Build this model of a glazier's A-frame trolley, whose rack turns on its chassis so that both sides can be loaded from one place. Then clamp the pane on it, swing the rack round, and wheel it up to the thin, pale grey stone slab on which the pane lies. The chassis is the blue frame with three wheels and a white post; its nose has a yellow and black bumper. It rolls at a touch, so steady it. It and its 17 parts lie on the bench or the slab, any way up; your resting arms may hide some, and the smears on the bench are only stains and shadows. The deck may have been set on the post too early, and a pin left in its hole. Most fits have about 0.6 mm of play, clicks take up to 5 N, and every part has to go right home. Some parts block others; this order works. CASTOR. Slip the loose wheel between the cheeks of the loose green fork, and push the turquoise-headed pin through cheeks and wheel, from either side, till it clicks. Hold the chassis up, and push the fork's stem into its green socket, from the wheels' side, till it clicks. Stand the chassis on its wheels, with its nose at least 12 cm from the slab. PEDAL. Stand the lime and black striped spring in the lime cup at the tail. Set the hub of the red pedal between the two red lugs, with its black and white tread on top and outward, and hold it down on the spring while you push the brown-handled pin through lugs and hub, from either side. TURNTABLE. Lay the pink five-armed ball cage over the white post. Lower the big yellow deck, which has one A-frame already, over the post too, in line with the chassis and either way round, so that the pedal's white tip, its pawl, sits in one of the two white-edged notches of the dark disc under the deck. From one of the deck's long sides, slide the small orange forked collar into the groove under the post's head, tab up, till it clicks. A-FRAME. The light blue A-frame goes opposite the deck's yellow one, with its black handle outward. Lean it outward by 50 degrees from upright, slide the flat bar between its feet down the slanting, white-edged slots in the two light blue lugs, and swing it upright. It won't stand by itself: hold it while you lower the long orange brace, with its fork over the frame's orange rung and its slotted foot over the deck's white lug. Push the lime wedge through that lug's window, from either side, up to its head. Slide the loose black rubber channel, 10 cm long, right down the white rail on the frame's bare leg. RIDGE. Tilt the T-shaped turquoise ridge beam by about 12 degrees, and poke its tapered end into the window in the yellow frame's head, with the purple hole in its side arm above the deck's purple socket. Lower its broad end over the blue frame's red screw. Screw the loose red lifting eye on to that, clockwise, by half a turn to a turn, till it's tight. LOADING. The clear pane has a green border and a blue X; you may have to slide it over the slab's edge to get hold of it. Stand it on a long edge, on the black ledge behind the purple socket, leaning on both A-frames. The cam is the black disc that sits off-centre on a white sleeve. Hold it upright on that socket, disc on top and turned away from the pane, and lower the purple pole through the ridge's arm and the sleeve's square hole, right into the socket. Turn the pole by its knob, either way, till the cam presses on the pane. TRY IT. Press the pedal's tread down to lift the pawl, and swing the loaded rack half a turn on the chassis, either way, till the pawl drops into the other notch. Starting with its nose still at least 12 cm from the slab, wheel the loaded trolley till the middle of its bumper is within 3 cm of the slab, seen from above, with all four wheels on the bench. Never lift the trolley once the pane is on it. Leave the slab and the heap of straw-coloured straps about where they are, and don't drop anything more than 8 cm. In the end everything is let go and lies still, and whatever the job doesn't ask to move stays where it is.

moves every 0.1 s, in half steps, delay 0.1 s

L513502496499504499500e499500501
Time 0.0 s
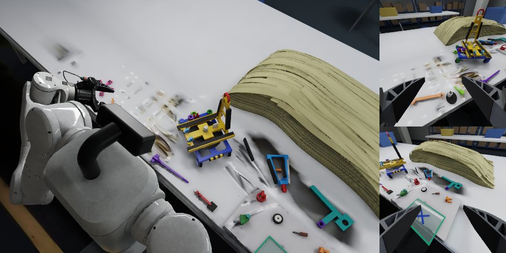C555 R595730283518558580597502477089e512663217 L429728441575557534540501408090e383712344

L550510483496514493500e498500507
L593518464492526486500e497500511
L623524440488536481500e497502517
L639524420483542480500e497502520
L641522401482542478500e495500521
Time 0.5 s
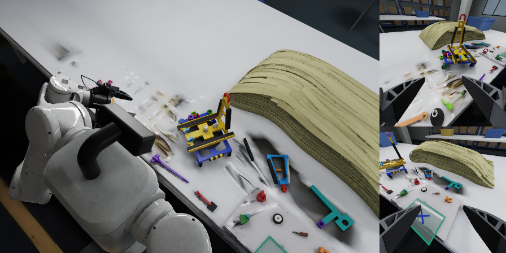C555 R595730283518558580597502477089e512663217 L449732431585550513520491403090e382713346

L627520392481540480500e495500518
L603518393481536483500e495500518
L574512413485528487500e495500515
L544506444490518493500e498500510
L517502478496508496500e500500506
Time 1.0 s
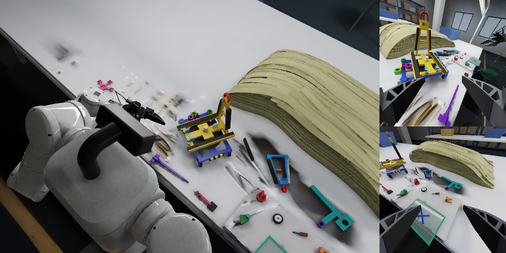C555 R595730283518558580597502477089e512663217 L476736407591536480488475404090e381713350

L504500496
hold
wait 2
L506498500e500500503
L520494498500502497500e506504506
L538488494499504493500e514510512
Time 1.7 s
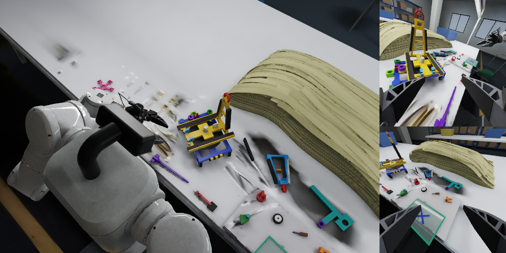C555 R595730283518558580597502477089e512663217 L478736406591534477485475404090e382713351

L558482489496504490500e521514519
L577476482495506486500e528518526
L591468474495510483500e535520533
L603460468495512483500e543522539
L613454459495514483500e549522545
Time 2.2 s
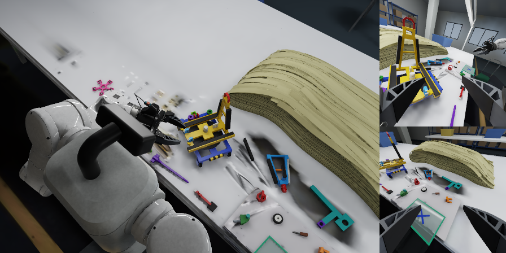C555 R595730283518558580597502477089e512663217 L496730401593523471477473406090e388717357

L617450446496518482500e554520551
L619446433495520483500e558516555
L618446423496522487500e562512559
L611448411499524490500e567508561
L604452400502526493500e568502562
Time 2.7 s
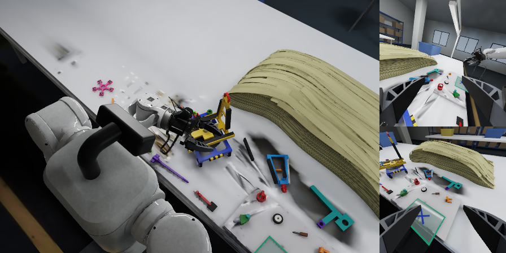C555 R595730283518558580597502477089e512663217 L526718384589509455459473413090e402721370

L594462390504526496500e571496565
L582474386507526499500e569488567
L566490384511526503500e568482565
L552506387517526509500e568476565
L541524392520524512500e566468564
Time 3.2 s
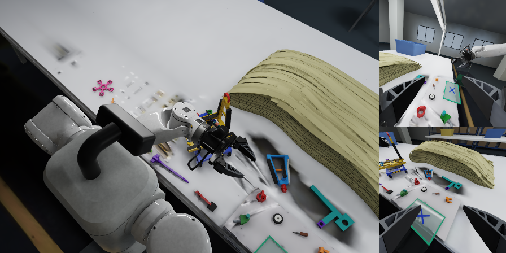C555 R595730283518558580597502477089e512663217 L547713356577512437441476423090e418718385

L528540404524522513500e564464561
L515558420528520515500e557460556
L506570439529516513500e553456552
L499582459531512515500e547454549
L492588480532510516500e544452546
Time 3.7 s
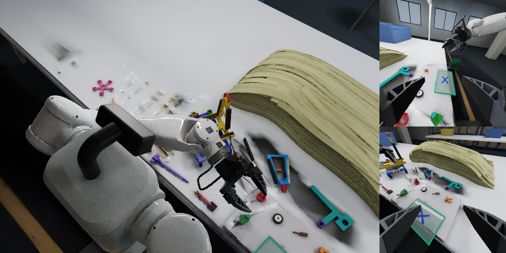C555 R595730283518558580597502477089e512663217 L552727334563535430431484430090e433709399

L487588498534508515500e539452540
L487586515534504515500e535452536
L487580527532502513500e529456530
L486570535529502511500e525460526
L486558538524502508500e519466520
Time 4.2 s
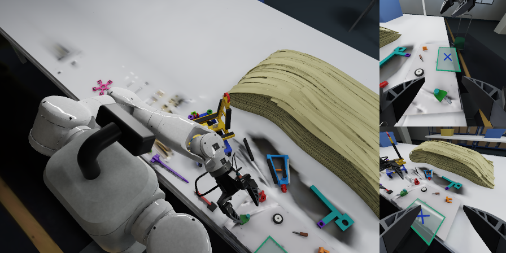C555 R595730283518558580597502477089e512663217 L548749335553561441429494430090e442698408

L489546535520500506500e514472517
L492534530515500505500e511478512
L495518518508500503500e507486507
L500506508e503494503
L500502503
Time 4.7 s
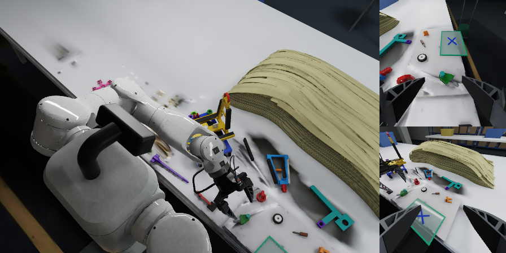C555 R595730283518558580597502477089e512663217 L546758342550570449429500429090e445693412

hold
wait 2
L503504500501500501479
L504506499500500500479
L506506492500500500468
L504508490500502500478
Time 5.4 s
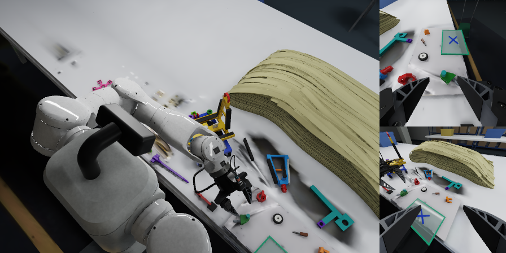C555 R595730283518558580597502477089e512663217 L547759342550571450430500429065e445693411

L503508489500502500476
L504508490499500499486
L506506489499500499493
L503508489
L506510486
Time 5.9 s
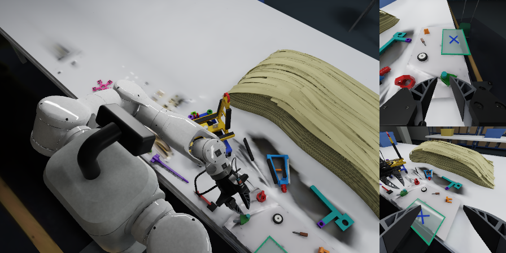C555 R595730283518558580597502477089e512663217 L548761341551571450430500429036e447693410

L509514486
L506508489
L505508487
L506510486
L506510486
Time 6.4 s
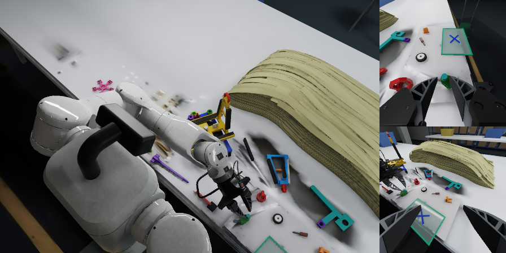C555 R595730283518558580597502477089e512663217 L550763339551571450430500429036e448695408

L504506490
L502502493
L500500494500502500464
L500500494500502500464
L500498494499500499479
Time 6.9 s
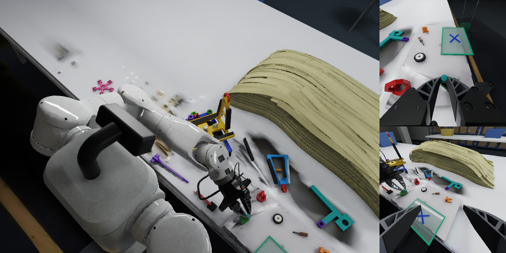C555 R595730283518558580597502477089e512663217 L550764338550571450430500429017e449695407

L500498497499500499489
L499498496499500501489
L499500499500500500489
L500492497
L500486497
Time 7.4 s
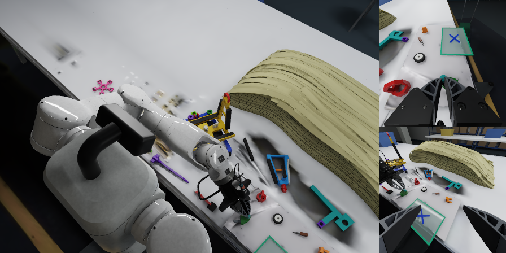C555 R595730283518558580597502477089e512663217 L550764338550570450429500429012e449695407

L499484501
L501482504
L501482504
L501482504
L501482504
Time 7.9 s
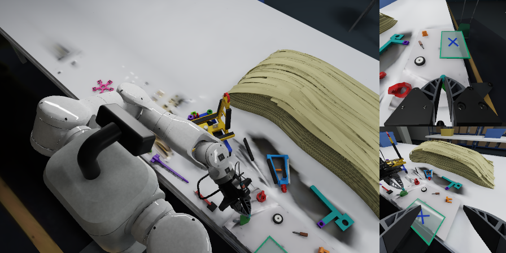C555 R595730283518558580597502477089e512663217 L550760337550570450429500429012e449694408

L503482503
L503488503
L501496504
hold
hold
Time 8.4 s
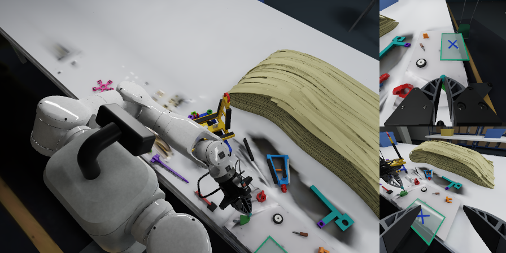C555 R595730283518558580597502477089e513663217 L550758338551570450429500429012e449694409

hold
R501502501500498500500e506498500
R505504509496492498500e521492505
R509510519493484498500e541486511
R515514530490476496500e562480518
R517522541487470495500e577478529
R514528553487464495500e591478540
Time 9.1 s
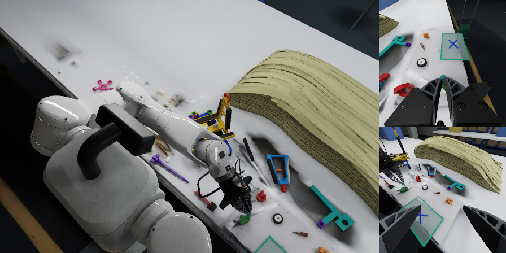C555 R598733287509561578599499489089e522660220 L550758338551570450429500429012e449693409

R511534564487460495500e598480553
R505542572486456497500e600488567
R497548583487452498500e599496580
R485556589490450498500e594506590
R472562593492450500500e584514597
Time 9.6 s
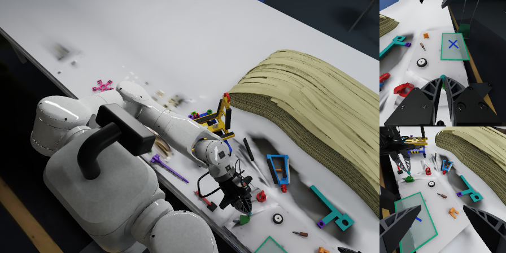C555 R599742305483569570596496528089e545657236 L550758338551570450429500429012e449693409

R461564592493452501500e570524599
R456560587494454503500e559528599
R450558578497458503500e545532593
R448554570498464504500e531532584
R452546557498470504500e521530571
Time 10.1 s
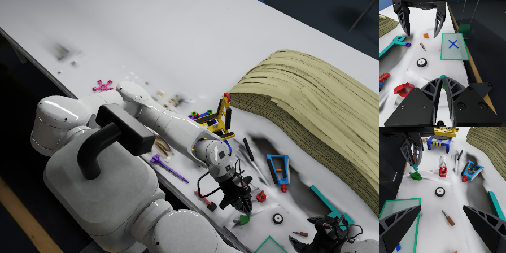C555 R588757326457572555577498563089e561663259 L550758338551570450429500429012e449693409

R462534542500478503500e513524554
R477520525501486501500e506514530
R490510507e501506513
R497504500
hold
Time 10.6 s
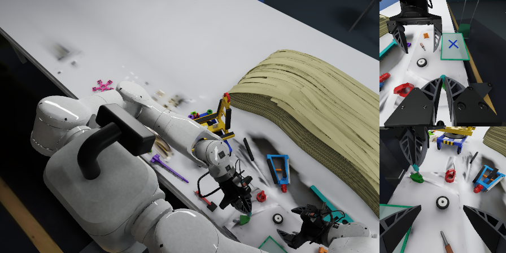C555 R581763333448571548568500574089e563667269 L550758338551570450429500429012e449693409

hold
hold
R497504506500500500478
R493510510500502500478
R488514511500502500479
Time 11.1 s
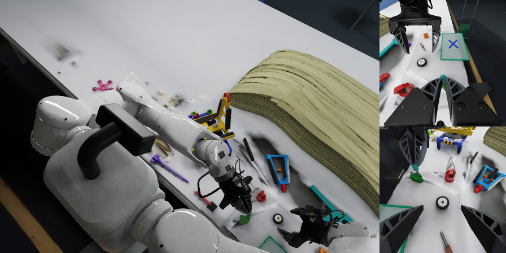C555 R581764334448571549568499573075e564667269 L550758338551570450429500429012e449693409

R486516508499500501489
R486516508499500501494
R487518510
R484518510
R484520510
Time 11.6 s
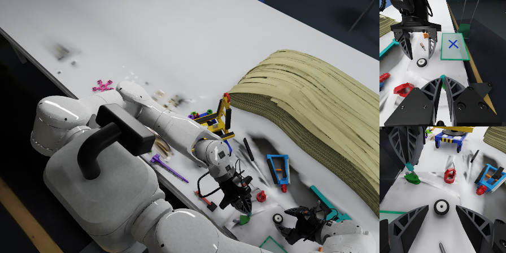C555 R579767337449570549569499573058e564668270 L550758338551570450429500429012e449693409

R489512505
R494506500
hold
R500502500500500500464
R500502500500500500464
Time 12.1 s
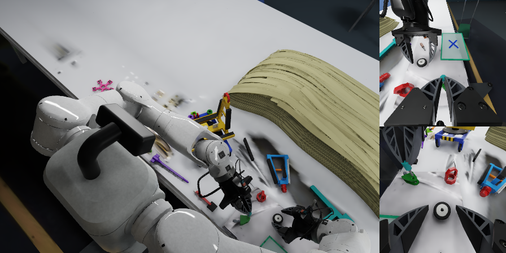C555 R577769338449570549569500573051e564669271 L550758338551570450429500429012e449693409

R499502499500500500478
R499500499500500500488
R499500499500500500488
R501500499500500500488
R501476499
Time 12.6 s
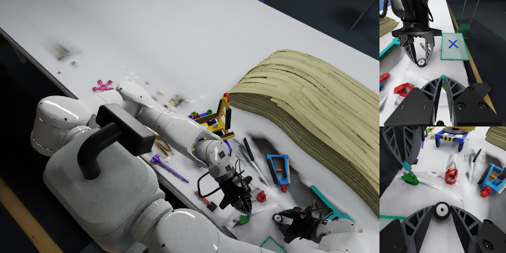C555 R577769338448570549569500573035e564669271 L550758338551570450429500429012e449693409

R501452499
R503440503
R503444503
R501466501
R501488501
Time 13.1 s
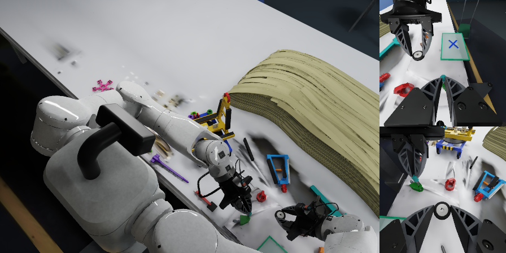C555 R577759338448570549569500573035e563664266 L550758338551570450429500429012e449693409

hold
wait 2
L493494507
L484490515
L480490519
L480490519
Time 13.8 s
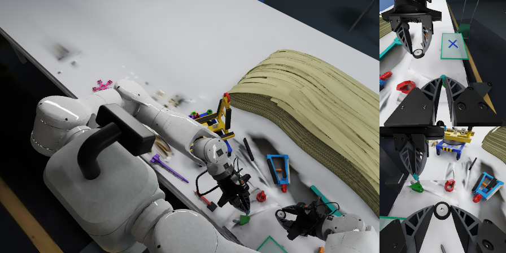C555 R577758338448570549569500573035e563664265 L548756340551570450430500429012e447693410

L486492514
L486492514
L481490515
L481490518
L483490517
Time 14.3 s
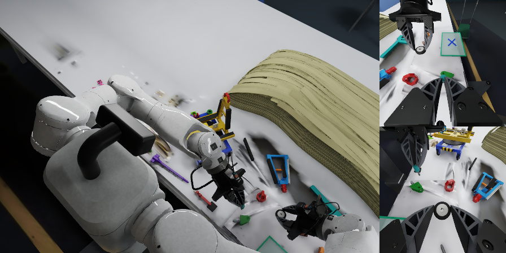C555 R577758338448570549569500573035e563664265 L544754344551570450430500429012e442691414

L484492515
L486492514
L487492512
L488494511
L490494510
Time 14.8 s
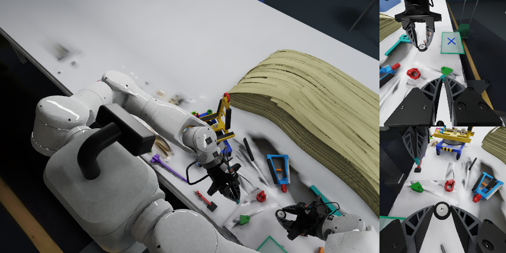C555 R577758338448570549569500573035e563664265 L540752347551570450430500429012e438689416

L490494507
L493494504
L494496506
L494496506
L494496506
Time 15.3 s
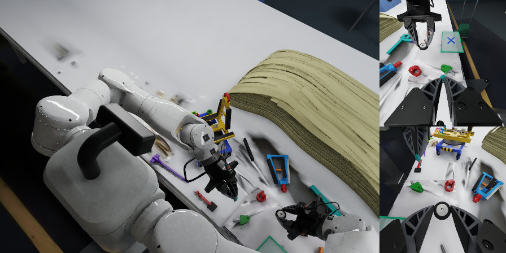C555 R577758338448570549569500573035e563664265 L538751349551570450430500429012e436688418

L493496504
L494496503
L494496503
L494496503
L496496504
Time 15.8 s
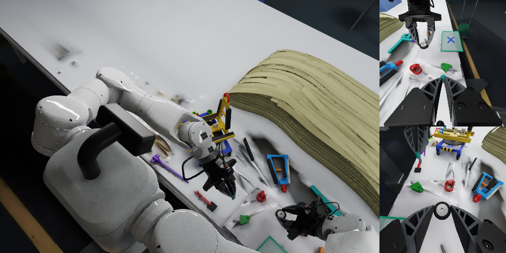C555 R577758338448570549569500573035e563664265 L537750351551571450430500429012e434687419

L496494504
L496494504
L494496503
L494496503
L494496503
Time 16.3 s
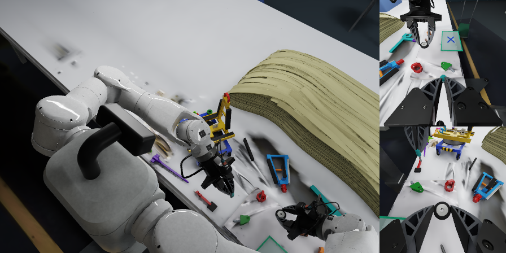C555 R577758338448570549569500573035e563664265 L536750352551571450430500429012e432687419

L497496503
hold
hold
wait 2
R484502504500488500490e503502511
R449510510500460500490e510508543
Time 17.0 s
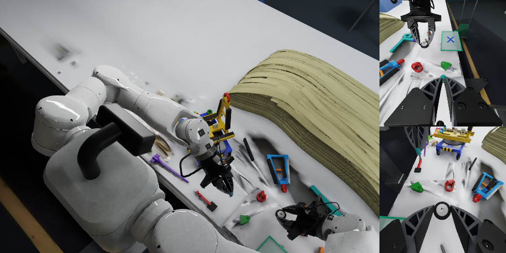C555 R576758338448570548568500574035e563664267 L535749352551570450430500429012e432686420

R418522515500428500490e515516580
R409528509499412499490e513522598
R426528501499418499490e505522592
R455520496497444500490e501516565
R482512498497478500490e499508528
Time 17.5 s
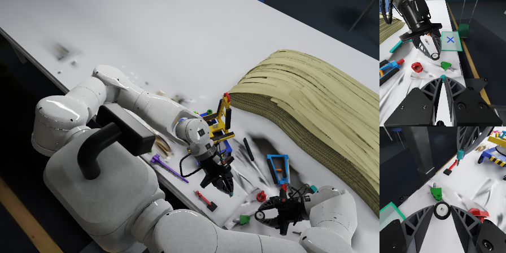C555 R559763338430571508512500599035e566667283 L535749352551570450430500429012e432686420

R496506498
hold
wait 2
R499512499500502500490
R499518499501506501490
R497520497501506501490
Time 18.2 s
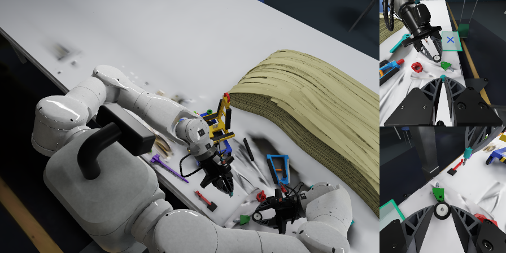C555 R558765338430571505507500600035e565669286 L535749352551570450430500429012e432686420

R499516499500506500490
R496510498
R492506497
R486502497
R486502497
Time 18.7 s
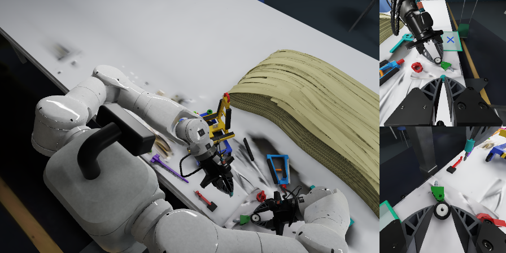C555 R557768338430571507511500599035e565670285 L535749352551570450430500429012e432686420

R493500498
R494498500
R492500500
R492500500
R493500498
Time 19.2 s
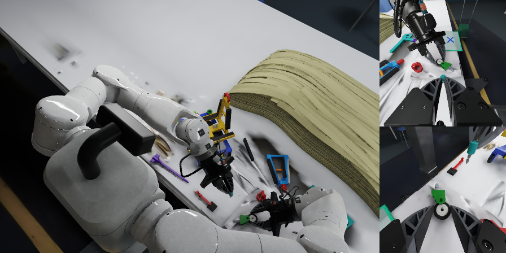C555 R554768338430571507511500599035e565669284 L535749352551570450430500429012e432686420

R493500498
R492500500
R492500500
R490500498
R490500498
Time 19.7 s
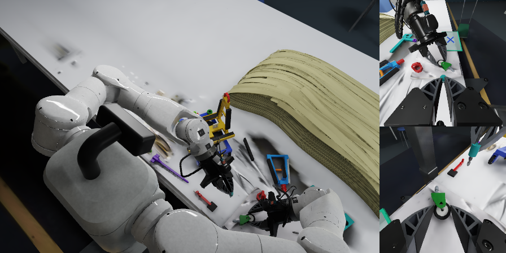C555 R552768338430571507511500599035e565669283 L535749352551570450430500429012e432686420

R490500498
R493500498
R493500498
R496500498
hold
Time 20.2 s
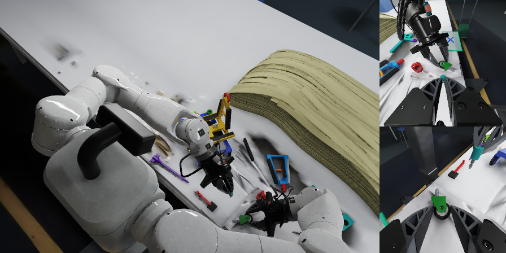C555 R550768338430571507511500599035e565669282 L535749352551570450430500429012e432686420

hold
hold
R499500501
R497500500
hold
hold
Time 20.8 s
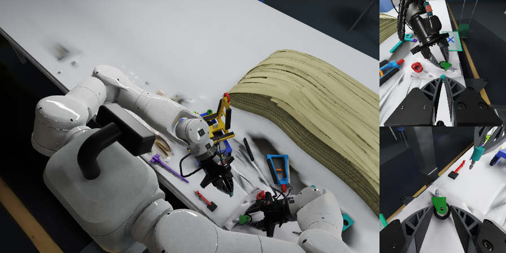C555 R549768338430571507511500599035e565668281 L535749352551570450430500429012e432686420

hold
hold
R500500500500500500516
R500500500500500500516
R500500500500500500511
hold
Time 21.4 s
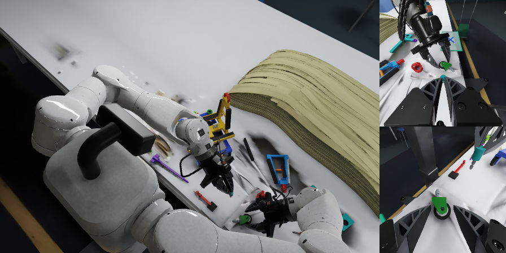C555 R549768337430571507511500599049e565668281 L535749352551570450430500429012e432686420

hold
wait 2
R513484499
R528470498
R530452499
R523442501
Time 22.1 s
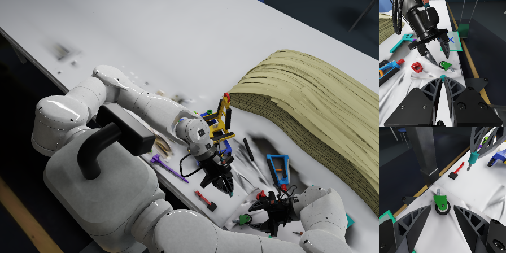C555 R552764337430571507510501599049e565667280 L535749352551570450430500429012e432686420

R511442503
R503446503
R499468501
R501488501
hold
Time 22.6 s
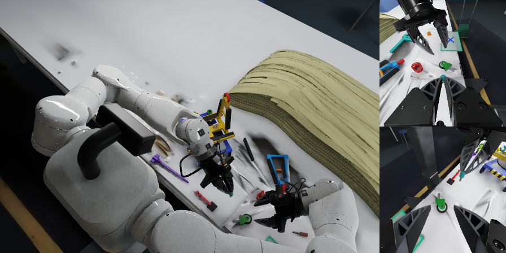C555 R555753337430571507511500599049e566662276 L535749352551570450430500429012e432686420

hold
hold
R500498503e501498501
R501490507501498499500e501490504
R503480511500496494500e504476510
R502470517500494492500e505462514
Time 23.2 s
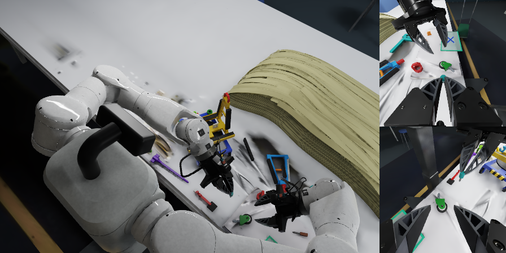C555 R555752337431572507510500599049e566660276 L535749352551570450430500429012e432686420

R505464517500492489500e502452517
R512458513499492487500e501442516
R517452509497494486500e497432514
R523448501496498482500e493422510
R528444492496500479500e487416501
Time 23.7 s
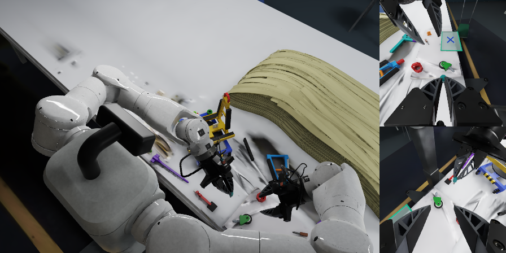C555 R559741341439579504506500600049e566646279 L535749352551570450430500429012e432686420

R533442482496502479500e482416495
R536442477495506480500e476418490
R537444470495508480500e471422484
R538446467498510480500e467428479
R535450464498514483500e465434475
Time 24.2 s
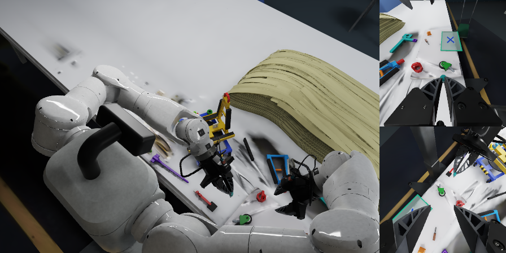C555 R568726336455589504511501599049e560626277 L535749352551570450430500429012e432686420

R530456465497514486500e467446477
R523464469499512487500e471456478
R516472476500510492500e475468482
R510484485500506494500e485482490
R504494493e494492497
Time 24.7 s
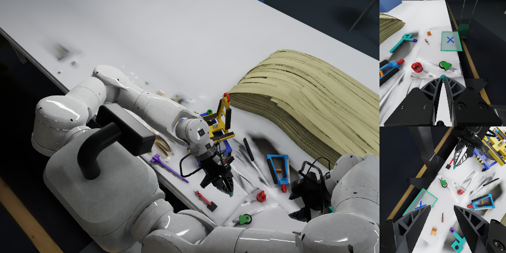C555 R574717329465593508521500598049e553615272 L535749352551570450430500429012e432686420

hold
hold
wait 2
L509506486499504501490e520498498
L531516454494508503490e561490491
L555530428494512500490e604476481
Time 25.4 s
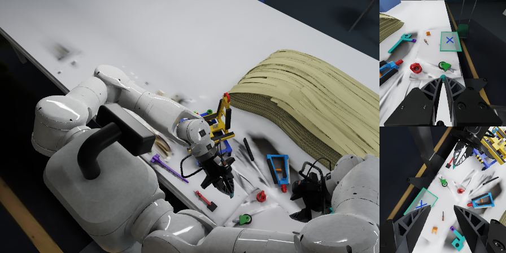C555 R574716328466594508522500598049e553614271 L536750350549570448428498430012e435685419

L567538428500514500490e625462469
L562538449507512499490e615456464
L547526474509506497490e577466471
L521512493507502499490e536484485
L507504502
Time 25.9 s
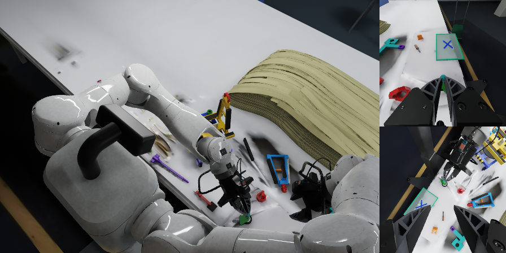C555 R574716328466594508522500598049e553614271 L549757337545569444423499436012e457678413

hold
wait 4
L501504501
L501506501
L500506500
L499508499
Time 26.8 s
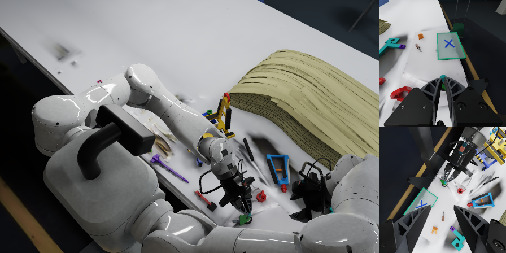C555 R574716328466594508522500598049e553614271 L550758338546570445423500436012e459678412

L497508497
L497508497
L500508497
L500510497
L497510497
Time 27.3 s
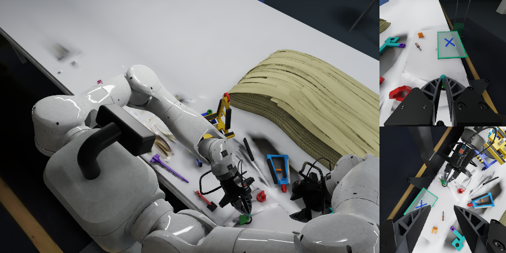C555 R574716328466594508522500598049e553614271 L550760338546570445423500436012e459678412

L497506497
L497506497
L499508496
L497510497
L497506497
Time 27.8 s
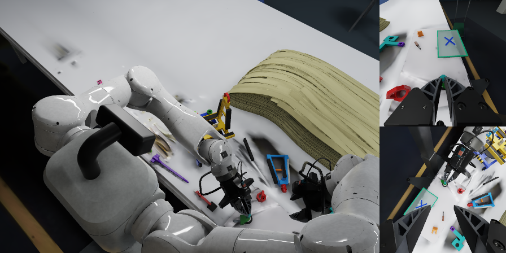C555 R574716328466594508522500598049e553614271 L550761338546570445423500436012e459679411

L497506497
L499508496
L499510496
L497506497
L496508498
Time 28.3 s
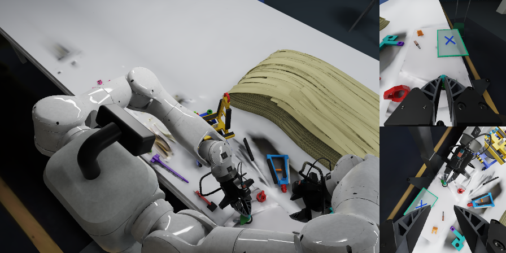C555 R574716328466594508522500598049e553614271 L550762338546570445423500436012e459680411

L496510498
L496514498
L496512498
L496510498
L497508497
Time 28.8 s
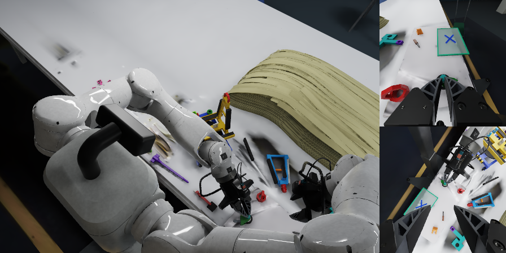C555 R574716328466594508522500598049e553614271 L550764338546570445423500436012e459681411

L497510497
L497508497
L496508498
L496506498
L494506497
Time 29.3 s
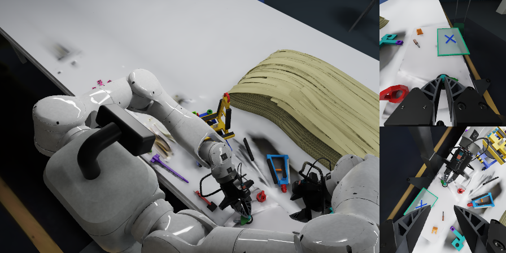C555 R574716328466594508522500598049e553614271 L550764337546570445423500436012e459681410

L493508498
L494508500
L496506498
L494506500
L494506500
L494506500500500503514
L494506500500502503508
L496506498499502501505
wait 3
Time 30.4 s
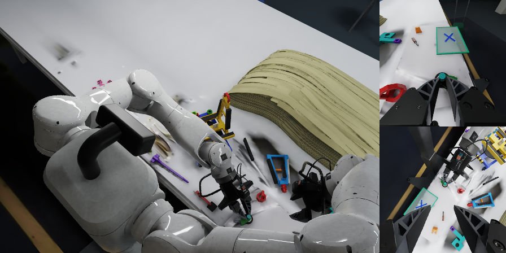C555 R574716328466594508522500598049e553614271 L550766337545570445423499436020e459681410

L490484510
L483470522
L485450528
L491438522
L497436511
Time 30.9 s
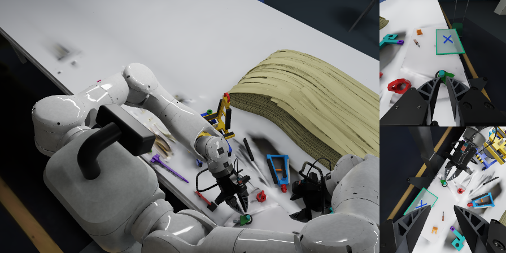C555 R574716328466594508522500598049e553614271 L546759340544570444423499437020e456678414

L501442507
L503464503
L503486503
hold
L500498503
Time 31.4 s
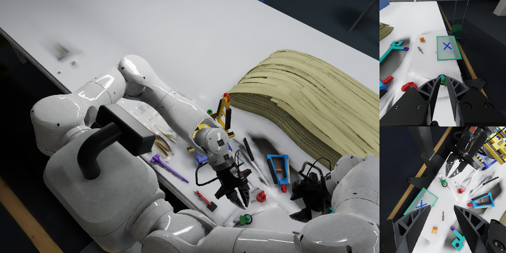C555 R574716328466594508522500598049e553614271 L546750341545570444423499437020e454672417

L501498501
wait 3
L501498510e500494503
L501498530504502502500e503478506
L503496561508506506500e505458509
L508488595511510506500e510438510
L513472626514510506500e507418510
L511454653520510506500e504404507
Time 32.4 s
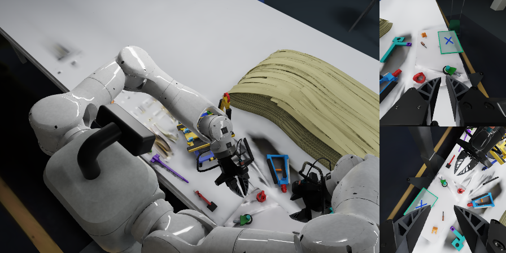C555 R574716328466594508522500598049e553614271 L546749354538574445419498442020e455663419

L510428673522508506500e500394503
L504404684522506506500e493390498
L497380685524506505500e487390493
L488362678525504503500e482392487
L479350661524504502500e476400481
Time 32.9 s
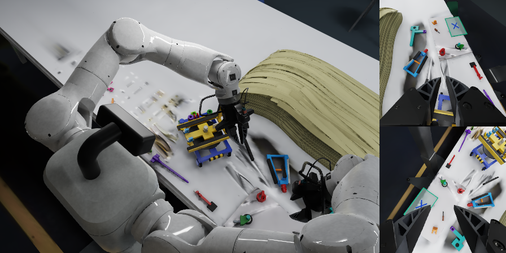C555 R574716328466594508522500598049e553614271 L544728396527585455414501449020e454638418

L471354638523502501500e475412480
L471368611518500499500e475428480
L471396580514500500500e481448483
L483436549510500499500e489470488
L494474520e496488496
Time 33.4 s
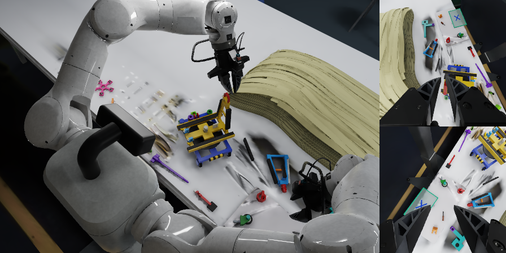C555 R574716328466594508522500598049e553614271 L536697423525591468413507451020e449620414

L497494506
hold
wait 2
L490522513505508509500e517512498
L474564533516520523500e547532494
L471578536518522527500e554540490
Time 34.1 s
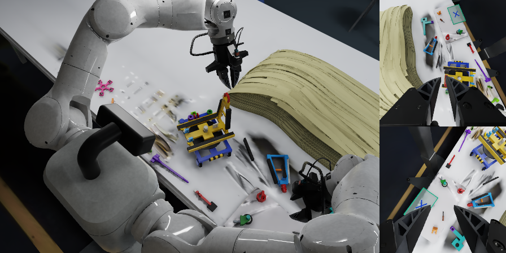C555 R574716328466594508522500598049e553614271 L534698427520594472411506455020e450620414

L486548514508512514500e531526495
L499516501
hold
hold
hold
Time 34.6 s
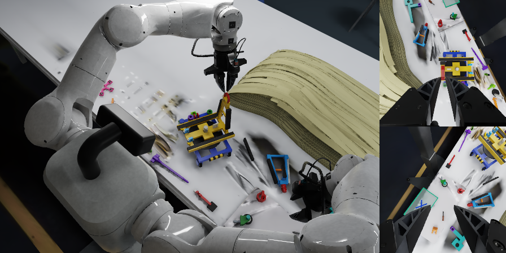C555 R574716328466594508522500598049e553614271 L531706431510597476407500462020e456624413

hold
L502512496500500500509
L503524494500500500509
L500522494499500501505
L500524494499500501506
L502526493500500500506
L500524494
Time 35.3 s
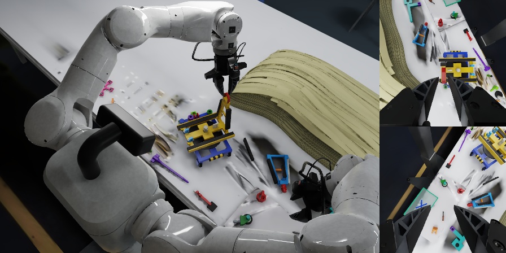C555 R574716328466594508522500598049e553614271 L532710430510596476407500463032e456626413

L497520494
L500520494
L500520494e510502493
L500520497e511502492
L500516497
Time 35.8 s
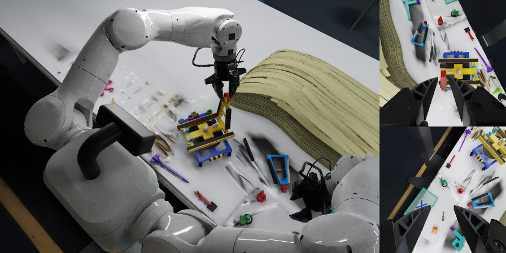C555 R574716328466594508522500598049e553614271 L532715428510596475407500462034e457627413

L502512496
L500510494
L500510494
L500512494
L500514494
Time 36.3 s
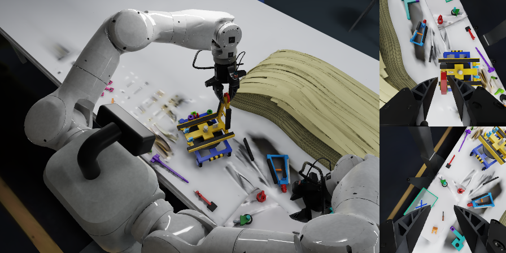C555 R574716328466594508522500598049e553614271 L533717428510596476407501463034e458627413

L499512496
L500510497
L500510497
L500510497
L500510497
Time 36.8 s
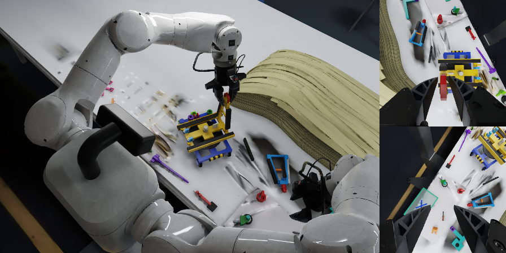C555 R574716328466594508522500598049e553614271 L533719427510596475407501463034e458628413

L500512497
L500512497
L500510497
L499506499
L499504499
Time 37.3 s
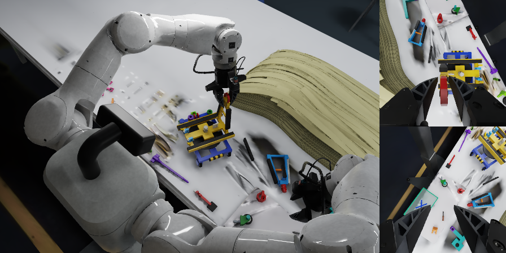C555 R574716328466594508522500598049e553614271 L533721427510596475407500463034e459629413

L500502500501500501466
L499502501501500501466
L500502500501500501481
L499502501500500500489
L499500501500500500489
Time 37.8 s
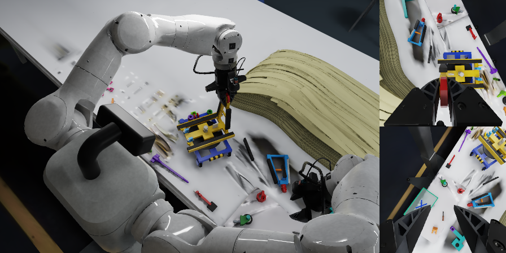C555 R574716328466594508522500598049e553614271 L533722426510597476407500463012e459629413

L499500501500500500489
L499496501
L499492501
L500492500
L500492500
L500494500
L501494499
L501494499
L500494500
L500494500
L501496499
hold
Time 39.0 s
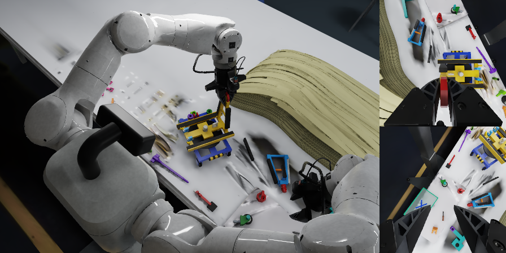C555 R574716328466594508522500598049e553614271 L533721427510597476407500463012e459628413

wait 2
L501494501
L500488503
L500482503
L500478503
L501474501
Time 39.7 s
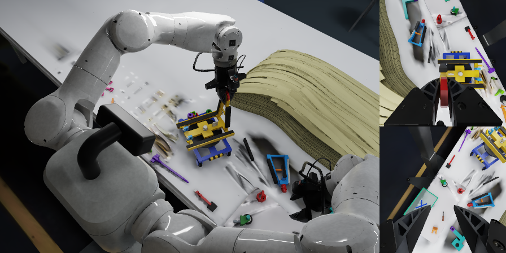C555 R574716328466594508522500598049e553614271 L533718427509597476407500463012e458627412

L501474501
L501474501
L501474501
L501468504
L501464504
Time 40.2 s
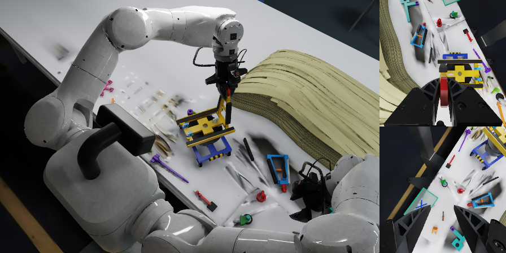C555 R574716328466594508522500598049e553614271 L532712426509597476407500463012e457624412

L501460504
L503456503
L504472504
L504488504e506492492
Le507496493
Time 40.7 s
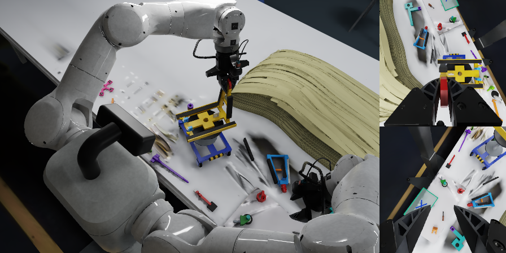C555 R574716328466594508522500598049e553614271 L532704427510596475407500463012e457621411

L501500504
hold
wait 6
L498500504499494499490e497498500
L492498521496476496490e484490504
L479496548492454491490e464480509
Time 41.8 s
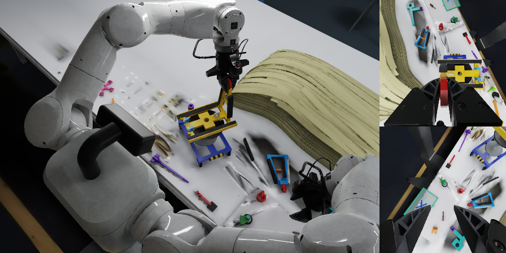C555 R574716328466594508522500598049e553614271 L533704428512596475409501459012e456620410

L463494577489436488490e449472513
L447494598487424490490e439470514
L433498606489420491490e436470511
L423502602490424493490e438474507
L426502582492438497490e448478506
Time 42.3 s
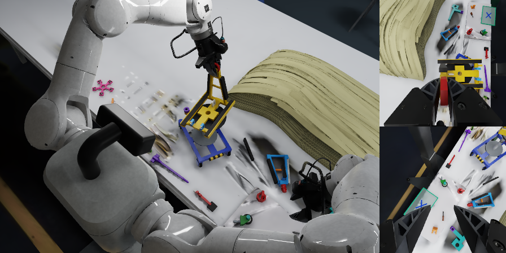C555 R574716328466594508522500598049e553614271 L522704449536592481450502413012e444614413

L448502550493462498490e465488503
L480500517497486497490e484494501
L494500500
hold
hold
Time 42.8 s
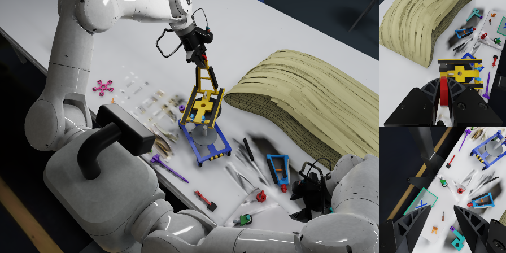C555 R574716328466594508522500598050e553614271 L514704458540591488472500404012e438612413

hold
L497502508499492499490e499500501
L489508535500476497490e491504505
L467518570499456496490e480508511
L440530596497438494490e469512516
L404546614497424500490e461514518
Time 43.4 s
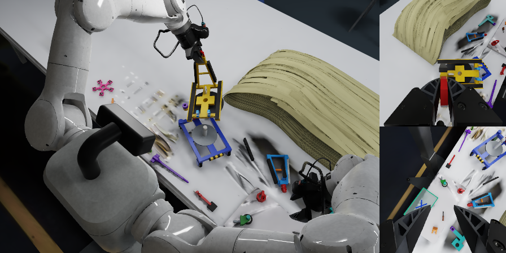C555 R574716328466594508522500598050e553614271 L510706468546589498495500400012e435612414

L369558614494416506490e457516519
L341568600493414510490e456518517
L322578574490418515490e456520517
L319576543485428519490e459520515
L338566516484440518490e464518512
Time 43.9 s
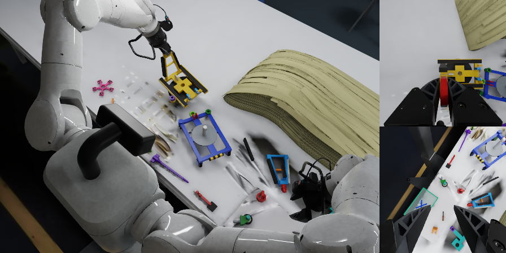C555 R574716328466594508522500598050e553614271 L473721494529593523565499424012e425616419

L373552497486454514490e472512508
L422534491491474508490e484508504
L470514495496490504490e494504503
L496502498
hold
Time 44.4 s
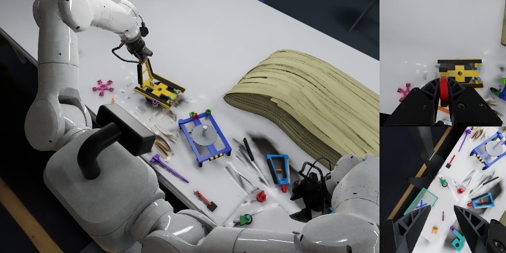C555 R574716328466594508522500598050e553614271 L451730494514597522584500445012e419618420

hold
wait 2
L500504500
L500508500
L500508500
L500508500
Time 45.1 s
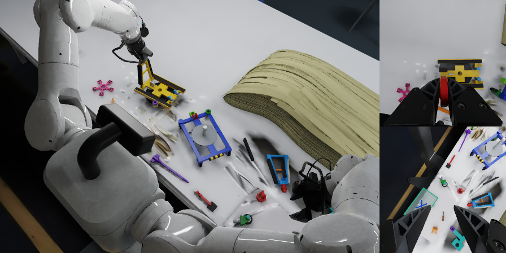C555 R574716328466594508522500598050e553614271 L451731494514597521584500445012e420619420

L501508501
L500508500
L500508500
L501508501
L501508501
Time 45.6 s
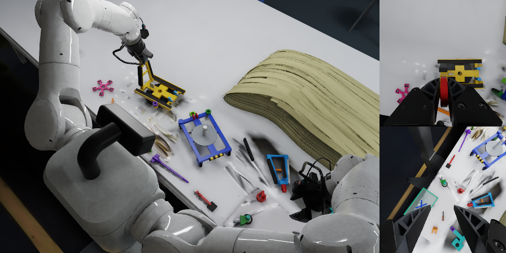C555 R574716328466594508522500598050e553614271 L451733494514597521584500445012e420620421

L501506501
L500506500
L500506500
L500506500
L500506500
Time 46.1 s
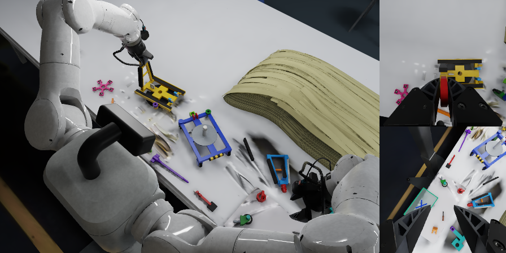C555 R574716328466594508522500598050e553614271 L451735494514597521584500445012e420621421

L501506501
L501506501
L501506501
L499506501
L500508500
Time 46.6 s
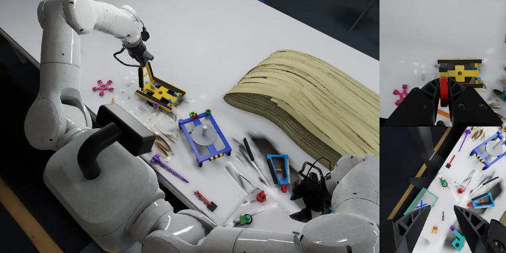C555 R574716328466594508522500598050e553614271 L451736494514597521584500445012e420622422

L499508499
L500500500
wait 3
L500502500500500500515
L500502500500500500515
L500500500500500500512
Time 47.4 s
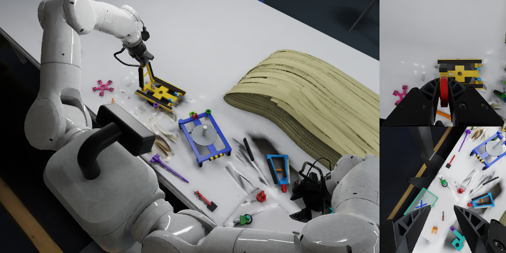C555 R574716328466594508522500598050e553614271 L451736495514597522584500446019e420622422

L499502499
L499502499
L500500500
L500500497
L497484494
L495464491
L493448493
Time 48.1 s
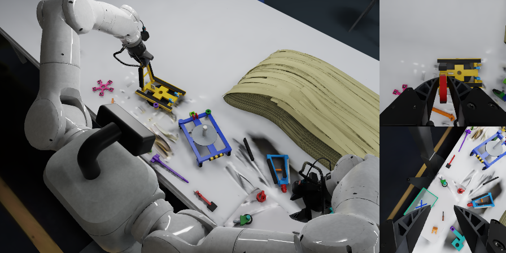C555 R574716328466594508522500598050e553614271 L451734494514597521584499446026e420620421

L493446493
L494444494
L496442493
L500444497
L501448501
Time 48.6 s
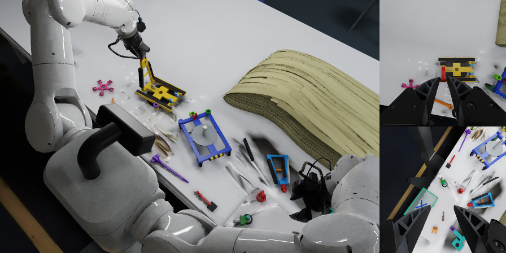C555 R574716328466594508522500598050e553614271 L449721491514597521584500446026e416613416

L501470501
L500488503
hold
hold
L513498499501504501500e509496497
L550498491507518502500e531490495
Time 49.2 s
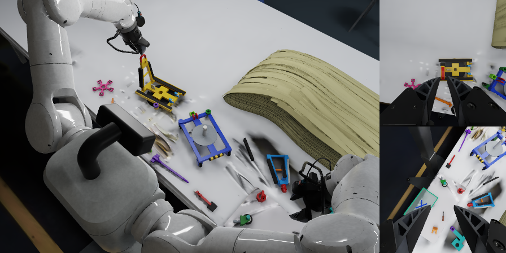C555 R574716328466594508522500598050e553614271 L449716492514596522584500445026e417610414

L601504475513536505500e564484489
L644516445514552506500e594484482
L675536411511566506500e615488473
L678560368505576509500e628498463
L668582328500580508500e633508453
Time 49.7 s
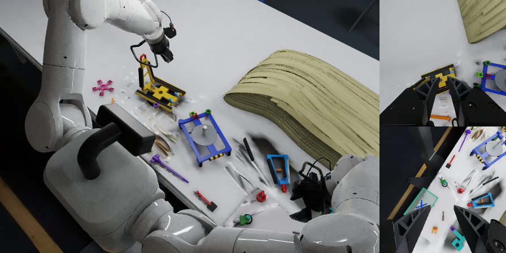C555 R574716328466594508522500598050e553614271 L482720479523594525554509416026e436607409

L640598297494580508500e626518446
L601602284488576511500e614526443
L560594296484566510500e595528446
L528574335486550508500e570526455
L505548395490530507500e542518471
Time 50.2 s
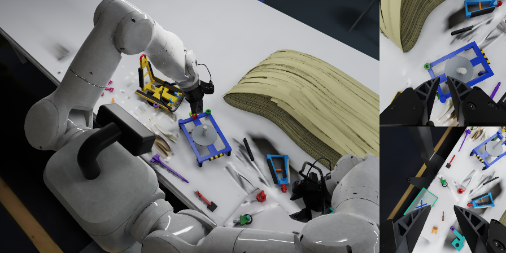C555 R574716328466594508522500598050e553614271 L511741431528596501492503400026e463611398

L501520458497512503500e517508489
L499506490
hold
hold
hold
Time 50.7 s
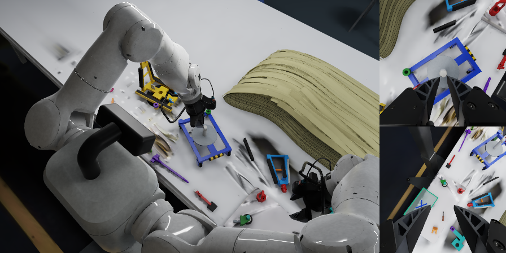C555 R574716328466594508522500598050e553614271 L512746421526597496483500401026e467613394

hold
L503512500500500500514
L507524499500500500514
L506526497499500501507
L507526496
L509528497
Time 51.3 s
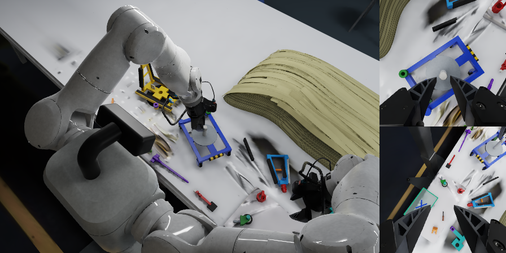C555 R574716328466594508522500598050e553614271 L513750421525597496483500402039e469616395

L506522497
L504520499
L507522502
L507526499
L509526497
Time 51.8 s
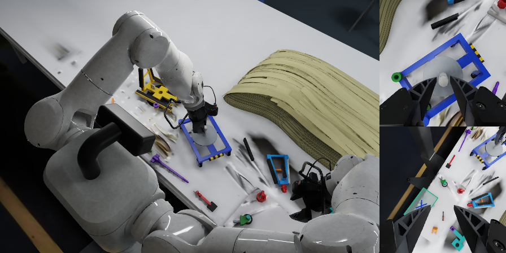C555 R574716328466594508522500598050e553614271 L514755421525597495483500402039e471621397

L506516497
L503506500
hold
L504500502501500499468
L503502500501500499468
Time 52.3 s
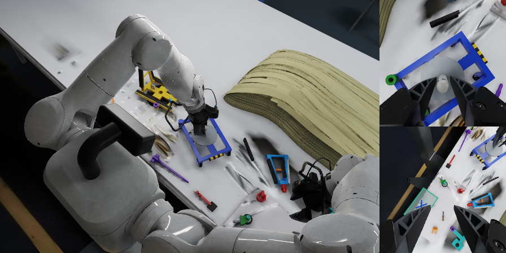C555 R574716328466594508522500598050e553614271 L515758421525597495483500402033e472623397

L500502500500500500481
L500502500500500500490
L500502500500500500490
L500502500500500500490
L500486500
L500472500
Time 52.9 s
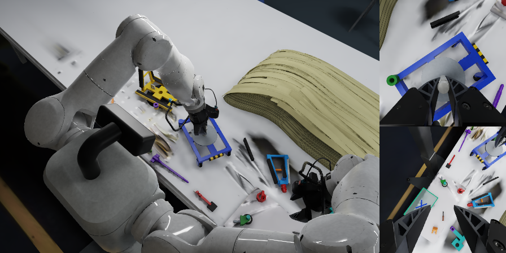C555 R574716328466594508522500598050e553614271 L515758421525597496483500402018e472622397

L501458501
L504452504
L504456504
L504460504
L503476503
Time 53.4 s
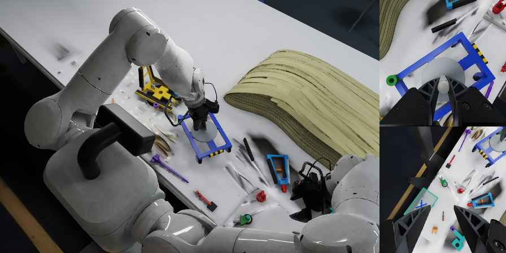C555 R574716328466594508522500598050e553614271 L514749420525597495482500402018e470617395

L503488503
L501496501
L503496503
L503496503
L503496503
L503496503
L501496501
hold
Le494500508
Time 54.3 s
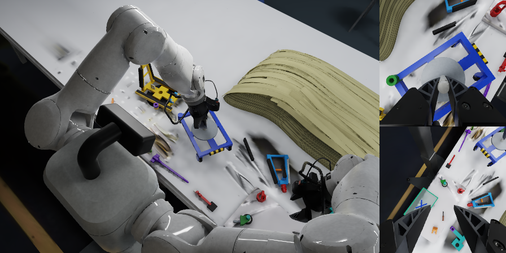C555 R574716328466594508522500598050e553614271 L515747421525597496482500402018e469615394

Le494500508
hold
hold
hold
R496514504e504504507
R480550511496498498500e515514522
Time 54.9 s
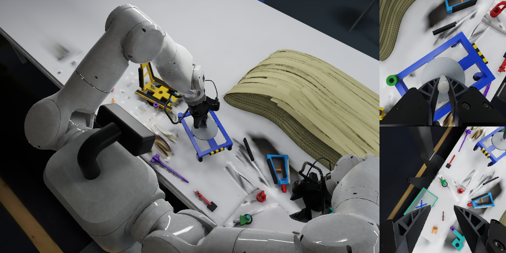C555 R574717328466594508522500598050e553614272 L515747421525597496483500402018e468614395

R457592516489496497500e526528539
R433624520490494496500e533542552
R415638521494488494500e536552555
R402636516497484494500e534560553
R401616518502484496500e529562547
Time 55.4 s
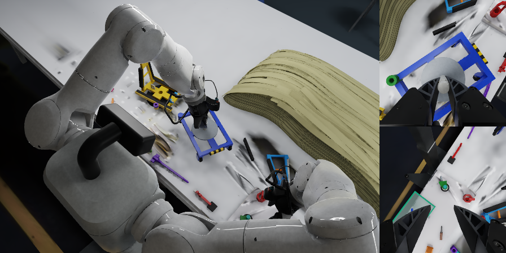C555 R562744333473596502517503598050e559623282 L515747421525597496482500402018e468614395

R411588514506486497500e520552536
R439552509506490500500e512534521
R472520502e505514509
R494504503
hold
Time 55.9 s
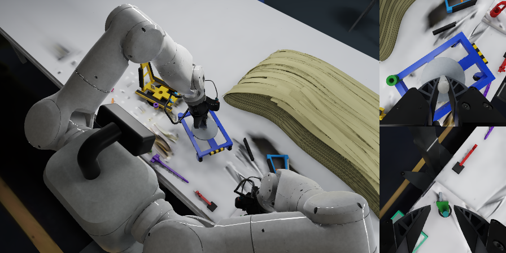C555 R547760336474597502509500600050e564633289 L515747421525597496483500402018e468614395

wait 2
R499512499
R497524500
R496522498
R497520500
R496522501
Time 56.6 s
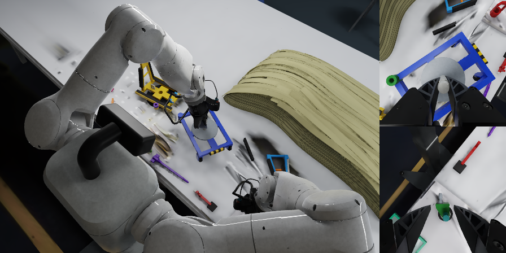C555 R546764336474597502509500600050e564635291 L515747421525597496483500402018e468614395

R494524500
R494522500
R497514500
R500504500
R501500501500498500468
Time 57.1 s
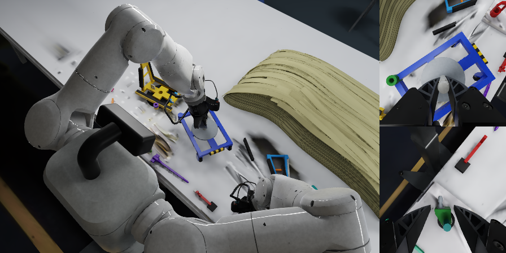C555 R545768336474597502509500600050e565638293 L515747421525597496483500402018e468614395

R501500501500498500468
R500500500500500500481
R500500497500500500487
R501500499500500500487
R500500500500500500487
R500476500
R500450500
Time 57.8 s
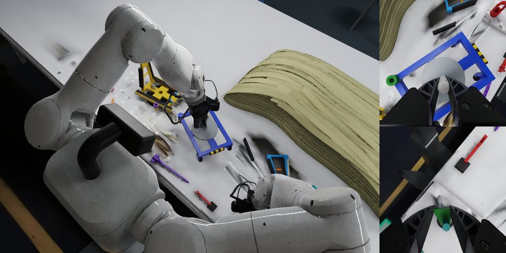C555 R545768336474597502508500600031e565637293 L515747421525597496483500402018e468614395

R501442501
R500448500
R499470501
R500490503
hold
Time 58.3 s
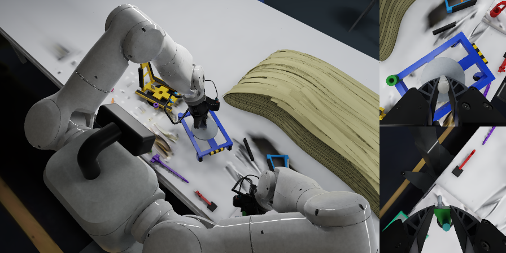C555 R545757336474597502508500600031e563630288 L515747421525597496483500402018e468614395

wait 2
Le499500501
L496500501504508502490e497498503
L490500504510520502490e496496501
L489498505511528500490e493492501
L489496505514534500490e490490501
L490494504517540500490e489488503
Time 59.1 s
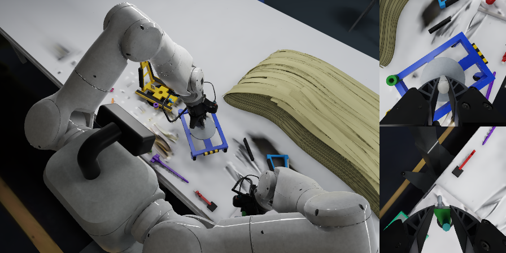C555 R545757336474597502508500600031e563630288 L512747422523597499466507406018e467613395

L496490498517544498490e487488501
L499488496517548498490e487486501
L502488490516550496490e486486503
L506486486514550495490e486488503
L507486482511548495490e487488501
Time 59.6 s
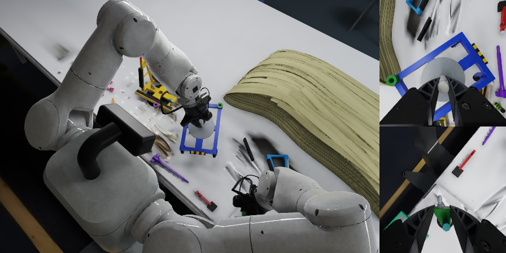C555 R545757336474597502508500600031e563630287 L511745421525597504430521432018e464610396

L509486478509544495490e487488501
L508488476507538493490e489490500
L508490476506532494490e490492501
L503492480503526497490e493494501
L505494487500514497490e494496500
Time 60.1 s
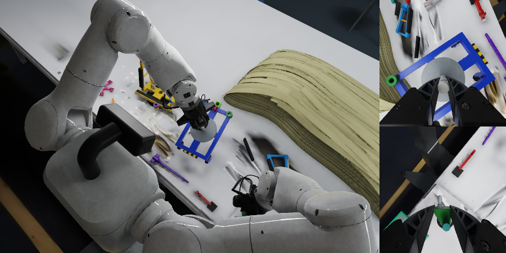C555 R545757336474597502508500600031e563630287 L512742415530595501412528463018e461608396

L503498497e499498499
hold
hold
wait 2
L501498501501502499490e501500499
L506498506504504496490e497500503
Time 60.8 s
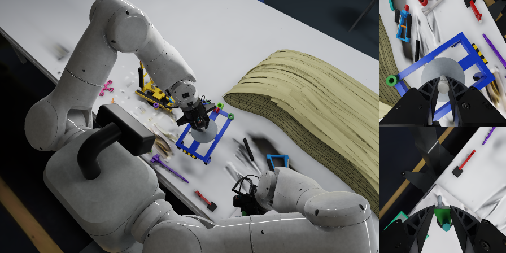C555 R545757336474597502508500600031e563630287 L513742414532595500411530466018e460608396

L508496509504508493490e493502510
L514494512506510489490e487502515
L518492513506514486490e484504521
L521490513507518482490e481506524
L528488512506520478490e477508528
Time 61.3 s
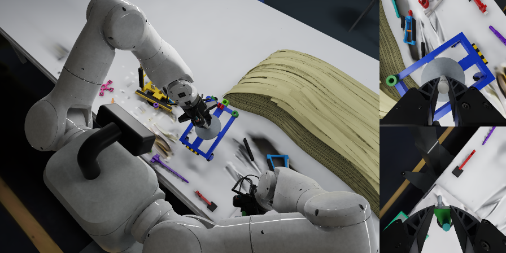C555 R545757336474597502508500600031e563630287 L517740417541591501411540478018e458608399

L527484508505520476490e474510531
L528480503505522473490e470512532
L528474498506526469490e468512533
L523472486504528469490e465514533
L520468478502528468490e462516533
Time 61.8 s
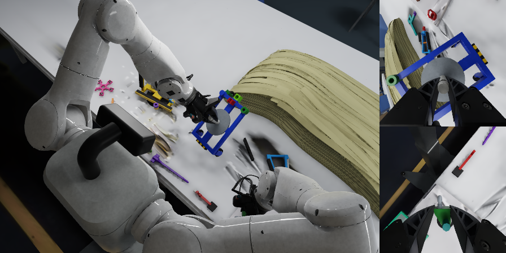C555 R545757336474597502508500600031e563630287 L525734418562578495421562501018e451611406

L516462471499530465490e461518534
L508460462498530466490e460518533
L500458456496530467490e458520532
L493454452495530466490e458520529
L484452446492530466490e460522527
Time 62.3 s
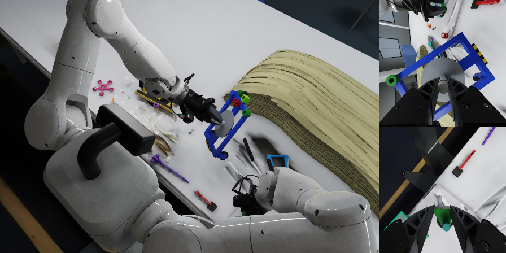C555 R545757336474597502508500600031e563630287 L527723408578556474448583521018e441615414

L474456444491530470490e460522525
L467456446489528471490e461522523
L463456447489526471490e463520519
L457460450489526474490e464520518
L457464455491524479490e467518515
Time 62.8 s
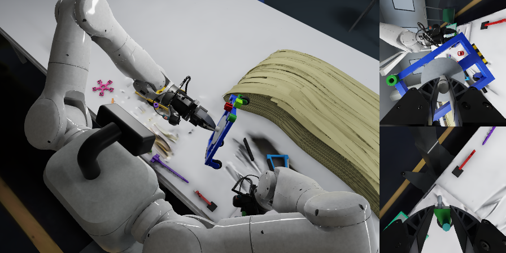C555 R545757336474597502508500600031e563630287 L520711393579531448479594525018e432619419

L460468461489520483490e470516512
L463472467490516484490e476514509
L468478472492514489490e480512508
L475484480495510491490e486508505
L486488488496506493490e491506503
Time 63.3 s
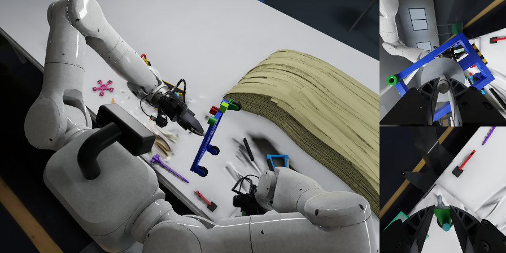C555 R545757336474597502508500600031e563630287 L510704384573517433496598521018e426623422

L494494494e496504501
hold
hold
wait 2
R504492510501502499490e500496500
R512468538504508496490e496486498
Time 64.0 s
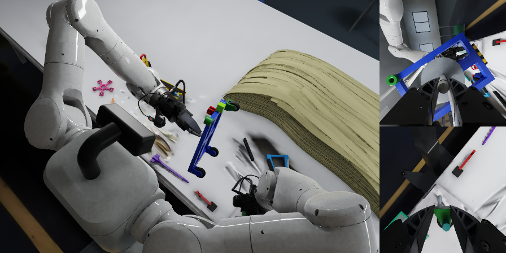C555 R545757336474597502508500600031e563630287 L509703383572515432498598520018e425623422

R521432577509518492490e490474496
R522394607512524489490e485462495
R511360619513528490490e479452492
R493334617516528496490e475446488
R469316604517526500490e469444482
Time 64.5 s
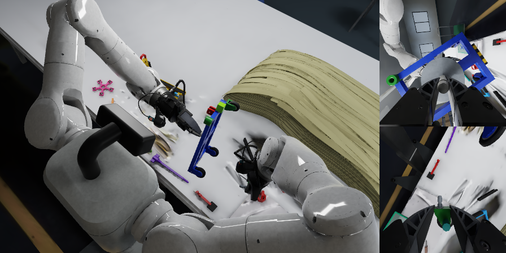C555 R548732357481597514530493595031e559622285 L509703383572515432499598519018e425623422

R444310584513524505490e467446479
R424316559510518510490e465450481
R413334536508512511490e467456479
R416360517507508510490e469464480
R428396503504504507490e476474484
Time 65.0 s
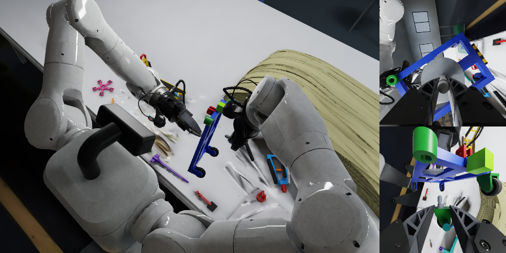C555 R531687372476594525549489587031e552610280 L509703383572515432499598519018e425623422

R453438498501500504490e486484491
R480476500e493492498
R496496501
hold
hold
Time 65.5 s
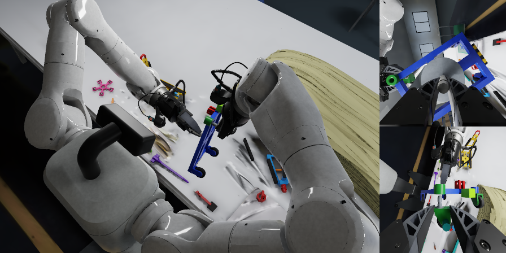C555 R523676372473593527550490586031e549607278 L509703383572515432499598519018e425623422

hold
R501498499
R503496497500502497490
R499498499
R494500503
R494500503
R493500504
R493500504
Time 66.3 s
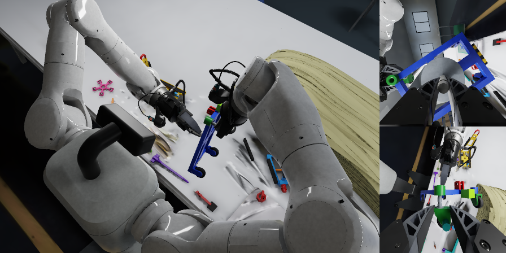C555 R522676373475593527550489586031e548606278 L509703383572515432499598519018e425623422

R494500503
R494500503
R493500504
R493500504
R491500505
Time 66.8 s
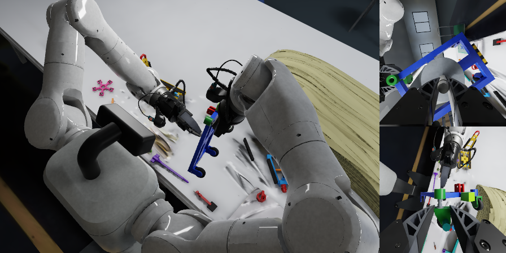C555 R520675373475593527550489586031e548605279 L509703383572514432499598519018e425623422

R491500505
R493502504
R491500503
R490500504
R490500504
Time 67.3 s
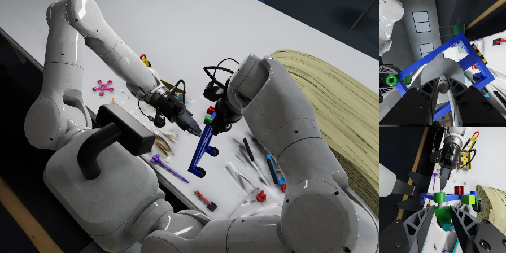C555 R519675374475593527551489586031e547605281 L509703383572514432499598520018e425623422

R490500504
R490500504
R491500503
R491500503
R490500504
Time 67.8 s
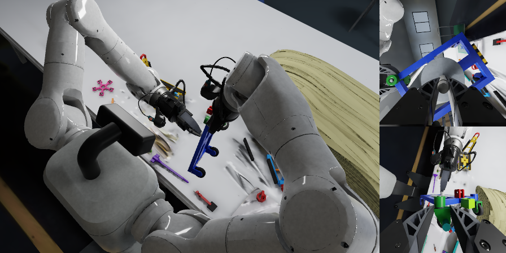C555 R517675375475593527550489586031e547604282 L509703383572514432499598520018e425623422

R491500503
R494500503
R494500503
R494500503
R494500503
R494498503
R494498503
R494498503
R494498503
R494500503501498501515
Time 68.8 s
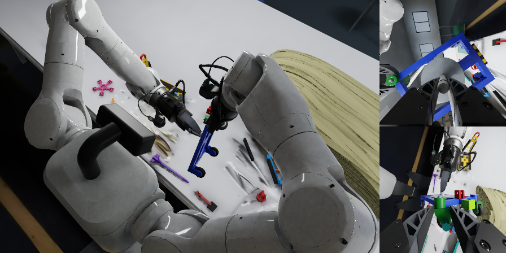C555 R517675376475593527551489586031e547604283 L509703383572515432499598519018e425623422

R493500501501498501515
R497500500500498500510
hold
hold
hold
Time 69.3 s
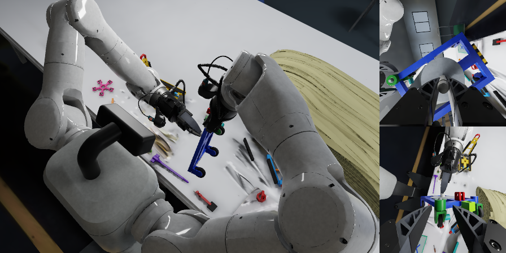C555 R516675376475593527550489586045e546604283 L509703383572515432499598520018e425623422

hold
R504486496
R509472492
R511462492
R513458490
R511462492
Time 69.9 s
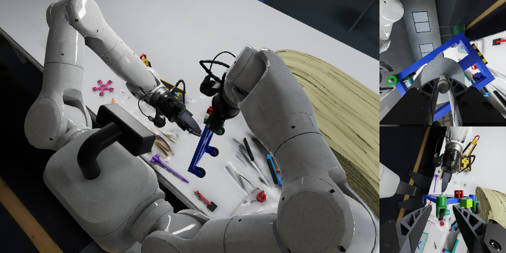C555 R517670374474593526549490586045e546603281 L509703383572515432499598520018e425623422

R511466495
R507480496
R504492502
hold
hold
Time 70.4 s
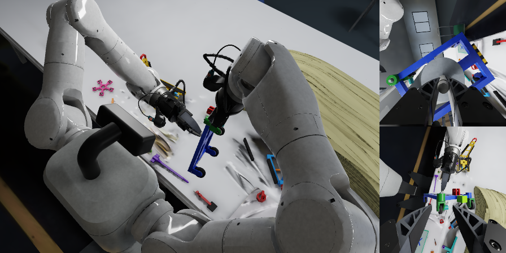C555 R519665373475593526549489586045e544602279 L509703383572515432499598520018e425623422

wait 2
L506502503498496504490e501498499
L514510509495490513490e507492496
L524522513492482524490e514486492
L527532516491478534490e520480489
L521538513489476538490e522476485
L514538512488476539490e523476484
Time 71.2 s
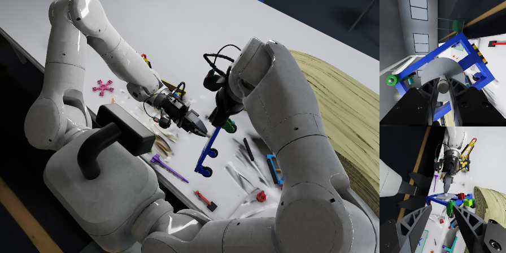C555 R519665373475593527550489586045e544602279 L514708386577525442477597511018e428621421

L504536504488480537490e522478485
L499526501489486529490e517482486
L496516498493492518490e511488492
L497506500498498507490e504496496
hold
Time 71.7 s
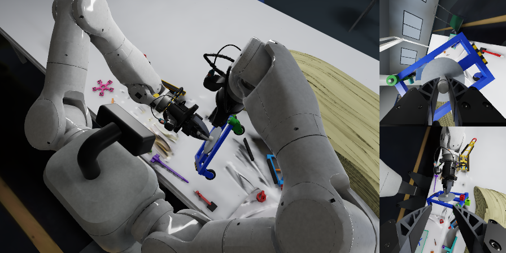C555 R519665373475593527550489586045e544602279 L515715387577540450453588497018e432616418

hold
hold
hold
L501500504e499500501
L507500507500496500490e500502500
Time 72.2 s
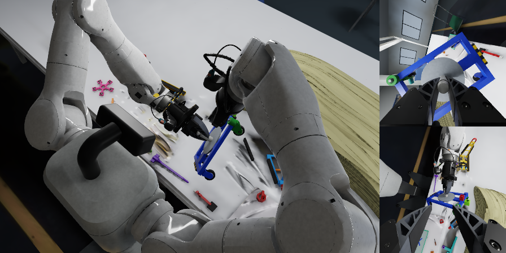C555 R519665373475593527550489586045e545602279 L515716387577540450452588498018e432616418

L514498514499492499490e503502500
L518498519499488499490e503502500
L525498523497484500490e506502500
L530498529497482500490e507500499
L532500533499480501490e510502499
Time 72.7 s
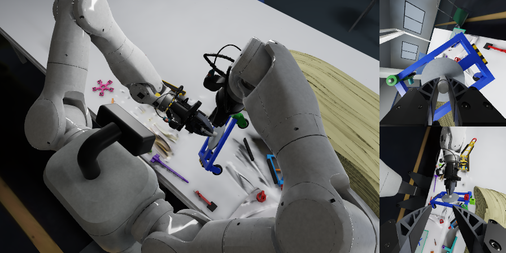C555 R519665373475593527550489586045e545602279 L519715392582539457453588491018e433616418

L534502542497476503490e510502499
L534500545494474503490e510502499
L534502550494470503490e511502497
L534506553496468504490e513502499
L530508554494468506490e513502499
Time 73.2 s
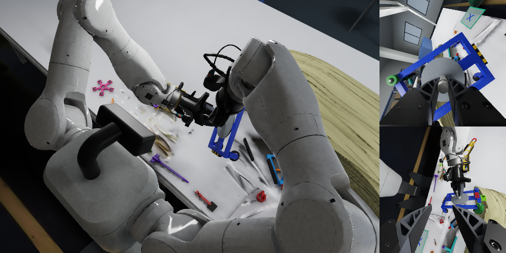C555 R519665373475593527550489586045e545602279 L528715404589540477455586475018e435617417

L526510556491466505490e514502497
L523512559490464507490e514504497
L519516557489464508490e514504497
L513520554487462510490e516504496
L506524552486462511490e517504498
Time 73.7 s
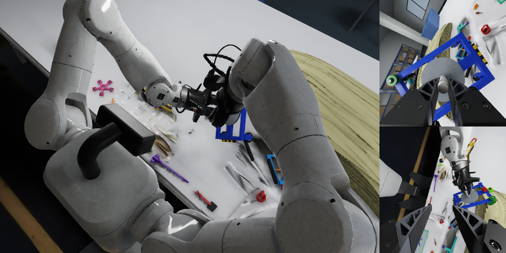C555 R519665373475593527550489586045e545602279 L534718420589545504462580453018e439617417

L500528547486462511490e516504496
L495530544484462512490e517504498
L488534534480462514490e516504496
L485536528480462514490e516504496
L481538521480464514490e518506496
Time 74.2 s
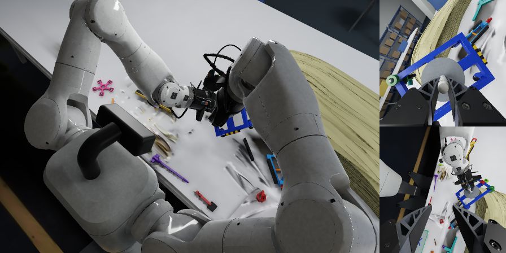C555 R519665373475593527550489586045e545602279 L531726431577558527475566429018e442618416

L477540511477466514490e517504495
L474542502476466515490e516504496
L472542494476466515490e516506496
L472540485474466514490e516506496
L472540477474468514490e516506496
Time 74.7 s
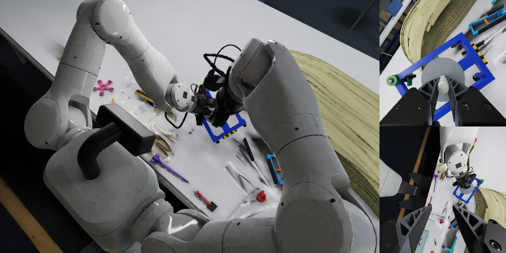C555 R519665373475593527550489586045e545602279 L524737433557574535495546411018e446619415

L472536468474472514490e516504496
L474534461473474512490e513504496
L477530458473474512490e513504496
L478528457474476511490e513506496
L483524456476478509490e513506496
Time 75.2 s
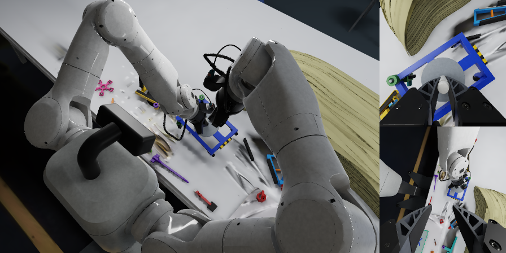C555 R519665373475593527550489586045e545602279 L516746424539588527516523404018e450620414

L484520454477480511490e511506497
L487516454479482509490e511504497
L491514456481484507490e510504496
L492512463483486505490e509504497
L494508467486488505490e507504499
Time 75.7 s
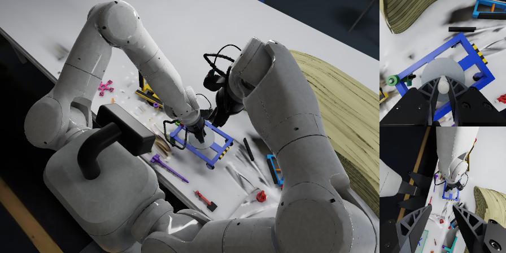C555 R519665373475593527550489586045e545602279 L511751412527595515532506405018e452620413

L496506473489492505490e504504499
L499504479491494503490e504504499
L500504489494496500490e503502500
L502502496e503502500
hold
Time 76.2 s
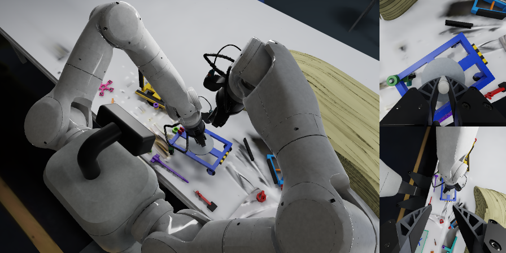C555 R519665373475593527550489586045e545602279 L510751407524597510538500407018e453621412

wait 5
L500504500
L500508500
L500508500
L500508500
L500508500503500500490
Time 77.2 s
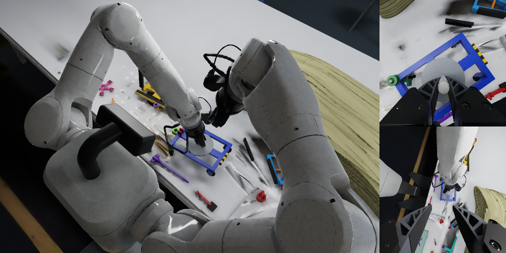C555 R519665373475593527550489586045e545602279 L510753407524597509538499408018e453622413

L500508500
L500508500
L500508500
L501508501
L500506500
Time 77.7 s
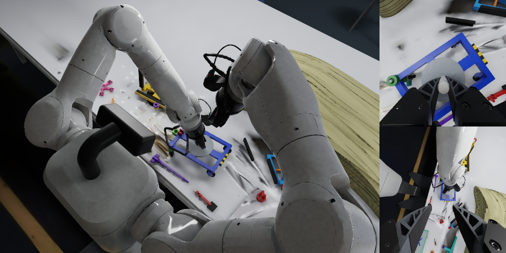C555 R519665373475593527550489586045e545602279 L510755407524597510538500408018e455623413

L500506500
L500508500
L501508501
L501506501
L501506501
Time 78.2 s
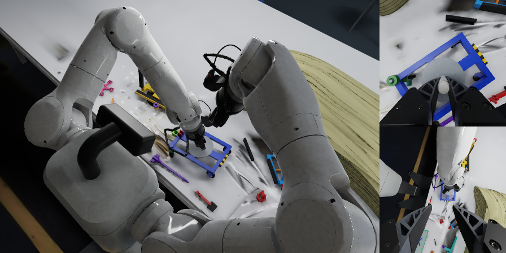C555 R519665373475593527550489586045e545602279 L510757407523597510538501408018e455624413

L500506500
L500506500
L500506500
L499508501
L500500500
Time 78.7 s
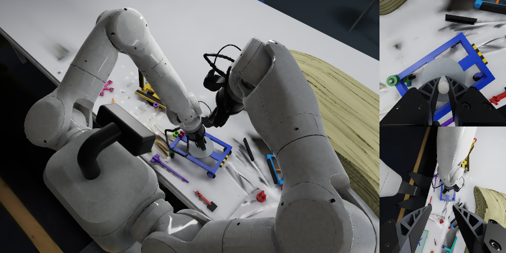C555 R519665373475593527550489586045e545602279 L511757407524597510538500408018e456625413

L500500500
hold
hold
L499502501500500500515
L499502501500500500515
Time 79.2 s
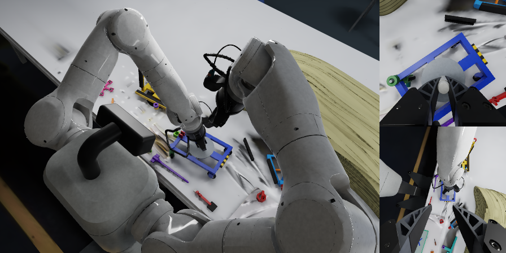C555 R519665373475593527550489586045e545602279 L511757407524597510538500408019e456625413

L497500500500500500511
hold
hold
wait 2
L496480498
L490460496
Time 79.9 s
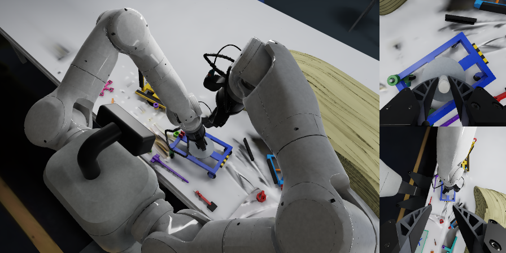C555 R519665373475593527550489586045e545602279 L511757407524597510538500408032e455624413

L493440498
L496432498
L501434501
L504440502
L504464502
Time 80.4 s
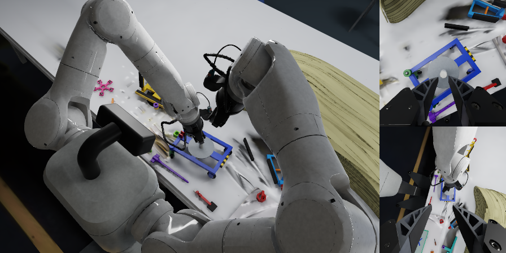C555 R519665373475593527550489586045e545602279 L509743406524597510538500408032e449615411

L504486502
hold
hold
L480510508500502503500e493502504
L426536527500504511500e478508515
L356566538498508521500e461516529
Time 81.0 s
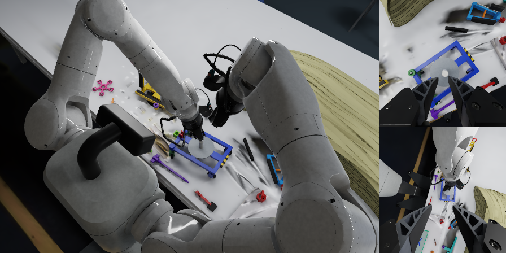C555 R519665373475593527550489586045e545602279 L506742408523597510537501407032e445613411

L307582527492510530500e448524536
L292580502485508531500e445528536
L317562482484506527500e450524529
L376538475488504517500e467516518
L449514485493500507500e486508508
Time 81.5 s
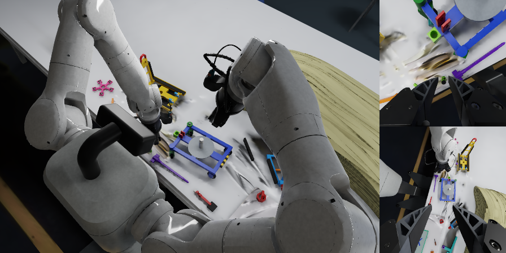C555 R519665373475593527550489586045e545602279 L463759411502600502528501404032e435618418

L489504494
hold
hold
hold
L501512501
L503524500501496499500
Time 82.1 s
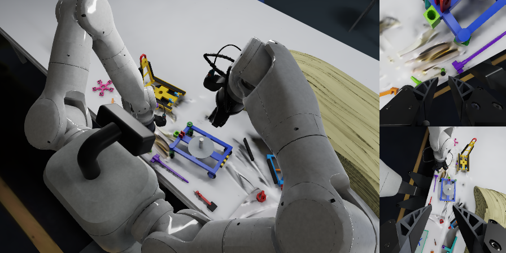C555 R519665373475593527550489586045e545602279 L459760410500600500528500404032e433619419

L501524499
L497524497
L500524500
L499526499
L500526500
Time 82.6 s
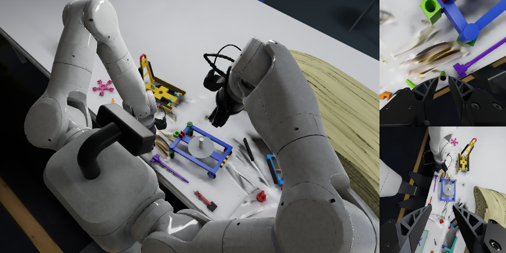C555 R519665373475593527550489586045e545602279 L459766410501600500530500405032e435624421

L500516500
L500504500
L501500501500500500468
L501500501500500500468
L501500501500500500483
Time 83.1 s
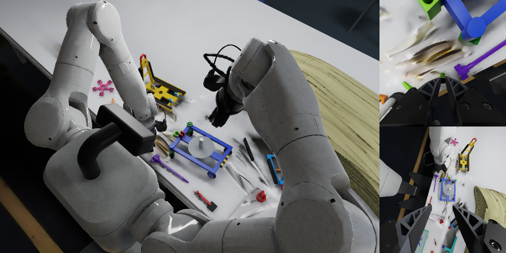C555 R519665373475593527550489586045e545602279 L459769410500600500530500405015e436626422

L500500500500500500489
L500500500500500500489
L500500500500500500489
L500476500
L500450500
L501442501
L503444503
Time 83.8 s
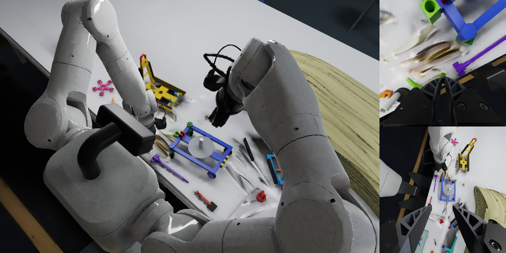C555 R519665373475593527550489586045e545602279 L459763409500600500530500405012e434622420

L503468503
L504488502
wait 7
L500500503e500500500
L500500508503502500490e500500500
L501500516506508500490e500500500
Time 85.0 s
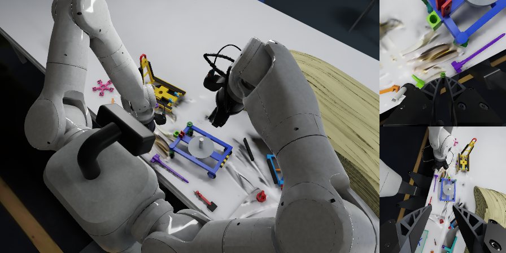C555 R519665373475593527550489586045e545602279 L459757410500600500530500405012e431617418

L505500523509512497490e500500500
L506500530510514496490e500500500
L508500534513518496490e500500500
L510500540514522495490e501500499
L513498543514524495490e501498499
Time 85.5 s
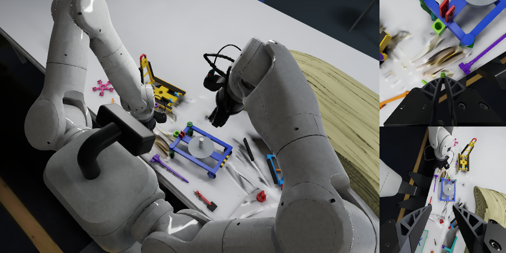C555 R519665373475593527550489586045e545602279 L460757416503600509517508402012e431617418

L515496547517528495490e501498499
L520494550519530493490e501498499
L523492550520532495490e501498499
L526488550520536495490e501498499
L529488547520538495490e500496497
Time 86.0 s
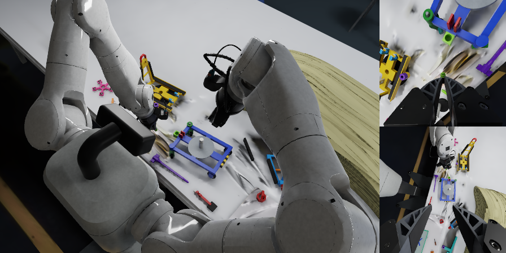C555 R519665373475593527550489586045e545602279 L465756428513597522490523403012e431616418

L532486545520538492490e501498499
L534484539520540492490e501498499
L536482535521542493490e501498499
L540480531521544493490e501498499
L539482524519544493490e501498499
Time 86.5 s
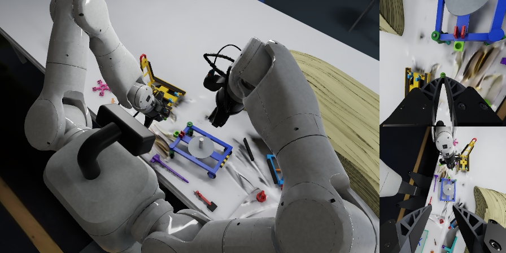C555 R519665373475593527550489586045e545602279 L473752437529590531458541419012e431616418

L538482516519544493490e501498499
L535480511519546493490e501498499
L535482502517546495490e500496497
L531484498516546496490e501498499
L529484489516546496490e501496499
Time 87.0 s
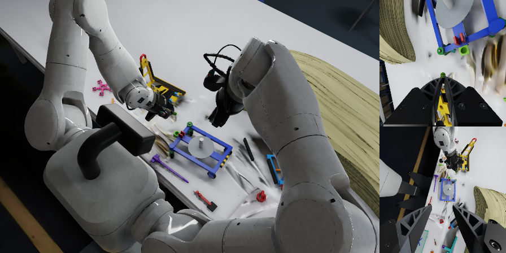C555 R519665373475593527550489586045e545602279 L483747439547583529432555451012e431615417

L523486486514546497490e501496499
L520490481511546497490e501498499
L516490479511544497490e501498499
L509494475510542499490e501498499
L503496472510540499490e501498499
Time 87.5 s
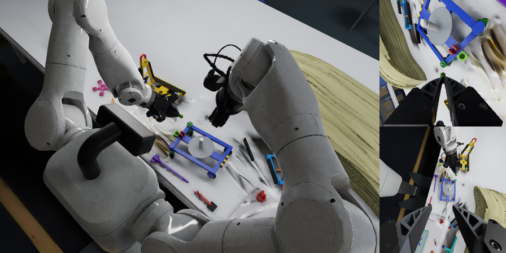C555 R519665373475593527550489586045e545602279 L488745433559579515421561489012e431615417

L499496473508540500490e501498499
L495498472507538502490e500498497
L495500474507534502490e501498499
L491502473507532502490e501498499
L488502476506530503490e501498499
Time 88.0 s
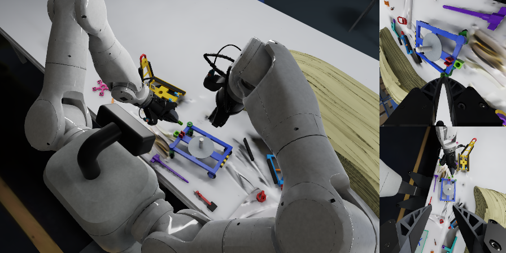C555 R519665373475593527550489586045e545602279 L487744425562579499423560521012e431614417

L486502480504526502490e501498499
L488502484504522502490e501498499
L488504487503518503490e501498499
L490502490503516503490e501498499
L493500493501512501490e501498499
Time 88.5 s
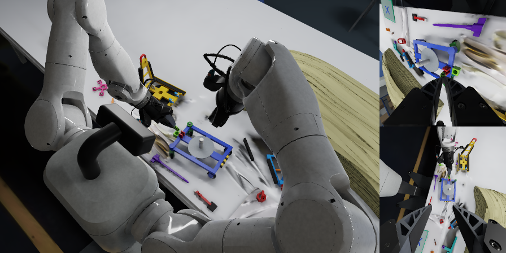C555 R519665373475593527550489586045e545602279 L484745419559580489428558538012e431614417

L496500496501506501490e501498499
Le501500499
hold
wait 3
L500502500501504501490e503500500
L502502496504512502490e509500497
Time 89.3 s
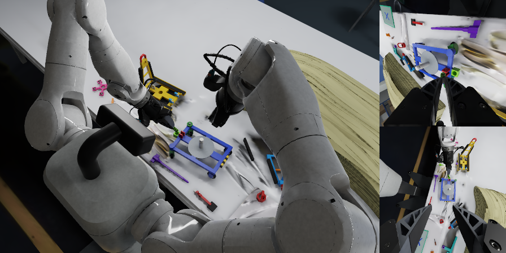C555 R519665373475593527550489586045e545602279 L483745418558581487429557542012e431614416

L503504492507524504490e517498495
L502506484511536506490e526496492
L502510484515544510490e534496489
L499512484520552512490e541496485
L496514487521558513490e544496483
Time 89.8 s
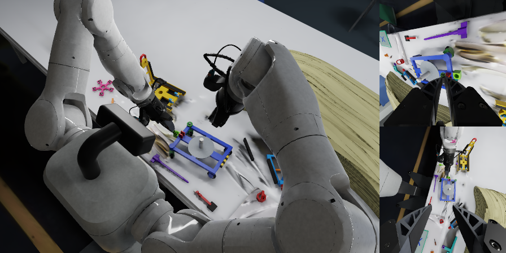C555 R519665373475593527550489586045e545602279 L484746415548585480443548566012e437613414

L493516493522564515490e549498481
L494516500525568515490e551500479
L496518507527568513490e551500476
L497516511527568516490e550502474
L501514516527568516490e549502473
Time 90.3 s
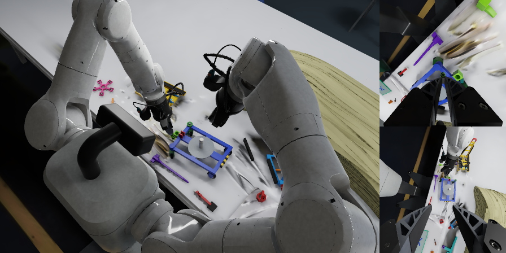C555 R519665373475593527550489586045e545602279 L482750414523595478489525596012e449612409

L509510521527564513490e547504471
L512510524525560512490e543506473
L515508524521556510490e539506474
L516506523520548509490e533506477
L518504519517538506490e526506481
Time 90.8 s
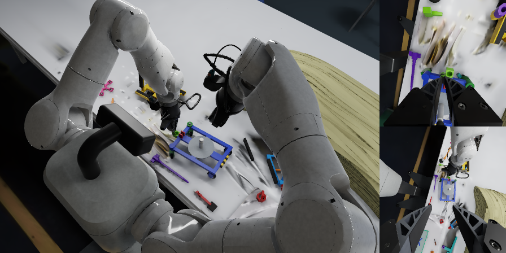C555 R519665373475593527550489586045e545602279 L484752420504600493541505591012e459613402

L515502513511528506490e520504486
L508502509507516504490e511504492
L504502502501506501490e506502497
hold
hold
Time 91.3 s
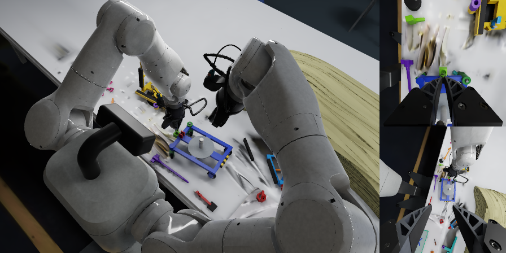C555 R519665373475593527550489586045e545602279 L486752422500600500556500583012e463613400

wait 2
L499502501
L497502503
L499504501
L500506500
L500506500
L501506501
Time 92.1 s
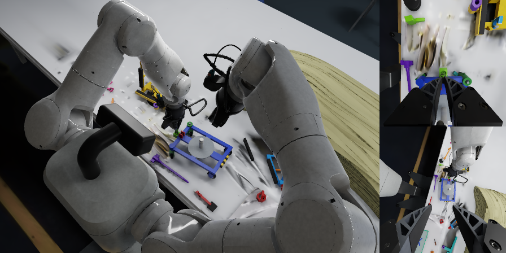C555 R519665373475593527550489586045e545602279 L486753423500600499556501583012e463614400

L501508501
L501508501
L500506500
L501506501
L501508501
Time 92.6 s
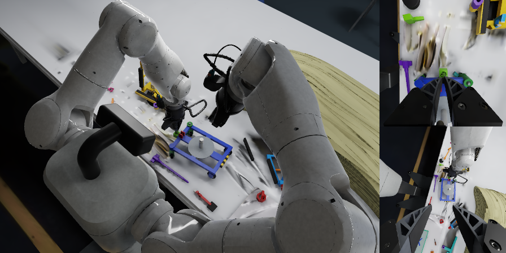C555 R519665373475593527550489586045e545602279 L486755423500600499556501583012e464615400

L501508501
L500508500
L500508500
L500508500
L501508501
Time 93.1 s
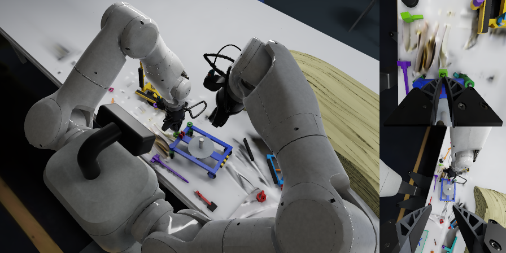C555 R519665373475593527550489586045e545602279 L486757423500600499556501583012e464617401

L501508501
L501508501
L500508500
L500508500
L500506500
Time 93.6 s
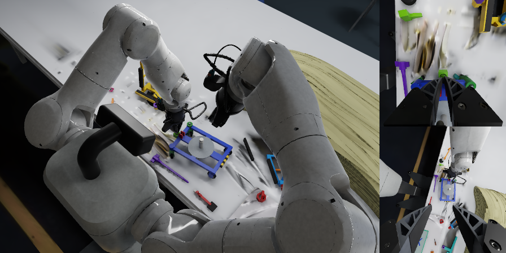C555 R519665373475593527550489586045e545602279 L486759423500600499556501583012e465618402

hold
hold
hold
L501500501500500500516
L501500501500500500516
L500500500500500500512
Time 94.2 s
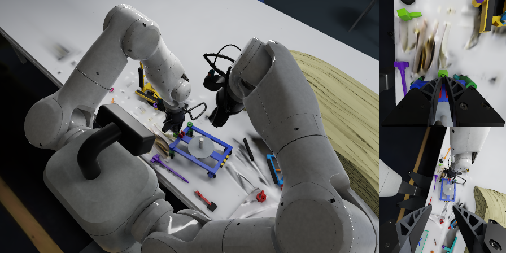C555 R519665373475593527550489586045e545602279 L486759423500600500556500583020e465619402

hold
hold
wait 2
L500480500
L500458500
L503438503
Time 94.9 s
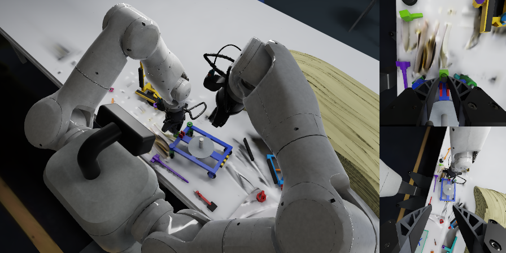C555 R519665373475593527550489586045e545602279 L486757422500600499556501583027e464617401

L501430504
L503434506
L503442506
L501466504
L500486503
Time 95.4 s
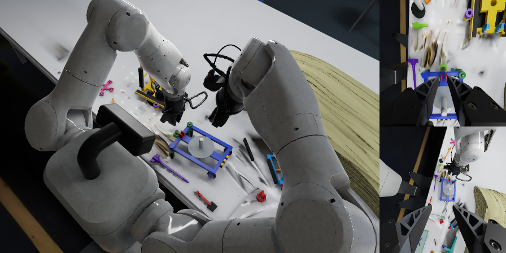C555 R519665373475593527550489586045e545602279 L486743423500600499556501583027e459607396

hold
hold
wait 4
R503508503500502500500e504504502
R513534510499504501500e514512512
R521574519497508503500e528526523
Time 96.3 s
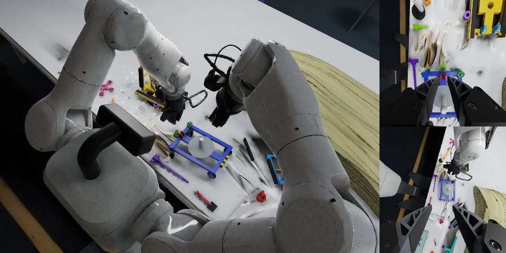C555 R519666374475593527550489586045e546604280 L486742423500600500556500583027e459606395

R528612523496512504500e539540535
R528642518493514504500e547554541
R524668508491514503500e550568544
R516686493489514503500e551580545
R503696475489512503500e547590541
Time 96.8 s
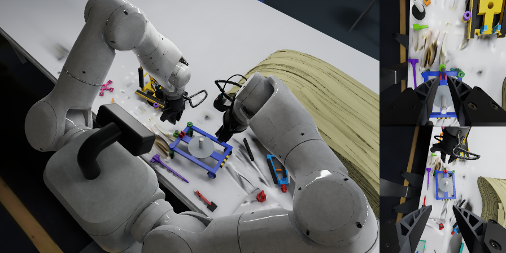C555 R527699380477593527560491579045e556616288 L486742423500600500556500583027e459606395

R488696459489512503500e543598533
R473688440487510501500e536602526
R462672428489508500500e526602519
R452650424490506501500e518596510
R449626424490504501500e513586505
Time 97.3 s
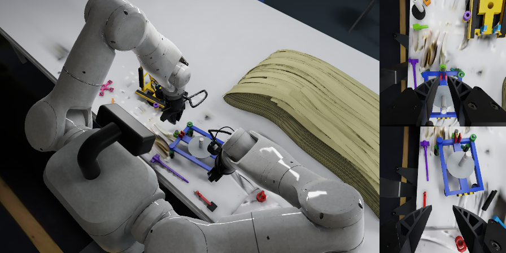C555 R523746368481596522568496573045e565640295 L486742423500600500556500583027e459606395

R453598431493502501500e507570499
R462568445e503552497
R475538466496502501500e502530496
R489514486e501514499
R497502497
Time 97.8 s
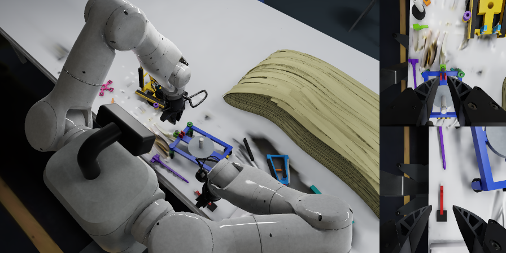C555 R515765355481597518569500572045e566654296 L486742423500600500556500583027e459606395

hold
hold
hold
R496512501501500501485
R494524506501500501485
R496522504500500500492
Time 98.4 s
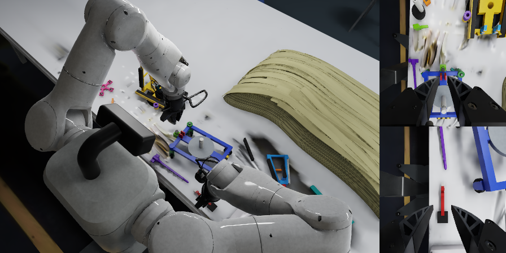C555 R514766356481596519570500572035e566656296 L486742423500600500556500583027e459606395

R496520504
R494522506
R494524506
R496524507
R497514506
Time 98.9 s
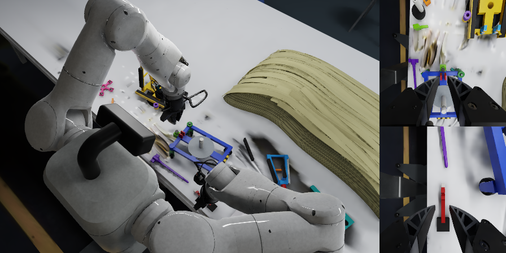C555 R513772356481596519570500572031e566659299 L486742423500600500556500583027e459606395

R498504504
R498500504501498501470
R499500501501498501470
R500500500500500500484
R500500500500500500494
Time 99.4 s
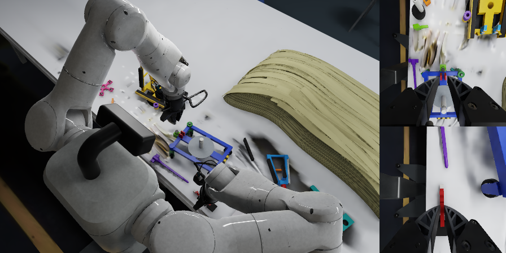C555 R513773357480596519569500572007e565660300 L486742423500600500556500583027e459606395

R500500500500500500494
R500500500500500500494
R500476500
R500452500
R500442503
R500446503
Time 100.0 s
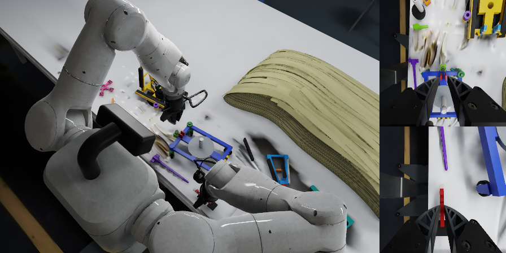C555 R513767357481596518569500572007e566657298 L486742423500600500556500583027e459606395

R500468503
R500490503e500486503
Re500490506
hold
hold
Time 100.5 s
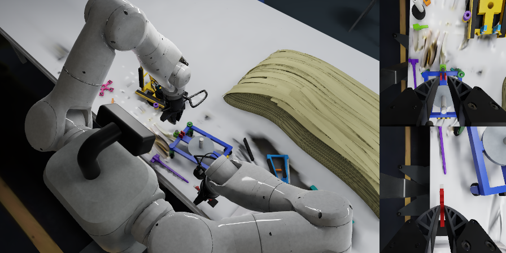C555 R513762357480596519569500572007e566653297 L486742423500600500556500583027e459606395

hold
R503500500501500499494e500500500
R516506502504498493494e500500497
R532512505509494486494e500500494
R545514507512492480494e500502492
R555514508515490475494e502502490
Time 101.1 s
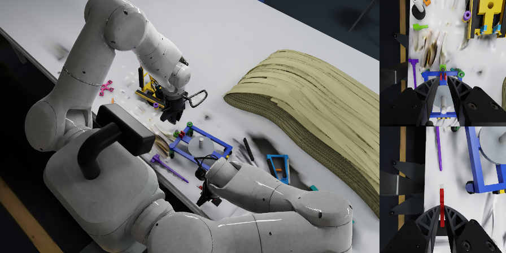C555 R518763358487596523567491574007e566653296 L486742423500600500556500583027e459606395

R563514511519486471494e502502487
R565512513520484469494e502504484
R562504516525482468494e502504484
R559498518526480467494e502504484
R549490519526478467494e502504482
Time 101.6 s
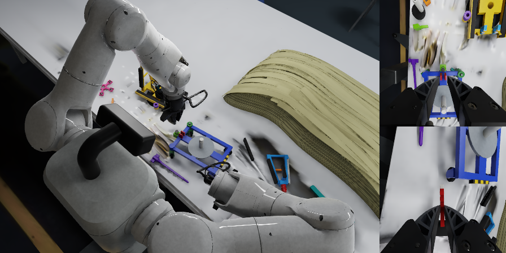C555 R534765364509590543547458577007e567654293 L486742423500600500556500583027e459606395

R539480521529474467494e502504482
R524476519530472471494e500504480
R511470517530472474494e500504480
R498466516529472475494e500504483
R486464508529472478494e500504483
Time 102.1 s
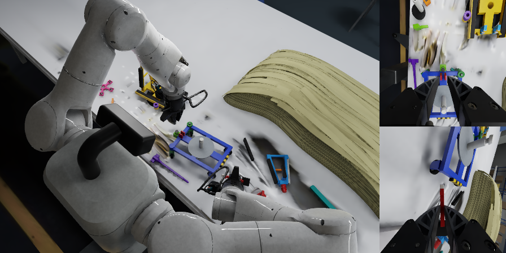C555 R541757372518568571511427567007e567654289 L486742423500600500556500583027e459606395

R476464504527472482494e500504483
R470466498524474485494e500504483
R465468495523476486494e500504486
R466474491519478491494e500502489
R471478489513482493494e499500490
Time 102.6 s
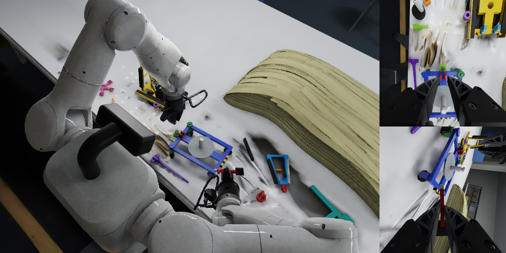C555 R534747374506546589484413546007e567655286 L486742423500600500556500583027e459606395

R479482492511488495494e500500492
R487490495507494496494e500502494
R496500496e500500497
hold
hold
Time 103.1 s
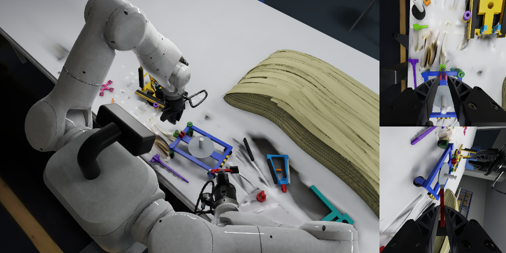C555 R529743373500539592477411538007e567655285 L486742423500600500556500583027e459606395

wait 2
R497492508504492496494e500494508
R482468534516472485494e499480534
R458442560530444468494e496460571
R434430561536420454494e488440597
R420436541537404446494e473422611
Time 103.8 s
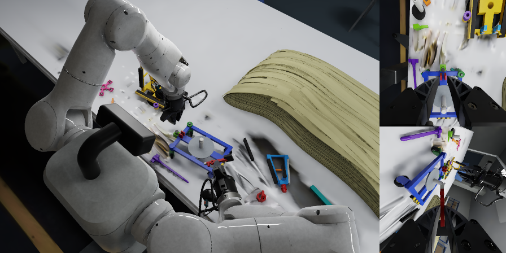C555 R522735380478526594455412514007e566650294 L486742423500600500556500583027e459606395

R422454508532396441494e458414612
R443478478520396440494e444412603
R473496460510408444494e437416585
R501504460502428453494e443436562
R510508473498458469494e461462537
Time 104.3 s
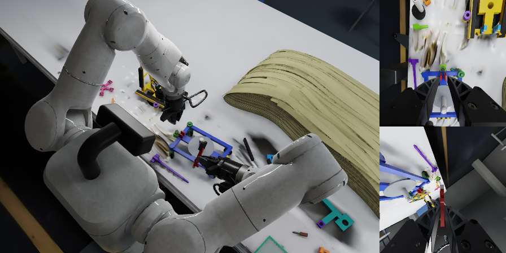C555 R507726377422535552438444446007e555630317 L486742423500600500556500583027e459606395

R509502492499484487494e483484517
hold
hold
hold
hold
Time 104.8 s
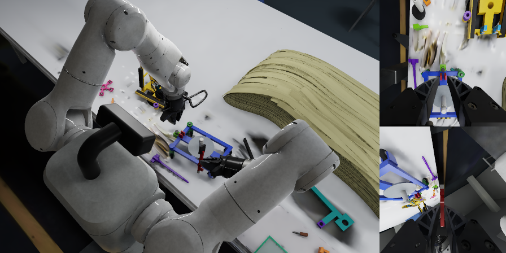C555 R509727375420543542440449438007e551626321 L486742423500600500556500583027e458606396

L506504480492498497500e497504508
L523510431468492489500e482514534
L545506374437488477500e462530564
L564482347416484467500e443548585
L573446356408482458500e429560590
L572414390412484454500e420568585
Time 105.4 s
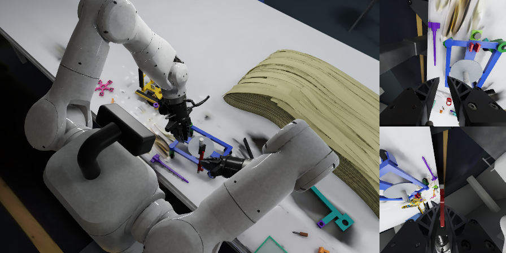C555 R509727375420543542440449438007e551626321 L496738396519586453552531579027e450612408

L557400435426486455500e421566570
L539410471444486459500e432556551
L519444493467490474500e456536529
L506480503487496490500e481518512
L504498504
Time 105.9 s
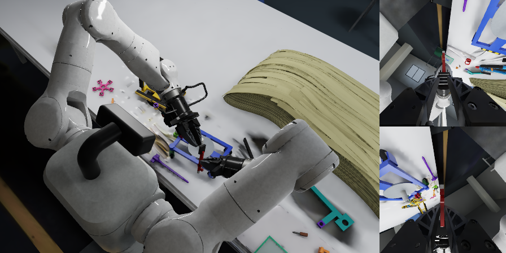C555 R509727375420543542440449438007e551626321 L507718383546542422560550563027e435624421

hold
hold
hold
hold
L500500500500500500517
L500500500500500500517
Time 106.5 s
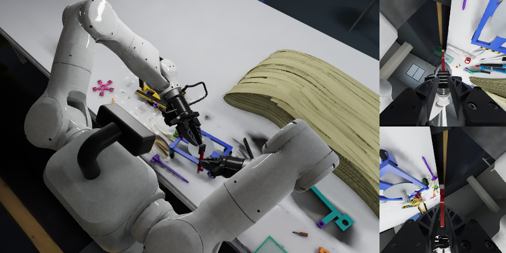C555 R509727375420543542440449438007e551626321 L507718383547542422560550563031e434625422

L500500500500500500509
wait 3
L502502496
L504504493
L506506492
L504506490
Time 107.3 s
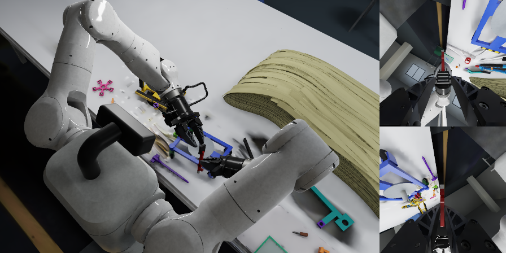C555 R509727375420543542440449438007e551626321 L508719382547542422560550563043e435625422

L504506490
L503504492
L504502493501502501500
L504502493
L504504493
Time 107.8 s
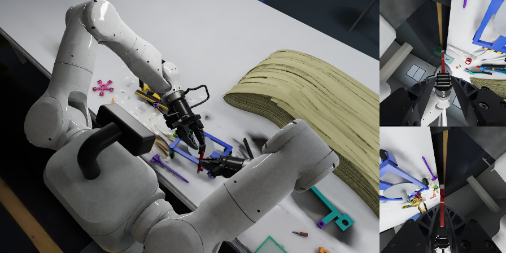C555 R509727375420543542440449438007e551626321 L508720381546542422560550562043e436626422

L503504494
L503504492
L503502494
L503502494
L504502493
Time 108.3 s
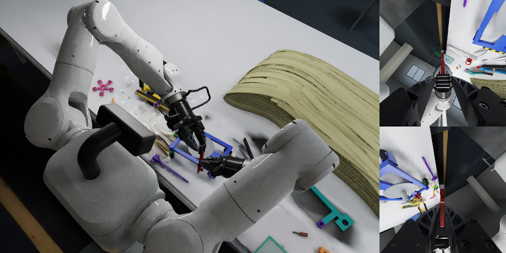C555 R509727375420543542440449438007e551626321 L509720380546543422560550562043e437626421

L506504492
L503504492
L502504490
L502502493
L502500496
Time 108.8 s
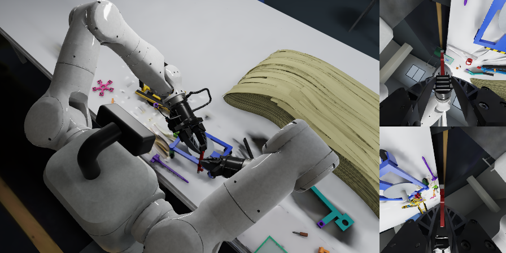C555 R509727375420543542440449438007e551626321 L510721378546543422560550563043e438626421

L501500499500498500471
L500500497500500500471
L499500499500500500483
L500500500500500500488
L500500500500500500488
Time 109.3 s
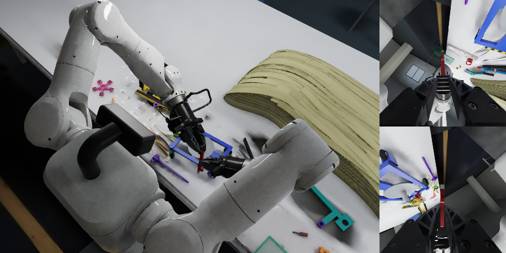C555 R509727375420543542440449438007e551626321 L510721378546543422560550563027e438626421

L500500500500500500488
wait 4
R500500500500500500514
R500500500500500500514
R500500500500500500510
hold
hold
R500500500
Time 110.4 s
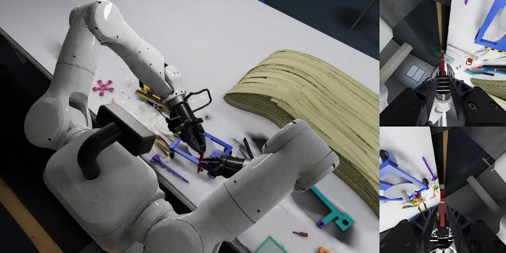C555 R509727375420543542440449438019e551626321 L510721378546543422560550563027e438626421

hold
R507496496
R514492492
R521490491
R520492492
R526484489
R534474484
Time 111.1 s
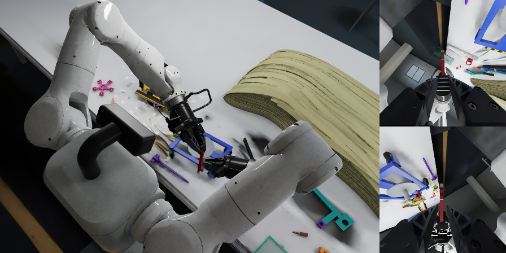C555 R512725373420543541441449438019e552624319 L510721378546543422560550563027e438626421

R534468487
R529468489
R516482493
R506496497
hold
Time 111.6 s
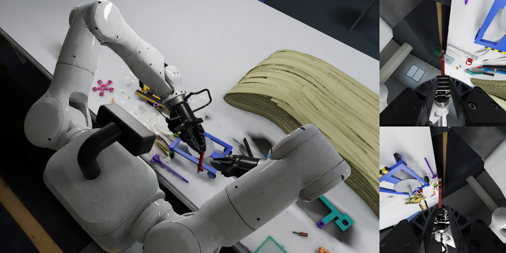C555 R517719370420543542440449438019e552620314 L510721378546543422560550563027e438626421

hold
R507502504500504500500e503500497
R525508520497516497500e503502497
R551520542494530494500e504504496
R578528555490544493500e506506494
R606538559485556490500e509506492
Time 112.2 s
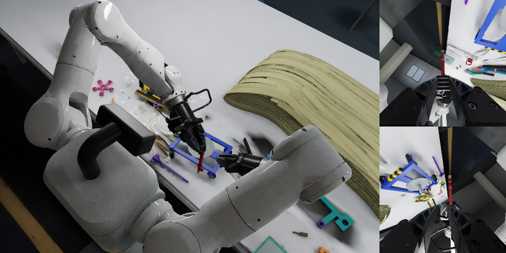C555 R525721376429547552430449450019e552621314 L510721378546543422560550563027e438626421

R633546552482564490500e509508489
R656552539479572490500e510510490
R671560514473578490500e510510487
R676562484468580492500e512510486
R674566453463580496500e512512486
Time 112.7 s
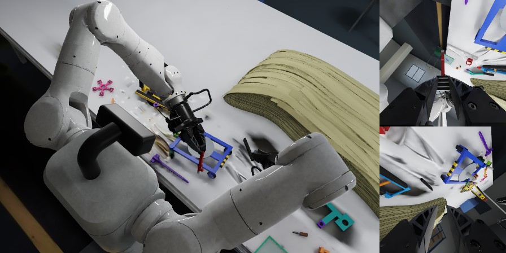C555 R564735386477565572413453515019e555623311 L510721378546543422560550563027e438626421

R660566422462580501500e512512486
R638566396460576505500e512512486
R609562377459572509500e512514486
R578556367459568515500e512512486
R545548368461560520500e509512486
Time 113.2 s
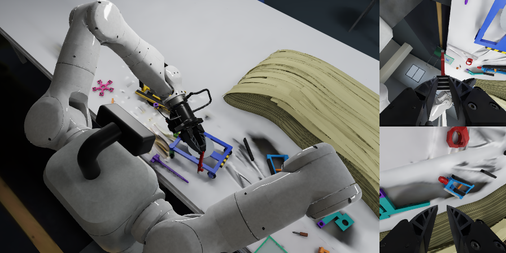C555 R599752361517589543451470582019e557626308 L510721378546543422560550563027e438626421

R521538377466554522500e509512486
R502530390468546522500e507510487
R487522405474538522500e507510490
R481516422478532521500e507508490
R479510440484524518500e506508492
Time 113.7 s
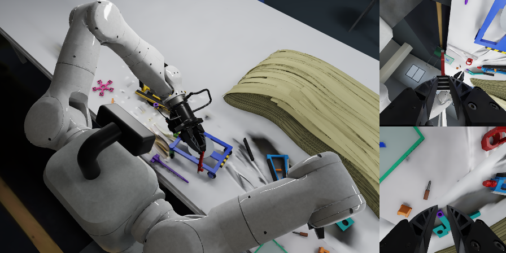C555 R601760332508599508496492600019e559628305 L510721378546543422560550563027e438626421

R484506460488516514500e503506494
R491502476493510507500e503504497
R497500491e501502499
hold
hold
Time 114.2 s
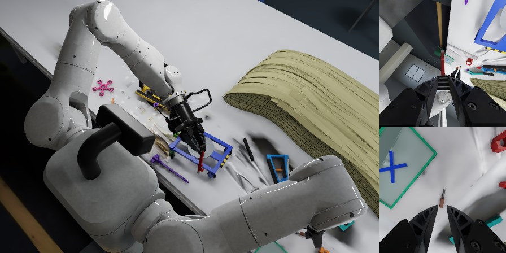C555 R598761324500600500506500600019e560629304 L510721378546543422560550563027e438626421

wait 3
R500508500500508500508
R500516500500516500508
R499522499499520501509
R499522499500520500505
R500522500500512500500
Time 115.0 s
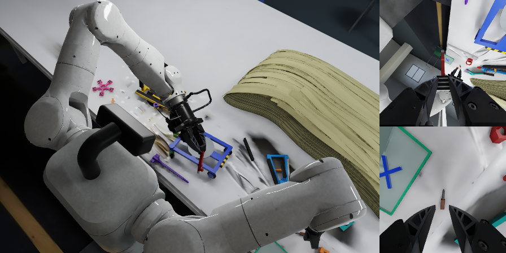C555 R598764324501600500519500598030e561631304 L510721378546543422560550563027e438626421

R497522500500506500500
R499524501
R499526501
R500516503
R500506503
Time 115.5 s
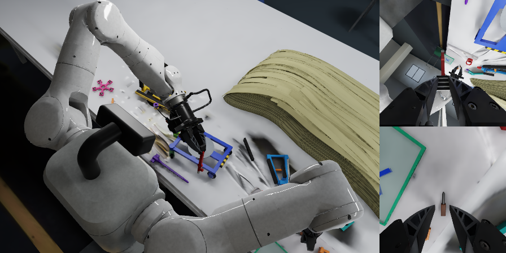C555 R597770324501600500523500597031e562636305 L510721378546543422560550563027e438626421

R501500504501500501469
R500500503501500501469
R500502500500500500483
R500502500500500500492
R499502501500500500492
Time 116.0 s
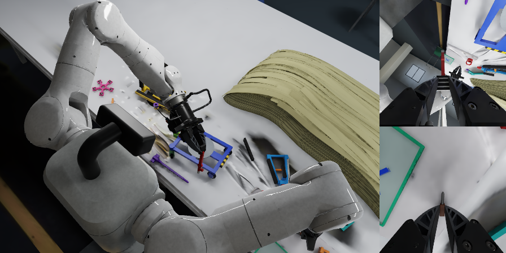C555 R598770324501600500523500597009e562636305 L510721378546543422560550563027e438626421

R497502500500500500492
R499476499
R497452500
R503442503
R501446501
R500468500
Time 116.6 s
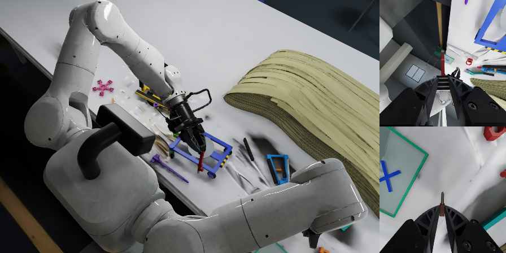C555 R597762324501600500524500597009e561630303 L510721378546543422560550563027e438626421

R500490500
hold
hold
hold
L506498500497496500490e497504503
L521496505494486500490e489510508
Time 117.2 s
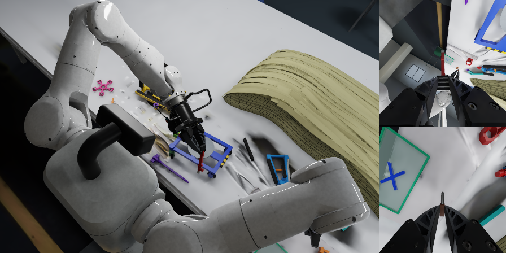C555 R597759324501600500524500597009e560627302 L510721378546542422560550563027e437627422

L542492512487470501490e477520514
L556488521480456502490e466530519
L563488534474446505490e454538522
L560492551467438509490e443546521
L549498566463434513490e433552520
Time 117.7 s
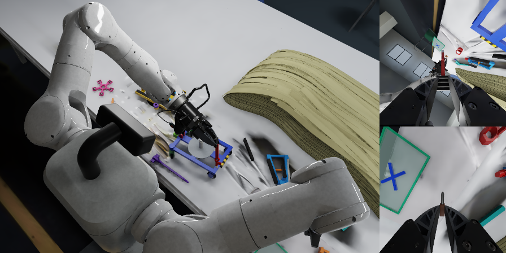C555 R597759324500600500524500597009e560627302 L524719385571533438533562571027e429633425

L531510578457430522490e423554515
L511520584451430527490e415556509
L484532579448434530490e411554502
L462540567447440534490e407550492
L444544548443448536490e406546485
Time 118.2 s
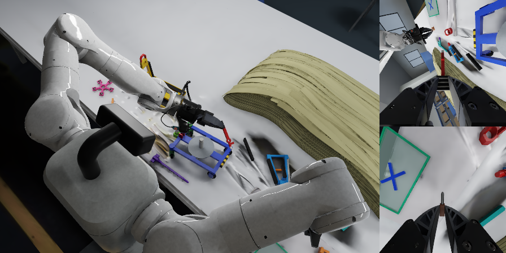C555 R597759324500600500524500597009e560627302 L528724406590537477475587543027e410645427

L433538531441456534490e407540478
L423534512443462533490e410534470
L422522497446470527490e416526464
L425512483450478523490e423518463
L433502479456484520490e433512462
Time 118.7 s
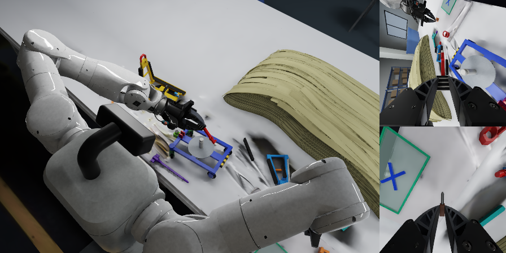C555 R597759324500600500524500597009e560627302 L510732410582554484443581483027e388654421

L441494473461488515490e443506463
L451490478471490511490e454502469
L464490482480494508490e467500477
L480492488489498503490e481500485
L492498494e492502494
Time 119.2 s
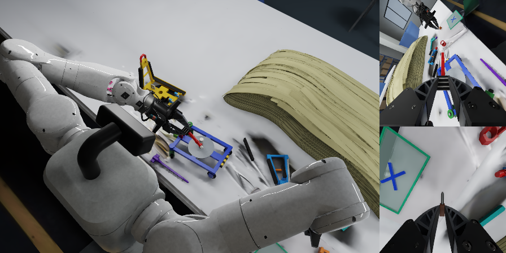C555 R597759324500600500524500597009e560627302 L498731405578558475438566458027e377655414

L497500497
hold
hold
hold
L493512510497498506490e501502501
L481538541490490518490e508504506
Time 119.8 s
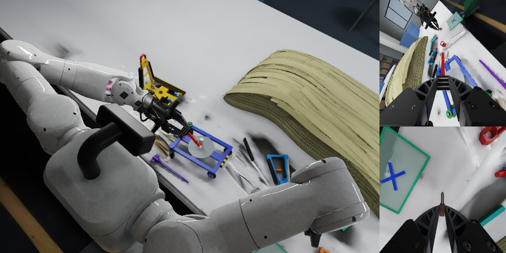C555 R597759324500600500524500597009e560627302 L497731405577558474437565456027e376656413

L464568576481478535490e517510512
L450582589471470545490e524518516
L444578581459468544490e525526515
L446564562452468537490e524532513
L457544539450470529490e520534509
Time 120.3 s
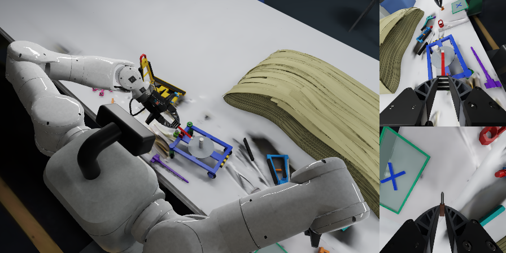C555 R597759324500600500524500597009e560627302 L486746422562573471434528430027e380659416

L468526522456476520490e517530506
L483514511473486509490e511520503
L493508504490494504490e504510502
L499504501
hold
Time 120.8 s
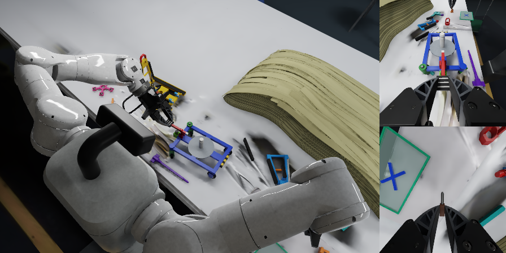C555 R597759324500600500524500597009e560627302 L481751427558572461444500417027e383664417

hold
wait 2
L501500499499500499490
L501504499
L500506500
L500506500
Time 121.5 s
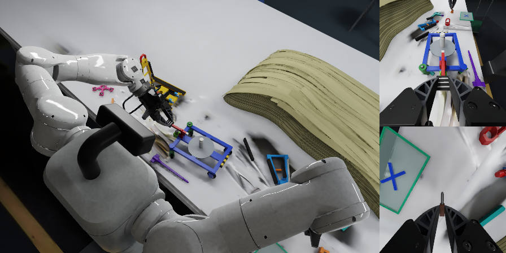C555 R597759324500600500523500597009e560627302 L481751427558571461444500417027e383665417

L500508500
L500508500
L500508500
L500508500
L500508500
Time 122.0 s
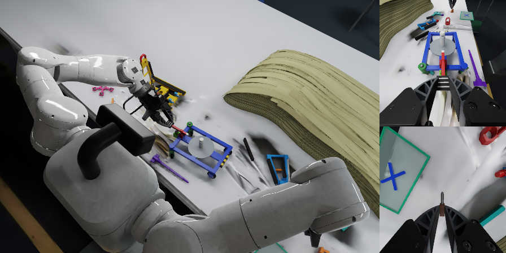C555 R597759324500600500523500597009e560627302 L481753427558571460444500417027e384665418

L500508500
L500510500
L499510499
L499508499
L500508500
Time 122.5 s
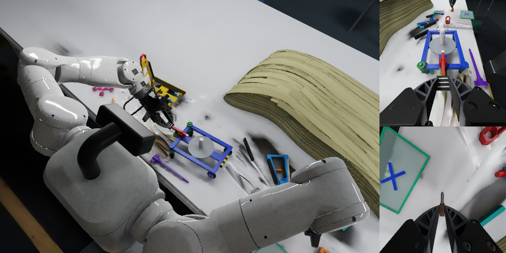C555 R597759324500600500523500597009e560627302 L481754427558571460444500417027e384666418

L500510500
L500510500
L500508500
L499510501
L497510500
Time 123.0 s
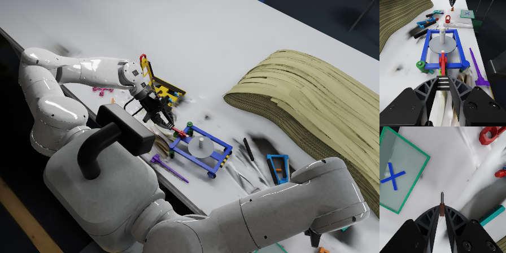C555 R597759324500600500523500597009e560627302 L481756427558571460444500417027e385667418

L497508500
L497506500
L497504500
L497504500
L497504500
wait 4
R497498514500494500492e500502506
R486496555503482503492e497504517
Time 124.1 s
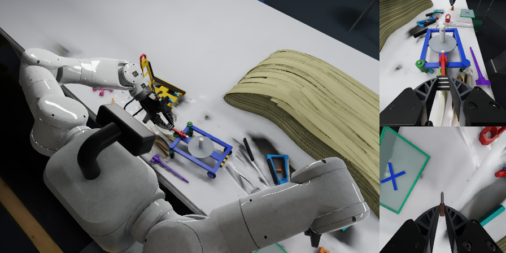C555 R597759324501600500523500597009e560627303 L481757427558571460444500417027e385667418

R466492610506468503492e494506534
R443486654508454503492e488508548
R415482683510444504492e483512558
R394476696513438505492e480516563
R374472695513436505492e477518563
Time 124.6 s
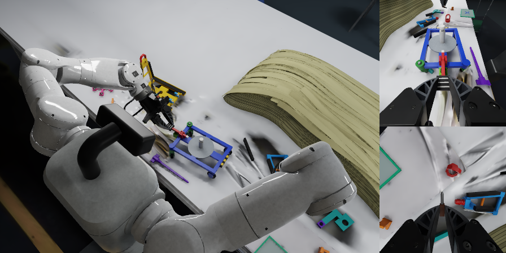C555 R584755357497600505485495599009e557629313 L481757427558571460444500417027e385667418

R363466681514440503492e476520562
R361464661514446503492e473520556
R373464630513456505492e476518548
R397470595511466503492e481514535
R437482555507480502492e488510520
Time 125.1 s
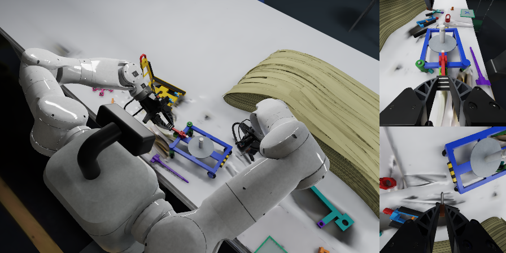C555 R552747397490599513442484580009e551633326 L481757427558571460444500417027e385667418

R474494522501492501492e496506510
R496500504
hold
hold
hold
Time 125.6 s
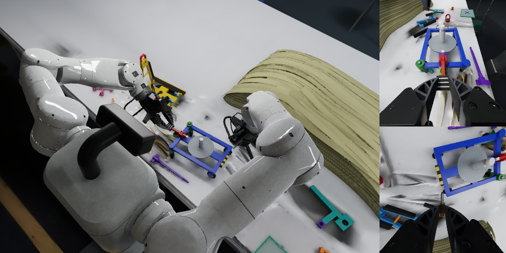C555 R547745402489598514437482576009e550636329 L481757427558571460444500417027e385667418

R486506508501496499492e498508504
R453518534504486499492e494530520
R407532564507476502492e484558541
R368540588511470503492e472582552
R342538596515470507492e462596553
R335530591517476512492e457598547
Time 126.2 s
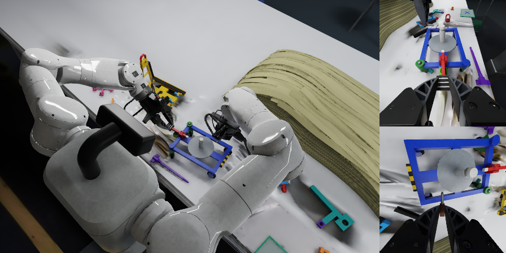C555 R528752416487597518424478561009e546647336 L481757427558571460444500417027e385667418

R351522576515484513492e454590536
R381514558514492512492e460574525
R427506534508498509492e474546514
R470502515e489518505
R497500506
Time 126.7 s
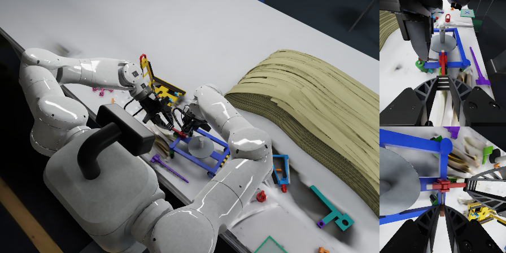C555 R499756431477594526420466550009e537665343 L481757427558571460444500417027e385667418

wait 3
R500498500
hold
R497498497
R496500493499500501492
R496500493
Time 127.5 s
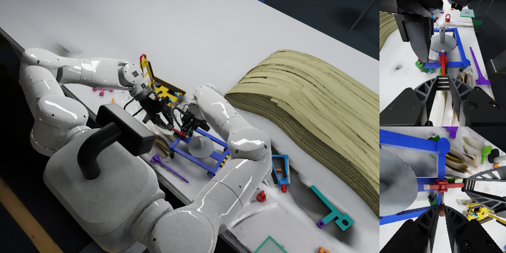C555 R498756431476594526420466550009e537665343 L481757427558571460444500417027e385667418

R500500494496500501492
R497502494
R496502496497500503492
R494502497
R494502494494500503492
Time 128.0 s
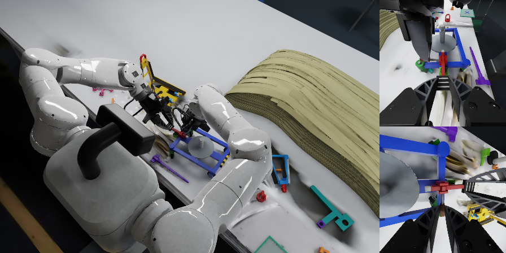C555 R498756430475594525421466551009e537665343 L481757426558571460444500417027e385667418

R494504494494500503492
R493504496497500503492
R494504494496500504492
R493504493496498504492
R494504494496498501492
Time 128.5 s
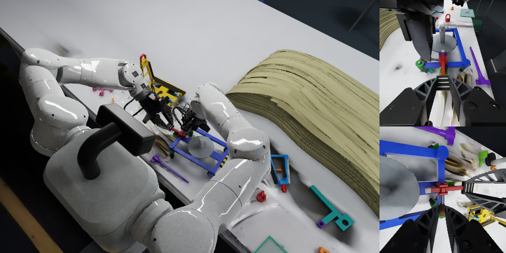C555 R498756429473594522422466552009e536666344 L481757427558571460444500417028e385667418

R494504494496500501492
R493504493
R492504491497500503492
R490504490
R492504489
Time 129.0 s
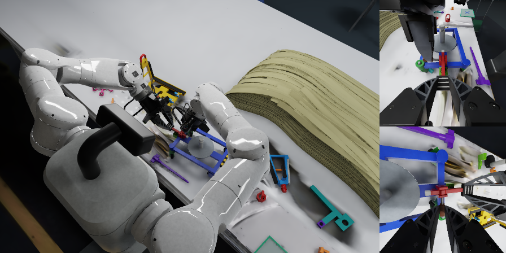C555 R497757428472594520422466553009e536666344 L481757427558571460444500417028e385667418

R490504490
R489504488
R488504487
R488504487
R489504488
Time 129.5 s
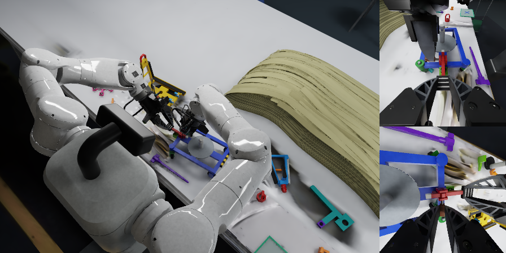C555 R496757426472594519422466553009e537666343 L481757426558571460444500417028e385667418

R490502487
R490502487
R492502491
R493502493
R492502494 L503500503
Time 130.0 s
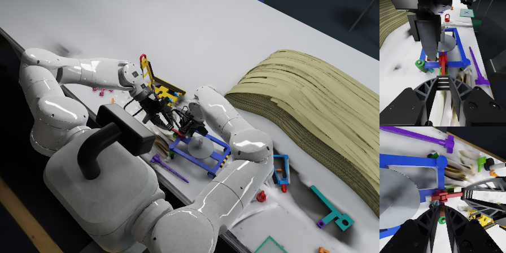C555 R496757425472594520423466553009e538666343 L481757426558571460443499418028e385667418

R492502494 L503500503
R492502494 L503498503
R492502494 L503498503
R492502494 L503498503
R492502494 L503498503
R494502497 L503498503
R497502500 L503498503
R499502501 L503498503
R496502498 L503498503
R494502497
R494502494
R492502491
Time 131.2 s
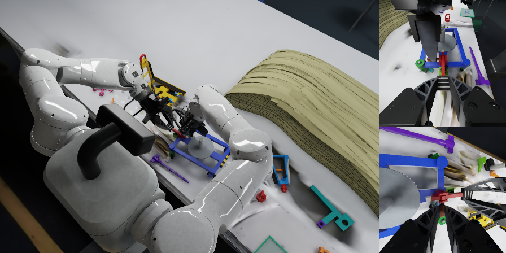C555 R496757425472594519422466553009e538666343 L481757426558571460444499417028e385667418

R492502491
R492502494
R493502496 L501500504
R493502496 L501500504
R493502496 L501500504
R493502496 L501498504
R493502496 L501498504
R493502496 L501500504
R493502496499498501516 L501500504
R493502496499498501516 L501498504
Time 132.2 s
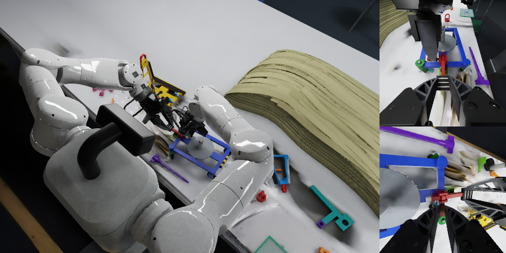C555 R495757425472594519423466553010e538666343 L481757426558571460444499417028e385667418

R494502497499498501511
hold
hold
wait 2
R506480497
R511460492
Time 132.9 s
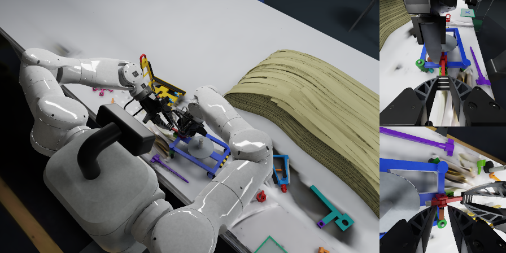C555 R494757424471594518422466553023e538665343 L481757427558571460444500417028e385667418

R516440496
R514434497
R508436500
R507442502
R504466502
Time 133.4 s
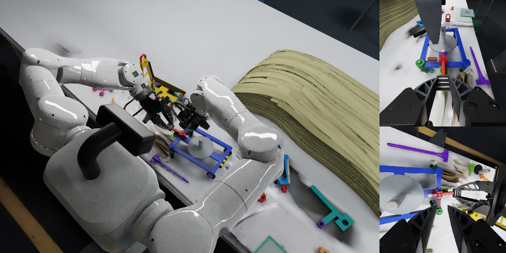C555 R496743423471594518422466553023e542658340 L481757427558571460444500417027e385667418

R503488503
hold
hold
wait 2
L500500500500500500516
L500500500500500500516
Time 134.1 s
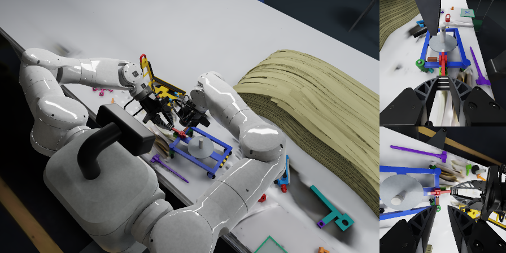C555 R496740423471594518422466552023e543656340 L481757427558571460444500417029e385667418

L500502500500500500511
hold
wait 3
L489486505
L476470515
L478450518
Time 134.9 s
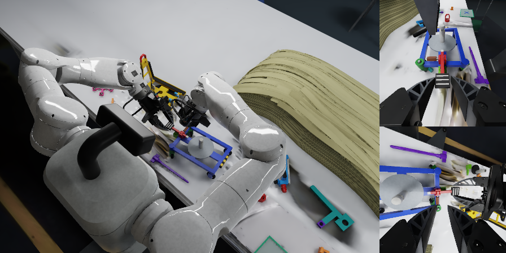C555 R496740423471594518422466553023e543656340 L479756427558571460444499417042e384666418

L487438515
L494438508
L500442506
L501464501
L503486503
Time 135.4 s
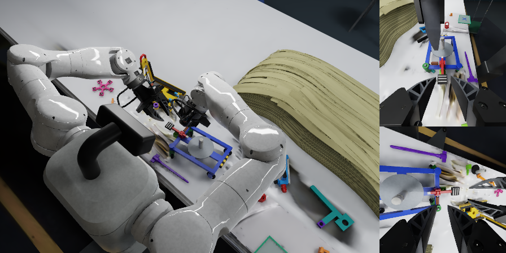C555 R496740423471594518422466553023e543656340 L476743429558571460444499417042e379661415

hold
hold
R509500497500500497500e503494497
R537498490500500492500e509480492
R574496479499500484500e519462482
R611492466496500476500e526444472
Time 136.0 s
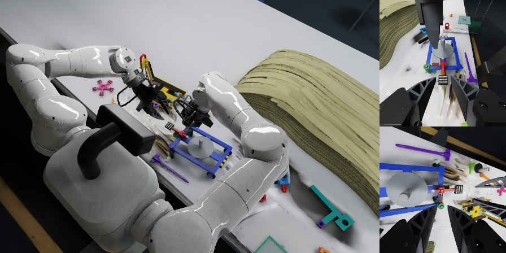C555 R502740422475595518421469553023e544653338 L476742430558571460444500417042e379661415

R643486449495502472500e529428461
R668474430495506469500e531414446
R690464409491510467500e530406433
R695452388488514470500e523402420
R691442367489518474500e516402404
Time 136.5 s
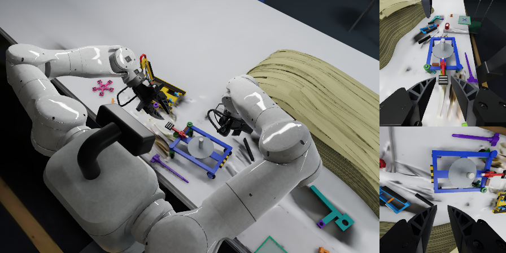C555 R542733405501599514419493558023e551633325 L476742430558571460444500417042e379661415

R676436345489524480500e511406390
R652438329490528487500e503416381
R617444324494530494500e494428375
R582456325497532503500e486444372
R543470337501530510500e483460375
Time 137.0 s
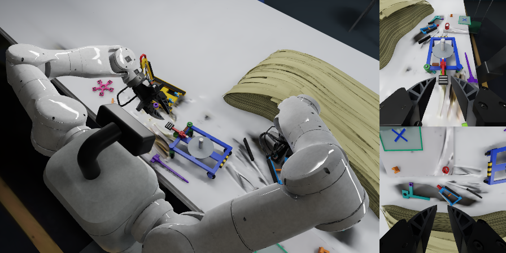C555 R581718365516599504434507575023e552612297 L476742430558571460444500417042e379661415

R513484355505528517500e480476381
R486498378508524520500e480490392
R470506405509522521500e481502405
R458512430509516521500e485508420
R457512452509512519500e487512437
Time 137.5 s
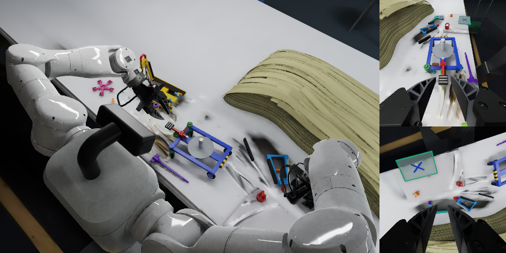C555 R581715334502600508453494588023e547608270 L476742430558571460444500417042e379661415

R462510469508508514500e490510455
R473506484505504509500e494506473
R487502493e499502490
R496502498
hold
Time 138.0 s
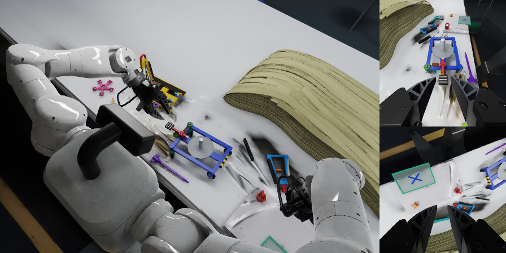C555 R575716328494599513458486590023e545609261 L476742430558571460444500417042e379661415

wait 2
L510506496497500500508
L519514493496502501508
L520520492497504503505
L514518495
L514518495497502503510
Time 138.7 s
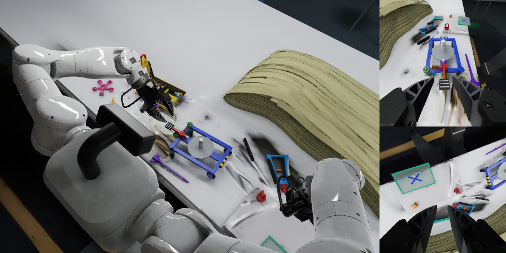C555 R575717328494599513458485590023e545609261 L480744428557571458442498418050e382663417

L513520496497502503510
L514520495497504503505
L511518495
L511516495
L510516496499502501500
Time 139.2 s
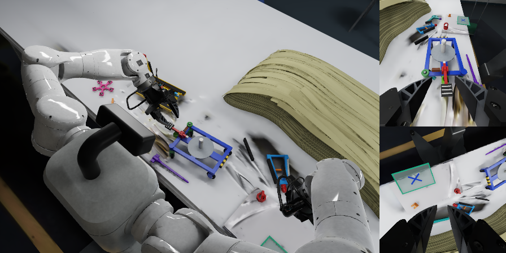C555 R574717328494599513458485590023e545609261 L484747427555570455441496420059e387666419

L509514497
L506512497499502501500
L506512497
L504512499499502501500
L501510499
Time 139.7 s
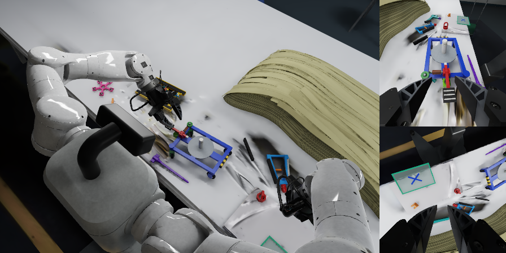C555 R574717328494599513458485590023e545609261 L487749426554570454440494421059e390667420

L501510499
L503510497
L503510497500500503500
L503510500
L503510500499502501500
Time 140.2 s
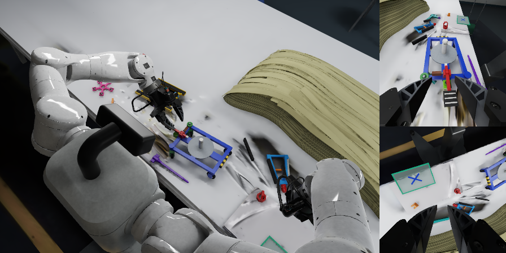C555 R574717328494599513458485590023e545609261 L488751426553570453439493421059e392669421

L503510500
L503508500
L503508500
L503510500
L504510499499502501500
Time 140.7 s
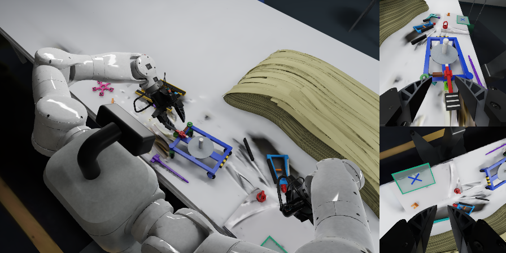C555 R574717328494599513458485590023e545609261 L490752425553570452438492422059e394670422

L503510497
L501508499
L499504501
L497504503
L496504501
L497504500
L497504500
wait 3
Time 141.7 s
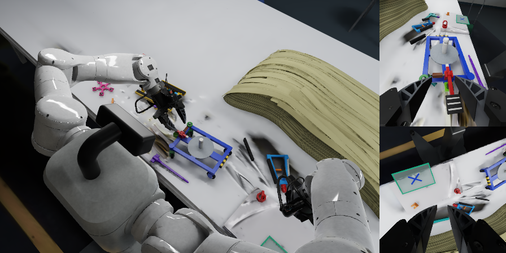C555 R574717328494599513458485590023e545609261 L491753425552570451438492422059e395671422

hold
L501504499
L503506497
L506506494
L506504494
L504504496
L504506496
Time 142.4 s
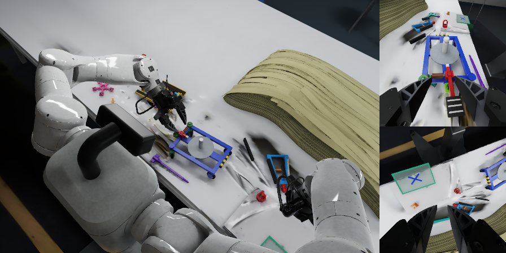C555 R574717328494599513458485590023e545609261 L491754424552570451438492422059e396671422

L504506496
L504506493
L506506494
L504506493499502501500
L506506494
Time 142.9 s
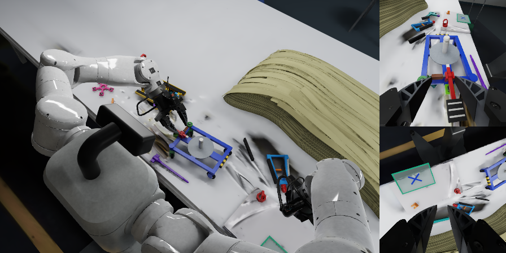C555 R574717328494599513458485590023e545609261 L492756424552570451438492422059e396672422

L506504494
L503502494500502500494
L500502497500502500494
hold
hold
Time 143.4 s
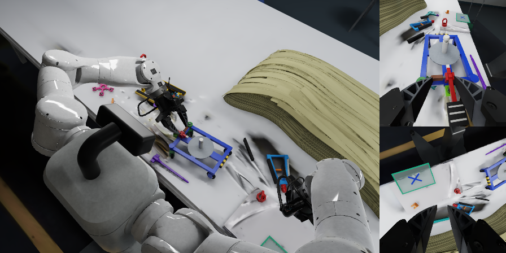C555 R574717328494599513458485590023e545609261 L493756423551570450437491423054e397672422

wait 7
L500500500500500500494
L499500499500500500494
L499500499500500500494
hold
L499500499
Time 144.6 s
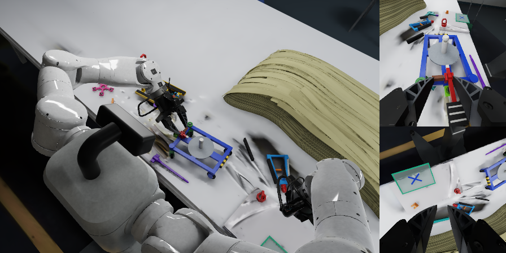C555 R574717328494599513458485590023e545609261 L493756423551570450437491423048e398672422

hold
L499500499500498500491
L499500499500498500491
L499500499500500500493
L499500501500500500493
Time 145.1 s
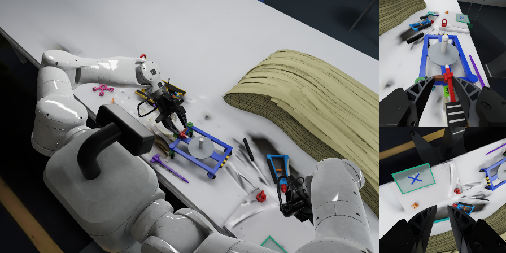C555 R574717328494599513458485590023e545609261 L493756422551570450437491423046e397672422

L500500500500500500493
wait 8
L500500500500500500516
L500500500500500500516
L500500500500500500510
hold
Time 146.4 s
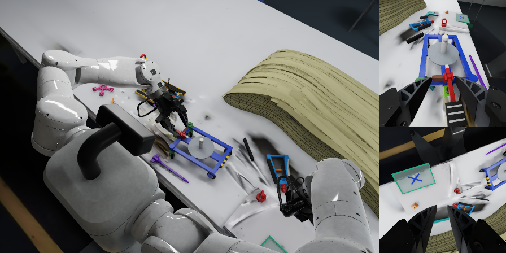C555 R574717328494599513458485590023e545609261 L492756422551570450437491423061e397672422

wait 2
L488484511
L478470521
L484450524
L491436517
L498434510
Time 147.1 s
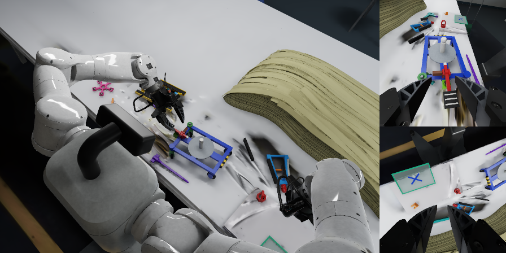C555 R574717328494599513458485590023e545609261 L488750425550570450437490423061e394669422

L503440506
L504464502
L504484502
L503496500
L503496500
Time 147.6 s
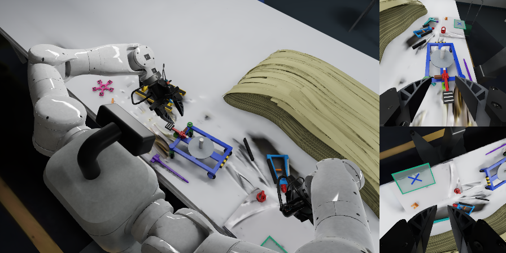C555 R574717328494599513458485590023e545609261 L488742426551570450437491423061e391666421

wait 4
L493506513506502500500e497496500
L466522546516504502500e494488500
L427542589531508506500e487480498
L387552622542514509500e482472495
L357548634545518512500e478468494
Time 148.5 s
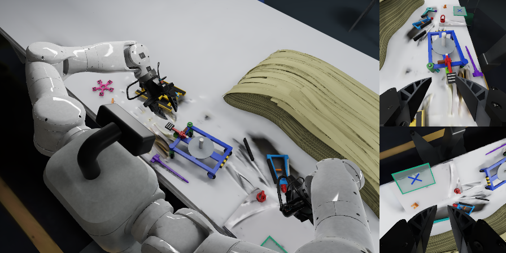C555 R574717328494599513458485590023e545609261 L478747437546578458432502427061e390663421

L332540633542520518500e475468491
L321528619536522521500e476472490
L330518594529520522500e476476490
L358508566521514519500e480484491
L413500539511508512500e489490494
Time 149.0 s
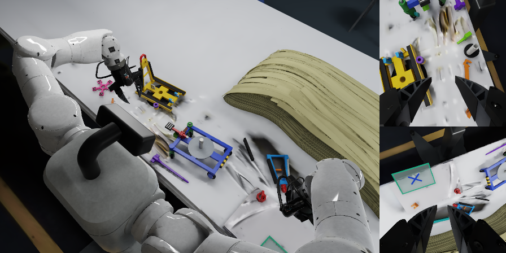C555 R574717328494599513458485590023e545609261 L437756464525594478417510445061e384657419

L464498518504502504500e497498497
L493500507
L496502501
L494502500
hold
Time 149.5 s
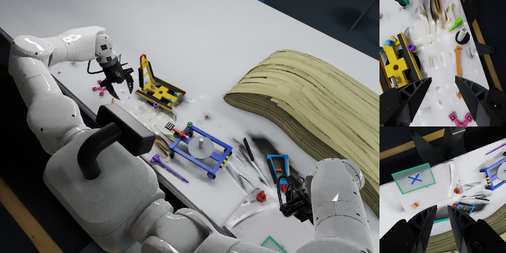C555 R574717328494599513458485590023e545609261 L429756468522596481415509447061e383656418

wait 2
L478516521506498506500e507502504
L426544571521490522500e520506512
L369560623539486540500e534510518
L335546652550492549500e539514521
L347518644549500545500e539514518
L399498597532504530500e528510512
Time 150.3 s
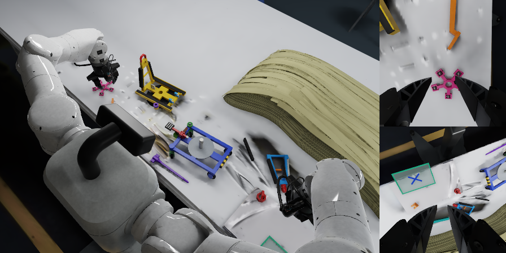C555 R574717328494599513458485590023e545609261 L401765495495599512418502443061e388657421

L460496539512502513500e514504506
L497500508
L504500502
L507498502
L507500502
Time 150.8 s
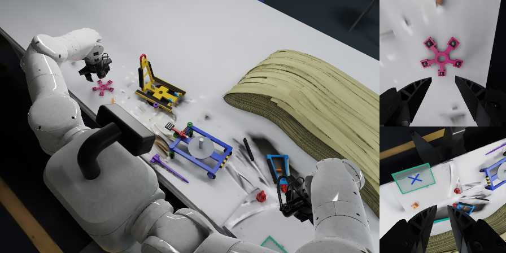C555 R574717328494599513458485590023e545609261 L392765503485597521417500444061e391658422

L504500502
hold
hold
hold
L500508503500500500484
L498518504500502500484
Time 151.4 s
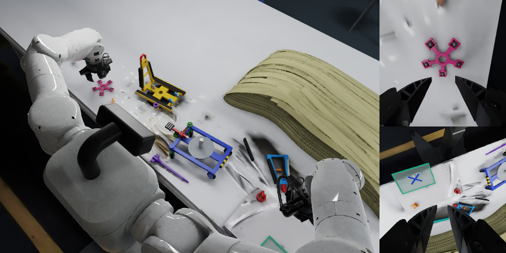C555 R574717328494599513458485590023e545609261 L392765503486597522417500444057e392659423

L496526501499502501489
L492526500
L493524501
L494524500
L494524500
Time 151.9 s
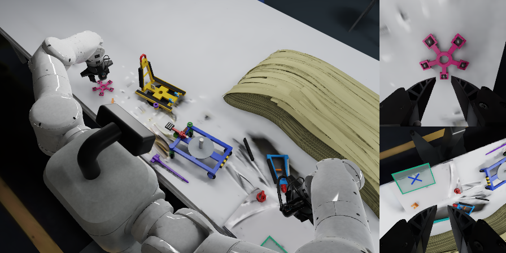C555 R574717328494599513458485590023e545609261 L392770505486597522417500445043e396662424

L494524500
L496514498
L499508496
L500502497499500499465
L500502497499500499465
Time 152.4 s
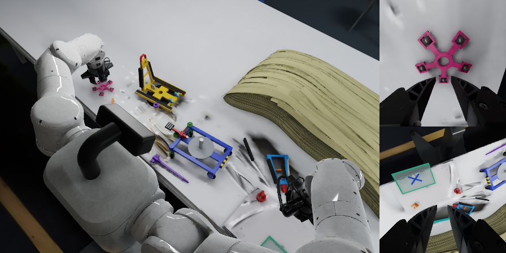C555 R574717328494599513458485590023e545609261 L391773505486597522417500445036e399666424

L499502499500500500479
L499502499499500501490
L500502497499500501490
L500502497500500500490
L500478497
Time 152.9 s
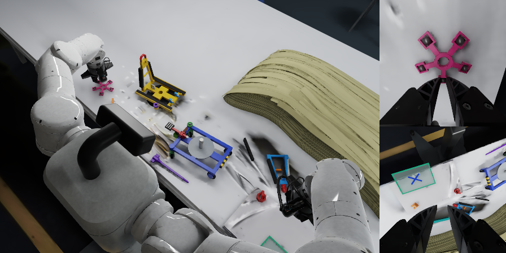C555 R574717328494599513458485590023e545609261 L391773505486597521417500444020e399665424

L500452497
L500438506
L500440508
L500464506
L500486506
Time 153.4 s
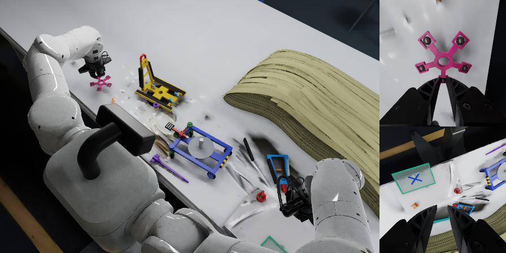C555 R574717328494599513458485590023e545609261 L391764504486597521417500445020e393659423

L499496501
hold
L497498503
L497498503
hold
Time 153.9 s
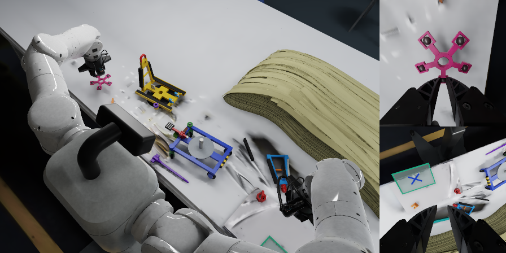C555 R574717328494599513458485590023e545609261 L391763505486597521417500445020e392658423

hold
hold
L501500499500502500490e496500498
L506502497503508494490e483496494
L513506493506514489490e464494482
L520500489512520483490e445490472
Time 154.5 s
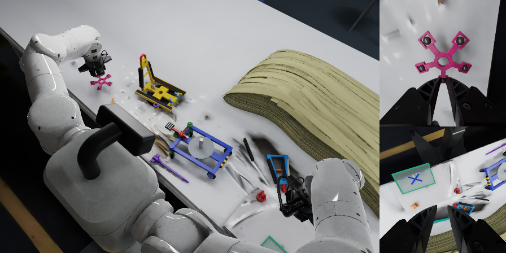C555 R574717328494599513458485590023e545609261 L392763505489597524415503448020e389657421

L540494484517526478490e433488462
L557478481520532472490e426490452
L581456478525536468490e423492443
L593436470529540467490e424494435
L601420458532542464490e428494428
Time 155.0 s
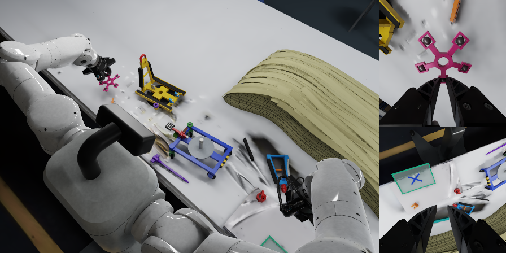C555 R574717328494599513458485590023e545609261 L408757501520589540407531478020e373656410

L603402451533542465490e434500425
L604384447535540467490e441504424
L595382446535536470490e452504430
L575396445530532477490e463504438
L553420455523524484490e474504453
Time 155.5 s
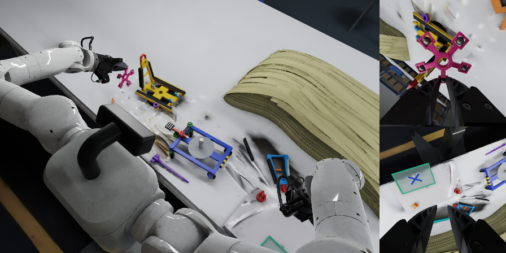C555 R574717328494599513458485590023e545609261 L434732487559565548420554524020e359655394

L532446472514514489490e485504470
L512476489507504496490e493502487
L503490500
L501496501
hold
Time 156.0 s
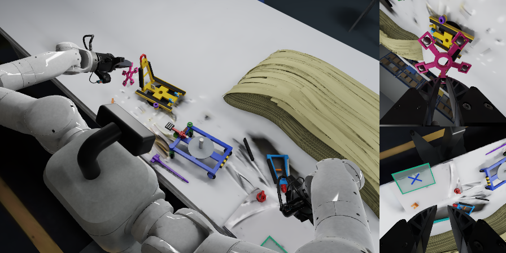C555 R574717328494599513458485590023e545609261 L439724482566557548426557536020e356656388

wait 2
L507496499503504500490e501500504
L528496498506510500490e508500514
L562494496510520502490e518500533
L595492489515530505490e527500549
L623488482521538505490e538500563
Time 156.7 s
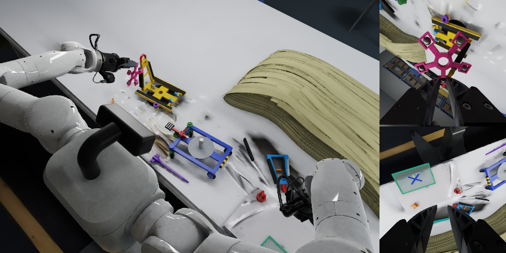C555 R574717328494599513458485590023e545609261 L447723482570555545429553546020e358656393

L648484467527548505490e549496572
L665482450531558506490e562492579
L676482426534566506490e576488582
L679490398537572506490e589486581
L671498372537578506490e602476577
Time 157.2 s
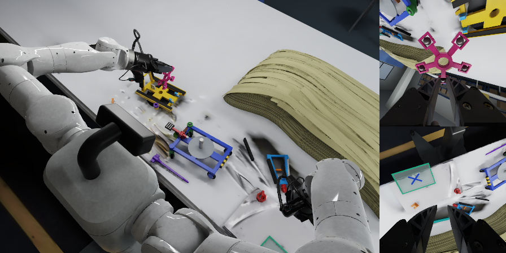C555 R574717328494599513458485590023e545609261 L487719468584550520460531586020e373654410

L659490356542586507490e613466572
L639496342545590507490e622462561
L610516328544592511490e628458547
L577530326544594514490e632456534
L545540335545596515490e633452520
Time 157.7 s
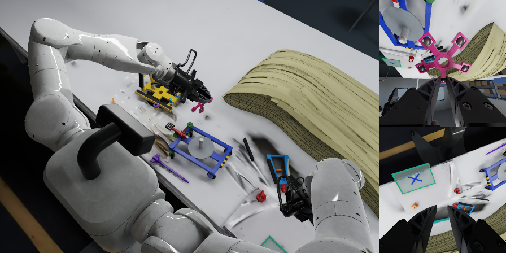C555 R574717328494599513458485590023e545609261 L520722428577558474536494593020e402645425

L512552356545594518490e630450506
L486556381545590521490e625450491
L468556412543586522490e616454480
L457552441541580522490e608456471
L454548469541572522490e597460465
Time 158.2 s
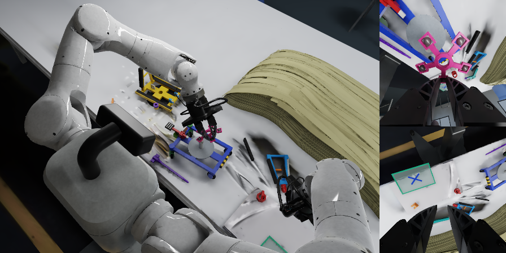C555 R574717328494599513458485590023e545609261 L518736397532583454594481530020e432634425

L455538491538564522490e583466462
L462526503532554519490e569472465
L470518512527542516490e553478469
L478512515520530512490e539484474
L490506513511516506490e523490484
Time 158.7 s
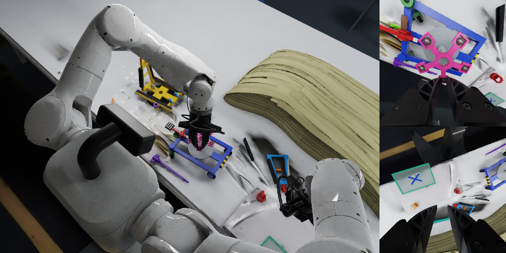C555 R574717328494599513458485590023e545609261 L508744395497596472597497478020e450628417

L497500508507506502490e509494492
L501498507
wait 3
L504498502
L507500502499500501490
L506502503
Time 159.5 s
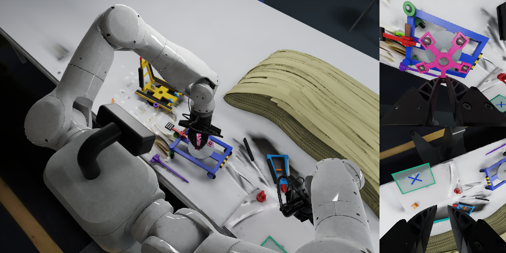C555 R574717328494599513458485590023e545609261 L507744396494597477596499472020e453626415

L501508499
L499508499
L500508500
L500510500
L499510499
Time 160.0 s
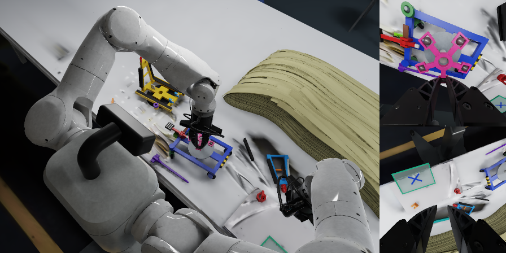C555 R574717328494599513458485590023e545609261 L508745396494597476596500473020e454627415

L500510500
L500510500
L500510500
L499510501
L500510500
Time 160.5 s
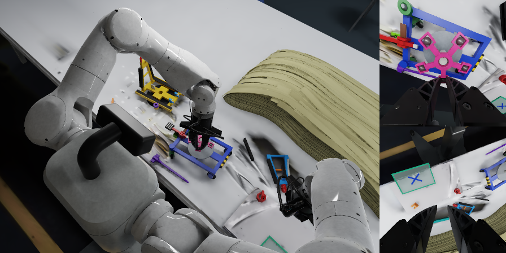C555 R574717328494599513458485590023e545609261 L507747396493597476596500472020e454629415

L500510500
L500510500
L500510500
L500510500
L501510501
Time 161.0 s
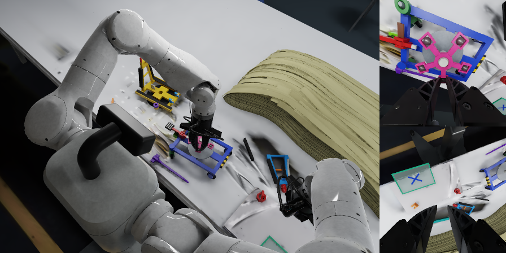C555 R574717328494599513458485590023e545609261 L507749396493597476596500472020e455630416

L500510503
L500510500
L500510500
L500510500
L499510501
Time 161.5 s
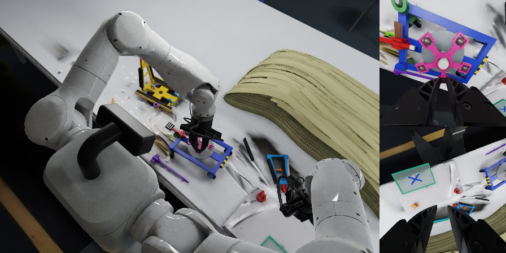C555 R574717328494599513458485590023e545609261 L508751396493597476596500472020e456631416

L499510501
L500510500
L500510500
L500510500
L499510501
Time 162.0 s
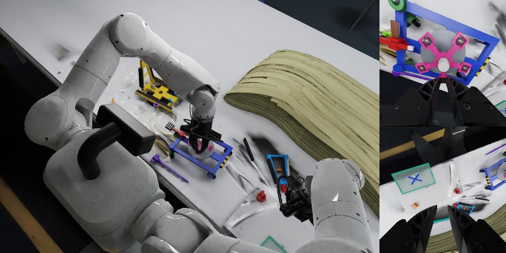C555 R574717328494599513458485590023e545609261 L508753396493597476596500472020e456632416

L499510501
L500510500
L500510500
L500510500
L499510501
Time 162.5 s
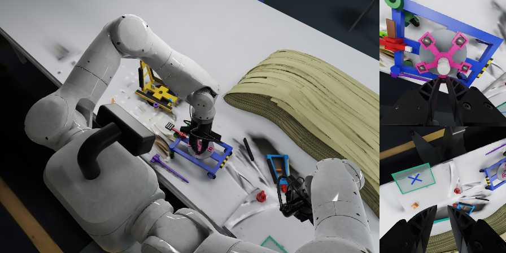C555 R574717328494599513458485590023e545609261 L508755396493597476596500472020e457633416

L499510501
L500510500
L500510500
L501510501
L499510501
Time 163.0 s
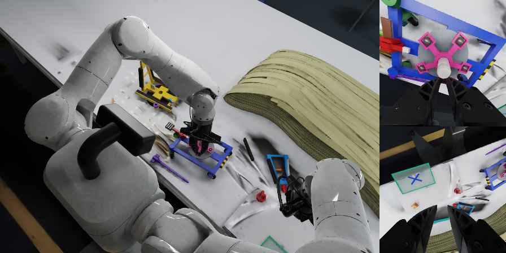C555 R574717328494599513458485590023e545609261 L508756396493597476596500472020e457635416

L500510500
L500510500
L500510500
L499510501
L499510501
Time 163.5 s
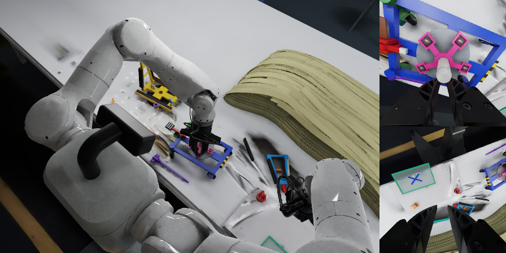C555 R574717328494599513458485590023e545609261 L508758396493597476596500472020e458636416

L500506500
hold
hold
hold
L500502500500500500516
L500502500500500500516
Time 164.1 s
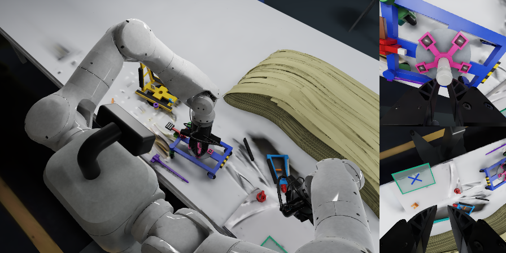C555 R574717328494599513458485590023e545609261 L508759396493597476596500472021e458636416

L500502500500500500511
hold
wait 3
L501480507
L503460511
L504438510
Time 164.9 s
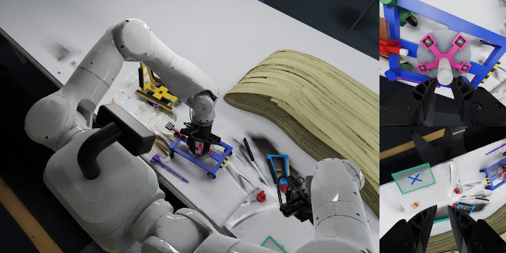C555 R574717328494599513458485590023e545609261 L507757397493597476596500472034e458635416

L506430506
L504434504
L503440503
L501464499
L501486499
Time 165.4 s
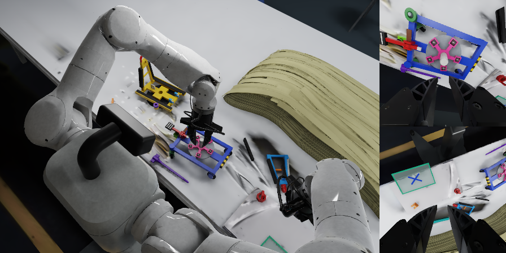C555 R574717328494599513458485590023e545609261 L508743398493597476596500473034e453627415

L497496497
L499496499
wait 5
L501498501500496500500e500500500
L508496509500488497500e496498501
L516494523500476494500e489494503
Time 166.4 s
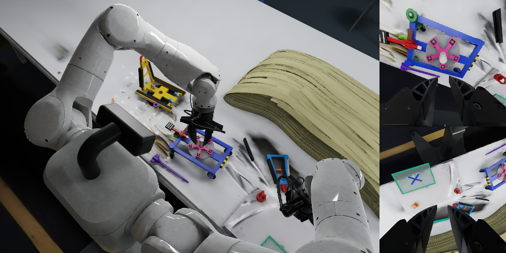C555 R574717328494599513458485590023e545609261 L508742398494597476597499474034e452626415

L526488539497462491500e484490504
L534482559500450489500e477486505
L538476580503440486500e470484506
L536470596502434484500e467482506
L531466620503426483500e463480505
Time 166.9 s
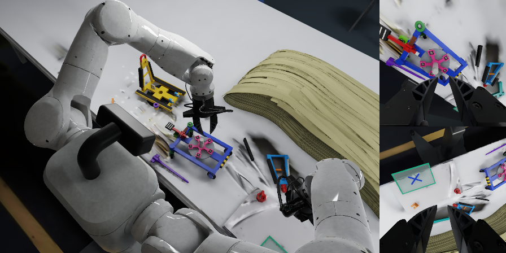C555 R574717328494599513458485590023e545609261 L516738410514596476598490516034e447623417

L522460642505420482500e459480506
L505454659506416483500e455480505
L485450672506412483500e452480505
L464448676507410485500e450482503
L437450677506410489500e449484502
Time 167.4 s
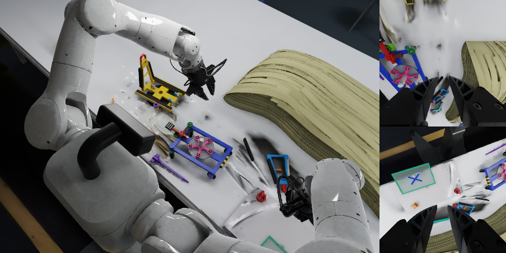C555 R574717328494599513458485590023e545609261 L518727448538592500558476578034e436618418

L414452668503412489500e450486500
L392456656503412492500e449486499
L375462636500416494500e451488497
L370468613497422494500e453492498
L365474590494428497500e453494498
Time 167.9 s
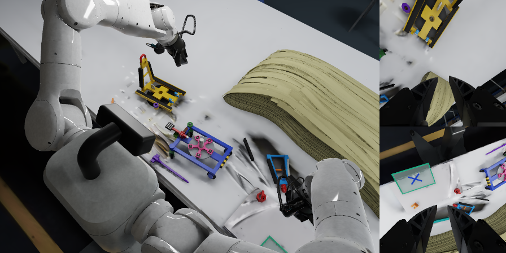C555 R574717328494599513458485590023e545609261 L493717486532590531483474595034e424615418

L370482566492434497500e458496496
L380486548489442497500e463496496
L392492532489450500500e468498498
L410494522492458500500e470500498
L429498510492466497500e476500498
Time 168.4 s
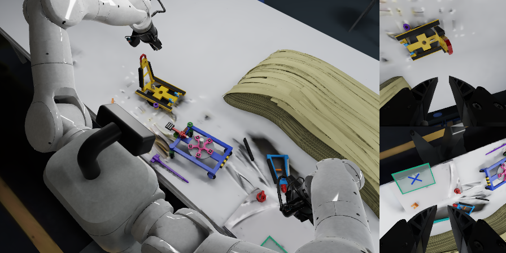C555 R574717328494599513458485590023e545609261 L462714499515593535436482575034e415614417

L448498506493476498500e483500497
L467498504496486501500e490500498
L487498504e497500500
L494498503
L496498501
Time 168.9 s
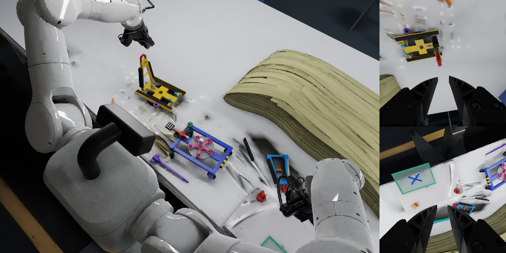C555 R574717328494599513458485590023e545609261 L454714499511594533425486565034e412614417

L496498501
L496500501
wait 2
L495522489494496497500e510500502
L487562466482486493500e538502505
L477586453476478490500e562504507
L474568467483482494500e555506505
L481532485493492501500e528504503
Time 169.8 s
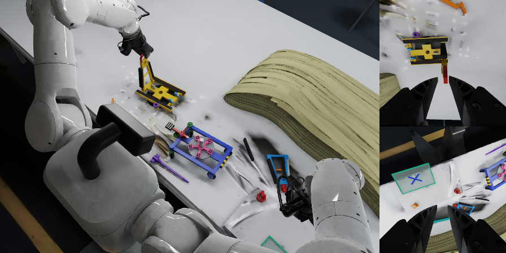C555 R574717328494599513458485590023e545609261 L451725494515596523418499557034e418614418

L494508497
hold
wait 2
L501514501
L503524506
L503524506499500501500
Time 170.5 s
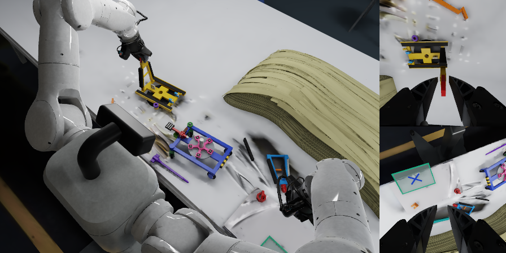C555 R574717328494599513458485590023e545609261 L450729493514597522417500555034e422616418

L503524506
L504526504
L504526504
L504526504
L503516503
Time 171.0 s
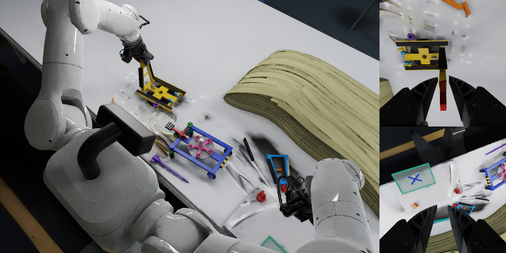C555 R574717328494599513458485590023e545609261 L451735494513597521417499555034e424620421

L501506499
L501500499499500499466
L503500500499500499466
L500500500500500500481
L500500500500500500489
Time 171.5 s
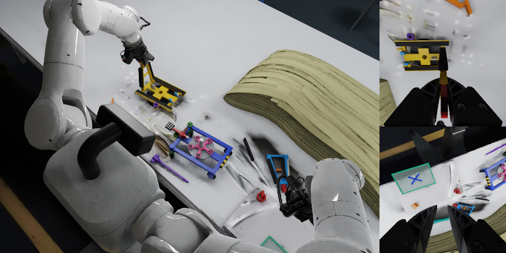C555 R574717328494599513458485590023e545609261 L451736494513597521417500555012e424621421

L500500500500500500489
L500500500500500500489
L500486500
L500470500
L503456503
L507450504
L506454503
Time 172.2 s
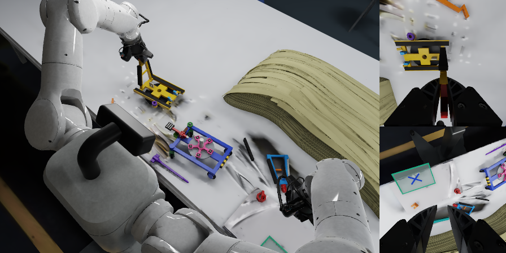C555 R574717328494599513458485590023e545609261 L450731494513597520416500555012e423619420

L504458504
L506474503
L506486503
L504494502
L504494502
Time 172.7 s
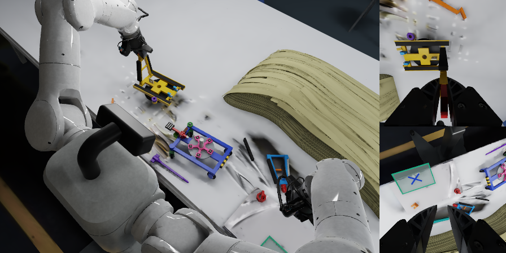C555 R574717328494599513458485590023e545609261 L450726494513597521416500555012e422615418

L504494502
L504494502
L503496500
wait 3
L516494496500500497490e503496497
L554482481502502493490e512484489
L603462460502506487490e522468476
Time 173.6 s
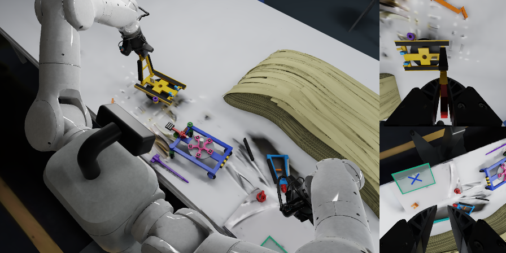C555 R574717328494599513458485590023e545609261 L453724493514597521416501555012e423614417

L646444433502508482490e531452462
L665430406502508482490e537440448
L665426375500510483490e540434434
L649430352499510487490e539432422
L617444336499506496490e536434410
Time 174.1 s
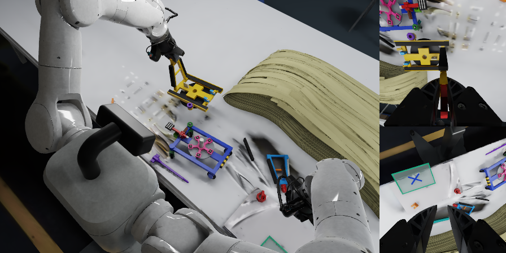C555 R574717328494599513458485590023e545609261 L489710470529594519420513559012e431601405

L580460332500504503490e532440403
L540478337500502508490e529448400
L503494356503500514490e522458401
L476506379504498518490e519468410
L462510406504496518490e514478423
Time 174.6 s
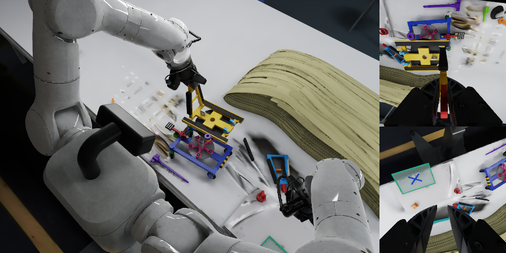C555 R574717328494599513458485590023e545609261 L502705430524596518420509559012e439588383

L463510436505494514490e510486441
L475506466503496509490e505492465
L489502488e503498486
hold
hold
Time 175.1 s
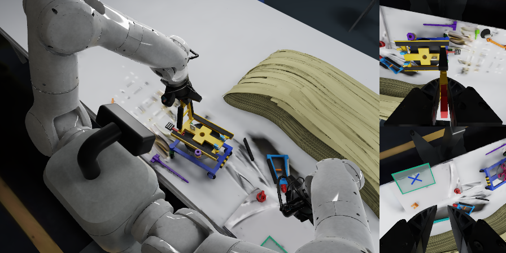C555 R574717328494599513458485590023e545609261 L496706418514597520417501556012e441585372

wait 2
L499500499
L500498497
L500502497
L499506499
L500508500
L500508500
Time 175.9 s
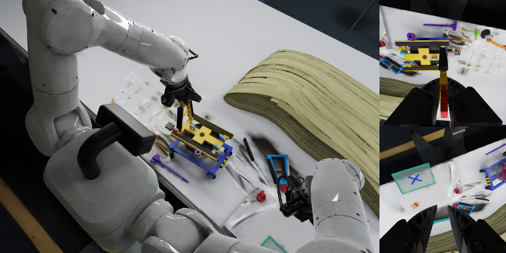C555 R574717328494599513458485590023e545609261 L496707418515597520417501556012e441585371

L500510500
L500510500
L499508499
L500508500
L500508500
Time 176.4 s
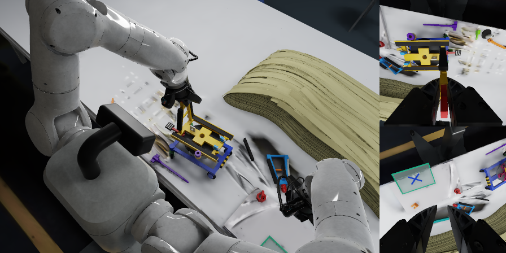C555 R574717328494599513458485590023e545609261 L496708418515597520417501556012e442586372

L500510500
L500510500
L499510499
L499510499
L500510500
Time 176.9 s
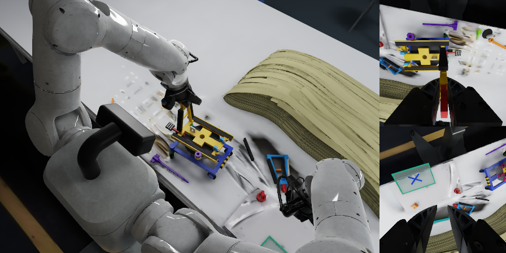C555 R574717328494599513458485590023e545609261 L496710418515597520417501556012e443586373

L500510500
L500510500
L500510500
L500510500
L499510499
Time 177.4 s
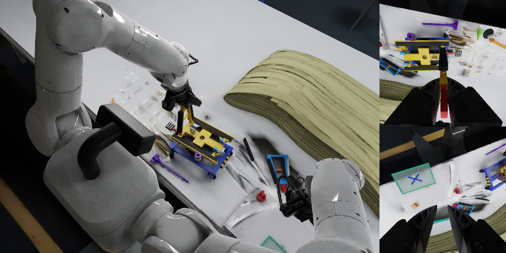C555 R574717328494599513458485590023e545609261 L496712418515597520417501556012e444587374

L497510500
L497512500
L500512500
L499510499
L500510500
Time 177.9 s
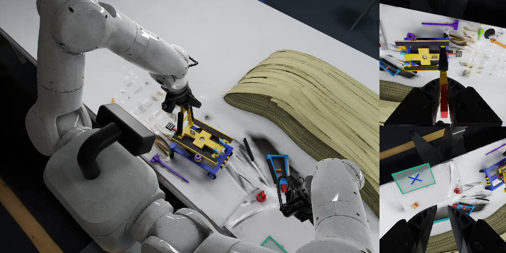C555 R574717328494599513458485590023e545609261 L496714418515597520417501556012e445588375

L500510500
L500510500
L500510500
L499510501
L499510501
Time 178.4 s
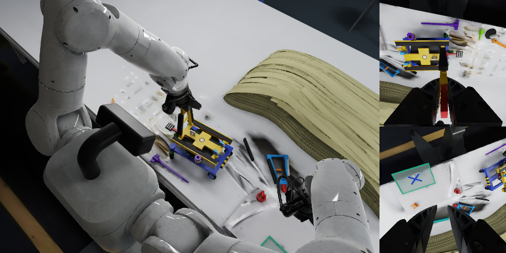C555 R574717328494599513458485590023e545609261 L496716417515597520417501556012e447588376

L500510500
L500510500
L500508500
L500508500
L500510500
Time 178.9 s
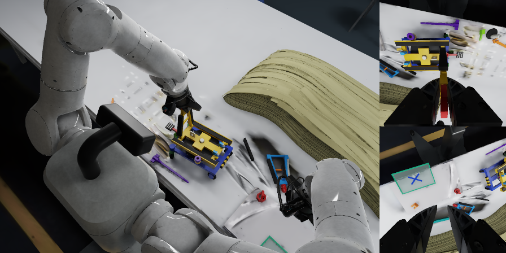C555 R574717328494599513458485590023e545609261 L496718418515597520417501556012e448589376

L500510500
L500506500
hold
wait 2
L499502501501500501515
L500502500501500501515
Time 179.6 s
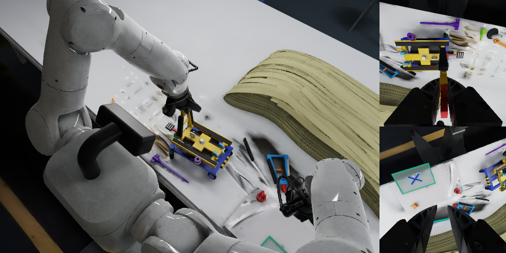C555 R574717328494599513458485590023e545609261 L496719418515597520417501556013e448590377

L499502499500500500512
hold
hold
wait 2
L496482496
L493464493
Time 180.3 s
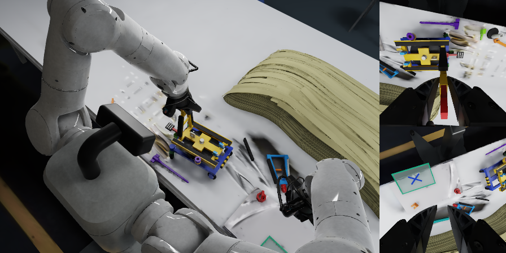C555 R574717328494599513458485590023e545609261 L495719417514597520417500556026e448589376

L496450493
L497446491
L497444491
L499442493
L502446496
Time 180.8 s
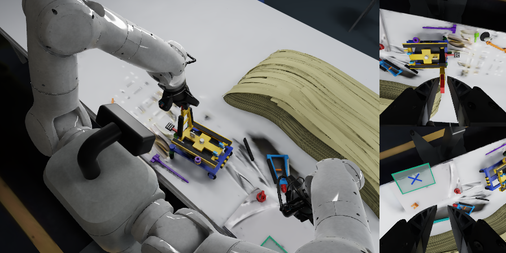C555 R574717328494599513458485590023e545609261 L493707415514597520417500556026e440585370

L503450500
L506468503
L506486503
L503496500
L503496500
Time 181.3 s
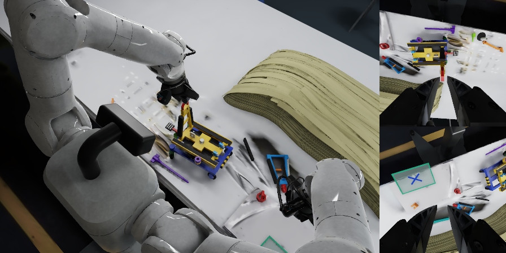C555 R574717328494599513458485590023e545609261 L493700415514597520417500556026e435583366

L503496500
L503496500
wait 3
R507502499e501500504
R526514498499500496500e507500513
R551528495499498490500e514502526
R571540496500496486500e520506536
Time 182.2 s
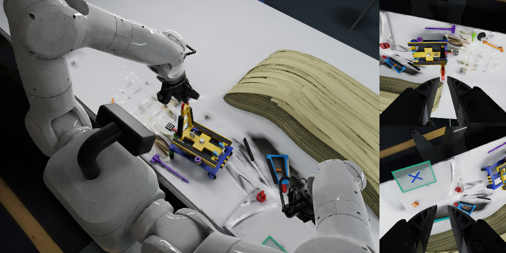C555 R578719328496599513457486589023e547610263 L494700415514597520417501556026e435583366

R587552489499494484500e526510544
R592562481498488483500e530516554
R591568477495480483500e531522559
R583572471493474484500e533530560
R569576468492468489500e533536560
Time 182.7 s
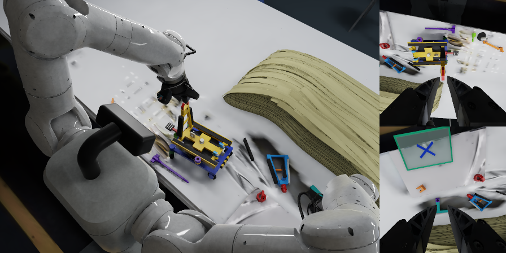C555 R600733326509599514444493582023e553614275 L494699415514597520417501556026e435583366

R552578462487462495500e531542562
R535576458486458500500e527546557
R518570455484460504500e523546550
R504564455483462508500e519544543
R498552460486468508500e515540536
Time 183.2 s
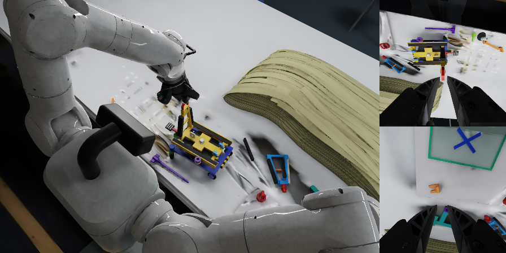C555 R609752316506600507418501557023e560624288 L494699415514597520417501556026e435583366

R495538466489476508500e511530526
R495522477491486505500e505520514
R500508492496494501500e501508507
hold
hold
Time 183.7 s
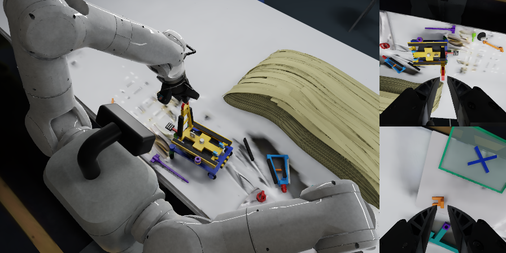C555 R608759310500600500410500544023e563631293 L494699415514597520417501556026e435583366

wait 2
R501512501500500500508
R501524501500500500508
R500524500
R500524500
R501524499
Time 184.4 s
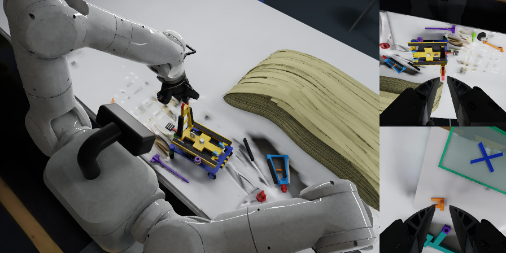C555 R608763311500600499410500544031e563633294 L494699415514597520417501556026e435583366

R500526497
R501524499
R501514499
R501504499
R501500499500502500469
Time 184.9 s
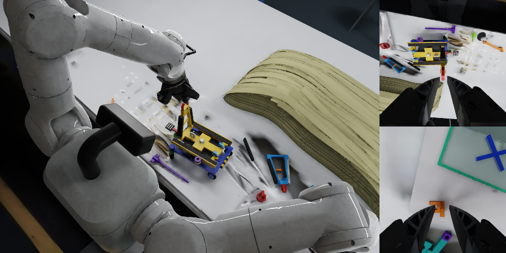C555 R608767311500600499410500544031e564637295 L494699415514597520417501556026e435583366

R500502500500502500469
R499502499500500500483
R499502499500500500493
R500502497500500500493
R500502497500500500493
R499476499
R499452499
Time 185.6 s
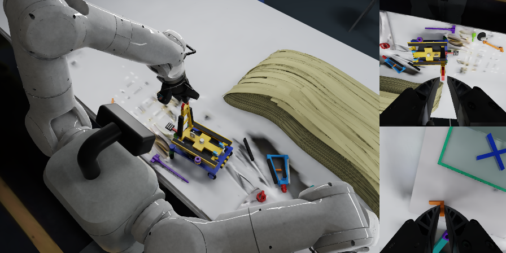C555 R608767311500600499410500544008e564637295 L494699415514597520417501556026e435583366

R501442501
R500448500
R500470500
R500488500
hold
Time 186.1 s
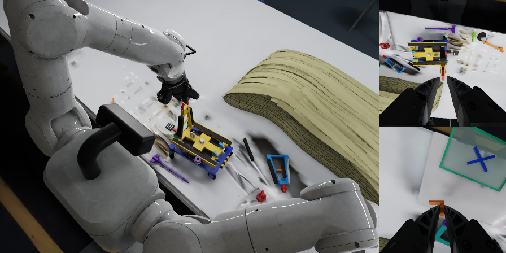C555 R608757311500600500410501544008e562629293 L494699415514597520417501556026e435583366

hold
hold
L488484511
L477470522
L465446539
L455434546
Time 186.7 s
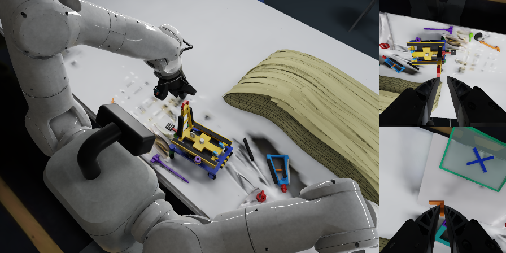C555 R608756311500600500410500544008e562629293 L490695417514597520418500557026e431582366

L454428553
L455428551
L467444540
L475458529
L486480514
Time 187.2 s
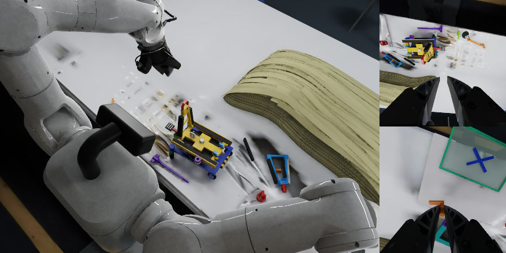C555 R608756311500600500410500544008e562629293 L479680428514597520417500556026e417582366

L496492507
hold
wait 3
R497498517500496500493e500498506
R487486568501482499493e495492524
R467472636504462499493e486486549
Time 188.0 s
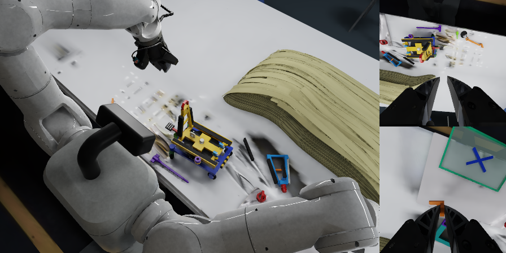C555 R608756313500600499409501541008e561628295 L478678429515597520417501556026e415582366

R438460692506446497493e477480572
R402454727506432497493e466478588
R362450740504422496493e455478598
R322452734503418494493e444482601
R290456712503416494493e436486598
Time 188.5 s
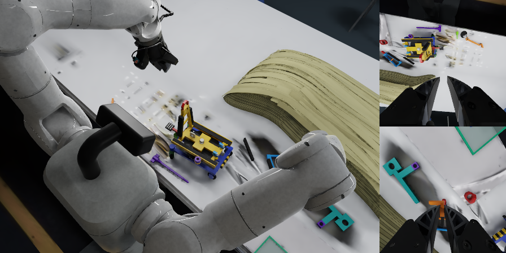C555 R585744364504600503401504487008e553623314 L478678429515597520417501556026e415582366

R274462677503418494493e432490590
R275468638504426496493e432494579
R294474597503438497493e438498562
R337482561501452499493e452500546
R397490534503472500493e470502526
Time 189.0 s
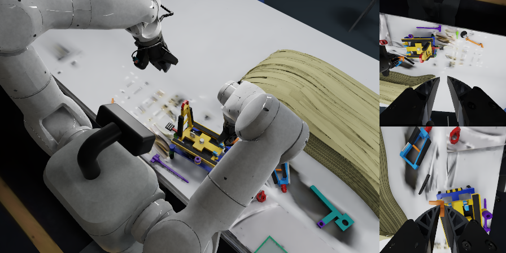C555 R533735401506599508429510430008e538620333 L478678429515597520417501556026e415582366

R459498512501490501493e488502511
R491500503
hold
hold
hold
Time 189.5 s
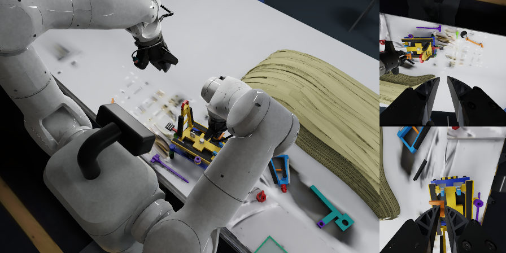C555 R524735403505599509435510424008e534621337 L478678429515597520417501556026e415582366

R461516493494494503493e491510514
R387542475486482508493e474528536
R364548467483478511493e468534542
R420526477490488507493e483520522
R480506494
hold
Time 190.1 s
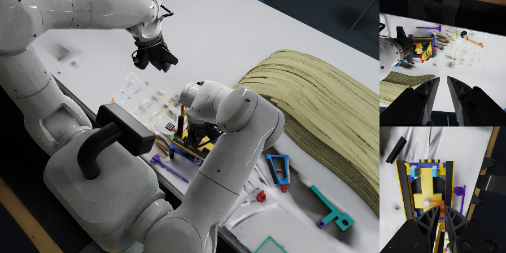C555 R505742399499600501444500417008e530625342 L478678429515597520417501556026e415582366

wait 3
R500502500
R503506500
R503510500
R503510500
R503510500
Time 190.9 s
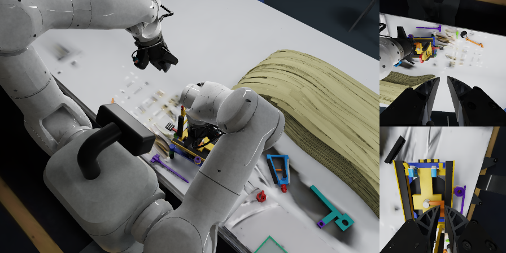C555 R505743399499600501443500418008e530626342 L478678429515597520417501556026e415582366

R503510500
R504510502
R501506501
R501506501
R500508500
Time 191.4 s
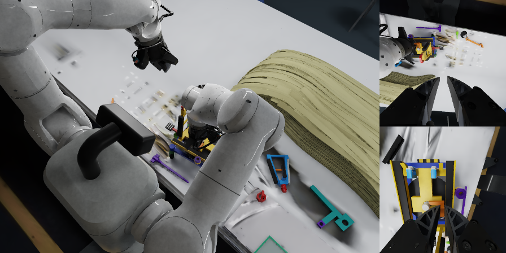C555 R506745398499600501443500418008e531627343 L478678429515597520417501556026e415582366

R500508500
R501508501
R500506503
R499506501
R500500500
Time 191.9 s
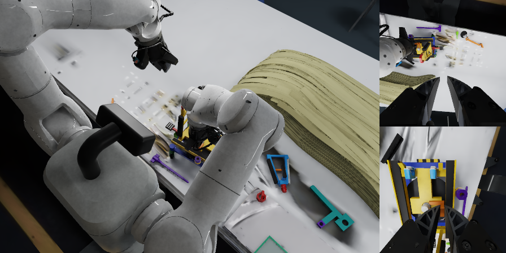C555 R506746399499600501443500418008e531628343 L478678429515597520417501556026e415582366

hold
hold
hold
R500500500500500500514
R500502500500500500510
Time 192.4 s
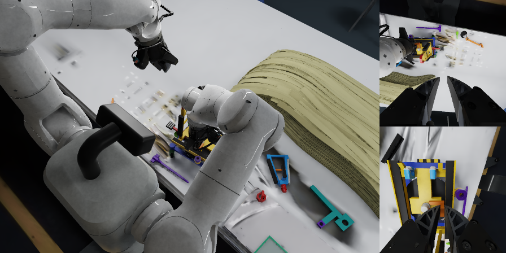C555 R506746399499600501443500418009e531628343 L478678429515597520417501556026e415582366

R500502500500500500506
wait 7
R500496500
R500492500
R501488501
R500488500
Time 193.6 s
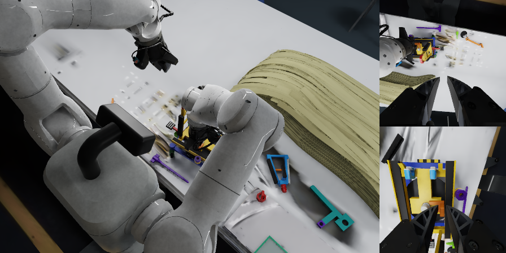C555 R506745399499600501443500418017e531628343 L478678429515597520417501556026e415582366

R500488500
R501488499
R503490500
R503494503500500500540
R506496506500500500540
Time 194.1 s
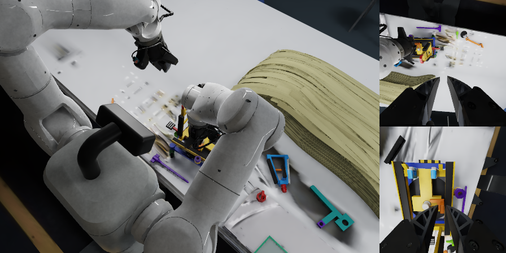C555 R506744399499600501443500418024e531626342 L478678429515597520417501556026e415582366

R508498509500500500526
R507500507500500500507
R506500506
R506500506
R506500506
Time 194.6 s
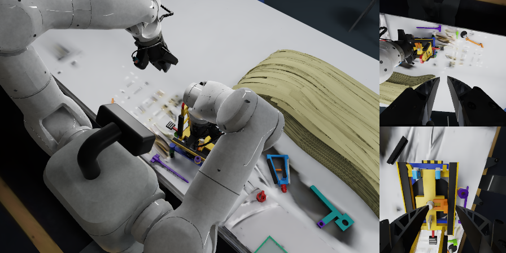C555 R507743400499600501443500418057e530627343 L478678429515597520417501556026e415582366

R506500506
R504500507
R504500507
R506500506
R507500507
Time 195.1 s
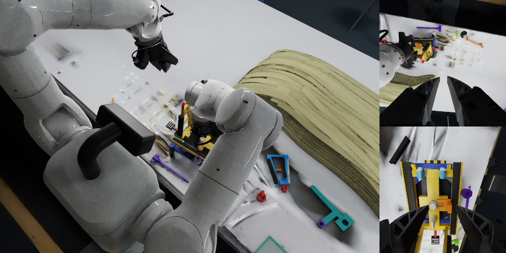C555 R508743402499600501443500418057e530627343 L478678429515597520417501556026e415582366

R504500504
hold
hold
R500504500
R500506500
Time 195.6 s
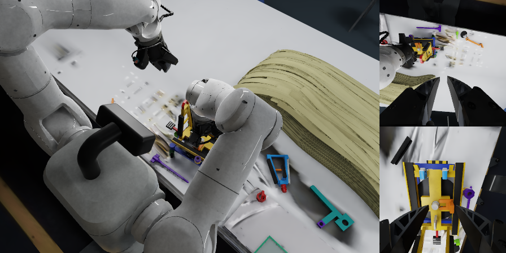C555 R509743403499600501443500418057e530628343 L478678429515597520417501556026e415582366

R500508500
R501506501
R501506501
R500508500
R500510500
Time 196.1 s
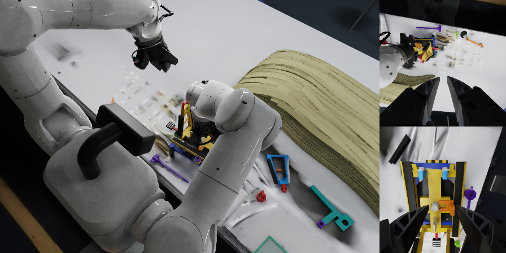C555 R509745403499600501443500418057e530629344 L478678429515597520417501556026e415582366

R500506500
R501506501
R501506501
R501508499
R500506500
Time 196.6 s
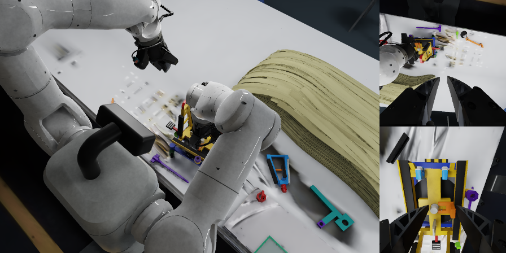C555 R509747403499600501443500418057e530630345 L478678429515597520417501556026e415582366

hold
hold
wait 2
R501500501500500500492
R500500500500500500492
R500500500500500500491
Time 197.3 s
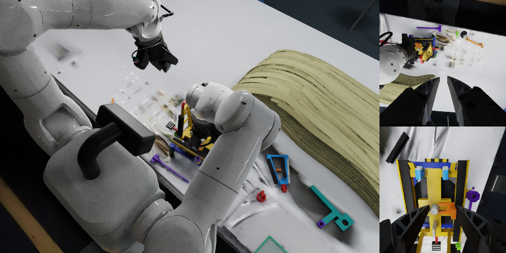C555 R509747403499600501443500418052e530631345 L478678429515597520417501556026e415582366

R501500501500500500494
R503500503500500500492
R504500504500500500495
R504500504499500501493
R503500506500500500495
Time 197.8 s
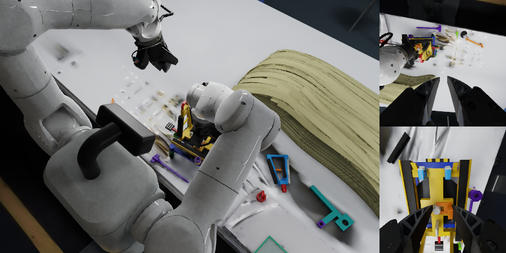C555 R510747404499600501443500418040e530631345 L478678429515597520417501556026e415582366

R504500507500500500492
R504500507500500500493e507510499
R503500503500500500487e509508497
R500500500500500500490
R500498500500500500492
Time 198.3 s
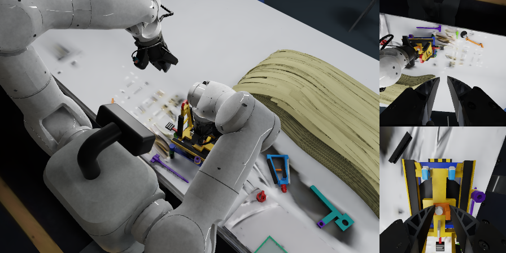C555 R510748405499600501444500417030e530632345 L478678429515597520417501556026e415582366

R500498500500500500492
R500498500500500500492
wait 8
R501500501500500500514
R501500501500500500507
hold
hold
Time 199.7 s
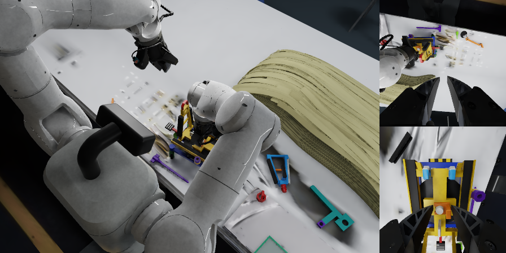C555 R510747405499600501444500417038e530632345 L478678429515597520417501556026e415582366

hold
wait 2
R500480500
R499460499
R501440501
R500432500
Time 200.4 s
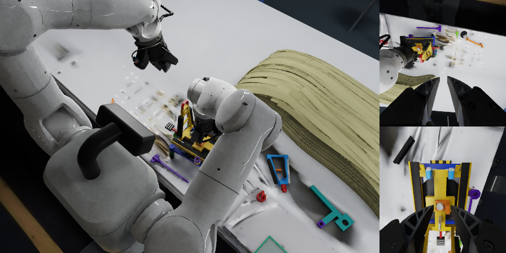C555 R510742405499600500444500417037e530629344 L478678429515597520417501556026e415582366

R500436500
R500444500
R500470500
R500490500
R499498499
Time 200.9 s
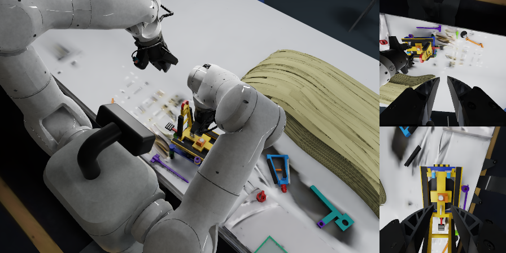C555 R511730405499600501444500417037e530621340 L478678429515597520417501556026e415582366

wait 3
R493500498501504507500e510504496
R479504495502512523500e533514485
R463506494505522540500e564532472
R455500496506534555500e587548455
R456488500508544567500e598562437
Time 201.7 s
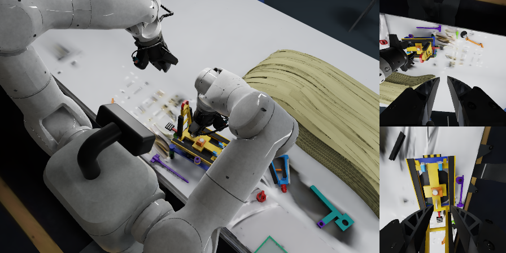C555 R505730404479598504435489424037e538626335 L478678429515597520417501556026e415582366

R476478507511552570500e599574419
R501468510511558570500e593580406
R528464512508560564500e579580397
R554468510506558555500e560574398
R562474504505554545500e542562405
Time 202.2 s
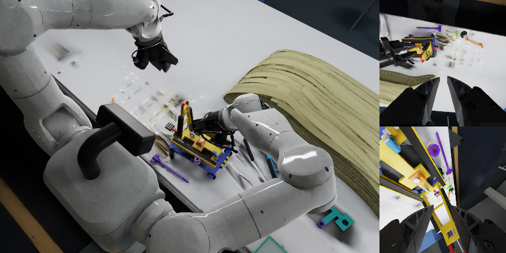C555 R504723407437569535423451458037e560643315 L478678429515597520417501556026e415582366

R559484498504542533500e526544423
R538492497501524518500e514526454
R516498499500510508500e505512482
hold
hold
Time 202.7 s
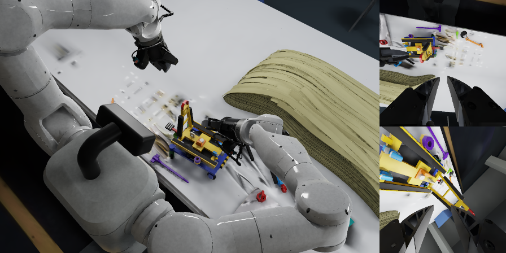C555 R514720408435555553427436477037e565652301 L478678429515597520417501556026e415582366

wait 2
R498500504e500502500
R497492514503506506500e500510500
R498482530505514511500e500520500
R499474542505518517500e500530500
R504468554505524523500e499540501
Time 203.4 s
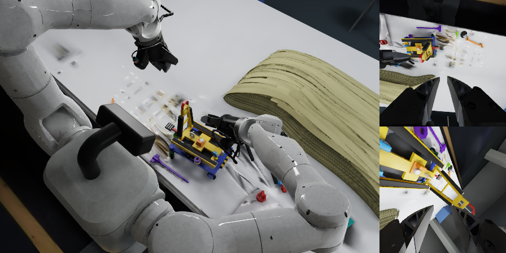C555 R513717412436549558429432480037e565655301 L478678429515597520417501556026e415582366

R516462563506532527500e497548497
R528460564505536534500e496556496
R547462563502542540500e492562491
R568470560499548545500e490568487
R584480550495550549500e486572483
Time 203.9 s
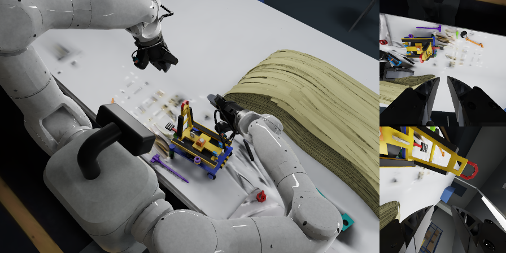C555 R521707428447529580450414498037e564668299 L478678429515597520417501556026e415582366

R604498536490552554500e482572478
R620514518486554558500e478572471
R630538497480554560500e472572465
R633560478479552565500e468570461
R630580456477550569500e466566458
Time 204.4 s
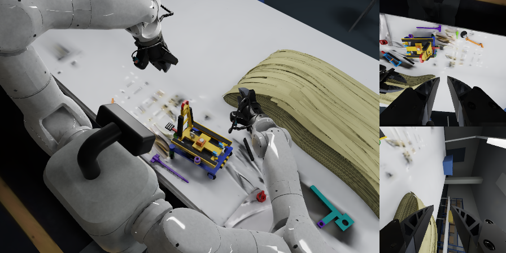C555 R549711433477521595505403523037e558687292 L478678429515597520417501556026e415582366

R623594435476548570500e463560452
R608604416476544570500e460556450
R593606403476540570500e459550448
R577604393480536569500e460542447
R562594388486532566500e460534447
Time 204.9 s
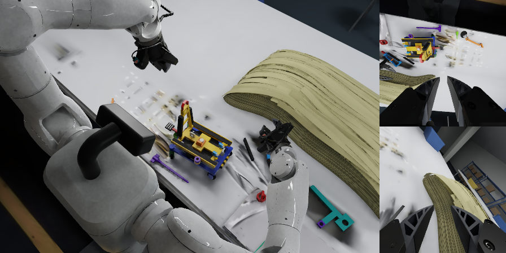C555 R576736414497535594571435526037e549701280 L478678429515597520417501556026e415582366

R551586385487530562500e460528447
R539572388490528556500e463522450
R531558396495524549500e464516454
R523546406498520544500e468512458
R519534418499518537500e472508465
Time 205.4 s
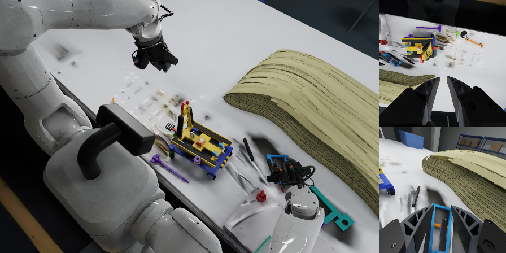C555 R586755386498542591598483510037e540707267 L478678429515597520417501556026e415582366

R513524432499514528500e478506471
R508516451500510520500e485504478
R506508472501506510500e492502489
R503504489e496500496
hold
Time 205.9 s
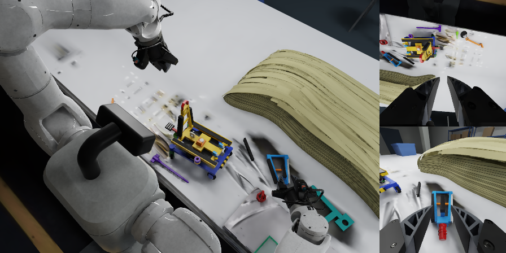C555 R588759373499542591600502500037e535708262 L478678429515597520417501556026e415582366

hold
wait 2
R500504511
R499510523
R498508524
R497508523
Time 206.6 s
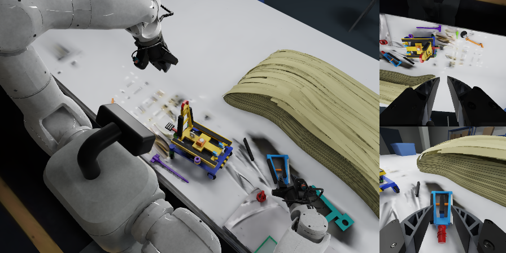C555 R588760375499542591600502500037e535709264 L478678429515597520417501556026e415582366

R498508524
R498510527
R499510525
R498506516
R498502507
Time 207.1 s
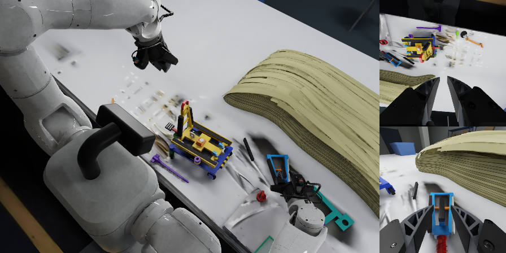C555 R588763380499542591600502500037e536710268 L478678429515597520417501556026e415582366

R500500503500500500463
R498500504500500500463
R497500503500500500478
R497500503500500500489
R497500503500500500489
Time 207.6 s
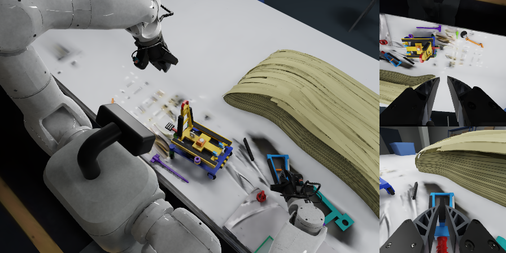C555 R588763381499542591600502500012e536710269 L478678429515597520417501556026e415582366

R499500501500500500489
R499484501
R499470501
R504458499
R506456497
R506458497
R503462497
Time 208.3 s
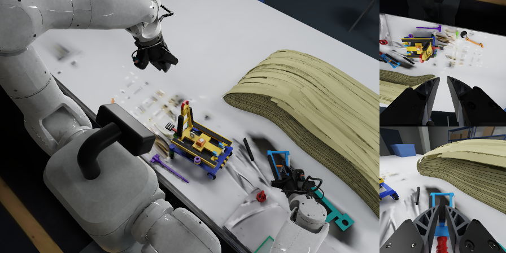C555 R588755381499542591600503500012e536709266 L478678429515597520417501556026e415582366

R503478497
R503492497
R504500496
R506498497
R504498499
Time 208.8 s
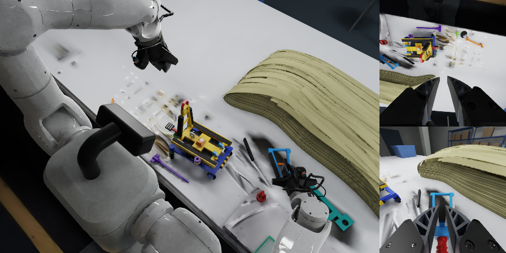C555 R588752381499542591600503500012e537708265 L478678429515597520417501556026e415582366

hold
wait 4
R500500503497500497490e503498500
R500504511493498487490e511492500
R498504521486496474490e520484500
R499504525480494461490e530476499
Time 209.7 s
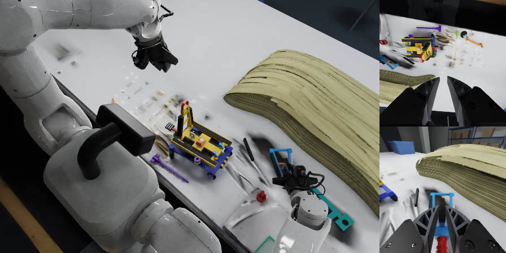C555 R589752382502545589600496500012e539707265 L478678429515597520417501556026e415582366

R499498528480492450490e534468498
R499492525480492442490e537462495
R498484521483492436490e537456492
R491472517487490435490e537452490
R484464510492488433490e534450487
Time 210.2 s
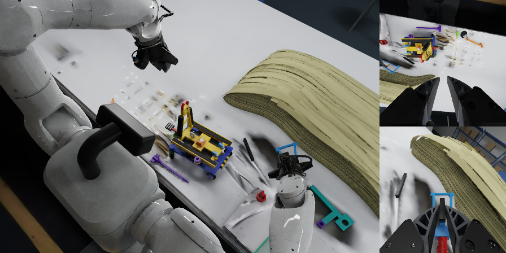C555 R591749388524553582585448508012e547698264 L478678429515597520417501556026e415582366

R476458504497486436490e530452485
R468456498501486443490e523454484
R462458492504486452490e519458485
R461464491505488462490e513466485
R468472489505492473490e509474489
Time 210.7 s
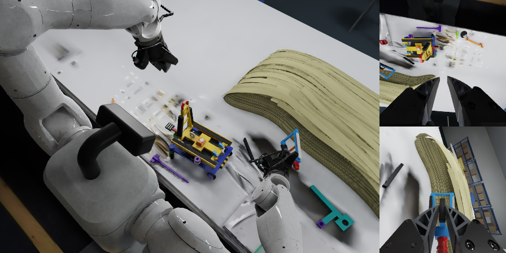C555 R585738389539535585547413514012e553687260 L478678429515597520417501556026e415582366

R478482494503494486490e504484493
R492494497500498494490e503494497
hold
hold
hold
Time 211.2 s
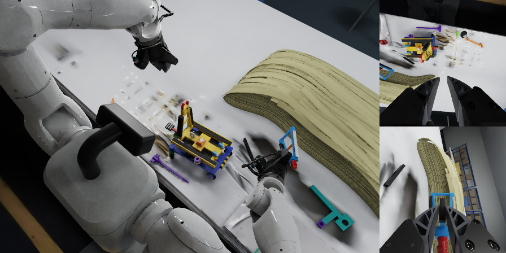C555 R582735387539530587538409514012e554684259 L478678429515597520417501556026e415582366

hold
R501496501502500496490e501500501
R511492506502500487490e503502506
R524488510503500477490e505502514
R531480515506498466490e507504521
R531472520507496455490e509504527
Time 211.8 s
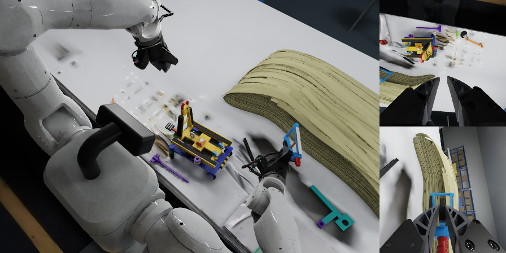C555 R585732389542522588526404512012e555684261 L478678429515597520417501556026e415582366

R526464527508494445490e512504536
R512454536510488438490e513502543
R492448538510482432490e516498546
R469446540513476427490e516494548
R445450541513468421490e516490554
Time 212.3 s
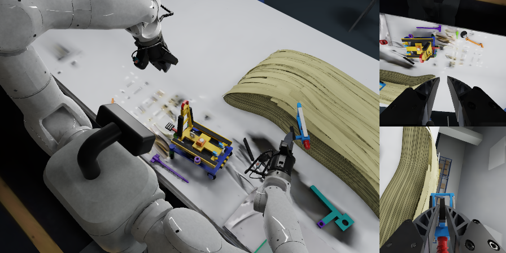C555 R587718397535489593469405501012e558684270 L478678429515597520417501556026e415582366

R421462536510460418490e516486554
R405480525507452418490e516480554
R394502510505446418490e516474554
R394526493502444421490e514472553
R404548475497442425490e512470550
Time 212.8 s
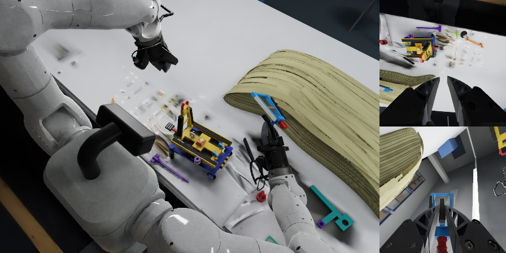C555 R563712402476474594419452466012e562679283 L478678429515597520417501556026e415582366

R423564457493442429490e510468545
R449570444489444433490e509466541
R473572437486448442490e506468536
R493564438484456452490e505472531
R505554445485466461490e502476526
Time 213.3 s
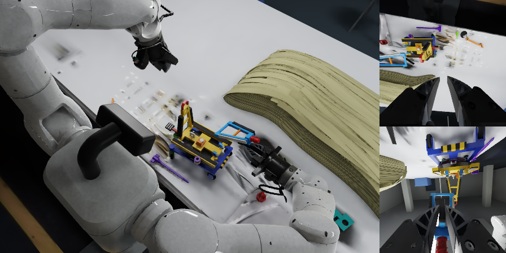C555 R547729388427511567432494427012e564671293 L478678429515597520417501556026e415582366

R512538458489476471490e501482518
R509522475495486483490e500490511
R504508490497494494490e500496506
R500502500
hold
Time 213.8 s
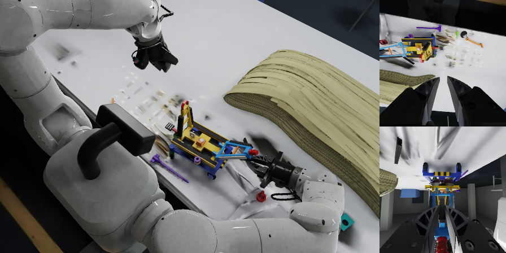C555 R549735380421529554444500417012e565667297 L478678429515597520417501556026e416582366

hold
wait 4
L527522485e530498496
L579574447501502499500e591500488
L600626410e635508482
L563622415500504508500e618514484
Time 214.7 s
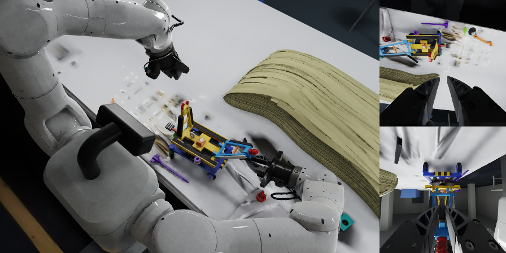C555 R549735380421529554444500417012e565667297 L490687423518596522417503556026e424582365

L517566457498502510500e560510493
L500520489
hold
hold
hold
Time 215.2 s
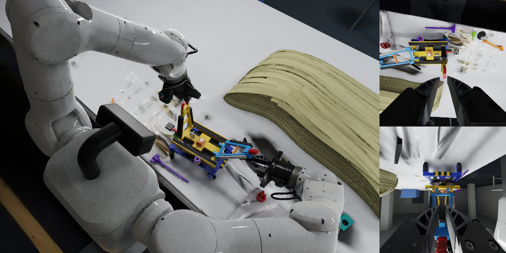C555 R549735380421529554444500417012e565667297 L495699415514597521418500557026e437583363

hold
L500504503
L498510504
L498512504
L497512503
L497510503
L496508501
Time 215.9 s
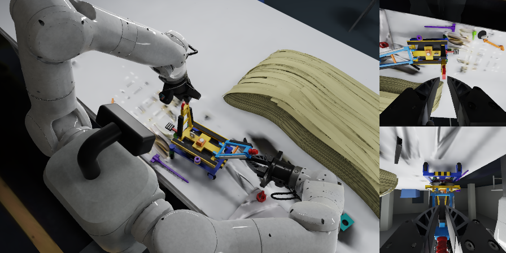C555 R549735380421529554444500417012e565667297 L495700416514597521418500557026e439584364

L499508501
L499508501
L500508500
L501508501
L501510501
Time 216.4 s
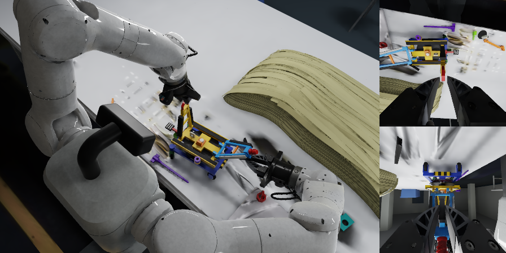C555 R549735380421529554444500417012e565667297 L495702416514597521418500557026e440584365

L499506501
L500504503
L501506501
L501508501
L501508501
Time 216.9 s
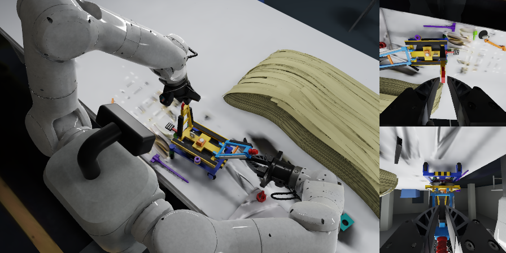C555 R549735380421529554444500417012e565667297 L495704416514597521418500557026e441584366

L501508501
L500506503
hold
hold
L501500501501502499474
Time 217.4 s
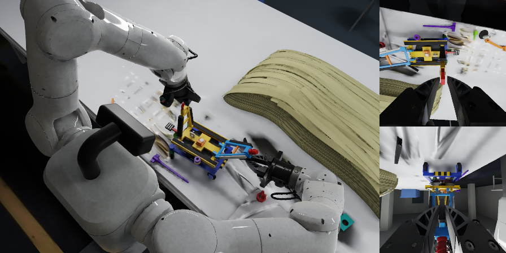C555 R549735380421529554444500417012e565667297 L495705417514597521418500557026e441585367

L501500501501502499474
L499500499499500499488
L499500499499500499493
L499500499500500500493
L500500497500500500493
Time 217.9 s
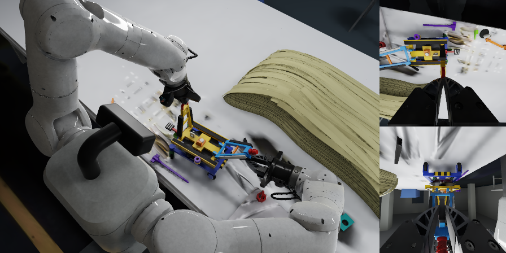C555 R549735380421529554444500417012e565667297 L495705417515597521418500557008e441585367

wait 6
R502498496499502499490
R502498493496502496490
R503496492
R500498497
R496504501
R496504501
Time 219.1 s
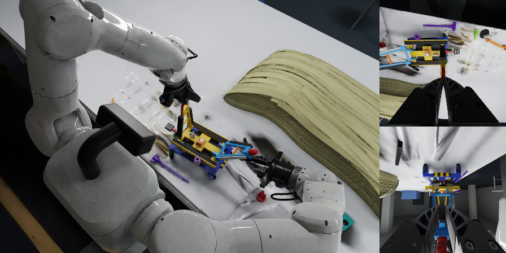C555 R549735380422531554443499418012e565666296 L495705417515597521418500557008e441585367

R493506501
R494506503
R494504503
R494504503
R494506503
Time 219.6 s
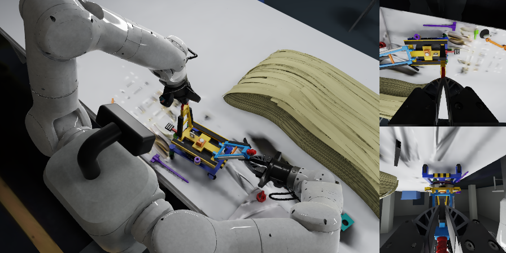C555 R548737381422531554443499418012e565666296 L495705417515597521418500557008e441585367

R494506503
R494504503
R494504503
R494506503
R493506504
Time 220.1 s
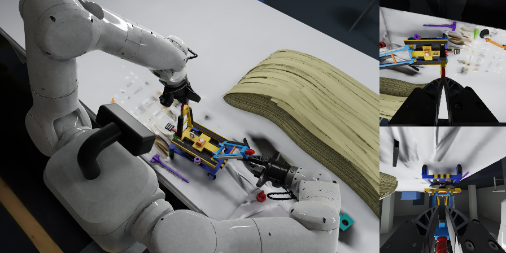C555 R546738381422531554443499418012e565667297 L495705417515597521418500557008e441585367

R493506504e499510496
R494504503e500510494
hold
hold
hold
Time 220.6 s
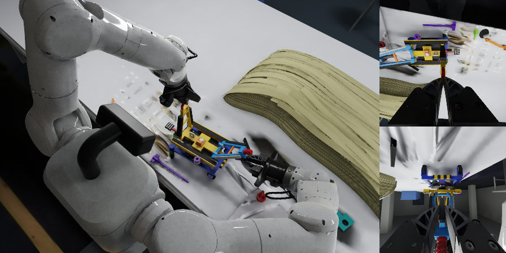C555 R545739382422531554443499418012e565668297 L495705417515597521418500557008e441585367

hold
L500500500500500500517
L500500500500500500517
L500500500500500500512
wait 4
L497480497
L495462491
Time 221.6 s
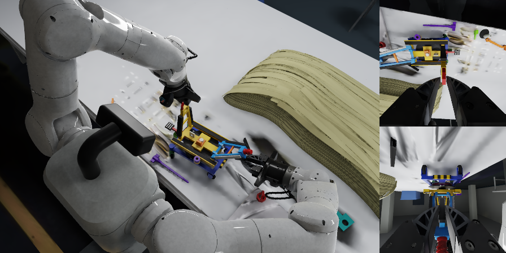C555 R545739382422531554443499418012e565668297 L495705416515597521418500557023e440584367

L496448493
L496444493
L499446499
L503448503
L504468504
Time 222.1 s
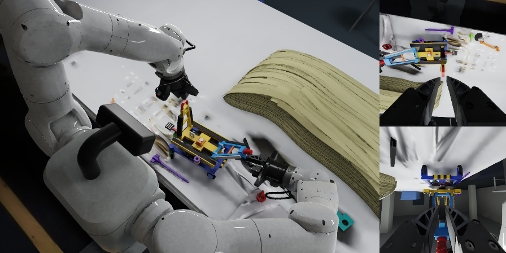C555 R545739382422531554443499418012e565668297 L493693414514597520418500557023e434582361

L506486506
L503496503
L503496503
L501496501
L500496503
hold
R500500500500500500514
R500500500500500500514
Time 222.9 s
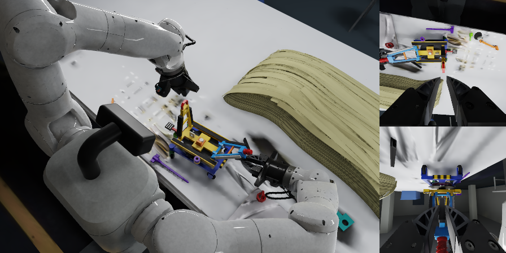C555 R545739382422531554443499418013e565668297 L493690415515597521418500557023e432582359

R500500500500500500511
hold
hold
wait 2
R509496495
R517494489
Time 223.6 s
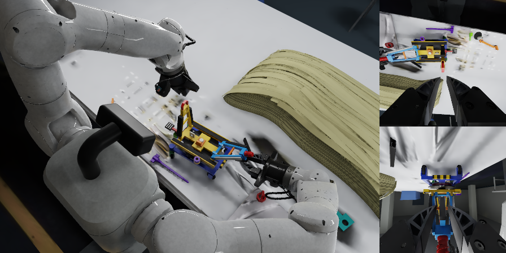C555 R545739382421531553444499417025e565668297 L493690415515597521418500557023e432582359

R524492488
R520492492
R517492492
R516490493
R516490493
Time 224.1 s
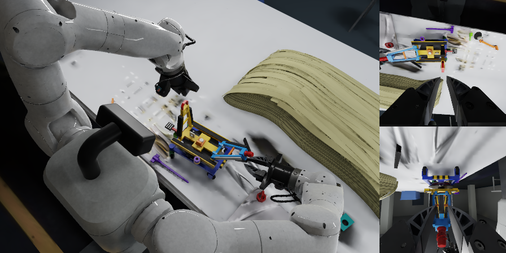C555 R549738379421531553444499417025e565668295 L493690415515597521418500557023e432582359

R516488496
R514490495
R513492496
R511492497
R510492499
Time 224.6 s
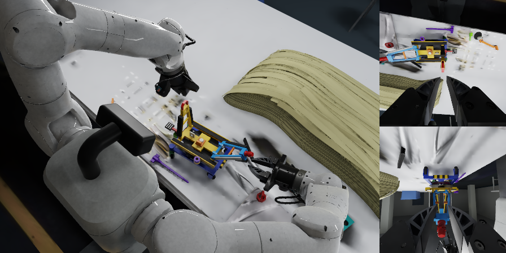C555 R552736377421531553444499417025e565667294 L493690415515597521418500557023e432582359

R516482493
R523470489
R517476495
R506490500
hold
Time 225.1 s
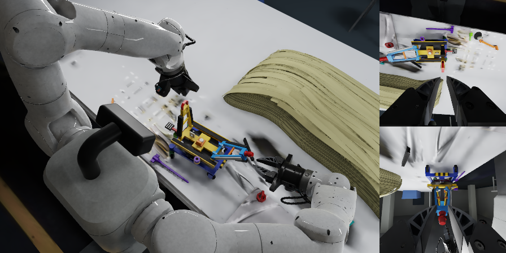C555 R555732375422532553443499418025e566666292 L493690415515597521418500557023e432582360

hold
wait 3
L506502503499500499500e501500510
L515506510492496494500e499502537
L525514526483488491500e498508574
L529524544476480487500e496518609
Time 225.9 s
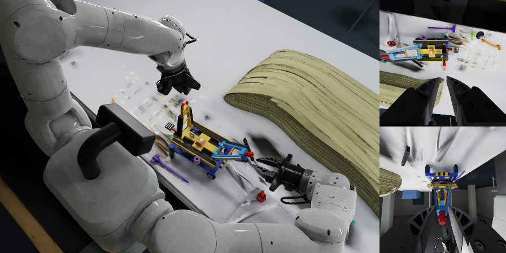C555 R555732375422531554443499418025e566665292 L496690417517597518417504555023e431583365

L525542564469472485500e491534636
L505566586465462486500e488556653
L476598608463454491500e481580659
L437632619460444496500e470604656
L390662619460438505500e459622642
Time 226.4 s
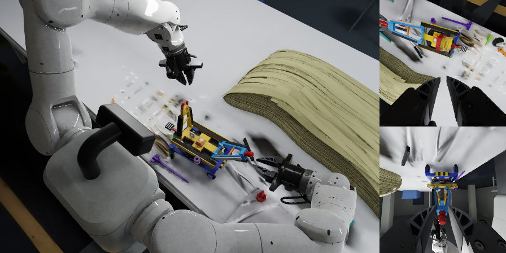C555 R555732375422531554443499418025e566665292 L496704439525597499406525523023e427595398

L341686605463434513500e448632619
L302696579466434519500e437634593
L277690547470438523500e431628566
L270668518475444526500e431612541
L288634492480454528500e439590523
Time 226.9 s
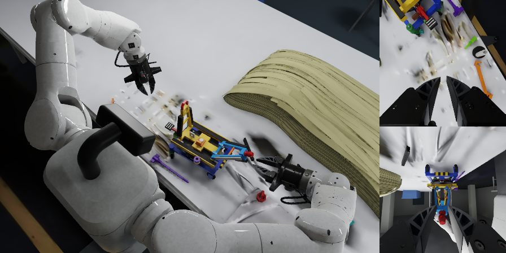C555 R555732375422531554443499418025e566665292 L452748461516597484407510464023e414625423

L331596482485466522500e452566510
L397556485490480513500e470540504
L458522491496492504500e487518501
L493506496
hold
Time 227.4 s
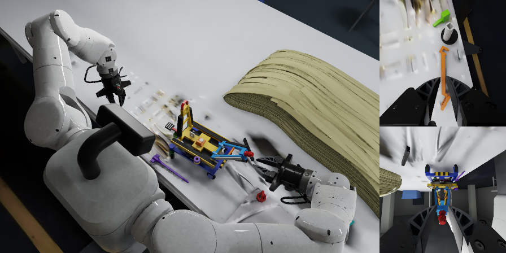C555 R555732375422531554443499418025e566665292 L422765459508597478416494446023e404638425

hold
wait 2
L503512497500498500509
L503524494500500500509
L499526493499500501505
L499524493
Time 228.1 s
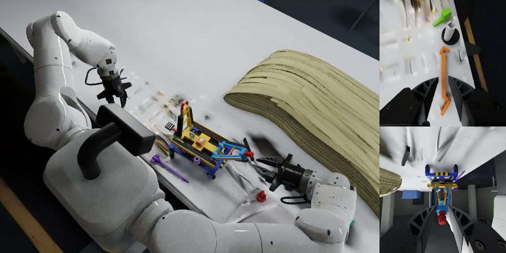C555 R555732375422531554443499418025e566665292 L423767458508597478417494445032e405640426

L502524496
L503524494
L503524494
L502516496
L499506499
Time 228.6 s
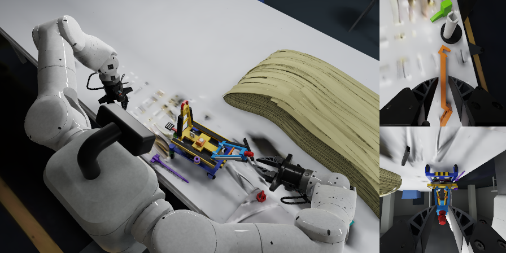C555 R555732375422531554443499418025e566665292 L423773456508597477417494445032e407643427

L501502501500500500468
L501500501500500500468
L501500501500500500483
L501500501500500500491
L501500501500500500491
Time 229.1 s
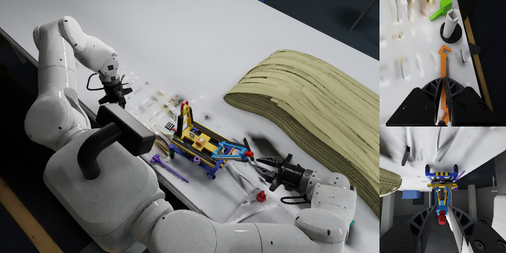C555 R555732375422531554443499418025e566665292 L423773456508597477417494445010e407643427

L500500500500500500491
L500476500
L500452500
L504442504
L504444504
L503468503
L503488503
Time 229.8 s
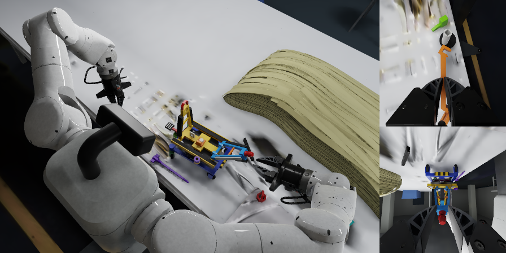C555 R555732375422531554443499418025e566665292 L423763456507597477417493445010e404636425

hold
hold
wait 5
L548482504505506485491e496488496
L638438506511516459491e489466488
L663418505512518452491e488462484
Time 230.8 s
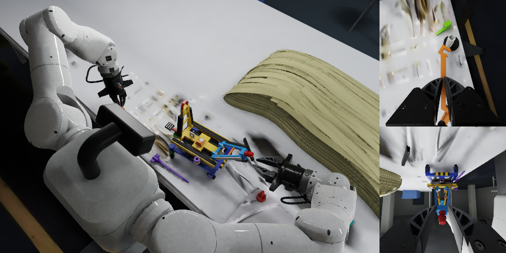C555 R555732375422531554443499418025e566665292 L430760457515597479415502448010e402634424

L593446505508510473491e493478490
L521484502502502493491
hold
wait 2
L499502490500500497491e493500498
L497512462495500489491e470508492
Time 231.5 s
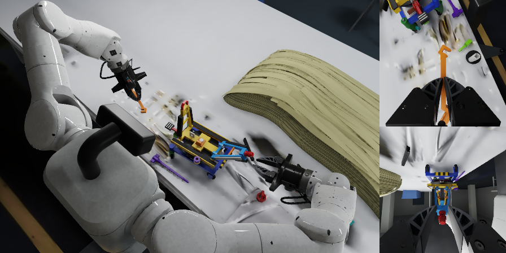C555 R555732375422531554443499418025e566665292 L446751457530594482414518453010e399631422

L502524415488498476491e438522484
L520526367481498460491e414538474
L559510322474500444491e402556464
L602478292469500430491e401574457
L639430275466500419491e411590453
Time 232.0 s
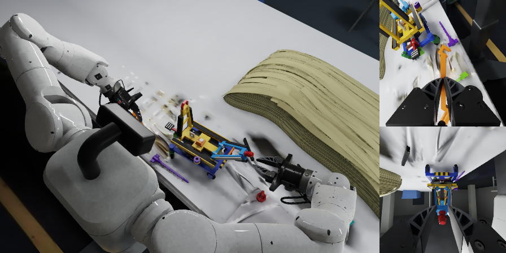C555 R555732375422531554443499418025e566665292 L453755426558576469423539450010e383639416

L656378279464502413491e429600452
L652334300464502413491e450602456
L622320339468502420491e470594463
L582340380475504436491e484576471
L544394433485502461491e493546481
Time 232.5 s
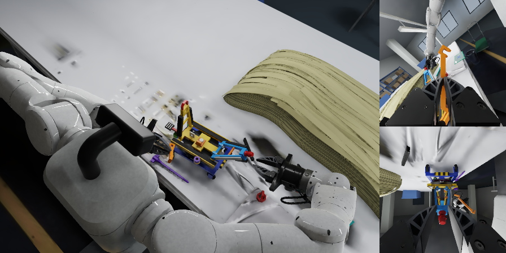C555 R555732375422531554443499418025e566665292 L486721377589508454461565435010e369661406

L518454475493500484491e499518493
L504490496
hold
hold
hold
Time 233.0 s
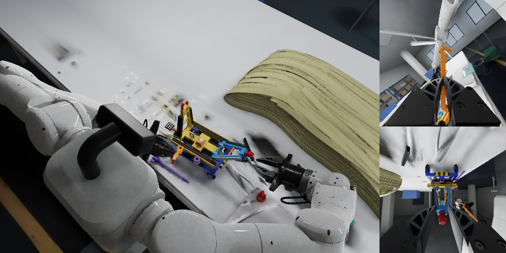C555 R555732375422531554443499418025e566665292 L490712371589495454468566432010e368668404

L508486500499496493491e500508497
L530452494495488477491e499538484
L547410485488478462491e501570472
L549380481483474450491e506586463
L537378484483478450491e514582465
L521412491487486466491e513556476
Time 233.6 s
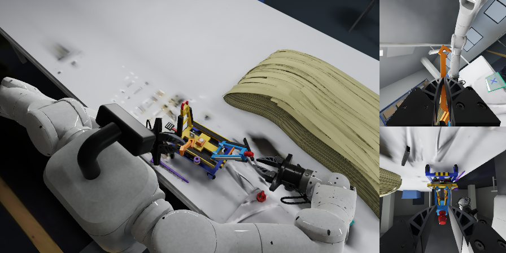C555 R555732375422531554443499418025e566665292 L498693369589467470499565424010e368679399

L507460496495494486491e506524489
L501490499
hold
hold
hold
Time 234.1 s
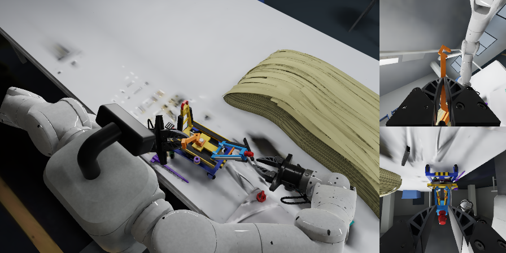C555 R555732375422531554443499418025e566665291 L500685368586456475509562422010e370685396

R501474501504498499500e503490489
R504424499511492492500e506472466
R507408499516490488500e505466459
R506444503510496493500e503482477
R499488499
hold
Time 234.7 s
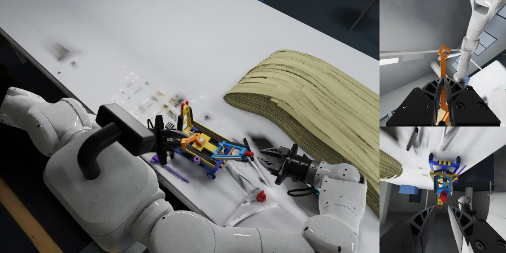C555 R556719375421532552447508415025e567661286 L500685368586456475509562422010e370685396

hold
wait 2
R476488507507492499500e500502503
R412456518526470498500e500504511
R341414522545444495500e500506520
R302388510560428493500e498508527
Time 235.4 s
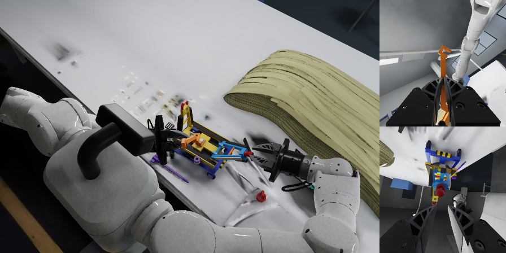C555 R544713377415528544461520410025e567661287 L500685368586456475509562422010e370685396

R305380487568426490500e498510527
R342398471562436490500e498508521
R402434472543458492500e498506516
R459474486517482498500e498502507
R490496496
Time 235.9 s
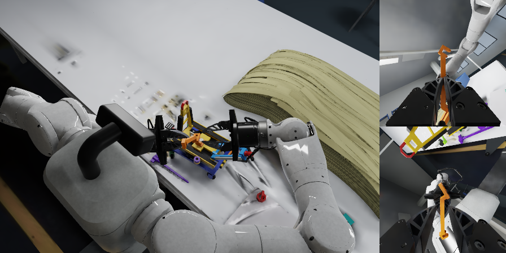C555 R507691373403524509508562422025e566662291 L500685368586456475509562422010e370685396

hold
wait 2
R494502500
R490502501
R487502501
R487502501
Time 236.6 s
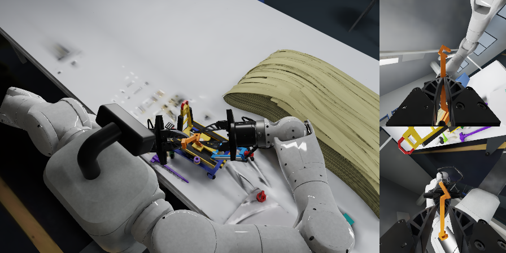C555 R506690373403523508509563423025e566663292 L500685368586456475509562422010e370685396

R489502500
R494500500
R494502500
R492502500
R489502500
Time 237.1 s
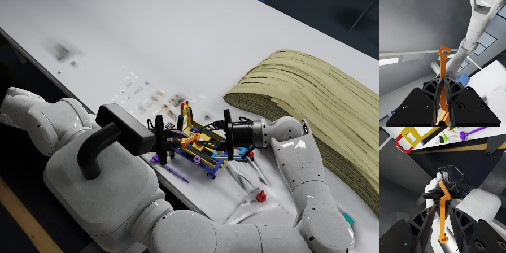C555 R504691373403523508509563423025e566663292 L500685368586456475509562422010e370685396

R490502501
R493502501
R492502500
R490502501e499514499
R489502500e499516499
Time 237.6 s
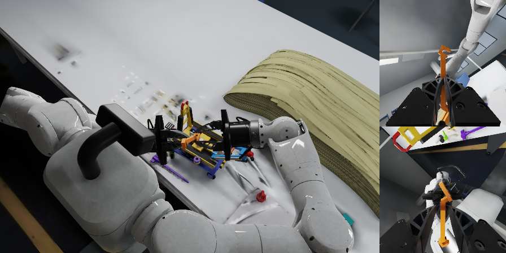C555 R502691374403523508509563423025e566663292 L500685368586456475509562422010e370685396

R489500500
R493500501
hold
hold
R500500500500500500475
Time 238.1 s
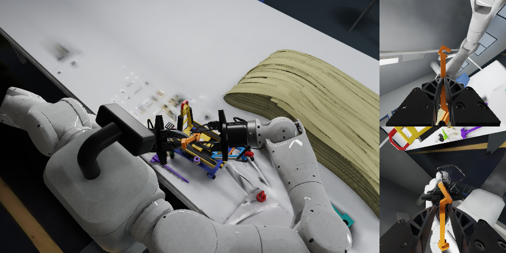C555 R500692374403523507509563423025e566665292 L500685368586456475509562422010e370685396

R500500500500500500475
R500500500500500500489
R499498501500500500491
R500498500500500500491
R500498500500500500491
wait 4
L500500500500500500514
L500500500500500500513
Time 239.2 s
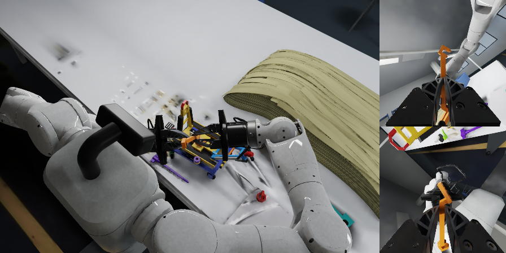C555 R500692374403524507509562422010e566665292 L500685368586456475509562422011e370685396

L500500500500500500510
hold
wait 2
L491504503
L486506505
L483510505
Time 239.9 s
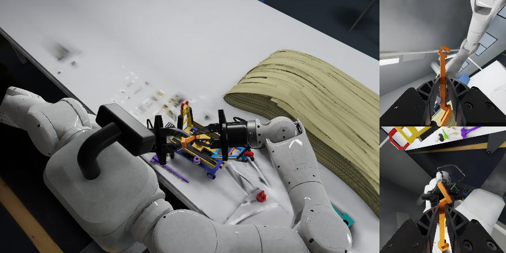C555 R500691374403523507509562422010e566665292 L499685368586456475509562422022e369685396

L486512505
L487510507
L487508507
L489508505
L489506505
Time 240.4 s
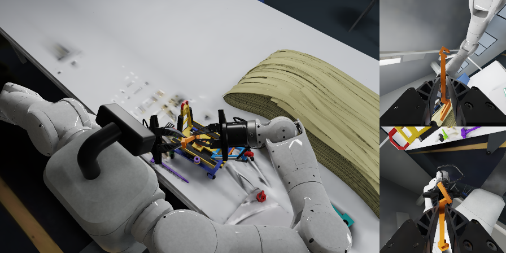C555 R500691374403523507509562422010e566665292 L496686369586456475509562422022e368681397

L489506505
L490506504
L493506504
L493504504
L493502504
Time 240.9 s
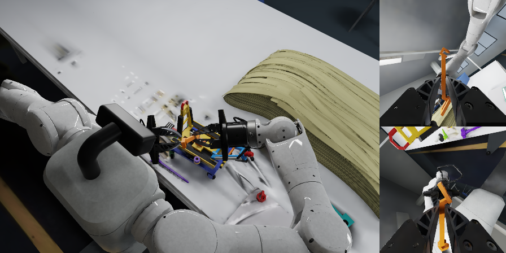C555 R500691373403523507509562422010e566665292 L494687370586456475509562422022e367679398

L493500504
L491500503
L493498501
L493498501
L491496503
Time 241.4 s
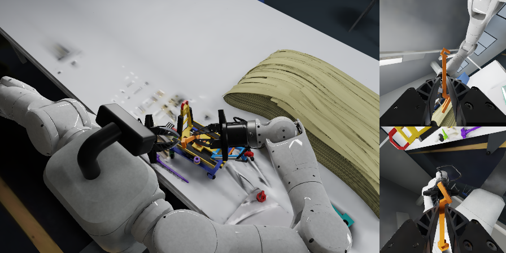C555 R500691373403523507509562422010e566665292 L492687370586456475509562422022e367676399

L491496503
L493496501
L496498501
hold
hold
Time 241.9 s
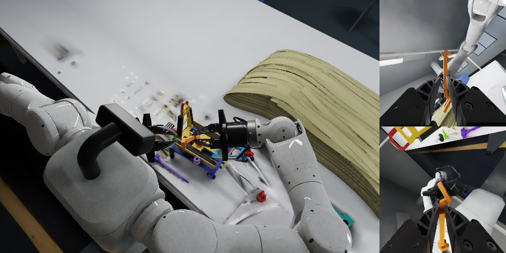C555 R500691373403523507509562422010e566665292 L491687370586456475509562422022e367674400

hold
L499502501506500500500e500494503
L500506506521500502500e503482511
L503510514542500501500e505462523
L502514520565502501500e511442531
L506514530585502499500e513424537
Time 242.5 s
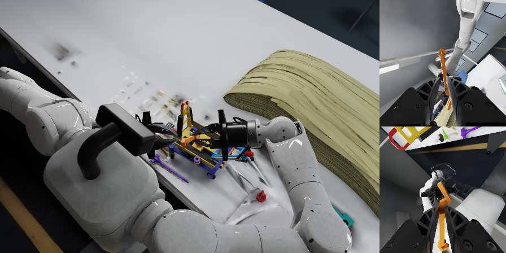C555 R500691373403523507509562422010e566665292 L491688372586463466508577437022e368668403

L506510536599504494500e520406539
L509500541611510488500e529392536
L515488547622518483500e538378531
L516484534626526479500e549370522
L519474526626536473500e556366510
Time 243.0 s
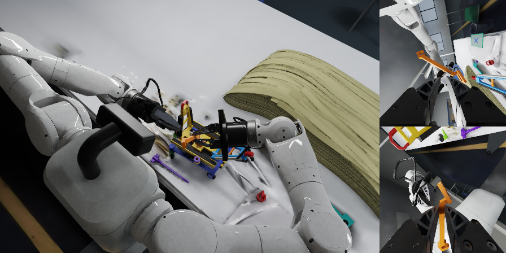C555 R500691373403523507509562422010e566665292 L493688380580502440518595527022e375643411

L522464515627548467500e565366496
L523462501622558466500e571368482
L520466483615568470500e576376469
L516472471605576474500e577388456
L512480463595578478500e578400448
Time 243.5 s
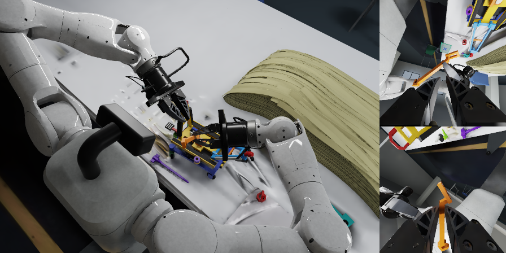C555 R500691373403523507509562422010e566665292 L498681380555553435568517572022e391612408

L508492462585578485500e573414444
L502500465574574490500e569430442
L499504470561566494500e559444446
L498506477548556498500e549458453
L499504484534542501500e538472464
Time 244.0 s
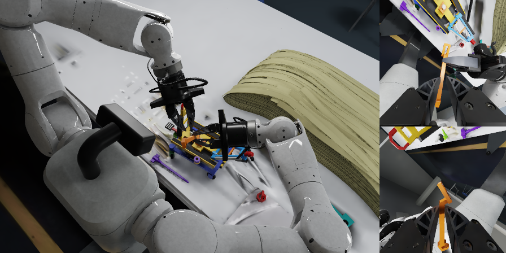C555 R500691373403523507509562422010e566665292 L498680372526586456597477511022e408593395

L500502492520524500500e522484476
L501500499508508500500e506494489
hold
hold
hold
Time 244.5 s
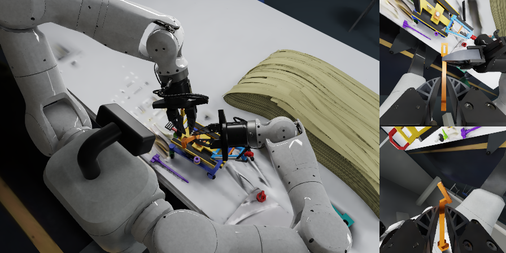C555 R500691374403523507509562422010e566665292 L498681370519591463597477493022e413590391

hold
L501504499
L503508497
L502512496
L500512494
L499512493
L499508496
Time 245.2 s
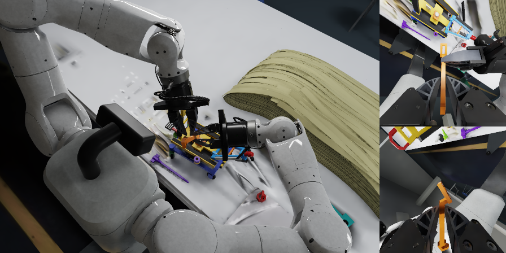C555 R500691374403523507509562422010e566665292 L499682370519591464597477493022e414590391

L499508496
L502510496
L500510494
L499510496
L499510496
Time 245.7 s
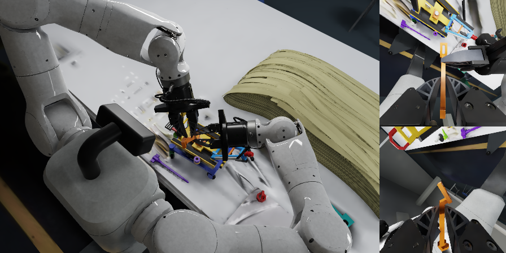C555 R500691374403523507509562422010e566665292 L499684369519591464597477493022e415590391

L499508496
L499508496
L499508496
L499510496
L502510496
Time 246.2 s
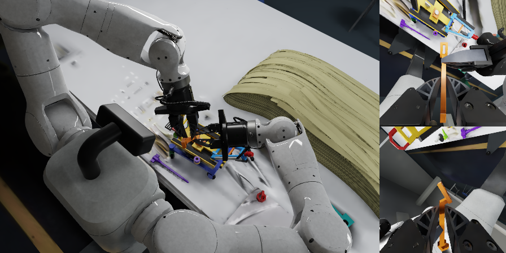C555 R500691373403523507509562422010e566665292 L499685368519591464597477493022e416590391

L500510494
L499508496
L497504497
hold
L499502499500500500478
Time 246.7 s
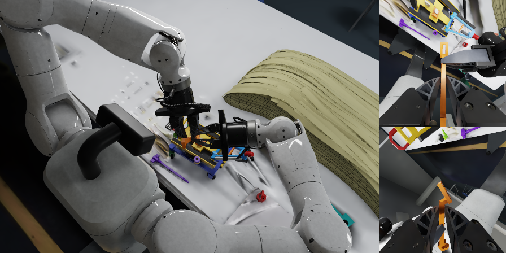C555 R500691373403523507509562422010e566665292 L500686368519591464597477493022e416590391

L499502499500500500478
L499502499500500500491
L499502499500500500491
L499502499500502500491
hold
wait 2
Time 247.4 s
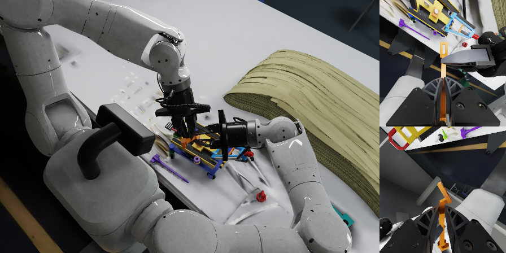C555 R500692373403524507509562422010e566665292 L500687368520591464597476493010e416590391

hold
R499500501500500500514
R499500501500500500514
R500500500500500500510
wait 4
R510498499
R518496499
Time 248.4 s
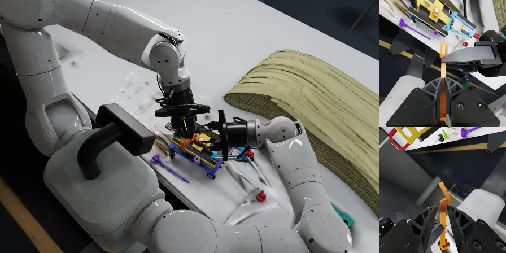C555 R501692373403523507509562422022e566665292 L499687368519591464597477492010e417590391

R523494501
R520496500
R518494499
R516492499
R516492499
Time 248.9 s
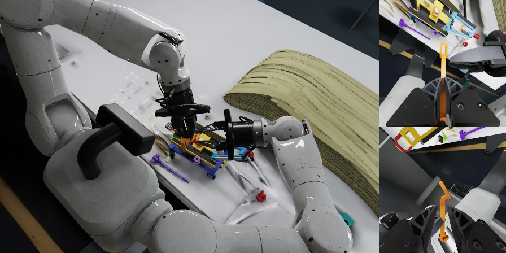C555 R505690373403523507510562422022e566664292 L499687368519591464597477492010e417590391

R516494499
R514494500
R511494500
R511496500
R510496499
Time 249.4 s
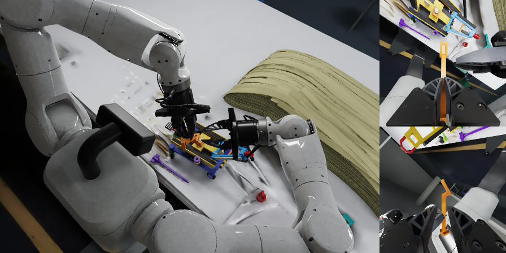C555 R508689373403523507510562422022e566664292 L499687368519591464597477492010e417590391

R516486499
R524476499
R520482500
R508494500
hold
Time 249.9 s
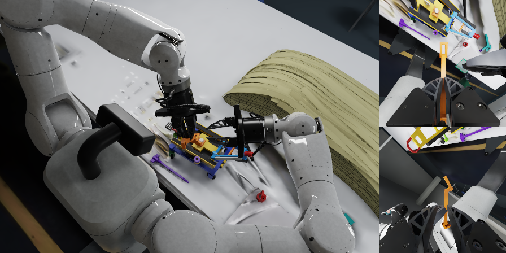C555 R511685373403523507510563423022e566662292 L499687368519591464597477492010e417590391

hold
R501494504500504503500e500500497
R501476516495510513500e502500496
R502452534491518525500e500502497
R512434553485526536500e500504497
R527420568481534546500e499506496
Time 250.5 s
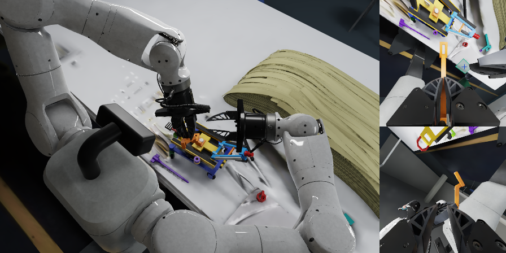C555 R511678378402511516493559419022e566663291 L499687368519591464597477492010e417590391

R548412585475542555500e500508494
R574414595469546560500e499508493
R602426601465548564500e500508494
R628446605462550567500e499508496
R648474599457548568500e499510496
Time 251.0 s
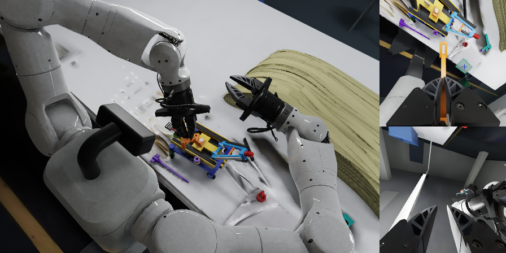C555 R530655403423470556438516423022e566664290 L499687368519591464597477492010e417590391

R658508590453546570500e499510493
R660540574449542568500e499510493
R649570557446536565500e499508493
R632590540449532563500e499508493
R608604524451526558500e499510493
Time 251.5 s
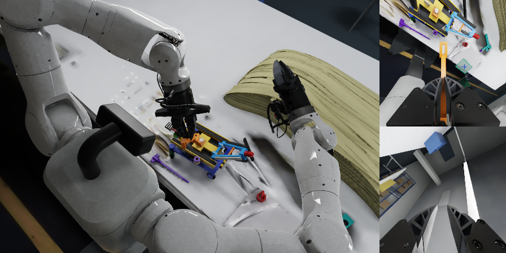C555 R570663424474473593428442462022e566666289 L499687368519591464597477492010e417590391

R582612510452518554500e499510493
R559606498456512550500e499508493
R538596491462508544500e500506494
R522582485468504536500e500504494
R510566485475500526500e499504496
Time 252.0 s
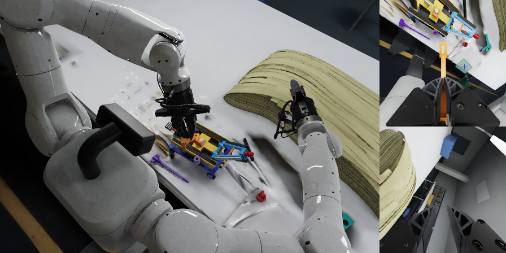C555 R587689425491505600462407501022e565668288 L499687368519591464597477492010e417590391

R505548487483500519500e500504497
R503530492490502513500e500502497
R502512496496500504500e499502499
R500506497
hold
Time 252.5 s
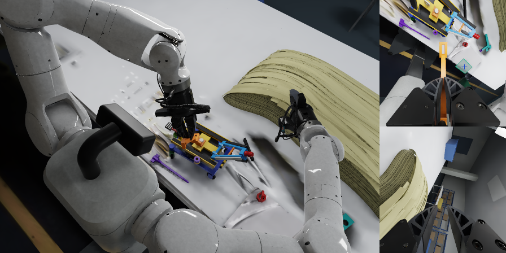C555 R587697423490514598474404511022e565669287 L499687368519591464597477492010e417590391

hold
R501504499
R501504499
hold
R501506499499502501500e500502500
R509516497494504506500e500502500
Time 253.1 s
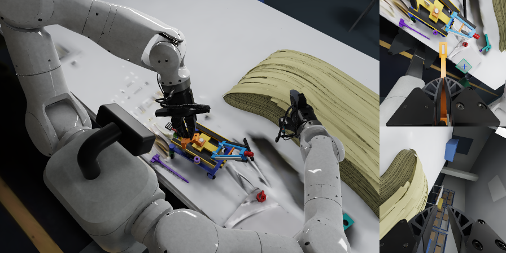C555 R588698423490515598474404512022e565669287 L499687368519591464597477492010e417590391

R517530495490508513500e500504500
R524546488484512518500e500506500
R523562484480514525500e499506499
R525574476475514529500e499508501
R520586469471514533500e497510500
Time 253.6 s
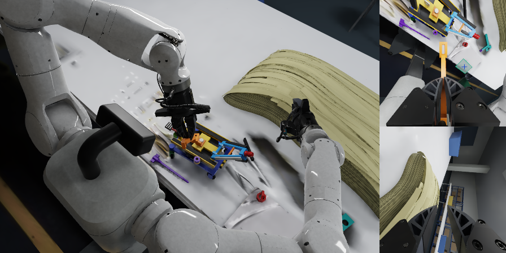C555 R593709420496528596492404527022e565670287 L499687368519591464597477492010e417590391

R509592463468514539500e497512500
R494592459468512545500e497512500
R480592453468510547500e497512500
R466588447466506549500e497512500
R449580444468502550500e497512500
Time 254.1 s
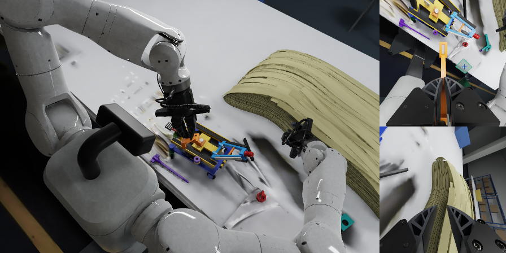C555 R592733408489553584532422553022e564673286 L499687368519591464597477492010e417590391

R439564445471500553500e496514498
R429550443473496553500e496514498
R425532447478494552500e496514498
R423516449480492552500e496512498
R426500452485490551500e497512500
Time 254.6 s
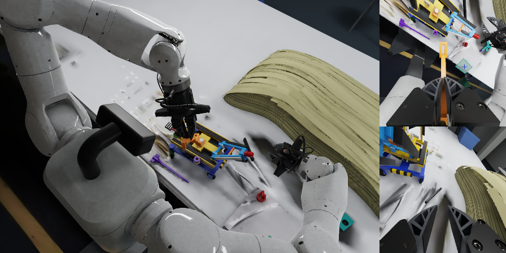C555 R574747393458560568559462571022e563676286 L499687368519591464597477492010e417590391

R430488456490488548500e496512498
R437480460495488544500e496512498
R447474465496488537500e496510498
R457472469498490532500e496508498
R465470475502492528500e497506500
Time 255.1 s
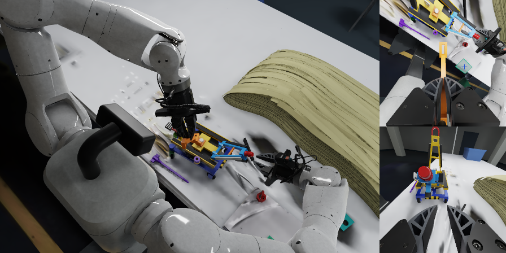C555 R557742382430542558560492579022e562679286 L499687368519591464597477492010e417590391

R475476480502492523500e497506500
R483484483501494516500e499506501
R490490493500498508500e500502500
R496496498e500500500
hold
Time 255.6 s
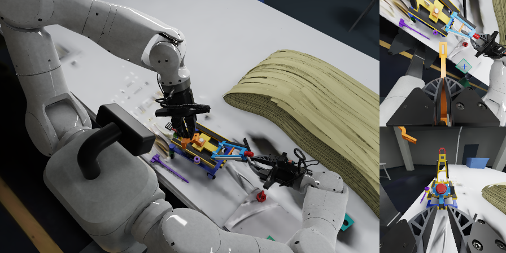C555 R552737378421530554557500582022e562680285 L499687368519591464597477492010e417590391

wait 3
R497502503500500500507
R491504505501500499507
R489504505
R487504504
R491504503
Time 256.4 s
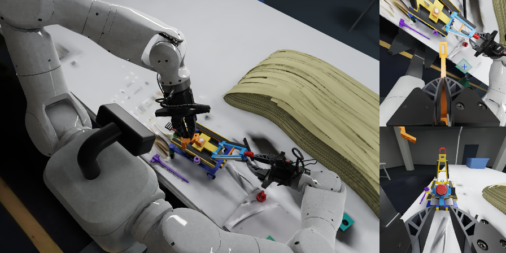C555 R550737378422529555557499582028e562680285 L499687368519591464597477492010e417590391

R493504501
R493504501
R493504504
R493504504
R490504504
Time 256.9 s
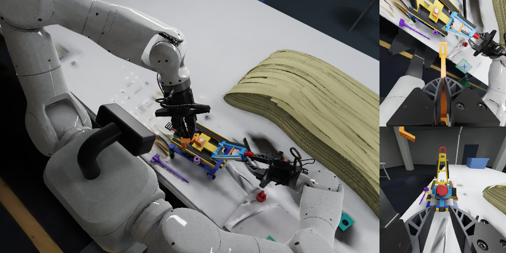C555 R549738379422530555557499582028e562680285 L499687368519591464597477492010e417590391

R490504504
R490504504e503490506
R491504505e504490507
R490504507
R489502508
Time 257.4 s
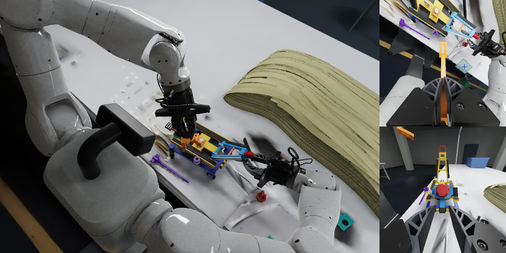C555 R548739380422530555557500582028e562679286 L499687368519591464597477492010e417590391

R491500505
R494500503
R496500501
R496500501501500501471
R499500501501500501471
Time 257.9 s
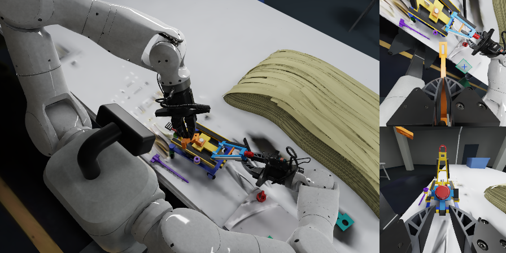C555 R547739381422529555557500582022e562679286 L499687368519591464597477492010e417590391

R499502501500500500485
R499502501500500500489
R499500501500500500489
R500500500500500500489
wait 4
L507504504500494500492e504500502
L524514516497480503492e521502505
L546532534497464508491e548504510
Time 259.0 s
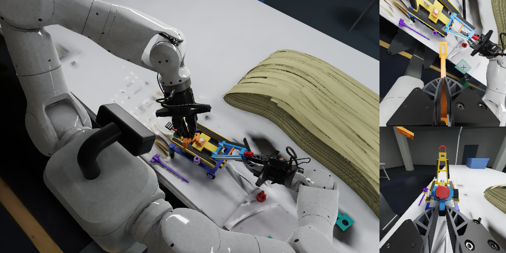C555 R547739381422529555557499582012e562680286 L501687368521591464597477496010e418590392

L560552551497450514492e572510514
L564574564498440518491e586518517
L556594579505434523491e597528518
L541610583509434527491e601536516
L524616580511438531491e603546515
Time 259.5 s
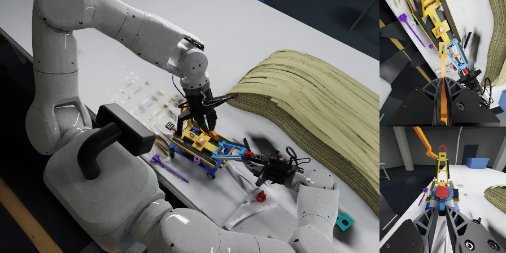C555 R547739381422529555557499582012e562680286 L516703385524595478588488546010e436594395

L503616572513444531491e597552512
L489608558515454530491e585552508
L478592541514464529491e572550503
L478570526511474523491e555542500
L484542512507484516491e534528501
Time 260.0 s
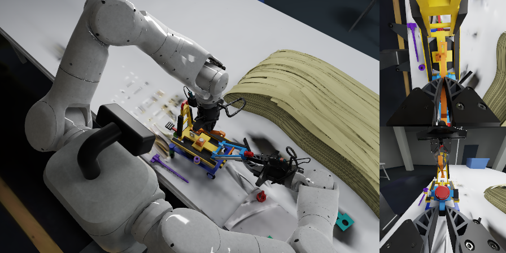C555 R547739381422529555557499582012e562680286 L516728402505600498561499579010e456605397

L493518504501494507491e514512500
L500506500
hold
L499504499
L497504497
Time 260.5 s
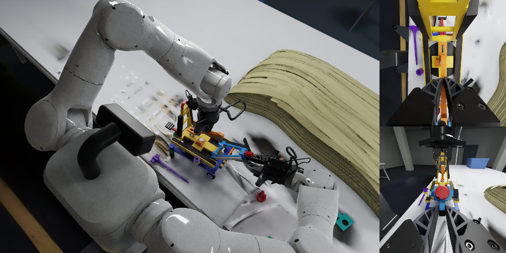C555 R547739381422529555557499582012e562680286 L515731403500600500557500582010e460608397

L496502498
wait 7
L501500501
L503500503
L503504503
L501508501
L501508501
L501506501
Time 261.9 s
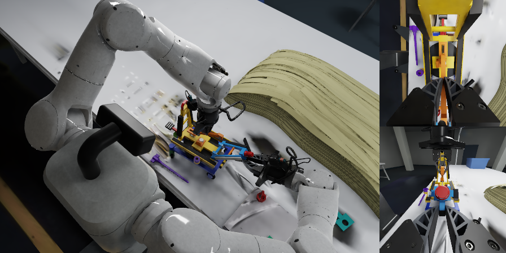C555 R547739381422529555557499582012e562680286 L515732403500600499557501582010e460608397

L501508501
L501506501
L501506501
L503508503
L501508501
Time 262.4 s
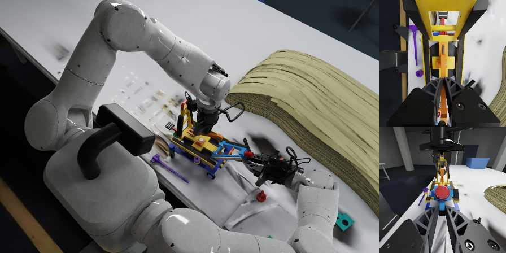C555 R547739381422529555557499582012e562680286 L514734403500600499557501582010e461609397

L503504500
hold
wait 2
R499498501499500499506
R496494501497500497500
R497492500497500494500
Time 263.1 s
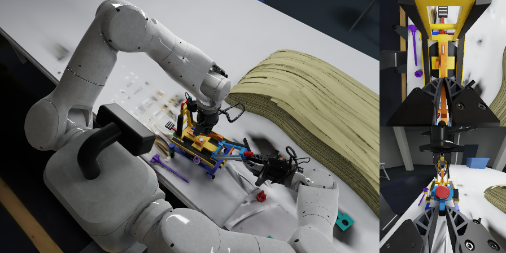C555 R546738381422530555557500582012e562679286 L515734403500600500557501582010e461610397

R497490500
R497488503497500497500
R497488503496500496500
R497486503
R497488503499500496500
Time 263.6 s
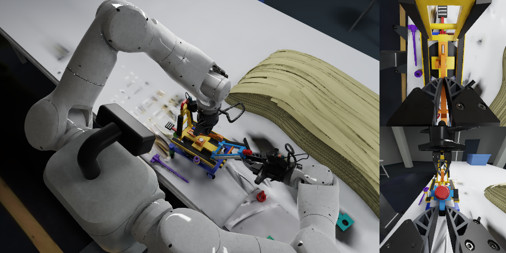C555 R546737381423535554557500582012e563677284 L515734403499600500557501582010e461610397

R496488504497500494500
R496488504
R496488504499500496500
R496488504
R494488503499500496500
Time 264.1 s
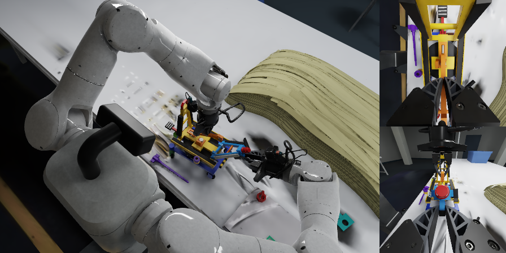C555 R545735382425539553558500582012e564675283 L515734403500600500557500582010e461610397

R494488503497500494500
R494488506
R494488506497498497500
R496488504496500496500
R493488504
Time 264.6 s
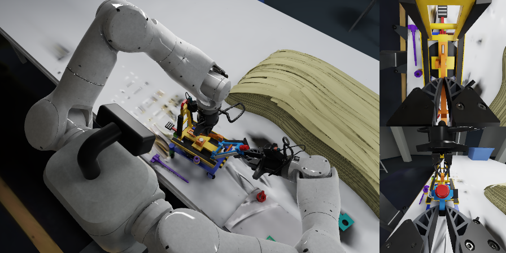C555 R544733382426543552558500582012e564673282 L515734403500600500557500582010e461610397

R493488504499500496500
R493488504
R494488506499498496500
R496490504497498494500
R496490504
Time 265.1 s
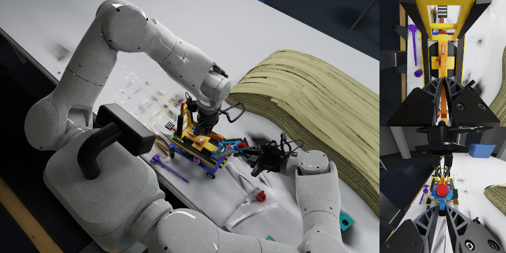C555 R543731383428547551557500582012e565671281 L515734403500600500557500582010e461610397

R493490504500500497500
R493492504497500497500
R493490504497500497500
R493490504499500496500
R491490505497500494500
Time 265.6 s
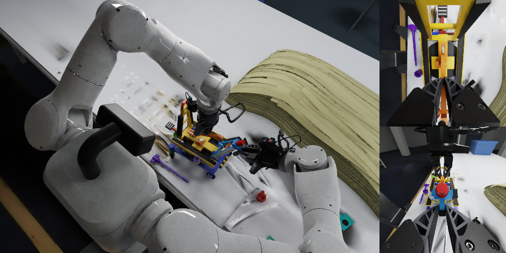C555 R542730384430551550557500582012e565669281 L515734403500600500557500582010e461610397

R491490505
R491490505499500496500
R493492504497500494500
R493492504
R493492504497498497500
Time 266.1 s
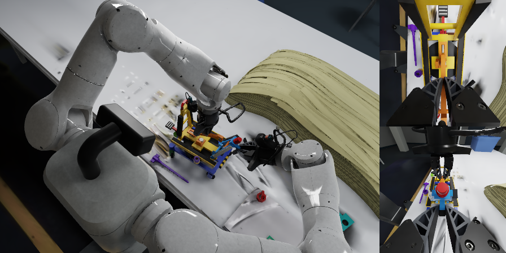C555 R541728385432555548558500582012e565667281 L515734403500600500557500582010e461610397

R493492504496500496500
R491490505
R491490505499498496500
R493490504497498494500
R491490505
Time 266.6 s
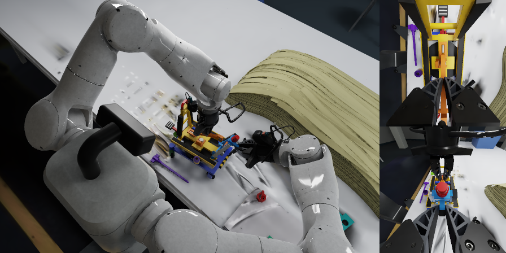C555 R540727386434559546557500582012e566666282 L515734403500600500557500582010e461610397

R491490505499500496500
R491492505
R491492505499500496500
R491492505497500494500
R490492507
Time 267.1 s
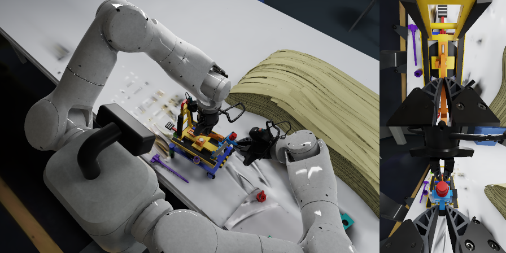C555 R538726386436562545558500582012e566665282 L515734403500600500557500582010e461610397

R490492507499498496500
R490492507497498494500
R490492507
R490492507497500497500
R491494505496500496500
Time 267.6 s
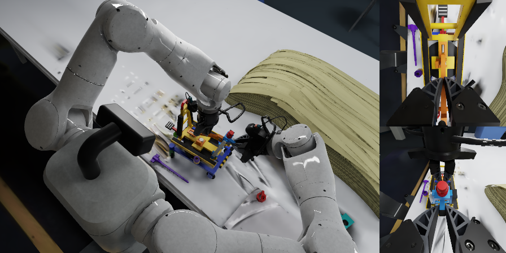C555 R537724388439566543557500582012e566663284 L515734403500600500557500582010e461610397

R490492507497498494500
R490492507
R489492505499500496500
R490494504
R490492507499498496500
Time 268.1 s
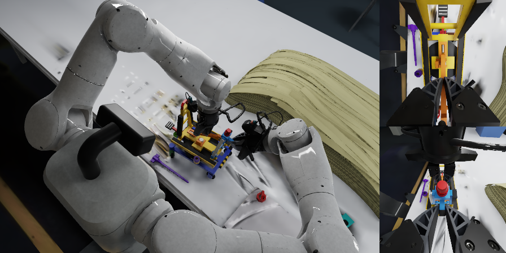C555 R535723389441569542558500582012e566662285 L515734403500600500557500582010e461610397

R490494507497498494500
R490494507
R490494507497500497500
R490494507496500496500
R489494505497498494500
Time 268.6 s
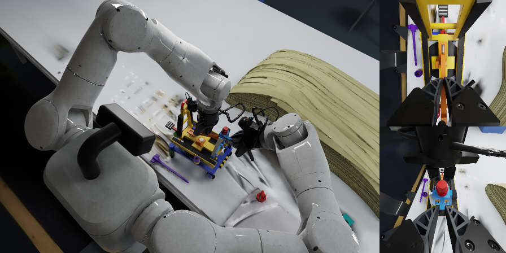C555 R534722390444573540558500582012e567661287 L515734403500600500557500582010e461610397

R490494504
R493496504
R496498501
R496498501
R497498500
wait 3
R497498503497500497500
R493496504496500493500
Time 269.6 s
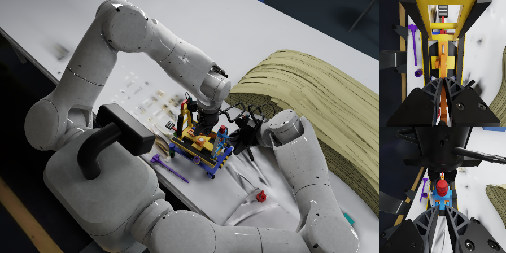C555 R533722391445574538557500582012e567660289 L515734403500600500557500582010e461610397

R491496505496500493500
R496498504
hold
hold
hold
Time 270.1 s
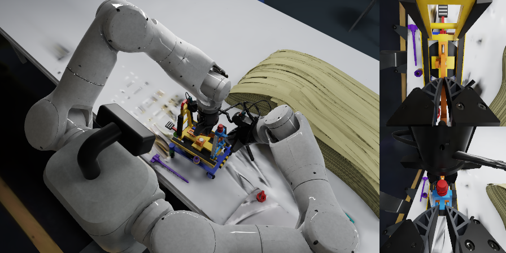C555 R531721391448577537557500582012e567659290 L515734403500600500557500582010e461610397

L499500501500502500491
hold
L499504501
L499506501
L499508501
L500510500
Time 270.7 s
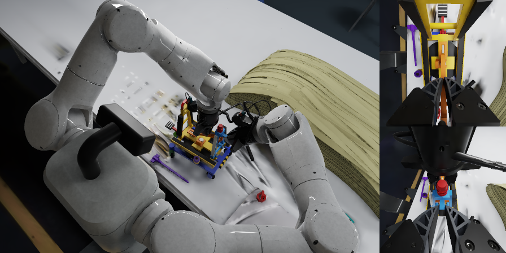C555 R531721391448577537557500582012e567659290 L515735403500600500557500582010e461610398

L500510500
L500508500
L500508500
L501510501
L500510500
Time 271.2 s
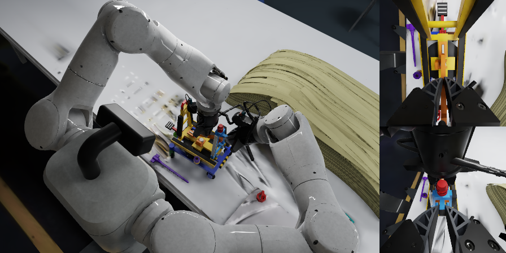C555 R531721391448577537557500582012e567659290 L515737403500600500558500582010e462611398

L500508500
L500508500
L500510500
L500510500
L501506499
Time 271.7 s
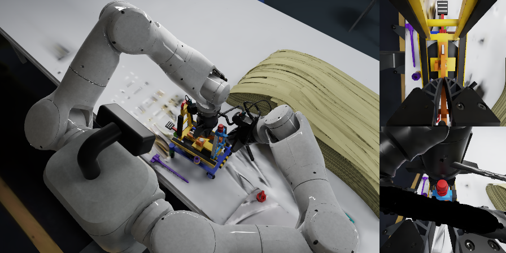C555 R532721391448577537557500582012e567659290 L514738403500600500557500582010e463612398

L501506499
L503508500
L503510500
L501506499
L500500500
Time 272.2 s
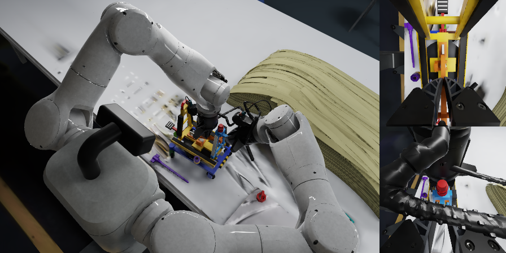C555 R532721391448577537557500582012e567659290 L515740403499600500557500582010e463613399

hold
L500498500
hold
L500500500500500500514
L500500500500500500507
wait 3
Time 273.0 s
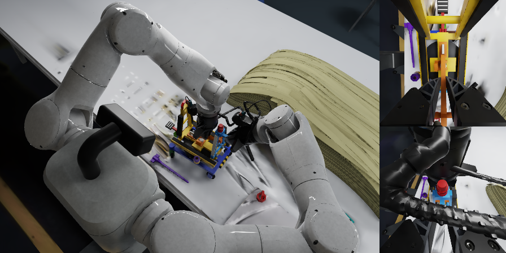C555 R531721391448577537557500582012e567659290 L515740403499600500557500582017e463613399

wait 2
L500478500
L500458500
L501446504
L501442504
L500428503
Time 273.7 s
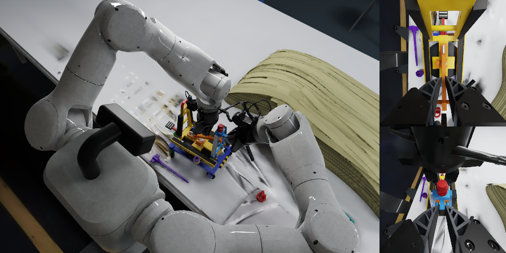C555 R531721391448577537557500582012e567659290 L514732403499600499558501582016e460608397

L503416503
L504424504
L503440506
L501468504
L501488504
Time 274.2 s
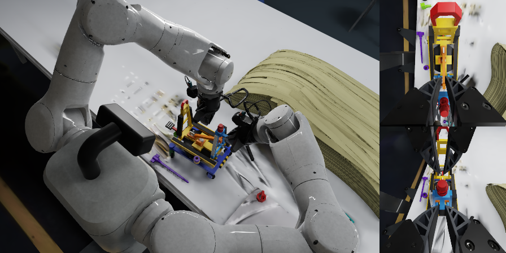C555 R531721391448577537557500582012e567659290 L514715403499600499558501582016e454600392

hold
hold
R501500499500500500514
R501500499500500500514
R501500501499500499508
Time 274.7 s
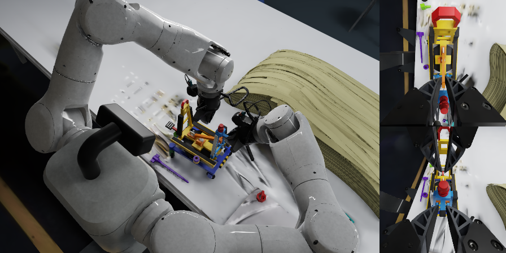C555 R531721391448577536557500582020e567659290 L514715403499600500558501582016e453599392

hold
hold
hold
R513484493
R522468485
R524448488
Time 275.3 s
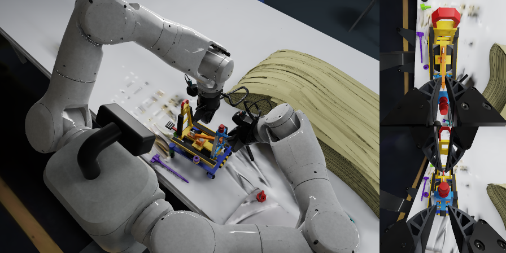C555 R532719390448578535557500582024e567658290 L514715403499600500558501582016e453599392

R516438490
R509438497
R504444499
R500468500
R501488501
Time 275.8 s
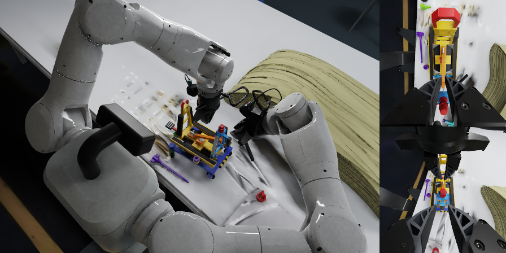C555 R535706389448578536557500582024e567653288 L514715403499600500558500582016e453599392

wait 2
L501500499e500500500
L500502497497494497500e500500500
L500504494493490496500e497498500
L497506494492484494500e494498500
L500506494490480493500e493496501
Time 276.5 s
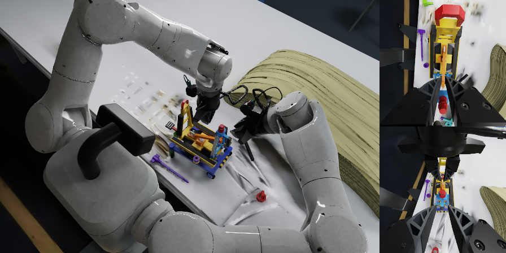C555 R535705389448578536557500582024e567653287 L515715403502600497553502585016e453599392

L500506497487474490500e490496501
L503506500486468488500e487494501
L503504506488464487500e487494501
L504502513489460486500e486492500
L502502520489456486500e484492501
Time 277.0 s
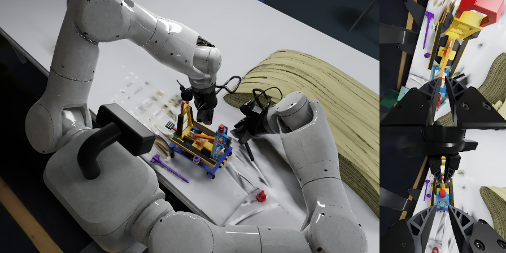C555 R535705389448578536557500582024e567653287 L516716403515598488527508596016e450598392

L502500528489452486500e484492501
L501500538489448486500e484492501
L496498548492446486500e483492500
L487500556493444487500e483492500
L482500562495442489500e482492501
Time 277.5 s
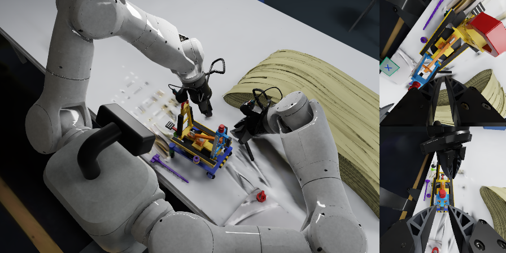C555 R535705389448578536557500582024e567653287 L517715413534593491483516597016e446596393

L474500566497440491500e482492501
L466500566496442493500e483492500
L459502564497444494500e484494498
L453504561497446497500e486494500
L452504551497452497500e486496500
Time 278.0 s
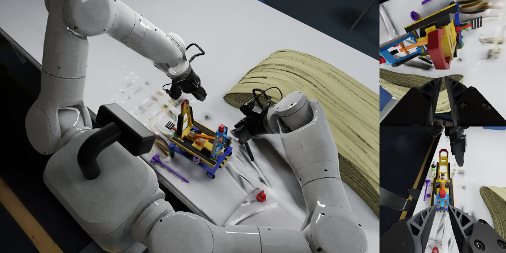C555 R535705389448578536557500582024e567653287 L510715430542590509437522574016e442594393

L452504548497456497500e489496500
L454506539497462500500e492496500
L460506530499470501500e492498500
L470504518499478501500e493498501
L481504509499488501500e497498500
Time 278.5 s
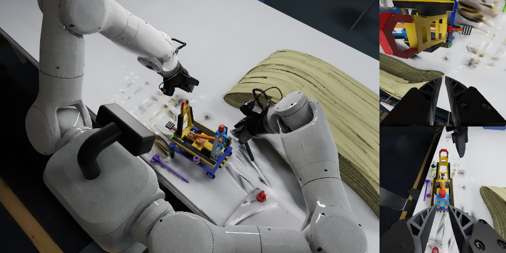C555 R535705389448578536557500582024e567653287 L499716440538590521416524548016e439593393

L491502503e500500500
hold
hold
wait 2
L499504499499496499500e500502503
L499510499496490496500e500504506
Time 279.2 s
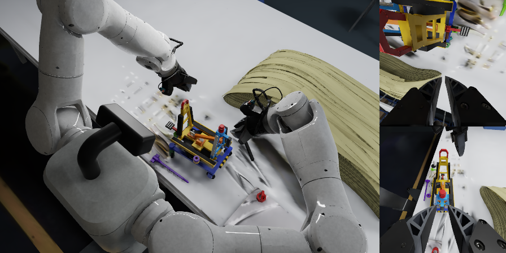C555 R535705389448578536557500582024e567653287 L498716441537590522414524545016e439593393

L497518500494484494500e501508513
L493530501490476493500e502514520
L486540500486468494500e504518527
L477548502485460493500e502522531
L469554502483454494500e502526534
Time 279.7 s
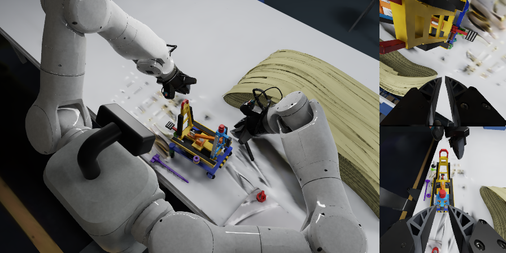C555 R535705389448578536557500582024e567653287 L496722442538590523409533524016e439596397

L458562499480450497500e502530537
L446570499480446500500e503532538
L434576494482442504500e502536540
L421578487481440507500e501538538
L413578475480440511500e499538537
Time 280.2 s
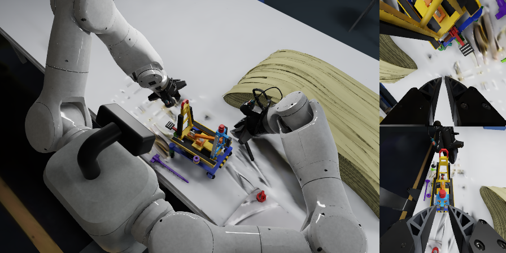C555 R535705389448578536557500582024e567653287 L484737443528592526410535472016e440603405

L404576470480440514500e498538535
L402572458480442517500e498538532
L401564451481446518500e498536530
L404556446483450519500e495534527
L411548444483456519500e495532524
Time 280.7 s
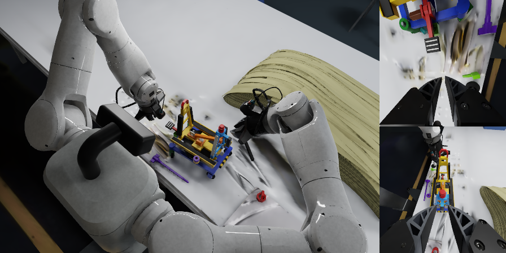C555 R535705389448578536557500582024e567653287 L460754435503598519435517426016e439612413

L422538445484462518500e497528520
L435528452487468515500e495524515
L453520462490478513500e497518511
L471512475494488508500e498512507
L488506487497494503500e500506503
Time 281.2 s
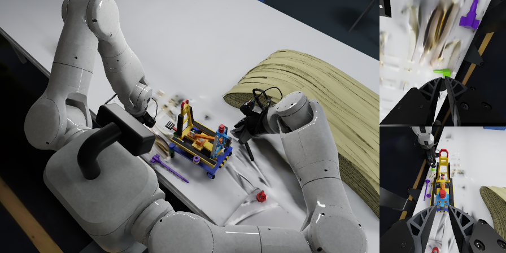C555 R535705389448578536557500582024e567653287 L445761424487599508457501410016e438617417

L496502493
L497502497
hold
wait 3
L499510499499500501519
L497518500499502501519
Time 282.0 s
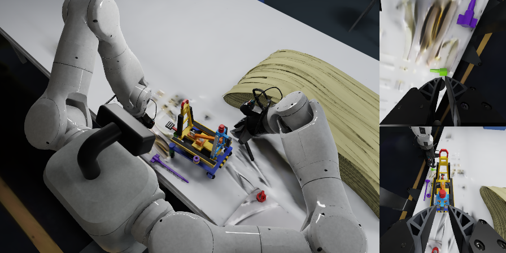C555 R535705389448578536557500582024e567653287 L443762423486599506459500409021e438618418

L499520499500502500517
L497520500501502501508
L497522500
L499522501
L499522501
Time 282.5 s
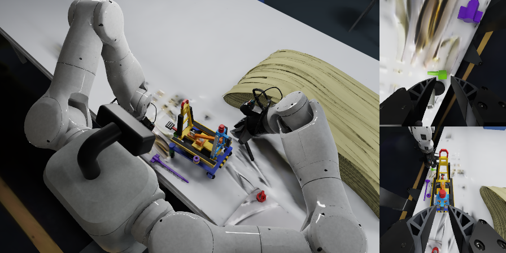C555 R535705389448578536557500582024e567653287 L443767423485599506458500409041e440623419

L499524501
L499516501
L500506500
L501500501501500499467
L503500503501500499467
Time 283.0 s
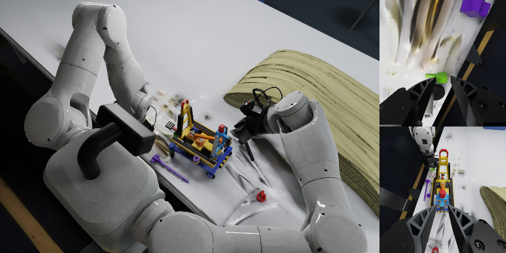C555 R535705389448578536557500582024e567653287 L442771423485599507458500409035e441626421

L501500499500500500480
L501500499500500500489
L501500499500500500489
L500500500500500500489
L500476500
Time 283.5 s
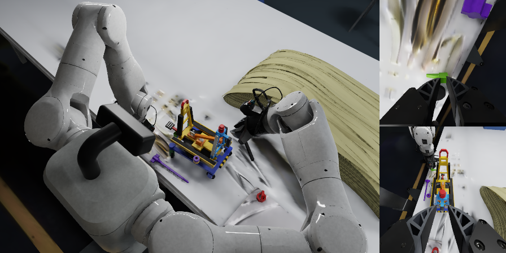C555 R535705389448578536557500582024e567653287 L442771424485599507458500409020e440626420

L500450500
L503440506
L503444509
L501466507
L503488506
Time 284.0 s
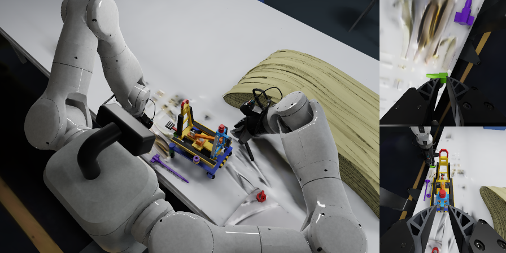C555 R535705389448578536557500582024e567653287 L442760423485599506458499409020e438617417

hold
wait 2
L513494496e504494496
L549480478500504497490e514484486
L592460454500506494490e528470471
L613444428499508496490e536460457
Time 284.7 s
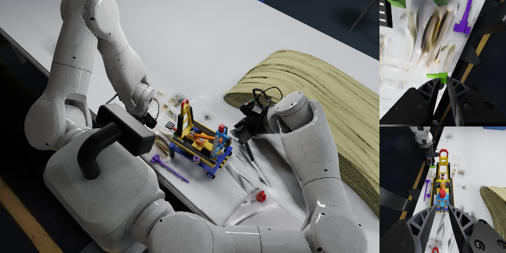C555 R535705389448578536557500582024e567653287 L449757420486599507458500409020e440614414

L613434401499514499490e542456446
L592430382499518501490e544454439
L564432376497518506490e538456436
L535442386498518510490e532464438
L513456410500516508490e527472450
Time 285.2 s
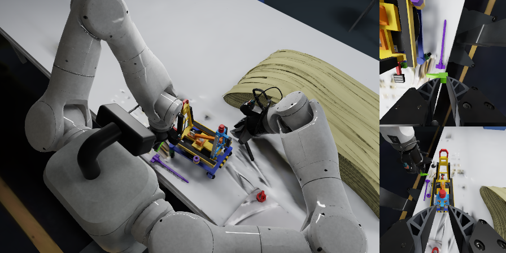C555 R535705389448578536557500582024e567653287 L470741392483598506448496414020e449604401

L503474445500512506490e515484466
L499490482503506503490e506494486
hold
hold
hold
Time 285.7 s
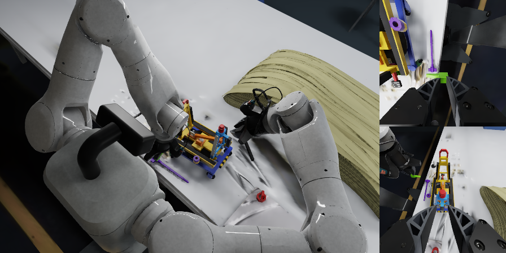C555 R535705389448578536557500582024e567653287 L471736383480598507443495418020e452601396

hold
L515504505499502499490e498510516
L555512522500506492490e496538548
L595522547503506486490e491570580
L607532569506500483490e485592592
L589534576507492485490e481592582
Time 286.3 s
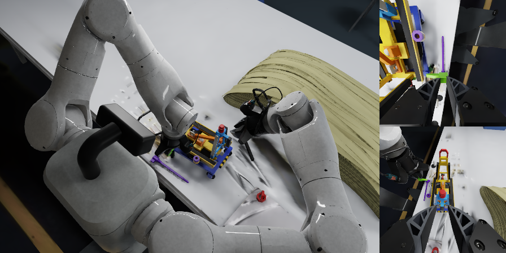C555 R535705389448578536557500582024e567653287 L483739391487598512439501421020e451609405

L550528558504490490490e482568553
L518516524500494494490e490532524
L504504504
L503500500
hold
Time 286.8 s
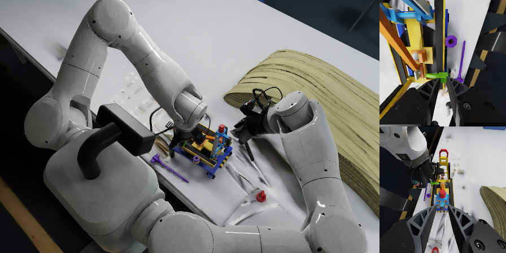C555 R535705389448578536557500582024e567653287 L492743400492599515442508419020e449620414

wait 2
L503502503
L504502507
L505502509e520476475
L505502509e528468465
L505498517504502502490
L507498513
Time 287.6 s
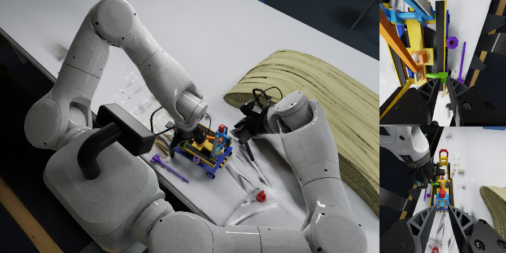C555 R535705389448578536557500582024e567653287 L493744401492599514442507418020e452617411

L507500510e518482475
L507502510e522478471
L504498516501502501490
L505498511
L507500510
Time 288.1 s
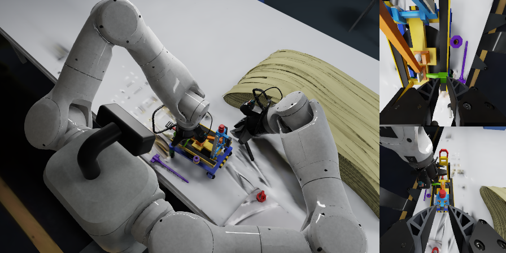C555 R535705389448578536557500582024e567653287 L494744402492599513442506419020e455615407

L504500507e512490483
L501500504e512490483
L501496507
L503498503
L503498503
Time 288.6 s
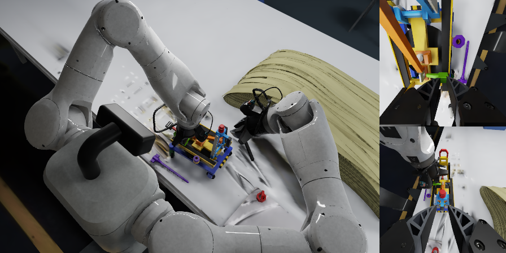C555 R535705389448578536557500582024e567653287 L495744403492599513442506419020e456614405

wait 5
L500500503
L501500504
L504500507
L504500507e510494487
L506502506e512492486
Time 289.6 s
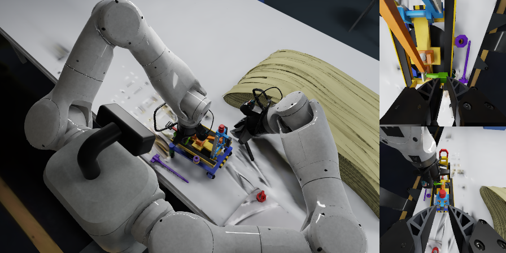C555 R535705389448578536557500582024e567653287 L495744404492599513442506419020e456613405

L504500507
L504500504
L504500504
L506502506
L506502506
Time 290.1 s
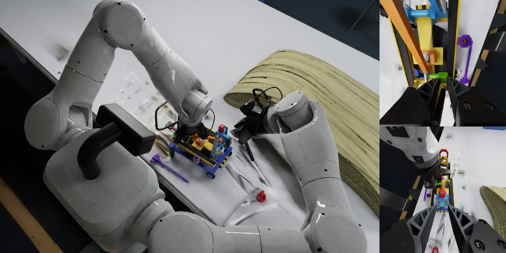C555 R535705389448578536557500582024e567653287 L496744405492599514442506419020e458613403

L504502504
L504502504
L506502506
L506502506497502500490
L506502506
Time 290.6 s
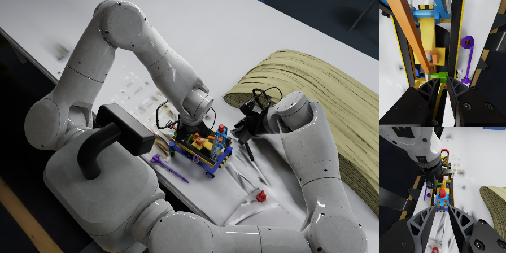C555 R535705389448578536557500582024e567653287 L497744407491599513442506419020e458613403

L507502507e507500493
L506502506e507500493
L503500503
hold
hold
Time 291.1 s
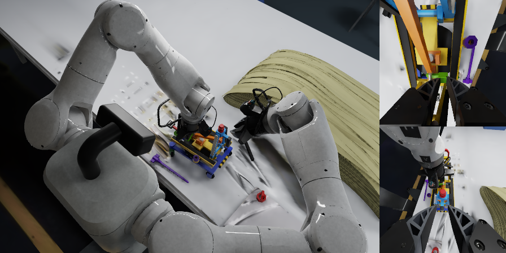C555 R535705389448578536557500582024e567653287 L498745408491599513441505419020e459613403

hold
L501500499500500500514
L501500499500500500507
hold
hold
hold
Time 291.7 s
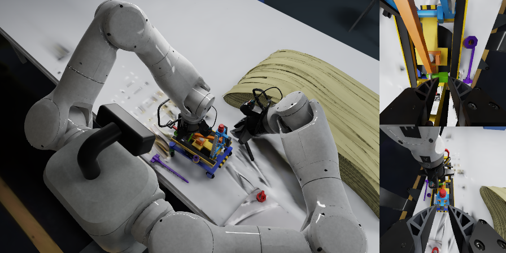C555 R535705389448578536557500582024e567653287 L498745408492599513441505419027e459613403

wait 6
L500496500
L500494500
L500492500
L499492499
L499492499
L499492499
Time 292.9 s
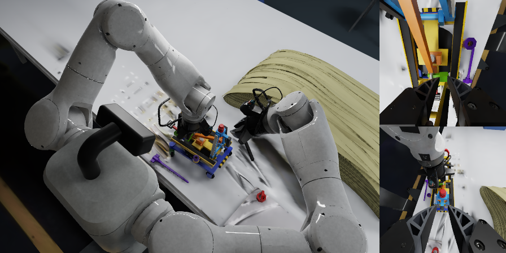C555 R535705389448578536557500582024e567653287 L498743408492599513441506419027e459612402

L499492499
L499496501497500503521
L500498503496500504521
L505500509497500503511
L504502507
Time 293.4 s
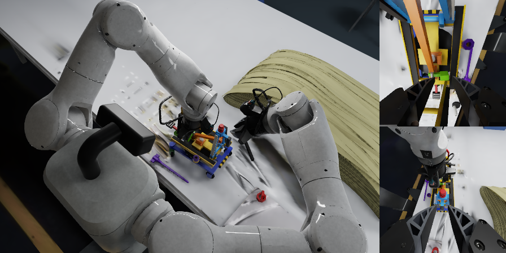C555 R535705389448578536557500582024e567653287 L499742408490599511441503419047e459612402

L504502507497500503500
L503502506
L504504507497502503500
L503504503
L500502503
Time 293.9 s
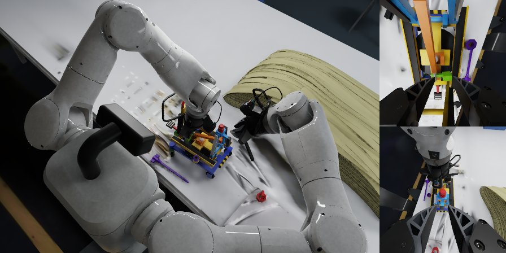C555 R535705389448578536557500582024e567653287 L500742409488599508441500419047e460613402

hold
L497504500
L497508500
L496510501
L497508503
L499508501
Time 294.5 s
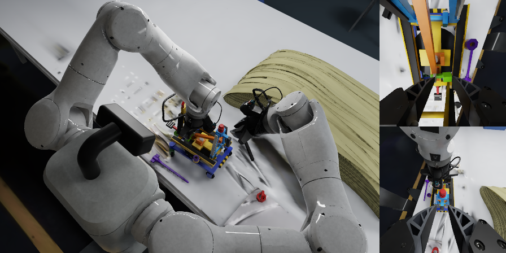C555 R535705389448578536557500582024e567653287 L500743409488599508441499420047e460614402

L499508501
L499510501
L499508501
L499506501
hold
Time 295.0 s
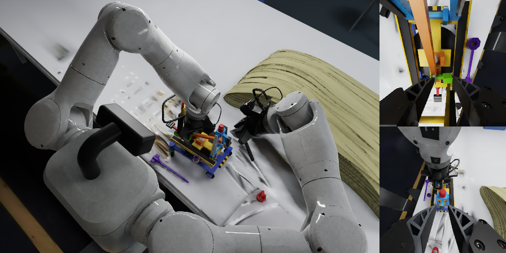C555 R535705389448578536557500582024e567653287 L500745409488599508441499420047e461615403

hold
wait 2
L500500500500500500491
L500500500500500500491
L501500501500500500492
hold
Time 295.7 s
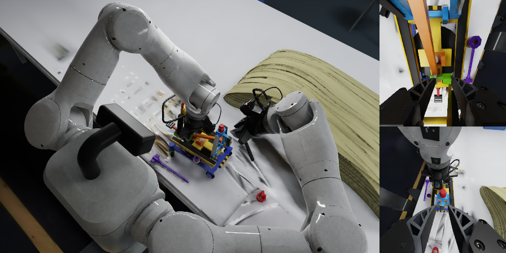C555 R535705389448578536557500582024e567653287 L500745410488599508441499420039e461615403

L501500501500500500494
L503500503500500500495
L501500504499500501494
L501500504
L503500503500498500494
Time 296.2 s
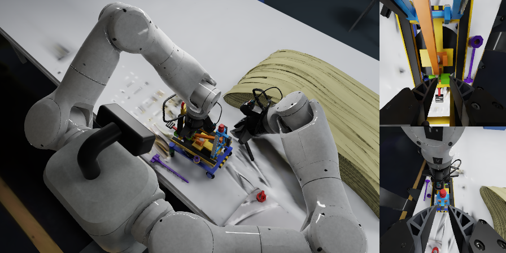C555 R535705389448578536557500582024e567653287 L500745410488599508441499420032e461615403

L503500503500500500495
L501500501500500500488
L500500500500500500490
L500500500500500500491
L500500500500500500492
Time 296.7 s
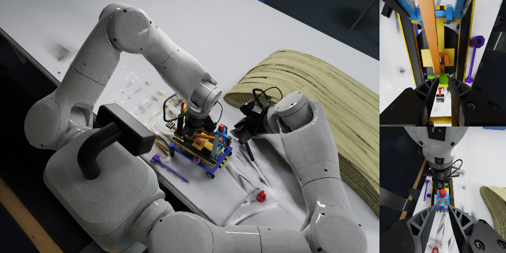C555 R535705389448578536557500582024e567653287 L501745411488599508441499420026e461616403

L500500500500500500492
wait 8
L500500500500500500514
L500500500500500500507
hold
hold
hold
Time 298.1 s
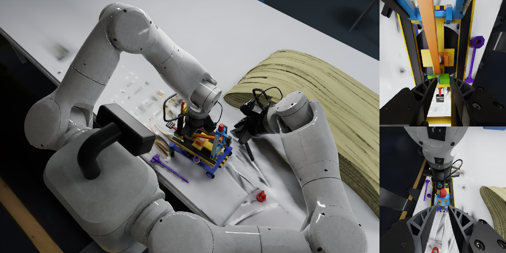C555 R535705389448578536557500582024e567653287 L501745411488599508441499420033e461615403

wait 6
L500478500
L500456500
L503424503
L503404503
L506396506
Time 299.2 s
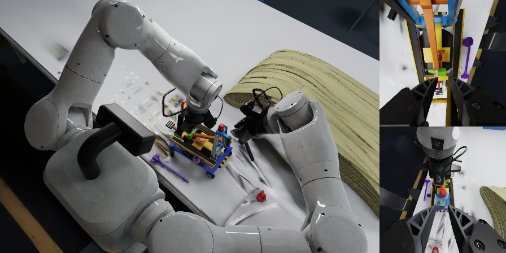C555 R535705389448578536557500582024e567653287 L500735410487599507441498420033e458609400

L506398506
L504420504
L504440504
L500470503
L500488503
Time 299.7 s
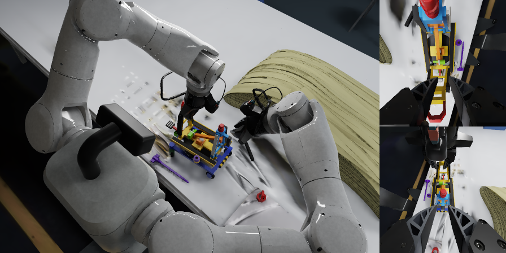C555 R535705389448578536557500582024e567653287 L500716410487599507441498420033e450599394

hold
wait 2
R514524512504510504500e500518492
R549578531511532509500e499552479
R580628529511550514500e495576466
R572616509505542511500e492562469
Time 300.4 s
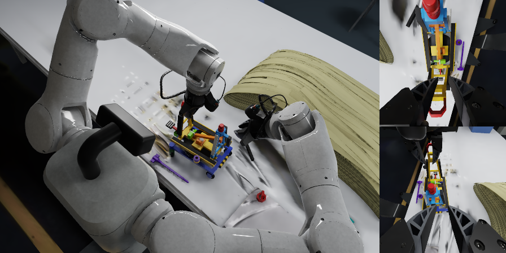C555 R542715394452573548569498573024e567658285 L500715411488599508441499420033e449598394

R535558497501520504500e496528484
R507508502
R500496503
hold
hold
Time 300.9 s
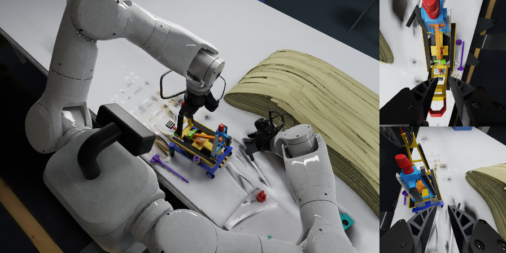C555 R549726394456571556578499562024e566666282 L500715411488599508441499420033e449598394

R503508506500504500500e500506503
R512536516503512500500e496522504
R522574523503522500500e491546505
R532606522503530500500e486564505
R538622516501536499500e480572502
R538630502499538499500e475574497
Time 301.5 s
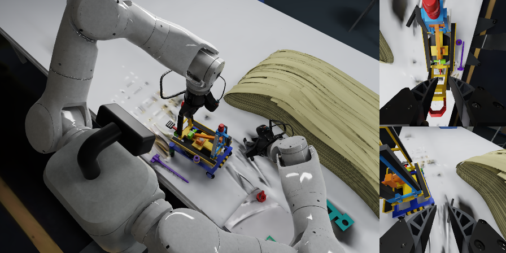C555 R556742399469569565589496546024e564674282 L500715411488599508441499420033e449598394

R530624491499536499500e472568494
R523604484497530497500e475554491
R512566483496518498500e483534494
R502526493499506501500e493514498
R500504500
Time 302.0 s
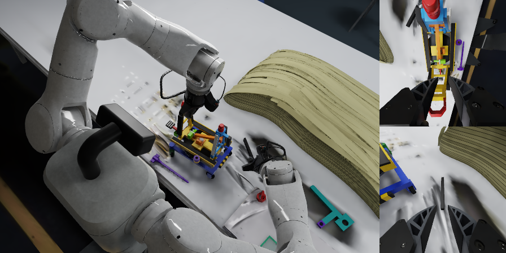C555 R563766396488571569597494523024e558688281 L500715411488599508441499420033e449598394

hold
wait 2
R496508510500500500507
R495518518500500500507
R495518518
R497520514
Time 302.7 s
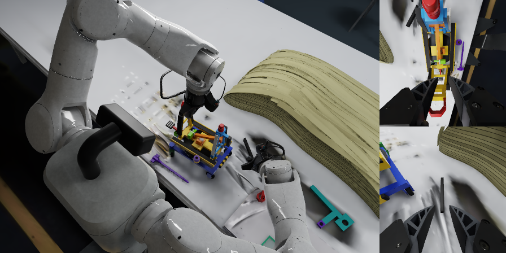C555 R562768399488571570597495522031e558689283 L500715411488599508441499420033e449598394

R495520515
R494520517
R495520515
R497512508
R499506501
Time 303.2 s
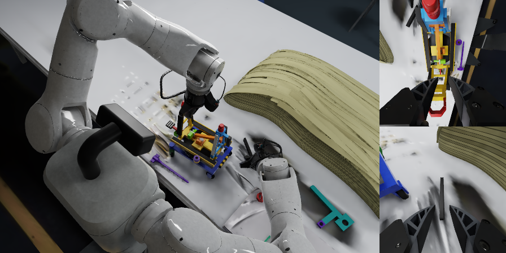C555 R562772403488571570597495522031e556692288 L500715411488599508441499420033e449598394

R499502499500498500469
R499502499500498500469
R500502500500500500483
R500502500500500500492
R501502499500500500492
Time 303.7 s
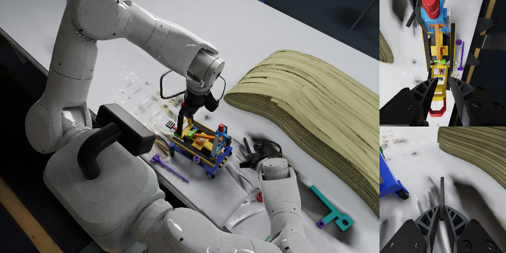C555 R561772403487571570597495523009e556691288 L500715411488599508441499420033e449598394

R500502497500500500492
R499478499
R499452499
R506438503
R507440504
R504466502
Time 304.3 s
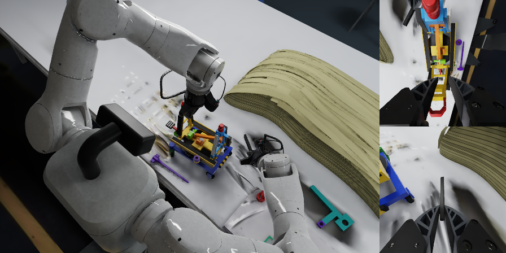C555 R561765403487571569597495523009e558689286 L500715411488599508441499420033e449598394

R504484502
R501496499
hold
hold
R504498499
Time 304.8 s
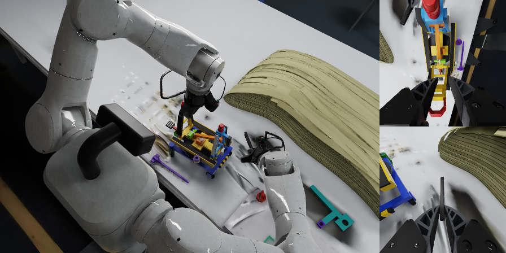C555 R561762403487571570597495523009e558688285 L500715411488599508441499420033e449598394

hold
hold
hold
R509492497502500496492e503496494
R529472489507498487492e506484478
R553444477515494475492e512468455
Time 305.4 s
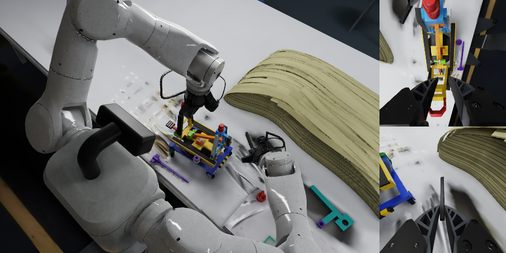C555 R563760402489570570597492523009e559686283 L500715411488599508441499420033e449598394

R570418463518492464492e514452434
R575394451522490457492e510440418
R565374441525486451492e502430404
R547364427525482448492e490424394
R520358423524480450492e476422391
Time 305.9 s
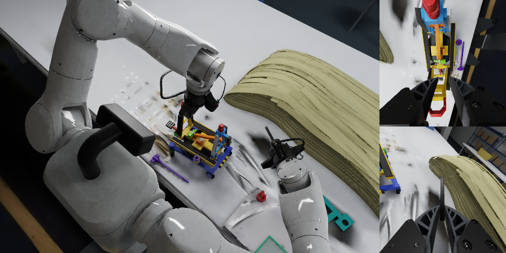C555 R579734392504556583584453527009e560673265 L500715411488599508441499420033e449598394

R496362421522478451492e461424393
R471372423521476455492e448428400
R452390427518478461492e441436410
R443408435515480466492e438448424
R443430446510482473492e442458439
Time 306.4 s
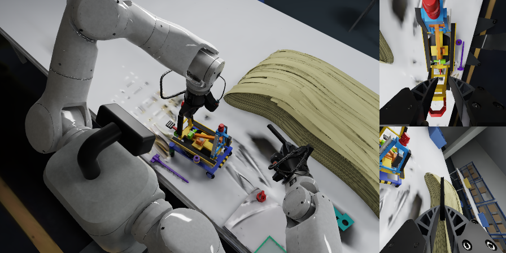C555 R573701373504536593551419529009e550656240 L500715411488599508441499420033e449598394

R453450459506488480492e453470457
R469472477503492489492e471482475
R486488491502496496492e489494491
hold
hold
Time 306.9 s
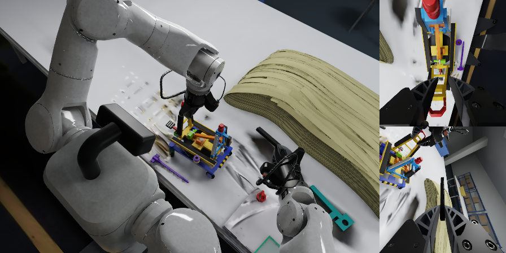C555 R565692366500531595538412529009e541650232 L500715411488599508441499420033e449598394

hold
hold
L530490488492500491500e496504510
L600460457474498470500e481516535
L671410436456494445500e465530561
L692358443446492432500e453540573
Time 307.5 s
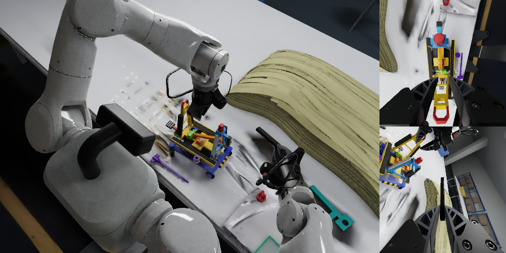C555 R565692366500531595538412529009e541650231 L514709404502600495441497419033e447600398

L662336472451490434500e452542565
L598376498467492454500e465532544
L538446505485496481500e485516519
L508492500494498497500
hold
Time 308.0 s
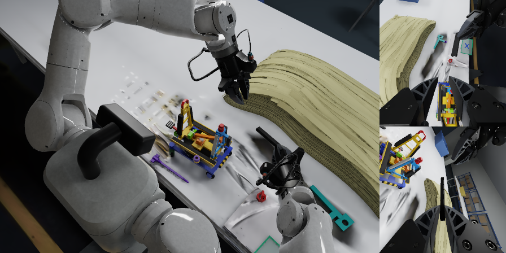C555 R565692366500531595538412529009e541650231 L541682399539587469444496417033e439607409

hold
hold
L507504493494502500500e506508506
L522512471482506498500e522528515
L539522446466510496500e542554526
L548530426453510498500e556580532
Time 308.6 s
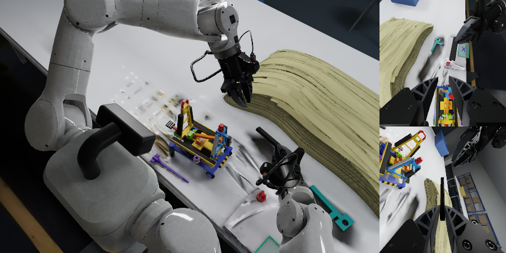C555 R565692366500531595538412529009e541650231 L544682395539583460442489420033e442612411

L551532423443510499500e562600532
L548530429441510496500e559610527
L541528444445506495500e548608518
L528524460455504496500e535590511
L516518476472502499500e521558505
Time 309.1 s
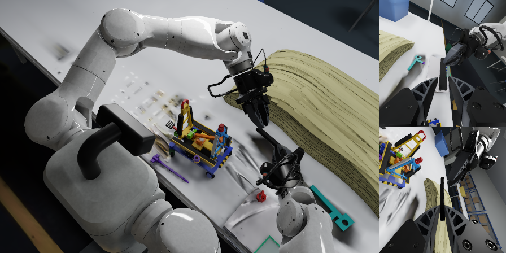C555 R565692366500531595538412529009e541650231 L555687379538553424434458437033e454633417

L507510490489500500500e508526500
L503502497
hold
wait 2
L503502494
L504504490
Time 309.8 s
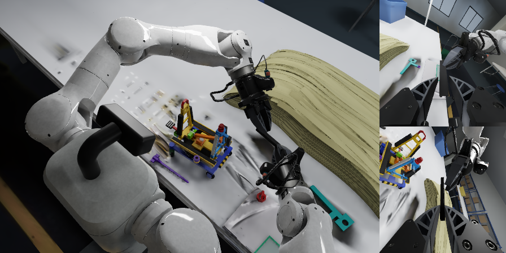C555 R565692366500531595538412529009e541650231 L557689377538546420434453441033e456640418

L503506489
L502506487501500501500
L503506489
L502502490
L503502492
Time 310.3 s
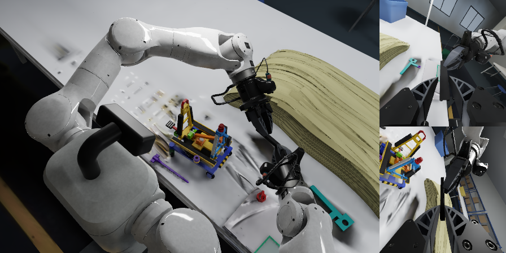C555 R565692366500531595538412529009e541650231 L558690375538547420435453441033e457640418

L503502492
L502504490
L502504490
L502506490
L500504492
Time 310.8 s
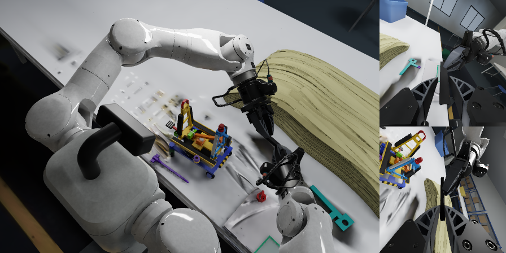C555 R565692366500531595538412529009e541650231 L559691374538547421435453441033e457640417

L500504492
L502504490
L502504490
L502504490
L502504490
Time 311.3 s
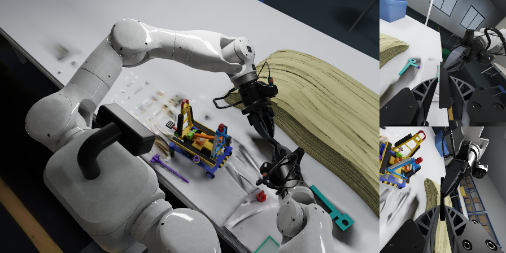C555 R565692366500531595538412529009e541650231 L559692372538547421435453441033e458641417

L502504493
L500502494
L500500497
L500500497500500500474
L500500497500500500474
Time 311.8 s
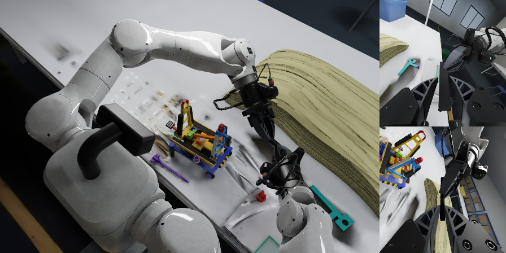C555 R565692366500531595538412529009e541650231 L560692372538547421435453441027e458641417

L500500497500500500487
L499500499500500500490
L499500499500500500490
L499500499500500500490
hold
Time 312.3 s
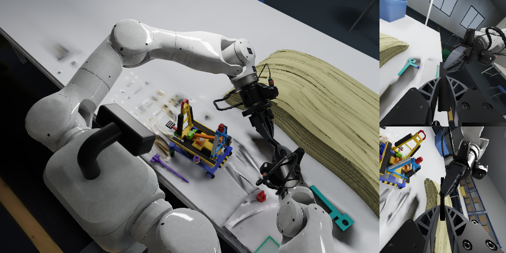C555 R565692366500531595538412529009e541650231 L560692371538547421435453441018e458641417

hold
hold
hold
R501500501500500500514
R501500501500500500514
R500500500500500500510
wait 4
R500496492
R499494482
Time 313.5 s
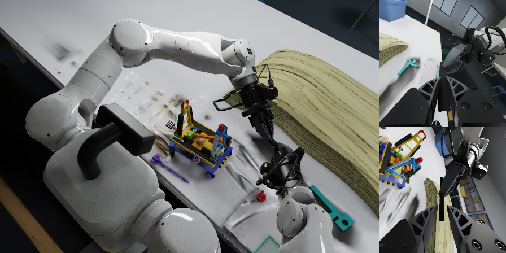C555 R565692366500531595538412529021e541649231 L559692371538547420435453441018e458641417

R502494476
R502496482
R502488473
R499480462
R504472463
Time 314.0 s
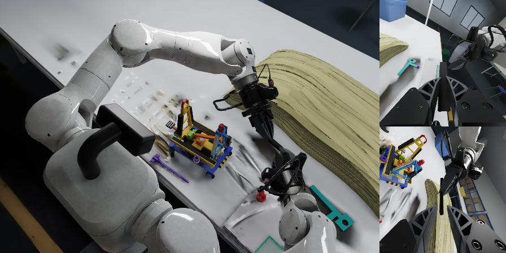C555 R565689360500531595538412529021e536647228 L559692371538547421435453441018e458641417

R502470470
R500482486
R502494496
hold
hold
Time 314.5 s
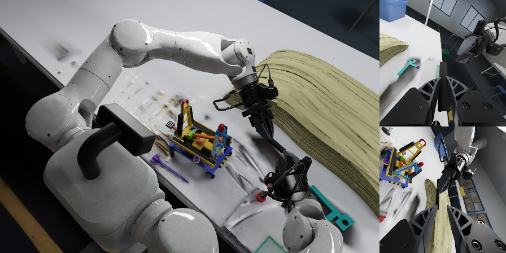C555 R565685356500531595538412529021e531645225 L559692371538547421435453441018e458641417

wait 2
L499500499e500500500
L492504494507506499490e500496500
L479512490516512496490e499490499
L468514484523520495490e496482498
L461520485528524495490e494478497
L455522485533528491490e493474498
L448524489537534490490e489468497
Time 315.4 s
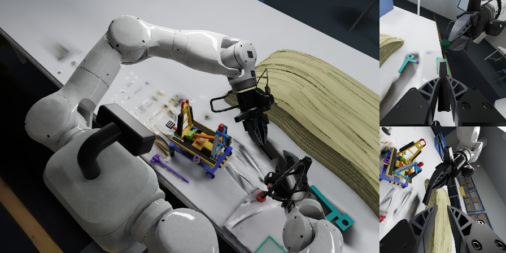C555 R565685356500531595538412529021e531645225 L552697368529560426424467444018e457637417

L444524496543538490490e489466497
L442524506547540488490e487464495
L445522511547542488490e485462495
L447518520548544487490e485462493
L451514527550546486490e482462493
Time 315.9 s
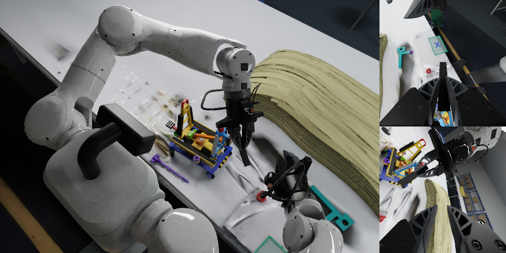C555 R565685355500531595538412529021e531645225 L538704370513585449406495467018e454628416

L455508534551546487490e482462493
L462502539550544488490e482464490
L471494542547544488490e480464491
L478490541546542487490e480468491
L484486538541538488490e480470491
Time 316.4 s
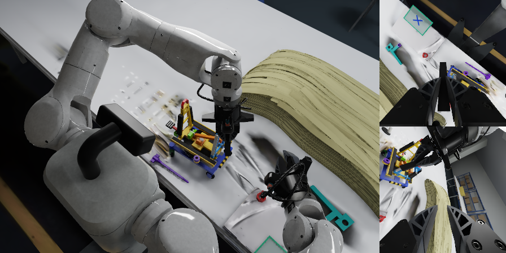C555 R565685355500531595538412529021e531645225 L529705381510599487401512510018e450620414

L488482534537534490490e483474491
L494482531533528491490e485478493
L494484522527522494490e489484494
L495486515518516496490e493488496
L498492507511510497490e494492497
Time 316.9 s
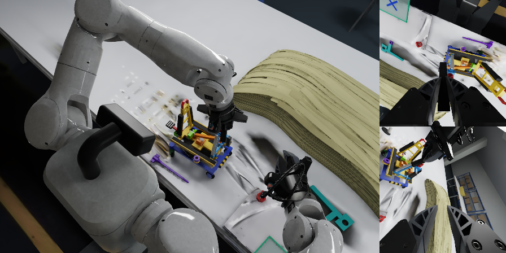C555 R565685355500531595538412529021e531645225 L527702388518598513409512539018e446614412

L500496503504504499490e499496499
hold
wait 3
L494504506507506502490e499500501
L484508515521522502490e497502503
L480510519531532501490e496504504
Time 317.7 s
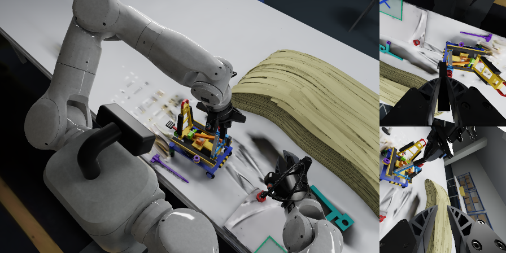C555 R565685355500531595538412529021e531645225 L526701390520596519412509546018e445613411

L483508514524526502490e496504504
L491506503510512502490e500504503
hold
hold
hold
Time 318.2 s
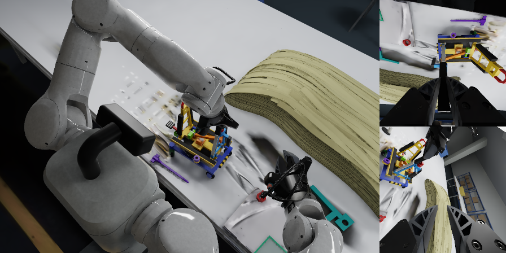C555 R565685355500531595538412529021e531645225 L524702393523593529419501559018e445614412

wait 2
L499502501500498503490
L499504501
L501506499
L501506499e503490492
L500508500e504488490
L500504503
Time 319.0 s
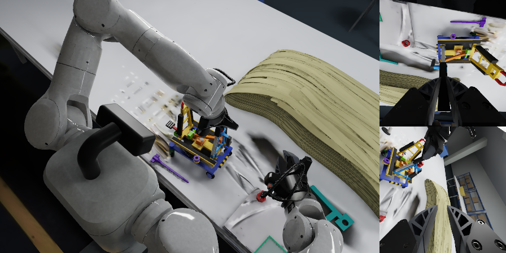C555 R565685355500531595538412529021e531645225 L523704393521593529419501558018e446614412

L500504500
L499506499
L499508499
L499508499
L499508499
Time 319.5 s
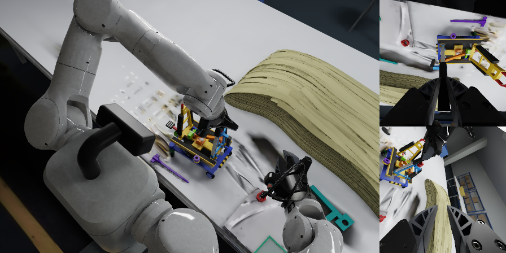C555 R565685355500531595538412529021e531645225 L523705393521593529419501558018e446613411

L499508499
L499510499
L499506499
hold
hold
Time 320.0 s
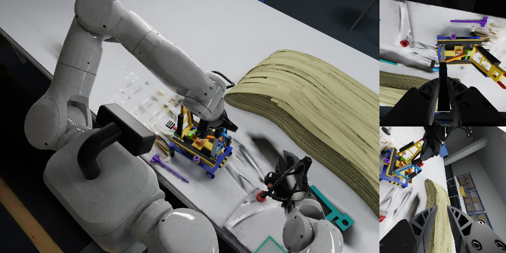C555 R565685355500531595538412529021e531645225 L523706393521593529419501558018e447613411

hold
L500504497
L500508497
L499508499
L499508499
L500508500
L500510500
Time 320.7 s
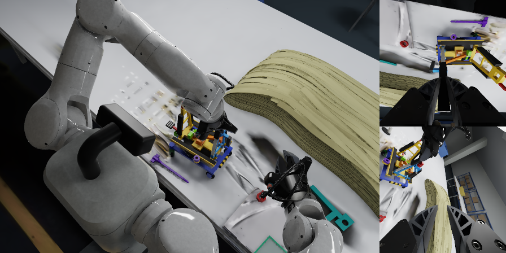C555 R565685355500531595538412529021e531645225 L523707392521593529419500558018e447614411

L499508499
L499506499
L499508499
L499508499
L499508499
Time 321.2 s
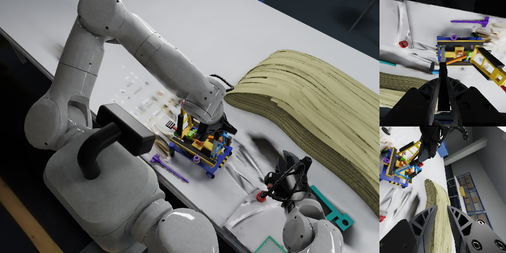C555 R565685355500531595538412529021e531645225 L523709392521593529419500558018e448614411

L500508500
L500506500
L499506499
L499508499
L499510499
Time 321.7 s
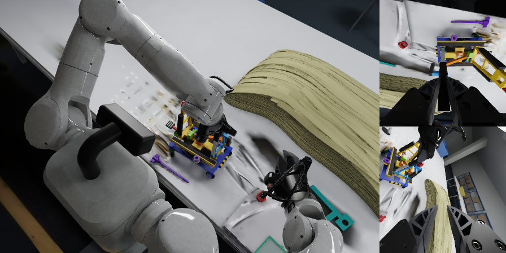C555 R565685355500531595538412529021e531645225 L523710392521593529419500558018e448615411

L499510499
L499508499
L500506500
L500506500
L500508500
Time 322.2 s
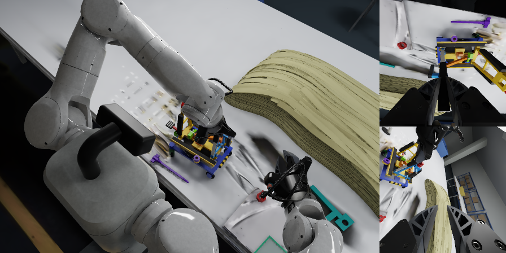C555 R565685355500531595538412529021e531645225 L523712392521593529419500558018e449616411

L499508499
L499508499
L499508499
L499506499
L499506499
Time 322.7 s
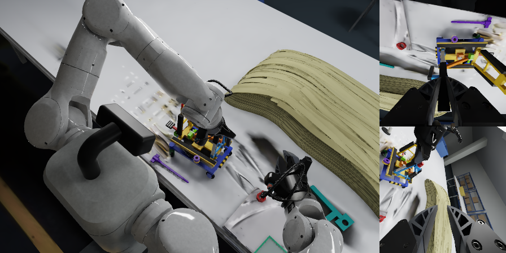C555 R565685355500531595538412529021e531645225 L522714392521593529419500558018e450616412

L501508499
L500510500
L500508500
L499508499
L500506500
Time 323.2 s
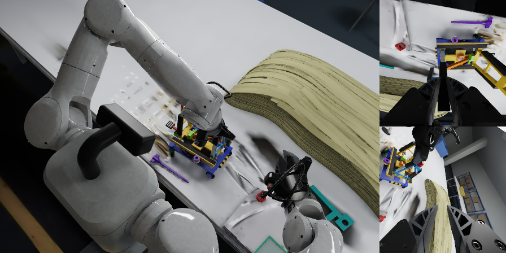C555 R565685355500531595538412529021e531645225 L522716391521593529419500558018e450617412

L499506499
L499506499
L499508499
L500510500
L499510499
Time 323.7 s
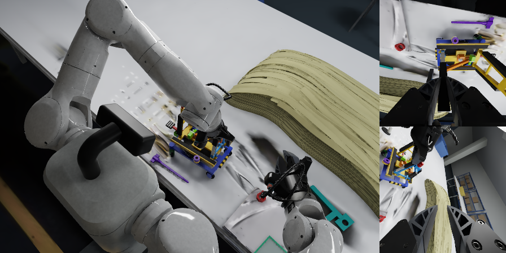C555 R565685355500531595538412529021e531645225 L522717391521593529419500558018e451618412

L500506500
L500506500
L500506500
L499508499
L500508497
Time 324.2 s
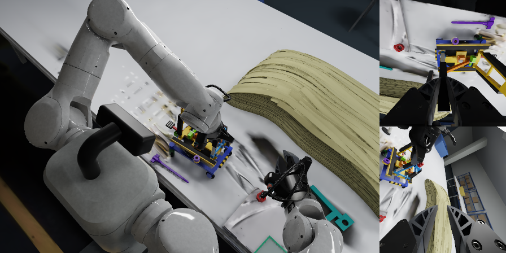C555 R565685355500531595538412529021e531645225 L522719391521593529419500558018e451618412

L499510499
L500506500
L500506500
L500506500
L499508499
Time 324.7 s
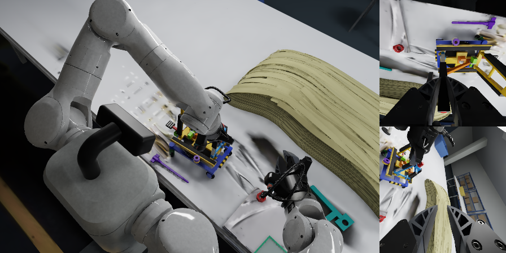C555 R565685355500531595538412529021e531645225 L522720391521593529419500558018e452619412

L499508499
L499510499
L500506500
L499506499
L500506500
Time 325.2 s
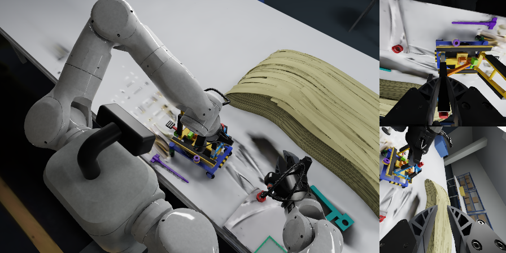C555 R565685355500531595538412529021e531645225 L522722391521593529419500558018e453620412

L499508499
L499510499
L499510499
L499506499
L500506500
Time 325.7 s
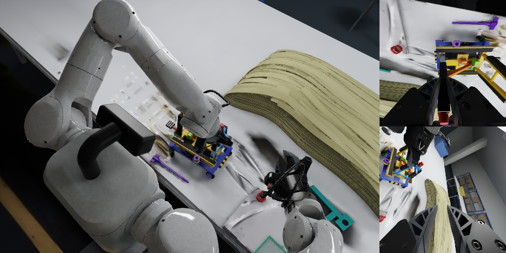C555 R565685355500531595538412529021e531645225 L522724390521593529419500558018e454621412

L501508499
L499508499
L500508500
L500508500
L500506500
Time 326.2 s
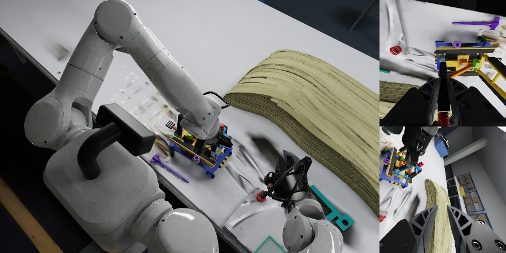C555 R565685355500531595538412529021e531645225 L521725390521593529419500558018e454621412

L500506500
L500506500
L500508500
L500508500
L500508500
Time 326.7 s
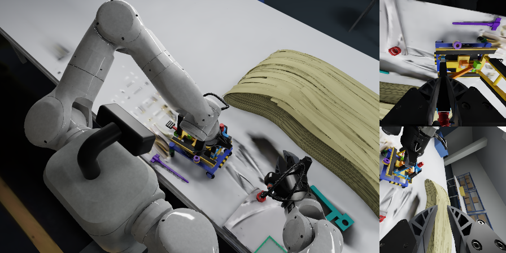C555 R565685355500531595538412529021e531645225 L521727390521593529419500558018e455622412

L500506500
L500506500
L501506499
L501508499
L500508500
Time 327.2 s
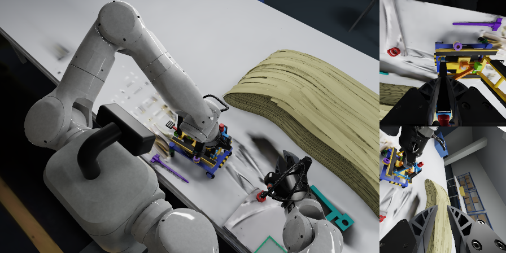C555 R565685355500531595538412529021e531645225 L521728390521593529419500558018e456623412

L501508501
L501506501
L500506500
L501506501
L500508500
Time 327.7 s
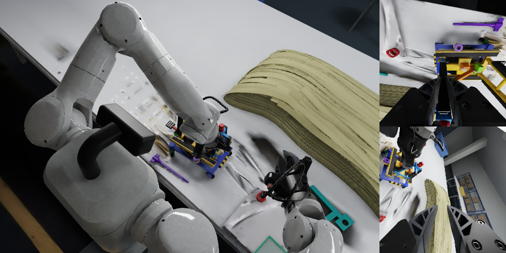C555 R565685355500531595538412529021e531645225 L521730390521593529419500558018e456624412

L500508500
L500508500
L501504501
hold
hold
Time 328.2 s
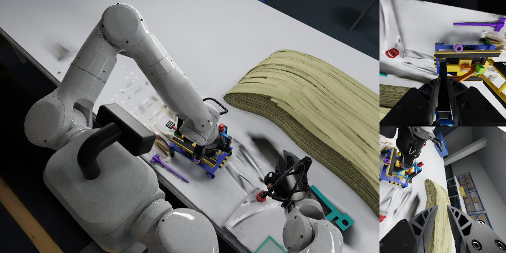C555 R565685355500531595538412529021e531645225 L521731389521593529419500558018e457624412

hold
hold
L500502500500500500515
L500502500500500500515
L500502500500500500511
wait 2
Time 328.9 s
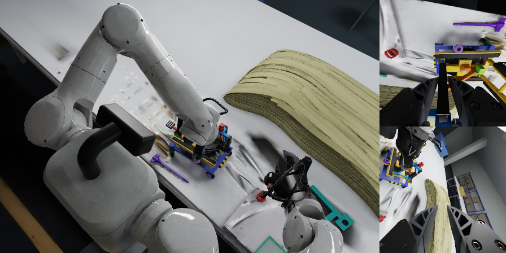C555 R565685355500531595538412529021e531645225 L521732390521593529419500558031e457624412

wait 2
L496480493
L492460489
L493440490
L494432494
L499434499
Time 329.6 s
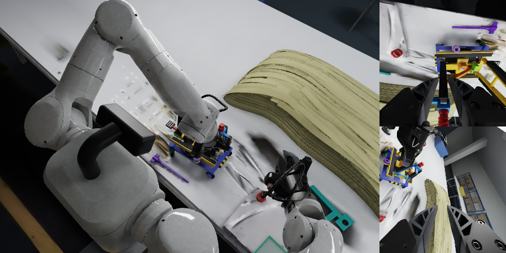C555 R565685355500531595538412529021e531645225 L520724387521593529419500558032e454621412

L499442501
L499466501
L500486500
L497498500
hold
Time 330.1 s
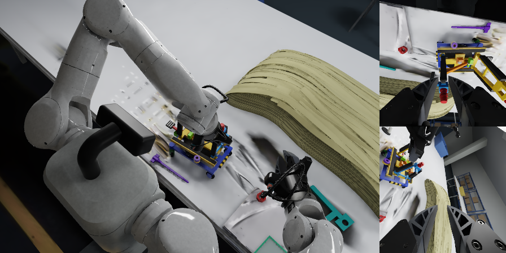C555 R565685355500531595538412529021e531645225 L520715387522593529419501558032e450616411

hold
R503504500e503504500
R514512503501498501500e513512505
R528528506501494501500e528526515
R538546511498490504500e542536524
R545562515496486504500e553540535
R546578519491484503500e561540547
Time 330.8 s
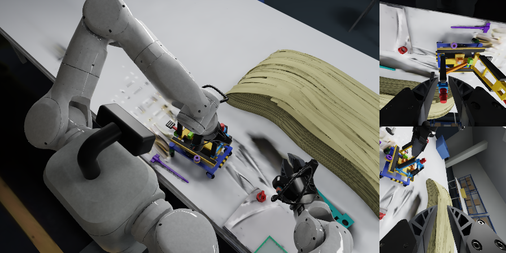C555 R571692357495532595538413531021e537650228 L520715387521593529419500558032e450616411

R545592518486480500500e565534557
R542600515482476495500e565524565
R545602509476476492500e563514572
R548598501471476489500e558504575
R551584493469478485500e551492573
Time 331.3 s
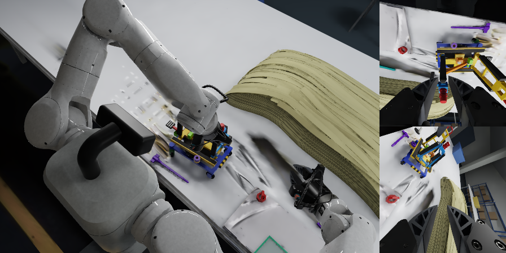C555 R582716359478547585527419552021e552656243 L519715387521593529419500558032e450616411

R554566484472480482500e541482566
R551550479473482484500e531480556
R546532481479488487500e522482543
R530516488487494490500e512488527
R511506495494498497500e505494511
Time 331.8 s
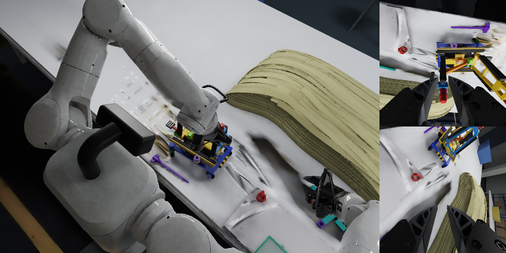C555 R594729355473567569508430571021e560653256 L519715387521593529419500558032e450616411

hold
hold
hold
hold
R503514497496498498500e504500510
R514546489487494495500e512498530
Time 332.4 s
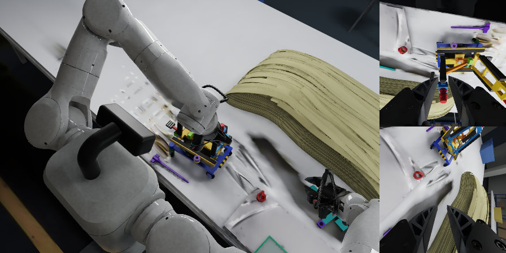C555 R595730354473569568507431572021e561652259 L519715387521593529419500558032e450616411

R525586476476490490500e520498556
R538616461465486484500e525498581
R546626447457480478500e525502601
R559616440453472471500e519508615
R569592445453464468500e509514622
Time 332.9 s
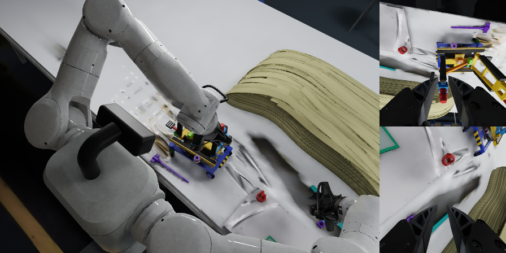C555 R604754345478588543487454588021e566653276 L519715387521593529419500558032e450616411

R576564458454462466500e499520623
R577536479458462468500e489524613
R568512499465462472500e484524596
R551498512475470477500e483520572
R529494513486482486500e488508542
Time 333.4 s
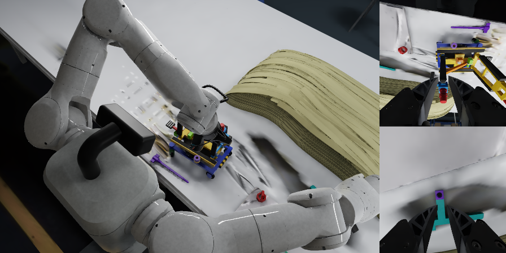C555 R622765338496600504451494587021e565657302 L519715387521593529419500558032e450616411

R511498506494492494500e494504517
R504502499
hold
hold
hold
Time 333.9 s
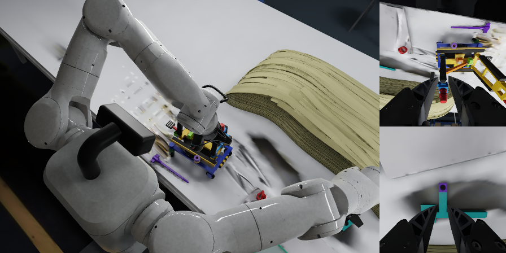C555 R625765339501600500446501584021e564658307 L519715387521593529419500558032e450616411

hold
R497512500500500500520
R497524500500500500520
R499520501500500500511
R501518501
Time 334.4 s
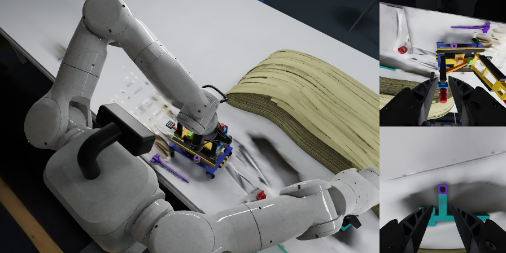C555 R624768339501600499446501584040e563661308 L519715387521593529419500558032e450616411

R503522503
R499528499
R500526500
R501516501e491524514
R500506500
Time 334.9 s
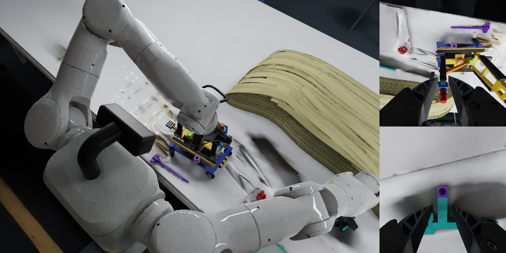C555 R624773340500600500446500584041e562667309 L519715387521593529419500558032e450616411

R504498496
R503498500500500500467
R503498500500502500467
R501500499500500500480
R500500500500500500489
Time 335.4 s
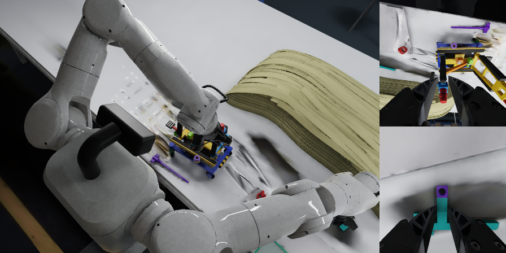C555 R624774340500600500446501584020e561668311 L519715387521593529419500558032e450616411

R501500499500500500489
R501500499500500500489
R500476500
R500452500
R504440502
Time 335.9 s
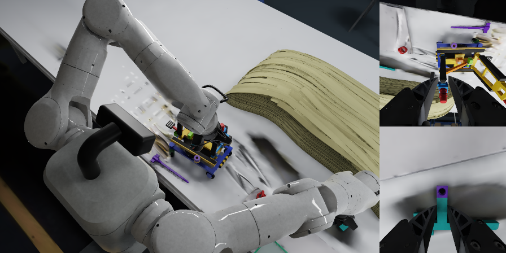C555 R624771340500600499445501584020e562665310 L519715387521593529419500558032e450616411

R501446499
R501468499
R503488500
hold
hold
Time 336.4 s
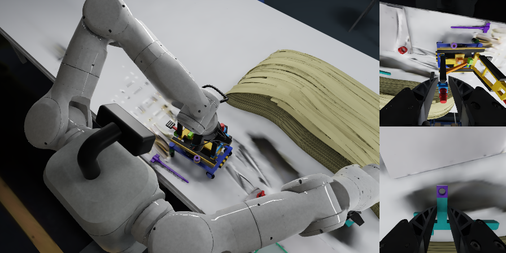C555 R624762340501600500446501584020e563655308 L519715387521593529419500558032e449615411

L487490521503494503500e487488498
L452464571507478510500e456462495
L417430616510460516500e418436487
L400406621507452513500e396428478
L409406596501456507500e397438474
L439432558499470501500e425462480
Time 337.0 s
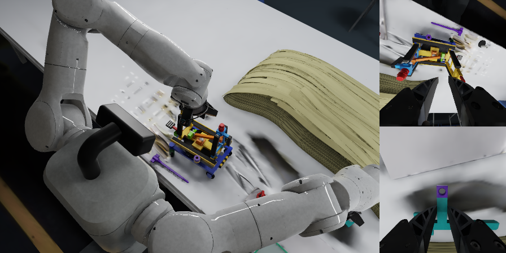C555 R624762340500600500446500584020e563655308 L501702407501594535407488534032e436605409

L478466526501486499500e468484489
L497490508
hold
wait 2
L493500515500496497500e489502503
L468504553499484496500e457508513
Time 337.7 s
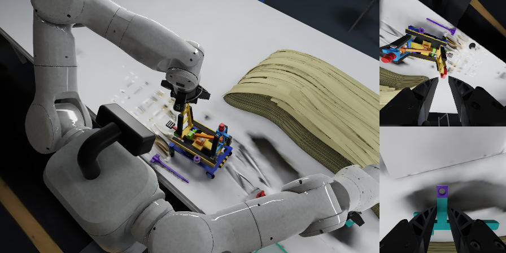C555 R624762340500600500446501584020e563655308 L495696412497594535404488525032e425602407

L431514593496470493500e419520522
L399532611492458489500e389536526
L376554602485454487500e374552524
L373574572480458488500e375566520
L387584539479464490500e389570512
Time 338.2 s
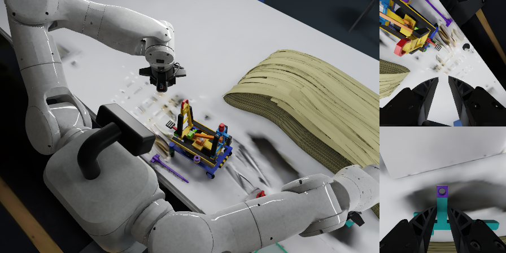C555 R624762340500600500446501584020e563655308 L473704436495596527400496495032e405609411

L415578509479472490500e415564507
L452552496485484493500e446544502
L483520494494496497500e477520499
L499504499
hold
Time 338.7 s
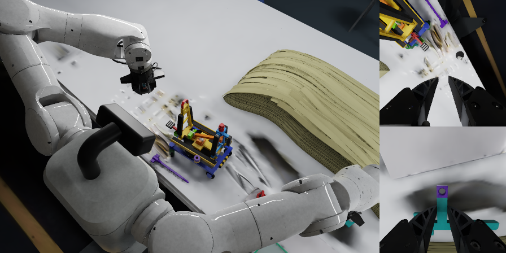C555 R624762340500600500446501584020e563655308 L458717438496599515402500478032e389620413

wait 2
R498498510e500498503
R491490537504500499490e497490508
R478476579511496497490e495476515
R465458619516494496490e490462524
R449440646517494495490e487454529
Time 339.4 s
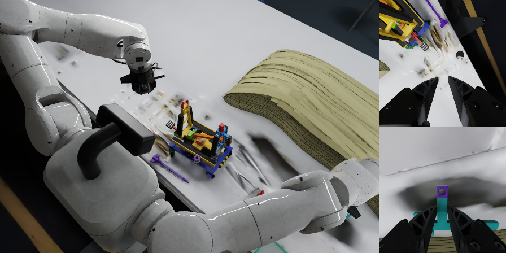C555 R622759349502600504446498584020e563652310 L458717439496599515402500479032e389620413

R430424664517492495490e482444534
R408410673518490496490e477438533
R389396670517488495490e471432533
R368386657513486496490e465426530
R348380637509486497490e461426529
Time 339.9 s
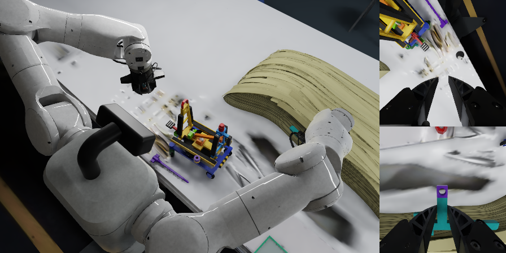C555 R602738388506598517440490580020e557638317 L458717439497599515402500479032e389620413

R338380611504484496490e457424525
R331384581499484493490e453426520
R333394551495484491490e452430516
R340408523492482491490e452436510
R359424500489482488490e453444506
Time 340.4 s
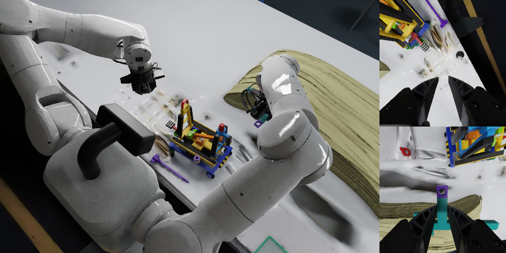C555 R562710409509598517431494572020e547620323 L458717438497599515402500479032e389620413

R380438485487484490490e457452505
R403452479487488490490e462462503
R431466480490492490490e472472502
R456482486494494494490e482484501
R483492494e493492498
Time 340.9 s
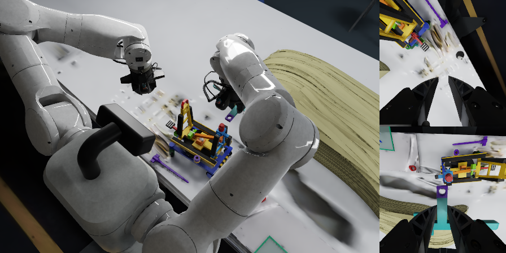C555 R538698405516598509425506565020e538610324 L458717438497599515402500479032e389620413

R496498498
hold
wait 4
R457520478489496500490e487502515
R386560427465490498490e465506542
R369568409458486499490e459510550
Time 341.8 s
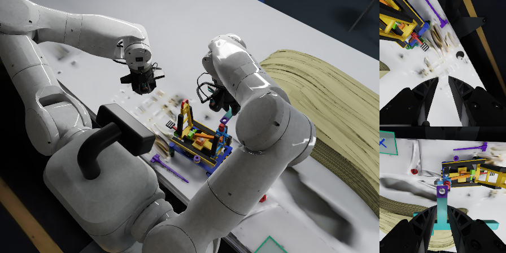C555 R530700400517599502424512564020e536609325 L458717438497599515402500479032e389620413

R429540449477490499490e477508528
R487508490
hold
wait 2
R501500501499498501490
R504500502
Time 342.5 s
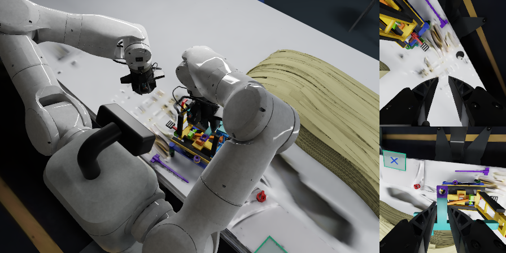C555 R517707391518598489420521557020e531610331 L458717438497599515402500479032e389620413

R501502504
R497502506e480492508
R496502504e476488507
R497500503
R496502504
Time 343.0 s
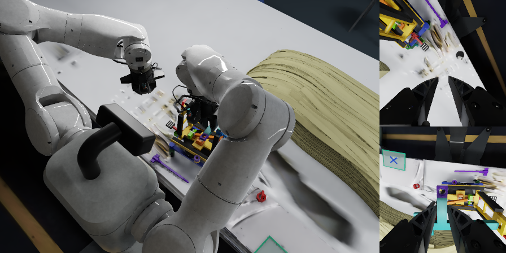C555 R517707392517598488420521556020e529609331 L458717438497599515402500479032e389620413

R494502506
R493502504
R491502503e481496509
R490502504e479494509
R494500506
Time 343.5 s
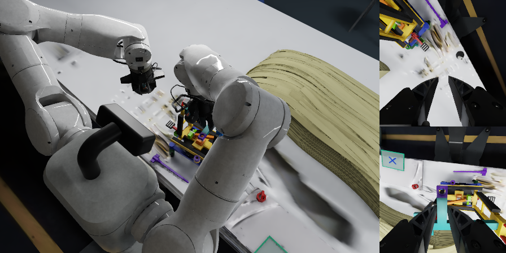C555 R515707393517598488420521557020e527609332 L458717438497599515402500479032e389620413

R494502506
R494502506
R491502505
R491502505
R491502505
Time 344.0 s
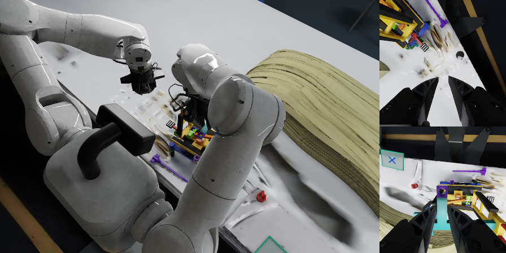C555 R514708394518598488420521556020e524609334 L458717438497599515402500479032e389620413

R491502505
R490502507e484500510
R491502505e486500508
R497500503
hold
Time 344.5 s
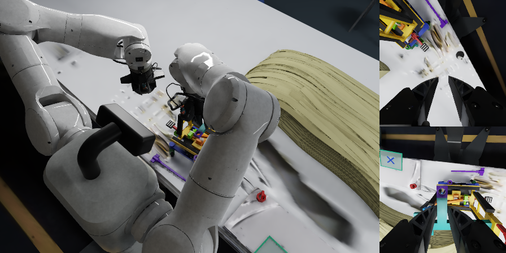C555 R513708395517598488420521556020e523609335 L458717438497599515402500479032e389620413

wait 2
R497502500
R497504500500500503490
R499504501501500504490
R500506500
R501506499503502503490
R501506499504502504490
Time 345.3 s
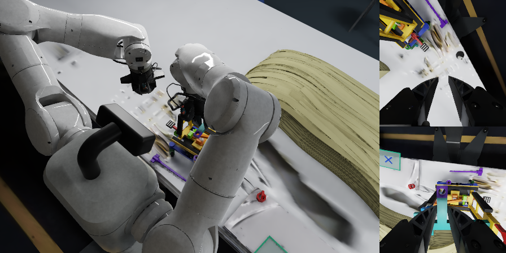C555 R512709396515598489420519557020e523609335 L458717438497599515402500479032e389620413

R503506497
R501504499501500504490
R501504499
R501506499501500504490
R501506499504500504490
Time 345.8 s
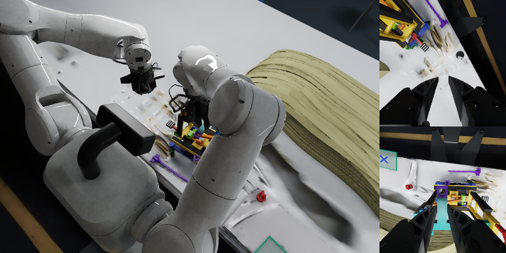C555 R512710396512599491419515557020e525609334 L458717438497599515402500479032e389620413

R501506499
R501506499501500504490
R501506499
R503506497501500504490
R501506499504500504490
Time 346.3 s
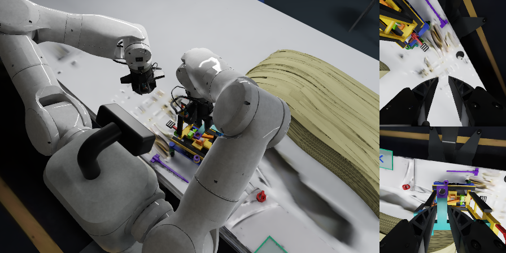C555 R512711396509599494419511557020e527609333 L458717438497599515402500479032e389620413

R501506499
R500506497501502504490
R501506499
R503508497501500504490
R501508499503500503490
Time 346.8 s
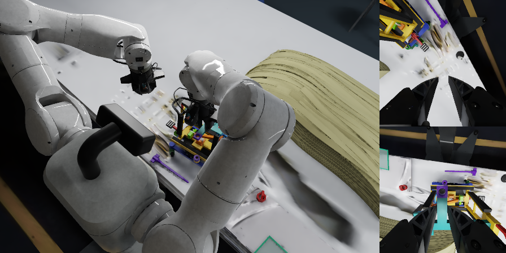C555 R512712396506600496419507558020e529610331 L458717438497599515402500479032e389620413

R501506499503500503490
R501506499501500504490
R503508497501500504490
R503508497501500504490
R502508496501502504490
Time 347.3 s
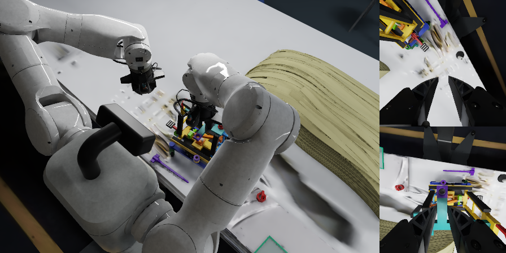C555 R512713396503600498418503557020e531610330 L458717438497599515402500479032e389620413

R502508496503502503490
R503508497503500503490
R503506497
R500500500
hold
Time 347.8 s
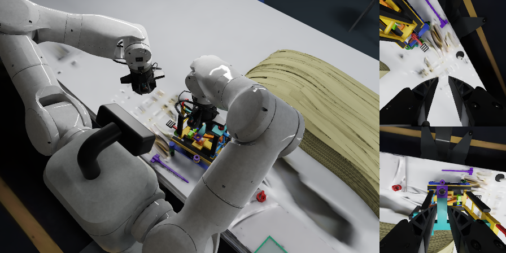C555 R512714396501600500418500558020e533610329 L458717438497599515402500479032e389620413

hold
hold
hold
R500502500500500500514
R500502500500500500514
R500500500500500500510
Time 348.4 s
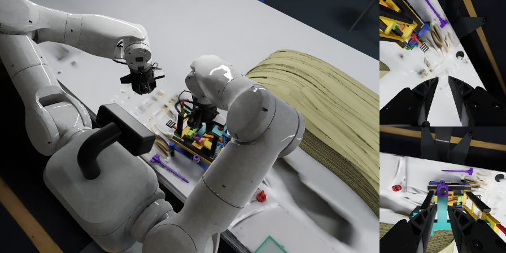C555 R512714396500600500418500558027e533611329 L458717438497599515402500479032e389620413

hold
hold
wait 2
R500478500
R500458500
R501438504
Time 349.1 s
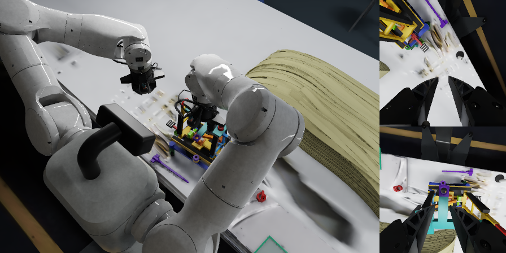C555 R512712396501600500418501558032e532610328 L458717438497599515402500479032e389620413

R503432503
R503436503
R501444501
R500468503
R500488503
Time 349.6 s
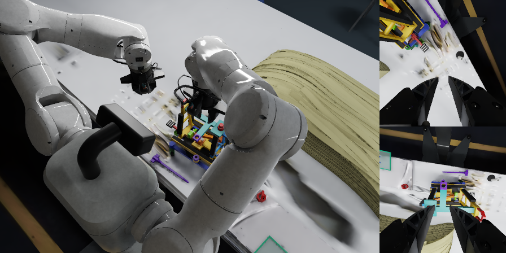C555 R512697396501600500418501558032e531604324 L458717438497599515402500479032e389620413

hold
hold
R509500497501500499500e504500496
R534508495504504496500e513500488
R565518490507508493500e527504477
R595530478507510490500e539508466
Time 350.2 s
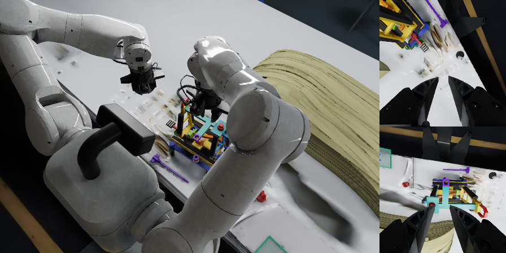C555 R517698396503600503419501559032e533604321 L458717438497599515402500479032e389620413

R612542467507510490500e548512457
R623552455509510489500e553516449
R622560442509510489500e556520440
R609568432507506493500e555526436
R591574424507502496500e554530432
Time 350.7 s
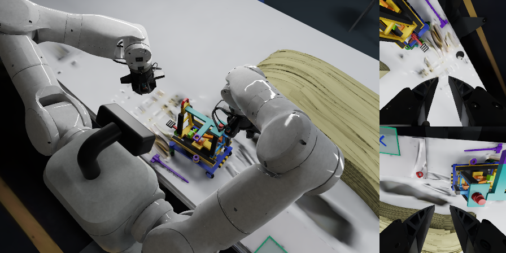C555 R547709387515598511424504564032e545608309 L458717438497599515402500479032e389620413

R573576420509500497500e548532429
R546576420508498503500e543534429
R526570426507496504500e537536434
R507562435507494507500e528534443
R494552448507494507500e521528452
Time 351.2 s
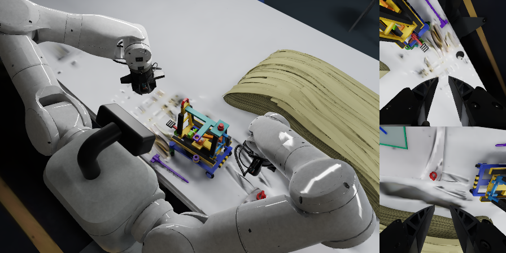C555 R561727369516597520421500562032e555616293 L458717438497599515402500479032e389620413

R491540462506496506500e515522464
R489524477e509516478
R493510490e504506490
R497502497
hold
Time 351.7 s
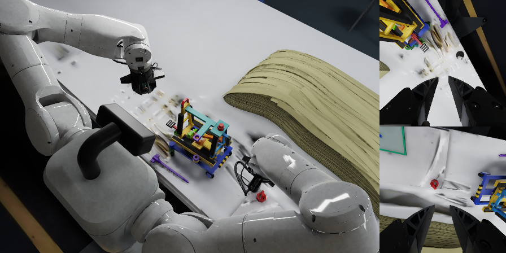C555 R560733362512596523420496560032e558620287 L458717438497599515402500479032e389620413

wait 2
R503502500e500502500
R514504509504498496500e501500504
R529506519507494490500e500500511
R539508526509492486500e500500520
R550508535512488483500e499500525
R554508542515482481500e496500531
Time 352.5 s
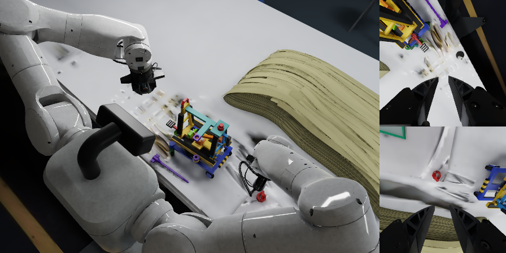C555 R567734367518593531417498555032e558620289 L458717438497599515402500479032e389620413

R558508547515476478500e496500537
R553508549513470476500e496502540
R544508552513462476500e495504544
R531508550512454478500e495504547
R519512546508448476500e493506548
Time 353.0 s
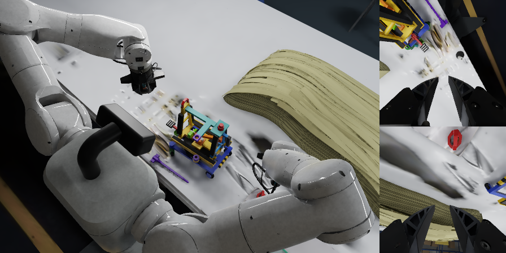C555 R579735381524583551405510530032e557620298 L458717438497599515402500479032e389620413

R503518538503442477500e492510549
R485526528499438482500e490510551
R474532511493434484500e489512549
R465540492488430487500e488512548
R462546472482430487500e486514546
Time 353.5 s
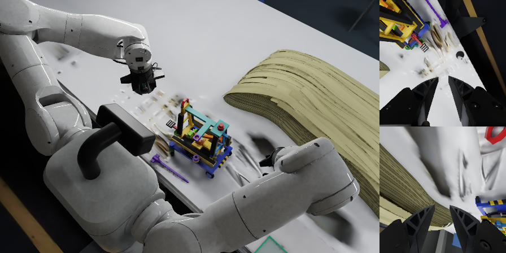C555 R575741389504579561407526473032e555623310 L458717438497599515402500479032e389620413

R463550452476430490500e485514545
R466548438473432492500e485516542
R478544427470438492500e486516538
R488538421469444494500e486514535
R497530422470450495500e488514531
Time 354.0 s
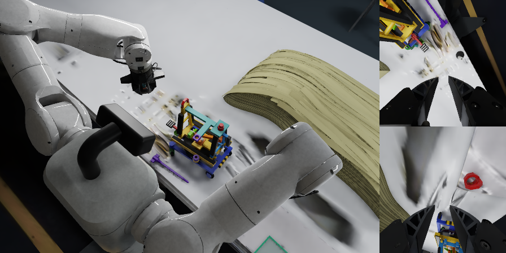C555 R566752374479591535444518419032e552626320 L458717438497599515402500479032e389620413

R504522429472456494500e490512527
R507516441476466495500e490510521
R508510456483476497500e493508515
R506506472490486498500e496506510
R502502490496494498500e497502506
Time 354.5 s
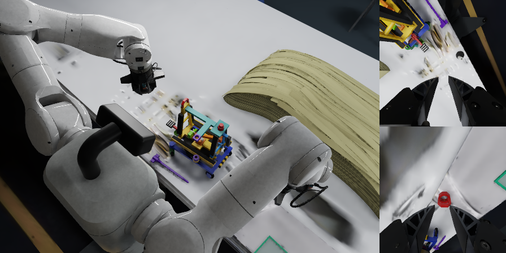C555 R567757358475596509472501404032e550629326 L458717438497599515402500479032e389620413

hold
hold
hold
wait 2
R497508500500502500519
R496516501500502500519
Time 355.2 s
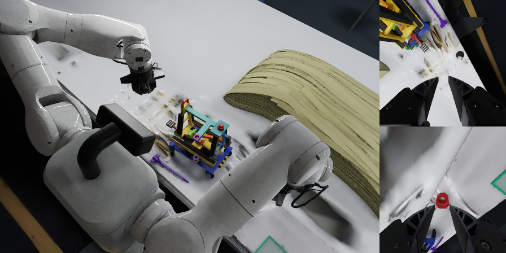C555 R567757357476597507474500403036e549629326 L458717438497599515402500479032e389620413

R493522501500504500515
R496522504499504499506
R496520504
R494520503
R494522503
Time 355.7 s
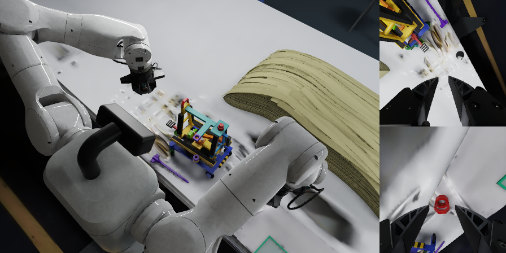C555 R566762358476597507472500404055e550632328 L458717438497599515402500479032e389620413

R496522504
R500512503
R501504501
R501500501501500499465
R501500501501500499465
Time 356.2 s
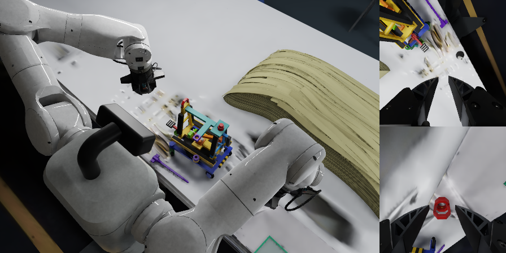C555 R565765358476597507472500404049e550635329 L458717438497599515402500479032e389620413

R500500500500500500478
R501498501500500500488
R501500501500500500488
R501500501500500500488
R500476500
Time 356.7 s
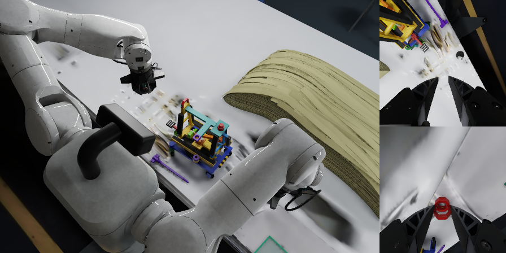C555 R565765358476597507472500404033e550634328 L458717438497599515402500479032e389620413

R499452499
R501442501
R500446500
R500470500
R500492500
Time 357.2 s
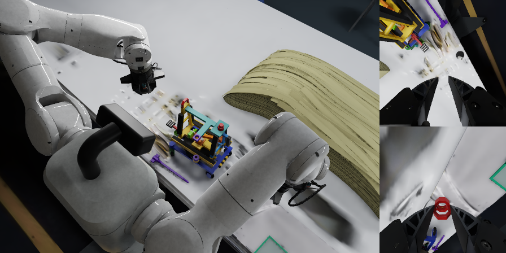C555 R565754358476597507472500404033e548626326 L458717438497599515402500479032e389620413

hold
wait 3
R497490514501498499490e497496500
R493460554502494496490e486480503
R484416604506488492490e470462506
R470374645509484489490e457446508
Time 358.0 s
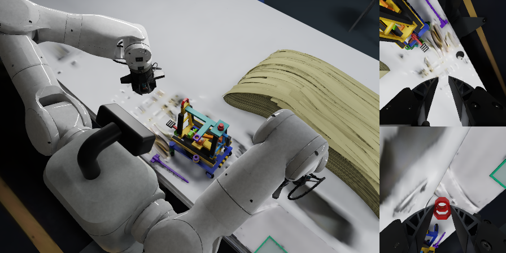C555 R564749364478597506474500403033e545623326 L458717438497599515402500479032e389620413

R447342653507482487490e446438504
R425324647507482487490e441434502
R407324622507482490490e438438499
R400340593506484492490e442446494
R412372562504486493490e452460493
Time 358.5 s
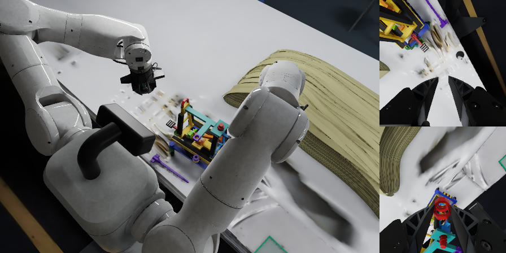C555 R546709396486599507489505401033e533609327 L458717438497599515402500479032e389620413

R441420534503492497490e469476496
R477468514e487490498
R496494504
R500498500
hold
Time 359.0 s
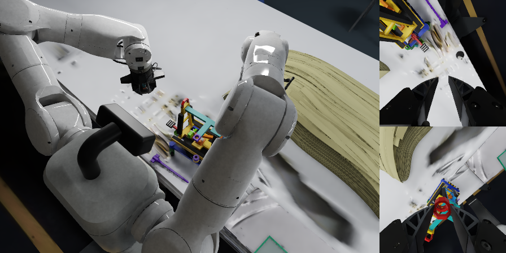C555 R537696402488599507494506400033e527604326 L458717438497599515402500479032e389620413

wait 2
R478512488496500507490e511504497
R434534466490498521490e531514489
R423540457488498525490e538518488
R457522475494498514490e521510493
R489504494
hold
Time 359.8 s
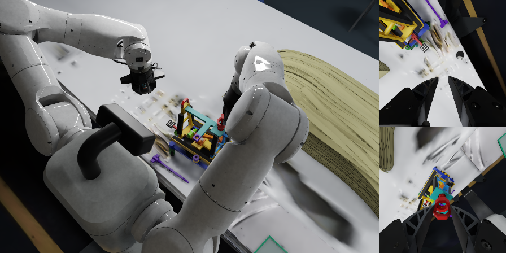C555 R525701396476597501494500400033e532606325 L458717438497599515402500479032e389620413

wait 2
R499500499499504501490
R496500498499508501490
R496504498
R500506500
R500508500
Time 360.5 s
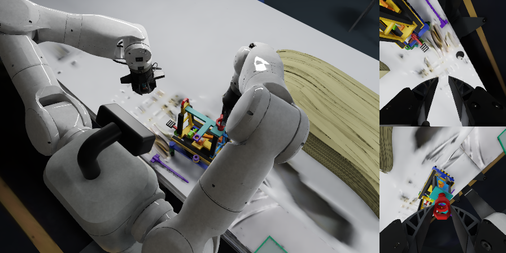C555 R525701396475597501491499400033e532606325 L458717438497599515402500479032e389620413

R501512499
R501512499
R501512499
R500512500
R499512499
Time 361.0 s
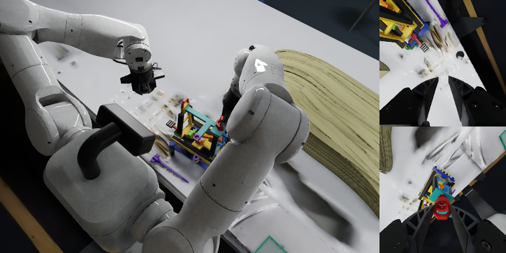C555 R525703397475597502491500400033e532606325 L458717438497599515402500479032e389620413

R499512499
R500512497
R500512497
R499512499
R499508499
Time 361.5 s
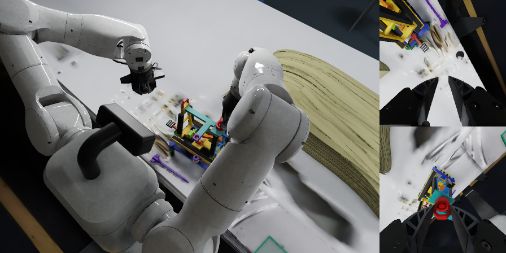C555 R525706397475597502491500400033e533607326 L458717438497599515402500479032e389620413

R499504499
hold
hold
R500502500500516500490
R500506500500532500490
R500504497500538500490
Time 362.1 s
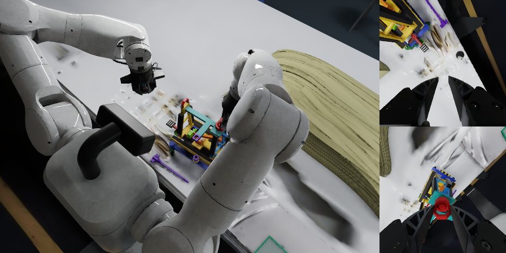C555 R525706397476597504483500401033e532607325 L458717438497599515402500479032e389620413

R500502497497538500490
R500502494497538500490
R502502496500538500490
R502500496500538500490
R502500496499538501490
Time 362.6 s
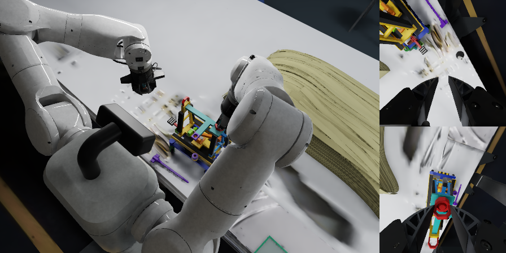C555 R525707397478597512449500414033e532603321 L458717438497599515402500479032e389620413

R502500496500536500490
R503500497500536500490
R500500497499538501490
R500500497500538500490
R500500497500538500490
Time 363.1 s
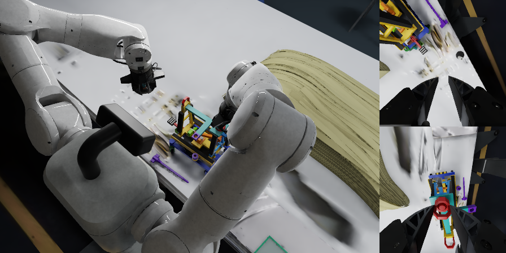C555 R525707397483597519423499437033e531601318 L458717438497599515402500479032e389620413

R500500497500538500490
R499504499500536500490
R497504497499536501490
R499502496497536500490
R499502496499536499490
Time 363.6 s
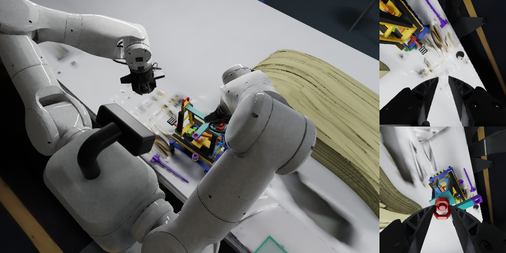C555 R525707398490597524405499468033e530599316 L458717438497599515402500479032e389620413

R499502496499536499490
R500502494499536499490
R502502496499538499490
R500502497499538499490
R501502499499536499490
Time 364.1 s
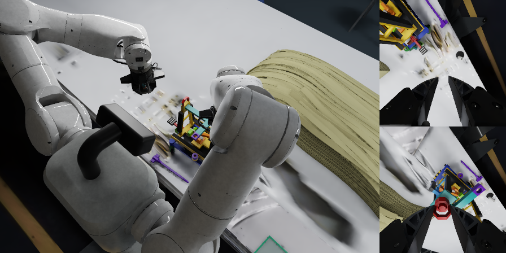C555 R525707397499597525400499503033e523596317 L458717438497599515402500479032e389620413

R501502499499536499490
R501502499500536500490
R502502496500536500490
R502502496499536499490
R501502499499536499490
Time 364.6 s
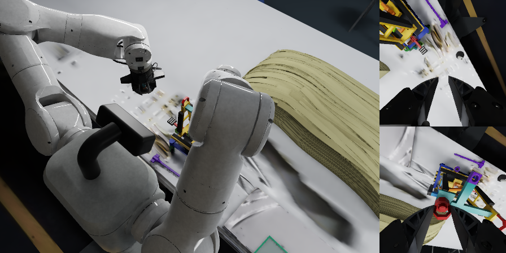C555 R525707397508597524407498537033e514594320 L458717438497599515402500479032e389620413

R501502499499536499490
R501500499499538499490
R501500499499538499490
R501500499499536499490e503506509
R500500500500536500490e514506506
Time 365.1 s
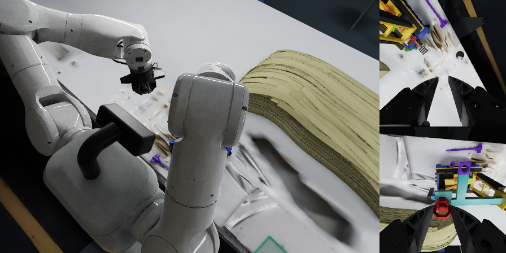C555 R526707397516597519426499568034e507594324 L458717438497599515402500479032e389620413

R497504503501536501490
R499504501500536500490
R497502500500536500490
R497502500500536500490e521512510
R499502501499536501490e528514512
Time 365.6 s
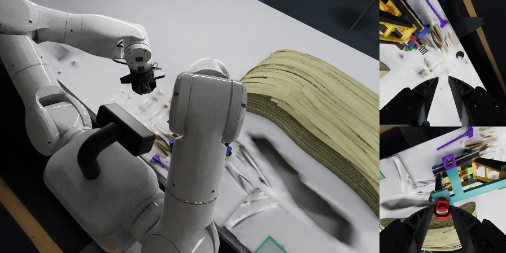C555 R526707397522597513454499589034e507595326 L458717438497599515402500479032e389620413

R494502503500538503490
R496502501501538501490
R496502501500520500490e513508507
Re516506502
R497502500
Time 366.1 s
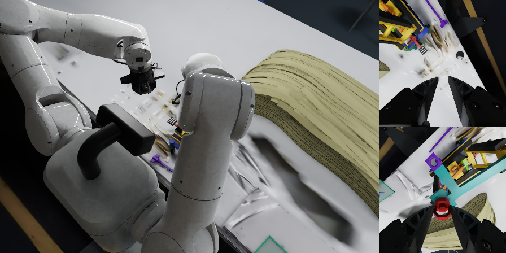C555 R526708397525597506479499598034e510598329 L458717438497599515402500479032e389620413

R500500500
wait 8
R500500500500516500490
R500500500500532500490
R500500500500538497490
R501500501500538497490e517518515
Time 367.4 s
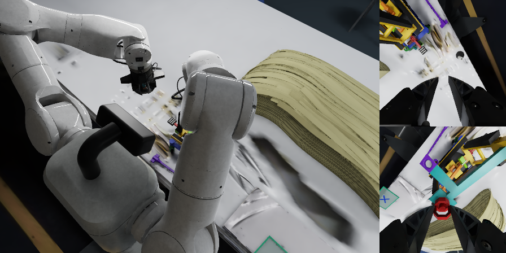C555 R526708397525597502495499600034e511600331 L458717438497599515402500479032e389620413

R501504501500536500490e528522515
R498504504500538503490
R499502501501538501490
R499500501501536499490
R500500500500536500490e518520513
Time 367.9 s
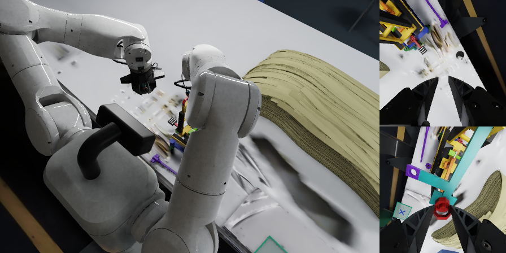C555 R526708397524597494530499595034e514604334 L458717438497599515402500479032e389620413

R500502500500538500490e524522513
R499502501501538501490
R499500501500538500490
R499500501499528499490
R499500501500516500490
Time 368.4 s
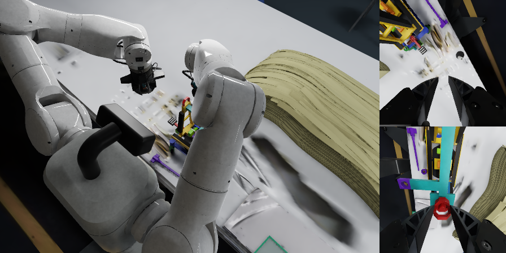C555 R526708396521597486560499580033e516608337 L458717438497599515402500479032e389620413

R500500500500514500490
R503500500500516500490
R503500500500516500490
R500500500500514500490
R500502500500514497490
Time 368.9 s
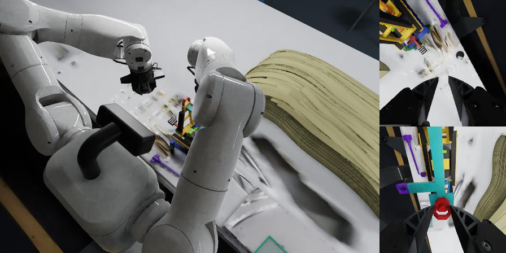C555 R526708396518597483571499571033e516609338 L458717438497599515402500479032e389620413

R501502501500514497490e483500508
R501500501500514500490e480500508
R503500500499514499490
R503498500500514497490
R503500500500514497490
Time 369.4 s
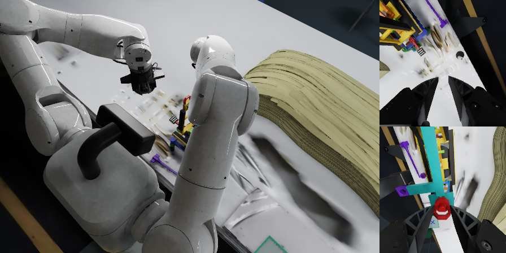C555 R525708396515597481579500561033e514610340 L458717438497599515402500479032e389620413

R503500500501516499490
R503500500500516500490e479500507
R503500500500514500490e473500509
R504498502499514496490
R503498500500514497490
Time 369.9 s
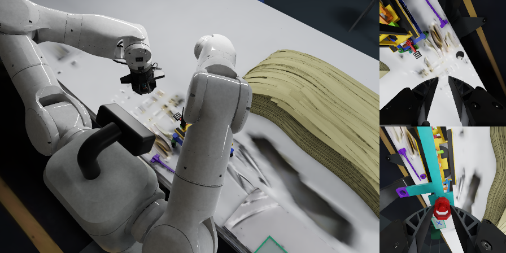C555 R525708396512597479587500549033e512610341 L458717438497599515402500479032e389620413

R503500500500514497490
R503500500500514500490e483502505
R503500500500516500490e479502507
R503498500500514497490
R501498499500514497490
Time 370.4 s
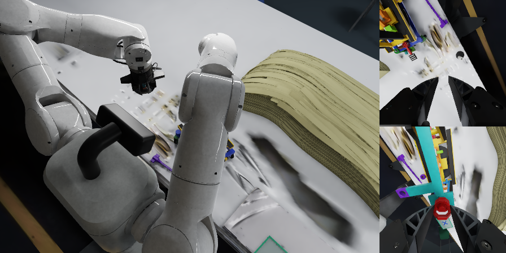C555 R525708396509597478593500537033e509611342 L458717438497599515402500479032e389620413

R501498499499514499490
R503498500499514499490
R503500500500516497490
R501500499500516497490
R501498499499508499490
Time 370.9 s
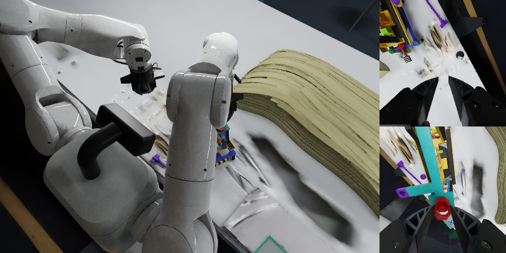C555 R525708396506597477597500524033e504612344 L458717438497599515402500479032e389620413

hold
R501502499
R501506499
R500500500
R500500500
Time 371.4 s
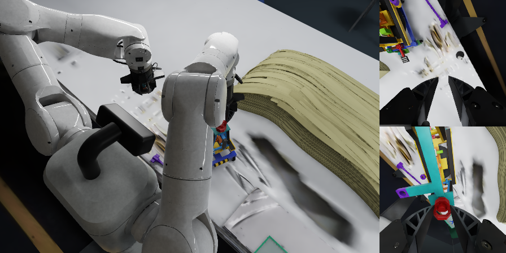C555 R526708396506597476598499522033e502613345 L458717438497599515402500479032e389620413

hold
hold
hold
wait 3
R500500500500500500519
R500500500500500500519
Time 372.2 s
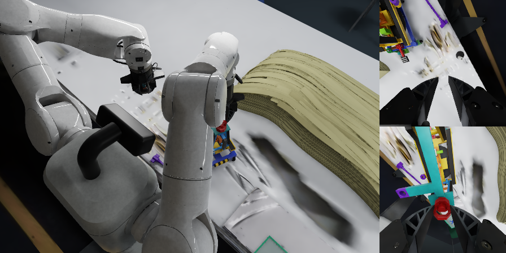C555 R526708396506597476598500522036e502613345 L458717438497599515402500479032e389620413

R500500500500500500513
hold
hold
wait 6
R500500500501492501500
R500500500503484503500
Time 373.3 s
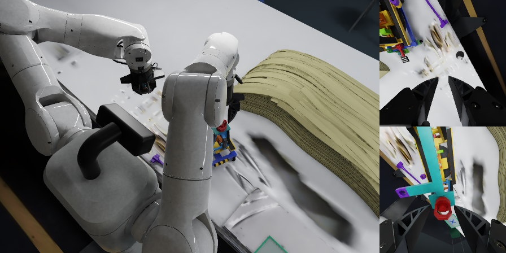C555 R526708396506597476597500523051e502612344 L458717438497599515402500479032e389620413

R499498499506474506500
R499496499507466507500
R499496499507464507500e532476475
R497498497507464507500e542478474
R493498498508464509500
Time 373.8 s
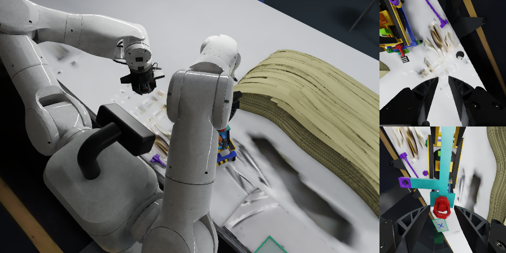C555 R526708396508598483587502549051e505608341 L458717438497599515402500479032e389620413

R496498498507464507500
R499498499507464507500e542488477
R499498499507464507500e550490474
R492500500507464510500
R493500498505462509500
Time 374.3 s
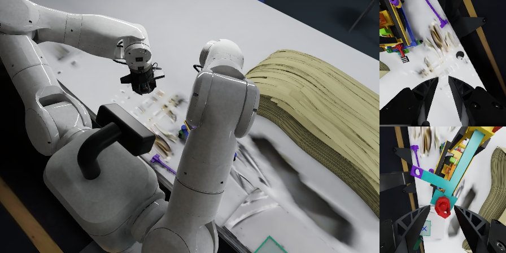C555 R526708396506599492565503576051e514604334 L458717438497599515402500479032e389620413

R499498499507462507500
R499496499507464507500e534494475
R500496500507464507500e536496477
R496500498508464509500
R499500499504464504500
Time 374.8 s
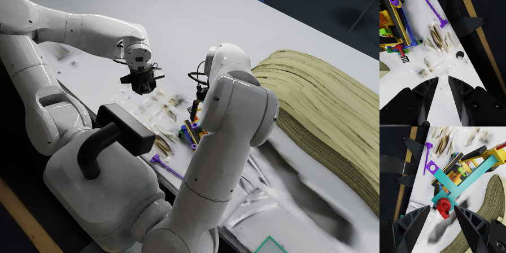C555 R526707396501600499534501594051e520602330 L458717438497599515402500479032e389620413

R500498500501464501500
R499498501500462500500
R500500500500462500500
R499500501500462500500
R499500501501464501500
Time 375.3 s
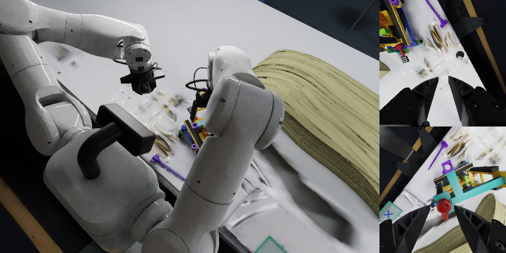C555 R526707396501600500499500600051e522602328 L458717438497599515402500479032e389620413

R499500501500464503500e517506495
R500500500499462501500
R499500501501462501500
R498500504501462501500
R499500501500464500500
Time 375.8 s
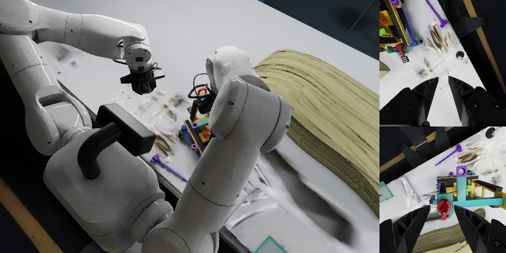C555 R526707396500600500463500593051e524603327 L458717438497599515402500479032e389620413

R498500504501464501500
R499500501501462501500
R499500501500462500500
R496500501500462500500
R497500503500462503500
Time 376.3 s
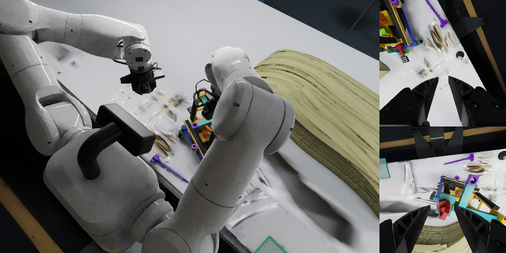C555 R526707396501600500433501574051e526603327 L458717438497599515402500479032e389620413

R499502501500464503500
R497502503501464501500
R494500503501462501500
R496502501500462503500e536520491
R496502501500464503500e540524492
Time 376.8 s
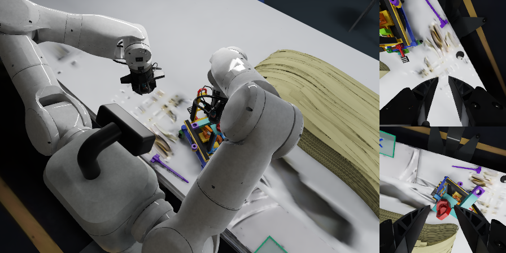C555 R527707396501600500411502545051e530605326 L458717438497599515402500479032e389620413

R494502503501464504500
R494500503503462503500
R494500503500462503500
R494500503500462503500
R494500506500464503500
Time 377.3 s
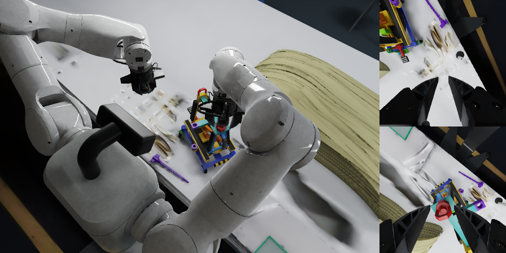C555 R526708396500600500401500512051e538610324 L458717438497599515402500479032e389620413

R506500497499462496500
R509500497499460496500
R503502497500472500500
R499500501500482500500
R496500501500490503500e490496504
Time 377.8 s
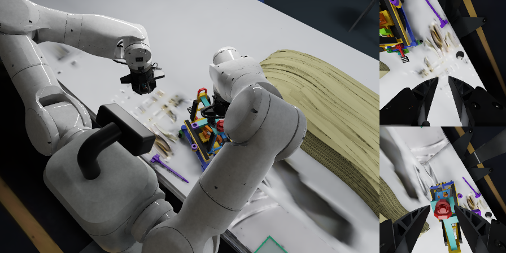C555 R526708397501600500402501481051e531606326 L458717438497599515402500479032e389620413

Re487494504
hold
hold
hold
R499500501501500499469
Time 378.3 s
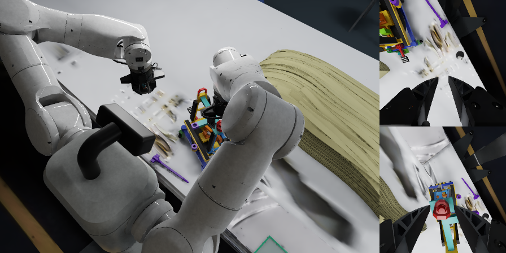C555 R526708397500600500402500478051e530605326 L458717438497599515402500479032e389620413

R499500501500500500469
R499500499500500500482
R500502500500500500488
R499500499500500500488
R500500500500500500488
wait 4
R500500500500506500490
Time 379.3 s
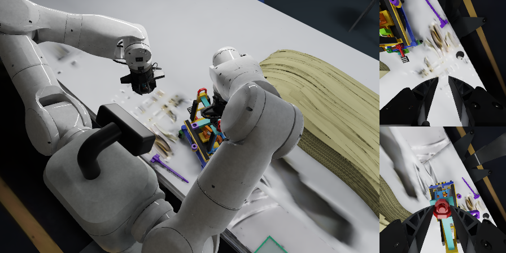C555 R526708397500600500402500478033e529605326 L458717438497599515402500479032e389620413

R500504500500512500490
R500504500500514500490e452482513
R500504500500514500490e442478517
R502502496499514499490
R502502496499514499490
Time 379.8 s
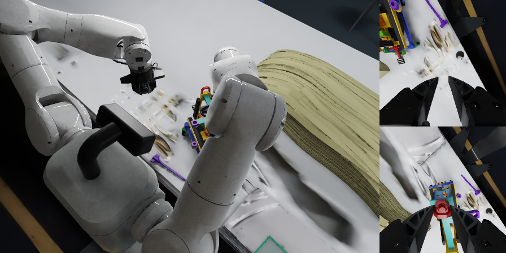C555 R526708397500600501401500490033e522602328 L458717438497599515402500479032e389620413

R502502496499514499490
R500502497497514500490e459492512
R500504497497514500490e457494513
R500504497499514499490
R499502496500514500490
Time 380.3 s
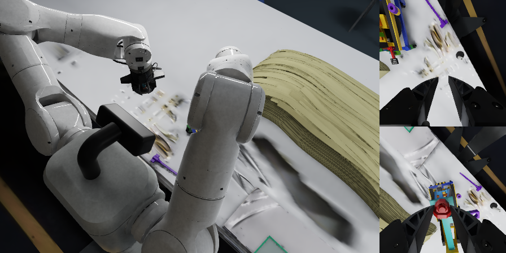C555 R526708397500600500400500503033e514600330 L458717438497599515402500479032e389620413

R499502496500514500490
R497504497499514501490
R497504497497512500490
R497502497499514499490
R496502496500514500490
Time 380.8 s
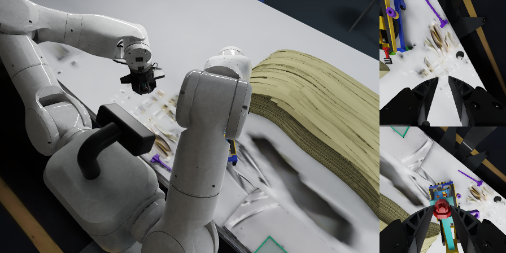C555 R526708397500600501401500516034e509600331 L458717438497599515402500479032e389620413

R496504496499514501490e507500499
R497504497499514501490e513502499
R496502498499514501490
R496502498499514501490
R494502497499512501490e507500499
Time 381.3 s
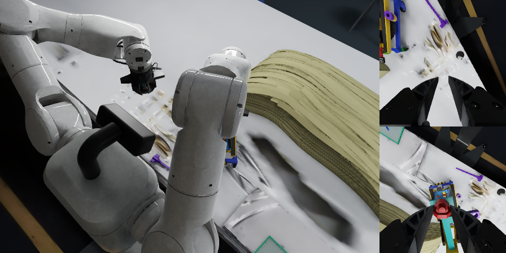C555 R527708397501600501404501529034e508600331 L458717438497599515402500479032e389620413

R494502497499514501490e517500495
R494504497500514503490
R494506500500514503490
R494506500501514501490
R493504498500514500490e518502496
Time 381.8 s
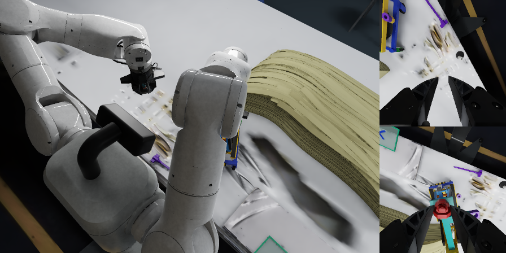C555 R527708397501600500409501541034e508600332 L458717438497599515402500479032e389620413

R492504497499514501490e531502492
R492504497498514504490
R494502500500514503490
R493502501500514503490e516502496
R492502500500514503490e527502494
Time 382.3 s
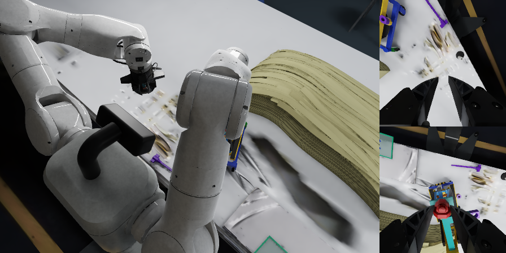C555 R527708397501600500415501553033e510600331 L458717438497599515402500479032e389620413

R492502500500514503490
R492502500500506503490
R493502501e511502497
R493502501e511502497
R493502501
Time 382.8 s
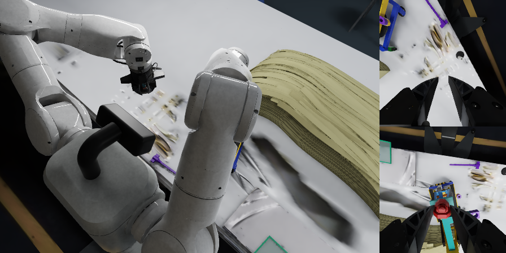C555 R527708397501600500419501559033e513600330 L458717438497599515402500479032e389620413

R500500500500500500490
hold
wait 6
R500500500500500500520
R500500500500500500520
R500500500500500500513
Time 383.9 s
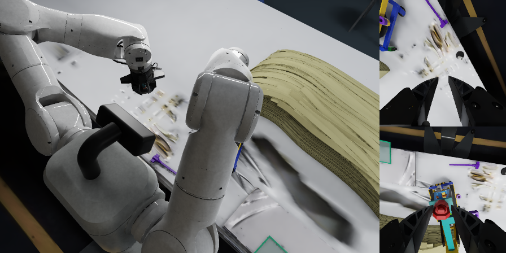C555 R527708397501600500419501559044e514600330 L458717438497599515402500479032e389620413

hold
hold
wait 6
R500500500500492500500
R500500500500482500500
R497498500501472501500e543508487
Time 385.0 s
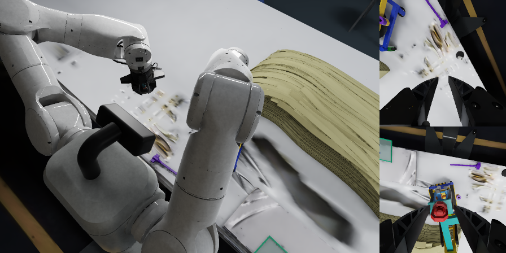C555 R527708397501600500417501555051e515600330 L458717438497599515402500479032e389620413

R494498500500466503500e554510484
R490498501500464503500
R491498503500462503500
R493498501500462503500
R493498501501464504500
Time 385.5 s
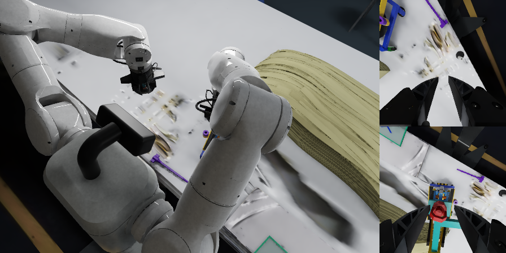C555 R527708396502600499403502525051e525603327 L458717438497599515402500479032e389620413

R493496501501462504500
R492498500500462503500
R490498501500464503500e480486502
R501498499500462497500e487492501
R500498497500462500500
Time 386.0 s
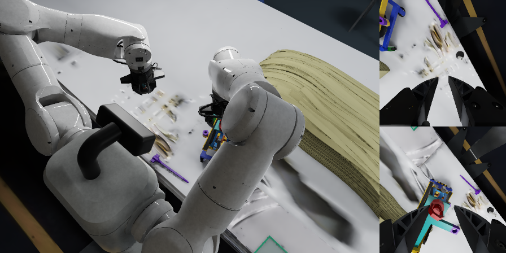C555 R525708396500600500401500489051e530605325 L458717438497599515402500479032e389620413

R499498499500464500500
R494498500500464503500
R494498500500462503500e494496500
R499498501501464501500e476484504
R508496500500464497500
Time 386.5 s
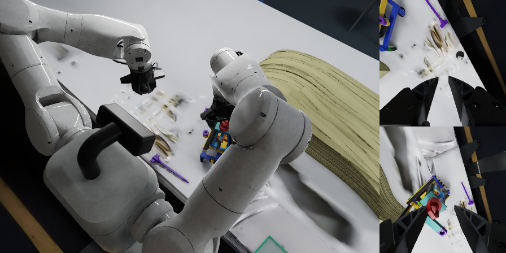C555 R525707396499600500411499455051e533606325 L458717438497599515402500479032e389620413

R504498499499462499500
R501498501501462499500e473486506
R501500501501462499500e473486506
R507498499499462496500
R504500499499464499500
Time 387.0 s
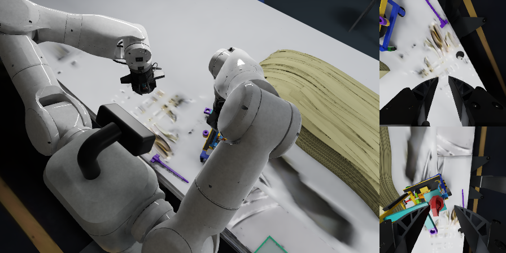C555 R525707396500600500432500426051e528604326 L458717438497599515402500479032e389620413

R503498500500464500500
R503498500500462500500
R503498503500462500500
R501498501500464500500
R503500500500464500500
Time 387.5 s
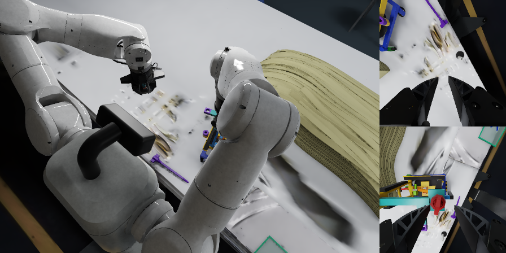C555 R526707396500600500462500407051e528604326 L458717438497599515402500479032e389620413

R503500500499462499500
R503500500499462499500
R501500501501462499500
R501500501500462500500
R499500501500462500500
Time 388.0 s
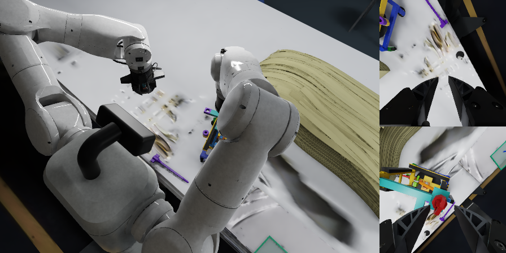C555 R526707396500600500497500400051e528604327 L458717438497599515402500479032e389620413

R500500503500464500500
R500500503501464501500
R503500503500462500500
R501498504500462500500
R500498503500464500500
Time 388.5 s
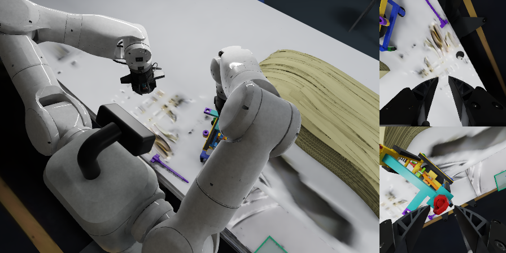C555 R526708396500600500533500405051e529605327 L458717438497599515402500479032e389620413

R500500503501464501500
R501500504501462501500
R501500504500462500500
R498500504501462499500
R500500503503464500500
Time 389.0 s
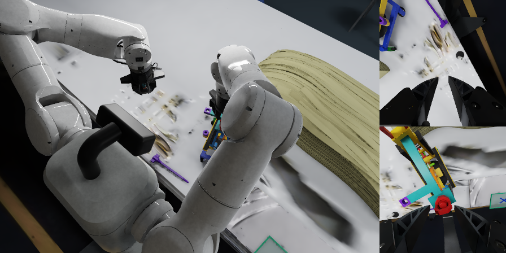C555 R527708396500600500564499423051e530607328 L458717438497599515402500479032e389620413

R499500501501466501500
R500500500499474501500
R500498503500480500500
R501498504500490500500
hold
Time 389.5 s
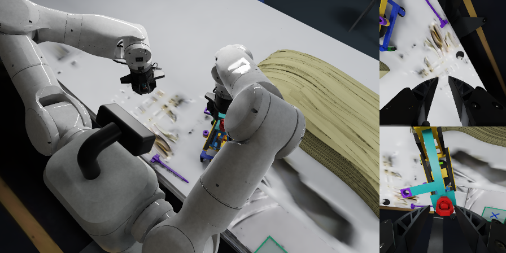C555 R527708397500600500581500441051e532608327 L458717438497599515402500479032e389620413

hold
hold
R500500500500500500468
R500500500500500500468
R499500501500500500481
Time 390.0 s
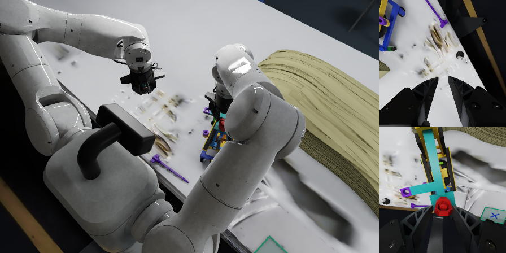C555 R527708397500600500581500441036e532608328 L458717438497599515402500479032e389620413

R499498501500500500488
R499500501500500500488
R500500500501500501488
hold
hold
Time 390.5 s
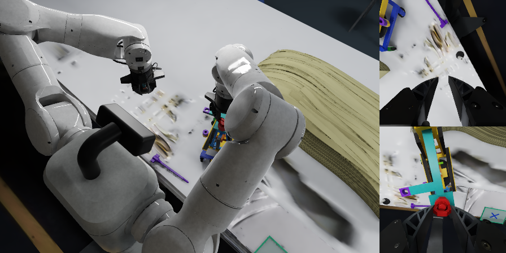C555 R527708397500600500581500441033e532608328 L458717438497599515402500479032e389620413

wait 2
R499498501500506500490
R499502501500512500490
R501506501501516499490
R501508499501516499490
R499508496499514499490
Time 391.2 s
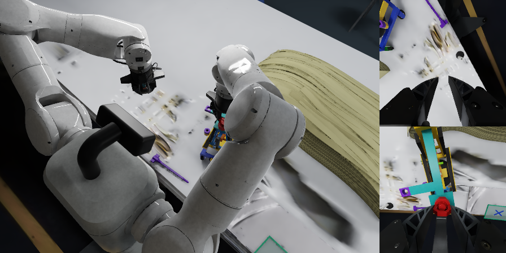C555 R527708397500600501575501434033e531608327 L458717438497599515402500479032e389620413

R497506494497514500490
R497504494497514500490
R499504496497514500490
R497504497497514500490
R497504497499514501490
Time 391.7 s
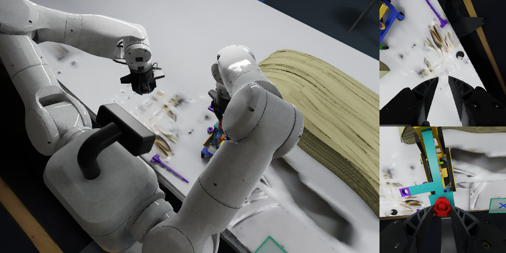C555 R527708397500600501565501424033e531607328 L458717438497599515402500479032e389620413

R499502496500514500490
R499502496499514499490
R497502497497514500490
R499502499500514500490
R499502499500514500490
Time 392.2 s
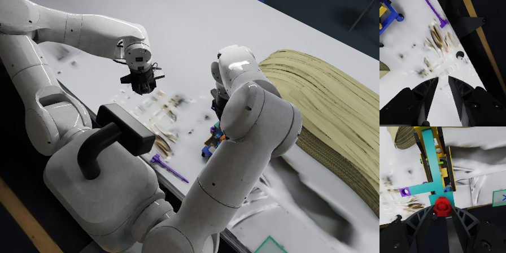C555 R527708397500600500554500416033e530607328 L458717438497599515402500479032e389620413

R499502499500514500490
R499502499500514500490
R499502499500514500490
R499502499499514501490
R499502499499514501490
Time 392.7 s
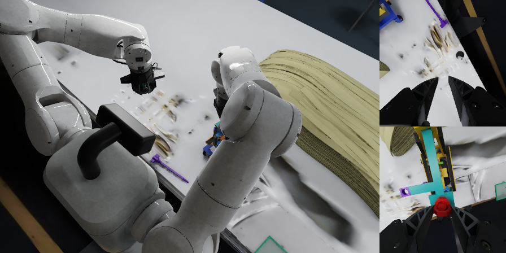C555 R527708397500600501542501409033e529606327 L458717438497599515402500479032e389620413

R499502499500514500490
R499502499499514499490
R497502500499514499490
R497502500500514500490
R499502499500514500490
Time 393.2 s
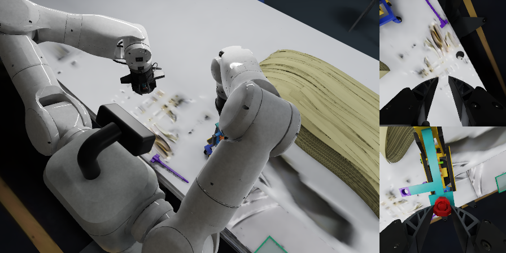C555 R527708397500600500530500405033e529606327 L458717438497599515402500479032e389620413

R499502499500514500490
R500502500500516500490
R500502500500516500490
R497500500500514500490
R497500500500514500490
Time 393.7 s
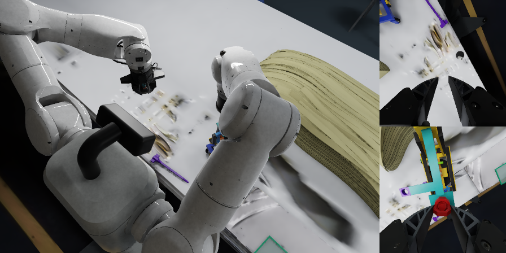C555 R527708397500600500516500401033e529606327 L458717438497599515402500479032e389620413

R497500500500514500490
R499500501500514500490
R499502501500514500490
R500502500500514500490
R500500500500514500490
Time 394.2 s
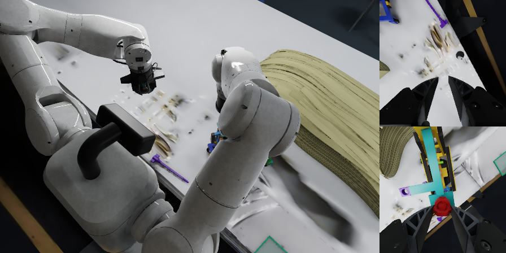C555 R527708397500600500502500400033e529605327 L458717438497599515402500479032e389620413

R500500500500514500490
R500502500500514500490
R501502501500514500490
R501502501500514500490
R500502500501514499490
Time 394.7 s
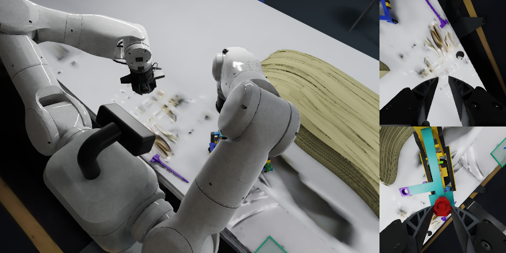C555 R527708397499600500488500401033e528605327 L458717438497599515402500479032e389620413

R500500500501514499490
R500500503500514500490
R501500501500514500490
R501500501499514499490
R501500501500516497490
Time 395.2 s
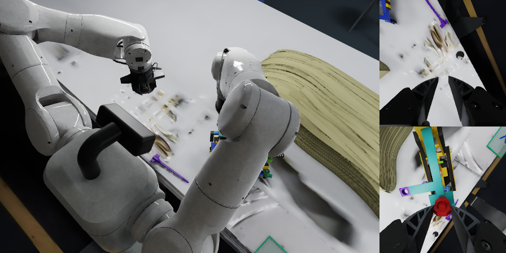C555 R526708396499600500475500403033e528605327 L458717438497599515402500479032e389620413

R501504501501516499490
R501504501500514500490
R503502503500514500490
R504502502501514499490
R503502500501514499490
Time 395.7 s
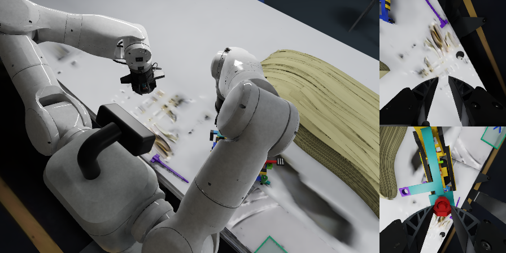C555 R526708397499600500461500408033e528605327 L458717438497599515402500479032e389620413

R504500502501514499490
R504500502500514500490
R503500503500514500490
R503500503501516499490
R500500500500500500490
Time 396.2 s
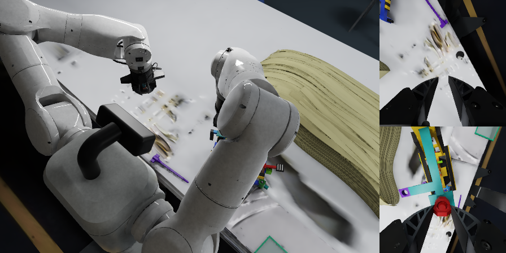C555 R526708397499600500449500414033e528605327 L458717438497599515402500479032e389620413

R500500500500500500490
hold
hold
R503500500500500500522
R503500500500500500522
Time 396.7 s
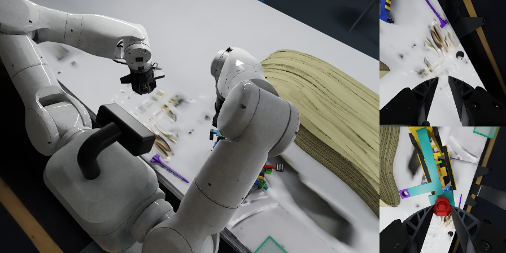C555 R526708397499600500448500415036e528605327 L458717438497599515402500479032e389620413

R500500500500500500515
hold
hold
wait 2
R501480499
R501460499
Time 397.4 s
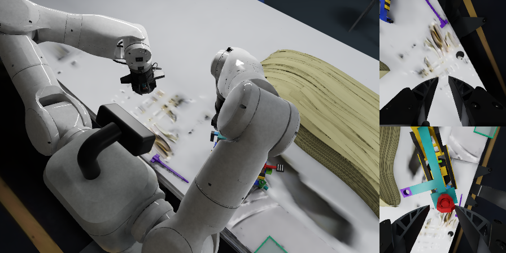C555 R526708396499600500448500415054e528604326 L458717438497599515402500479032e389620413

R501438504
R501430504
R501434504
R501442504
R501468504
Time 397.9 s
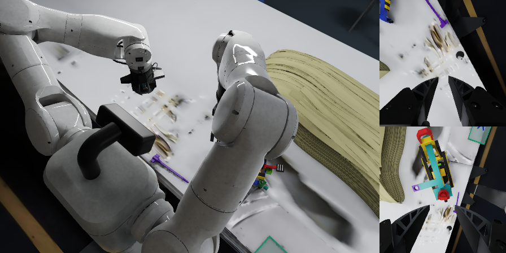C555 R526694396499600500448499415054e525600322 L458717438497599515402500479032e389620413

R501488504
hold
hold
R500498503503502500500e500498497
R500498511511508506500e502494490
R501496521520516512500e505492482
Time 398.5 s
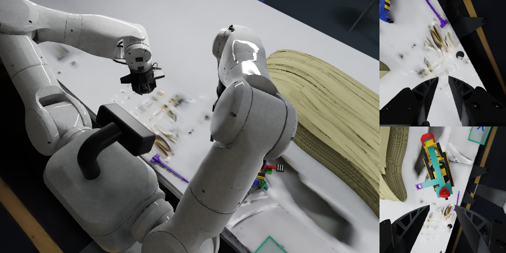C555 R526691398498600502447501415054e524598321 L458717438497599515402500479032e389620413

R509494530525524515500e508490476
R515490533528530515500e508488473
R525488532528534515500e508488470
R529486528527532513500e506490472
R531486520521528508500e505492476
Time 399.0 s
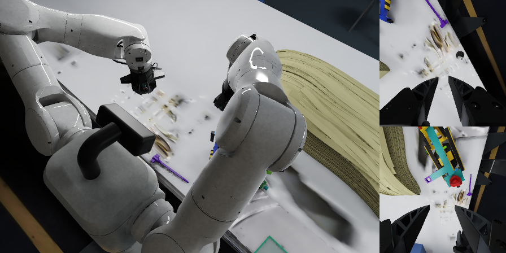C555 R529688406489595528427511432054e526596315 L458717438497599515402500479032e389620413

R521490510513518505500e503494483
R510496502504508502500e502498493
R504500499
hold
hold
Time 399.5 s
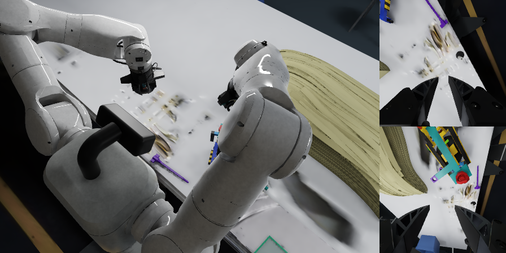C555 R532687408490593536420514442054e527595312 L458717438497599515402500479032e389620413

hold
R498498504501502501500e501500499
R495496513506502503500e503502500
R490492527511504506500e503502503
R485488539515508510500e504504504
R483484549520512512500e506506506
R485480559525514515500e507508507
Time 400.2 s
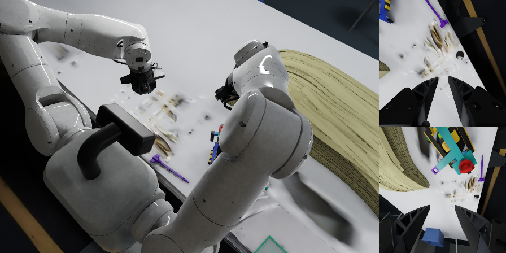C555 R530685415487588546416515447054e527596313 L458717438497599515402500479032e389620413

R487474565528518518500e508508509
R494470569528524518500e508510509
R503462572529530519500e508510511
R513460571532534522500e508510511
R527462566531540523500e510512510
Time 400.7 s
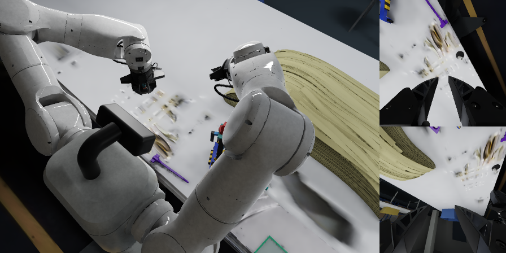C555 R529675433487570571405511472054e529598315 L458717438497599515402500479032e389620413

R540466556526546525500e511514512
R554472545522552526500e511514512
R567482530521558527500e511514512
R575498514516560529500e510514513
R577518493508562531500e510514513
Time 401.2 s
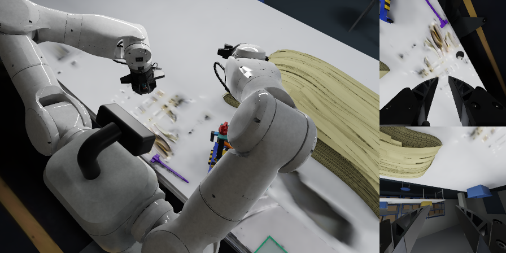C555 R543668445512551585403489521054e532601318 L458717438497599515402500479032e389620413

R578534475502566531500e510516513
R570548458496566531500e510516513
R556564440491566534500e511516512
R541574425486564535500e510516510
R523582414481560535500e510514510
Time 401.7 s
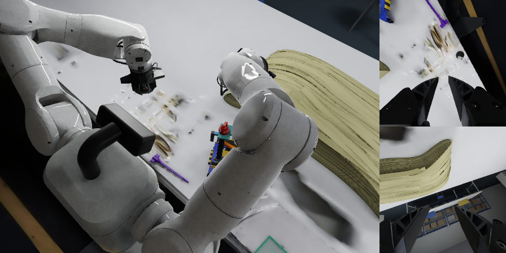C555 R562679433544561565440466573054e534604321 L458717438497599515402500479032e389620413

R504584405477558536500e508514511
R482580403474554536500e507514510
R468572406474548533500e507514510
R455564410472542532500e507514510
R447554415474538531500e507512507
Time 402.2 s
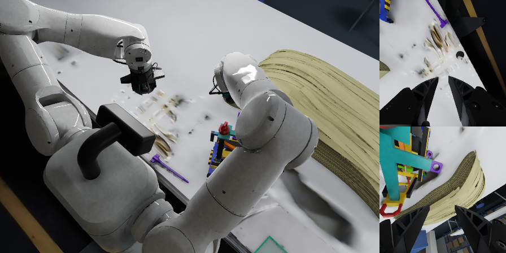C555 R560700408543587524495476597054e536608323 L458717438497599515402500479032e389620413

R446542427477532528500e506510506
R448532437478526524500e504508504
R456522451481520518500e504508504
R467514465488514514500e503506503
R479508481494508508500e501502501
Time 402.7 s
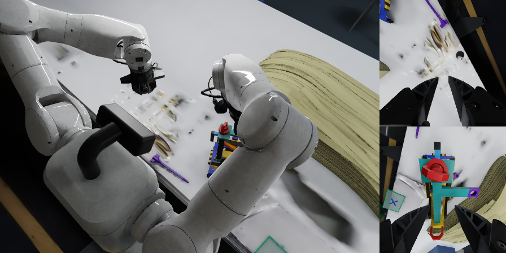C555 R547709391526597497523497597054e537610324 L458717438497599515402500479032e389620413

R492502491e500502500
hold
hold
hold
hold
R501506499500502500482
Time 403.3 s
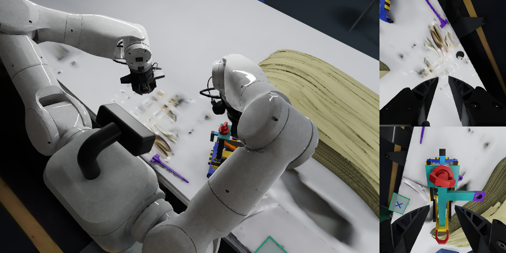C555 R545709389523597494525500597054e537610324 L458717438497599515402500479032e389620413

R504510499500502500482
R504512499500500500490
R504510499
R504508499
R503508497
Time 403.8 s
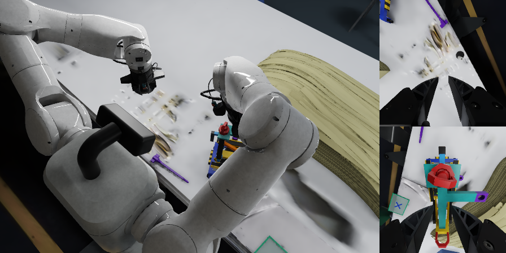C555 R545711389523597494526499597036e538611325 L458717438497599515402500479032e389620413

R503510497
R504510499
R504510499
R503508500
R503508500
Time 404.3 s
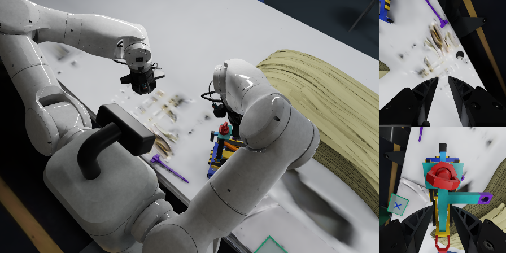C555 R546713389523597494526500597036e539612325 L458717438497599515402500479032e389620413

R503510500
R504510499
R504510499
R503506500
R503504500
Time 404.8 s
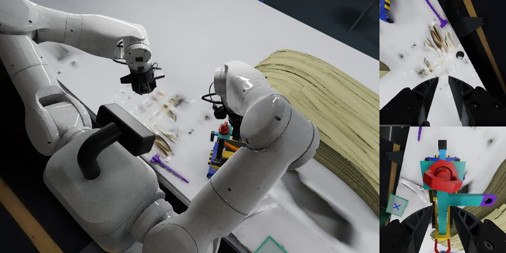C555 R546715389523597494526500597036e539613325 L458717438497599515402500479032e389620413

hold
R503502500500500500471
R501500501500500500471
R501500501500500500484
R500500500500500500490
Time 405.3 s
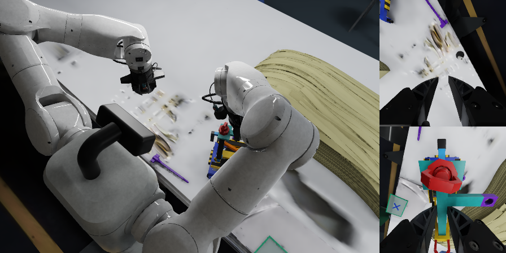C555 R547715389523597494526500597018e539613325 L458717438497599515402500479032e389620413

R500500500500500500490
R500500500500500500490
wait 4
R503500506500492500490
R507500513500482500490
R509500521500474500490
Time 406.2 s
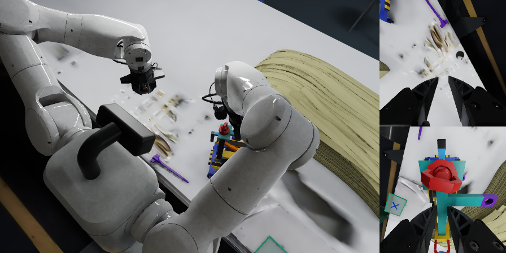C555 R547715390523597495521500598018e539613326 L458717438497599515402500479032e389620413

R511500526500468500490
R509500527501468499490
R506500527501468499490
R504502530500466500490
R501502533500466500490
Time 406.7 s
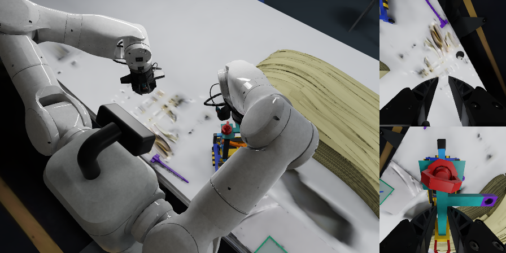C555 R550715396524597502492500600018e539614326 L458717438497599515402500479032e389620413

R496502531500466500490
R495502530500466500490
R495502530500466500490
R492502530500466500490
R489502529500466500490
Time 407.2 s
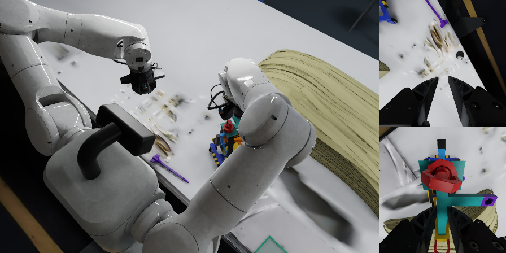C555 R550715404523597510461500592018e539615328 L458717438497599515402500479032e389620413

R488502528500466500490
R485502528500466500490
R484502529501466501490
R481502526500466503490
R480502525499466501490
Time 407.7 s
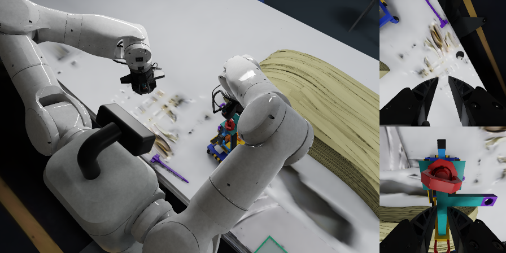C555 R548715411519597516434500576018e538616329 L458717438497599515402500479032e389620413

R475502524500466500490
R473500521500466500490
R471502516500464500490
R471502516501464501490
R470502515500466503490
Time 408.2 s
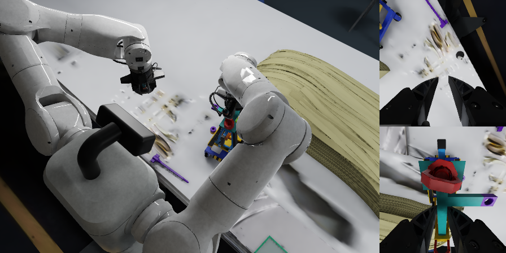C555 R542715416513597521414500550018e538618330 L458717438497599515402500479032e389620413

R470502512499468501490
R470500509500466500490
R469500508501466501490
R467502506500466503490
R469502505499466501490
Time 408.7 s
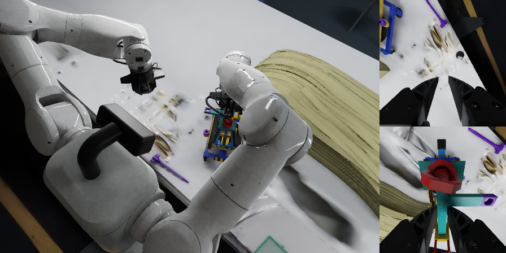C555 R535715419506597524402501521018e540619331 L458717438497599515402500479032e389620413

R467502504499466501490
R469500502500466503490
R469500499500468503490e491492503
R469500496499468501490e483484505
R469502494499466499490
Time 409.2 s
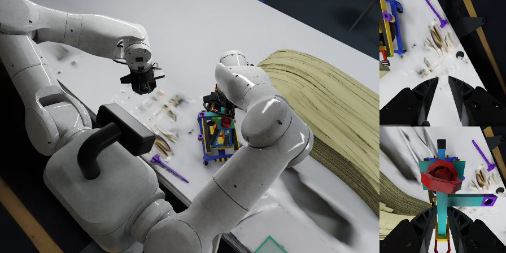C555 R528715420497597524401499490018e541621331 L458717438497599515402500479032e389620413

R469502494500466500490
R469500491500466500490
R469500488499466501490e476478507
R480500494499480501490e469472508
R486502491499480499490
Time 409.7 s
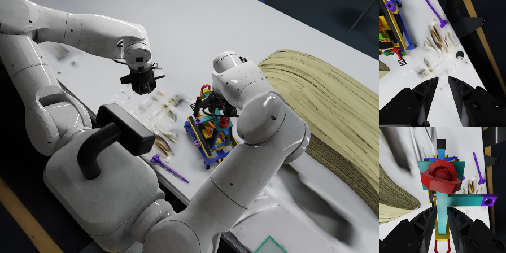C555 R521715418490597522408500461018e538619331 L458717438497599515402500479032e389620413

R482502490500474500490
R482500490500480500490
R485500490500482500490e483486502
R485502490500478500490e482484504
R483502488499478499490
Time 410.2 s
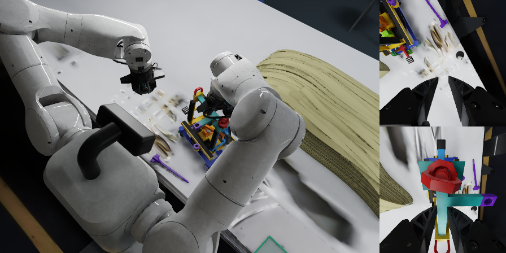C555 R517715416486597521417500444018e535616332 L458717438497599515402500479032e389620413

R489502491499488499490
R490502493500488500490
R489500491500484500490
R487500490499484501490
R489500491500486500490
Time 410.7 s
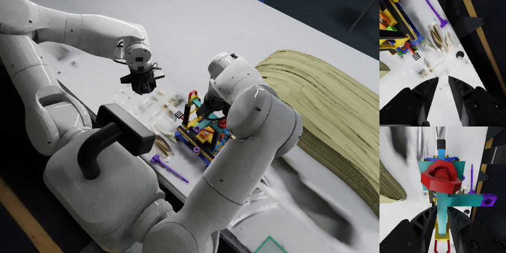C555 R515715414484597518426500433018e534614332 L458717438497599515402500479032e389620413

R490500493500488500490
R492502491500488500490
R492502491500488500490
R492500491499488499490
R492500491499490499490
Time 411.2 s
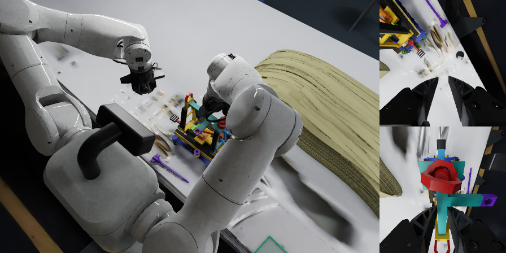C555 R513715413482597517433500425018e533614332 L458717438497599515402500479032e389620413

R492500491500490500490
R492500491500488500490
R494500494499492501490
R494500494499492501490
R493502493500490500490
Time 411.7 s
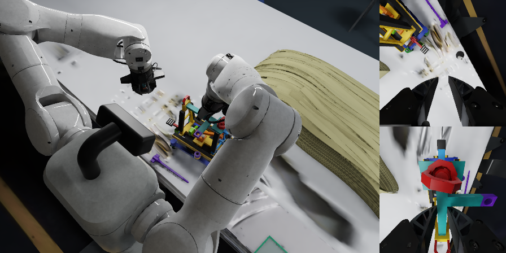C555 R512715411481597515440500420018e533613332 L458717438497599515402500479032e389620413

R490502493500488500490
R493500493500492500490
R496500496
hold
hold
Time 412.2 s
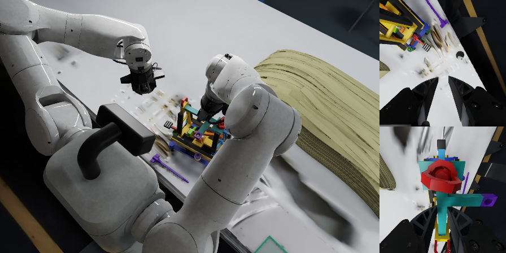C555 R511715410480597514445500417018e532613332 L458717438497599515402500479032e389620413

hold
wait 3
R499500499500500500523
R499500499500500500523
R500500500500500500516
hold
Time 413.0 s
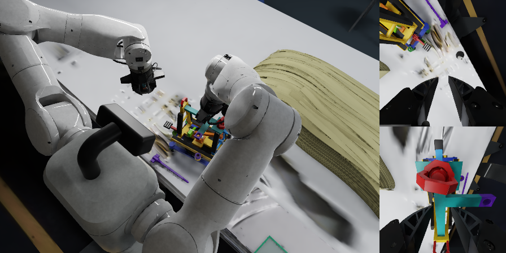C555 R510716409480597513445500416038e532613332 L458717438497599515402500479032e389620413

hold
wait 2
R504480499
R509458495
R511446495
R511444495
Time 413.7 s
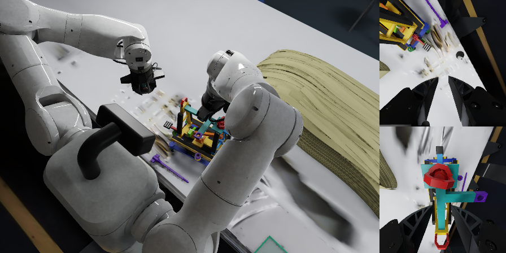C555 R511710409480597513445500417039e532611330 L458717438497599515402500479032e389620413

R506446497
R503448500
R501470501
R503490503
hold
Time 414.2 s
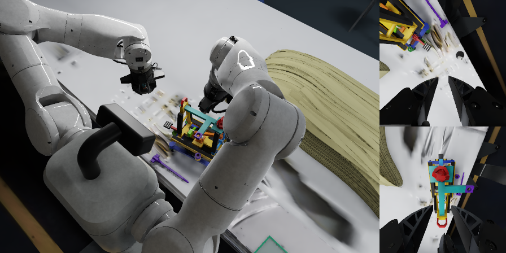C555 R513699408480597514445500417039e531606326 L458717438497599515402500479032e389620413

hold
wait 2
R499502499500500500485
R499502499500500500485
R500502500500500500491
hold
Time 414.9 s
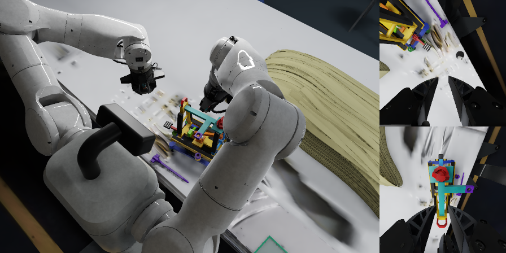C555 R513700408480597513445500417025e531606326 L458717438497599515402500479032e389620413

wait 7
R501498499e501500499
R507498496501504504500e510502493
R516496493501508510500e523504484
R524494491503514514500e534510475
R531492487502518520500e545512466
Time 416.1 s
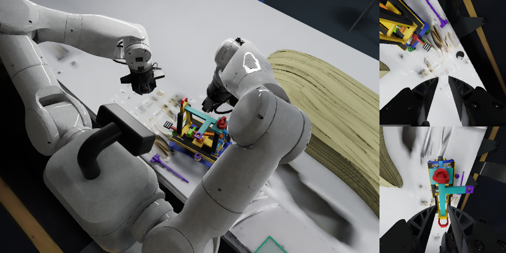C555 R515699408476596516442499419024e534607323 L458717438497599515402500479032e389620413

R540492481504522524500e552516456
R547494477505526526500e559522446
R553496474505528528500e562528438
R556496469506532533500e564536428
R560498462508534537500e563542418
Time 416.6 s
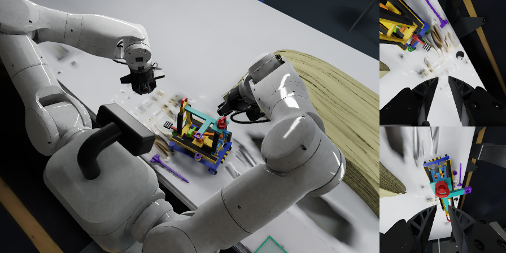C555 R526697403460588527427487433024e548612310 L458717438497599515402500479032e389620413

R563502456506536538500e559550408
R565508452508540540500e553558402
R563510448508542543500e543564395
R562514441508542543500e532570389
R561516436509544544500e520574384
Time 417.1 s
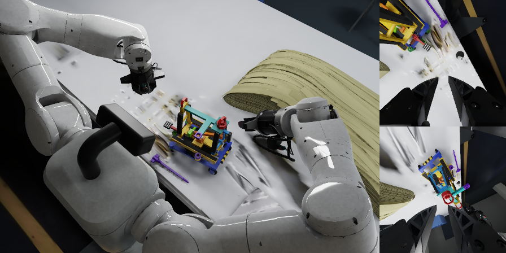C555 R542698391445568549417463459024e560626286 L458717438497599515402500479032e389620413

R557520432509546544500e505578381
R555524428509546544500e493580382
R550524425510544545500e477580386
R546526423509546544500e463578389
R541526422509546541500e450574393
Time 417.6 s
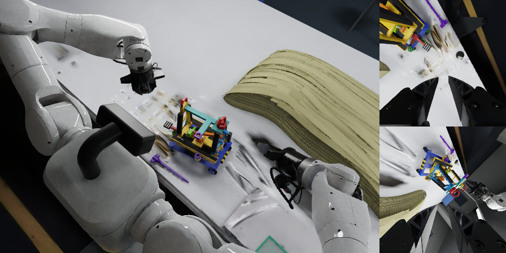C555 R557703374450541576427433488024e559646257 L458717438497599515402500479032e389620413

R536526422512544541500e439570401
R531528423510544540500e428564411
R529526423510542537500e421556418
R519522427511540534500e417552427
R516520430509538533500e414546439
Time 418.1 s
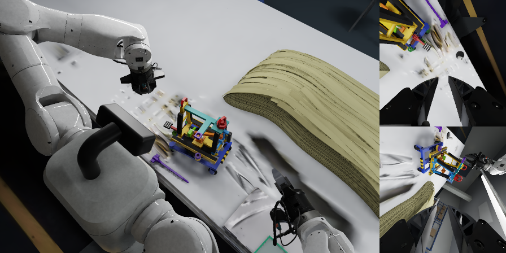C555 R566710354473519594453412505024e543662234 L458717438497599515402500479032e389620413

R513518435509534530500e415538449
R511518439511532526500e419532459
R507518444509530524500e423526466
R505514451508526520500e430520473
R502510459507522516500e440516480
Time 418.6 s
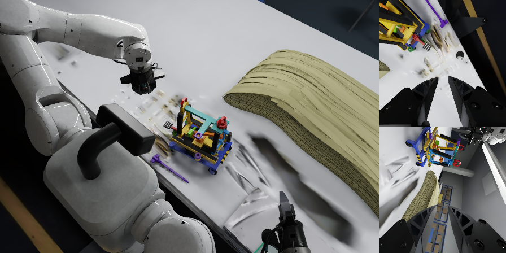C555 R569715338499508600478403507024e523670222 L458717438497599515402500479032e389620413

R501508469505518514500e451510486
R499506479504512510500e465506492
R499502487503506506500e479504495
R499500496e490502498
hold
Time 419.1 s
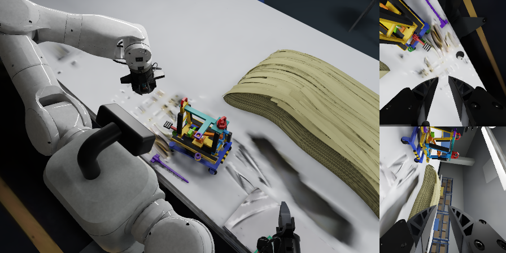C555 R569716332510505599487401506024e513673219 L458717438497599515402500479032e389620413

hold
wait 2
R506512489499508501500e487502498
R521550455491524505500e461508493
R529598412484542512500e427514490
R523638370478558521500e398518492
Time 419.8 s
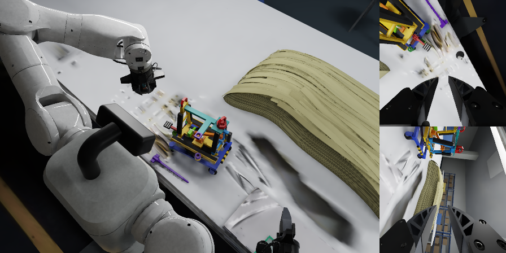C555 R572723326521509597491401511024e507674219 L458717438497599515402500479032e389620413

R501662344475566526500e383516499
R472664338474566531500e378512509
R448650350475560529500e388508516
R439616381480548525500e410504519
R451572425488528517500e445500514
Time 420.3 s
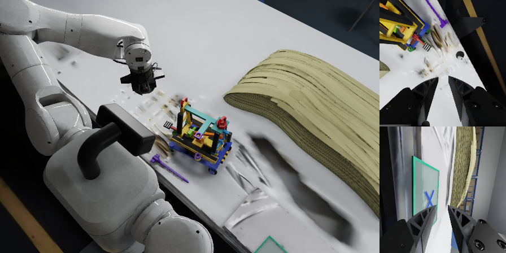C555 R568761289562538568525408529024e481677220 L458717438497599515402500479032e389620413

R479528470496510507500e479500507
R497506491
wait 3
R503504503
R507508507
R508510509
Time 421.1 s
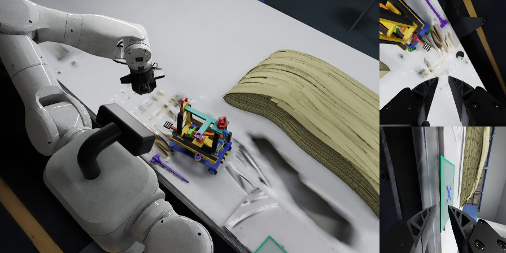C555 R564768283566544561533410530024e475678221 L458717438497599515402500479032e389620413

R510508507
R510508507
R508506506
R506506506
R504504504
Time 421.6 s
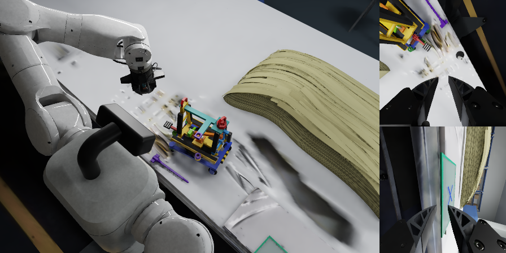C555 R566770284566544561532410530024e477680222 L458717438497599515402500479032e389620413

R506502506
R508502506
R510502507
R508502506
R507500507
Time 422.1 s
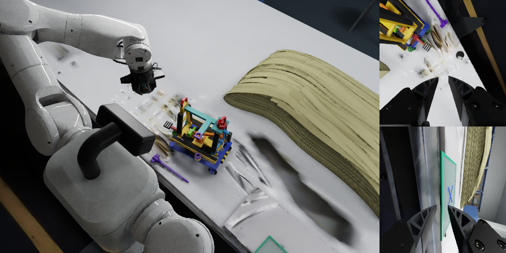C555 R567770286565544561532410530024e477682222 L458717438497599515402500479032e389620413

R507500507
R508500509
R511500509
R510500507
R504500504
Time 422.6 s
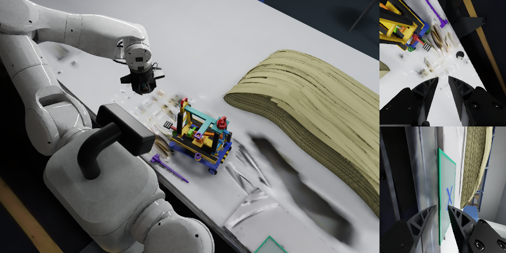C555 R569770287565544561532410530024e478683223 L458717438497599515402500479032e389620413

hold
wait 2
R503492500504500493500
R501484501509500489500
R500482500514502486500
R500478500519500482500
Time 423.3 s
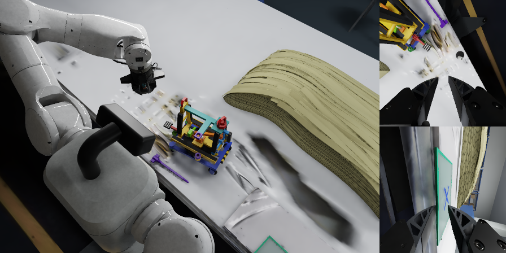C555 R569768288568537563527407526024e478684223 L458717438497599515402500479032e389620413

R500484500513500485500
R500490497509502489500
R500494500506502494500
hold
hold
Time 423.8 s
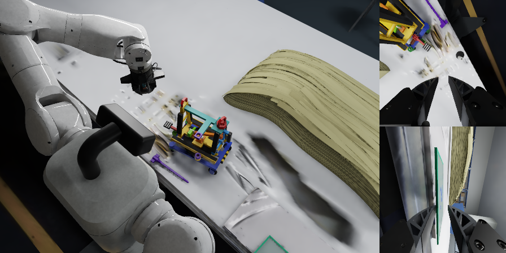C555 R569765288571525566518403517024e477687225 L458717438497599515402500479032e389620413

hold
R500498500501500499476
R500500500500500500476
R500500500500500500489
hold
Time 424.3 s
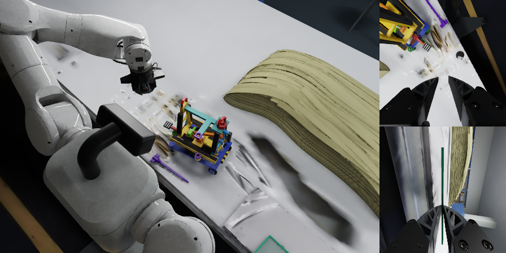C555 R569764288571524566517403517004e476687225 L458717438497599515402500479032e389620413

hold
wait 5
R500474500
R500450500
R501416501
R501396501
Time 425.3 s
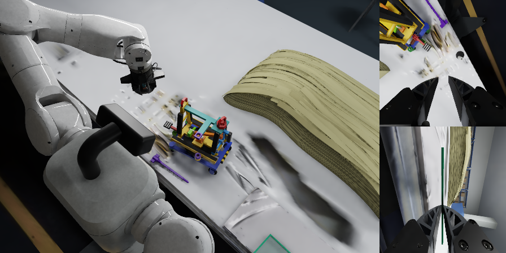C555 R569758288571525566518403517004e475683224 L458717438497599515402500479032e389620413

R501408501
R503432503
R501464501
R500486503
R500496503
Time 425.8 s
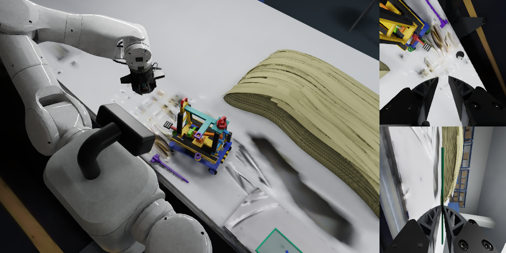C555 R569743287571524566518403517004e471671221 L458717438497599515402500479032e389620413

R501496501
R501496501
R501496501
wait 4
R501496507500496500497e506500497
R504490524501490499497e519500493
R506478547502480493497e540500487
R505466572503470489497e558500483
R501456593503460489497e577500482
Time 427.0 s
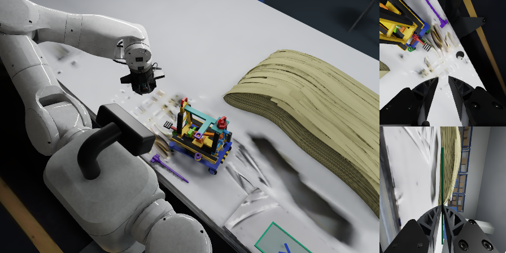C555 R570739294565522573513402517004e477671219 L458717438497599515402500479032e389620413

R492450610505454487497e592496484
R480444621505448485497e606494490
R463442629505442485497e616492497
R448438630506438483497e623490507
R431440627506434483497e627486517
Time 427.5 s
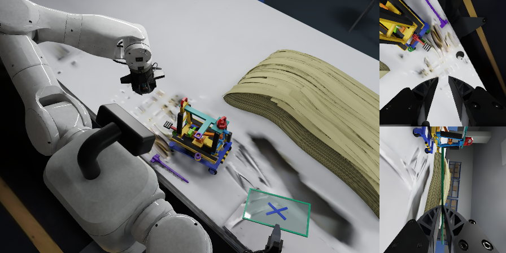C555 R564726323529513595494401515004e501669217 L458717438497599515402500479032e389620413

R414442618505432485497e628482530
R400446607503432486497e625476541
R390452591503434486497e618474551
R385458574502436487497e609472559
R386466557500440489497e598472564
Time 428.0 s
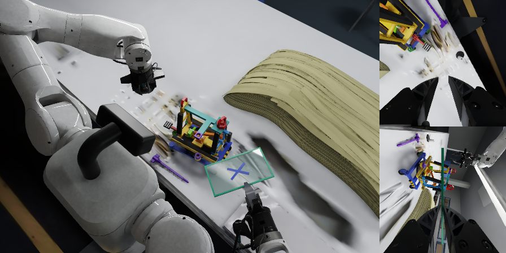C555 R540713350472509596477403502004e532664226 L458717438497599515402500479032e389620413

R389470540502444490497e585472566
R399478525500448492497e571474565
R412484515499456493497e558478561
R428490508500466494497e543482550
R448492503499474496497e532486539
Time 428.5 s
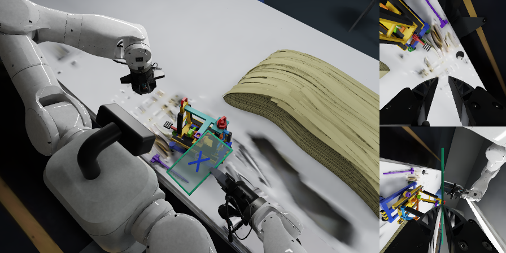C555 R515706357434512574471405490004e550658240 L458717438497599515402500479032e389620413

R470496501499484496497e518490524
R489498500e507496510
hold
hold
hold
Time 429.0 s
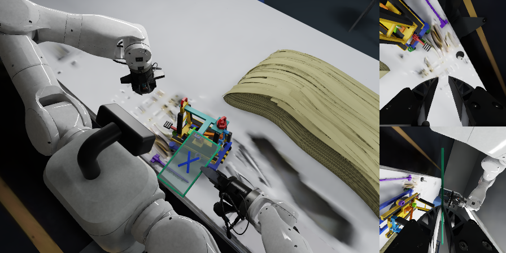C555 R509706357427514567471405488004e554656245 L458717438497599515402500479032e389620413

hold
R500502503e504498507
R494506506499492493497e512492519
R489512508496484484497e522486534
R484518512495476477497e529478550
R481522515494470470497e535470566
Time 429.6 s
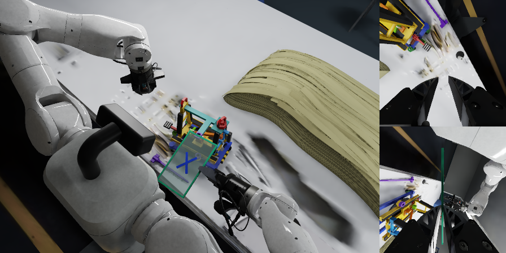C555 R507707358423520561465407487004e557653251 L458717438497599515402500479032e389620413

R481524518494464462497e536460581
R481526521494460456497e532452594
R484526527495458452497e525446607
R487526529497456448497e516440615
R491524534498454443497e503434622
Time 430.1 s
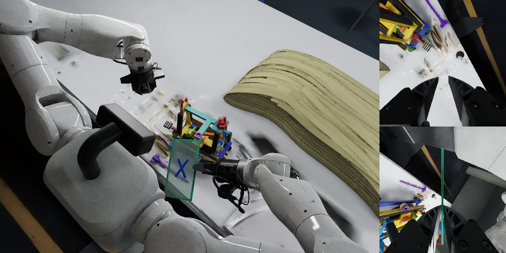C555 R502714363421553531439424475004e564642273 L458717438497599515402500479032e389620413

R493520539498454441497e487432626
R493516545503454439497e473430625
R492512549506454439497e458432621
R489508549506456442497e444436615
R486502552508458445497e434442605
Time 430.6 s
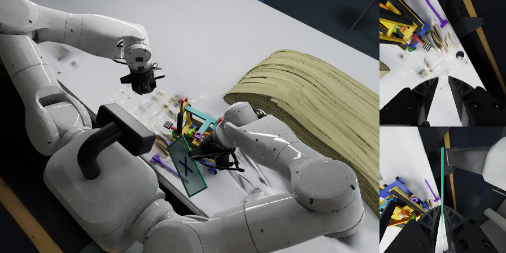C555 R500719373452588505425462446004e558626303 L458717438497599515402500479032e389620413

R485498551510462449497e429448593
R481496549511464454497e426456582
R479496545509468458497e426466571
R476496539508472465497e432474556
R481496532509478472497e442480544
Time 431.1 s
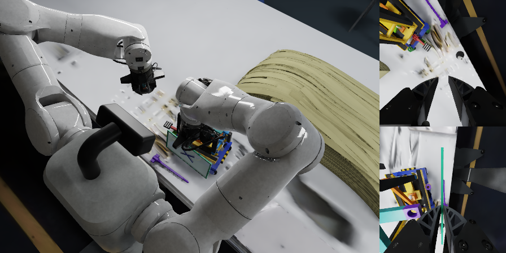C555 R495719384491600502438496422004e542615324 L458717438497599515402500479032e389620413

R485498525508484479497e457486530
R493498515505490487497e473492518
R500498508503496494497e489496508
R504498507
R506498506
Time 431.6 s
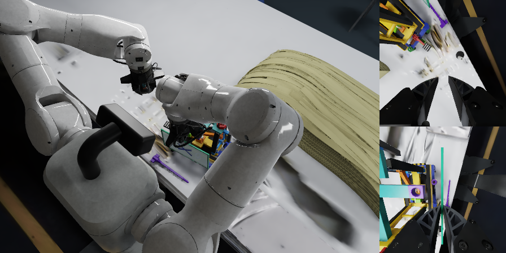C555 R492719388503600506447506416004e534612330 L458717438497599515402500479032e389620413

R506498506
R506498506
R503500503
hold
hold
hold
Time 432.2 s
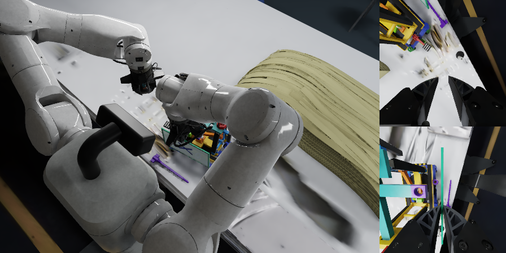C555 R493718388503600506447507416004e533612330 L458717438497599515402500479032e389620413

R503500503
R504500507
R505500509e469476502
R504502507499500501497e459470503
R510500507
R508500509
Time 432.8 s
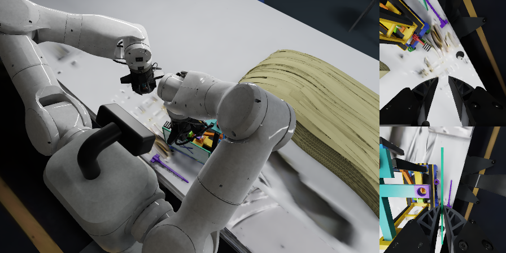C555 R493718390503600506447506416004e528608331 L458717438497599515402500479032e389620413

R505500509499500501497e470484504
R505502509e463480505
R510502510
R507502507
R504500507499500501497
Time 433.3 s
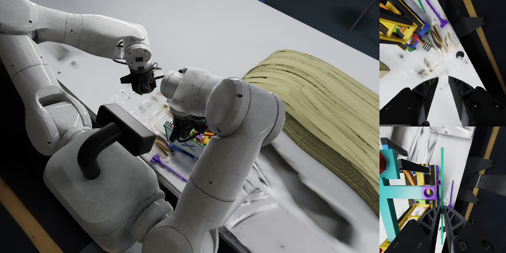C555 R495719392503600505446506416004e523606332 L458717438497599515402500479032e389620413

R504502507e480494505
R500502506e479490504
R504500504
R504502507499500501497
R505502509
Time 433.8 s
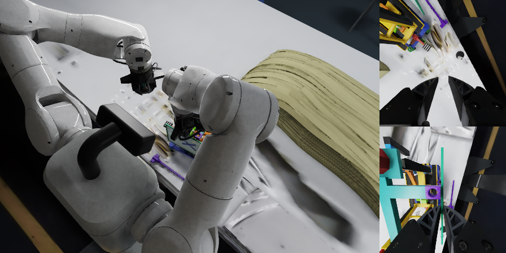C555 R496719393502600504446504416004e521605332 L458717438497599515402500479032e389620413

R504504507
R503504506499500501497
R503504506
R503502509499500501497
R504502507
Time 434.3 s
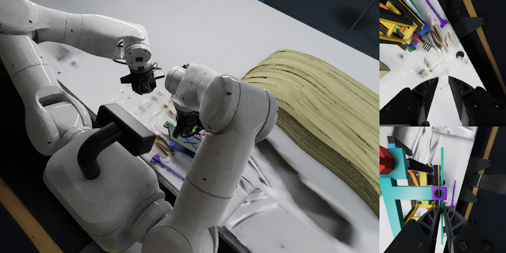C555 R497719395501600503446503416004e521606334 L458717438497599515402500479032e389620413

R504504507499498501497
R504504507
R503504509500500503497
R504504507
R504504507497500503497
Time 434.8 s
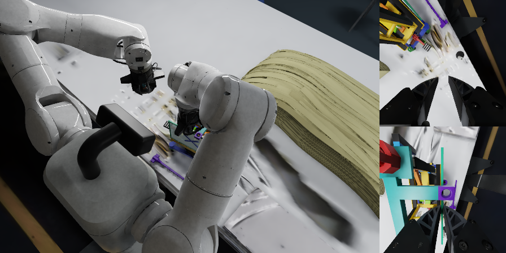C555 R498720397500600502447502416004e521607335 L458717438497599515402500479032e389620413

R504502507
R504502510
R504504507
R504504507
R503504506497500503497
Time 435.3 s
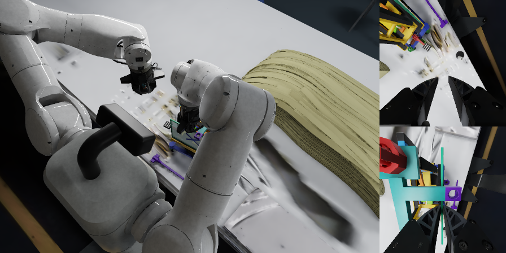C555 R500720399500600501446501416004e521609336 L458717438497599515402500479032e389620413

R503502506
R504504507
R503502506
R501504504497500503497
R503506506e511516509
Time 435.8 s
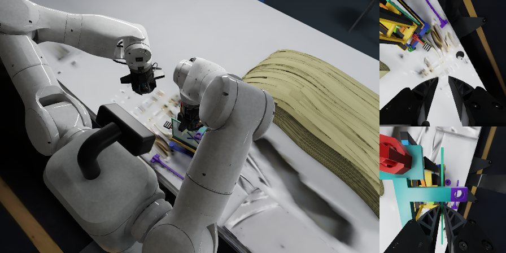C555 R501720400498600500446499416004e521610337 L458717438497599515402500479032e389620413

R503508506496500501497e513518510
R500506506496500504497
R503506509496500504497
R503508506
R503508506497500503497
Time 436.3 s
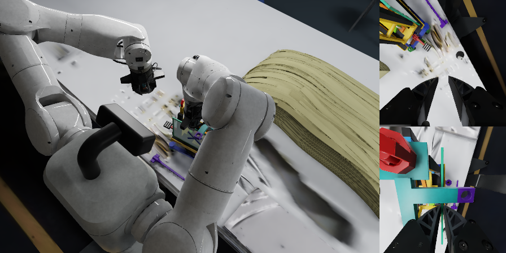C555 R502722402496600496446495416004e522614339 L458717438497599515402500479032e389620413

R500506503
R503506503497500503497
R500508500e513514505
R500510500e514514503
R496508501
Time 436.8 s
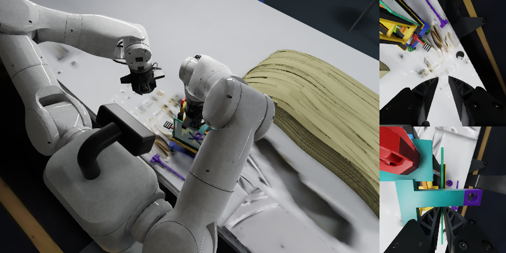C555 R502723402495600494447492416004e523616341 L458717438497599515402500479032e389620413

R499506501
R500506500
R499510499
R500500500
hold
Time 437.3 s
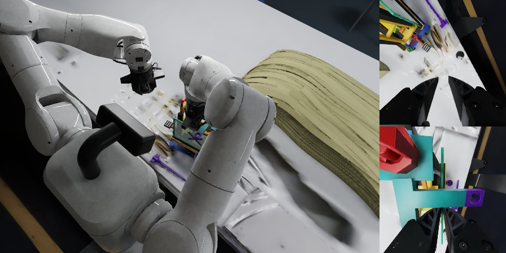C555 R502724403495600494446492416004e524617341 L458717438497599515402500479032e389620413

hold
hold
hold
R499500499
R497500497
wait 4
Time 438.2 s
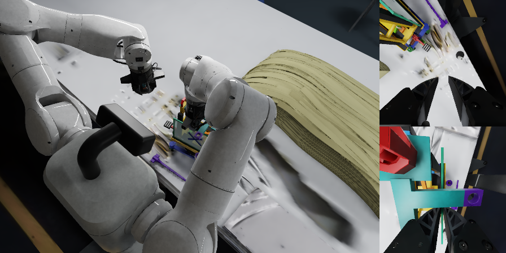C555 R502724403495600494447492416004e524617341 L458717438497599515402500479032e389620413

R499500499500500500514
R500500500500500500506
hold
hold
hold
hold
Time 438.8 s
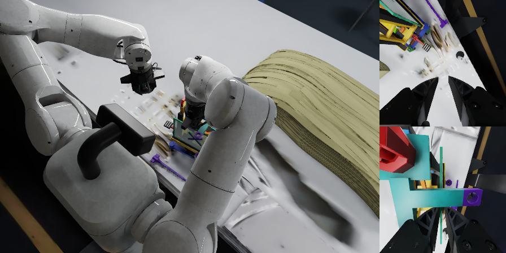C555 R502724403494600494447492416008e524617341 L458717438497599515402500479032e389620413

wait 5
R500490500
R500480500
R501476501
R501476501
R500468500
R497462497
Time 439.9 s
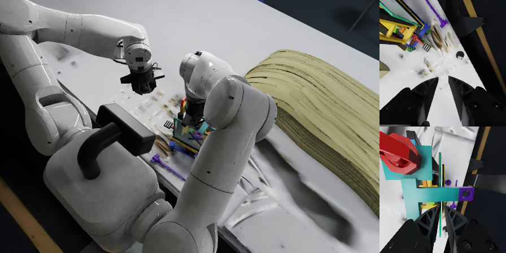C555 R502719402494600494447492416008e523614339 L458717438497599515402500479032e389620413

R493440493
R489422486
R492426489
R493444490
R496472496
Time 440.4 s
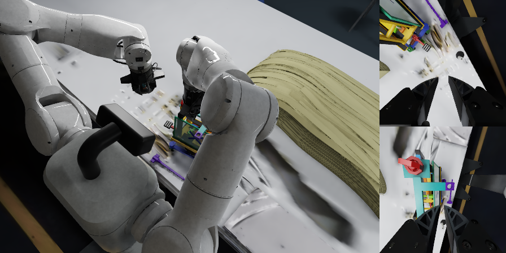C555 R500704400495600494447492416008e521606333 L458717438497599515402500479032e389620413

R499490499
hold
hold
L494518503494498497500e497508503
L477564511480492494500e490526510
L446618516463486491500e485548517
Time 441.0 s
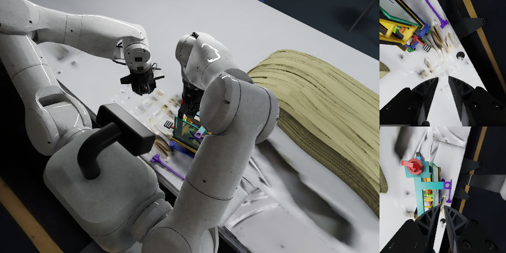C555 R500701399495600494447492416008e520605332 L458720439498599512402501479032e389622413

L409656506454478489500e480562517
L386662490456472489500e476564512
L385638478463474491500e477556505
L416588478475482497500e484538504
L461538491490490501500e494518503
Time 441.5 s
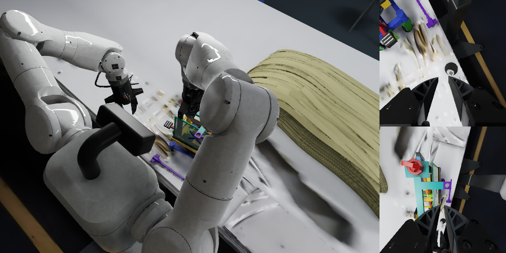C555 R500701399495600494447492416008e520605332 L436753438510597479407501462032e384634416

L492510497
hold
hold
hold
L503510497500496500506
L503522494500490500506
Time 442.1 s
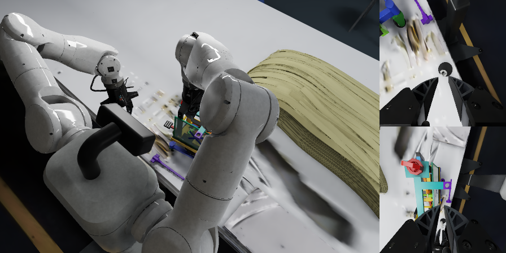C555 R500701399495600494447492416008e520605332 L433756438510597477409500459033e383636416

L500524492499490499500
L499524490497494500500
L500524494
L499526493
L497526494
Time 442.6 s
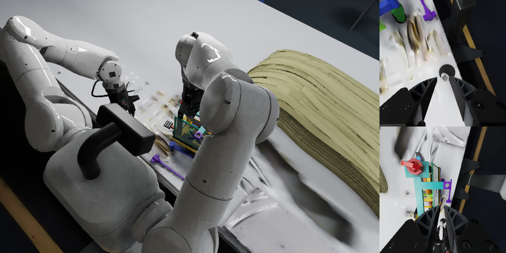C555 R500701399495600494447492416008e520605332 L435762436513596477411501454037e384639417

L496516496
L496508498
L499502501501500501469
L497500503501500501469
L499500501500500500482
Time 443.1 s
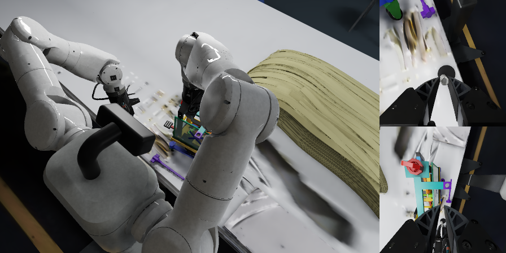C555 R500701399495600494447492416008e520605332 L434765435512597477411500454020e385640418

L500500500500500500491
L500500500500500500491
L499500501500500500491
L499476501
L500452500
L508442503
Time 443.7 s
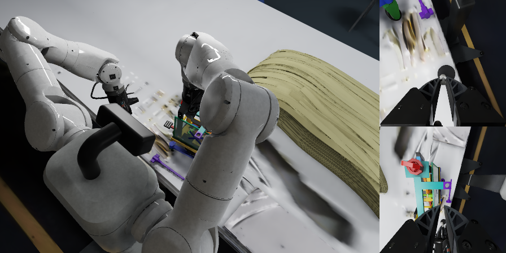C555 R500701399495600494447492416008e520605332 L433762435511597476411498454016e384639417

L511442506
L507464504
L506484506
L501498499
hold
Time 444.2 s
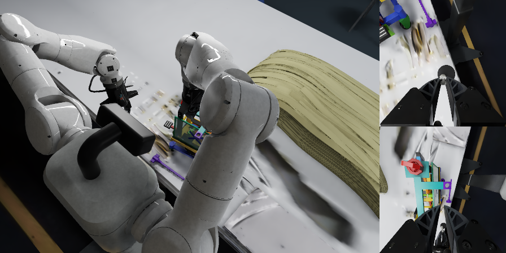C555 R500701399495600494447492416008e521604331 L434753436512597477411500454016e381635414

hold
R511498500e503498497
R544490494502506496500e516494485
R589482486503512492500e533488465
R628474472504518490500e548484446
R657472453504522490500e560484426
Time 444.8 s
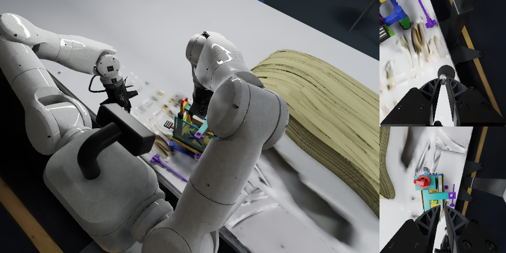C555 R512699397499600496442496419008e525603326 L434753435512597477411500454016e381635414

R673474432504526490500e567488411
R676480406503528492500e570494397
R668492383502530493500e569504384
R652508366501530499500e565516377
R625524356498528504500e558528373
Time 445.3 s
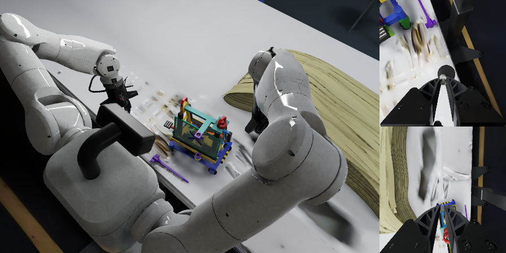C555 R556694375507600498425505434008e541602302 L434753435512597477411500454016e381635414

R598540354498526507500e551542374
R567554361500522511500e541552381
R538564375500518514500e531558390
R515568394500514514500e523562403
R498564414500510514500e516560418
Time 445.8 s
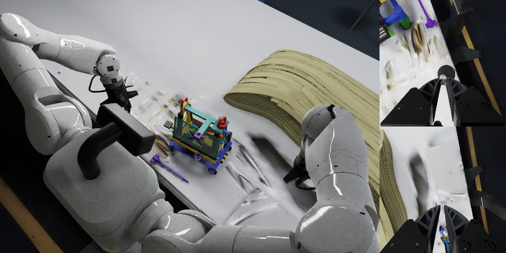C555 R577706341501600497414499450008e552613273 L434753435512597477411500454016e381635414

R487556435501506513500e509552434
R485542456501504510500e504540452
R488526476501502507500e502524473
R493510490e500508489
hold
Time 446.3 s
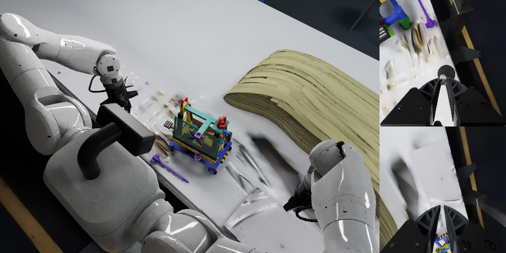C555 R575716329492600497412492454008e555624260 L434753435512597477411500454016e381635414

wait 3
L503498500e500498500
L507494499499498499490e503494500
L513486496499496499490e506488500
L519480493496494498490e510482502
L524472493496492498490e516478502
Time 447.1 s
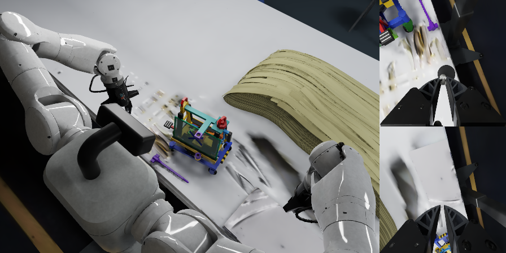C555 R574717328492600497412492453008e554624259 L436751434514596475412500452016e382633414

L527466491494492500490e518474502
L534462487493490498490e521470502
L541456485492488497490e525466501
L544452480490488498490e528462498
L547448477489486500490e531460498
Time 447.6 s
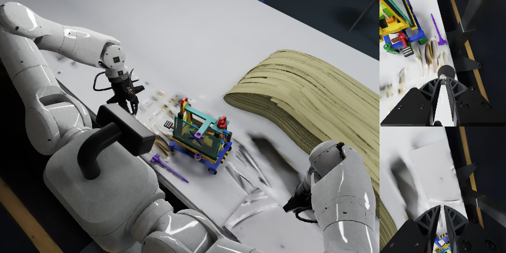C555 R574717328492600497412492453008e554624259 L445742430519593469418498443016e387626414

L552446473487486498490e534456495
L553442469487486498490e537454492
L555440464486484500490e538452488
L557440462484484501490e540452487
L559440457484482501490e543454484
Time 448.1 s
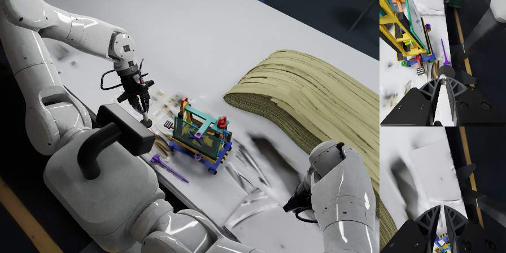C555 R574717328492600497412492453008e554624259 L460727421526588460427490432016e396615413

L560442453484482501490e544452480
L559442452483482502490e547454477
L561442450482482501490e549456476
L561444450482482501490e549458473
L558448450482482504490e549460470
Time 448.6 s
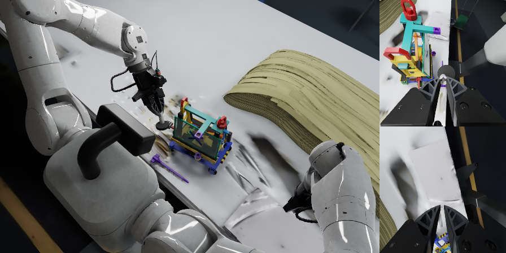C555 R574717328492600497412492453008e554624259 L476711408535579450441477423016e407603407

L556452449483482505490e549462467
L556456449484480504490e549464464
L555460450483480502490e548468463
L553464455483482505490e548472463
L550468457483482505490e546476464
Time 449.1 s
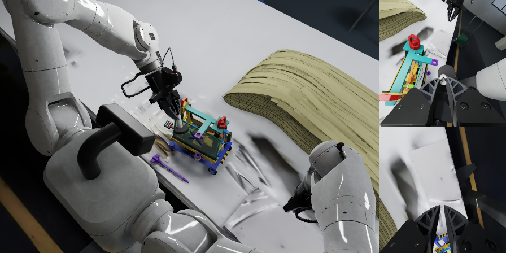C555 R574717328492600497412492453008e554624259 L492699395544571444457462418016e419595399

L548470460484482504490e542478463
L542474463487482504490e539480463
L540478467487482504490e536482463
L537482470489484503490e535486467
L534486475489486503490e532490470
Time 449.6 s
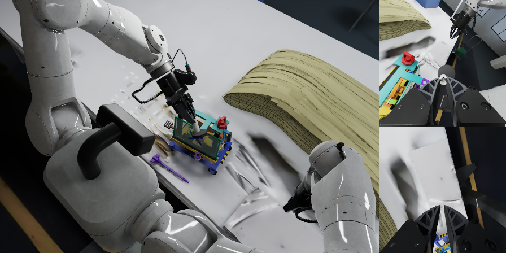C555 R574717328492600497412492453008e554624259 L505691386553563443473449418016e429590390

L529488478490488504490e529492472
L524492482493488504490e525494474
L522494485494490503490e520494478
L516496488496492501490e517496483
L510498490496496501490e512498489
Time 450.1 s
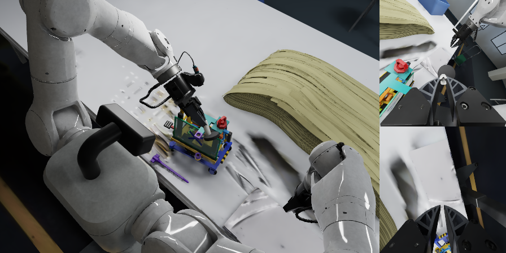C555 R574717328492600497412492453008e554624259 L512688381558560445484442420016e435588384

L506498494e507500493
Le503500497
hold
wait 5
R488500517506500503500e501506499
R455496554520496512500e507516499
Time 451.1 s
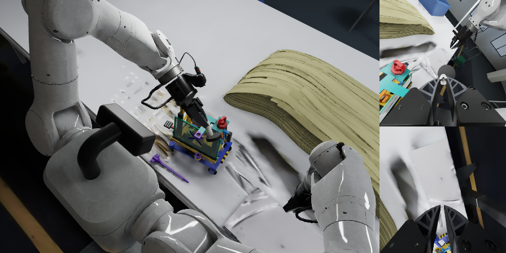C555 R574717329492600498412492453008e555625259 L513688380559559445485441421016e437588383

R413484600536492523500e513532496
R383462629550490535500e516544493
R370432639559494541500e514552489
R375404630561500541500e512554483
R391384609557502539500e507552482
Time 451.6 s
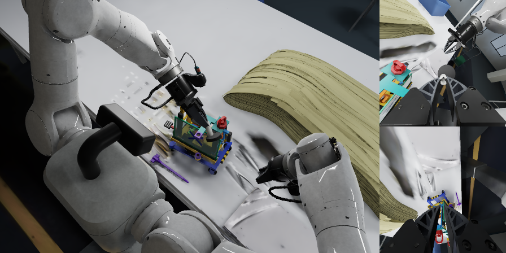C555 R549706358466587536417490446008e557633257 L513688380559559445485441421016e437588383

R418384582549506536500e503546483
R446400557538508528500e500534483
R471438530522504517500e499520490
R490476510508502506500e499508496
R499496501
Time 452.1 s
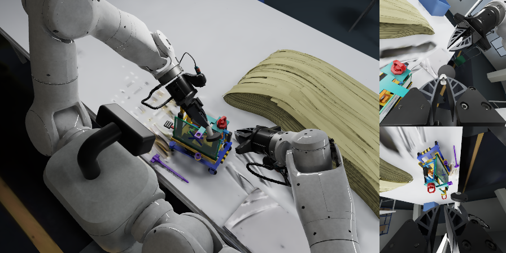C555 R533683374450559563417488445008e558642254 L513688380559559445485441421016e437588383

hold
hold
hold
R472502499499492501500e503496509
R421508495494480503500e509486524
R405510491493476501500e511484531
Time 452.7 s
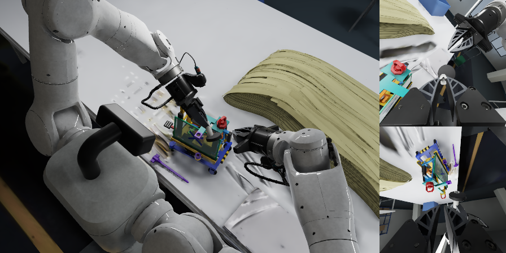C555 R529683374448559561419487443008e558642254 L513688380559559445485441421016e437588383

R448508495496486501500e507490519
R486504500
hold
hold
hold
R500502500500500500524
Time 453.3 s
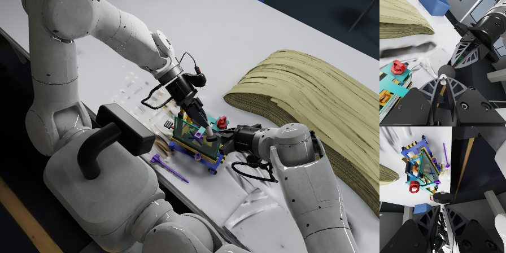C555 R519684374442560555424485437008e559640258 L513688380559559445485441421016e437588383

R500500500500500500524
R500500500500500500513
hold
hold
hold
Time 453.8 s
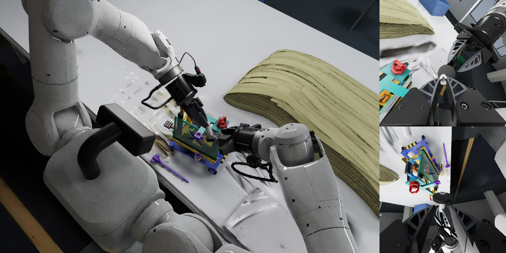C555 R519684374442560555424485437031e560640258 L513688380559559445485441421016e437588383

hold
R496506504
R491510508
R489512508
R489510505
R489510505
R490508507
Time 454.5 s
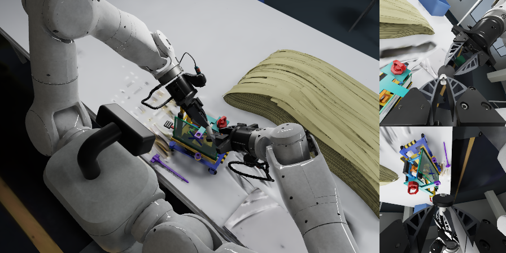C555 R518686375442560556424485437031e560639260 L513688380559559445485441421016e437588383

R491508505
R491508505
R493506504
R493506504
R493506504
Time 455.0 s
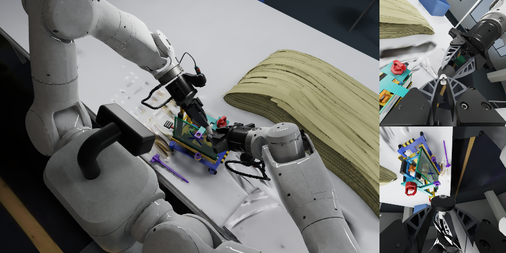C555 R516688377442560556424485437031e561638262 L513688380559559445485441421016e437588383

R493506504
R493506504
R494504503
R494504503
R493506504
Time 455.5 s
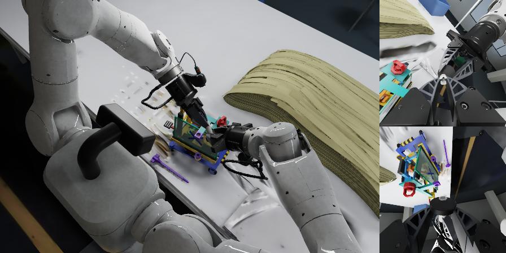C555 R515689378442560556424485437031e561638264 L513688380559559445485441421016e437588383

R491506505
R493506504
R493504504
R497502503
hold
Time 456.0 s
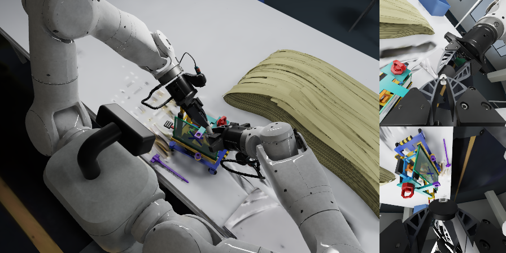C555 R513691379442560556424485437031e562638265 L513688380559559445485441421016e437588383

R500498500500500500474
R500498500500500500474
R500500500500500500487
R500500500500500500491
R500500500500500500491
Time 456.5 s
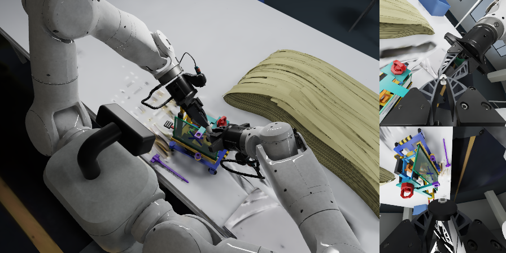C555 R513691379442560555424485437016e562638265 L513688380559559445485441421016e437588383

R500500500500500500491
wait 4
L500500500500498500514
L500500500500498500513
L500500500500500500510
hold
hold
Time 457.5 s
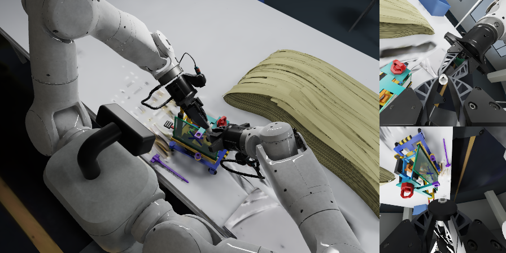C555 R513690379442560555424485437016e562638265 L513688380559559445485441421028e437588382

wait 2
L490492510
L481482518
L480476522
L480476522
L490484515
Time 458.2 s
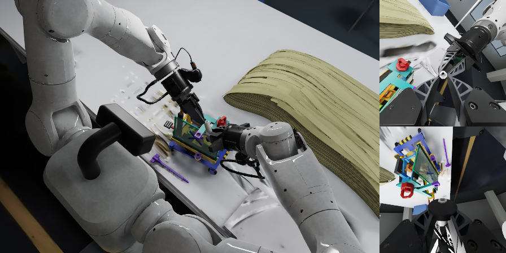C555 R513690379442560555424485437016e562638265 L509685383558559444485441421028e434587382

L498492507
hold
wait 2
Le496500501
L496496504500502497500e489502508
L493494510502504493500e480504517
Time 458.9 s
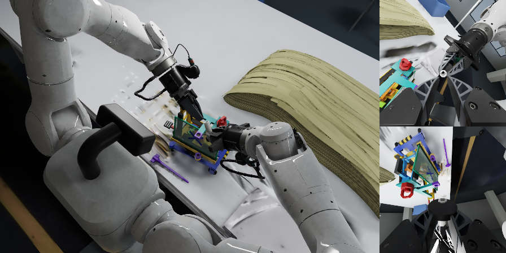C555 R513690379442560555424485437016e562638265 L508683384558559445485441421028e432587382

L493490515503506492500e471506525
L488488520503508489500e462510533
L484488527505510487500e454514541
L478490532505512485500e445520547
L475494538506512483500e439528552
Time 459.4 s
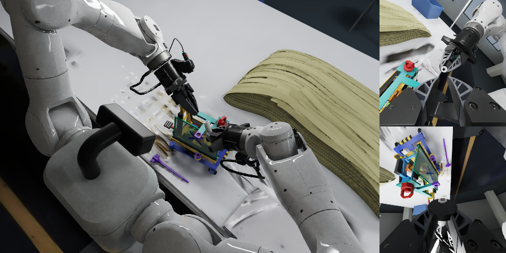C555 R513690379442560555424485437016e562638265 L504681389558556442473446420028e423589390

L469498540507510482500e432536554
L466504546508510479500e427544554
L463510552509510478500e424554553
L459520556510510479500e422564552
L456532556510508479500e421572548
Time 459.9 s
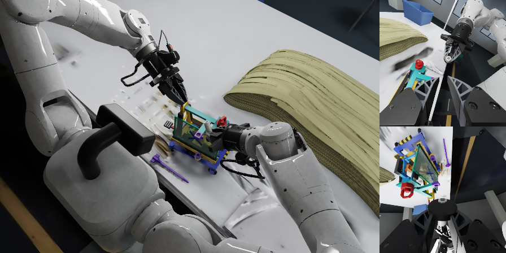C555 R513690379442560555424485437016e562638265 L495683400560552440456459420028e405600402

L453542556510506479500e421582542
L449554554512504480500e420592535
L449564551513504482500e423600527
L449576546512502483500e429606518
L451586539510500485500e435610510
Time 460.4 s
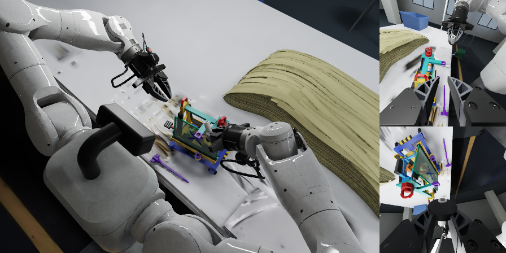C555 R513690379442560555424485437016e562638265 L481697414564551442445478420028e386622411

L453596529509500486500e441614502
L454602519510500487500e448616492
L457608510510500490500e454614483
L463608502509500492500e464612477
L466610491506498494500e471610470
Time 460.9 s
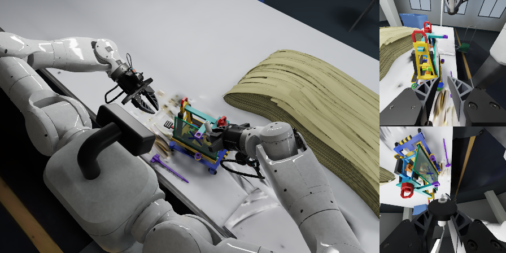C555 R513691379442560555424485437016e562638265 L468724419567551446441492419028e373649410

L481600483506500492500e478604466
L474606473503498494500e484596460
L478604463501500499500e491588459
L485590461e495578460
L490580460501500499500e498570460
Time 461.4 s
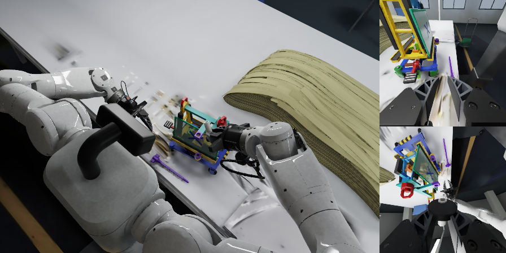C555 R513691379442560555424485437016e562638265 L461751414568553449440499420028e368673401

L492570460e501560463
L497558465499500499500e505550468
L499546470e505540473
L501532477501502499500e503528480
L502516487e503514489
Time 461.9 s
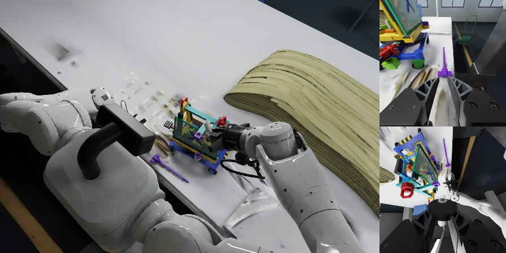C555 R513691379442560555424485437016e562638265 L459766405567553448439499421028e368686393

L502506496e502506496
hold
hold
hold
hold
L504504496500500500523
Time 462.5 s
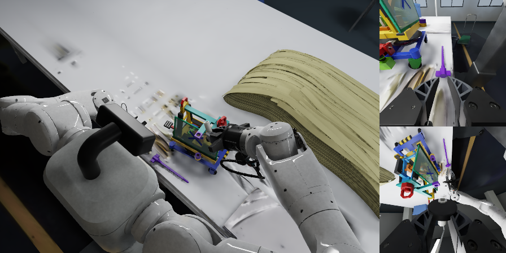C555 R513691379442560555424485437016e562638265 L459768404567553448439500421028e369688392

L509508492500500500523
L513508490500498500523
L516508490500498500512
L517508486499500499506
L517510486
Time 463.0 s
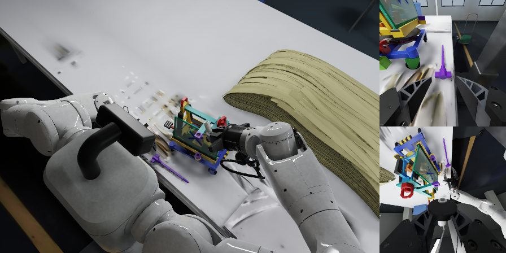C555 R513691379442560555424485437016e562638265 L462770402567553449439500420061e369690391

L519512488
L519512488
L513506493
L506502497
hold
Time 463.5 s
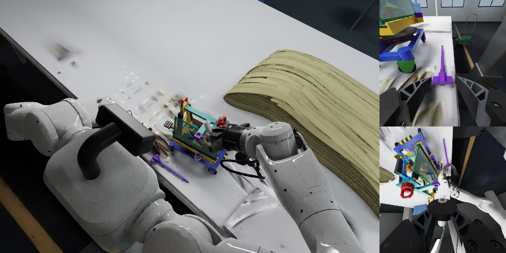C555 R513691379442560555424485437016e562638265 L465772399568552448439500421061e371693390

L501500501499500501464
L501500501499500501464
L501498501500500500478
L500500500500500500487
L500500500500500500487
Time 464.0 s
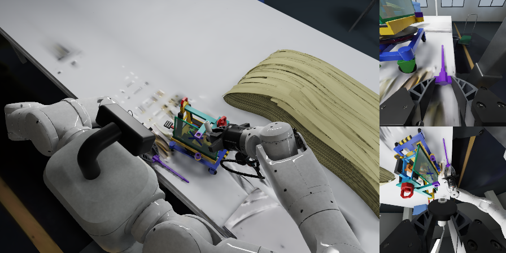C555 R513691379442560555424485437016e562638265 L465772399568553448439500421039e371693390

L500500500500500500487
L500474500
L500450500
L497444500
L494452497
L494474497
L496494498
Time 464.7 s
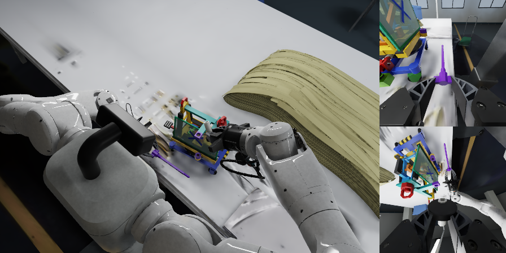C555 R513691379442560555424485437016e562638265 L466762400568552449440500420039e367686392

hold
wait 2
R503502497500506506490e497504491
R509506489494518520490e494512473
R519514479489534538490e487526449
R525520474485546553490e479538432
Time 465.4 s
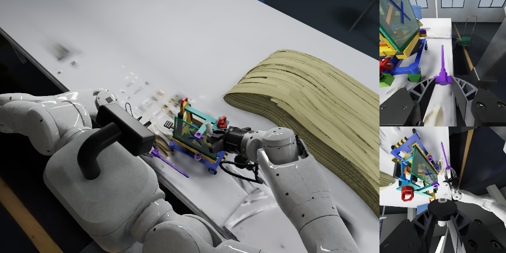C555 R514691378442555559420475445016e561640261 L465761399568553448439500420039e367685392

R523524469482554567490e471550423
R518526469480556575490e465558423
R506526472481552576490e461564430
R496522479483544569490e462562443
R489516486487532556490e470550460
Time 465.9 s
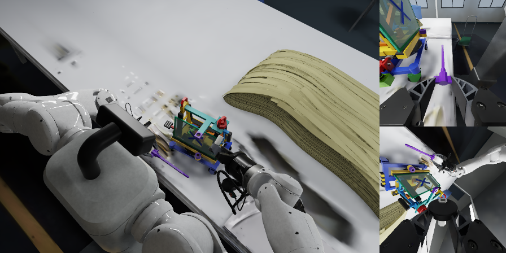C555 R519698371447532579438422490016e554652245 L465761399568553448439500420039e367685392

R490508493492518535490e481530477
R496504496497506514490e490514490
R500498500
hold
hold
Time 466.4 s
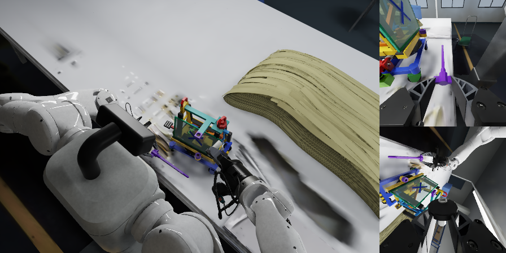C555 R517699370450525583456410500016e550658240 L465761399568553448439500420039e367685392

hold
R506500500500504503490e496508496
R520502503498512513490e489516488
R537506506498524527490e481530483
R554512507498534541490e472542477
R562524504496540554490e464556474
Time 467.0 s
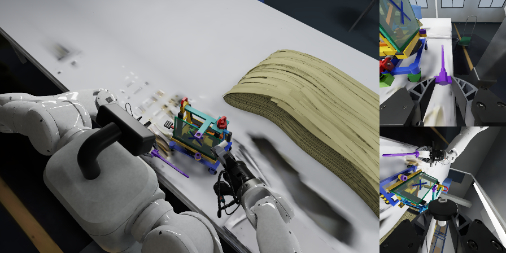C555 R522700371457519588469405506016e547662238 L465761399568553448439500420039e367685392

R566536503496544562490e457568475
R558550503494546572490e451578481
R544564505494544580490e445586489
R522576509497540586490e443590499
R495584515497534589490e442592509
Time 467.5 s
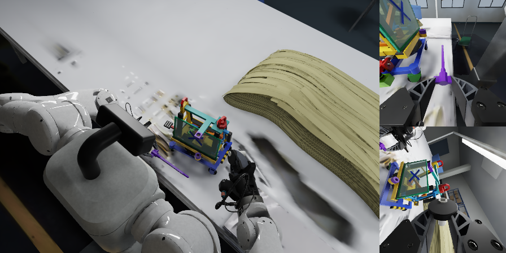C555 R537712372488506599536407510016e536680234 L465761399568553448439500420039e367685392

R464586526495524590490e442590520
R436578537497516589490e443586530
R414566546497510583490e447580537
R398550550497502575490e451570541
R396532550500498564490e459558542
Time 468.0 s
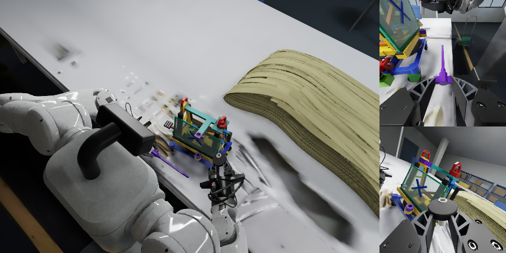C555 R524732380501508600592462502016e522701240 L465761399568553448439500420039e367685392

R406518543502496554490e467546537
R423508532502494540490e475532529
R453502520499496523490e484518518
R481498509500498508490e493508507
R494496503
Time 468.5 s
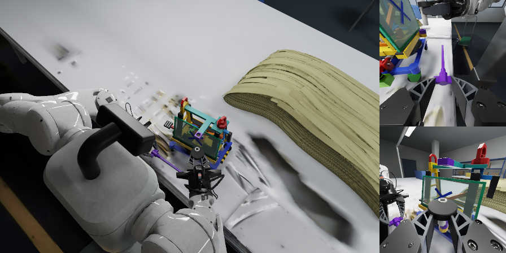C555 R506736388495508600600497505016e516710247 L465761399568553448439500420039e367685392

R499496501
hold
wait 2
R501500504
R503502506
R504502507
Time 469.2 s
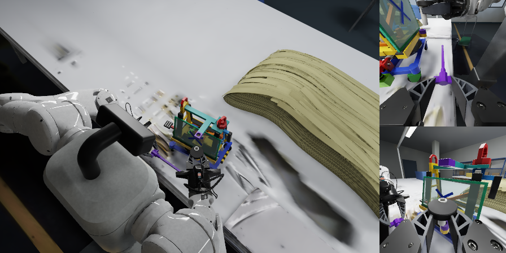C555 R505736389494508600600498506016e515711247 L465761399568553448439500420039e367685392

R503502509
R503504509
R504504507501500499490
R504504507
R503504509
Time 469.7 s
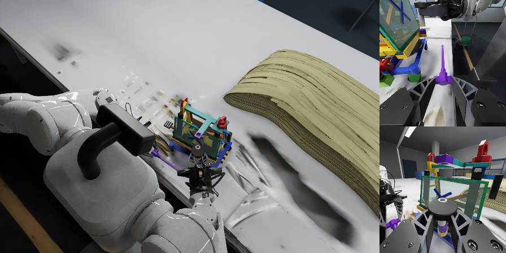C555 R507737390495507600600497505016e515712249 L465761399568553448439500420039e367685392

R501504507
R500506503
R500508500
R500508500
R500506503
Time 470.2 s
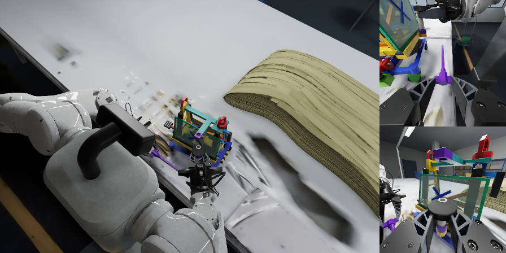C555 R507738391495507600600497505016e515713250 L465761399568553448439500420039e367685392

R499506501
R499506501
R499506501
R500506500
R499504499
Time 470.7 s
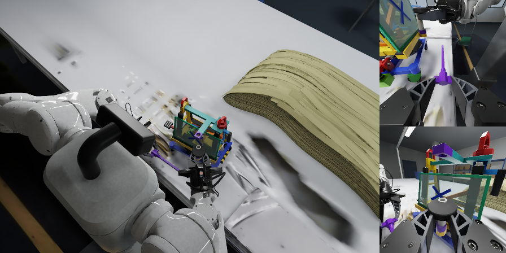C555 R507739392495506600600497505016e515713251 L465761399568553448439500420039e367685392

R499504499
R499504499
R499504499
R500500500
hold
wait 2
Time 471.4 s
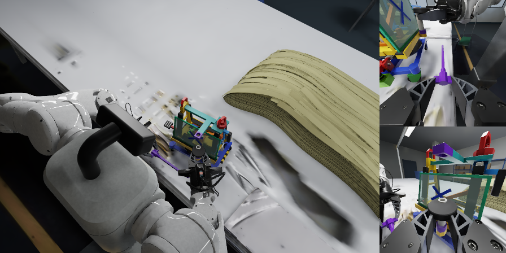C555 R507739392495506600600497506016e515713251 L465761399568553448439500420039e367684393

hold
L496498507503502503490e500492506
L482498525510506504490e501472524
L468494550518510507490e503444544
L452490577525514512490e506420558
L440480596531516515490e511400561
L434470607534516518490e517388556
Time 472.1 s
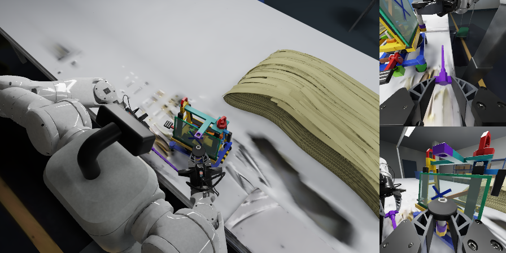C555 R507739392495507600600497506016e515713251 L458760410560563451433506426039e368673401

L435462606534514518490e520388544
L443456599531512515490e522396532
L457452588525510512490e518418519
L473470553515506507490e515450510
L483494517504502504490e506480503
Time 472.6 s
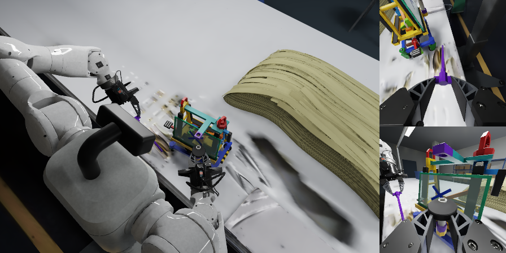C555 R507739392495507600600497506016e515713251 L445750433546581463424515437040e372649410

L494500503
hold
hold
hold
L501500507503500500490e501496501
L505498526513500499490e504490502
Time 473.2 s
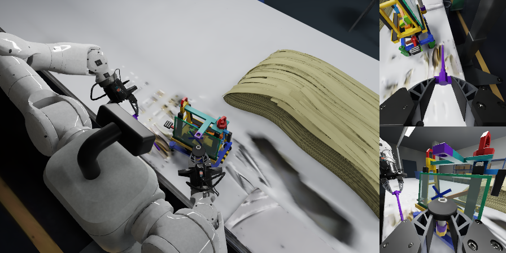C555 R507739392495507600600497506016e515713251 L444750434545582464424515437040e373646410

L509496547524502499490e507482504
L518488565533506496490e511474506
L529478580541510494490e517468509
L539470584547514494490e521462510
L552458583550520491490e527458510
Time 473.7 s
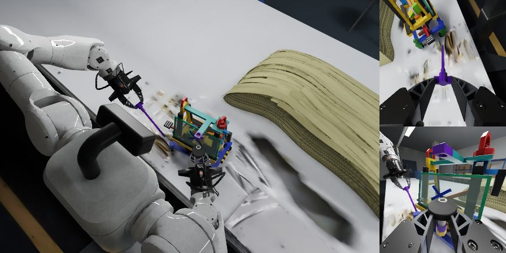C555 R507739392495507600600497506016e515713251 L449746450548587486422534448040e376641412

L568446574551526487490e529458511
L578438558550530483490e531458509
L590432536546534481490e534460509
L593432513541538483490e537464509
L594436494534540481490e535468508
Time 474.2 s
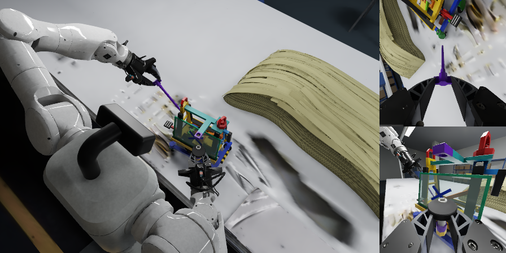C555 R507739392495507600600497506016e515713251 L469730466561579510422562491040e383631414

L583444479527538482490e532474508
L567456472520532486490e528478506
L550468471514526489490e521484505
L530484479509516495490e514490503
L510496490503506500490e506496500
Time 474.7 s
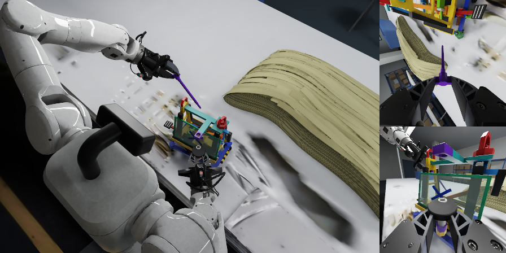C555 R507739392495507600600497506016e515713251 L487718461574567506434571525040e390625416

L503500497
hold
hold
hold
L504494502504502499490e500498500
L518474510513506493490e506492500
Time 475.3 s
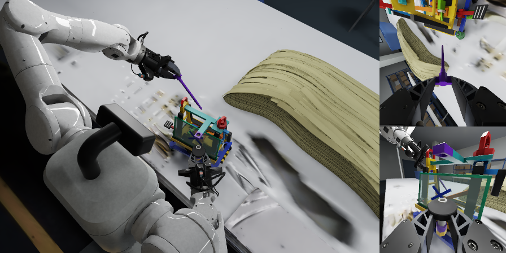C555 R507739392495507600600497506016e515713251 L488718460574567505434570527040e391624416

L542444518524514488490e516484499
L565416521536524485490e524476499
L585388513544532480490e531468498
L598372492551540476490e538462494
L606362463556552474490e544458491
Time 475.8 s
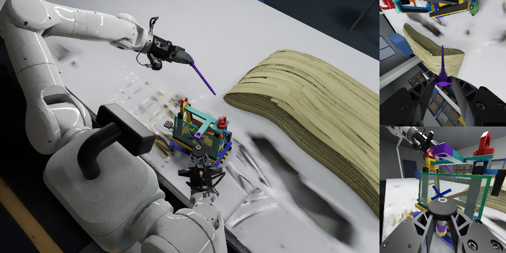C555 R507739392495507600600497506016e515713251 L503698463584554507453566559040e396619415

L608358427559562474490e550456488
L601366392559572477490e553454486
L584386356558580483490e557456481
L560410334558588486490e559456477
L532440322555592491490e561458474
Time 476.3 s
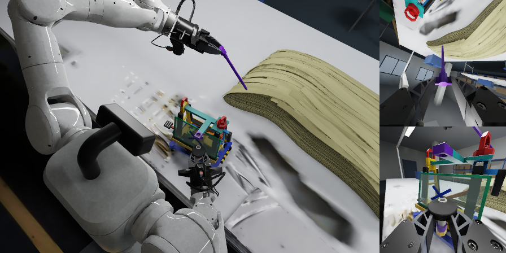C555 R507739392495507600600497506016e515713251 L527666436588540472518527595040e409608412

L502472329552592500490e560462473
L472498344549592505490e559466472
L450514373546588511490e557470470
L440526405543580517490e552476470
L436528436539572518490e547480471
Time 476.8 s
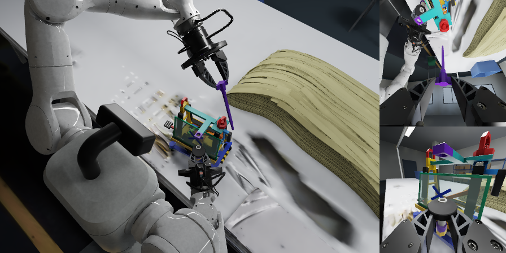C555 R507739392495507600600497506016e515713251 L521663396544564436585494552040e423600405

L440526460535562516490e540484475
L448522480529548516490e532488478
L462514492521534513490e523492484
L482506498513520507490e514496489
L494500500506508503490e507498496
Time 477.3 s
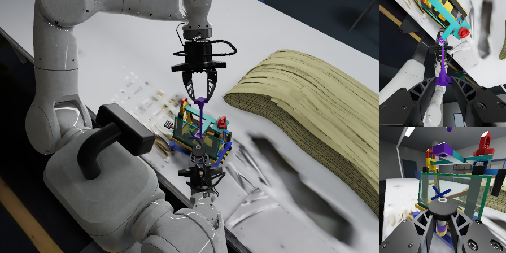C555 R507739392495507600600497506016e515713251 L507669389505583444600499508040e432596400

hold
hold
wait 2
L497500503503502500490
L496500504506502500490
L499502501
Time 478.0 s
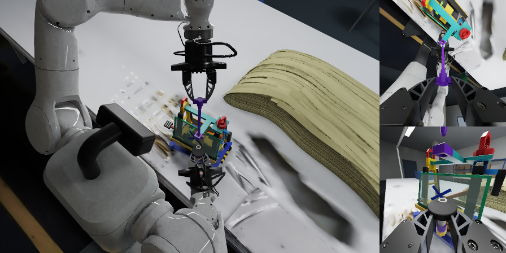C555 R507739392495507600600497506016e515713251 L507669389503584446600500506040e433596399

L499506499
L497508500
L497508500
L499508501
L499508501
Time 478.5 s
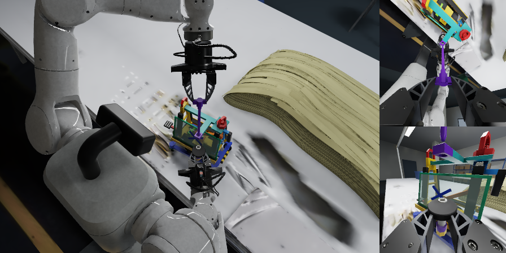C555 R507739392495507600600497506016e515713251 L507670389503585448600500505040e433596399

L500508500
L499510499
L497510500
L497510500
L500500500
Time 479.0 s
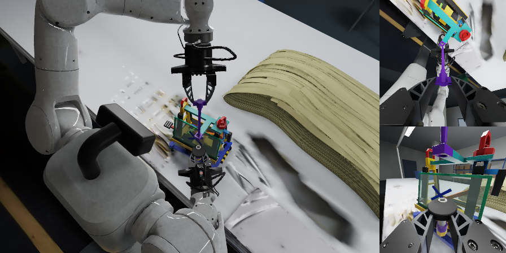C555 R507739392495507600600497506016e515713251 L507672389503585447600500505040e433596399

L500500500
hold
hold
L500498500
L500496500
hold
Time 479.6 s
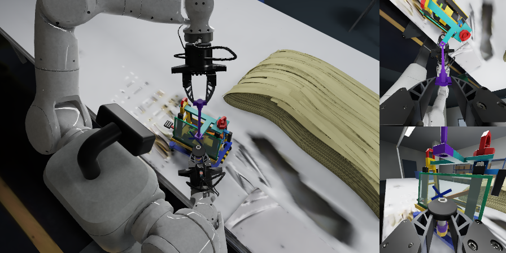C555 R507739392495507600600497506016e515713251 L507671389503585448600500505040e433596399

hold
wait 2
L500500500500498500490
L500502500501496501490
L500504500
L500506500
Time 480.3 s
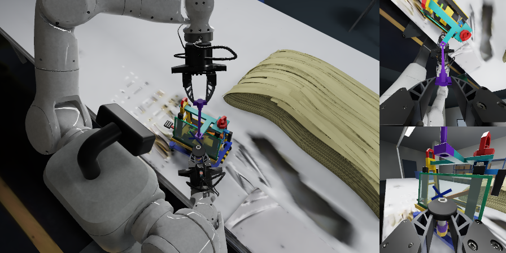C555 R507739392495507600600497506016e515713251 L507671389503585448600501507040e433596399

L500508500
L500510500
L500500500
L500500500
hold
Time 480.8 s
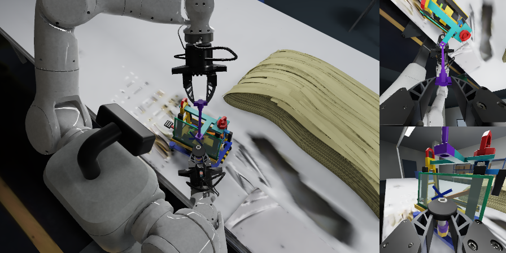C555 R507739392495507600600497506016e515713251 L507672389503585448600500507040e433596399

hold
L500498500
L500496500
hold
hold
hold
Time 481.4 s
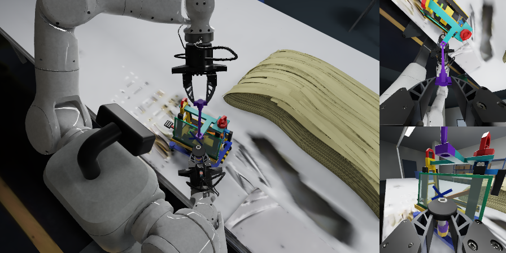C555 R507739392495507600600497506016e515713251 L507671389503585448600501507040e433596399

hold
L501500501501498499490
L503502500501496499490
L500506500
L497508500
L499508501
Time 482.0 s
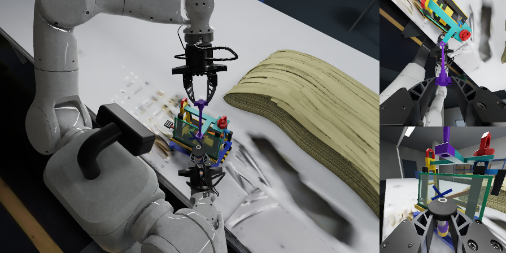C555 R507739392495507600600497506016e515713251 L508671388504586448600500508040e433595398

L500500500
hold
hold
hold
L500498500
L500496500
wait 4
L500500503501500499490
L500500506504500499490
L498502507506498500490
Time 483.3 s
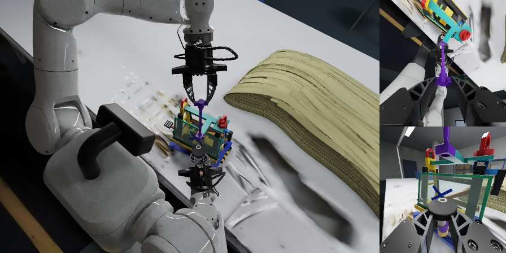C555 R507739392495507600600497506016e515713251 L508671389505586449600500509040e432595398

L498506504
L499510501
L497510500
L497510500
L500512500
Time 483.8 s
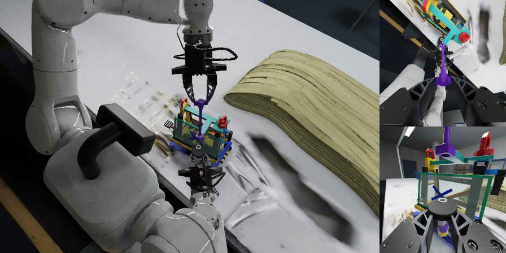C555 R507739392495507600600497506016e515713251 L507672389505587451600499510040e432594397

L500512500
L497512500
L497512500
L499514499
L499514499
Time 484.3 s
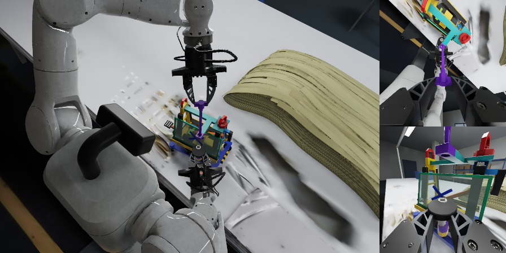C555 R507739392495507600600497506016e515713251 L508673390505587451600499510040e432595397

L497512500
L497510500
L497510500
L499512499
L499512499
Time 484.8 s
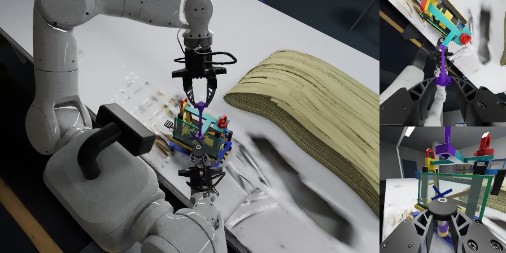C555 R507739392495507600600497506016e515713251 L508675390505587451600499510040e433595398

L497514500
L497514500e507498493
L497510500e509496492
L499508499
L499508499
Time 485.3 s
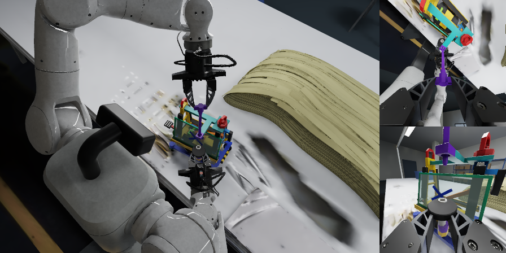C555 R507739392495507600600497506016e515713251 L507677390505587451600500510040e434595397

L499510499
L499512499
L499512499
L497510500
L497510500
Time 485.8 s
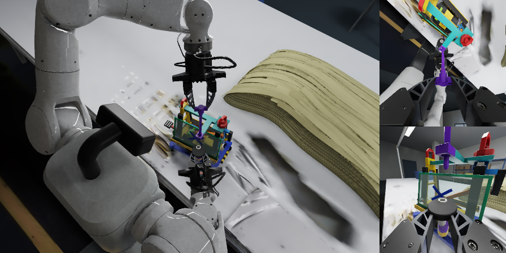C555 R507739392495507600600497506016e515713251 L508679389505587451600499510040e434595397

L497512500
L499514499
L499514499
L497512500
L497510500
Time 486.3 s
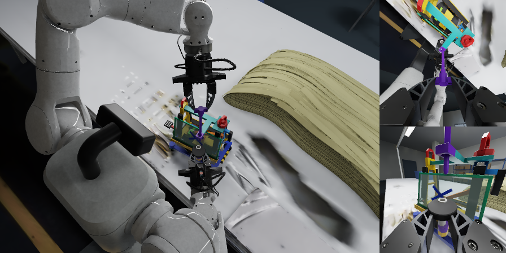C555 R507739392495507600600497506016e515713251 L508680390505587451600499510040e435595397

L499510499
L499512499
L497514500
L497514500
L499512499
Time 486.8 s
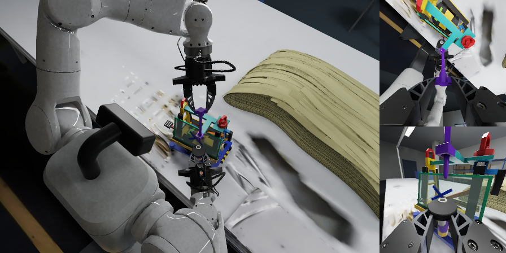C555 R507739392495507600600497506016e515713251 L508682390505587451600499510040e435595398

L497510497
L496510498
L497512500
L499512499e509498495
L499512499e510498493
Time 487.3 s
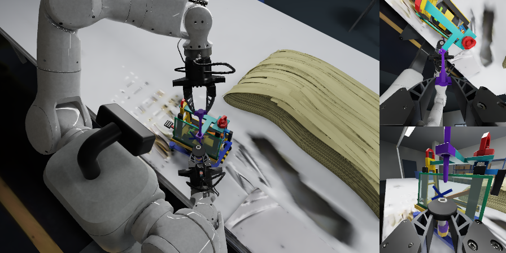C555 R507739392495507600600497506016e515713251 L508684390505587451600499510040e436596398

L497512500
L499508499
L499508499
L499510499
L497512500
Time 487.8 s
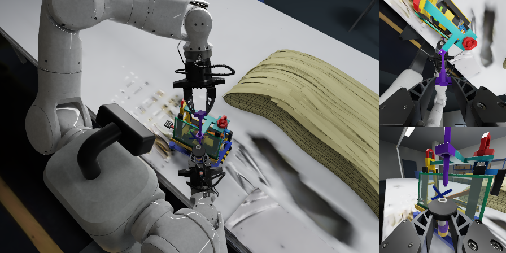C555 R507739392495507600600497506016e515713251 L508685390505587451600499510040e437595397

L497514500
L497514500
L497510497
L497510497
L499512499
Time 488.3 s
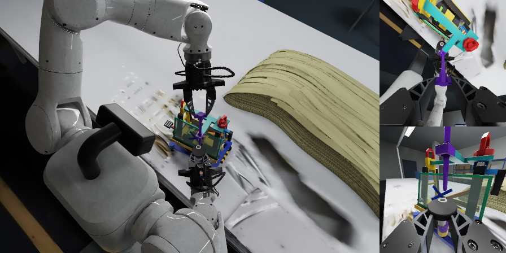C555 R507739392495507600600497506016e515713251 L508687390505587451600499510040e437596398

L497512500
L497512500
L497512497
L497510497
L497508500
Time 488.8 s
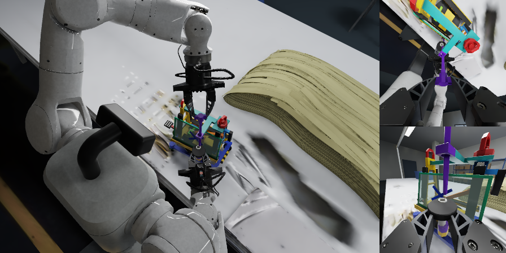C555 R507739392495507600600497506016e515713251 L508689389505587451600499510040e438596398

L497506500
L499504499
hold
L499504499
hold
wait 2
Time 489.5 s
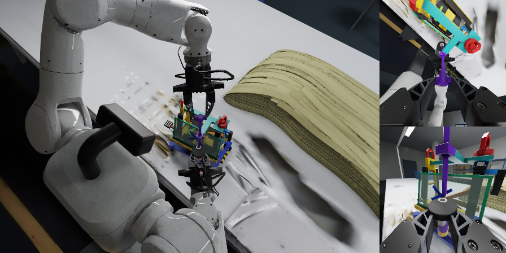C555 R507739392495507600600497506016e515713251 L507690389505587451600500510040e438596398

hold
L499500501
L496500504501502499490
L496504501
L499504501
L499504501
L500506503
L499506501
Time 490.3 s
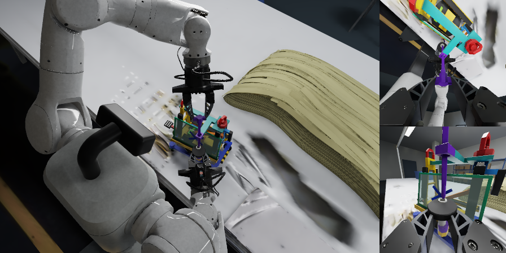C555 R507739392495507600600497506016e515713251 L507691390505587452600499509040e438596398

L500508500
L500504500
L500504500
L499506501
L499508501
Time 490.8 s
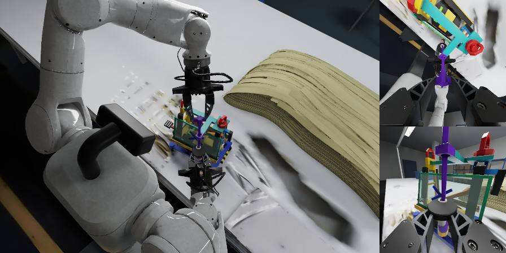C555 R507739392495507600600497506016e515713251 L507692390505587452600499509040e438597398

L500508500
L500508500
L500510500
L501508501
L501508501
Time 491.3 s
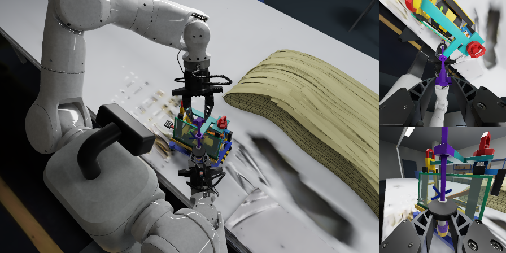C555 R507739392495507600600497506016e515713251 L507694390505587452600499509040e439597399

L500508500
L500506500
L500506500
L500508500
L500508500
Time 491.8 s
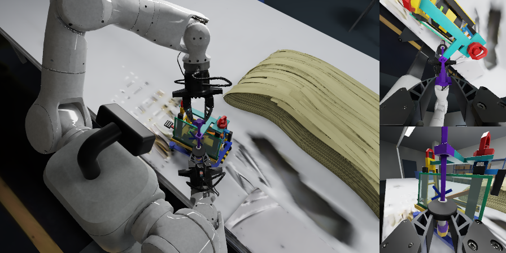C555 R507739392495507600600497506016e515713251 L507696390505587452600499509040e440598399

L501508501
L501506501
L500506500
L500506500
L500508500
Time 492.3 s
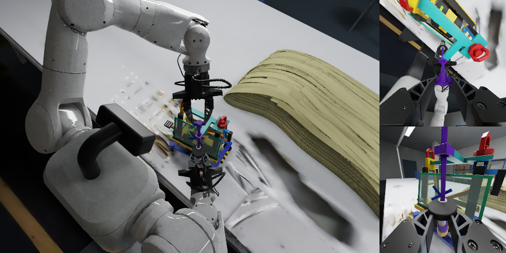C555 R507739392495507600600497506016e515713251 L507698390505587452600499509040e440598400

L500508500
L500506500
L500506500
L500506500
L500508500
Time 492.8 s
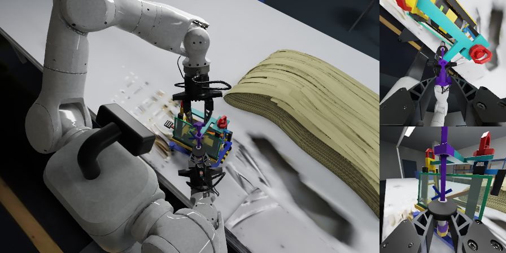C555 R507739392495507600600497506016e515713251 L507700390505587452600499509040e441599400

L500508500
L500506500
L500506500
L500506500
L500508500
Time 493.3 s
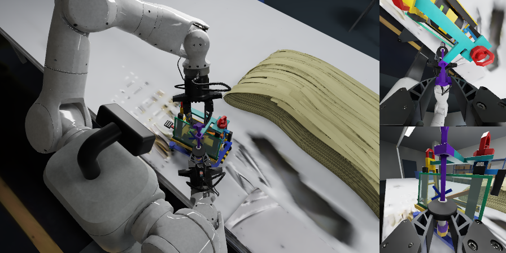C555 R507739392495507600600497506016e515713251 L507701390505587452600499509040e442599400

L500508500
L500506500
L500506500
L500506500
L500508500
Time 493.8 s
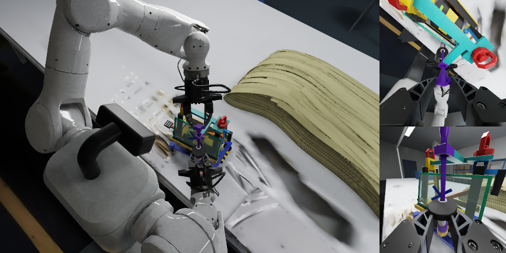C555 R507739392495507600600497506016e515713251 L507703390505587452600499509040e442600401

L500508500
L500506500
hold
hold
hold
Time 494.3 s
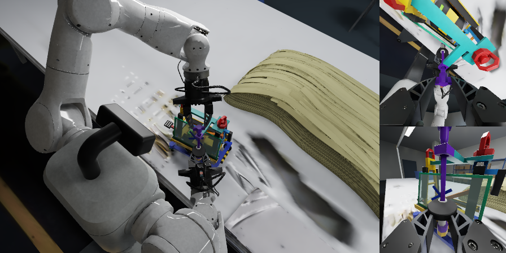C555 R507739392495507600600497506016e515713251 L507704390505587452600499509040e443600401

hold
R500500500500500500514
R500500500500500500507
hold
hold
hold
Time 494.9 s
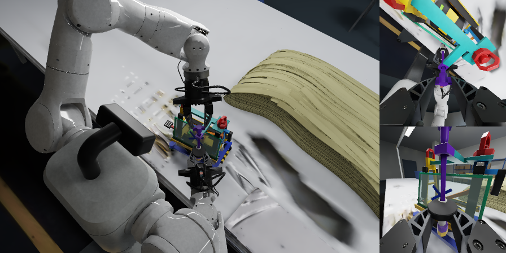C555 R507739392495507600600497506022e515713250 L507704390505587452600499509040e443600401

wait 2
R500500489
R502498476
R503496472
R503496475
R503496477
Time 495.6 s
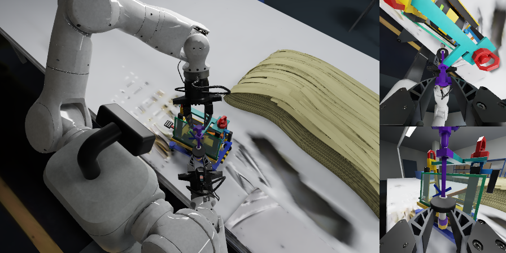C555 R507739387494507600600497506022e516711247 L507704390505587452600499509040e443600401

R503496480
R503494483
R503494483
R502496484
R503496486
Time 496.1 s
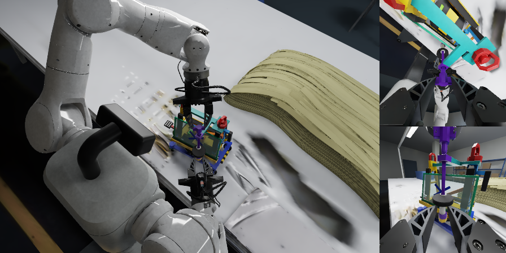C555 R507739383494507600600497506022e517707243 L507704390505587452600499509040e443601401

R503496489
R503496492
R502484482
R504470469
R503478477
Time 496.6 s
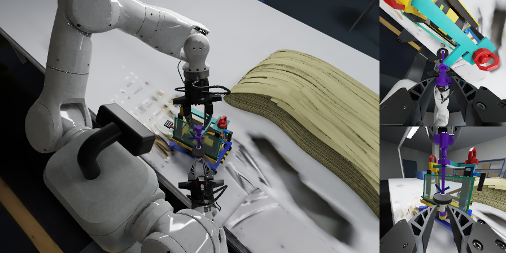C555 R508737379495507600600497506022e518704240 L507704390505587452600499509040e443601401

R502492493
hold
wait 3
L500504500
L500506500
L500506500
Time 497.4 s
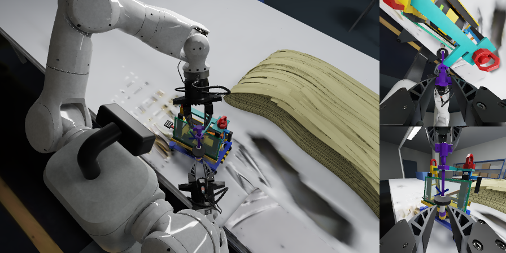C555 R508735377495507600600497506022e519702238 L507705390505587452600499509040e443601401

L500506500
L500508500
L500508500
L500508500
L500508500
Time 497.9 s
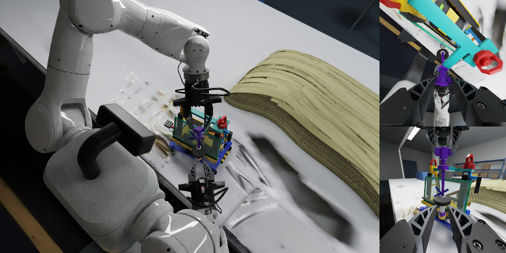C555 R508735377495507600600497506022e519702238 L507707390505587452600499509040e444601401

L500508500
L499504501
L499504501
L501506501
L501508501
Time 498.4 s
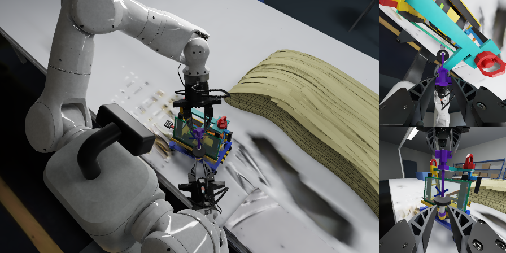C555 R508735377495507600600497506022e519702238 L507708389505587452600499509040e444602402

L501506501
L499506501
L499508501
L500508503
L499506501
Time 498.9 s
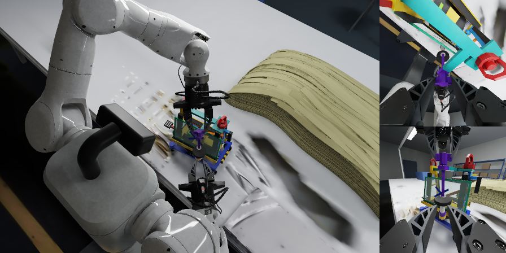C555 R508735377495507600600497506022e519702238 L507709389505587451600499509040e445602402

L500506503
L500508503
L499510501
L500500500
L500500500500500500490
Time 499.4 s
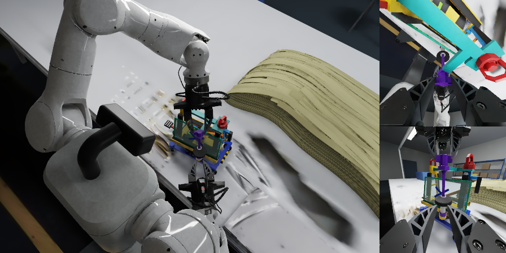C555 R508735377495507600600497506022e520701238 L507710389505587451600498508040e445603402

L500500500
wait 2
R509504495499498499500e506494497
R534510481493496493500e523474489
R564514463485490484500e547448480
R583508454478484480500e566424476
R589492454476478475500e575406483
R577474462478474474500e578398492
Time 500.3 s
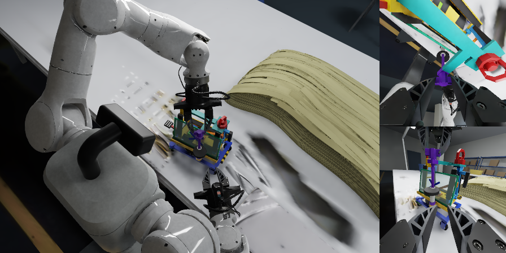C555 R521737369487519597598489515022e529690235 L507710389505587451600498508040e445603402

R559462472479472475500e573396504
R533456482482470478500e563406514
R516460490486474486500e548426518
R506474497492484491500e529454513
R501492499496494496500e513480507
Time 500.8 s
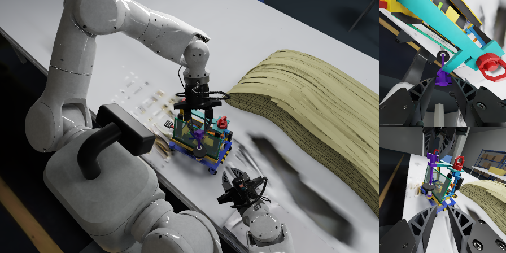C555 R531727364470536588589477539022e544669236 L507710389505587451600498508040e445603402

hold
hold
hold
hold
R507506496496498498500e504494502
R527522482489498497500e513478507
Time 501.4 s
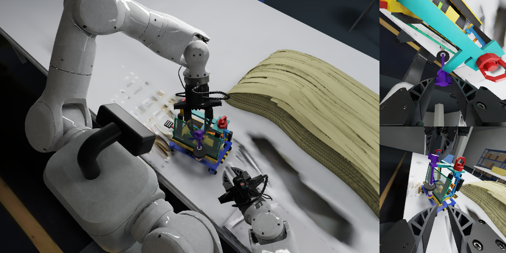C555 R531727364469538587588477542022e546665237 L507710389505587451600498508040e445603402

R559538469480496494500e524458516
R582548458472492491500e535442530
R598542461469488488500e543432548
R600526477471484489500e552430569
R592508501473480492500e553436590
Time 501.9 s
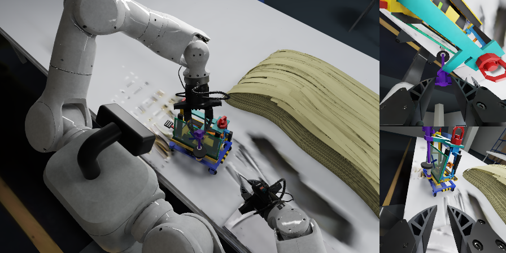C555 R548736355465557574583483552022e553654245 L507710389505587451600498508040e445603402

R569492534479476495500e553450610
R538480572486472500500e550470624
R501472599493468507500e541490632
R465468617498468513500e530510635
R438466620505468517500e518526626
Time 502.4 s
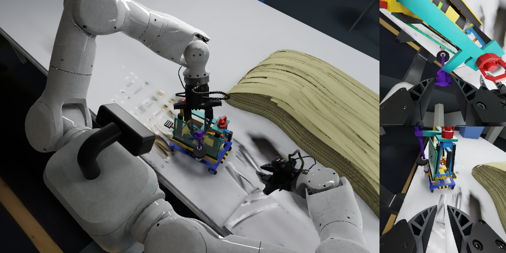C555 R557732369447565555568494573022e565645273 L507710389505587451600498508040e445603402

R423468613508472520500e507536612
R423472593508478520500e498538593
R435476568507482519500e494532569
R461486540505490511500e495522541
R487496518e498508516
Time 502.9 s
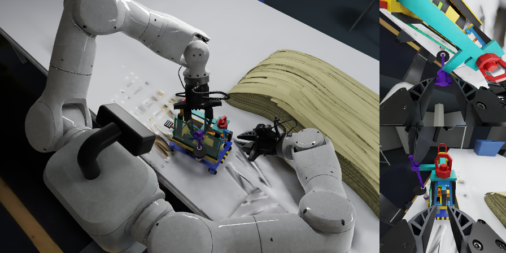C555 R539724392427551545552499585022e566652296 L507710389505587451600498508040e445603402

R498498504
hold
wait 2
R500504503500500500507
R496506504500500500507
R493508504
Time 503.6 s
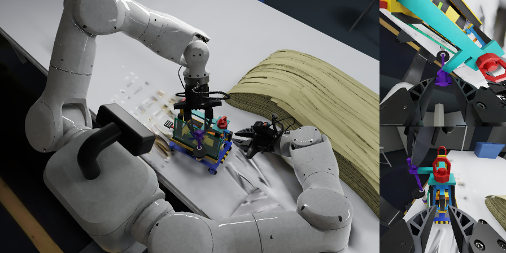C555 R538724394426550545552499586026e566653298 L507710389505587451600498508040e445603402

R491508503
R491508503
R494506500
R494506500
R494506503
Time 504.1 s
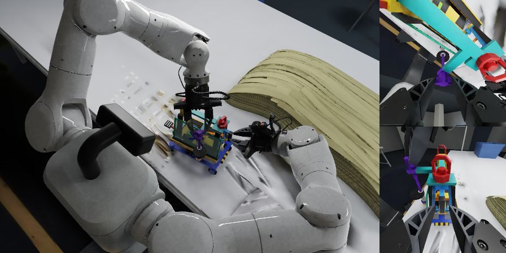C555 R536725395426550545552499586029e566654299 L507710389505587451600498508040e445603402

R491508503
R491508503
R494506500
R496506501
R494506503
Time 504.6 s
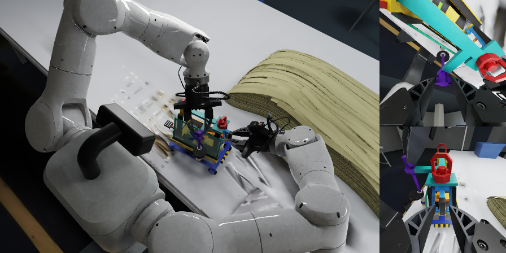C555 R535726396426550545552499586029e566654300 L507710389505587451600498508040e445603402

R493506504
R493506504
R493506501
R496504498
hold
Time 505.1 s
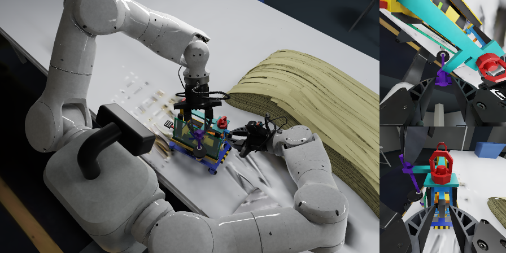C555 R534727397426550545552499586029e565654301 L507710389505587451600498508040e445603402

R501504499501500499471
R501504499501500499471
R500502497500500500485
R501502499500500500489
R501502499500500500489
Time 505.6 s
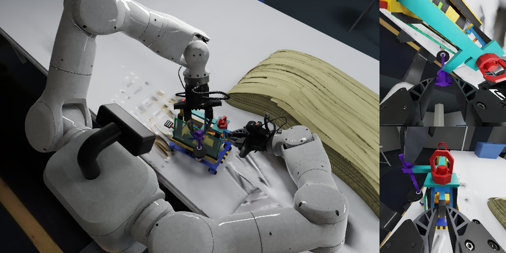C555 R533727397426550545551498586012e565654301 L507710389505587451600498508040e445602402

R501502499500500500489
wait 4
L500500500500484500490
L500500500500468500490
L499498501500464500490
L500498503500464500490
L500498503500464500490
L498498504501462499490
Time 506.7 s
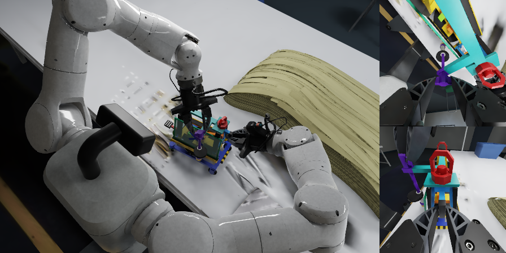C555 R534728396426550545551498586012e565655301 L508710389518587454594499535040e440599401

L498498504501462499490
L500498503501464501490
L500498503501464501490
L498498504501464499490
L497498503501462499490
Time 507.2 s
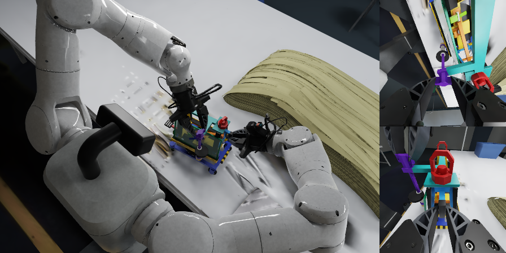C555 R534728396426550545552498586012e565655301 L508710389533587463576499564040e433595398

L498498504500462500490
L498498504500464500490
L500498503501464501490
L499498501503464500490
L499498501503464500490
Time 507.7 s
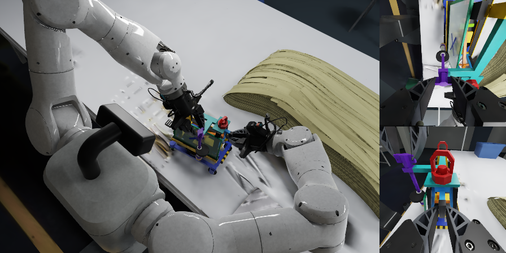C555 R534728396426550545552498586012e565655301 L508710389543587476550499587040e428592395

L499498501500464500490
L500498503500464500490
L500498503503464500490
L499498501503464500490
L499500501501464501490
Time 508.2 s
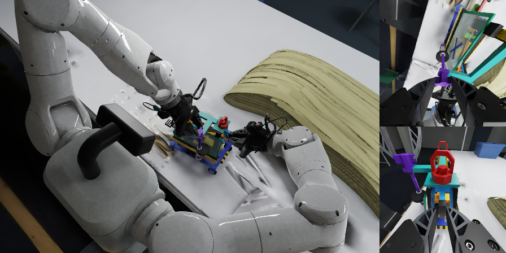C555 R534728397426550545552498586012e565655301 L508710389549587492518499598040e426590391

L500500503501464501490
L500498503503474500490
L499498501501484499490
L500500503501486499490
L500500503500486500490
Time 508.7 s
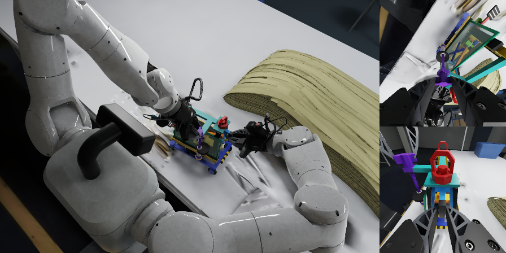C555 R534728397426550545552498586012e565655301 L508710389549587504494499600040e427588388

L500498503501486501490
L500498503501484501490
L501500501501484499490
L501500501501486499490
L500498503501486499490
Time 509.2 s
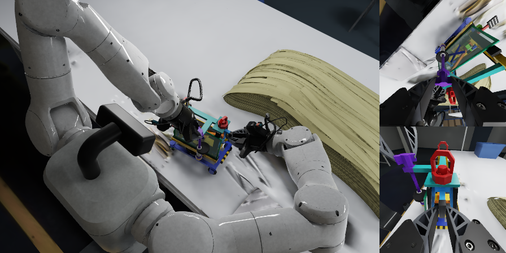C555 R534728397426550545552498586012e565655301 L508710389548587511480499598040e429588387

L500498503500484500490
L500500503501484501490
L503500503503486500490
L501500504503486500490
L500500500500500500490
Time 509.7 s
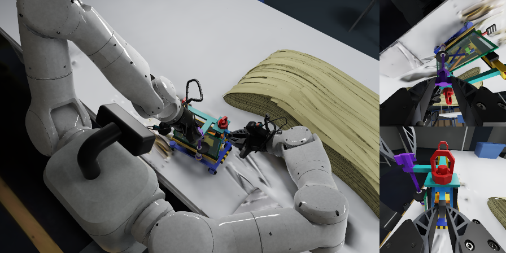C555 R534728396426550545551498586012e565655301 L508710389546587517468499595040e431588385

L500500500500500500490
L499498501
hold
hold
hold
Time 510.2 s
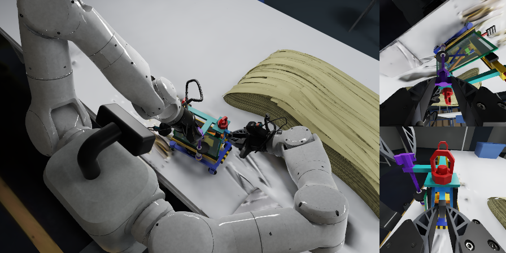C555 R534728396426550545551498586012e565655301 L508710389546587517467499594040e431588385

L500498500500500500521
L500498500500500500521
L501498501500500500514
hold
hold
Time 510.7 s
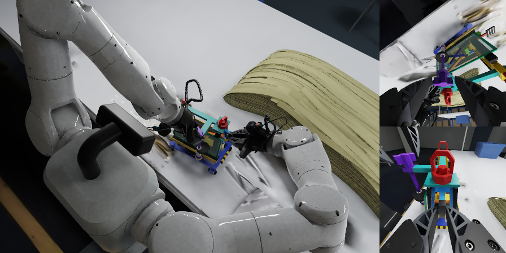C555 R534728396426550545551498586012e565655301 L507710389545588517467499594059e430587385

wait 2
L496486498
L487472495
L485464493
L485466493
L493480496
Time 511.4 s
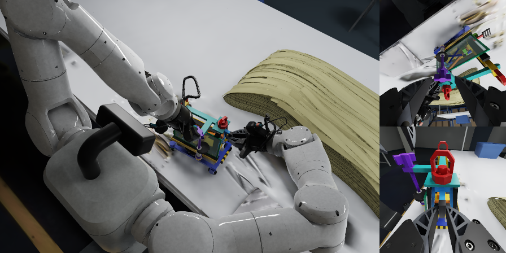C555 R534728396426550545551498586012e565655301 L505705388545588517467499594059e425586383

L499492499
hold
hold
R500500500500500500522
R500500500500500500522
R500500500500500500517
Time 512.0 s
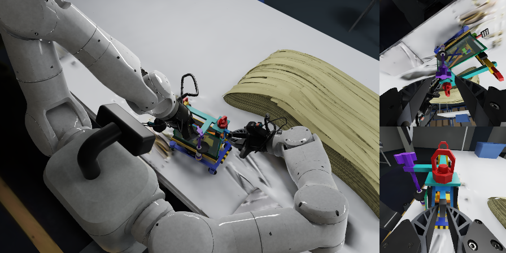C555 R534728396426550545551498586023e565655301 L504703388545587517467499594059e422585382

hold
hold
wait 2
R514488492
R530478482
R534458484
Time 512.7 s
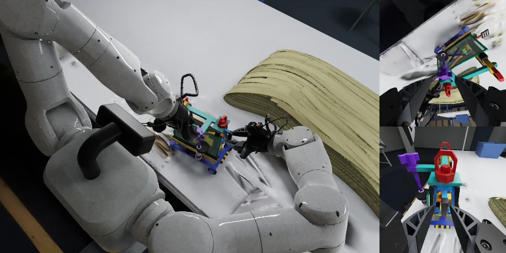C555 R535727395426550544551499586033e566654300 L504703388545587517467499594059e422585382

R526446489
R513442496
R506444497
R501466499
R503488500
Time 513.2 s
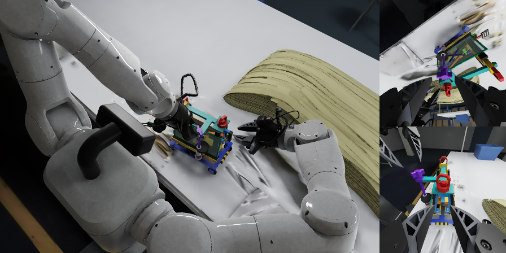C555 R539715393426550545551498586033e566649295 L504703388545587517467499594059e422585382

R501500499
hold
L500500500500500500460
L500500500500500500460
L500500500500500500465
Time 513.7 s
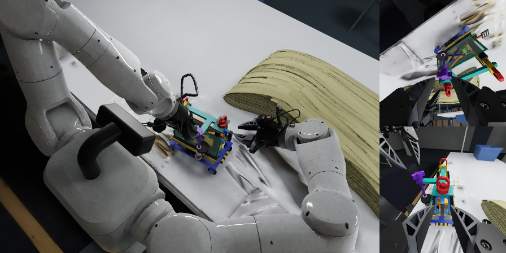C555 R539714393426550545551498586033e566649295 L504703388545587517467499594035e422585382

L500500500500500500485
L500500500500500500495
hold
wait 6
L510496504496494496500e498504510
L535484522486476486500e493516539
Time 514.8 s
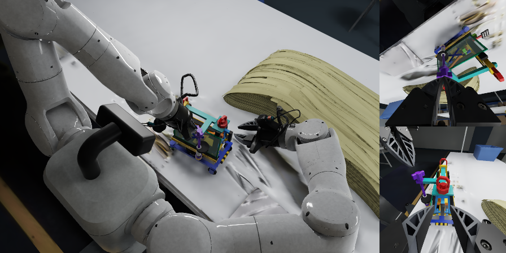C555 R539714393426550545551498586033e566649295 L504703388546587517466499594011e421586384

L562470554471452475500e486536577
L569472589457430472500e478560607
L548492631445408475500e468584622
L508528661435394482500e456606622
L458574673429386493500e447622609
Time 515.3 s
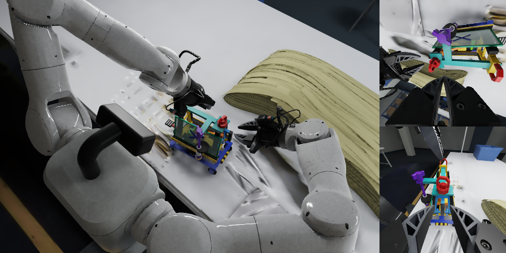C555 R539714393426550545551498586033e566649295 L516698410552583518424536553011e415599403

L409614659426384504500e440628588
L377636626426392513500e435622562
L365636588433406514500e438606540
L381614553449428513500e447582520
L420574524469456511500e467550509
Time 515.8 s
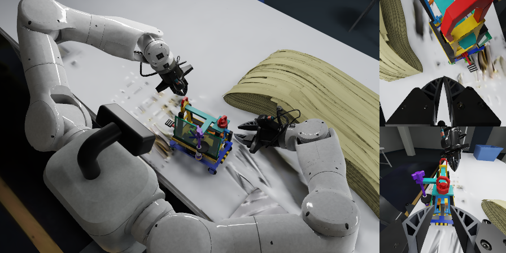C555 R539714393426550545551498586033e566649295 L492725442534594505420531449011e401626421

L467532509487482504500e486520503
L493508504
hold
L498502504
L498502504
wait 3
L495516489492498497500e497510503
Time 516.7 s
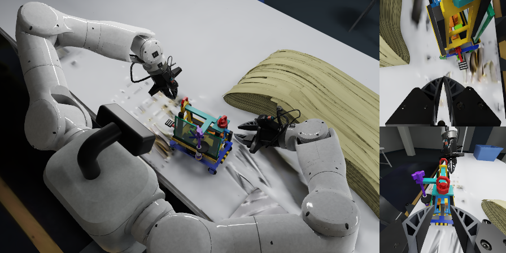C555 R539714393426550545551498586033e566649295 L485731444531595500427523436011e397632422

L484552463470490492500e489532505
L469588441449476488500e479556507
L458602438442466483500e470566504
L453590451451466483500e468560498
L460562472469474491500e476540495
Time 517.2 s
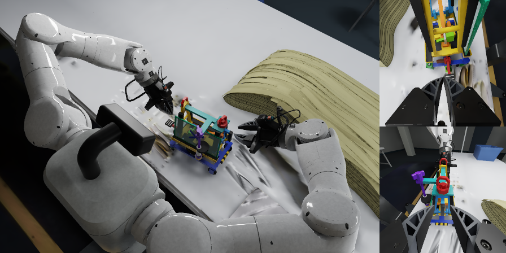C555 R539714393426550545551498586033e566649295 L480747433545586475441507419011e394641423

L479528490487488498500e490516498
L494506497
hold
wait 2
R500500503503500494500e500496497
R500498511510498479500e500488492
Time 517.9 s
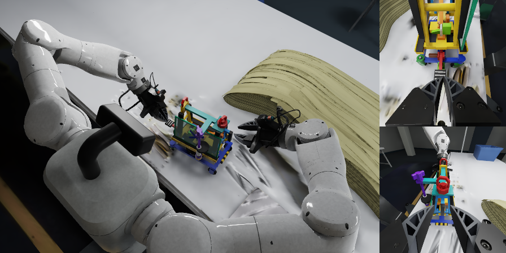C555 R539714393427551545551498586033e566648294 L476752431549582470448500414011e391646422

R499488523519494462500e499478484
R496472531528492454500e499472479
R495456535535490453500e498470477
R491452531533490460500e498474477
R490462521523492475500e497484486
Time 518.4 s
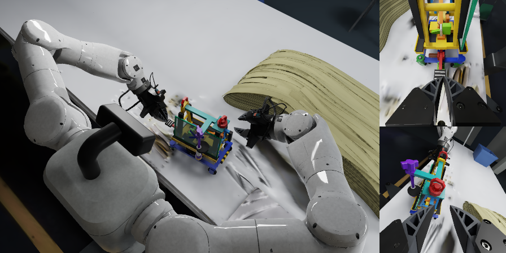C555 R540710400445563555540462584033e566643290 L476752431549582470448500414011e391646422

R494482508510496490500e500494494
R497494503
hold
hold
hold
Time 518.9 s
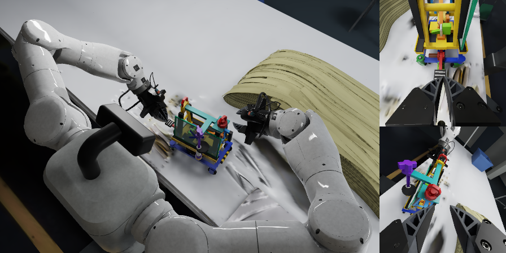C555 R539706402448563558535453581033e566641289 L476752431549582470448500415011e391646422

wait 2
R501498501e500500503
R505500509503498494500e500498506
R508500517506496489500e500494511
R509498527509496483500e497492517
R512496533512494478500e497490520
R513494540515492472500e495486524
R512490547518490469500e494484528
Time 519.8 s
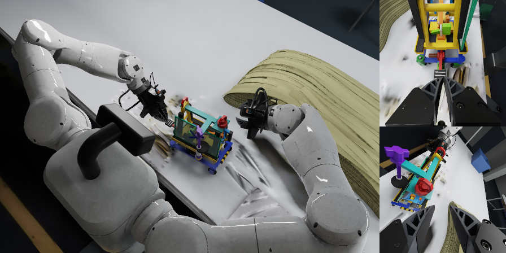C555 R542705408456565562524442578033e565640292 L476752431549582470448500415011e391646422

R509484553521486467500e492482532
R506478558523482464500e491480537
R500470561525480462500e488478539
R490464562525476460500e486476541
R477460563528472457500e482476542
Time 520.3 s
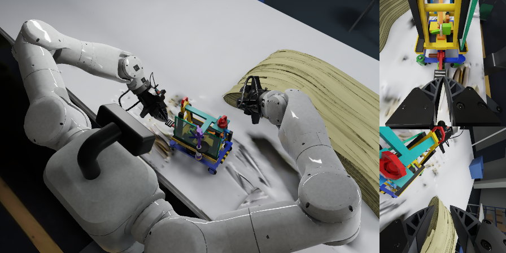C555 R544699422468563571491424564033e563635300 L476752431549582470448500415011e391646422

R466456563531468457500e481474543
R453456558529464458500e476474545
R442456552526460458500e475472546
R430460545525456457500e472472546
R419468536524452458500e468472545
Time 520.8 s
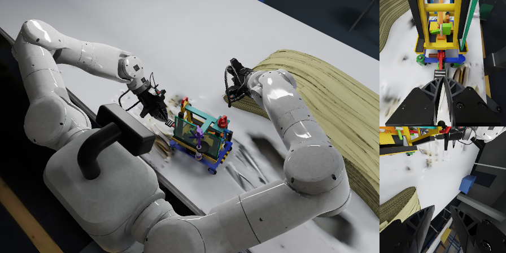C555 R534687437467555577443424531033e557628311 L476752431549582470448500415011e391646422

R410476525521450458500e465472544
R409486515518448458500e464472543
R408496505514446459500e461474543
R414510494508448459500e458476540
R418518484505448459500e458476537
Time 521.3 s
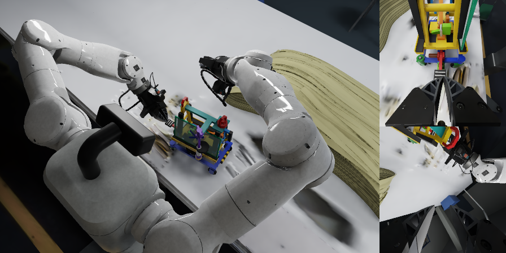C555 R511682442453557567415450483033e548622322 L476752431549582470448500415011e391646422

R427526476501448460500e457478536
R440534469497450462500e457480533
R454538466494454462500e457482530
R465540464494458462500e457482527
R475538466492462463500e457484525
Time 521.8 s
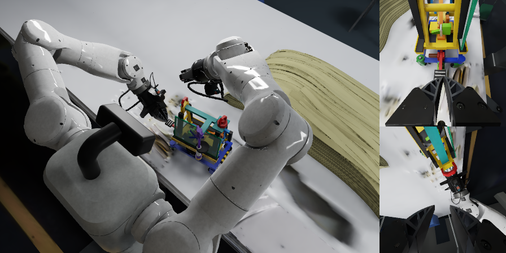C555 R495690434451576543420480444033e538616330 L476752431549582470448500415011e391646422

R485538464488464464500e458486523
R495534466488468467500e463490522
R505530470489474469500e466490516
R509524475489478471500e469490513
R509520478491482476500e471492514
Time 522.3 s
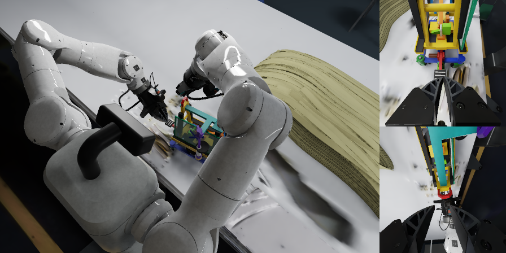C555 R493698424467592523436496423033e529613335 L476752431549582470448500415011e391646422

R510516482493486479500e476494509
R510512485493488481500e480496508
R506508489493492487500e486498508
R504506496496496493500e491500505
Re496500501
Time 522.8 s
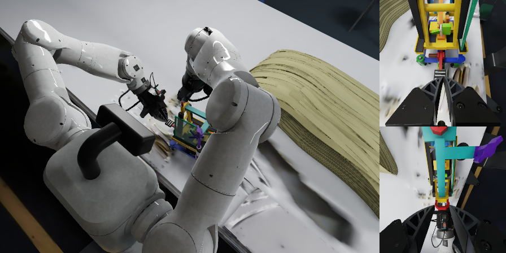C555 R496701420479597514444500417033e524612337 L476752431549582470448500415011e391646422

hold
hold
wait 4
R500500500500500500519
R500500500500500500519
R500500500500500500510
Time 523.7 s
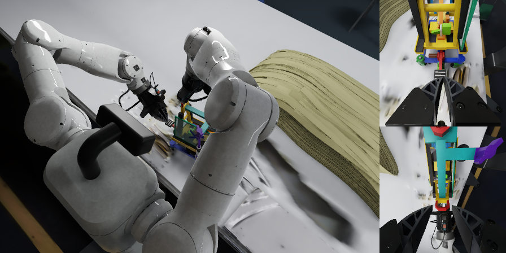C555 R496702420480597513445500417046e523612338 L476752431549582470448500415011e391646422

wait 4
R500504500
R499510501500498500500
R499512501500496500500
R499512501
R499510501
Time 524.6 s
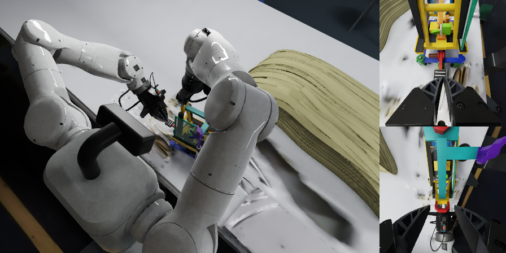C555 R496703420480597513446500416051e523613338 L476752431549582470448500415011e391646422

R500508500500498500500
R500506500
R499508501
R499510501
R499510501
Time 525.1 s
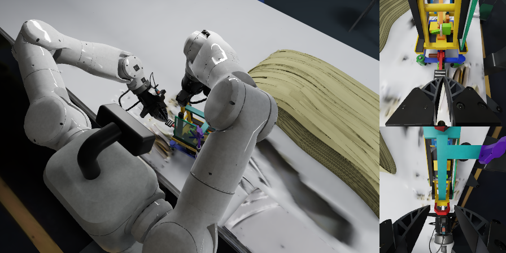C555 R495705421480597513447500415051e523614339 L476752431549582470448500415011e391646422

R499508501e510510502
R499508501e513512502
R499506501
R500506503
R500508503
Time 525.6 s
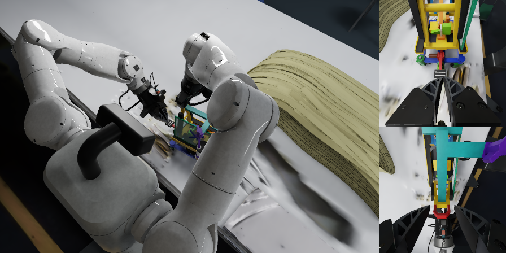C555 R495707421480597513447500415051e525616340 L476752431549582470448500415011e391646422

R500506503
hold
hold
R500500500500500500468
R500502500500500500468
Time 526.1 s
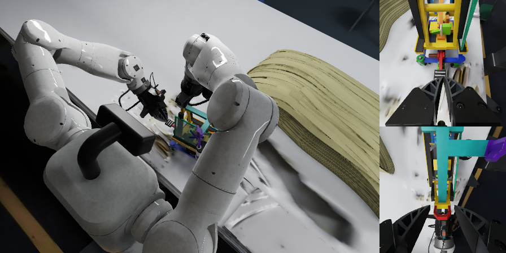C555 R495708421480597513447500415045e525617340 L476752431549582470448500415011e391646422

R500502500500500500481
R500500500500500500487
R501500499500500500487
R501500499500500500487
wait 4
L501504501
L503506503500502500500
L504506504
L504506504500504500500
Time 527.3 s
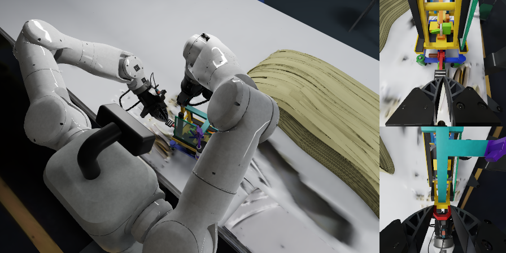C555 R495708421480597513447500415034e525617340 L477753431549582470447500415011e392646423

L504508504
L504508504499504501500
L503506503
L501508501
L500510500
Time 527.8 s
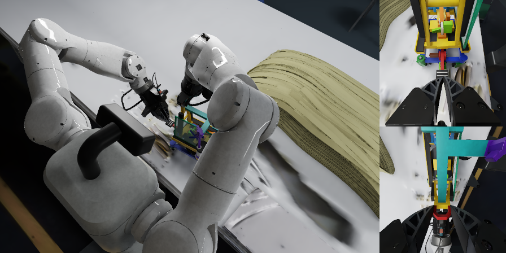C555 R495708421480597513447500415034e525617340 L478754432548582468445500416011e395646424

L501510501
L501506501
L501506501
L501508501
L500510500
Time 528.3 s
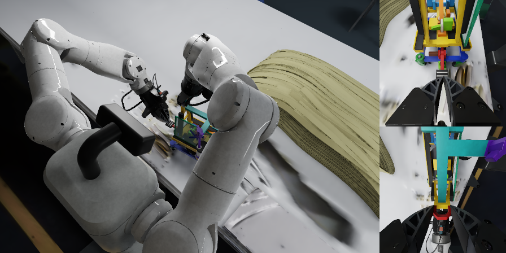C555 R495708421480597513447500415034e525617340 L478756432548582468445500417011e396646424

L500508500
L500508500
L500508500
L501510499
L501508499
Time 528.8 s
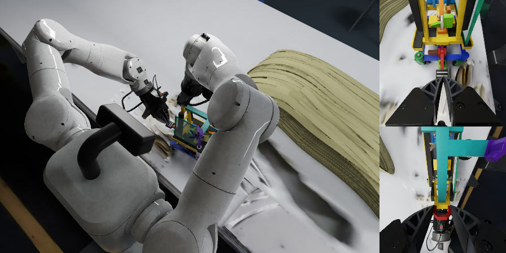C555 R495708421480597513447500415034e525617340 L478757432548582468445500416011e397647425

L500508500
L500508500
L500510500
L500510500
L500506500
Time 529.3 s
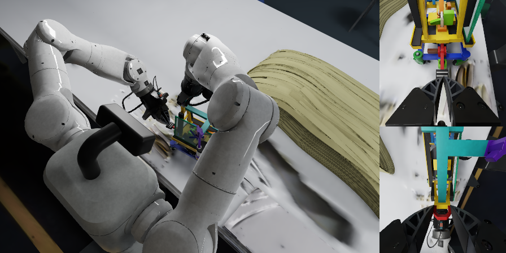C555 R495708421480597513447500415034e525617340 L478759432548582468445500417011e398647425

hold
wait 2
R505502509500514500490
R511502517500530500490 L500500500
R515502519500534500490
R515502519500534500490
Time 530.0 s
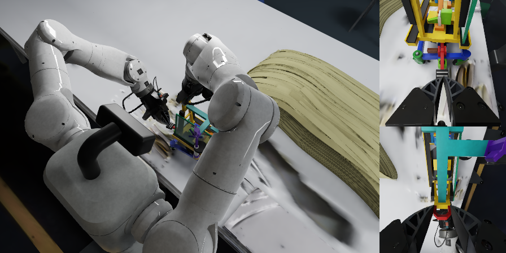C555 R497708423482597515436500423034e525617340 L478759432548582468445500416011e398647425

R517502517500534500490
R518502516500534500490
R519502515500534500490e489492500
R520502512500534500490e480486502
R521502510500534497490
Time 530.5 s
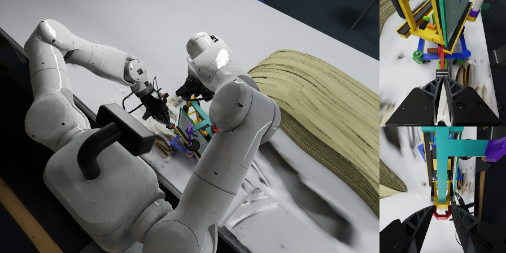C555 R501708427487597521414500448034e526618340 L478759432548582468445500416011e398647425

R522500509501534499490
R521500508500534500490 L500490500
R522502506500534500490e470484504 L500480500
R522502506499534499490e463482505 L500474500
R523502503500534497490 L501472501
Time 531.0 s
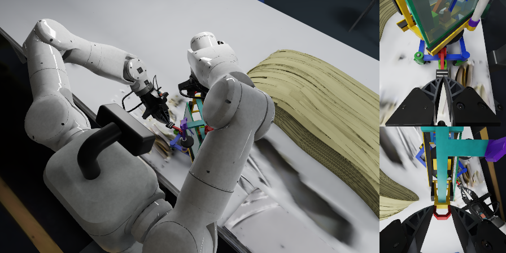C555 R507708430494597524402500479034e522615340 L478757432548582468445499416011e397647425

R521500502499532499490 L498470504501502499511
R520502500499528499490 L494470506501502499511
R514502500499520499490 L494478506501500499506
R510502499500514500490 L493478507501500499530
R507502499500512500490 L490474507500500500529
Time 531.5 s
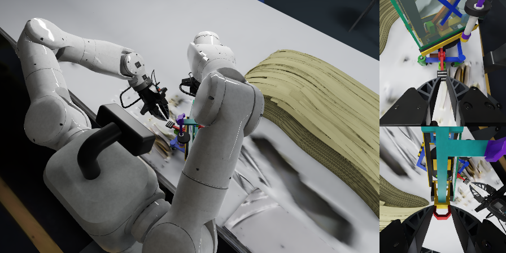C555 R512708430501597524400500504034e517613341 L476751433548582468445500417027e393645423

R507502499500512500490 L491472511500500500516
R506502497499512499490e508504500 L491472511
R507502499499514499490e513506499 L490472510
R504502499500508500490 L494480506
R507502499500512500490 L494480506
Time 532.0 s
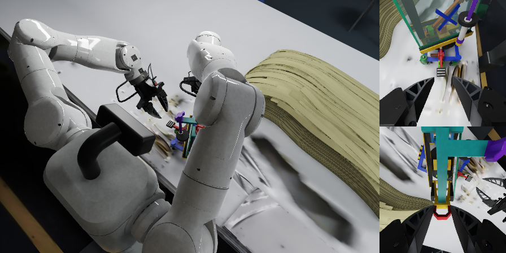C555 R515708430504597524401500515034e518613341 L474745435547582468445499417049e388644420

R513502496500520500490 L490478507
R513502496500522500490 L490474510
R516502493500528500490e510504499 L496484507
R517502492500532500490e516506499 L500492503
R517502489499534501490
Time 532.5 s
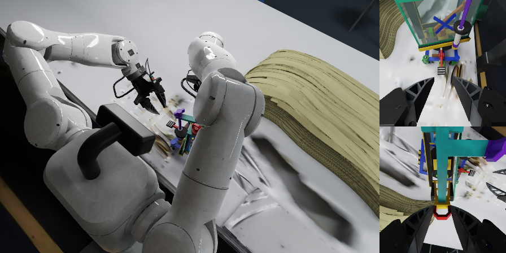C555 R519708429509597523407500536034e518613341 L472740436547582468445500417049e385644419

R519502488500534500490
R519502488500534500490
R516502485500534500490e513506499
R513502485500534500490e516508499
R515502483499534501490
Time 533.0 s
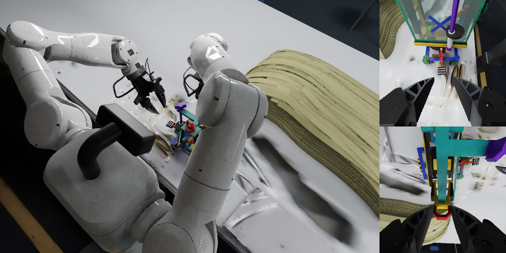C555 R524708426516597519423500564034e519613340 L472740436547582468445500417049e385644419

R513502482499534501490
R512502480499534501490
R510502479500534500490
R509502480500534500490e514506497
R508502479499534501490e517508498
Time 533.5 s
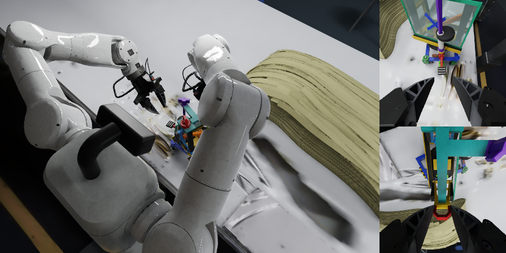C555 R528708421521597513448500585034e520613340 L472740436547582468445500417049e384644419

R506502478500534503490
R505502476499534501490
R503502477499534501490
R502502476499534501490
R501502477500532500490
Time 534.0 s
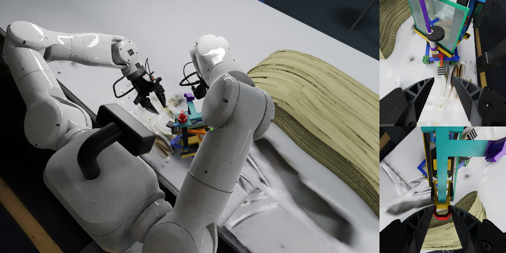C555 R531708415524597505478500598034e522614339 L472740436547582468445500417049e384644419

R497502486500520500490e513506496
R497502486500518500490e514508497
R496502482500524503490
R496502484500522503490
R495502486499518501490
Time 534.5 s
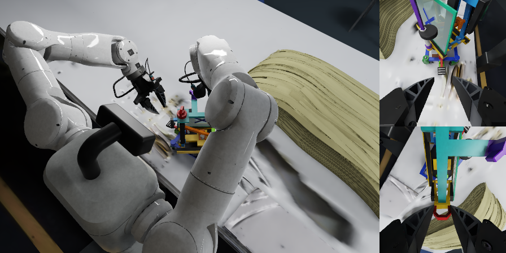C555 R531708411525597500500500600034e524614339 L472740436547582468445500417049e384644419

R495502486499518501490
R495502486499518501490
R495502489500516500490
R495502489500514500490
R493502490499512501490
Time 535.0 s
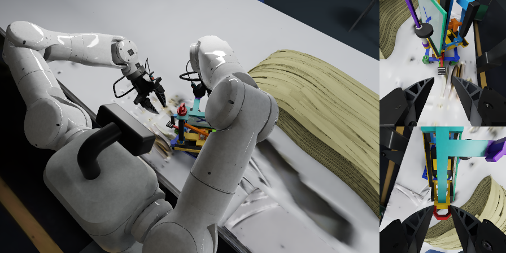C555 R531708408524597496516500599034e524614339 L472740436547582468445500417049e384644419

R495502491499512501490
R495502491499512501490
R495502491499512501490
R495502491500510500490
R495502491500510500490
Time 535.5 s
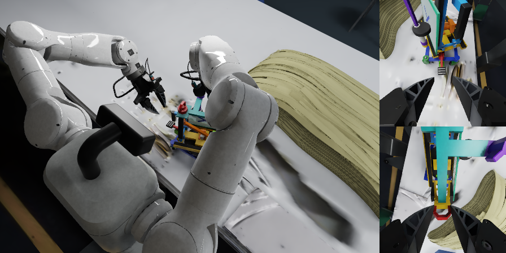C555 R530708406524597494527500596034e524614339 L472740436547582468445500417049e384644419

R493502493499510501490e510504499
R493502493500512503490e510506499
R492502491500512503490
R492502491499510501490
R493502493500510500490
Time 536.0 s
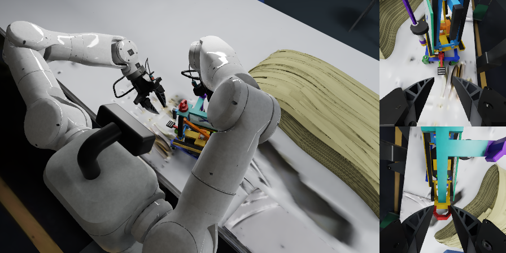C555 R530708404523597492536500593034e525614338 L472740436547582468445500417049e384644419

R493502493500508500490
R494502497
R496502498
R496502498
R496502498
R496502498
R496502498
R496502498
hold
R496502498499504501490
R496502496500506503490
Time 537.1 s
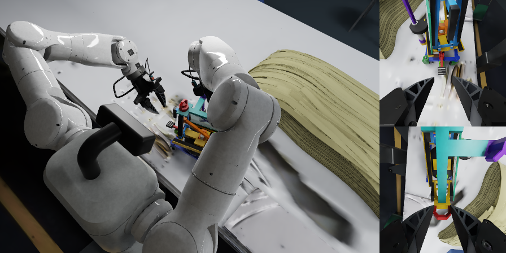C555 R529708403523597491541499591034e525614338 L472740436547582468444500417049e384644419

R494502494500506503490
R494502494499508501490
R494502494500508500490
R494502494500508500490
R493502496499506501490
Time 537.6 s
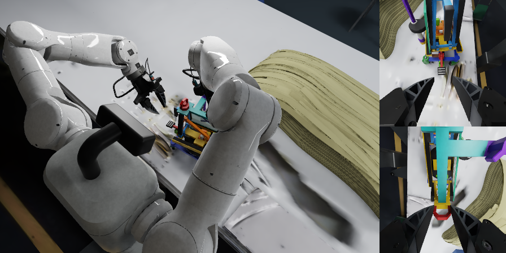C555 R529708402522597489547499588034e525614338 L472740436547582468444500417049e384644419

R493502496499506501490
R493502496500508500490
R494502494500508500490
R493502496499506501490e487494501
R493502496499508501490e486492503
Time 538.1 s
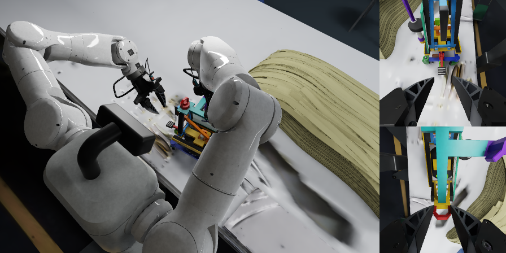C555 R528708401521597488552499585034e525614338 L472740436547582468444500417049e384644419

R496500496500506500490
R494502494500506500490
R494502494500508500490
R493502496499508501490
R494502497499506501490
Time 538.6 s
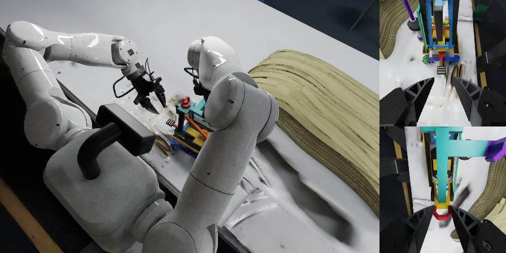C555 R527708400520597487558499582034e523613338 L472740436547582468444500417049e384644419

R493500496500508500490e483492502
R493500496e483492502
R497502497
R497502497
R497502497
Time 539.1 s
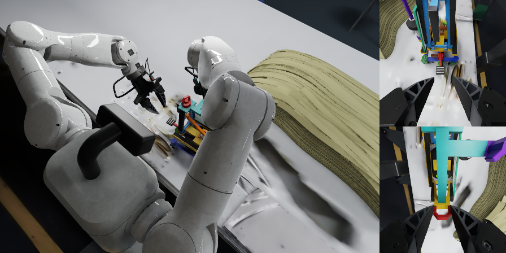C555 R527708399520597486561499579034e522612338 L472740436547582468444500417049e384644419

R497502497
R497502497
R497502497
hold
R507502490
R516502485499504501490
R523502481499506501490
R522500479499508501490
R520500478499508501490e497486489
R522500479499508501490e493484490
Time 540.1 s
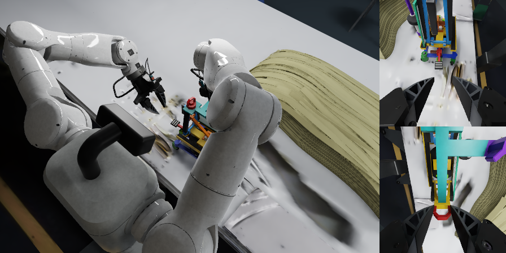C555 R531708396519597486564499577034e524611336 L472740436547582468444500417049e384644419

R523500478499506499490
R522500479500506500490
R522500479499506501490
R522502479499506501490
R522500479500506500490e495486491
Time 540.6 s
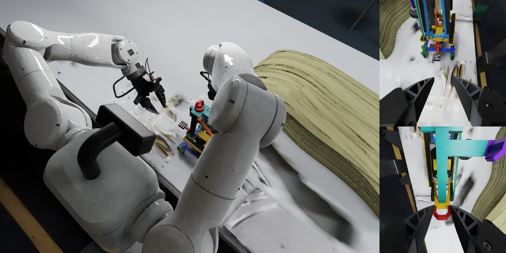C555 R537708391518597484567499574034e525609333 L472740436547582468444500417049e384644419

R520500478500508500490e490484490
R522500476499506499490
R522502479499506501490
R522502479499506501490
R519500479500506500490
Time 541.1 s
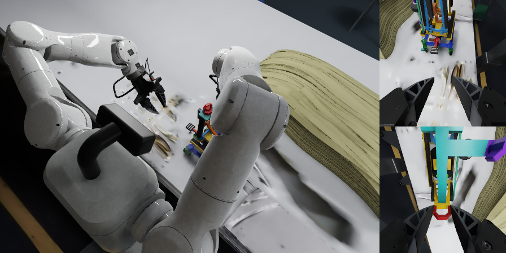C555 R543708387517597483571499570034e525606331 L472740436547582468444500417049e384644419

R517500481500506500490e495488491
R516500482e492490494
R515500483499504501490
R507500490
R507500490
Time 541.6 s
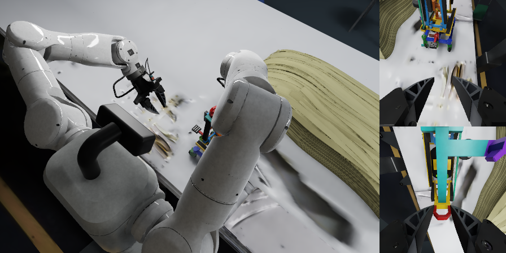C555 R547708383517597482574500567034e525605329 L472740436547582468444500417049e384644419

R506500489500502500490
R507500487e492492497
R507500490500504500490e490492498
R507500490
R507500490500504500490
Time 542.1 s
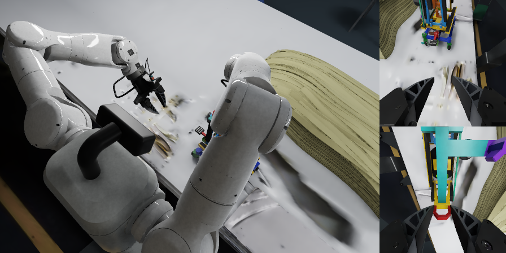C555 R549708380516597482575499566034e525603328 L472740436547582468444500417049e384644419

R506500492
R503500494
R503500494
R504500493
R506502492500502503490
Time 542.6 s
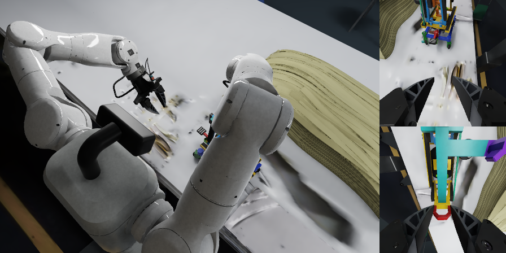C555 R550708379516597482576499565034e525603327 L472740436547582468444500417049e384644419

R506502492e493496501
R506500492500504500490e490496501
R506500492
R506500492
R506500492
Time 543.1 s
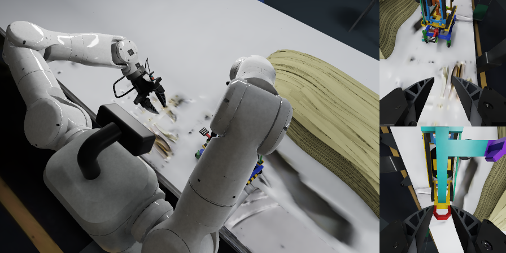C555 R552708377516597482577499563034e525602326 L472740436547582468444500417049e384644419

R506500492499502501490
R502500496
hold
hold
hold
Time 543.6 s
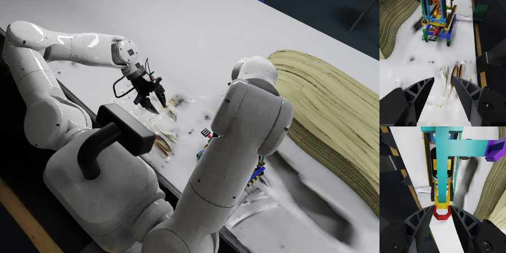C555 R553708376516597481578500563034e525602326 L472740436547582468444500417049e384644419

R499502499501500501523
R499502499501500501523
R500500500500500500516
R503498506
R503498503
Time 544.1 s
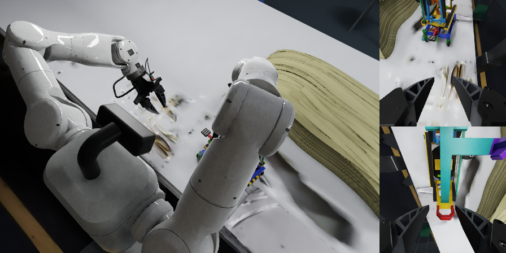C555 R552708376515597481578501562055e525602326 L472740436547582468444500417049e384644419

hold
hold
R498480504
R496462507
R495452513
R494450514
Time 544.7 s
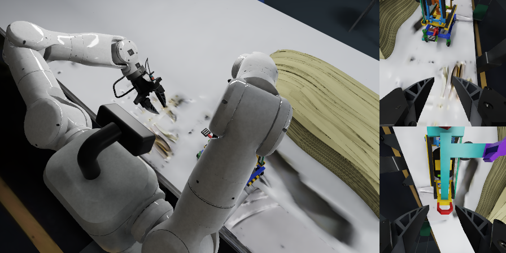C555 R552704376515597481578501562056e523601325 L472740436547582468444500417049e384644419

R496442510
R497436506
R500442506
R501450504
R501472501
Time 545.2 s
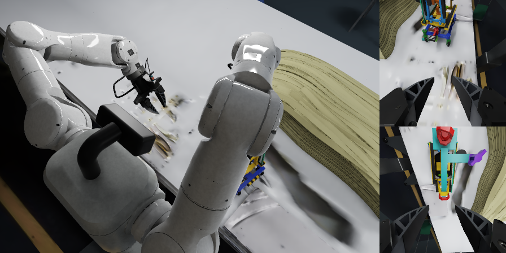C555 R550690378515597481578501563056e519597322 L472740436547582468444500417049e384644419

R503490500
hold
hold
hold
hold
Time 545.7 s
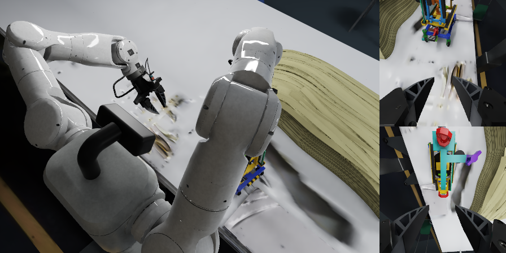C555 R551687378515597481578500563056e518596322 L472740436547582468444500417049e384644419

hold
hold
hold
hold
hold
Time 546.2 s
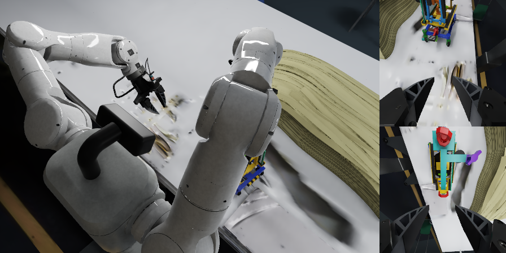C555 R551687378515597481578500563056e518596322 L472740436547582468444500417049e384644419

hold
hold
hold
hold
hold
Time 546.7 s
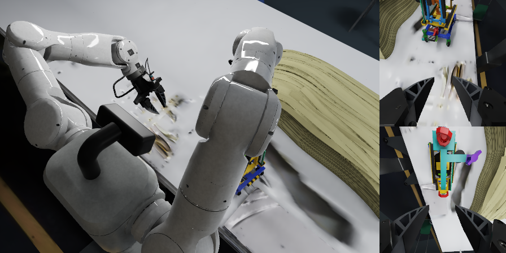C555 R551687378515597481578500563056e518596322 L472740436547582468444500417049e384644419

done
